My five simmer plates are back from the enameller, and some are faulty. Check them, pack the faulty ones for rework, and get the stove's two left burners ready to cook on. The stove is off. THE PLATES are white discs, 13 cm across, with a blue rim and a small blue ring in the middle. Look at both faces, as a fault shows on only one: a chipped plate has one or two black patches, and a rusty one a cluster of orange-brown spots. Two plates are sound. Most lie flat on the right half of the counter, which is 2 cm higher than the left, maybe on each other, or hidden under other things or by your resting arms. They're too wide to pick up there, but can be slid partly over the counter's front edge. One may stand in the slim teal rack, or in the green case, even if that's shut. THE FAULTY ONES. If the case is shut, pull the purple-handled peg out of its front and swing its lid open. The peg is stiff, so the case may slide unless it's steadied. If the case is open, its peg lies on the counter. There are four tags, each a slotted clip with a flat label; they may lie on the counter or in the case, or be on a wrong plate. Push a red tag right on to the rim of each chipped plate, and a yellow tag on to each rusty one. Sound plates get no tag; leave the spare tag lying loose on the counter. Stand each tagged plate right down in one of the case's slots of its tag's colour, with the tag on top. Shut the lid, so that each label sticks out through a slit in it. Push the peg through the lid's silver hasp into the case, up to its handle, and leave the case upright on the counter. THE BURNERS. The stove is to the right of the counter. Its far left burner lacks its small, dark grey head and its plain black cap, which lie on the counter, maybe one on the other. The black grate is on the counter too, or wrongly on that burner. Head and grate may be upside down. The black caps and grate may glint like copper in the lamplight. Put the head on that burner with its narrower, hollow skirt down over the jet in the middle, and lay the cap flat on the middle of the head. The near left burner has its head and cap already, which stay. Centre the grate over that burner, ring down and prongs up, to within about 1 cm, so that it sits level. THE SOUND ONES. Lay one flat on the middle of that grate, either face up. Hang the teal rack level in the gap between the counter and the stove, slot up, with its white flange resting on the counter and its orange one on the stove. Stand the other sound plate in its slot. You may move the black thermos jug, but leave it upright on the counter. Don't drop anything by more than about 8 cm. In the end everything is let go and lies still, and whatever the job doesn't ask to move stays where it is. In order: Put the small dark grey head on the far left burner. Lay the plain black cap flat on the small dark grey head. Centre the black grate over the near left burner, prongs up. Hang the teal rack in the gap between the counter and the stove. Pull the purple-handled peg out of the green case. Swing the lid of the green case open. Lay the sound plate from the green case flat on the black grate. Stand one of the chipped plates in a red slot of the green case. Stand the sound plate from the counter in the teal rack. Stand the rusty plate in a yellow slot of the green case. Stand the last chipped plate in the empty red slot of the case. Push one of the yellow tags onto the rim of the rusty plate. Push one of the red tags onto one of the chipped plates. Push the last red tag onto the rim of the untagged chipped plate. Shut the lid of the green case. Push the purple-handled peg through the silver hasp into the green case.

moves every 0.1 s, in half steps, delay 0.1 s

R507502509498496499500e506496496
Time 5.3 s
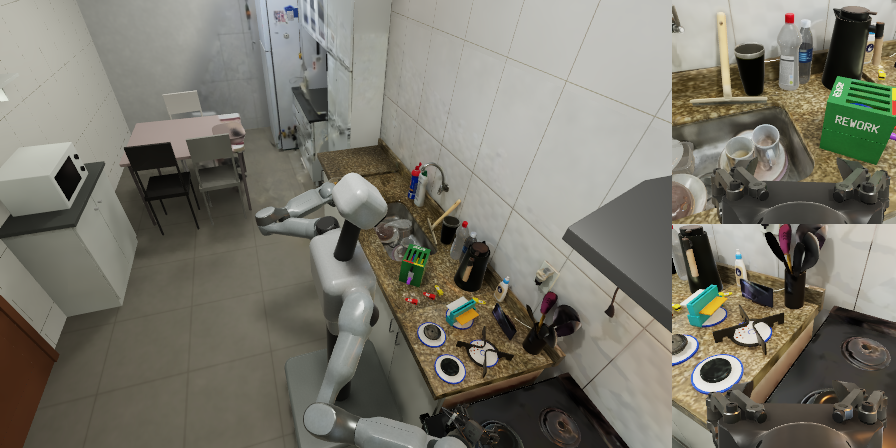C540 R619796364557558558571499430090e492773350 L549797609580559492491498400089e417765567

R524506534494488500500e524484485
R546512574489476502500e553466470
R560522617484464503500e583450460
R563534655480452501500e609438458
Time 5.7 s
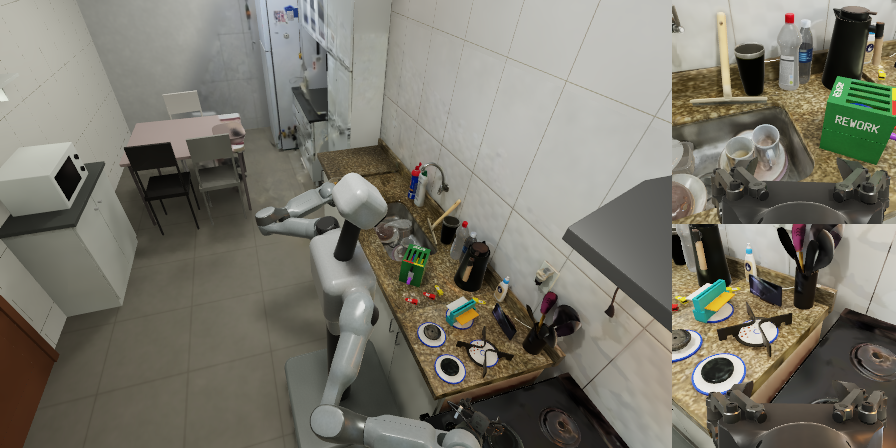C540 R627799376550562561580495440090e501768347 L549797609580559492491498400089e417765567

R554552685480444503500e630430464
R533568710482440504500e647426474
R505582723483438507500e659428489
R471592723486438510500e664434506
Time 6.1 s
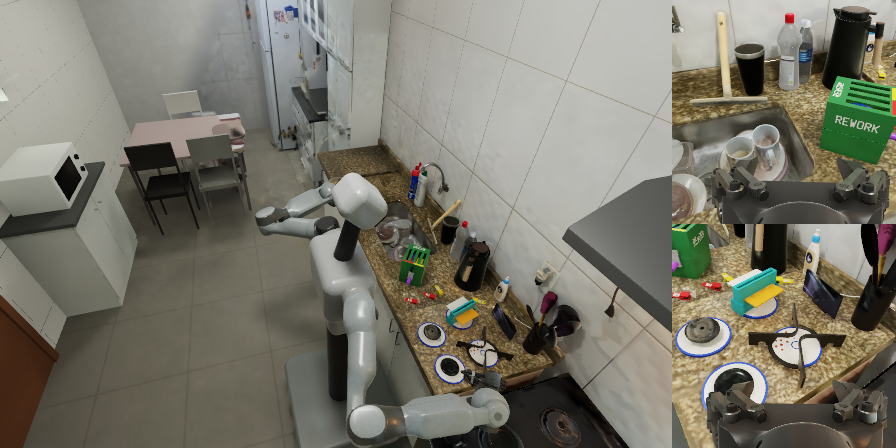C540 R635810414524570567596490475090e526755342 L549797609580559492491498400089e417765567

R441596711490438511500e661442524
R417596689491442512500e652452538
R403592663493450512500e634466546
R404576631495460513500e611474546
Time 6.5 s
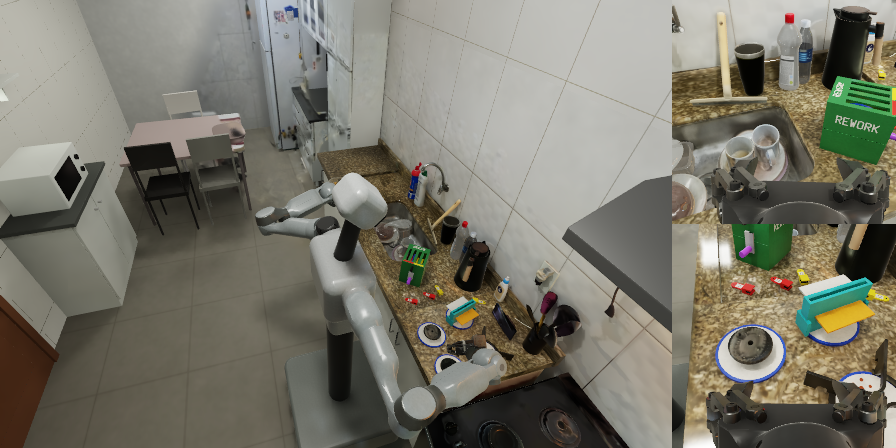C540 R620830454491574566599498516090e555745347 L549797609580559492491498400089e417765567

R423552591497470509500e583480541
R449532554498480506500e552490527
R474516520499492504500e521496512
R494504506
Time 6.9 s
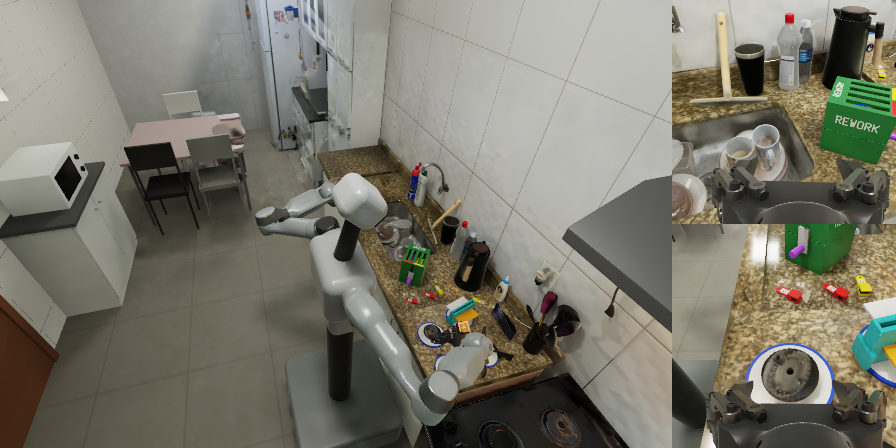C540 R611835463482575564596501526090e566743352 L549797609580559492491498400089e417765567

hold
hold
hold
R498514516
R494530528
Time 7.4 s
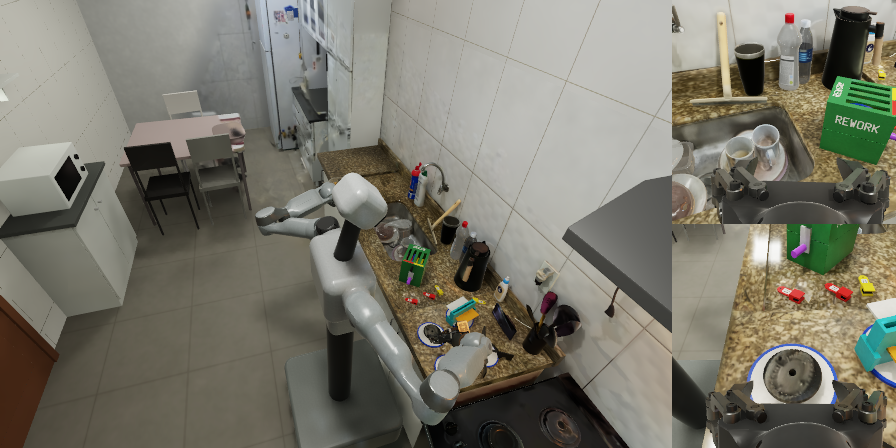C540 R612837465483575564597500526090e568743353 L549797609580559492491498400089e417765567

R486538527
R486534522
R489530519
R491528518
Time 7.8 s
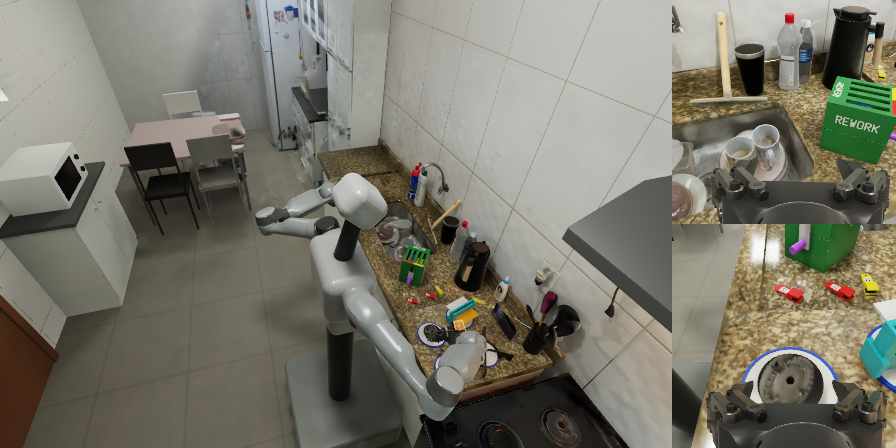C540 R610842470482575564596501526090e572743356 L549797609580559492491498400089e417765567

R495518509
R497508501
R501504498500500500460
R499504497500500500460
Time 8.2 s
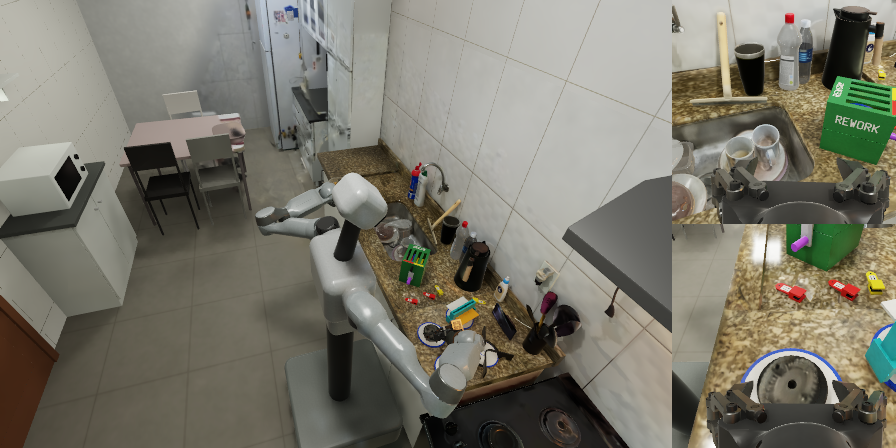C540 R609844471482574564596501527080e573743357 L549797609580559492491498400089e417765567

R498502499500500500460
R498502499500500500460
R499502497500500500460
R499502497500500500460
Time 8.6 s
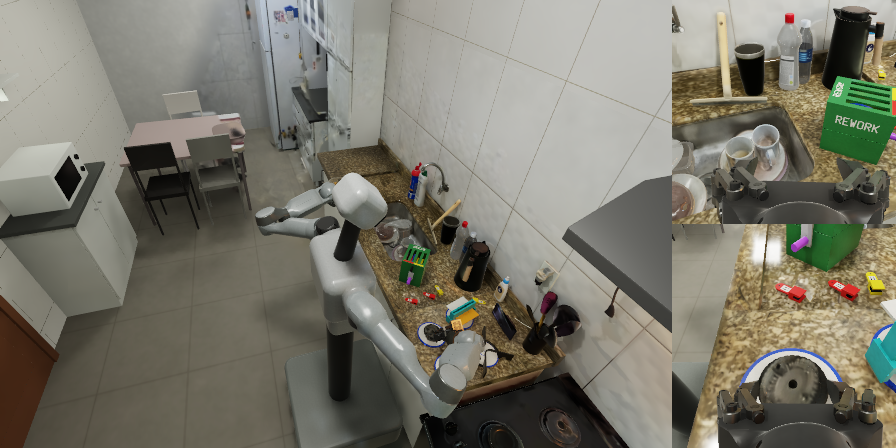C540 R609844471482574564596501527076e573743357 L549797609580559492491498400089e417765567

R498492499
R500484500
R500454500
R504426501
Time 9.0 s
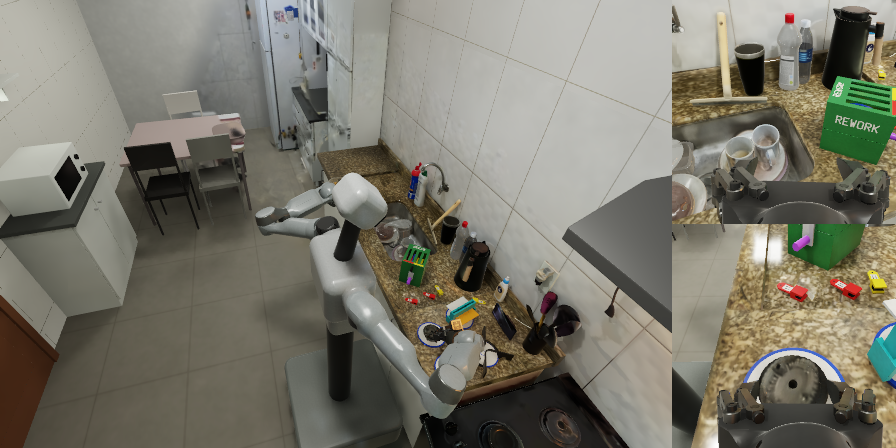C540 R608842470481575563596503527076e572743356 L549797609580559492491498400089e417765567

R509404505
R509398505
R508408507
R507422505
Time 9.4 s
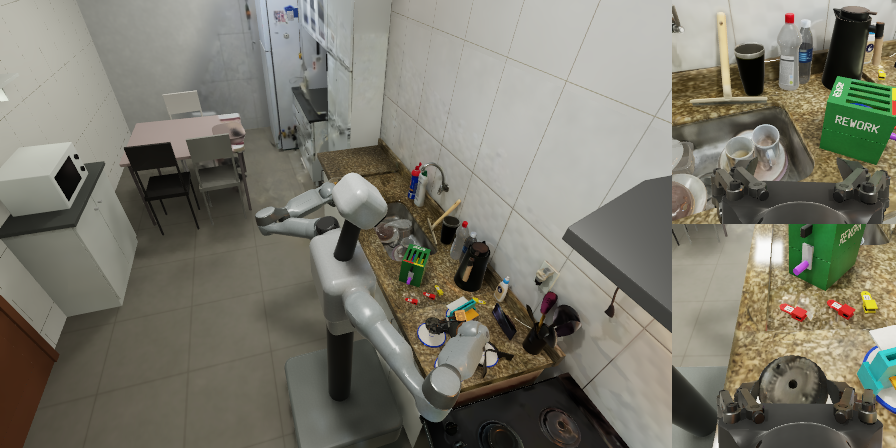C540 R609823470481575563596502527076e568741353 L549797609580559492491498400089e417765567

R505454504
R505478504
R501492503
R501492503
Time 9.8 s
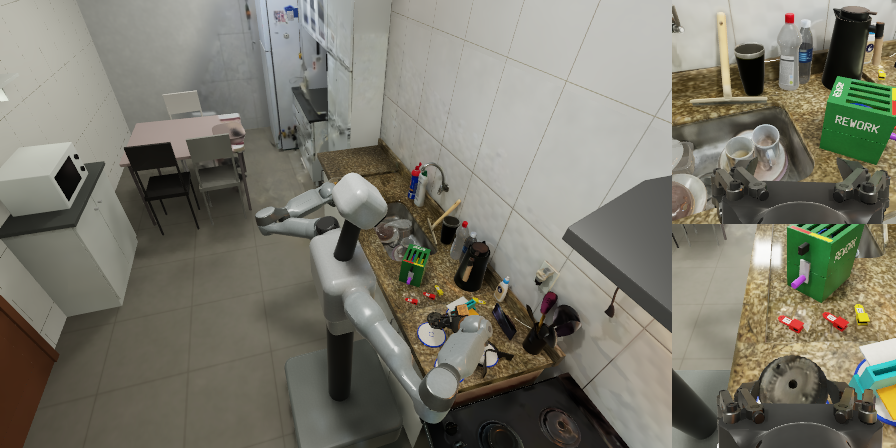C540 R609820471481575564596501527076e566741352 L549797609580559492491498400089e417765567

R501492503
R501494503
hold
hold
hold
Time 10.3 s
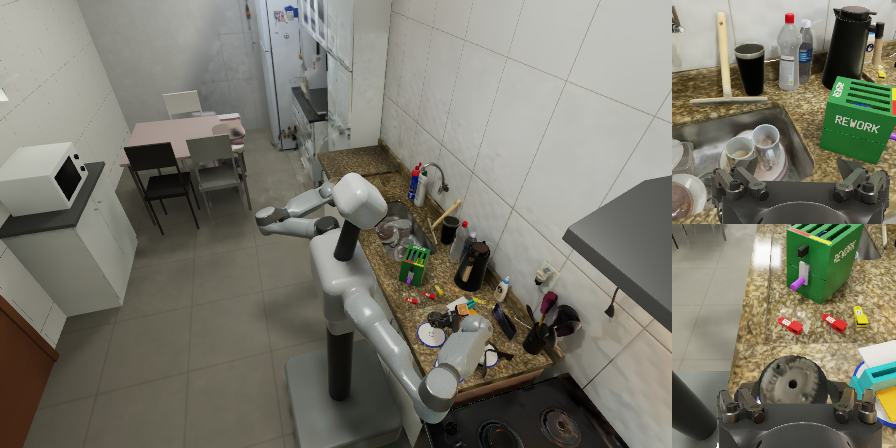C540 R610819471482574564597501526076e566741352 L549797609580559492491498400089e417765567

hold
R516500497500506500490e500500500
R557502491504522501490e498500499
R618508472508544503490e495500496
R675518440509566505490e491502495
R714528394507582505490e489504494
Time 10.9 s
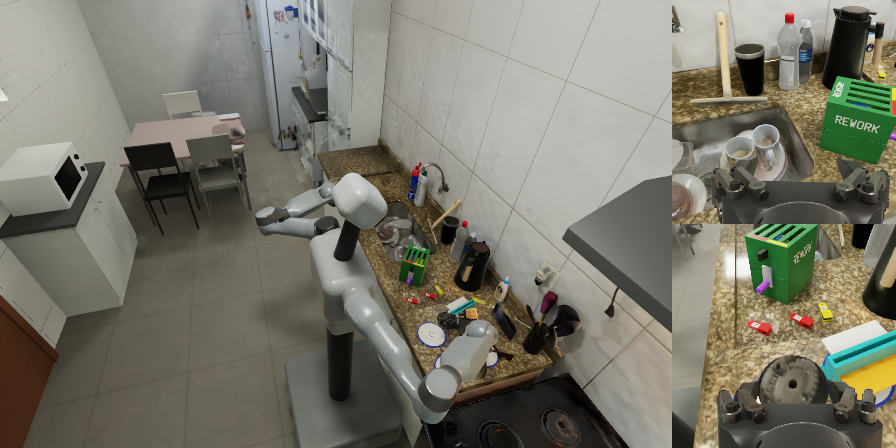C540 R630820467499571571600503499076e565741352 L549797609580559492491498400089e417765567

R733540342505594504490e488504493
R730550285501600504490e486502493
R634536351497560503490e493502495
R615536327495560502490e493502495
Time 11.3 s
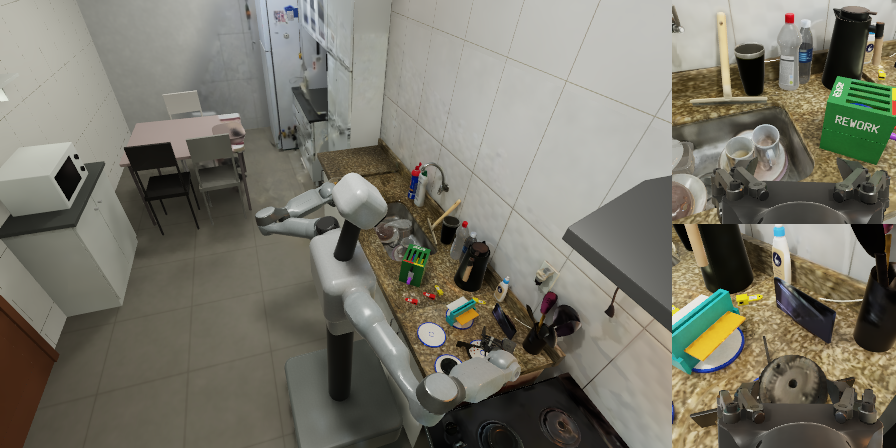C540 R670827434538570561582505443076e563741351 L549797609580559492491498400089e417765567

R628542270495578502490e491502495
R587538312492556504490e493502495
R555532322492550504490e493502495
R553528300492558504490e494502498
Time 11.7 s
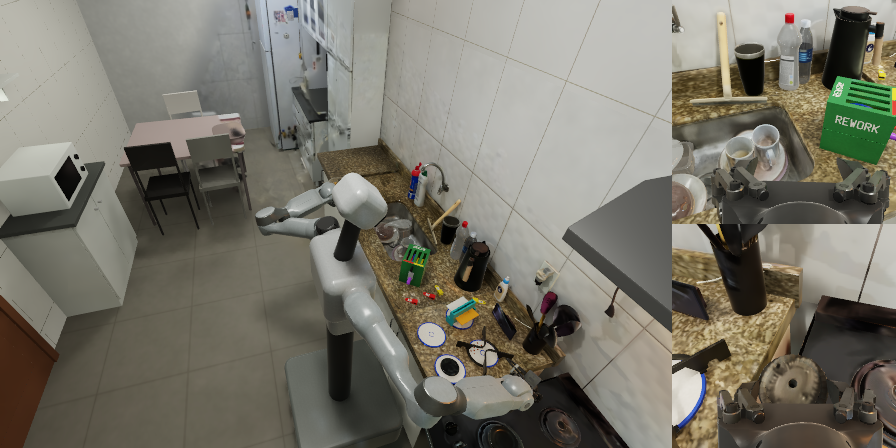C540 R688833400557572539552505415076e561742350 L549797609580559492491498400089e417765567

R539532285489556502490e493502495
R516520366493534502490e494502498
R504508446497514501490e498502499
R503502486
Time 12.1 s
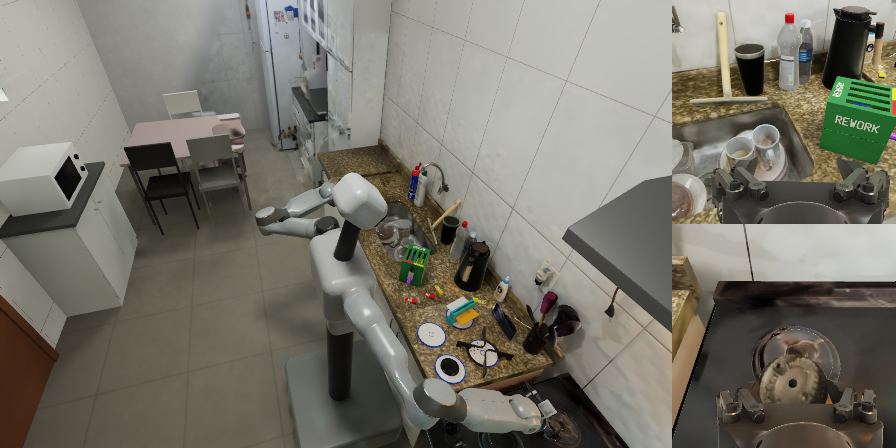C540 R693837371564574519527501404076e561742349 L549797609580559492491498400089e417765567

R499502496
R499502496
R499502496
R499502496
R499502496
hold
R522506504
R545510510
R564514523
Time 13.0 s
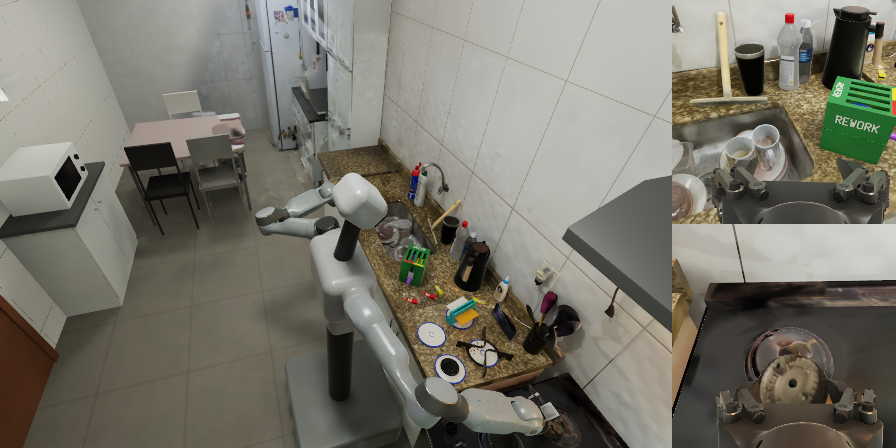C540 R697838370565574519525502403076e565741352 L549797609580559492491498400089e417765567

R569518527
R563518525
R560516524
R536510517
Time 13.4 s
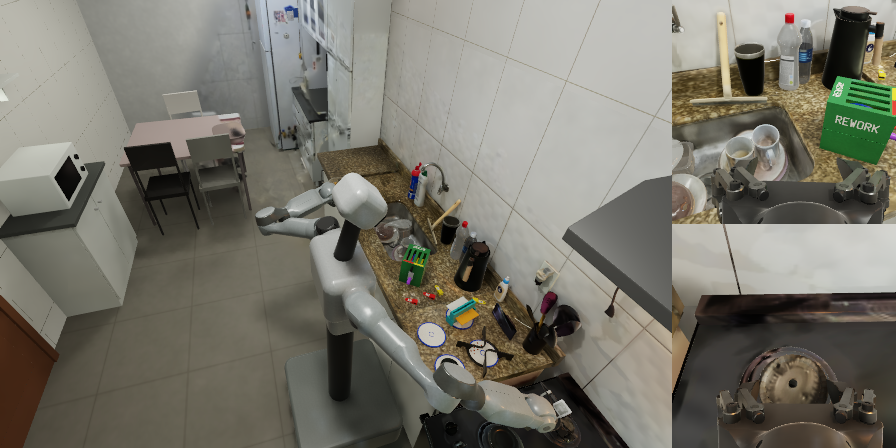C540 R709841373564574518526502403076e577740360 L549797609580559492491498400089e417765567

R515506512
R502512505
R501520503
R500528506
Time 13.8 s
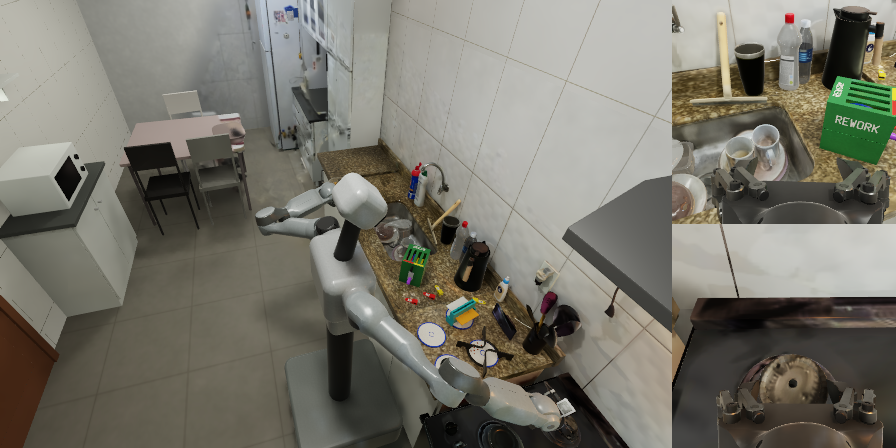C540 R711844374564574518526501403076e581742364 L549797609580559492491498400089e417765567

R502528507
R502520507
R502512507
R502504507
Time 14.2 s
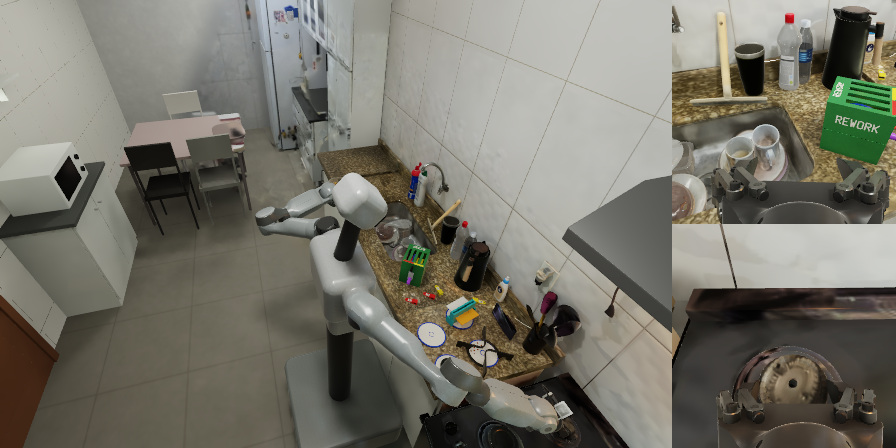C540 R711847374564575518526501403076e582743365 L549797609580559492491498400089e417765567

R502502507
R502500505500498500515
R502500505500498500515
R502500505500500500513
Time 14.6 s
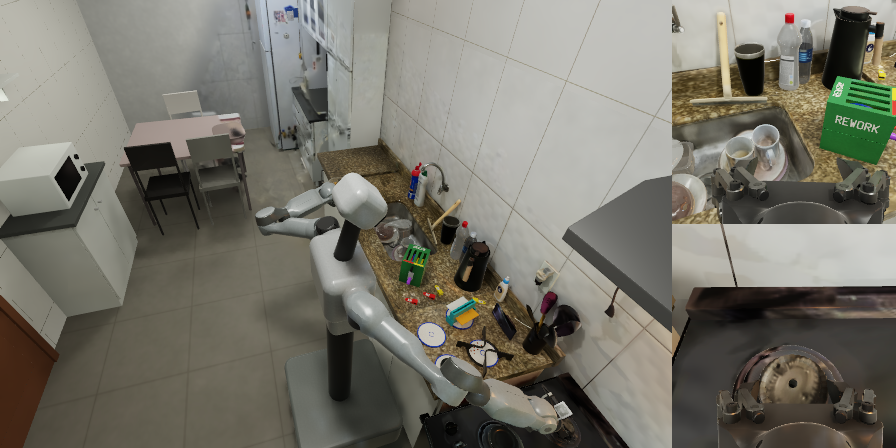C540 R711847374564575518526501404087e583743365 L549797609580559492491498400089e417765567

R500500506500500500505
R500500506
R501500504
hold
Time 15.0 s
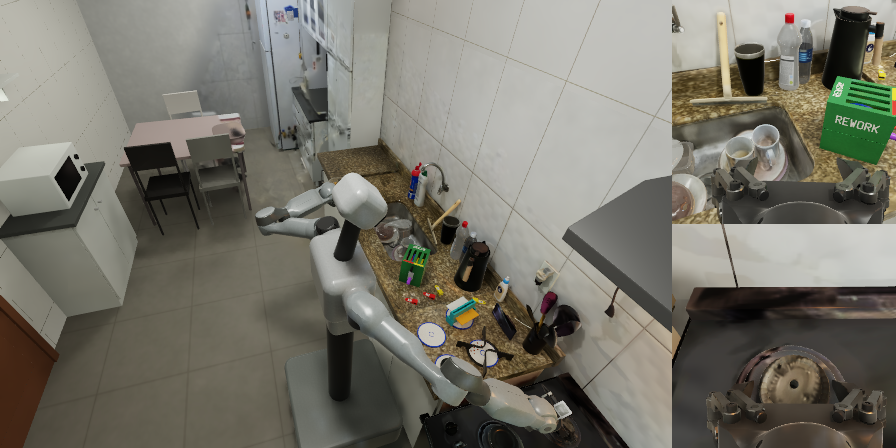C540 R711847374564575518526501404089e582743364 L549797609580559492491498400089e417765567

R488482498
R475466493
R465446485
R461434479
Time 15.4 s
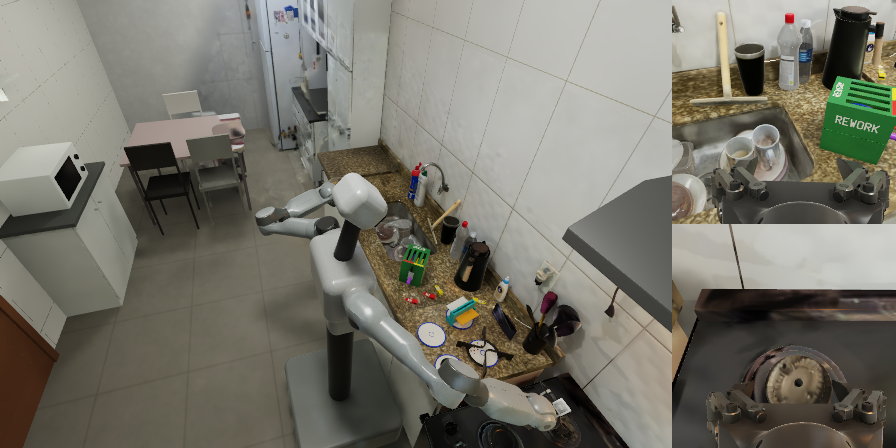C540 R707842374563575518527500404089e578741361 L549797609580559492491498400089e417765567

R477434487
R492440493
R499464497
R503484497
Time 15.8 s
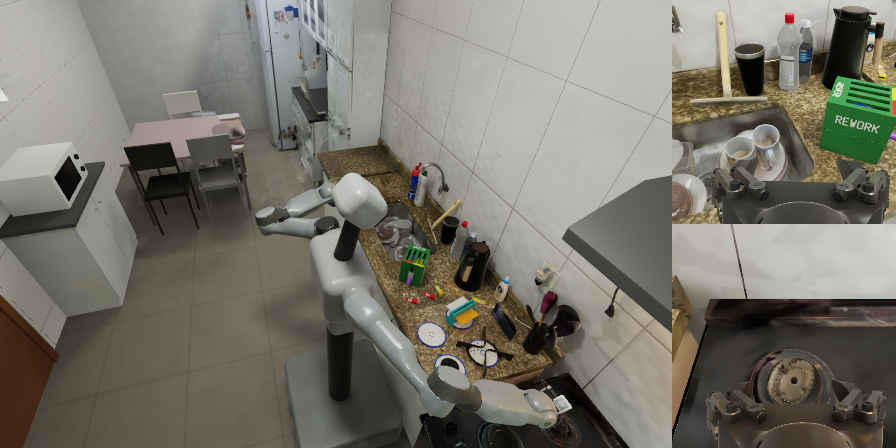C540 R704832373564575519527501404089e571739356 L549797609580559492491498400089e417765567

hold
R499500497
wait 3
R499500504501496498500e498500499
R497498520502488494500e497500497
R493496542505478491500e493500495
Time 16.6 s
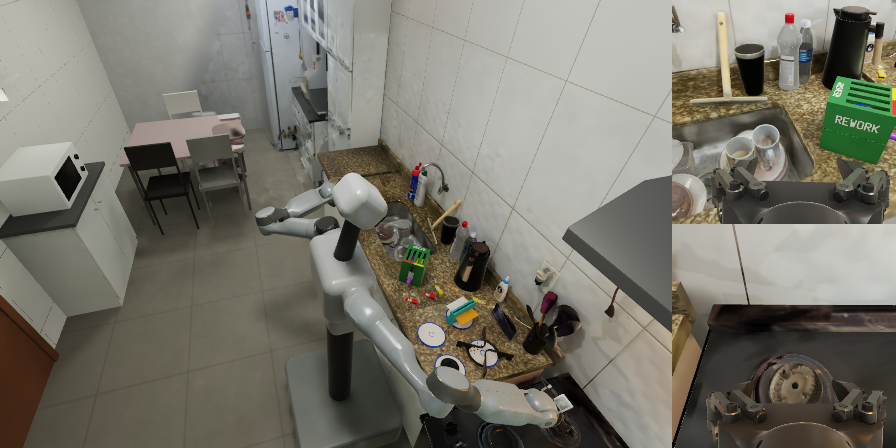C540 R704831376565572524533501406089e570738355 L549797609580559492491498400089e417765567

R481496565507466488500e491502495
R464498583507456488500e489502494
R438504595508446490500e488502491
R412508602508438490500e488502491
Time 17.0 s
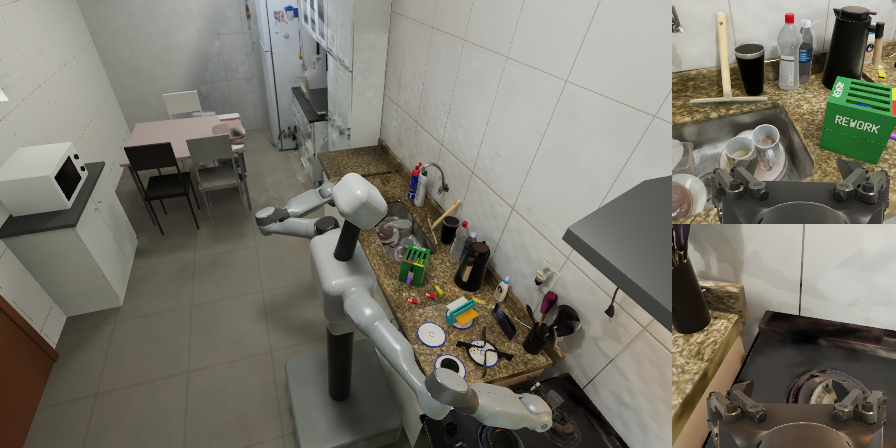C540 R695830395558564550564502423089e568739354 L549797609580559492491498400089e417765567

R380518597507434492500e486502491
R352528587505430498500e484502490
R335532568504430501500e486502491
R329534549503432503500e488502493
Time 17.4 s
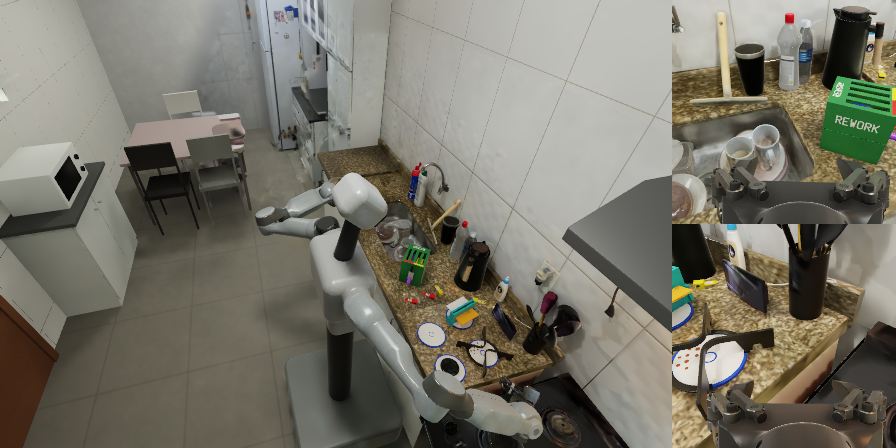C540 R669834411532561573591502459089e566739352 L549797609580559492491498400089e417765567

R333536527501438504500e488502493
R354532509498448506500e489502494
R387524500498462506500e491500495
R433512497499478502500e495500496
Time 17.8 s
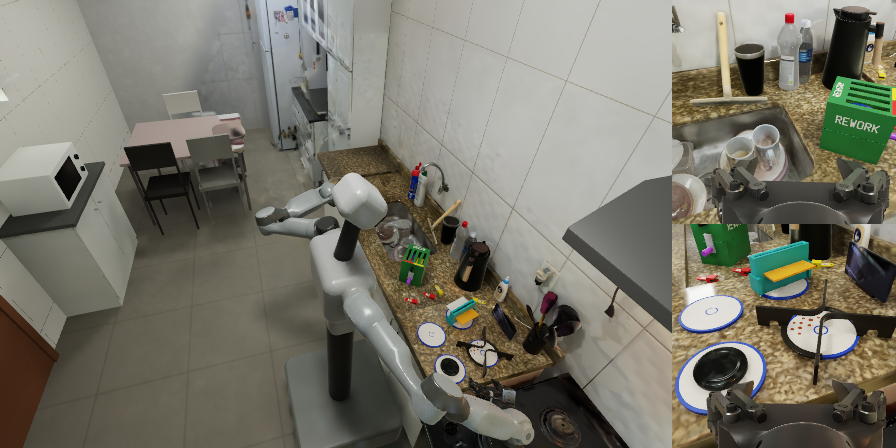C540 R638840415499561579600505498089e564739351 L549797609580559492491498400089e417765567

R472506496500492500500e496500499
R494500500
hold
hold
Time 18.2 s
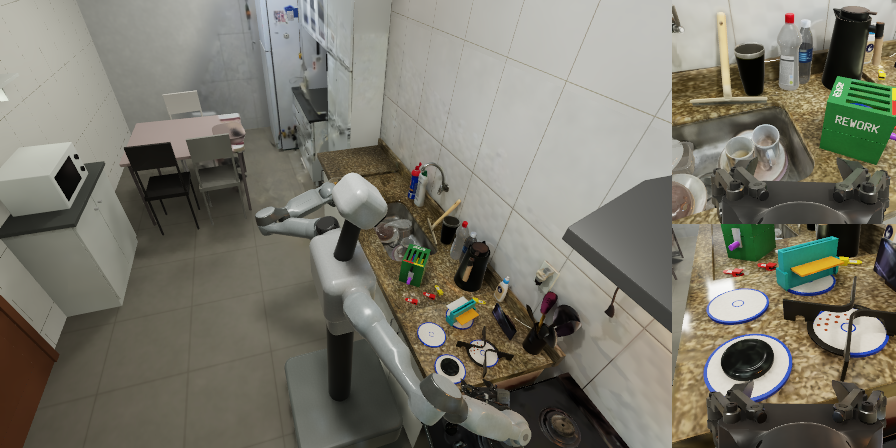C540 R636840415497561579600505500089e564739351 L549797609580559492491498400089e417765567

hold
R470498517503484499500e509496505
R417492547506454494500e521490512
R403492550505446493500e524488515
R445496529503470499500e516492510
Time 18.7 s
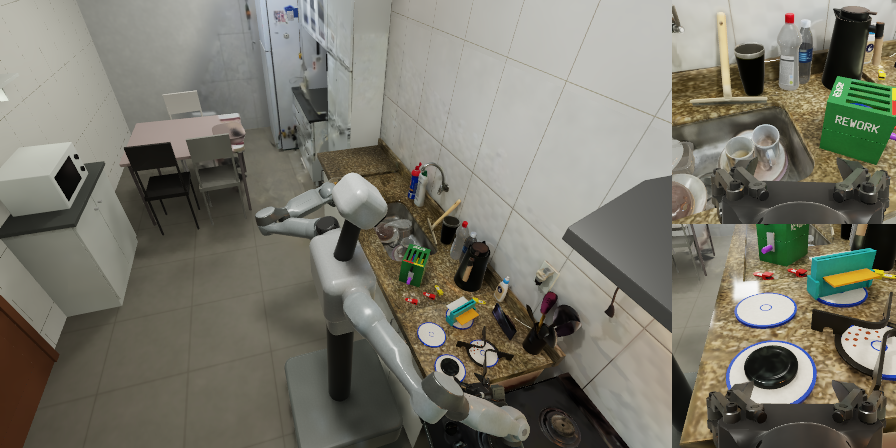C540 R623839422479559578597501525089e565738352 L549797609580559492491498400089e417765567

R487498508500492500500
hold
hold
hold
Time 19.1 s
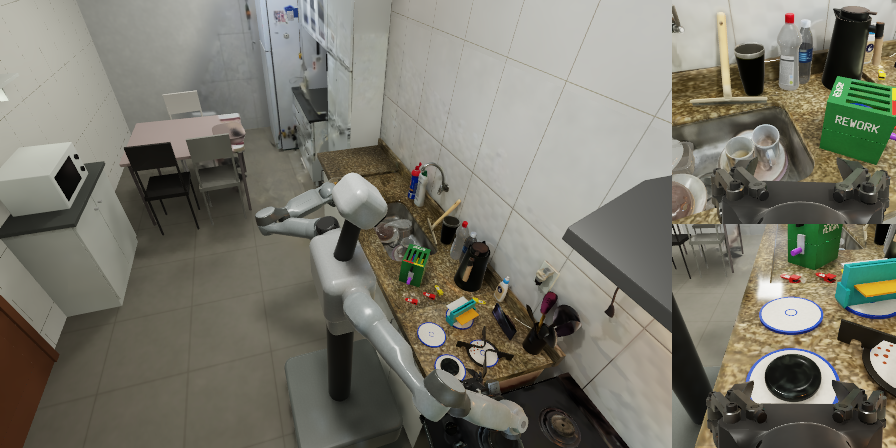C540 R622839422478559577596501527089e567738353 L549797609580559492491498400089e417765567

hold
R498514516
R495526532
R486530533
R485528529
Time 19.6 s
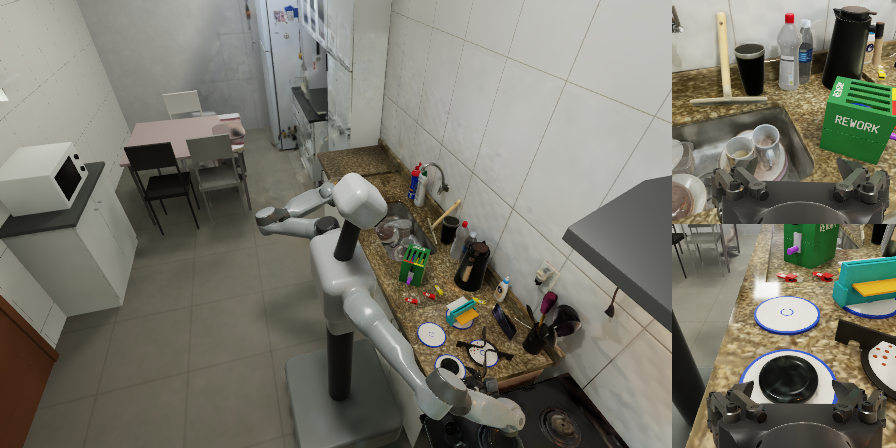C540 R622842427479559578597500526089e569738354 L549797609580559492491498400089e417765567

R487526523
R487524523e508514503
R491514514e500514500
R494506506
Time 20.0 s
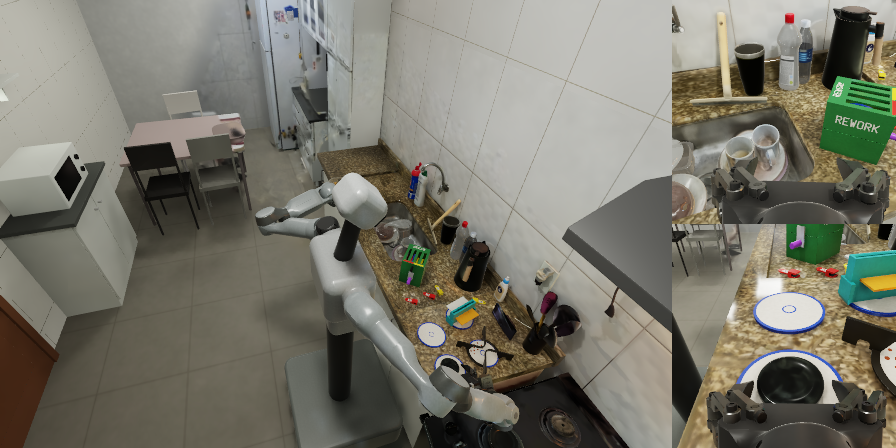C540 R621846431478559577596501527089e571739355 L549797609580559492491498400089e417765567

R496504499499500502460
R498502499500500500460
R498502499500500500460
R498502499500500500460
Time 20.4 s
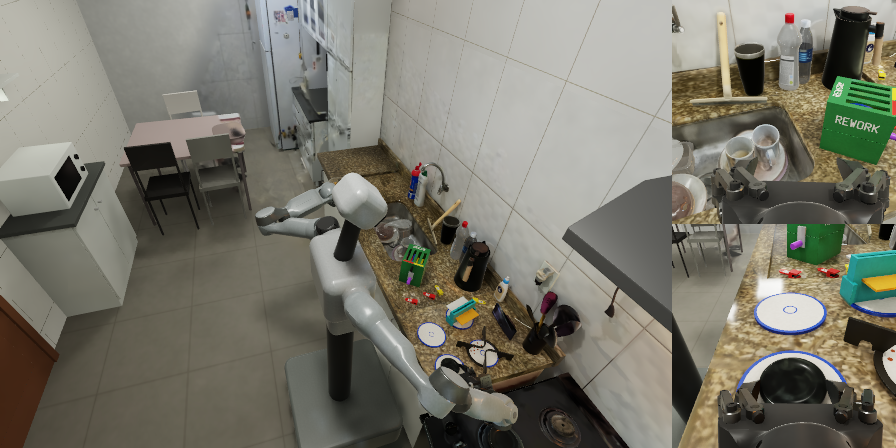C540 R620846431478559577596501527075e571739355 L549797609580559492491498400089e417765567

R498502499500500500460
R498502499500500500460
R498492499
R498482499
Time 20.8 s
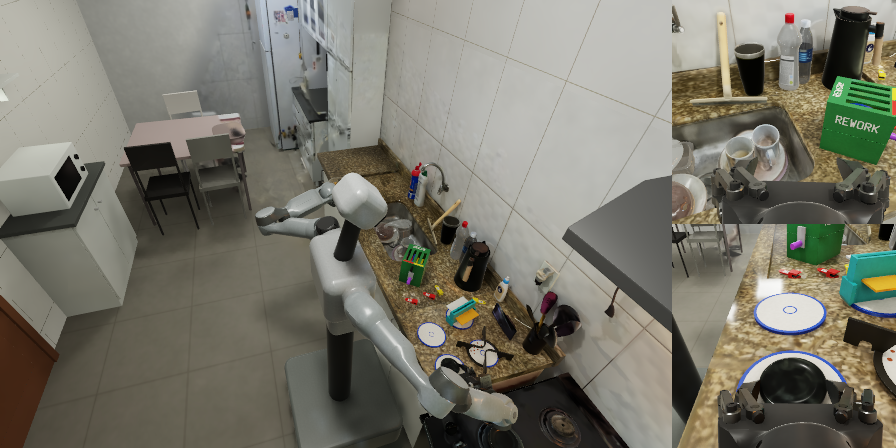C540 R620846431478559577596501527075e569739355 L549797609580559492491498400089e417765567

R502462501
R504444501
R506432502
R508424503
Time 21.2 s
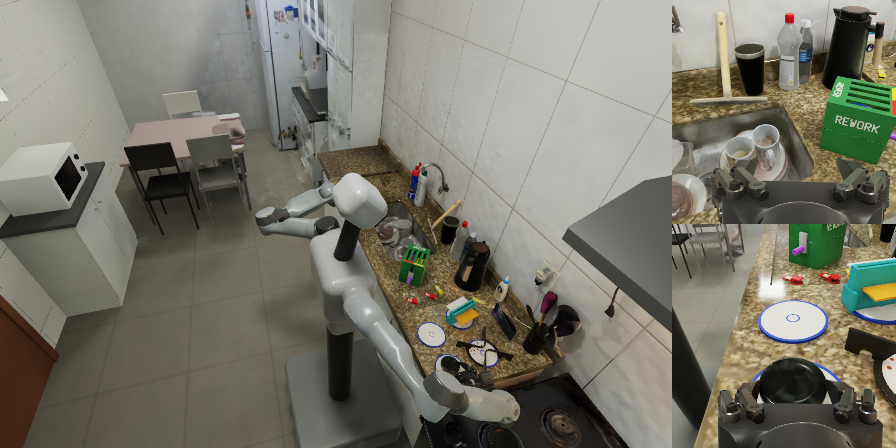C540 R619838430477560577596503527075e565739352 L549797609580559492491498400089e417765567

R509434505
R509444505
R505468504
R505484504
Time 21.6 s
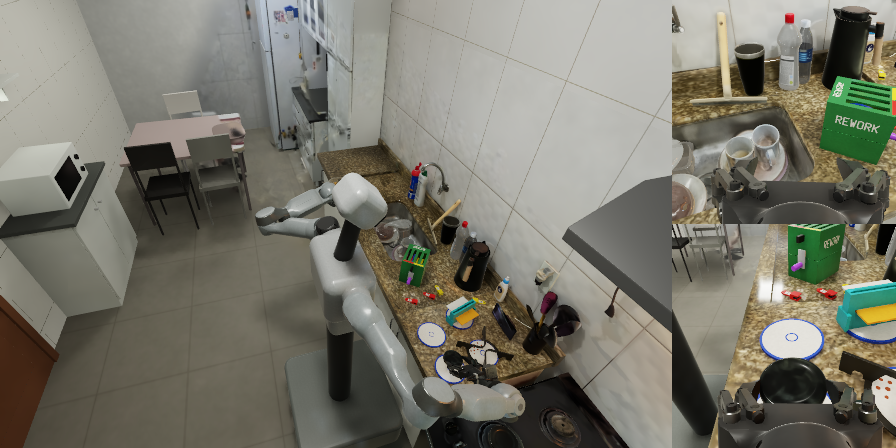C540 R620828431478559577596501527075e559740349 L549797609580559492491498400089e417765567

R502494501
R500496500
hold
hold
hold
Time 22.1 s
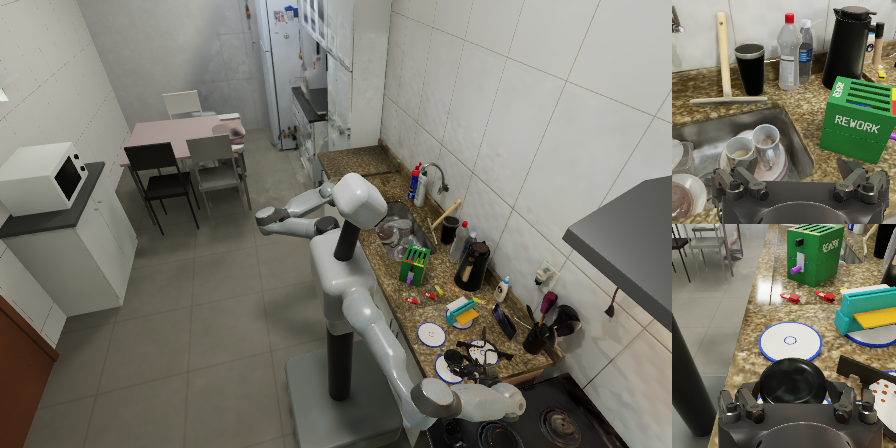C540 R620828431478559577596501527075e558740348 L549797609580559492491498400089e417765567

hold
R513500500502506501490e504498501
R551502495503522503490e508496503
R603506480504544506490e514496507
R650514456504564506490e520494509
R680526418502578505490e523494513
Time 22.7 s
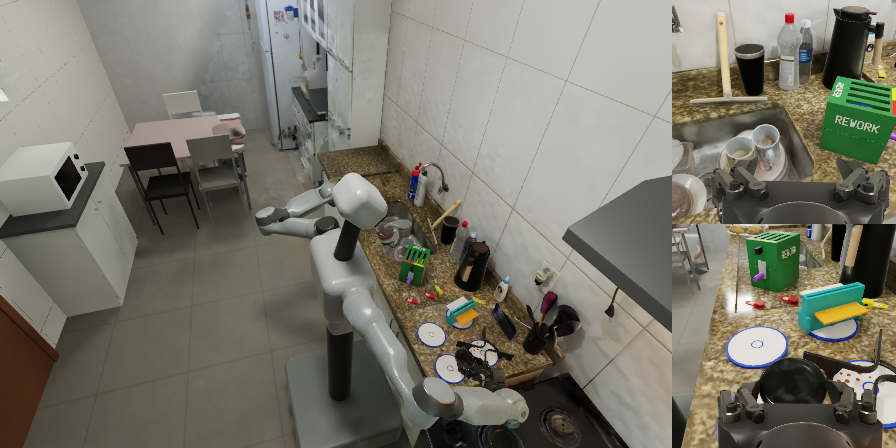C540 R640827428501555584600503498075e560740349 L549797609580559492491498400089e417765567

R691536375500584506490e527496514
R691542335496586505490e530498517
R675542308490586503490e530498517
R645538299489578502490e526498516
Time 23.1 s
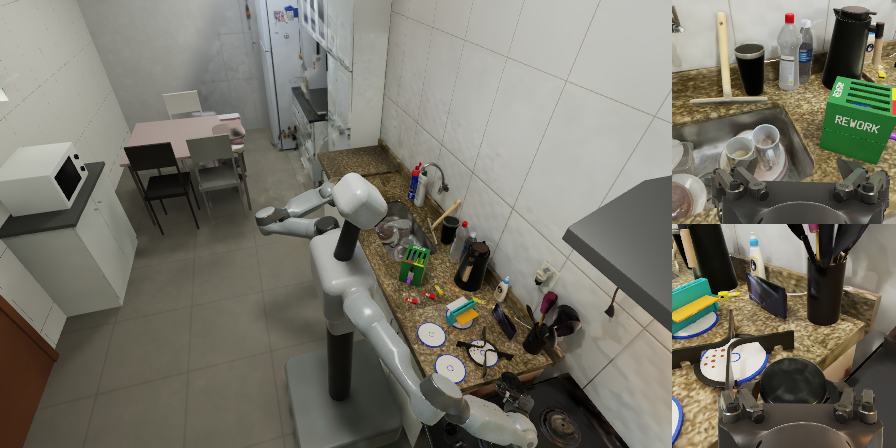C540 R679833397549555568579505439075e565739352 L549797609580559492491498400089e417765567

R606528313489566502490e524500515
R572522347489550500490e519502511
R538512407494528500490e512502509
R514508462497510501490e507500505
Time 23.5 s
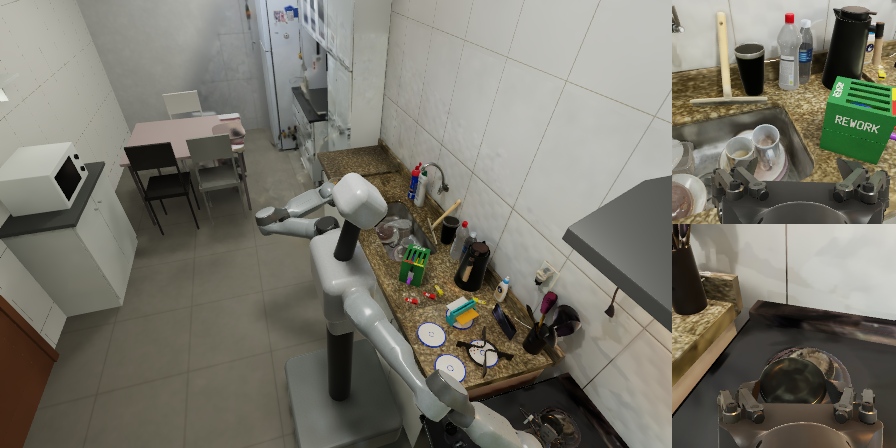C540 R695837366569559543551502414075e568739354 L549797609580559492491498400089e417765567

R505504491
hold
hold
hold
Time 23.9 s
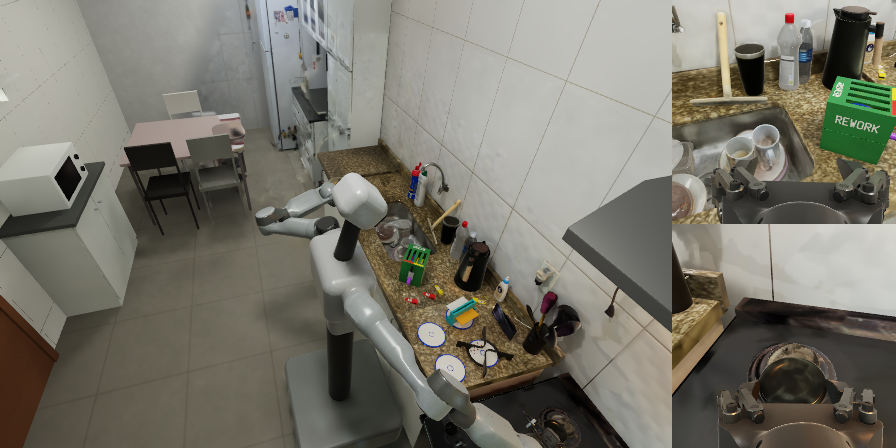C540 R696837366569559542551502414075e571740356 L549797609580559492491498400089e417765567

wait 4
R518502509
R537506520
R552510532
R555516535
R551516531
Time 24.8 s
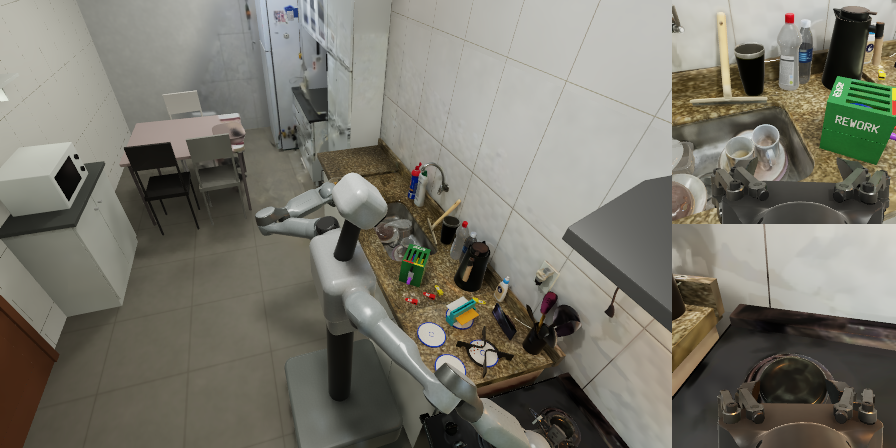C540 R705838370570558542550502414075e577741360 L549797609580559492491498400089e417765567

R545516529
R526512518
R508508507
R499512497
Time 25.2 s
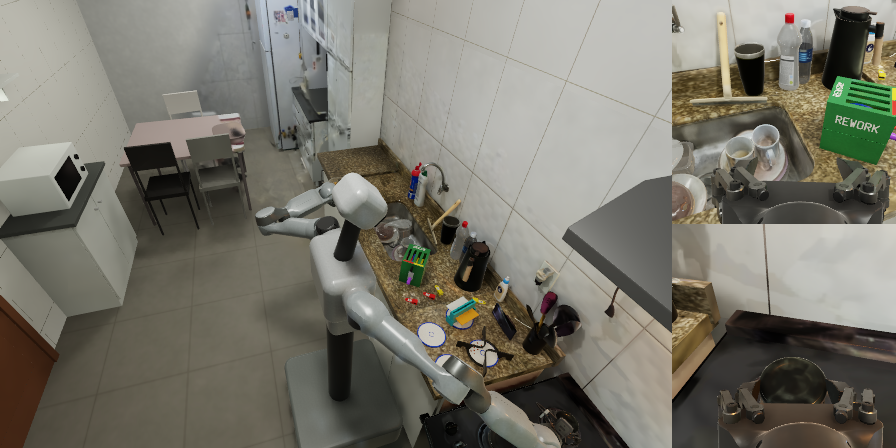C540 R711840374569559542551501414075e584744366 L549797609580559492491498400089e417765567

R499516496
R500520500
R499518502
R499514502
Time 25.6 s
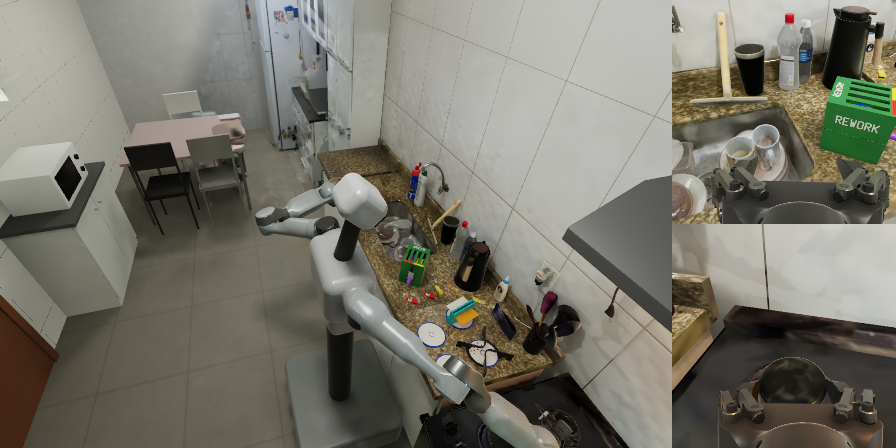C540 R711843374569559542551501414075e585746367 L549797609580559492491498400089e417765567

R498510499
R500506500
hold
R500500500498500499517
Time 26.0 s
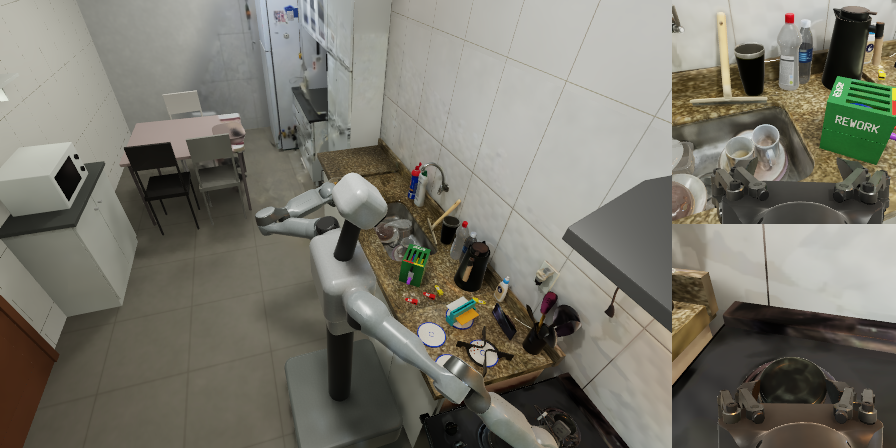C540 R710844374569559542551501414075e585747367 L549797609580559492491498400089e417765567

R501500498498500499517
R500500500500500500514
R499500497500500500505
hold
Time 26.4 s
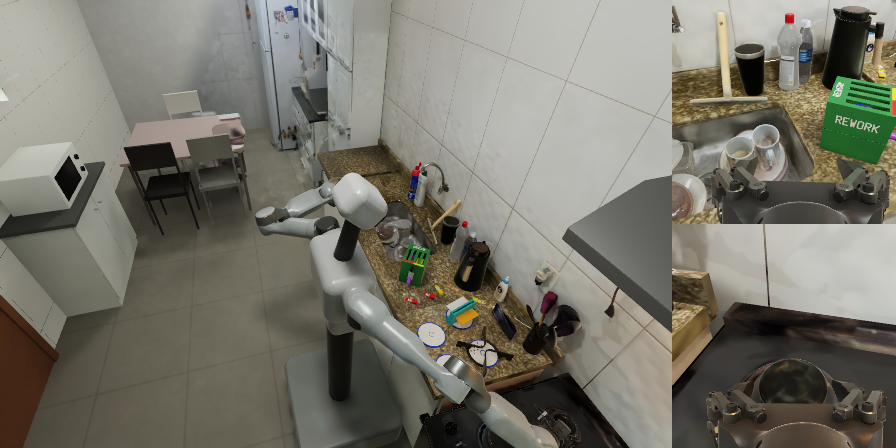C540 R711844374569559542551501414090e584746367 L549797609580559492491498400089e417765567

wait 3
R484488490
R473474482
R465450473
R461436471
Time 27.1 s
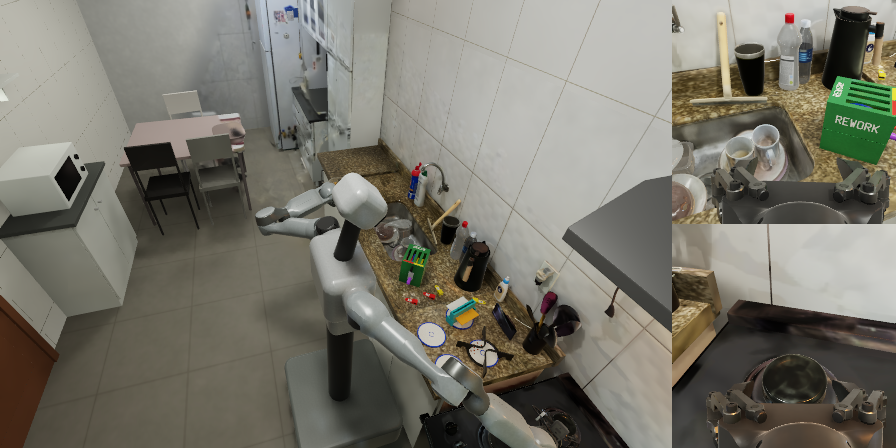C540 R706840372568560542552500415090e581742363 L549797609580559492491498400089e417765567

R477432481
R495436492
R504460501
R504480501
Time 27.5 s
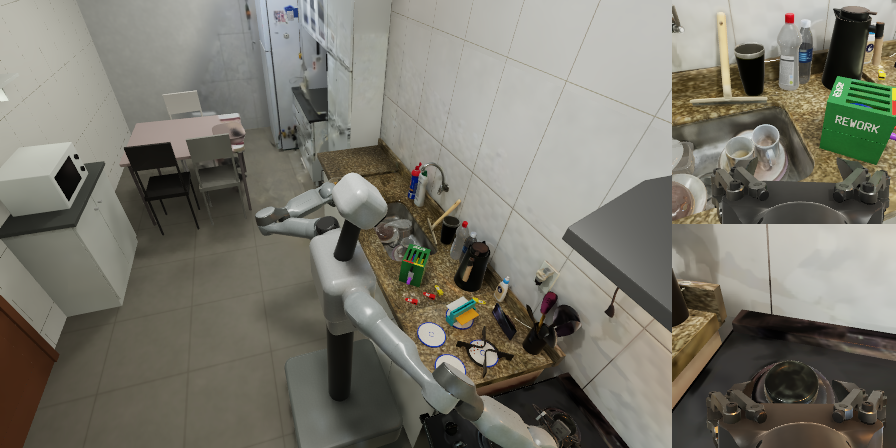C540 R703830369569559542551501414090e573737357 L549797609580559492491498400089e417765567

hold
hold
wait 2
R493504512499498502500e498498499
R474512548499488508500e495496496
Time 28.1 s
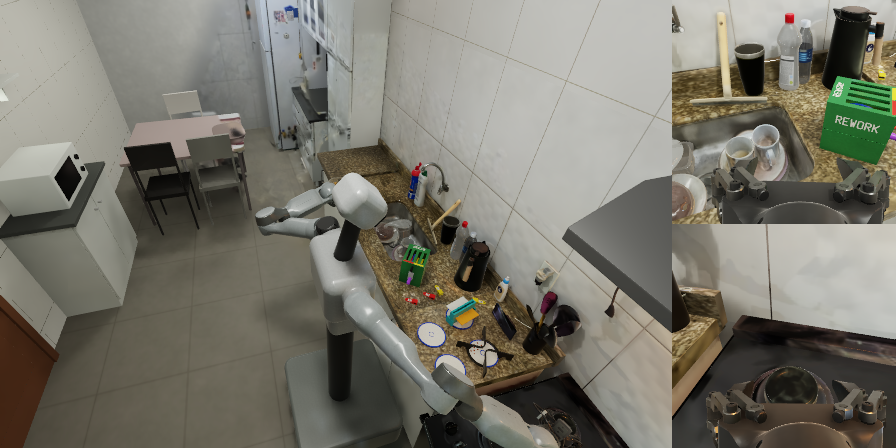C540 R701831371567560543553501415090e572737356 L549797609580559492491498400089e417765567

R447518596499474515500e489492494
R424516634498464516500e484488490
R403510657494456517500e481486489
R388500664492450516500e477486487
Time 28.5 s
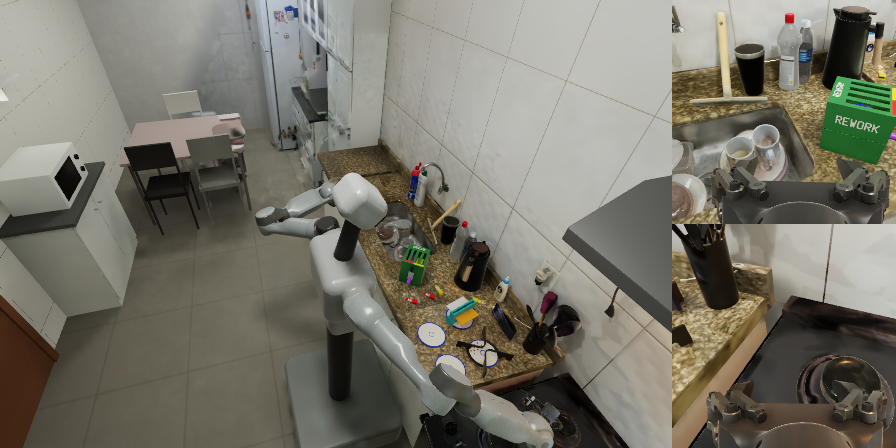C540 R687835392549569553570505429090e570735355 L549797609580559492491498400089e417765567

R381490655489448513500e477488487
R385482635485450507500e477490487
R395476613484454503500e477492487
R413474588485460499500e481496489
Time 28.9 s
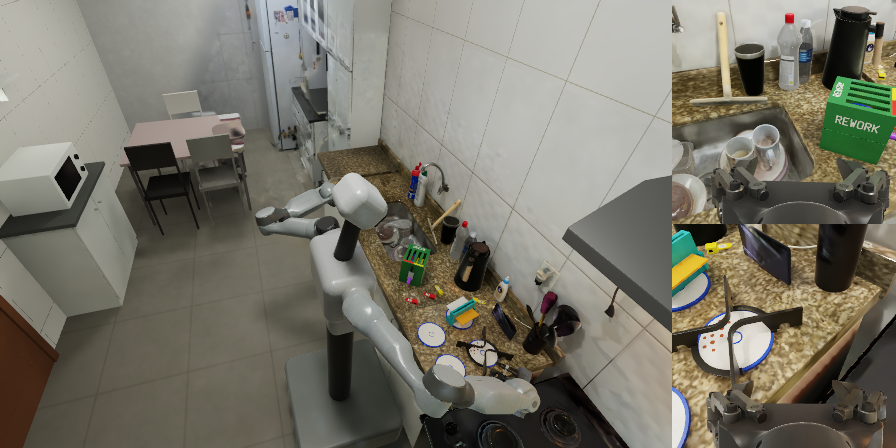C540 R661834420522580556591503460090e565733353 L549797609580559492491498400089e417765567

R435476562488470498500e484498492
R463482538494482498500e491498495
R485488518499492497500e496498499
R498496506
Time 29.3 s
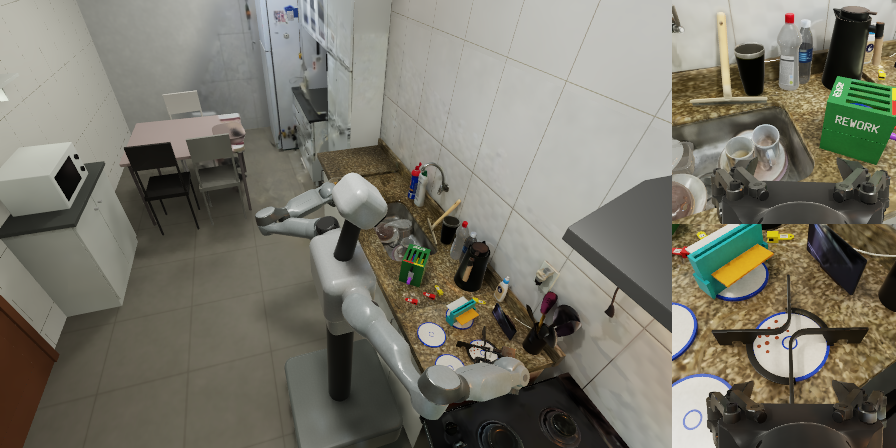C540 R654832426516582554595501470090e563732352 L549797609580559492491498400089e417765567

hold
hold
hold
R500498500500500500460
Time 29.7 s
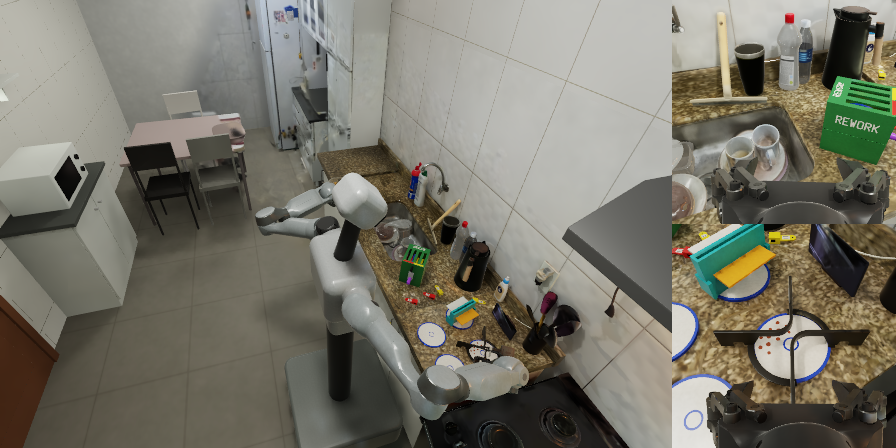C540 R654832427517582554595501470090e563732352 L549797609580559492491498400089e417765567

R500498500500500500460
R500500500500500500460
R500500500500500500474
R500500500500500500486
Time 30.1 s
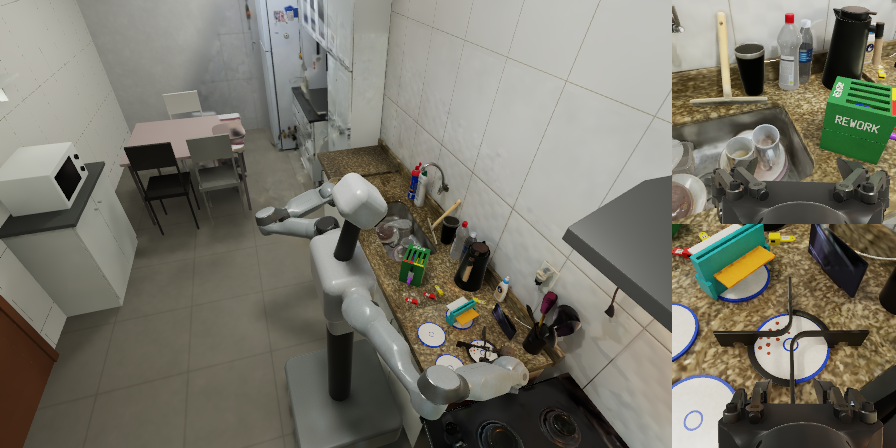C540 R654832427517582555595501470041e563732352 L549797609580559492491498400089e417765567

R500500500500500500494
hold
hold
hold
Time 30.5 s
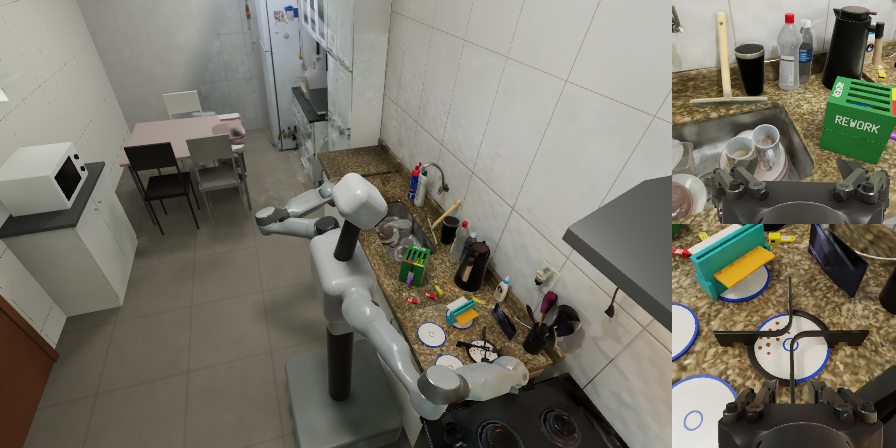C540 R654832427517582555595501470035e565732353 L549797609580559492491498400089e417765567

hold
R504520512
R509540527
R508550526
R506546524
R506538519
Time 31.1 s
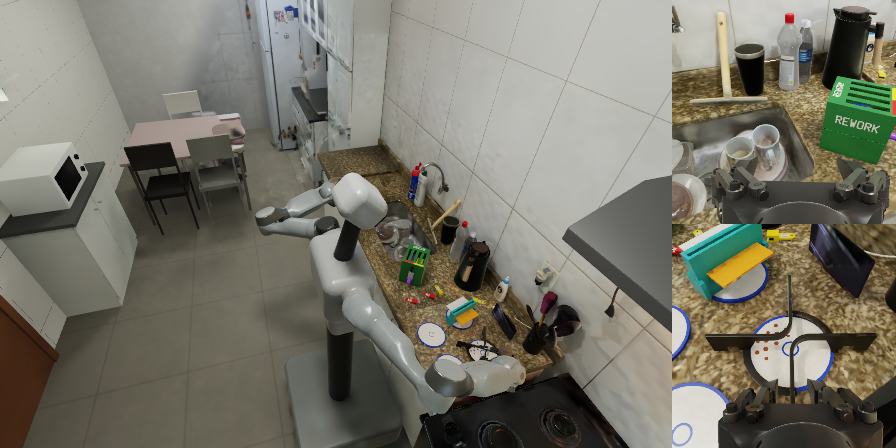C540 R656839432517582555595500470035e570731356 L549797609580559492491498400089e417765567

R505534517
R504520508
R501510503
R503502499500502500466
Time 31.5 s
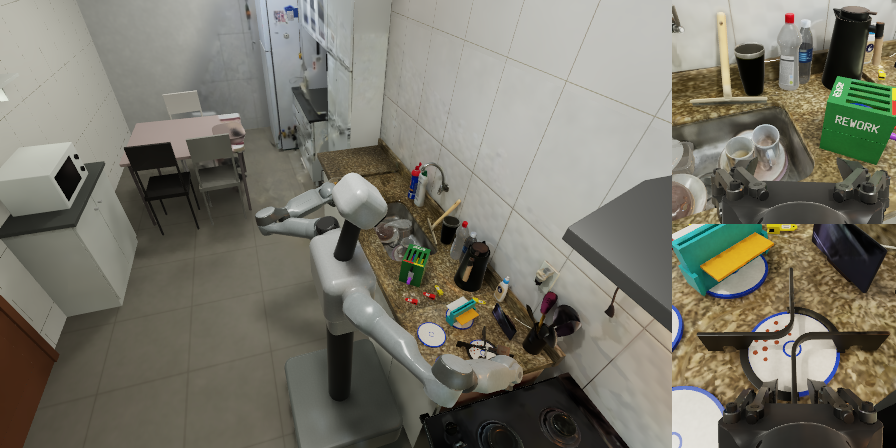C540 R657843434516582555595501470035e574730359 L549797609580559492491498400089e417765567

R503500499500502500466
R500500500500500500477
hold
hold
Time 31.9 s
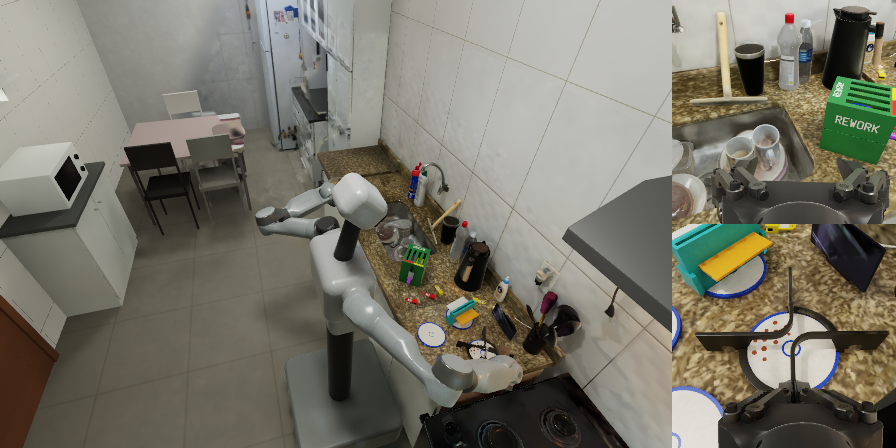C540 R657843434517582554595501470005e573730358 L549797609580559492491498400089e417765567

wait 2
R500482500
R500462500
R504450501
R509446505
R505466504
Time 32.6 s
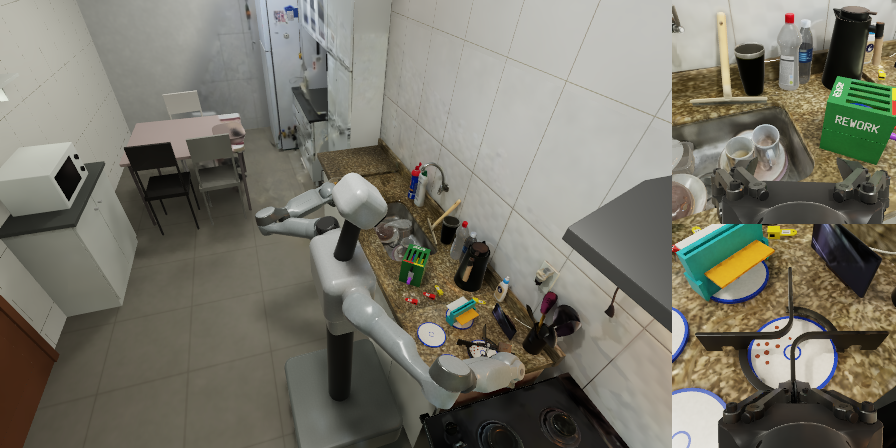C540 R656837433516583554595501470005e571729357 L549797609580559492491498400089e417765567

R505482504
R501494503
R502496501
R502496501
R504494501
R501496503
R501496503
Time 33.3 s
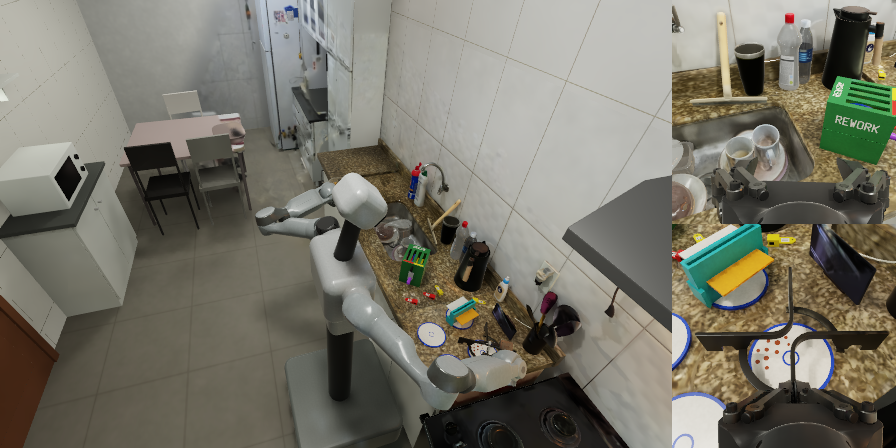C540 R657835434517582554595501470005e570729356 L549797609580559492491498400089e417765567

hold
hold
R504496489e494508494
R515490459505504498497e474530478
R526486405508512495497e443556456
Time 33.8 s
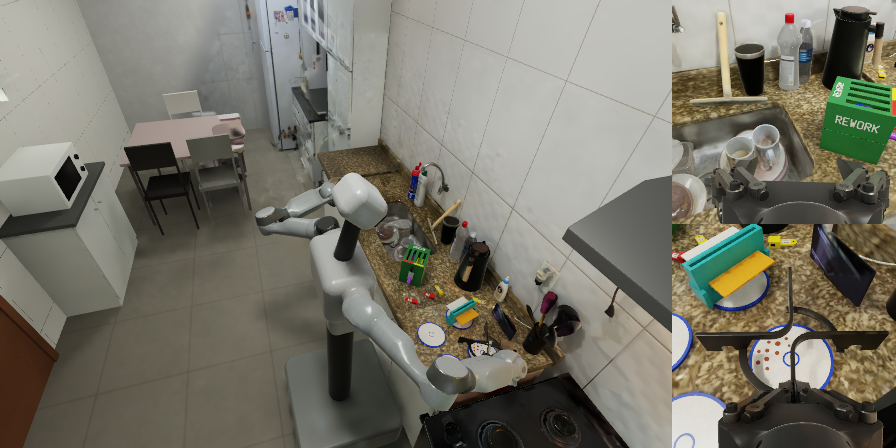C540 R657833432517582555596500470005e566733354 L549797609580559492491498400089e417765567

R525488341506520494497e412578443
R509494284504528495497e385590442
R482504243503538499497e368592448
R443516222501544503497e359584462
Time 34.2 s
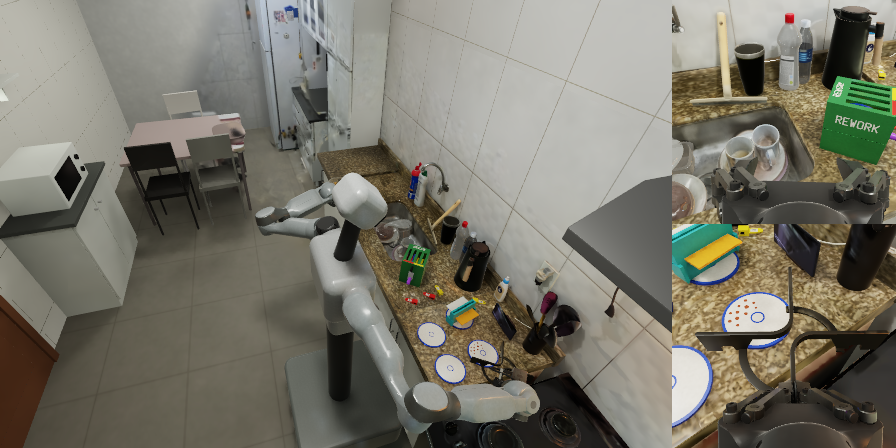C540 R659831394528580553590498457005e549746345 L549797609580559492491498400089e417765567

R412524237500542506497e366570475
R403524285499536508497e390550488
R430516364498524506497e429530496
R467506444499512502497e468512499
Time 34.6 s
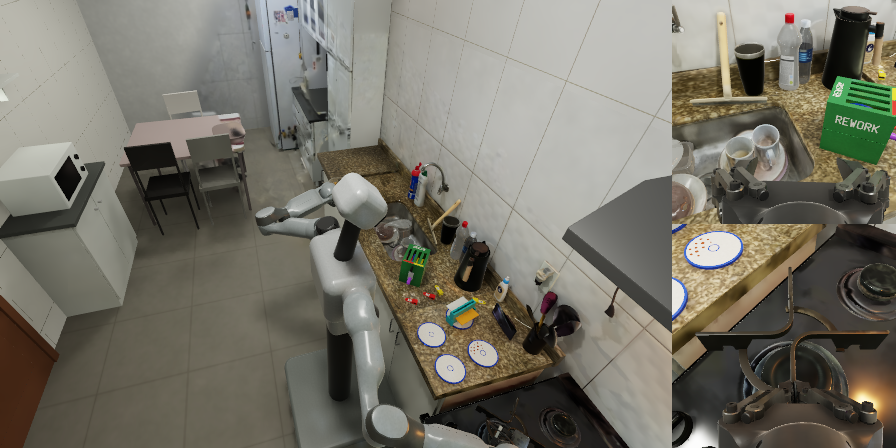C540 R643836352535582544578501437005e530757341 L549797609580559492491498400089e417765567

R493500491
hold
hold
hold
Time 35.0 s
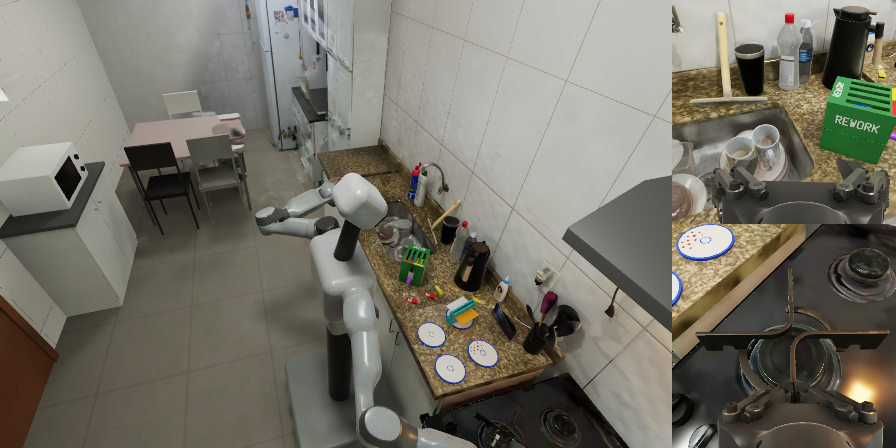C540 R642836351536582544577501436005e527758341 L549797609580559492491498400089e417765567

hold
R500520500
R502538501
R498544499
R501536498
R502532501
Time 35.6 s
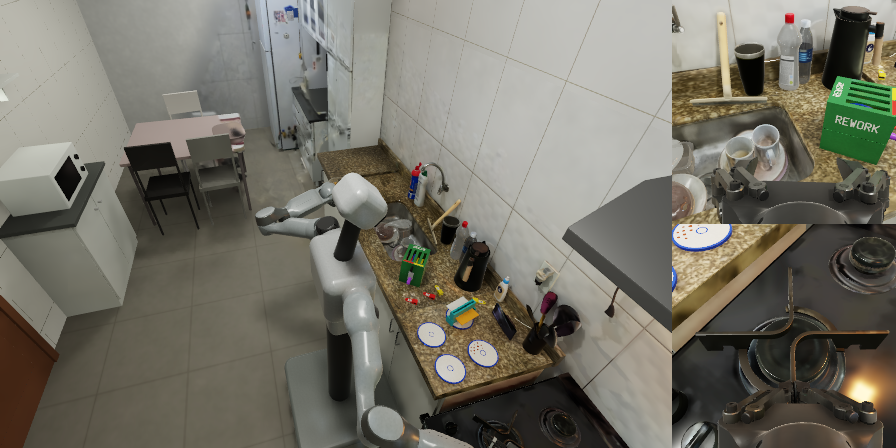C540 R642843351536582544577501436005e528757341 L549797609580559492491498400089e417765567

R503532499
R502522501
R503512499
hold
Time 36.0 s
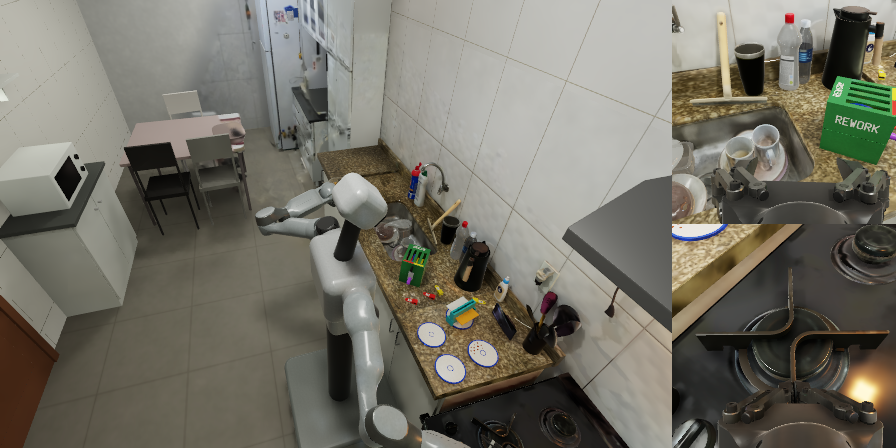C540 R642847351536582544577501436005e529757341 L549797609580559492491498400089e417765567

hold
R500500500500498500519
R500500500500498500519
R498502499499500502516
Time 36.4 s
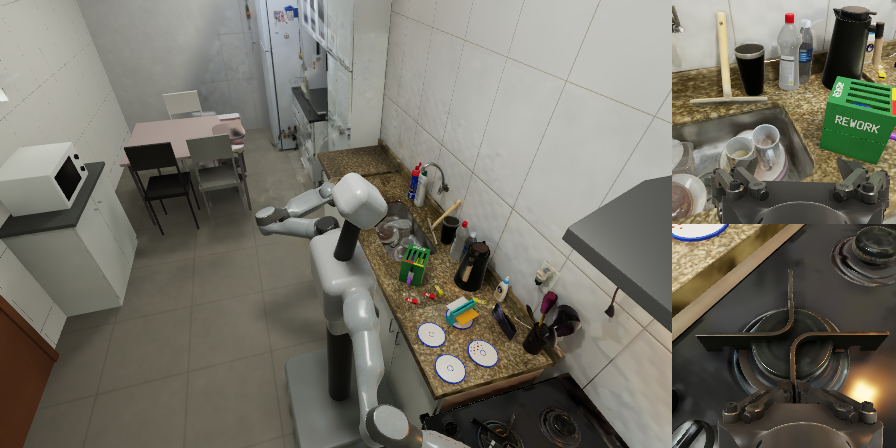C540 R642847351536582545577501436020e530757341 L549797609580559492491498400089e417765567

R496504499499500502505
hold
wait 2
R491480488
R482460479
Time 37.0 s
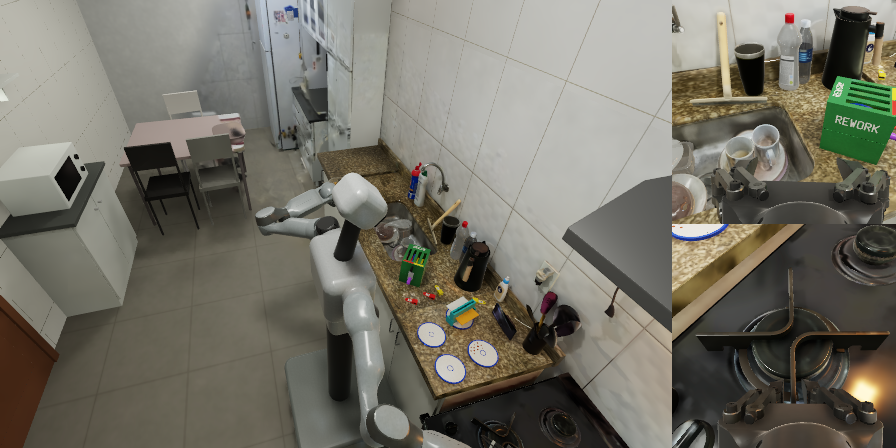C540 R641845350535583544578501437022e528757341 L549797609580559492491498400089e417765567

R479438469
R474428467
R485430477
R495440490
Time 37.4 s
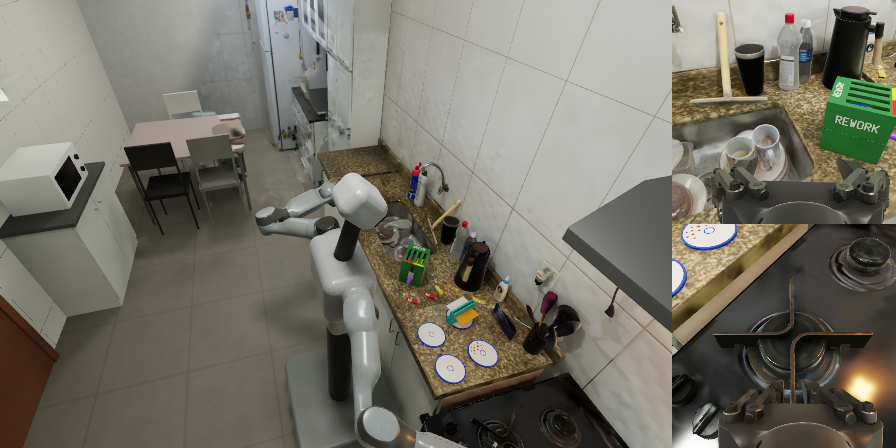C540 R637833345535582544577501437022e525758341 L549797609580559492491498400089e417765567

R499466497
R499488497e494488498
R494502498e494490498
R494504498
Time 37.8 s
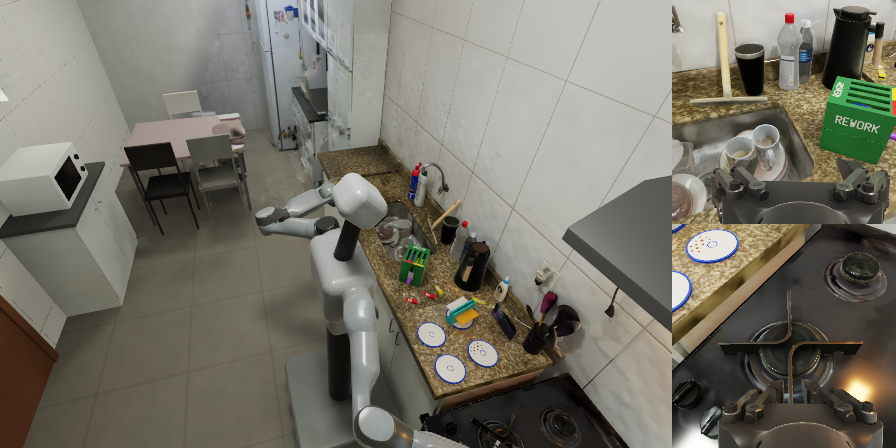C540 R637829345535582545577501436022e523757341 L549797609580559492491498400089e417765567

hold
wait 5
R501502503498498499500e502500501
R507506511491492501500e511496500
R515512523482482502500e523490500
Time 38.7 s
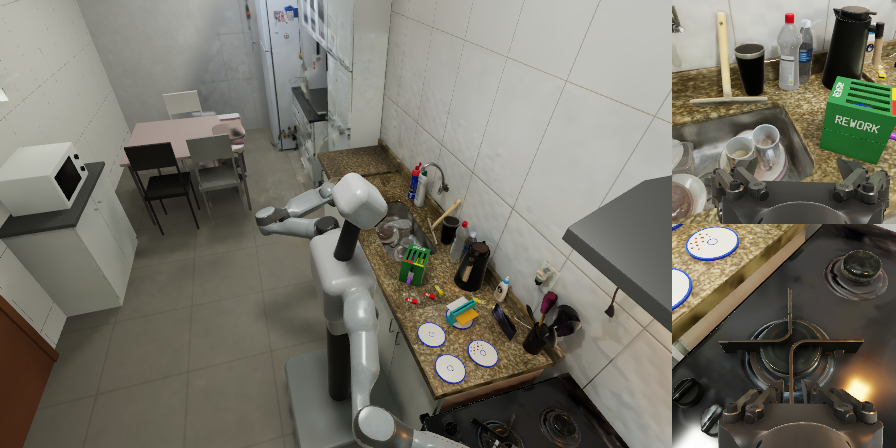C540 R637829345535583543578500438022e525756341 L549797609580559492491498400089e417765567

R526514541474472501500e538484501
R534516555464462500500e549480501
R540516565458452498500e558476504
R547514576455444496500e568472505
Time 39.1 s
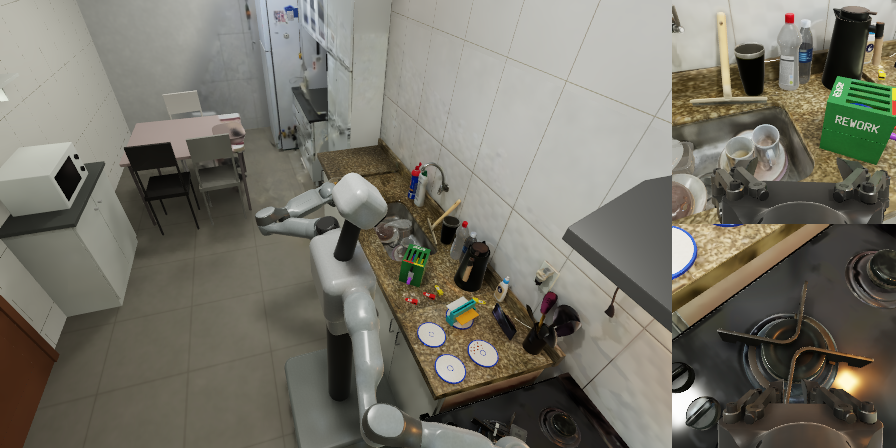C540 R643833352526592529590487459022e532753341 L549797609580559492491498400089e417765567

R554510585449440494500e577470511
R562504599446432491500e582470515
R566498619445426487500e586470520
R568490637447422483500e588470527
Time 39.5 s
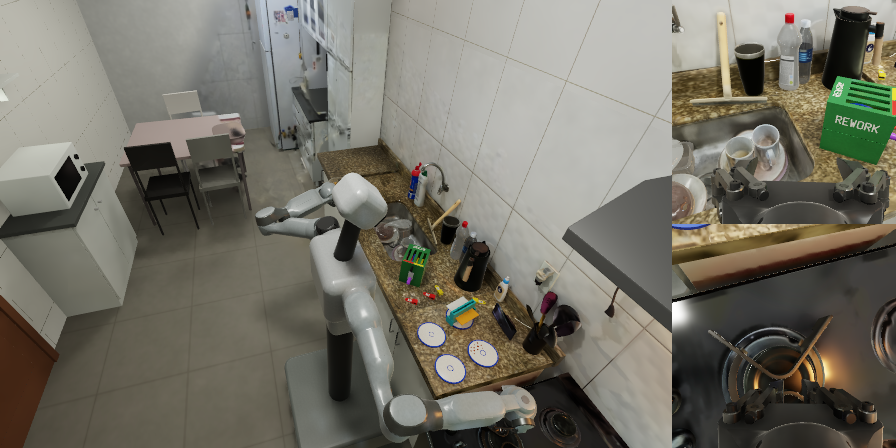C540 R655833368526596502596474510022e546748344 L549797609580559492491498400089e417765567

R561486660450416480500e588470532
R557480678453412477500e590470539
R545472699456410474500e588472544
R525472715459412472500e588474551
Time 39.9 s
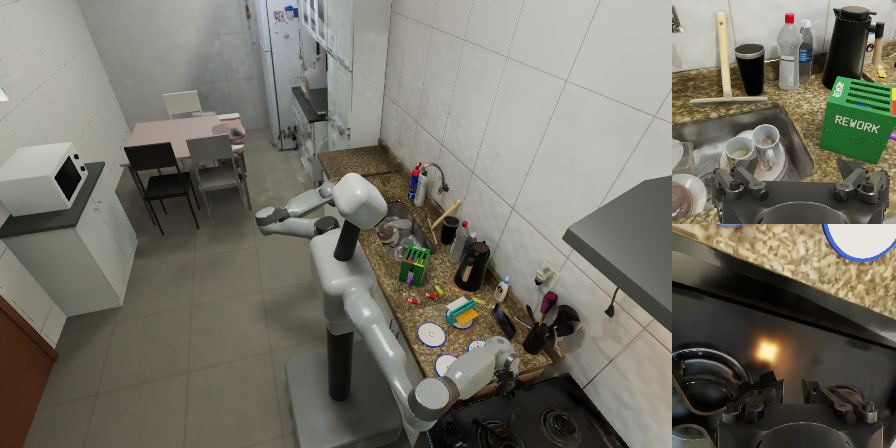C540 R669828405549587490560474575022e564742352 L549797609580559492491498400089e417765567

R497478726465412474500e585476554
R474480731470412477500e578480556
R451482725475416476500e571482557
R430486713478422477500e564484557
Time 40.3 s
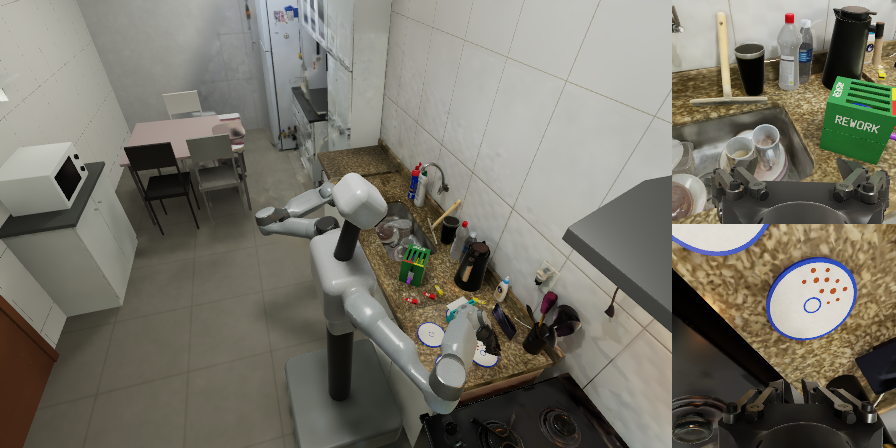C540 R666823444565576505510485598022e577738360 L549797609580559492491498400089e417765567

R413490694483428481500e557488554
R407490671487434483500e548490549
R409492641490444486500e539492544
R418496611493456489500e533494537
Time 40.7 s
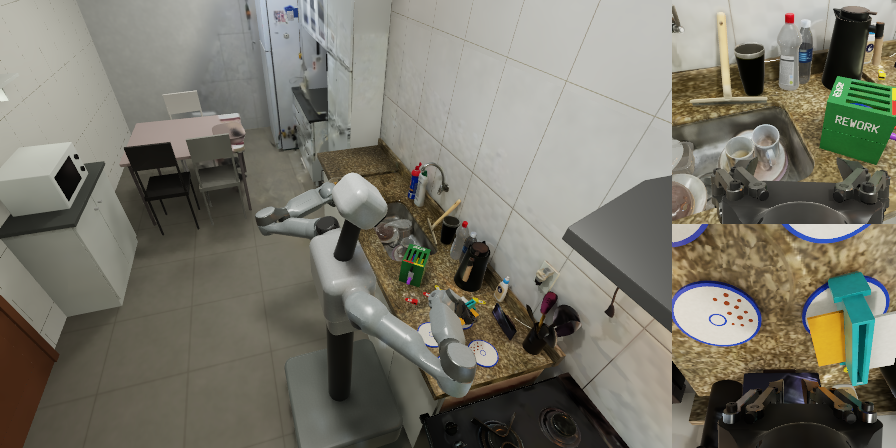C540 R648820480567568530461497592022e587736370 L549797609580559492491498400089e417765567

R435498581496468492500e523496530
R458500546497480497500e515496518
R481502519498492499500e507498509
R496500505
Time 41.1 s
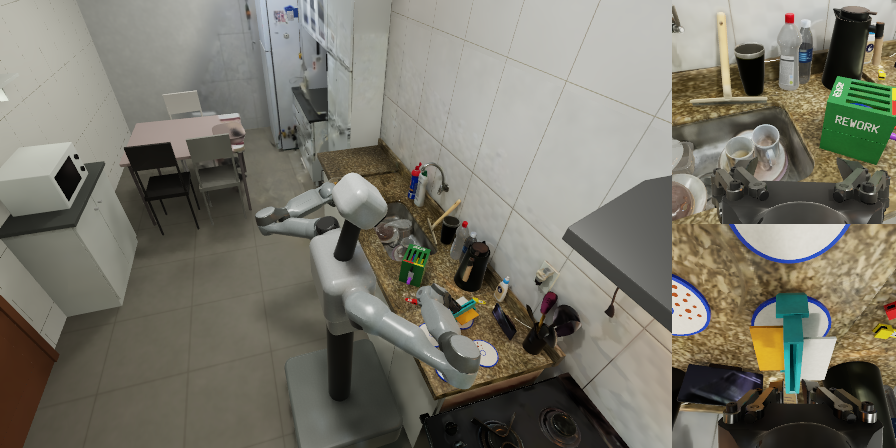C540 R640819488565567537451499587022e590736373 L549797609580559492491498400089e417765567

hold
hold
hold
R499500502498498499524
R500502500498500499524
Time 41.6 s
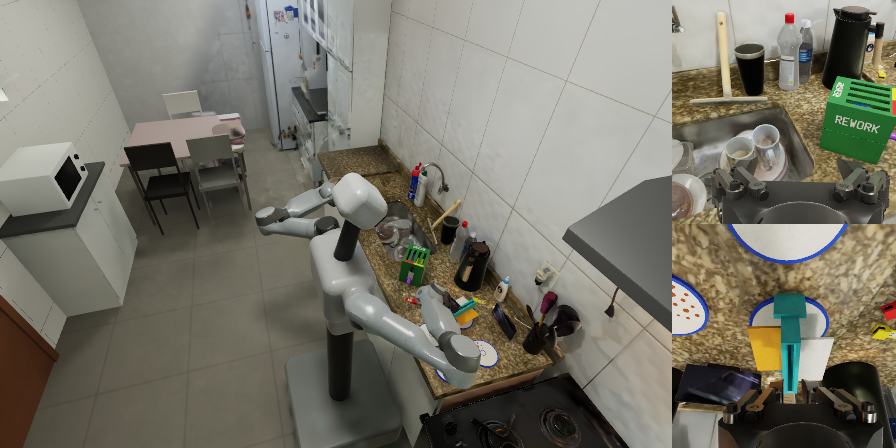C540 R640819489564567537451499587029e590736373 L549797609580559492491498400089e417765567

R500500500500500500517
R500500500500500500505
hold
hold
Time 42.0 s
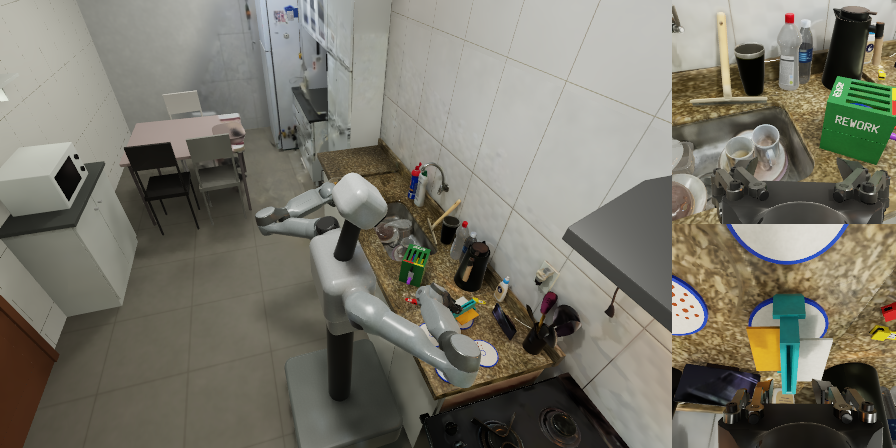C540 R640820489564567537451500587046e591736375 L549797609580559492491498400089e417765567

hold
R515516505
R529532513
R533540516
R526538516
R521532514
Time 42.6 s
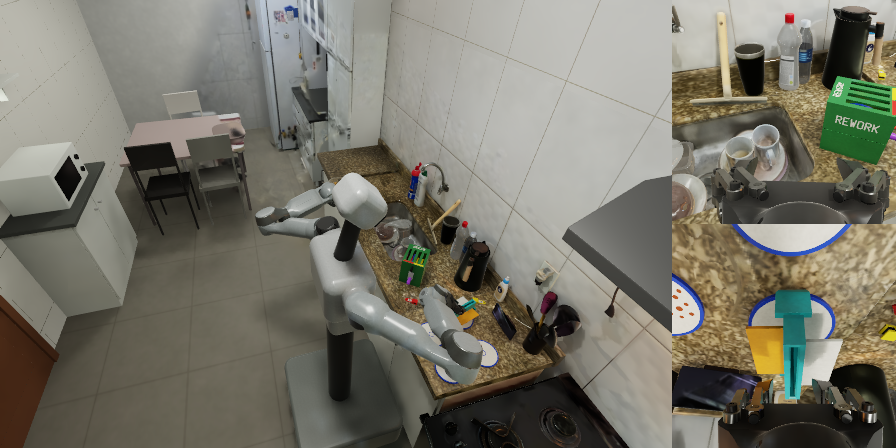C540 R647826491565567537451500587046e594737378 L549797609580559492491498400089e417765567

R519530513
R509520510
R502510505
R499504504500500500460
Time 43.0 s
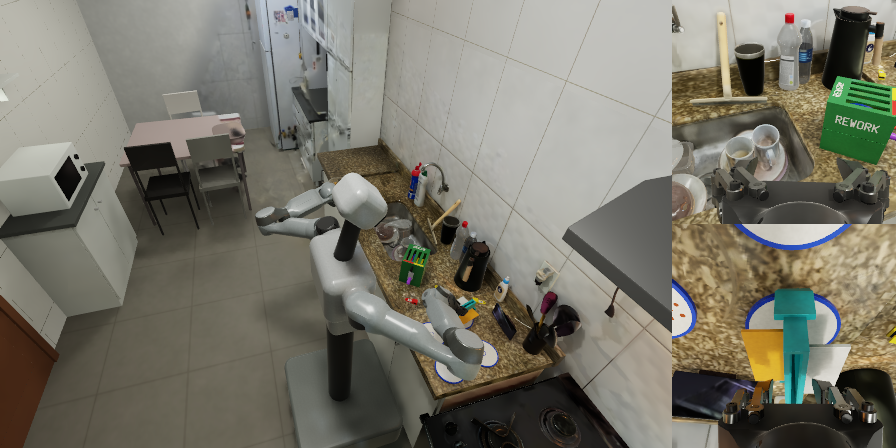C540 R649829493565567537451500587041e595738381 L549797609580559492491498400089e417765567

R499502502500500500460
R499502502500500500466
R500502500500500500480
R500502500500500500480
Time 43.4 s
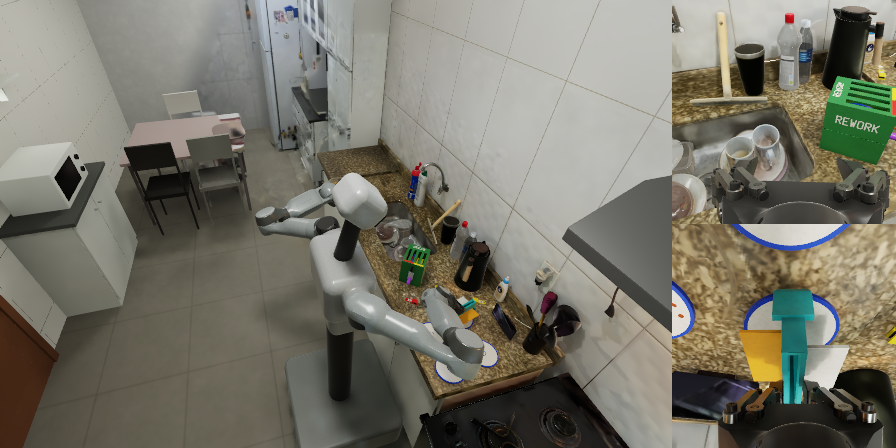C540 R649829493565567537451500587022e595738381 L549797609580559492491498400089e417765567

R500502500500500500480
R500482500
R500464500
R500450500
R506444502
R506462502
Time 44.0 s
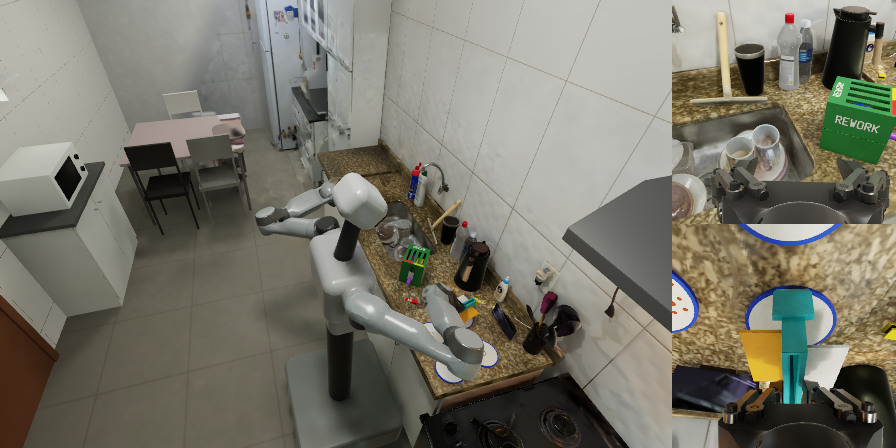C540 R648823493564568536451500587022e594736380 L549797609580559492491498400089e417765567

R506478502
R503490499
R501492498
R503494499
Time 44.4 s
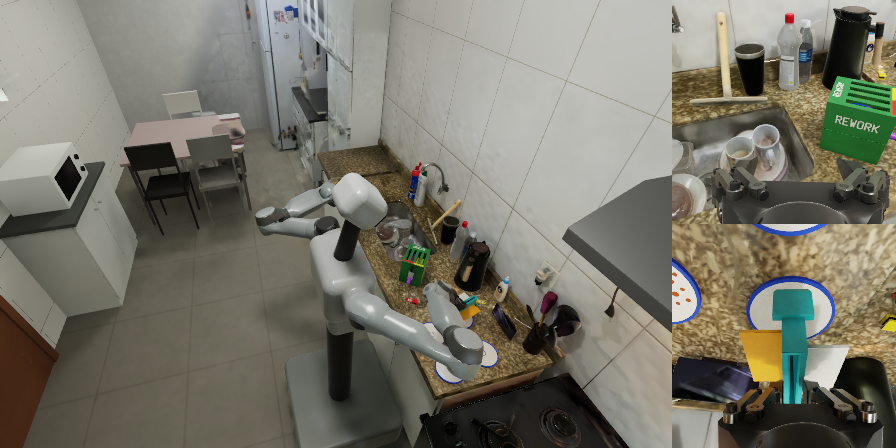C540 R648821493564567537451500587022e594735379 L549797609580559492491498400089e417765567

R502496501
hold
hold
hold
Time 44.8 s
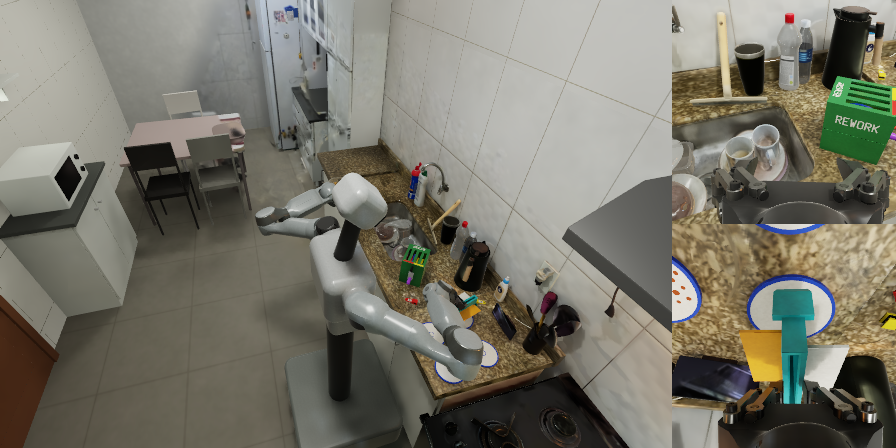C540 R648820493565567537451500587022e592736377 L549797609580559492491498400089e417765567

hold
R505498491e495502492
R520496467503504499490e477508468
R540494431505508498490e454516439
R552496391505512498490e427526412
R557502353505516498490e401532396
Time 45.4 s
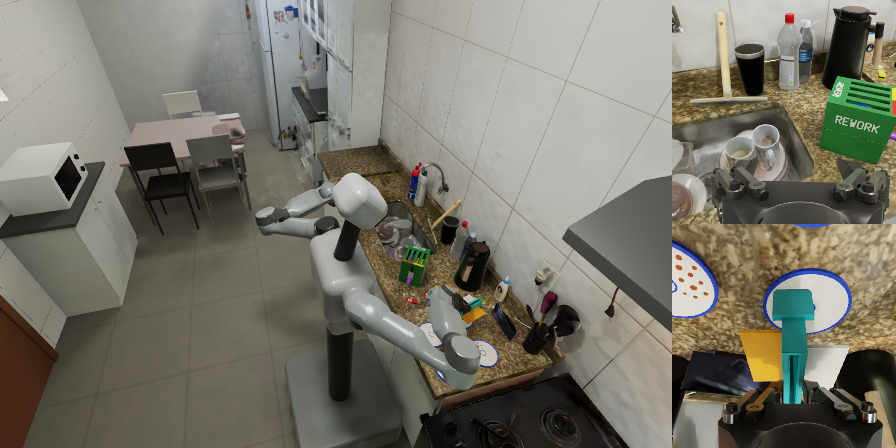C540 R654818483567565537453499588022e584738368 L549797609580559492491498400089e417765567

R554508322504518499490e377534392
R541516298502522501490e358536398
R522524285499524502490e347536411
R500530287499524504490e343534429
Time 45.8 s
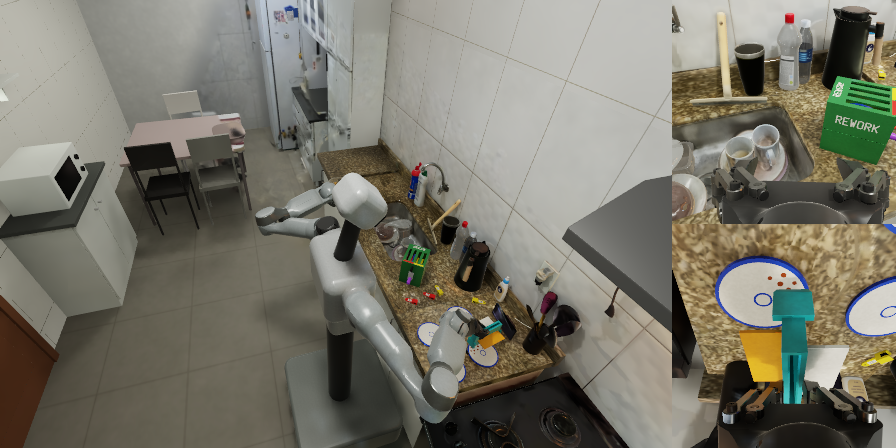C540 R662820448571563531462498592022e561744351 L549797609580559492491498400089e417765567

R483534300498522506490e349528446
R469536325496520505490e368522465
R470528366498516506490e397518480
R478514420499510504490e436510490
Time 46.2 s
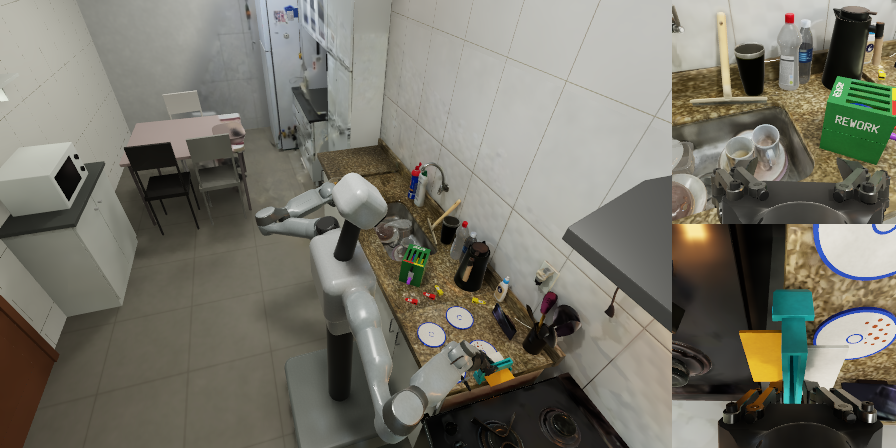C540 R658826415572567521473500596022e538749342 L549797609580559492491498400089e417765567

R492506463500506500490e472504496
R496504492
R496506501
R497504501
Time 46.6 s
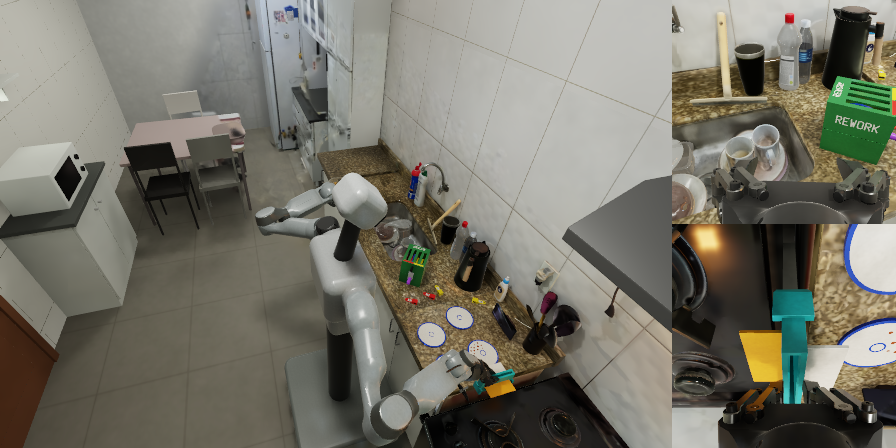C540 R657826410573566519475500597022e532750341 L549797609580559492491498400089e417765567

R497502501
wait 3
R499514502
R502526501
R502536501
R502538501
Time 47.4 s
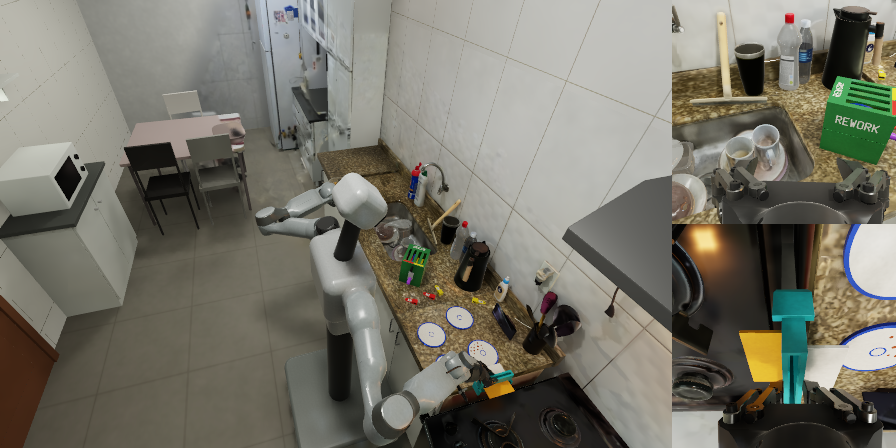C540 R657830410573566519475499597022e533749341 L549797609580559492491498400089e417765567

R500538500
R500538500
R500546500
R499554502
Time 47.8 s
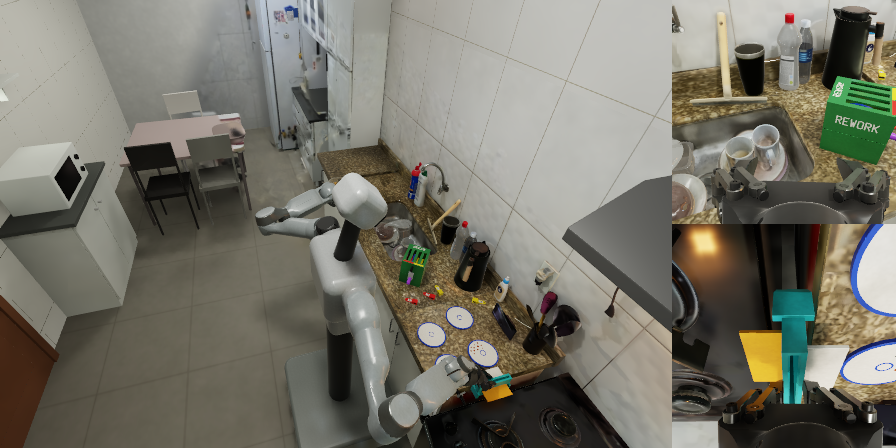C540 R657839410573566519476499597022e538748342 L549797609580559492491498400089e417765567

R499552502
R499542502
R500526500
R500516500
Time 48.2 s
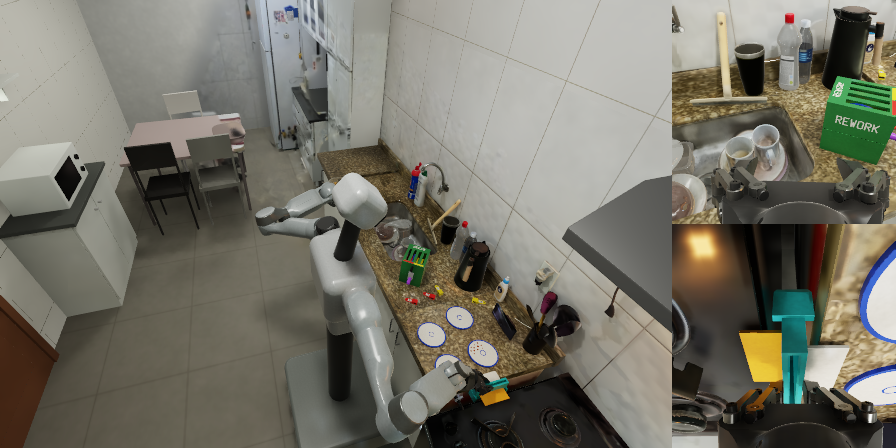C540 R657846410572566519475499597022e542747343 L549797609580559492491498400089e417765567

R502506501
R502504501
R500504500499500502519
R500504500499500502519
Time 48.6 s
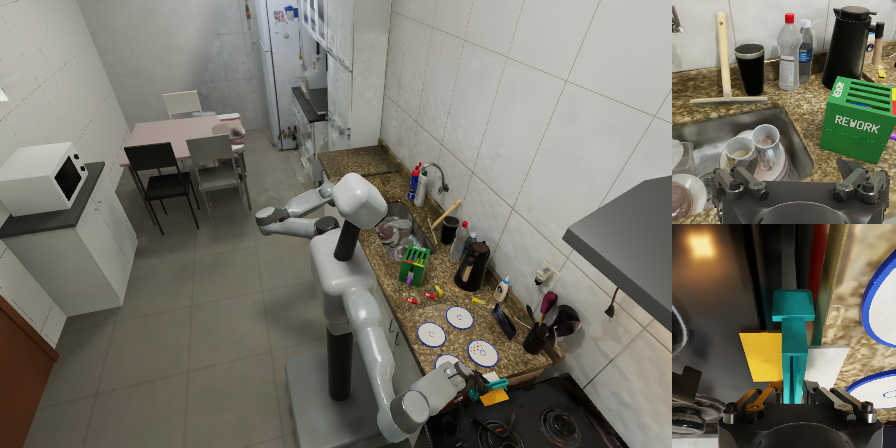C540 R657846411572566519475499597023e543747343 L549797609580559492491498400089e417765567

R502502501499500502516
R503502499498500499505
hold
hold
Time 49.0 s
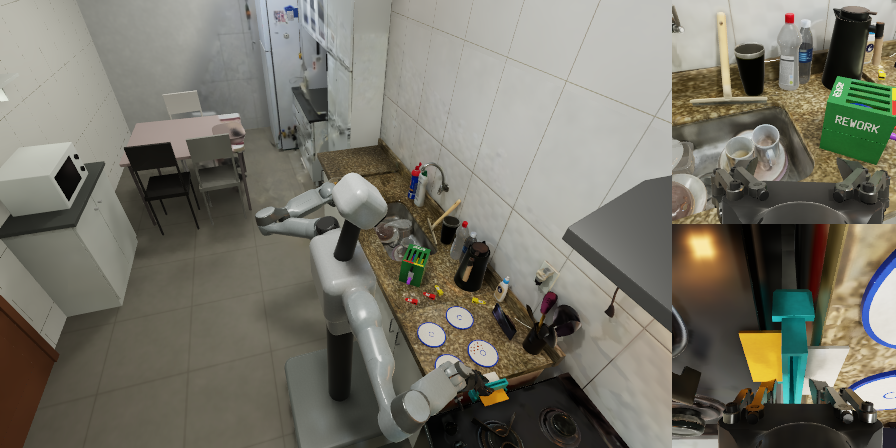C540 R657846411573566519475500597039e542747343 L549797609580559492491498400089e417765567

hold
R482486496
R469470491
R460444488
R457430484
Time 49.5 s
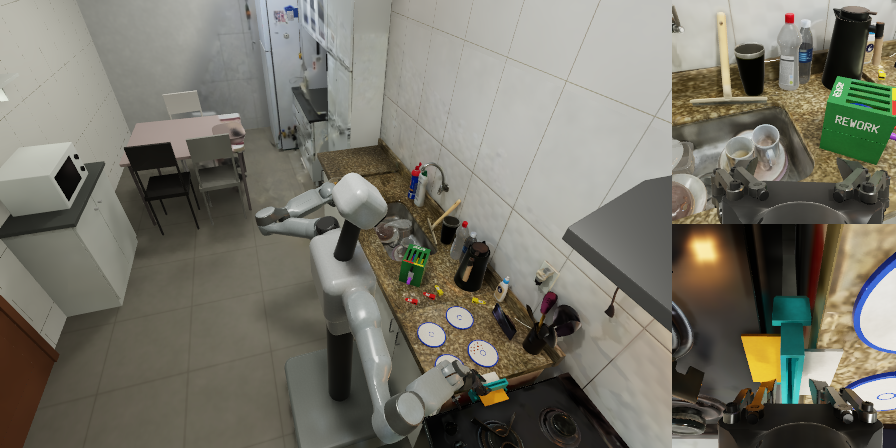C540 R651842409571568518474501597039e535748342 L549797609580559492491498400089e417765567

R474428489
R492434493
R503458499
R504480499
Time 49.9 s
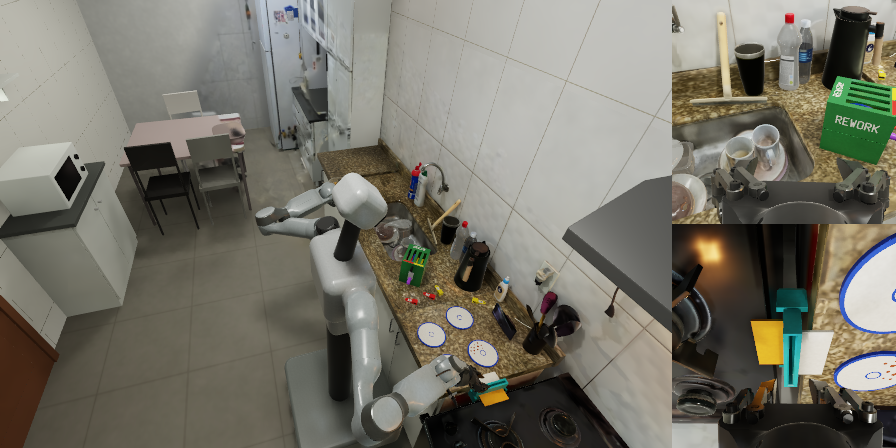C540 R648831408572567518475500597039e524749340 L549797609580559492491498400089e417765567

R500494500
R500494500
R500496500
R502496501
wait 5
L504500499502502501500e502498505
L514502497508508503500e511494523
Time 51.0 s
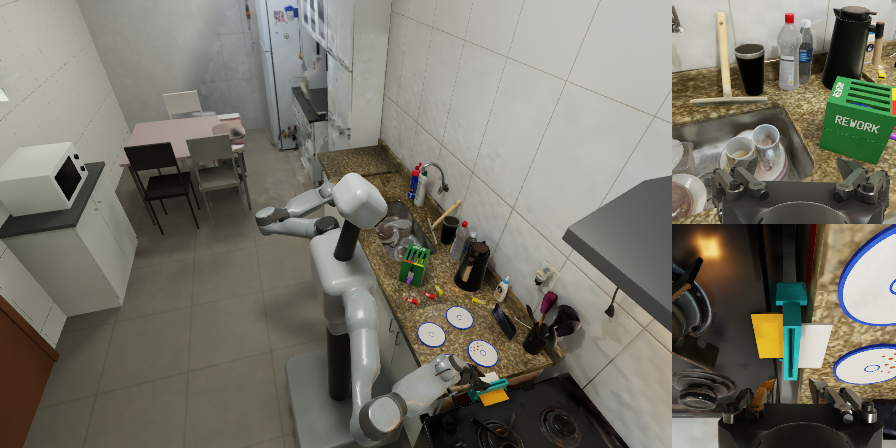C540 R648831408572567518475500597039e524750340 L550797608580559492491499400089e418764570

L531506492514518507500e524488547
L545508487519528511500e538482571
L559508483526536511500e552476587
L569510480531542513500e567470596
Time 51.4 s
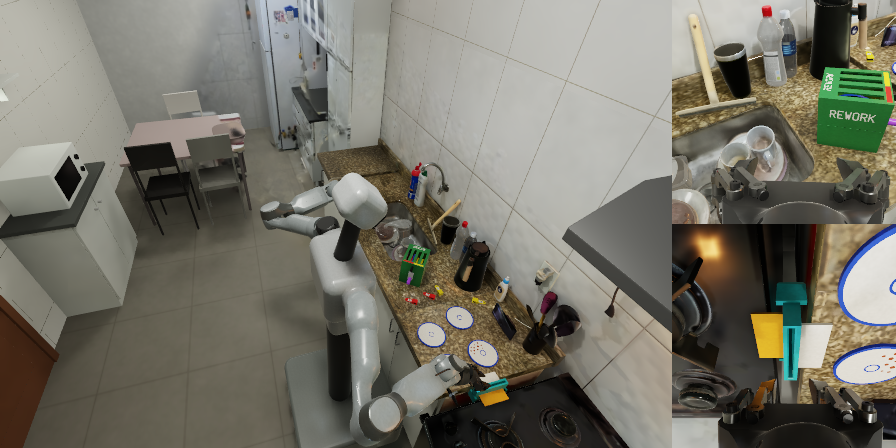C540 R648831408572567518475500597039e524750340 L558799606574566486472511405089e425761581

L576512472535546515500e582466602
L584512467539550516500e599464602
L589512460541554515500e615462599
L593510455542556513500e626460588
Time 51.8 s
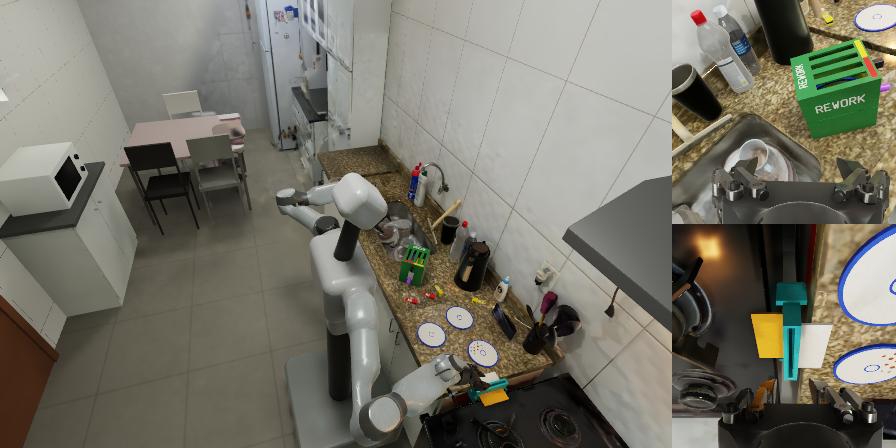C540 R648831408572567518475500597039e524750340 L577802599558580483435533431089e448753603

L590512451542554513500e634460576
L589510447543554511500e639462563
L589508443542552509500e640466548
L583506441538548507500e635470534
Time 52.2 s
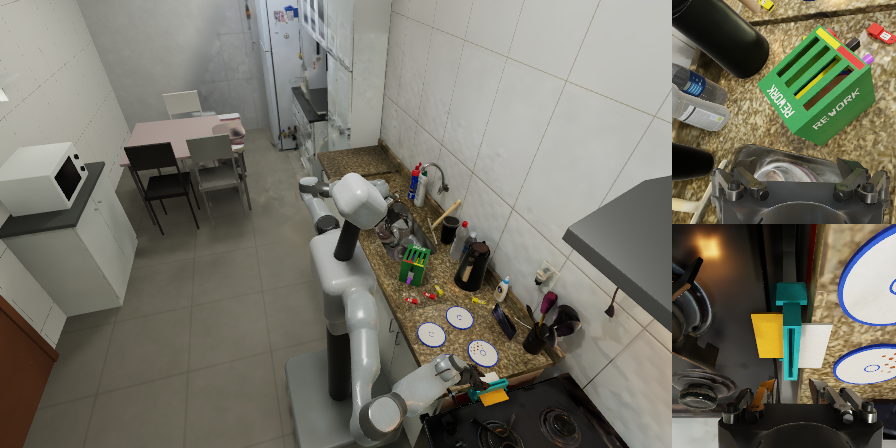C540 R648831408572567518475500597039e524750340 L593804590547587489415542467089e471747614

L573504444534542506500e625472519
L563502448531536503500e607478509
L552502455525530502500e589484502
L536502464518522502500e566488498
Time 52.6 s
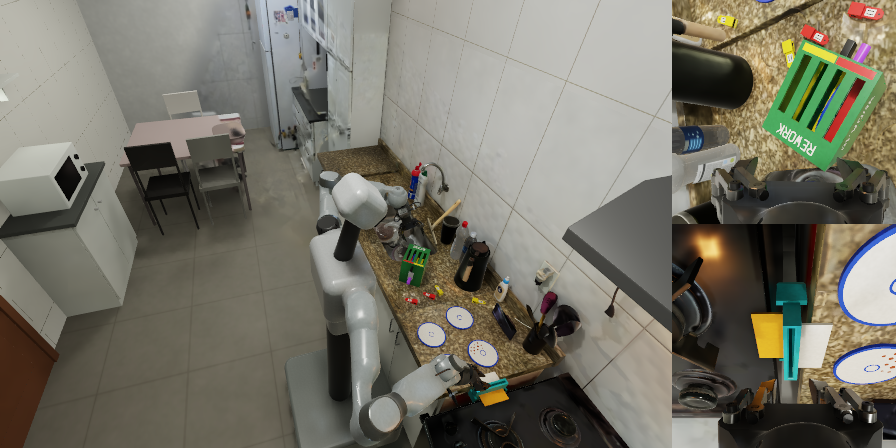C540 R648831408572567518475500597039e524750340 L606805579543590496410543501089e492742617

L524498481511512500500e539494499
L509500493504506499500e515498499
hold
hold
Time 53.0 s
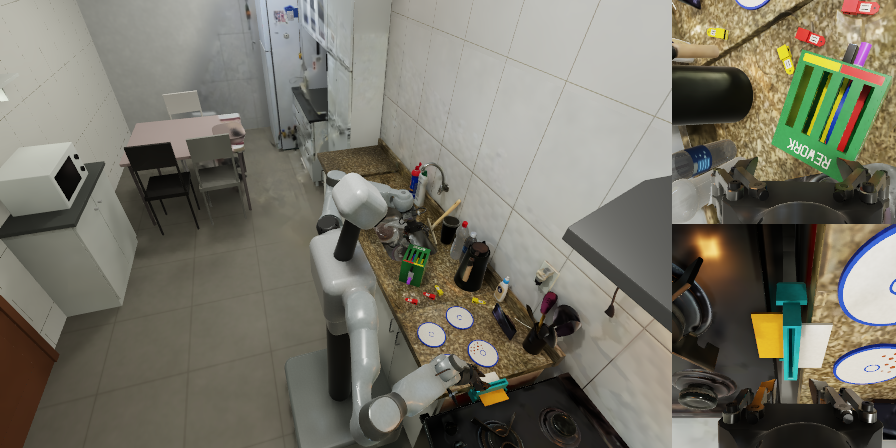C540 R648831408572567518475500597039e524750340 L609805577543590498410543508089e499741617

hold
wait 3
L500500500500500500460
L500500500500500500460
L500500500500500500460
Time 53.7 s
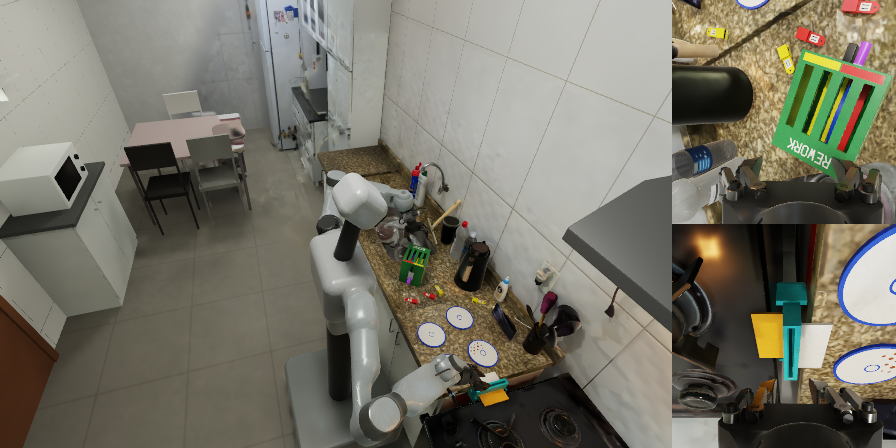C540 R648831408572567518475500597039e524750340 L609805577543590498410543508060e499741617

L500500500500500500460
L500500500500500500460
L500500500500500500465
L500500500500500500482
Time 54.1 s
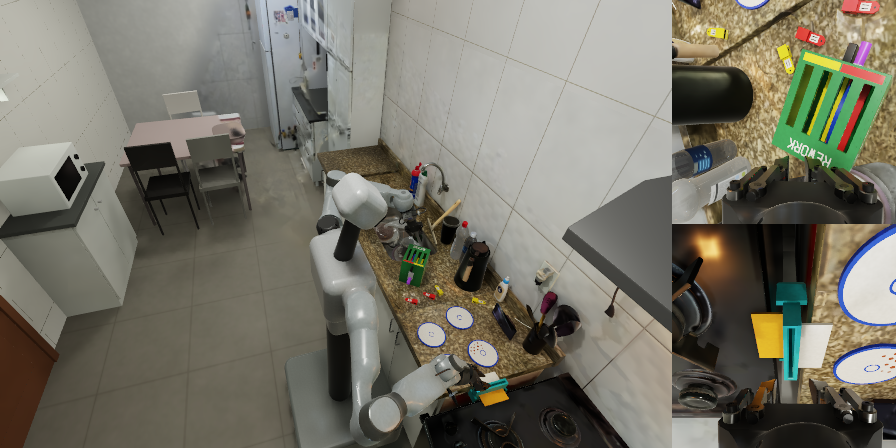C540 R648831408572567518475500597039e524750340 L609805577543590498410543508004e499741617

hold
hold
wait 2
L501512498
L501522498
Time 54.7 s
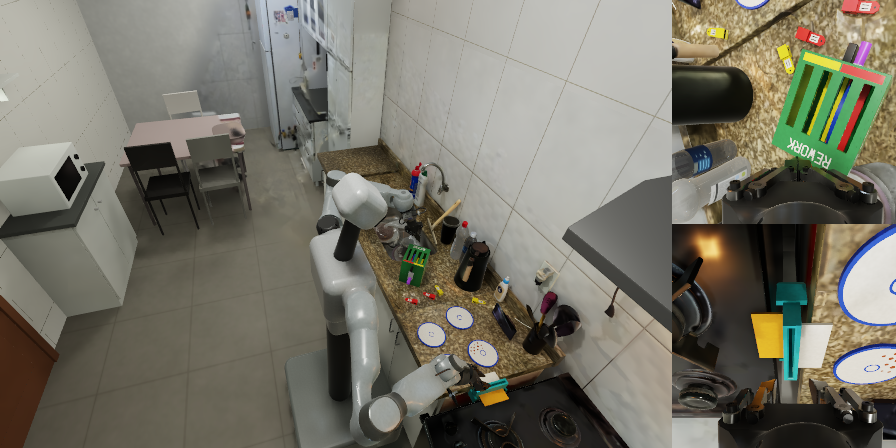C540 R648831408572567518475500597039e524750340 L609805577543590498410543508000e499741617

L499528497
L501524498
L501518496
L501518498
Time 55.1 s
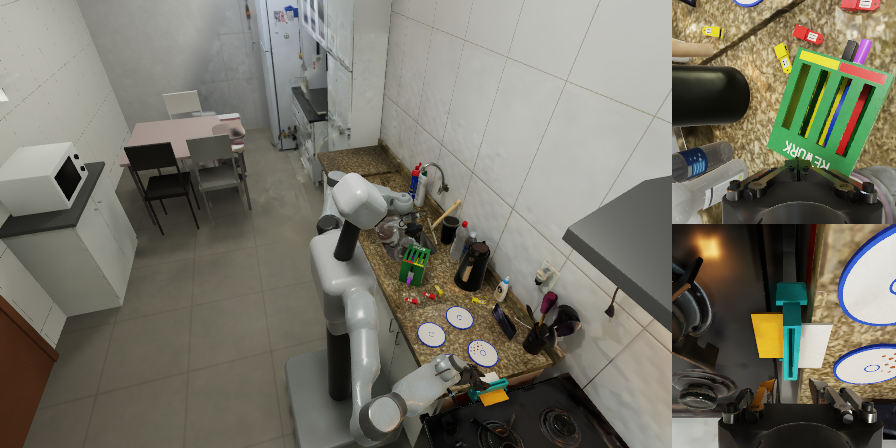C540 R648831408572567518475500597039e524750340 L609810576543590498410543509000e499742617

L500518500
L498518499
L500514500
L500514500
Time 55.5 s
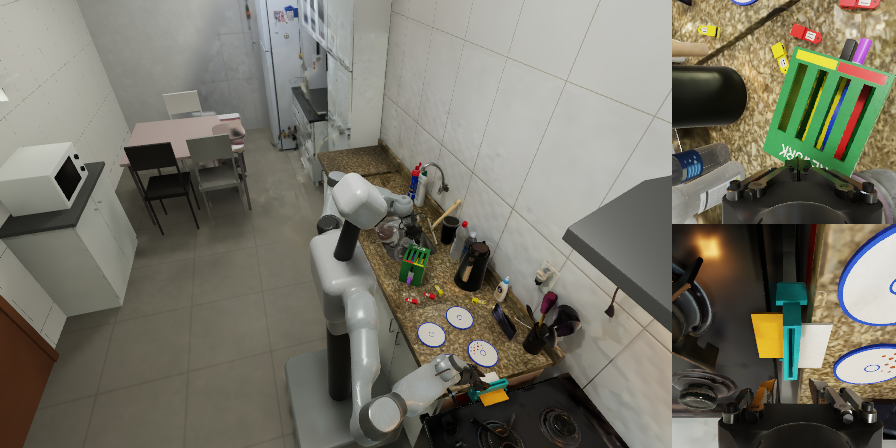C540 R648831408572567518475500597039e524750340 L610813576543590498410543509000e500743617

L500514500
L500512500
L500512500
L500510500
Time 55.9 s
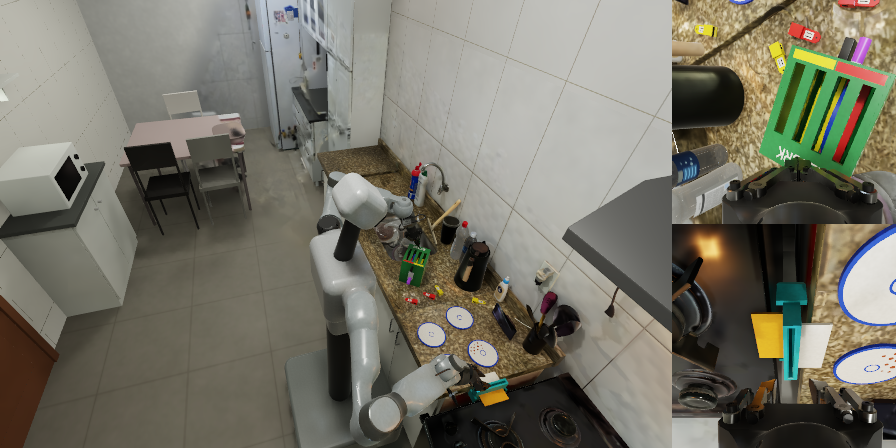C540 R648831408572567518475500597039e524750340 L610815576543590498410543509000e500743617

L497510501
L500510500
L500512500
L499510502
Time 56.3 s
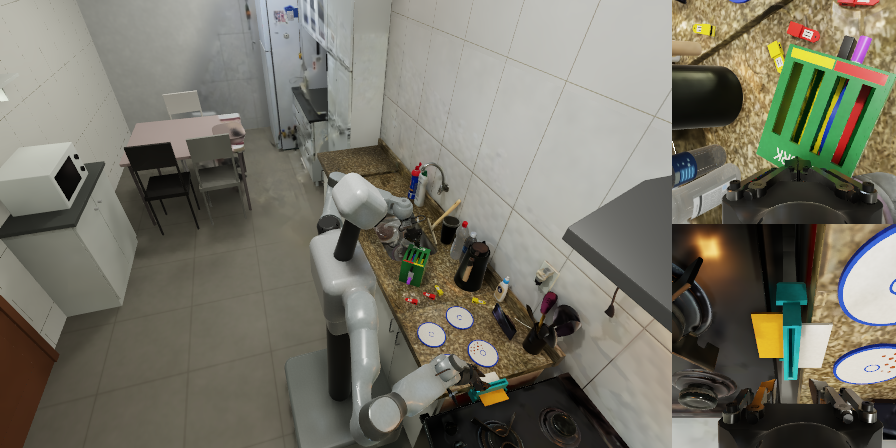C540 R648831408572567518475500597039e524750340 L610817576543590498410543509000e500743617

L499510502
L500512500
L498512499
L496510501
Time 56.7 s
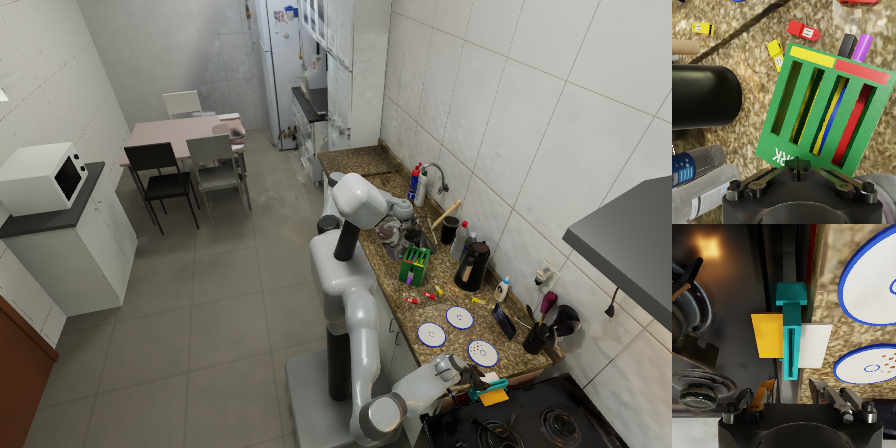C540 R648831408572567518475500597039e524750340 L611817576544590498410544509000e500744617

L494510500
L494510500
L494510500
L494510500
L494510500
L494510500
L494510500
L494510500
L494510500
L494510500
L494510500
L494510500
R501500509501498503500e506500500 L494510500
R505500534501492503500e525496501 L494510500
R513498571504484501500e554492503 L494510500
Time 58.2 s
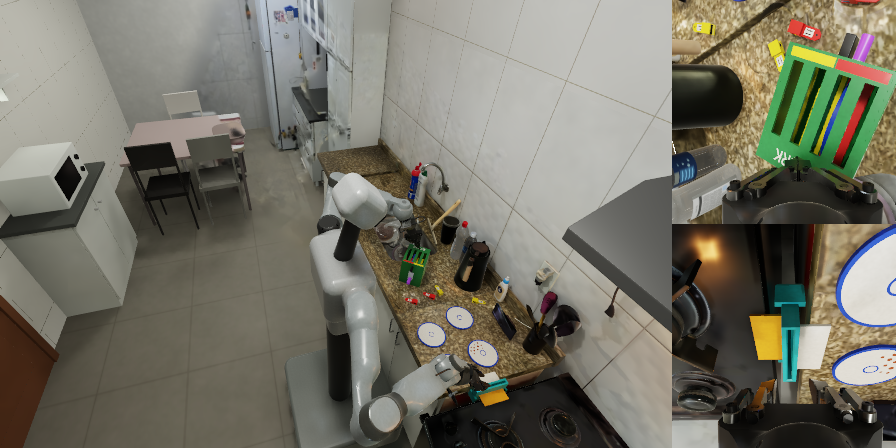C540 R648831410571567520474499596039e527749341 L611817576544590498410544509000e500744617

R511502610505476504500e583488506 L494510500
R505508644506470506500e607486515 L494510500
R496510677508466507500e628488527 L494510500
R479514701509460510500e641492540 L494510500
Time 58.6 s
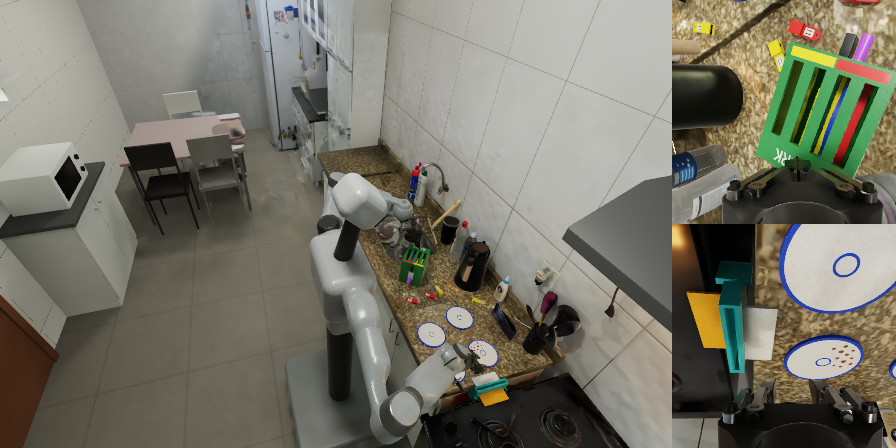C540 R650830436565568536458493590039e544747344 L611817576544590498410544509000e500744617

R457520720510456512500e648498555 L494510500
R436516730510456512500e650500573 L494510500
R415512735512456515500e647506587 L494510500
R389514732513454517500e636514600 L494510500
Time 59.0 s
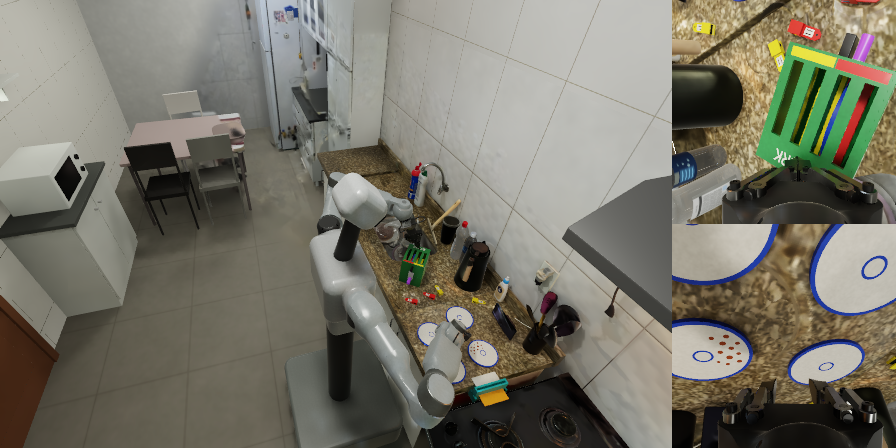C540 R636833484542569559433479571039e573748358 L611817576544590498410544509000e500744617

R373510718513456517500e623520608 L494510500
R361508699513460517500e607522611 L494510500
R357502678513462517500e590524611 L494510500
R361500650511466517500e572526602 L494510500
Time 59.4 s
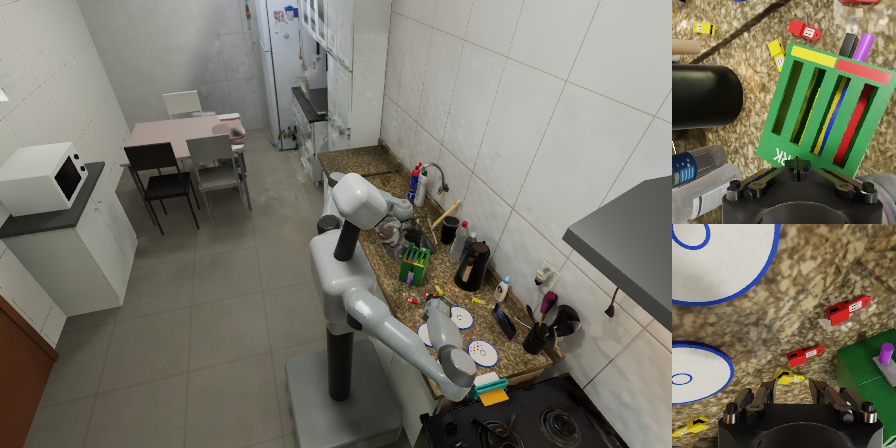C540 R610834521516566573421465550039e592751377 L611817576544590498410544509000e500744617

R381496619508474513500e554524587 L494510500
R406496585507480511500e537518569 L494510500
R441498551504488508500e520512543 L494510500
R475502521501494504500e510506520 L494510500
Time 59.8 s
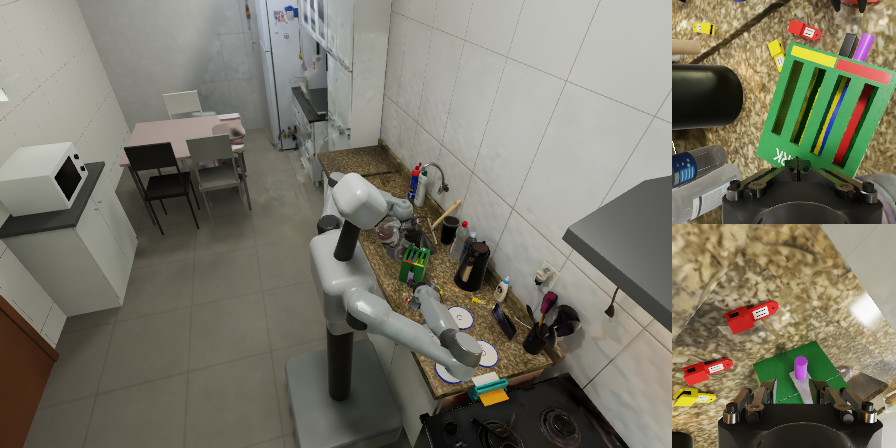C540 R595833535504564577418458539039e599754388 L611817576544590498410544509000e500744617

R494502506 L494510500
L494510500
L494510500
L494510500
L494510500
L494510500
L494510500
L494510500
L494510500
L494510500
L494510500
L494510500
L494510500
R499514515500502500500 L494510500
R499524525 L494510500
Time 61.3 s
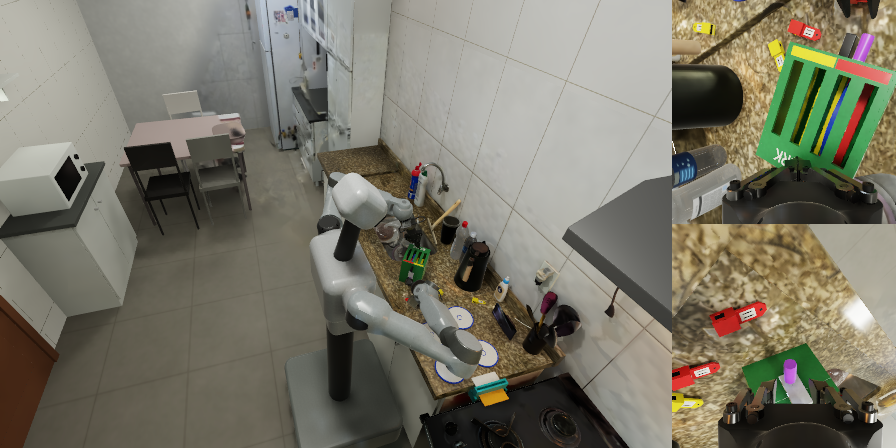C540 R595834536503564577419457539039e601755391 L611817576544590498410544509000e500744617

R496524524 L494510500
R498522518 L494510500
R501520515 L494510500
R500518513 L494510500
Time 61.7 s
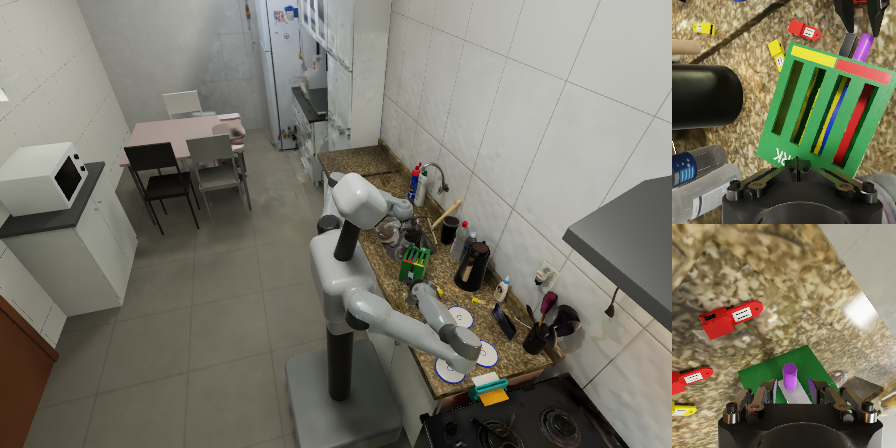C540 R594838541503564577419457539039e602758395 L611817576544590498410544509000e500744617

R498512510 L494510500
R499510508 L494510500
R502510507 L494510500
R502510507 L494510500
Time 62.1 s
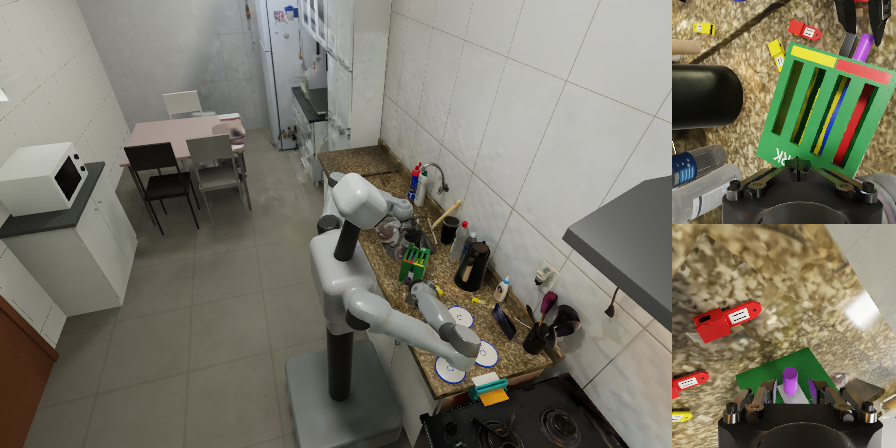C540 R594840543503564577419457539039e603759398 L611817576544590498410544509000e500744617

R502510507 L494510500
R501510509 L494510500
R501508504 L494510500
R499504502501502498461 L494510500
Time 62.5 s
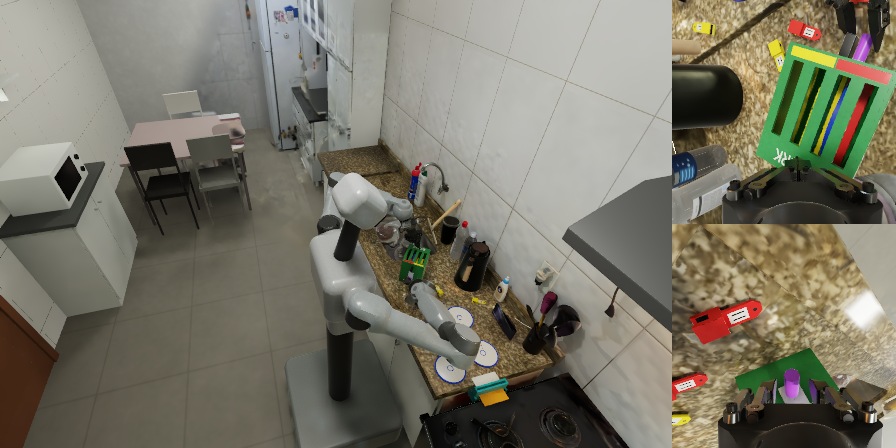C540 R594841544504564577419457540034e603760399 L611817576544590498410544509000e500744617

R500502500501502498461 L494510500
R496502499500500500473 L494510500
R496502499500498500485 L494510500
R496502499500500500485 L494510500
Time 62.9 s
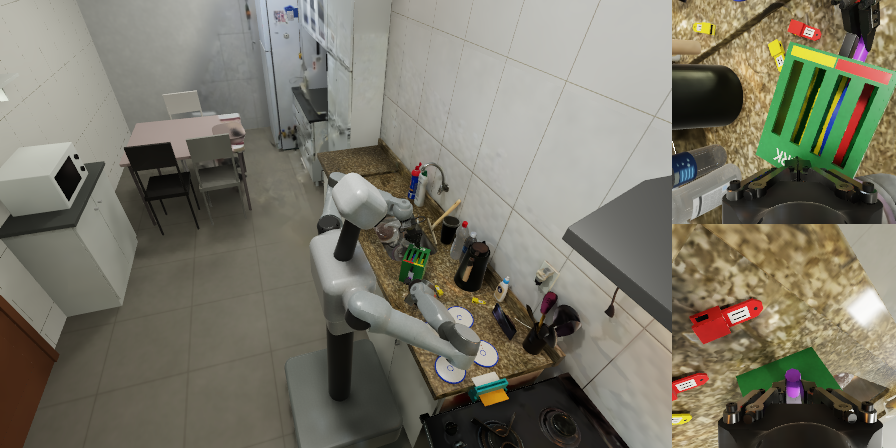C540 R595841544504564577419458540017e603760399 L611817576544590498410544509000e500744617

R496502499500500500485 L494510500
L494510500
L494510500
L494510500
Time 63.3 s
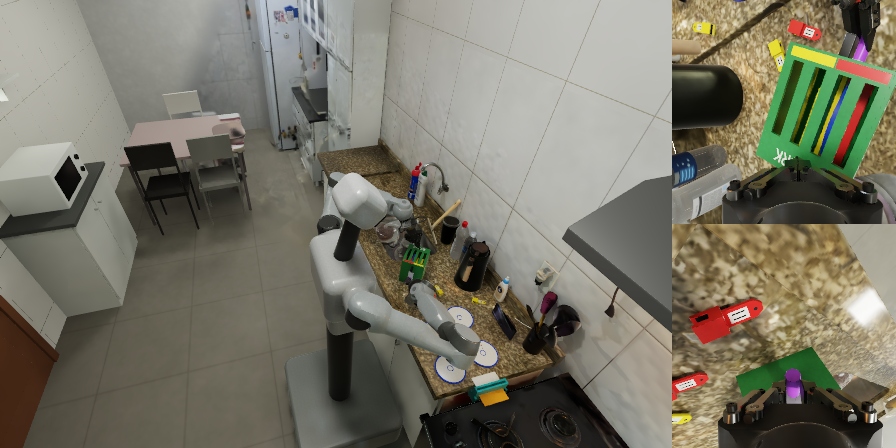C540 R595841544505564577419458540017e603760399 L611817576544590498410544509000e500744617

L494510500
L494510500
L494510500
L494510500
L494510500
L494510500
L494510500
L494510500
L494510500
L494510500
R495500492 L494510500
R492500482 L494510500
R491500478 L494510500
R492500480 L494510500
R491498478 L494510500
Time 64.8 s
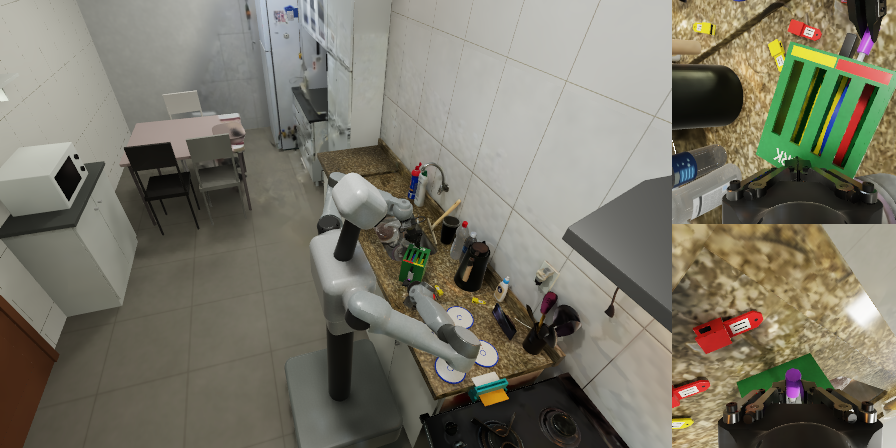C540 R592842540504564577419457539017e602760396 L611817576544590498410544509000e500744617

R491498473 L494510500
R497498480 L494510500
R500496481 L494510500
R506494479 L494510500
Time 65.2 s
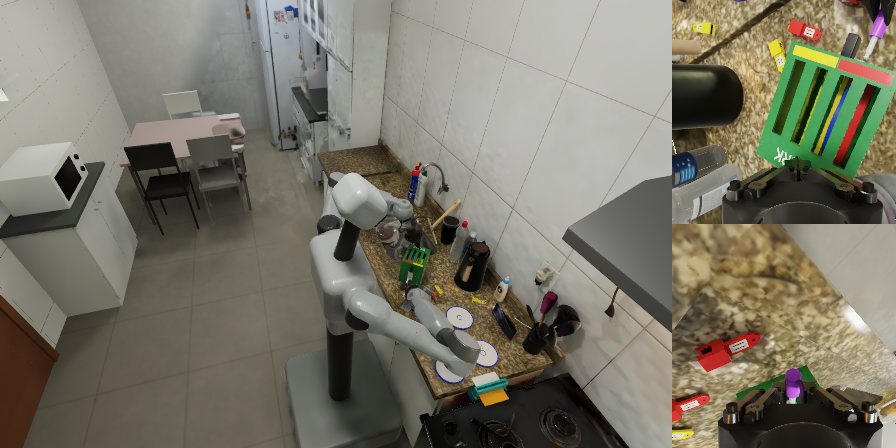C540 R588842536503564577419457539017e601760392 L611817576544590498411544509000e500744617

R507494481 L494510500
R513494492 L492498499
R517494500 L491490501
R516494504 L492482499
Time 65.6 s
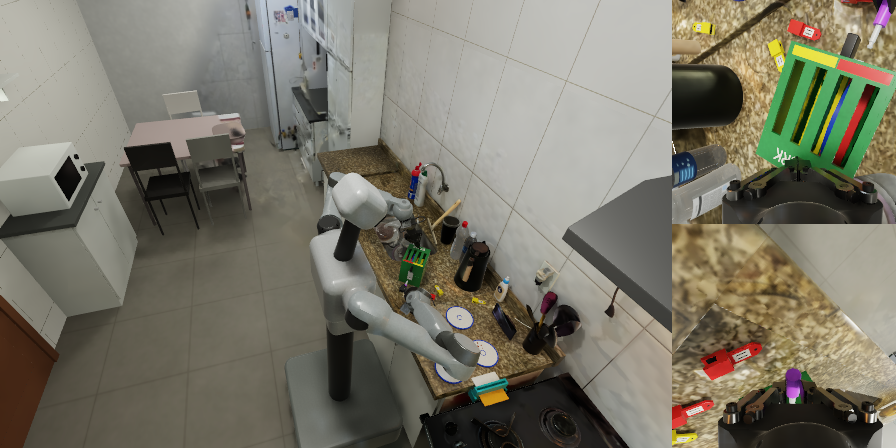C540 R587842533503564577419457539017e600759390 L609817576542591499410542509000e500743617

R516494502 L498476499
R516494502 L503472499
R516494502 L503474499
R514494503 L503478499
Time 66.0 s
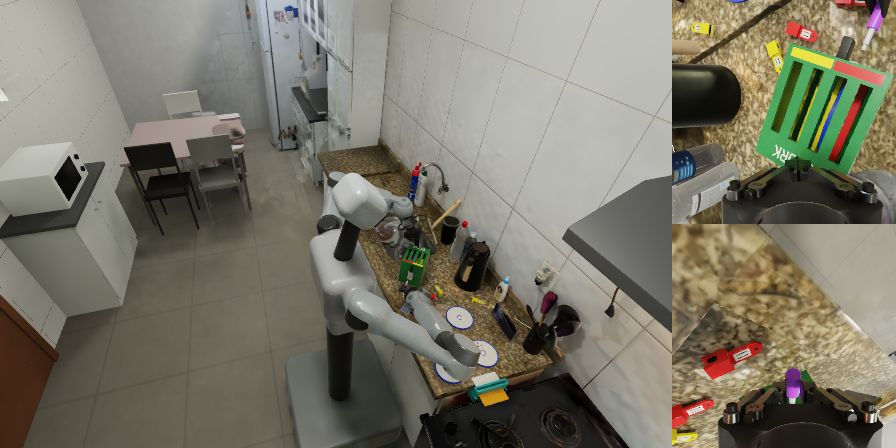C540 R588842533503564577419457539017e599759390 L609814576542591499410542508000e500743617

R512496502 L501480498
R508496501 L501480498
R504498501 L501480498
L503482499
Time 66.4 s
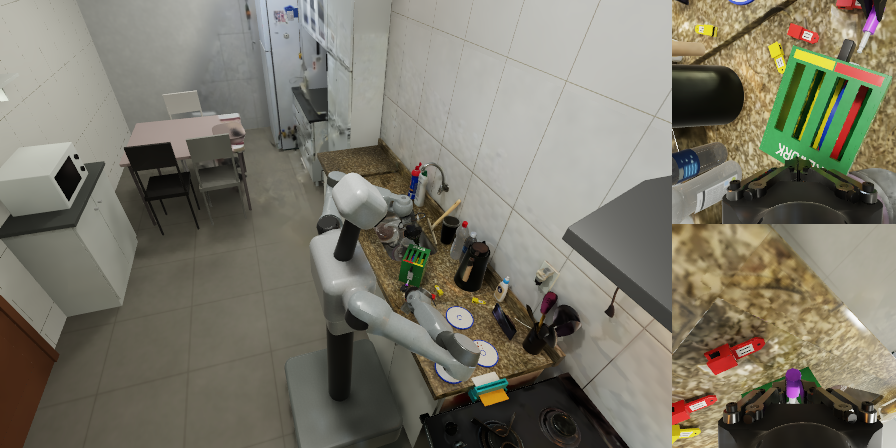C540 R589842534504564577419457540017e599759390 L608811576542591499410542508000e499742617

L503482499
L503482499
L503482499
L501482498
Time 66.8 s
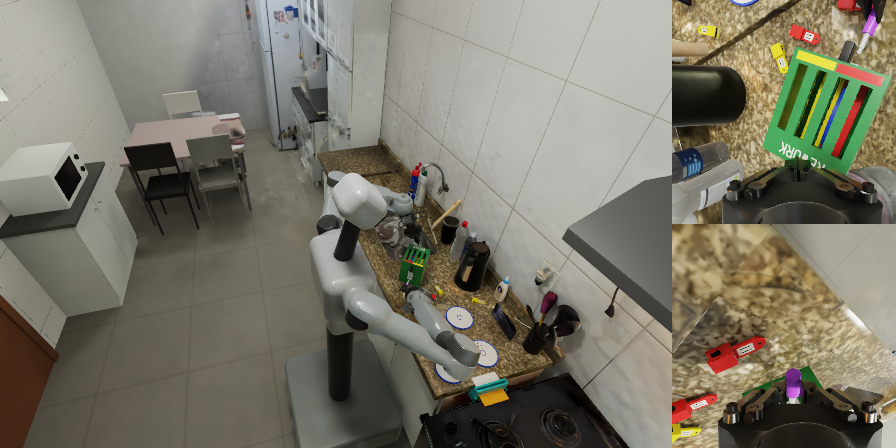C540 R589842534504564577419457540017e599759390 L608810576542591499410542508000e499742617

L501482498
L503482499
L503482499
L503482499
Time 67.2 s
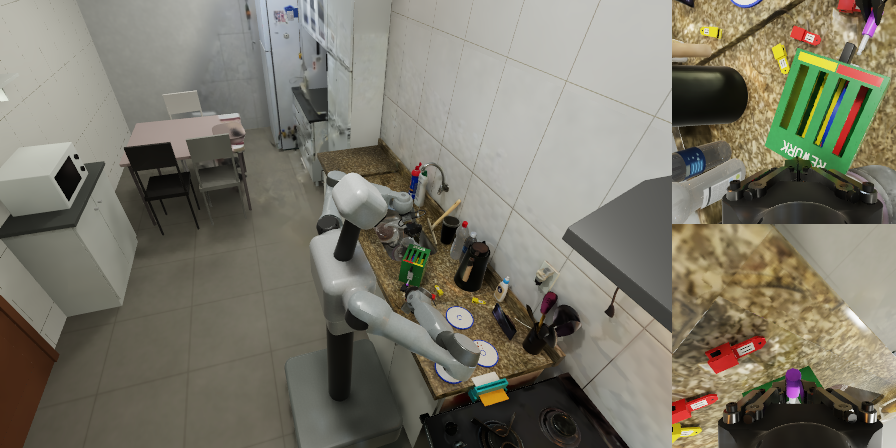C540 R589842534504564577419457540017e599759390 L608808576542591499410542508000e499742617

L503484499
L503488499
L503492499
L503494499
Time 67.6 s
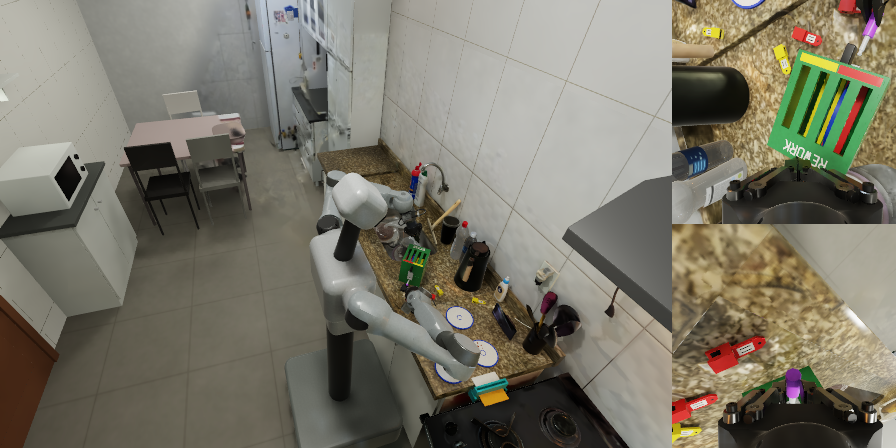C540 R589842534504564577419457540017e600759390 L608806576542591499410542508000e499741617

L503492499
L503494499
hold
hold
hold
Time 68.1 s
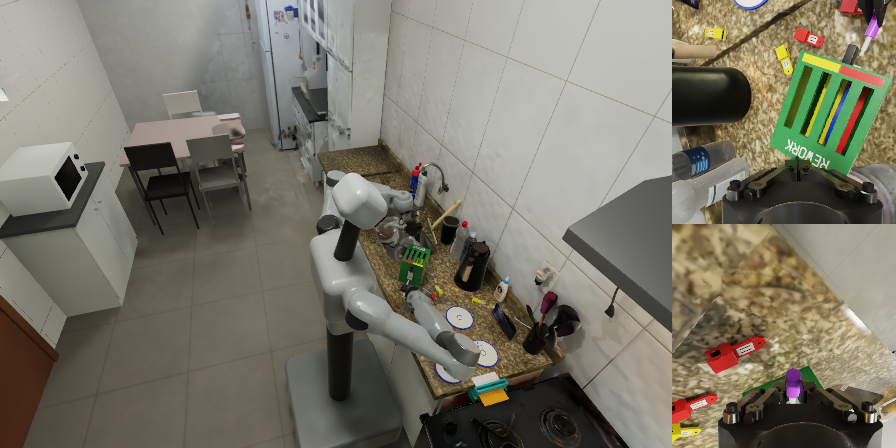C540 R589842534504564577419457540017e600759390 L608806576542591498410542508000e499741617

R496506492494500494490
R492512487488502485490
R481512489485500476490
R475512493486498469490
R473510503486496469490
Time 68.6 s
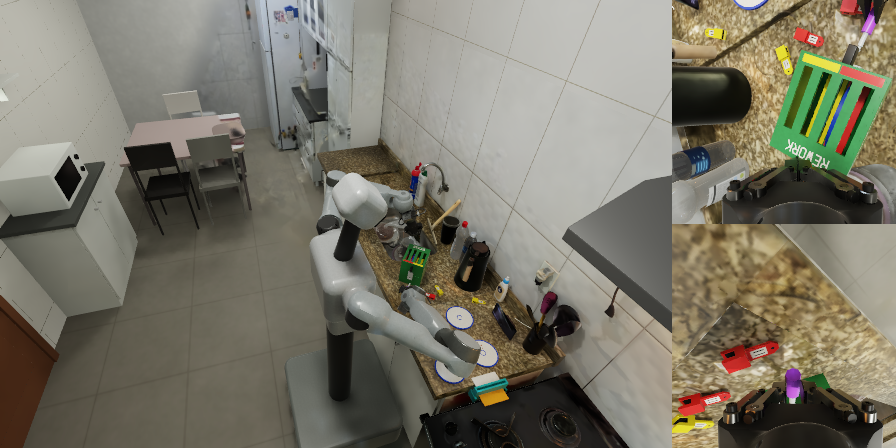C540 R590844531518569570414477546017e602759395 L608806576543591498410542508000e499741617

R473512509489496473490
R476508513492496480490
R473510509495496490490
R480508510496496492490
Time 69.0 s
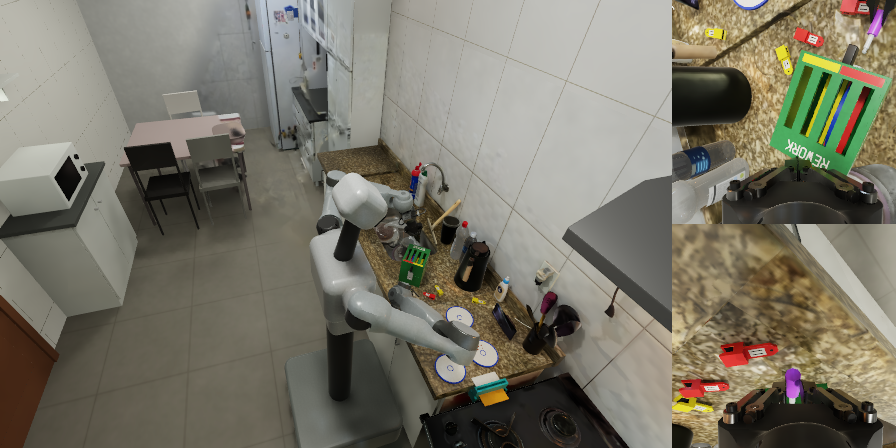C540 R588846533529570566411494546017e605761404 L608806576543591498410542508000e499741617

R482510508496496494490
R482510508494496494490
R487510506494498494490
R488508504
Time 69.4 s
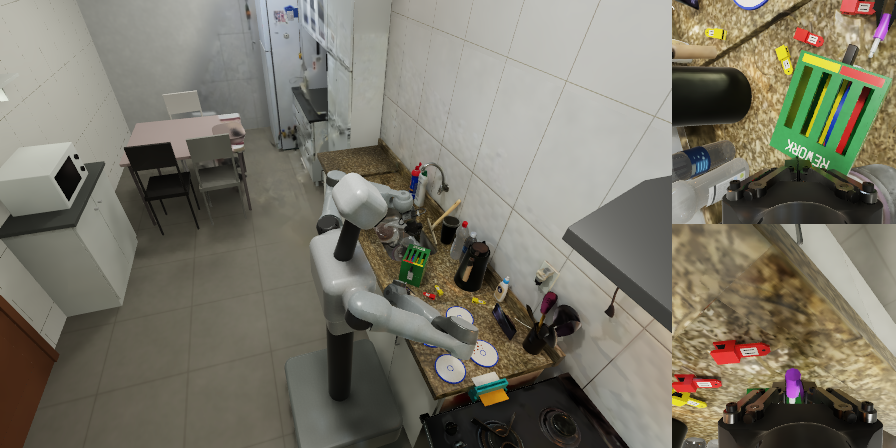C540 R586847534532570564410500545017e606762409 L608806576543591498410542508000e499741617

R491506501
R496506499
R497504497
R497504497
R497504497
R497504497
R497502497
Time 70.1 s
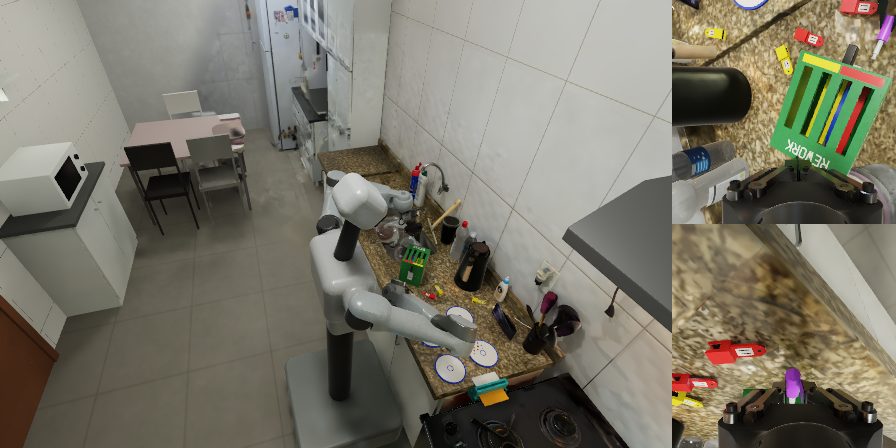C540 R585847534531570564410500544017e606762411 L608806576543590498410542508000e499741617

hold
hold
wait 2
R503512499
R503522497
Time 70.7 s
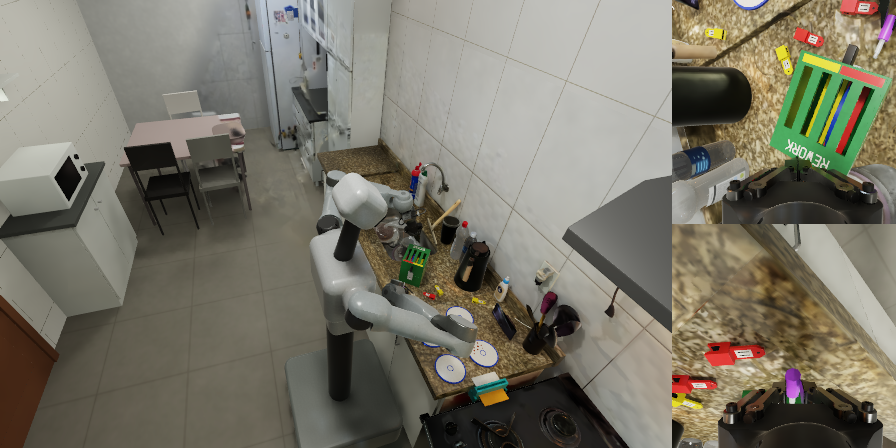C540 R585848534531570564410500544017e606763411 L608806576543590498410542508000e499741617

R505528498
R505526498
R503518499
R500512500
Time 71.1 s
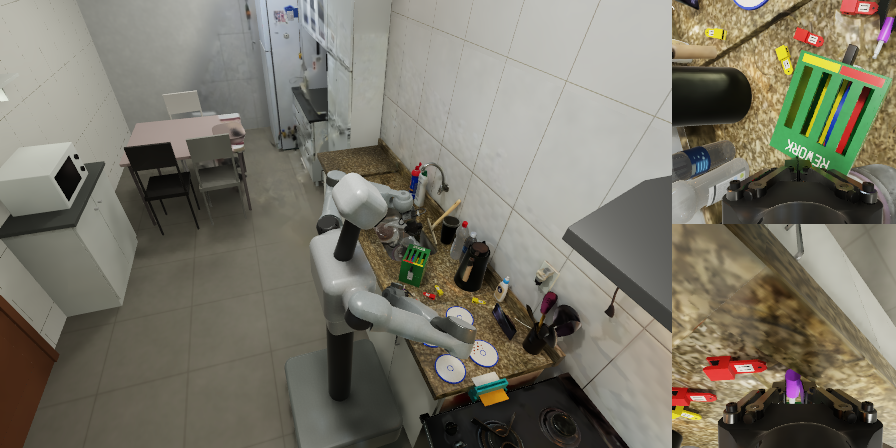C540 R586852534532570564410500544017e606765410 L608806576543590498410542508000e499741617

R498510499
R496508499
R496508499499498502519
R496508499499498502519
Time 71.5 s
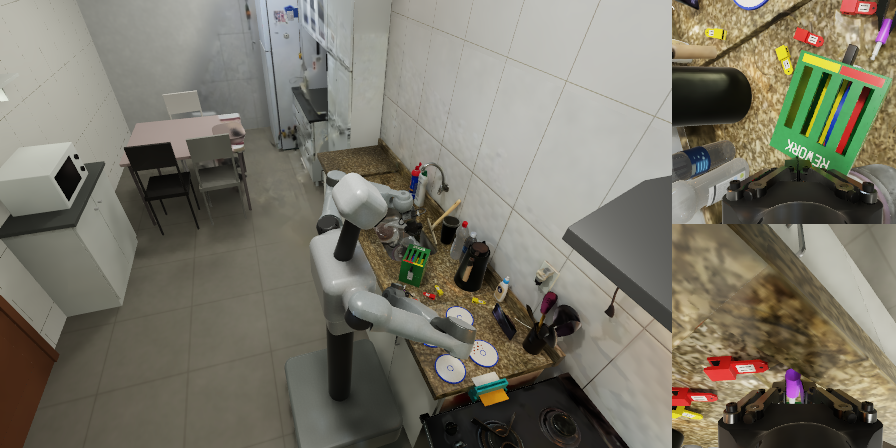C540 R586852534532570564410500544017e605765410 L608806576543590498410542508000e499741617

R495508496499500502516
R489508496497498501506
R486510497
R486510497
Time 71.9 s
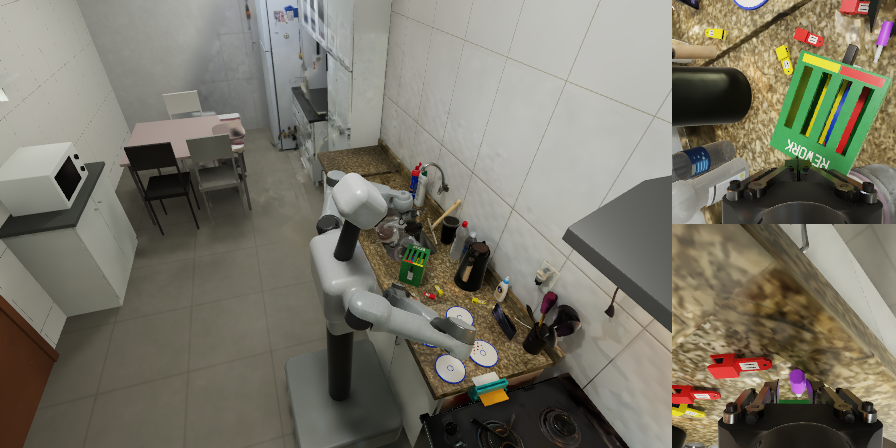C540 R587852534533569564411500545033e605764409 L608806576543590498410542508000e499741617

R486510497
R486510497
R480494484
R474478472
R474456461
R479442458
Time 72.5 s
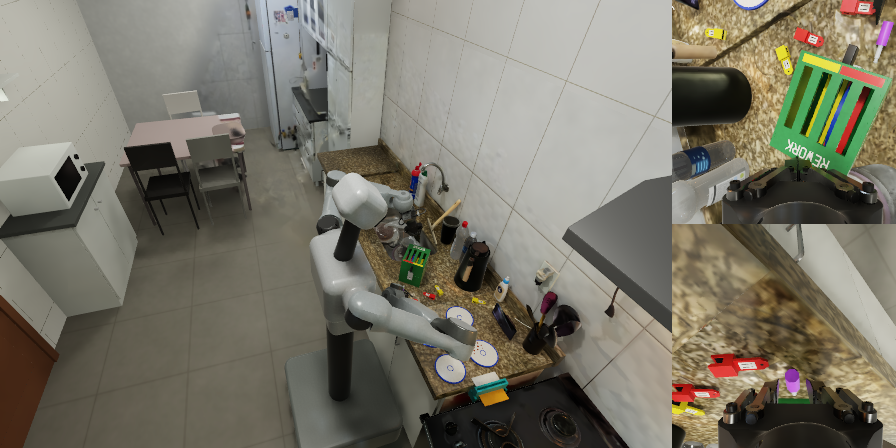C540 R583848530531571564410500544033e605762407 L608806576543590498410542508000e499741617

R490438475
R502442494
R508464503
R505482504
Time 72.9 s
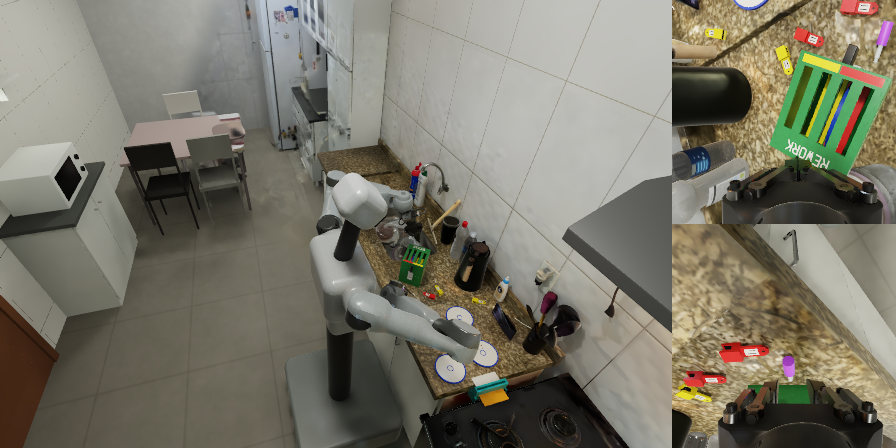C540 R582838527530571564410500543034e605757403 L608806576543590498410542508000e499741617

R504496501
R504496501
R504496501
R504496501
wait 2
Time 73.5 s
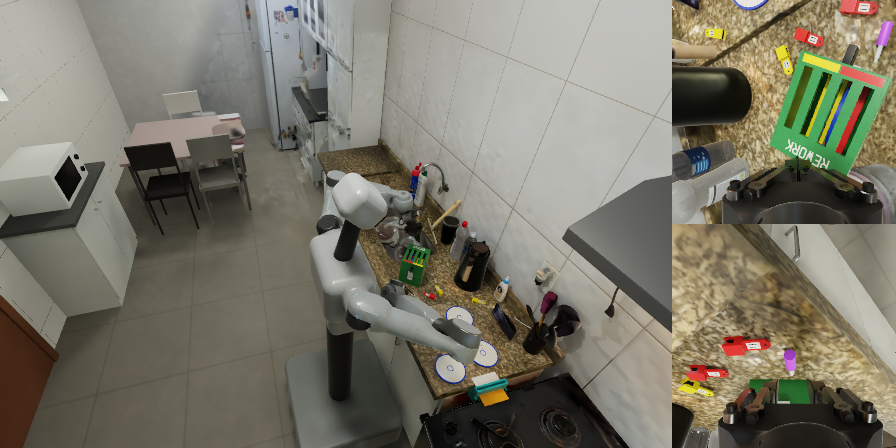C540 R582838527531570564410500544034e604756401 L608806576543590498410543508000e499741617

hold
R512504490499504504500e498496489
R545516459492516510500e487488459
R589526419487530519500e473476422
R619526388488544528500e454466390
R631512366492554533500e435462373
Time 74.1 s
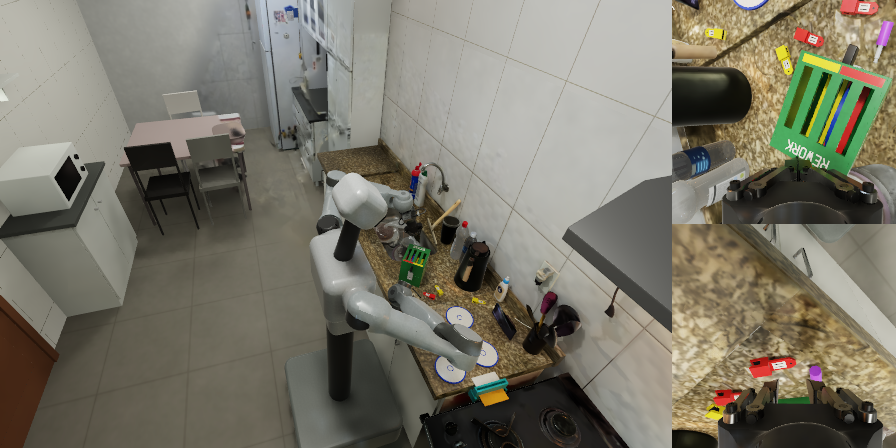C540 R594843513529580553419491558034e599753389 L608806576543590498410543508000e499741617

R624494362501558539500e420464369
R611474374510558538500e409468376
R596462392516554533500e410478395
R571460419516542525500e422486421
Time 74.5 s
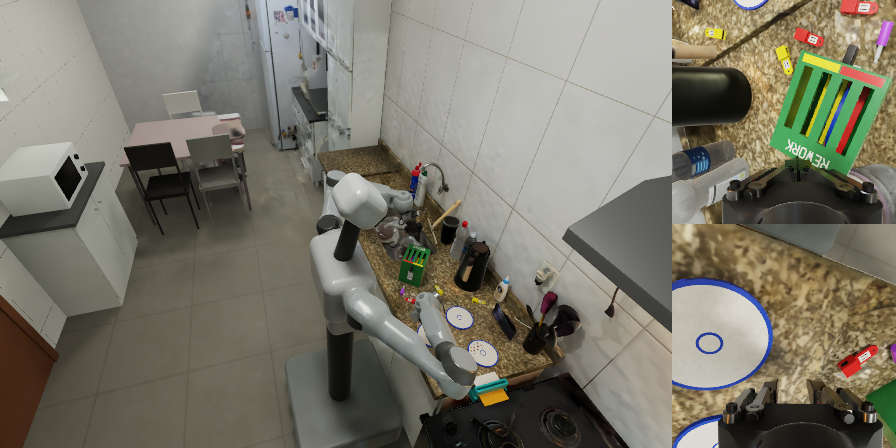C540 R612840490523585547452468582034e586747368 L608806576543590498410543508000e499741617

R550470450512528513500e447494451
R525486477505512504500e478498479
R509498493
hold
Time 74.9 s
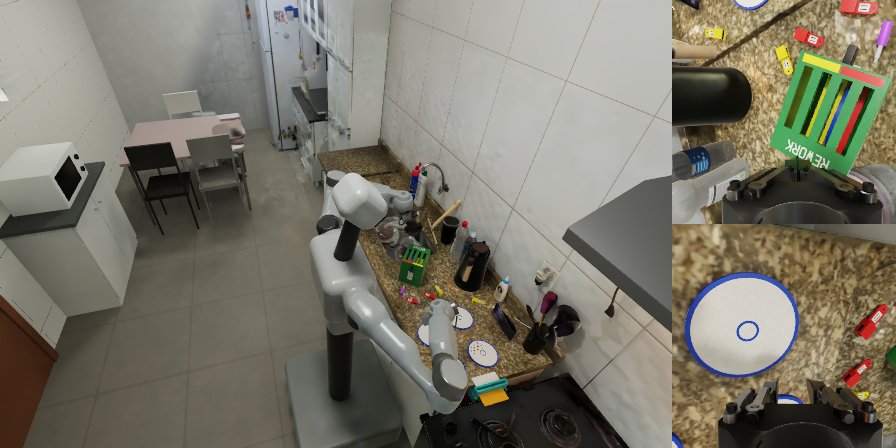C540 R618836483524584548463462585034e577746360 L608806576543590498410543508000e499741617

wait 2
R509502488501506503500e493500495
R527504461502518511500e477498481
R554506420506532519500e455498467
R581502382512548526500e430498452
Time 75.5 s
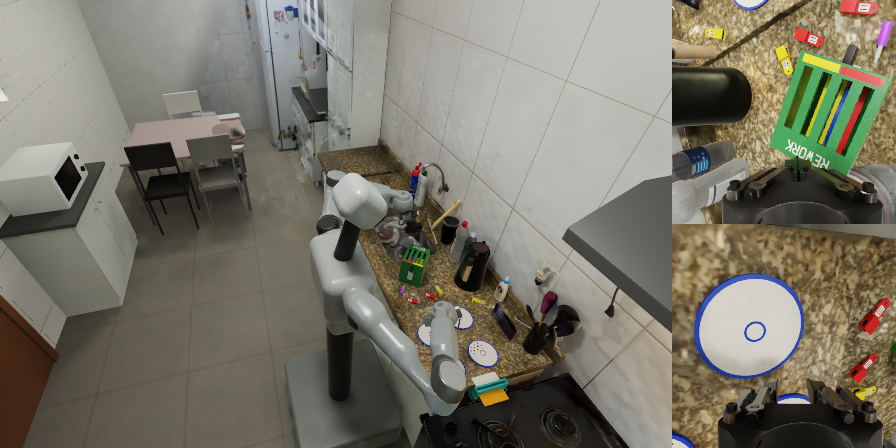C540 R622837477522585548475457587034e572746357 L608806576543590498410543508000e499741617

R594496351518562532500e411500445
R601482332526570533500e397506444
R601466320536574530500e385510448
R596454311544576524500e378514454
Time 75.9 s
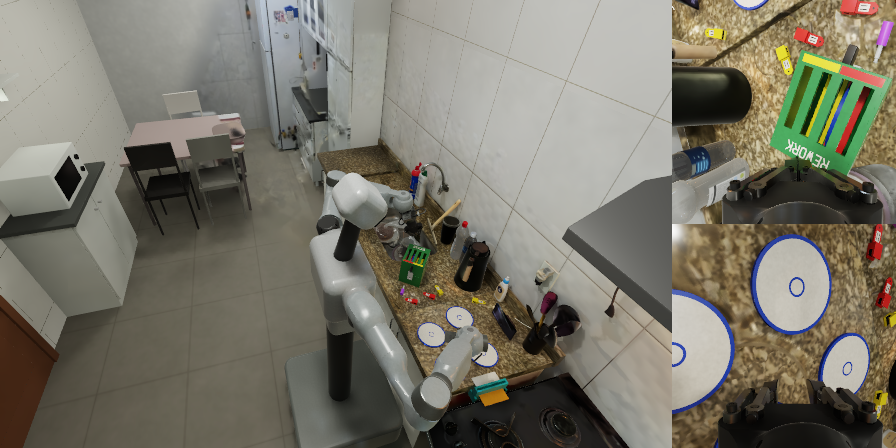C540 R640833448524580555526440576034e555746347 L608806576543590498410543508000e499741617

R581452304546574519500e379516463
R566450309547566512500e386522474
R555444330543558505500e402524484
R539454361533546501500e425518490
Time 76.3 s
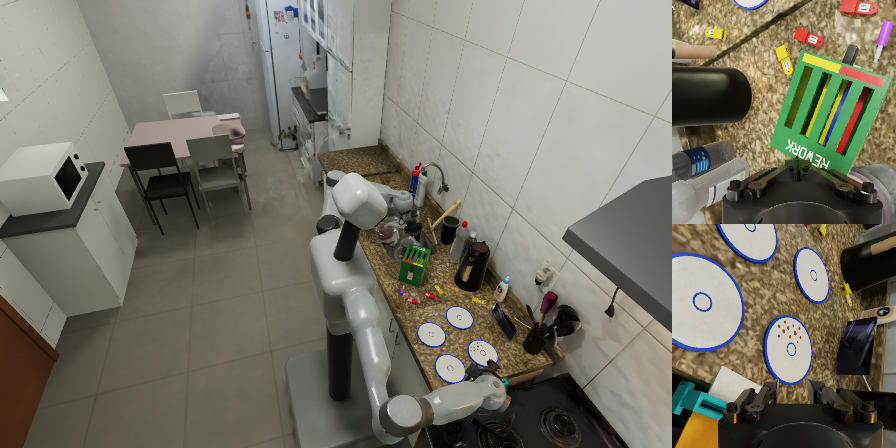C540 R654821410546562564560425529034e534750341 L608806576543590498410543508000e499741617

R517474411520526499500e453512496
R506492460507510498500e481506500
R502500490
hold
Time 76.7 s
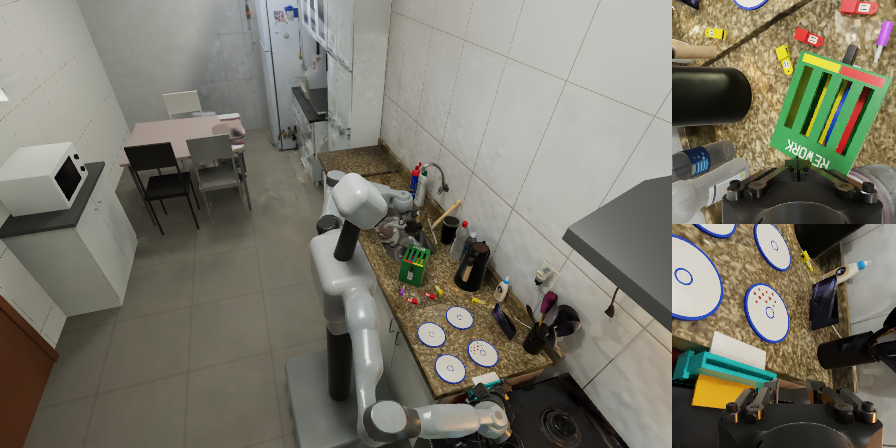C540 R656819402552558563561423520034e528751341 L608806576543590498410543508000e498741617

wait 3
L495502507e491500501
L484510522499500496500e463504502
L467522537497498490500e425510501
L450532544496498488500e395516496
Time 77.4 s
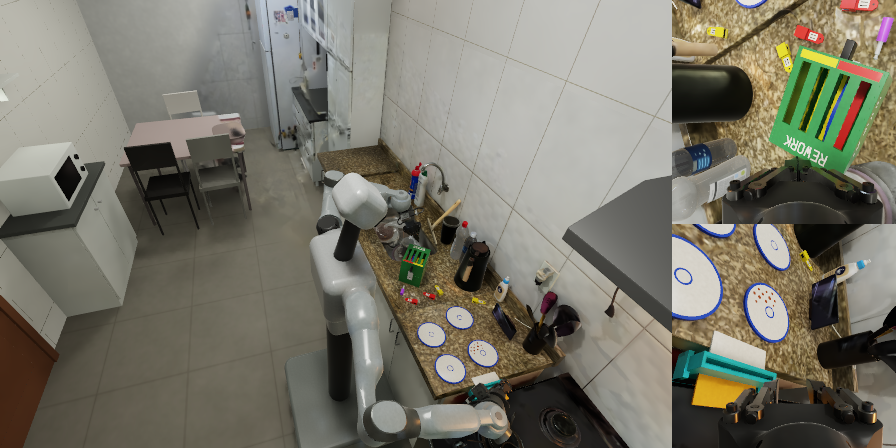C540 R656819402552558563561423520034e528751341 L606807580546589498412546508000e490743617

L439536533491500484500e375524487
L431538514486500480500e363534474
L429534489480500478500e361542461
L436524464475502476500e371548450
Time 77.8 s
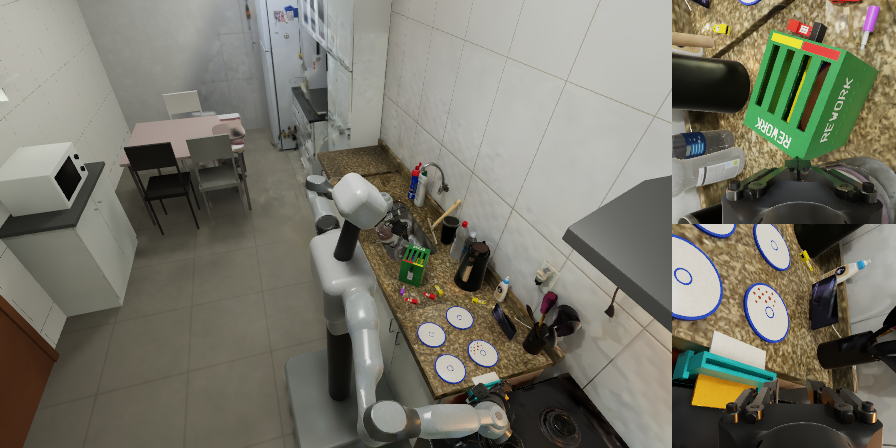C540 R656819402552558563561423520034e528751341 L594813584559580490420559502000e466749612

L452514444473502473500e386556444
L464502440475500474500e410550444
L475494444478500479500e434540453
L485494465485500488500e462526469
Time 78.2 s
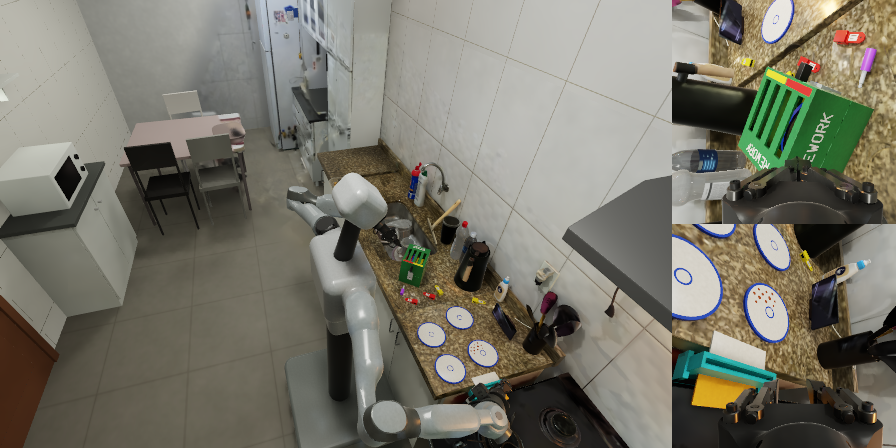C540 R656819402552558563561423520034e528751341 L586814573573564476432573490000e446758603

L495498483495500496500e485510488
L499500496
hold
hold
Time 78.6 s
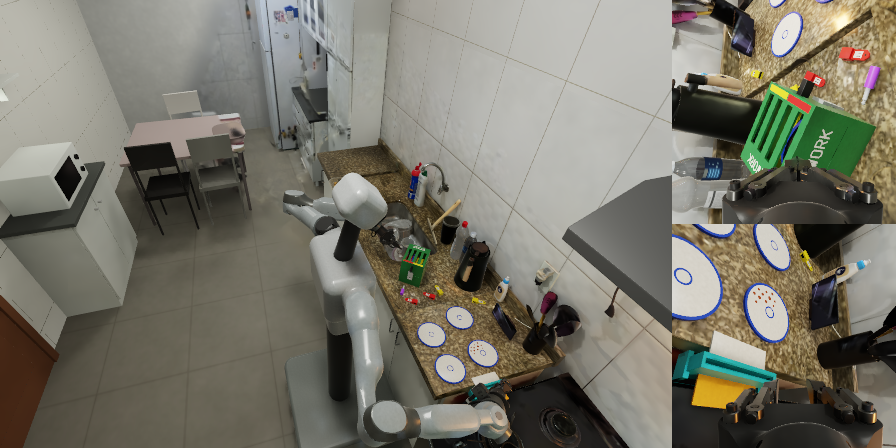C540 R656819402552558563561423520034e528751341 L586813572573563475433573489000e442760600

hold
L492508493496498494500
L486514486491496490500
L481520482488496493500
L483518481488494491500
L486518480489494490500
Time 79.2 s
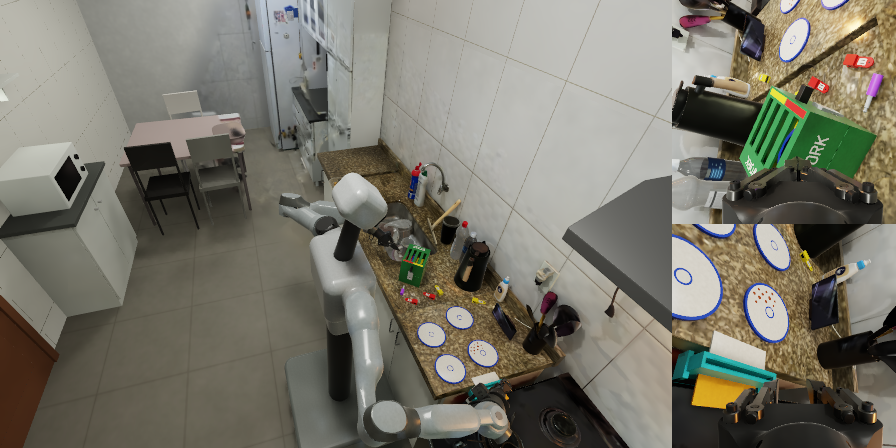C540 R656819402552558563561423520034e528751341 L584815569579556474439577482000e437762595

L482522474488494491500
L483520477488494491500
L485516482489496494500
L489516483489496494500
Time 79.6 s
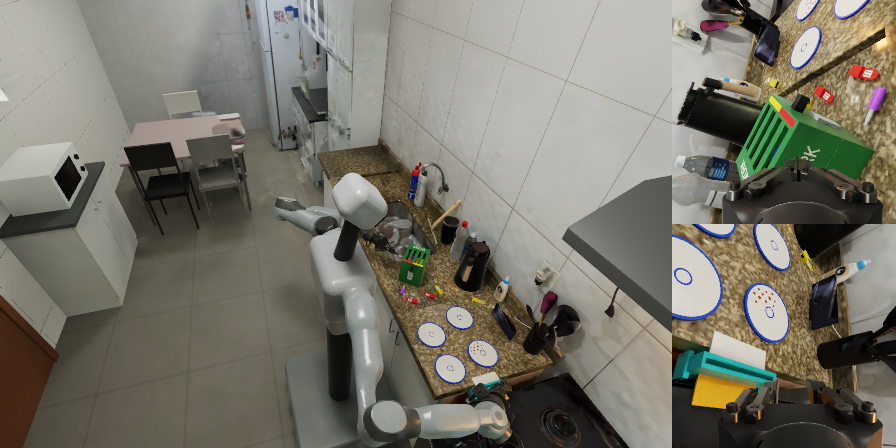C540 R656819402552558563561423520034e528751341 L581818565583548473445579473000e432763590

L490516481488494491500
L485522476486492491500
L485522476488490491500
L490518481491494495500
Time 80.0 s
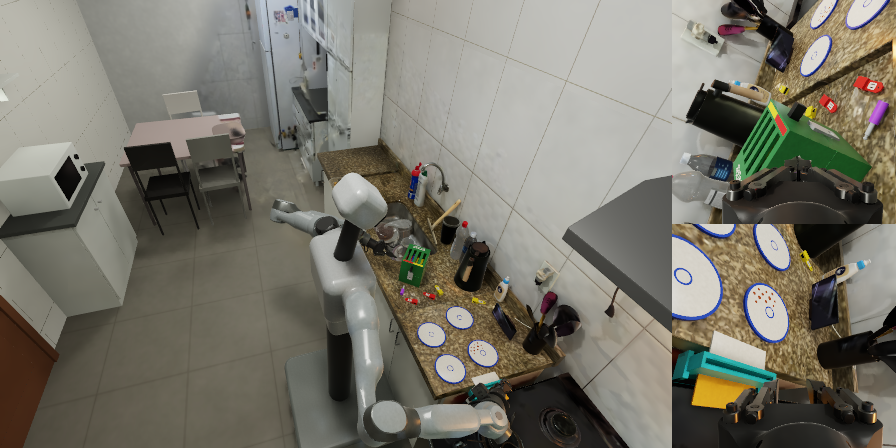C540 R656819402552558563561423520034e528751341 L579821561588539474454581464000e429765586

L494514481490494492500
L497514480489492490500
L492522474486490491500
L494518476488490491500
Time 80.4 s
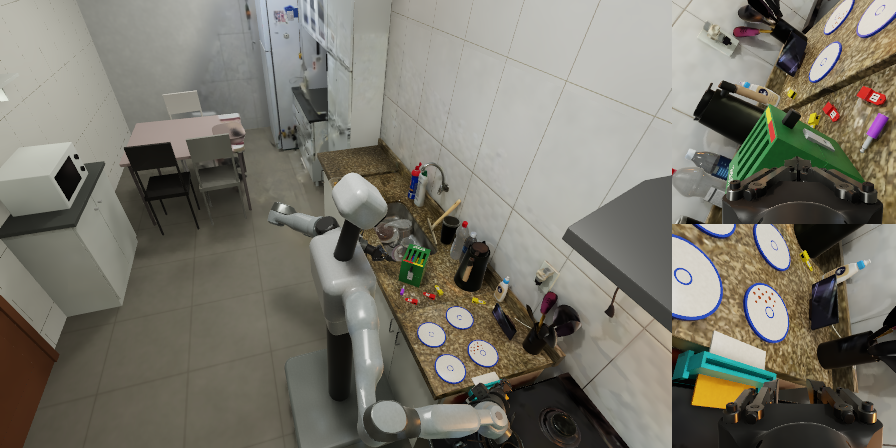C540 R656819402552558563561423520034e528751341 L579823557592531477461581456000e427768583

L498518476487488489500
L504516476487486489500
L504520476487486489500
L505514481491490490500
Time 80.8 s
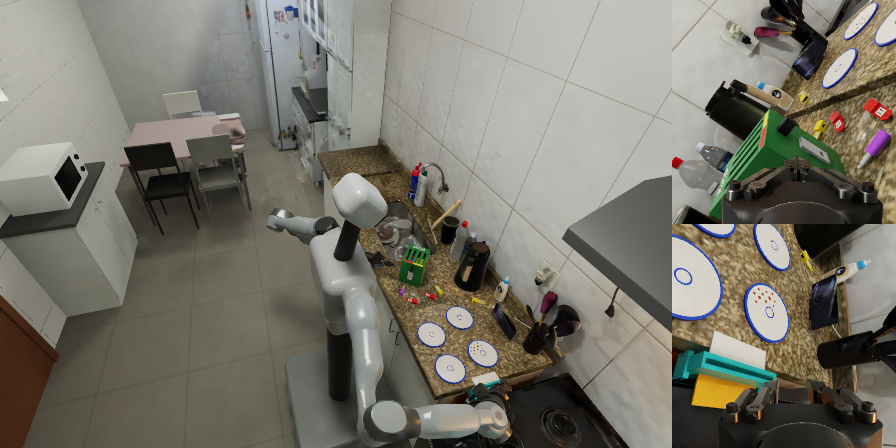C540 R656819402552558563561423520034e528751341 L580826552596521483474580445000e426775578

L508514484490490492500
L513510488490488492500
L512512485490488492500
L511510487493488491500
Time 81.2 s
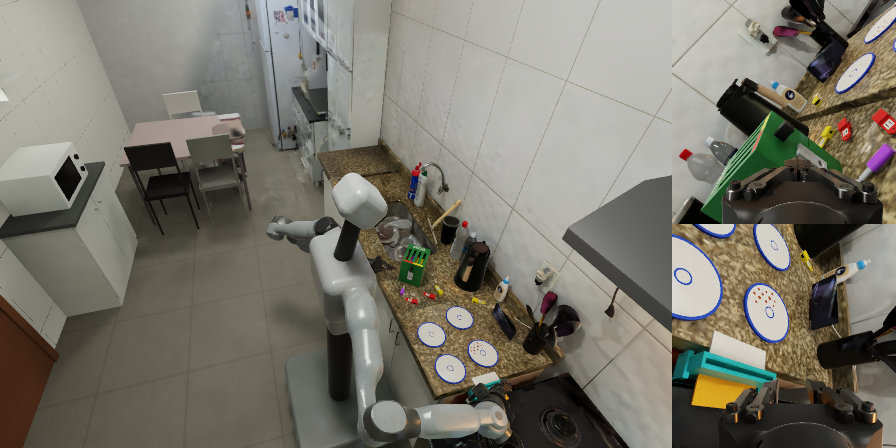C540 R656819402552558563561423520034e528751341 L582827549599513490483577439000e427783572

L510510491494490494500
L509508493495492496500
L510506495498492495500
L509506493496492494500
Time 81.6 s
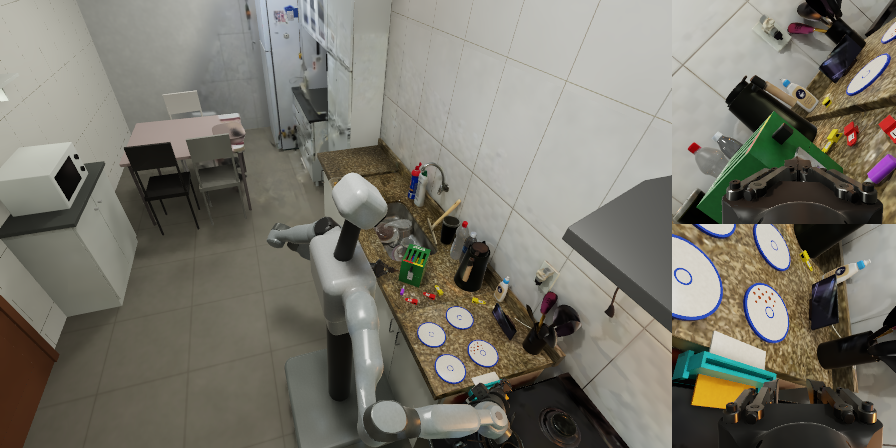C540 R656819402552558563561423520034e528751341 L584828547600509496491576436000e427789567

L509508493495492496500
L508506495497494497500
L508504496497494497500
L508506496497494497500
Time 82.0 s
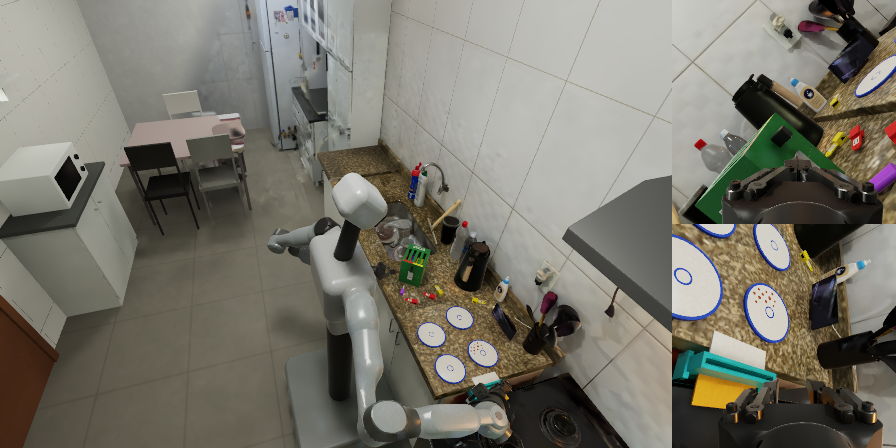C540 R656819402552558563561423520034e528751341 L586829546600506500495575434000e428793563

L508506495497494497500
L506506496497494497500
L506504496497494497500
L506504496496494499500
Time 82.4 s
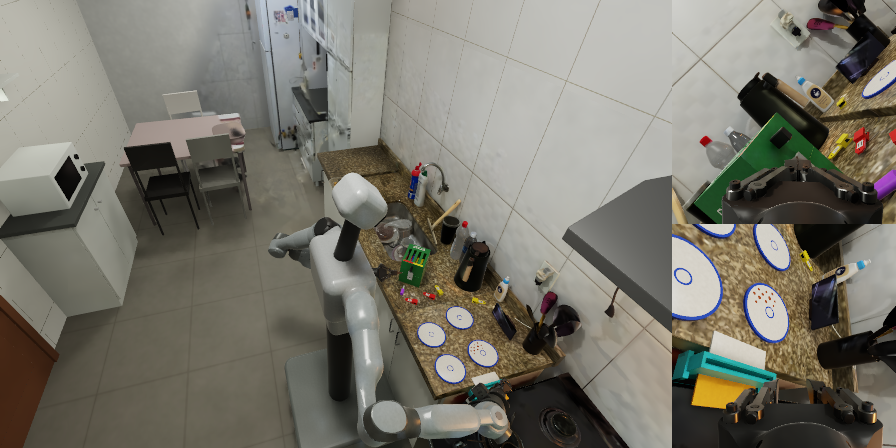C540 R656819402552558563561423520034e528751341 L587829545600503504500573432000e429797559

L508504496497494497500
L508504496497494497500
L508506495497494497500
L506504496
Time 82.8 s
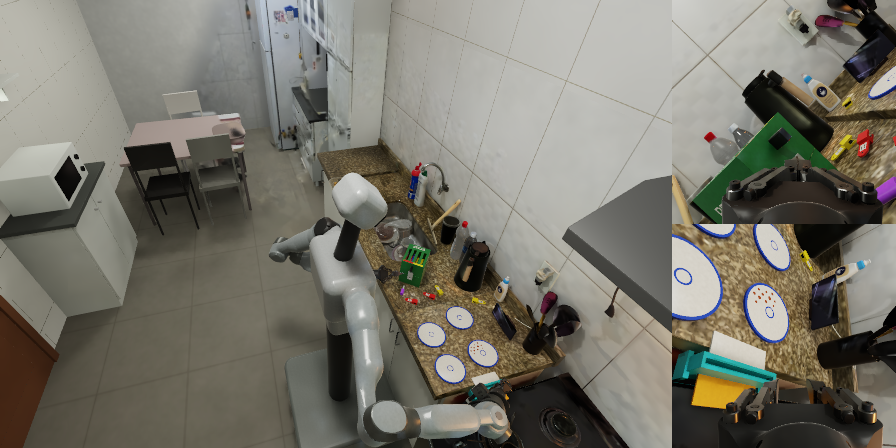C540 R656819402552558563561423520034e528751341 L589829545600501508505572431000e430800555

L503506497
hold
hold
hold
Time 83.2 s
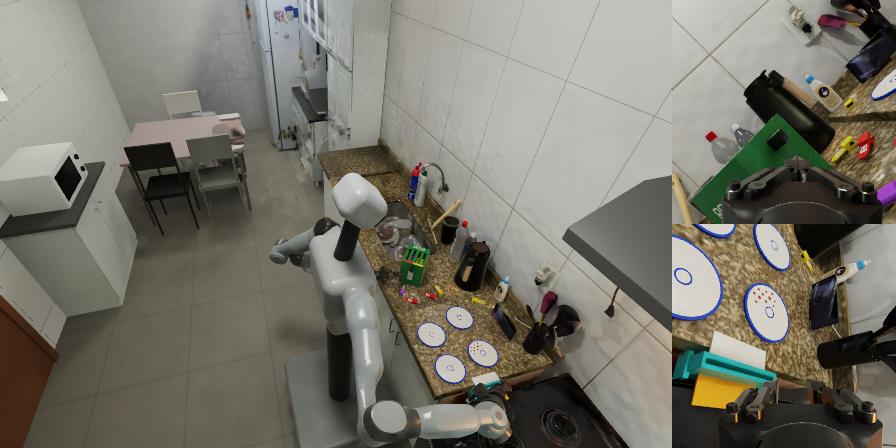C540 R656819402552558563561423520034e528751341 L589830544600501509505572430000e431802554

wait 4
L510500502
L523500502
L530500500
L528500499
L528500499
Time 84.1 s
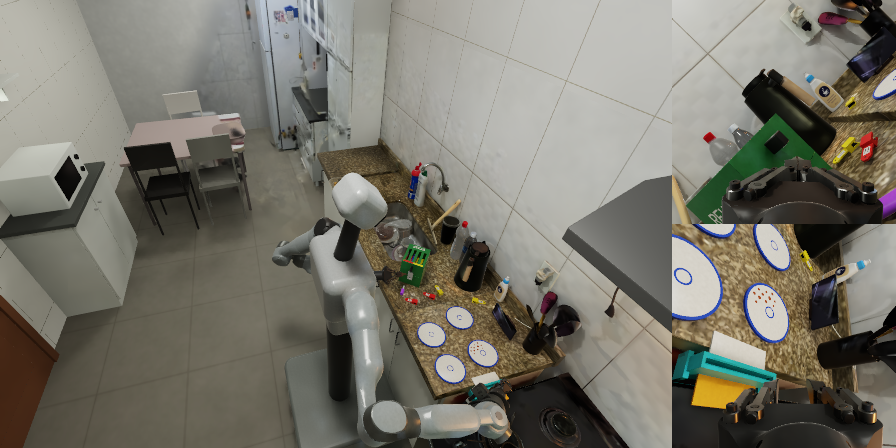C540 R656819402552558563561423520034e528751341 L594830544600501509505572431000e434805553

L527500501
L530500500
L523502500
L513502500
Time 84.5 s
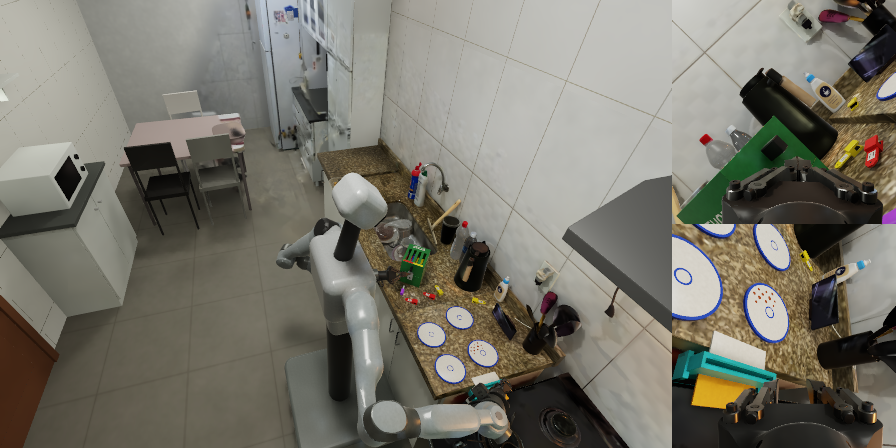C540 R656819402552558563561423520034e528751341 L600829545600501509506572431000e438809553

hold
L500490500
L500478500499502502500
L499474502
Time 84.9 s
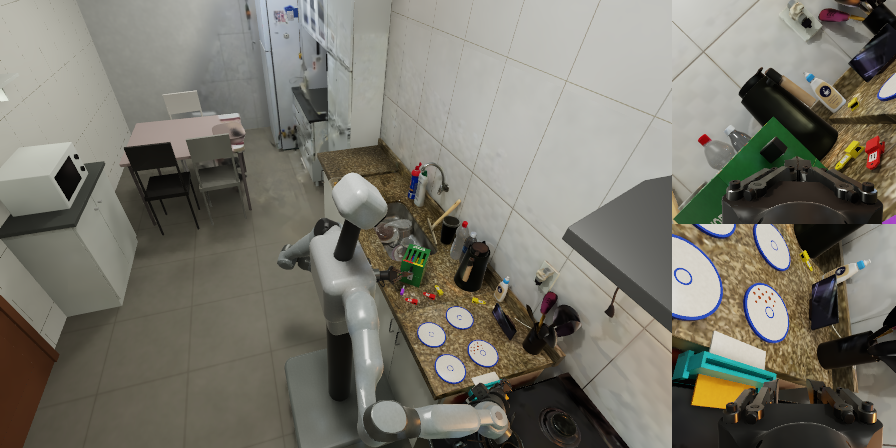C540 R656819402552558563561423520034e528751341 L600828544600502508504572430000e439809554

L502474507499502502500
L503472510501504504500
L504462512
L505460515502502501500
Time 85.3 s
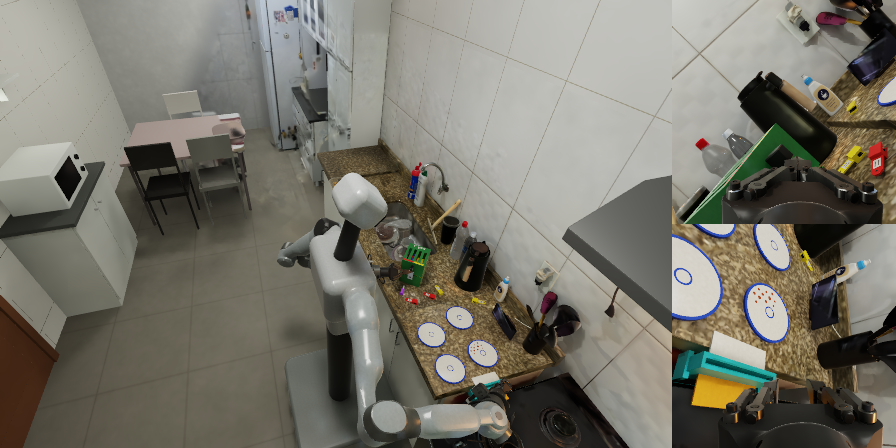C540 R656819402552558563561423520034e528751341 L601824545600504506501572431000e439808556

L505470510
L504468512502502501500
L505468515499504502500
L508462518501504503500
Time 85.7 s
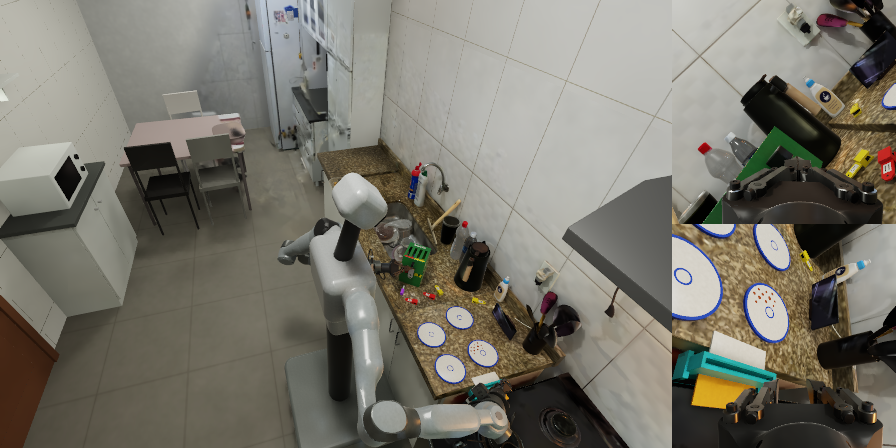C540 R656819402552558563561423520034e528751341 L601820547600507503497572430000e439807559

L508462518
L507466515502502501500
L507468515499504502500
L508468518501504503500
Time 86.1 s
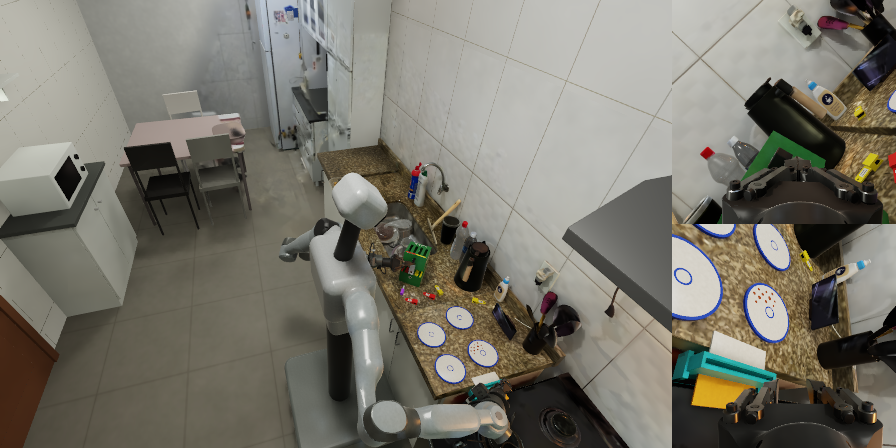C540 R656819402552558563561423520034e528751341 L602815549599510501493572430000e440806563

L510464520
L508468518502502501500
L505480510
L502488505
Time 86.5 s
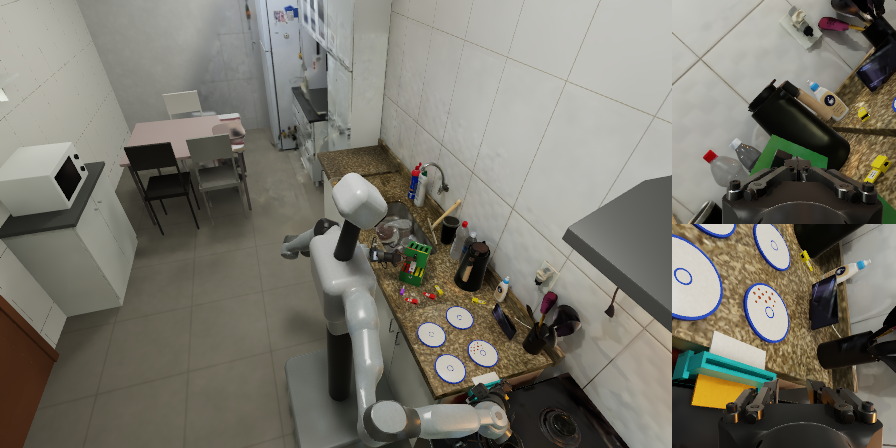C540 R656819402552558563561423520034e528751341 L604811552599512499491572431000e442806566

L499494502
L499494502
L499494502
L501494503
L499496502
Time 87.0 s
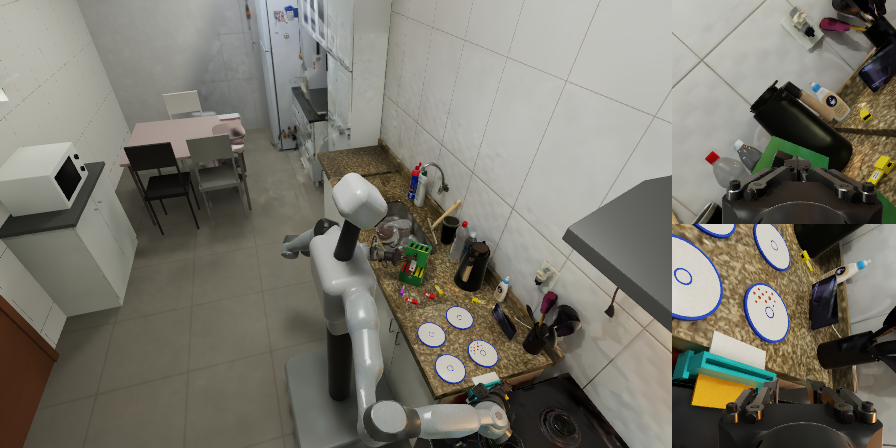C540 R656819402552558563561423520034e528751341 L604810552599511499491572431000e442806567

hold
hold
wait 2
R500502506498498499500e504500499
R503506527492492499500e519496500
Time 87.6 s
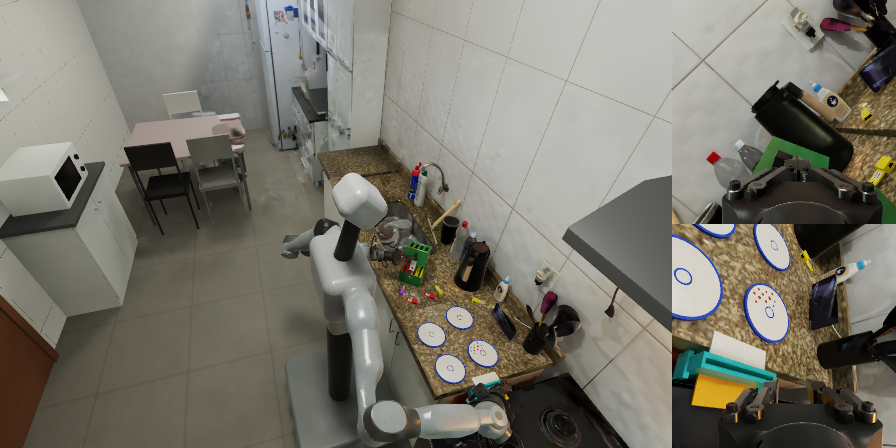C540 R656819402551558563561424521034e530751341 L604810552599511499491572431000e442806567

R508510556484482496500e541490504
R509514588477470492500e565486508
R508518613470460489500e584482513
R506522636465452485500e601478521
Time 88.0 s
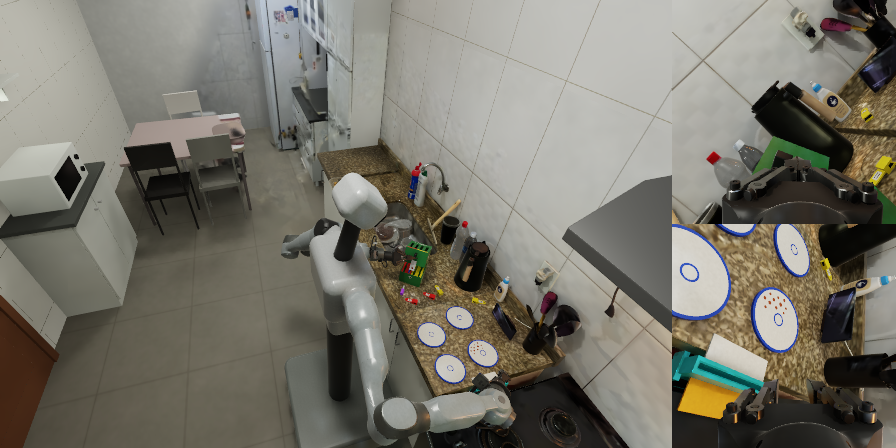C540 R658822415544566561552426543034e540749343 L604810552599511499491572431000e442805567

R501522656463446480500e614476532
R492528671461440478500e622478544
R483522683461434473500e630474559
R478512696463430467500e631474573
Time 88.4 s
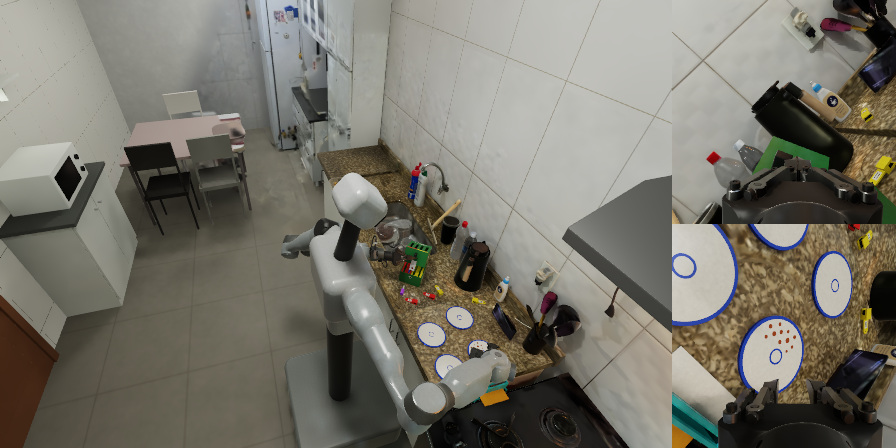C540 R658827445532577555516438577034e562745351 L604810552599511499491572431000e442805567

R464510706466428464500e628476587
R446508714469424461500e624480598
R427506714474422459500e614482609
R411502712481424459500e601486615
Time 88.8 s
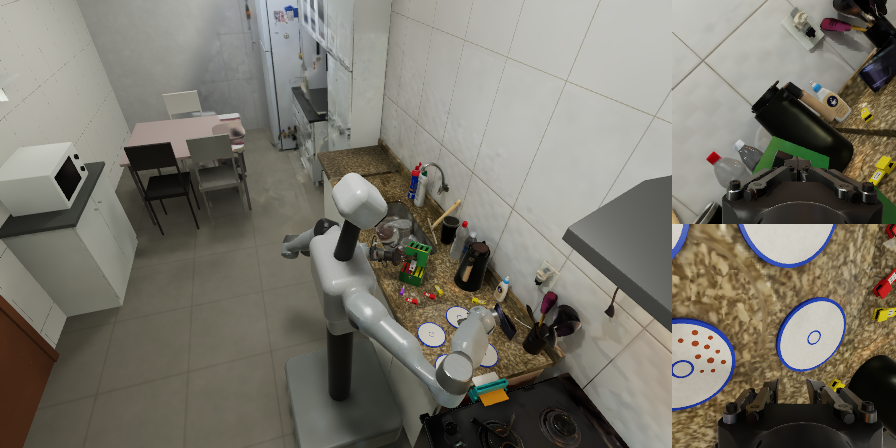C540 R649829489528581552453464581034e587740371 L604810552599511499491572431000e442805567

R395502703486426461500e589488619
R380498693489430464500e576492619
R372496673493434466500e562494616
R371494653498440470500e549496607
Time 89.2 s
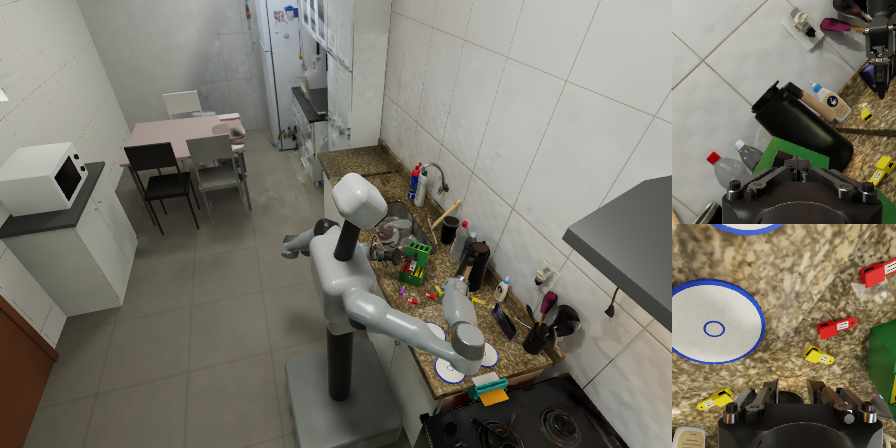C540 R631828521525578558418485555034e600738389 L604810552599511499491572431000e442805567

R378494626500448477500e536498594
R392496599500458481500e525500577
R415496571501468485500e518500557
R445498542501480492500e509502535
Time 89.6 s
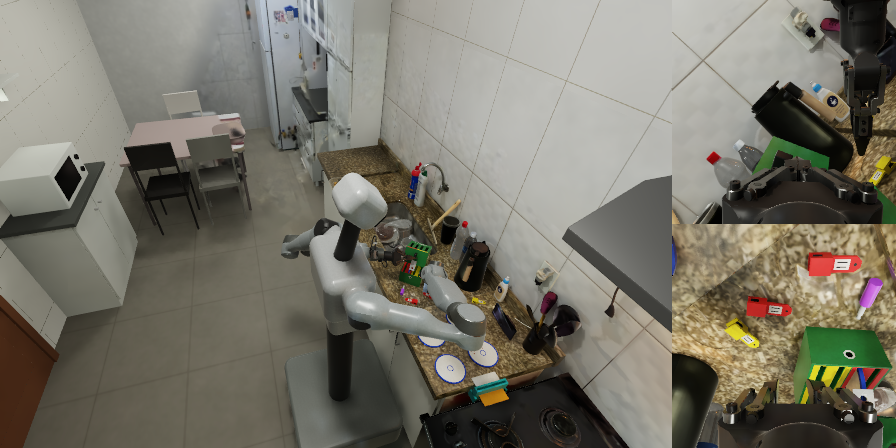C540 R612827541518575564404499528034e606738404 L604810552599511499491572431000e442805567

R474498518501492498500e503502514
R490500505
R494500500
R494502500
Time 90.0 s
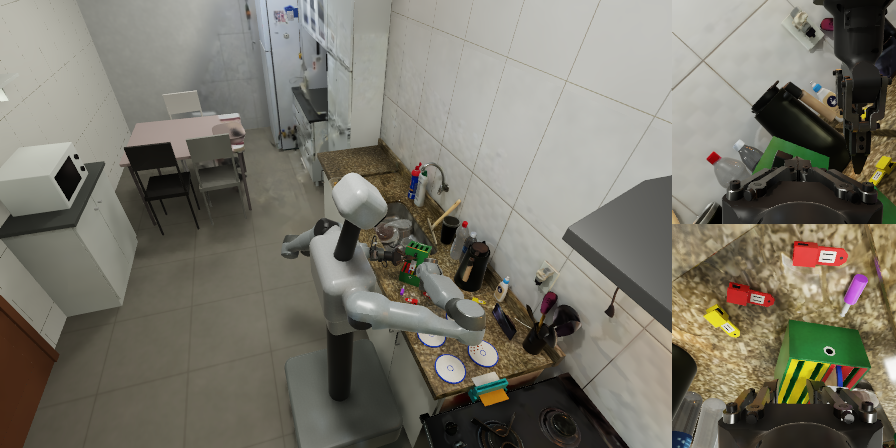C540 R609826543517574565403500525034e607738407 L604810552599511499491572431000e442805567

R496502501
hold
hold
hold
R498500499500500500467
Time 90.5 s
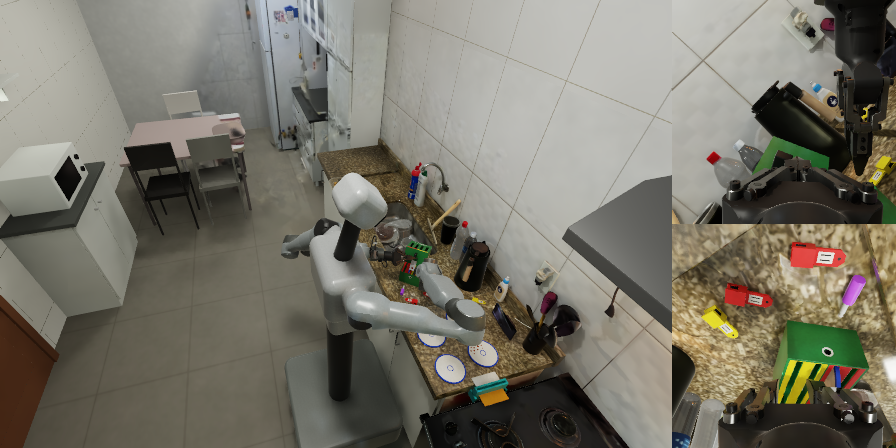C540 R608826543517574565403500525029e607738407 L604810552599511499491572431000e442805567

R500500500500500500467
R500500500500500500478
hold
hold
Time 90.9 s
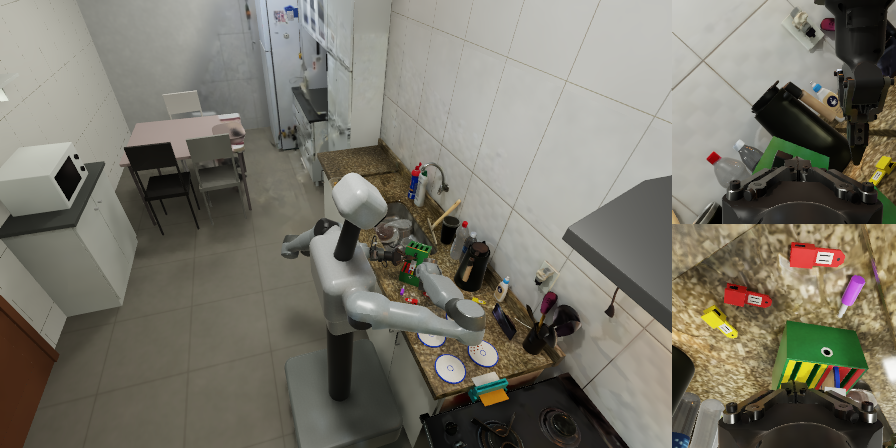C540 R608826543517574565403500525000e607738408 L604810552599511499491572431000e442805567

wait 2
R502510505
R504520512
R503524514
R503526514
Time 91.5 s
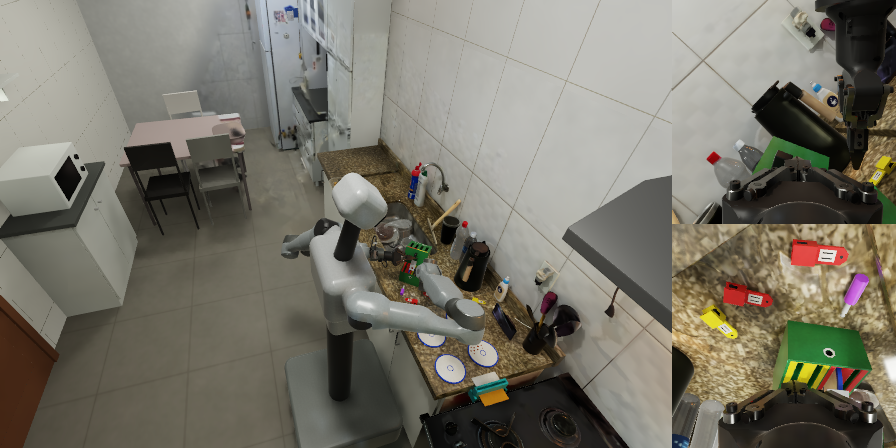C540 R609829545517574565403500525000e607740409 L604810552599511499491572431000e442805567

R503526514
R503528514
R501518509
R499518504
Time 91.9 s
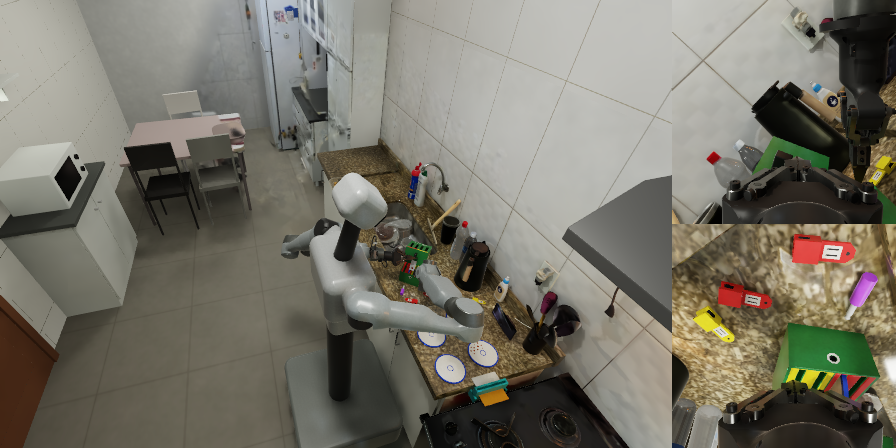C540 R610833548517574565403500525000e608742413 L604810552599511499491572431000e442805567

R499520502
R500524500
R501520498
R501514498 L505492508499502502500
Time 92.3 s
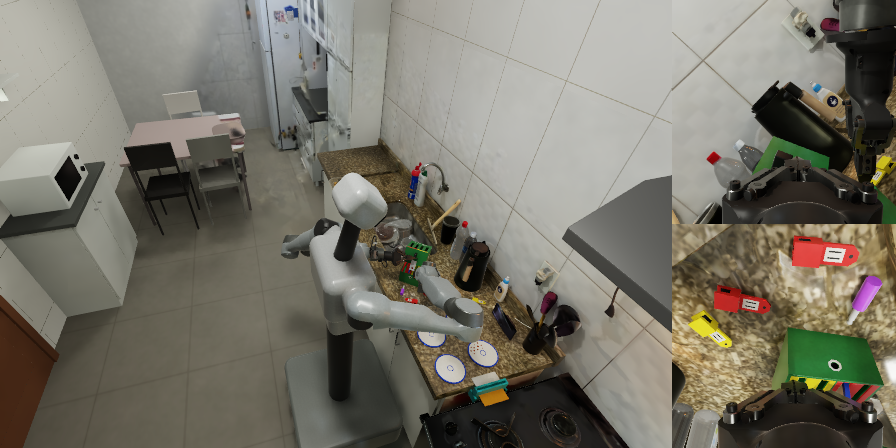C540 R610836548517573566403500525000e608743413 L604810552599512499491572431000e442805568

R498512495 L509484516499504502500
R498512495 L512476521501504503500
R498512495 L512478521502504505500
R498512493 L507484515
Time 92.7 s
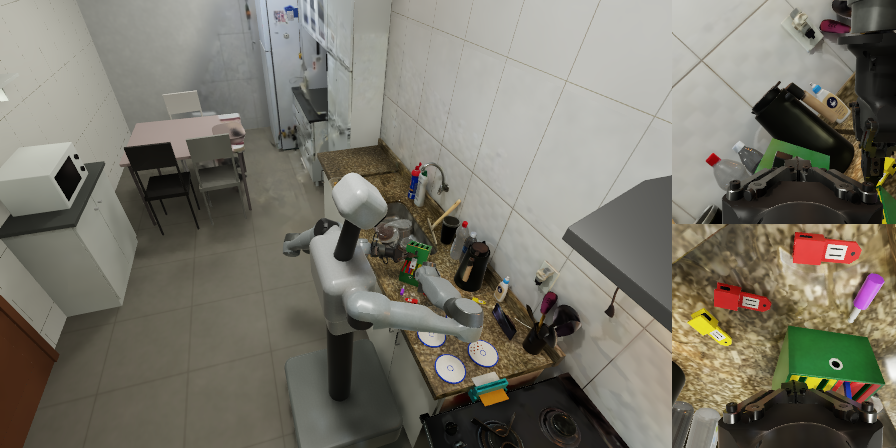C540 R610836548517573566403500525000e608744413 L605807555599514496487572432000e444805570

R498512493 L509486516
R498512493 L510488519499502502500
R498512493 L512484526501504504500
R498512493 L511484527
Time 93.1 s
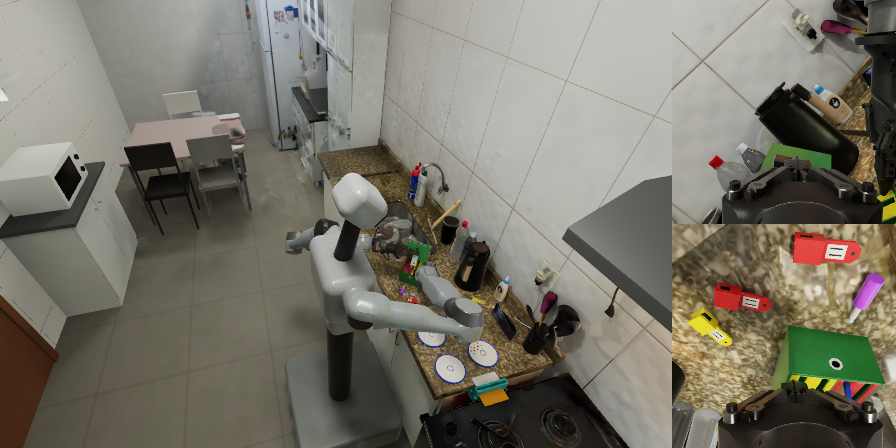C540 R610836548517573566403500525000e608744413 L607804558599516494484571432000e446804574

R498512493 L511484527502502505500
R498512493 L512486526
R498512493 L508488520
R498512493 L508494520501502503500
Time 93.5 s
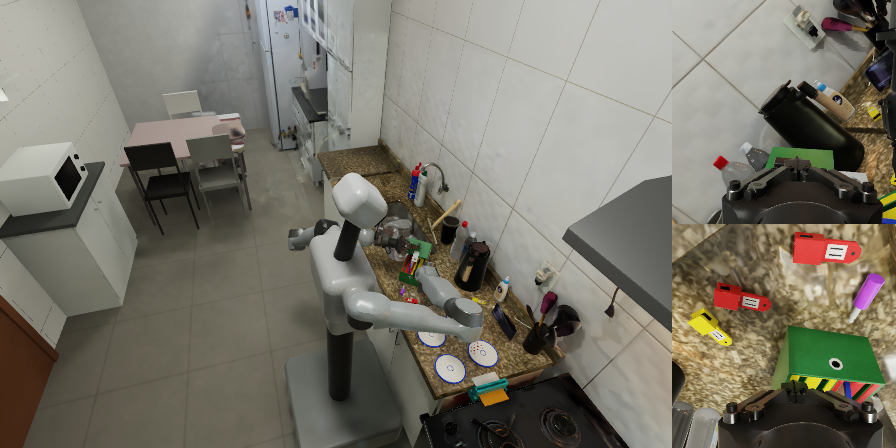C540 R610836548517573566403500525000e608744413 L609801562598518492481572433000e450803579

R498512493 L511494523501504504500
R498512493 L514490533501502504500
R498512493 L514492531501502504500
R498512493 L514490531502502505500
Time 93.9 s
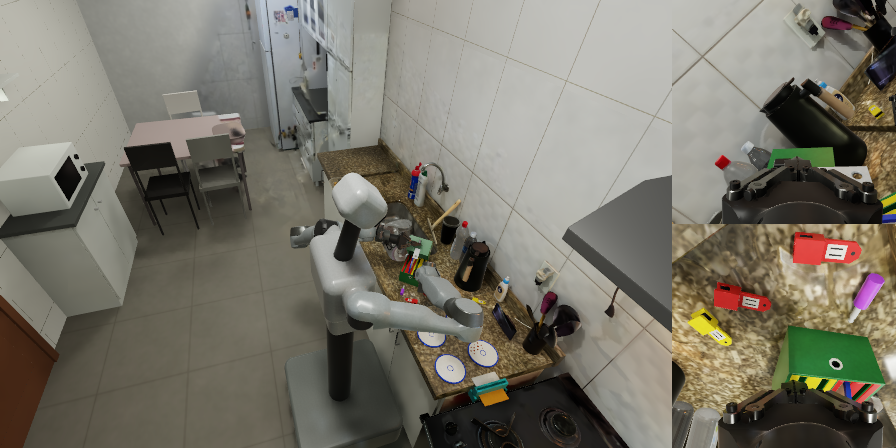C540 R610836549517573566403500525000e608744413 L611799566597521490478571433000e452802582

R498512493 L513490530
R498512493 L509494522
R498512493 L509500522501502504500
R498512493 L510500525500504506500
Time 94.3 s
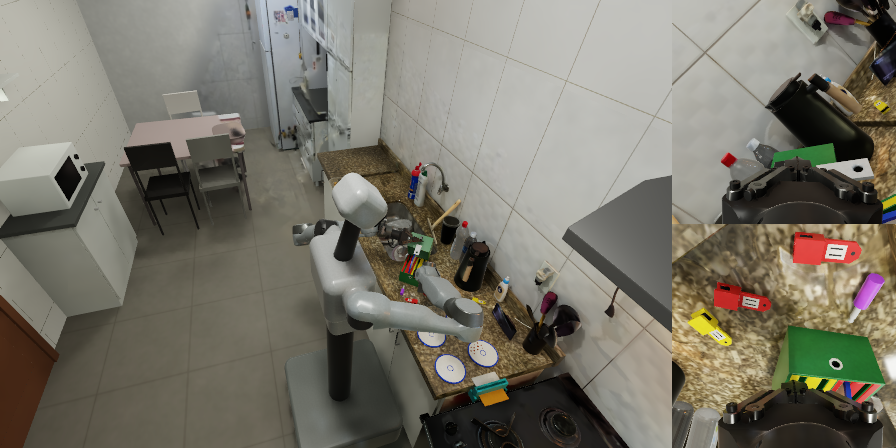C540 R610836549517573566403500525000e608744413 L613798570596524488475571434000e455801586

R498512493 L513496534
R498512493 L514498533501502503500
R498512493 L514498533501504504500
R498512493 L515498535501502504500
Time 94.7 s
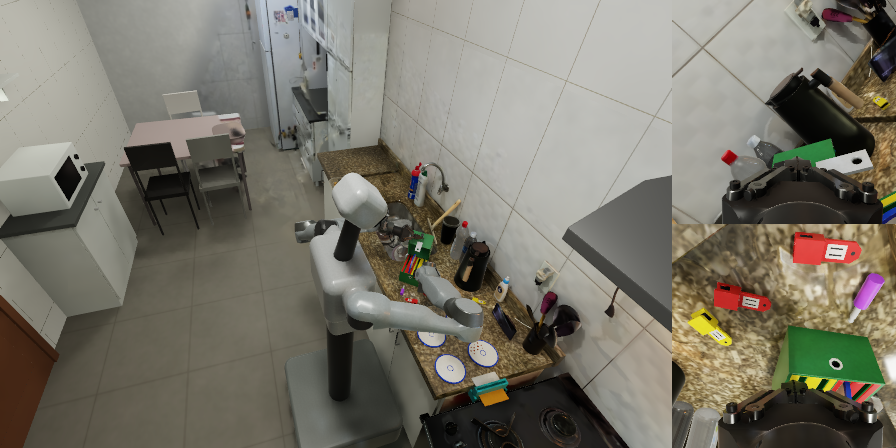C540 R610836549517573566403500525000e608744413 L615797575595526485471570435000e458799589

R498512493 L510498525
R498512493 L510502520501502504500
R498512493 L511506523501504504500
R498512493 L514506533501502504500
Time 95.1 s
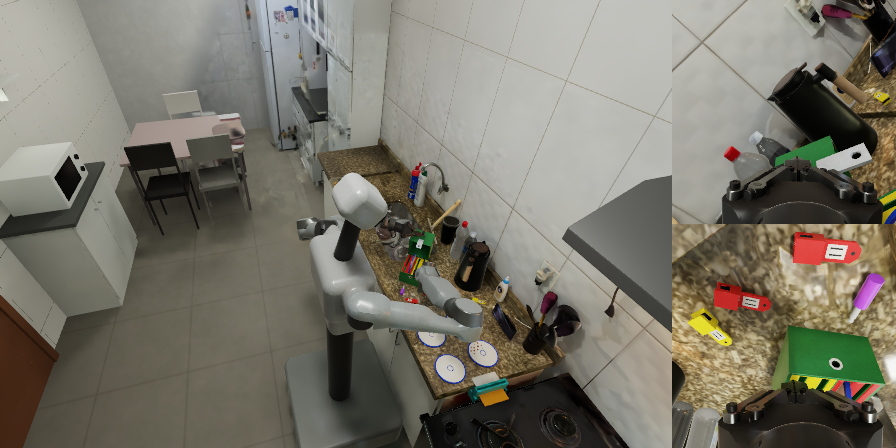C540 R610836549517573566403500525000e608744413 L617796580595528484468570436000e461797593

R498512493 L513510530500502506500
R498512493 L513508530500504506500
R498512493 L513508530500504506500
R498512493 L509508522
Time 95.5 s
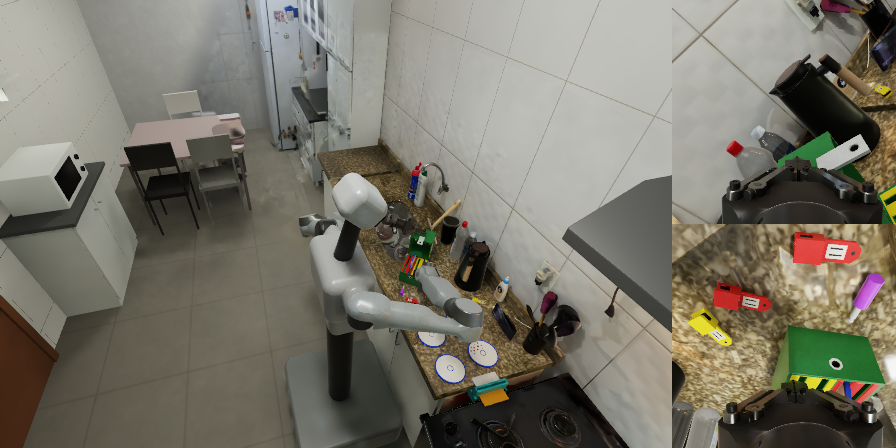C540 R610836549517573566403500525000e608744413 L620797586593531481464569437000e464794596

R498512493 L510510520
R498512493 L510514520501502504500
R498512493 L511518527500504506500
R498512493 L513516530500504506500
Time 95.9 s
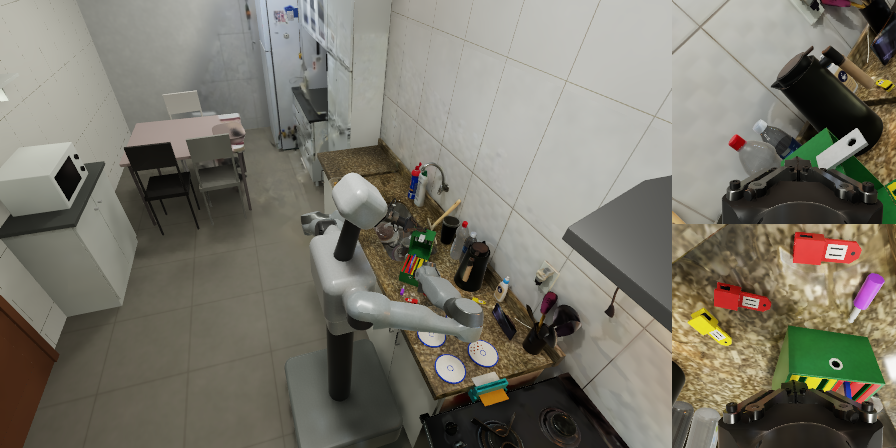C540 R610836549517573566403500525000e608744413 L622798589592533480462569438000e467793598

R498512493 L513518530500502506500
R498512493 L513516530
R498512493 L511518527501502504500
R498512493 L511520527500504506500
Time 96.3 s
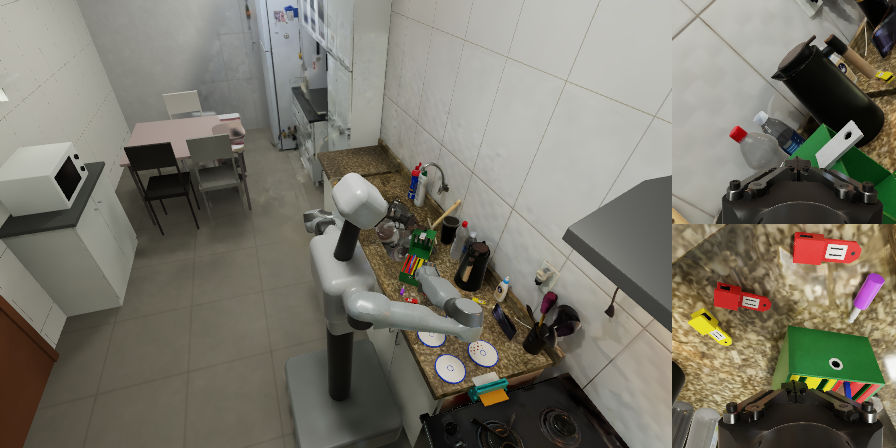C540 R610836549517573566403500525000e608744413 L624800594591535478459568439000e470791601

R498512493 L511520527500504506500
R498512493 L510520525500502506500
R498512493 L505514515
R498512493 L500508506
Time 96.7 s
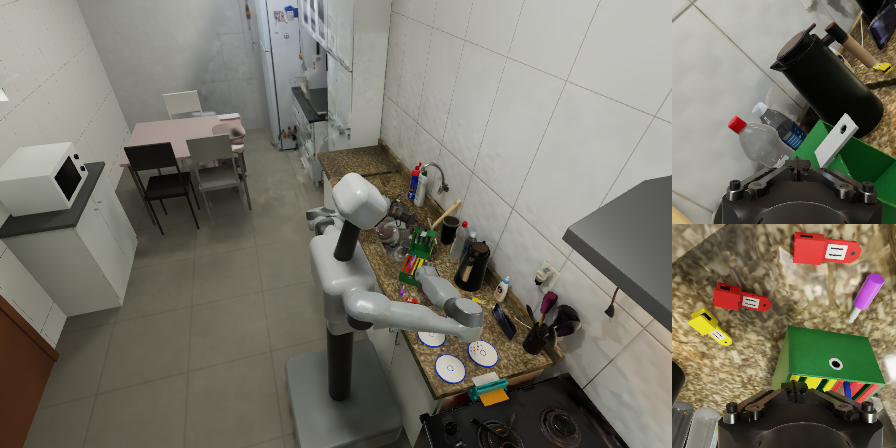C540 R610836549517573566403500525000e608744413 L626802598589538477456567440000e473789603

R497500490 L489502500
R497488486 L482498498
R495478483 L476494496
R502474490 L480496497
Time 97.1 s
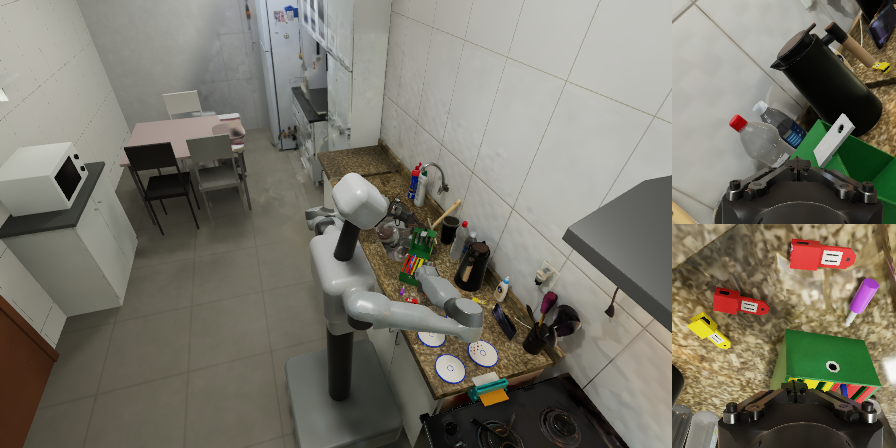C540 R609835546516575564403499524000e608743412 L623801598589538476456567440000e471789603

R505468493503500499540 L482496498
R505464493503500499540 L484492496
R503462492503502499536 L482488496
R502460494501502498517 L482488498
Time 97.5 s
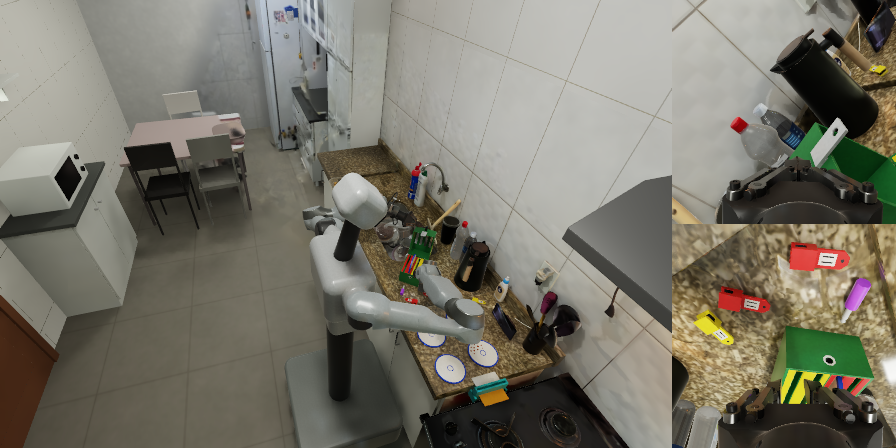C540 R609830545516574565403499525038e607740410 L620799598589538477456567440000e468788602

R502462494500500500506e495468490 L482490498
R505462498 L484490496
R508464496 L491486497
R503464497 L496482499
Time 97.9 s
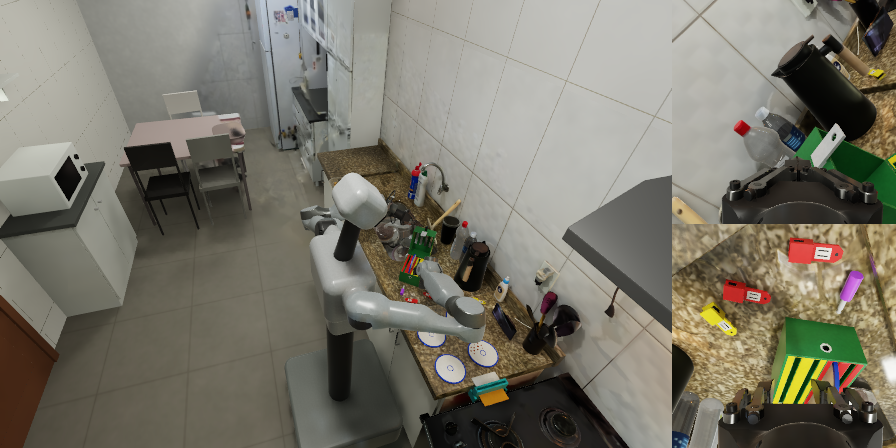C540 R608824544516575564403499525044e607735408 L617795597589538476456567440000e466787602

R503460499 L499480502
R504468499 L499484502
R504482499e496478499 L500494500
R504490501e497482501
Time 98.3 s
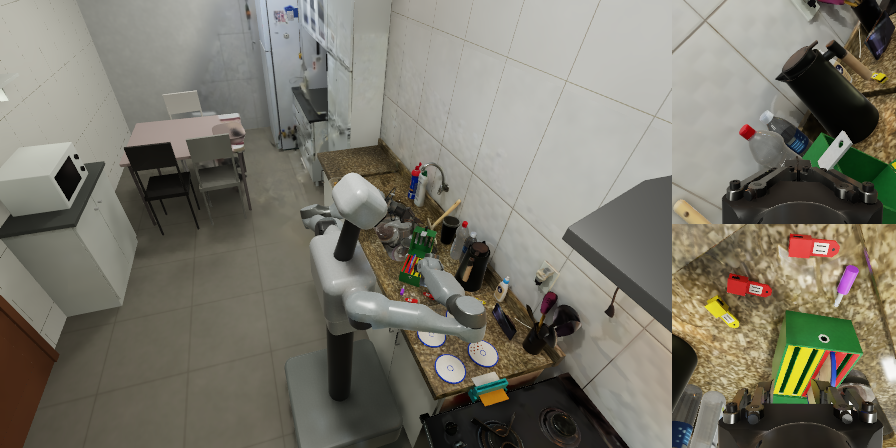C540 R609820543516574565403499525044e606733407 L617792597589538477456567440000e466786603

R502494501
R499494502 L498504499
R499494502 L498504499
R499494502
R499496502
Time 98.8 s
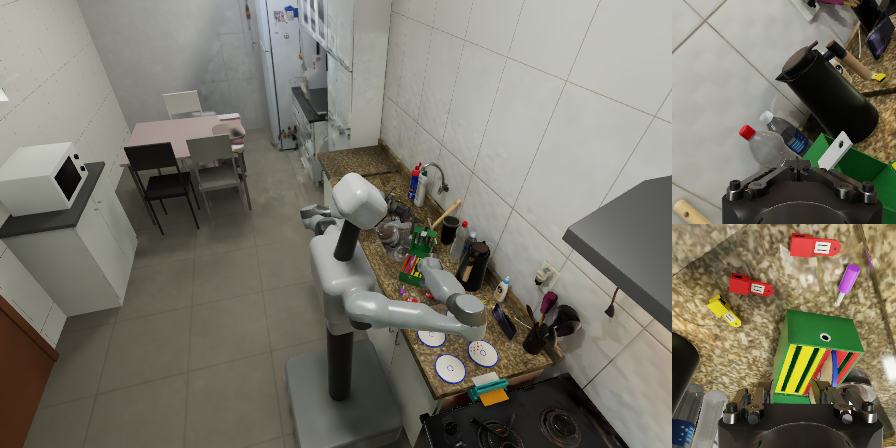C540 R609819543516575565403499525044e606731407 L617792597589539476455567440000e466786603

hold
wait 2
R495498509503502499500e503502510
R485496531503508499500e509504535
R465500551500516500500e514506567
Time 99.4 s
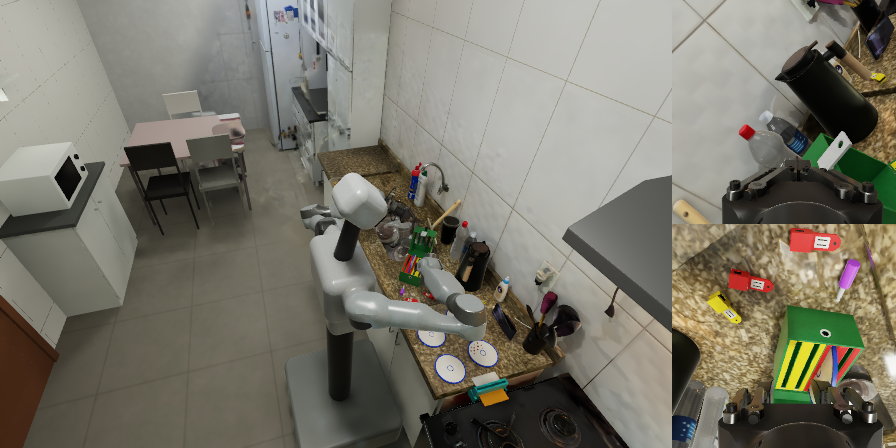C540 R609818545519573565404500529044e606731411 L617792597589539476455567440000e466786603

R442506560499518502500e516510591
R427514550495518502500e512514596
R431518533492516504500e507514586
R444514520494508504500e502510558
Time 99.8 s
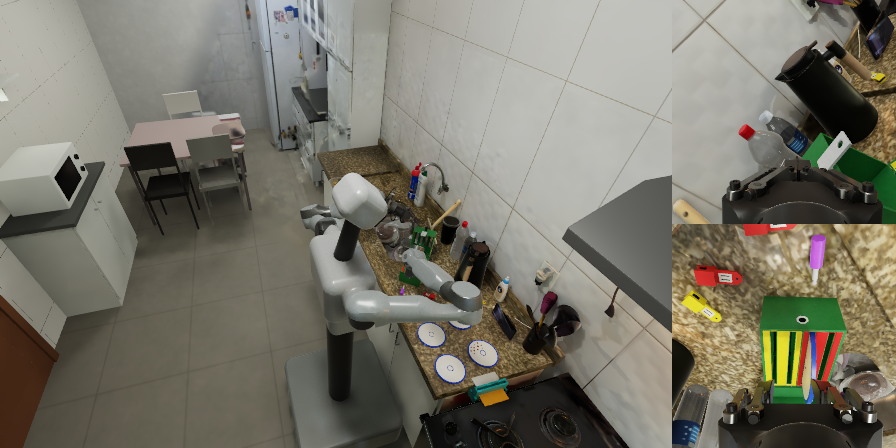C540 R599820554528575559410500543044e608733424 L617792597589539476455567440000e466786603

R471508509e501506526
R493504502
hold
hold
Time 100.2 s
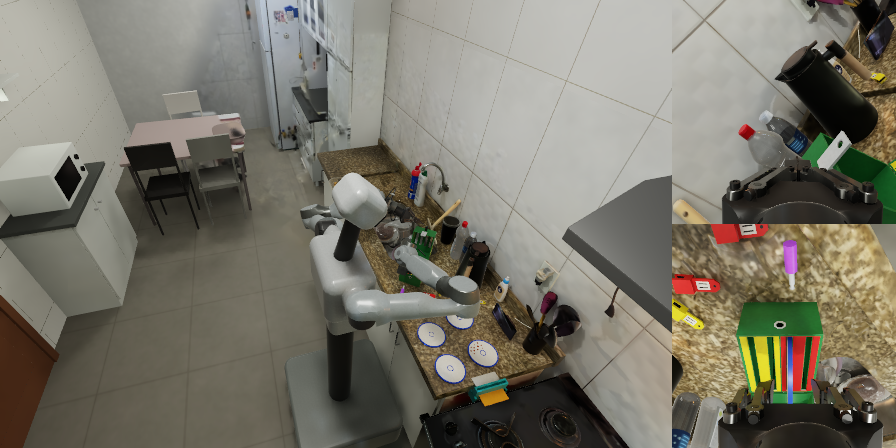C540 R596821555528576558410499544044e609734429 L617792597589539476455567440000e466786603

hold
R500502500500500500475
R500502500500500500475
R500500500500500500483
R502500501500500500495
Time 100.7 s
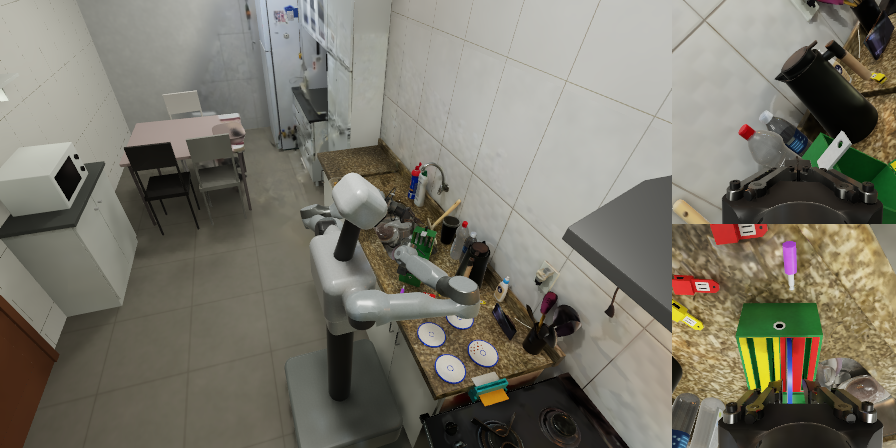C540 R596821555528576558410499544020e609734429 L617792597589539476455567440000e466786603

hold
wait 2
R507516509
R512532519
R512538521
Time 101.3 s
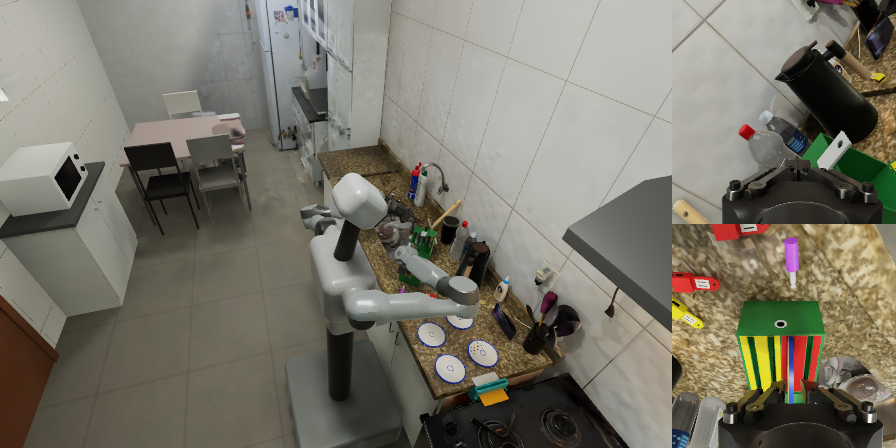C540 R598824558528576559410499544020e609736431 L617792597589539476455567440000e466786603

R506532519
R506526519
R506526519e500536517
R502516511e501530509
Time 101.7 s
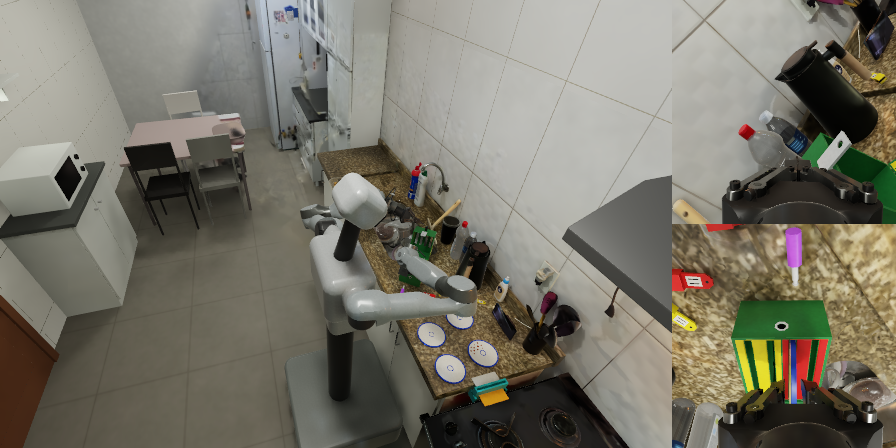C540 R599828561528576558410500543020e609739434 L617792597589539476455567440000e466786603

R497508503
R497500501500502500481
R500500500500502500481
R497500501500500500489
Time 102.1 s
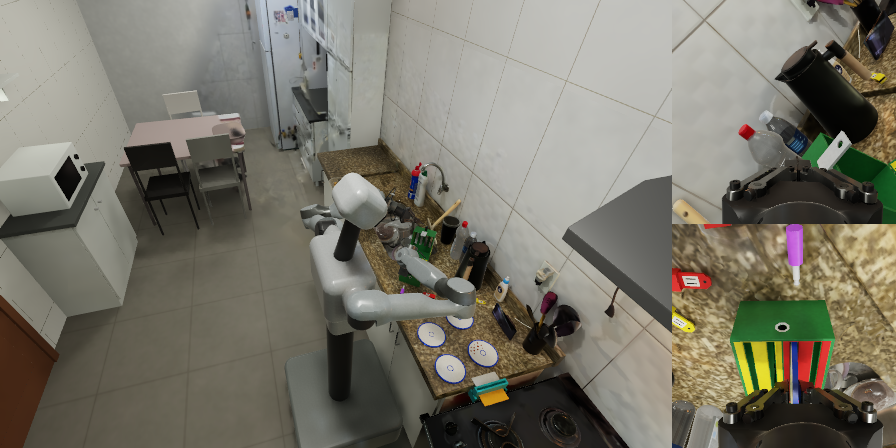C540 R599829561528576558410499544006e609742434 L617792597589539476455566440000e466786603

R500500500
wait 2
R500492500
R500482500
R499454502
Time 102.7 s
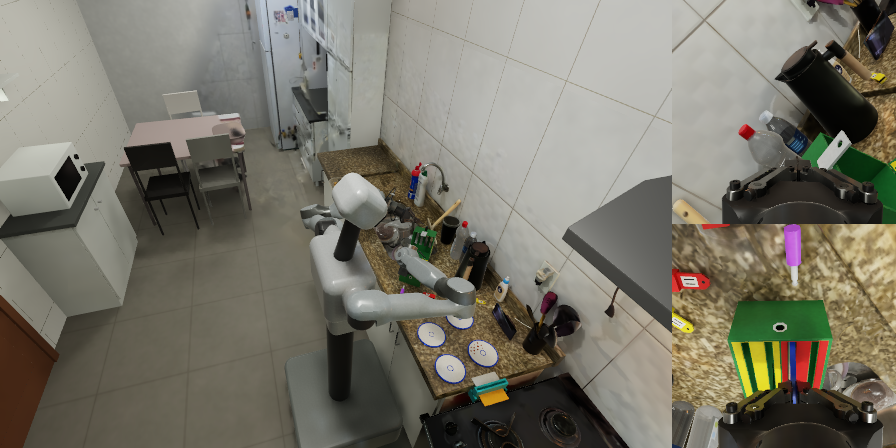C540 R599828561528577557410499544006e609740434 L617792597589539476455566440000e466786603

R499430502
R503412503e498470482
R503406503e498468482
R505416504
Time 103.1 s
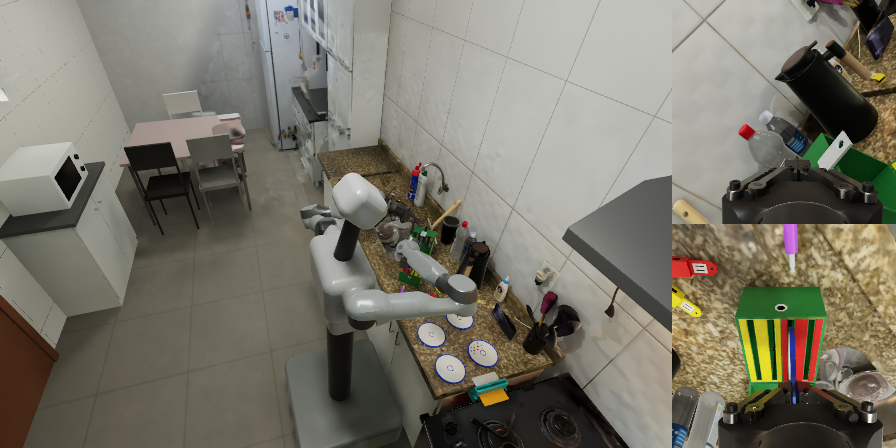C540 R598813561528577557410499544006e609735433 L617792597589539476455566440000e466786603

R506430502
R506460500
R506482500
R503496497
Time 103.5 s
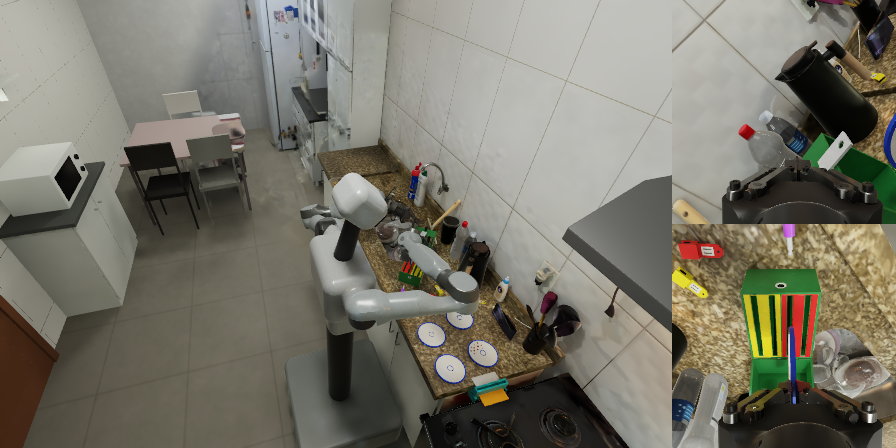C540 R598806562528576558410499544006e608731431 L617792597589539476455566440000e466786603

R503498497
R503498497
R504498499
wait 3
R506498496499498491496
R510498491497494484496
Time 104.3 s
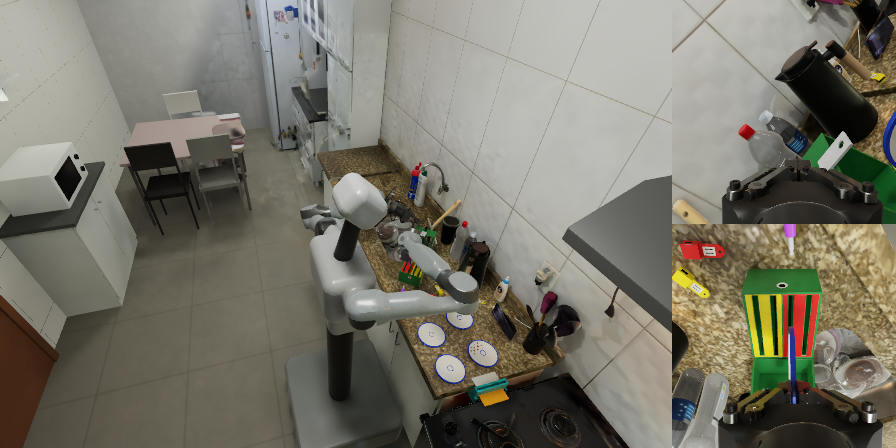C540 R600806561531575558410503543006e608730431 L617792597589539476455566440000e466786603

R511502483496490475496
R516504478496488469496
R515506476495488466496
R516508474493488466496
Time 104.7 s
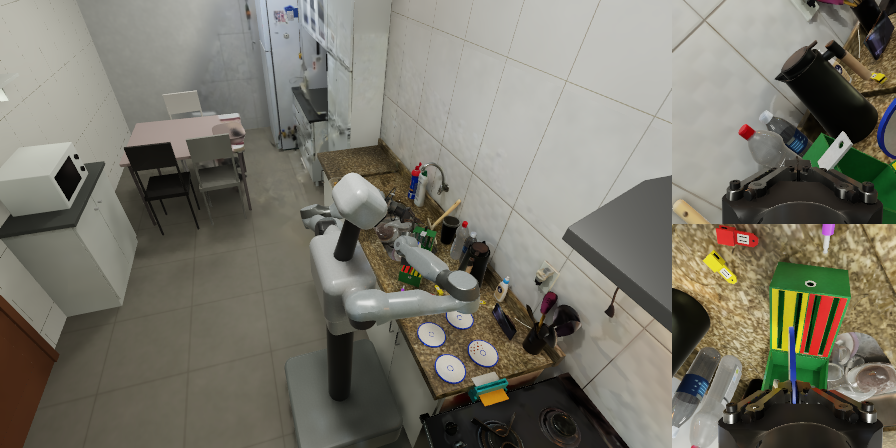C540 R604806557543569559410525536006e608728431 L617792597589539476455566440000e466786603

R512510472493488466496
R510510472493488466496
R508510471493486468496
R509510474493486468496
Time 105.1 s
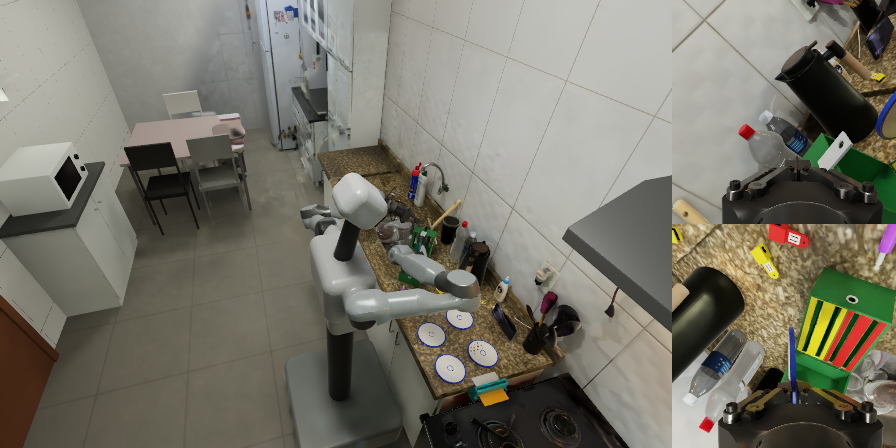C540 R607807552553559561416548527006e607726430 L617792597589539476455566440000e466786603

R513510471493486466496
R512510468493486466496
R508510465493488468496
R510508465492488469496
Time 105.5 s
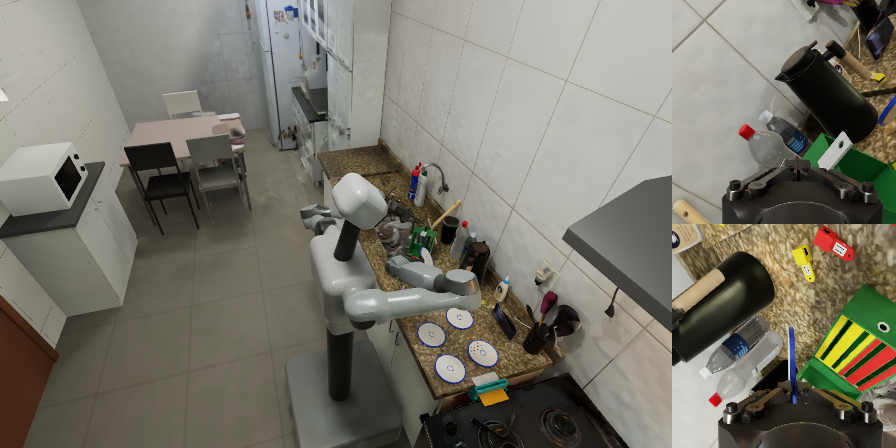C540 R610807547560548563427566519006e607724430 L617792597589539476455566440000e466786603

R504508478494492481496
R505506481497494486496e502504494
R504500482497494484496e500504494
R504506478497496486496
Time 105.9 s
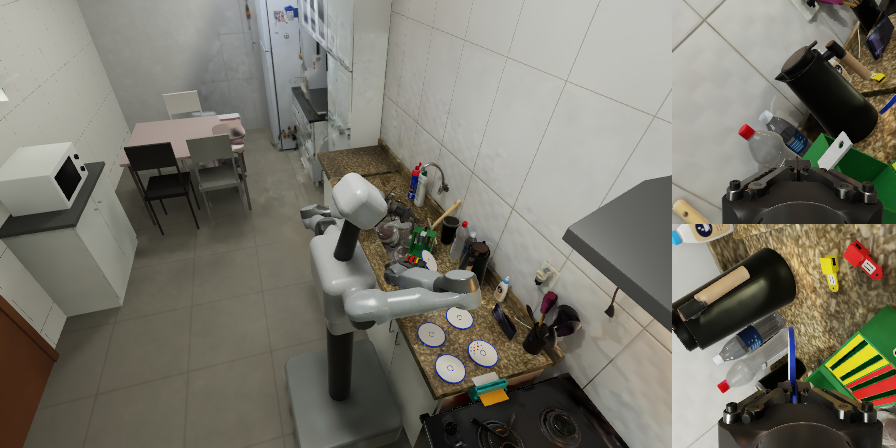C540 R612807543563542565436576514006e607723430 L617792597589539476455566440000e466786603

R501508485496494488496
R500506489496496492496
R502504490496496492496
R502500490499496491496
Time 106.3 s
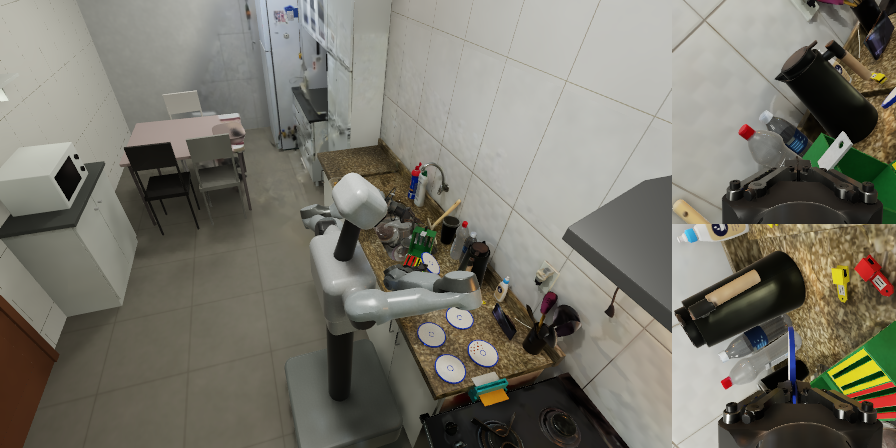C540 R612808540564538567441580510006e607723429 L617792597589539476455566440000e466786603

R503502486498496489496
R502502490498498493496
R500504494
hold
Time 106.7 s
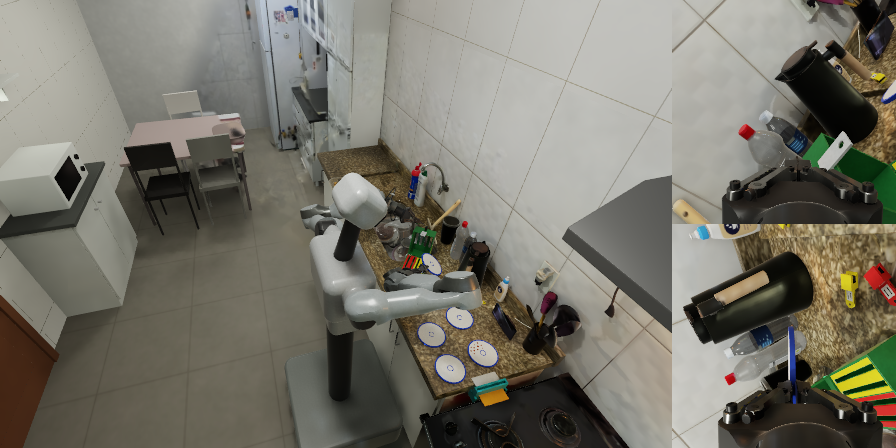C540 R613808538565536567445583508006e607723428 L617792597589539476455566440000e466786603

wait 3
R505502493499502502496e500500494
R523510477501508509496e500504470
R545522452501518520496e501510439
R562530427504528531496e497516408
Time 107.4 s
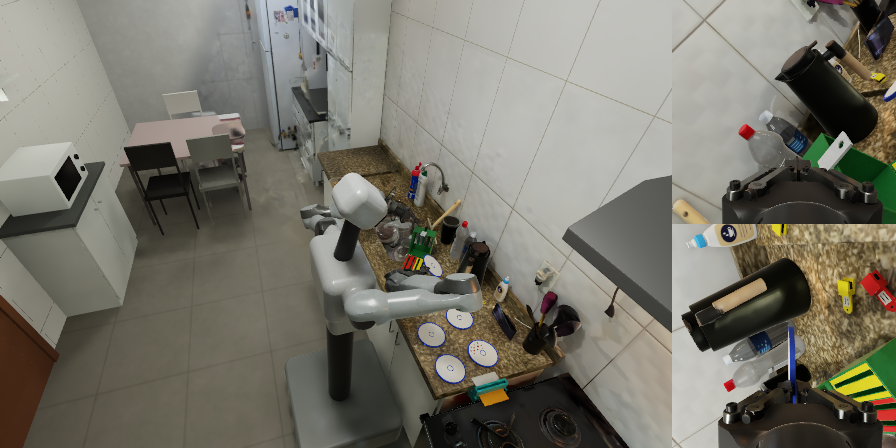C540 R616810534566540564440579511006e606724422 L617792597589539476455566440000e466786603

R571534409507534541496e489522381
R574532395512540545496e477526362
R570528387517542547496e464532353
R558526387523542549496e448536349
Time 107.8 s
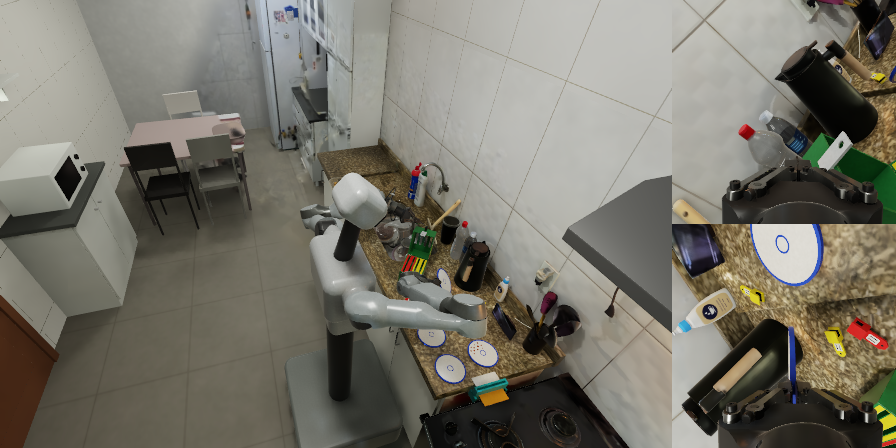C540 R628818515564557551424556532006e602728399 L617792597589539476455566440000e466786603

R551516387527542548496e435538351
R542506396532540546496e422536362
R538496407534536540496e417536377
R532490418531532532496e418534396
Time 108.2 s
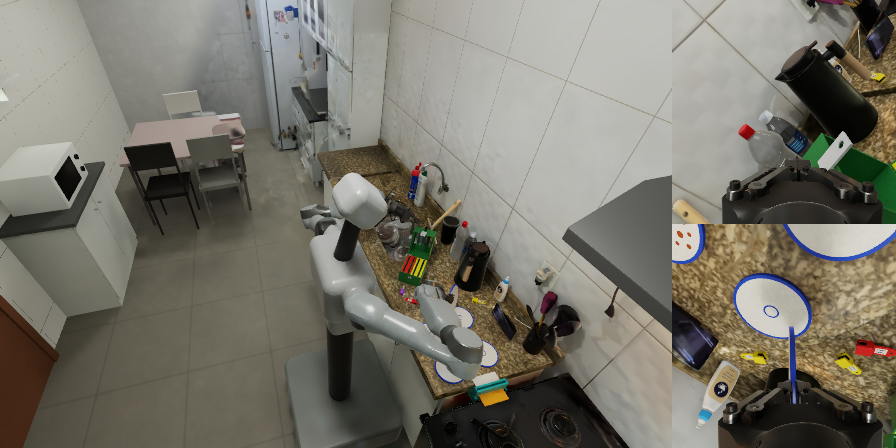C540 R635819495555567549424517562006e588735372 L617792597589539476455566440000e466786603

R527486431527528525496e425528418
R518486449523520519496e441522440
R512490466515512512496e460514464
R511496483507506505496e482506485
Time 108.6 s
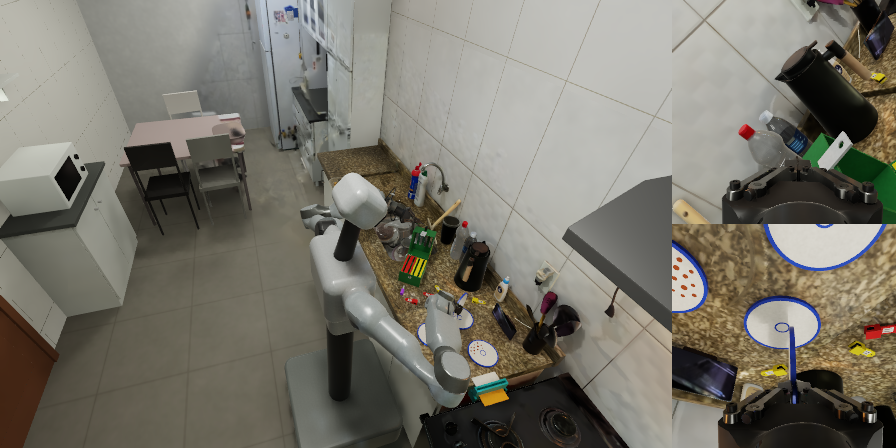C540 R638817486553567552430500572006e578739361 L617792597589539476455566440000e466786603

R504498495
hold
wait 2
R503504492503504503496e493504495
R508514465512514515496e468512476
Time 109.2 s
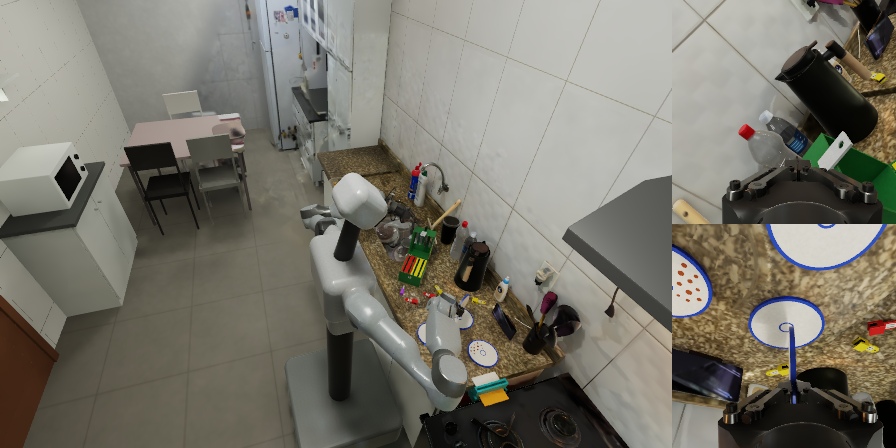C540 R639817486553567552431498573006e574740358 L617792597589539476455566440000e466786603

R516526427524528528496e432524452
R529528389535540534496e400532436
R535524366543546535496e376532432
R538516352545550529496e365530439
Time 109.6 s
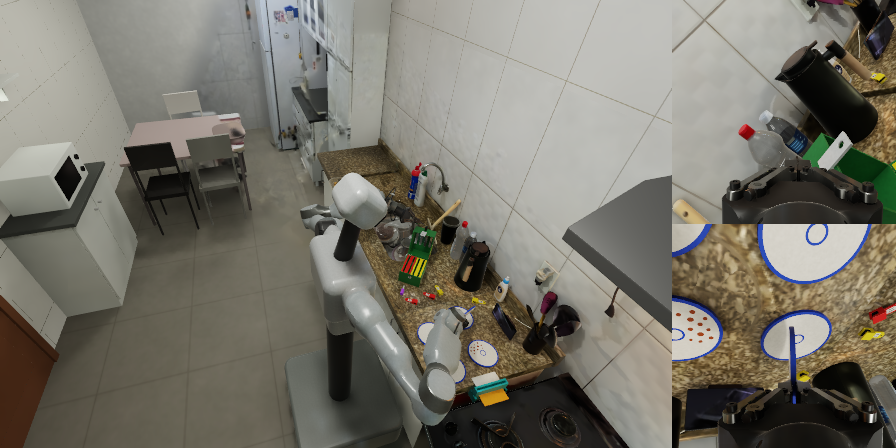C540 R642821469550565557452466581006e560744350 L617792597589539476455566440000e466786603

R534510351542550524496e368524453
R524508368534542517496e388516468
R516504408521528507496e426512482
R509498458508512501496e467506492
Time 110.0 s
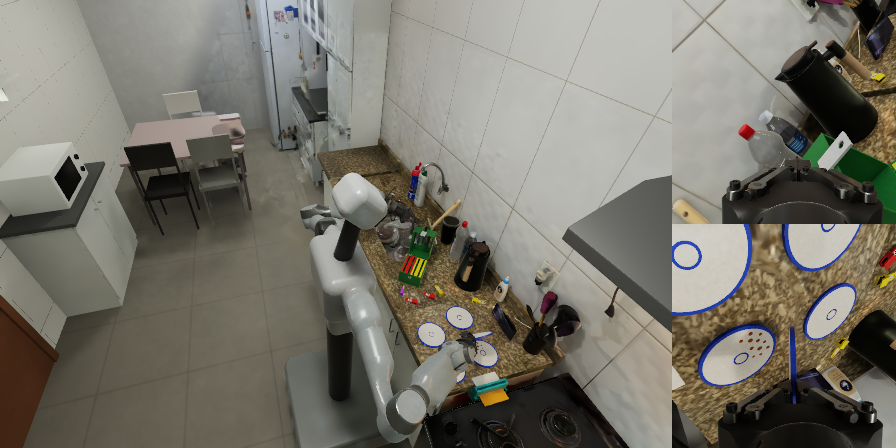C540 R647822446559558557480443579006e541748342 L617792597589539476455566440000e466786603

R502498490
hold
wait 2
R500502494505502504496e496500499
R497508478517512511496e478502496
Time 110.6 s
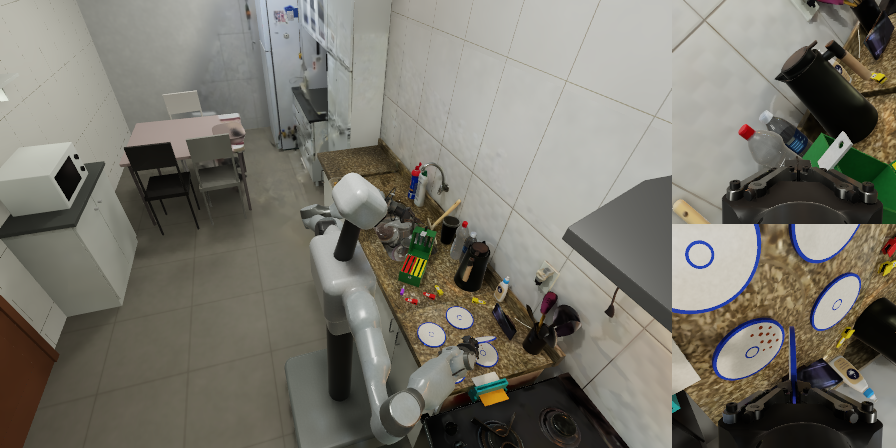C540 R647821444559556558483439577006e535749341 L617792597589539476455566440000e466786603

R497514448533526516496e455502495
R498518412546538519496e432502493
R504518372553552519496e415500493
R507518326554564515496e405496498
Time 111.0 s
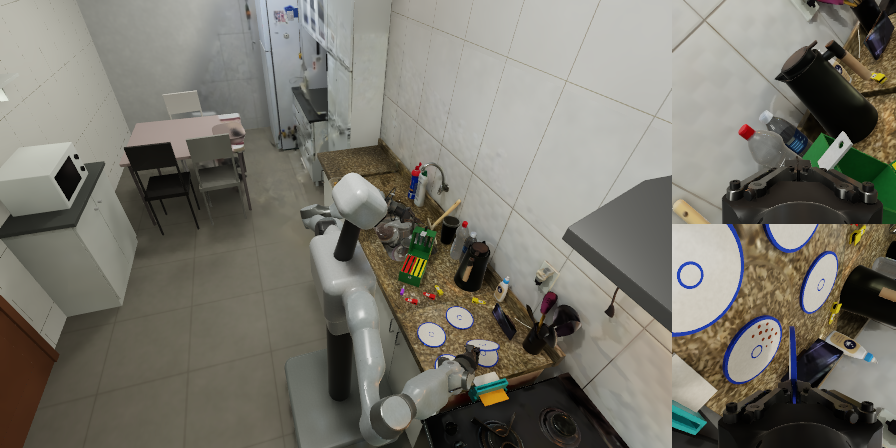C540 R648821426570543557510415552006e523749341 L617792597589539476455566440000e466786603

R503516291552570508496e401492503
R491520259545574504496e402488507
R474522248536574500496e409486512
R457520266527566497496e423484513
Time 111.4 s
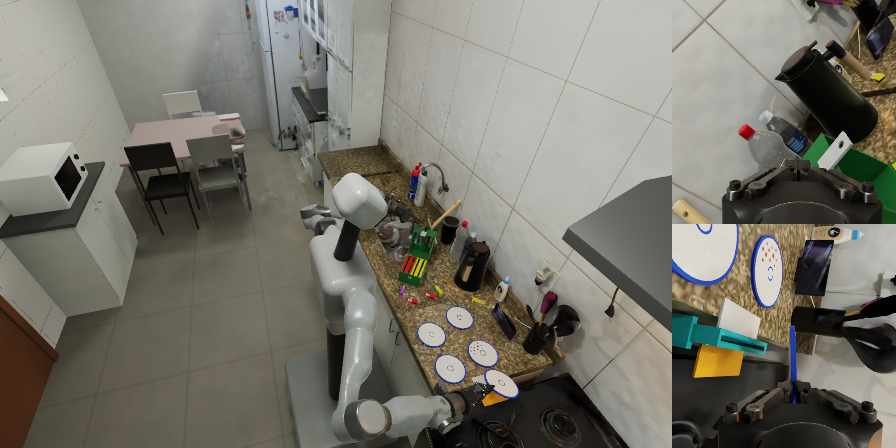C540 R648822386590529531526405515006e509747341 L617792597589539476455566440000e466786603

R451516312516552497496e440486513
R460512380507532498496e462490510
R480506450502514501496e483494505
R493504489
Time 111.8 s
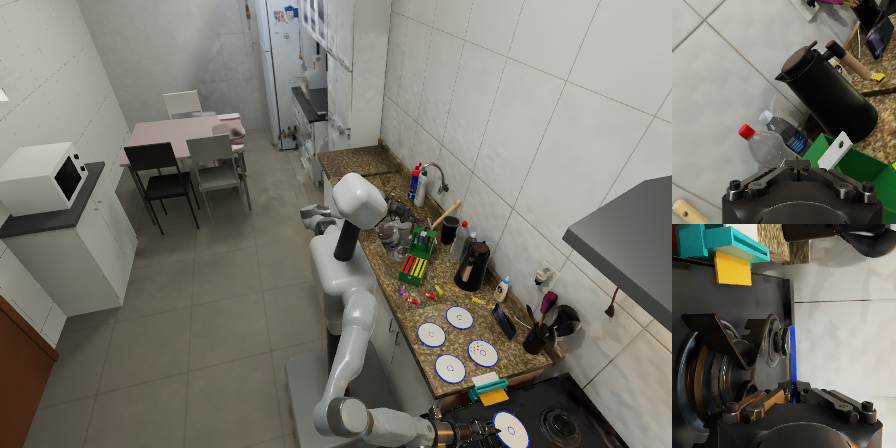C540 R641825360596526509526404502006e500745343 L617792597589539476455566440000e466786603

hold
hold
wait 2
R502516501
R504530501
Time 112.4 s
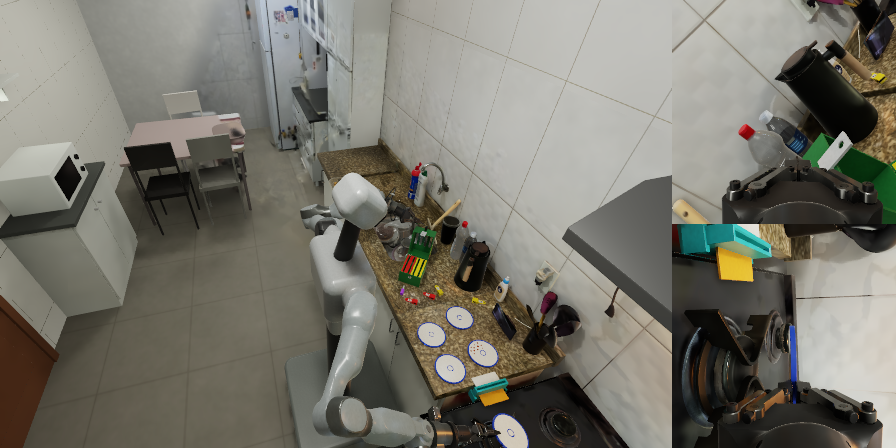C540 R641825360596527509527404501006e500745343 L617792597589539476455566440000e466786603

R508540503
R511540504
R509534505
R507524505
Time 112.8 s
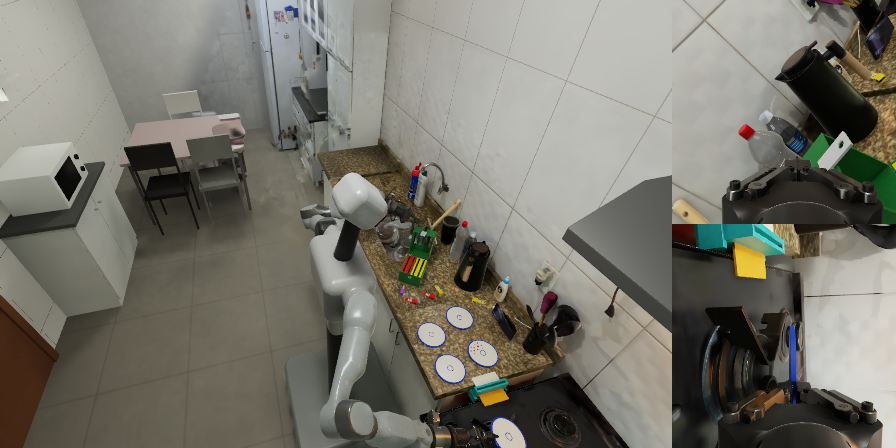C540 R642834360596527509527404501006e505748342 L617792597589539476455566440000e466786603

R505510504
R504504501
R504500501501498498540
R504500501501498498540
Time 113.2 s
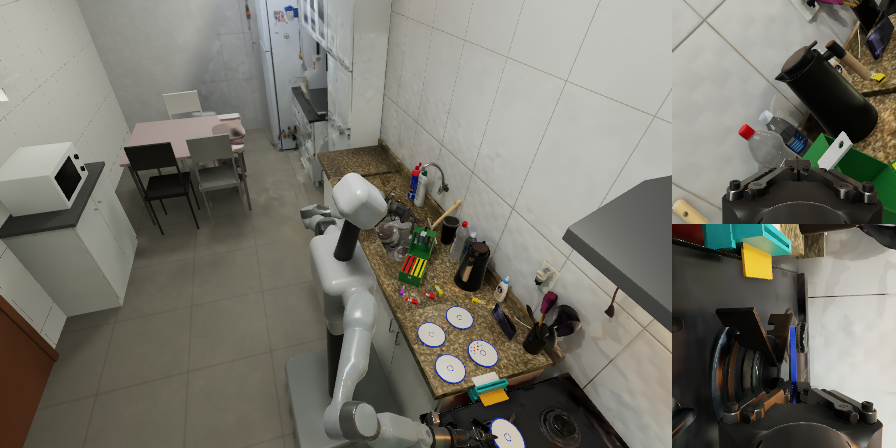C540 R642834360596527509527404501012e507748342 L617792597589539476455566440000e466786603

R504500501498500499540
R503500503500500500537
R502500507500498500525
R501500503500500500514
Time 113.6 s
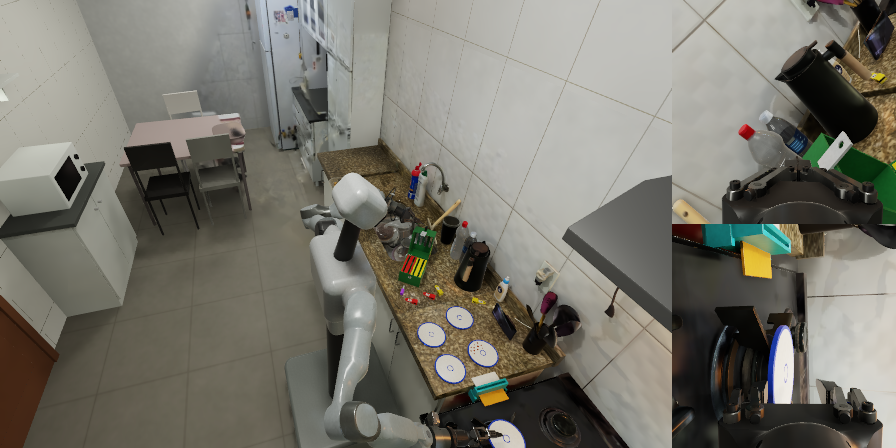C540 R642834360596526509526404501065e507749342 L617792597589539476455566440000e466786603

hold
hold
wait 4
R482500498
R463500497
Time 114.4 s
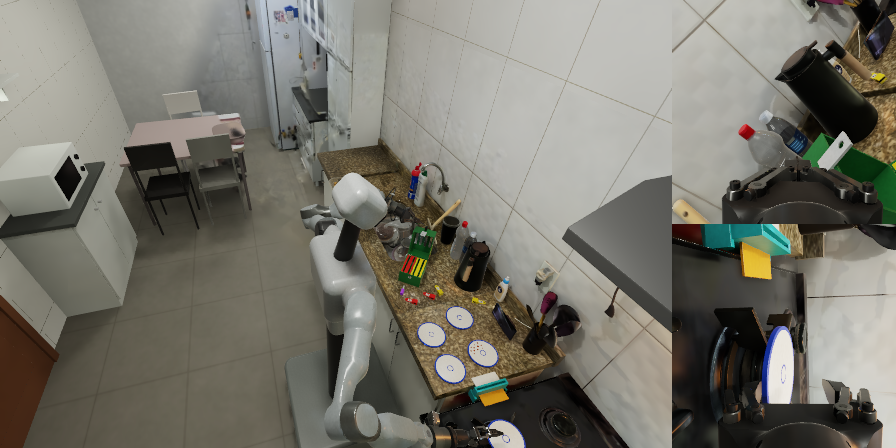C540 R641834360596526509526403502069e505748342 L617792597589539476455566440000e466786603

R448502490
R446502489
R445478489500500500506
R445456489500500500506
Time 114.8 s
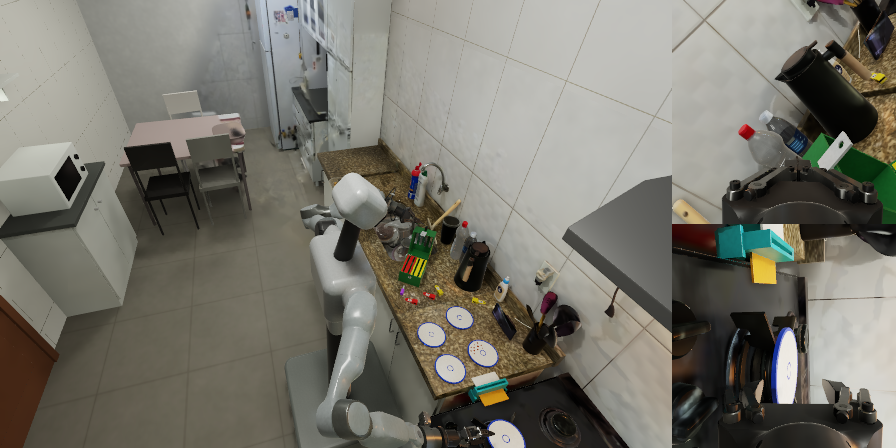C540 R632833360596526510526403501070e499745343 L617792597589539476455566440000e466786603

R465442485
R484438490
R496458494
R496484494
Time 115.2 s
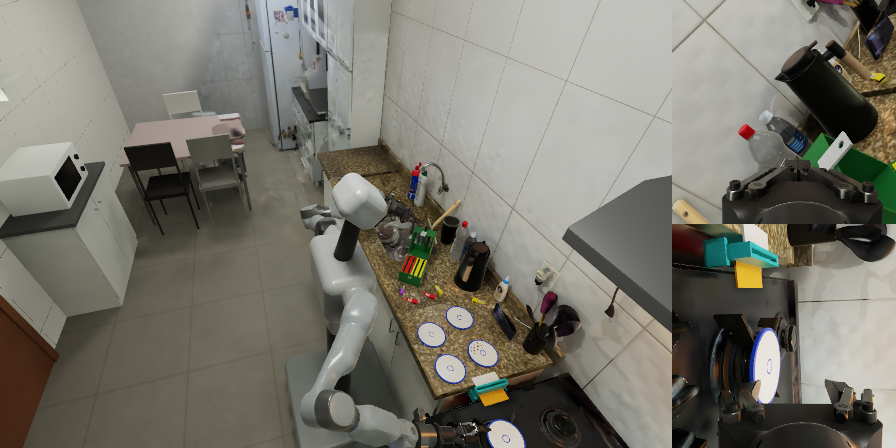C540 R628822359596526510526403502074e491739346 L617792597589539476455566440000e466786603

R496500494
R497500497
R497500497
hold
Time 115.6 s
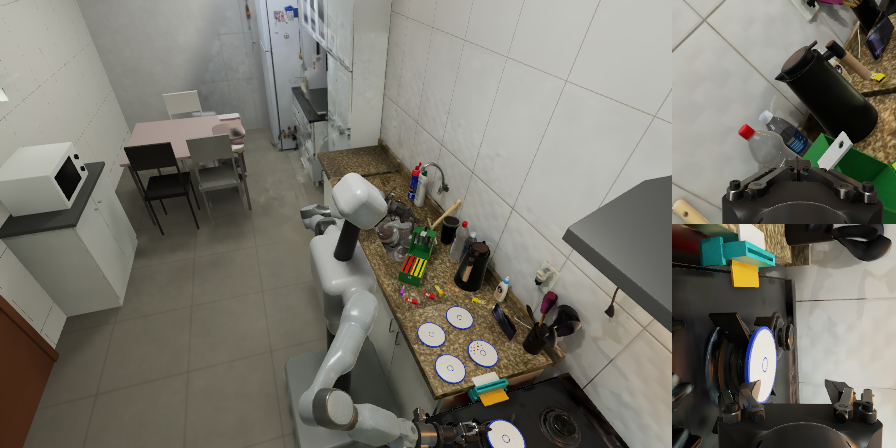C540 R628822359596526510526403502074e490738347 L617792597589539476455566440000e466786603

hold
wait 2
R507502517496494505500
R512504532492486510500
R521504554486476514500
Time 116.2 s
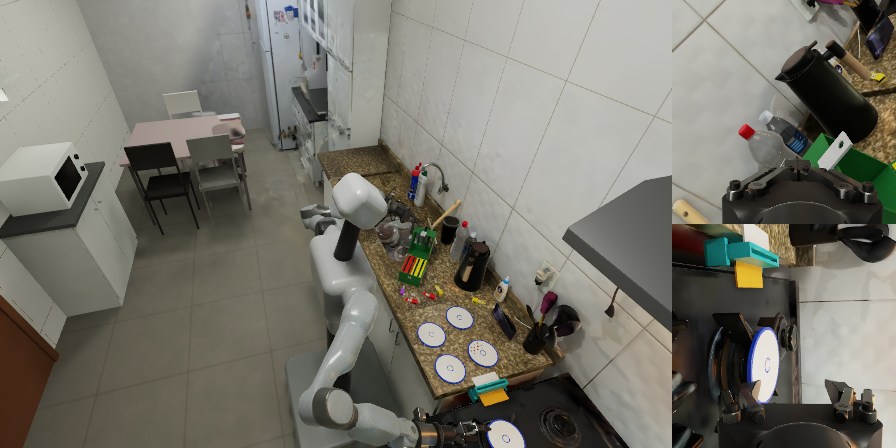C540 R628823361595530513530405505074e491737346 L617792597589539476455566440000e466786603

R526506564483472517500
R527506571481470517500
R526506571479470516500
R521506571479470516500
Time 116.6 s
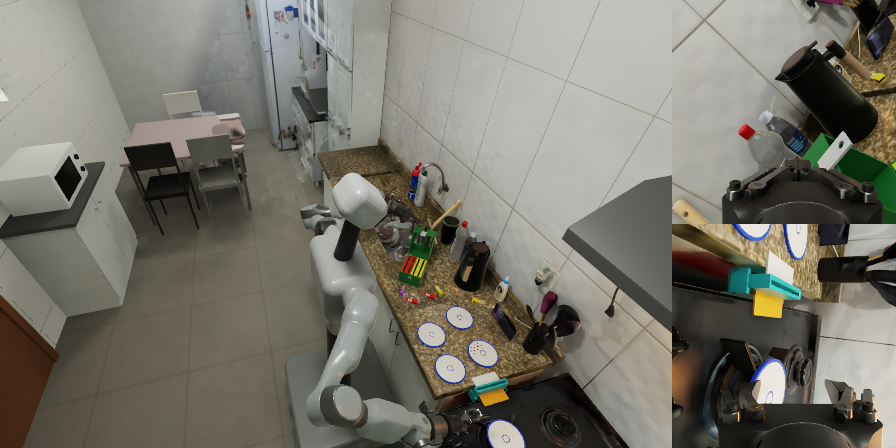C540 R633825373586544525539411524074e497733345 L617792597589539476455566440000e466786603

R521504571480470514500
R518506568478470513500
R518506568476472515500
R516506567476472513500
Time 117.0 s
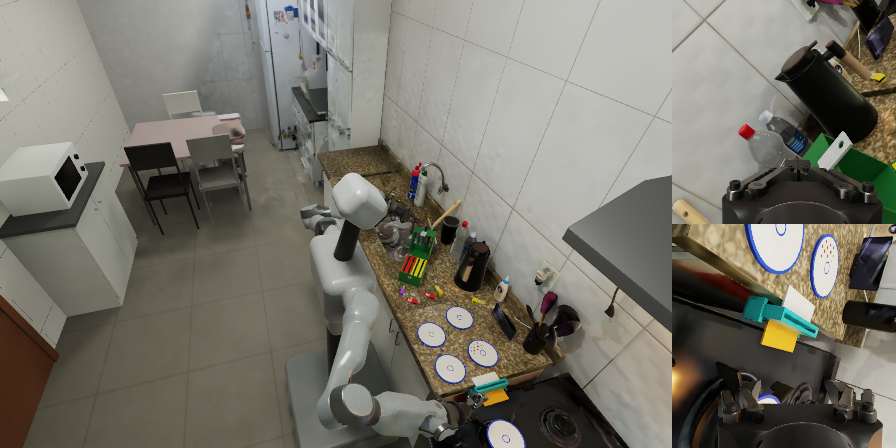C540 R636827387573560533542423549074e506732343 L617792597589539476455566440000e466786603

R515504571477470511500
R512508566476472513500
R512506566476472513500
R512506566475470510500
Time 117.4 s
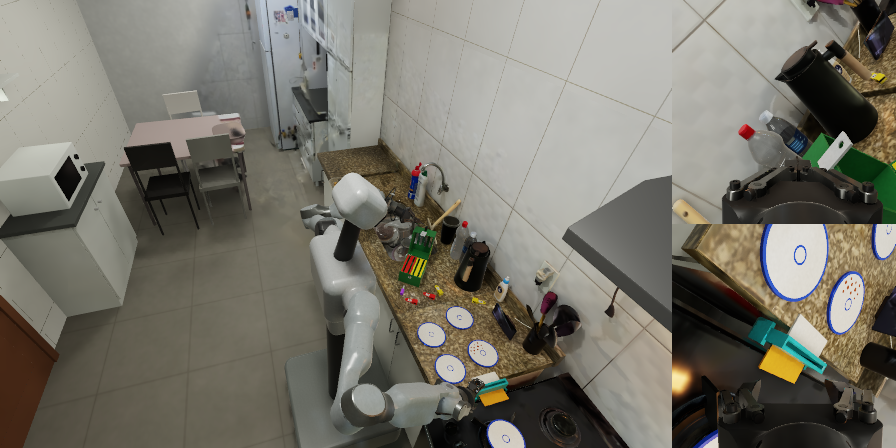C540 R637830397561572534539436567074e514733342 L617792597589539476455566440000e466786603

R512506566474470508500
R510508567474472508500
R507508568476472508500
R505510568476472508500
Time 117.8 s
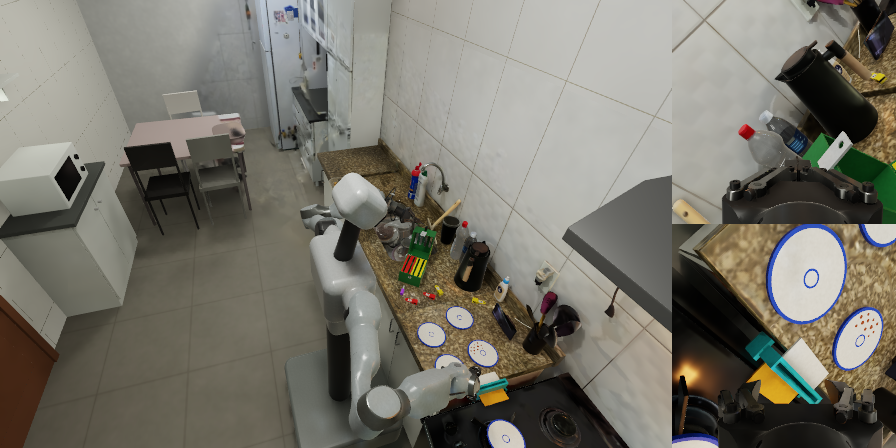C540 R638832407549582529528454584074e526737341 L617792597589539476455566440000e466786603

R507510564475472506500
R504508565473470505500
R503508567473470503500
R503506567476470502500
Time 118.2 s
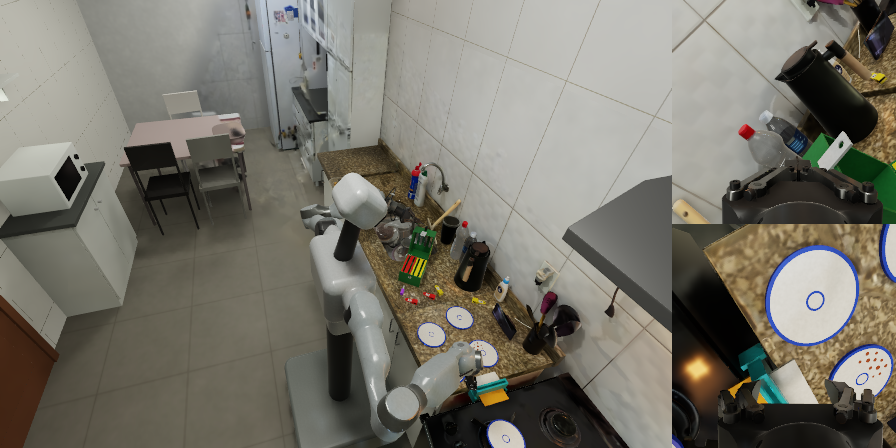C540 R638835418539590518511476596074e542744343 L617792597589539476455566440000e466786603

R501508562478474503500
R503504546485484501500
R502502541489484500500
R501502532487484502500
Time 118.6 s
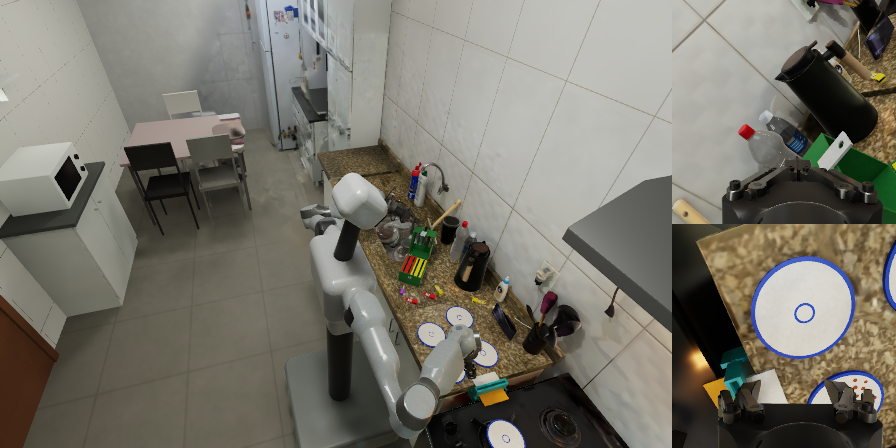C540 R637837425536593511499489599074e553748346 L617792597589539476455566440000e466786603

R502502530487486500500
R502502529492490499500
R501502522494492500500
R500502519496492501500
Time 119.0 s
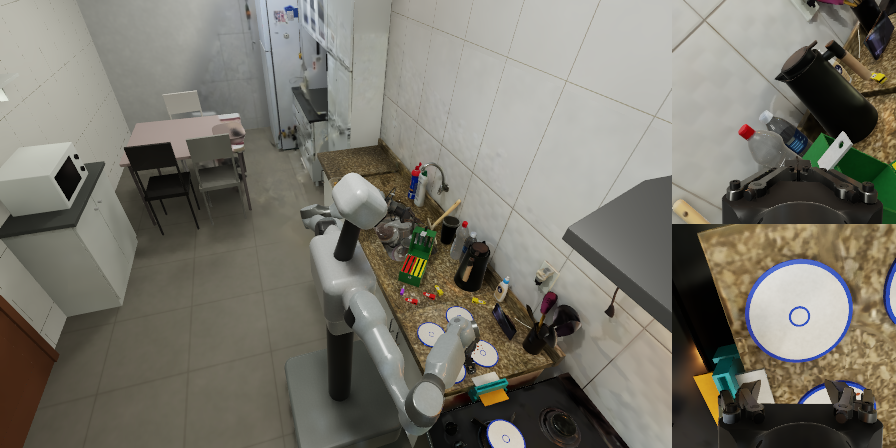C540 R637838428535593507493495600074e558750348 L617792597589539476455566440000e466786603

R500502517494492500500
R501502515494494500500
R501502520494492500500
R500502517496494501500
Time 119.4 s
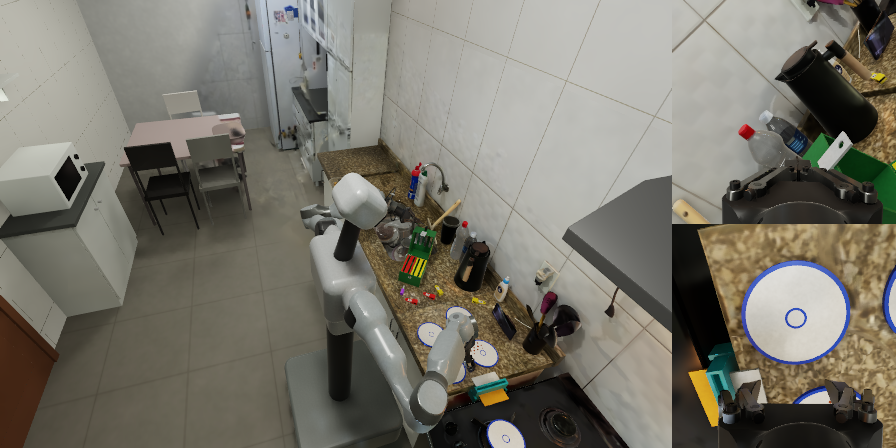C540 R637838431534594504488500599074e561752350 L617792597589539476455566440000e466786603

R502500511
R502498505
hold
hold
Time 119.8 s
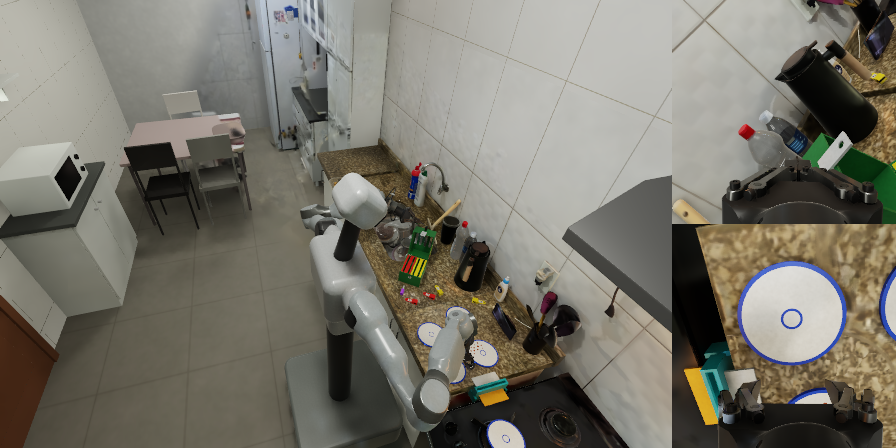C540 R637838432534594504488500599074e563752351 L617792597589539476455566440000e466786603

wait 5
R500518500
R501536498
R496548499
R494548498
R496538501
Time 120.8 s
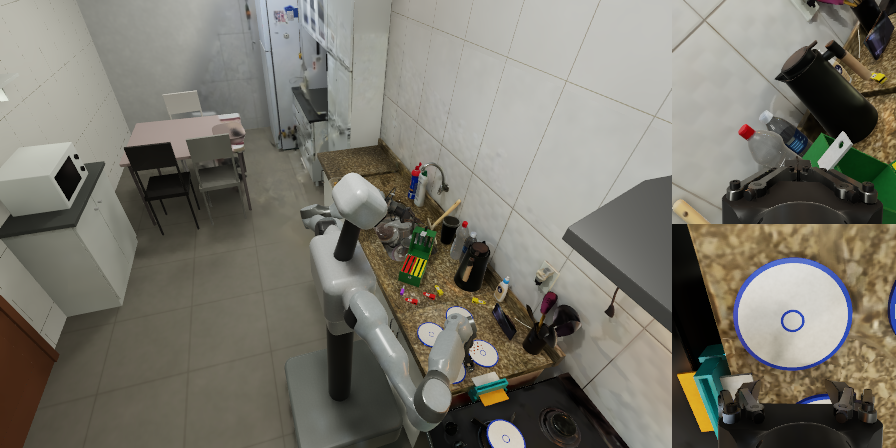C540 R637845432535594504488500599074e564753351 L617792597589539476455566440000e466786603

R496530501
R497516501
R496508499
R476504491
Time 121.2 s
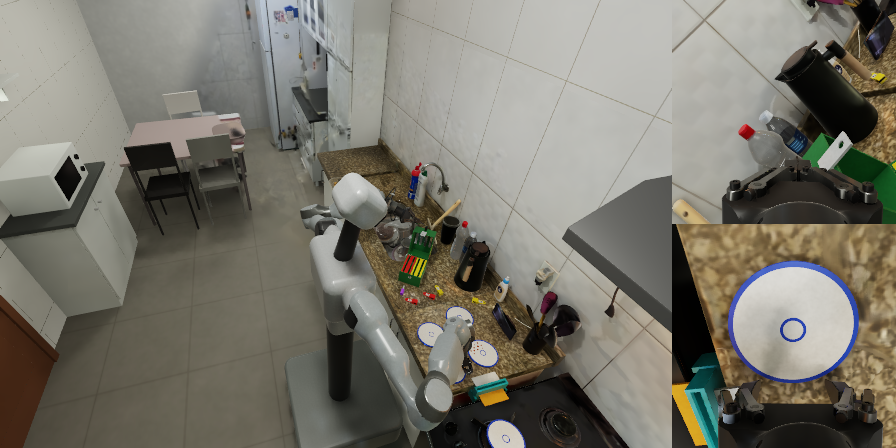C540 R637848432534594504488500599074e563753351 L617792597589539476455566440000e466786603

R453504483
R432502476
R427502472
R424504470
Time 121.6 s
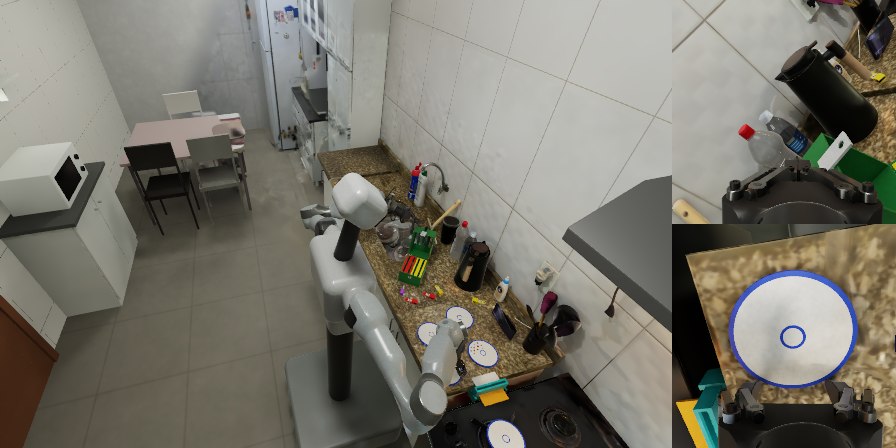C540 R627848429535594505487500599074e557751348 L617792597589539476455566440000e466786603

R424504470
R429504472
R437502475
R461502484
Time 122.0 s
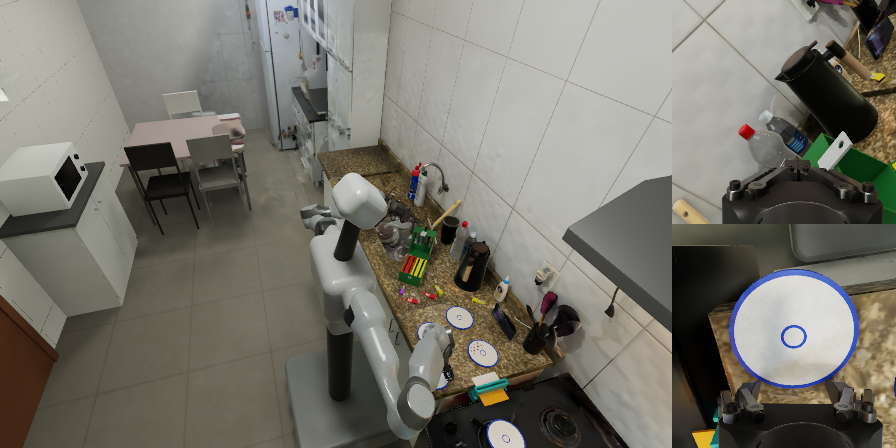C540 R615849424535594505487500599074e548747344 L617792597589539476455566440000e466786603

R480502491
R495502496
R501488498
R504474501
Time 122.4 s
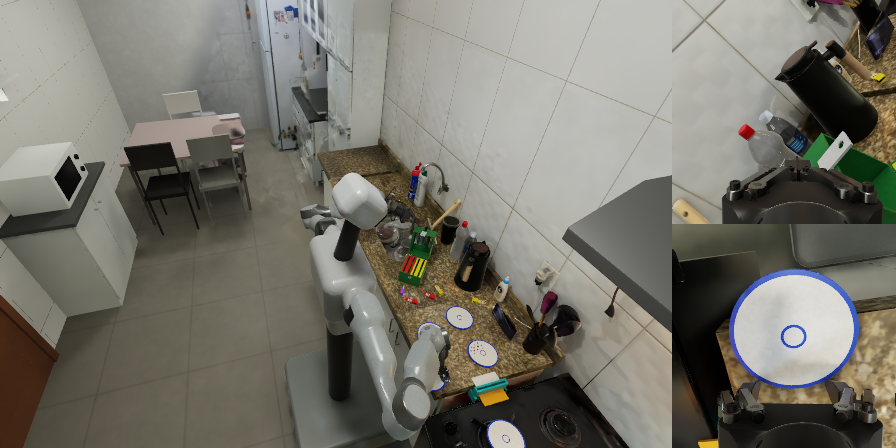C540 R612848424533594504488500599074e545745343 L617792597589539476455566440000e466786603

R508458501501500498460
R506452502501500498460
R505458498499500497462
R504464499499500497481
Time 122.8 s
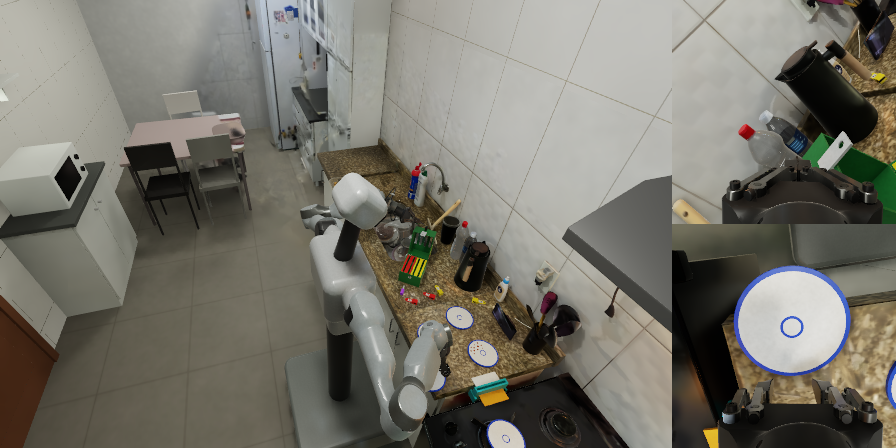C540 R613841424534594504487500599035e543745343 L617792597589539476455566440000e466786603

R502480501501500498492
R502490501
hold
hold
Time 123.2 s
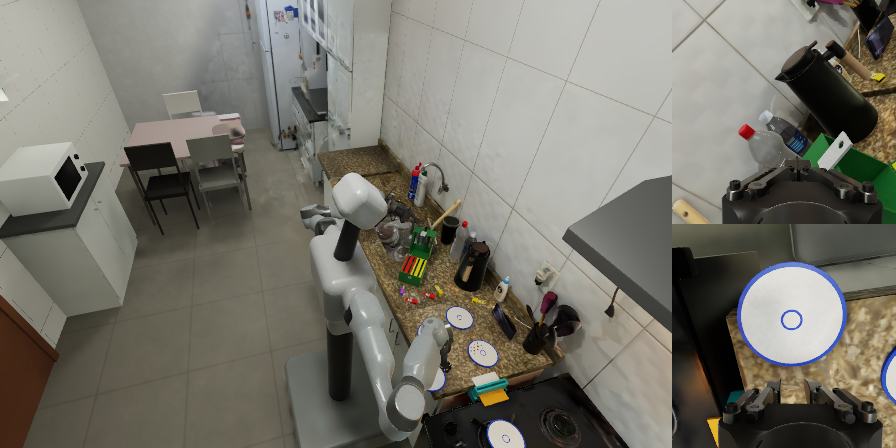C540 R613839424534594504487500599027e542744343 L617792597589539476455566440000e466786603

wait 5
R505502493507506498500
R507502488514512497500
R506506470518518496500
R507508462525522494500
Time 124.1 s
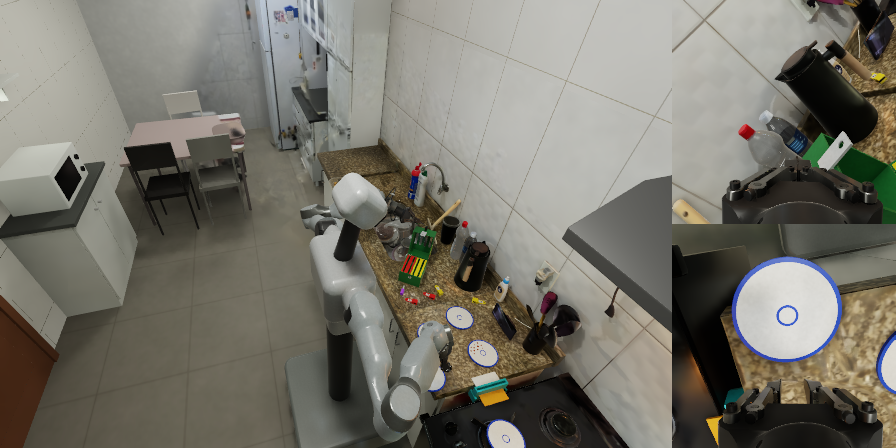C540 R615838423538591514494487599027e533740341 L617792597589539476455566440000e466786603

R506510453527526495500
R504510448525526494500
R501510451526524492500
R497510450528524493500
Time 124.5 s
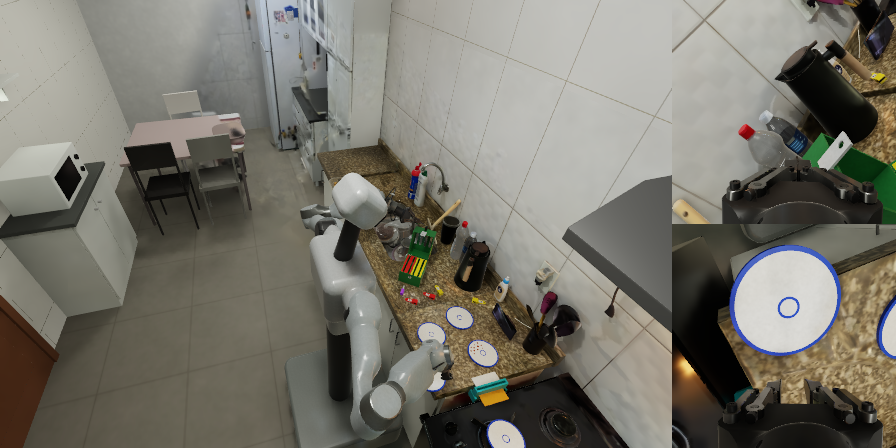C540 R617838418546585525506469595027e520735341 L617792597589539476455566440000e466786603

R495510449528524493500
R495508449526524492500
R490508452527522491500
R490508452527522489500
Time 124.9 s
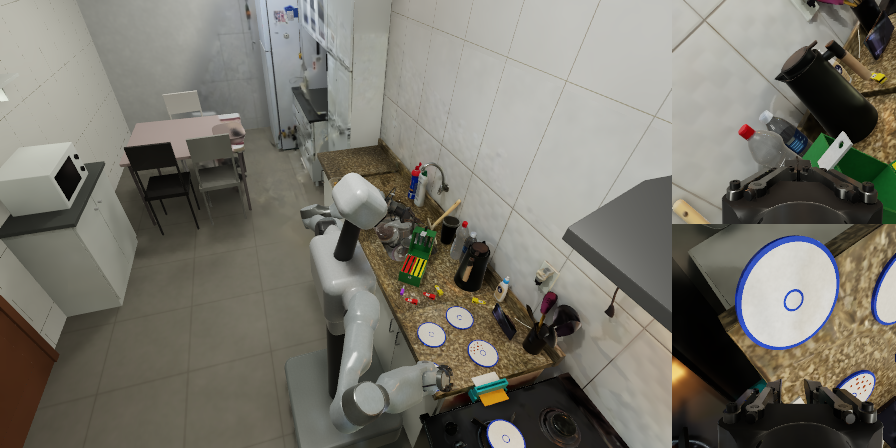C540 R617838411558573537517445582027e508730343 L617792597589539476455566440000e466786603

R484514450527522491500
R481514453527522489500
R474516454527520489500
R469520457527520489500
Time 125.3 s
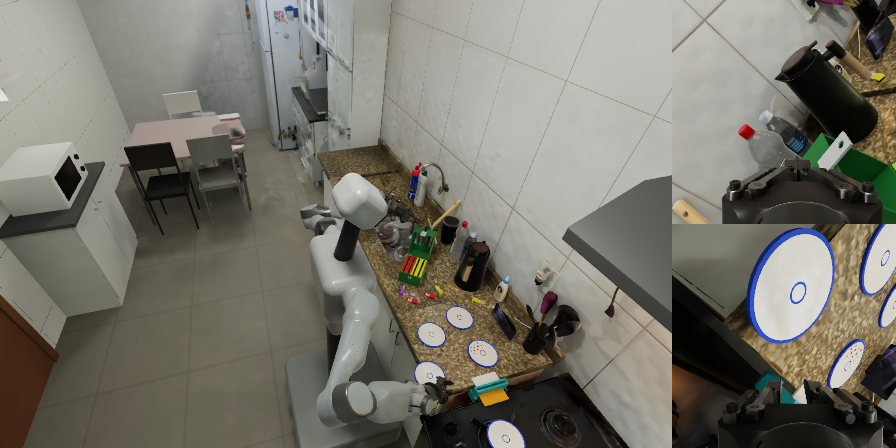C540 R614838404568560542520430568027e502730344 L617792597589539476455566440000e466786603

R466520458528520487500
R461520460528518487500
R453520464529516485500
R449520471529514485500
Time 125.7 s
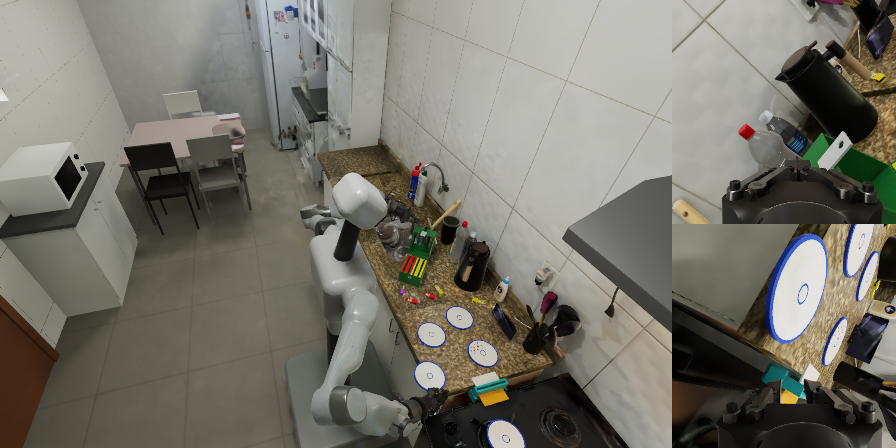C540 R607839398580541544517414549027e498734344 L617792597589539476455566440000e466786603

R442522485531508486500
R437522497533504486500
R436528511534500489500
R441530521531498492500
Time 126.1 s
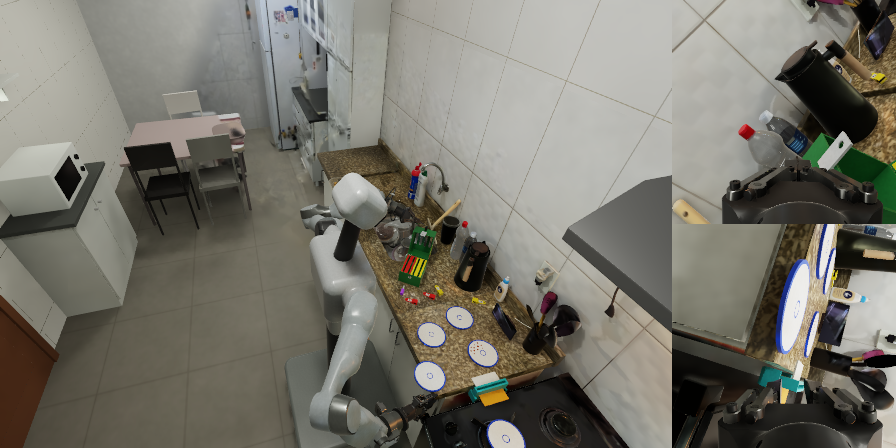C540 R595842398585521549508404526027e497743344 L617792597589539476455566440000e466786603

R462522518519498494500
R472518520517496495500
R473516522517496495500
R474518520516496497500
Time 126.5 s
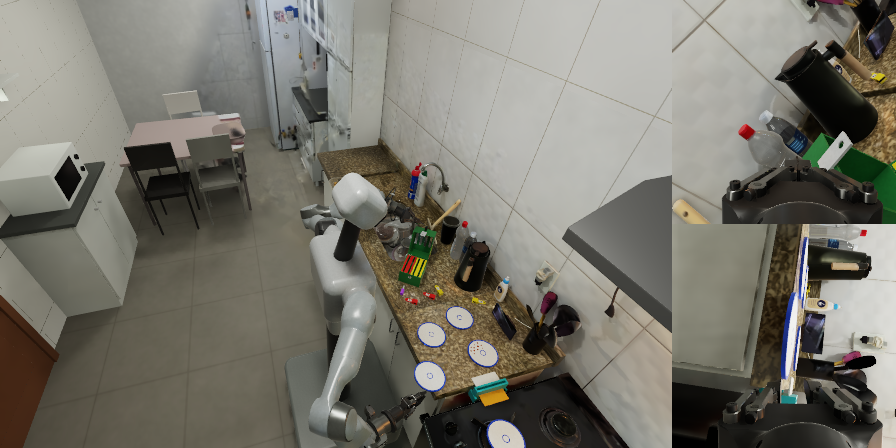C540 R587845403583510554504401513027e495753345 L617792597589539476455566440000e466786603

R479514518513498498500
R487510512507498498500
R490508511507498498500
R492508510506498500500e471524515
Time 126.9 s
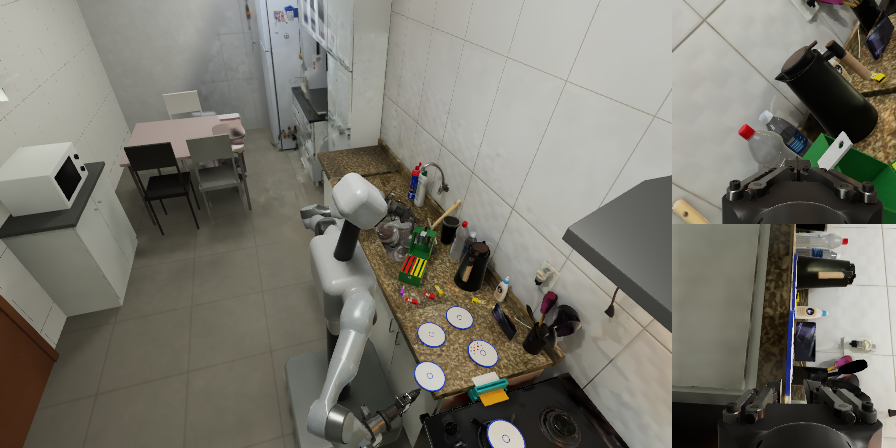C540 R584846406582504557502400505027e493760347 L617792597589539476455566440000e466786603

R493508508504498499500e463524519
R495504502503502497500
R497506503504500499500
R495506507
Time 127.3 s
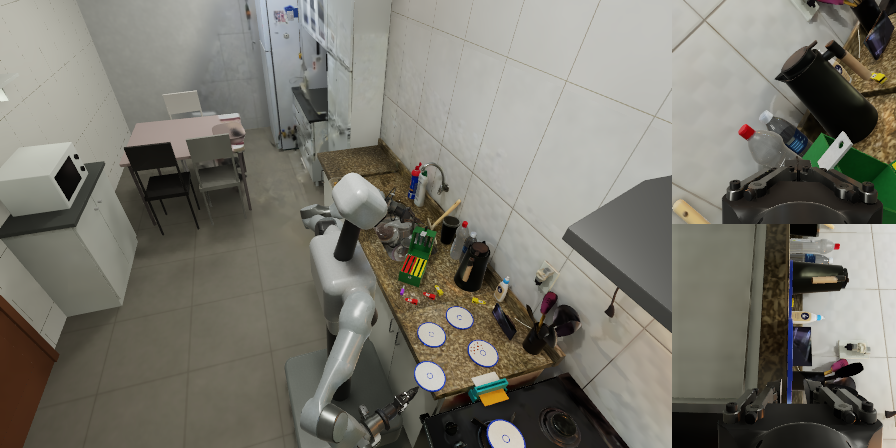C540 R583847408582502558501400501027e488764349 L617792597589539476455566440000e466786603

R493506508504498499500e476518515
R494504506e470518519
R502504494
R502502494
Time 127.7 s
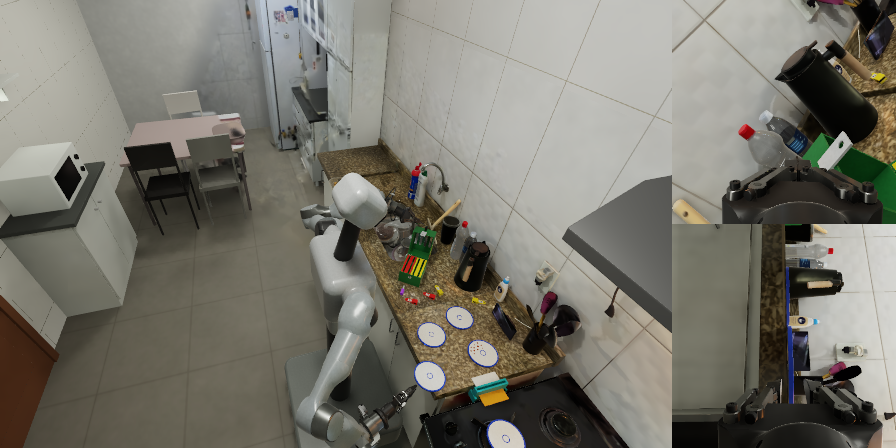C540 R582847410581500559501400499027e486766351 L617792597589539476455566440000e466786603

R499504496
R499504497
R499504497
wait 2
R511502510
R525500524
R530494528
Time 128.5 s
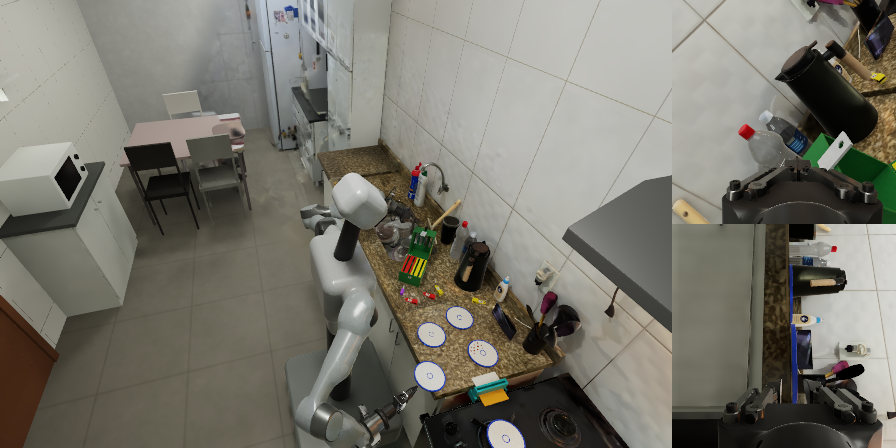C540 R584848411581501558502400500027e485767351 L617792597589539476455566440000e466786603

R527492525e493516508
R525496520e490516509
R526494516
R517494511
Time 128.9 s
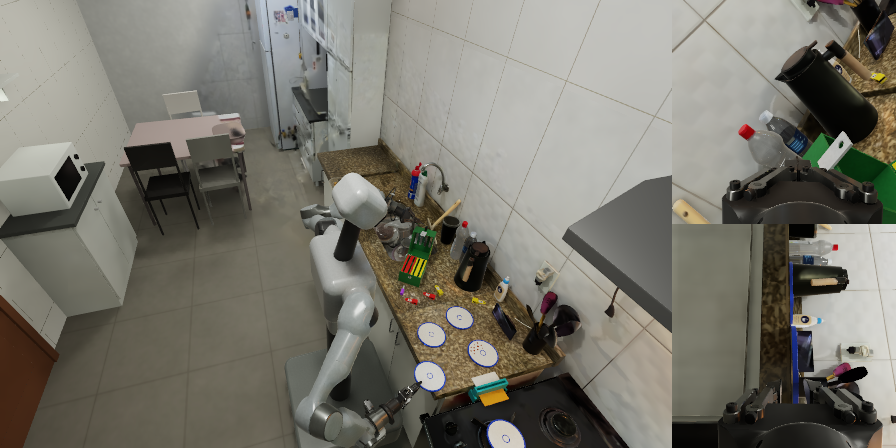C540 R589848415581501558502400499027e485770352 L617792597589539476455566440000e466786603

R506494506
R501496503500500500474
R501496503500500500474
R502496501500500500484
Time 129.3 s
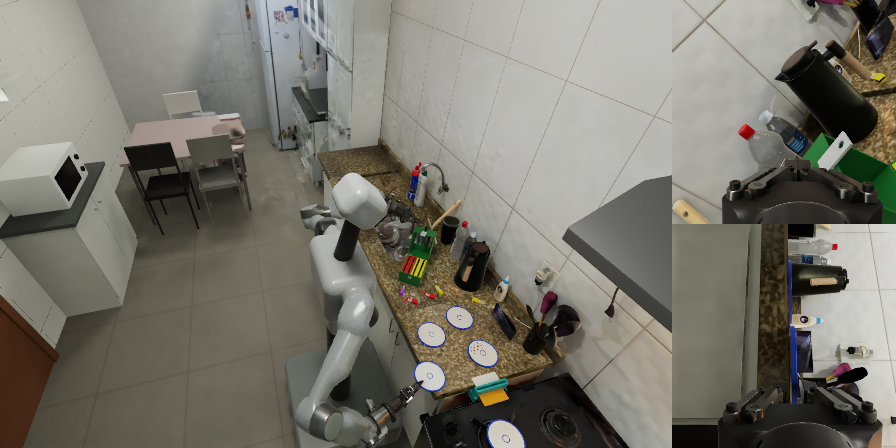C540 R590848415581501558501400499006e485770352 L617792597589539476455566440000e466786603

hold
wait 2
R500482500
R500466500
R499460502
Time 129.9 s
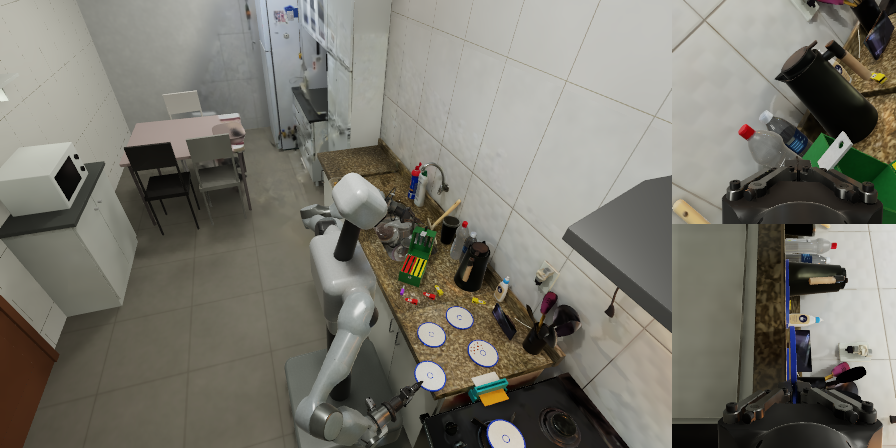C540 R590844415581501558501400499006e485768352 L617792597589539476455566440000e466786603

R499460502
R499476502
R497492501
hold
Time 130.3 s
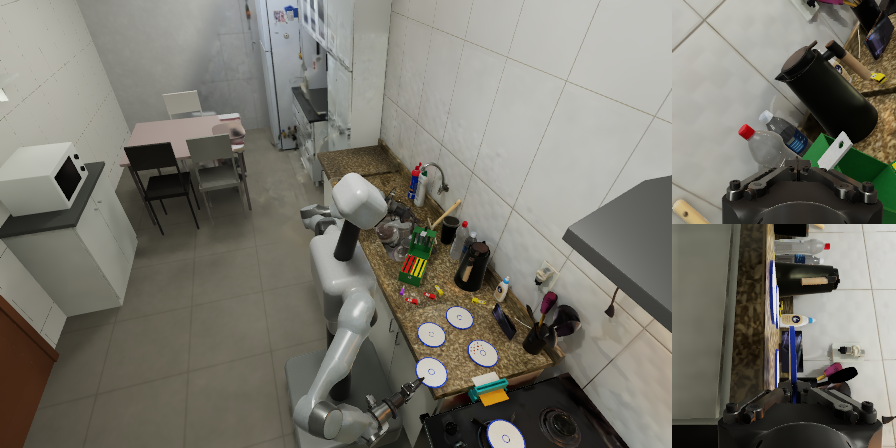C540 R590840415581501558501400499006e484763351 L617792597589539476455566440000e466786603

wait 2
R501496503499500497496e497502501
R506486506495498492496e497504503
R514470516492494482496e496508505
R520454522486490474496e494512506
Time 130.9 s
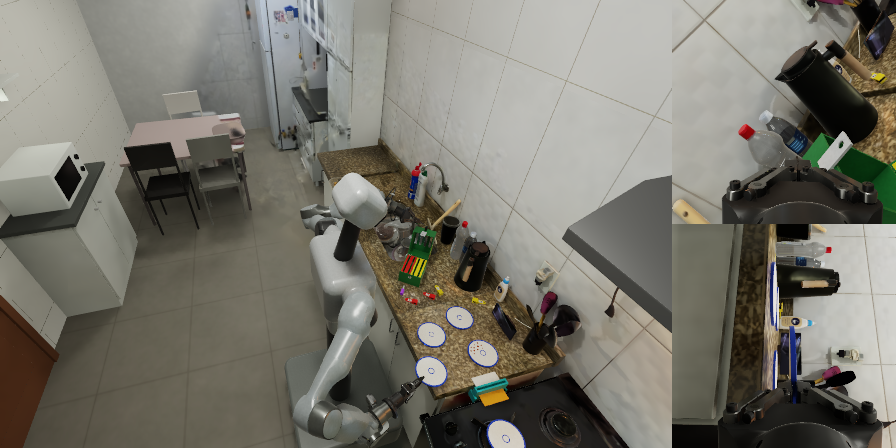C540 R590837417580499561496400503006e484764351 L617792597589539476455566440000e466786603

R524440528481488465496e491514507
R525430530476488460496e490516509
R522424533472486454496e490518511
R519420535470484449496e490522511
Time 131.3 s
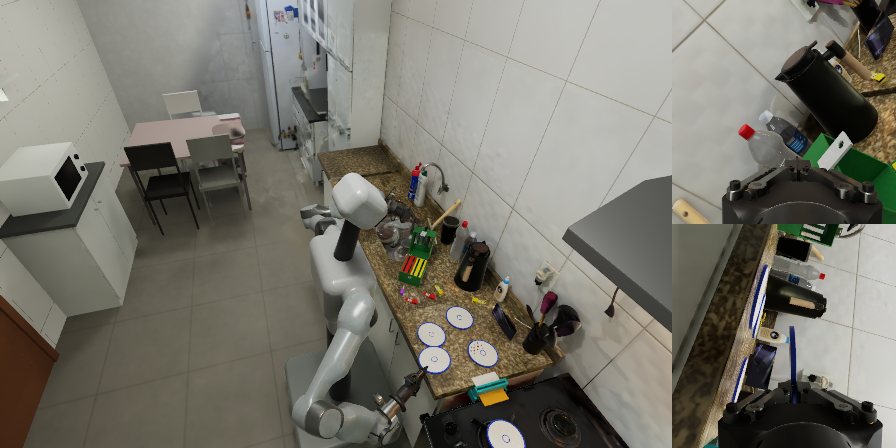C540 R594825424571490570468407519006e483766352 L617792597589539476455566440000e466786603

R516420533465484443496e489524513
R511424534462484440496e489526513
R506430532458486438496e488526515
R502440529457486438496e488526515
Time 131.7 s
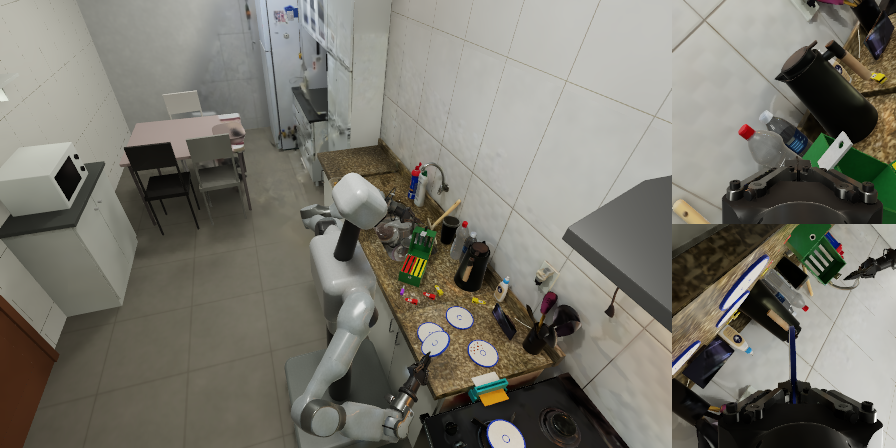C540 R594812432556485582431436535006e481771355 L617792597589539476455566440000e466786603

R498450523455486437496e490528516
R499462515454488439496e492528516
R502472507453490441496e492528516
R504482501453490443496e492528516
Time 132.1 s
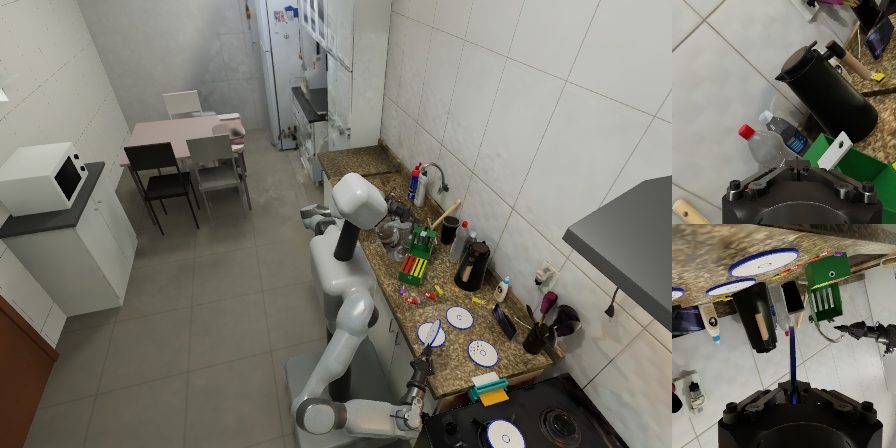C540 R593806436541495591410485540006e479775357 L617792597589539476455566440000e466786603

R506490494453490447496e494526517
R509496486456492452496e495524515
R511500481459494455496e493522514
R512502479463496461496e493520514
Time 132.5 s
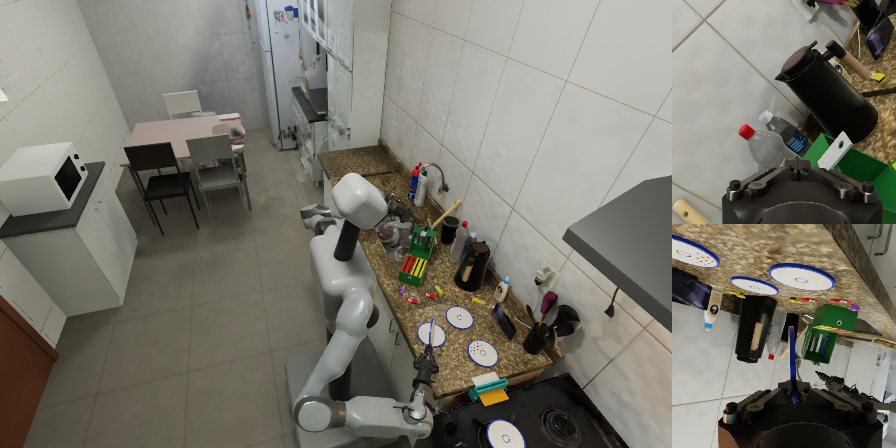C540 R594807434536515592411534529006e478780360 L617792597589539476455566440000e466786603

R513504477468498470496e493518512
R512502479475500476496e494514511
R511500483481500482496e497512509
R508498490489500490496e498508506
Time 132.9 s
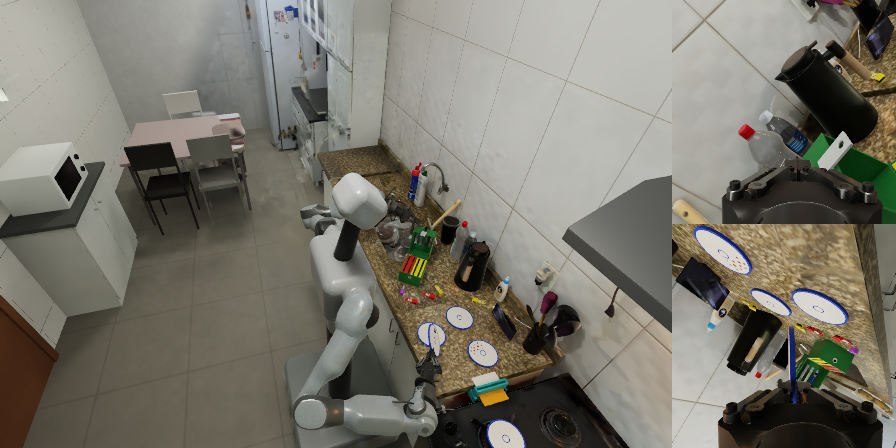C540 R595808430537525589416550521006e478782362 L617792597589539476455566440000e466786603

R503498497496500494496e499504502
R503498499
hold
hold
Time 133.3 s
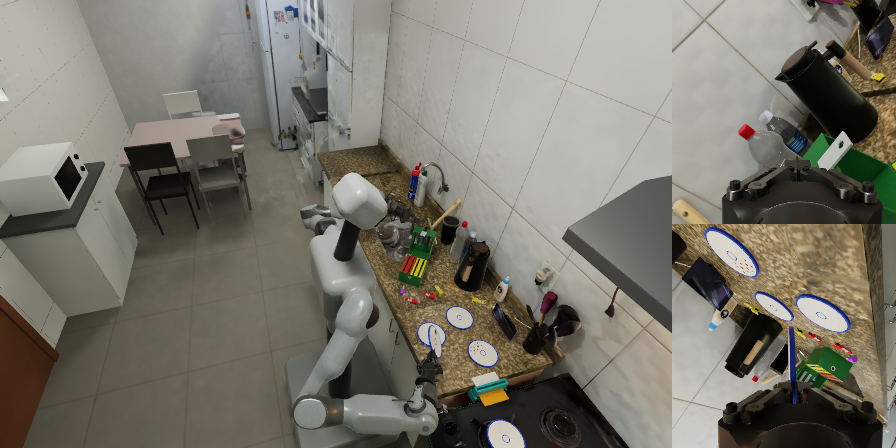C540 R595808430538526589417553520006e478782361 L617792597589539476455566440000e466786603

hold
R506494500e503498497
R517480506504500501496e516490485
R532460518508500503496e535478468
R547446530509500505496e554464451
R554434545508498507496e574452442
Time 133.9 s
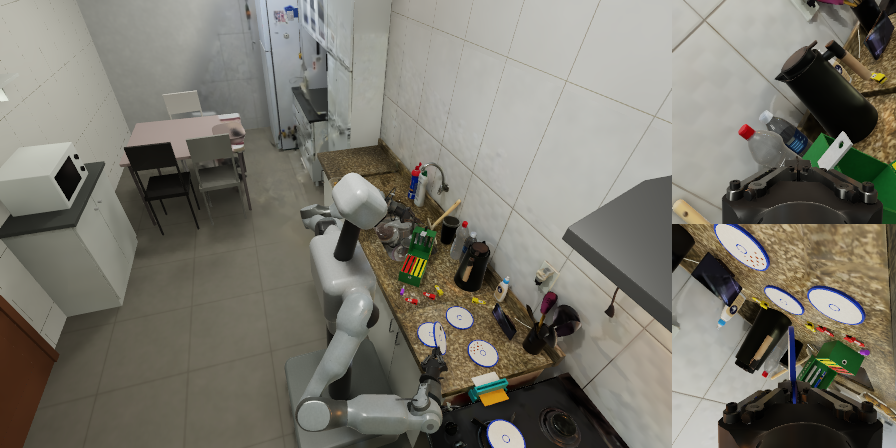C540 R602801432539521589417550525006e485778356 L617792597589539476455566440000e466786603

R561428562509494512496e593442436
R563430580510494514496e614434437
R563438597508494518496e629428442
R554450615505492523496e644424454
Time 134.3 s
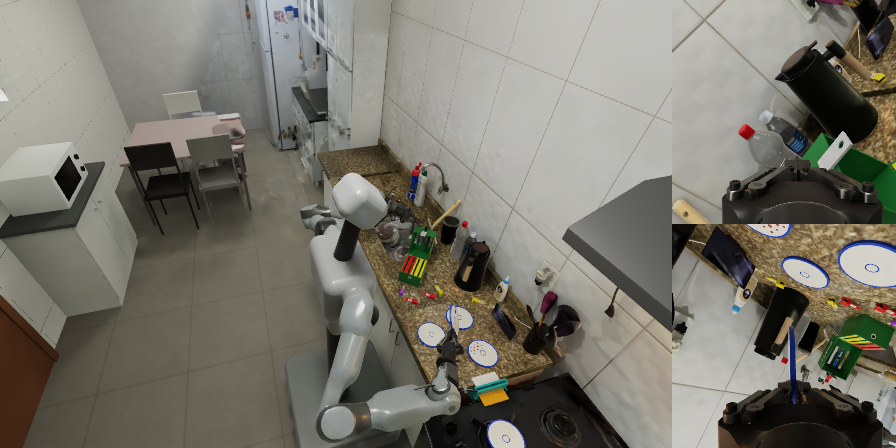C540 R617786445538517591412538530006e504767346 L617792597589539476455566440000e466786603

R546466633501490526496e658422468
R530486647498490529496e665422485
R513510653493490531496e667426503
R491530656487488531496e667434522
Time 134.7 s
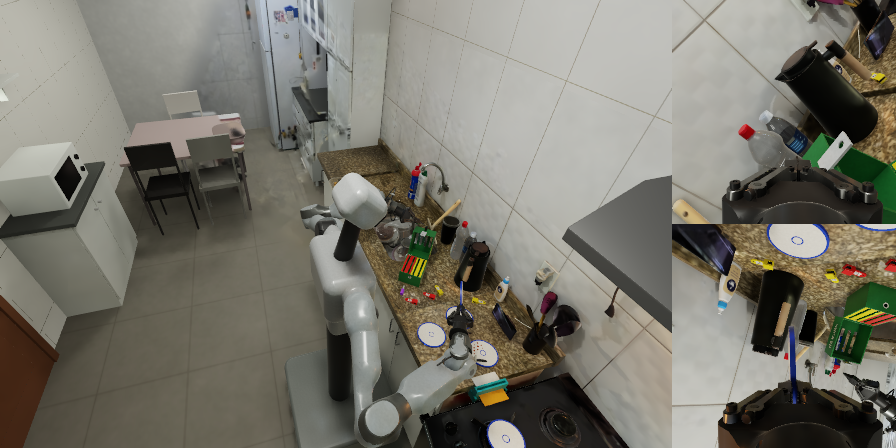C540 R627781470533524591406518529006e533753342 L617792597589539476455566440000e466786603

R470546653482486532496e660442539
R450560644480486531496e649452552
R436568630480486527496e635460561
R427566610477486522496e617466563
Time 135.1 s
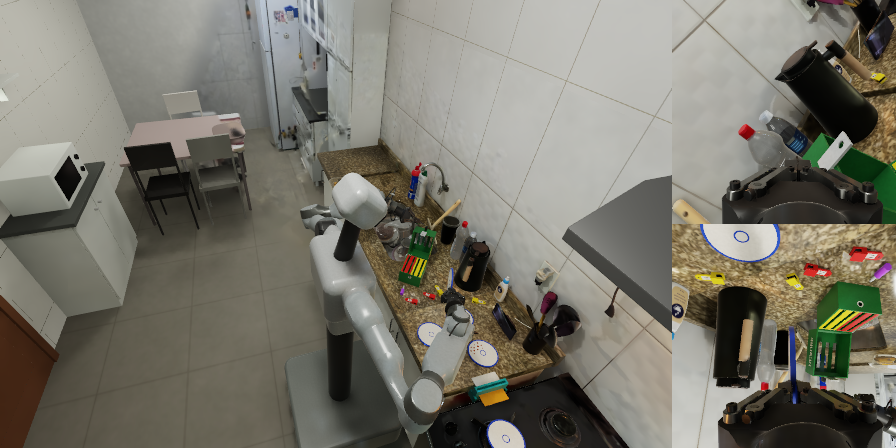C540 R621792496521541589403500523006e560744350 L617792597589539476455566440000e466786603

R425560590479486518496e598474563
R430552570482486515496e580482556
R444542550486490510496e558490546
R464526530492494505496e536494530
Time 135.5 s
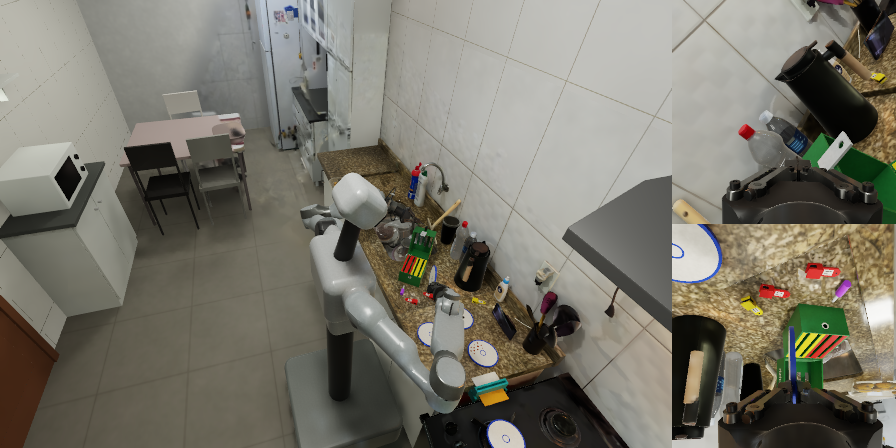C540 R610802510511554584402493517006e576739359 L617792597589539476455566440000e466786603

R480512514497496503496e516498514
R492504504
R497502501
hold
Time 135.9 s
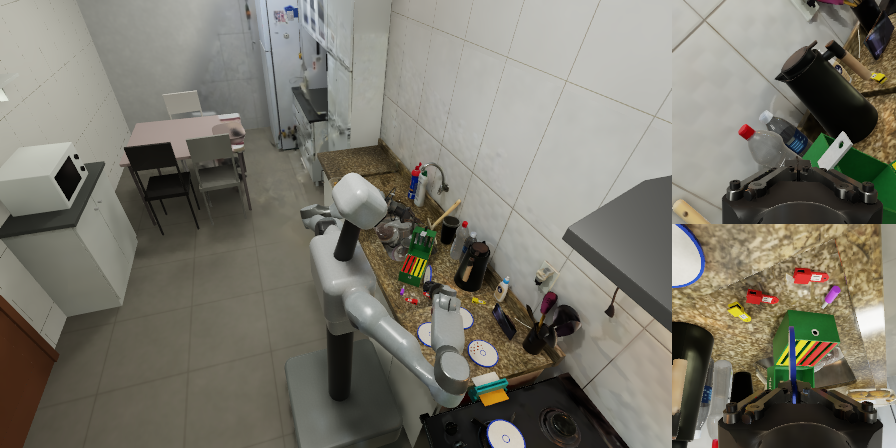C540 R607804512509555583402492516006e580739363 L617792597589539476455566440000e466786603

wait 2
R502502507e508498507
R516500521498504499496e522494521
R533498539496510499496e541490540
R540496561494514500496e558488563
R541496581489514500496e573486586
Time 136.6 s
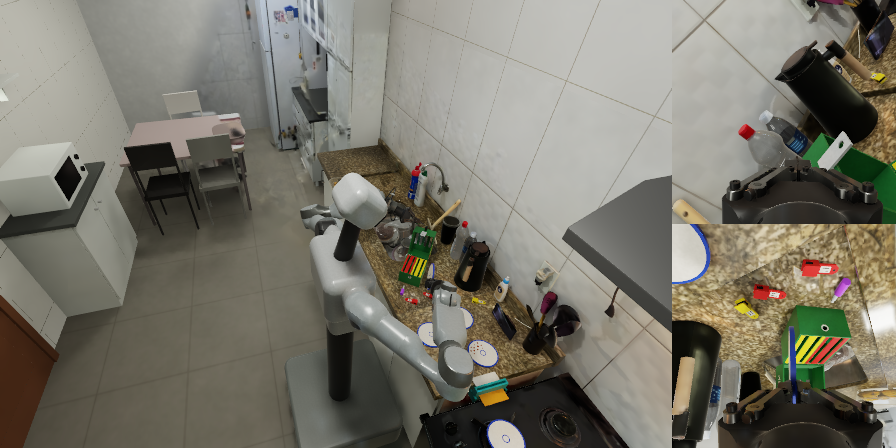C540 R614804518515557581403492524006e586737370 L617792597589539476455566440000e466786603

R534498595487514500496e579486605
R521498607487514500496e577488621
R498504612484514503496e572490636
R476506615482512502496e562492646
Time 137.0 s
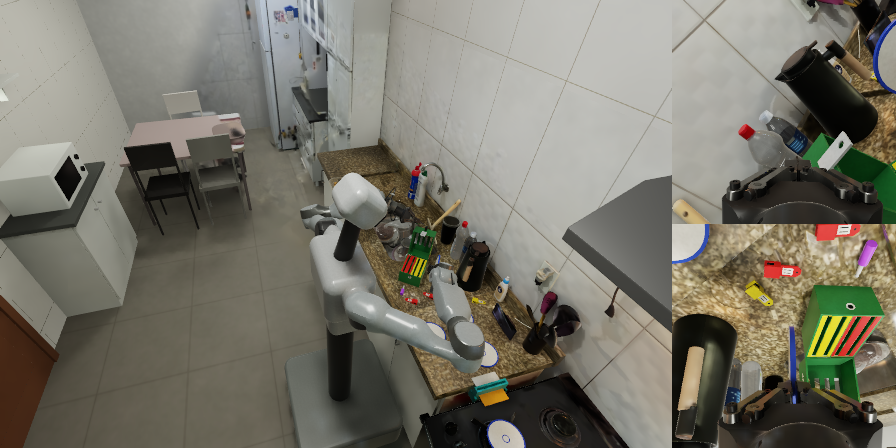C540 R621804536525566571408493538006e600735391 L617792597589539476455566440000e466786603

R454508611482506502496e550496652
R434510602480504503496e536500649
R425510590480502503496e523504642
R417508578482498504496e512504627
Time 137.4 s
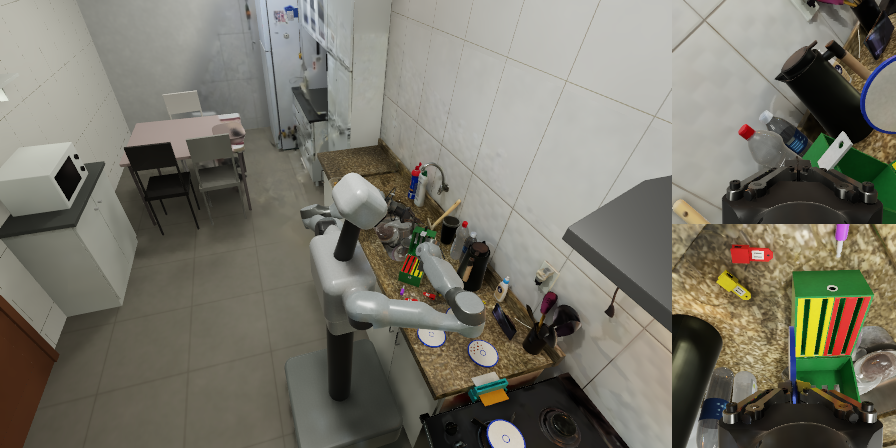C540 R612806554527576559411497545006e608735417 L617792597589539476455566440000e466786603

R421508559484498503496e503504605
R438504543487498502496e499504580
R458502527493496502496e497504550
R483500513e500502519
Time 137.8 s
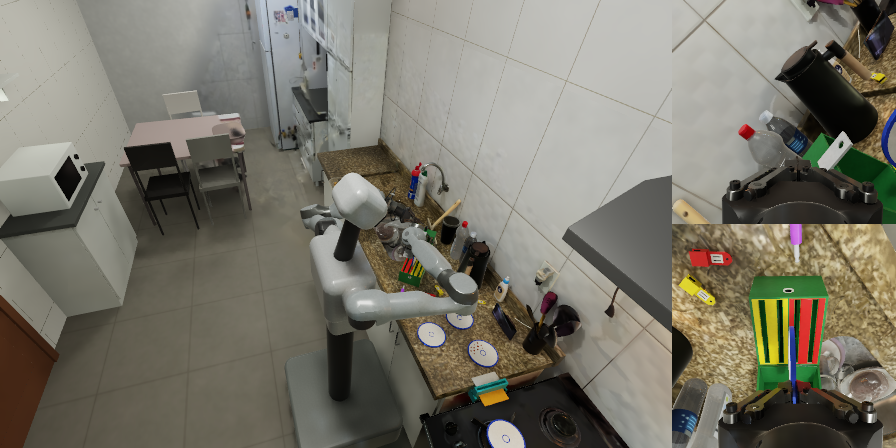C540 R599808563525582552410499544006e609735434 L617792597589539476455566440000e466786603

hold
hold
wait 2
R501508498
R497516497500502500496
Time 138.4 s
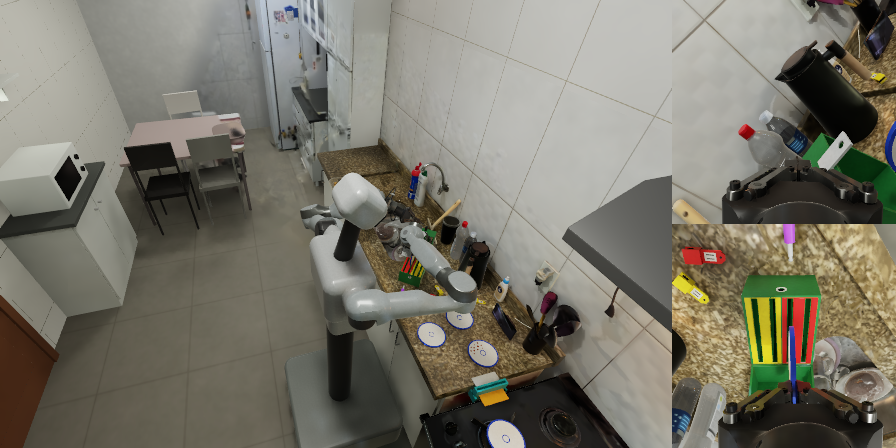C540 R599808563525582552410499544006e609736435 L617792597589539476455566440000e466786603

R497524497
R497524497e498492506
R498524499e497486508
R500518500
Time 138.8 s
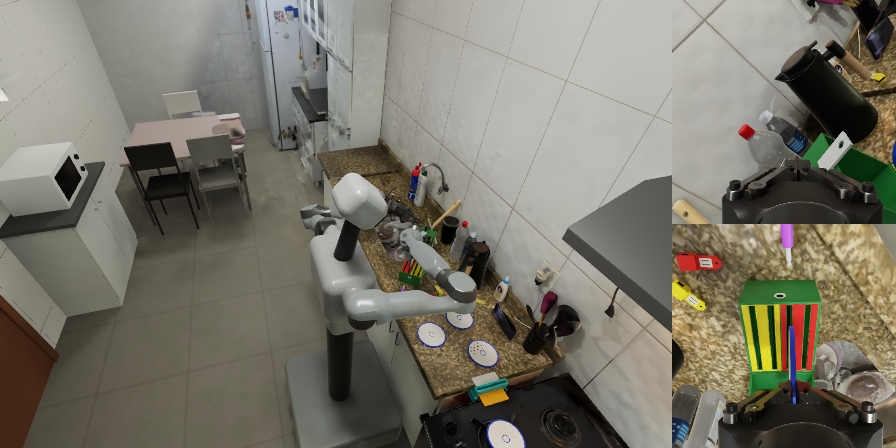C540 R599813562525582552411499545006e609737436 L617792597589539476455566440000e466786603

R498526499
R500532500
R498546499
R498550499
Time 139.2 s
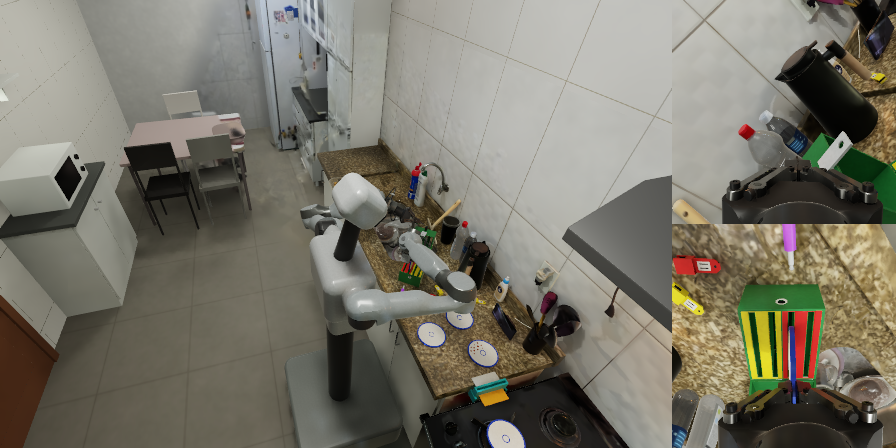C540 R599818562526581552410500545006e609738437 L617792597589539476455566440000e466786603

R496552499
R498550499
R498538499
R498528499
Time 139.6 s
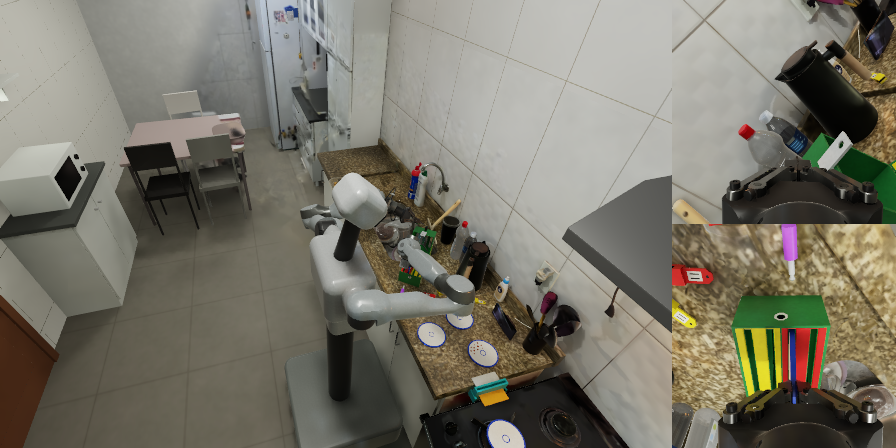C540 R599827562525582552410500545006e609742437 L617792597589539476455566440000e466786603

R497514501
R500506500
R500502500498500499514
R498502499498500499513
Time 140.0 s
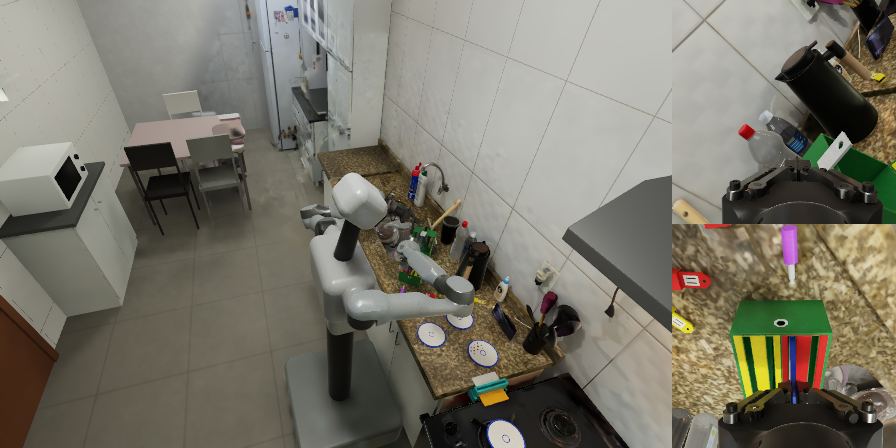C540 R599829562525582552411500545011e609744438 L617792597589539476455566440000e466786603

R500502500500500500510
hold
hold
hold
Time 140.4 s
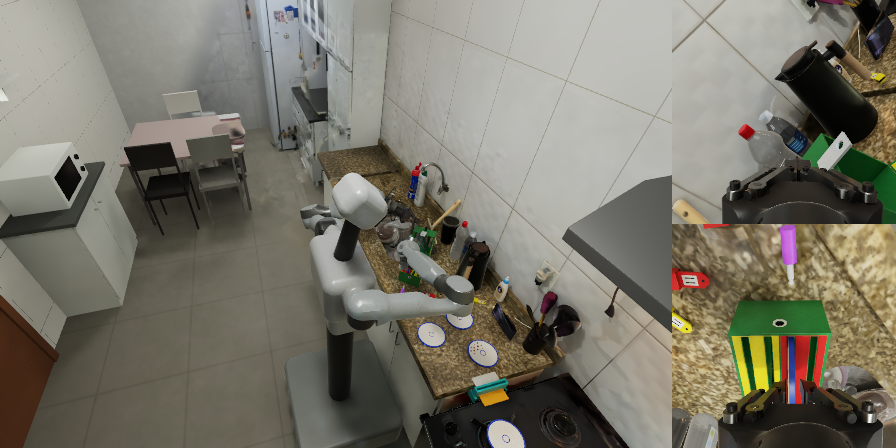C540 R599829562525582552411500545017e609743437 L617792597589539476455566440000e466786603

hold
R495486490
R490470480
R488444474501500498540
R491430473501500498540
R494434487501500498540
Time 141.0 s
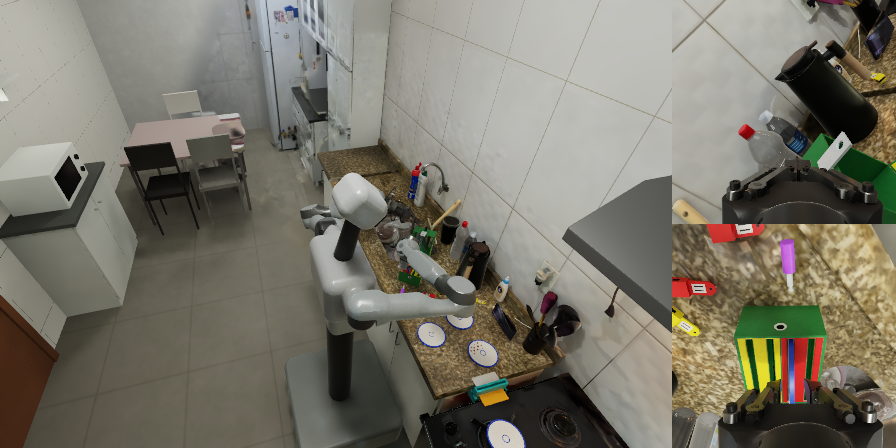C540 R596820557525582551411500545052e609739434 L617792597589539476455566440000e466786603

R501442496501500498528
R501466503503498499516
R501484503503500499507
hold
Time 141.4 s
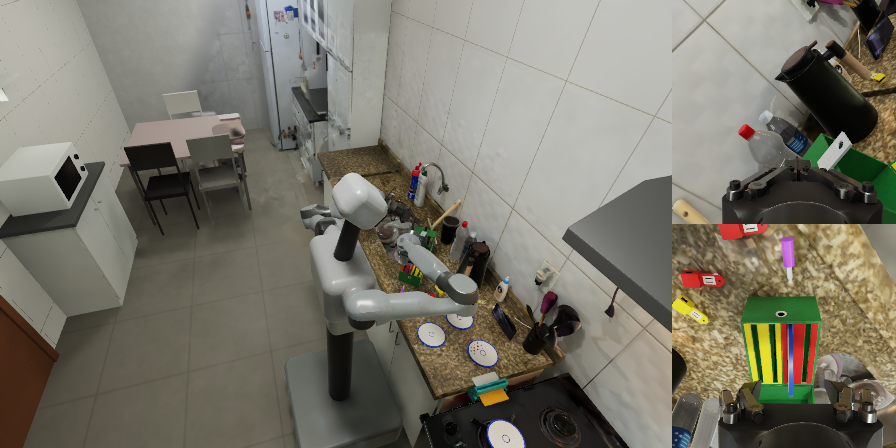C540 R596814557526582552411500545074e609735432 L617792597589539476455566440000e466786603

hold
hold
hold
R516506485497504501500e501498492
R557526437488522509500e500496464
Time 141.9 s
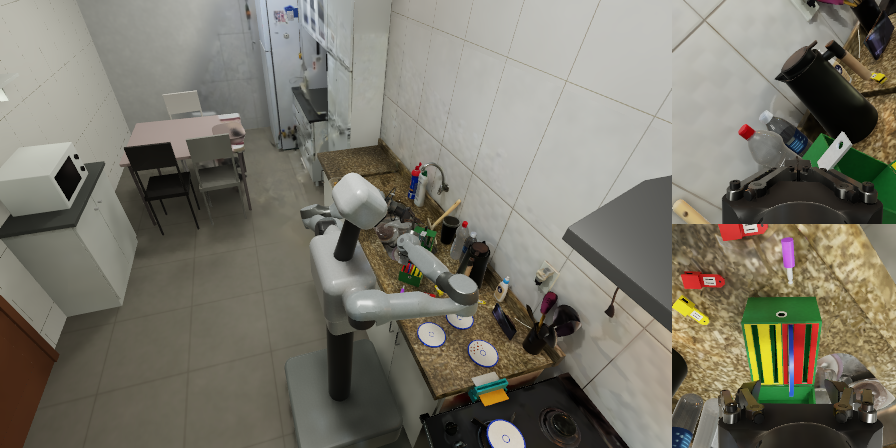C540 R598815554526583549412499548074e609735428 L617792597589539476455566440000e466786603

R609554369477544517500e499494427
R641570308470562523500e494494394
R638574265468572531500e485496371
R607570243470576536500e475498363
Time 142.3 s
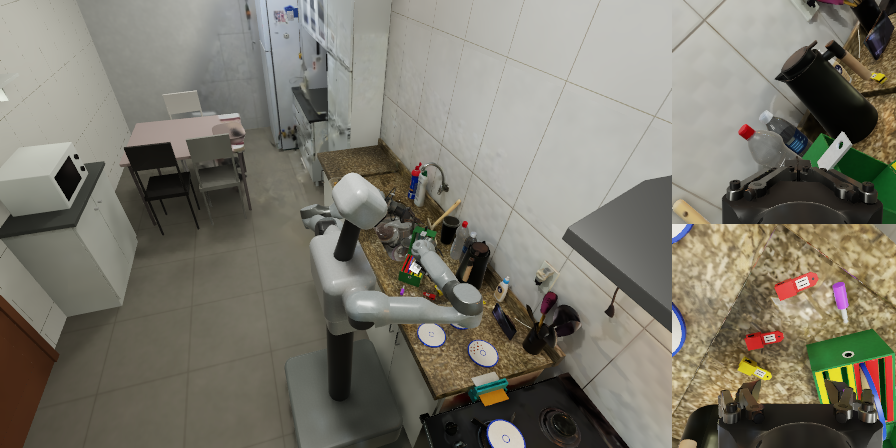C540 R617828522524594524434498575074e607735415 L617792597589539476455566440000e466786603

R572558247474574537500e465500366
R536544277478566537500e462502382
R515530329485552531500e465502409
R506516396491532518500e476502443
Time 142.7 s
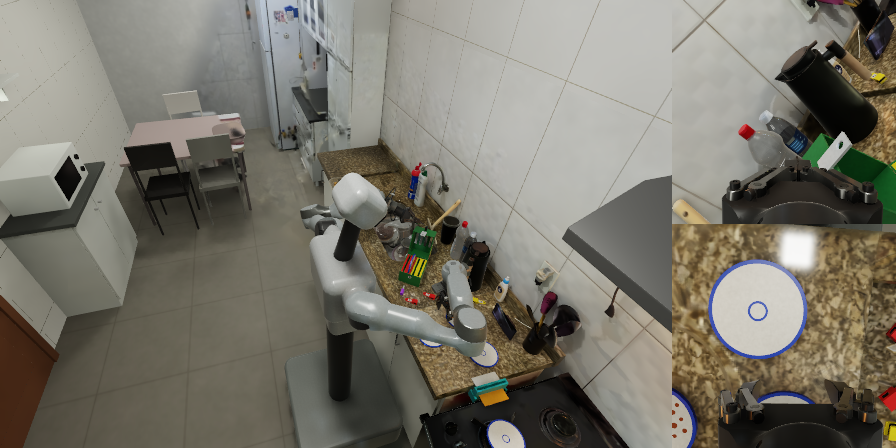C540 R625838479503600501474500597074e602735395 L617792597589539476455566440000e466786603

R504506455497514508500e488500474
R504500489
R503498497
hold
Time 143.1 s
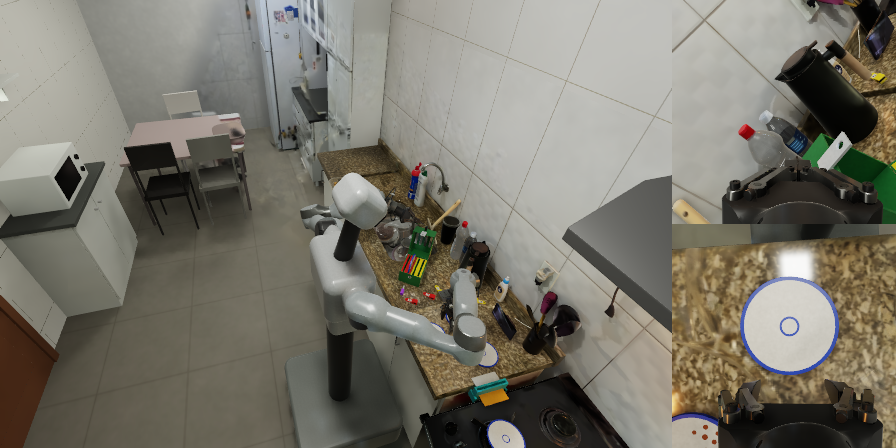C540 R625839474500600500480500598074e600735389 L617792597589539476455566440000e466786603

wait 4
R500518500
R501534498
R497544497
R496544499e507502515
R496538501e507496515
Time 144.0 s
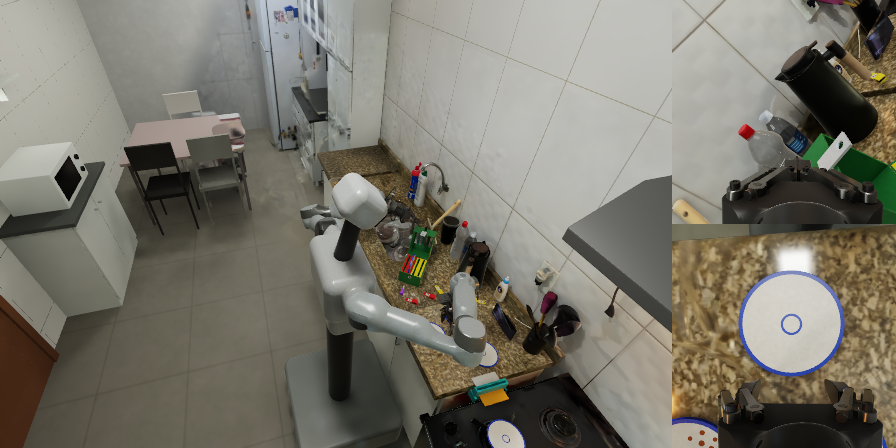C540 R625846473500600500480500598074e600737390 L617792597589539476455566440000e466786603

R501528498
R502512501
R497506501
R475504498
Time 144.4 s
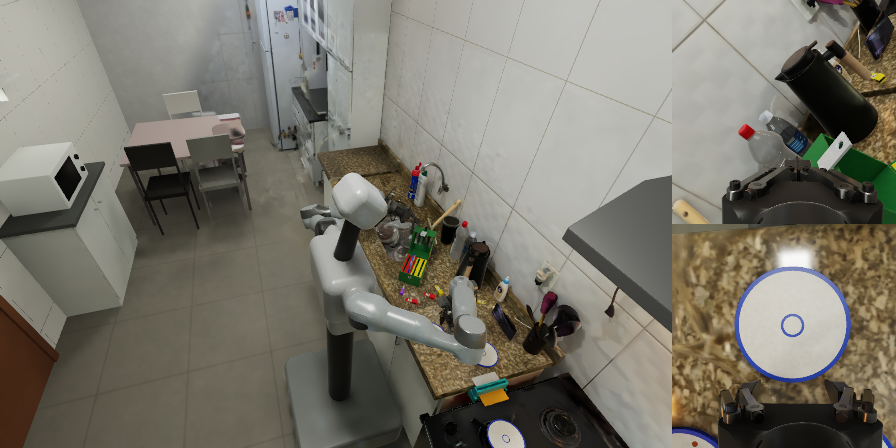C540 R625848473500600500480500598074e601736391 L617792597589539476455566440000e466786603

R454504492
R435502485
R430500481
R428500482
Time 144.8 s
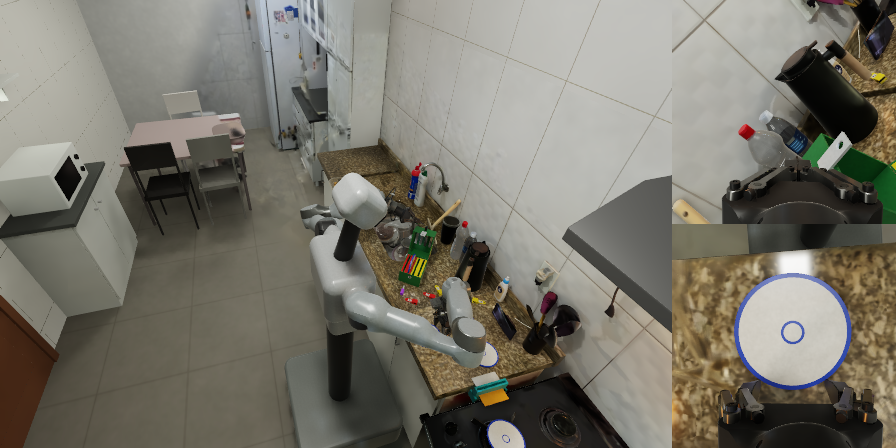C540 R615849471500600500480500598074e599736388 L617792597589539476455566440000e466786603

R426500482
R433500485e490488486
R442500485e493486491
R467500490
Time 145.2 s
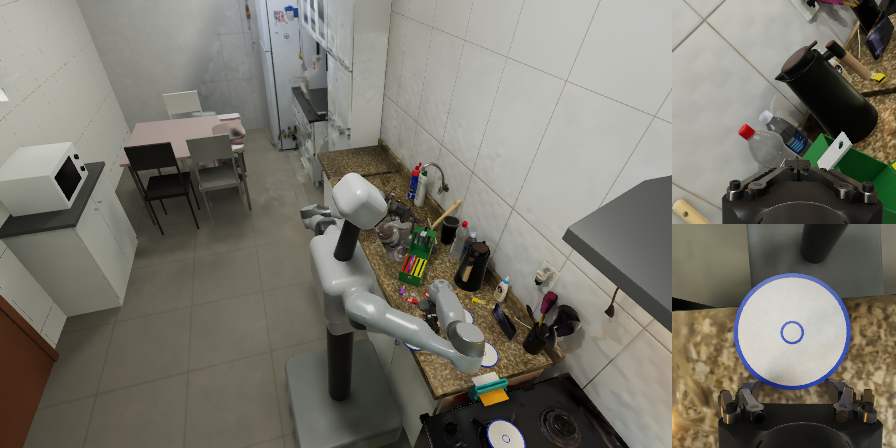C540 R602849468500600500480500598074e597736384 L617792597589539476455566440000e466786603

R486500497
R504486501
R508472503
R508460503501500498460
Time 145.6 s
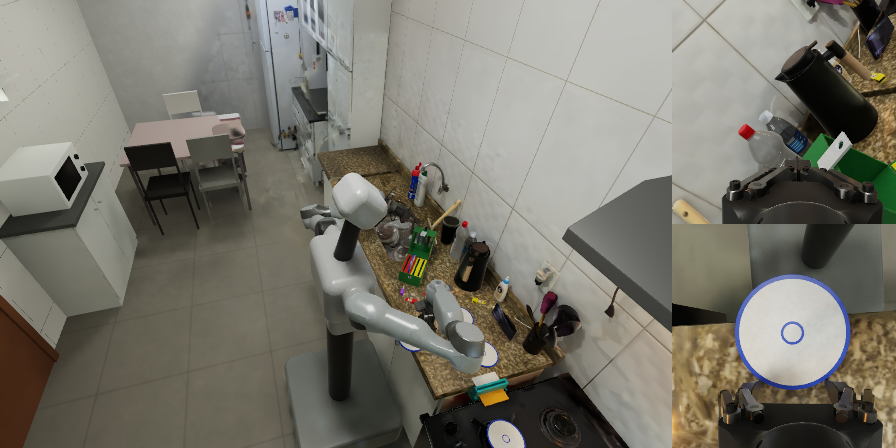C540 R601847468499600500480500598074e596733383 L617792597589539476455566440000e466786603

R506456502501500498460
R502460501501500498463e494468500
R504466501501500498481e495466502
R502482501499498497492
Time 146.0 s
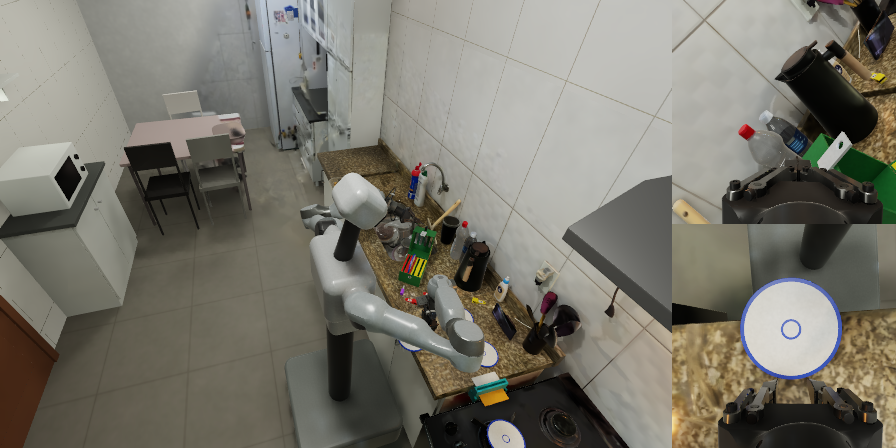C540 R601839468500600500481500598029e595730382 L617792597589539476455566440000e466786603

R501494503
hold
hold
hold
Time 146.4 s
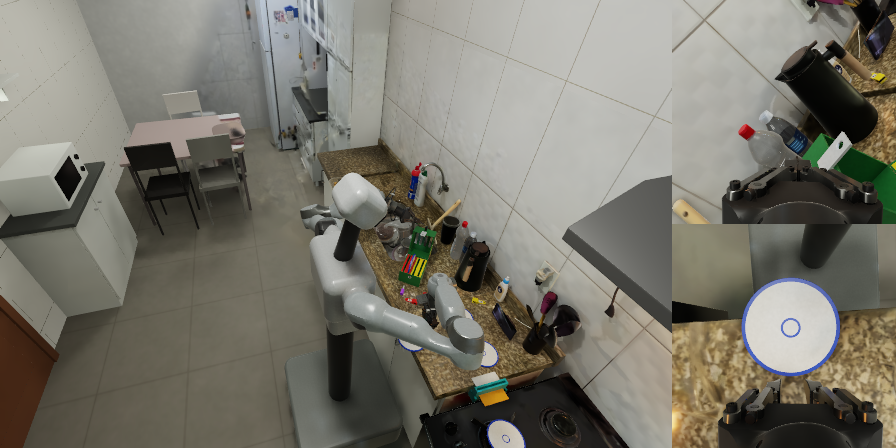C540 R602838468501600500480500598027e594728382 L617792597589539476455566440000e466786603

R496502492499504502500e498500495
R489506477500518511500e485506476
R480512455503538520500e470514449
R474518436506558530500e449522424
R464520430509572539500e429530407
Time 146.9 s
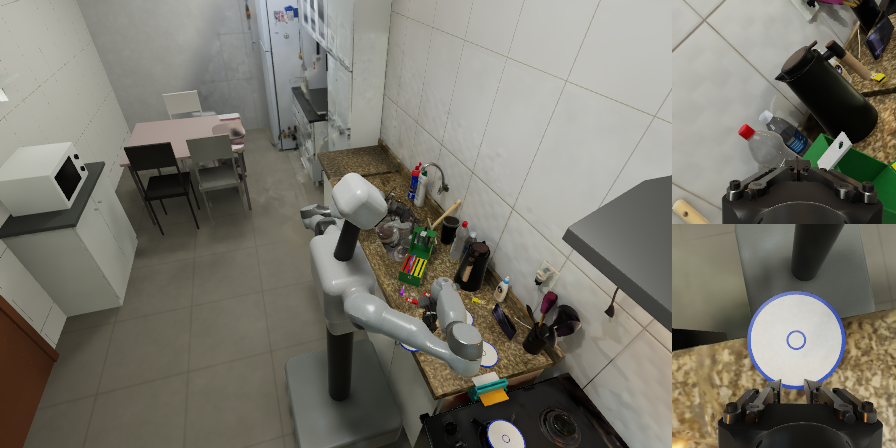C540 R596841461487599503503497600027e588730374 L617792597589539476455566440000e466786603

R457518431512584545500e411538398
R451514440517592548500e393544396
R451508453519598554500e376550400
R457500465520600556500e369556410
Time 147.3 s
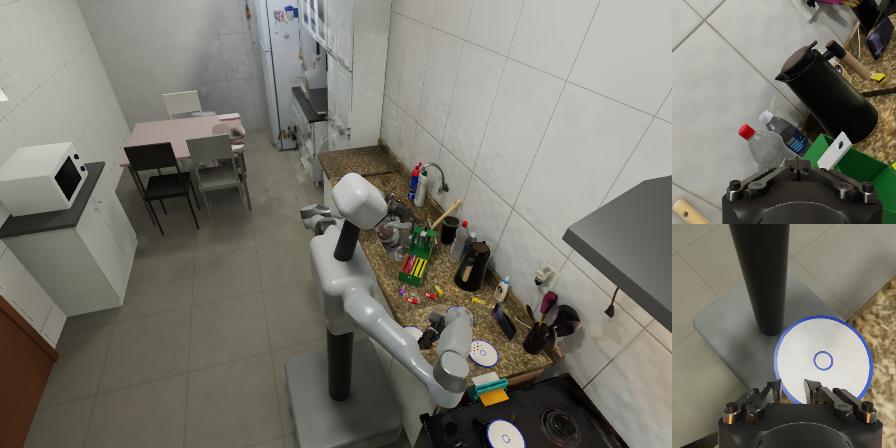C540 R586843450462588529561500579027e570738357 L617792597589539476455566440000e466786603

R466496477523596555500e361558425
R474494484525592554500e360558439
R486492486526584552500e365554456
R493494485524574547500e377550471
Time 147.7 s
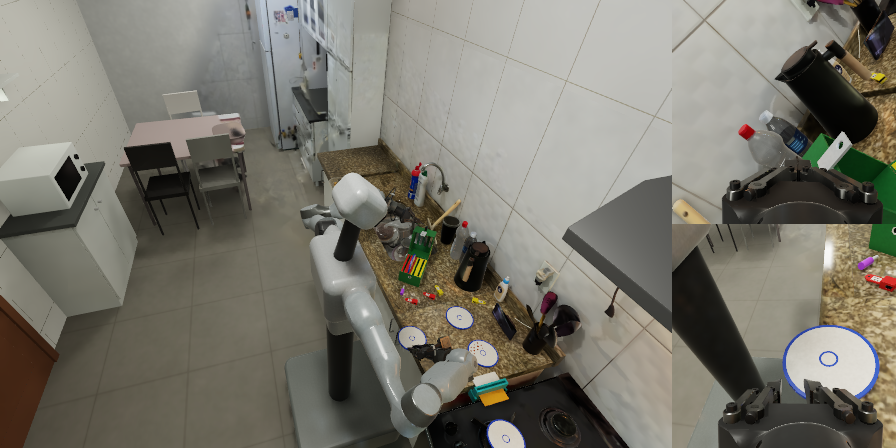C540 R579841448463564567593523529027e547748344 L617792597589539476455566440000e466786603

R505490493523562536500e396546482
R506492494518546528500e421532491
R503500492510528519500e452520498
R504500495504512506500e479510499
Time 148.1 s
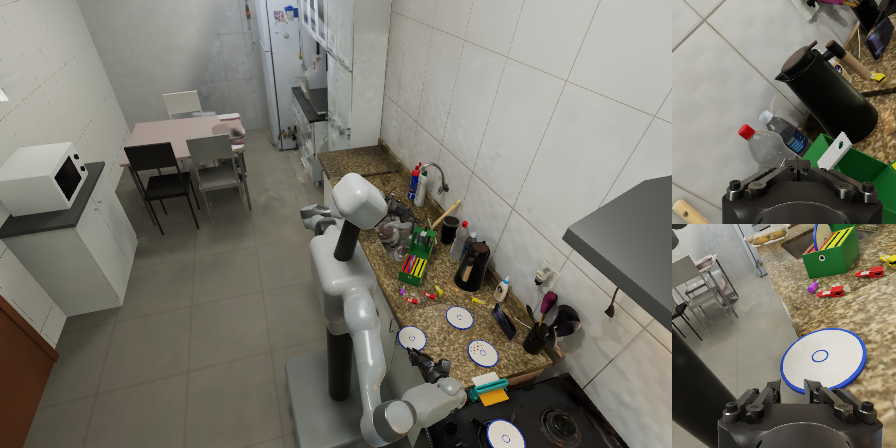C540 R580839447476548585591540503027e531754341 L617792597589539476455566440000e466786603

R503500497
hold
hold
hold
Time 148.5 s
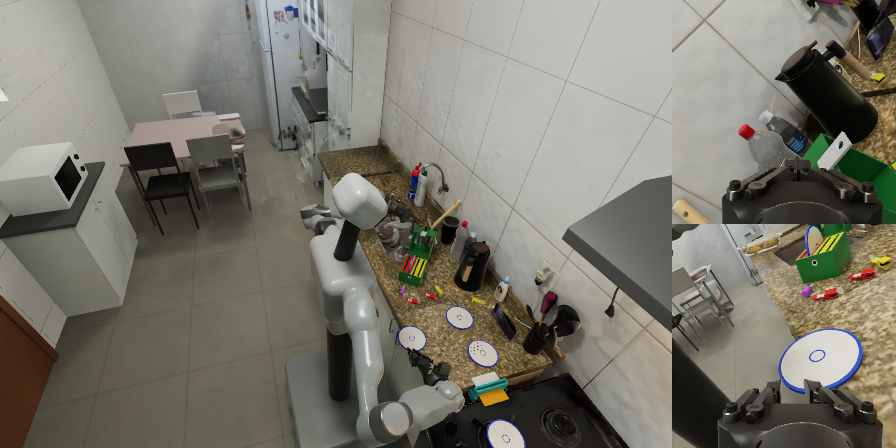C540 R580839447478547585591541501027e527756341 L617792597589539476455566440000e466786603

hold
R500502500502506505500e492504499
R499504497509522516500e466514500
R498508493516542531500e429530502
R496514488524560547500e392546510
R494520487530572558500e369558523
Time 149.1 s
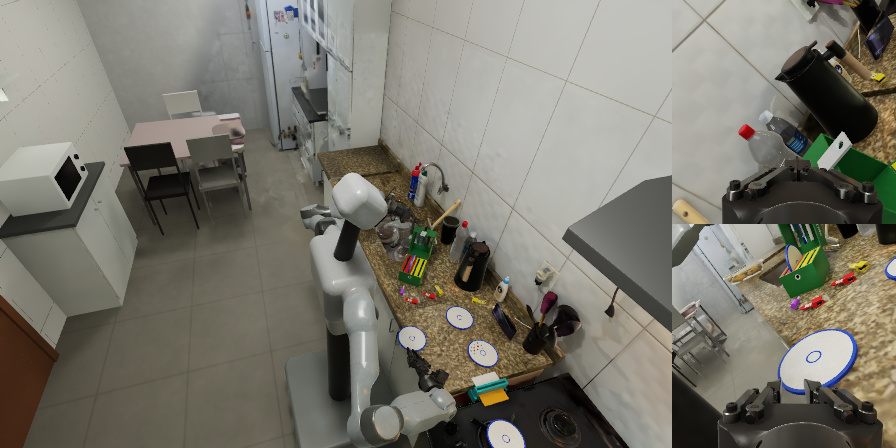C540 R579840446496532595575563481027e513762344 L617792597589539476455566440000e466786603

R490526488538578565500e354564539
R486530493546576568500e350568557
R480532501550572567500e360566571
R481530510550564561500e374560578
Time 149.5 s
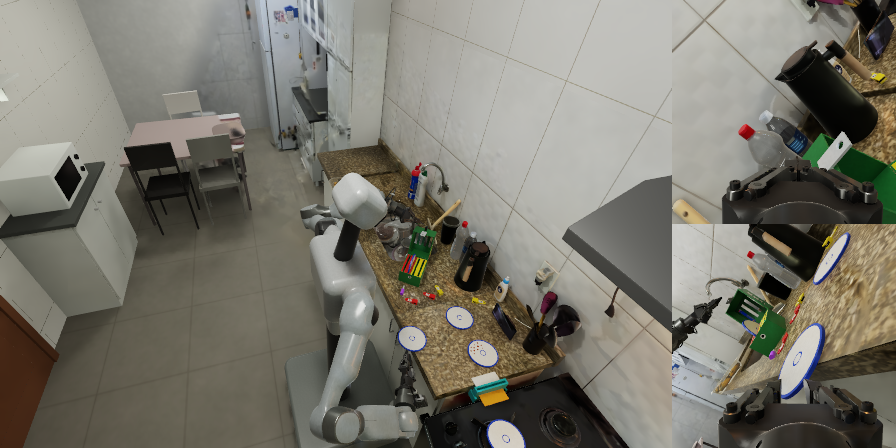C540 R577845446536509593525595481027e488773353 L617792597589539476455566440000e466786603

R479526516548552551500e395550579
R484518515540538538500e422538568
R490512511525524524500e454524545
R499506504511510510500e480510520
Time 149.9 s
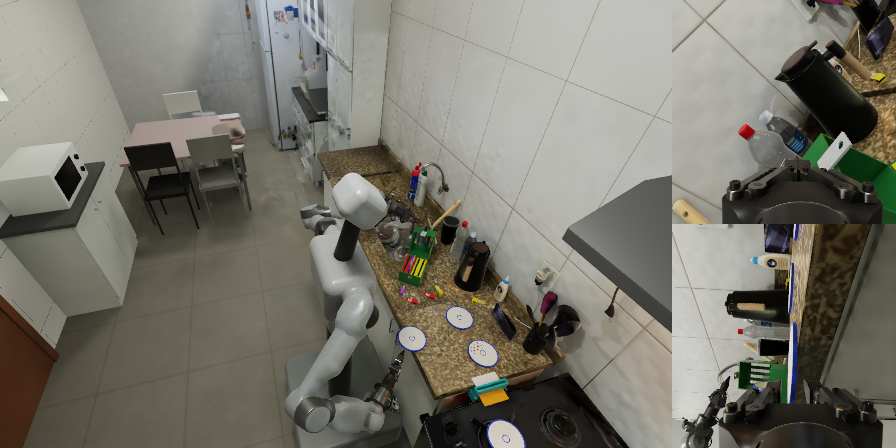C540 R574848448555500584500600500027e475779362 L617792597589539476455566440000e466786603

hold
hold
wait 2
R514500516
R525500532
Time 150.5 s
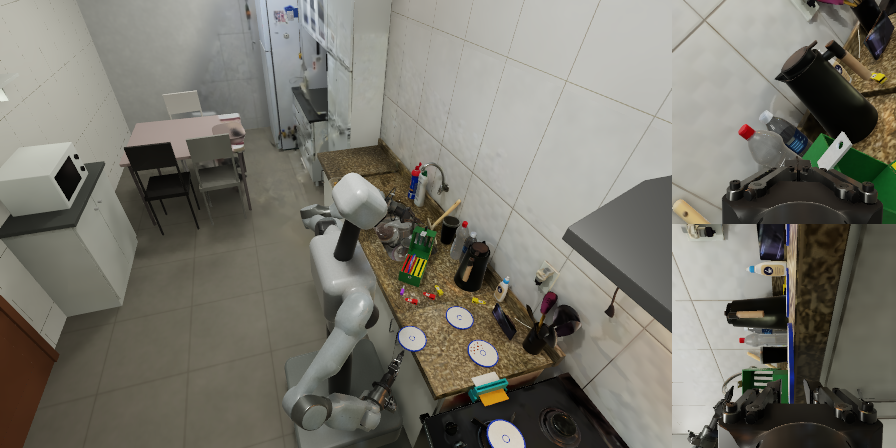C540 R575849449556500583499600501027e473781364 L617792597589539476455566440000e466786603

R527496537
R522494533e525512490
R520496528e526508486
R513496530
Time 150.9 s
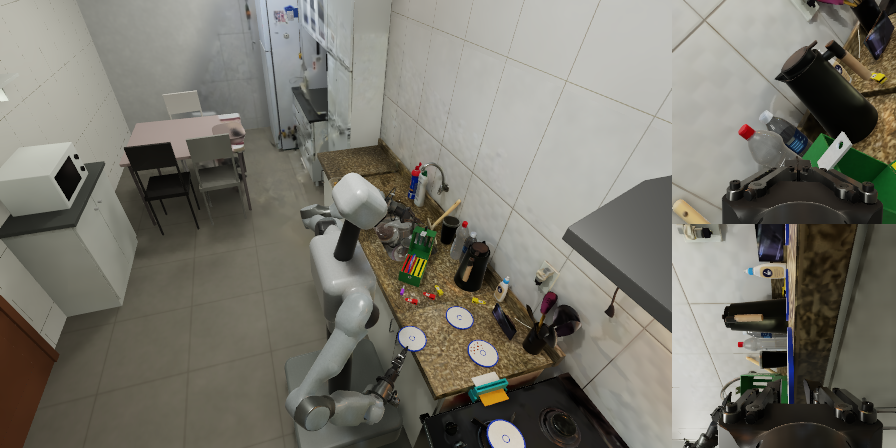C540 R579849455556500583499600501027e475784365 L617792597589539476455566440000e466786603

R508496518
R504496508
R501498503500500500474
R501500503498500499474
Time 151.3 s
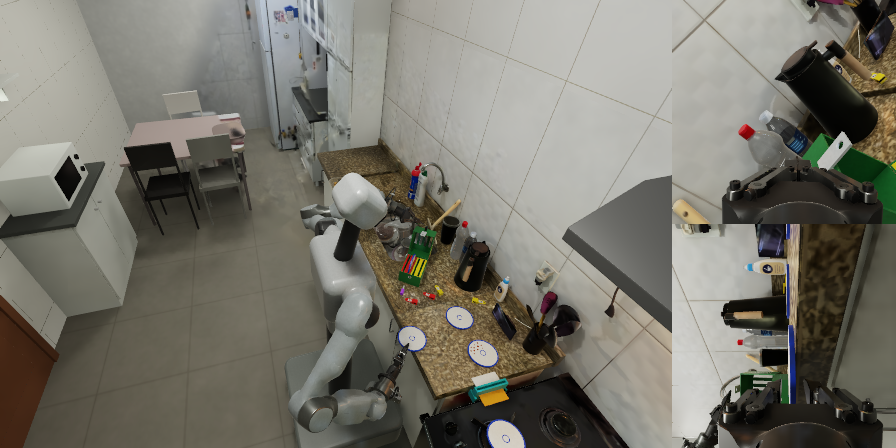C540 R581848457556500583499600501018e477785364 L617792597589539476455566440000e466786603

R499500502498500499484
hold
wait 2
R500482500
R500466500
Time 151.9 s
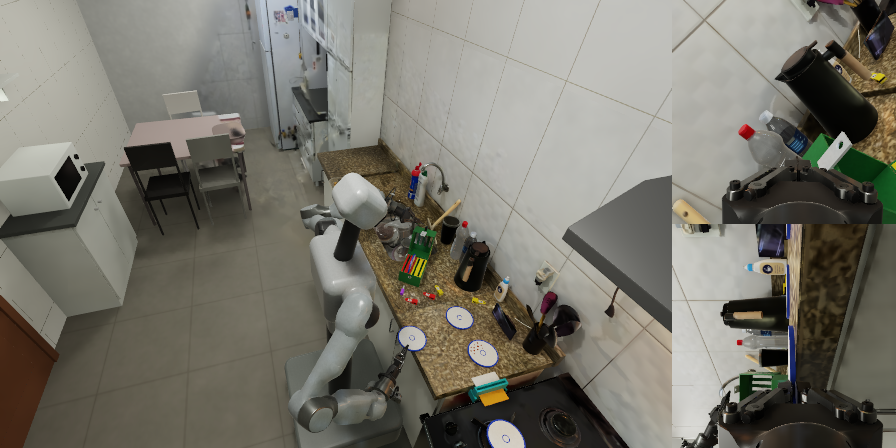C540 R581847457556500583499600500006e477783363 L617792597589539476455566440000e466786603

R500456500
R498458499e506468479
R498474499e511478483
R497492501
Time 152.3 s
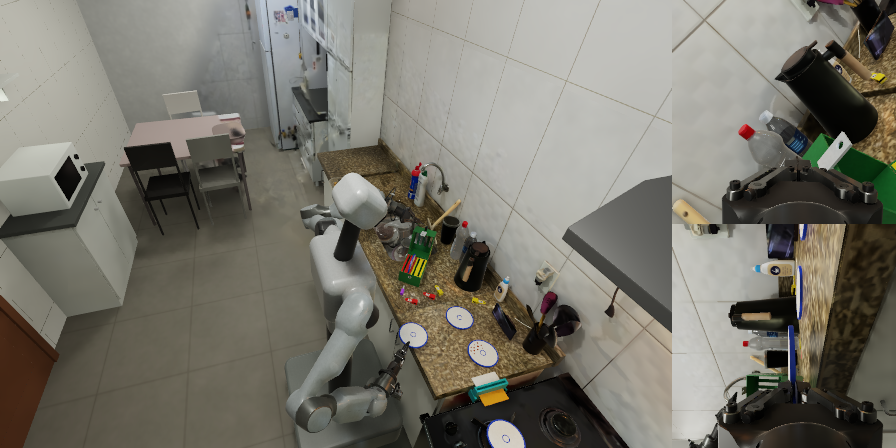C540 R581840457556500583499600501006e476780362 L617792597589539476455566440000e466786603

hold
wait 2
R506494500496500492496
R513490500491498484496
R521482501484496475496
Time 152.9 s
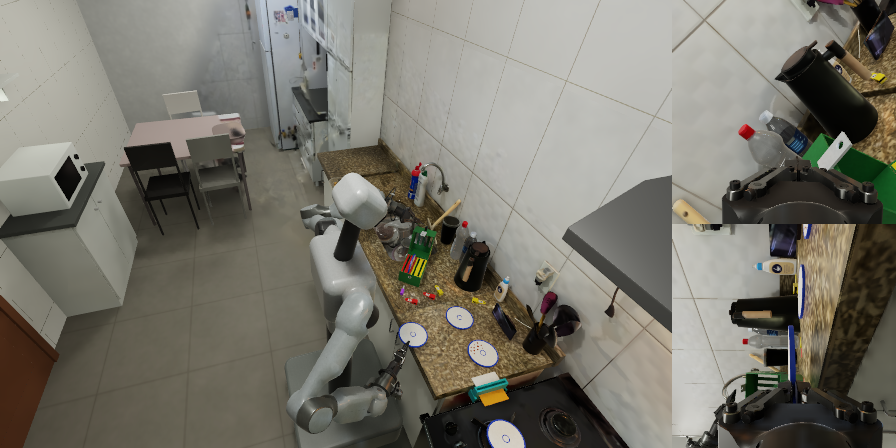C540 R581840457556500583504600497006e477779361 L617792597589539476455566440000e466786603

R529478502479496469496
R529474502479496469496
R529476502477496468496
R527476501478496467496
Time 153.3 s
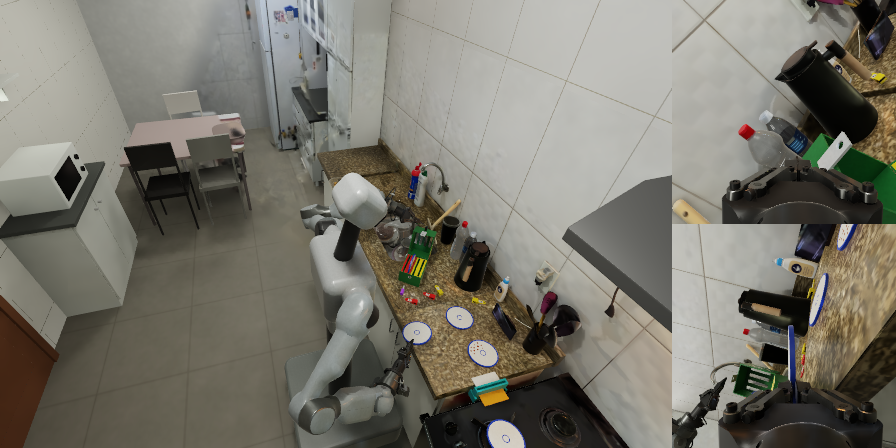C540 R587836457553502585528594480006e479780360 L617792597589539476455566440000e466786603

R527476501478496467496
R526476499477496468496
R526476499477496468496
R526478499480496467496
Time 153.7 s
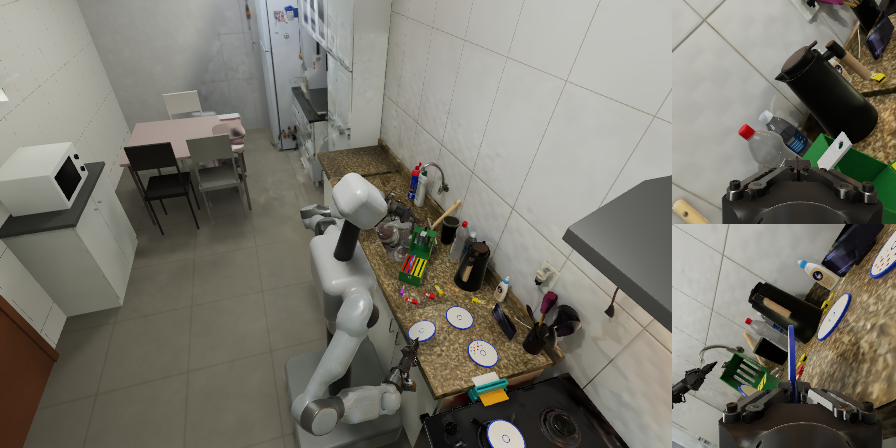C540 R592833457552504585549580466006e481780359 L617792597589539476455566440000e466786603

R524480498480498467496
R524480498478498467496
R524480498477498468496
R524478498477496468496
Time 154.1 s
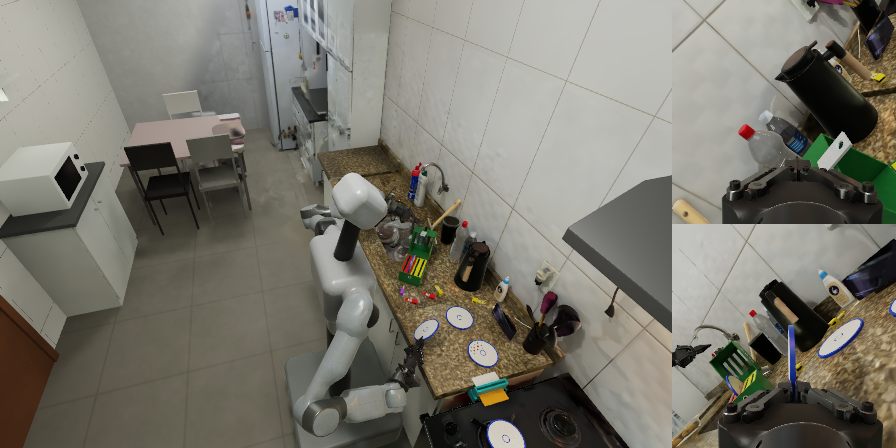C540 R596830456552507585566561456006e482780358 L617792597589539476455566440000e466786603

R522478497478496467496
R523480495478498467496
R523482495477498468496
R523480495477498468496
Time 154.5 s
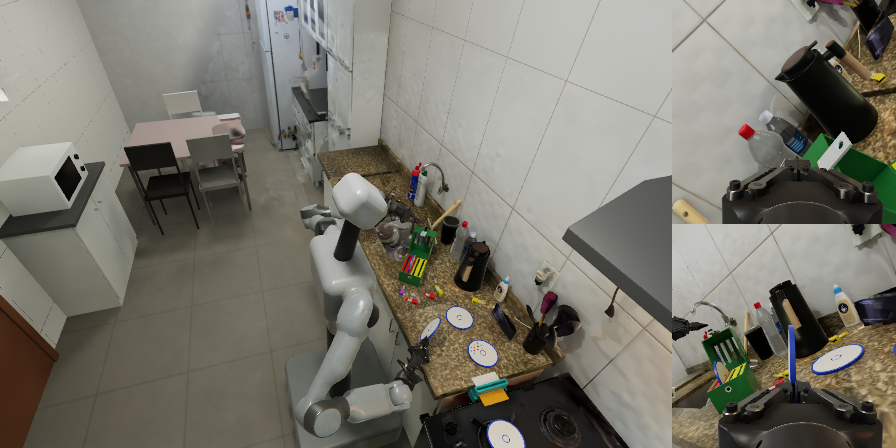C540 R600827455552509585577539450006e484780357 L617792597589539476455566440000e466786603

R523480495478498467496
R521480495480498467496
R521480495480498467496
R523480495478498467496
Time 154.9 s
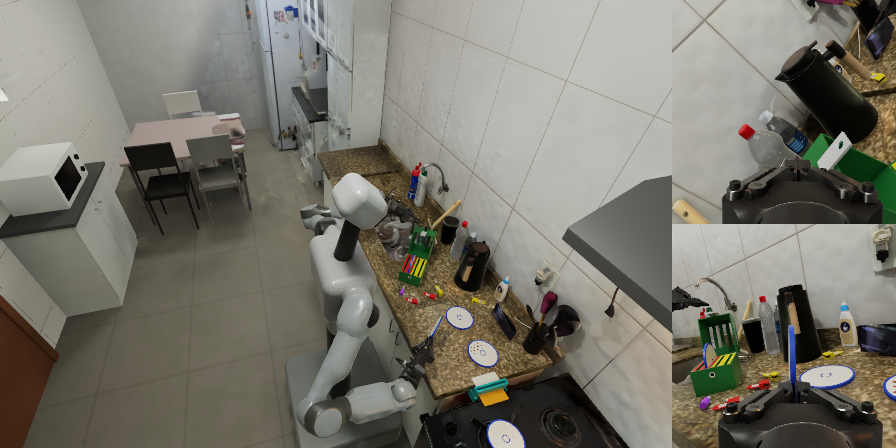C540 R604824454552510585584509447006e485781357 L617792597589539476455566440000e466786603

R523480495477498468496
R521478495477496468496
R519478494480496467496
R522478493480498467496
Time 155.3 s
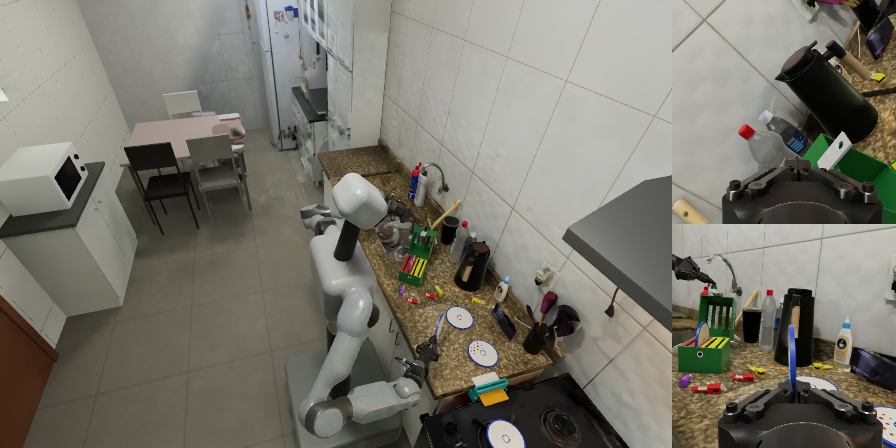C540 R608821453553512584584481450006e485782357 L617792597589539476455566440000e466786603

R522480493478498467496
R520476492478498467496
R520476490480498467496
R519476490482498468496
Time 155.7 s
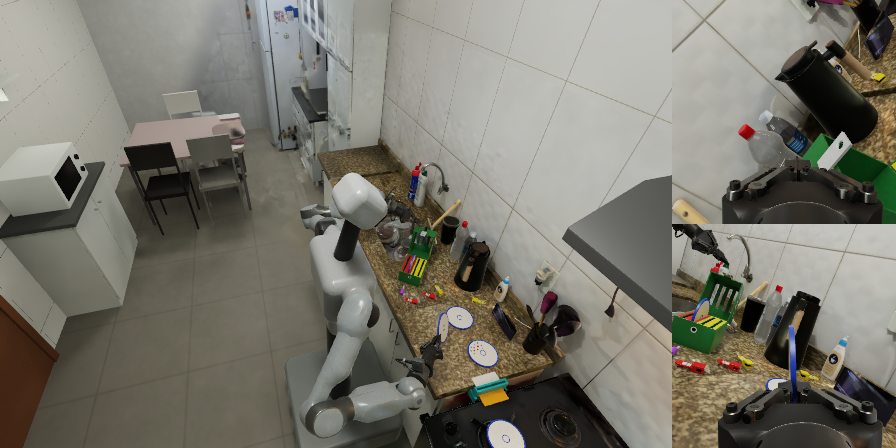C540 R611818452553513584579457456006e486783358 L617792597589539476455566440000e466786603

R519478490480498467496
R516482491484498475496
R515482495488498481496
R510488497493500489496e496514511
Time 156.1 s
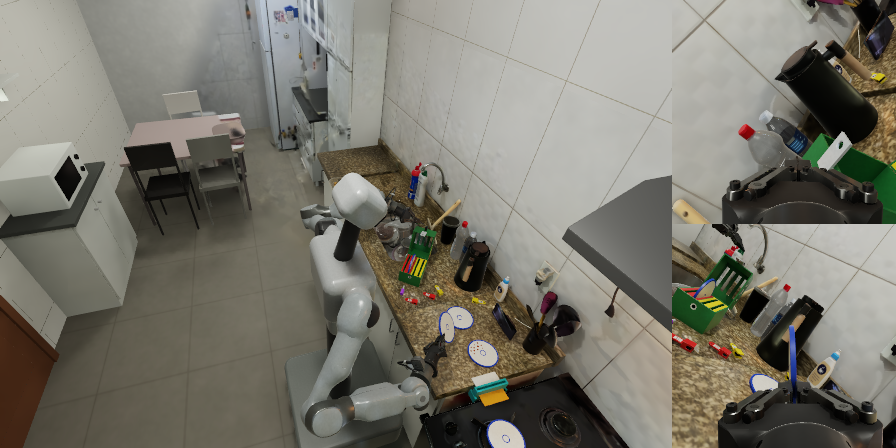C540 R613815450554514583571439465006e486785359 L617792597589539476455566440000e466786603

R504492499e494512511
R503494499
R503496499
R503496499
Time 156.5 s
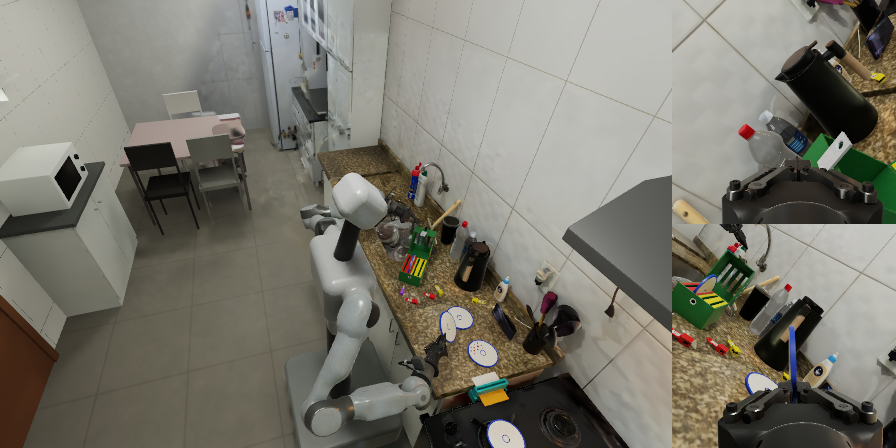C540 R614814450554514583569437465006e485787360 L617792597589539476455566440000e466786603

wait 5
R506496496502502501496e500500500
R518486485506508502496e501494496
R537474469511516506496e503486491
R551464452514522509496e506476483
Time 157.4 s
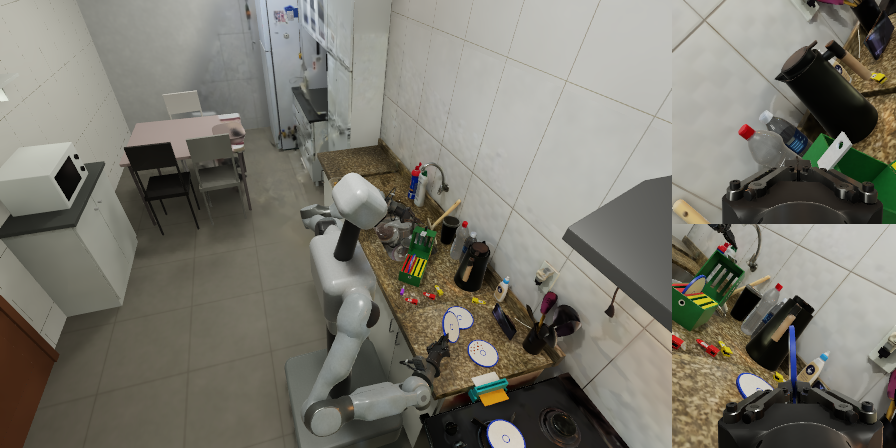C540 R620809445561510578568442455006e486785359 L617792597589539476455566440000e466786603

R562456439515528512496e508468477
R570454430517534517496e511460474
R571458421519536519496e515456471
R568466418519536524496e517452470
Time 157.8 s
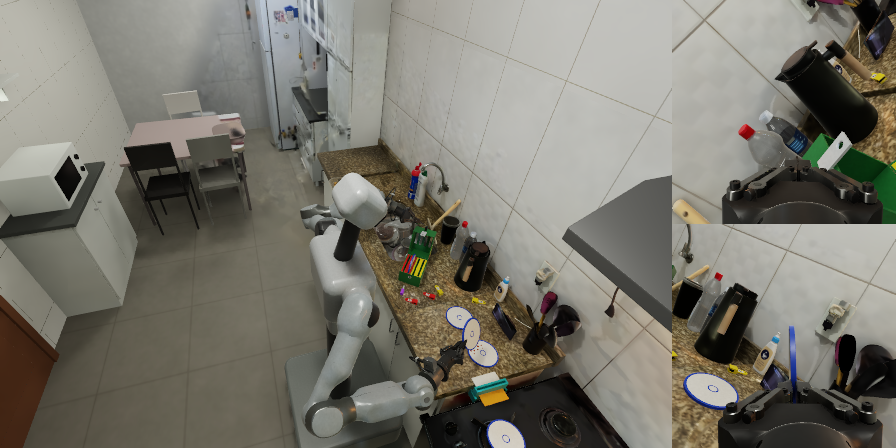C540 R635801429579509561559459430006e488778354 L617792597589539476455566440000e466786603

R564478417518538528496e522450470
R556490422515538529496e525450471
R542506430514534533496e527450472
R529520442511530536496e531450473
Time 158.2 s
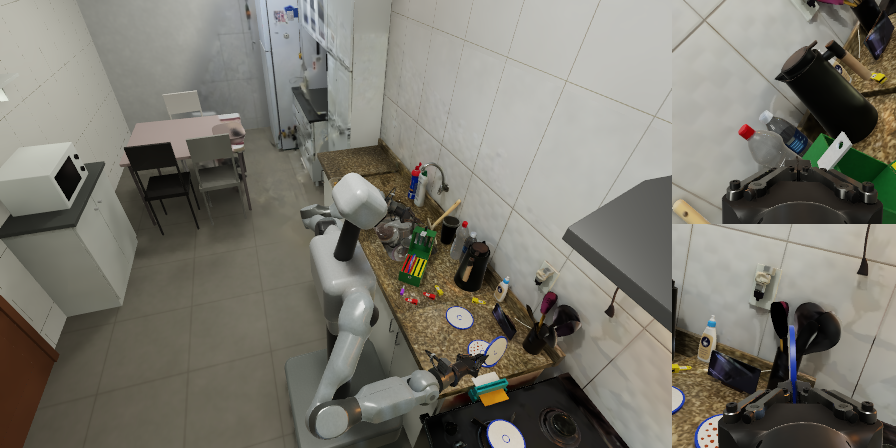C540 R645800413589520541545480413006e492770350 L617792597589539476455566440000e466786603

R515532452508528537496e532452475
R501540468506522536496e533454478
R487546483502518537496e535458481
R479548493500514536496e534462482
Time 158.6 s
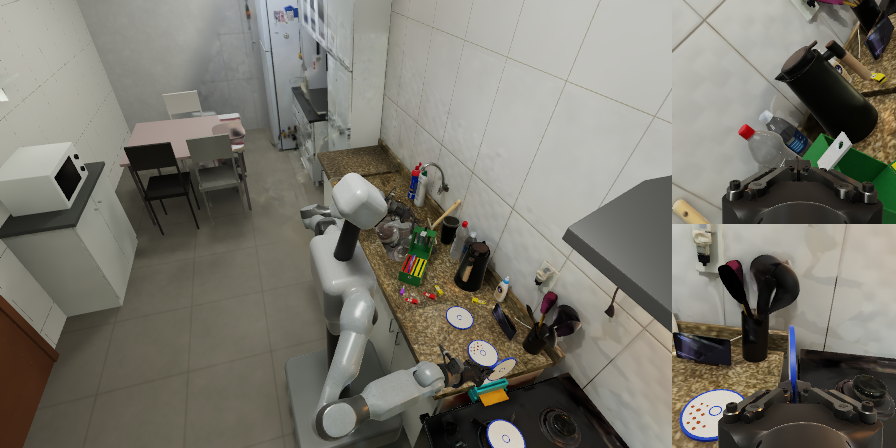C540 R645808404586543525530495405006e497762346 L617792597589539476455566440000e466786603

R473544503499508533496e533468486
R471540504496504528496e527472489
R472530507496502522496e522476491
R476524508498502518496e519482494
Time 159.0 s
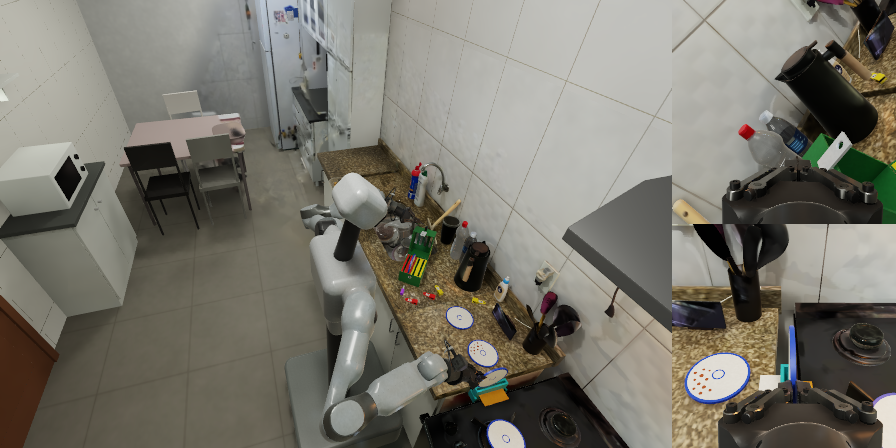C540 R639817404577561521526501403006e502757343 L617792597589539476455566440000e466786603

R485514505498500510496e514490497
R496504505e507496498
hold
hold
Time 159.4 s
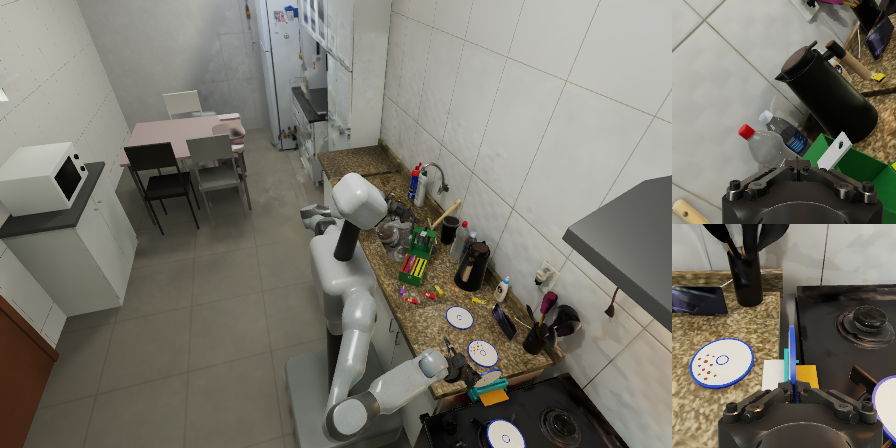C540 R637818405574564521526501403006e505756343 L617792597589539476455566440000e466786603

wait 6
R516504502
R530504505
R543504509
R547502512e568476488
R545504512e567472492
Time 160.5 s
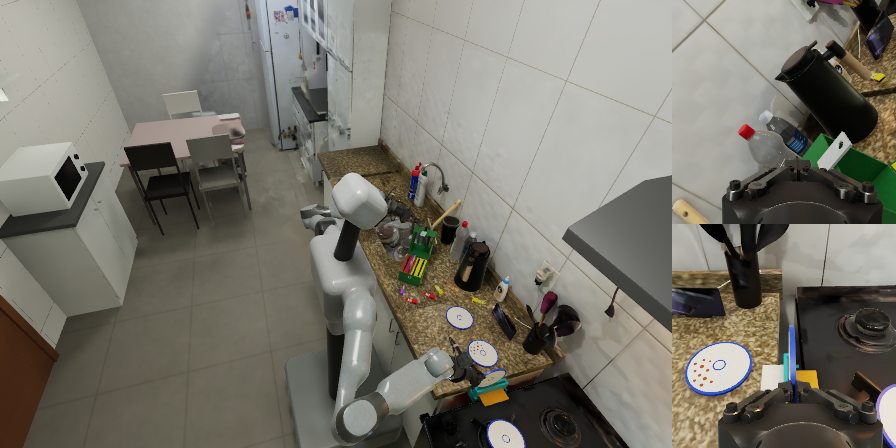C540 R644819406574564520525502403006e512754341 L617792597589539476455566440000e466786603

R537508509
R522506504
R510502502
R503508499
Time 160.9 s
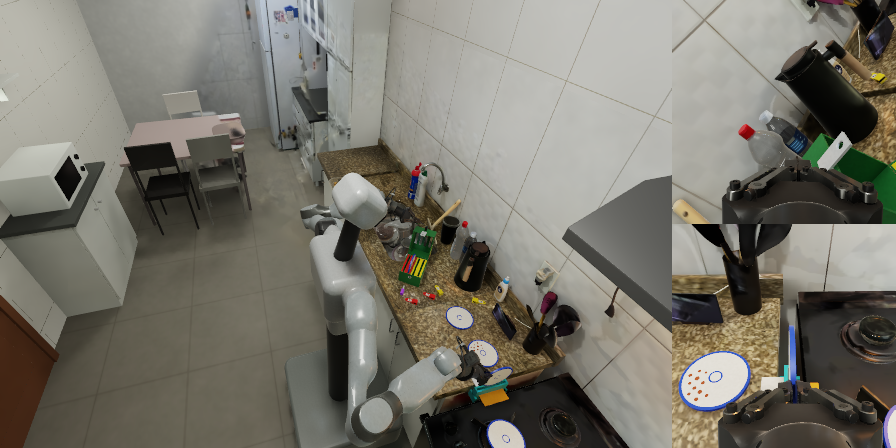C540 R649820408574564521526501403006e520751340 L617792597589539476455566440000e466786603

R501516498
R501522498
R501524498
R501532498
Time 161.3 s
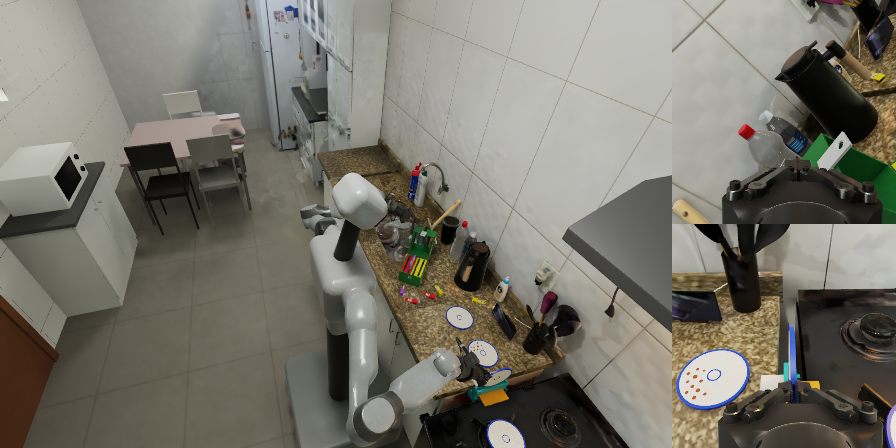C540 R649823408574564520526501403006e522751340 L617792597589539476455566440000e466786603

R498540499
R498552499
R498558499
R496562499
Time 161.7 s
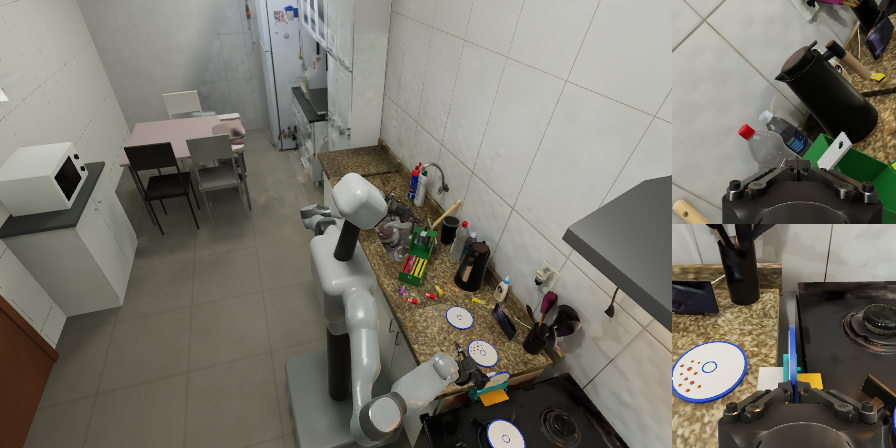C540 R650831408575563520525501403006e525750340 L617792597589539476455566440000e466786603

R496560499
R496544499
R498530499
R500514500
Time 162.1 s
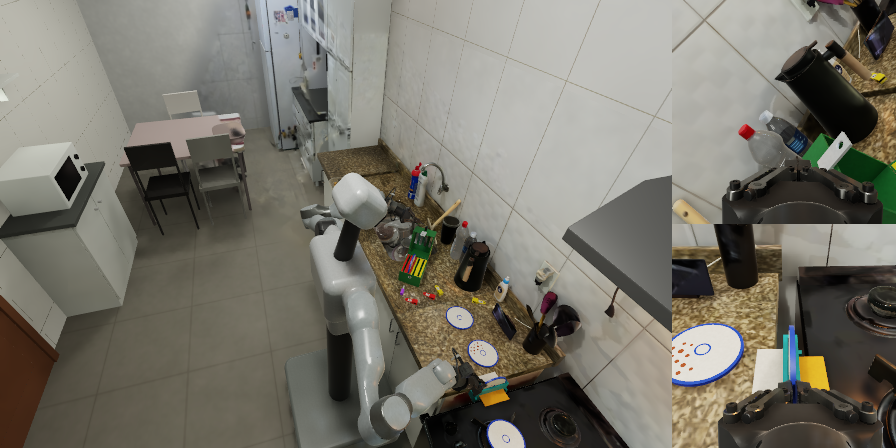C540 R649840408574564520526501403006e530749341 L617792597589539476455566440000e466786603

R500508500
R501502498498500499514
R501500498498500499513
R500500500500500500510
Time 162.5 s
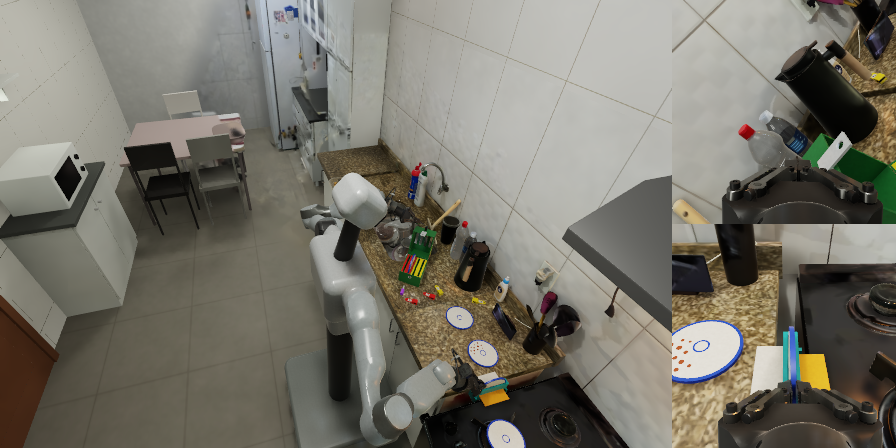C540 R649841407574564520526500403015e531748341 L617792597589539476455566440000e466786603

hold
hold
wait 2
R485488495
R471476492
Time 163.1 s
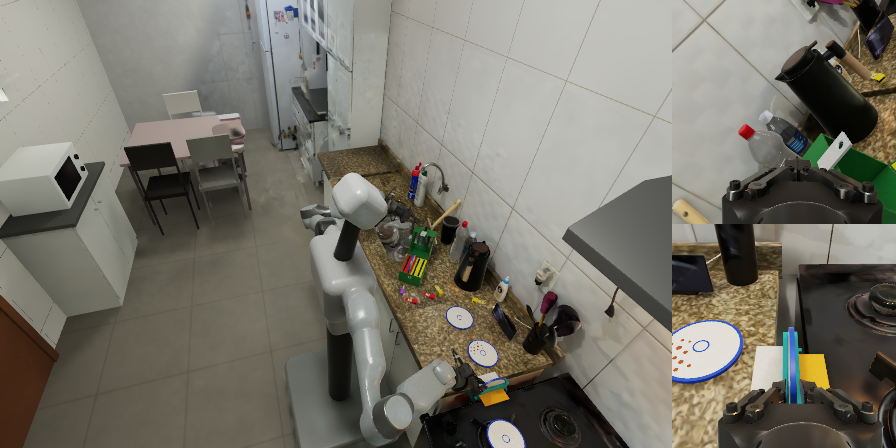C540 R648840408574564521526501404017e528749341 L617792597589539476455566440000e466786603

R462458486500502500540
R459446483500502500540
R477442487501502498540
R493448489501504498528
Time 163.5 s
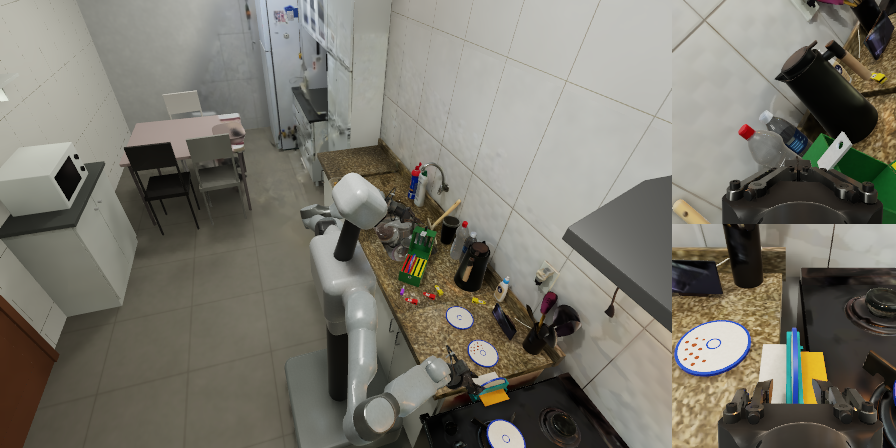C540 R641831406573565520526501403063e517749340 L617792597589539476455566440000e466786603

R501468496501502498516
R503484497501502498507
R501496496
R501496496
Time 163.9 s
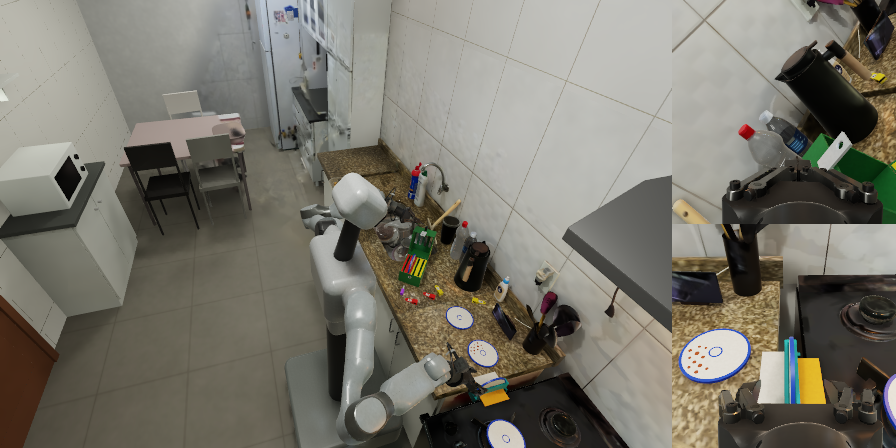C540 R641828406574565520525501403074e514750341 L617792597589539476455566440000e466786603

R501496496
hold
hold
hold
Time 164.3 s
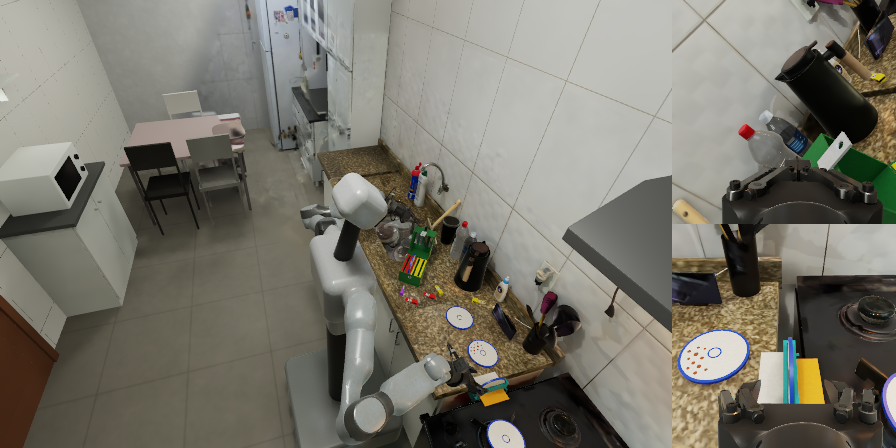C540 R641828406573565520525501403074e517750341 L617792597589539476455566440000e466786603

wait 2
R516496514499498502500
R532492530498498506500
R549486547495496507500
R555482560495496507500
R550484556496496505500
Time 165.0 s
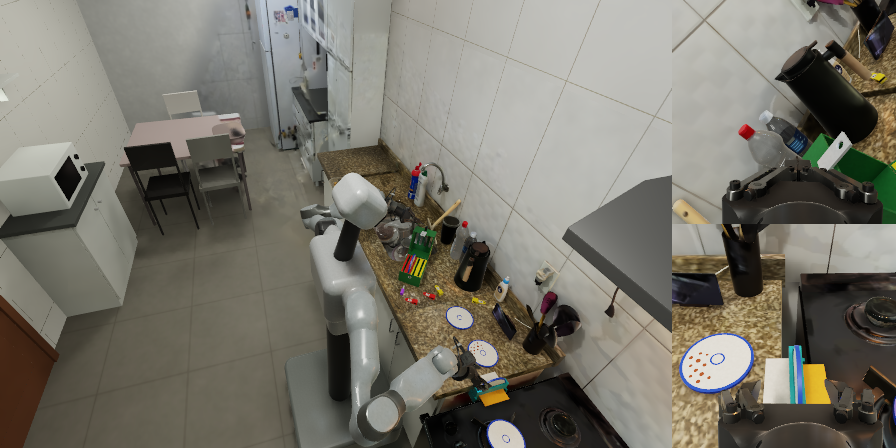C540 R649826413570570518525500403074e530749341 L617792597589539476455566440000e466786603

R543494562495494509500
R538506565495496513500
R537506569496496511500
R529516568495498515500
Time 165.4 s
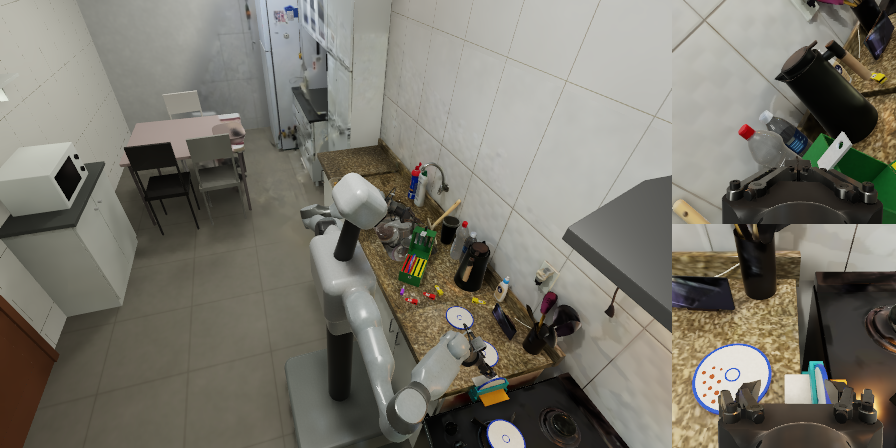C540 R655827423564575517526500403074e548747345 L617792597589539476455566440000e466786603

R522526569496500518500
R522524569496498516500
R516526563495500513500
R511526553495502513500
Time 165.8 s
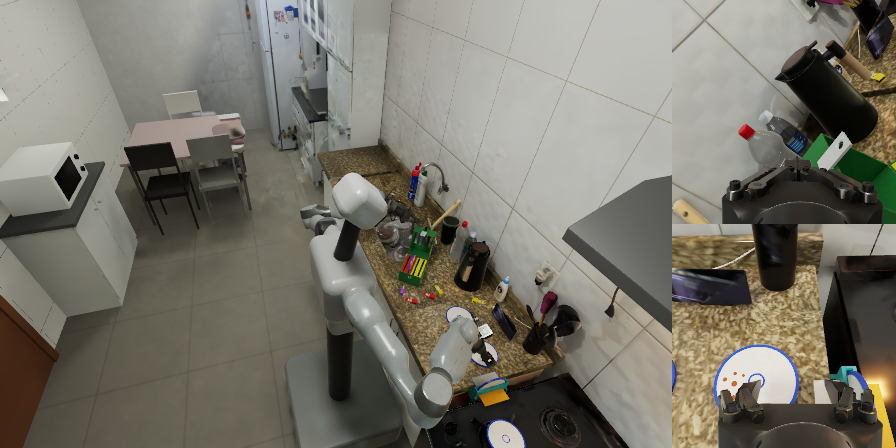C540 R658832434555582514524501403074e566744352 L617792597589539476455566440000e466786603

R506526549496500511500
R508520537497500508500
R505516527498500506500
R503514520498500506500
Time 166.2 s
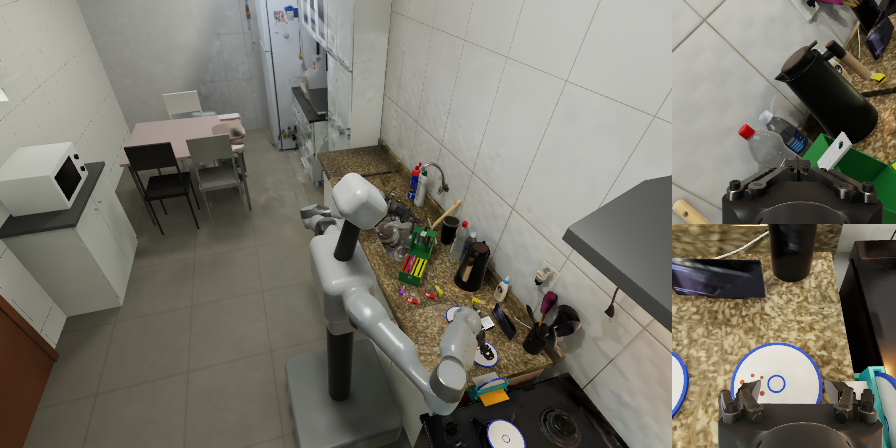C540 R659836442549586513523501403074e576742359 L617792597589539476455566440000e466786603

R502512518498502506500
R503510516
R503510516
R500510513499500504500
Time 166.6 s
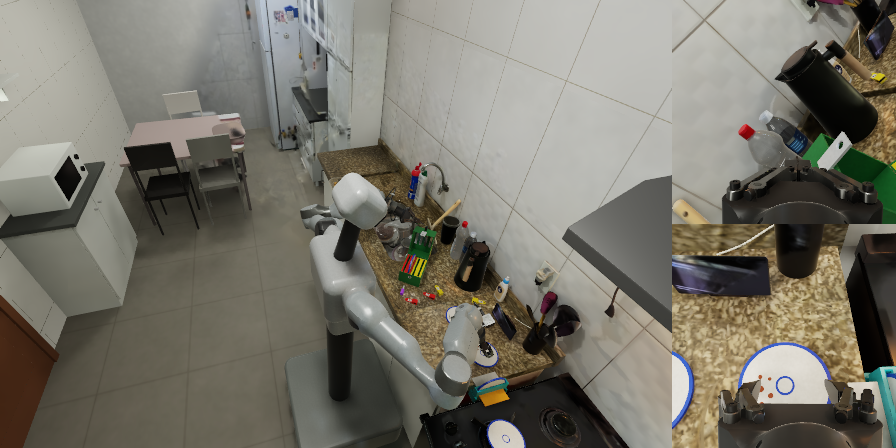C540 R660837444548587512522501403074e580741362 L617792597589539476455566440000e466786603

R498510512e517486517
R502508511499500504500e517486517
R503506510
R504502506
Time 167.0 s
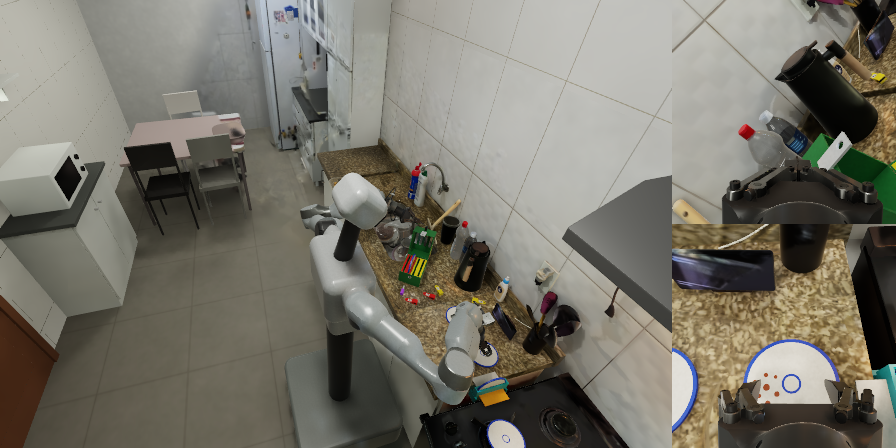C540 R659838446545588511522501402074e582740364 L617792597589539476455566440000e466786603

hold
hold
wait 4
R526508505
R552514510
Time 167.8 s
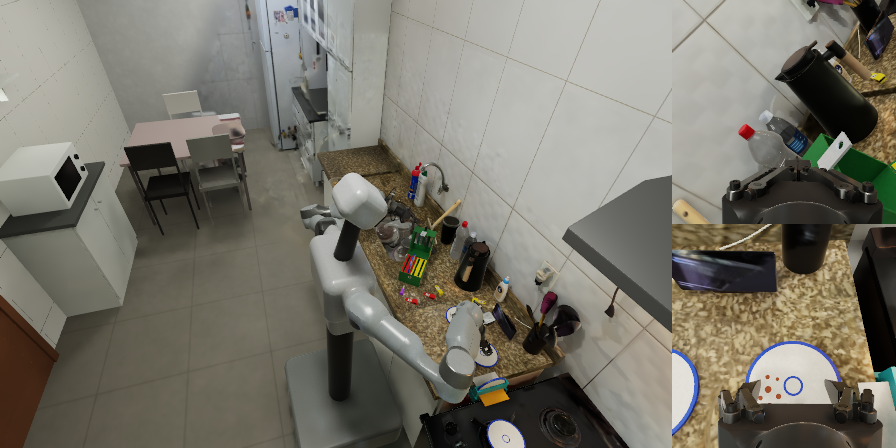C540 R661839447545588511522501402074e584740367 L617792597589539476455566440000e466786603

R565518513
R569518514
R554512511
R535524508
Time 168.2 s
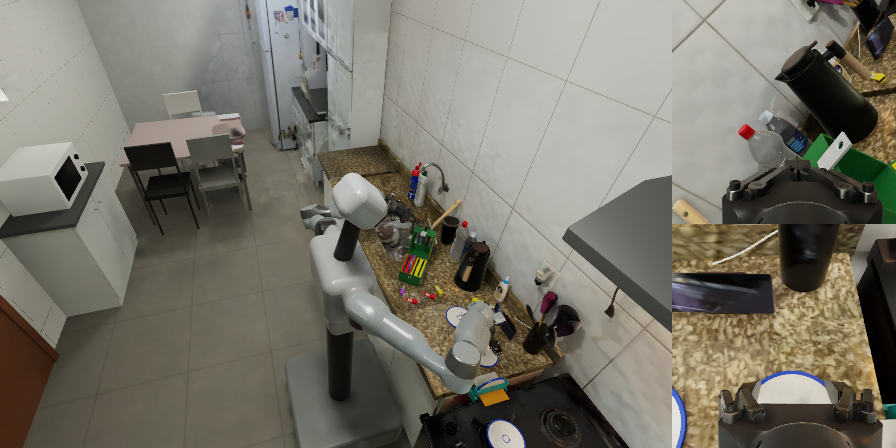C540 R674842449545588511522501402074e590740373 L617792597589539476455566440000e466786603

R525536507
R512538502e517500523
R502532501e511496517
R500514500
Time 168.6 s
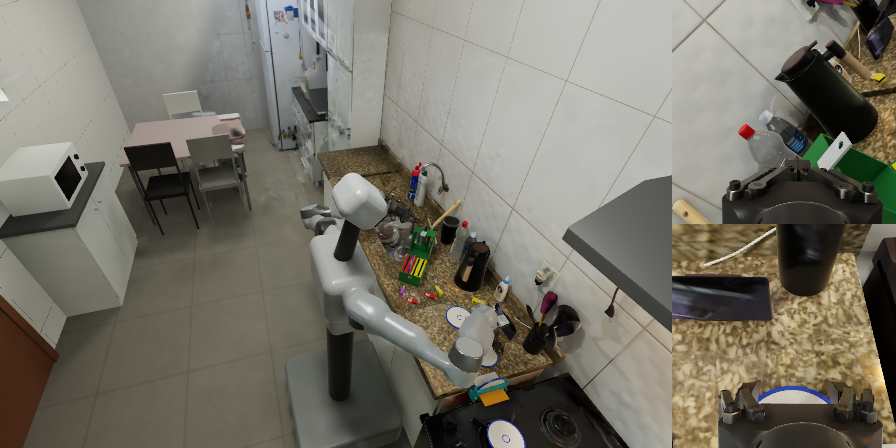C540 R677849450545589511522501402074e593741376 L617792597589539476455566440000e466786603

hold
R479500494
R455500490
R435500485
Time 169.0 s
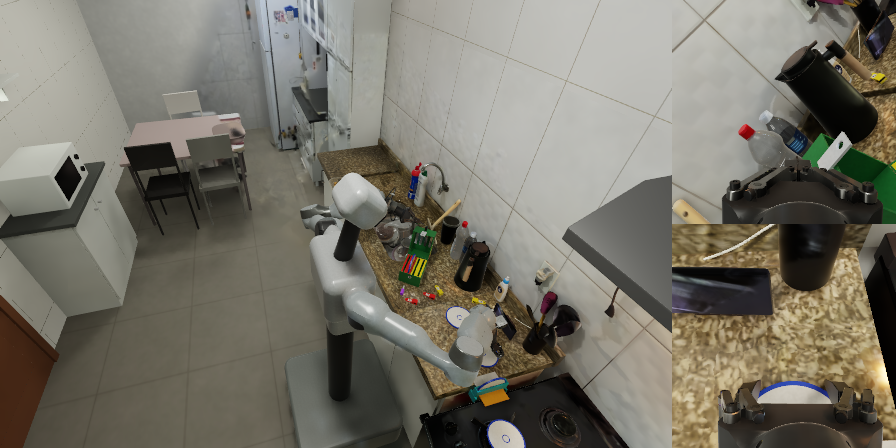C540 R673849449546588511522501402074e591741375 L617792597589539476455566440000e466786603

R428500481
R425502479
R423504479
R422504480
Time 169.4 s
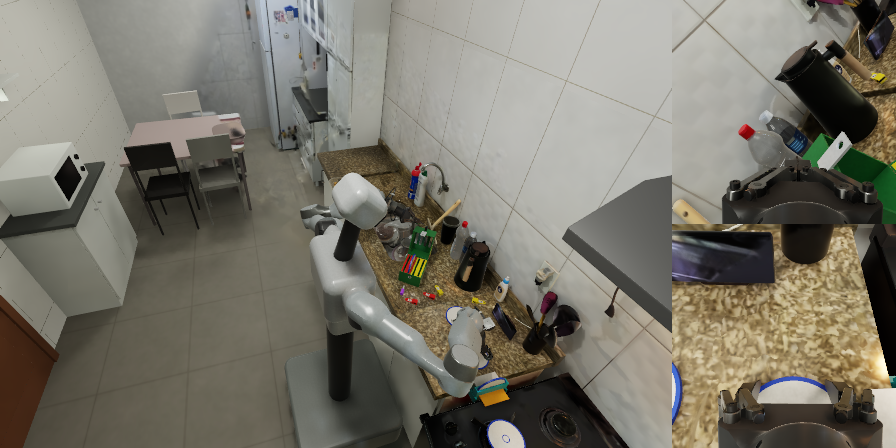C540 R660848446546588511522500402074e585741368 L617792597589539476455566440000e466786603

R422504480
R424502481
R424500481
R424502481
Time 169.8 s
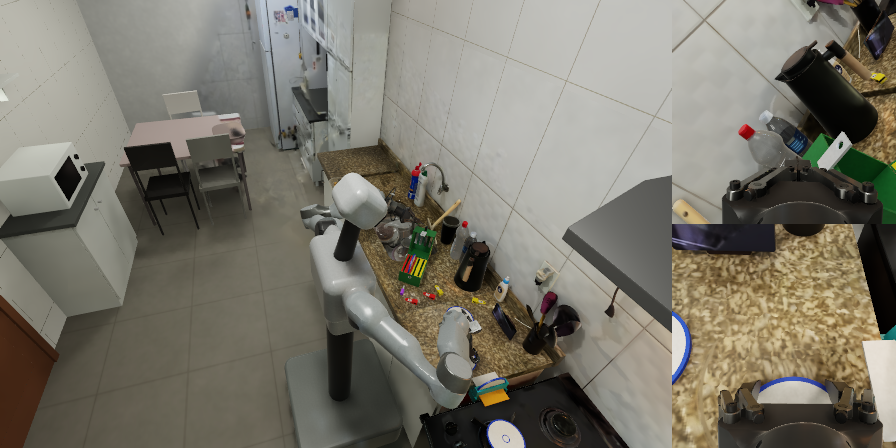C540 R644849443546588511522500402074e577742360 L617792597589539476455566440000e466786603

R424502481
R424502481
R424502481
R424502481
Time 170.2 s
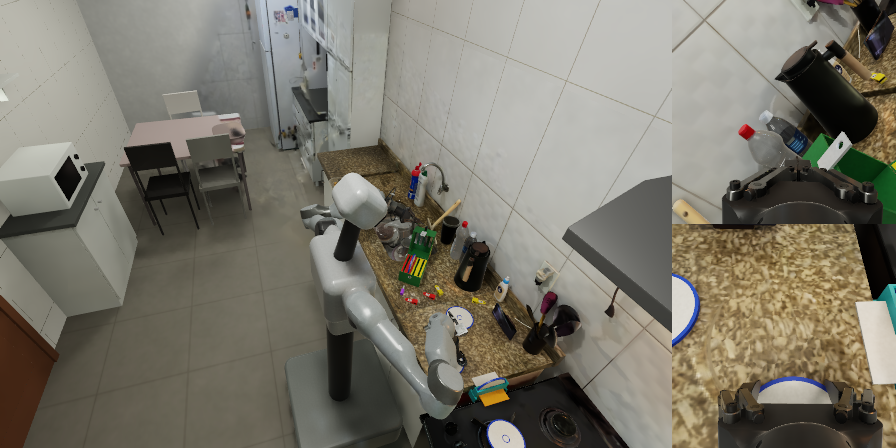C540 R630848439546588511522500403075e569744354 L617792597589539476455566440000e466786603

R422502480
R419504482
R419504482
R426506482
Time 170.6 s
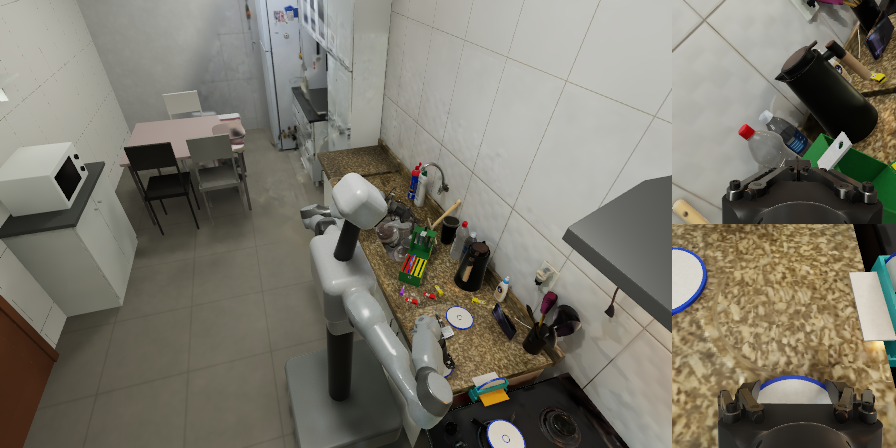C540 R618848437546588511523500403075e561745350 L617792597589539476455566440000e466786603

R433504485
R457506489
R477506494
R493504495
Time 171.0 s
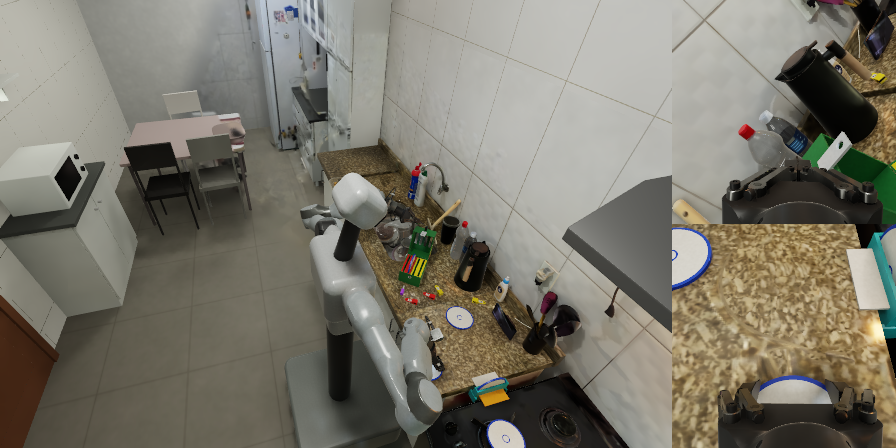C540 R611848435546588511522501402075e555746347 L617792597589539476455566440000e466786603

R497490497
R501476498
R504460501500502500460
R508452503501502498460
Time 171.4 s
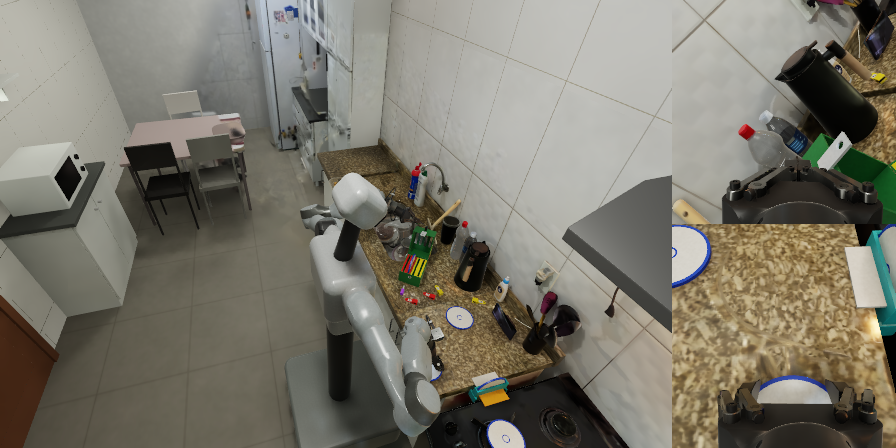C540 R610844435544589510522500402055e553746346 L617792597589539476455566440000e466786603

R505458504501500496462
R506464502501500496481
R502480501503500499492
R504488499
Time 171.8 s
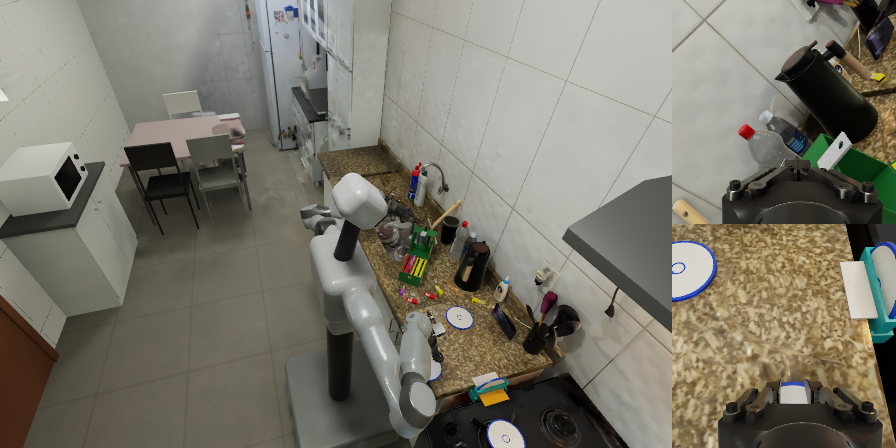C540 R610839435545589511522501402027e550747345 L617792597589539476455566440000e466786603

R501496498
hold
hold
hold
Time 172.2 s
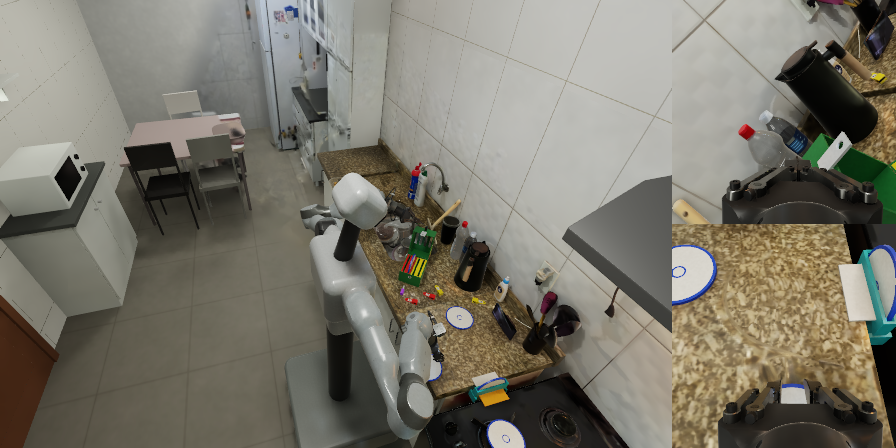C540 R610838435545588511522501402027e548747344 L617792597589539476455566440000e466786603

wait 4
R498500510508500503500
R495502519517500506500
R494504521525500507500
R492504523531502509500
R489502519535504510500
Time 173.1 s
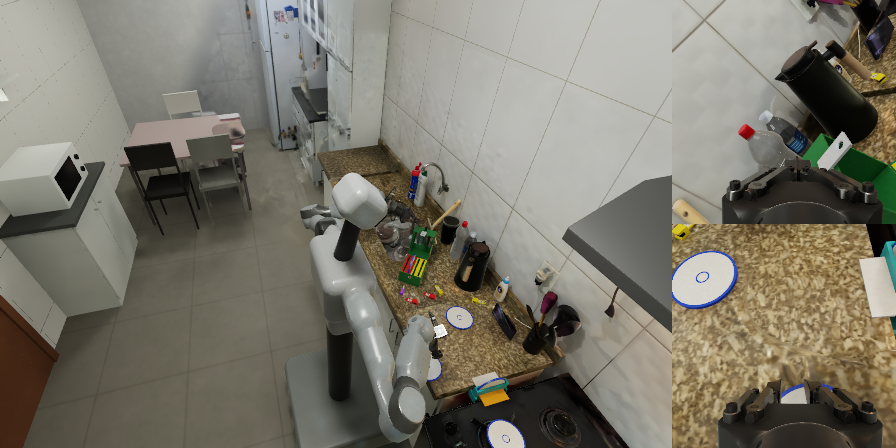C540 R608838443540587531524523406027e538749342 L617792597589539476455566440000e466786603

R486502516536504511500
R483502511535504510500
R478504509534504512500
R472504507534504512500
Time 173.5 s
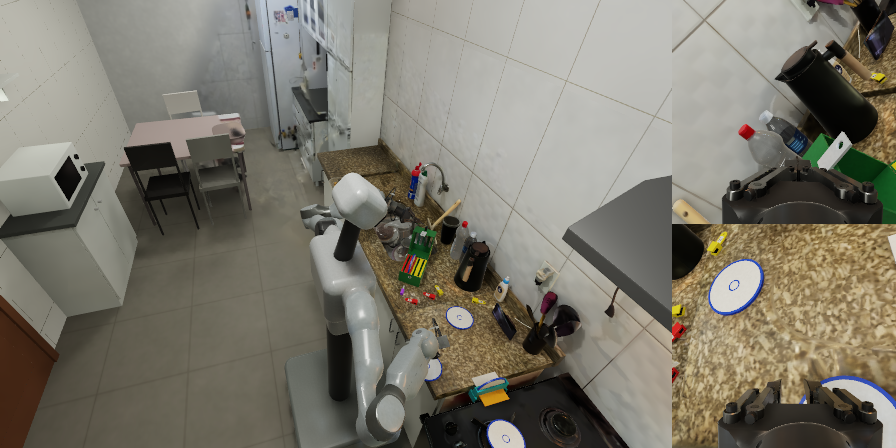C540 R604837448534579551522546414027e525751341 L617792597589539476455566440000e466786603

R470504502533506514500
R465506498533506514500e444486501
R463508495533506514500e457478502
R457512489533506516500
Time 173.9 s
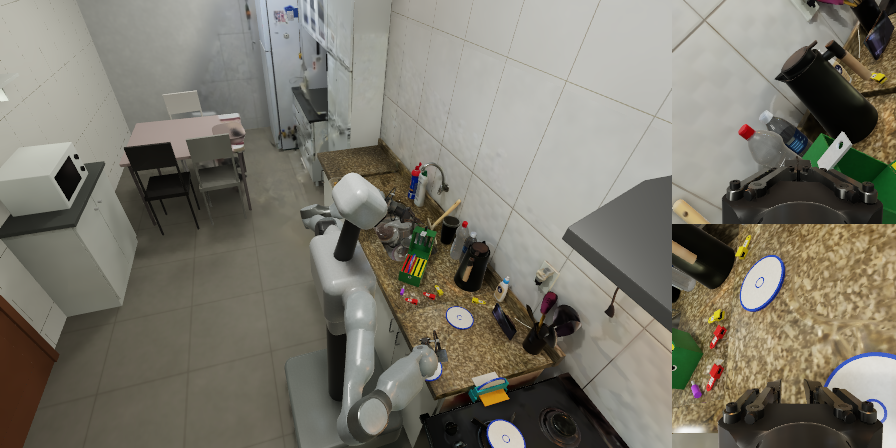C540 R597836451528564571515570431027e512751341 L617792597589539476455566440000e466786603

R455512488532506518500
R453512483532506518500
R454512481533508516500e485472501
R452514474533510516500e494466500
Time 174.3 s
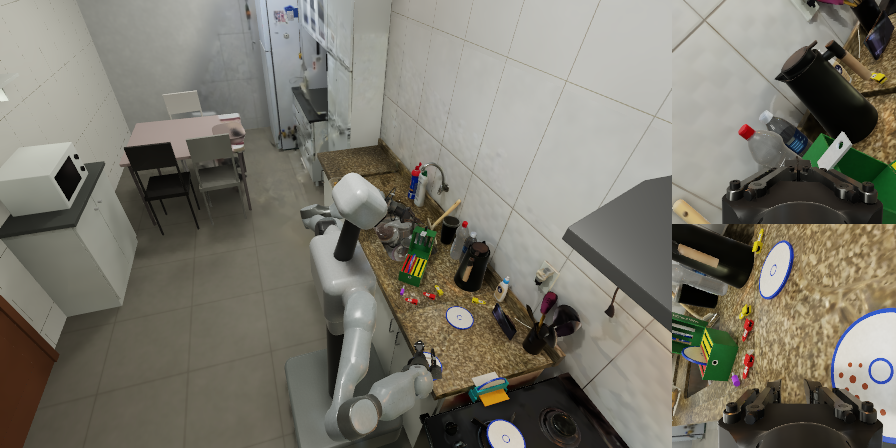C540 R589835450526549583507585448027e507748342 L617792597589539476455566440000e466786603

R442518471530508517500
R445520465530510517500
R448520460531512515500
R453530447529516513500e520492497
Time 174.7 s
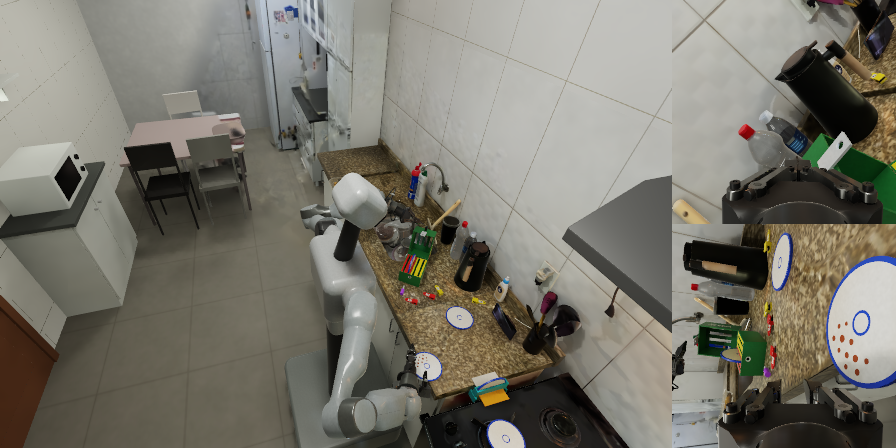C540 R579835445527530592496595470027e506745342 L617792597589539476455566440000e466786603

R458536438528518512500e529500496
R465536456515510512500
R483534453511512504500
R497528444515516499500
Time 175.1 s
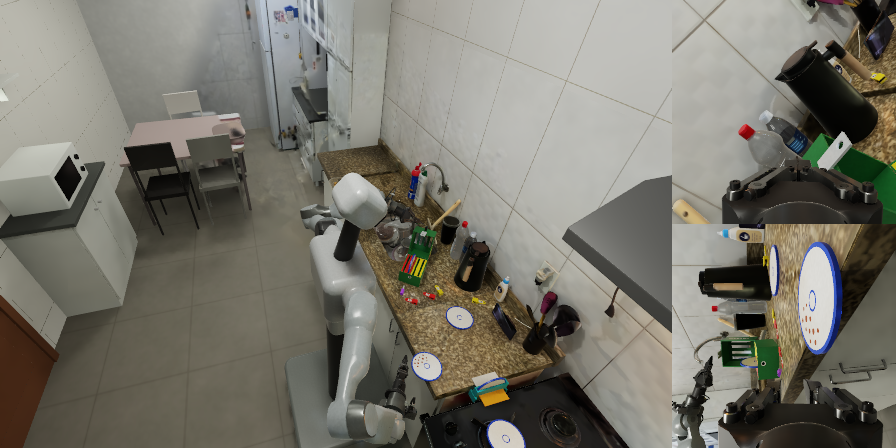C540 R573839436536516592490599487027e508747341 L617792597589539476455566440000e466786603

R493540436513518500500
R512534443510516495500
R525528449507516492500
R531522456505514491500
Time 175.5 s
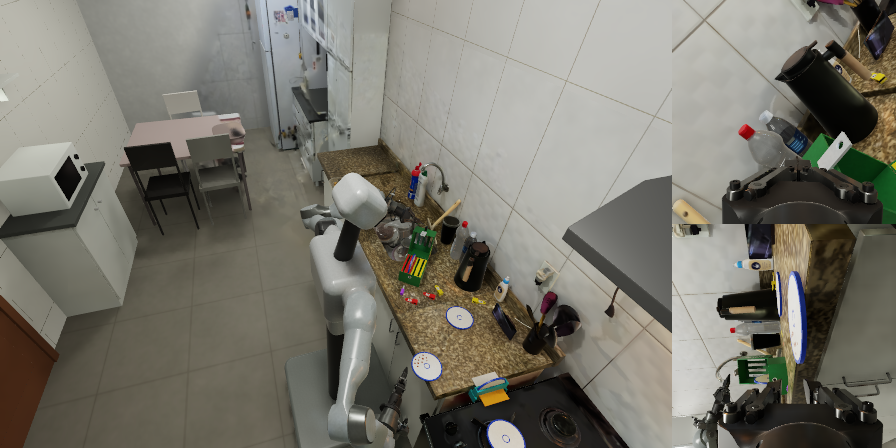C540 R575845425546507588491600497027e507754342 L617792597589539476455566440000e466786603

R524518464505512493500
R516514472502510494500e473532511
R516510480501508496500e471526511
R517506483501506496500
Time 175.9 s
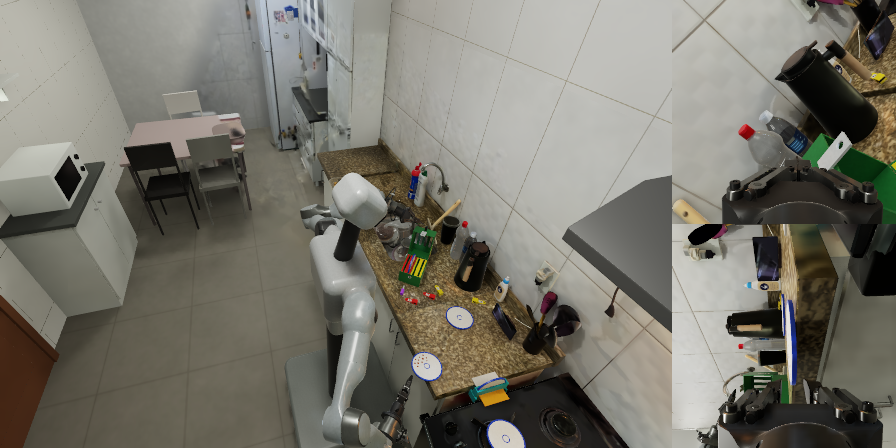C540 R578847419552503585495600500027e504760343 L617792597589539476455566440000e466786603

R517504487501504496500
R512504490501504496500
R510504491e482516508
R510506491499504497500e480516508
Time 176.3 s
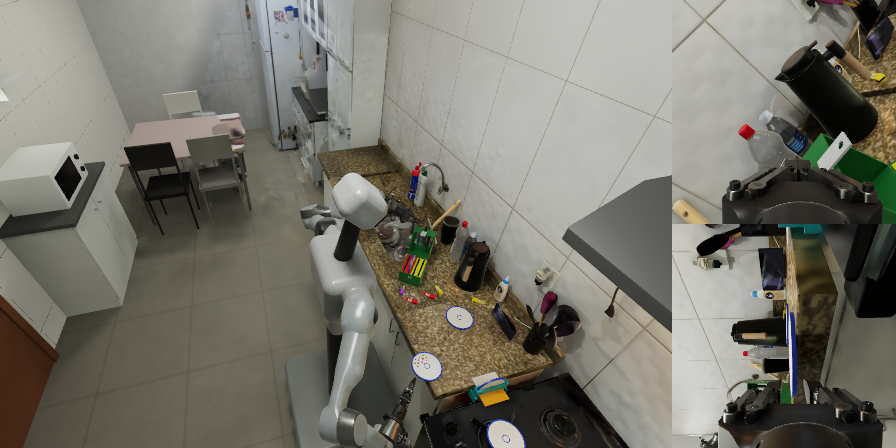C540 R581847418554500584498600501027e502763345 L617792597589539476455566440000e466786603

R513504488
R510504489501504498500
R507504492
R503504497
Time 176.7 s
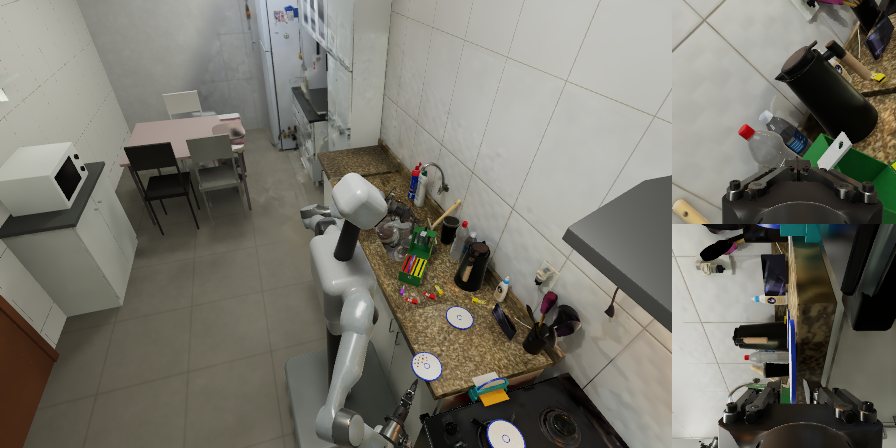C540 R583848416556499583499600501027e500765345 L617792597589539476455566440000e466786603

R501504498
R499504497
R499504497
R499504497
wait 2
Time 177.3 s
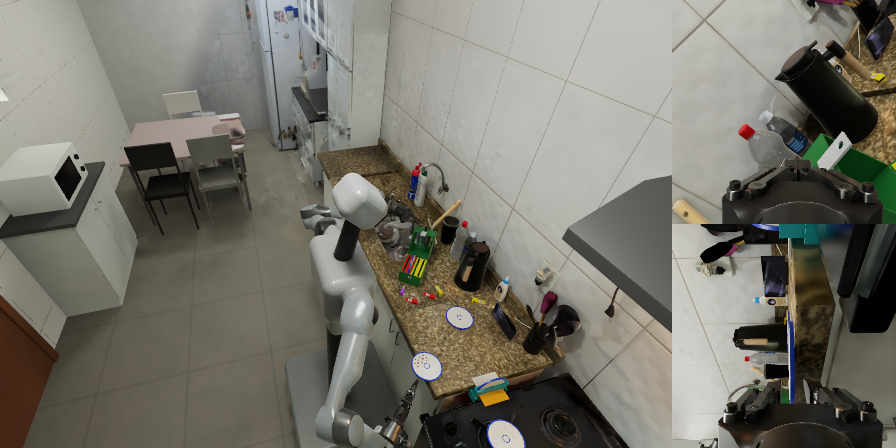C540 R583848416556499583499600501027e500766346 L617792597589539476455566440000e466786603

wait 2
R514500514
R530498528
R531494537
R526494535
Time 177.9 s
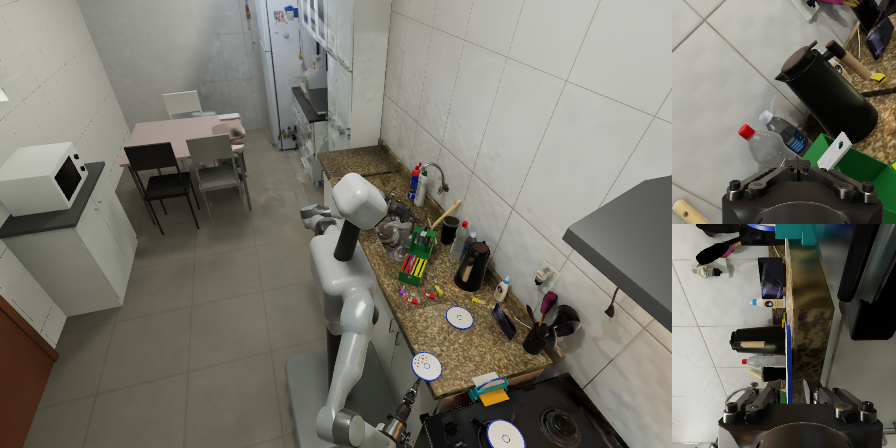C540 R587849420557500582499600501027e501768346 L617792597589539476455566440000e466786603

R519496530
R518494528
R511496517
R505496508
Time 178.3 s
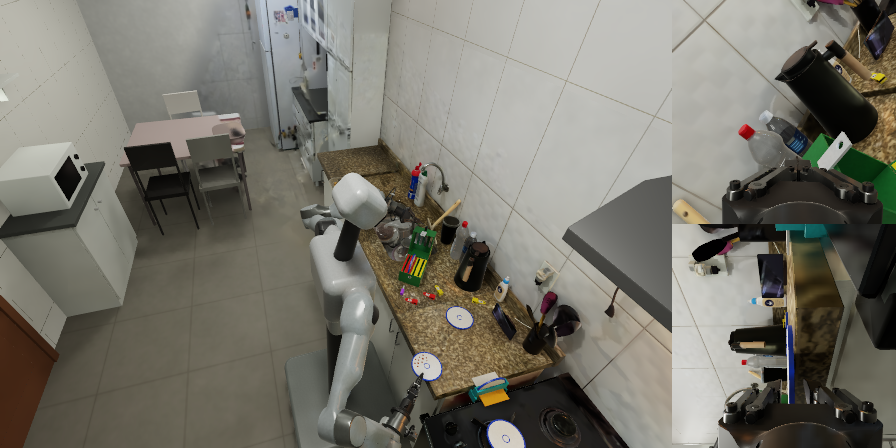C540 R590848424556499583499600501027e502769346 L617792597589539476455566440000e466786603

R501498503498500499474
R499498502498500499474
R499498502500498500484e493504502
Re495506502
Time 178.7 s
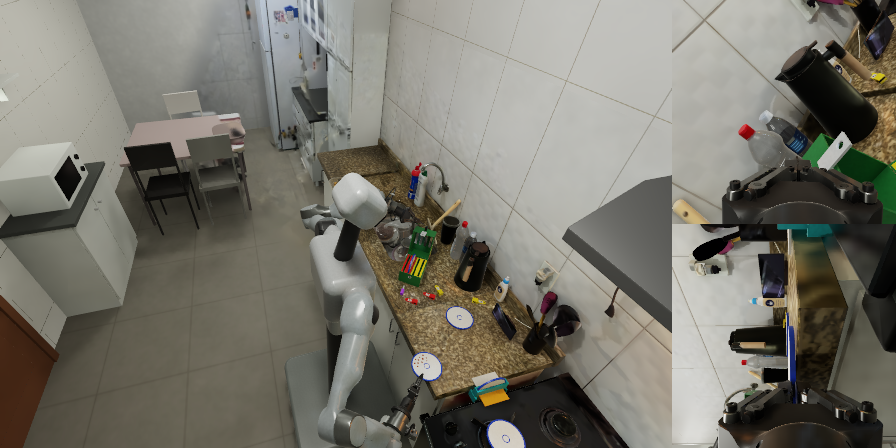C540 R590848425556500583499600501006e501770346 L617792597589539476455566440000e466786603

hold
hold
R500482500
R500466500
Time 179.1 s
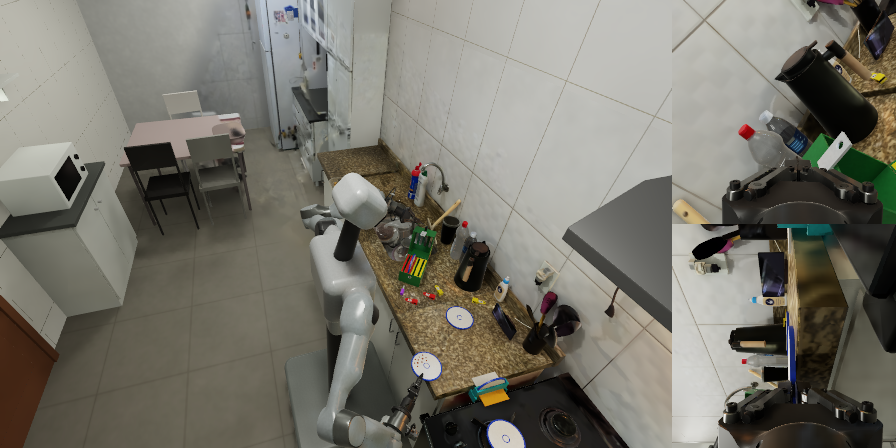C540 R591846424556500583499600501006e501768346 L617792597589539476455566440000e466786603

R497460503
R495462502
R495476502
R497492503
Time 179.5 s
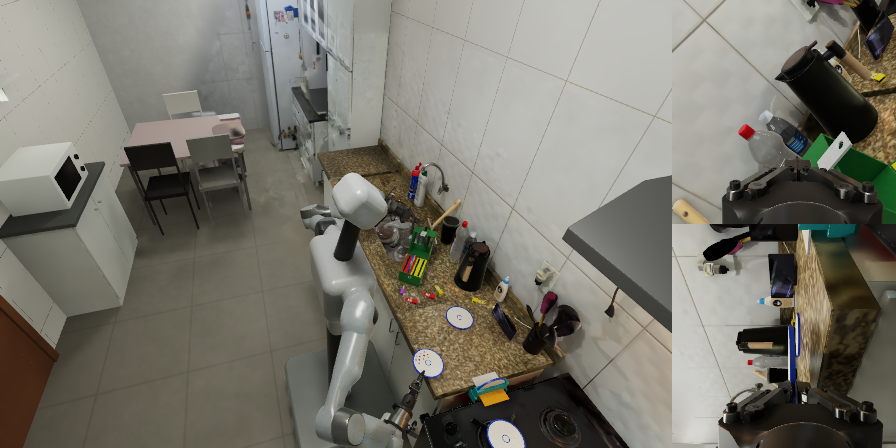C540 R591840424556500583499600501006e500763345 L617792597589539476455566440000e466786603

hold
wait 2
R500488506492494499496
R501476509486490497496
R504460518479482494496
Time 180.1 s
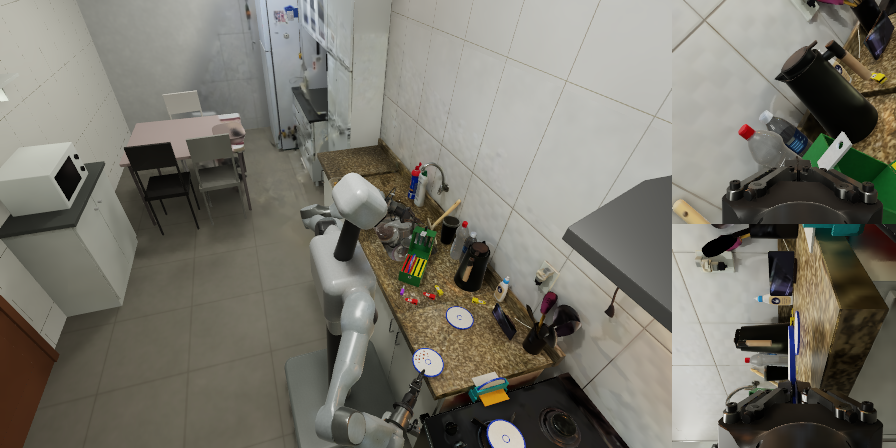C540 R591838425554503584500600496006e501759344 L617792597589539476455566440000e466786603

R505456523470478495496
R507448532469476493496
R506446536471474492496
R510448542472474488496e511452498
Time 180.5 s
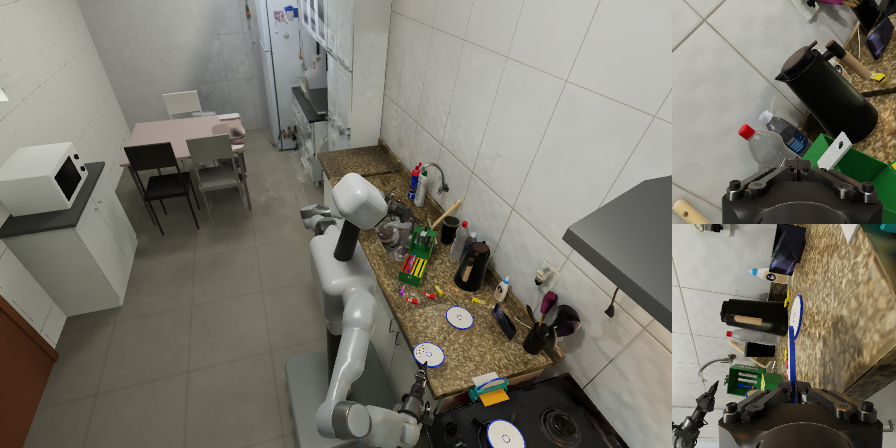C540 R593829432538522590508596473006e502747343 L617792597589539476455566440000e466786603

R515450546471476485496e518458496
R513454560473474486496
R513452564474474484496
R516456567476476483496
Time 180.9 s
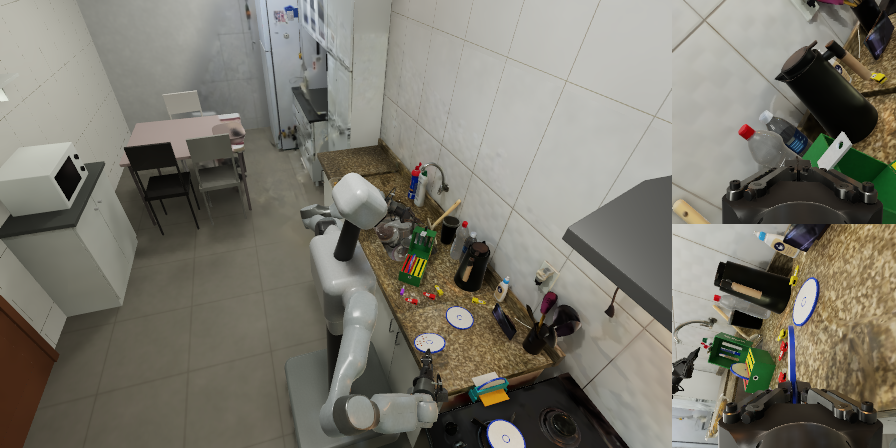C540 R596821441527536589521589458006e506742342 L617792597589539476455566440000e466786603

R517458570479476482496e554488492
R515468554488482487496e553482494
R508476556488482487496
R511480559484482486496
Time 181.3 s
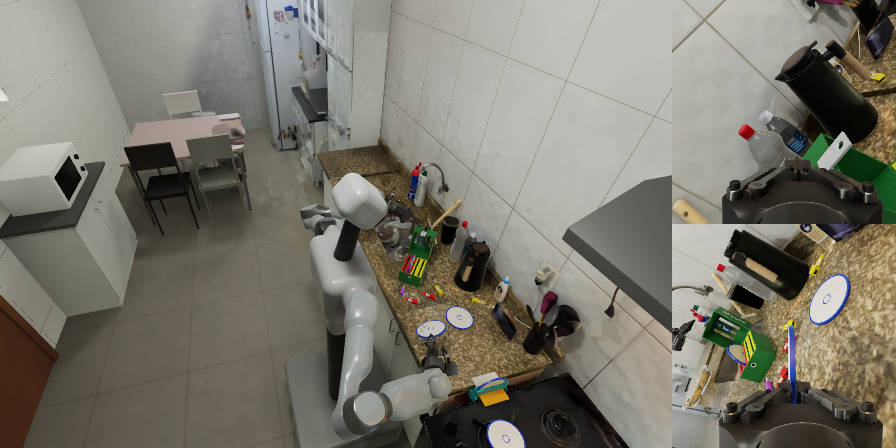C540 R600816451520544587535580451006e514742341 L617792597589539476455566440000e466786603

R509474563488480485496
R512474566489482483496
R514478569487482483496e576504502
R510474574489480483496e582504504
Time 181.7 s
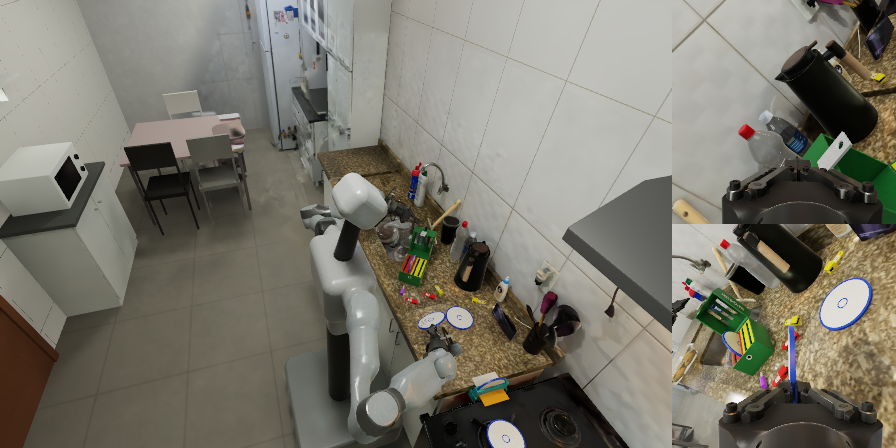C540 R603812463516551585549571449006e526744341 L617792597589539476455566440000e466786603

R508484573488482485496
R509486575488482485496
R507482581489480483496
R506484555496486488496
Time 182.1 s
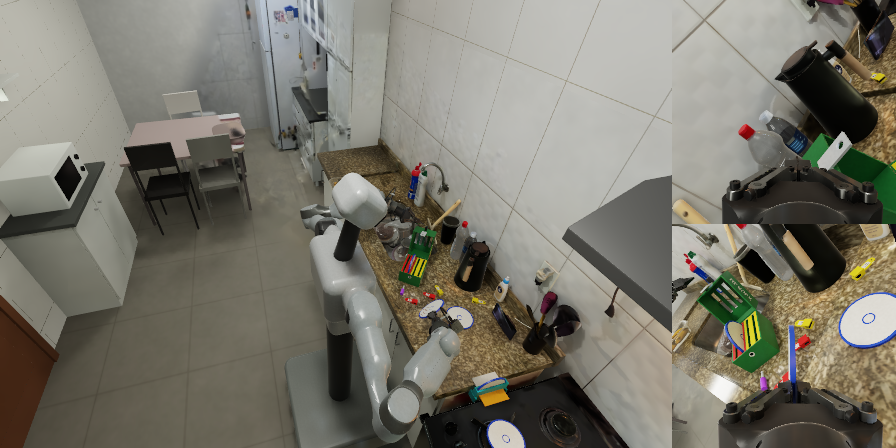C540 R605809478511557581562560450006e543746343 L617792597589539476455566440000e466786603

R503486556496488488496
R512492562492490487496
R507486581493486485496
R503488556496488488496
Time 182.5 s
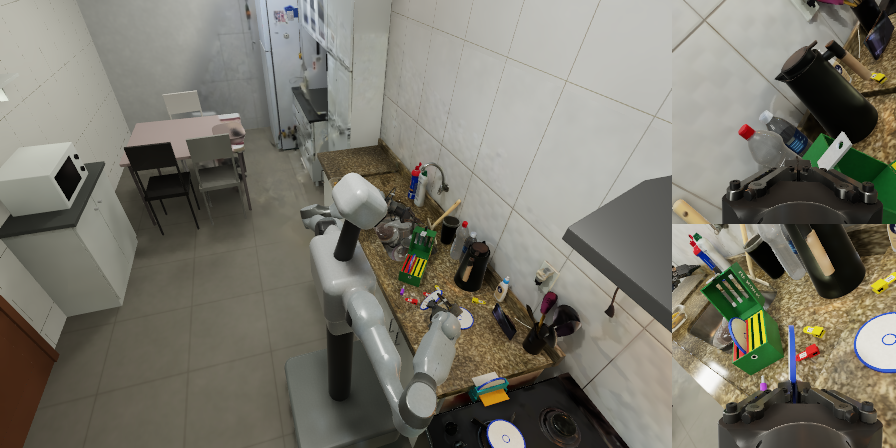C540 R607808488511560579570552451006e555748347 L617792597589539476455566440000e466786603

R504490554496490488496
R514494562494492487496
R508490579495488485496
R505492557497490490496
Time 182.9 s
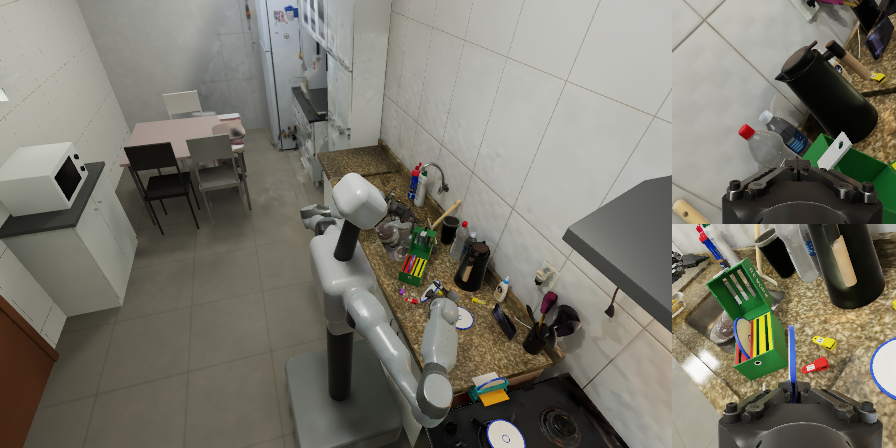C540 R608807500511562577577544453006e569749354 L617792597589539476455566440000e466786603

R504494554497492490496
R511496564494494487496e570480555
R505494580493492485496e581474571
R502494554496492488496
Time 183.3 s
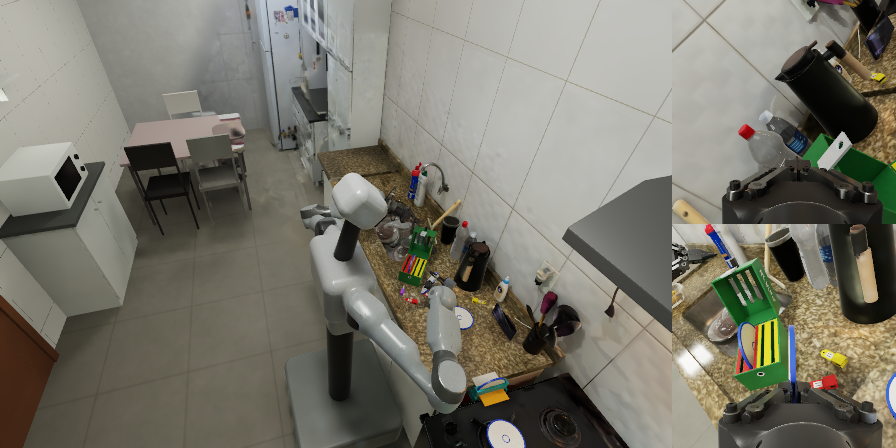C540 R609807513513564576582536456006e583748366 L617792597589539476455566440000e466786603

R499496555495494490496
R507500562494496487496
R501496581493492485496
R501496556495494490496e544468561
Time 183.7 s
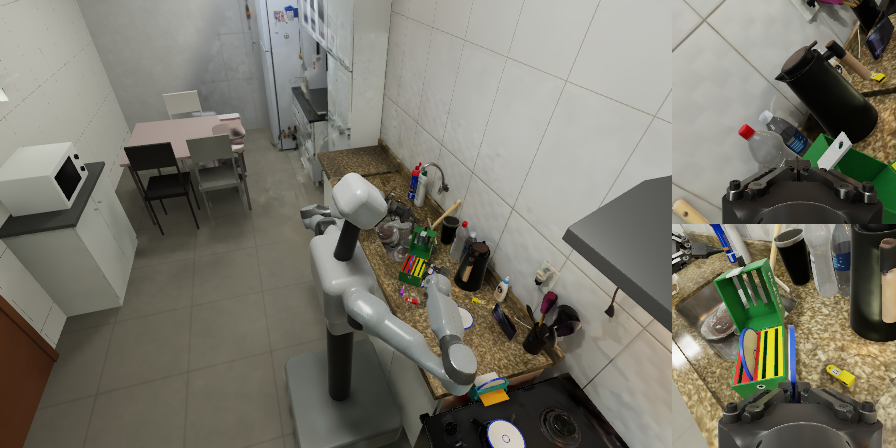C540 R610807523516566573586528456006e592745376 L617792597589539476455566440000e466786603

R499496557495496490496e542462566
R506502561490498486496
R499500578491496484496
R497498556495496490496
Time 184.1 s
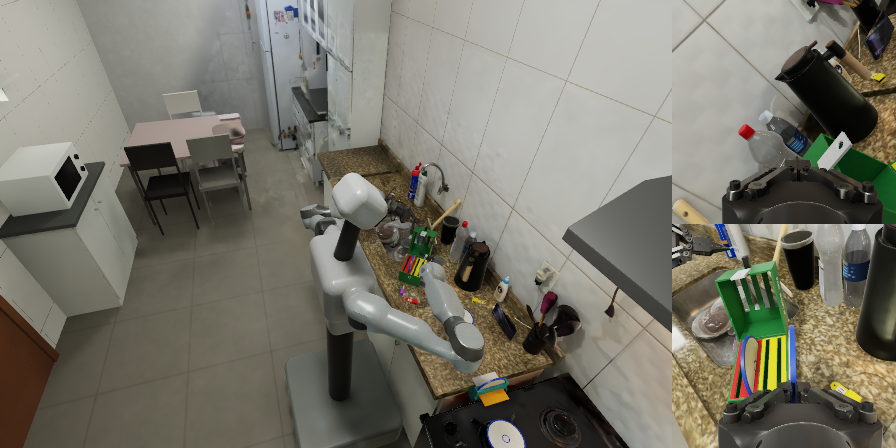C540 R611808536520569570588518457006e601740393 L617792597589539476455566440000e466786603

R494502553495496490496
R501504556494500487496e525470579
R495502560493498489496e522466587
R496502547491498488496
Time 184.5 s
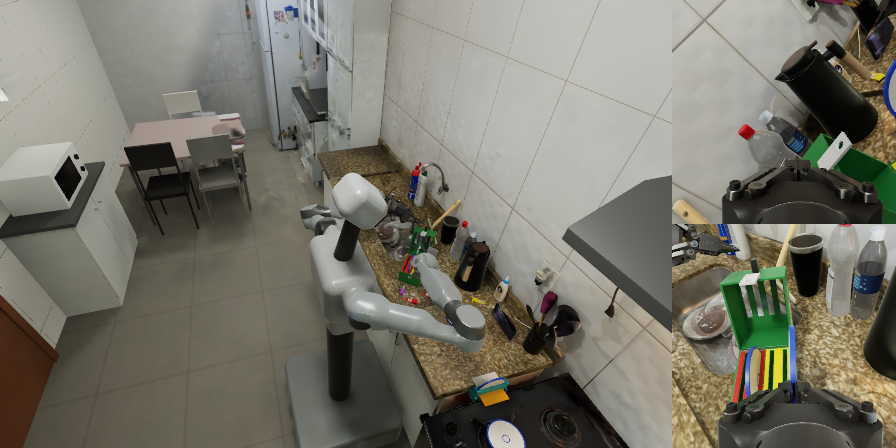C540 R610809545525570567589510456006e606737406 L617792597589539476455566440000e466786603

R500500534495500492496
R498500529496498494496
R502500524498500493496
R503500522498500493496
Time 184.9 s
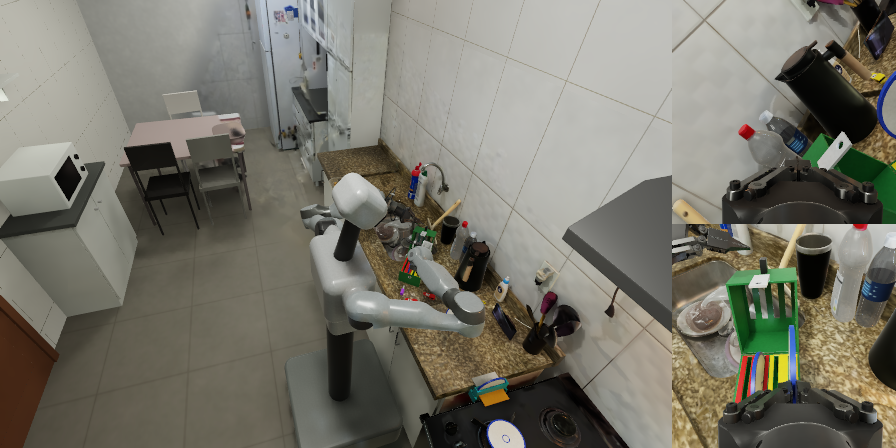C540 R610809550528571565590505456006e608735414 L617792597589539476455566440000e466786603

R500502517
R502502513497502497496
R504502512e500484523
R499500515e500484523
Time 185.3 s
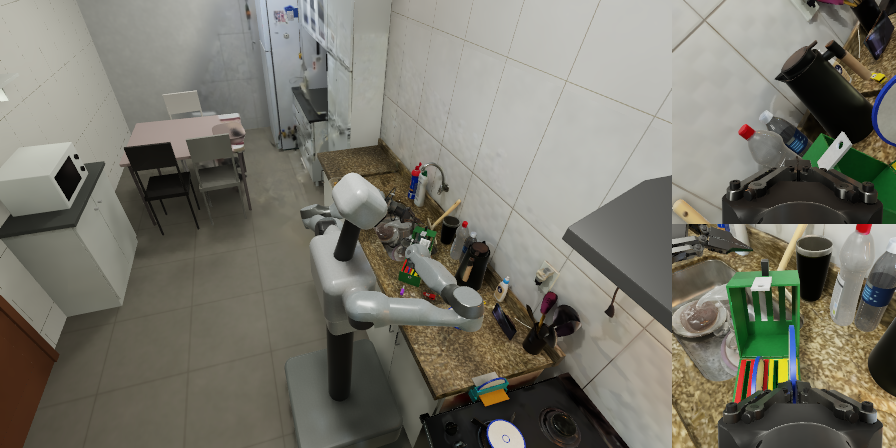C540 R609810553529571564590503456006e608734419 L617792597589539476455566440000e466786603

R504498512498500495496
R505498510
R504498508
R506498502
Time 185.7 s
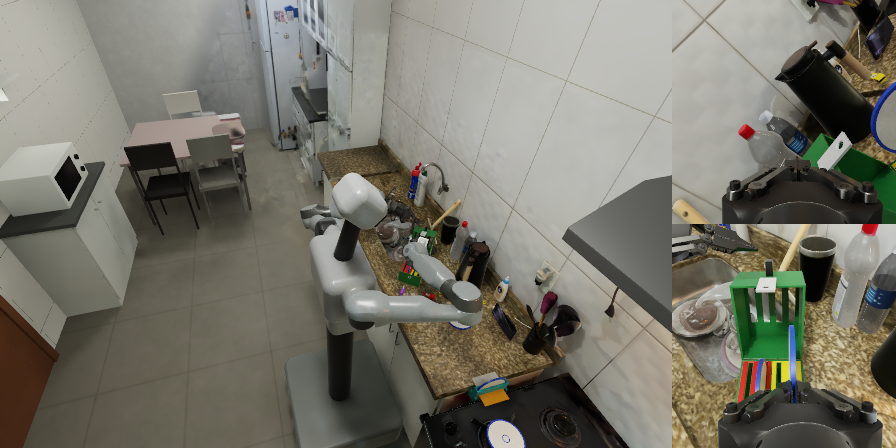C540 R609810555530571563590501456006e608732422 L617792597589539476455566440000e466786603

R506498500
R506498500
R504498499
hold
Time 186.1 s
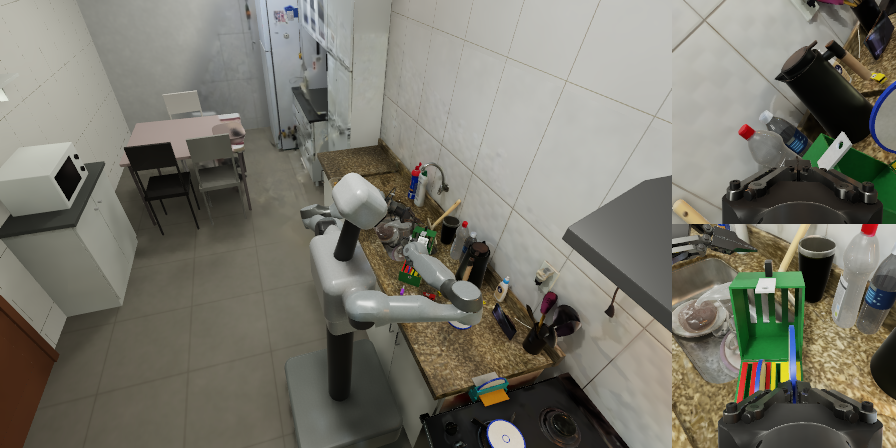C540 R610810555530571563590501456006e608732422 L617792597589539476455566440000e466786603

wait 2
R502508501
R506514502
R504522501
R498524499
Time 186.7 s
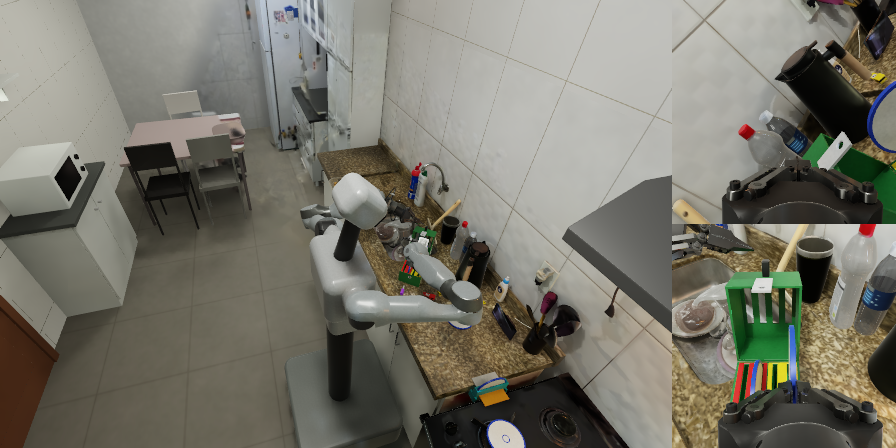C540 R611811555531571563590500455006e608733422 L617792597589539476455566440000e466786603

R496526501
R496524501
R496530501
R496538499
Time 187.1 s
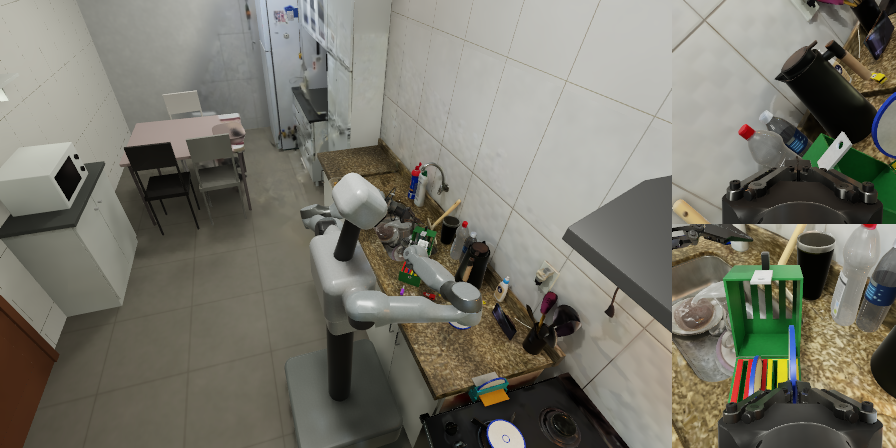C540 R611815555531571564590501456006e609736423 L617792597589539476455566440000e466786603

R496548499
R498556499
R496558499
R496554499
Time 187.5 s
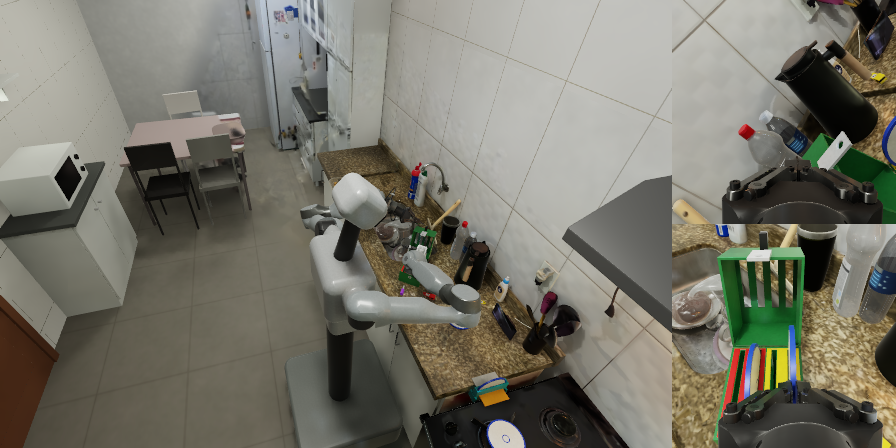C540 R611824555531571564590500456006e609740424 L617792597589539476455566440000e466786603

R496540499
R496530499
R496516501
R496508501
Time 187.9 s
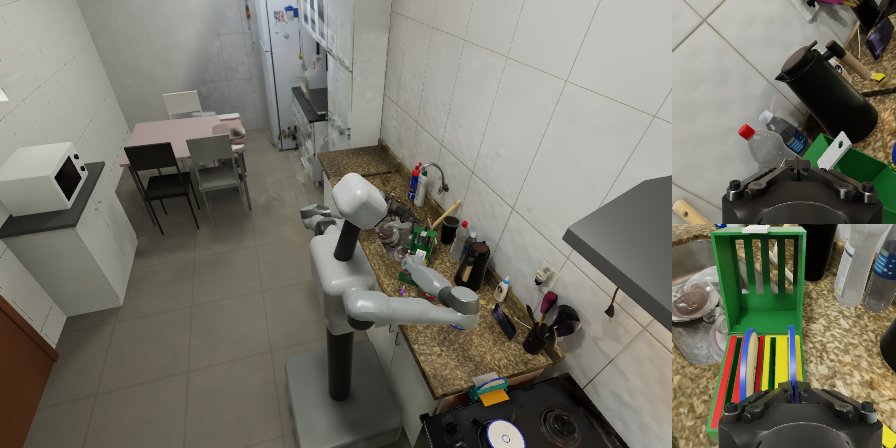C540 R611830555531571563590500456006e609743425 L617792597589539476455566440000e466786603

R497504501502500501514
R497502501502500501513
R496504499499500502510
R499504497
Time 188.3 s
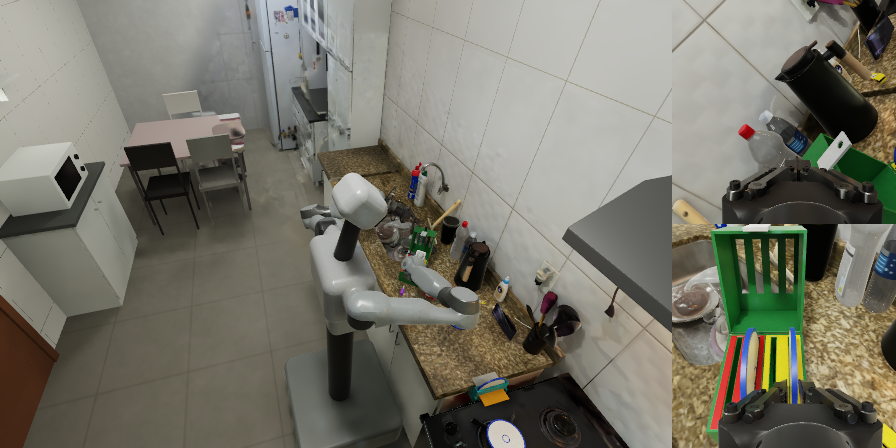C540 R611830555531571563590501456017e609743425 L617792597589539476455566440000e466786603

hold
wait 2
R494486487
R490472475
R484450469500500500540
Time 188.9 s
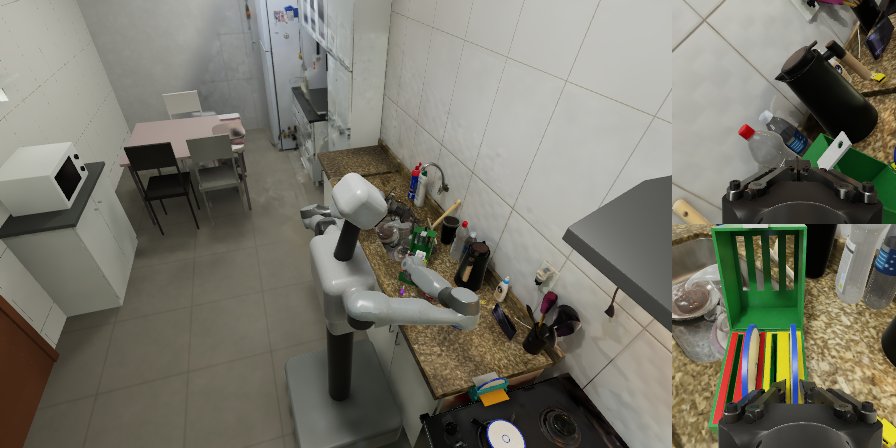C540 R609829553530571563590501456017e609742423 L617792597589539476455566440000e466786603

R485438465501500498540
R492438480501500498540e495478466
R499446491501500498528e497482480
R502466501503500499516
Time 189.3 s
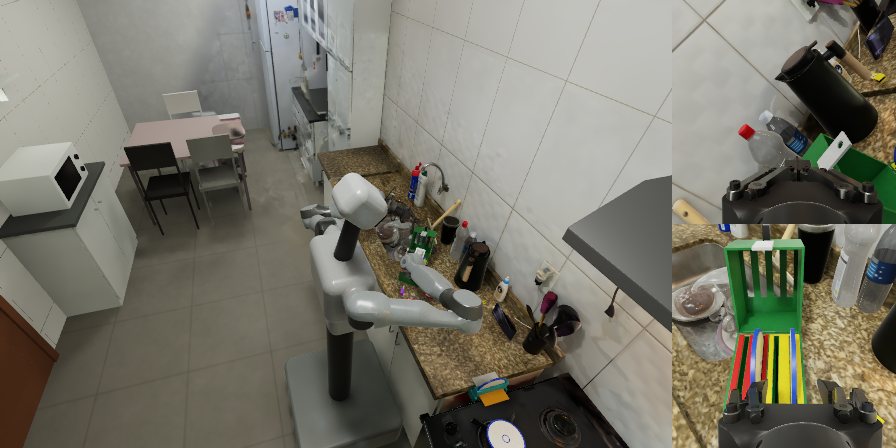C540 R607818548531571563589501455067e609738418 L617792597589539476455566440000e466786603

R502486501502500501507
hold
hold
hold
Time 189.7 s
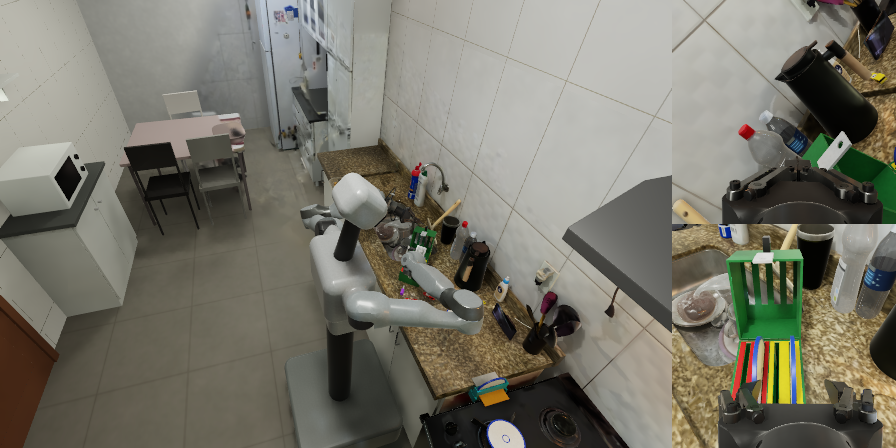C540 R607817548530571564590502455074e608737416 L617792597589539476455566440000e466786603

hold
R517506487497506501500e499498496
R564524453491524507500e497498484
R617550404482546515500e494498468
R651566357475564521500e493500455
R653570323474572525500e489500447
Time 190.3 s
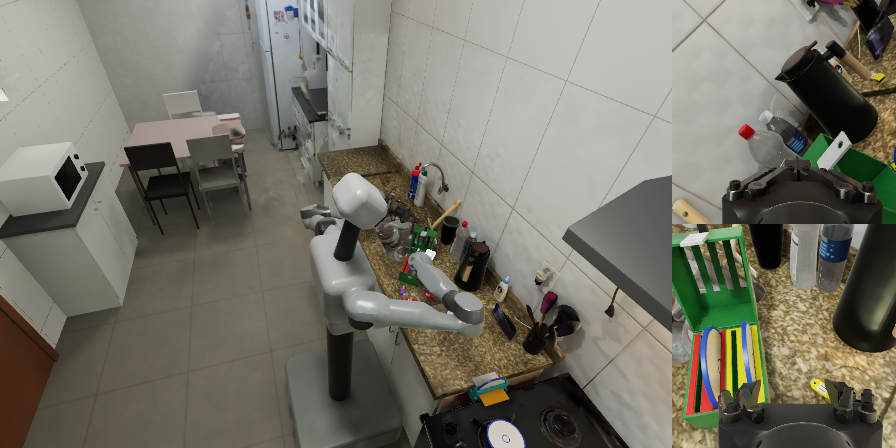C540 R625826531537581545573504432074e607737412 L617792597589539476455566440000e466786603

R630566311475572527500e488500445
R599556319477564528500e487500448
R566540352483552524500e489500460
R538520405491534514500e492500474
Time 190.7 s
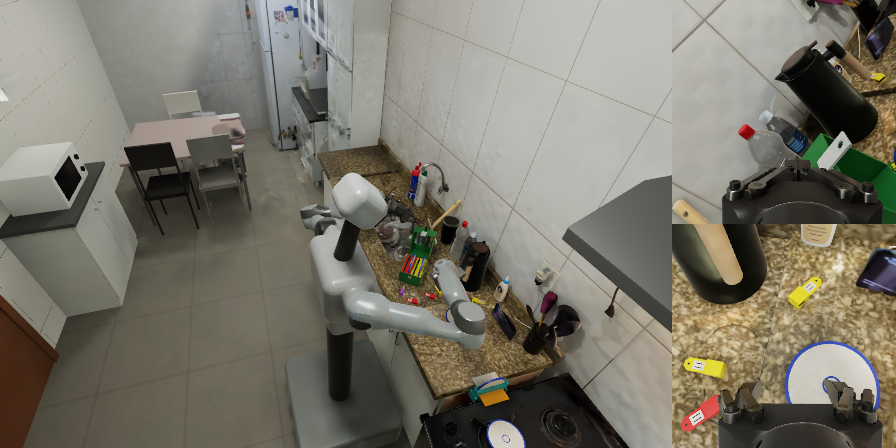C540 R644838497533593515536502407074e606737403 L617792597589539476455566440000e466786603

R517508459496514505500e496500488
R503502491
hold
hold
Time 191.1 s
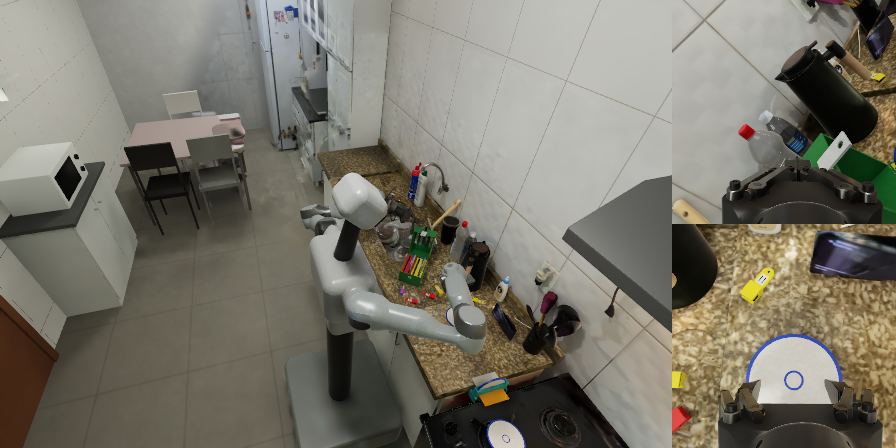C540 R646839492532594511530501405074e605738402 L617792597589539476455566440000e466786603

hold
R525506507
R550512514
R567518520
R567522522
R551518518e508526531
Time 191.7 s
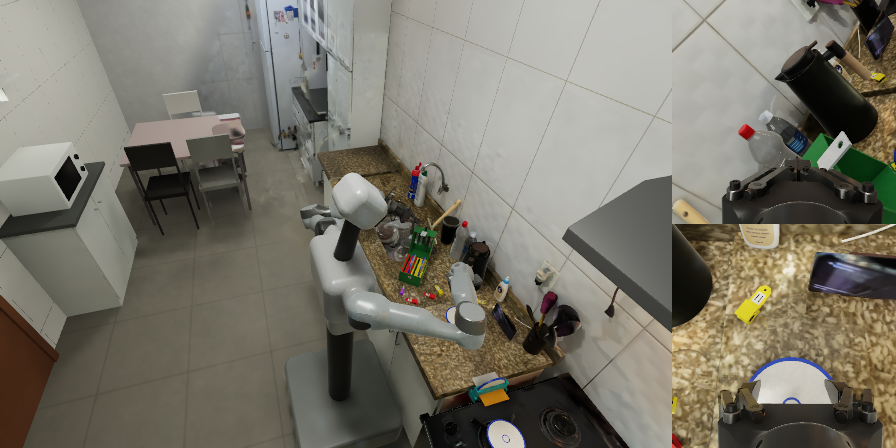C540 R659841495532594511530501405074e607740406 L617792597589539476455566440000e466786603

R533528514e506530524
R521540514
R510540508
R501532504
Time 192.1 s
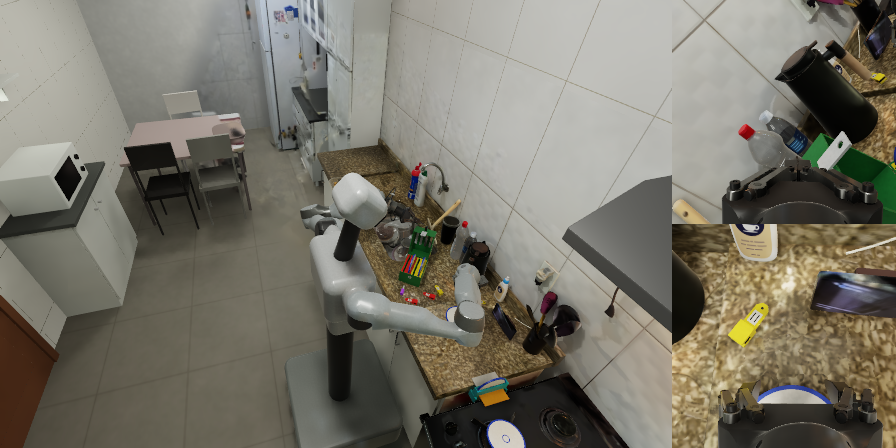C540 R664846496532594511529501404074e608744410 L617792597589539476455566440000e466786603

R497518503
R497510503
R472504494
R448502485
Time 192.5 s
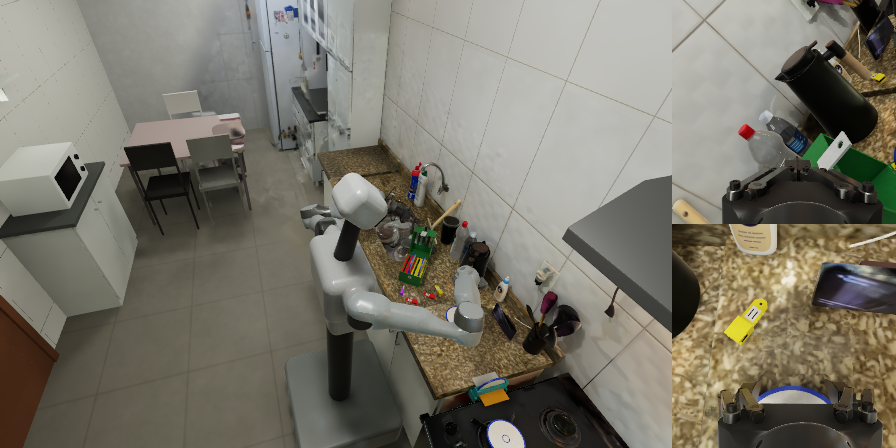C540 R661849496533594511529501404074e607745408 L617792597589539476455566440000e466786603

R429504479
R426502475
R447502481
R449502482
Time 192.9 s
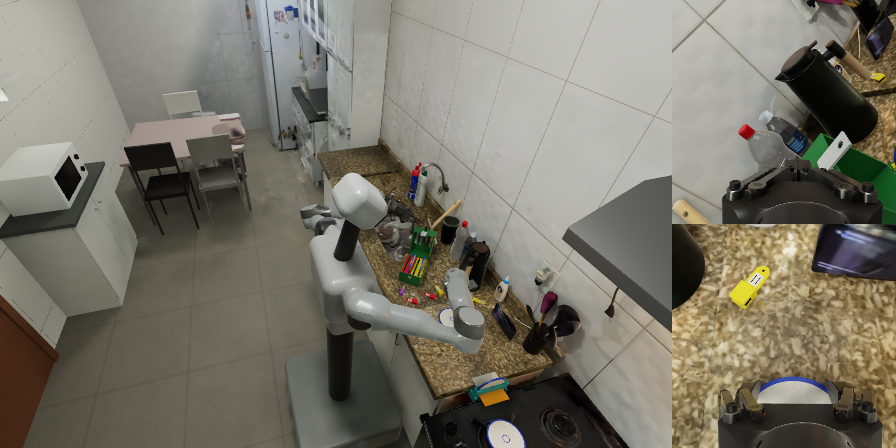C540 R650849493532594511530501405074e606745403 L617792597589539476455566440000e466786603

R440500478
R449502484e491514473
R449502484e491516473
R439502480
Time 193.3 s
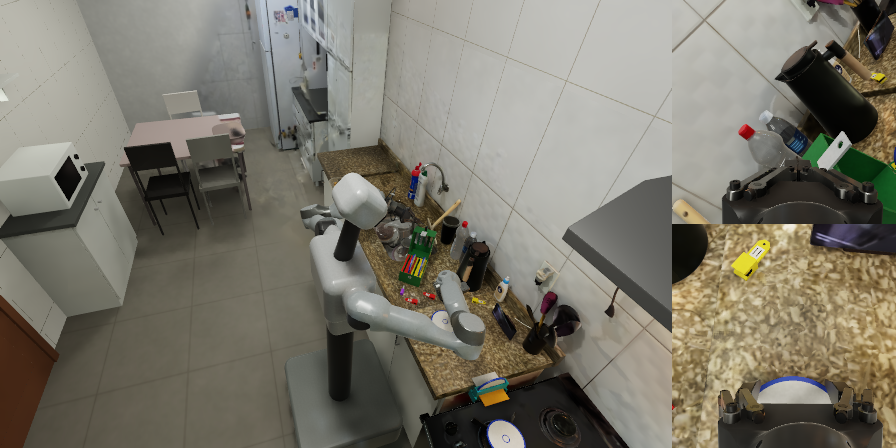C540 R641848489533594511529501404074e604745398 L617792597589539476455566440000e466786603

R446504485
R447504483
R436506477
R445506482
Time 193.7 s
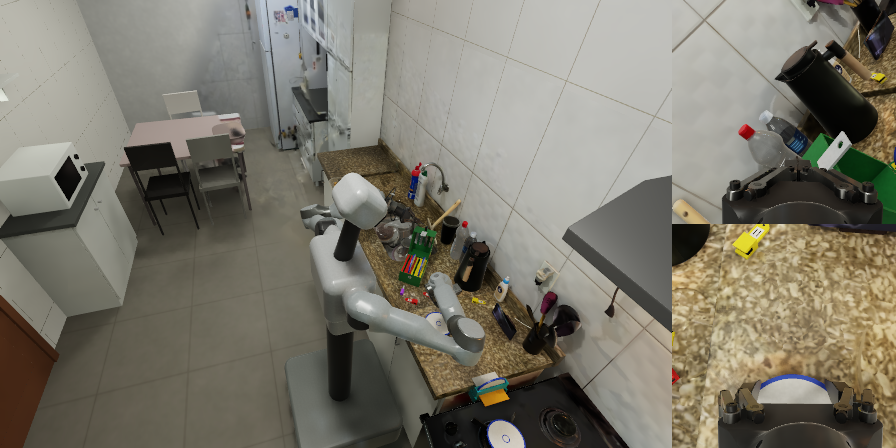C540 R630848486533594511529501404074e603746394 L617792597589539476455566440000e466786603

R441508481
R432508476
R443508482
R441508481
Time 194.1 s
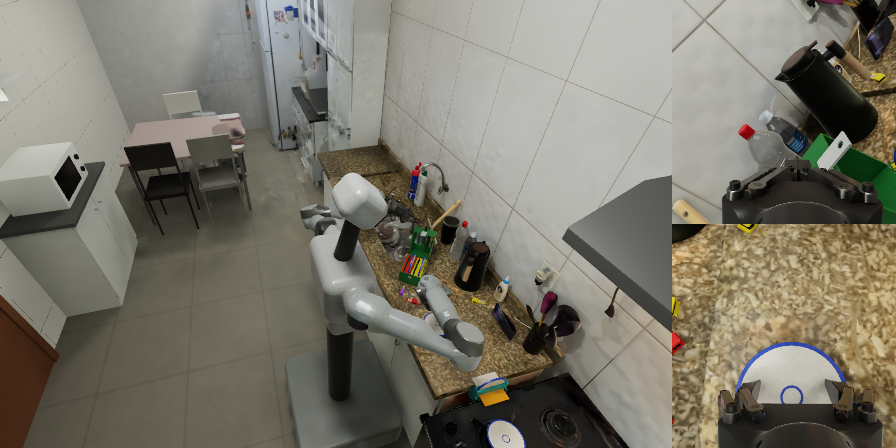C540 R620848483533594511529501404074e601746390 L617792597589539476455566440000e466786603

R430508475
R443508482
R443508482
R430508475
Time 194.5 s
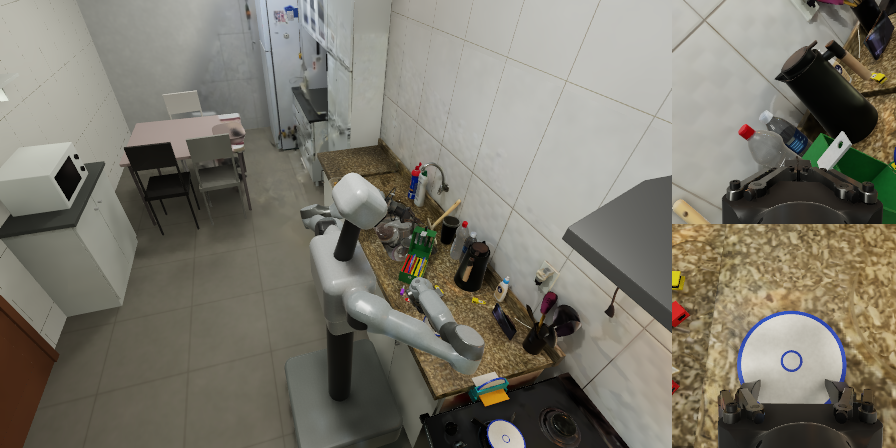C540 R612848480534594511529501404075e600747389 L617792597589539476455566440000e466786603

R439508480e500486500
R445508482e502482505
R452500485
R461500490
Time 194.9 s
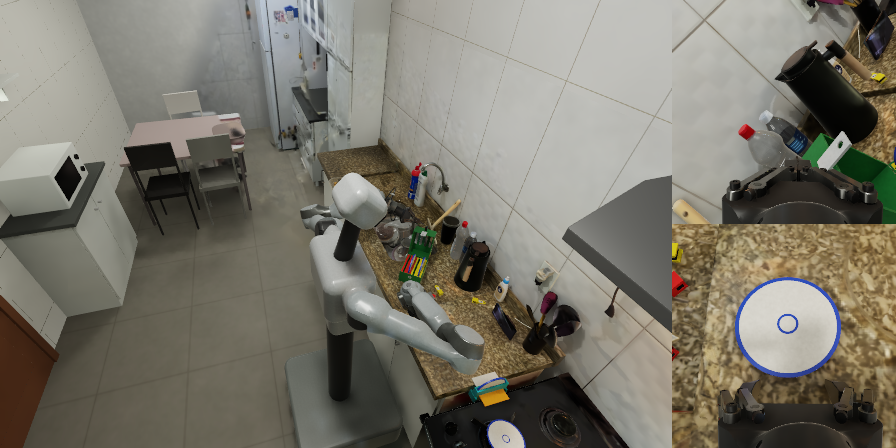C540 R599849476532594511529501404075e600745388 L617792597589539476455566440000e466786603

R482500498
R496500501e504490506
R499486502e502478505
R507472505
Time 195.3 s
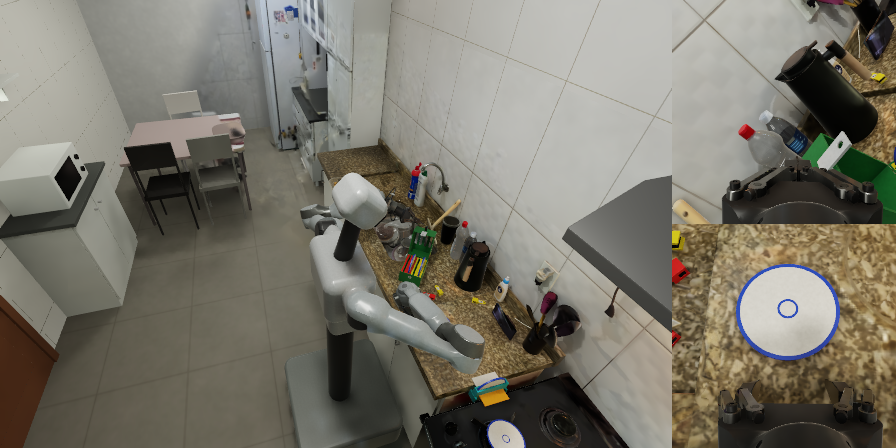C540 R598848475532594510529501404075e600744388 L617792597589539476455566440000e466786603

R506460506501498498460
R505454504501498498460
R501458503501498498462
R503466503501500498481e496468499
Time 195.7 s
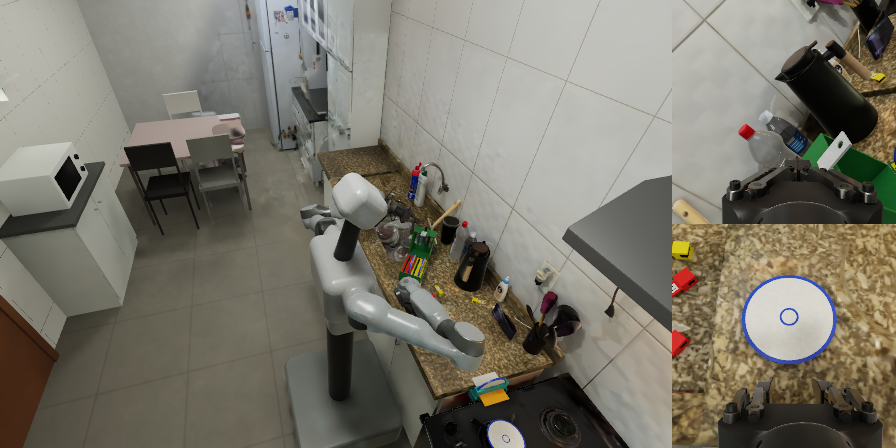C540 R599841476532594510530500405035e600739388 L617792597589539476455566440000e466786603

R501482503500500500492e499474502
R503490503
hold
hold
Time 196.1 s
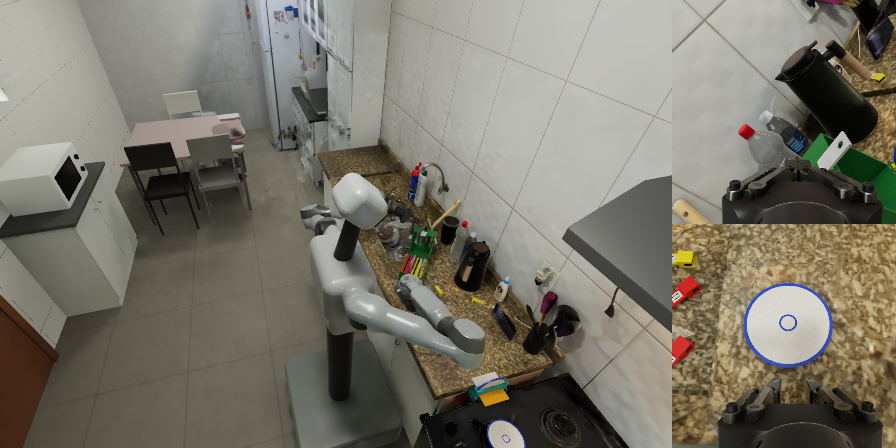C540 R599838476532594510530500405027e599737387 L617792597589539476455566440000e466786603

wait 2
R493502512509500503500
R488504521517502506500
R480504525526504511500
R476504532531504513500
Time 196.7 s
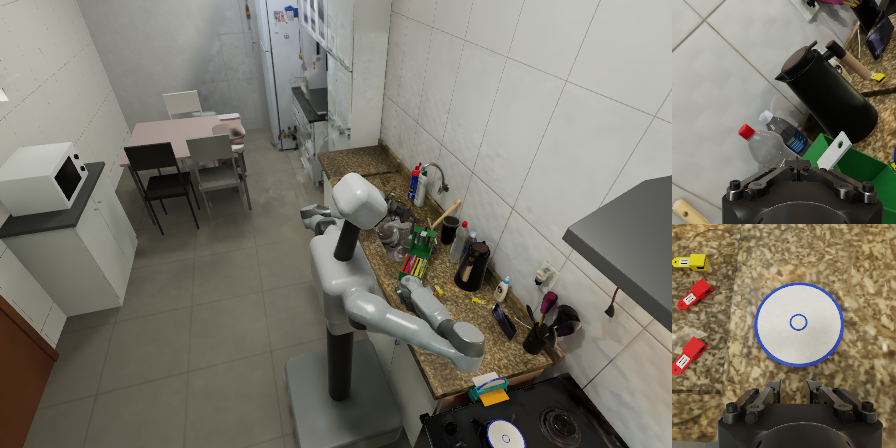C540 R596839482527593524529516406027e595739381 L617792597589539476455566440000e466786603

R475502529533506514500
R473502528535506515500
R472502526534508517500
R472504520533508516500
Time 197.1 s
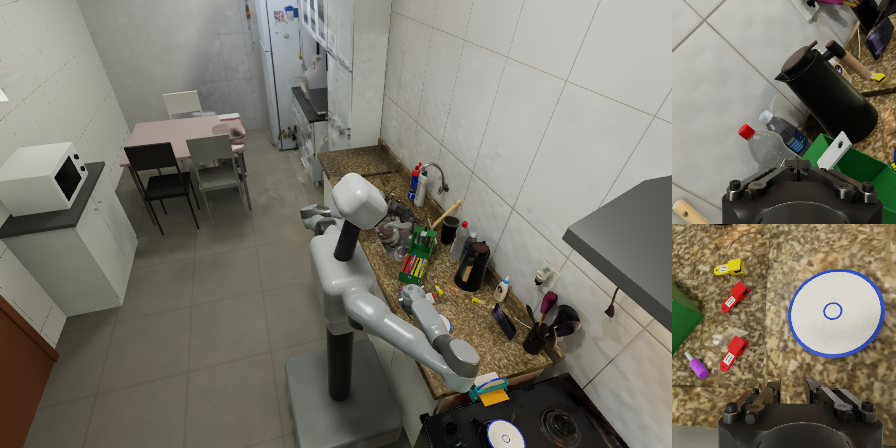C540 R591838489520588544525539411027e588743371 L617792597589539476455566440000e466786603

R469504516533508516500
R466506513532508518500
R463506508532508518500
R463508504532510518500
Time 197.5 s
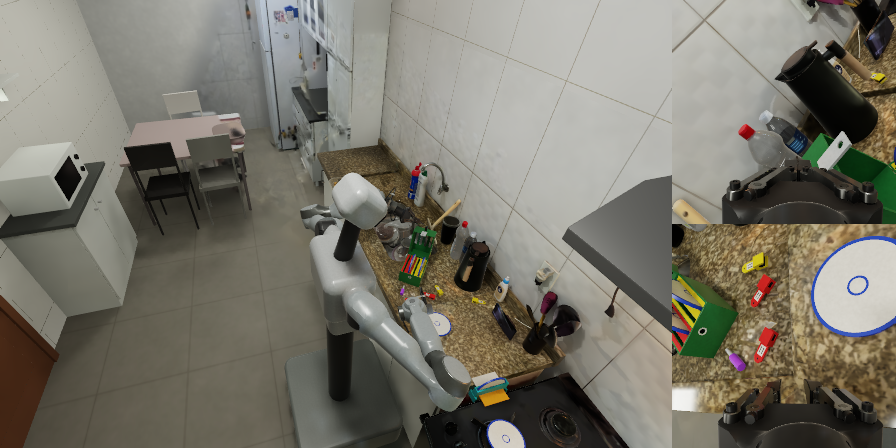C540 R584837495512574566515565425027e576748360 L617792597589539476455566440000e466786603

R459510496530512517500
R458512493530512517500
R454512486530512517500
R455514477529514519500
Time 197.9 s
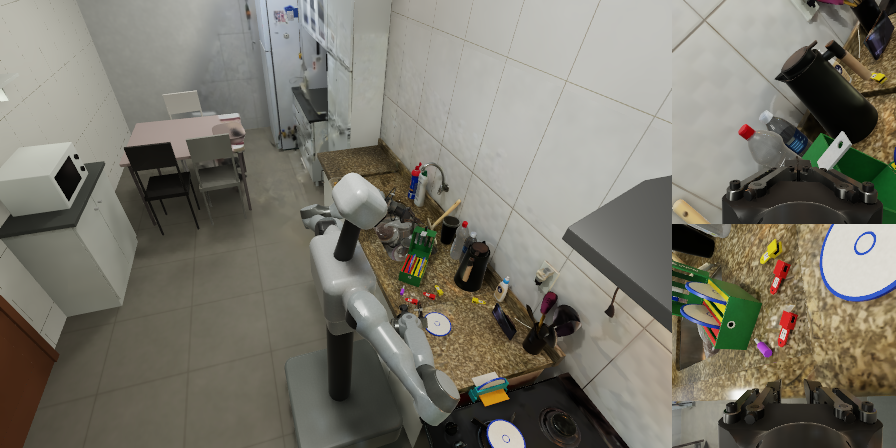C540 R575837496510557582503582443027e566750352 L617792597589539476455566440000e466786603

R453516466527516518500
R453518460528516516500
R452522444528518516500
R454528432527518514500
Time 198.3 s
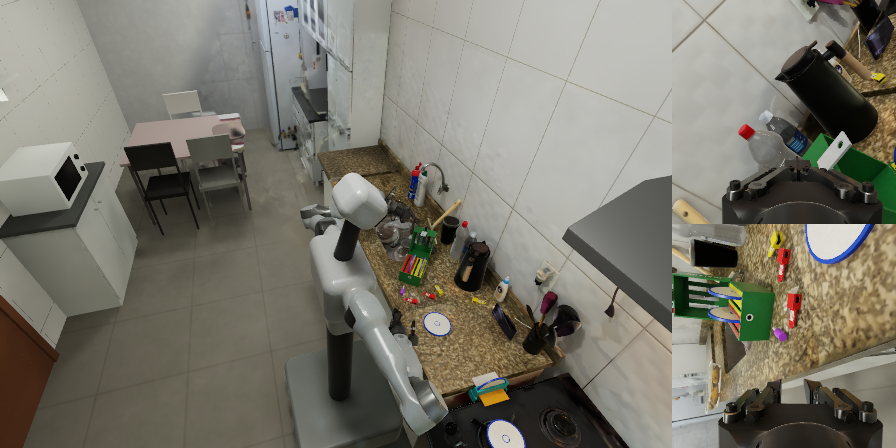C540 R567836491513539591491592462027e558751348 L617792597589539476455566440000e466786603

R469528451514512509500
R478532448508510507500
R484522439516512502500
R480536425516514504500
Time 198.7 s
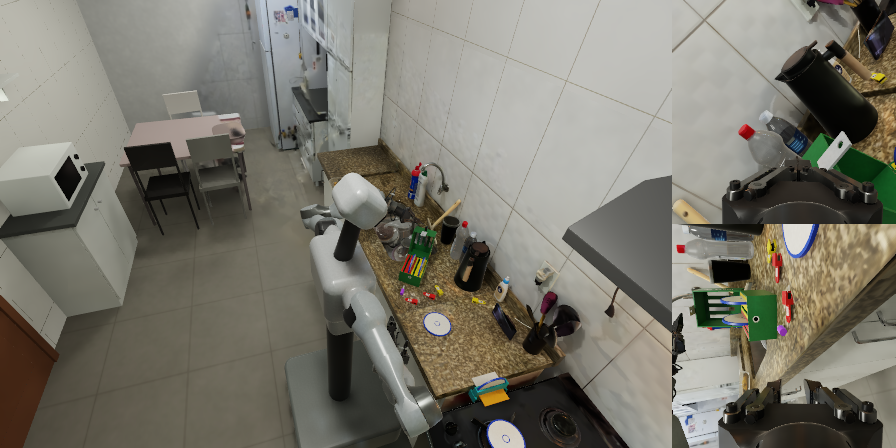C540 R563840479521525594485596478027e555751347 L617792597589539476455566440000e466786603

R487540423513512500500
R497536427512512496500
R502536424513512494500
R508530437512510491500
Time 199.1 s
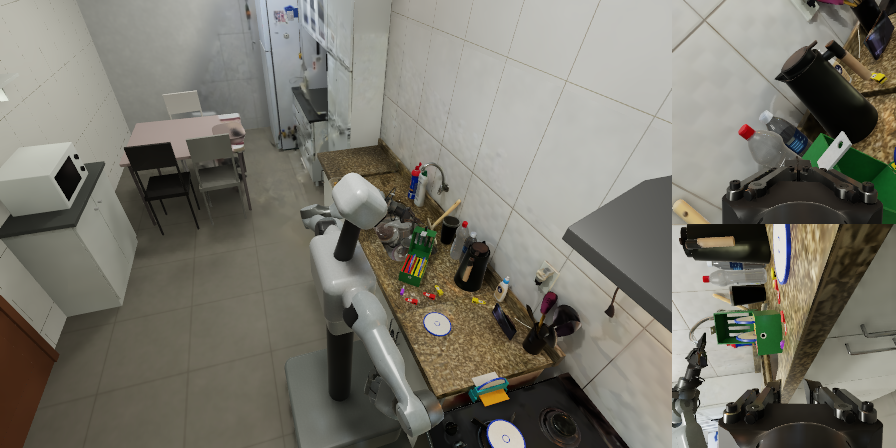C540 R564843466530514594487599490027e557754348 L617792597589539476455566440000e466786603

R518528451508508490500
R519520464507506492500
R516516472506506494500
R512512479504504495500
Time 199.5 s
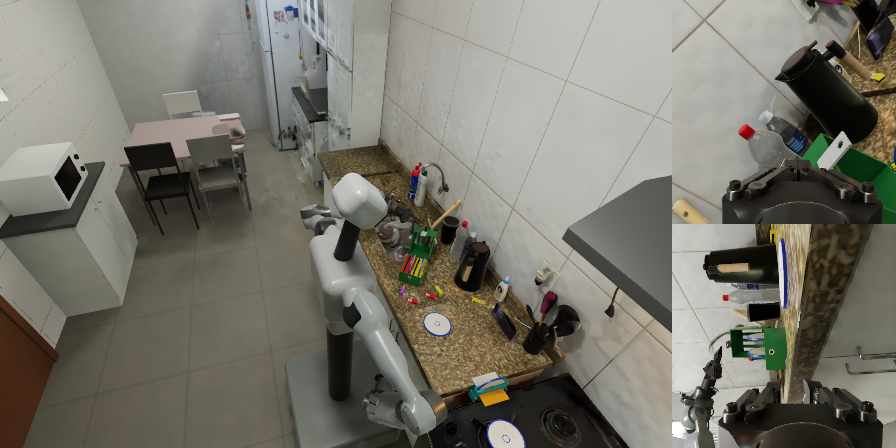C540 R568847458537506593493600496027e561759351 L617792597589539476455566440000e466786603

R511510487504502495500
R514506490504504495500
R511506493501504496500e496512501
R506504496501502496500e491508497
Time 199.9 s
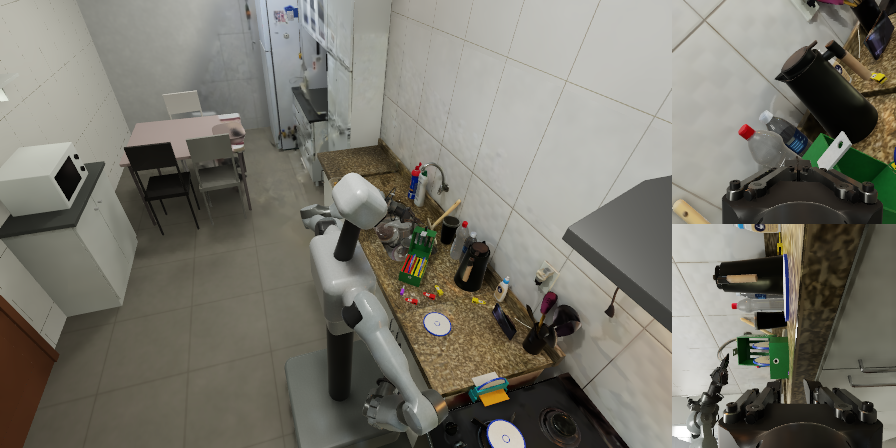C540 R571847456539502592496600499027e563762352 L617792597589539476455566440000e466786603

R507504492
R508506490501502496500
R510504491
R506504496501502498500
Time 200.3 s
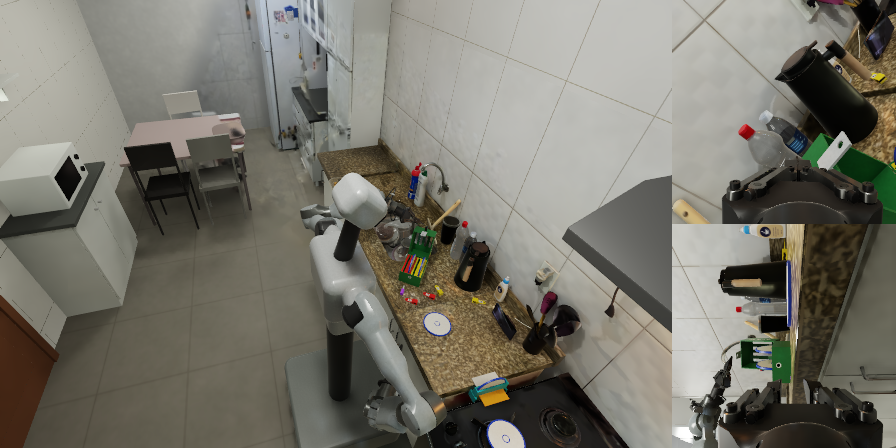C540 R573848455540500592499600500027e562764352 L617792597589539476455566440000e466786603

R503502497
hold
hold
hold
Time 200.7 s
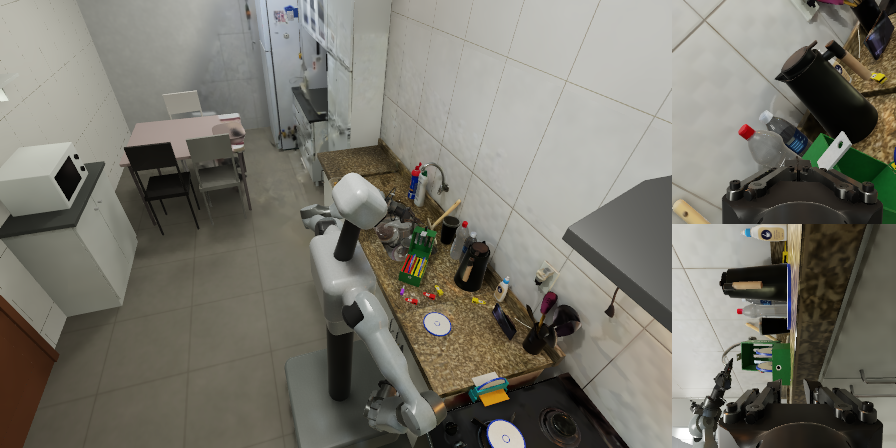C540 R573848454541500591499600501027e563764353 L617792597589539476455566440000e466786603

hold
R510500519
R519500535
R521494542
R519494537
R514494531
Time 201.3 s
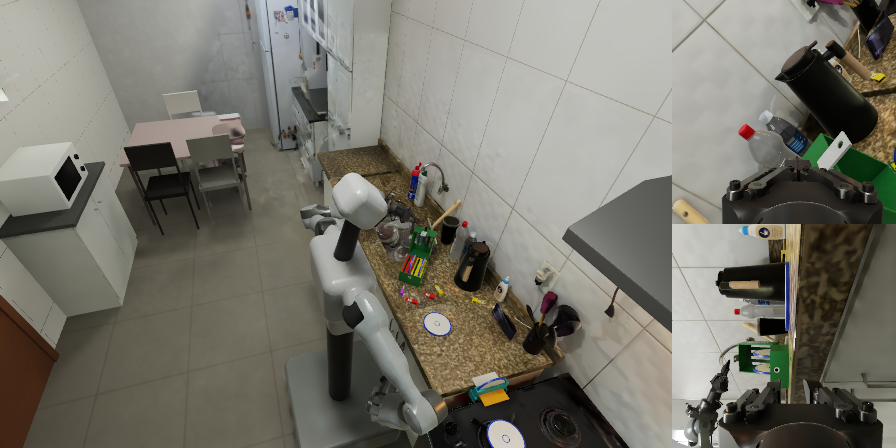C540 R577849460541500591499600500027e564766354 L617792597589539476455566440000e466786603

R514496531
R508496520
R503496510e492504497
R501498503500500500474e491502495
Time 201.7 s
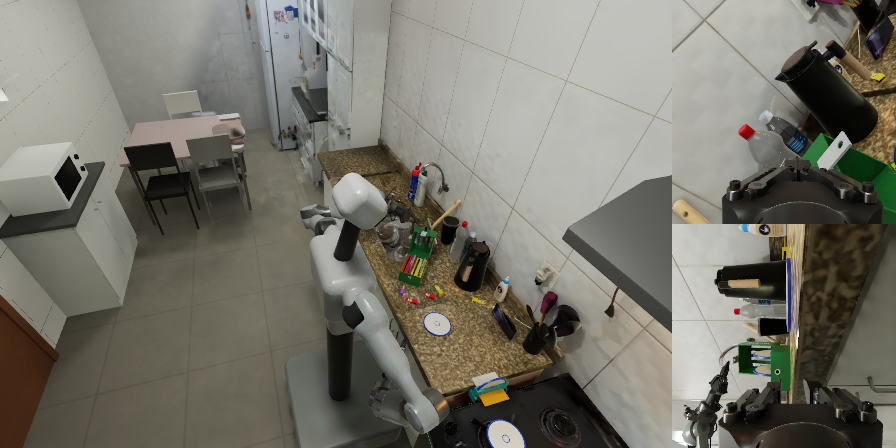C540 R579848465540500591500600501027e565767355 L617792597589539476455566440000e466786603

R501500498500500500474
R499500497500500500484
hold
hold
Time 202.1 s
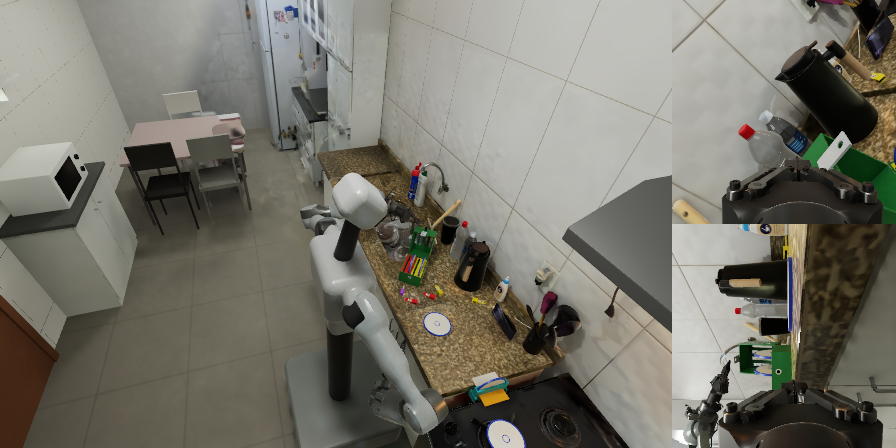C540 R579848464541500591499600501000e564766354 L617792597589539476455566440000e466786603

hold
R501484498
R500466500
R503456499
R503458499
R504474499
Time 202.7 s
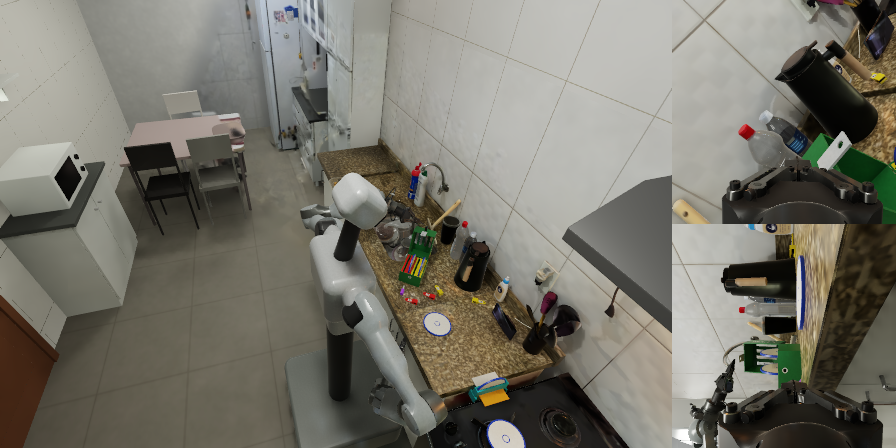C540 R578842464540500592499600501000e562762352 L617792597589539476455566440000e466786603

R504488499
hold
hold
hold
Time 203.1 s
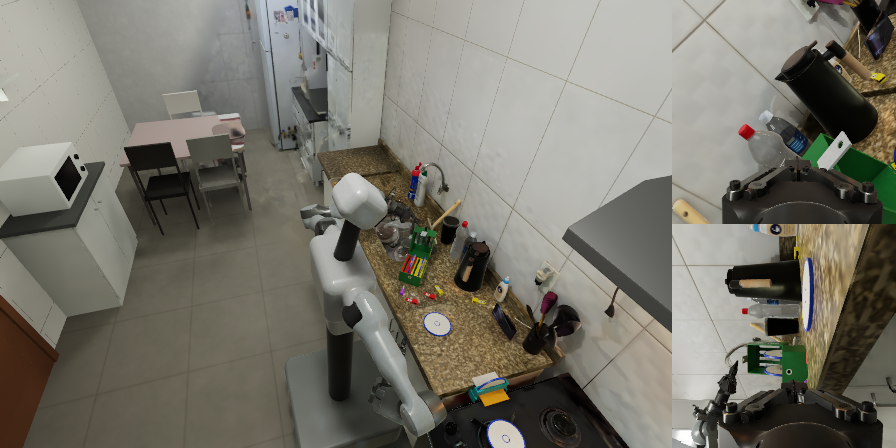C540 R579840464541500591500600501000e560760351 L617792597589539476455566440000e466786603

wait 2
R495492502500494494540
R488484504501488485540
R488478504502482475540
R488472504503478469540
R494472506501478467535
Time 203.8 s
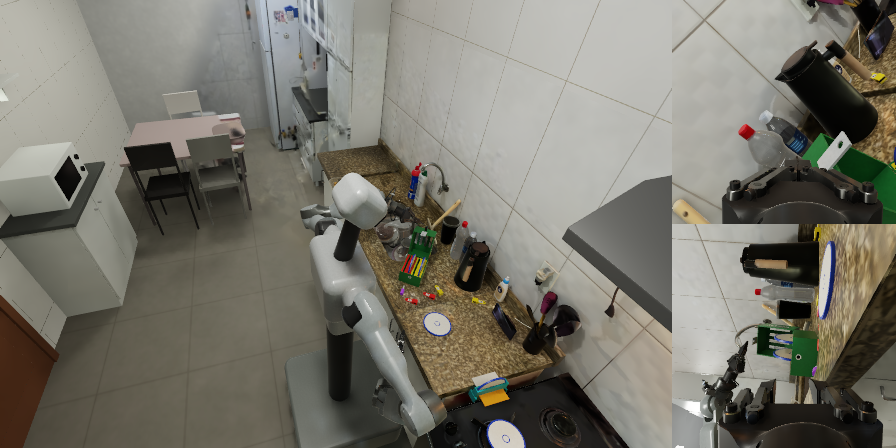C540 R574836466528493596514599503051e561759350 L617792597589539476455566440000e466786603

R497472508501480467523
R499474508501478467509
R502476507501478467500
R508478507500480464500
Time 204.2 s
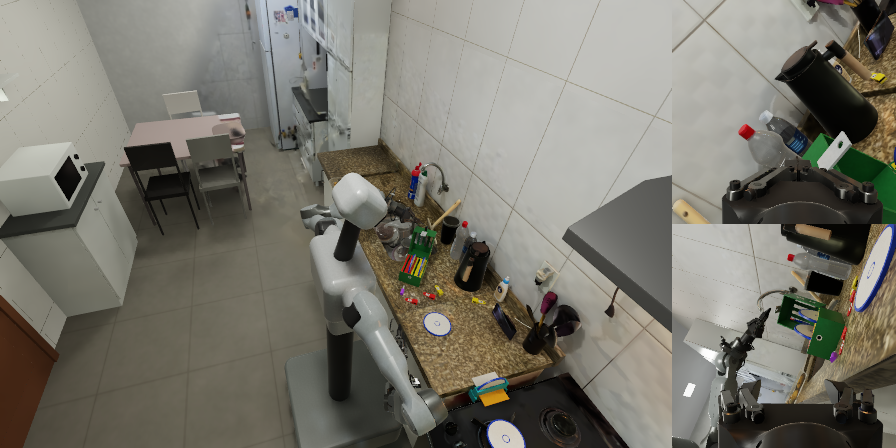C540 R572830468509488599535593508074e561758350 L617792597589539476455566440000e466786603

R510480508500480464500
R514484509500480464500
R515488512500480464500
R516490514500480466500
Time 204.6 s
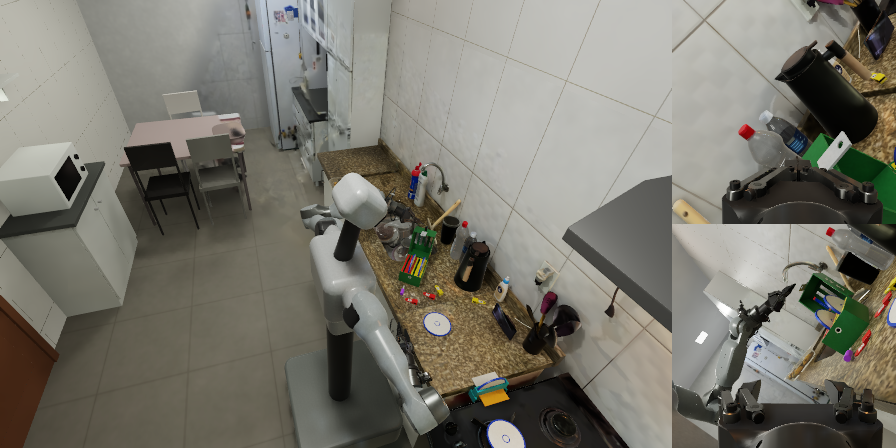C540 R573828469491488599555582515074e563756351 L617792597589539476455566440000e466786603

R516490514500478466500
R521494514498478463500
R522496514498480463500
R524498515498480465500
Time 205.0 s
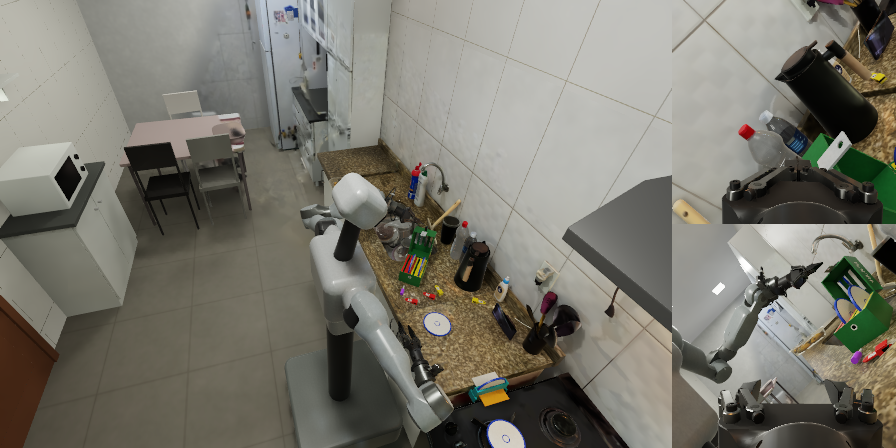C540 R575827471474494596571567523074e566756353 L617792597589539476455566440000e466786603

R524498515498480465500
R526500516498480465500
R528502516496480464500
R529502515496480463500
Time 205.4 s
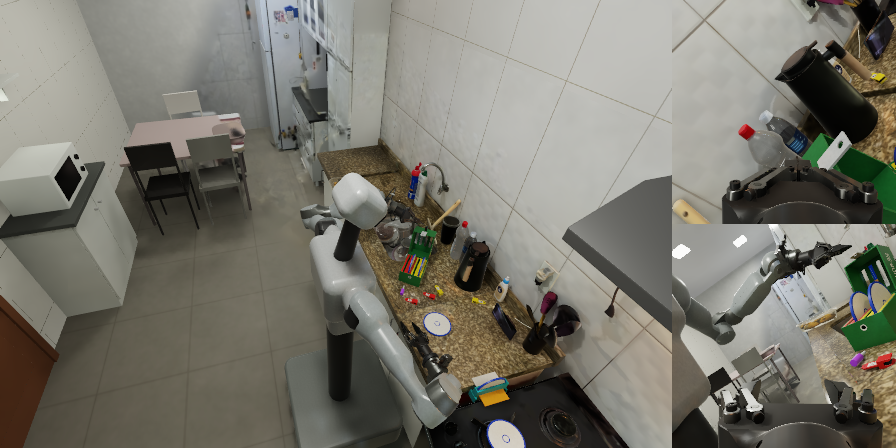C540 R579828473460505591581549533074e570756356 L617792597589539476455566440000e466786603

R531502515498478463500
R531504515498478465500
R530504517495478466500
R530502517495478466500
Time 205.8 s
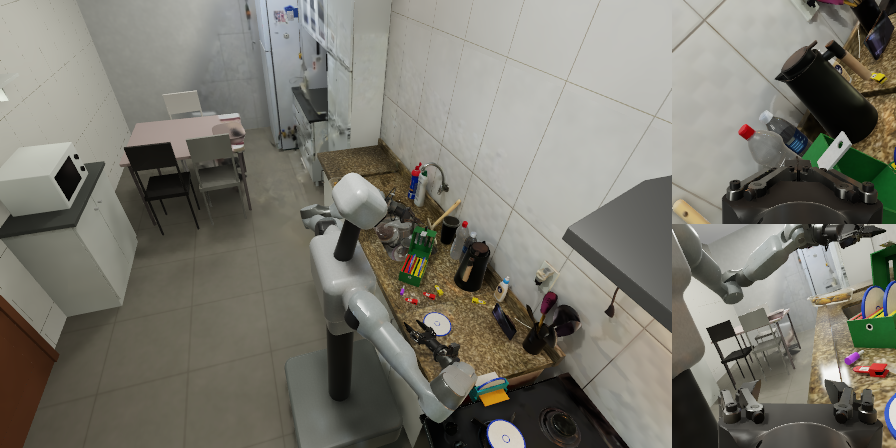C540 R584830475449519584584530544074e576755359 L617792597589539476455566440000e466786603

R533502516496478464500
R533504516496478464500
R534504517495478466500
R534504517495478466500
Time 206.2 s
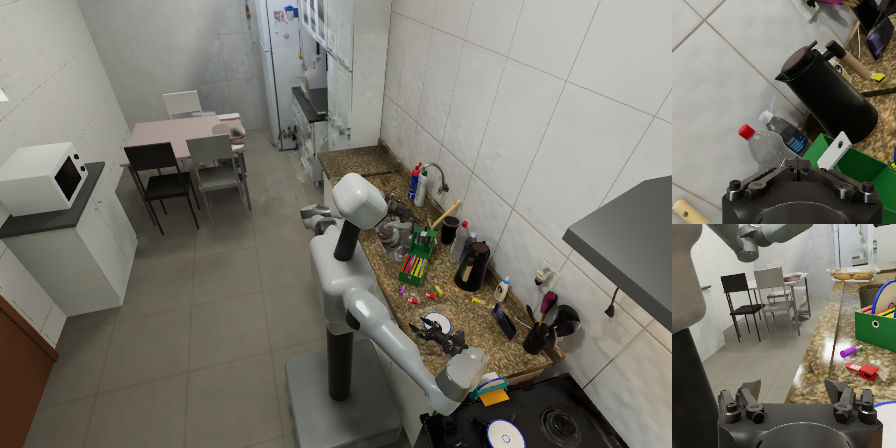C540 R590832477443536574582512556074e581753364 L617792597589539476455566440000e466786603

R534504517495478466500
R534502517495476466500
R535502515495476466500
R535502515494476468500
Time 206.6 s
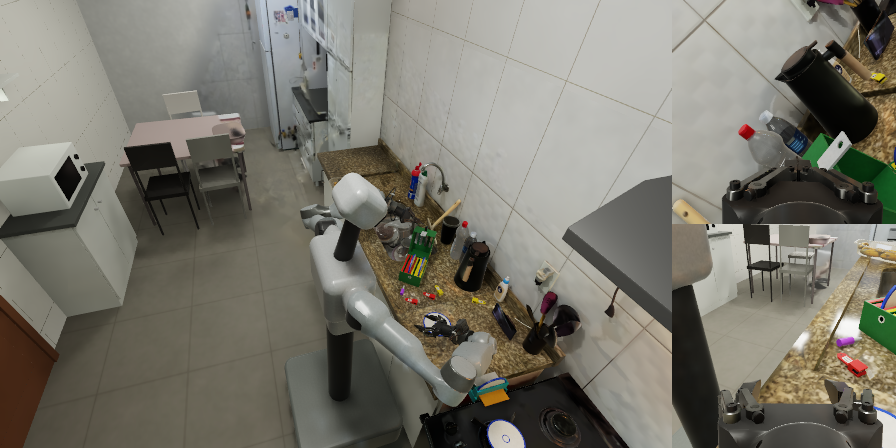C540 R596834479443552563572497569074e587750369 L617792597589539476455566440000e466786603

R535504515494476468500
R537504515493474468500e534468542
R536502517492476469500e534466542
R537504515492474469500
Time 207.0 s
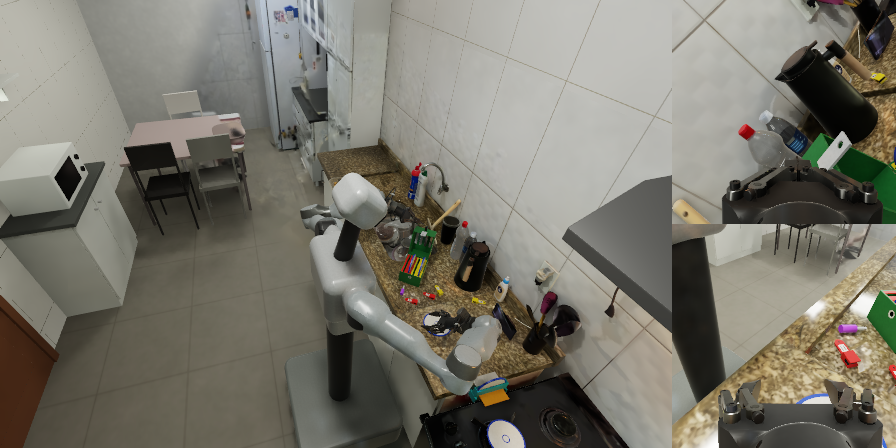C540 R604835481447570548556485582074e593745377 L617792597589539476455566440000e466786603

R538504514492474469500
R537504515492474469500
R539500516492474469500
R539500516492474469500
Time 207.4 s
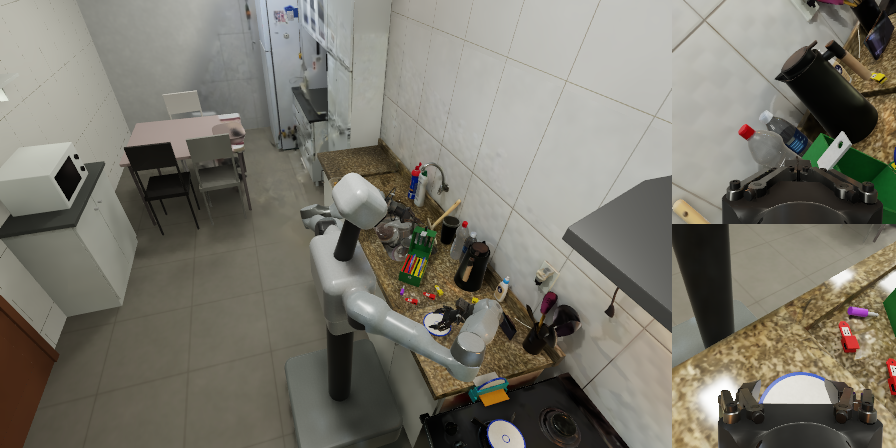C540 R612837482457583534536481591074e597740384 L617792597589539476455566440000e466786603

R539500516490474469500
R536502517489472471500e523464549
R536500519491472473500e522464550
R537502515489472473500
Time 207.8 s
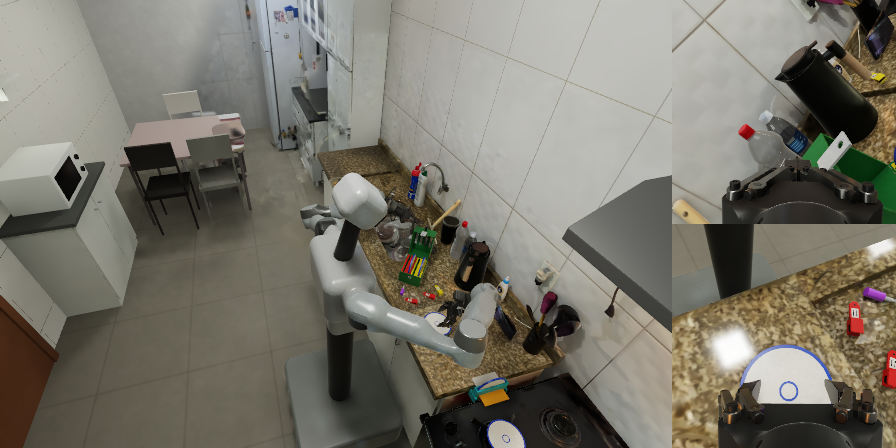C540 R619838484468592523518482597074e601736391 L617792597589539476455566440000e466786603

R540502514487474472500
R537500515487472472500
R533500516488474474500
R519500513493482485500
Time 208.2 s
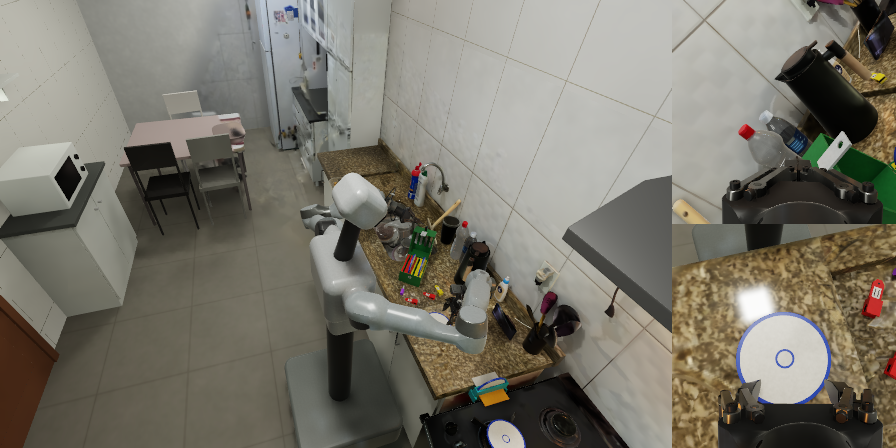C540 R628838486485598509496490599074e603731399 L617792597589539476455566440000e466786603

R513500511494486487500
R519500507494486487500
R516500510493486489500
R512500509495488490500e504480525
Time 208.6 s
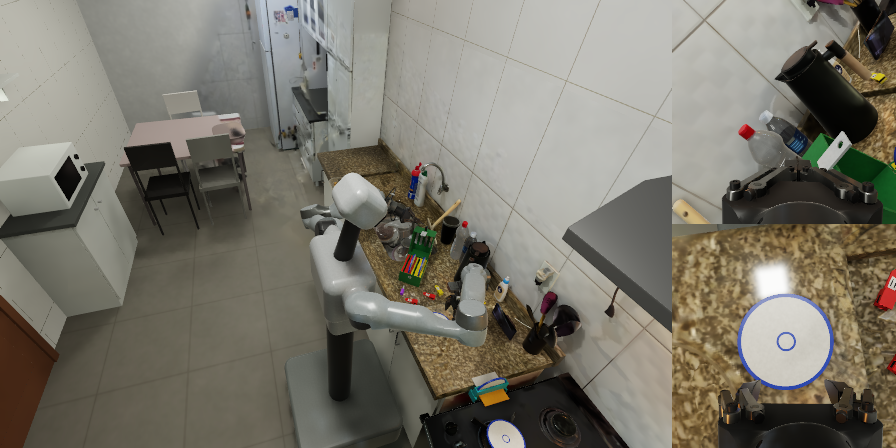C540 R631838486492600504487495599074e604730403 L617792597589539476455566440000e466786603

R509500505496492492500e501482520
R508498503496492494500
R509500505496492494500
R511500506496492492500
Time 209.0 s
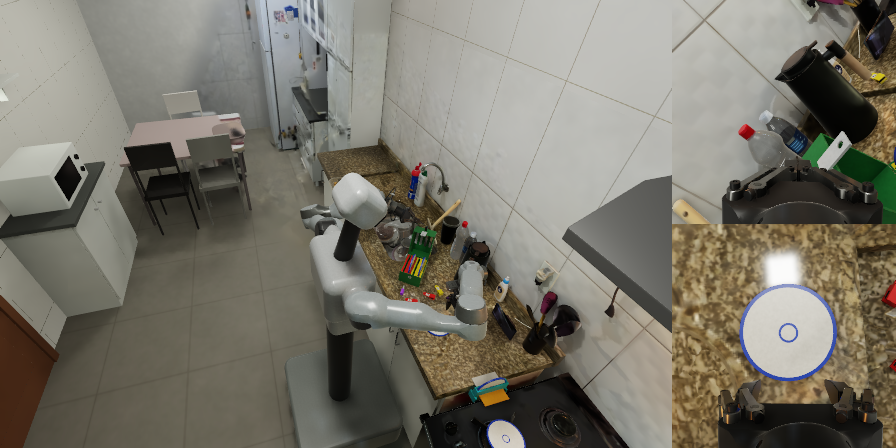C540 R633838487497600502482498598074e605727406 L617792597589539476455566440000e466786603

R511500506496492492500
R504500506497496497500
R499500504
hold
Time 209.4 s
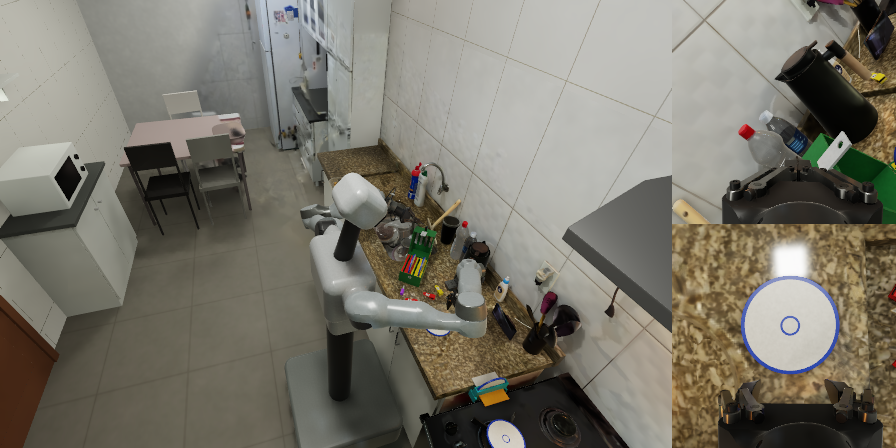C540 R635839488500600500479500598074e605727407 L617792597589539476455566440000e466786603

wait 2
R502516501
R501534498
R497544497
R494546498
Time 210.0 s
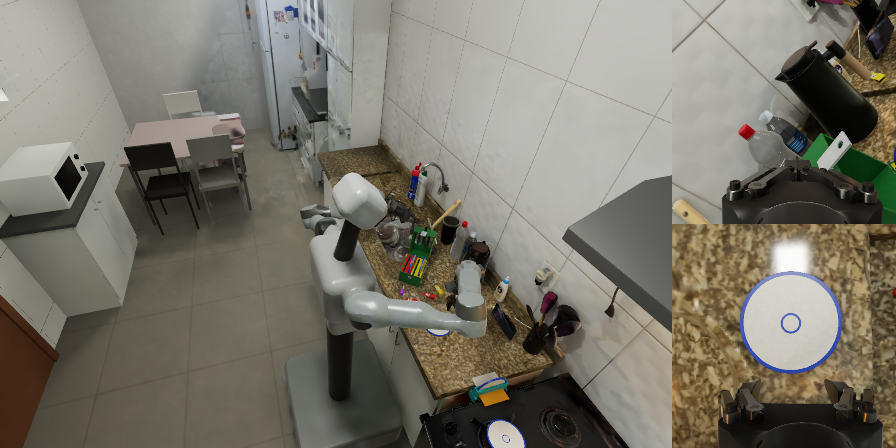C540 R635843487500600500479500598074e606729408 L617792597589539476455566440000e466786603

R497538501
R496530501
R497516501
R497508501
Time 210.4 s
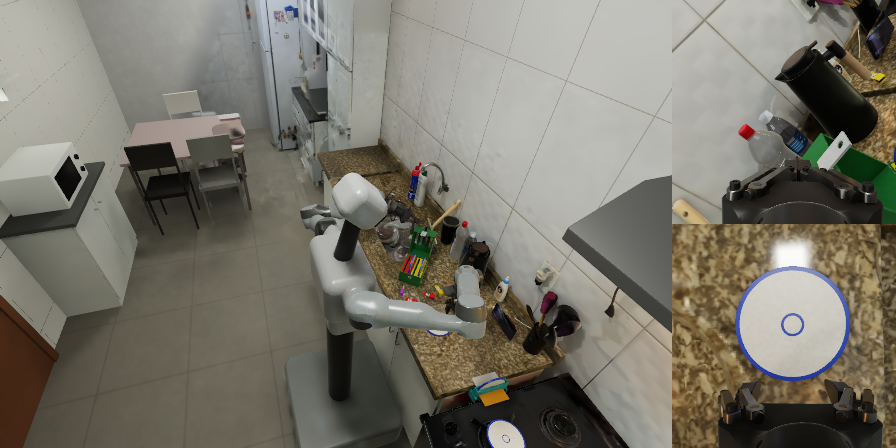C540 R635848487500600500479500598074e606732409 L617792597589539476455566440000e466786603

R478504496
R458504491
R443502486
R444500484e492482480
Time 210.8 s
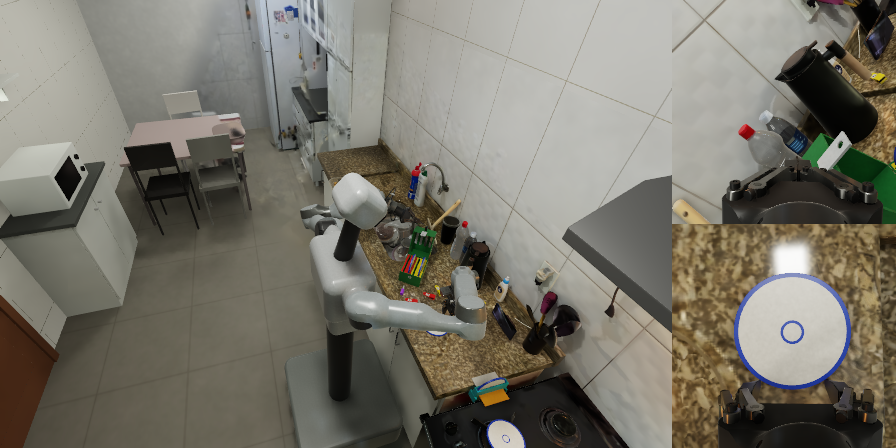C540 R628849486500600500479500598074e606731407 L617792597589539476455566440000e466786603

R442500483e492480482
R442500485
R442500485
R442500485
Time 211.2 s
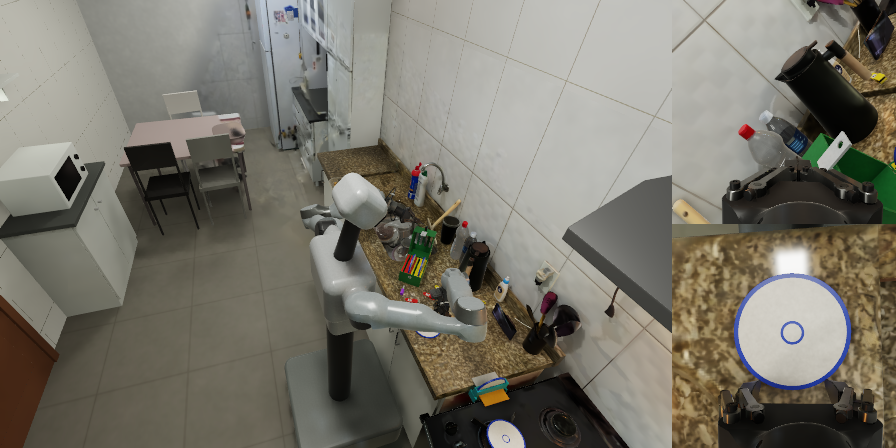C540 R618849484500600500479500598074e604729403 L617792597589539476455566440000e466786603

R442500485
R442500485
R442500485
R442500483
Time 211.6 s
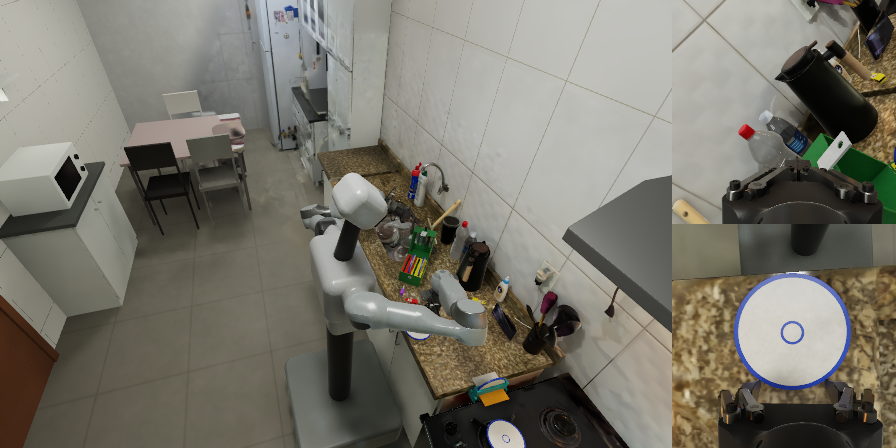C540 R606849481500600500479500598074e603728400 L617792597589539476455566440000e466786603

R444500484e495486492
R446500485e496486494
R467498492
R485500499
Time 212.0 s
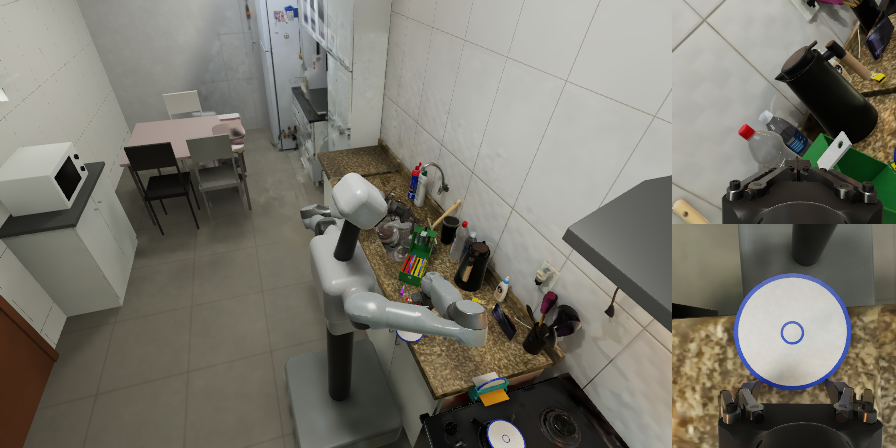C540 R598849479500600499479501598074e602726399 L617792597589539476455566440000e466786603

R502486501
R506472500
R508460503501500498460
R503456503501500498460
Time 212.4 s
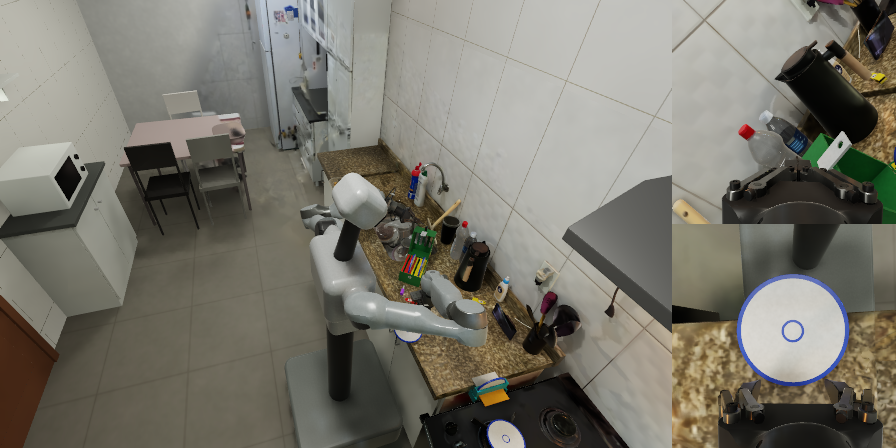C540 R598845479500600499479501598065e601724398 L617792597589539476455566440000e466786603

R501460503500498500463
R501466503502498501482
R502482501503500499492
R502494501
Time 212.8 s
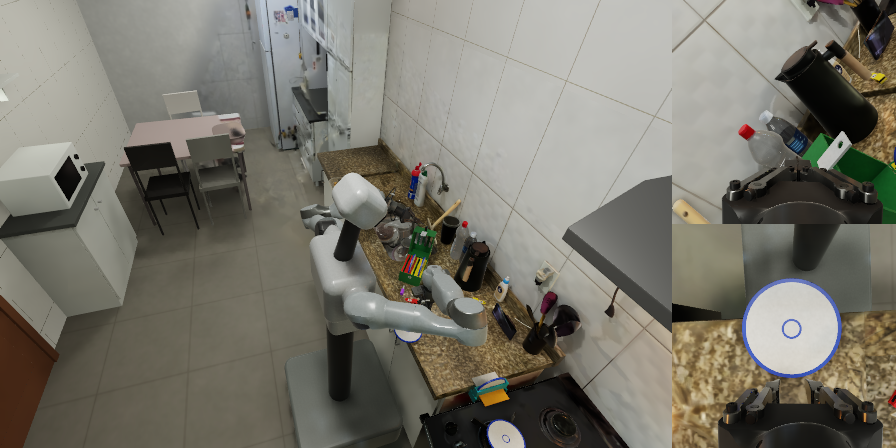C540 R599838479500600500478500598028e600721397 L617792597589539476455566440000e466786603

hold
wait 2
R492500497502508507500
R487502495502514513500
R484504492504524518500
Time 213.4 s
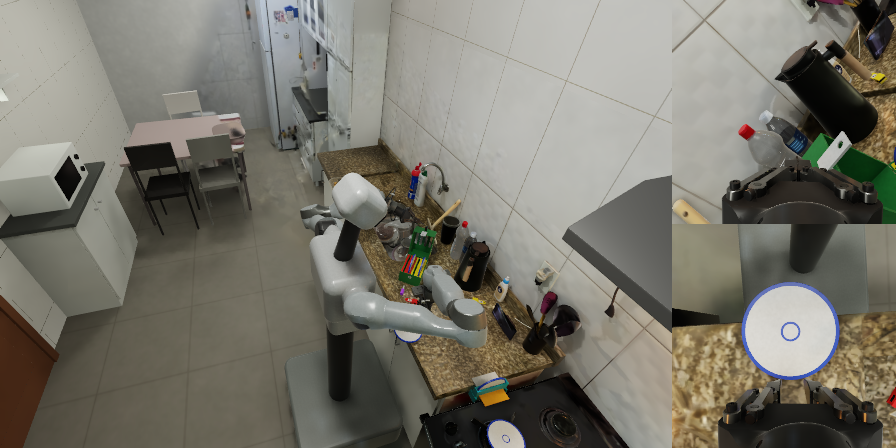C540 R597838479496600500483499599027e599722394 L617792597589539476455566440000e466786603

R480504491506528524500
R478504490506530525500
R480504491505532527500
R478506490505532527500
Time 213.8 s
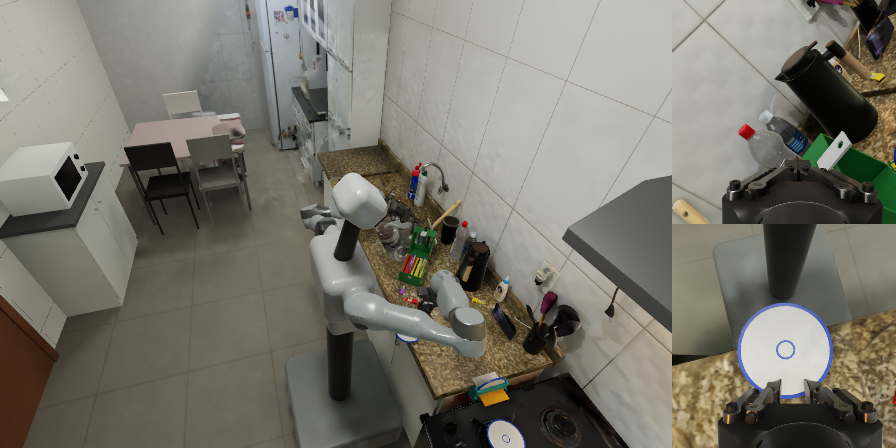C540 R591839477477597508507494600027e597726387 L617792597589539476455566440000e466786603

R479506488505532527500
R477506487505530527500
R479504488505530527500
R479504488503530527500
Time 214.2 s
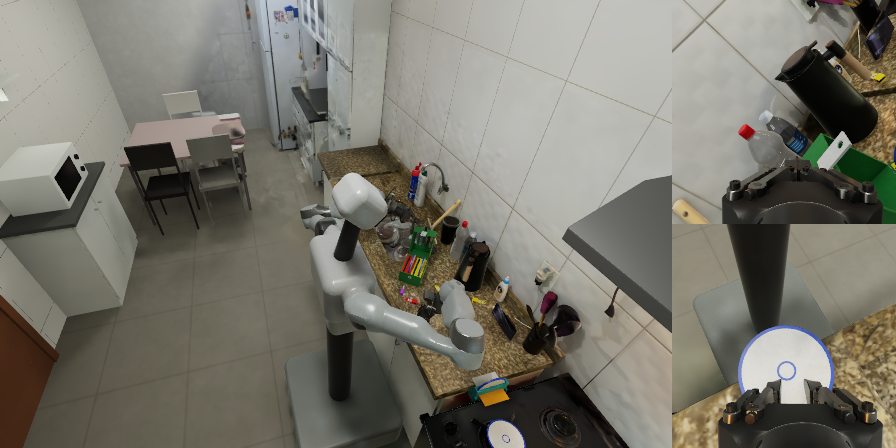C540 R587839475463591516526493596027e595730382 L617792597589539476455566440000e466786603

R479504488502530529500
R479504488504530529500
R479506486504530529500
R479504486502530529500e480516472
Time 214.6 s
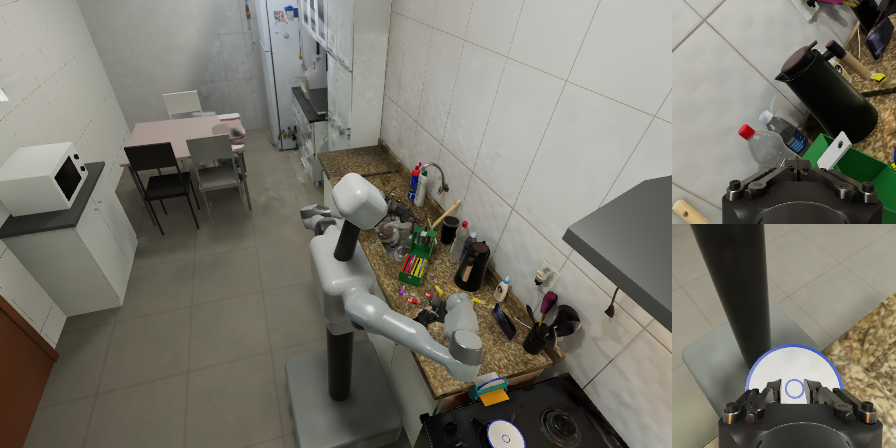C540 R582839473448581529548499588027e591735375 L617792597589539476455566440000e466786603

R479504488502530529500e480514474
R481504487502530529500
R481502487502530529500
R481502487502528530500
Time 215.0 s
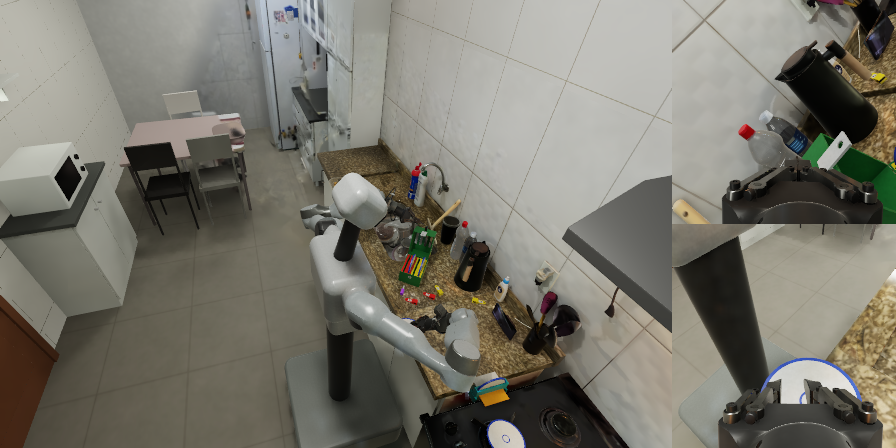C540 R578839472442570541563507578027e587738370 L617792597589539476455566440000e466786603

R481502487502528530500
R482504485502528530500
R480504484502528530500
R482504485502528530500
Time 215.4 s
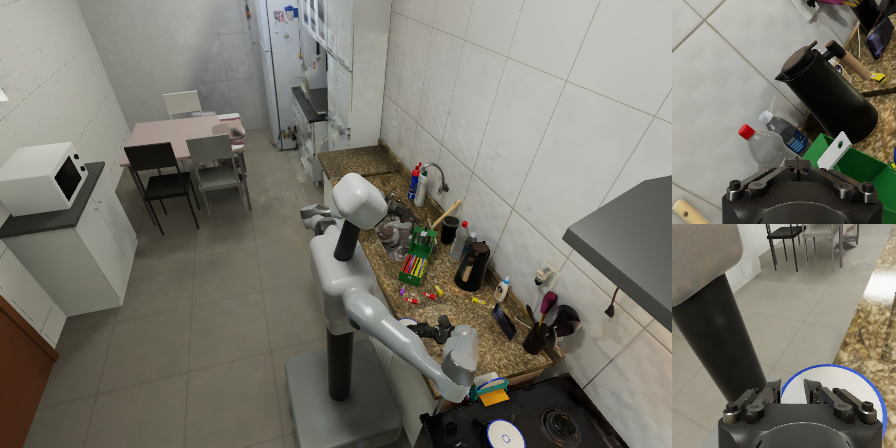C540 R574838470437556554573520565027e583742365 L617792597589539476455566440000e466786603

R482504485502528530500
R485504484502528530500
R485502484502528530500
R485502484502528530500
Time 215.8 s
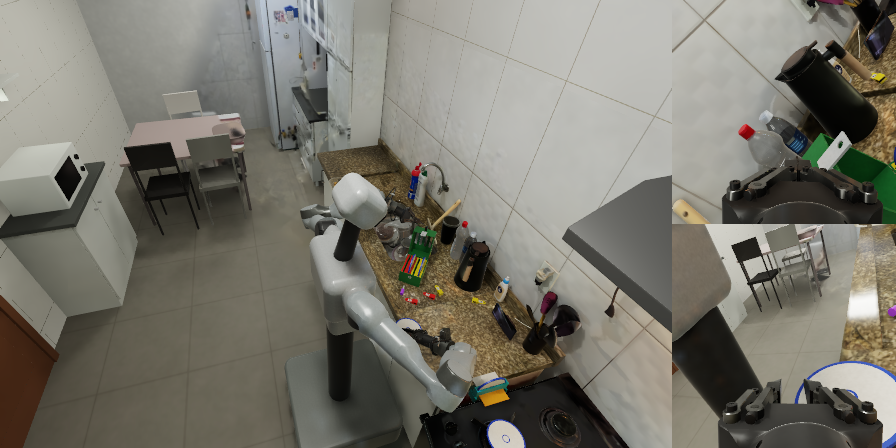C540 R571838468439540569579538549027e577746360 L617792597589539476455566440000e466786603

R483504483502528530500
R485504482502528530500
R485504482501528532500
R487506483501528532500
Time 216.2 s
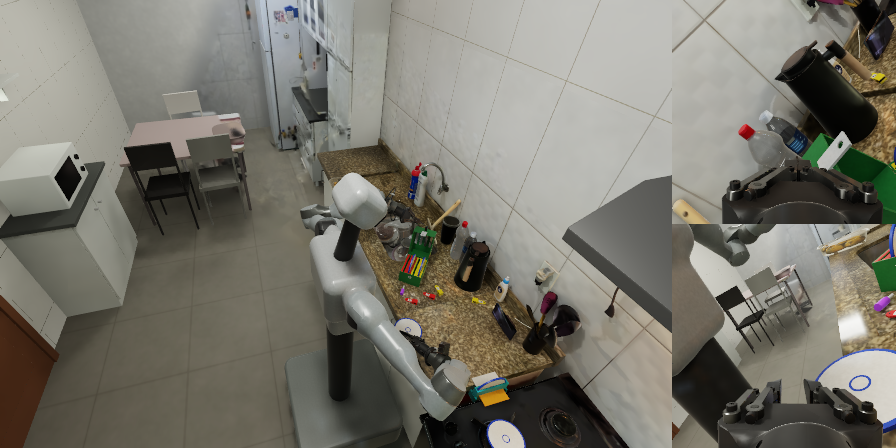C540 R569837466445527579578552536027e572748356 L617792597589539476455566440000e466786603

R487506483499526532500
R487506483500526530500
R489506483502528530500
R490510481501528532500
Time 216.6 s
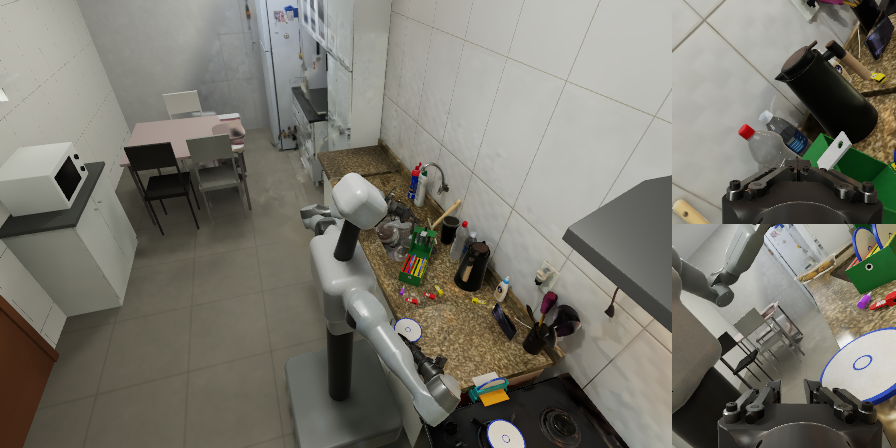C540 R567837464459514590569569521027e567750353 L617792597589539476455566440000e466786603

R490512480499526532500
R492512482499526532500
R493512483499526532500
R493514483499526532500
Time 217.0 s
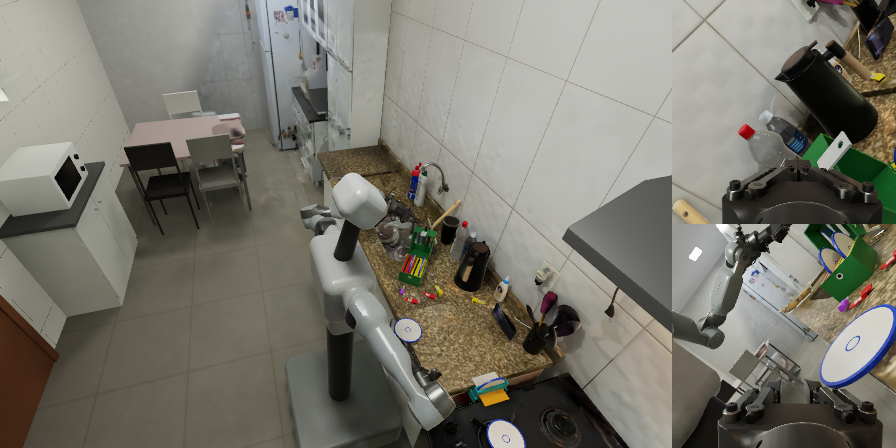C540 R566838461472507596557581511027e565751352 L617792597589539476455566440000e466786603

R496516482499526532500
R497518484499526532500
R499518485501526532500
R501518485501524532500
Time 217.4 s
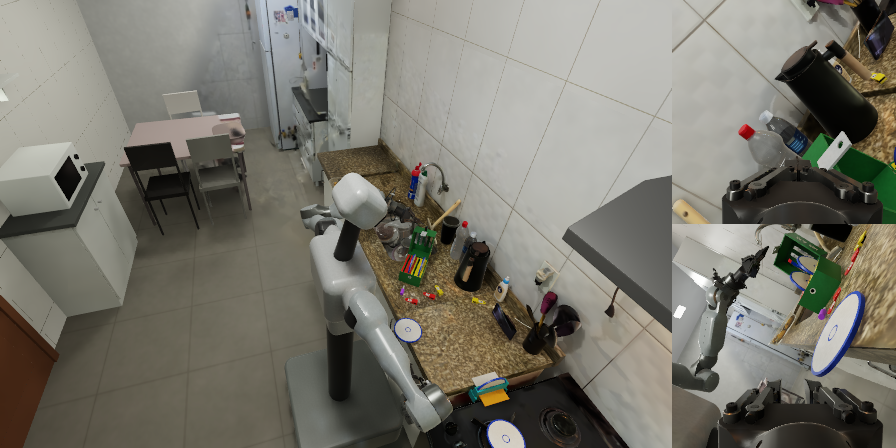C540 R568840459490502600539592502027e564753351 L617792597589539476455566440000e466786603

R502522488501524532500
R506522494502524530500
R508524496504524531500
R501516498501514520500
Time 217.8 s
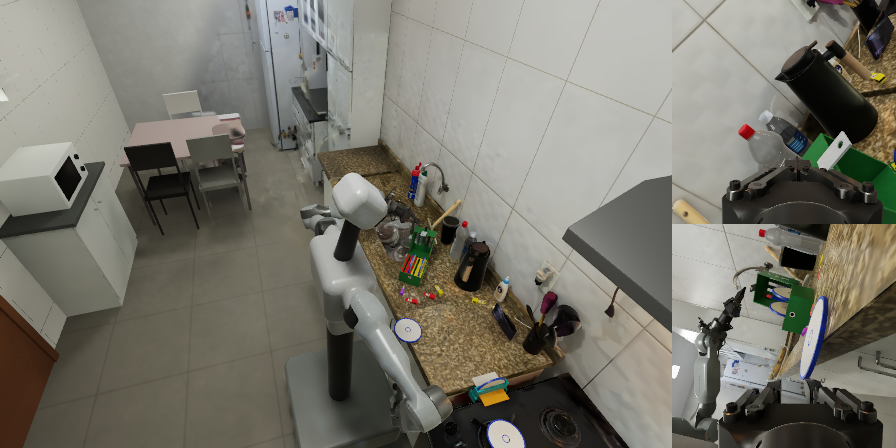C540 R571844457509499600518598499027e565756352 L617792597589539476455566440000e466786603

R498516499501508515500
R508512501503512516500
R508514503503512514500
R503512503502508511500
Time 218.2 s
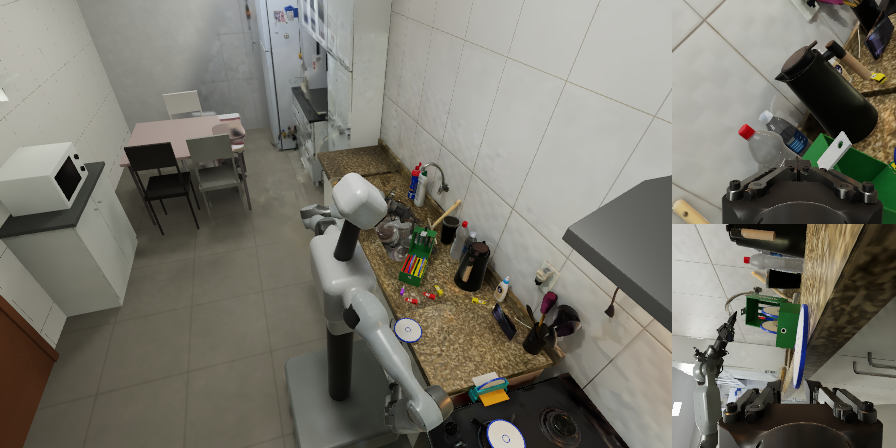C540 R572846457518499598507600499027e566759353 L617792597589539476455566440000e466786603

R501508503502504507500e494510498
R504506501502506507500e491508497
R507510498501508509500
R505510498500508511500
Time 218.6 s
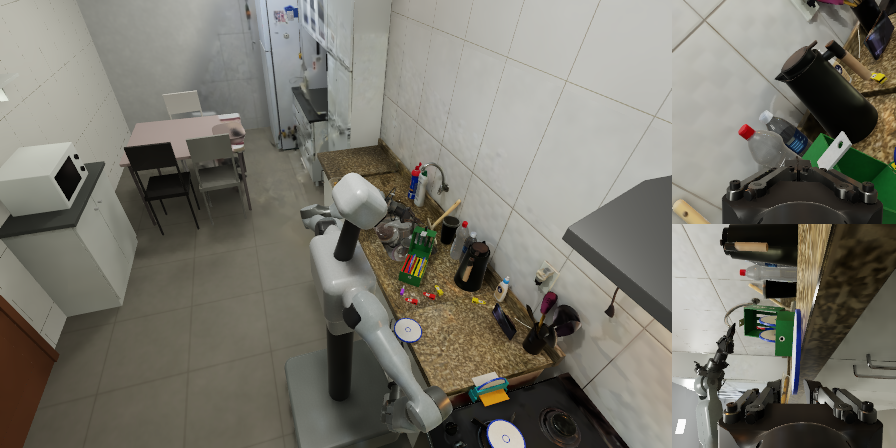C540 R574847457522499598502600500027e566761354 L617792597589539476455566440000e466786603

R504506501502506507500
R501502503
R499502504
hold
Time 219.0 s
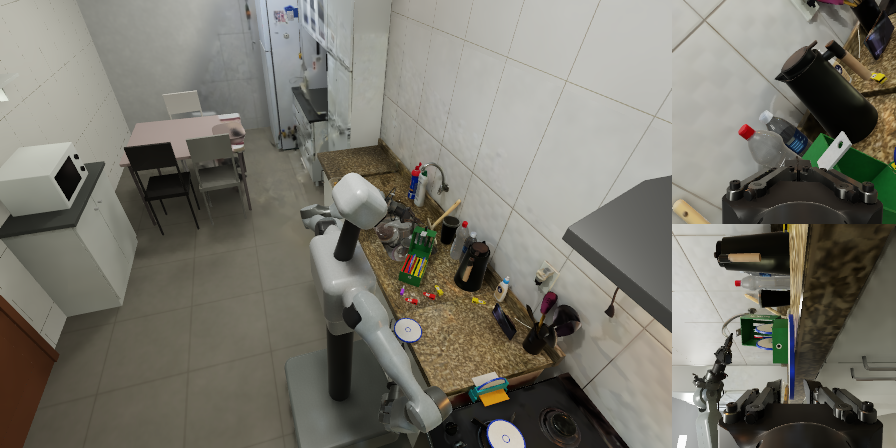C540 R574848457524499597499600501027e566762354 L617792597589539476455566440000e466786603

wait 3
R506500519
R512500536
R512496543
R511494540
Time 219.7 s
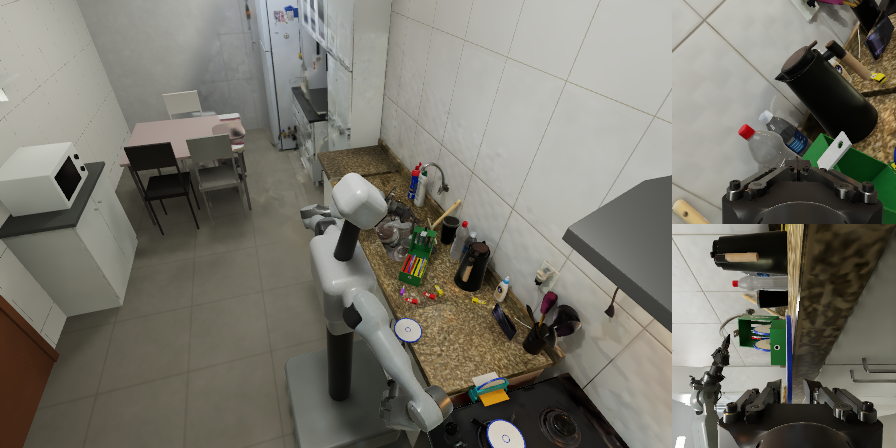C540 R576849463524500597499600500027e568763355 L617792597589539476455566440000e466786603

R509496535
R507496532
R505496521e498504499
R503496510e493500495
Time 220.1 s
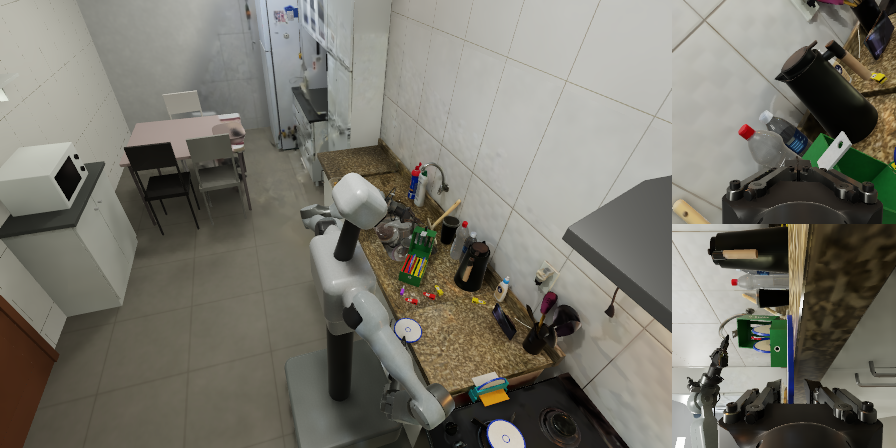C540 R578848468524499597500600501027e569764357 L617792597589539476455566440000e466786603

R498498499499500502474
R497502497499500502474
R501500498500500500484
R500500500
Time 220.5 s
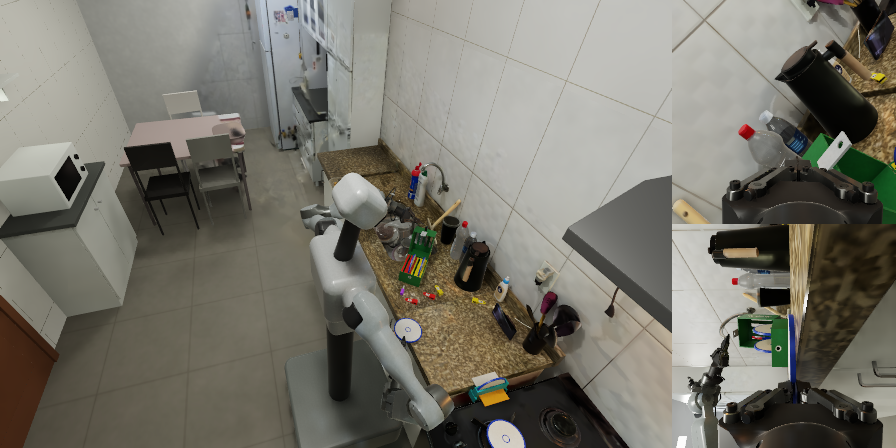C540 R578848468524499597499600501006e568764356 L617792597589539476455566440000e466786603

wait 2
R500482500
R500466500
R503456499
R503456497
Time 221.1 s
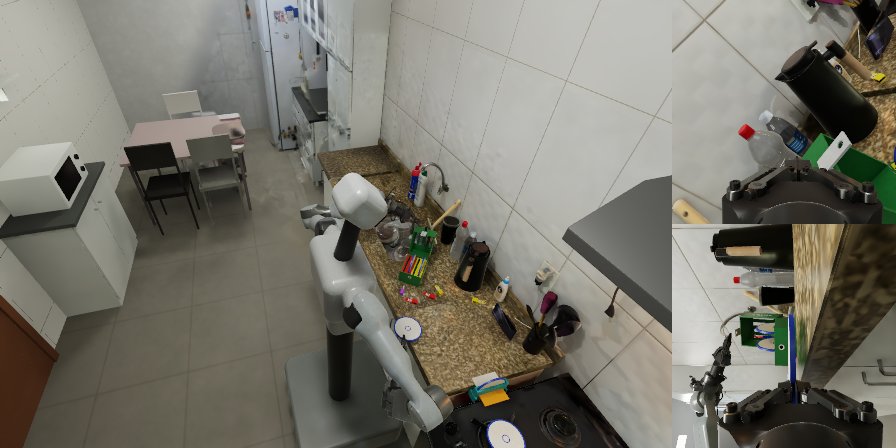C540 R577844468524500597499600501006e566761354 L617792597589539476455566440000e466786603

R503472497
R505488498
hold
hold
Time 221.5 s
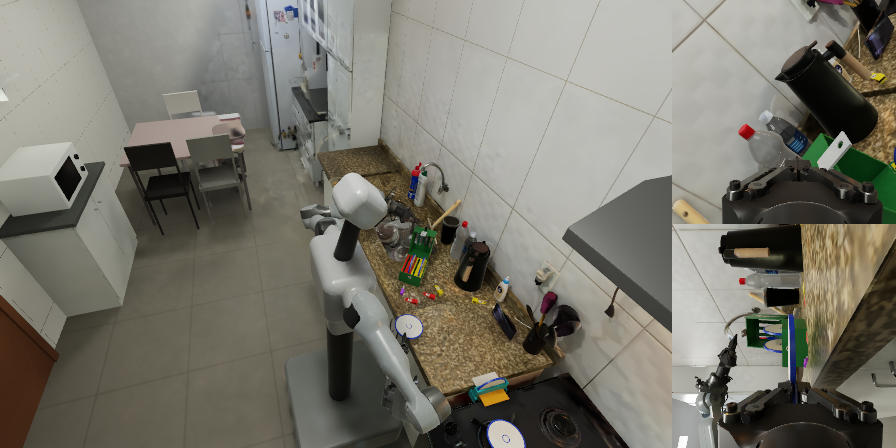C540 R578840468524500597500600500006e563757351 L617792597589539476455566440000e466786603

hold
R504494499496500492496
R507490498493498483496
R515484495489496473496
R522480493487494466496
R527476491488496462496
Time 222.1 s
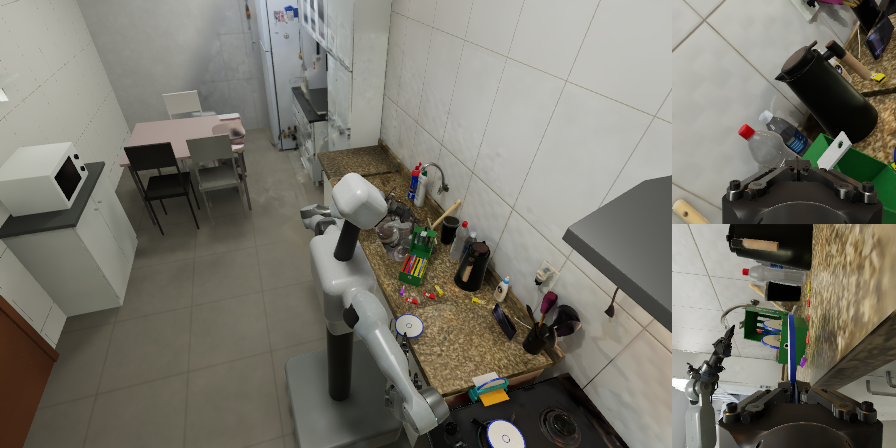C540 R579839467520503598517598493006e560754350 L617792597589539476455566440000e466786603

R527478491486496461496
R526480492486496463496
R531476492486498463496
R528478493486498463496
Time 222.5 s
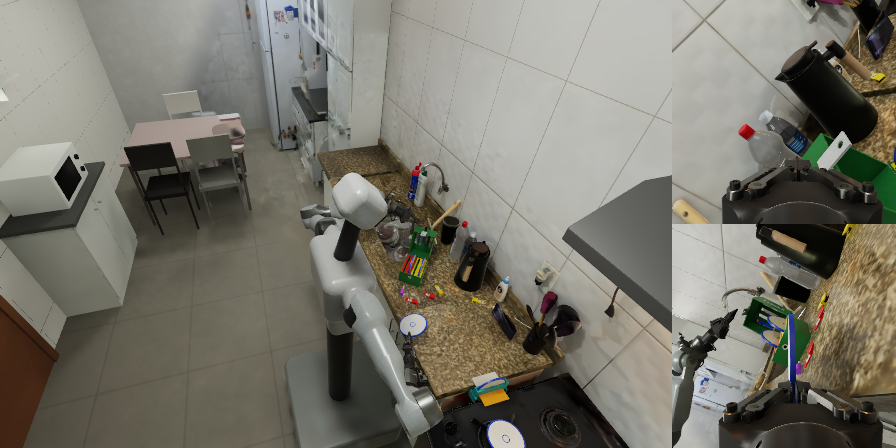C540 R583836466518509598542589484006e554750346 L617792597589539476455566440000e466786603

R529478491486498461496
R529480491486498461496
R529480491486498463496
R529480491486498463496
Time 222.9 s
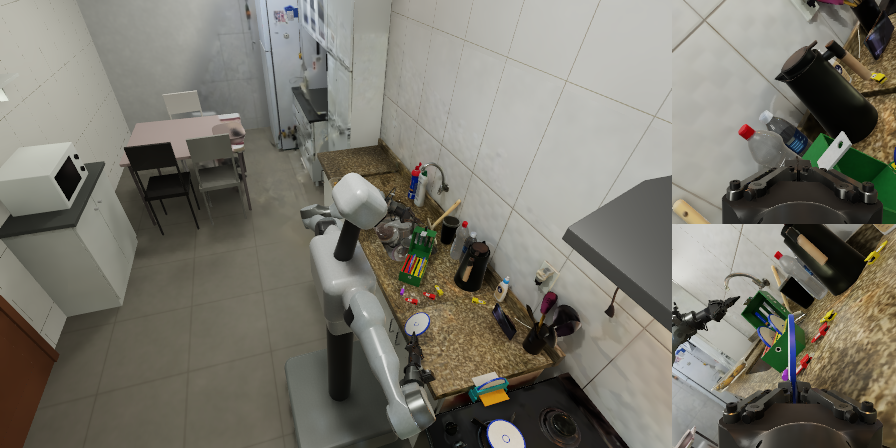C540 R588833464518515597565573477006e547746344 L617792597589539476455566440000e466786603

R531480492486500463496
R531482492486500463496
R528480493486498463496
R529482491483500464496
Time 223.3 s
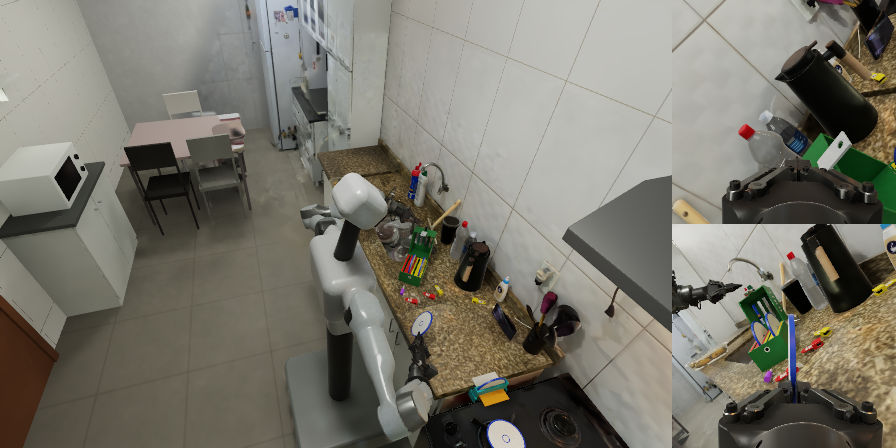C540 R593831462521520596582550471006e541744342 L617792597589539476455566440000e466786603

R531480492483500464496
R529478491486500463496
R531480490486502463496
R529482489485502465496
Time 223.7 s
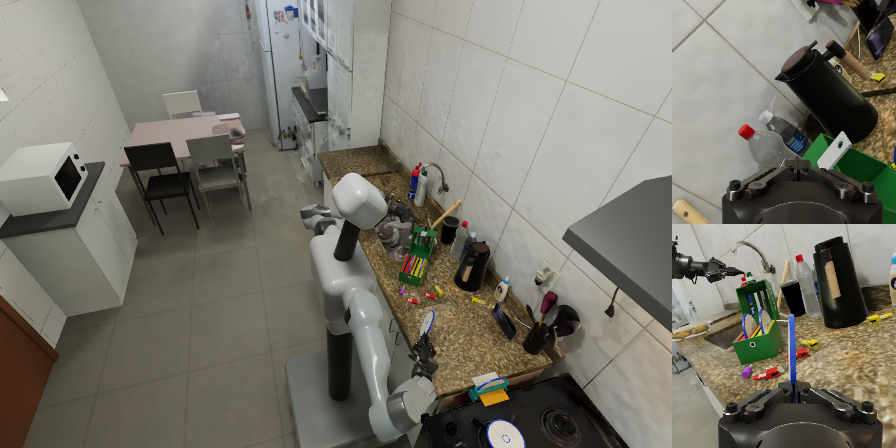C540 R599828460527526593591524466006e535742341 L617792597589539476455566440000e466786603

R529480489484500462496
R529478489484500462496
R529478489486502463496
R527476489486502463496
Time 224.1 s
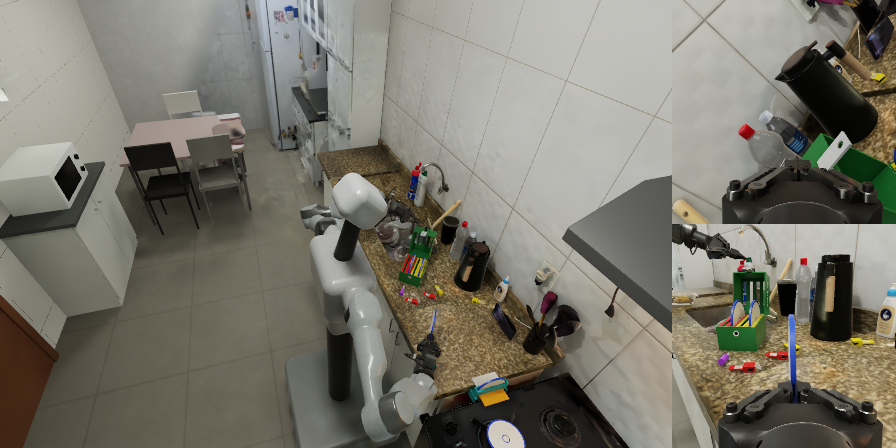C540 R605825458536529589593491465006e530741341 L617792597589539476455566440000e466786603

R526478488485502465496
R528476487485502465496
R528476487485502465496
R526474486486502463496e469506497
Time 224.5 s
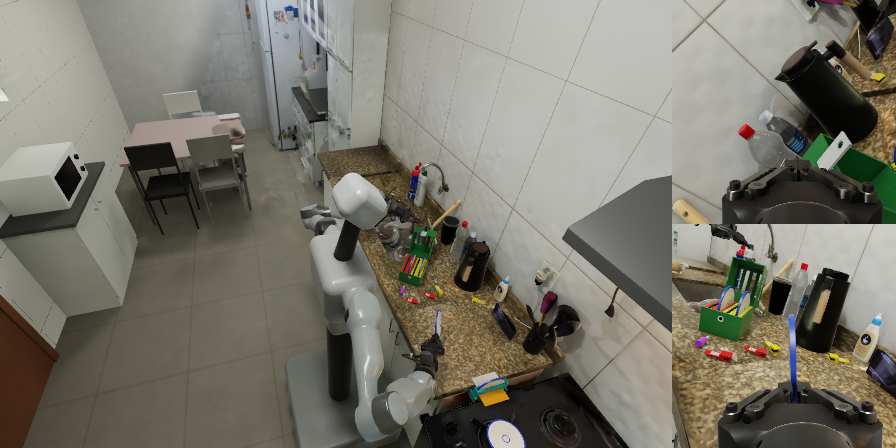C540 R610822455543529585588467467006e526741340 L617792597589539476455566440000e466786603

R524472485486502463496e468508499
R526472486486504463496
R524472485485504465496
R517478489489502473496
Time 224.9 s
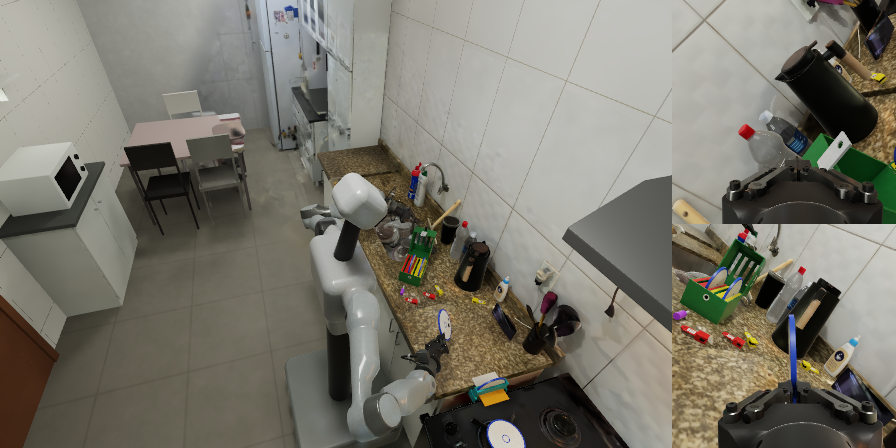C540 R615817452552526582575441471006e522742340 L617792597589539476455566440000e466786603

R514482490493502478496
R506490494496500488496
R503496499
hold
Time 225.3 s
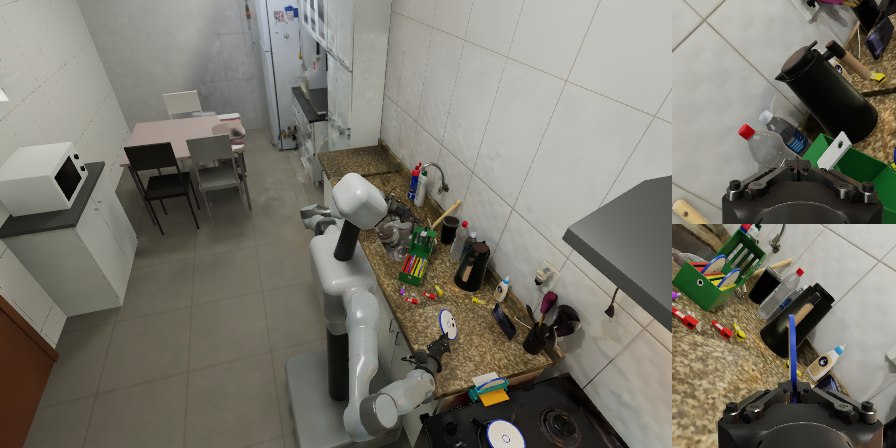C540 R616815451554524580569433473006e521742340 L617792597589539476455566440000e466786603

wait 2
R499496527504500506496
R496494554509500512496
R487490578512496515496
R485492582514494516496
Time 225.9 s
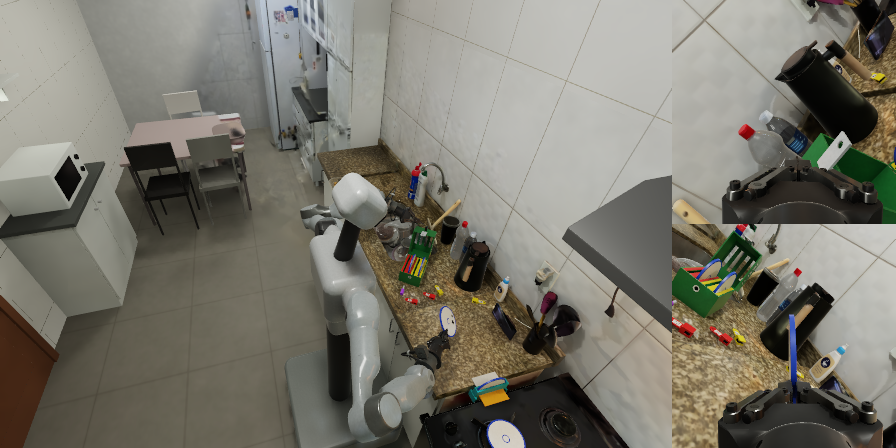C540 R616814458554525581573439470006e526743340 L617792597589539476455566440000e466786603

R485492584514494516496
R487494555507496509496
R484492556505496508496
R488494564508498513496
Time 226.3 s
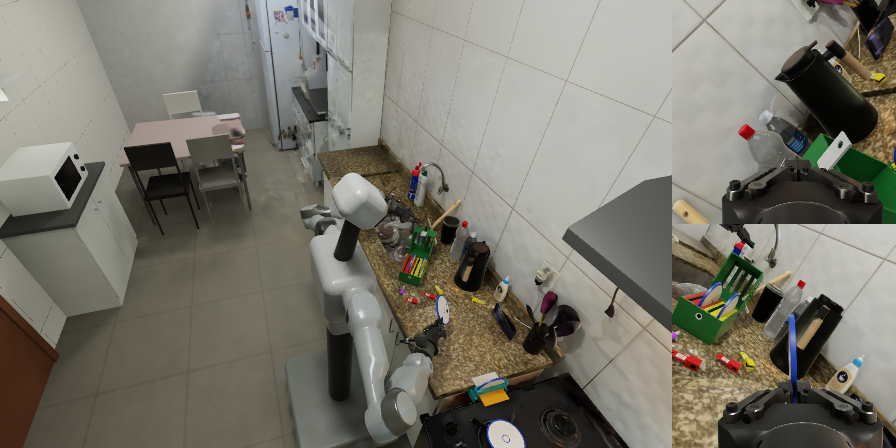C540 R615813471550524583579449467006e538745342 L617792597589539476455566440000e466786603

R478488584511496517496
R483492558507496511496
R479490558507494511496
R483492564505496515496
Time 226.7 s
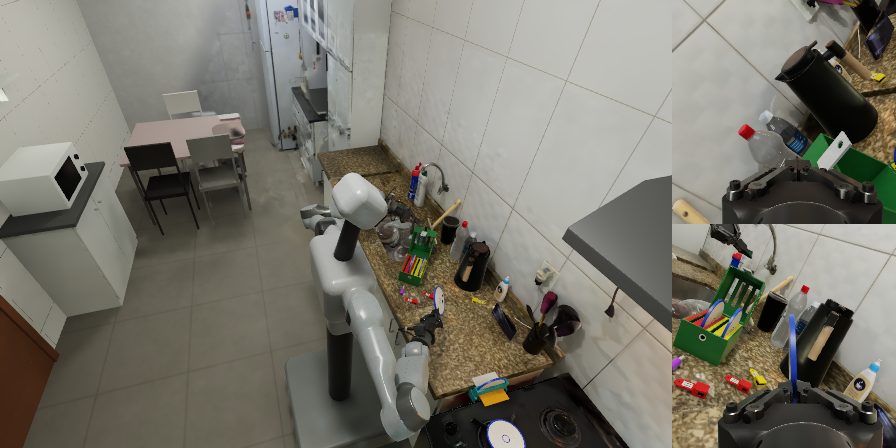C540 R613812481548525584583457465006e548747344 L617792597589539476455566440000e466786603

R475486582507494515496
R482486557505496508496
R478488556505496508496
R479488565505498515496
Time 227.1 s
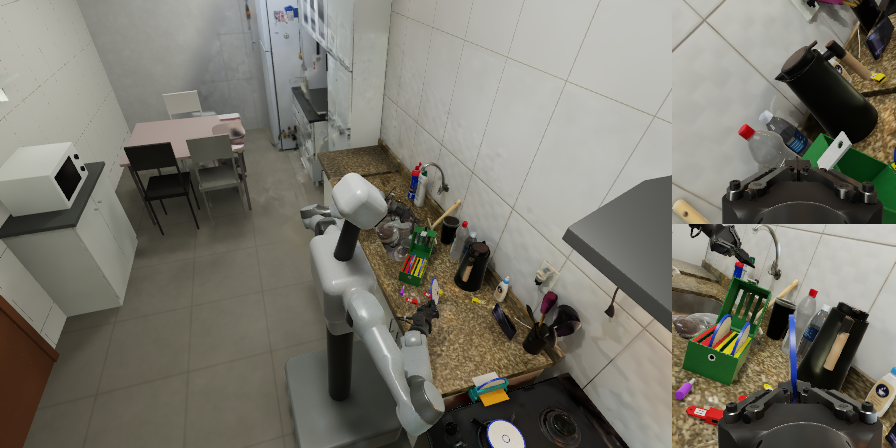C540 R610811492545526585587466464006e559748349 L617792597589539476455566440000e466786603

R469484580507494517496
R475486557504494508496
R476488555502496507496
R475488563502498513496
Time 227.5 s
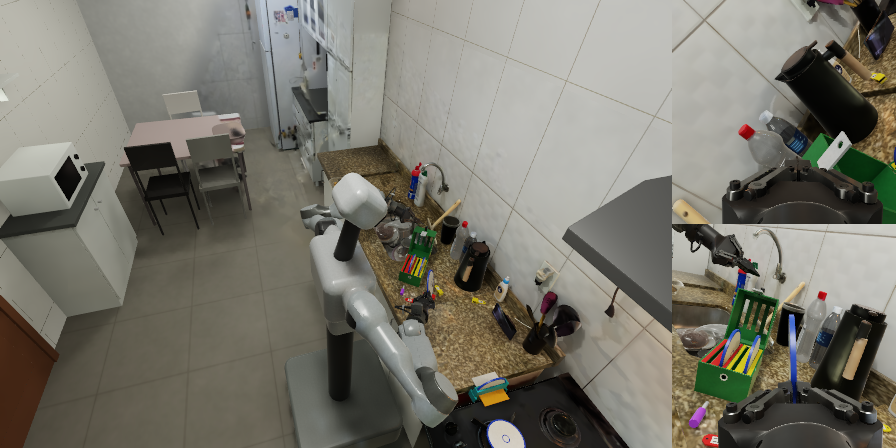C540 R607809505542528586590476464006e572750356 L617792597589539476455566440000e466786603

R463480580505494517496
R472484554503494510496
R472486554502494507496
R472488560500498513496
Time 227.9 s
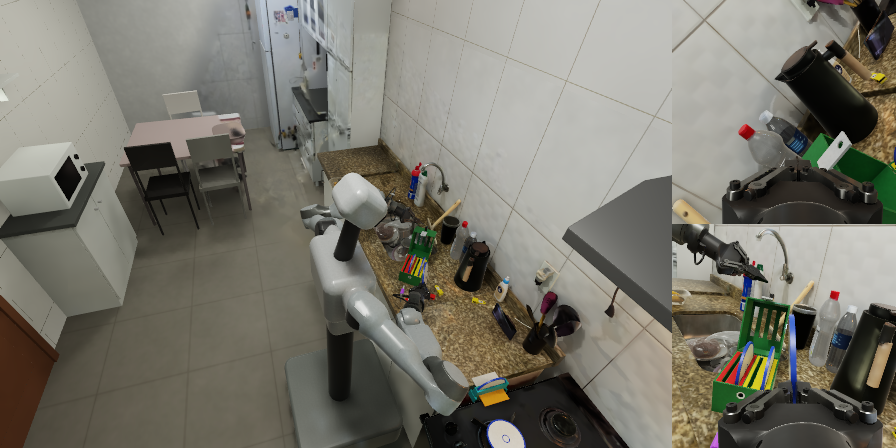C540 R602807516538531587592485465006e582751365 L617792597589539476455566440000e466786603

R460482577501494515496
R468482554502494507496
R471484551500496506496
R470488559496498511496
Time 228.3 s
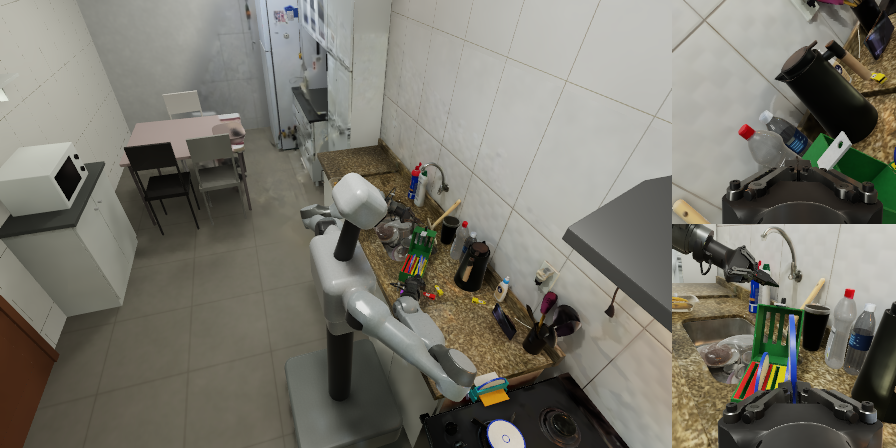C540 R598806524535535587593491465006e591753375 L617792597589539476455566440000e466786603

R458480576498496512496
R470484553500496506496
R470490553495496507496
R474496561491500512496
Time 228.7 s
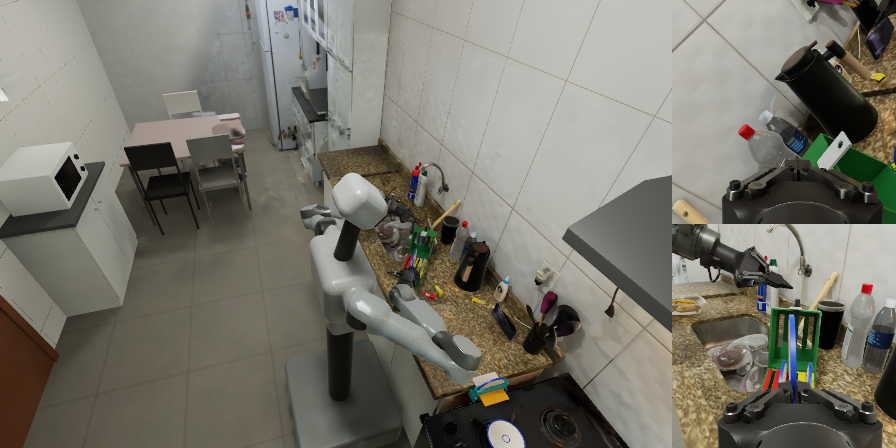C540 R592805536532542585594498466006e600753390 L617792597589539476455566440000e466786603

R465484579492498510496
R472488554496498505496
R480498555490502505496
R488516562481508510496
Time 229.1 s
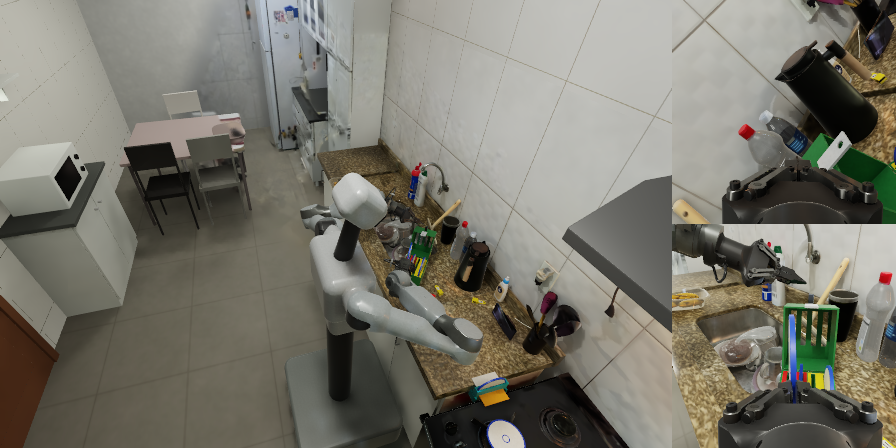C540 R589805545531549581593501464006e606753405 L617792597589539476455566440000e466786603

R482504572484504509496
R491508561485502507496e516482597
R503514546483504505496
R510512538486506503496
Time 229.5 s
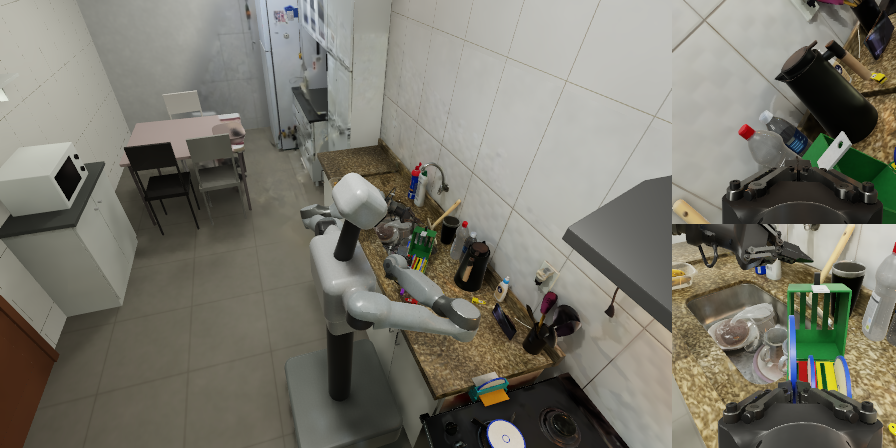C540 R588808555531561573591502460006e609751421 L617792597589539476455566440000e466786603

R506510532490504505496
R505506523493502502496
R507506517493502502496
R506506513493502502496
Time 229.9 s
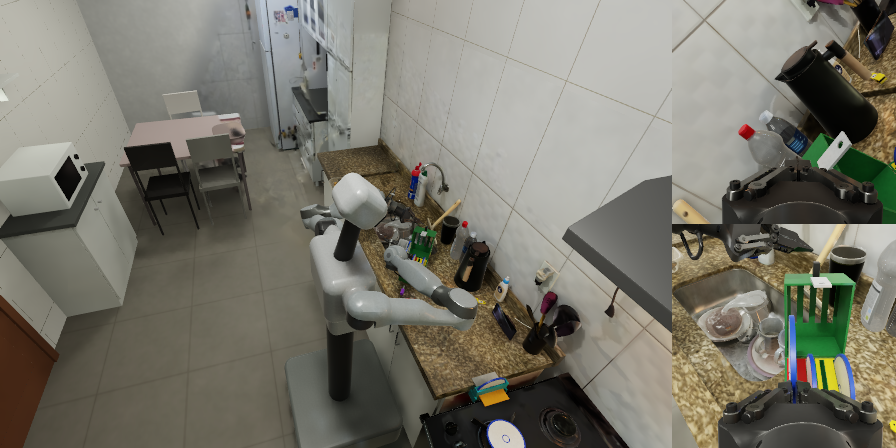C540 R590811560531567567590502457006e609750430 L617792597589539476455566440000e466786603

R508504513496502501496
R505504510496502501496
R505506510495502502496
R505504510495502502496
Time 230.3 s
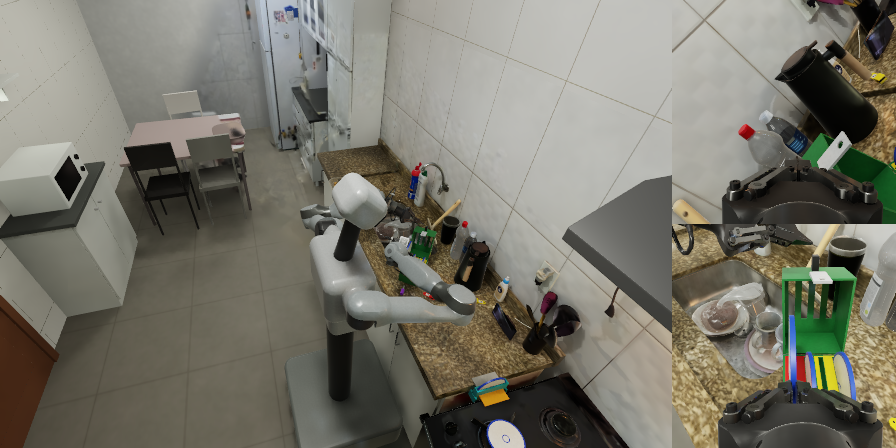C540 R591812561531570565590501456006e609749433 L617792597589539476455566440000e466786603

R505504510
R504500508e499508508
hold
hold
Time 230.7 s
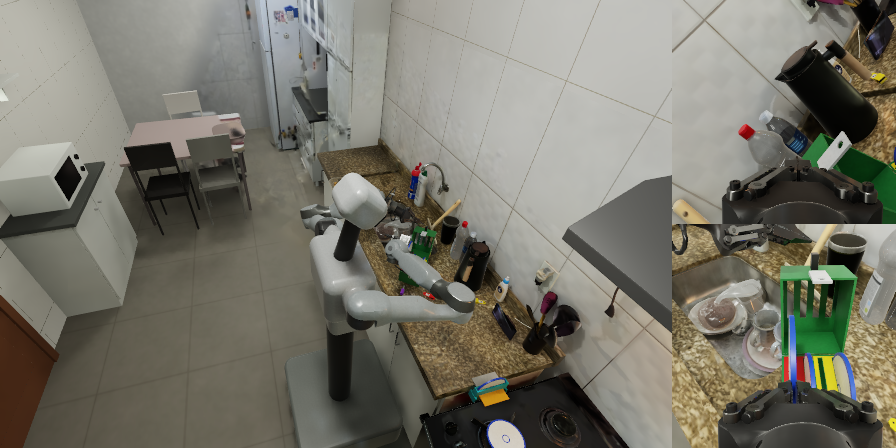C540 R591812562531571564590501456006e609749435 L617792597589539476455566440000e466786603

hold
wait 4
R503506499
R505512498
R504520495
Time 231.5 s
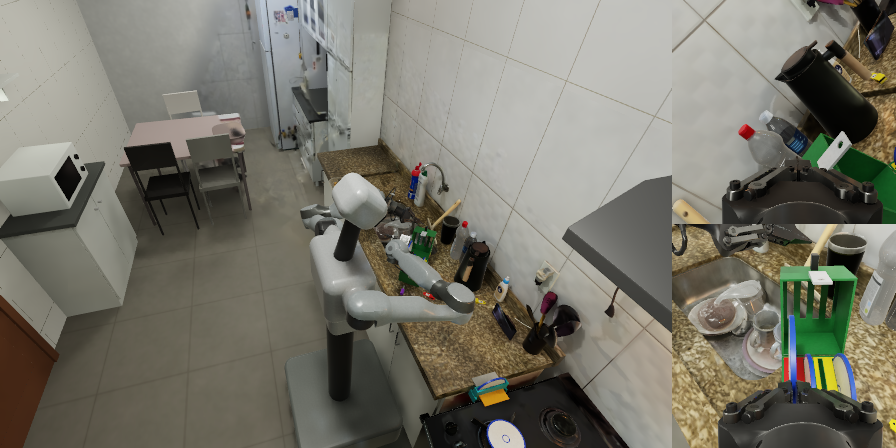C540 R592813562531570564590501456006e609750435 L617792597589539476455566440000e466786603

R504524495
R503524497
R503522497
R501528498
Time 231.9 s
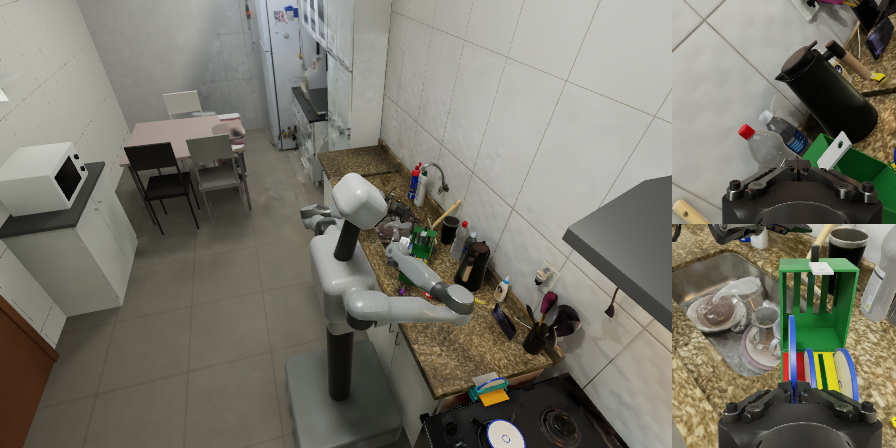C540 R592817562531570564590501456006e609752434 L617792597589539476455566440000e466786603

R501536498
R499548497
R499554497
R497556497
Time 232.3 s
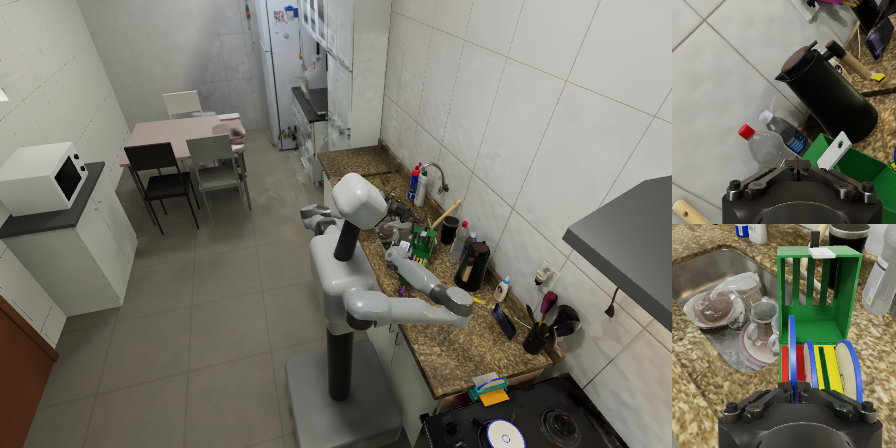C540 R593824562531570564590501455006e608756434 L617792597589539476455566440000e466786603

R497552497
R497540497e494534498
R497530497e495532496
R499516497
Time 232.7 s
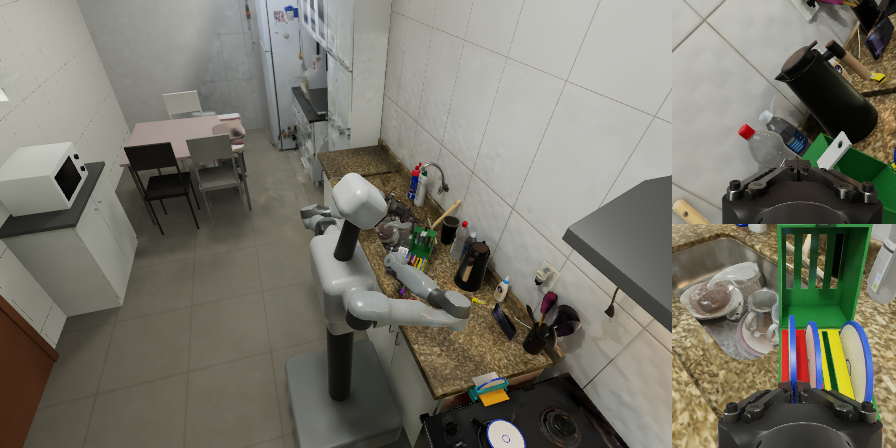C540 R592832562531570564590500455006e608761435 L617792597589539476455566440000e466786603

R501506498
R501502498499500502514
R501500498499500502513
R501500498500500500510
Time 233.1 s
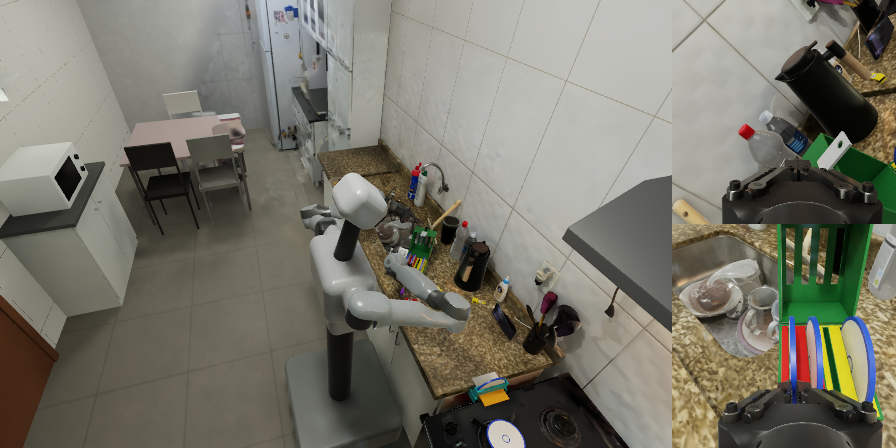C540 R592833562531571564590501456015e607762434 L617792597589539476455566440000e466786603

hold
hold
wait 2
R492488487
R487474476
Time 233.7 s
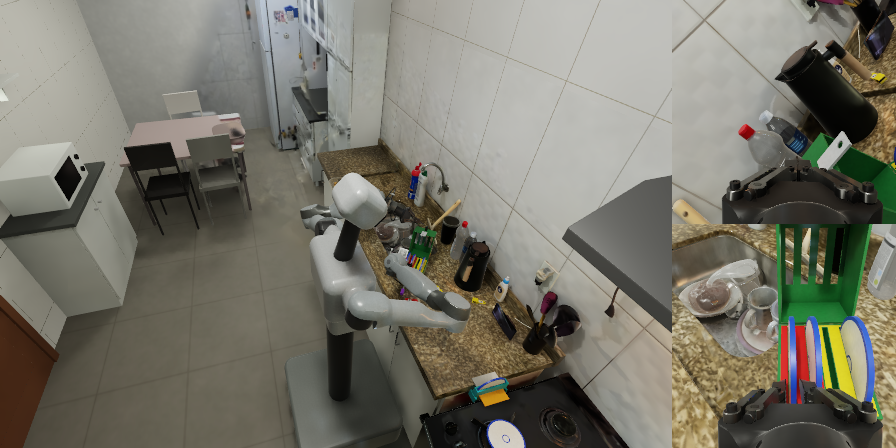C540 R592833561531571563590501455017e608761433 L617792597589539476455566440000e466786603

R486452469500500500521
R486438467500500500521
R492438482503500499515
R499446496
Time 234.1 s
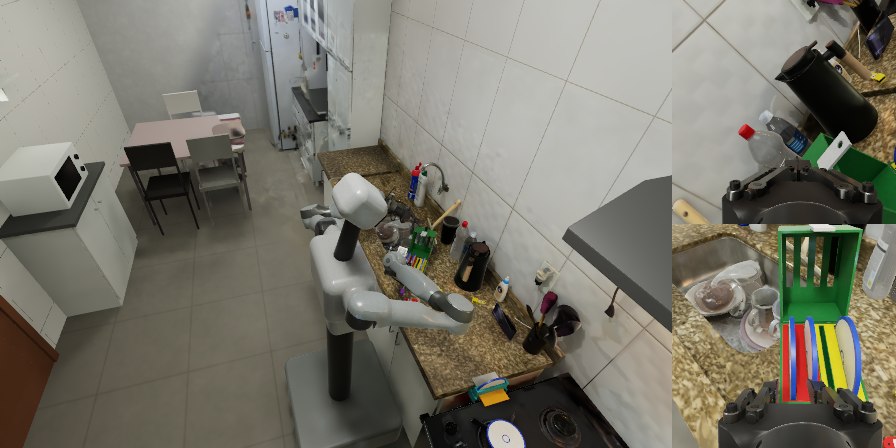C540 R589822555531571563589501455038e609758430 L617792597589539476455566440000e466786603

R502468501
R504484501
hold
hold
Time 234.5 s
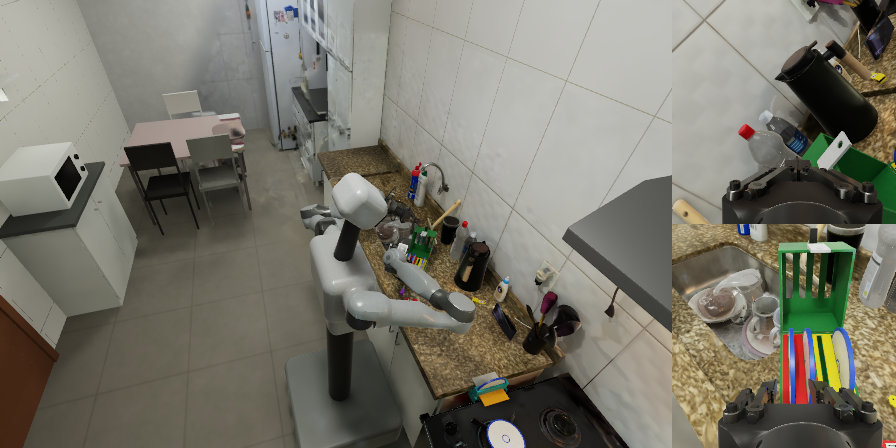C540 R589819555531571564589501455038e609756429 L617793597589539476455566440000e466784603

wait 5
L499500504e499494504
L493496512501498504500e493474512
L489492526503494510500e489442524
L487486536505492515500e488414534
L487484529506492519500e497390539
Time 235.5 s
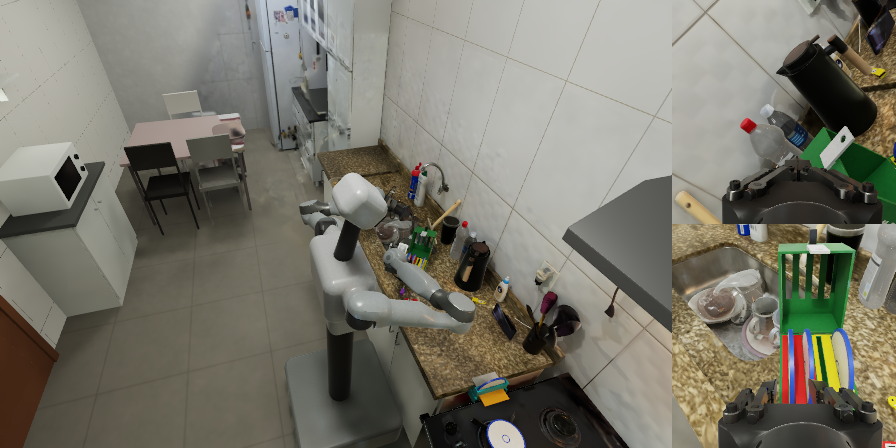C540 R589819555531571564589501455038e609756429 L615791601587545479453564439000e465774607

L495480519509494522500e509370539
L506480500510496525500e529358538
L518484481509498527500e549354530
L527494454509502529500e571358521
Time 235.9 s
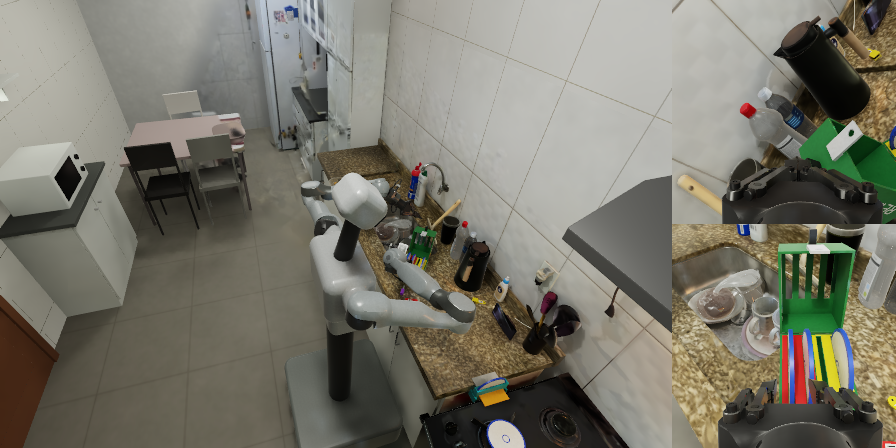C540 R589819555531571564589501455038e609756429 L617787600577562485443557441000e473745614

L533504431507504528500e590368511
L536516413507508528500e600384500
L531528401506510525500e605404491
L526534399505508523500e603426486
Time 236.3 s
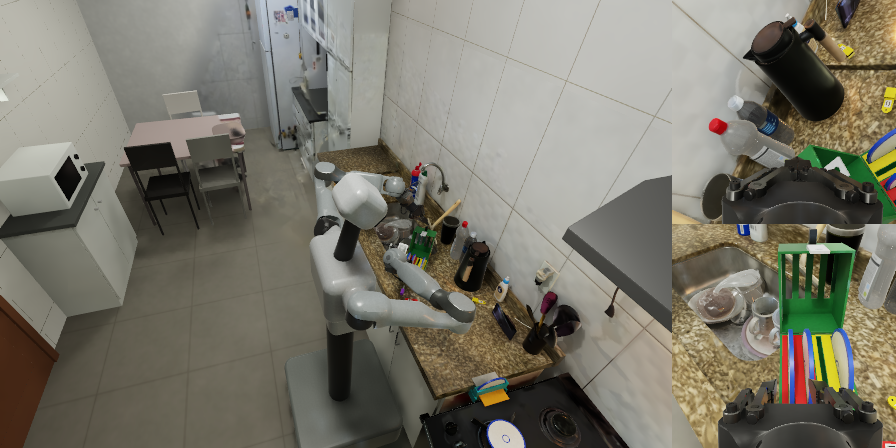C540 R589819555531571564589501455038e609756429 L623789585565575485431549446000e488725615

L517538406503508520500e591448484
L511532421503508516500e572466483
L504520453500506511500e544482490
L502508482e517494495
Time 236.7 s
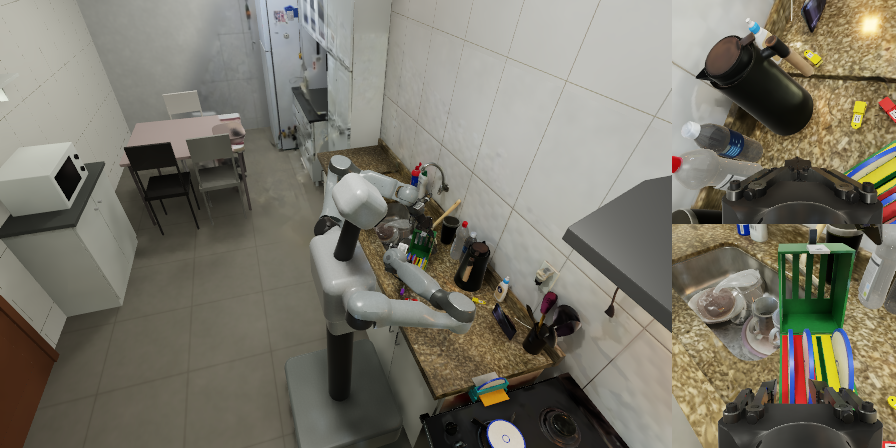C540 R589819555531571564589501455038e609756429 L625796569555582483423541450000e503716612

hold
hold
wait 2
L504512495499502504500e514498497
L514546486498506512500e551492489
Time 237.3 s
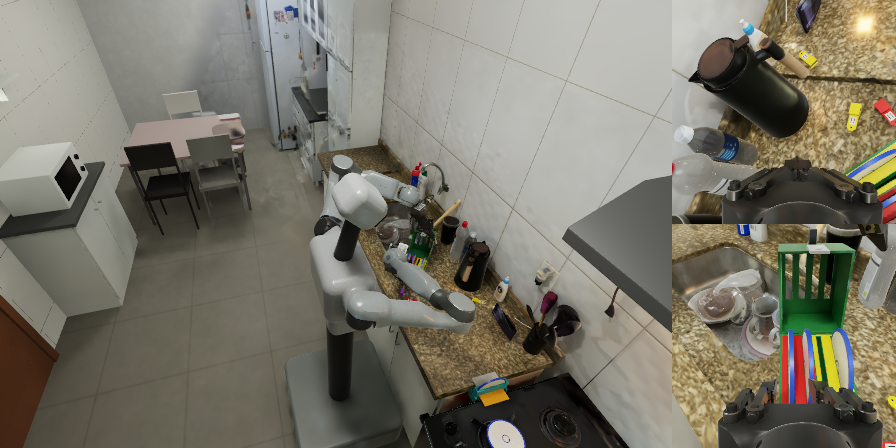C540 R589819555531571564589501455038e609756429 L625797569554582482423540451000e508715610

L527588473496512524500e599492474
L533626456492520533500e640504459
L536648436491524537500e660528445
L530656417490526535500e662552433
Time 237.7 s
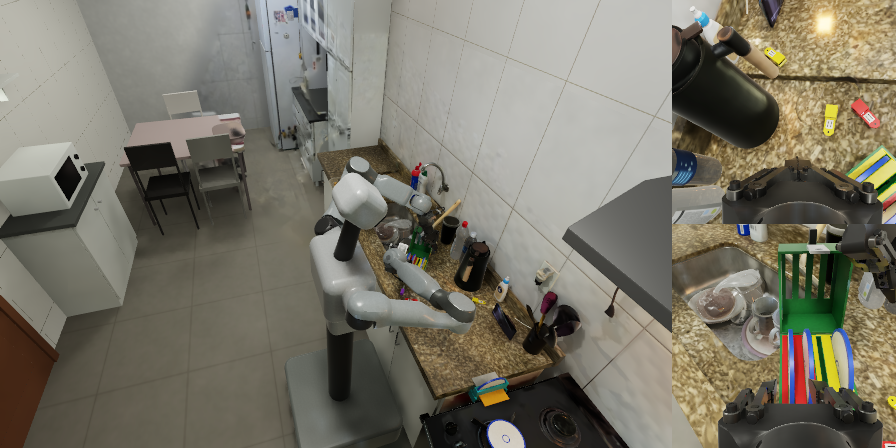C540 R589819555531571564589501455038e609756429 L630819558532590471410519461000e529717603

L520644403487526529500e643566428
L510618414489520524500e608566437
L508572443493512514500e564548457
L506528479496504505500e525522484
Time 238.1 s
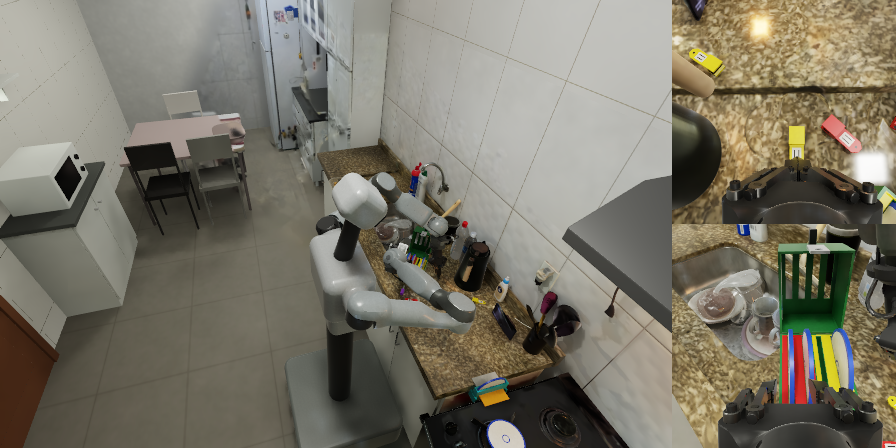C540 R589819555531571564589501455038e609756429 L632843540510591461403500475000e551726593

L506504500
hold
hold
hold
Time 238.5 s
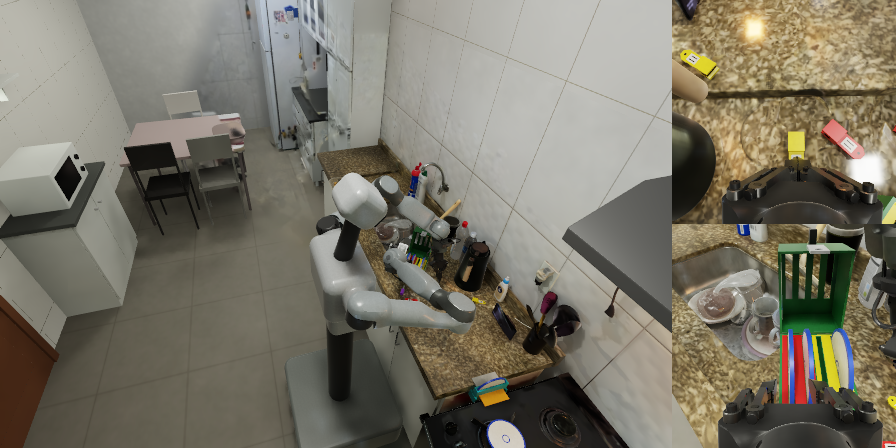C540 R589819555531571564589501455038e609756429 L633843540510591460403500475000e554728591

hold
L500500500500500500540
L500500500501500498540
L500500500500500500534
L497500501500500500515
hold
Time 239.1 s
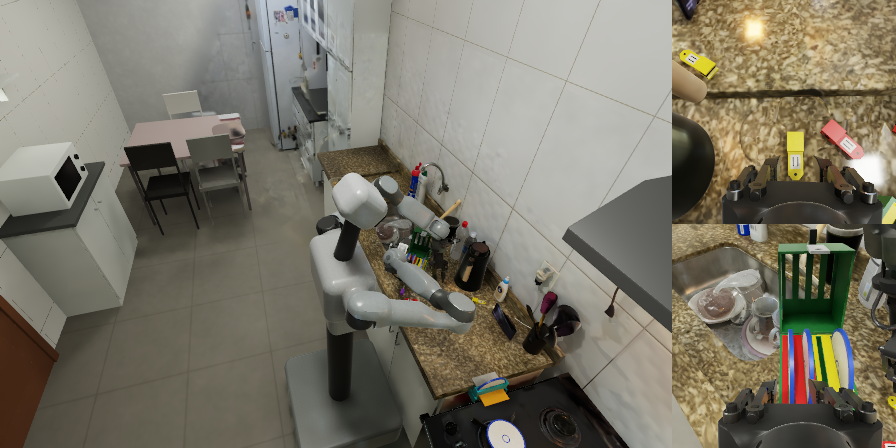C540 R589819555531571564589501455038e609756429 L633843540510591460403500475041e553728591

hold
hold
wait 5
L502512494
L504522489
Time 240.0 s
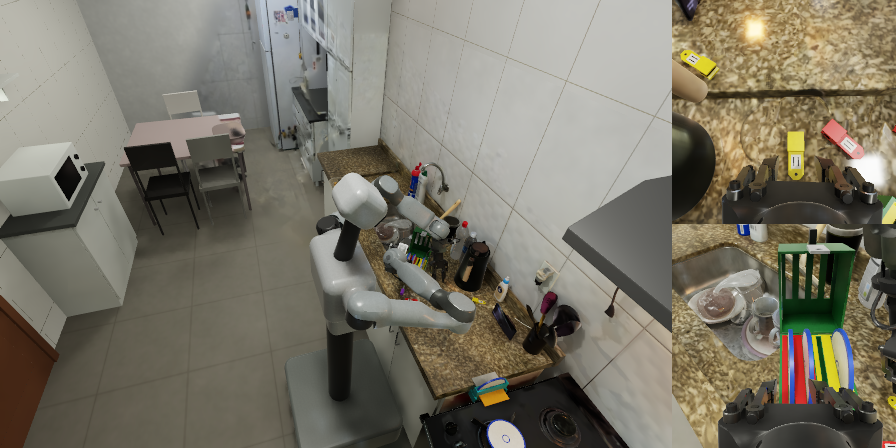C540 R589819555531571564589501455038e609756429 L633844539511591460403501475042e554729591

L502528484
L502522488
L504522489
L505522487
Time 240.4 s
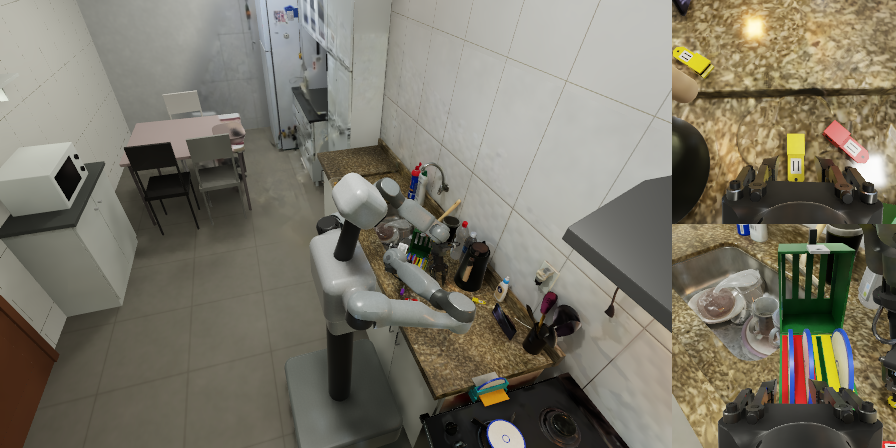C540 R589819555531571564589501455038e609756429 L633848538511591461403501475042e556731590

L503520486
L502518488
L503518491
L502518490
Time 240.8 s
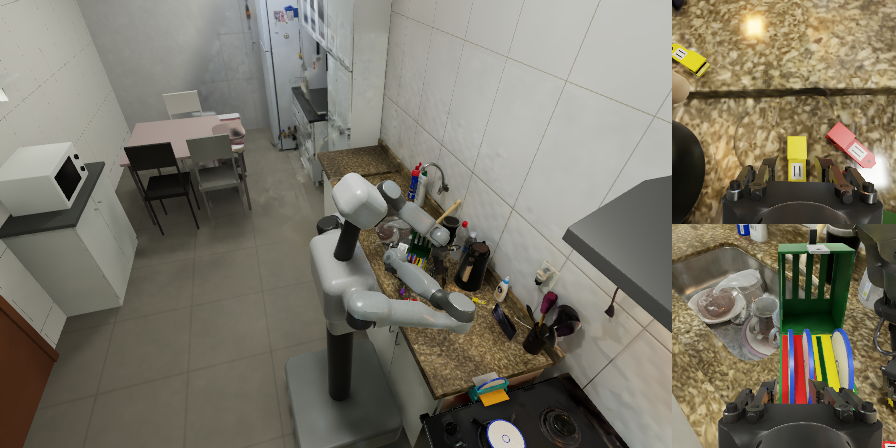C540 R589819555531571564589501455038e609756429 L634853536511591461403501475042e557733588

L503512492
L502504494
L502500494
L501500496500498500460
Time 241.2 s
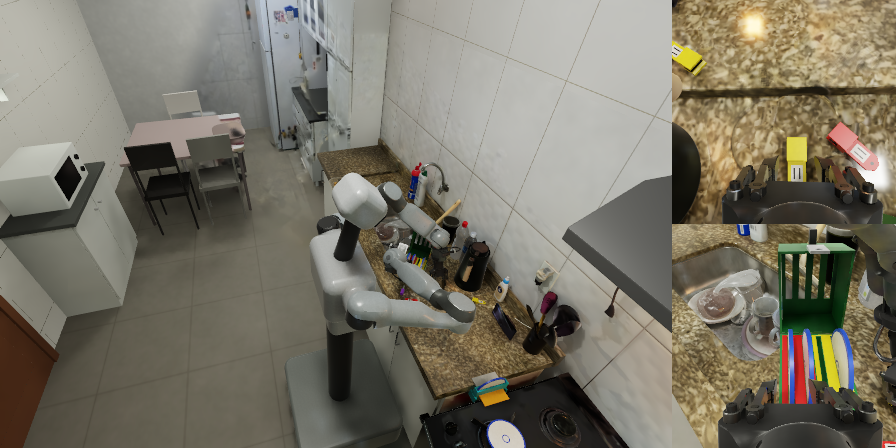C540 R589819555531571564589501455038e609756429 L634854535511591461403501475042e558734588

L501500496500498500460
L499500497500500500470
L499500497500500500480
L501500498500500500480
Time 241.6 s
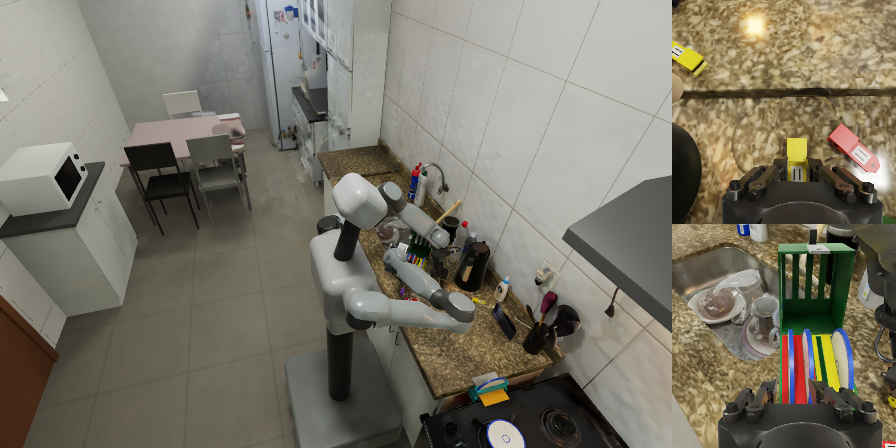C540 R589819555531571564589501455038e609756429 L634853535511591461403501475021e558734588

L501500498500500500480
L500488500
L499476502
L502472501
L502472501
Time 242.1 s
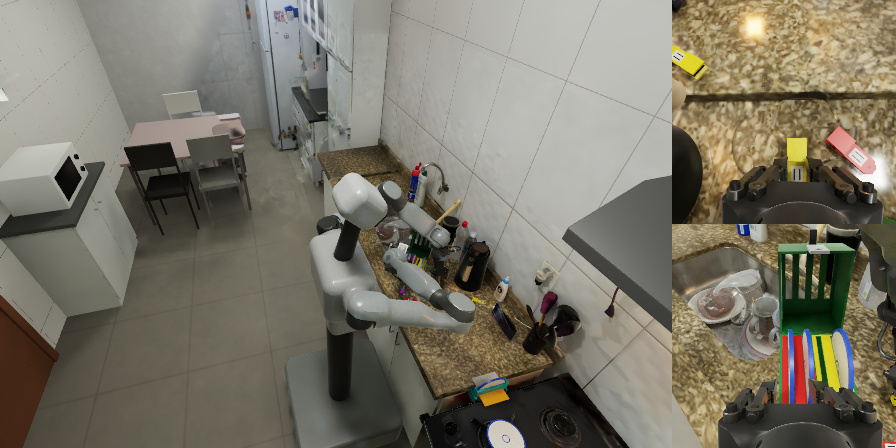C540 R589819555531571564589501455038e609756429 L634850535511591461403501475021e557732588

L500472500
L499476502
L500486500
L497496501
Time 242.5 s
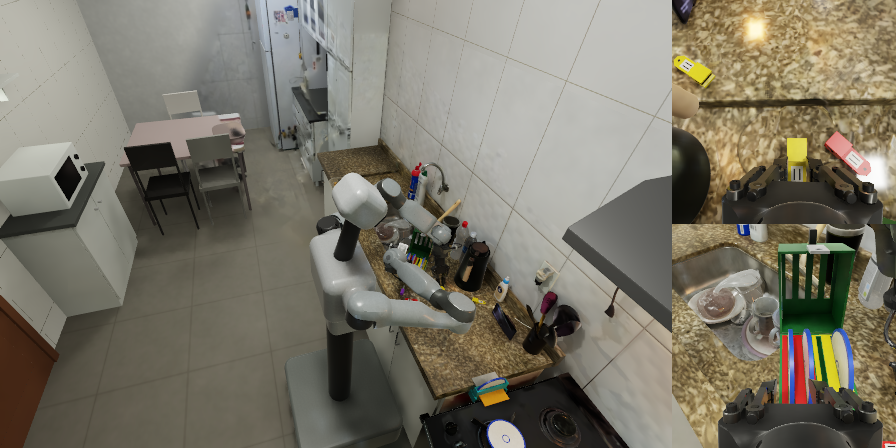C540 R589819555531571564589501455038e609756429 L634846535511591461403501475021e556730589

hold
hold
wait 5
R506504494e500498494
R523512478497504503500e501494475
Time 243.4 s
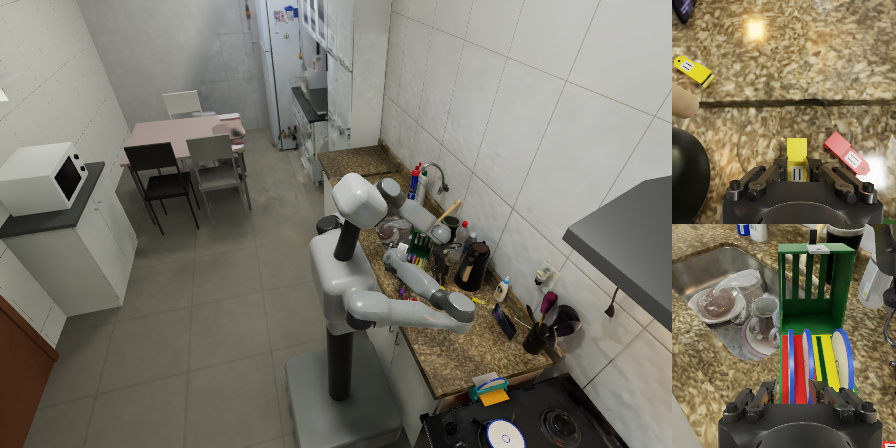C540 R589819555531571564589501455038e609755427 L634846535511591461403501475021e556730589

R547522453495510509500e499490449
R570528430495516513500e497484420
R590532403496524518500e489480394
R600532383497528520500e480476374
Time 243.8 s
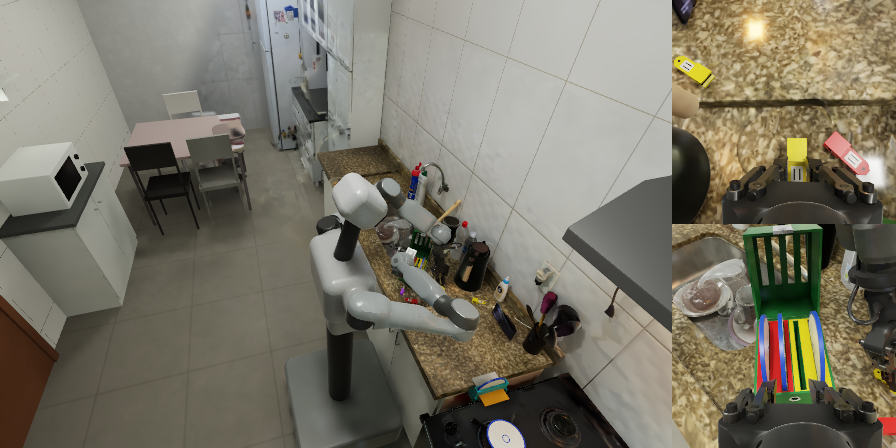C540 R602825540529576558583510446038e606752411 L634846535511591461403501475021e556730589

R604528365500532523500e465474360
R604524353504538525500e450474350
R598516346508540526500e433476349
R585508346513542528500e417478351
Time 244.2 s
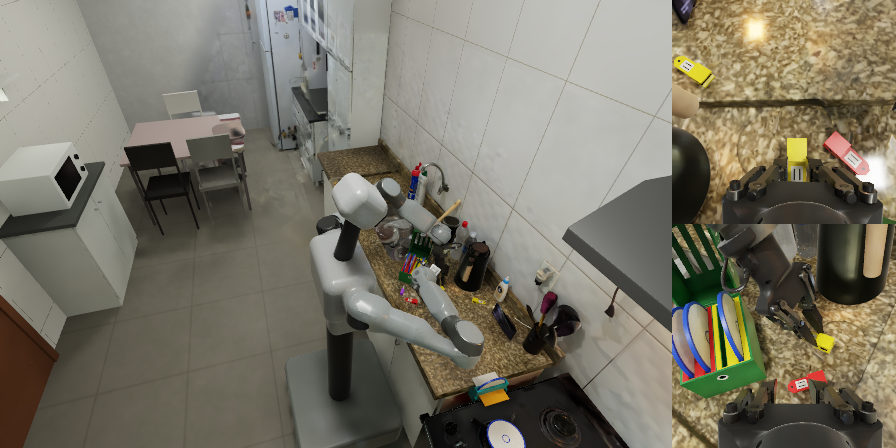C540 R617829517527579554568524431038e598748388 L634846535511591461403501475021e556730589

R579496346518544526500e403482357
R568488352522544523500e390486369
R558482362524544521500e383492383
R548476373527542520500e383498400
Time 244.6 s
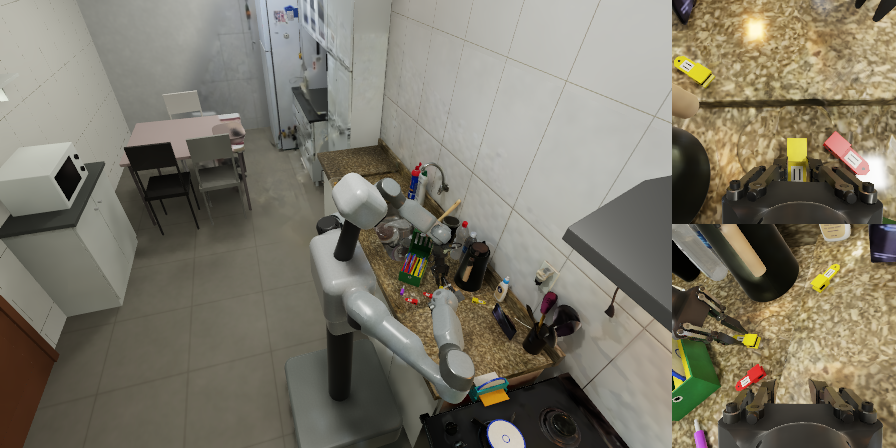C540 R629827490529576558540546421038e580746363 L634846535511591461403501475021e556730589

R541472387528538516500e385500418
R533474401526534511500e394502434
R525478420521528507500e411506453
R517482440517522506500e433506467
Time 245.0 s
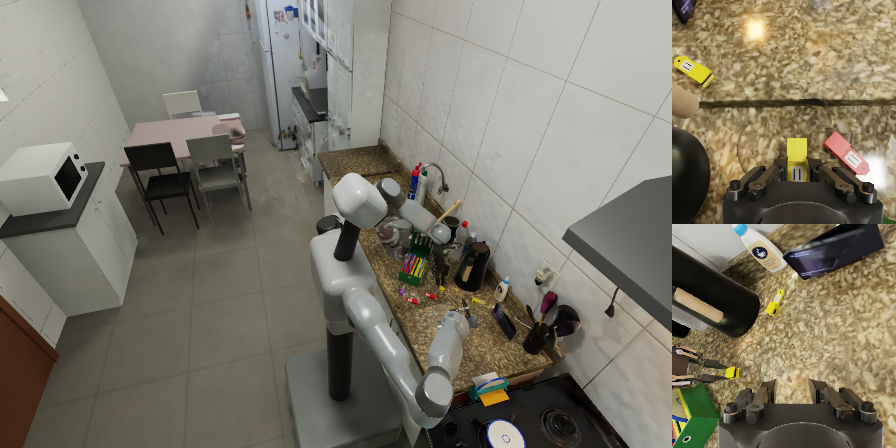C540 R635822470537567565516564425038e560746349 L634846535511591461403501475021e556730589

R509488463509512503500e458502481
R504496484504506501500e481500493
hold
hold
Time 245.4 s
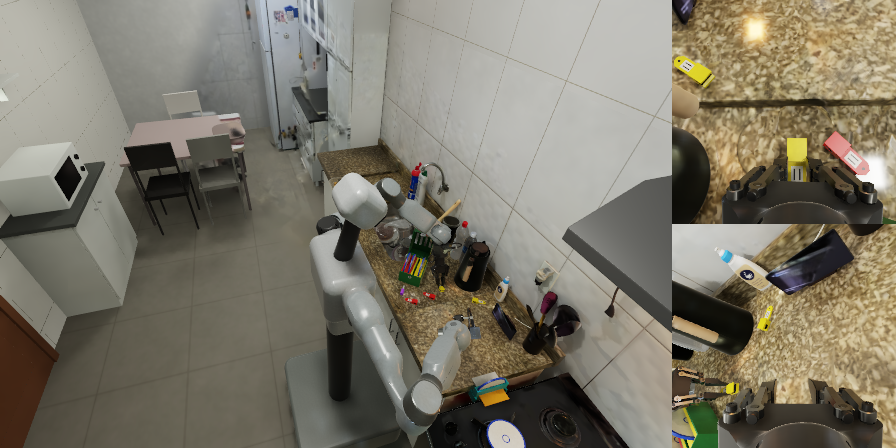C540 R636821467539566565512566426038e554746346 L634846535511591461403501475021e556730589

hold
hold
R511498474506508502500e477502492
R530494415517528506500e426508475
R546496359526544509500e382514466
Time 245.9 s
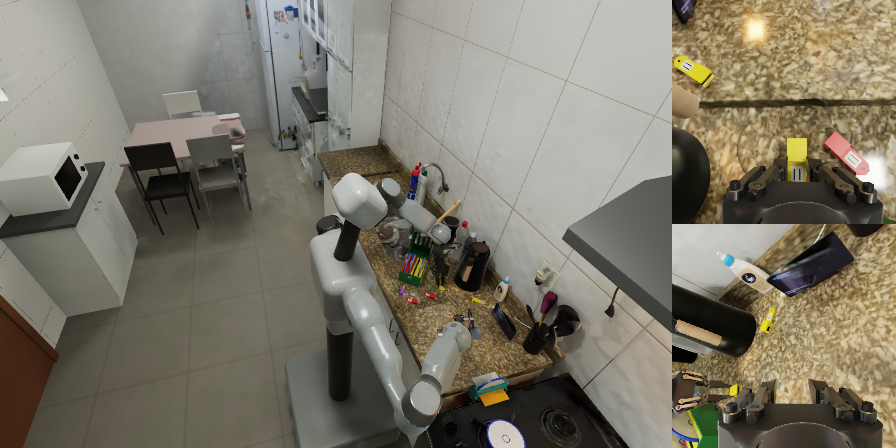C540 R638819463542562566506571430038e549747345 L634846535511591461403501475021e556730589

R541502364523540508500e392516474
R523500425511522504500e443510488
R507498479503506499500
R501500498
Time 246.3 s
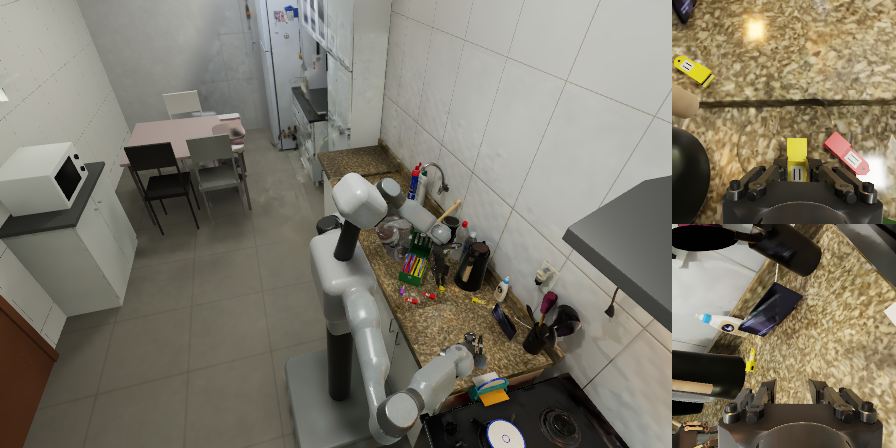C540 R643819446552557564492578437038e536749341 L634846535511591461403501475021e556730589

hold
hold
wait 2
L500492506502506494490
L498482512506514489490
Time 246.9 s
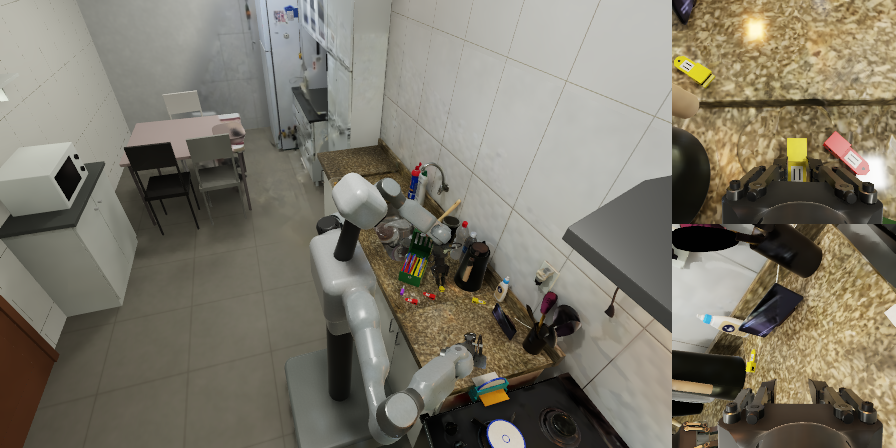C540 R643819446552557564492577437038e536749341 L634846535511591461403502476021e555729589

L498476516507518486490
L497476514508518484490
L495476515508518484490
L494484506503512491490
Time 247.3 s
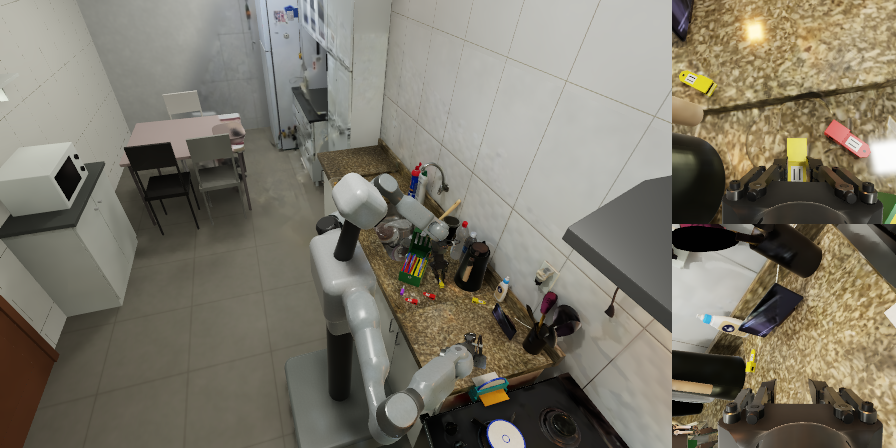C540 R643819446552557564492577437038e536749341 L634841539517592464402514489021e552724592

L495484507503512491490
L495482513507516486490
L496476516508518484490
L495484507506512489490
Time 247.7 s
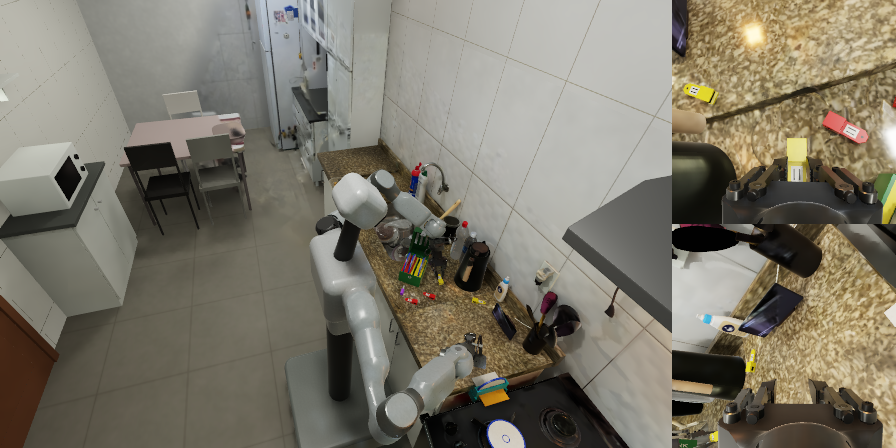C540 R643819446552557564492577437038e536749341 L633836541522592466403524501022e548720594

L495484509506510489490
L493482512507516488490
L493476514505518485490
L495484509504512489490
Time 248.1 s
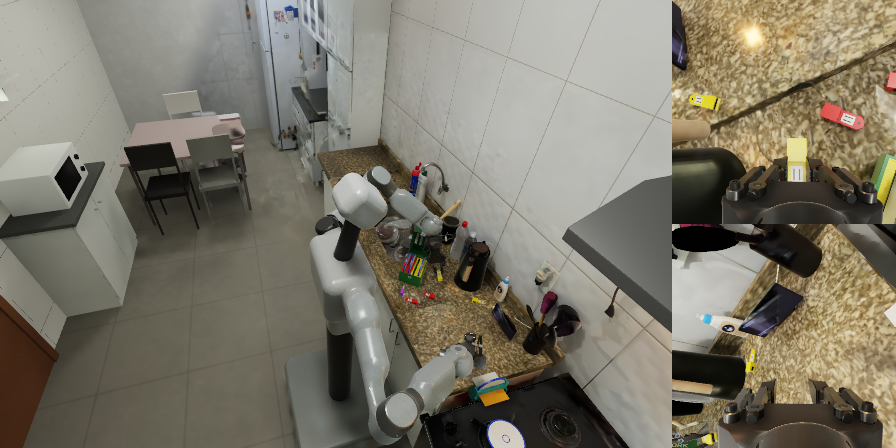C540 R643819446552557564492577437038e536749341 L632833544527591468406531511022e544717596

L493486508506512489490
L491482512507516486490
L491476514508518484490
L493486508503510491490
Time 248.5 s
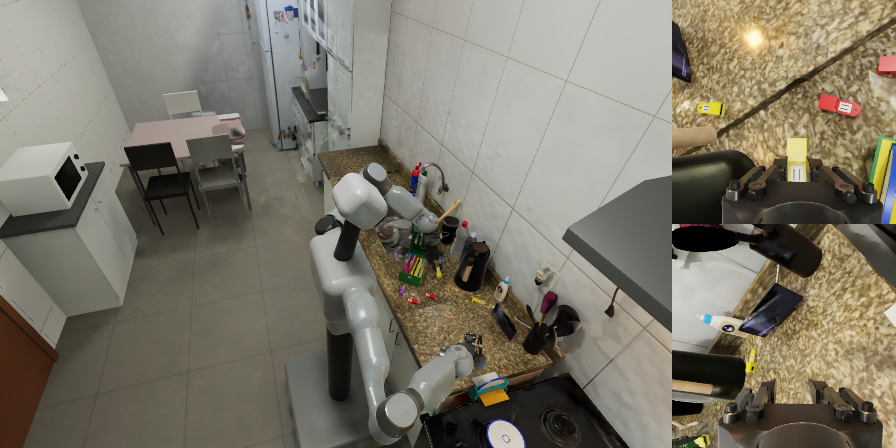C540 R643819446552557564492577437038e536749341 L631829547532590470411540522022e539715598

L492486505503512491490
L491482514507516486490
L490478516508518484490
L492488505503510491490
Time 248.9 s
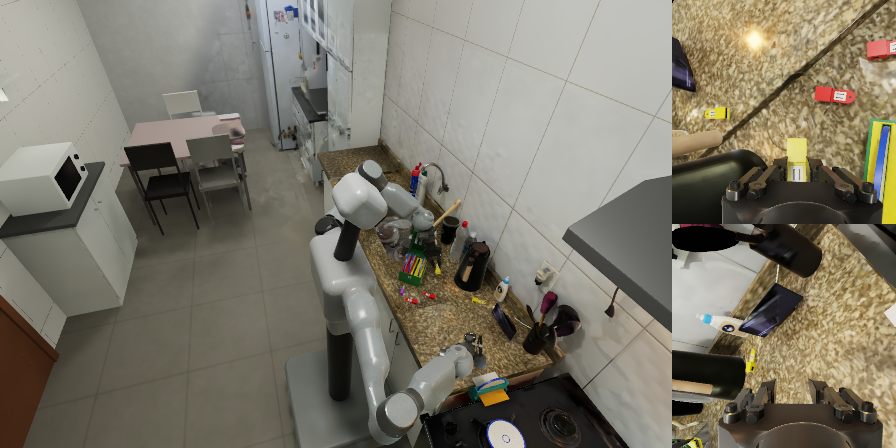C540 R643819446552557564492577437038e536749341 L630826549537588470418546532022e533713601

L491488507504510489490
L489482513508516484490
L486480514508518484490
L485480512508518484490
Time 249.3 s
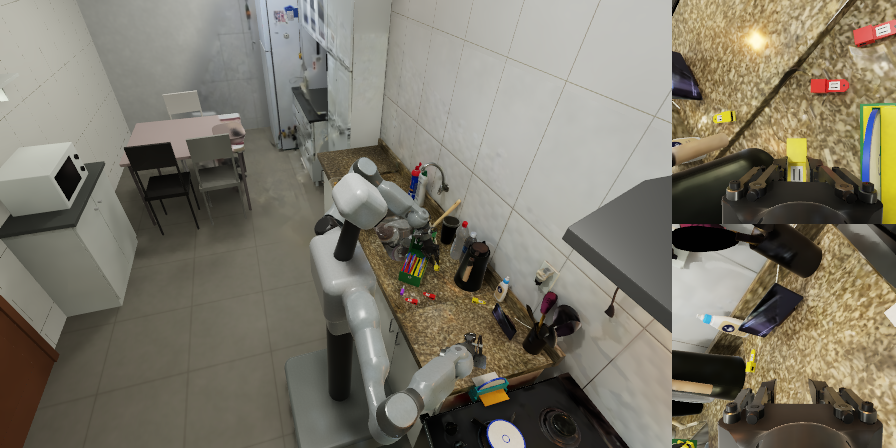C540 R643819446552557564492577437038e536749341 L628822552543585470426552542022e527711604

L484480514509518482490
L484482514508518484490
L483482511508518484490
L484480514511518483490
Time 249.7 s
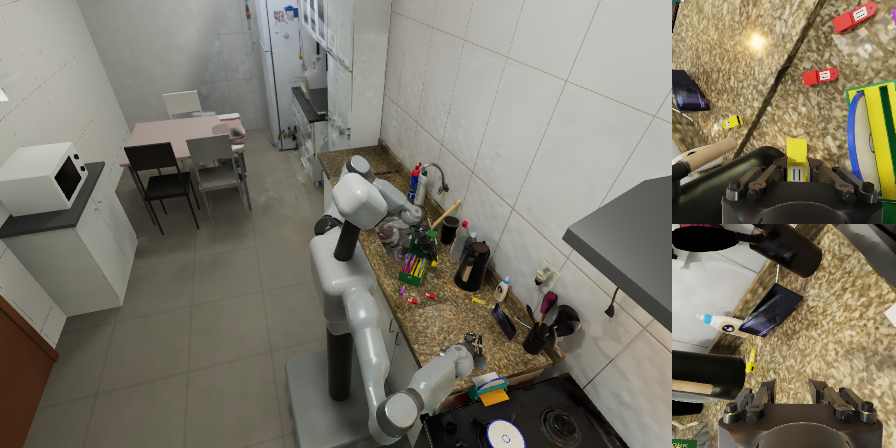C540 R643819446552557564492577437038e536749341 L626818556551581470441558556022e517711607

L483484511508516484490
L481484510508516484490
L481484512511518483490
L482484508509516482490
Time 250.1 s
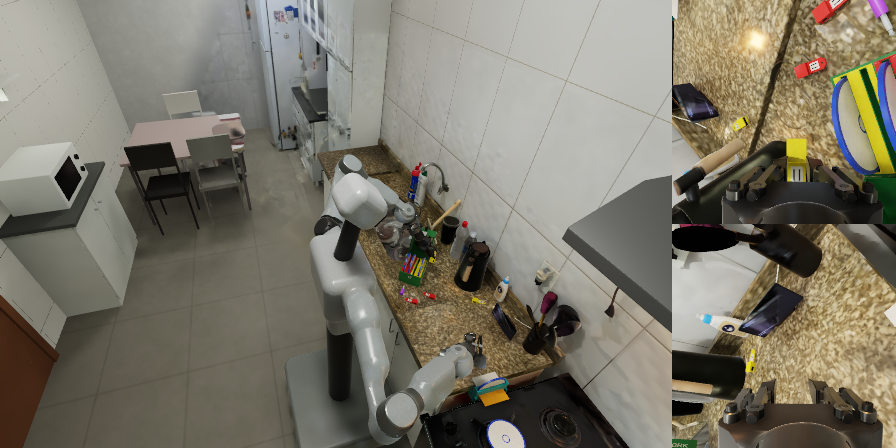C540 R643819446552557564492577437038e536749341 L623815559557577469455560566022e509713610

L482486508509516482490
L479486512511518481490
L484488509510516484490
L482490508511516483490
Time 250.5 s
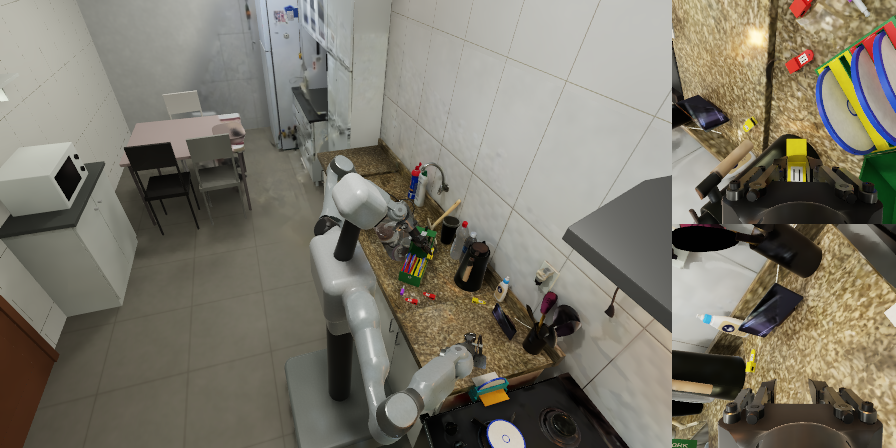C540 R643819446552557564492577437038e536749341 L620812561563571468471560575022e499717613

L480486510513518477490
L481494506507512486490
L483494505509514486490
L485490507514518478490
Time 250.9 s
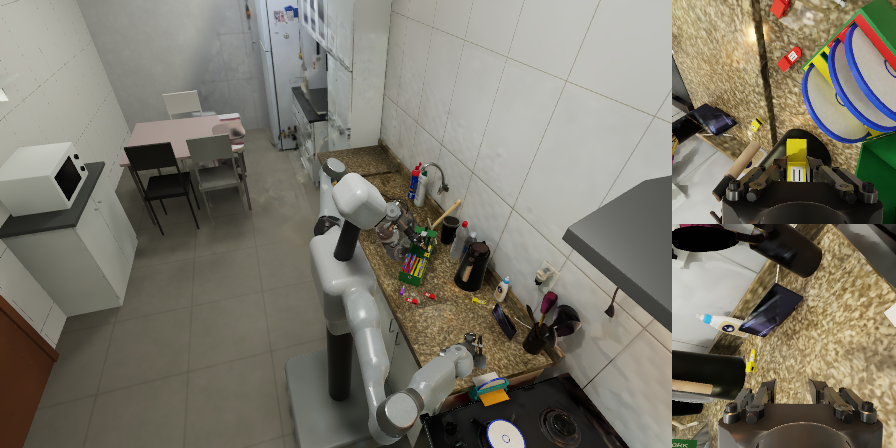C540 R643819446552557564492577437038e536749341 L617809563568565466488555582022e490722614

L485498505510512484490
L485498501510512484490
L486492503516518478490
L486500503509512486490
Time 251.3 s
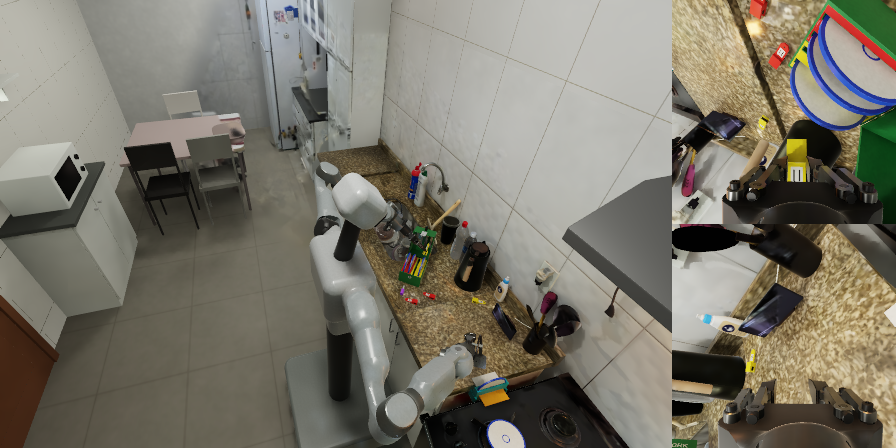C540 R643819446552557564492577437038e536749341 L614808565573558465505547588021e481730615

L489500500510512484490
L491498501519516477490
L490504498520518475490
L493504495520518475490
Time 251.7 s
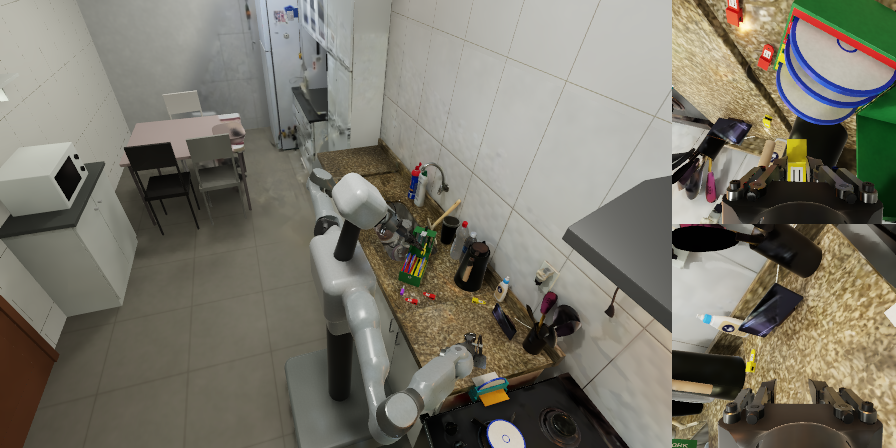C540 R643819446552557564492577437038e536749341 L613808565578550462524532592022e474739615

L495508496520516480490
L499510496517514483490
L501508496514512484490
L499518497514508490490
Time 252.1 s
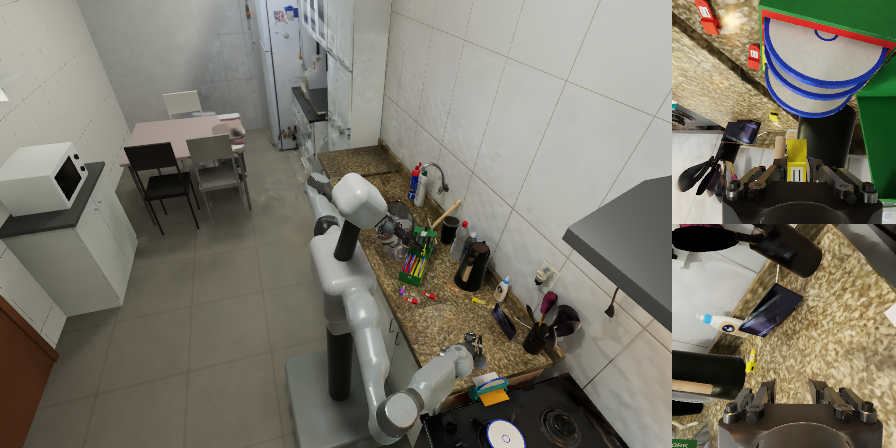C540 R643819446552557564492577437038e536749341 L613809564581544461535517592021e473741615

L499516497511506493490
L501510496511506493490
L503510497511506493490
L503510497511508493490
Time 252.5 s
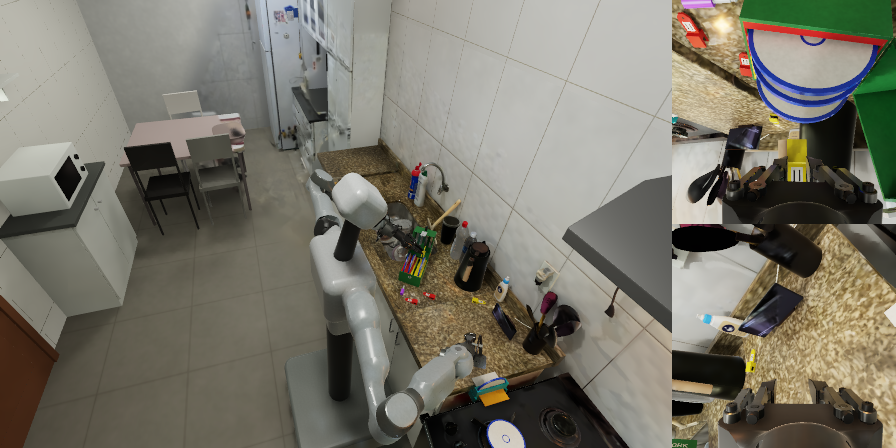C540 R643819446552557564492577437038e536749341 L613810563581542460540508591021e477737616

L503510499508506495490
L503508499506504496490
L503508497508504495490
L503510497508506495490
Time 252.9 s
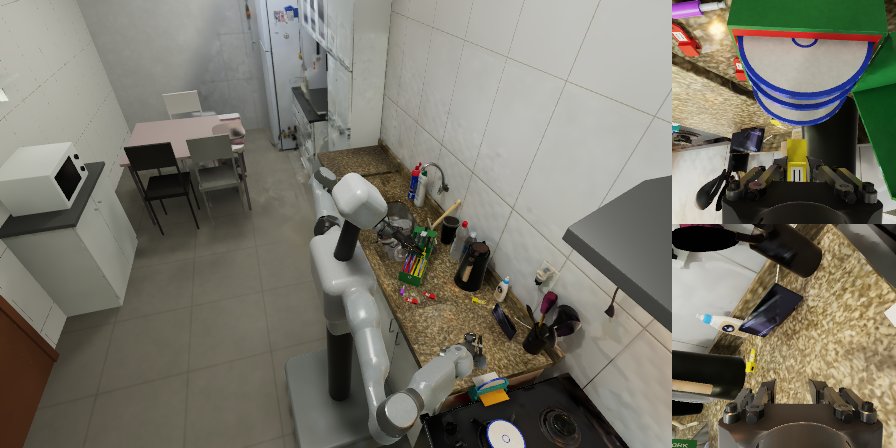C540 R643819446552557564492577437038e536749341 L614812562582541460543503590021e480734616

L503510497508506496490
L502506501505502498490
hold
hold
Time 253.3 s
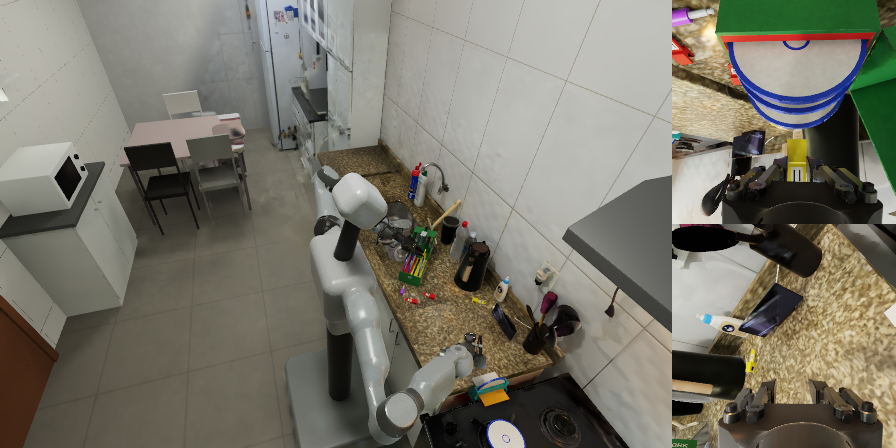C540 R643819446552557564492577437038e536749341 L614813562582541460545499589021e483733616

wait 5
L501504498
L501508498500498500490
L500510500
L500510500500498500490
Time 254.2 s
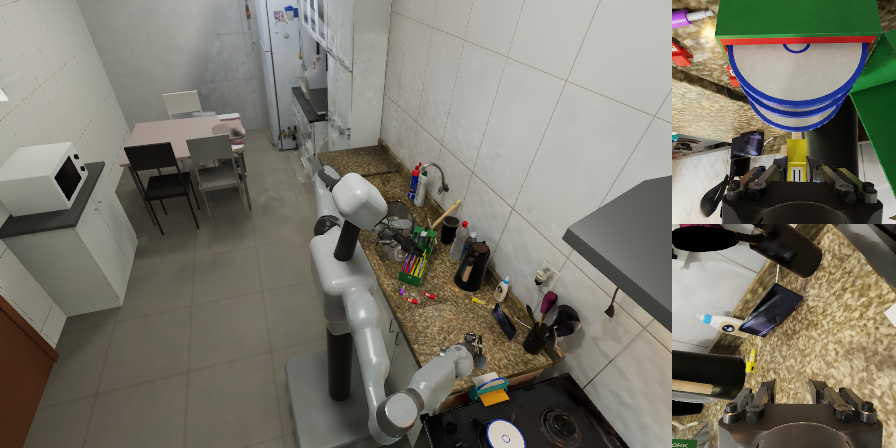C540 R643819446552557564492577437038e536749341 L614814562582541460544499590021e484733616

L502506501
L500508500
L502508501
L501512503
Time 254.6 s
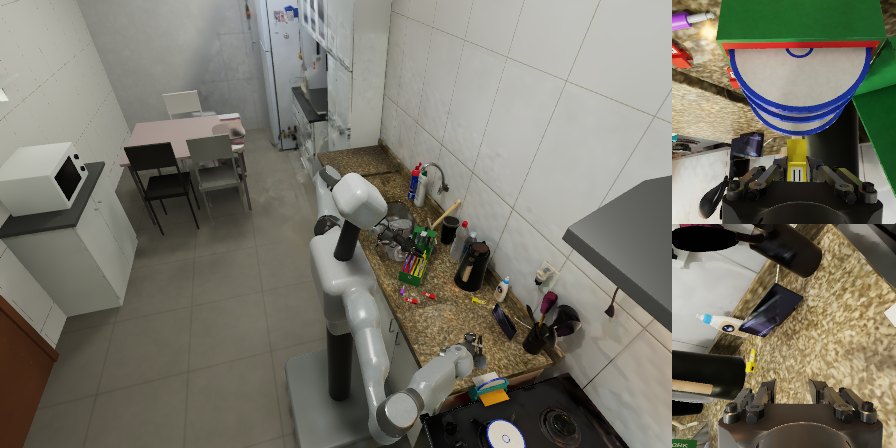C540 R643819446552557564492577437038e536749341 L614816561582541461544499590021e486732616

L501510503
L501510503
L501508503
L501510504
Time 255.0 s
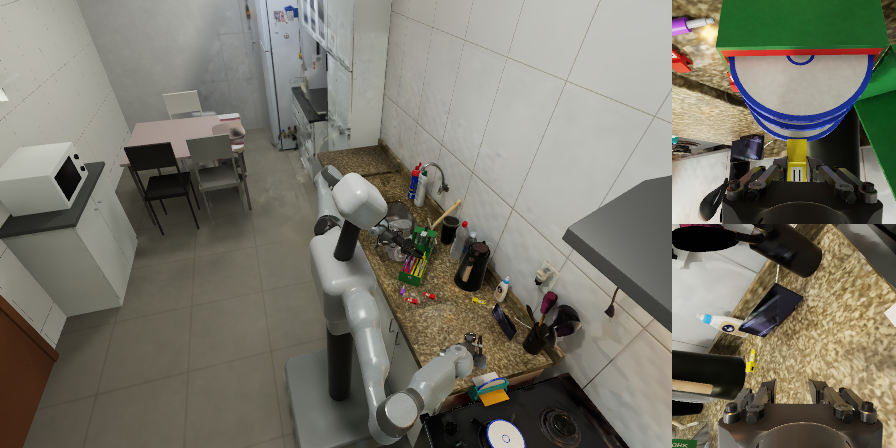C540 R643819446552557564492577437038e536749341 L614817561582541461544499590021e487732616

L501508504
L501504503
hold
hold
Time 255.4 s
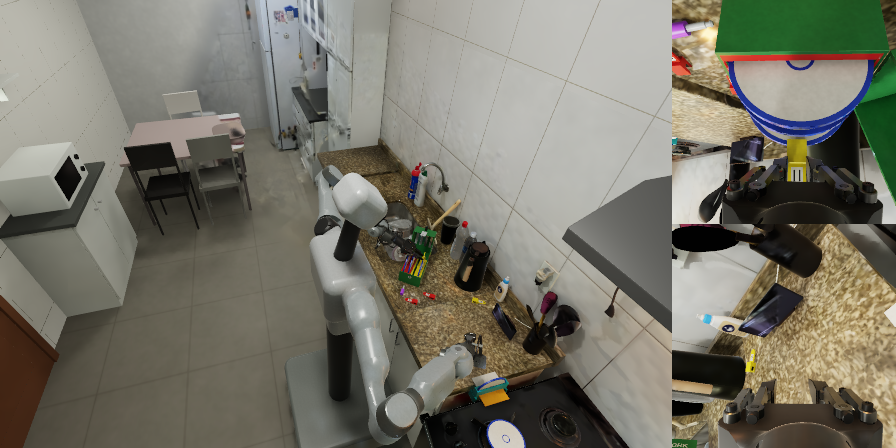C540 R643819446552557564492577437038e536749341 L614818561582541461544499590021e489732616

hold
L501506503
L501512503
L499516502
L499520504
L499512502
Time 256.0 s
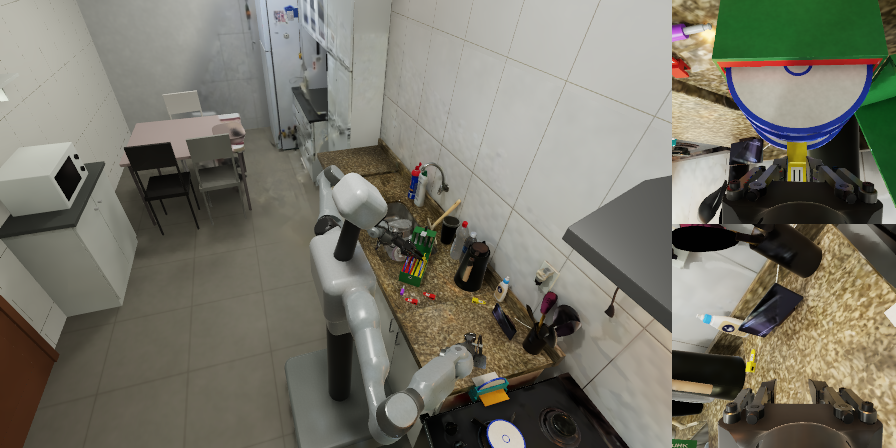C540 R643819446552557564492577437038e536749341 L614820561583540461544498590021e490731617

L499506504
L499506504
L499506504
L497502503500498500520
L497500503500498500520
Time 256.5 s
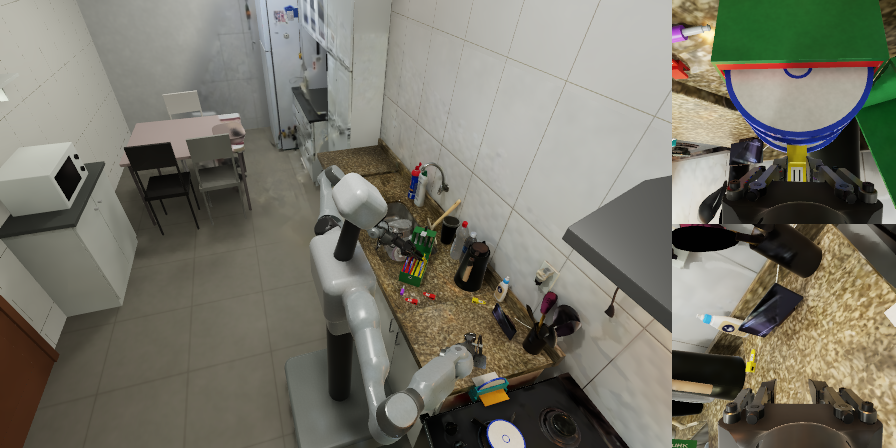C540 R643819446552557564492577437038e536749341 L614820561583540461543498590029e491732617

L497502501499500502517
L499498497500502500505
L492492504
L482486508
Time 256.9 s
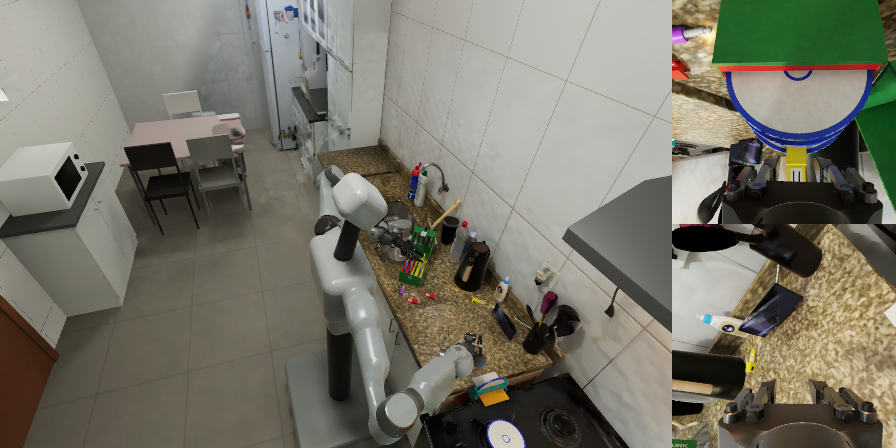C540 R643819446552557564492577437038e536749341 L614820562583540461543498590039e488733616

L476484508
L481484506
L483482505
L483478507
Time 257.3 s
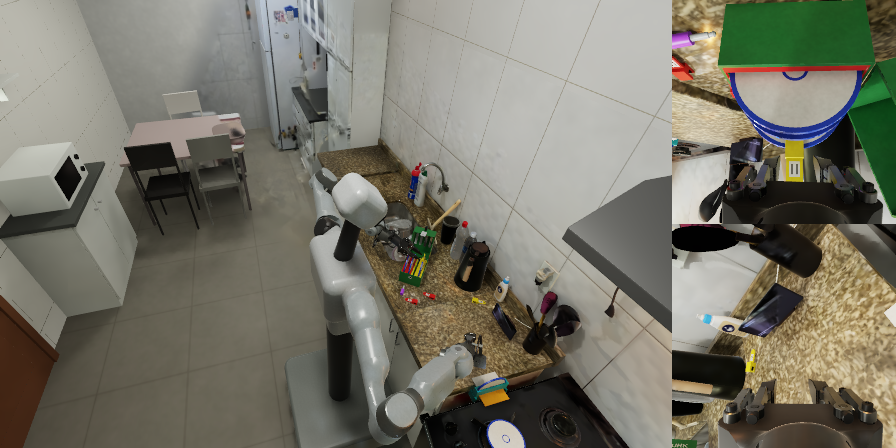C540 R643819446552557564492577437038e536749341 L609817564583541461543498590039e478734616

L482476504
L481476506
L478480507
L483490505
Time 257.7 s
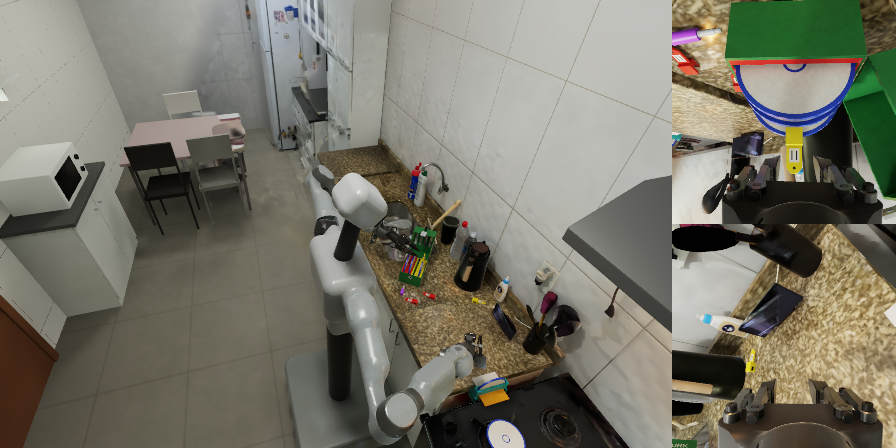C540 R643819446552557564492577437038e536749341 L606812566583540461543498590039e476729614

L492484499
L497476497
L499468497
L497478497
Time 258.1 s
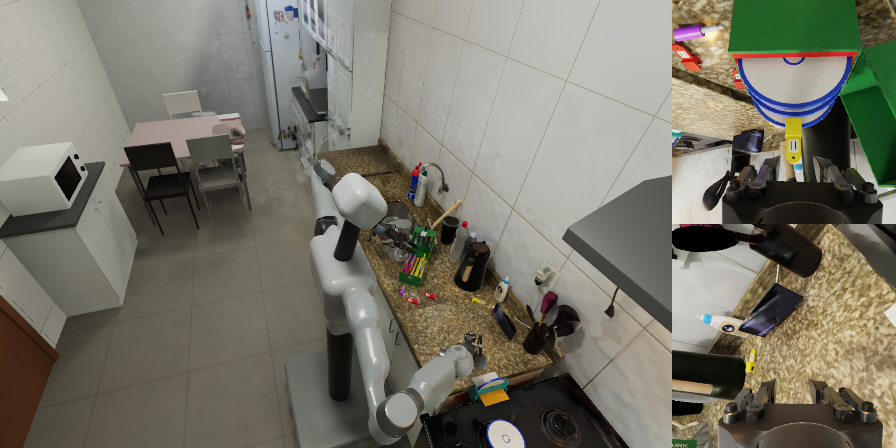C540 R643819446552557564492577437038e536749341 L605808566583540461543498590039e478721613

L497490497
L497498497
hold
hold
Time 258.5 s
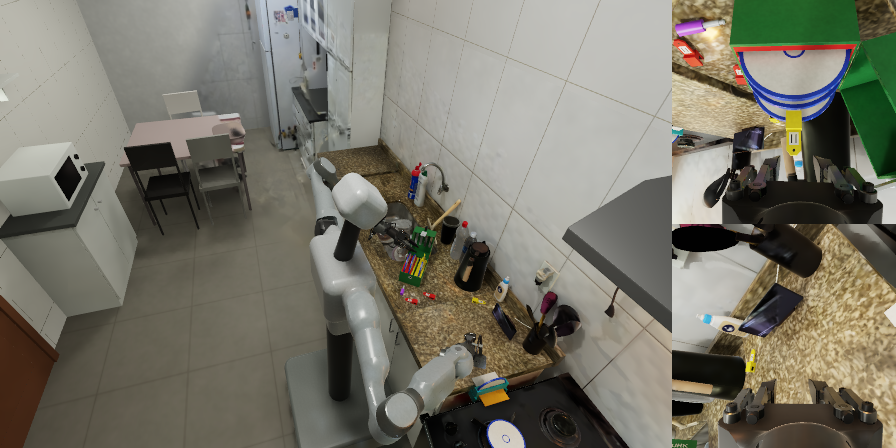C540 R643819446552557564492577437038e536749341 L605807566583540461543498590039e480716612

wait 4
L501502496501498504500e511488498
L505510485503494514500e539458491
L505526457508494526500e581432482
L494548417508498537500e616424474
L475568385507504541500e637438467
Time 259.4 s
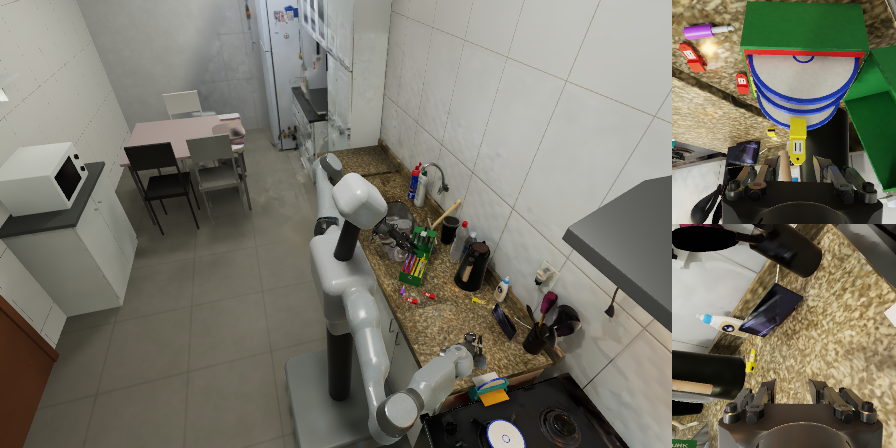C540 R643819446552557564492577437038e536749341 L605814557574558468538503592039e495707608

L461572378506508536500e629460466
L463554408503508527500e589484477
L478524454500506511500e538496490
L495504490
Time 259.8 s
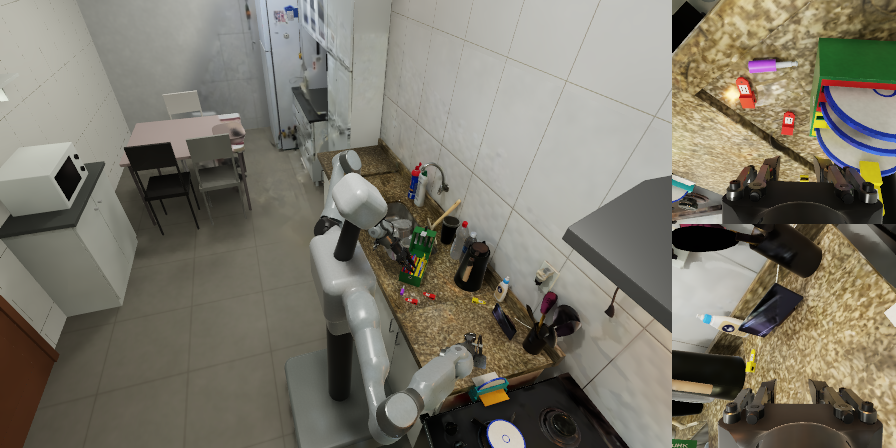C540 R643819446552557564492577437038e536749341 L599823543564569466541507591039e510701604

hold
hold
hold
L505508498503498503500e519498494
L510530489510492512500e561496479
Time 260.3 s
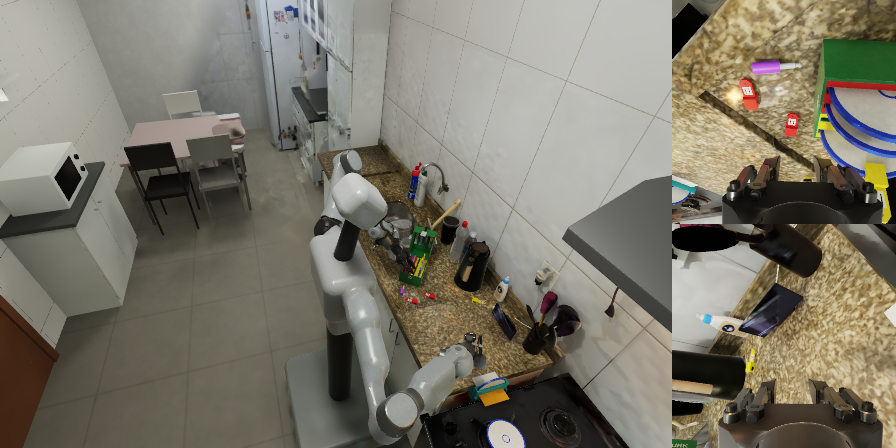C540 R643819446552557564492577437038e536749341 L600824543563571469538506592039e518701601

L511556464519490524500e610502461
L499574427521494531500e643518445
L476578396518500532500e648538438
L458570391515504529500e627548442
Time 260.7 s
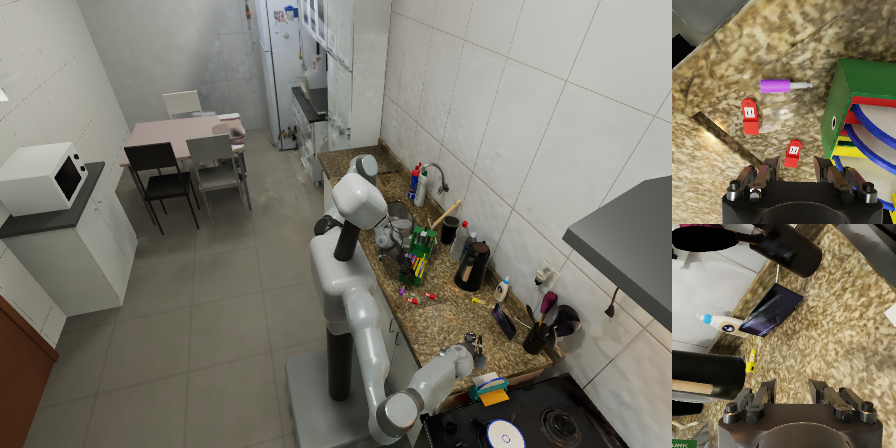C540 R643819446552557564492577437038e536749341 L598837533549585483533500595039e534703594

L462544416508504520500e583540458
L483516458501502509500e534520482
L500502489
hold
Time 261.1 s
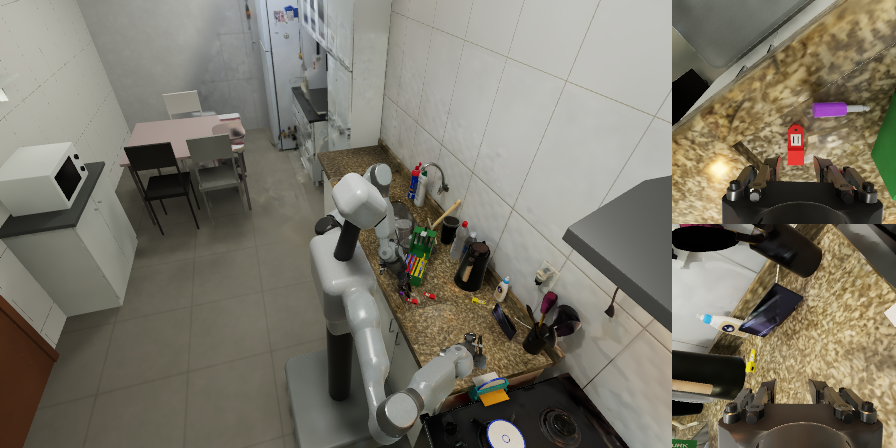C540 R643819446552557564492577437038e536749341 L593843522541590485534499594039e548708588

hold
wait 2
L505512498
L508522495
L511528493
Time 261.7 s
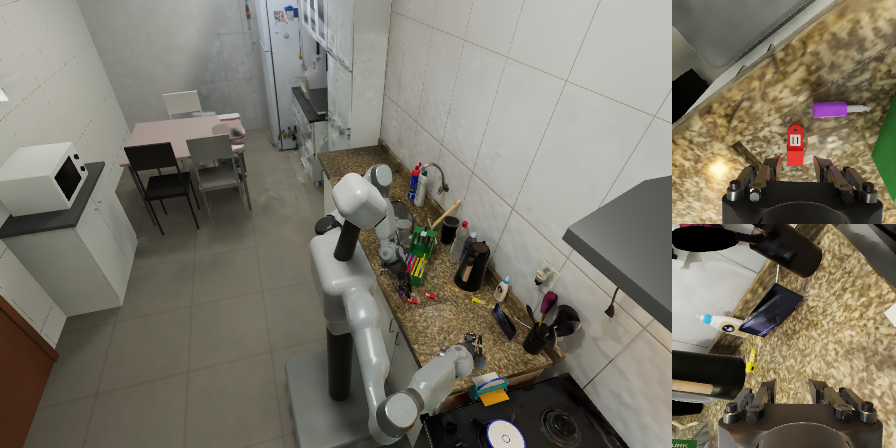C540 R643819446552557564492577437038e536749341 L594846522541590485534500594039e549710587

L510522495
L511522498
L512522496
L510520495
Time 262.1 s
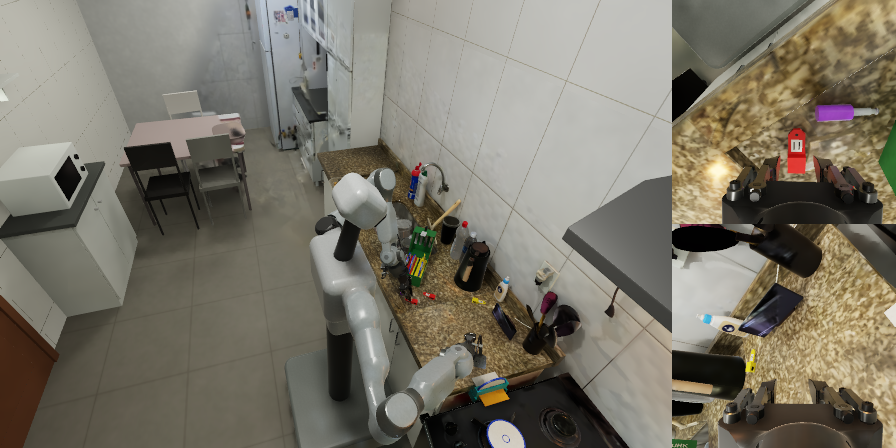C540 R643819446552557564492577437038e536749341 L596850521541590485534500594039e553714586

L510516497
L511516498
L511516498
L508510496
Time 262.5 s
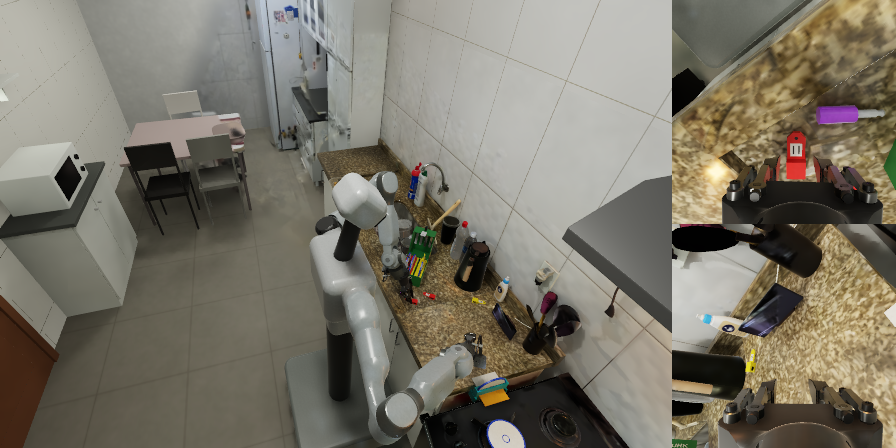C540 R643819446552557564492577437038e536749341 L597853521541590485534500594039e555716585

L503504497
hold
L503500499501500498461
L503498499501500498461
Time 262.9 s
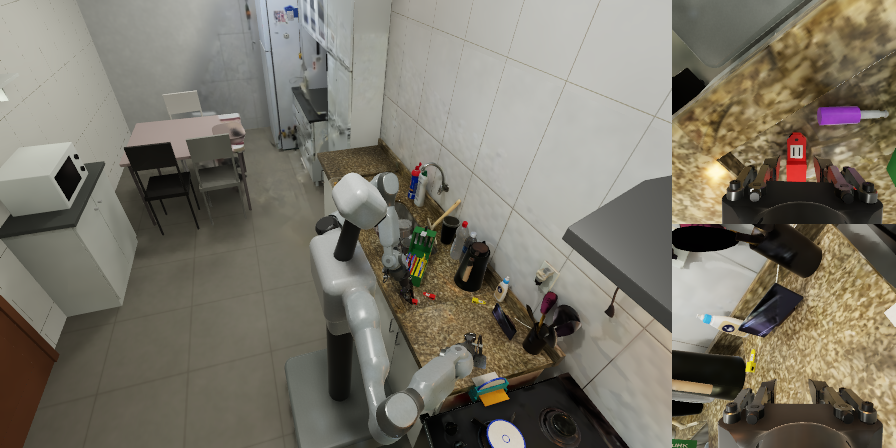C540 R643819446552557564492577437038e536749341 L598854521541590486534499594025e556717585

L501498498500500500473
L501500498500500500480
L500500500500500500480
L500500500500500500480
L500488500
L500476500
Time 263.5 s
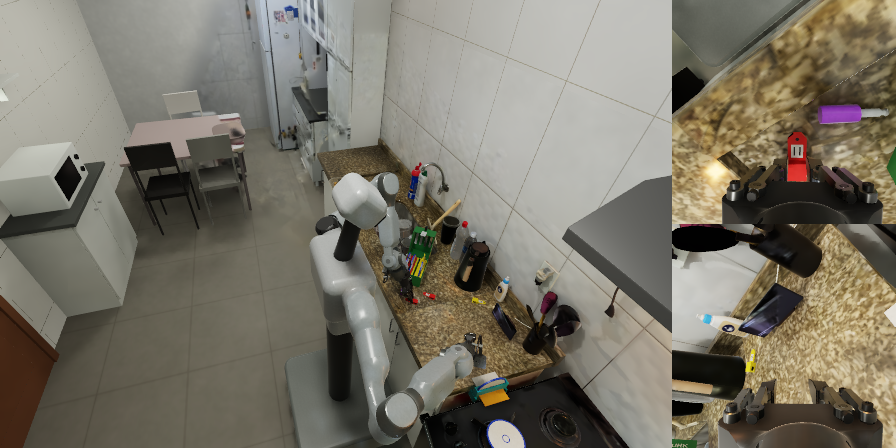C540 R643819446552557564492577437038e536749341 L598853520541590486534499594021e555716585

L500472500
L500472500
L500472500
L501476498
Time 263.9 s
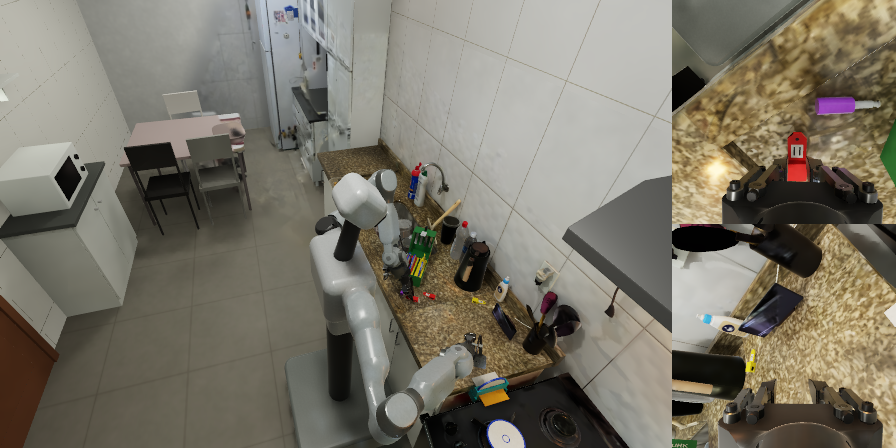C540 R643819446552557564492577437038e536749341 L598847520541590486534499594021e553713585

L499488497
hold
hold
hold
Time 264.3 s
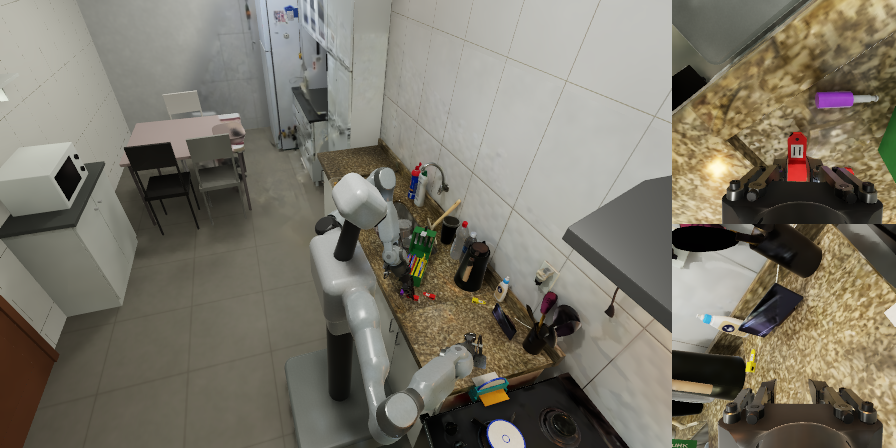C540 R643819446552557564492577437038e536749341 L598847520541590486534499594021e551711587

hold
L502494507499494502490e492496505
L505478523494480506490e471488521
L509456535488466510490e445482542
L509438535481458512490e426480552
L507430522474458512490e420482552
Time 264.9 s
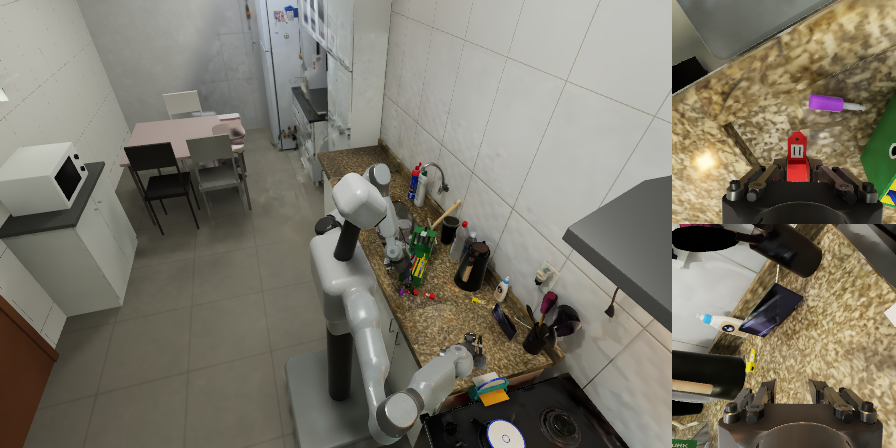C540 R643819446552557564492577437038e536749341 L598839526537592487512509599022e543709592

L503436510475466510490e428488542
L504456501483480505490e453494525
L503480499493492502490e480498510
L500496500
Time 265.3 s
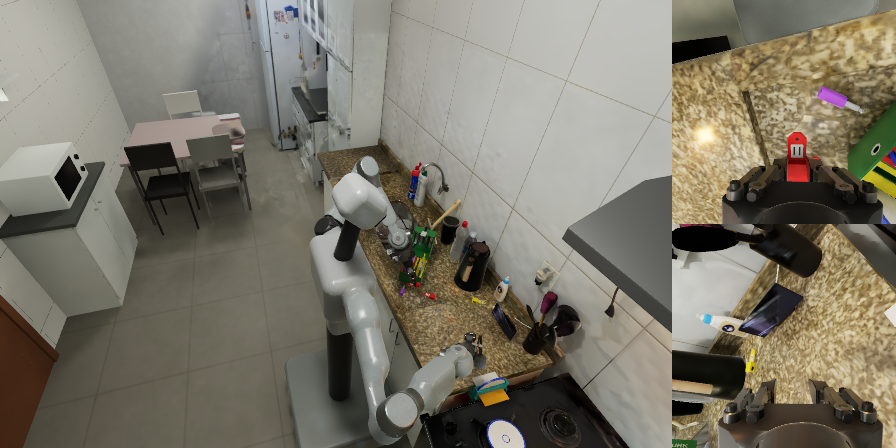C540 R643819446552557564492577437038e536749341 L598831527535592481495522597022e533707598

hold
hold
hold
L500500500498498499490e497502503
L498500499493492502490e490508509
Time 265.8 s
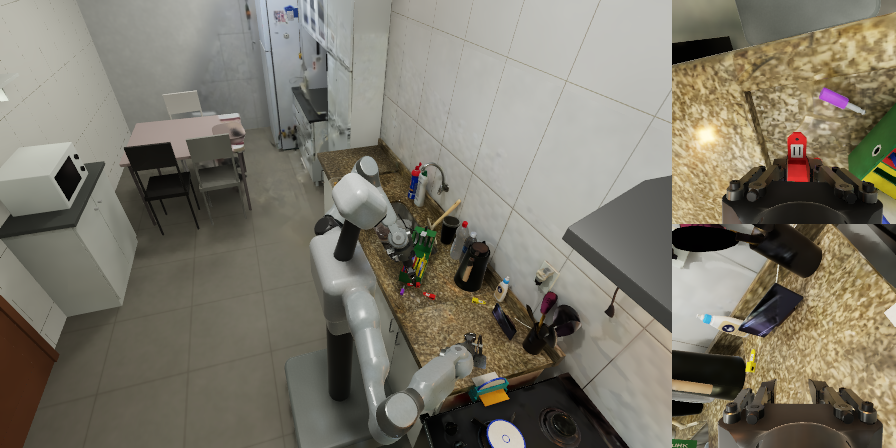C540 R643819446552557564492577437038e536749341 L598831527535592481494522597022e531708599

L494500498485482507490e481516519
L493498495475474510490e472524526
L495494496471466511490e463530533
L494492498466458513490e453538536
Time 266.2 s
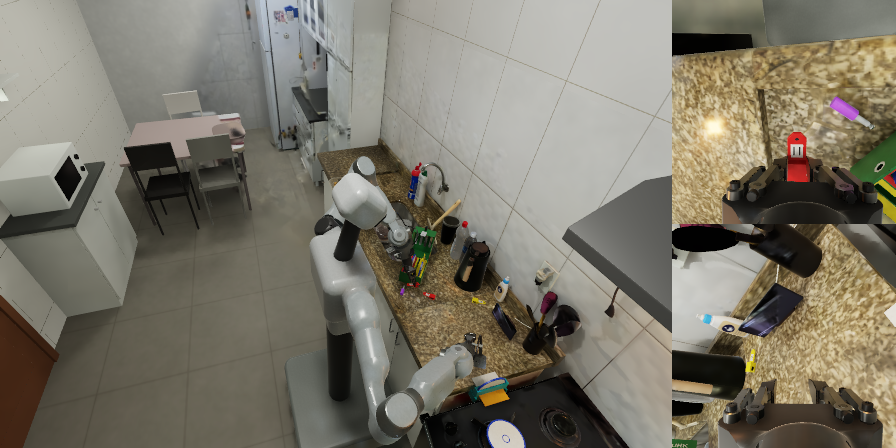C540 R643819446552557564492577437038e536749341 L596830526533590472476536590022e526712604

L497490497459452515490e445544540
L502484501453446517490e436550541
L508480507451442518490e429554538
L514474514447438517490e422556534
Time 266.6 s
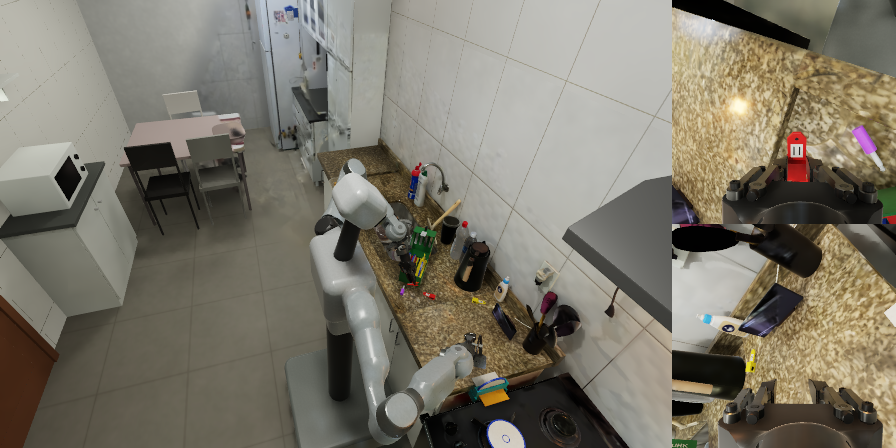C540 R643819446552557564492577437038e536749341 L596827526535583456441556558022e513721611

L517472523445436518490e415558529
L520470533445434518490e411560523
L525468547445434518490e409558516
L522470557445436518490e407556509
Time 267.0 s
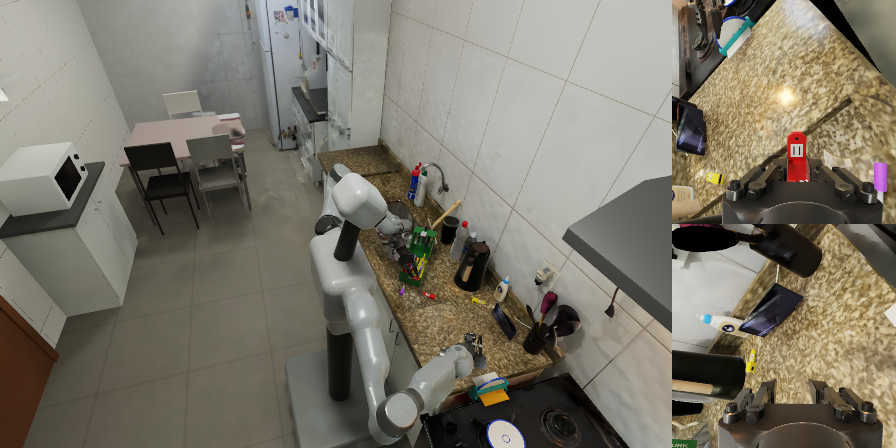C540 R643819446552557564492577437038e536749341 L600819532551565444418556491022e493734616

L522474569446436519490e408554501
L517480576447438517490e410552495
L513484581450440516490e412546490
L506490585454444515490e418540485
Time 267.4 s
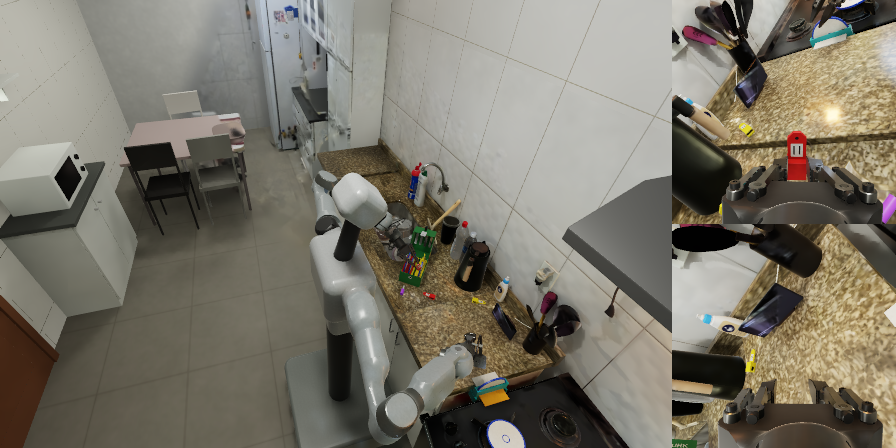C540 R643819446552557564492577437038e536749341 L603814545566553447426536444022e478743616

L501492581459450513490e426536482
L496496577464456512490e435528481
L491500567467462509490e444526480
L490502556474470508490e454522481
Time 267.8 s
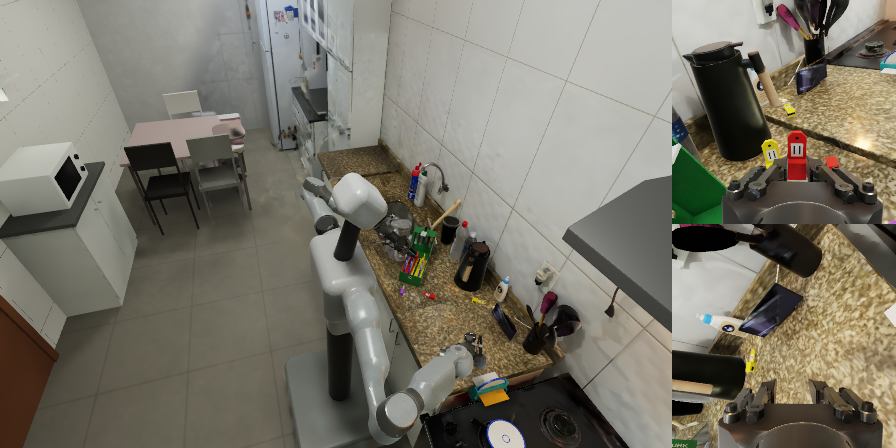C540 R643819446552557564492577437038e536749341 L603812560578545456447510416022e464749613

L490506541481478506490e469514487
L496504524490488503490e484508492
L497504509e492504497
hold
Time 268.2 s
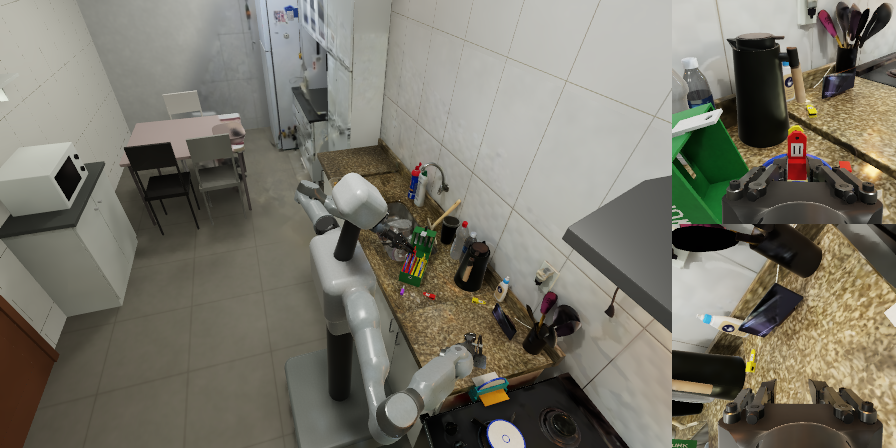C540 R643819446552557564492577437038e536749341 L602812566581543461455502411022e459752610

L498504499
L498504499
L498504499
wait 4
L501504498
L503508499499498502490
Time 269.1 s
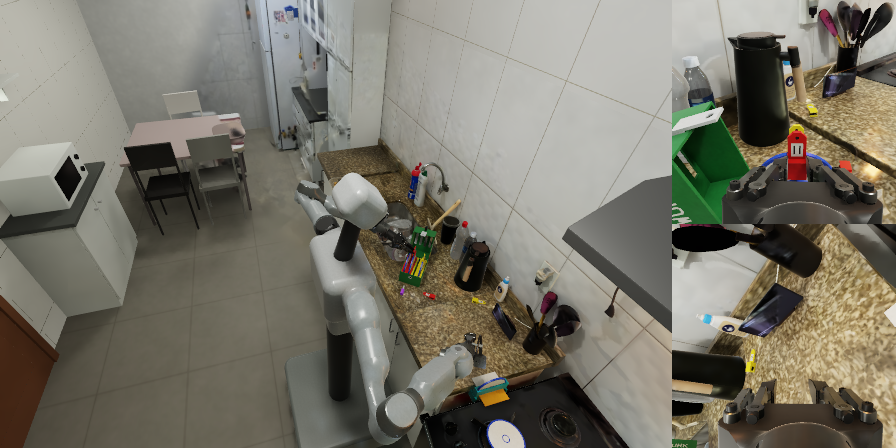C540 R643819446552557564492577437038e536749341 L602813566581544461455502410022e459752610

L503510499501496503490
L501508498
L498508493
L499510496
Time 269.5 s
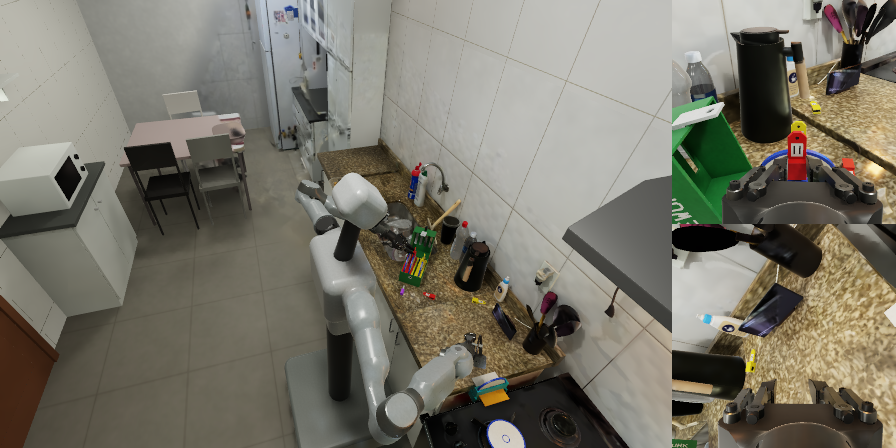C540 R643819446552557564492577437038e536749341 L603814566581545462457501410022e460751611

L499510497
L500508500
L500508500
L500510500
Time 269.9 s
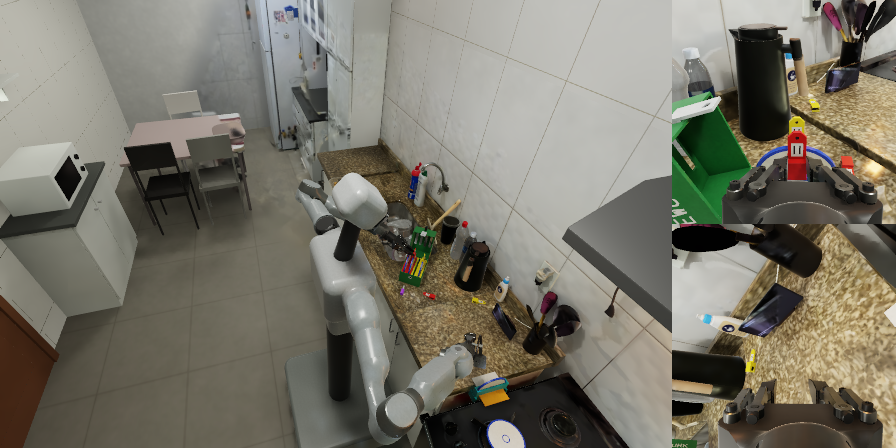C540 R643819446552557564492577437038e536749341 L603816565581545462457501410022e461751611

L500512500
L500508500
hold
hold
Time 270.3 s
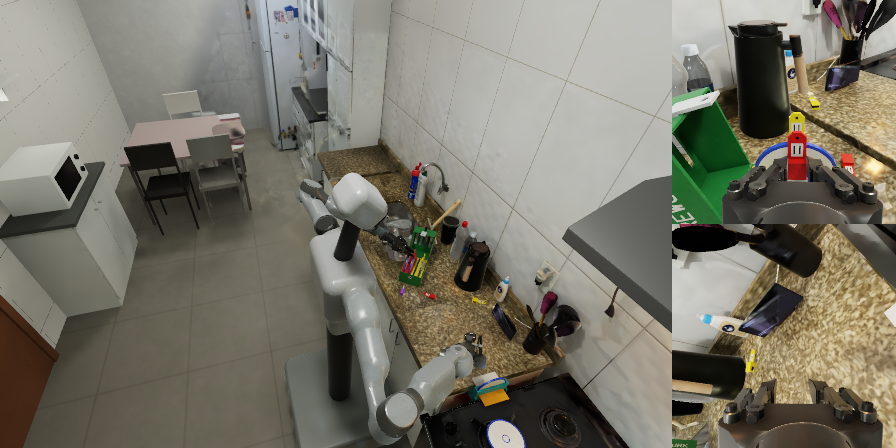C540 R643819446552557564492577437038e536749341 L602818565581545462457501410022e462750612

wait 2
L500506500
L500510500
L499516502
L497520501
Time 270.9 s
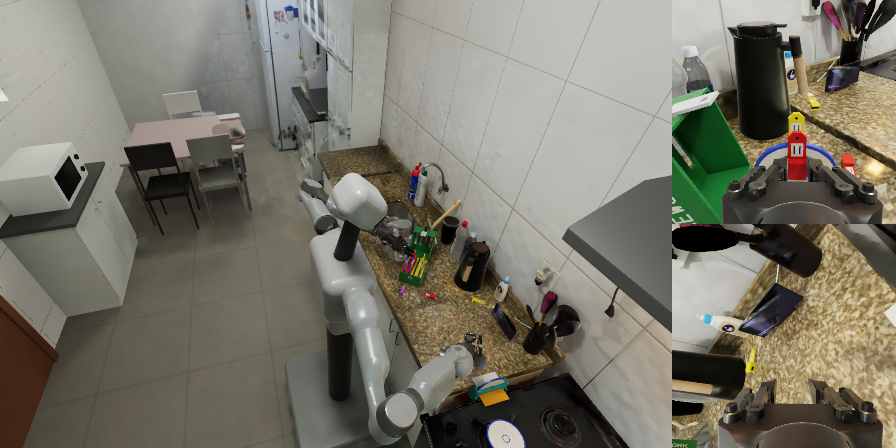C540 R643819446552557564492577437038e536749341 L603819565581544462457502410022e463750612

L499512502
L499506502
L497504501
L497504501
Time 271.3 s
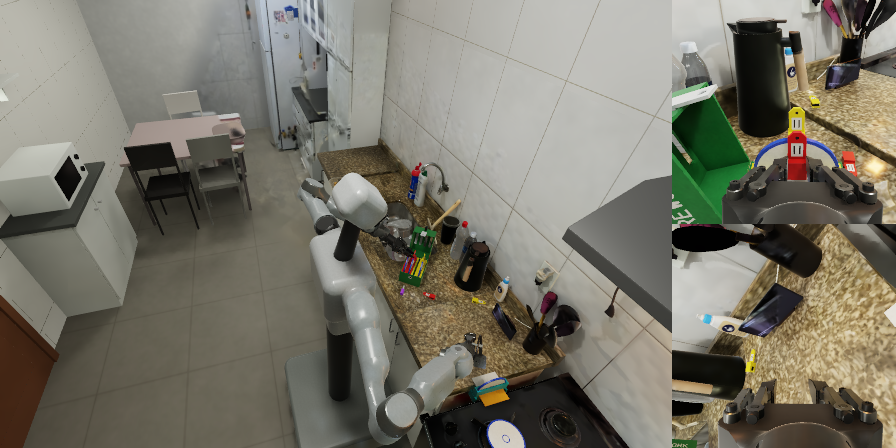C540 R643819446552557564492577437038e536749341 L603820565581544462457502410022e463749612

L497502501499500502520
L497500501499500502520
L499498502500500500517
L503494499501500498505
L492486504
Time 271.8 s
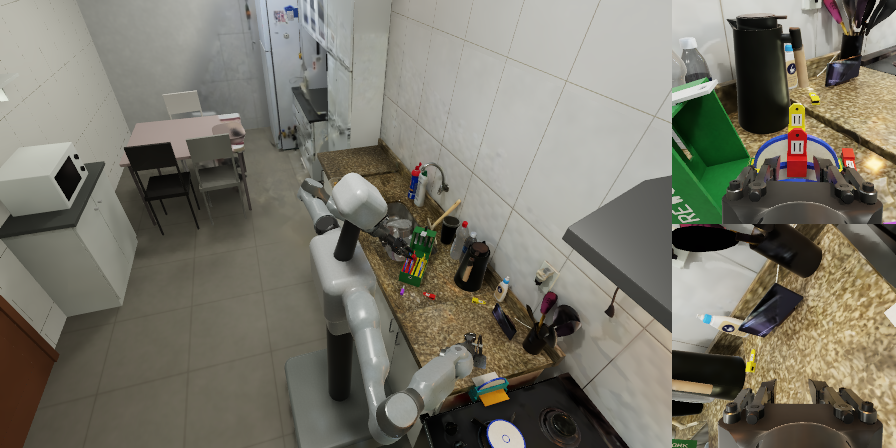C540 R643819446552557564492577437038e536749341 L602821566581546462457501410040e461750611

L485480507
L482474508
L487476506
L487474506
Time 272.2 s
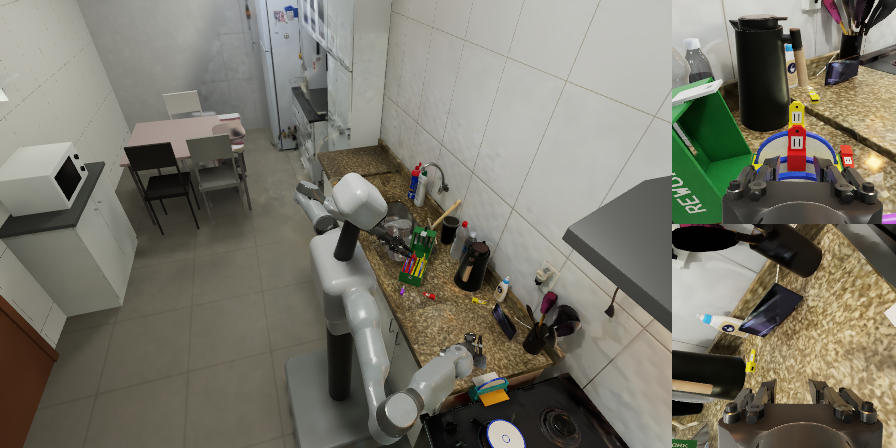C540 R643819446552557564492577437038e536749341 L598819568581546462457501410040e456753609

L487470506
L487468508
L487468508
L485468507
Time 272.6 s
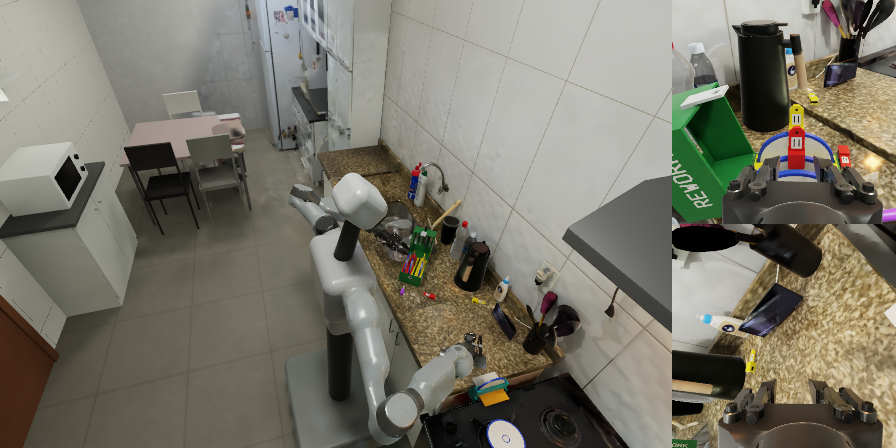C540 R643819446552557564492577437038e536749341 L594814570580546462457501410040e450755605

L490474503
L498470499
L501466498
L504460499
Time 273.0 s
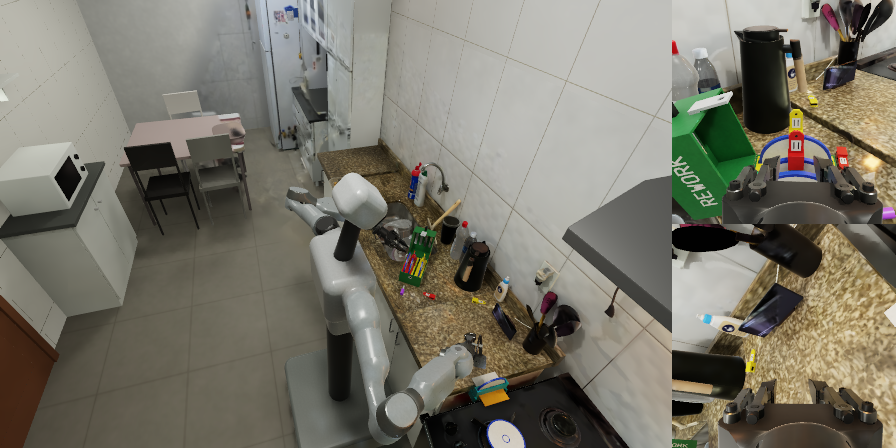C540 R643819446552557564492577437038e536749341 L593811570580546462457501410040e447757603

L504468499
L503480499
L501488496
L503492497
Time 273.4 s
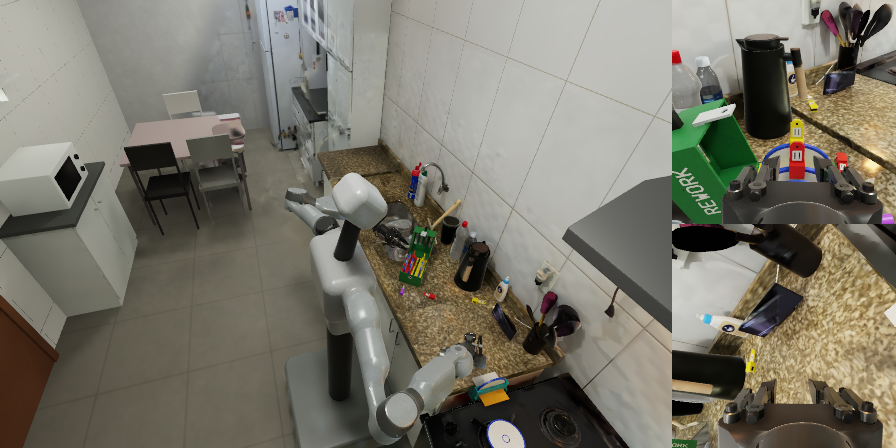C540 R643819446552557564492577437038e536749341 L593808570581546462457501410040e446758603

L503492499
L503492499
L503492499
L503492499
L501494498
hold
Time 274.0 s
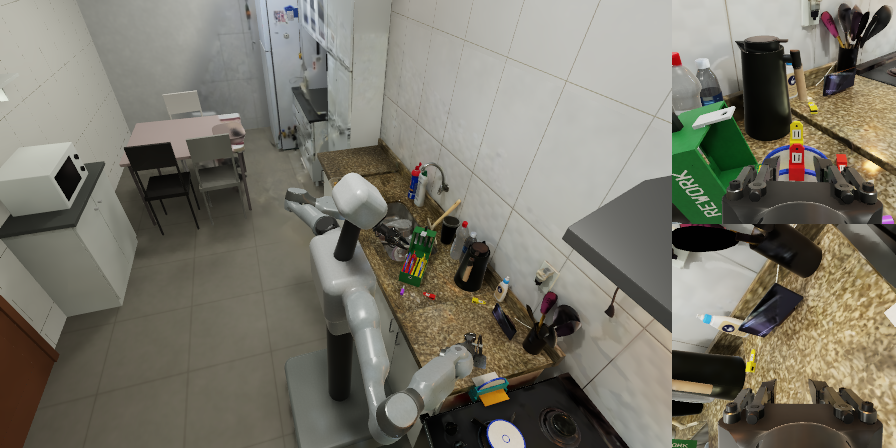C540 R643819446552557564492577437038e536749341 L593807570581545462457502410040e446758603

hold
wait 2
L506496496506506496500
L510494491513512494500
L516492486520518490500
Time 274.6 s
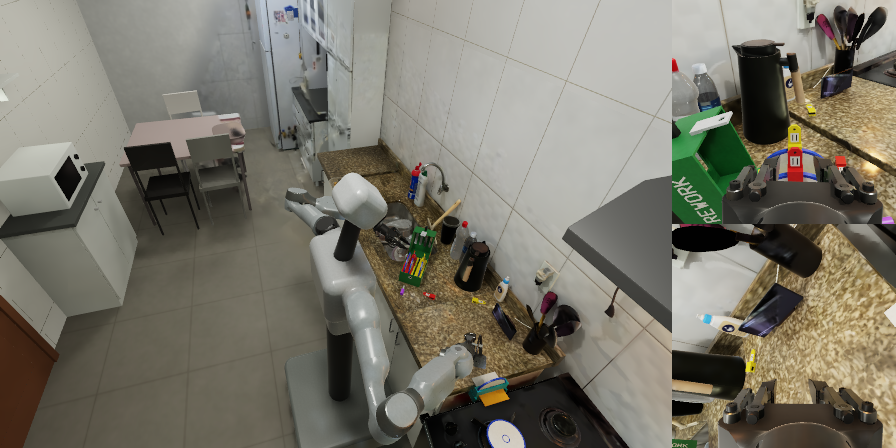C540 R643819446552557564492577437038e536749341 L594806569580545461453506412040e447757603

L519490483526522488500
L512494491515514493500
L512496490515514493500
L516496486523522489500
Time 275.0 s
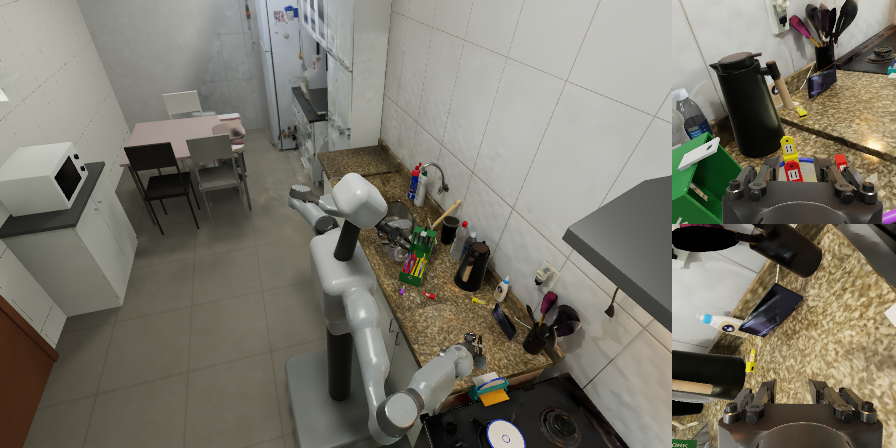C540 R643819446552557564492577437038e536749341 L597804566578545457444522420040e452755607

L518498479527526489500
L518500481530524487500
L515504476527526489500
L515504476527526491500
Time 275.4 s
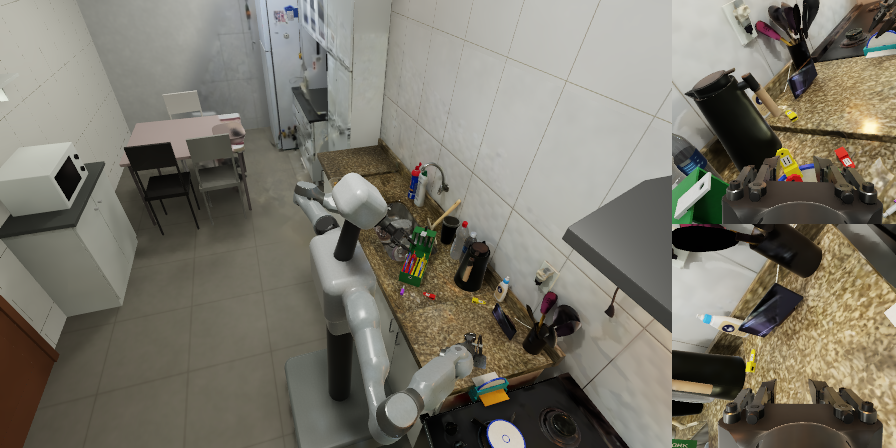C540 R643819446552557564492577437038e536749341 L600804561574547452433542439040e458752610

L510506489517514493500
L509506486515514493500
L509510480522520491500
L506510483517516495500
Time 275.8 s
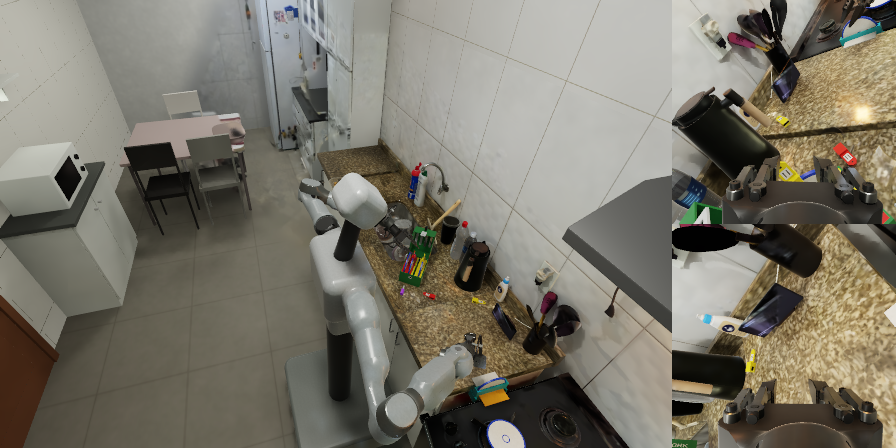C540 R643819446552557564492577437038e536749341 L602805557570550449429555457040e465749613

L505512485515516495500
L507516481522522493500
L506514483517516495500
L506512483517516495500
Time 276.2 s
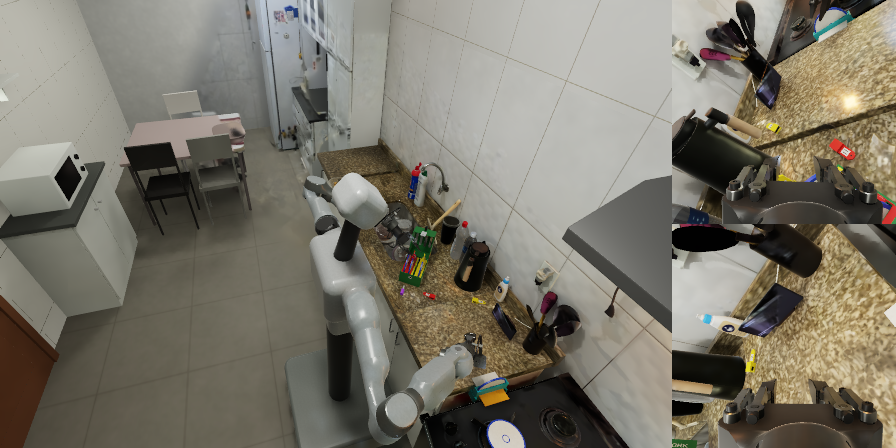C540 R643819446552557564492577437038e536749341 L603806554566553447427562471040e470747615

L507516481520520492500
L504514482515516495500
L504516484517516495500
L505518481522522491500
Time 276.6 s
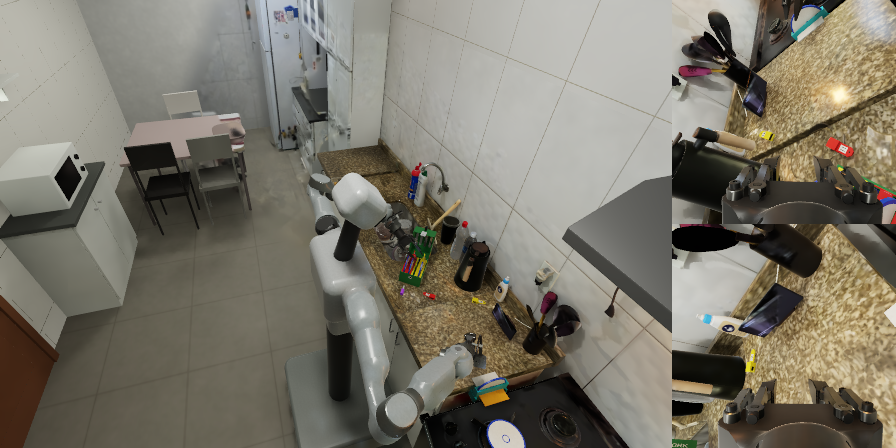C540 R643819446552557564492577437038e536749341 L605808550562557446428568489040e476744616

L504514482515516493500
L504516484515516495500
L505518481522522493500
L506514483517516495500
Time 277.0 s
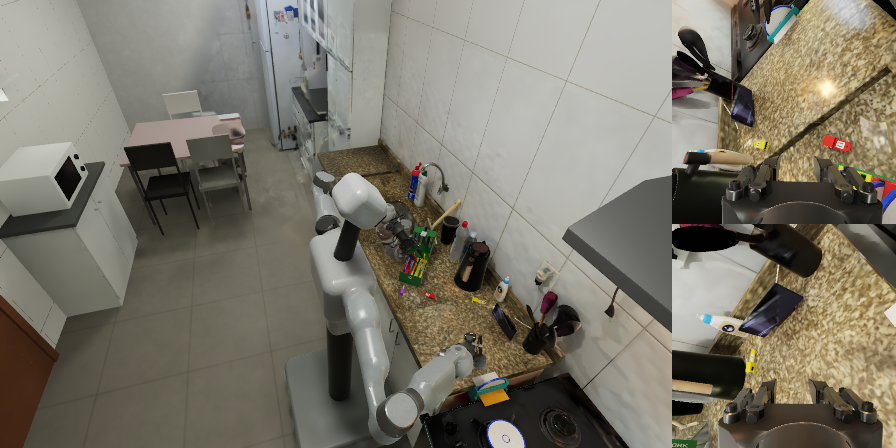C540 R643819446552557564492577437038e536749341 L606811546558561446433573511040e483742617

L505514485515516495500
L507518481520522490500
L504516484515516495500
L502516484515518495500
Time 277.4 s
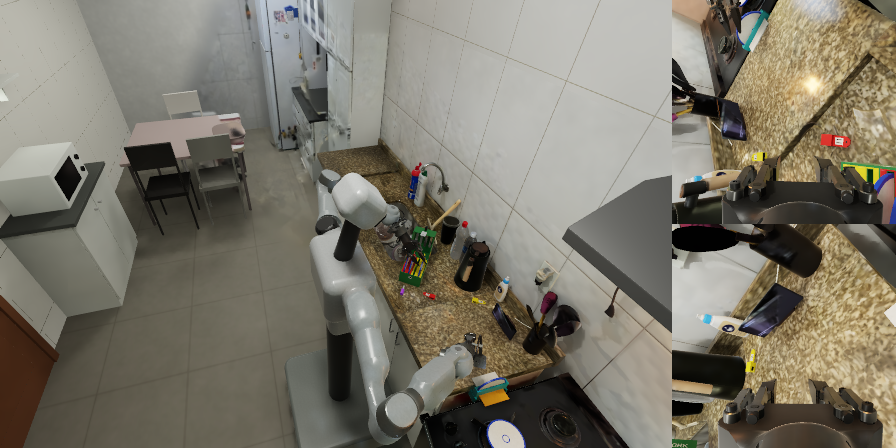C540 R643819446552557564492577437038e536749341 L607812543555564446438574525040e489739617

L504520482522524493500
L504516484515516495500
L505516487515516493500
L504522482520524490500
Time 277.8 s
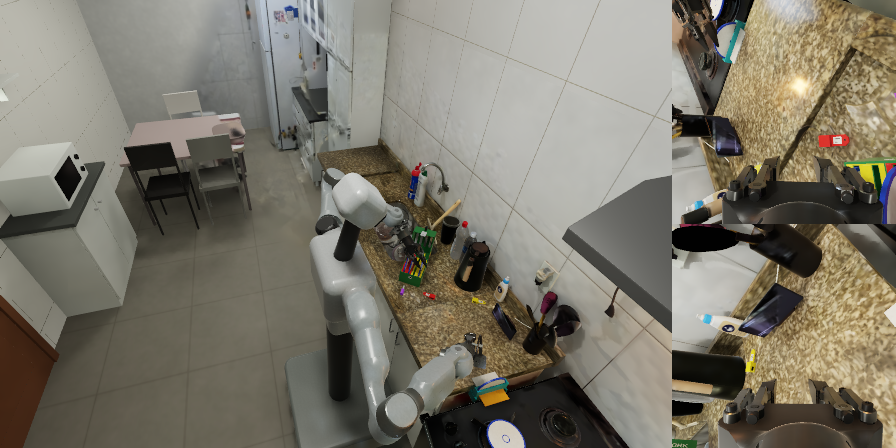C540 R643819446552557564492577437038e536749341 L609815539551568447449573545040e495737617

L504516484515518495500
L505518487515516495500
L507522486522522491500
L503516486515516495500
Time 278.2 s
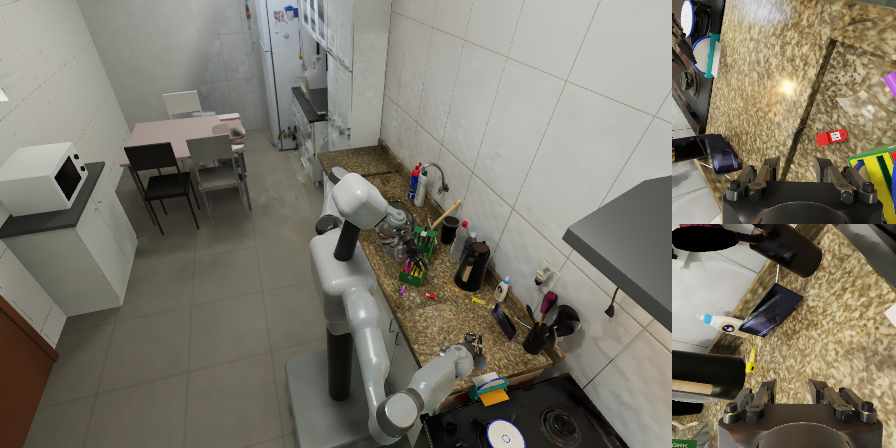C540 R643819446552557564492577437038e536749341 L610818537548572449460569560040e501735617

L503516486515518495500
L505522485520524492500
L505516487513516494500
L503518491515516495500
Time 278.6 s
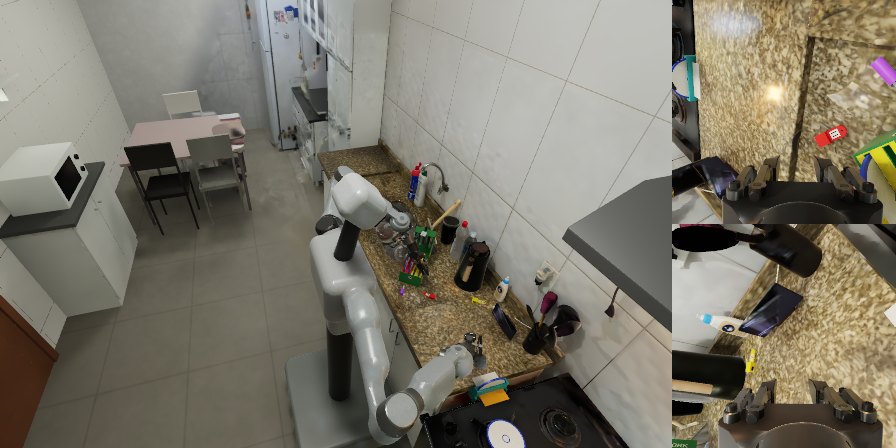C540 R643819446552557564492577437038e536749341 L611820534545574451471564571040e508733615

L507524488522524491500
L504518489515518495500
L503520491515516495500
L508524490522524491500
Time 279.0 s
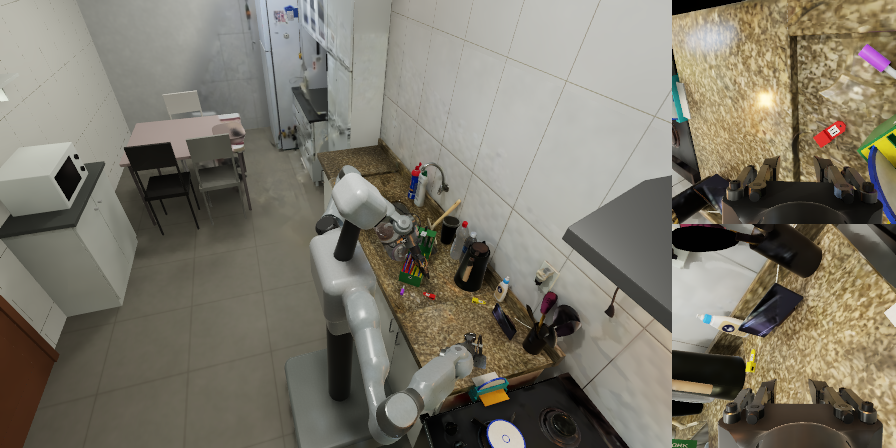C540 R643819446552557564492577437038e536749341 L613823532543578455485556582040e514731614

L506528483524530492500
L507530488524528492500
L508532490524528492500
L506530489524528492500
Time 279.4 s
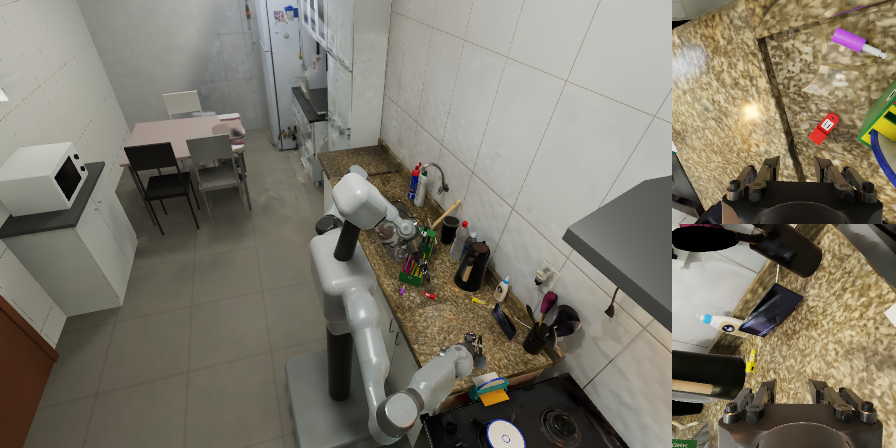C540 R643819446552557564492577437038e536749341 L615828529540583460507540591040e522729611

L503520497515516495500
L501522498512516496500
L503528499517520493500
L503526499517516495500
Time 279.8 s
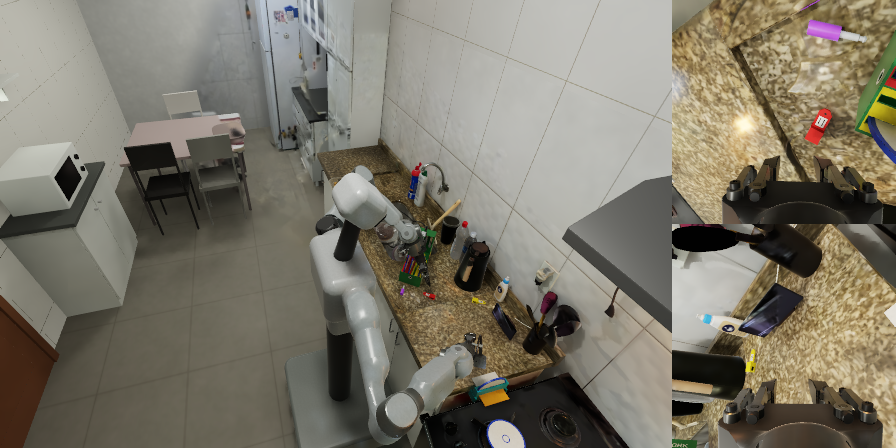C540 R643819446552557564492577437038e536749341 L617832528540585465523527593040e528728608

L500522500514514497500
L501522504514514497500
L501524503513514498500
L501522503513514498500
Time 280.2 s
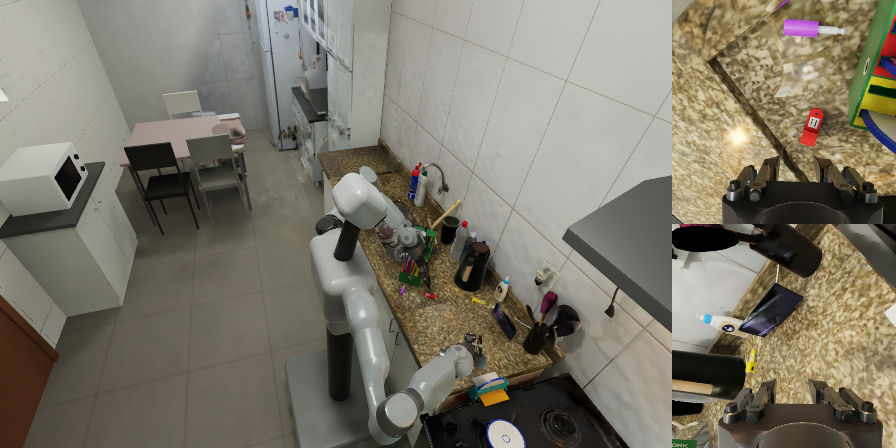C540 R643819446552557564492577437038e536749341 L617835528539587469532518593040e532727606

L499516502509508499500
L497514503506506500500
L498516506507508498500
L498518506507508498500
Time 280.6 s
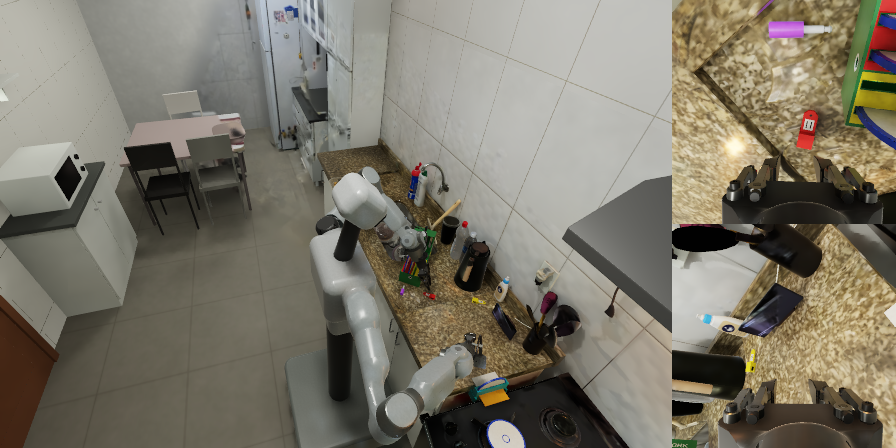C540 R643819446552557564492577437038e536749341 L618837528539588472538512592040e535726605

L498518506506506500500e515490488
L499516504508506501500e517488487
L502512507509506499500
L502512507507508498500
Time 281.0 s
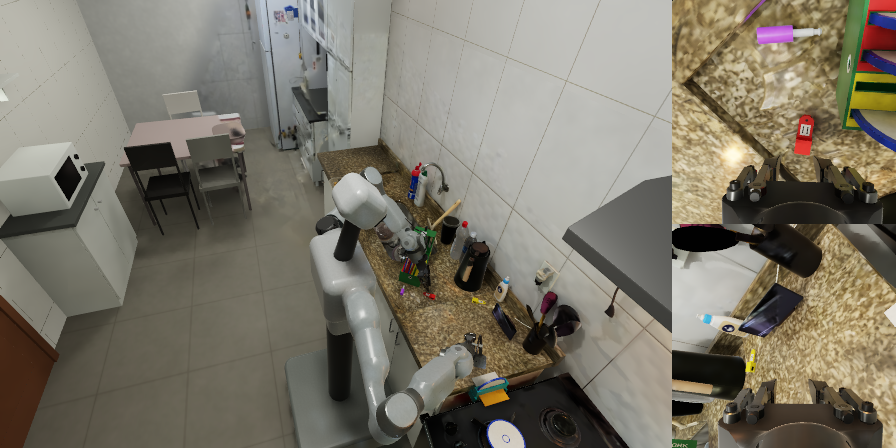C540 R643819446552557564492577437038e536749341 L618839529538589475543507590040e537725603

L500512506507506498500
L498512506507504498500
L496514505506506500500
L496516505506506500500
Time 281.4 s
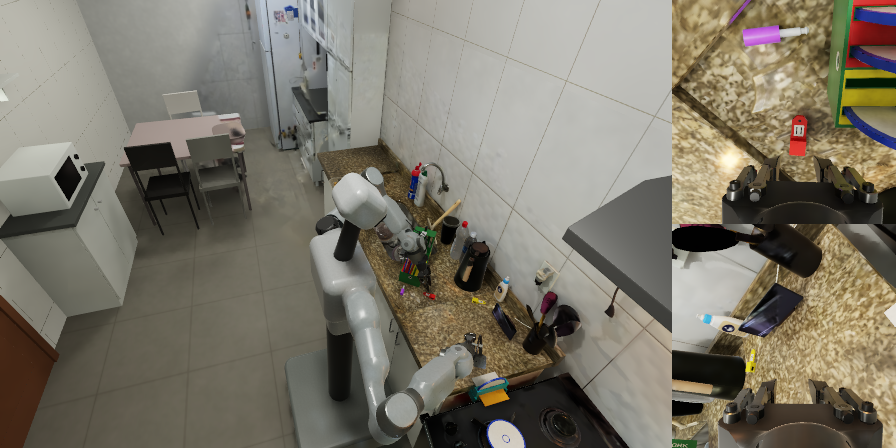C540 R643819446552557564492577437038e536749341 L618840530539589477546503589040e539725602

L498516506506506500500
L498516506507506498500e513490488
L496512505504504499500e510488489
L497504503
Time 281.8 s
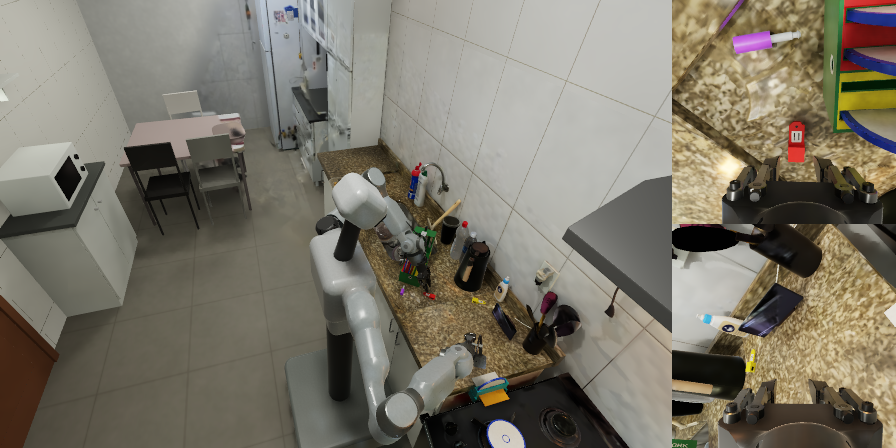C540 R643819446552557564492577437038e536749341 L618843530539590479549499587040e540724601

hold
hold
L498504499
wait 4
L505512498
L508522496
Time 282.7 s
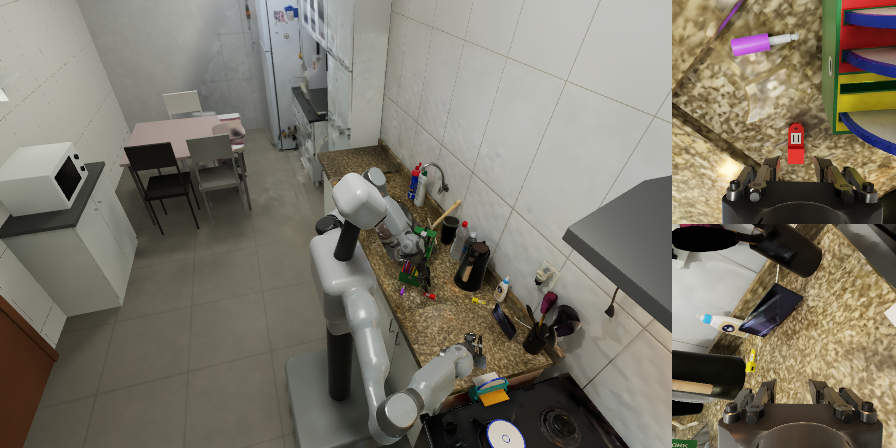C540 R643819446552557564492577437038e536749341 L618843530539590479549499587040e542724600

L508528495
L508524496
L510524497
L511522498
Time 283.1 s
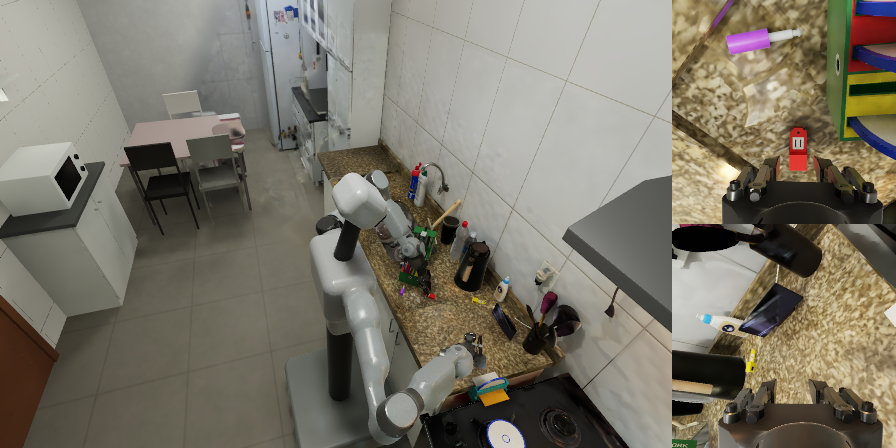C540 R643819446552557564492577437038e536749341 L620849529538590479550499587040e545726598

L510520497
L510518497
L510518497
L508516496
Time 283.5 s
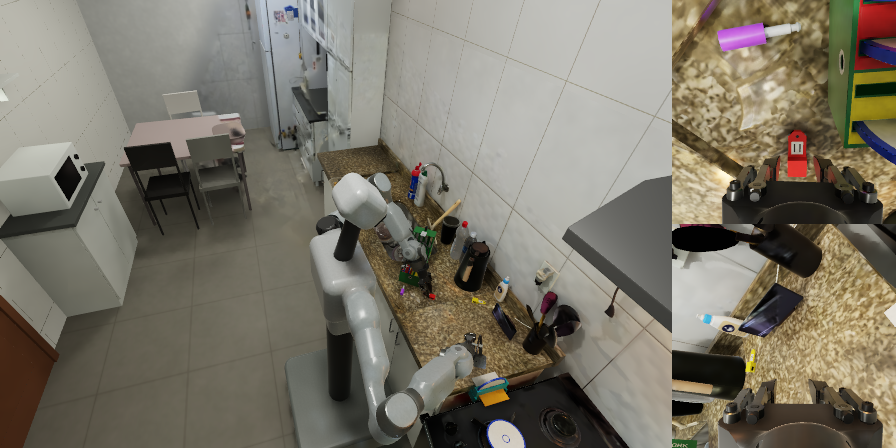C540 R643819446552557564492577437038e536749341 L621853529538590479549499587040e547729597

L505510498
L504504499
hold
L503498499500500500461
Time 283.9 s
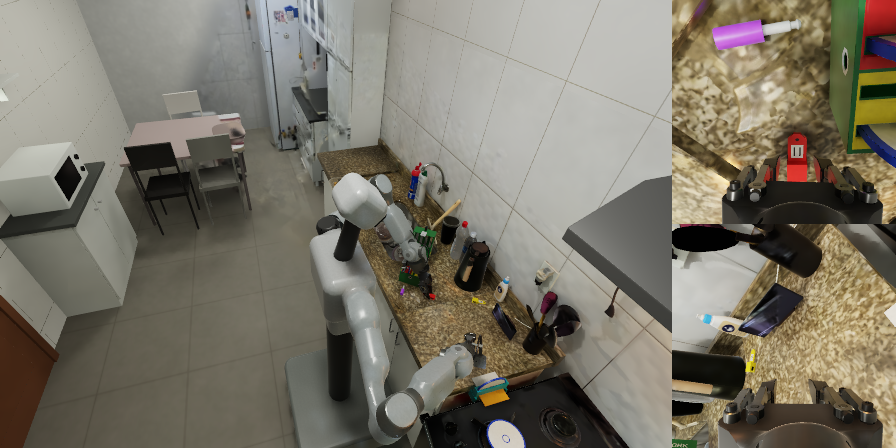C540 R643819446552557564492577437038e536749341 L622854528538590479549499587040e548730596

L503498499500500500461
L503498499500500500473
L503498499500500500480
L501498498500500500480
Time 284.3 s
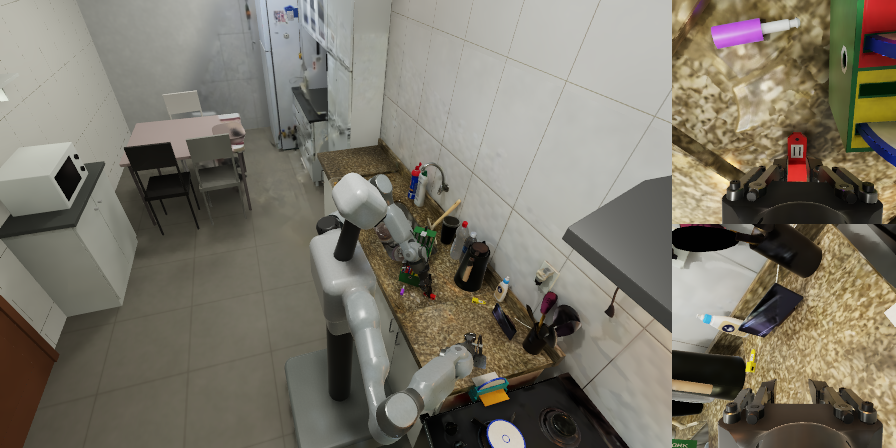C540 R643819446552557564492577437038e536749341 L622854528538590479550499587021e548729596

L500500500500500500480
L500488500
L500476500
L501472498
L500472500
L500470500
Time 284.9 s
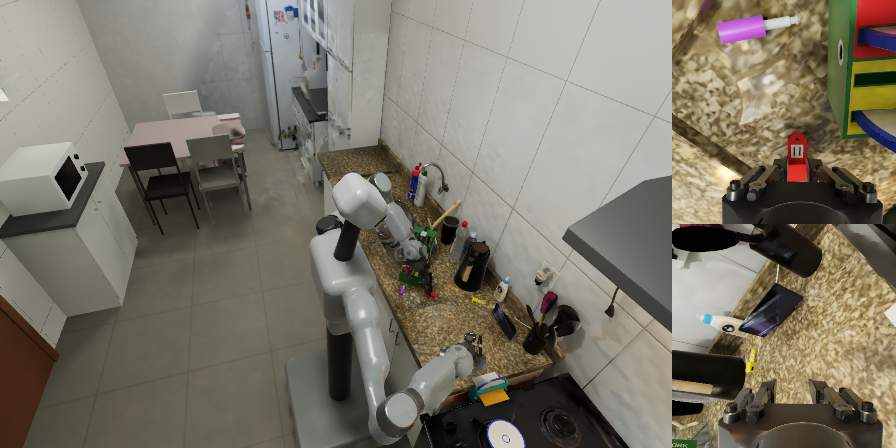C540 R643819446552557564492577437038e536749341 L622849528538590479550499587021e547727597

L502474501
L501486498
hold
hold
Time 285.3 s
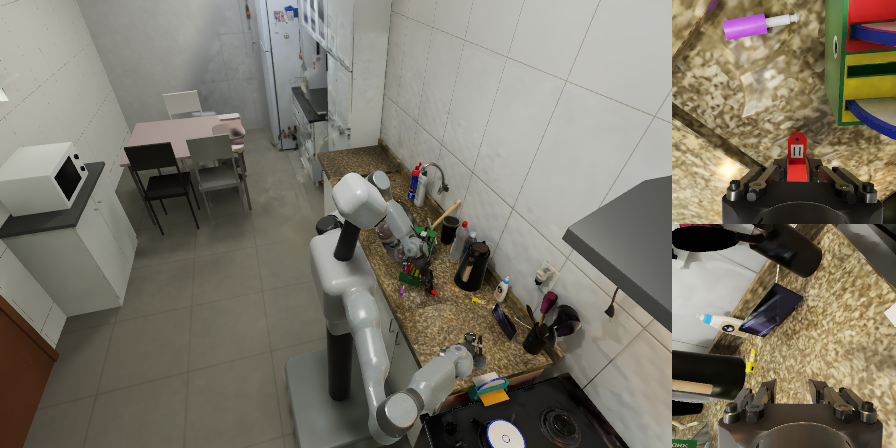C540 R643819446552557564492577437038e536749341 L622847528538590479550499587021e545726598

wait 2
L496494499493492502490
L494488498487484506490
L491480495482478508490
L489474494480474510490
L489474496477472511490
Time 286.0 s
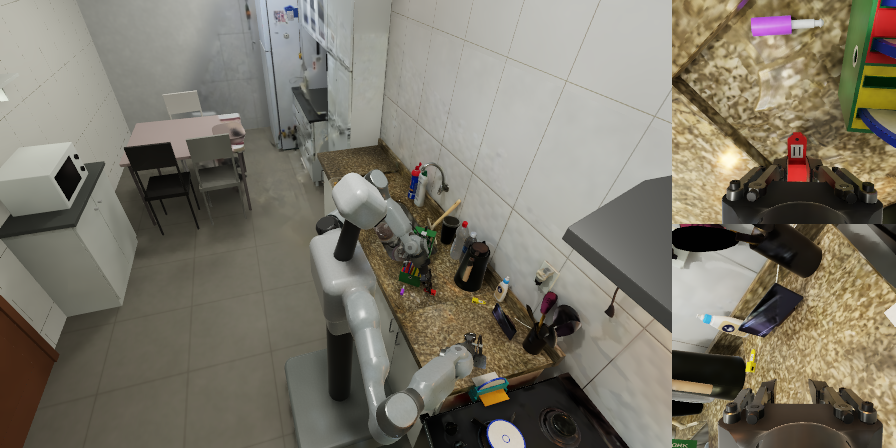C540 R643819446552557564492577437038e536749341 L619843527536590474535513593021e542726600

L488474498477472511490
L487476502477472511490
L487478502476470513490
L485480505476470513490
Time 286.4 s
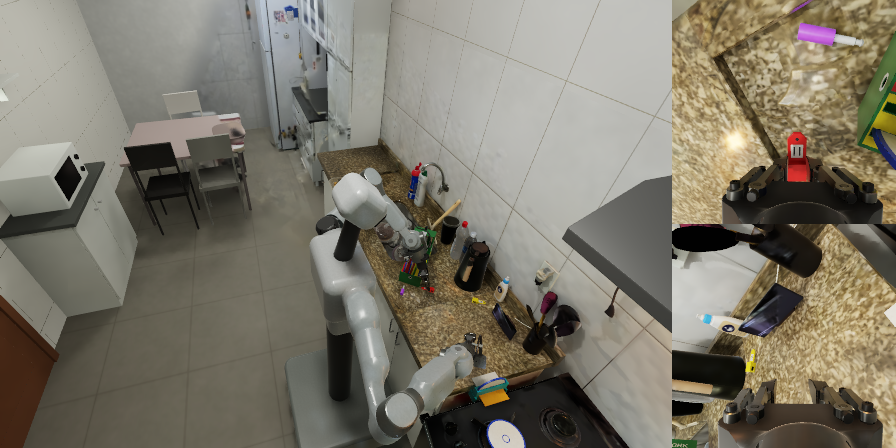C540 R643819446552557564492577437038e536749341 L616839527534588466513532594021e535727605

L487478506479472512490
L485480507478472513490
L485478507476472513490
L485480512477470511490
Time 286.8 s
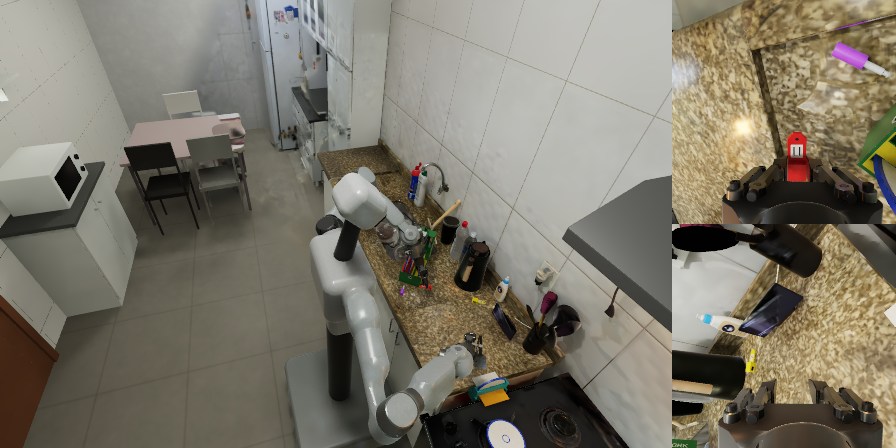C540 R643819446552557564492577437038e536749341 L612835528533585458490547588021e527729609

L485482512477470511490
L485484512478472513490
L486484514478472513490
L488482517476472513490
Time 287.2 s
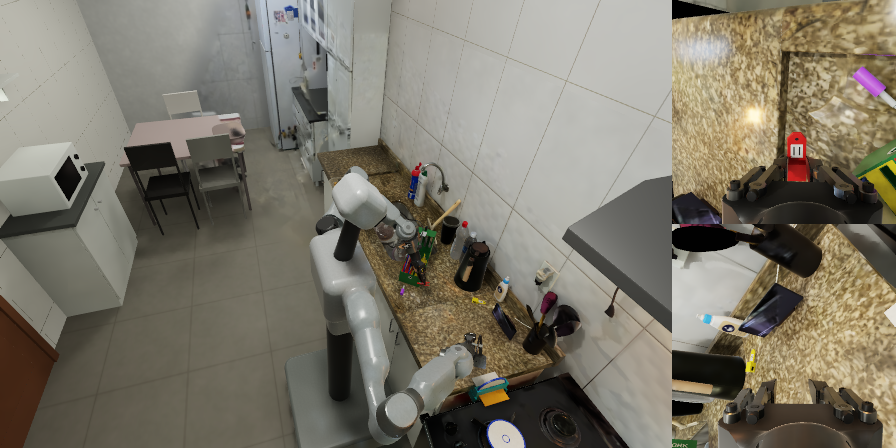C540 R643819446552557564492577437038e536749341 L609831530535580451467559574021e518731613

L485484518476472513490
L484486520478472513490
L482488519478472513490
L484488522476472513490
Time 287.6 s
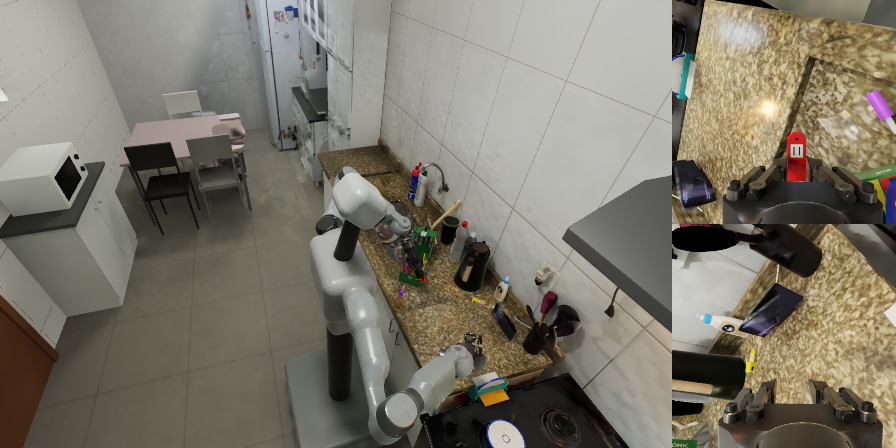C540 R643819446552557564492577437038e536749341 L606827534538575445448566554021e509734615

L482490521476470515490
L489496513488482509490
L489494513488484509490
L486488516481478512490
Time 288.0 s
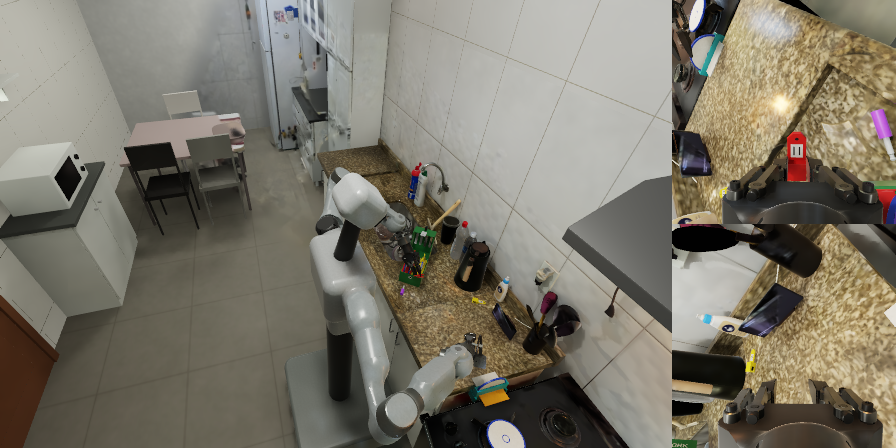C540 R643819446552557564492577437038e536749341 L603825536541570442436568537022e500736617

L490496516487482508490
L489496513487484508490
L484490515479478512490
L489496517487482508490
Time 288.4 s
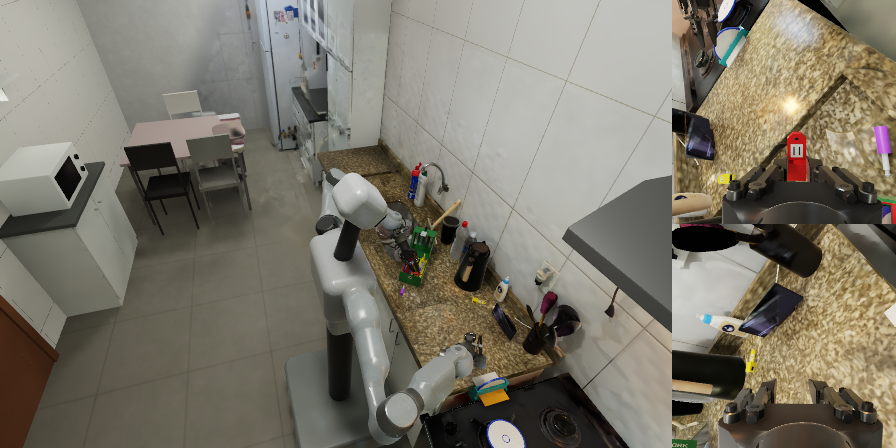C540 R643819446552557564492577437038e536749341 L601823539545565439427566517022e493739617

L488496515487482508490
L484488514481478512490
L488496515486484510490
L489494513487484508490
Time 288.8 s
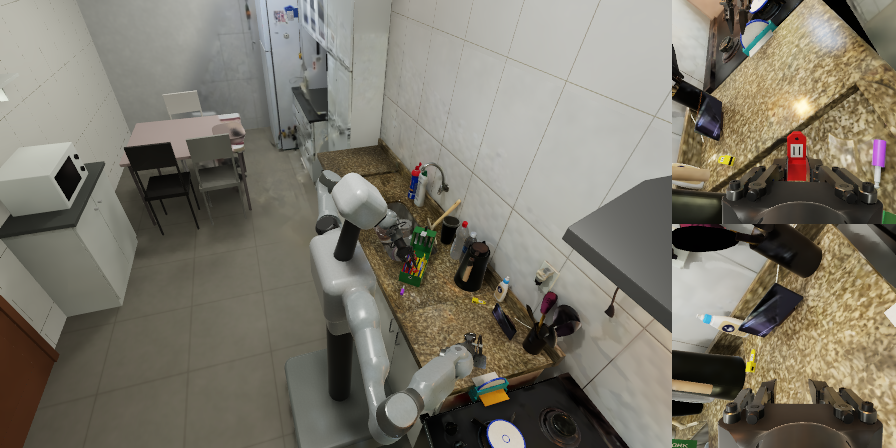C540 R643819446552557564492577437038e536749341 L599820542549561438422562499022e484742617

L485490518481478510490
L488496515487484508490
L489496513484484509490
L486490516479476512490
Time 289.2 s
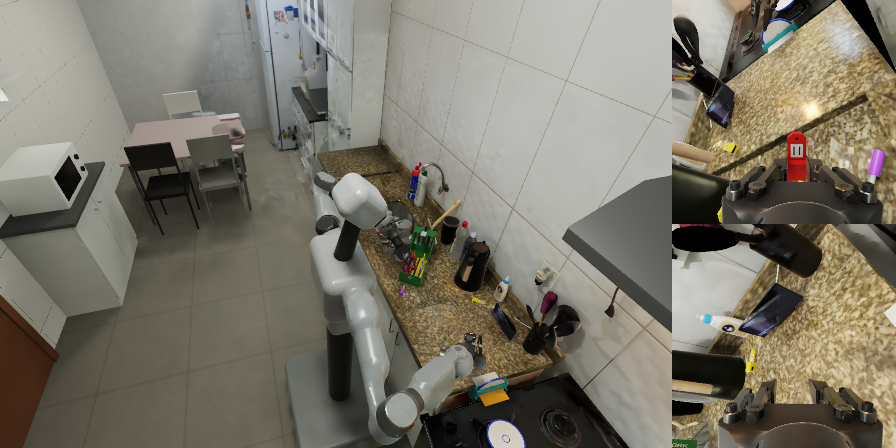C540 R643819446552557564492577437038e536749341 L597818544553557437419557483022e478744616

L488496515487482508490
L488494510485484507490
L488490517479478512490
L488496515487484508490
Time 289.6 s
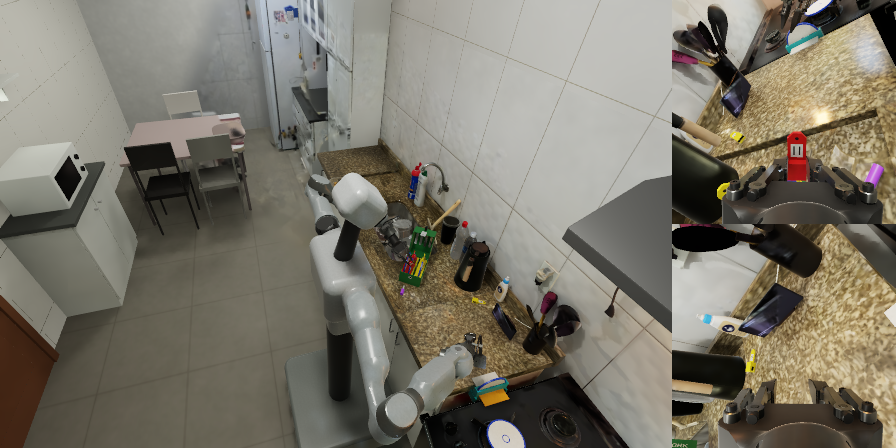C540 R643819446552557564492577437038e536749341 L595816548559553439420547464022e471747615

L491496514485484507490
L489492519480476510490
L489498517487482508490
L491494514485484507490
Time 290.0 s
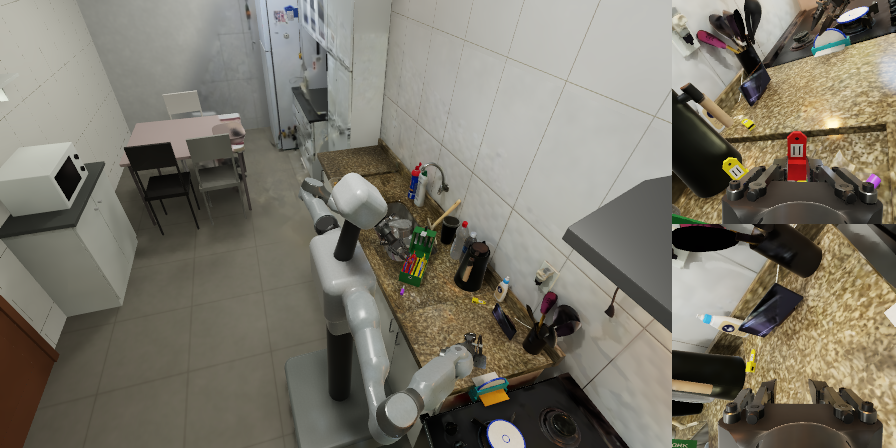C540 R643819446552557564492577437038e536749341 L593815551564549441423539449022e463750612

L493492521480478510490
L496496518487484508490
L498496516487484506490
L500494523482478508490
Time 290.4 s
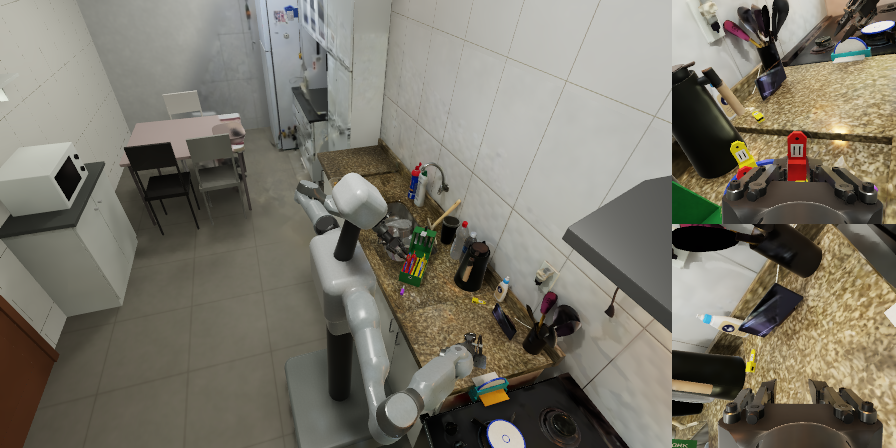C540 R643819446552557564492577437038e536749341 L592813554569546444429528436022e458752610

L498498523485480507490
L500500519490484505490
L502502518490484505490
L501502520489484507490
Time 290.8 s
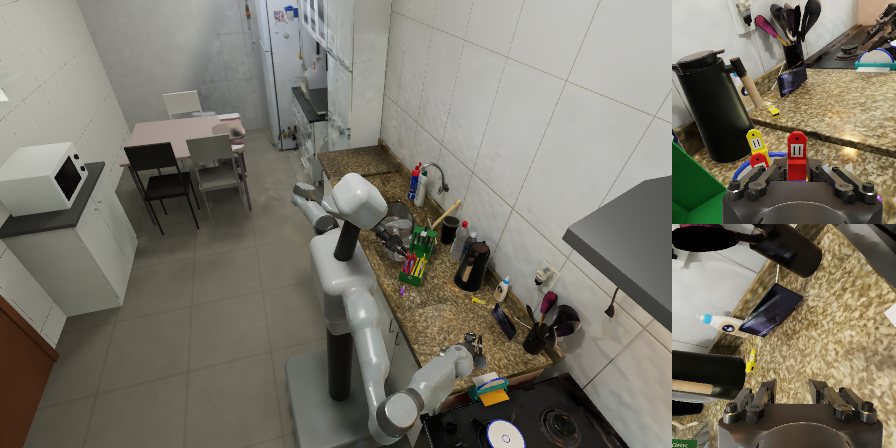C540 R643819446552557564492577437038e536749341 L593812560575543450438517423022e453754608

L500504517489486507490
L500502511494492504490
L501504509497494503490
L503504510495492502490
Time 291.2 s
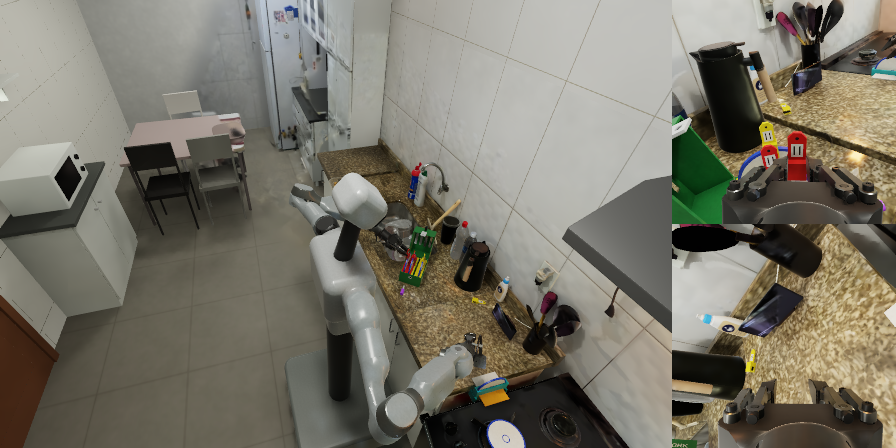C540 R643819446552557564492577437038e536749341 L594812562577543453443512419022e452754607

L504504512495490502490
L502506511496492505490
L501504509496492505490
L503502510495492502490
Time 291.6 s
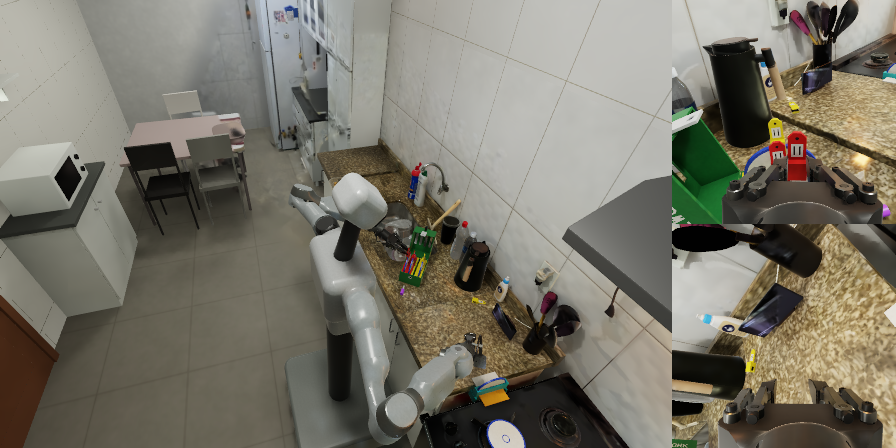C540 R643819446552557564492577437038e536749341 L594812564578544456447508415022e451755606

L504502508495494502490
L503504510497494503490
L501506509499494502490
L502504507497494501490
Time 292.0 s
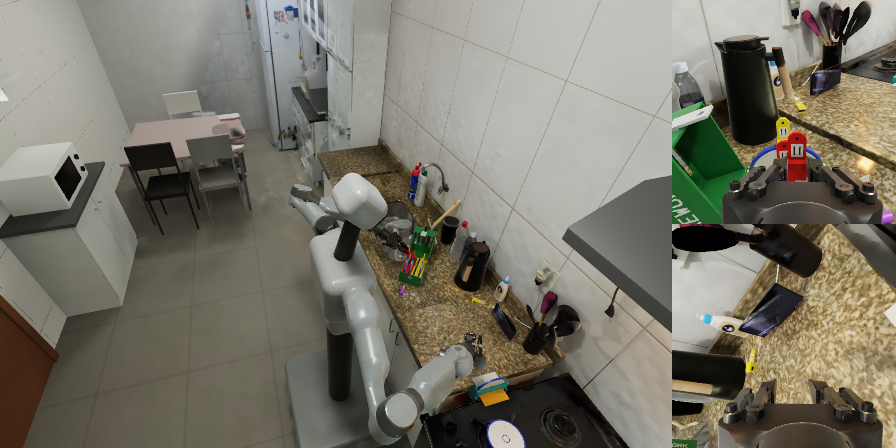C540 R643819446552557564492577437038e536749341 L595812566580543458451506413022e451755606

L502504507497494503490
L504506508496494505490
L504504508497494503490
L504504508497494503490
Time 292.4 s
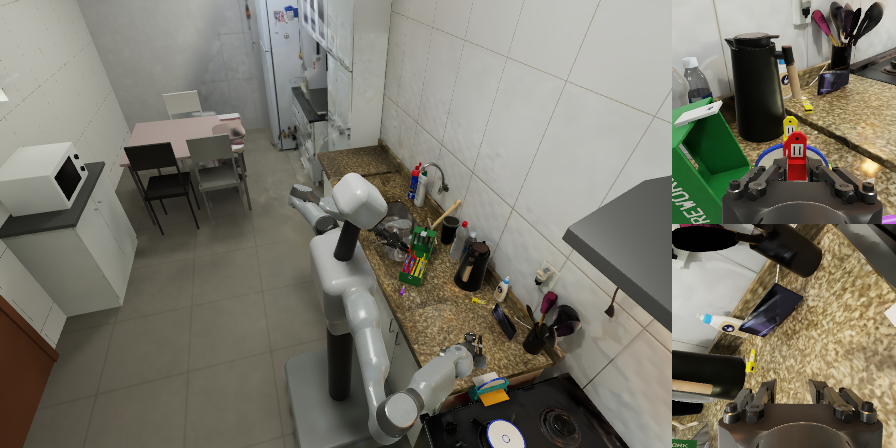C540 R643819446552557564492577437038e536749341 L596812567581543460455503411022e451755606

L502506507497494503490
L501504504
L499504502
L498504499
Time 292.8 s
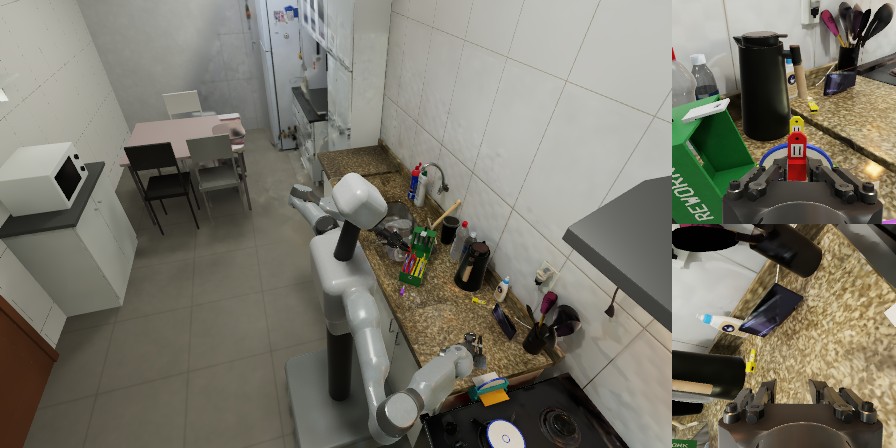C540 R643819446552557564492577437038e536749341 L597812568582543462457501410022e451755606

L498504499
L498504499
L498504499
L498504499
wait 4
L500504500
L502508501501500503490
L502510501
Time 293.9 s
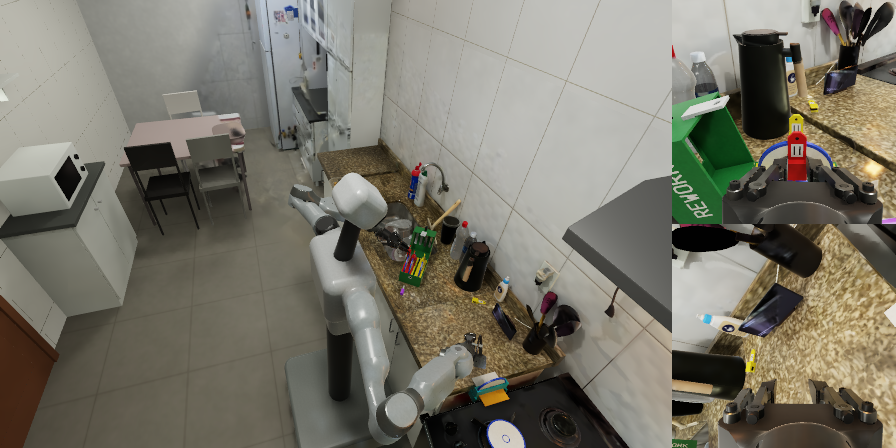C540 R643819446552557564492577437038e536749341 L596813568581544462457501410022e451755606

L502508501
L502508501
L502510501
L499512502
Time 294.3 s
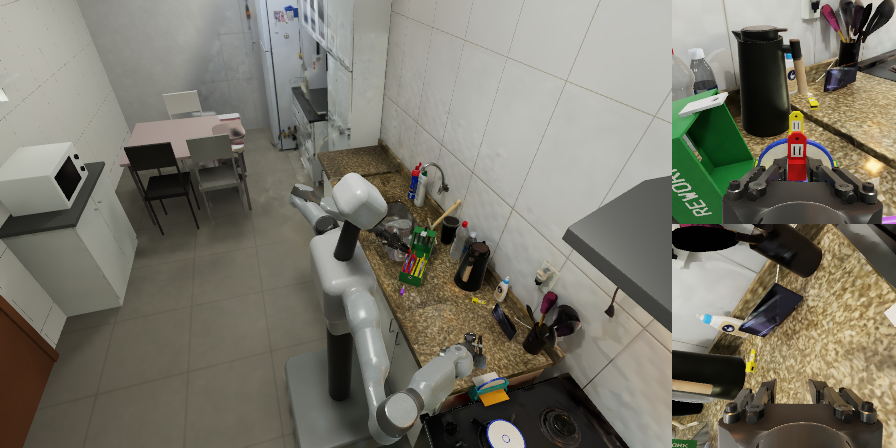C540 R643819446552557564492577437038e536749341 L597815568581545462457501410022e452754607

L499510502
L499510502
L500510500
L500512500
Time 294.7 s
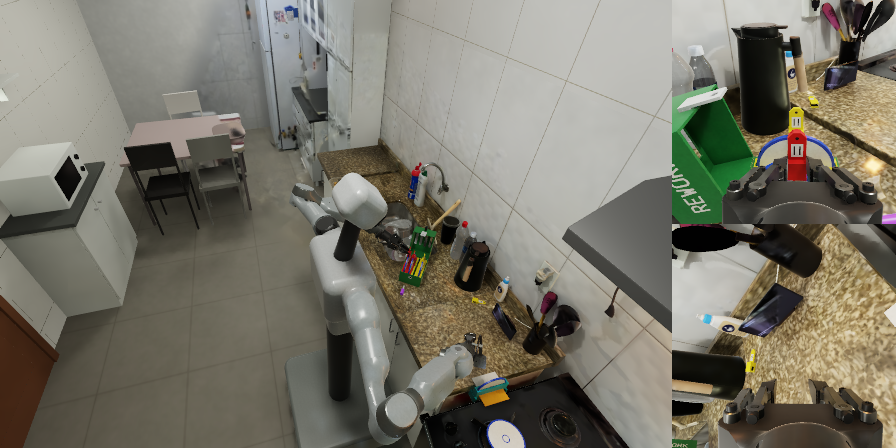C540 R643819446552557564492577437038e536749341 L597816568581545462457501410022e453754607

L500508500
L499504502
hold
hold
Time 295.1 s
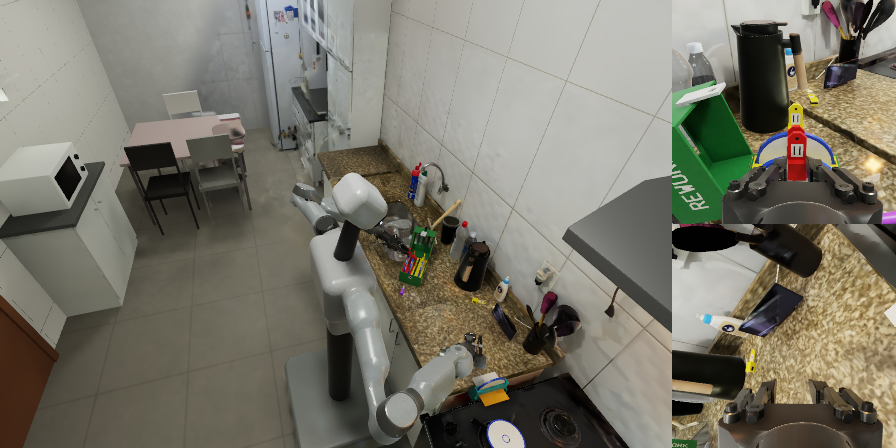C540 R643819446552557564492577437038e536749341 L597817568581545462457501410022e454754608

hold
L501508503
L502512501
L500516500
L497520501
L495520502
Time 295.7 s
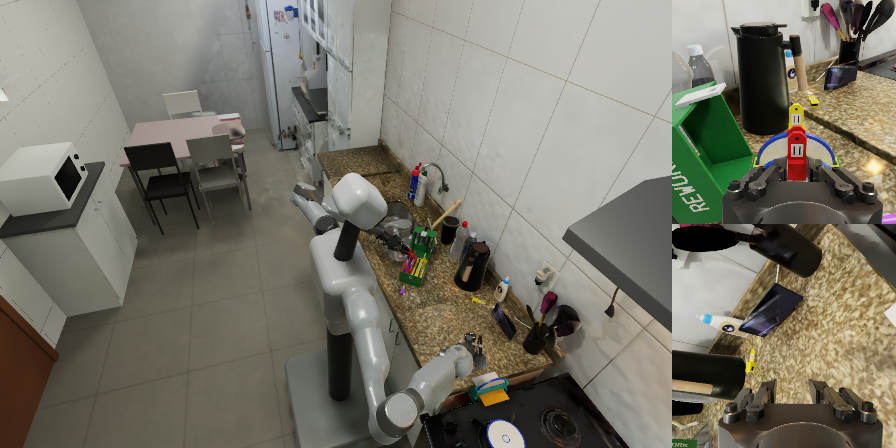C540 R643819446552557564492577437038e536749341 L597819568581544462457501410022e455753608

L497510501
L497504501
L497504501
L497502501501498503520
L498500499501498503520
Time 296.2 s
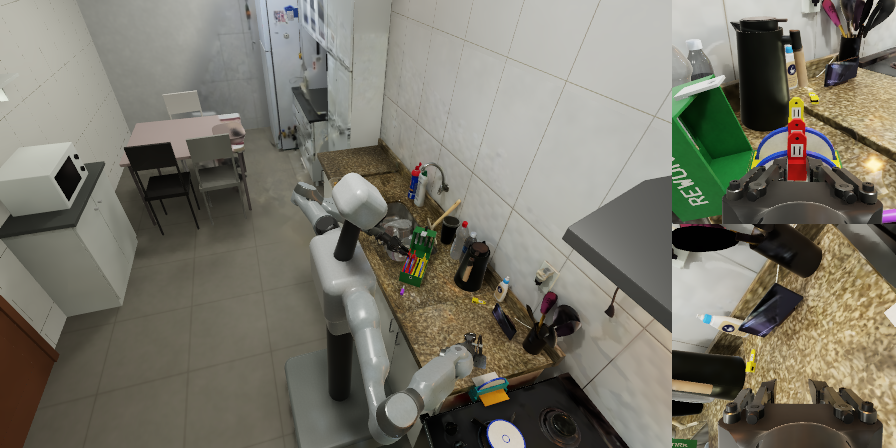C540 R643819446552557564492577437038e536749341 L597820568581545462457501410023e455753608

L500498500500500500517
L503494499499502497505
L492490505
L484484509
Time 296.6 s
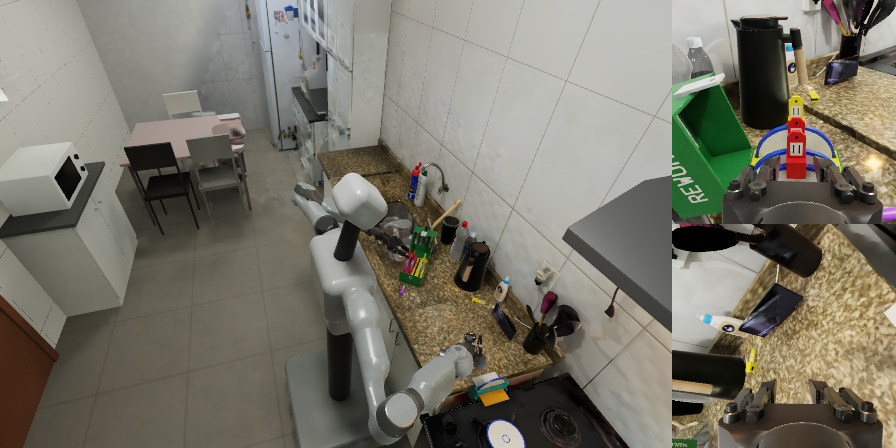C540 R643819446552557564492577437038e536749341 L596820568581545462457501410040e453754607

L481480512
L485480507
L485480507
L483476507
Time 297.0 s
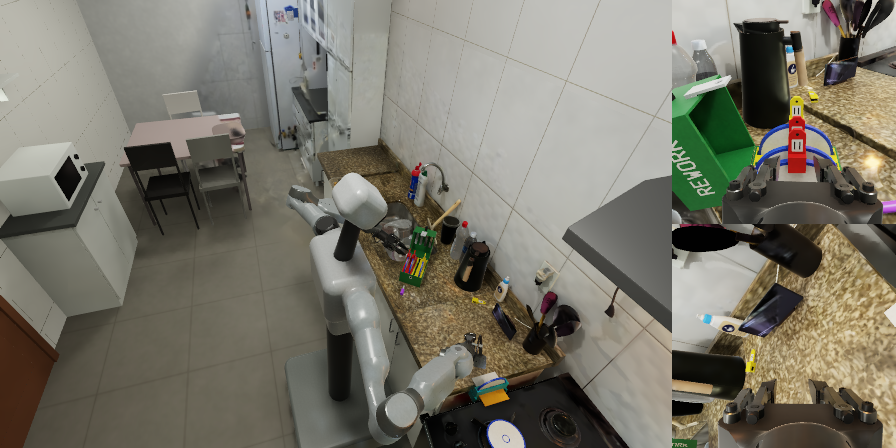C540 R643819446552557564492577437038e536749341 L592817570581545462457501410040e447756604

L482476508
L482474508
L482474508
L490480505
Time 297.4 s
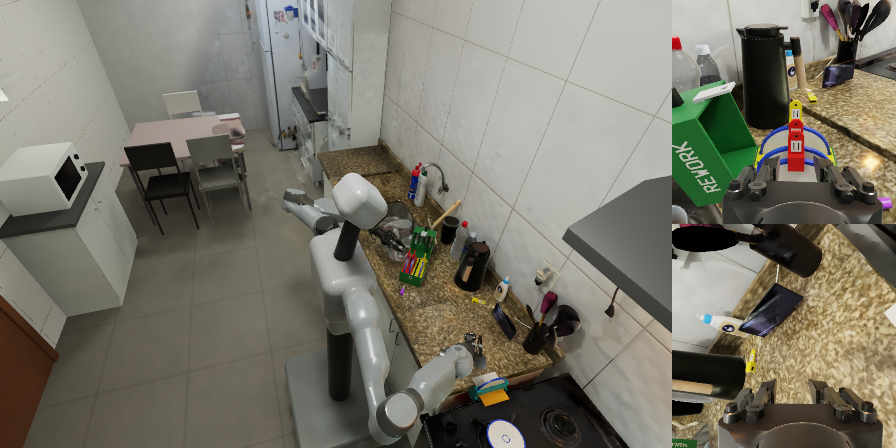C540 R643819446552557564492577437038e536749341 L588812572581545462457501410040e442758600

L497478501
L498472499
L500464500
L502472501
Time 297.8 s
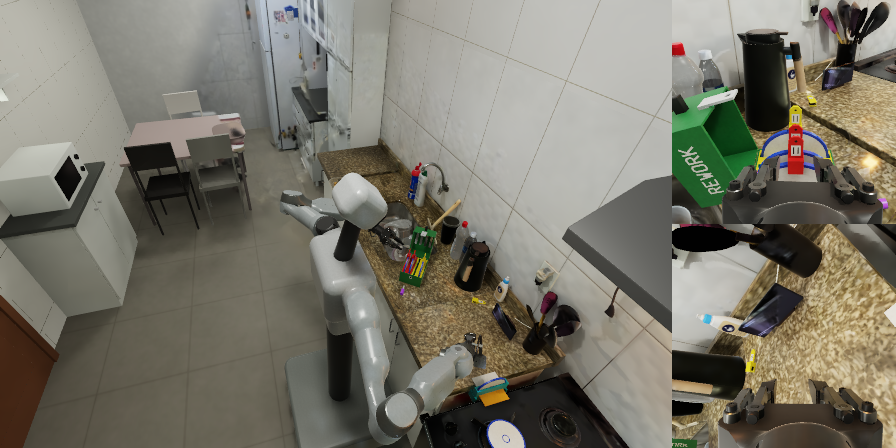C540 R643819446552557564492577437038e536749341 L587809573581545462457501410040e440759598

L503484499
L501492498
L501494498
L503494499
L503494499
L503494499
hold
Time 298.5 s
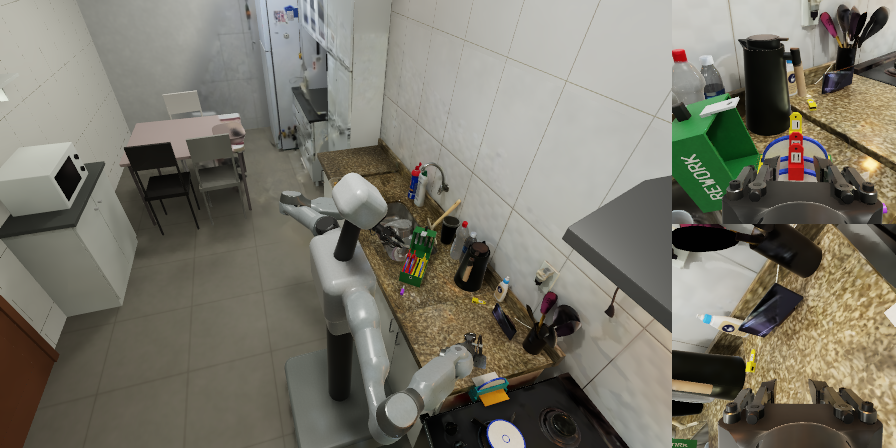C540 R643819446552557564492577437038e536749341 L587807573581545462457501410040e440759598

hold
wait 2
L501504509499498504500e503498503
L506516532494496511500e516492514
L511530564489494517500e535484527
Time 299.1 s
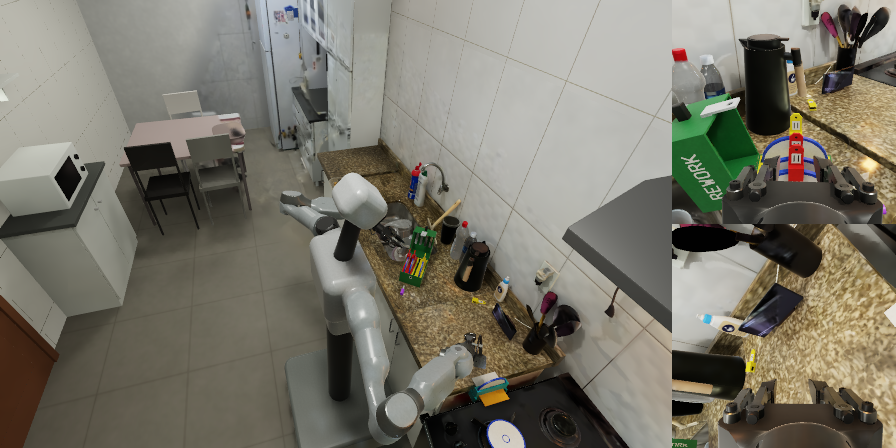C540 R643819446552557564492577437038e536749341 L588807574580546462458498409040e442758600

L518536592485492524500e552476540
L527530609480488527500e565470545
L536514619476486525500e575468546
L545498618474484525500e582468544
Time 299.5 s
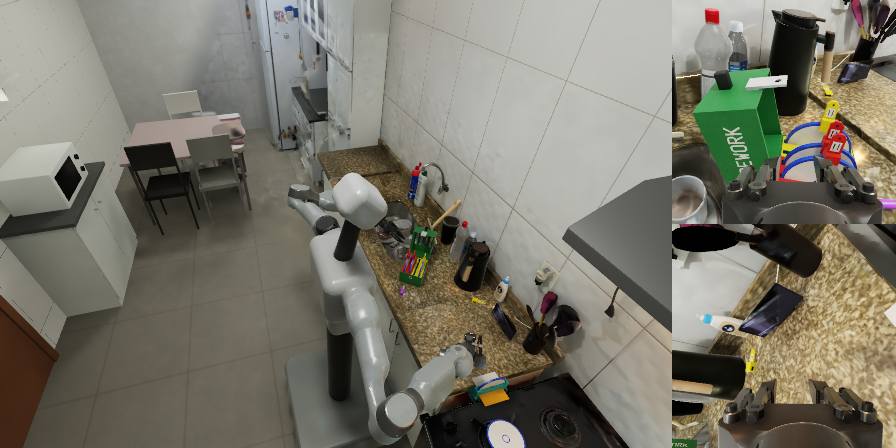C540 R643819446552557564492577437038e536749341 L593812591573554458465476409040e454753607

L551478612474484520500e584468539
L555462596474486512500e580472531
L552458580478488507500e568478522
L542464560483490505500e554484515
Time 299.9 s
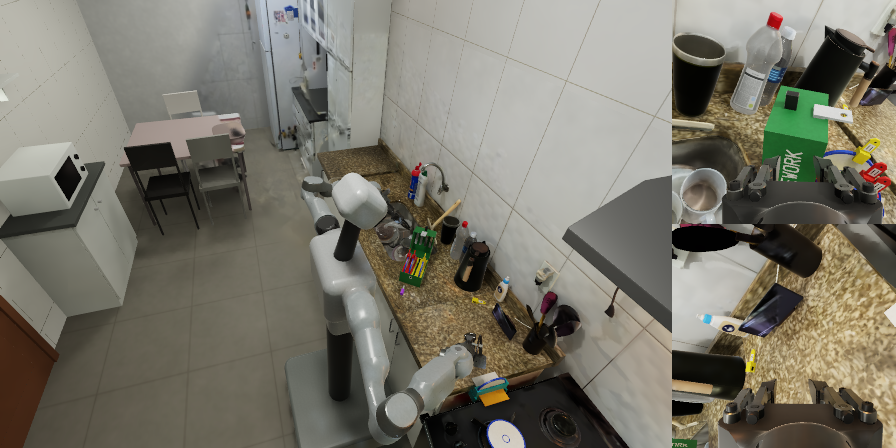C540 R643819446552557564492577437038e536749341 L605803610571552453476455414040e469747614

L526476539489492502500e535490508
L510494520495496502500e514494503
L499506508
L499506504
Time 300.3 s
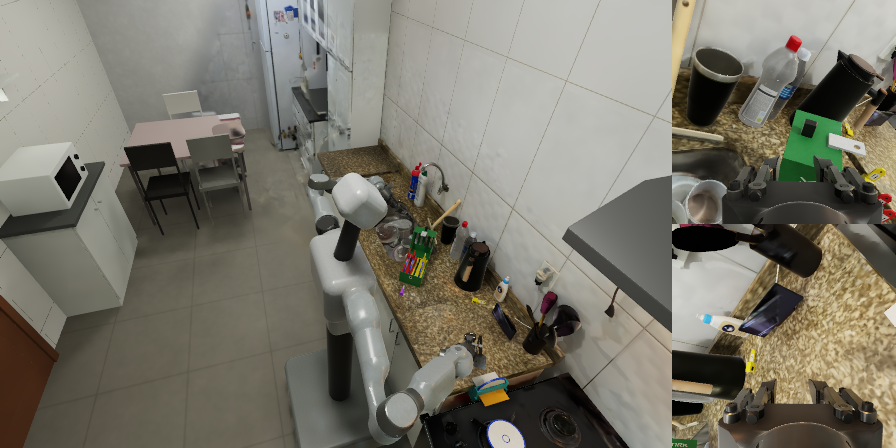C540 R643819446552557564492577437038e536749341 L607801613572551453479452415040e474746616

L497504501
L497504501
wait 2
L514510507498498506500e524494504
L551524518491494518500e576480513
L581530523486492527500e619472513
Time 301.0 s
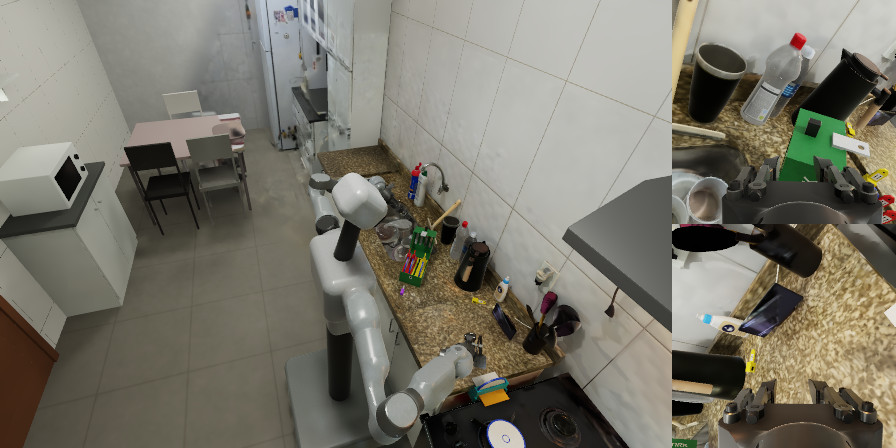C540 R643819446552557564492577437038e536749341 L611803614570553452483448416040e480744616

L570526519490492522500e604480507
L530516517497494509500e546492502
L504510512
L499504504
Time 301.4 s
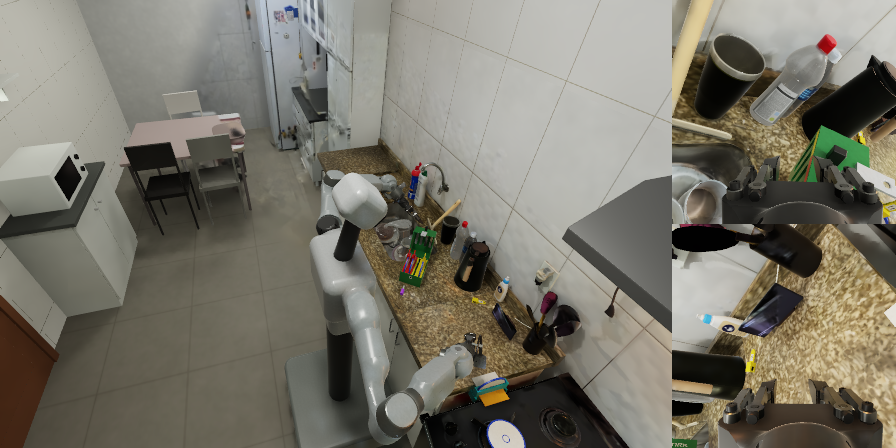C540 R643819446552557564492577437038e536749341 L620806617566558452491443418040e493741618

hold
hold
L501500498500500500461
L501500498500500500461
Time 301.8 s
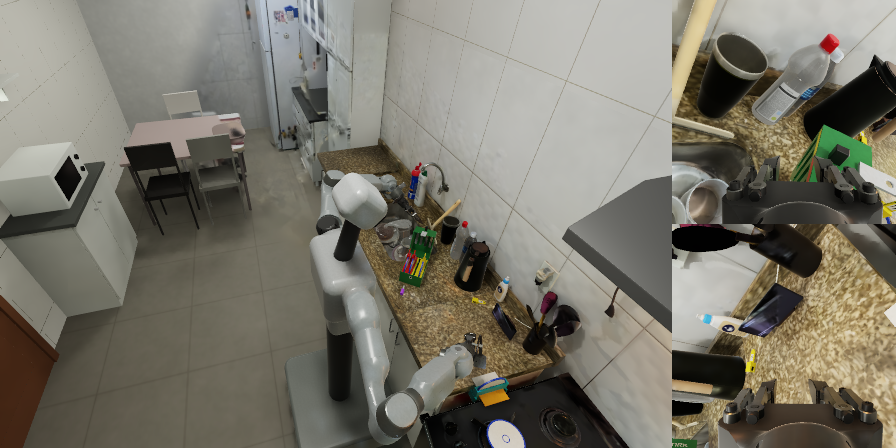C540 R643819446552557564492577437038e536749341 L620806617566558452491443418028e493741618

L501500498500500500473
L500500500500500500493
hold
hold
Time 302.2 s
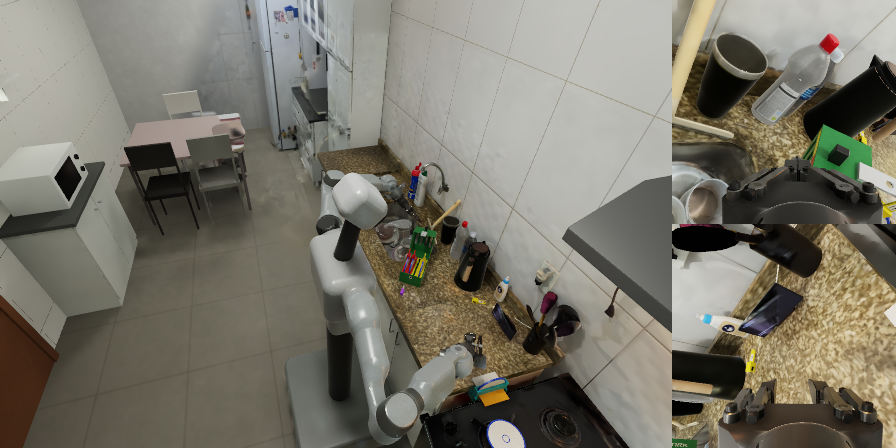C540 R643819446552557564492577437038e536749341 L620806617566558452491443418000e494741618

hold
L508506495
L517514489
L521518484
L517518487
L517518487e526486499
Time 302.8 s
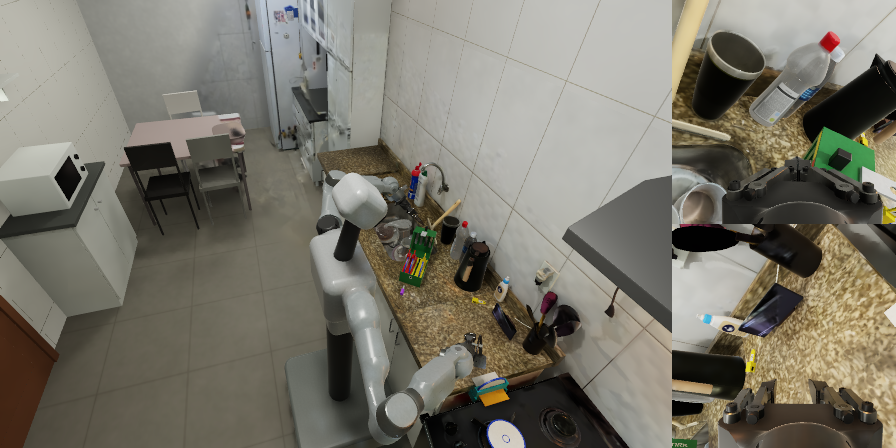C540 R643819446552557564492577437038e536749341 L624809614566557452491442419000e497741617

L519518488e529482498
L517520487
L516516491
L508512495
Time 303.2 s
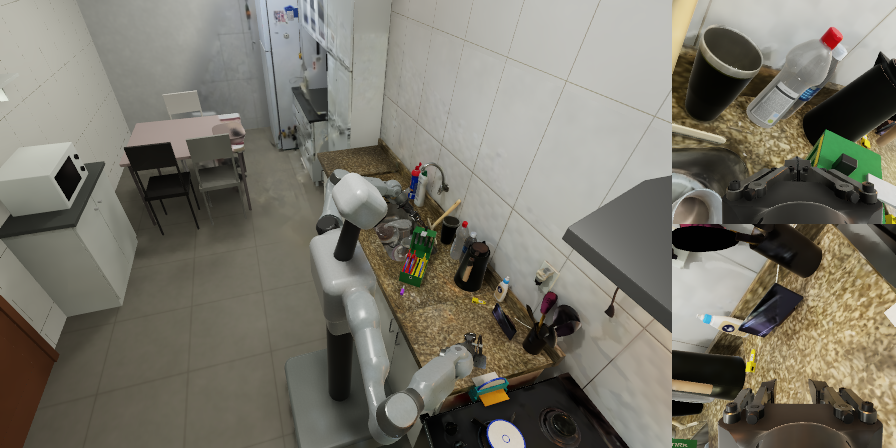C540 R643819446552557564492577437038e536749341 L627812611566558452491443419000e500739617

L502506501
L496496494
L491490484
L492488480e487482500
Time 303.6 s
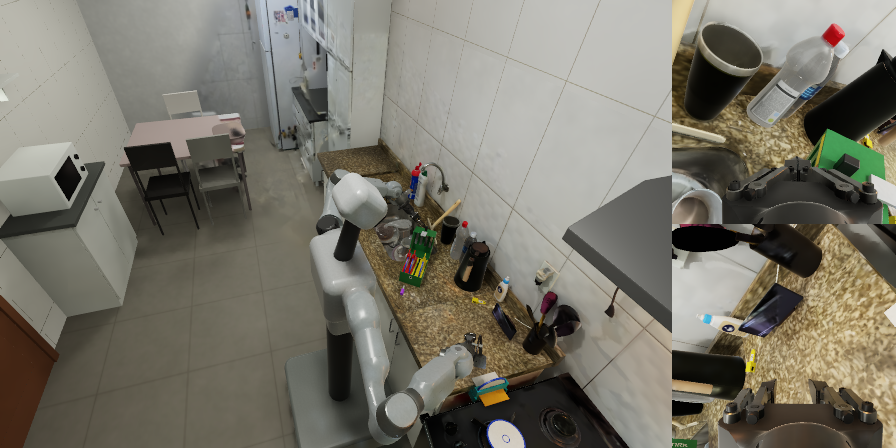C540 R643819446552557564492577437038e536749341 L627812610566558453492443418000e500739617

L493484478e490480498
L490484480
L489480477
L489480473
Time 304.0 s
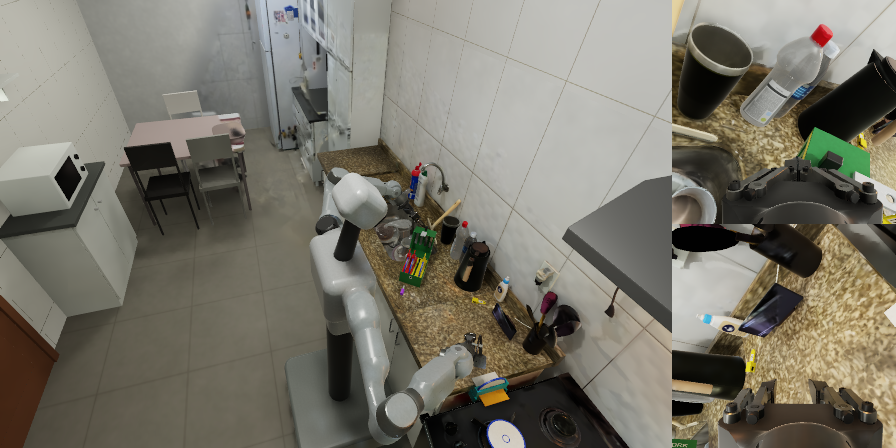C540 R643819446552557564492577437038e536749341 L625809607567558454492443418000e496736617

L489478471
L494484476e492482497
L492484474e494480498
L489488473
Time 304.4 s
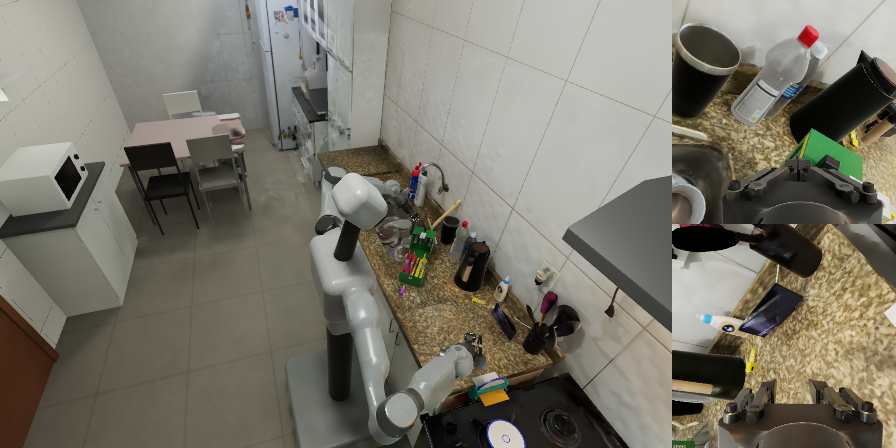C540 R643819446552557564492577437038e536749341 L624806604567558453492443418000e493735617

L486486467
L486486467
L486486467
L486488467e486488497
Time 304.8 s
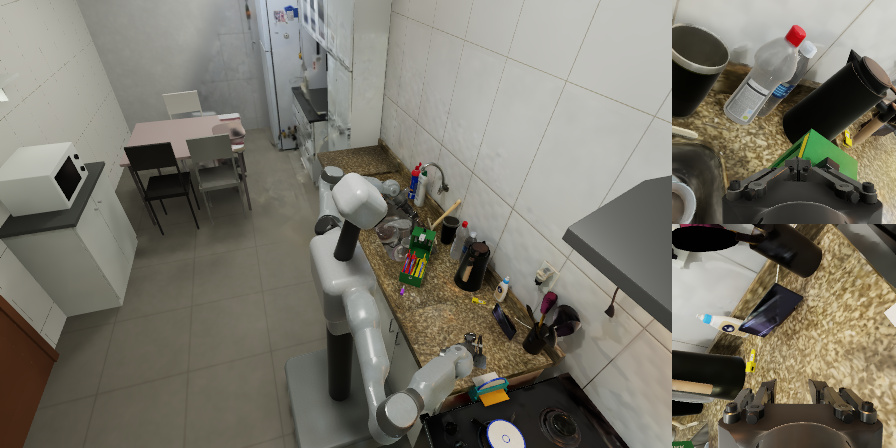C540 R643819446552557564492577437038e536749341 L622802599567558454492443418000e489734617

L485490465e486486497
L484494467
L483494464
L482496466
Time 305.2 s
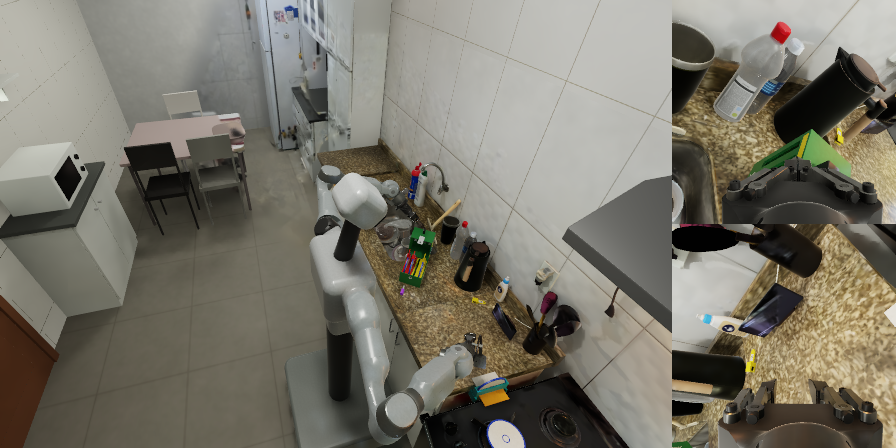C540 R643819446552557564492577437038e536749341 L620800593567558453492443418000e485734617

L483496464
L484494467e486492497
L484494467e488488498
L486496469
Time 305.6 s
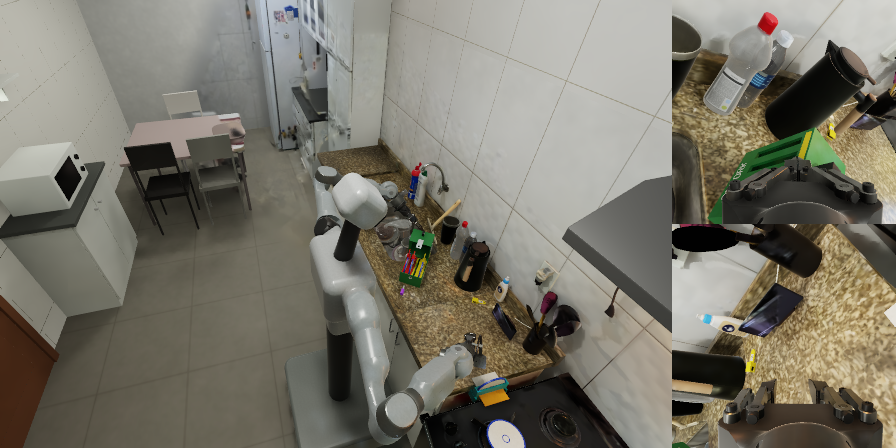C540 R643819446552557564492577437038e536749341 L617799588567558453492443418000e481735616

L484496467
L482498466
L483498464
L484498467e488498498
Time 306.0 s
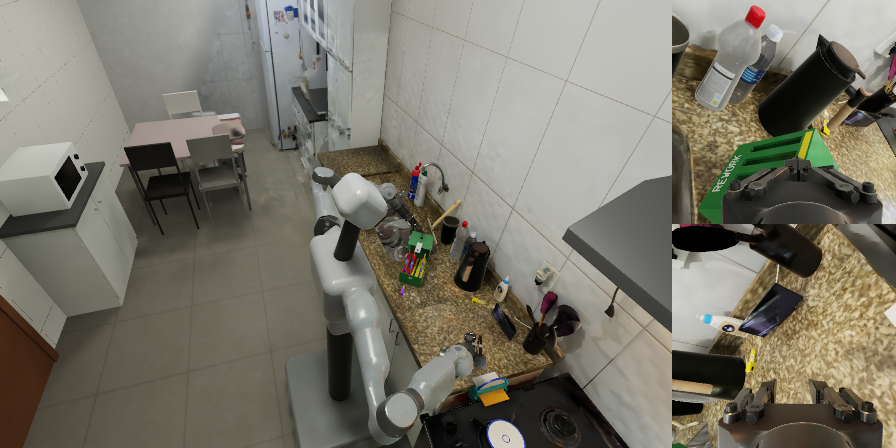C540 R643819446552557564492577437038e536749341 L615798583567558453492443418000e479736616

L484502467e490494498
L486504469
L484506467
L484506467
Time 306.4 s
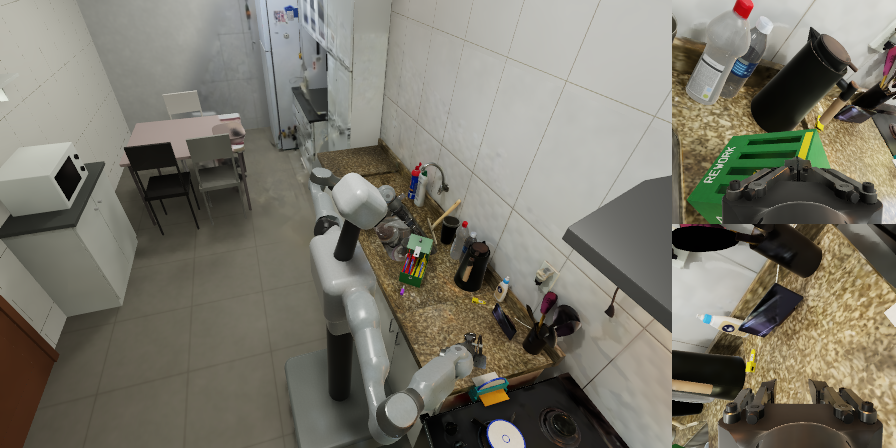C540 R643819446552557564492577437038e536749341 L612798578567558453492443418000e476737616

L482506466
L484506469
L484510469e490506498
L484512469e492504499
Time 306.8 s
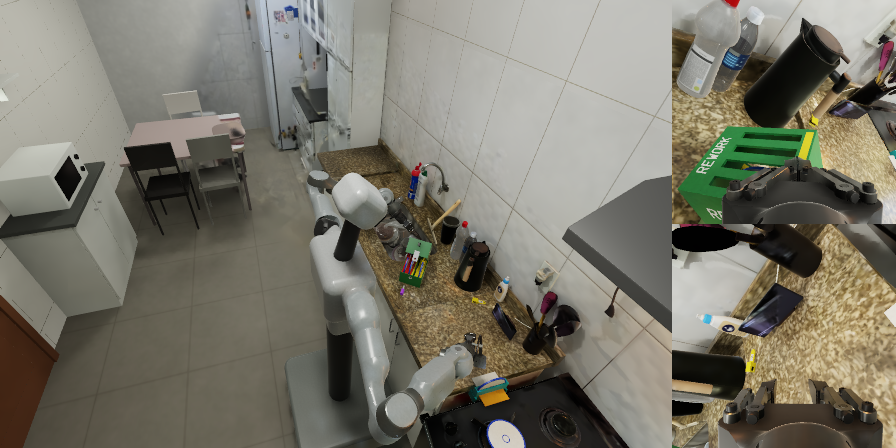C540 R643819446552557564492577437038e536749341 L610799572567558453491443418000e473741615

L485512471
L485512471
L485512471
L486514469
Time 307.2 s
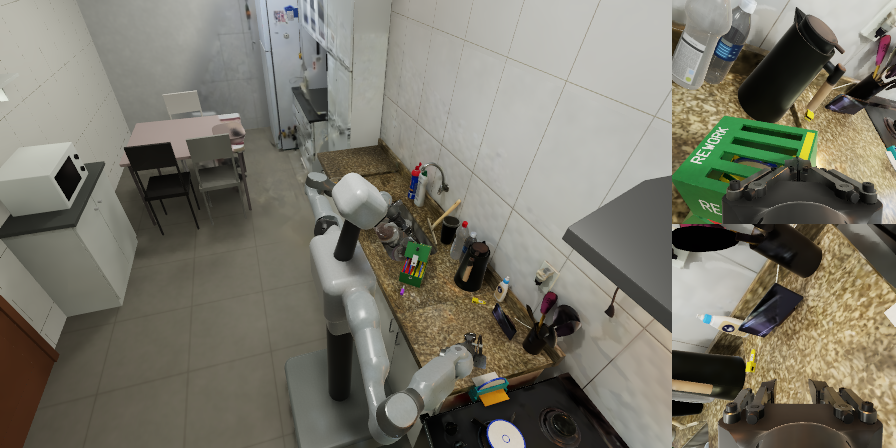C540 R643819446552557564492577437038e536749341 L607801567567558453492443418000e471744615

L485516471
L486516474
L486518474
L488518474
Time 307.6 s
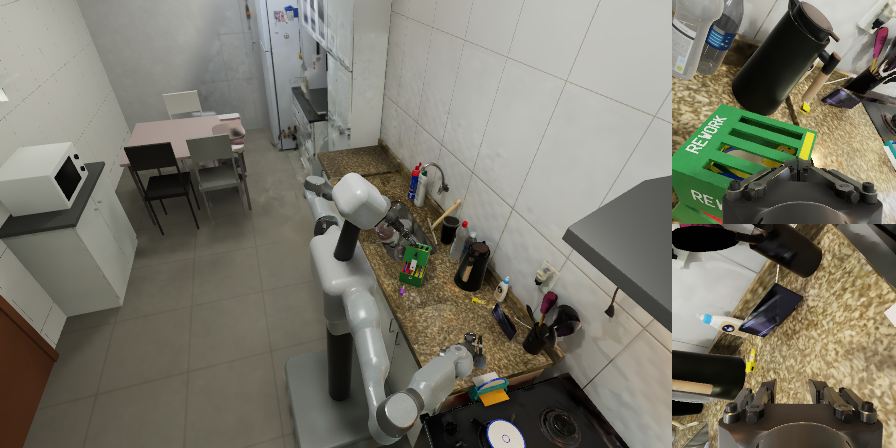C540 R643819446552557564492577437038e536749341 L605803562567558453491443418000e469748614

L486520474
L488516481
L490518481
L492518482e502494501
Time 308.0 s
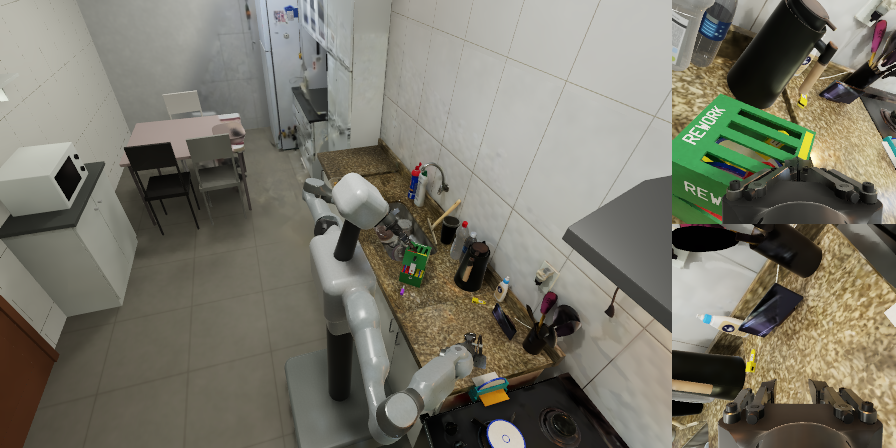C540 R643819446552557564492577437038e536749341 L603806558567557453491443419000e468750614

L488522481
L491514488
L495512492
L495514492
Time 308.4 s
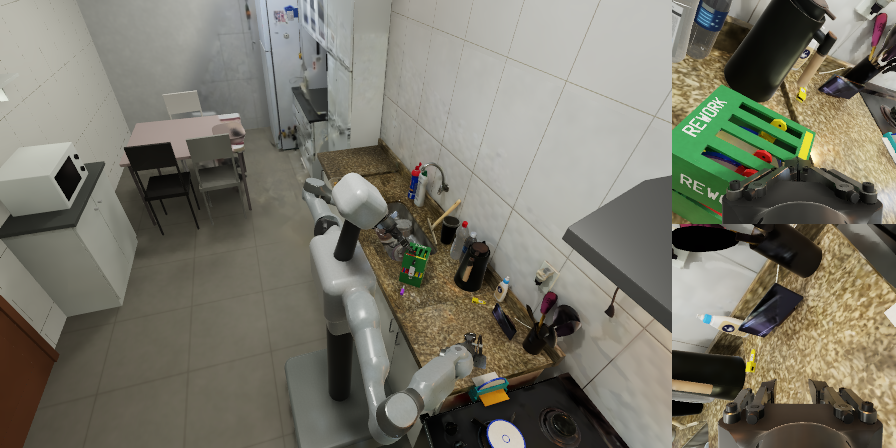C540 R643819446552557564492577437038e536749341 L602809556567557453491443419000e468750614

L491518488
L491516488
L495514492
L496512494e506488502
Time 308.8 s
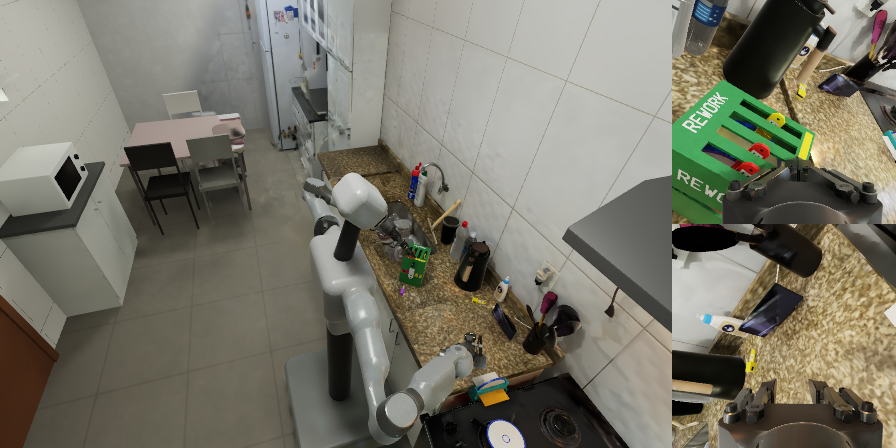C540 R643819446552557564492577437038e536749341 L601811554567557453491443419000e468750614

L494514494
L496510494
L496510494
L496510494
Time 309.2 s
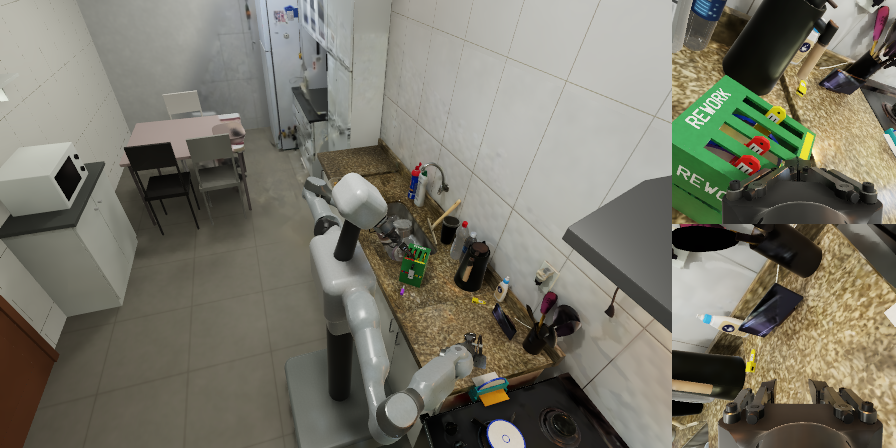C540 R643819446552557564492577437038e536749341 L601813553567557453491443418000e469748614

L495512492
L495512492
L496510494
L497510497
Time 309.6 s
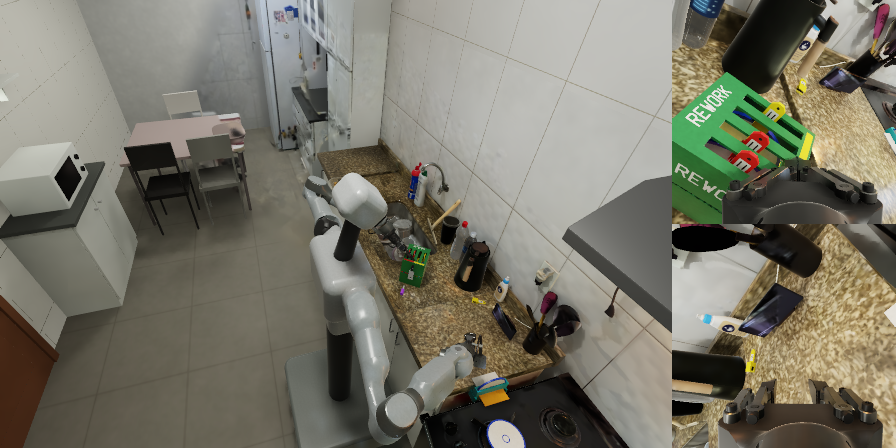C540 R643819446552557564492577437038e536749341 L600814552567558453491443418000e469747614

L496510499
L496514499
L496514499
L496514499
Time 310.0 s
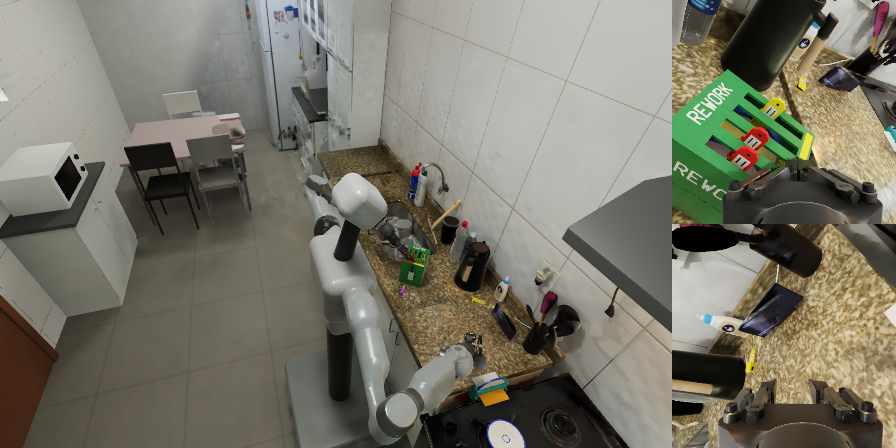C540 R643819446552557564492577437038e536749341 L600816551567557452491443419000e470746615

L497510501
L496510501
L496510501
L495510502
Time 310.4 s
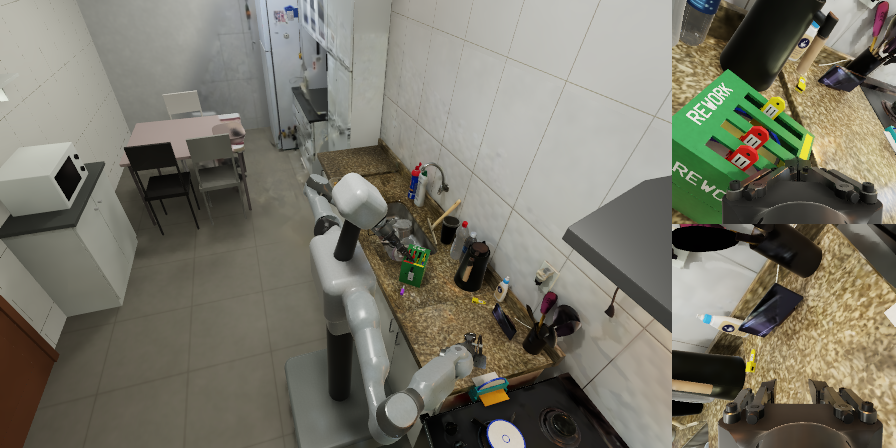C540 R643819446552557564492577437038e536749341 L600816551567557452491443419000e471745615

L495510502
L495510502e504492501
L495508502
L495508502
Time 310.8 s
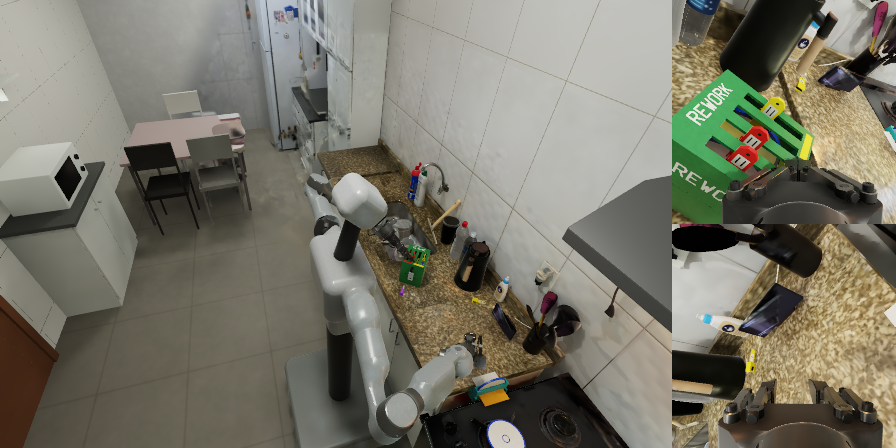C540 R643819446552557564492577437038e536749341 L600816551567557452491443419000e471744615

L496508501
L497508501
L497508501
L495508502
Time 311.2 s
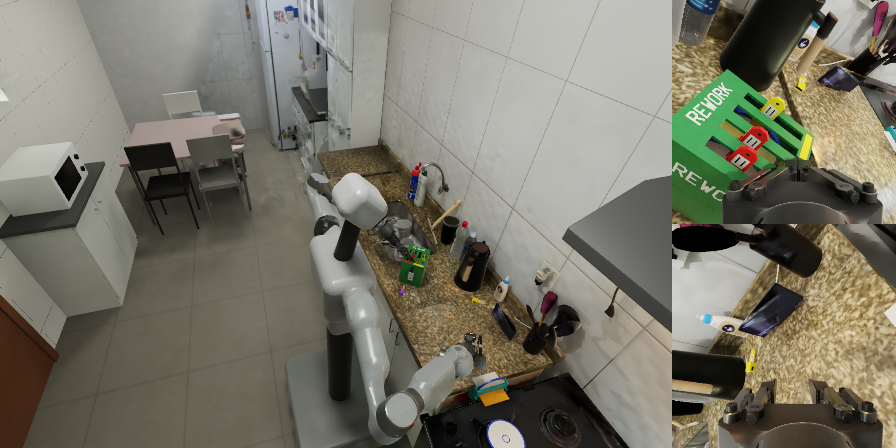C540 R643819446552557564492577437038e536749341 L600816551567557452491443419000e471744615

L495508502
L495508502
L497508503
L497508503
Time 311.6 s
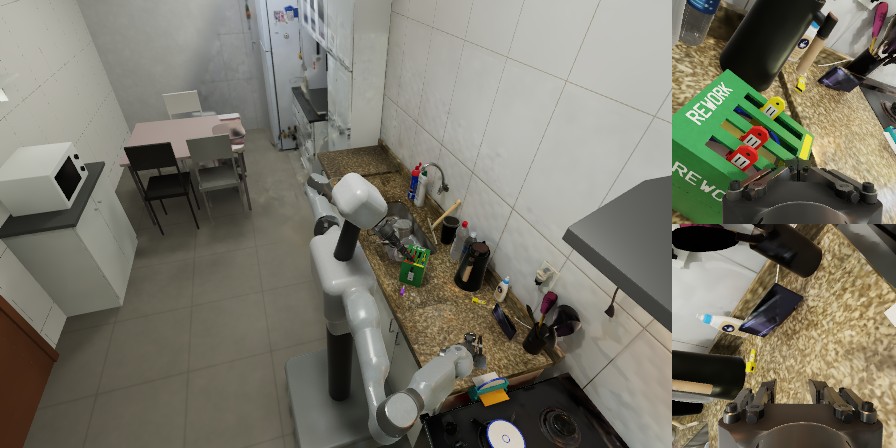C540 R643819446552557564492577437038e536749341 L600816551567557452490443419000e471744615

L497508503
L497508503
L497508503
R498502506499498502500e506500500 L497508503
R493510521493494502500e522496504 L495508502
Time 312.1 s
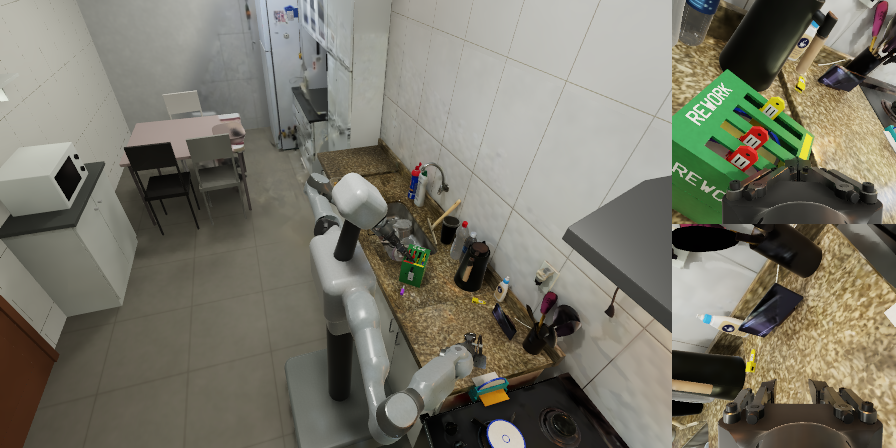C540 R642820446551558564492577436038e539748342 L600816551567557452490443419000e472743615

R486520544487484502500e548492509 L497508503
R474530573481474500500e575490516 L497508503e504494501
R463540591477468500500e597488526 L497508501
R451548606472462501500e614488539 L495508502
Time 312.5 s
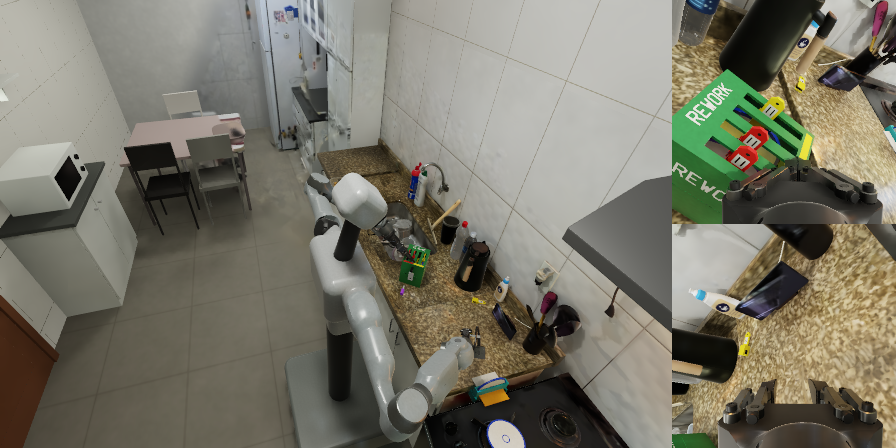C540 R639825456543566562501568427038e549747345 L600816551567557452490443419000e472743615

R441550617467456499500e627488554 L495508502
R434546623466452494500e634488570 L497508503
R425544630467448490500e637492585 L497508501
R415548629466446488500e634496601 L497508501
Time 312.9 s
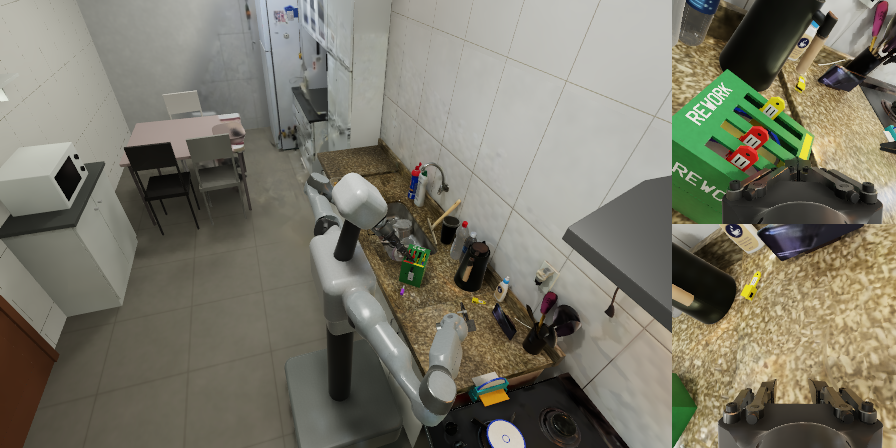C540 R628835477528579555527548417038e572745357 L600816551567557452490443419000e472743615

R408542631469444485500e628500618 L495508502
R400534630472444484500e617504629 L495508502
R398528625475446480500e604508637 L495508502
R395520622480448478500e589510643 L495508502
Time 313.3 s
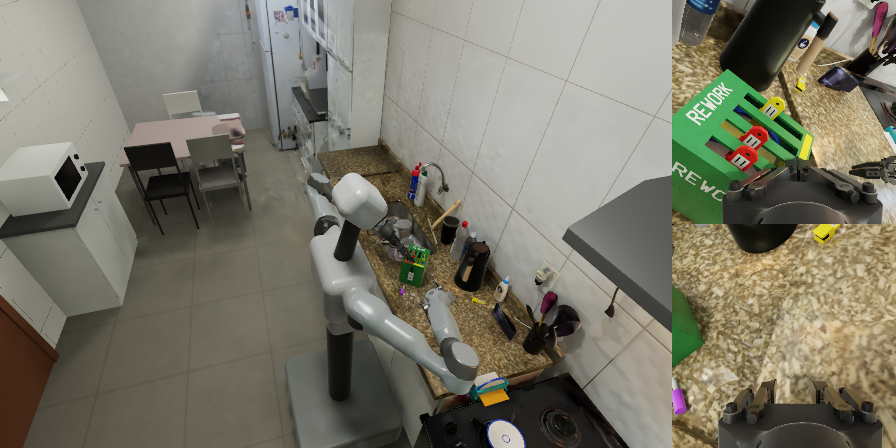C540 R613842499521587545560525424038e594745380 L600816551567557452491442419000e472743615

R394514613484452479500e572512643 L497508503
R396508605488456481500e555514637 L497508503
R400502596492460482500e539516627 L497508501
R407498581495464483500e527514609 L495508502
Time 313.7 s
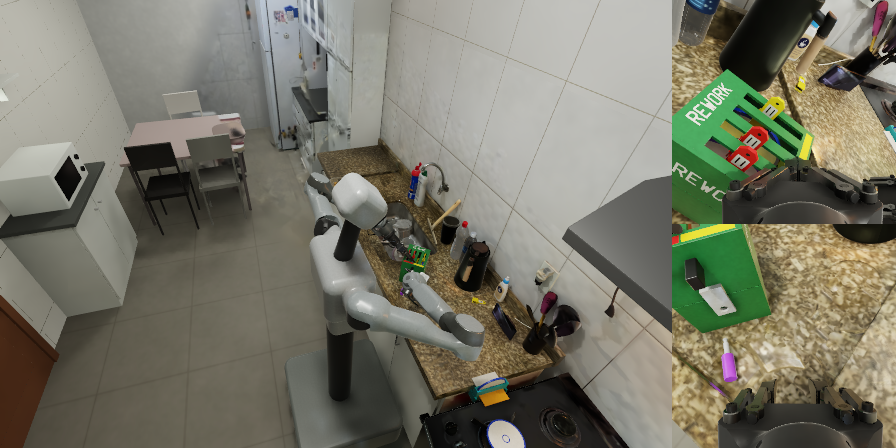C540 R593844520522588543583506445038e606748406 L600816551567557452491443419000e472743615

R421496567498470487500e516512591 L495508502
R438496548499478491500e510508567 L497508503
R459498530499488496500e504506542 L497508501
R480498514e501504520 L497508501
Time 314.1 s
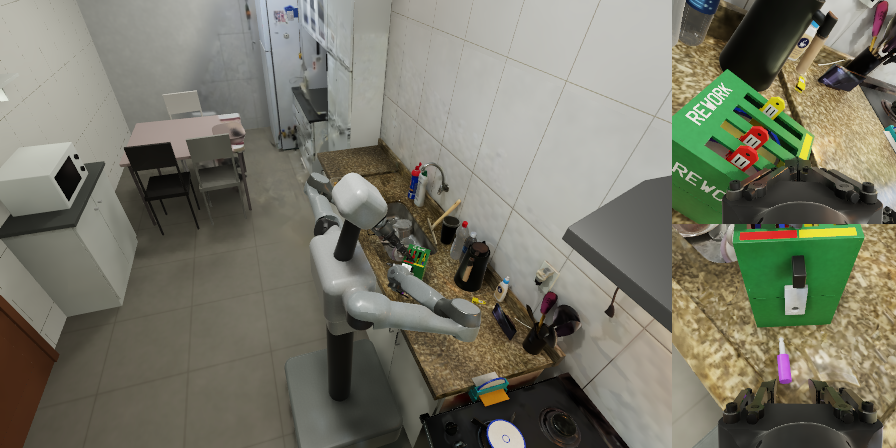C540 R584843528521587545590501456038e609749418 L600816551567557452490443419000e472743615

R492500505 L495508502
R497500503 L495508502
R495500502 L495508502
L495508502
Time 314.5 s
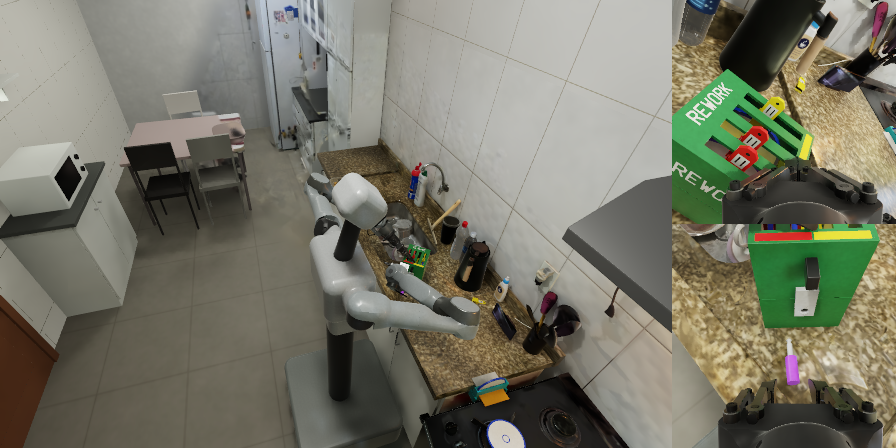C540 R583843528521587545590501456038e609750420 L600816551567557452491442419000e472743615

L497508503
L497508503
L497508503
L497508503
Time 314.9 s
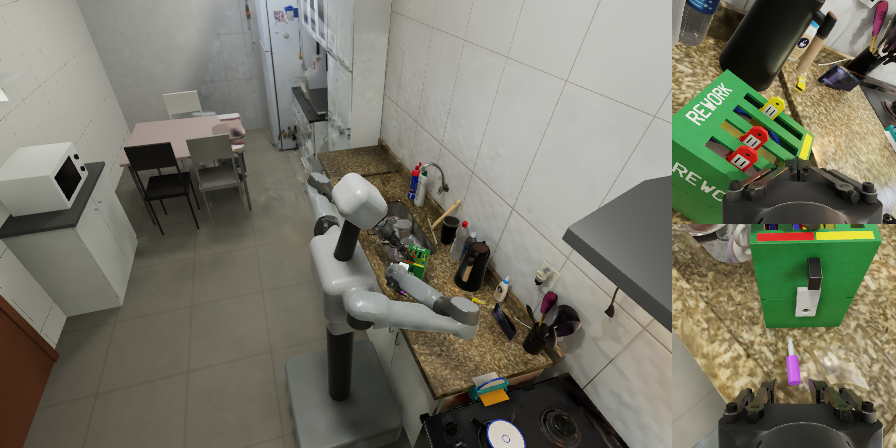C540 R583843529521587545590501456038e609750420 L600816551567557452490443419000e472743615

L497508503
L497508503
L497508503
L497508503
L497508503
R509516510500494500500 L497508503
R517534519500488500500 L497508503
R522542516498492499500 L497508503
R516538514 L497508503
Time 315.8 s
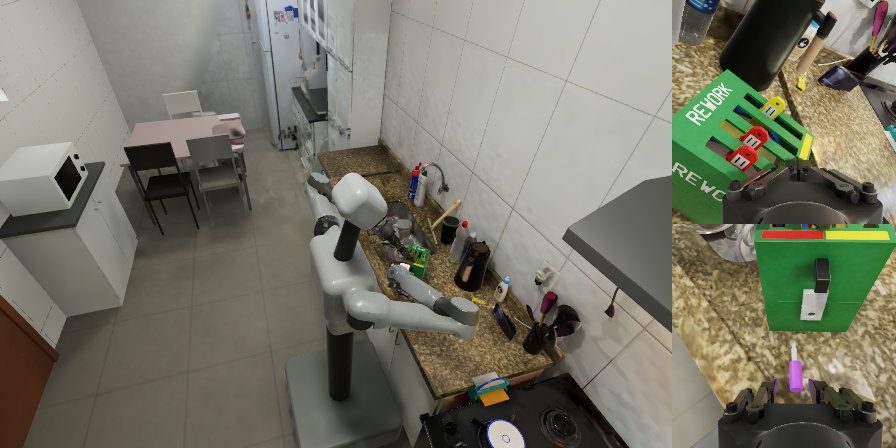C540 R585848532519587546592501461038e609751421 L600816551567557452490443419000e472743615

R508532513 L497508503
R506532513 L497508503
R504520506 L495508502
R502510501e500492506 L497508503
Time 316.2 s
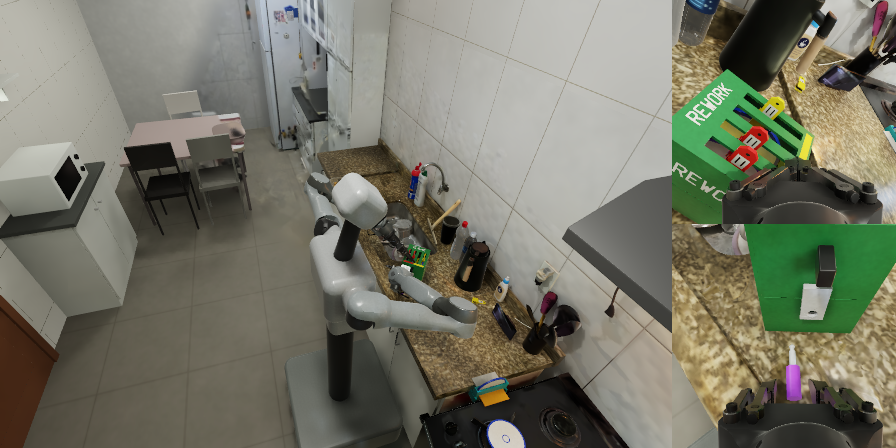C540 R586853534519587546592501462038e609754424 L600816551567557452491443419000e472743615

R502502501500500500462e501490503 L497508501e504492501
R504502499500498500462 L497508501
R504500499500500500474 L495508502
R508500496498502499486 L495508502
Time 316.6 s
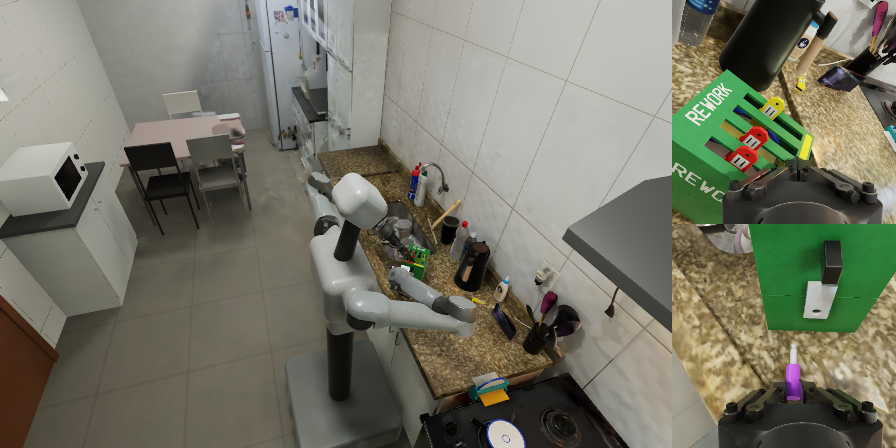C540 R586853534518587546593501462016e609753424 L600816551567557452491442419000e472742615

R507500498500500500486 L495508502e502496501
R504500499500500500486 L495508502
R503482499 L497508503
R501464498 L497508503
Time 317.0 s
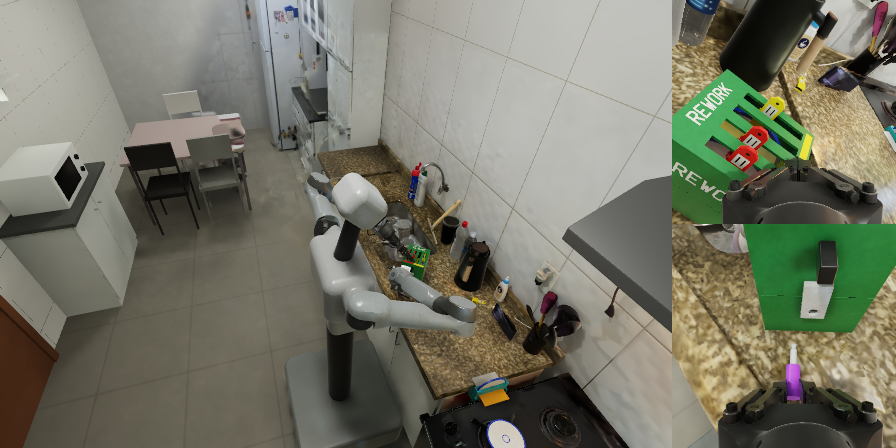C540 R586852534518587545592501461016e609752424 L600816551567557452490443419000e472742615

R499452504 L497508503
R499452502 L495508502
R501470503 L495508502
R501486503e500482500 L497508503
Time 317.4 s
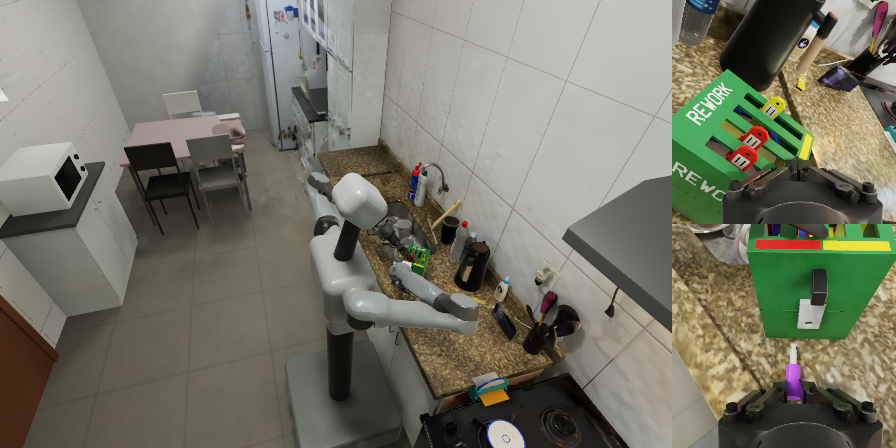C540 R587845534518587546592501461016e609748423 L600816551567557452491442419000e472742615

Re501488503 L497508501
L497508501
R493500502 L495508502e498506499
R492500504 L495508502e496510499
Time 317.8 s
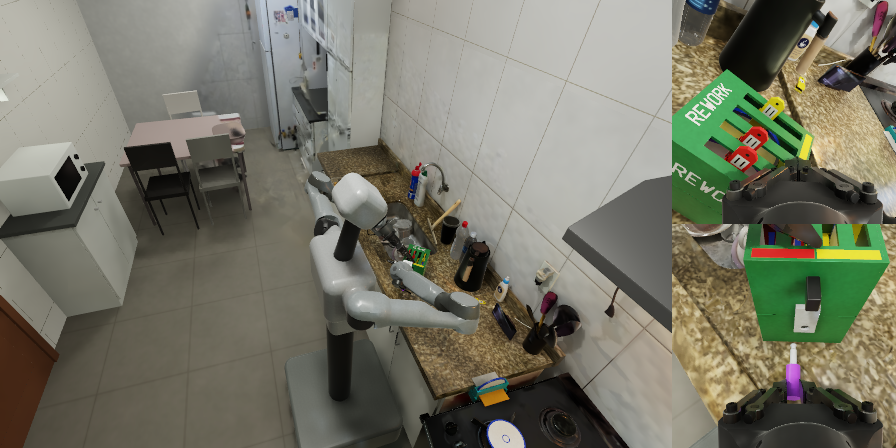C540 R587844534519587546592501461016e609747423 L600816551567557452491442419000e473742615

R493500502 L495508502
R496500501 L497508503
L497508503
L495508502
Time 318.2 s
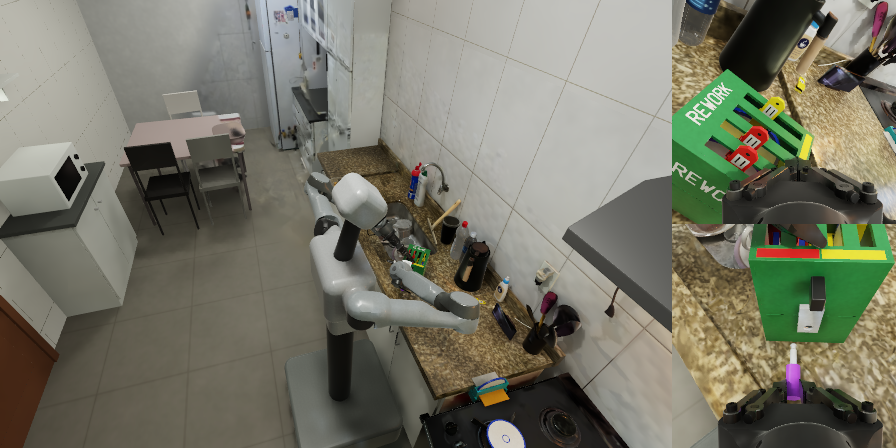C540 R587844534518587546592501462016e609747423 L600816551567557452490443419000e472742615

L495508502
L497508503
L497508503
L497508503
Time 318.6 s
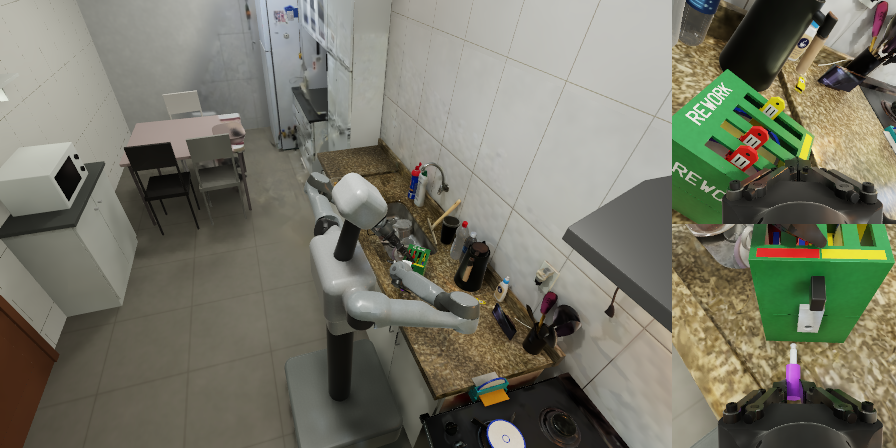C540 R587844534518587546592501462016e609747423 L600816551567557452490443419000e472743615

L495508502
R505498493508502496490 L495508502
R507498486513504494490 L497508503e504492501
R506504477510504497490 L497508501e506488500
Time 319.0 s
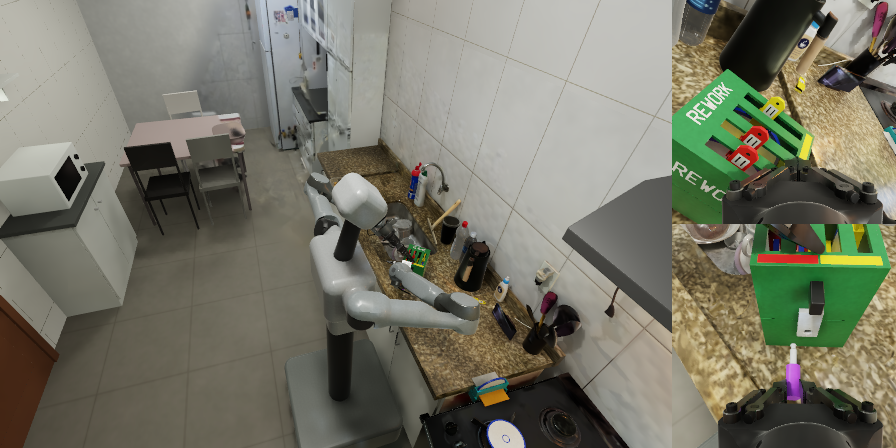C540 R587843534521584550592500461016e609747421 L600816551567557452490443419000e472743615

R507504481505504498490 L495508502
R510500491505504498490 L495508502
R510498497507502498490 L497508503e504492501
R513498500508502496490 L497508503e506488500
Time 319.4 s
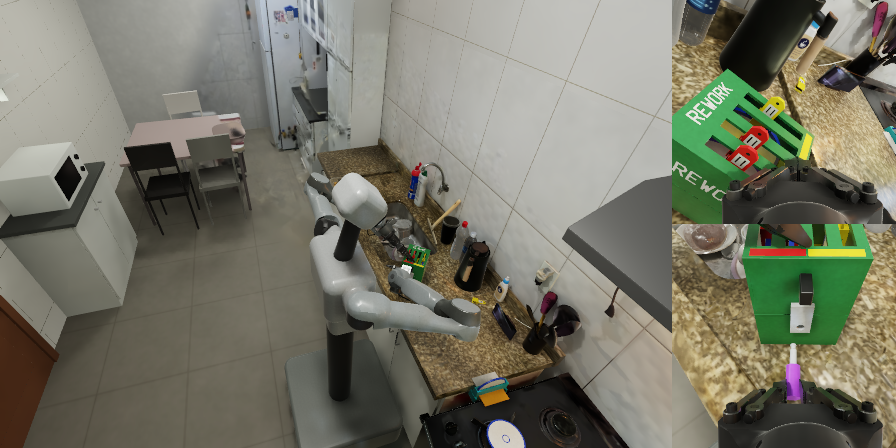C540 R588843532523581554592501460016e609749417 L600816551567557452490443419000e472743615

R513498500508504496490 L495508502
R509498499507504498490 L495508502
R506500496 L497508503
R504502495 L497508503
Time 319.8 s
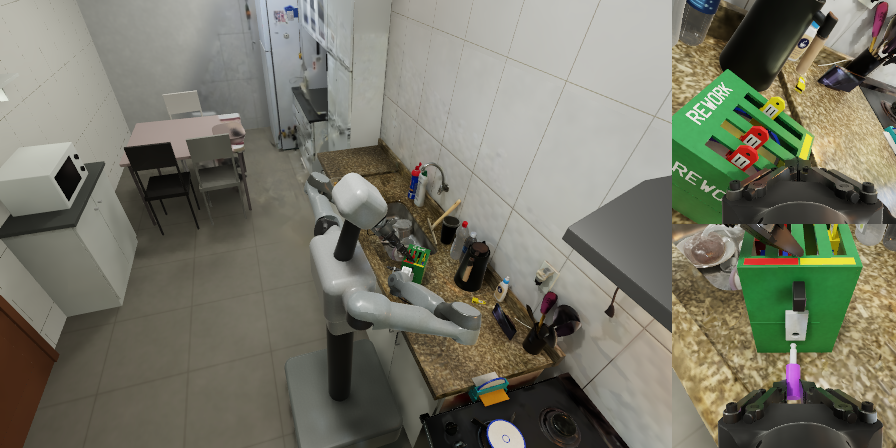C540 R590842533525578557591501458016e608750415 L600816551567557452490443419000e472742615

R503502497 L497508503
L497508503
L497508503
L497508503
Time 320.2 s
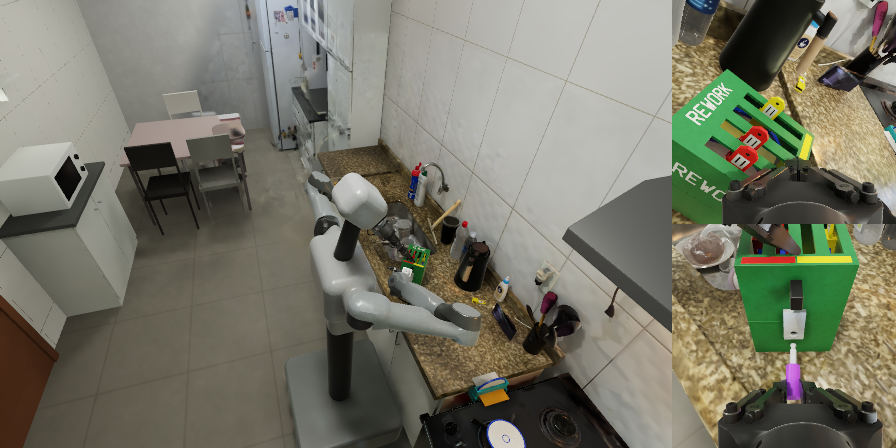C540 R590843533526578557591501458016e608750414 L600816551567557452490443419000e473741615

L497508503
L497508503
L497508503
L495508502
L495508502
L497508503
L497508503
L497508503
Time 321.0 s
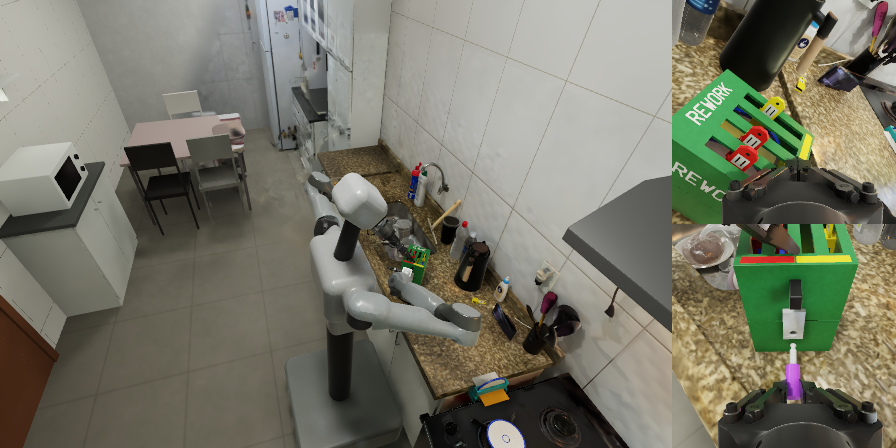C540 R590843533526578557591501458016e608751414 L600816551567557452490443419000e472742615

L497508503
L497508503
L495508502
L495508502
L497508503
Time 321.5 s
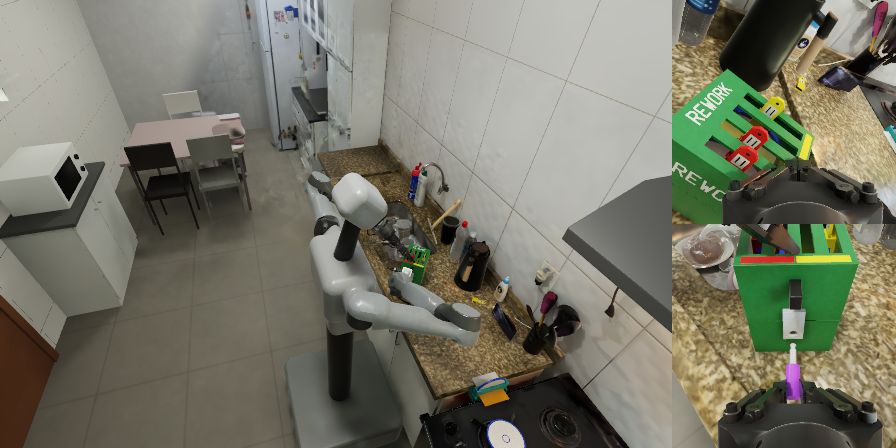C540 R590843533526578557591501458016e608751414 L600816551567557452491442419000e473741615

L497508503
L497508503
L497508503
L497508503
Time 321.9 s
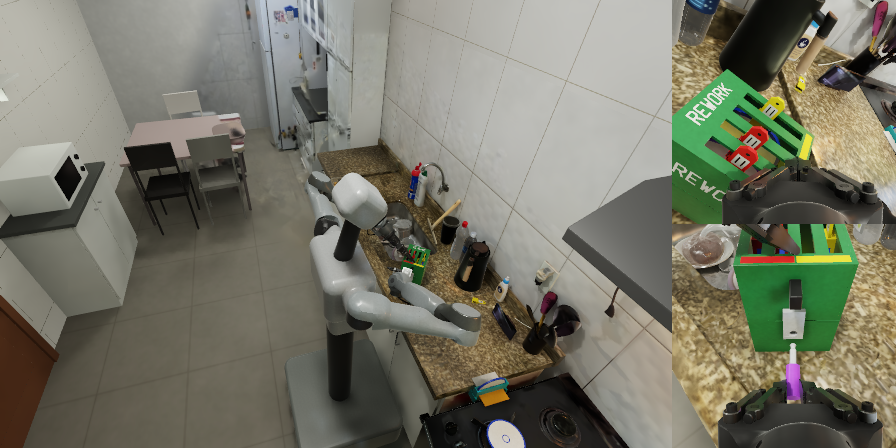C540 R590843533526578557591501458016e608751414 L600816551567557452490443419000e473741615

L495508502
L495508502
L497508503
L497508503
L497508503
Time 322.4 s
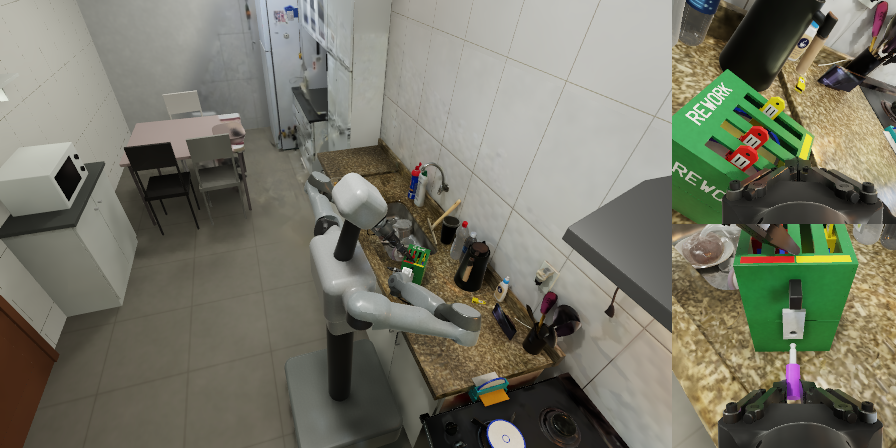C540 R590843533526578557591501458016e608751414 L600816551567557452490443419000e472742615

L497508503
L495508502
L495508502
L497508503
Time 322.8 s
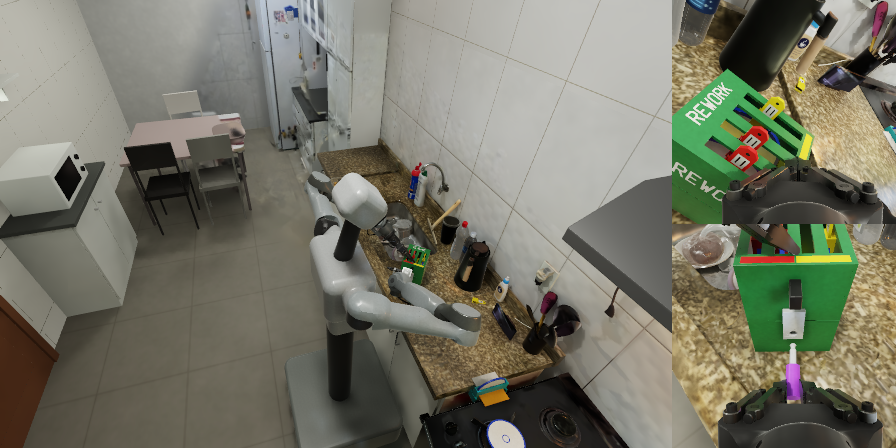C540 R590843533526578557591501458016e608751414 L600816551567557452491442419000e473741615

L497508503
L497508503
L497508503
L497508503
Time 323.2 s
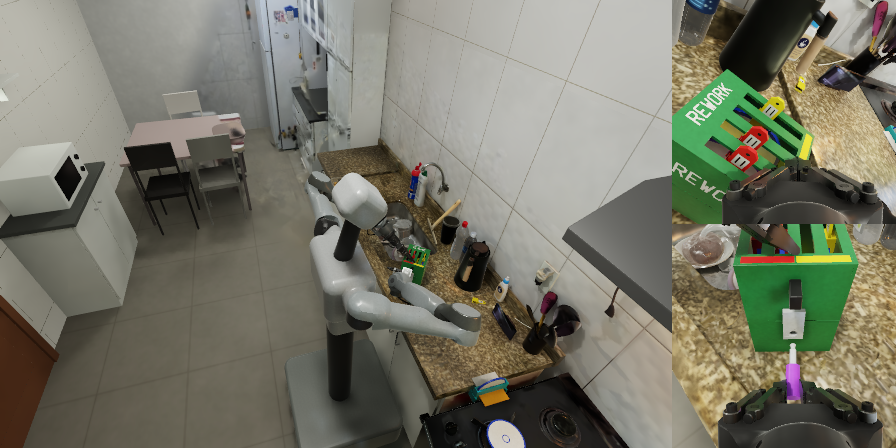C540 R590843533526578557591501458016e608751414 L600816551567557452490443419000e473741615

L495508502
L495508502
L497508503
L497508503
L497508503
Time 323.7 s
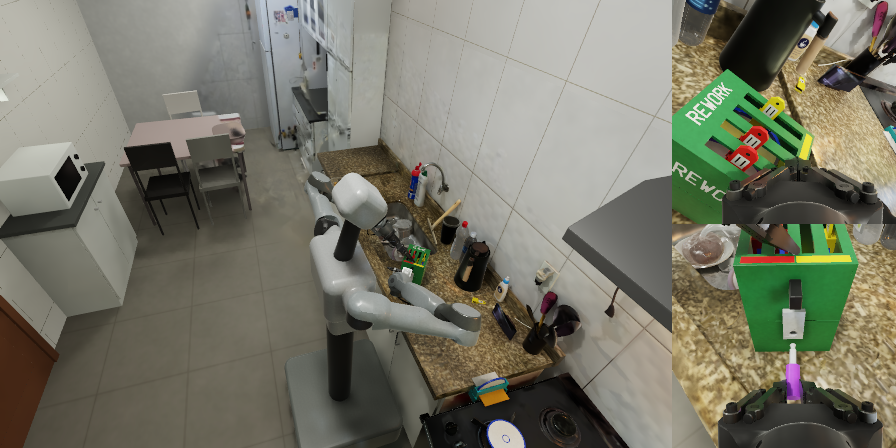C540 R590843533526578557591501458016e608751414 L600816551567557452490443419000e472742615

L497508503
L497508503
L495508502
L495508502
L497508503
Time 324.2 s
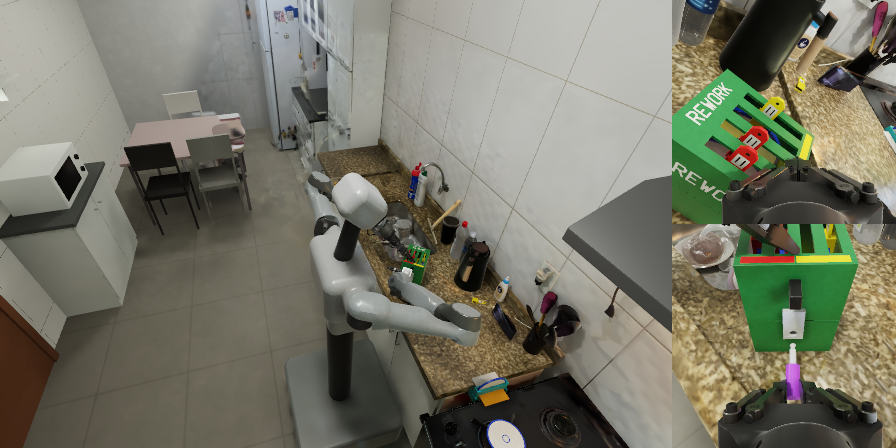C540 R590843533526578557591501458016e608751414 L600816551567557452491442419000e473741615

L497508503
L497508503
L497508503
L497508503
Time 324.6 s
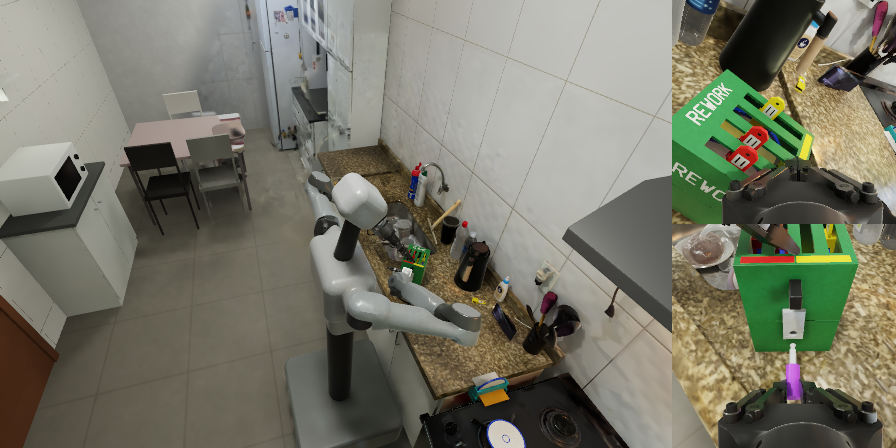C540 R590843533526578557591501458016e608751414 L600816551567557452490443419000e473741615

L495508502
L495508502
L497508503
L497508503
L497508503
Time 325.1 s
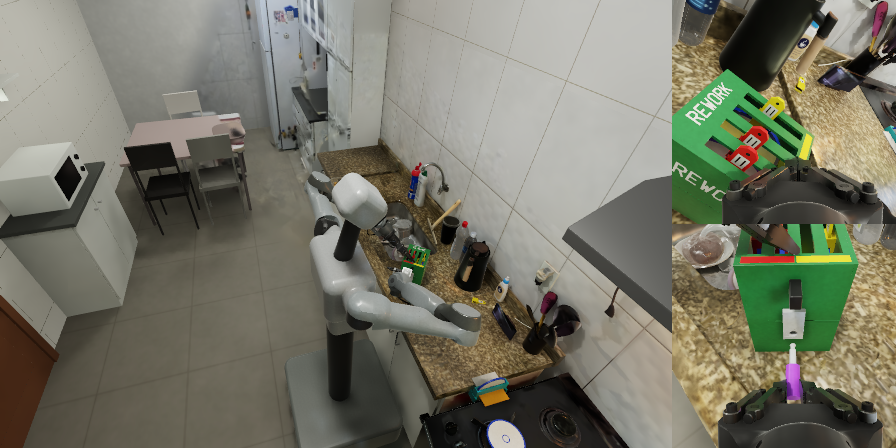C540 R590843533526578557591501458016e608751414 L600816551567557452490443419000e472741615

L497508503
L497508503
L495508502
L495508502
L497508503
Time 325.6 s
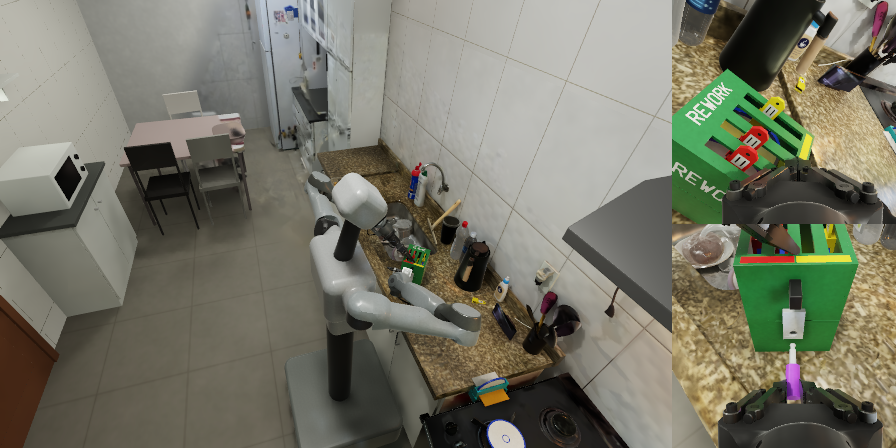C540 R590843533526578557591501458016e608751414 L600816551567557452491442419000e473741615

L497508503
L497508503
L497508503
L497508503
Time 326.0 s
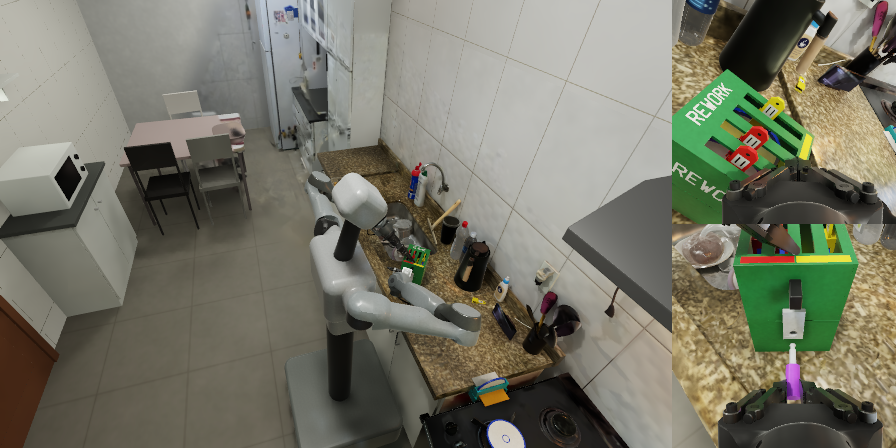C540 R590843533526578557591501458016e608751414 L600816551567557452490443419000e473741615

L495508502
L495508502
L497508503
L497508503
L497508503
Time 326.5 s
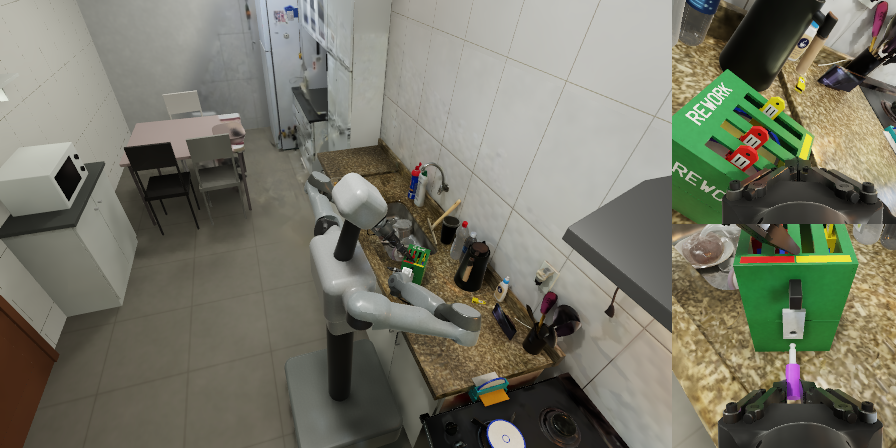C540 R590843533526578557591501458016e608751414 L600816551567557452490443419000e472741615

L497508503
L495508502
L495508502
L497508503
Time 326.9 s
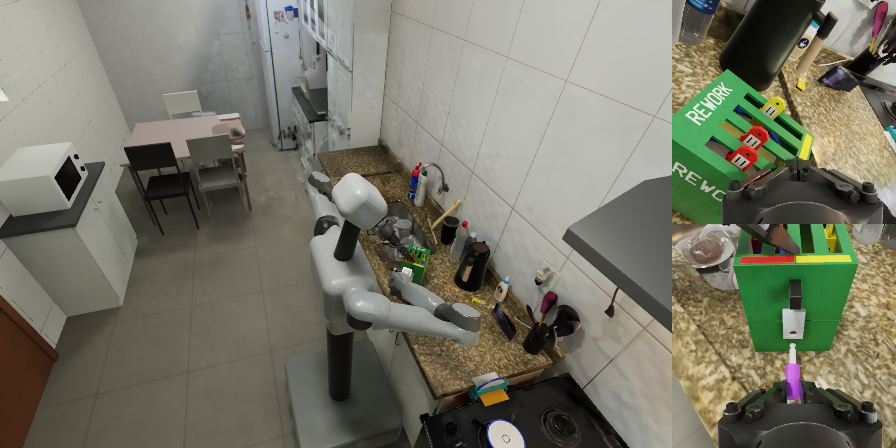C540 R590843533526578557591501458016e608751414 L600816551567557452491442419000e473741615

L497508503
L497508503
L497508503
L497508503
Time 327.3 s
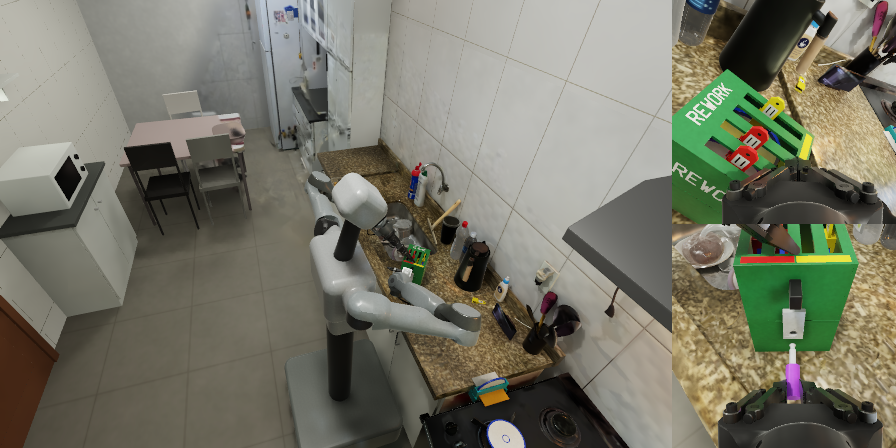C540 R590843533526578557591501458016e608751414 L600816551567557452490443419000e473741615

L495508502
L495508502
L497508503
L497508503
L497508503
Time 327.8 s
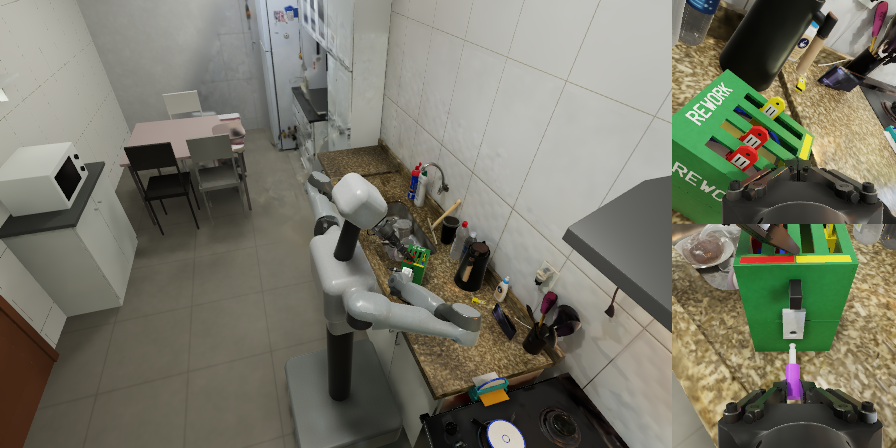C540 R590843533526578557591501458016e608751414 L600816551567557452490443419000e472741615

L497508503
L497508503
L495508502
L495508502
L497508503
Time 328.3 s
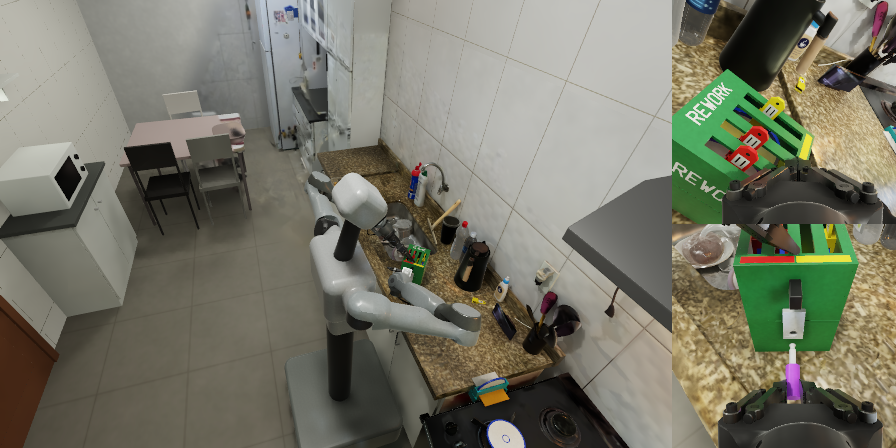C540 R590843533526578557591501458016e608751414 L600816551567557452491442419000e473741615

L497508503
L497508503
L497508503
L495508502
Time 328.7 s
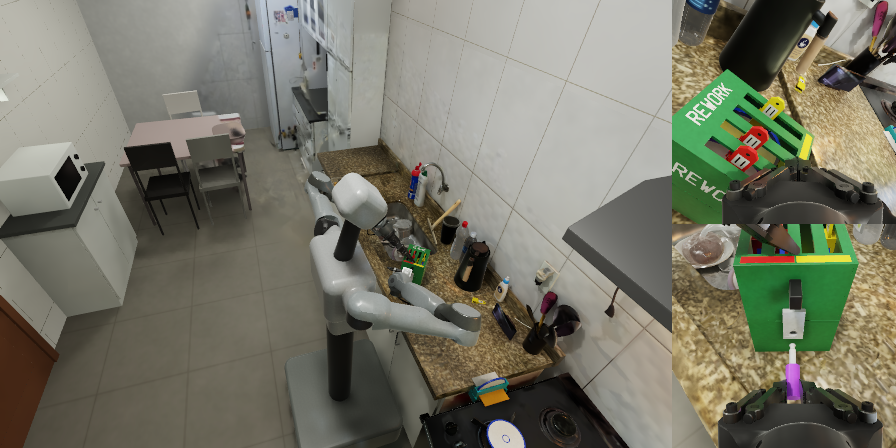C540 R590843533526578557591501458016e608751414 L600816551567557452490443419000e473741615

L495508502
L497508503
L497508503
L497508503
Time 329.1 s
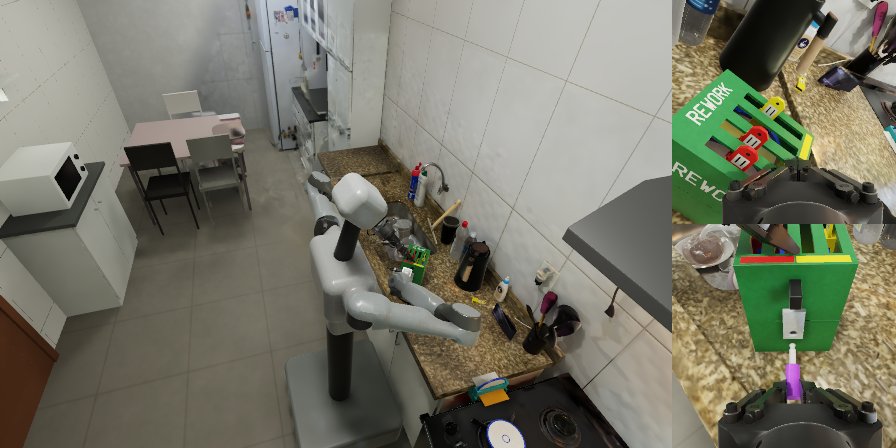C540 R590843533526578557591501458016e608751414 L600816551567557452490443419000e472741615

L497508503
L497508503
L495508502
L495508502
L497508503
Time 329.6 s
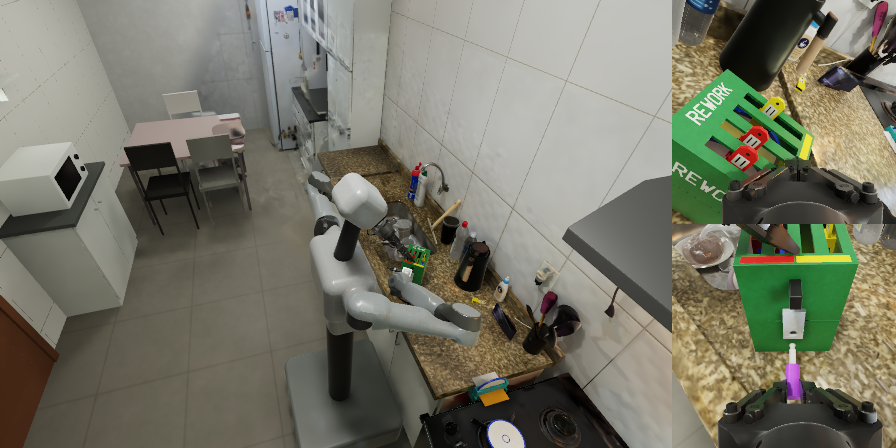C540 R590843533526578557591501458016e608751414 L600816551567557452491442419000e473741615

L497508503
L497508503
L497508503
L495508502
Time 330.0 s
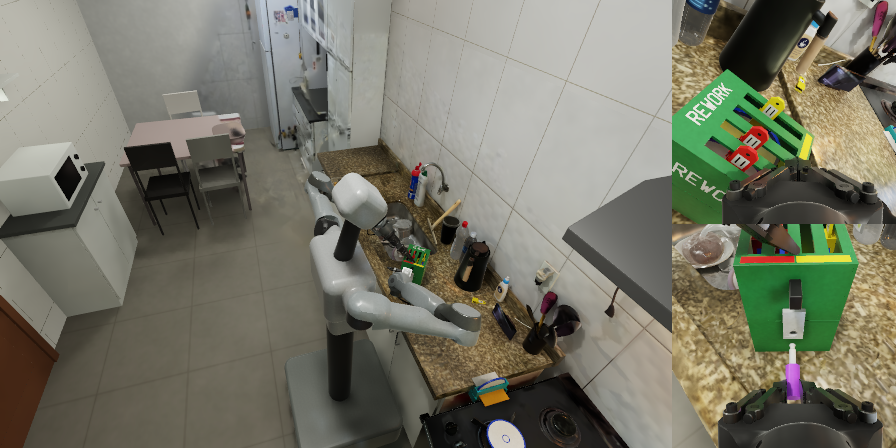C540 R590843533526578557591501458016e608751414 L600816551567557452490443419000e473741615

L495508502
L497508503
L497508501
L497508503
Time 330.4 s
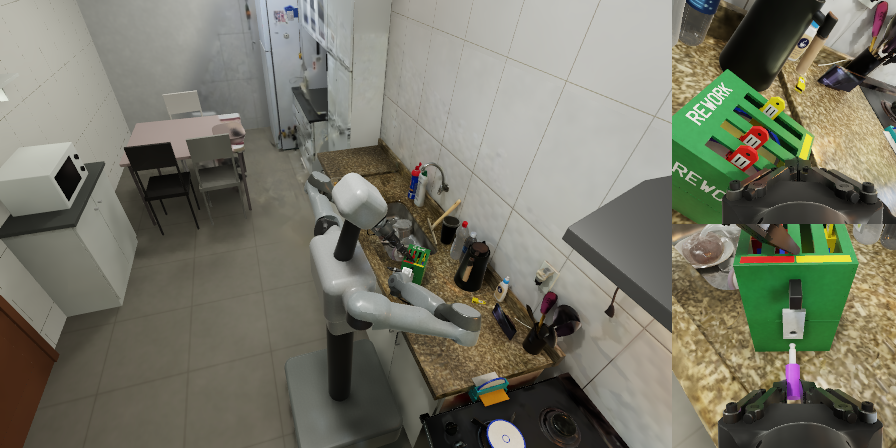C540 R590843533526578557591501458016e608751414 L600816551567557452490443419000e472741615

L495508502e496508499
L495508502
L495508502
R504500506500498500490 L495508502
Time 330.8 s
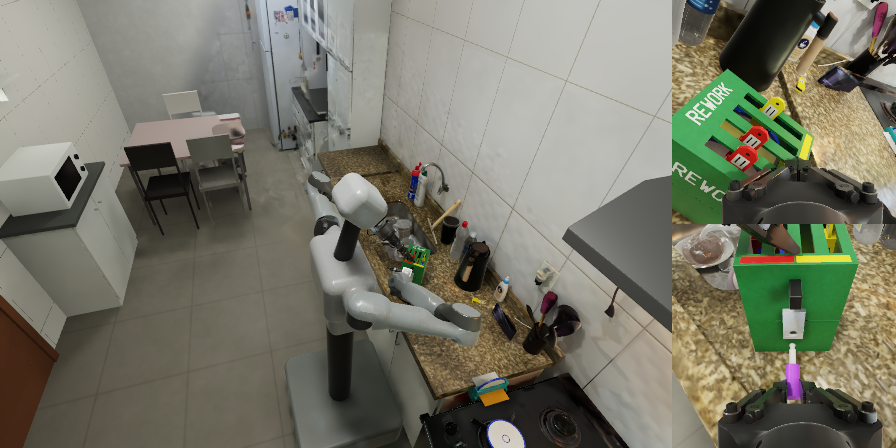C540 R590843533526578557591501458016e608751414 L600816551567557452491442419000e473741615

R509500512 L497508503e504492501
R513498517 L497508503e506492502
R509496522 L495508502
R507496522 L495508502
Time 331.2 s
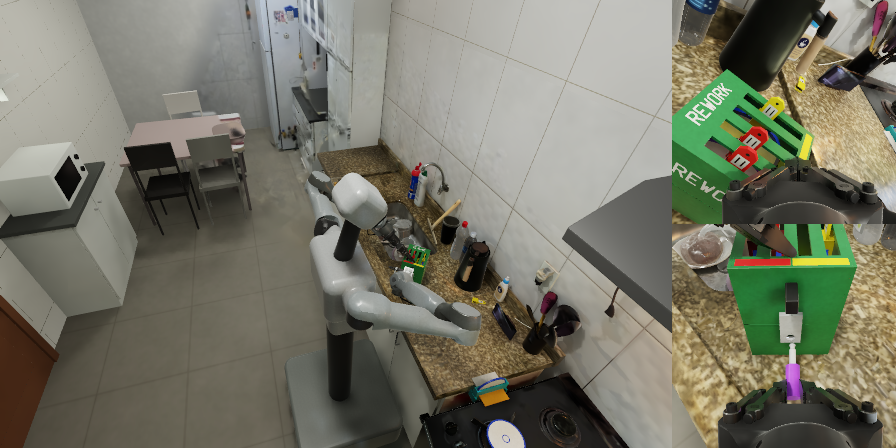C540 R592843535525578557591501458016e608750416 L600816551567557452491442419000e473741615

R505498521 L497508503
R504498518 L497508503
R507496517 L497508503
R502498513 L495508502
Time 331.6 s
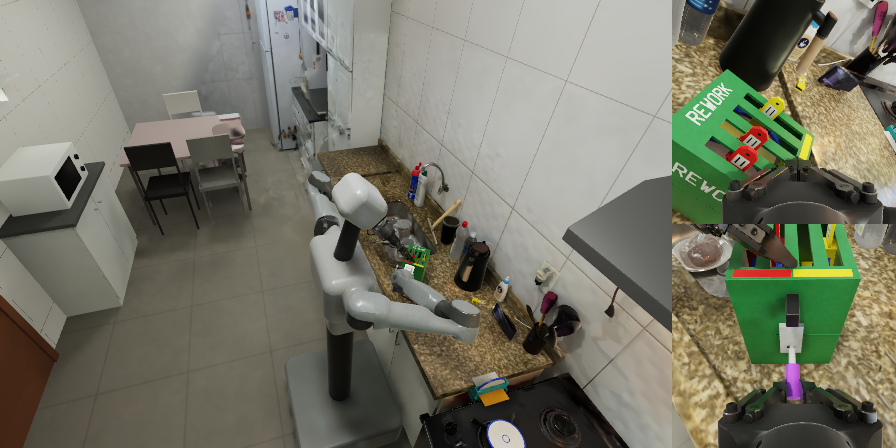C540 R593843538525578557591501458016e609751418 L600816551567557452490443419000e473741615

R503498514 L495508502
R503498514 L497508503e504496501
R503498514 L497508503
R501498509 L497508503
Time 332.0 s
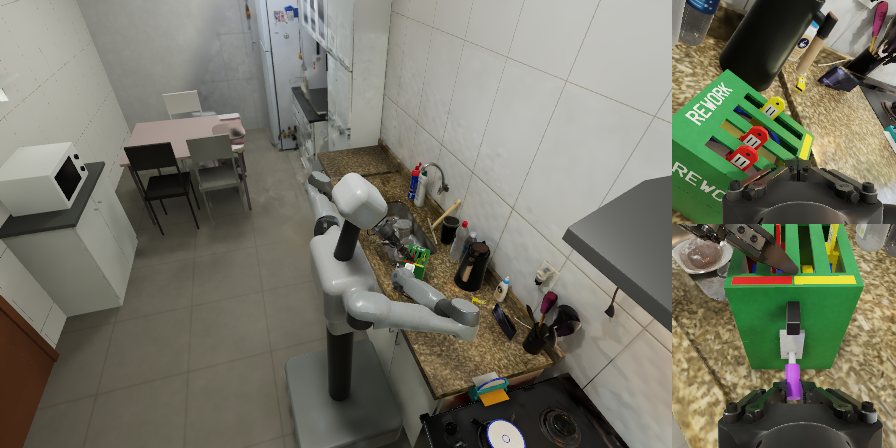C540 R594843540525578557591501458016e609751419 L600816551567557452490443419000e473741615

R501498504 L497508503
L495508502
L495508502
L497508503
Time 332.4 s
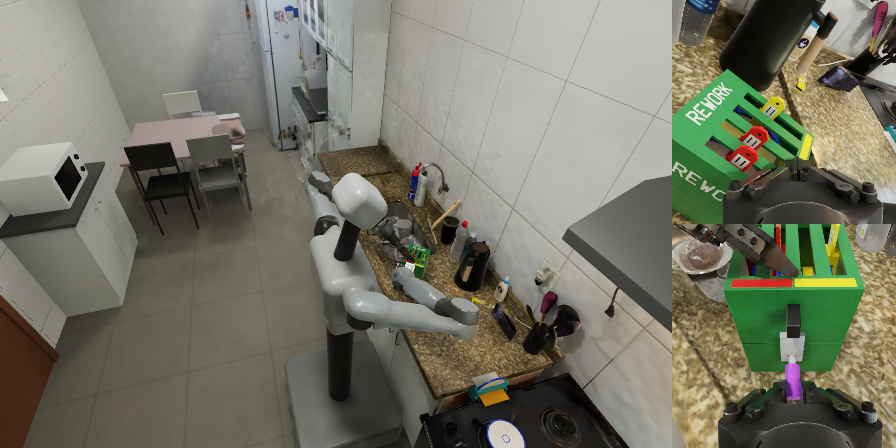C540 R594843540525578557591501459016e609751419 L600816551567557452491442419000e473741615

L497508503
L497508503
L497508503
L497508503
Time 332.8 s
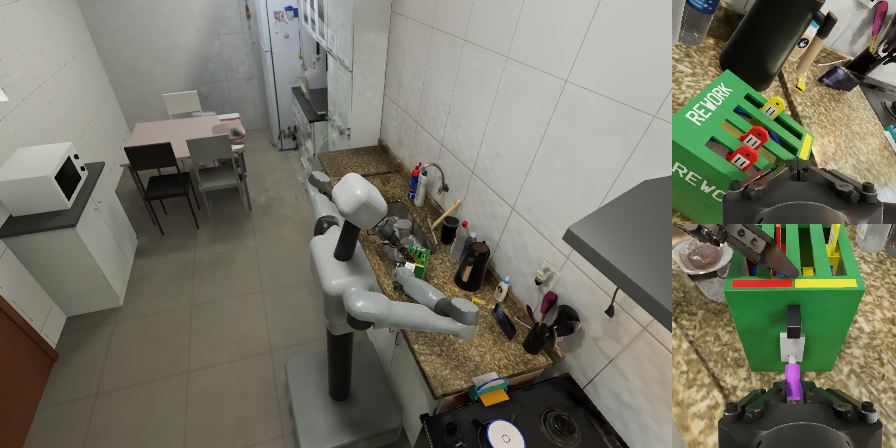C540 R594843540525578557591501459016e609751420 L600816551567557452490443419000e473741615

L495508502
L495508502
L497508503
L497508503
L497508503
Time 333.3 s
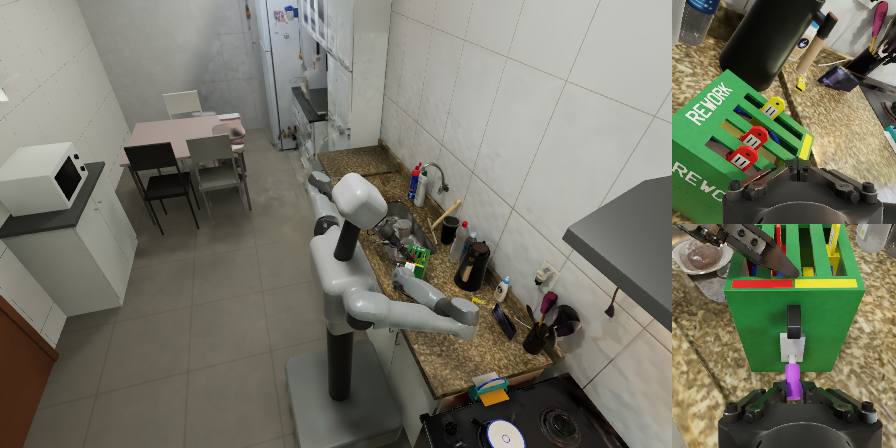C540 R594843540525578557591501459016e609751420 L600816551567557452490443419000e473741615

L495508502
L495508502
L497508503
L497508503
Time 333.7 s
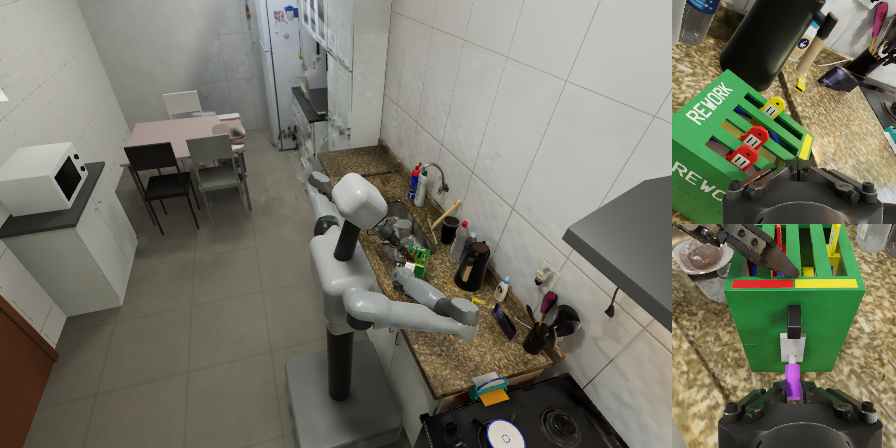C540 R594843540525578557591501459016e609751420 L600816551567557452491443419000e473741615

L497508503
L497508503
L495508502
L495508502
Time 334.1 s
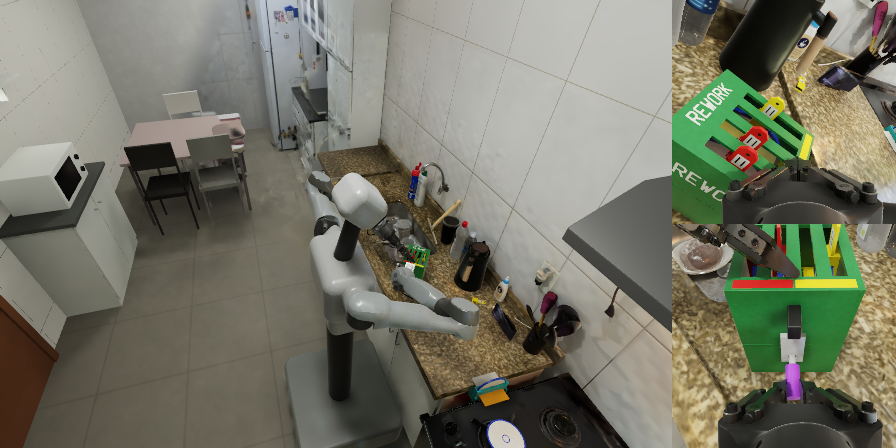C540 R594843540525578557591501459016e609751420 L600816551567557452491442419000e473741615

L497508503
L497508503
L497508503
L497508503
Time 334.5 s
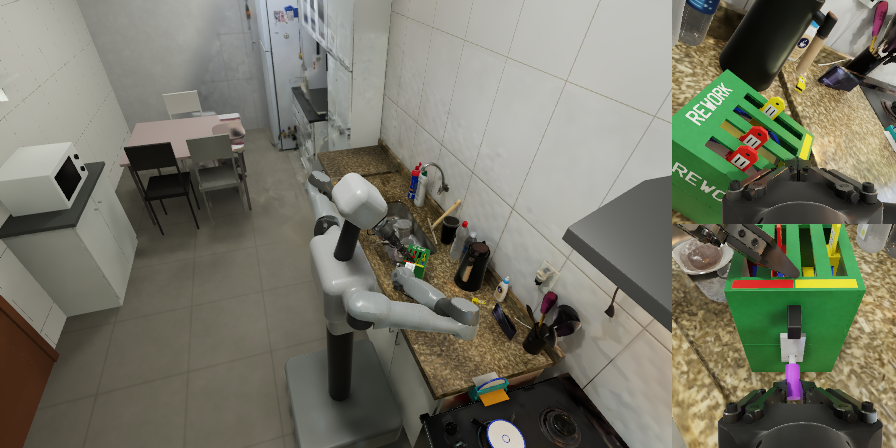C540 R594843540525578557591501459016e609751420 L600816551567557452490443419000e473741615

L495508502
L495508502
L497508503
L497508503
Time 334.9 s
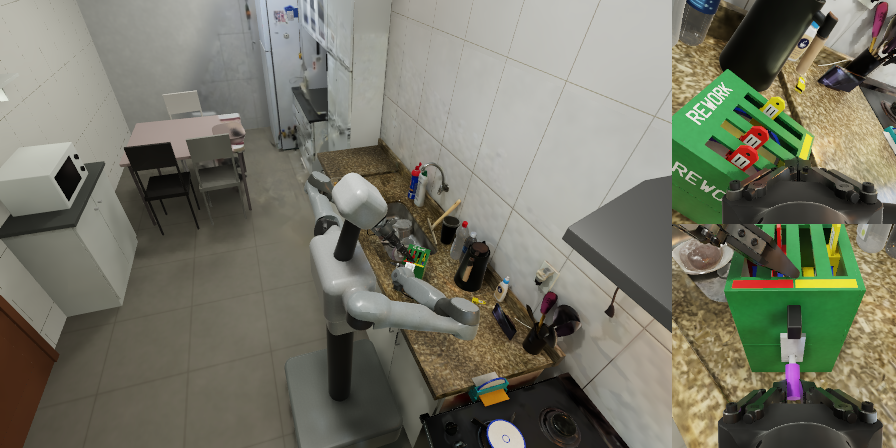C540 R594843540525578557591501459016e609751420 L600816551567557452490443419000e472741615

L495508502
L497508503
L497508503
L495508502
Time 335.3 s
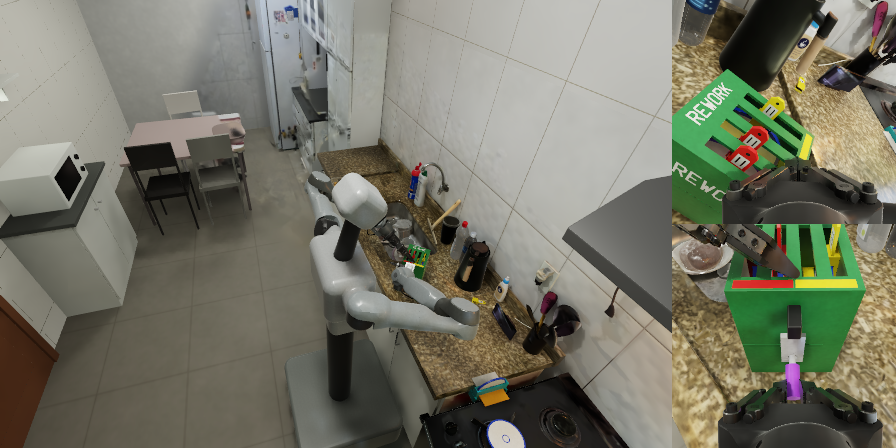C540 R594843540525578557591501459016e609751420 L600816551567557452490443419000e473741615

L495508502
L497508503
L497508501
L497508501
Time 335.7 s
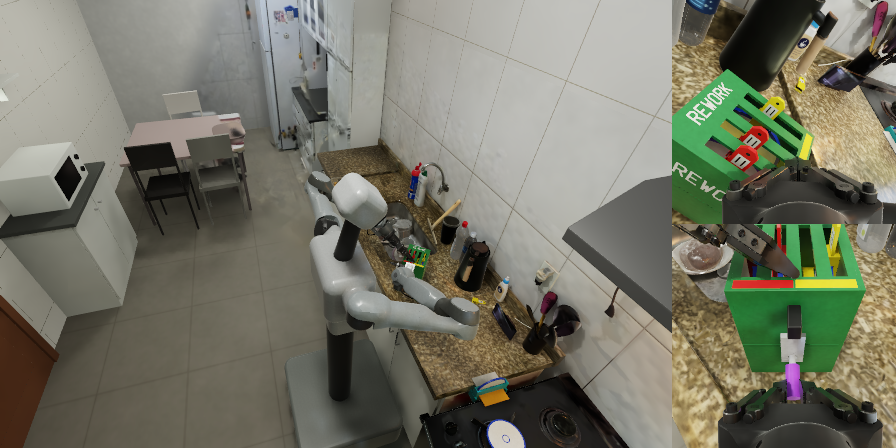C540 R594843540525578557591501459016e609751420 L600816551567557452490443419000e473741615

L495508502
L495508502
L495508502
L495508502
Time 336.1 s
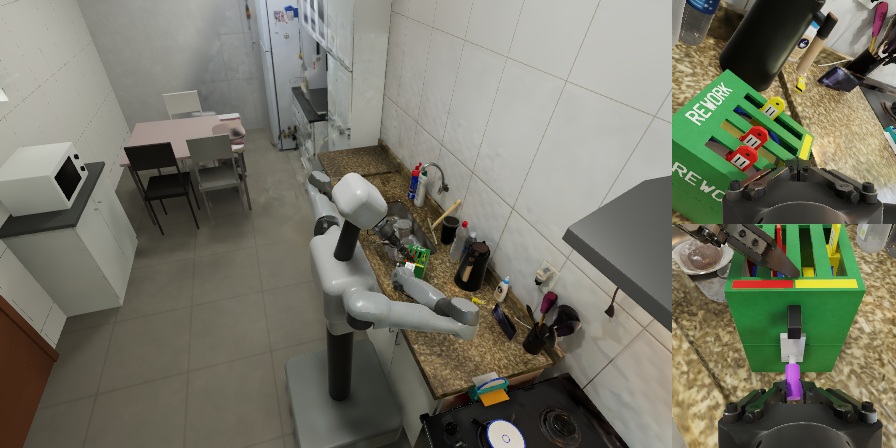C540 R594843540525578557591501459016e609751420 L600816551567557452491442419000e473741615

L495508502
L497508503
L497508503
L495508502
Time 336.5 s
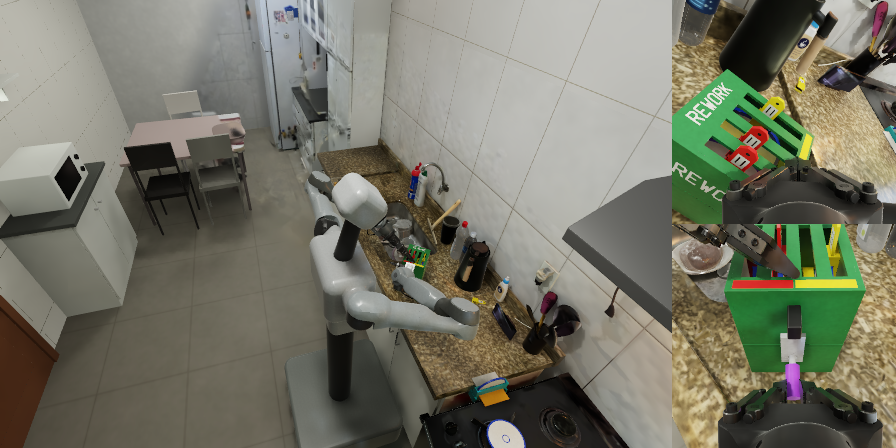C540 R594843540525578557591501459016e609751420 L600816551567557452490443419000e473741615

L495508502
L497508503
L497508503
L497508503
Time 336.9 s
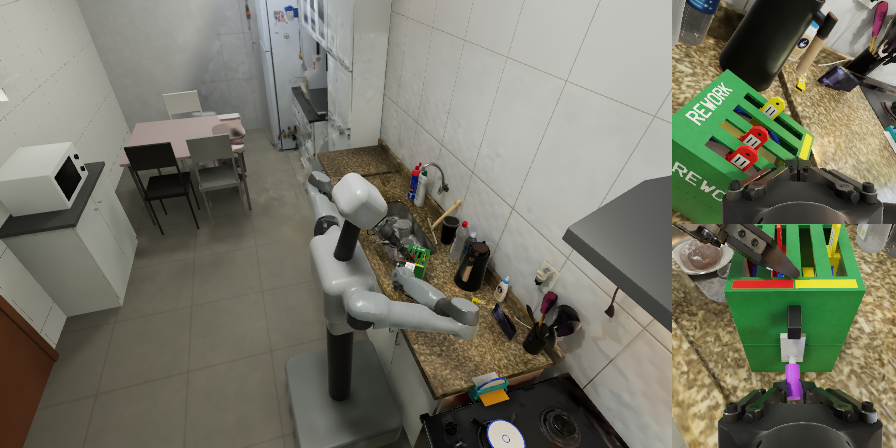C540 R594843540525578557591501459016e609750420 L600816551567557452490443419000e473741615

L495508502
L495508502
L497508503
L497508503
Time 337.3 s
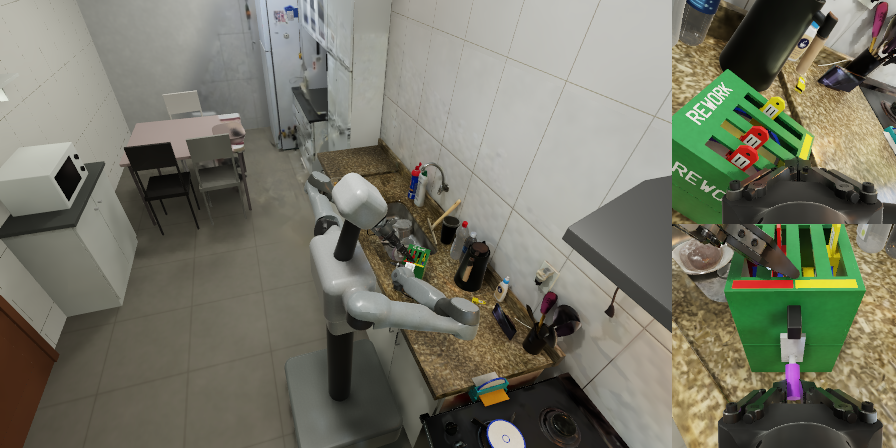C540 R594843540525578557591501459016e609750420 L600816551567557452490443419000e473741615

L497508503
L497508503
R501500504 L497508503
R504500508 L495510502
R505500510 L495510502
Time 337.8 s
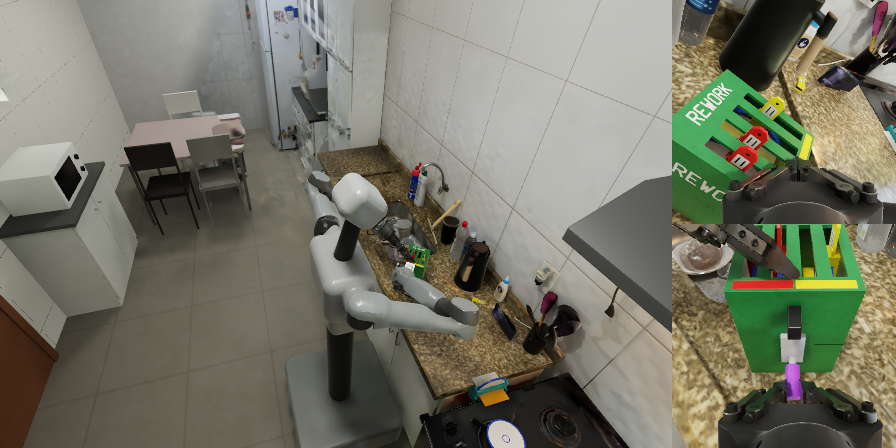C540 R595843541525578557591501459016e609750420 L600816551567557452490443419000e473740615

R504500508 L497510503e506490500
R504500508 L495510502e508488501
R505500510 L495512502
R504500512 L495510502
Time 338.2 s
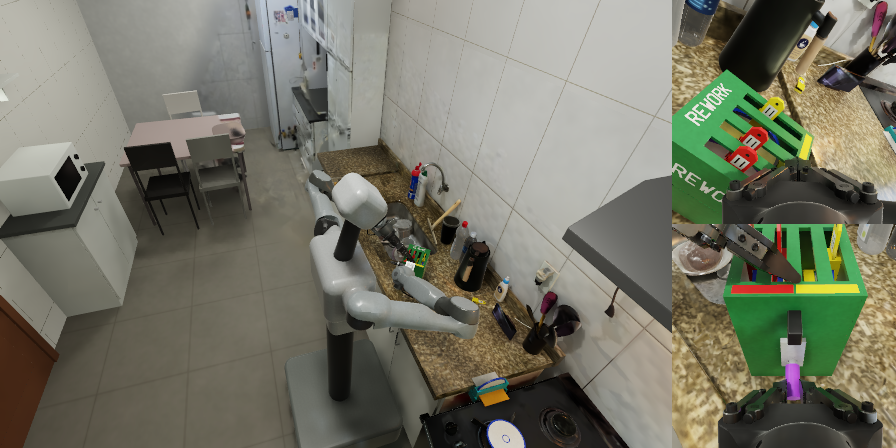C540 R595843542525578557591501459016e609750421 L600816550567557452490443419000e474739615

R503500510 L495510502
R504500508 L495510502
R502502505 L495510502
R501502504 L494510504
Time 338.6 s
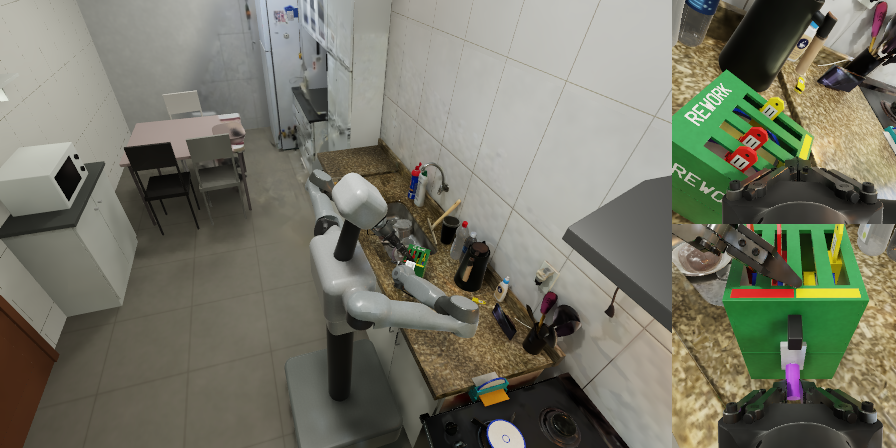C540 R595843543525578557591501459016e609750422 L601816550567557452490443419000e474739615

R501502504 L494510504
R501500503 L495510502
R501500503 L495510502
L495510502
L495510502
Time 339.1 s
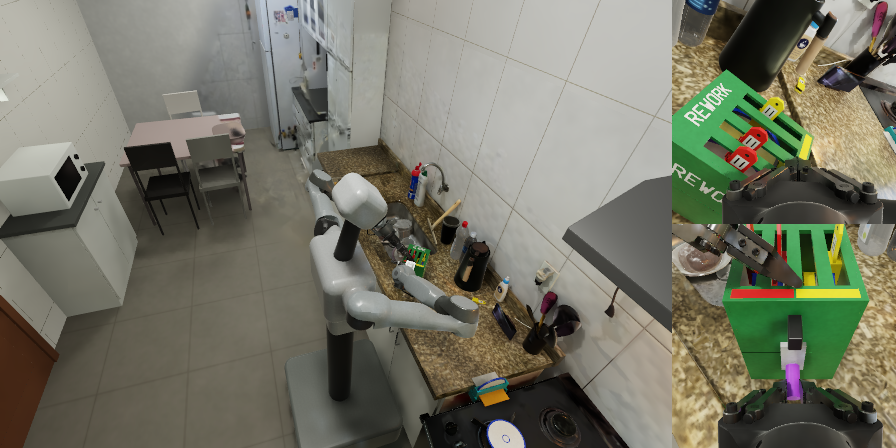C540 R595843543525578557591501459016e609750422 L601816550567557452490443419000e474739615

L495510502
L495510502
L495510502
L495510502
L495510502
L495510502
L495510502
R499500502500498500520 L494510504
R500500500500498500520 L494510504
R501500498500500500517 L495510502
R501502496500500500505 L495510502
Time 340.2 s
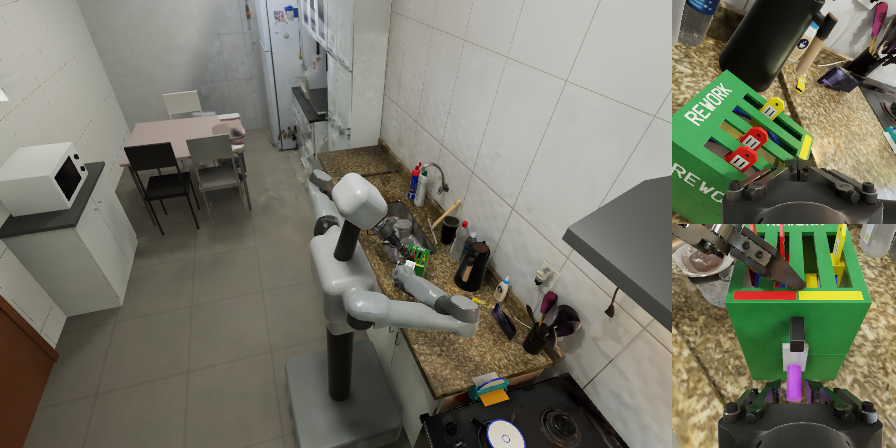C540 R595842543525578558591501459033e609750421 L601816550567557452490442419000e473739615

R497494490 L492498504
R493484483 L490488505
R493478478 L492476504
R497476480 L497468503
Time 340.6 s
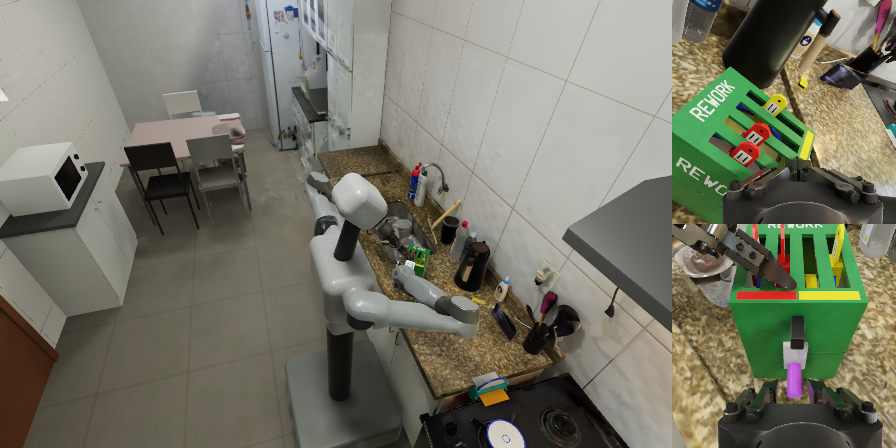C540 R594840541524578558591501460034e609749420 L598815551566559452492442419000e472738614

R497478480500500500517 L501462504501500498540
R497476478500500500517 L496464505501500498540
R497476478498500499512 L496462505499500497540
R497474478 L495464507499500497523
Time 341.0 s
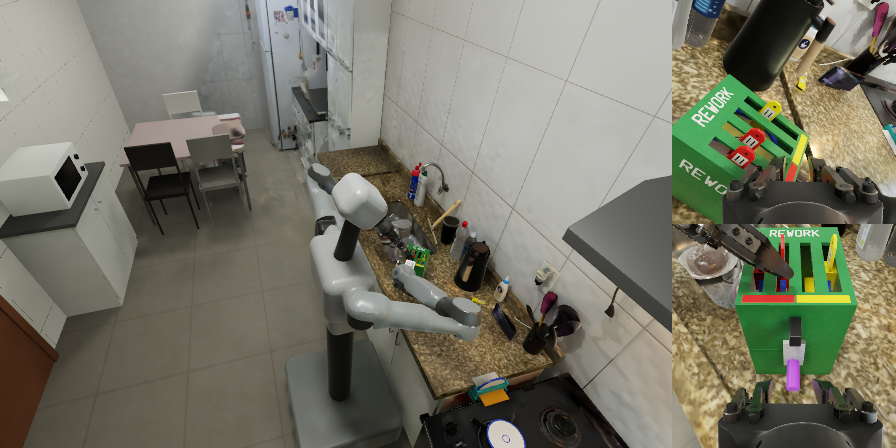C540 R593835538524578558592501460050e609746416 L597810553565559453493443418040e473726613

R497474480 L497464508501500496510
R497476480 L497464508
R498478482 L497466503
R499478480 L495468509
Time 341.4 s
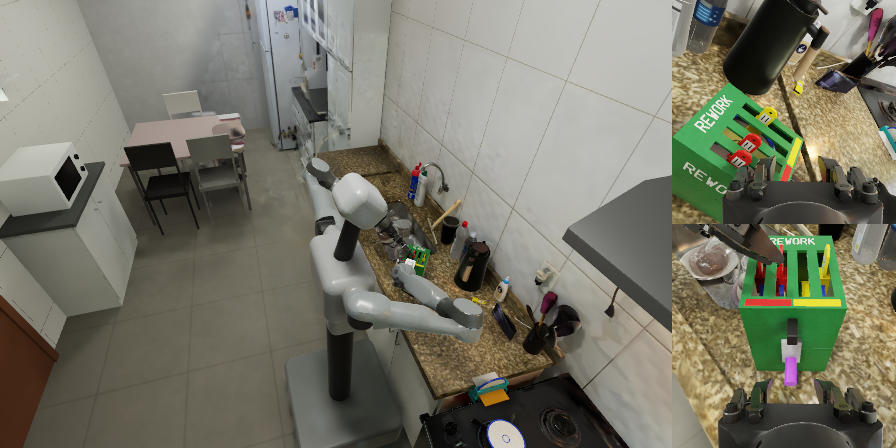C540 R592830534524578558592501460050e608743412 L595804555565559453492443418050e471716610

R499476480 L491468512
R501474479 L493468514
R501474479 L491470514
R501474479 L491470514
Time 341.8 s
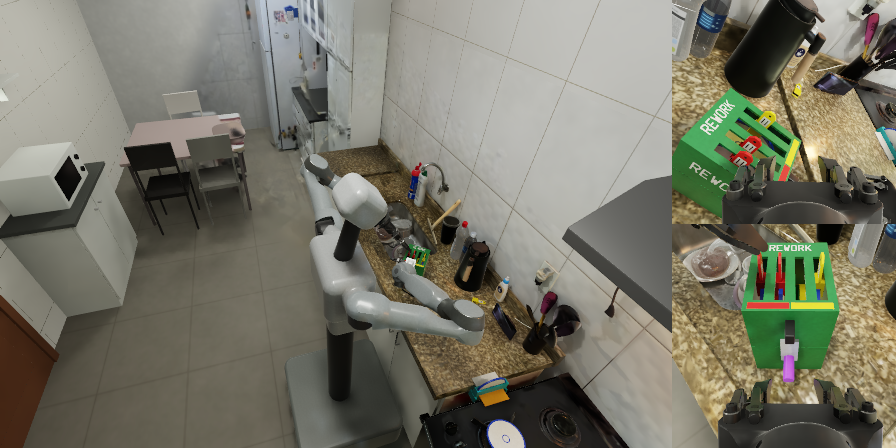C540 R591825531524578557592501460050e607740408 L592800558566559453492443418050e469709606

R499474478 L490470516
R499474478 L490468516
R501484485 L497478509
R500484487 L497478509
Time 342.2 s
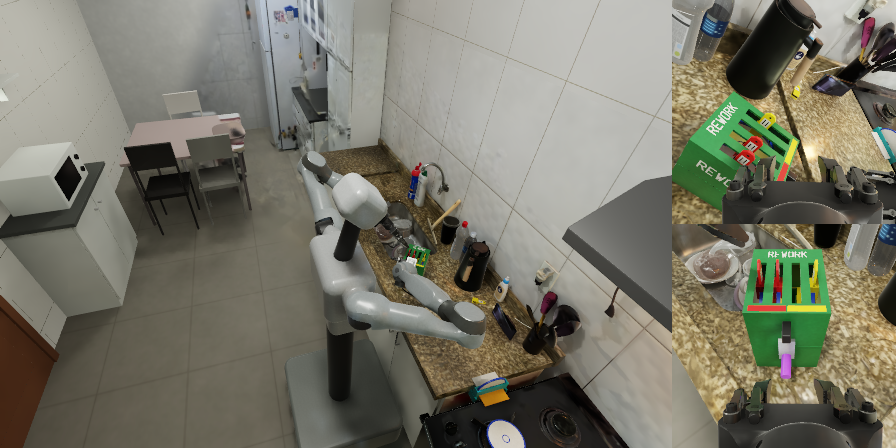C540 R591822528525578558592501460050e606737404 L590796560566559453492444418050e467705603

R500480483 L491474512
R499474480 L490468516
R501474479 L491468518
R499474478 L491468518
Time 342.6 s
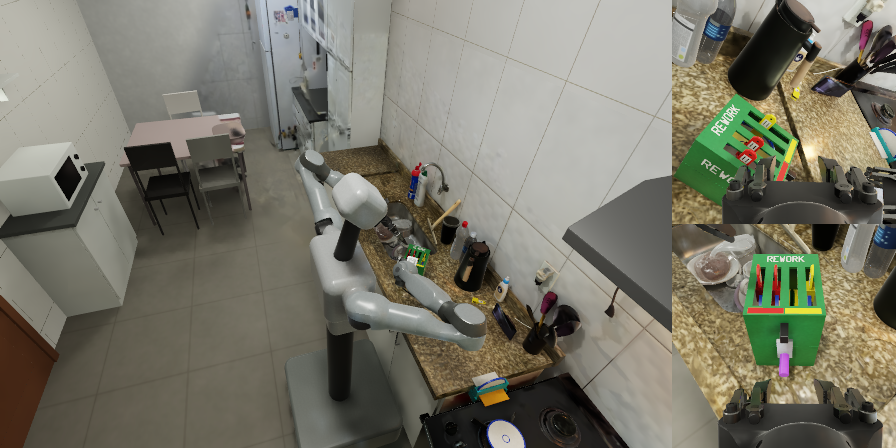C540 R591817525524578557592501460050e604735401 L588792562565559453492443418050e465701600

R501474479 L491470518
R500478483e488472479 L493472514
R500478483e486468480 L493472514
R499476480 L492470516e493474478
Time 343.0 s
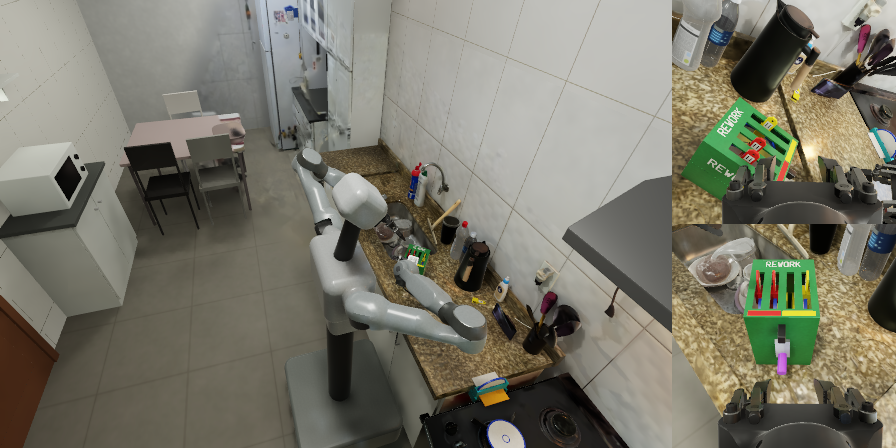C540 R590813522524578558592501460050e602731396 L585789565565559453492443418050e462697596

R499474478 L491470518e494472476
R500478483 L493474514
R501488492 L497484508
R499496496 L503488503
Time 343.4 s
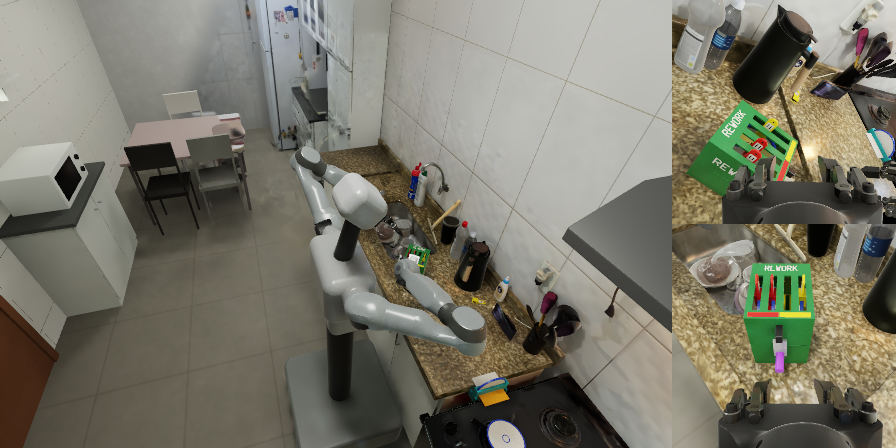C540 R590809519525578557591501460050e601728393 L583785568566559453492443418050e461693593

R497500497 L504490499
L504490499
L503490499
L503490499
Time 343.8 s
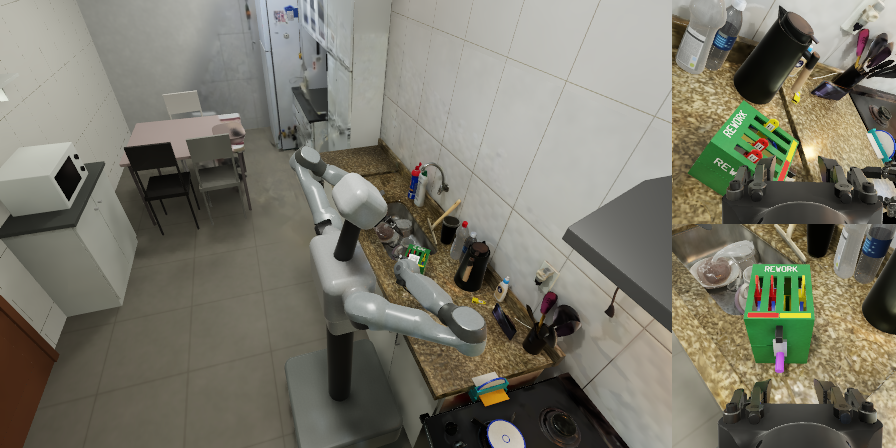C540 R590809519525578557592501460050e600728393 L583785568566559453492443418050e461693593

L503494499
L503496499
hold
hold
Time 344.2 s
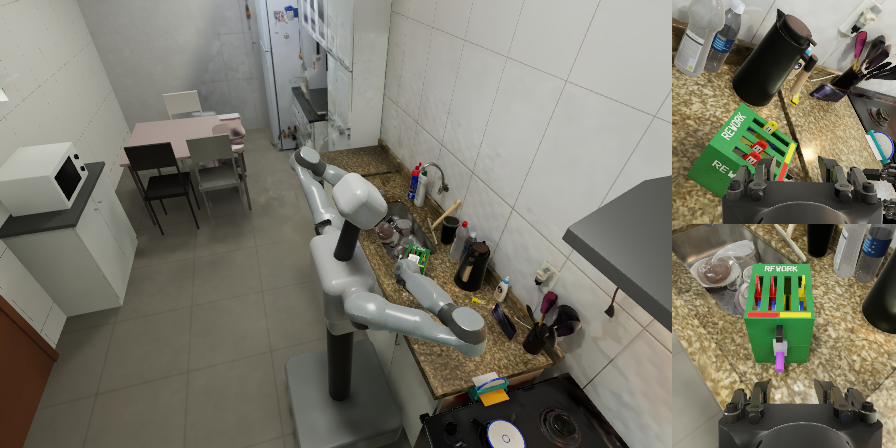C540 R590809519525578557591501460050e600728393 L584784568566558453492443418050e461693593

hold
hold
hold
hold
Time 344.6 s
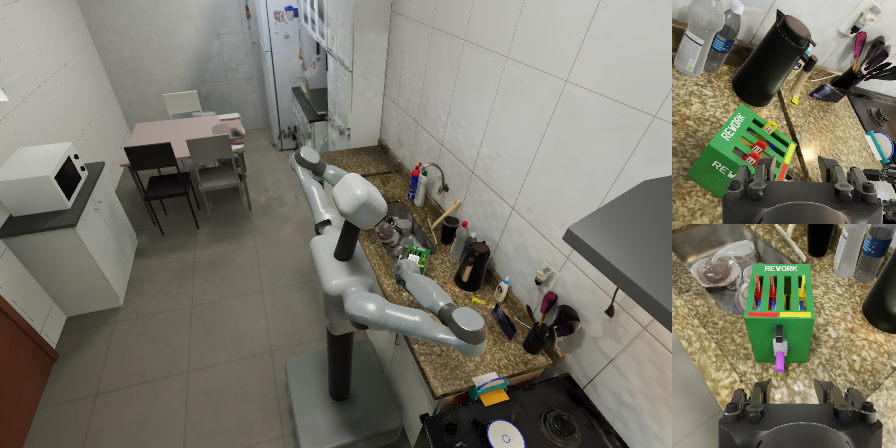C540 R590809519525578557591501460050e600728393 L584784568566558453492443418050e461693593

hold
hold
hold
hold
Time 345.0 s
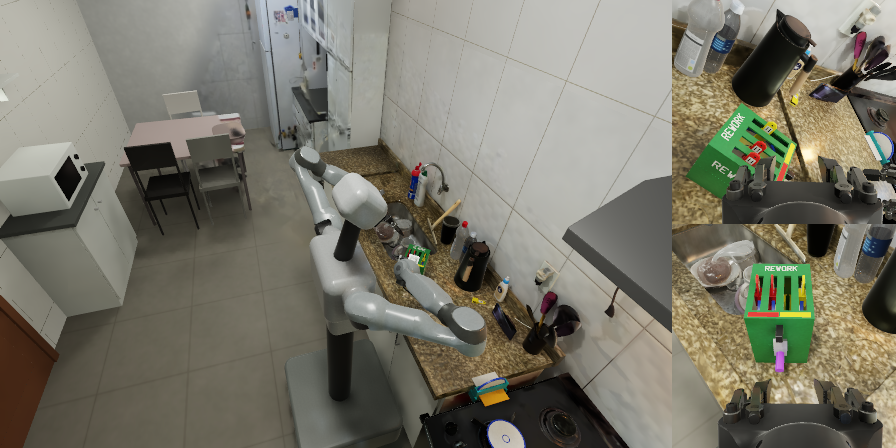C540 R590809519525578557591501460050e600728393 L584784568566558453492443418050e461693593

hold
hold
hold
hold
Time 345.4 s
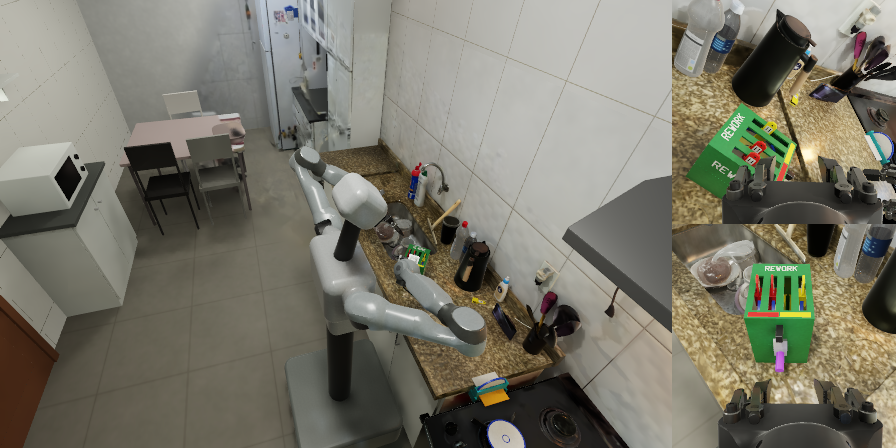C540 R590809519525578557591501460050e600728393 L584784568566558453492443418050e461693593

done
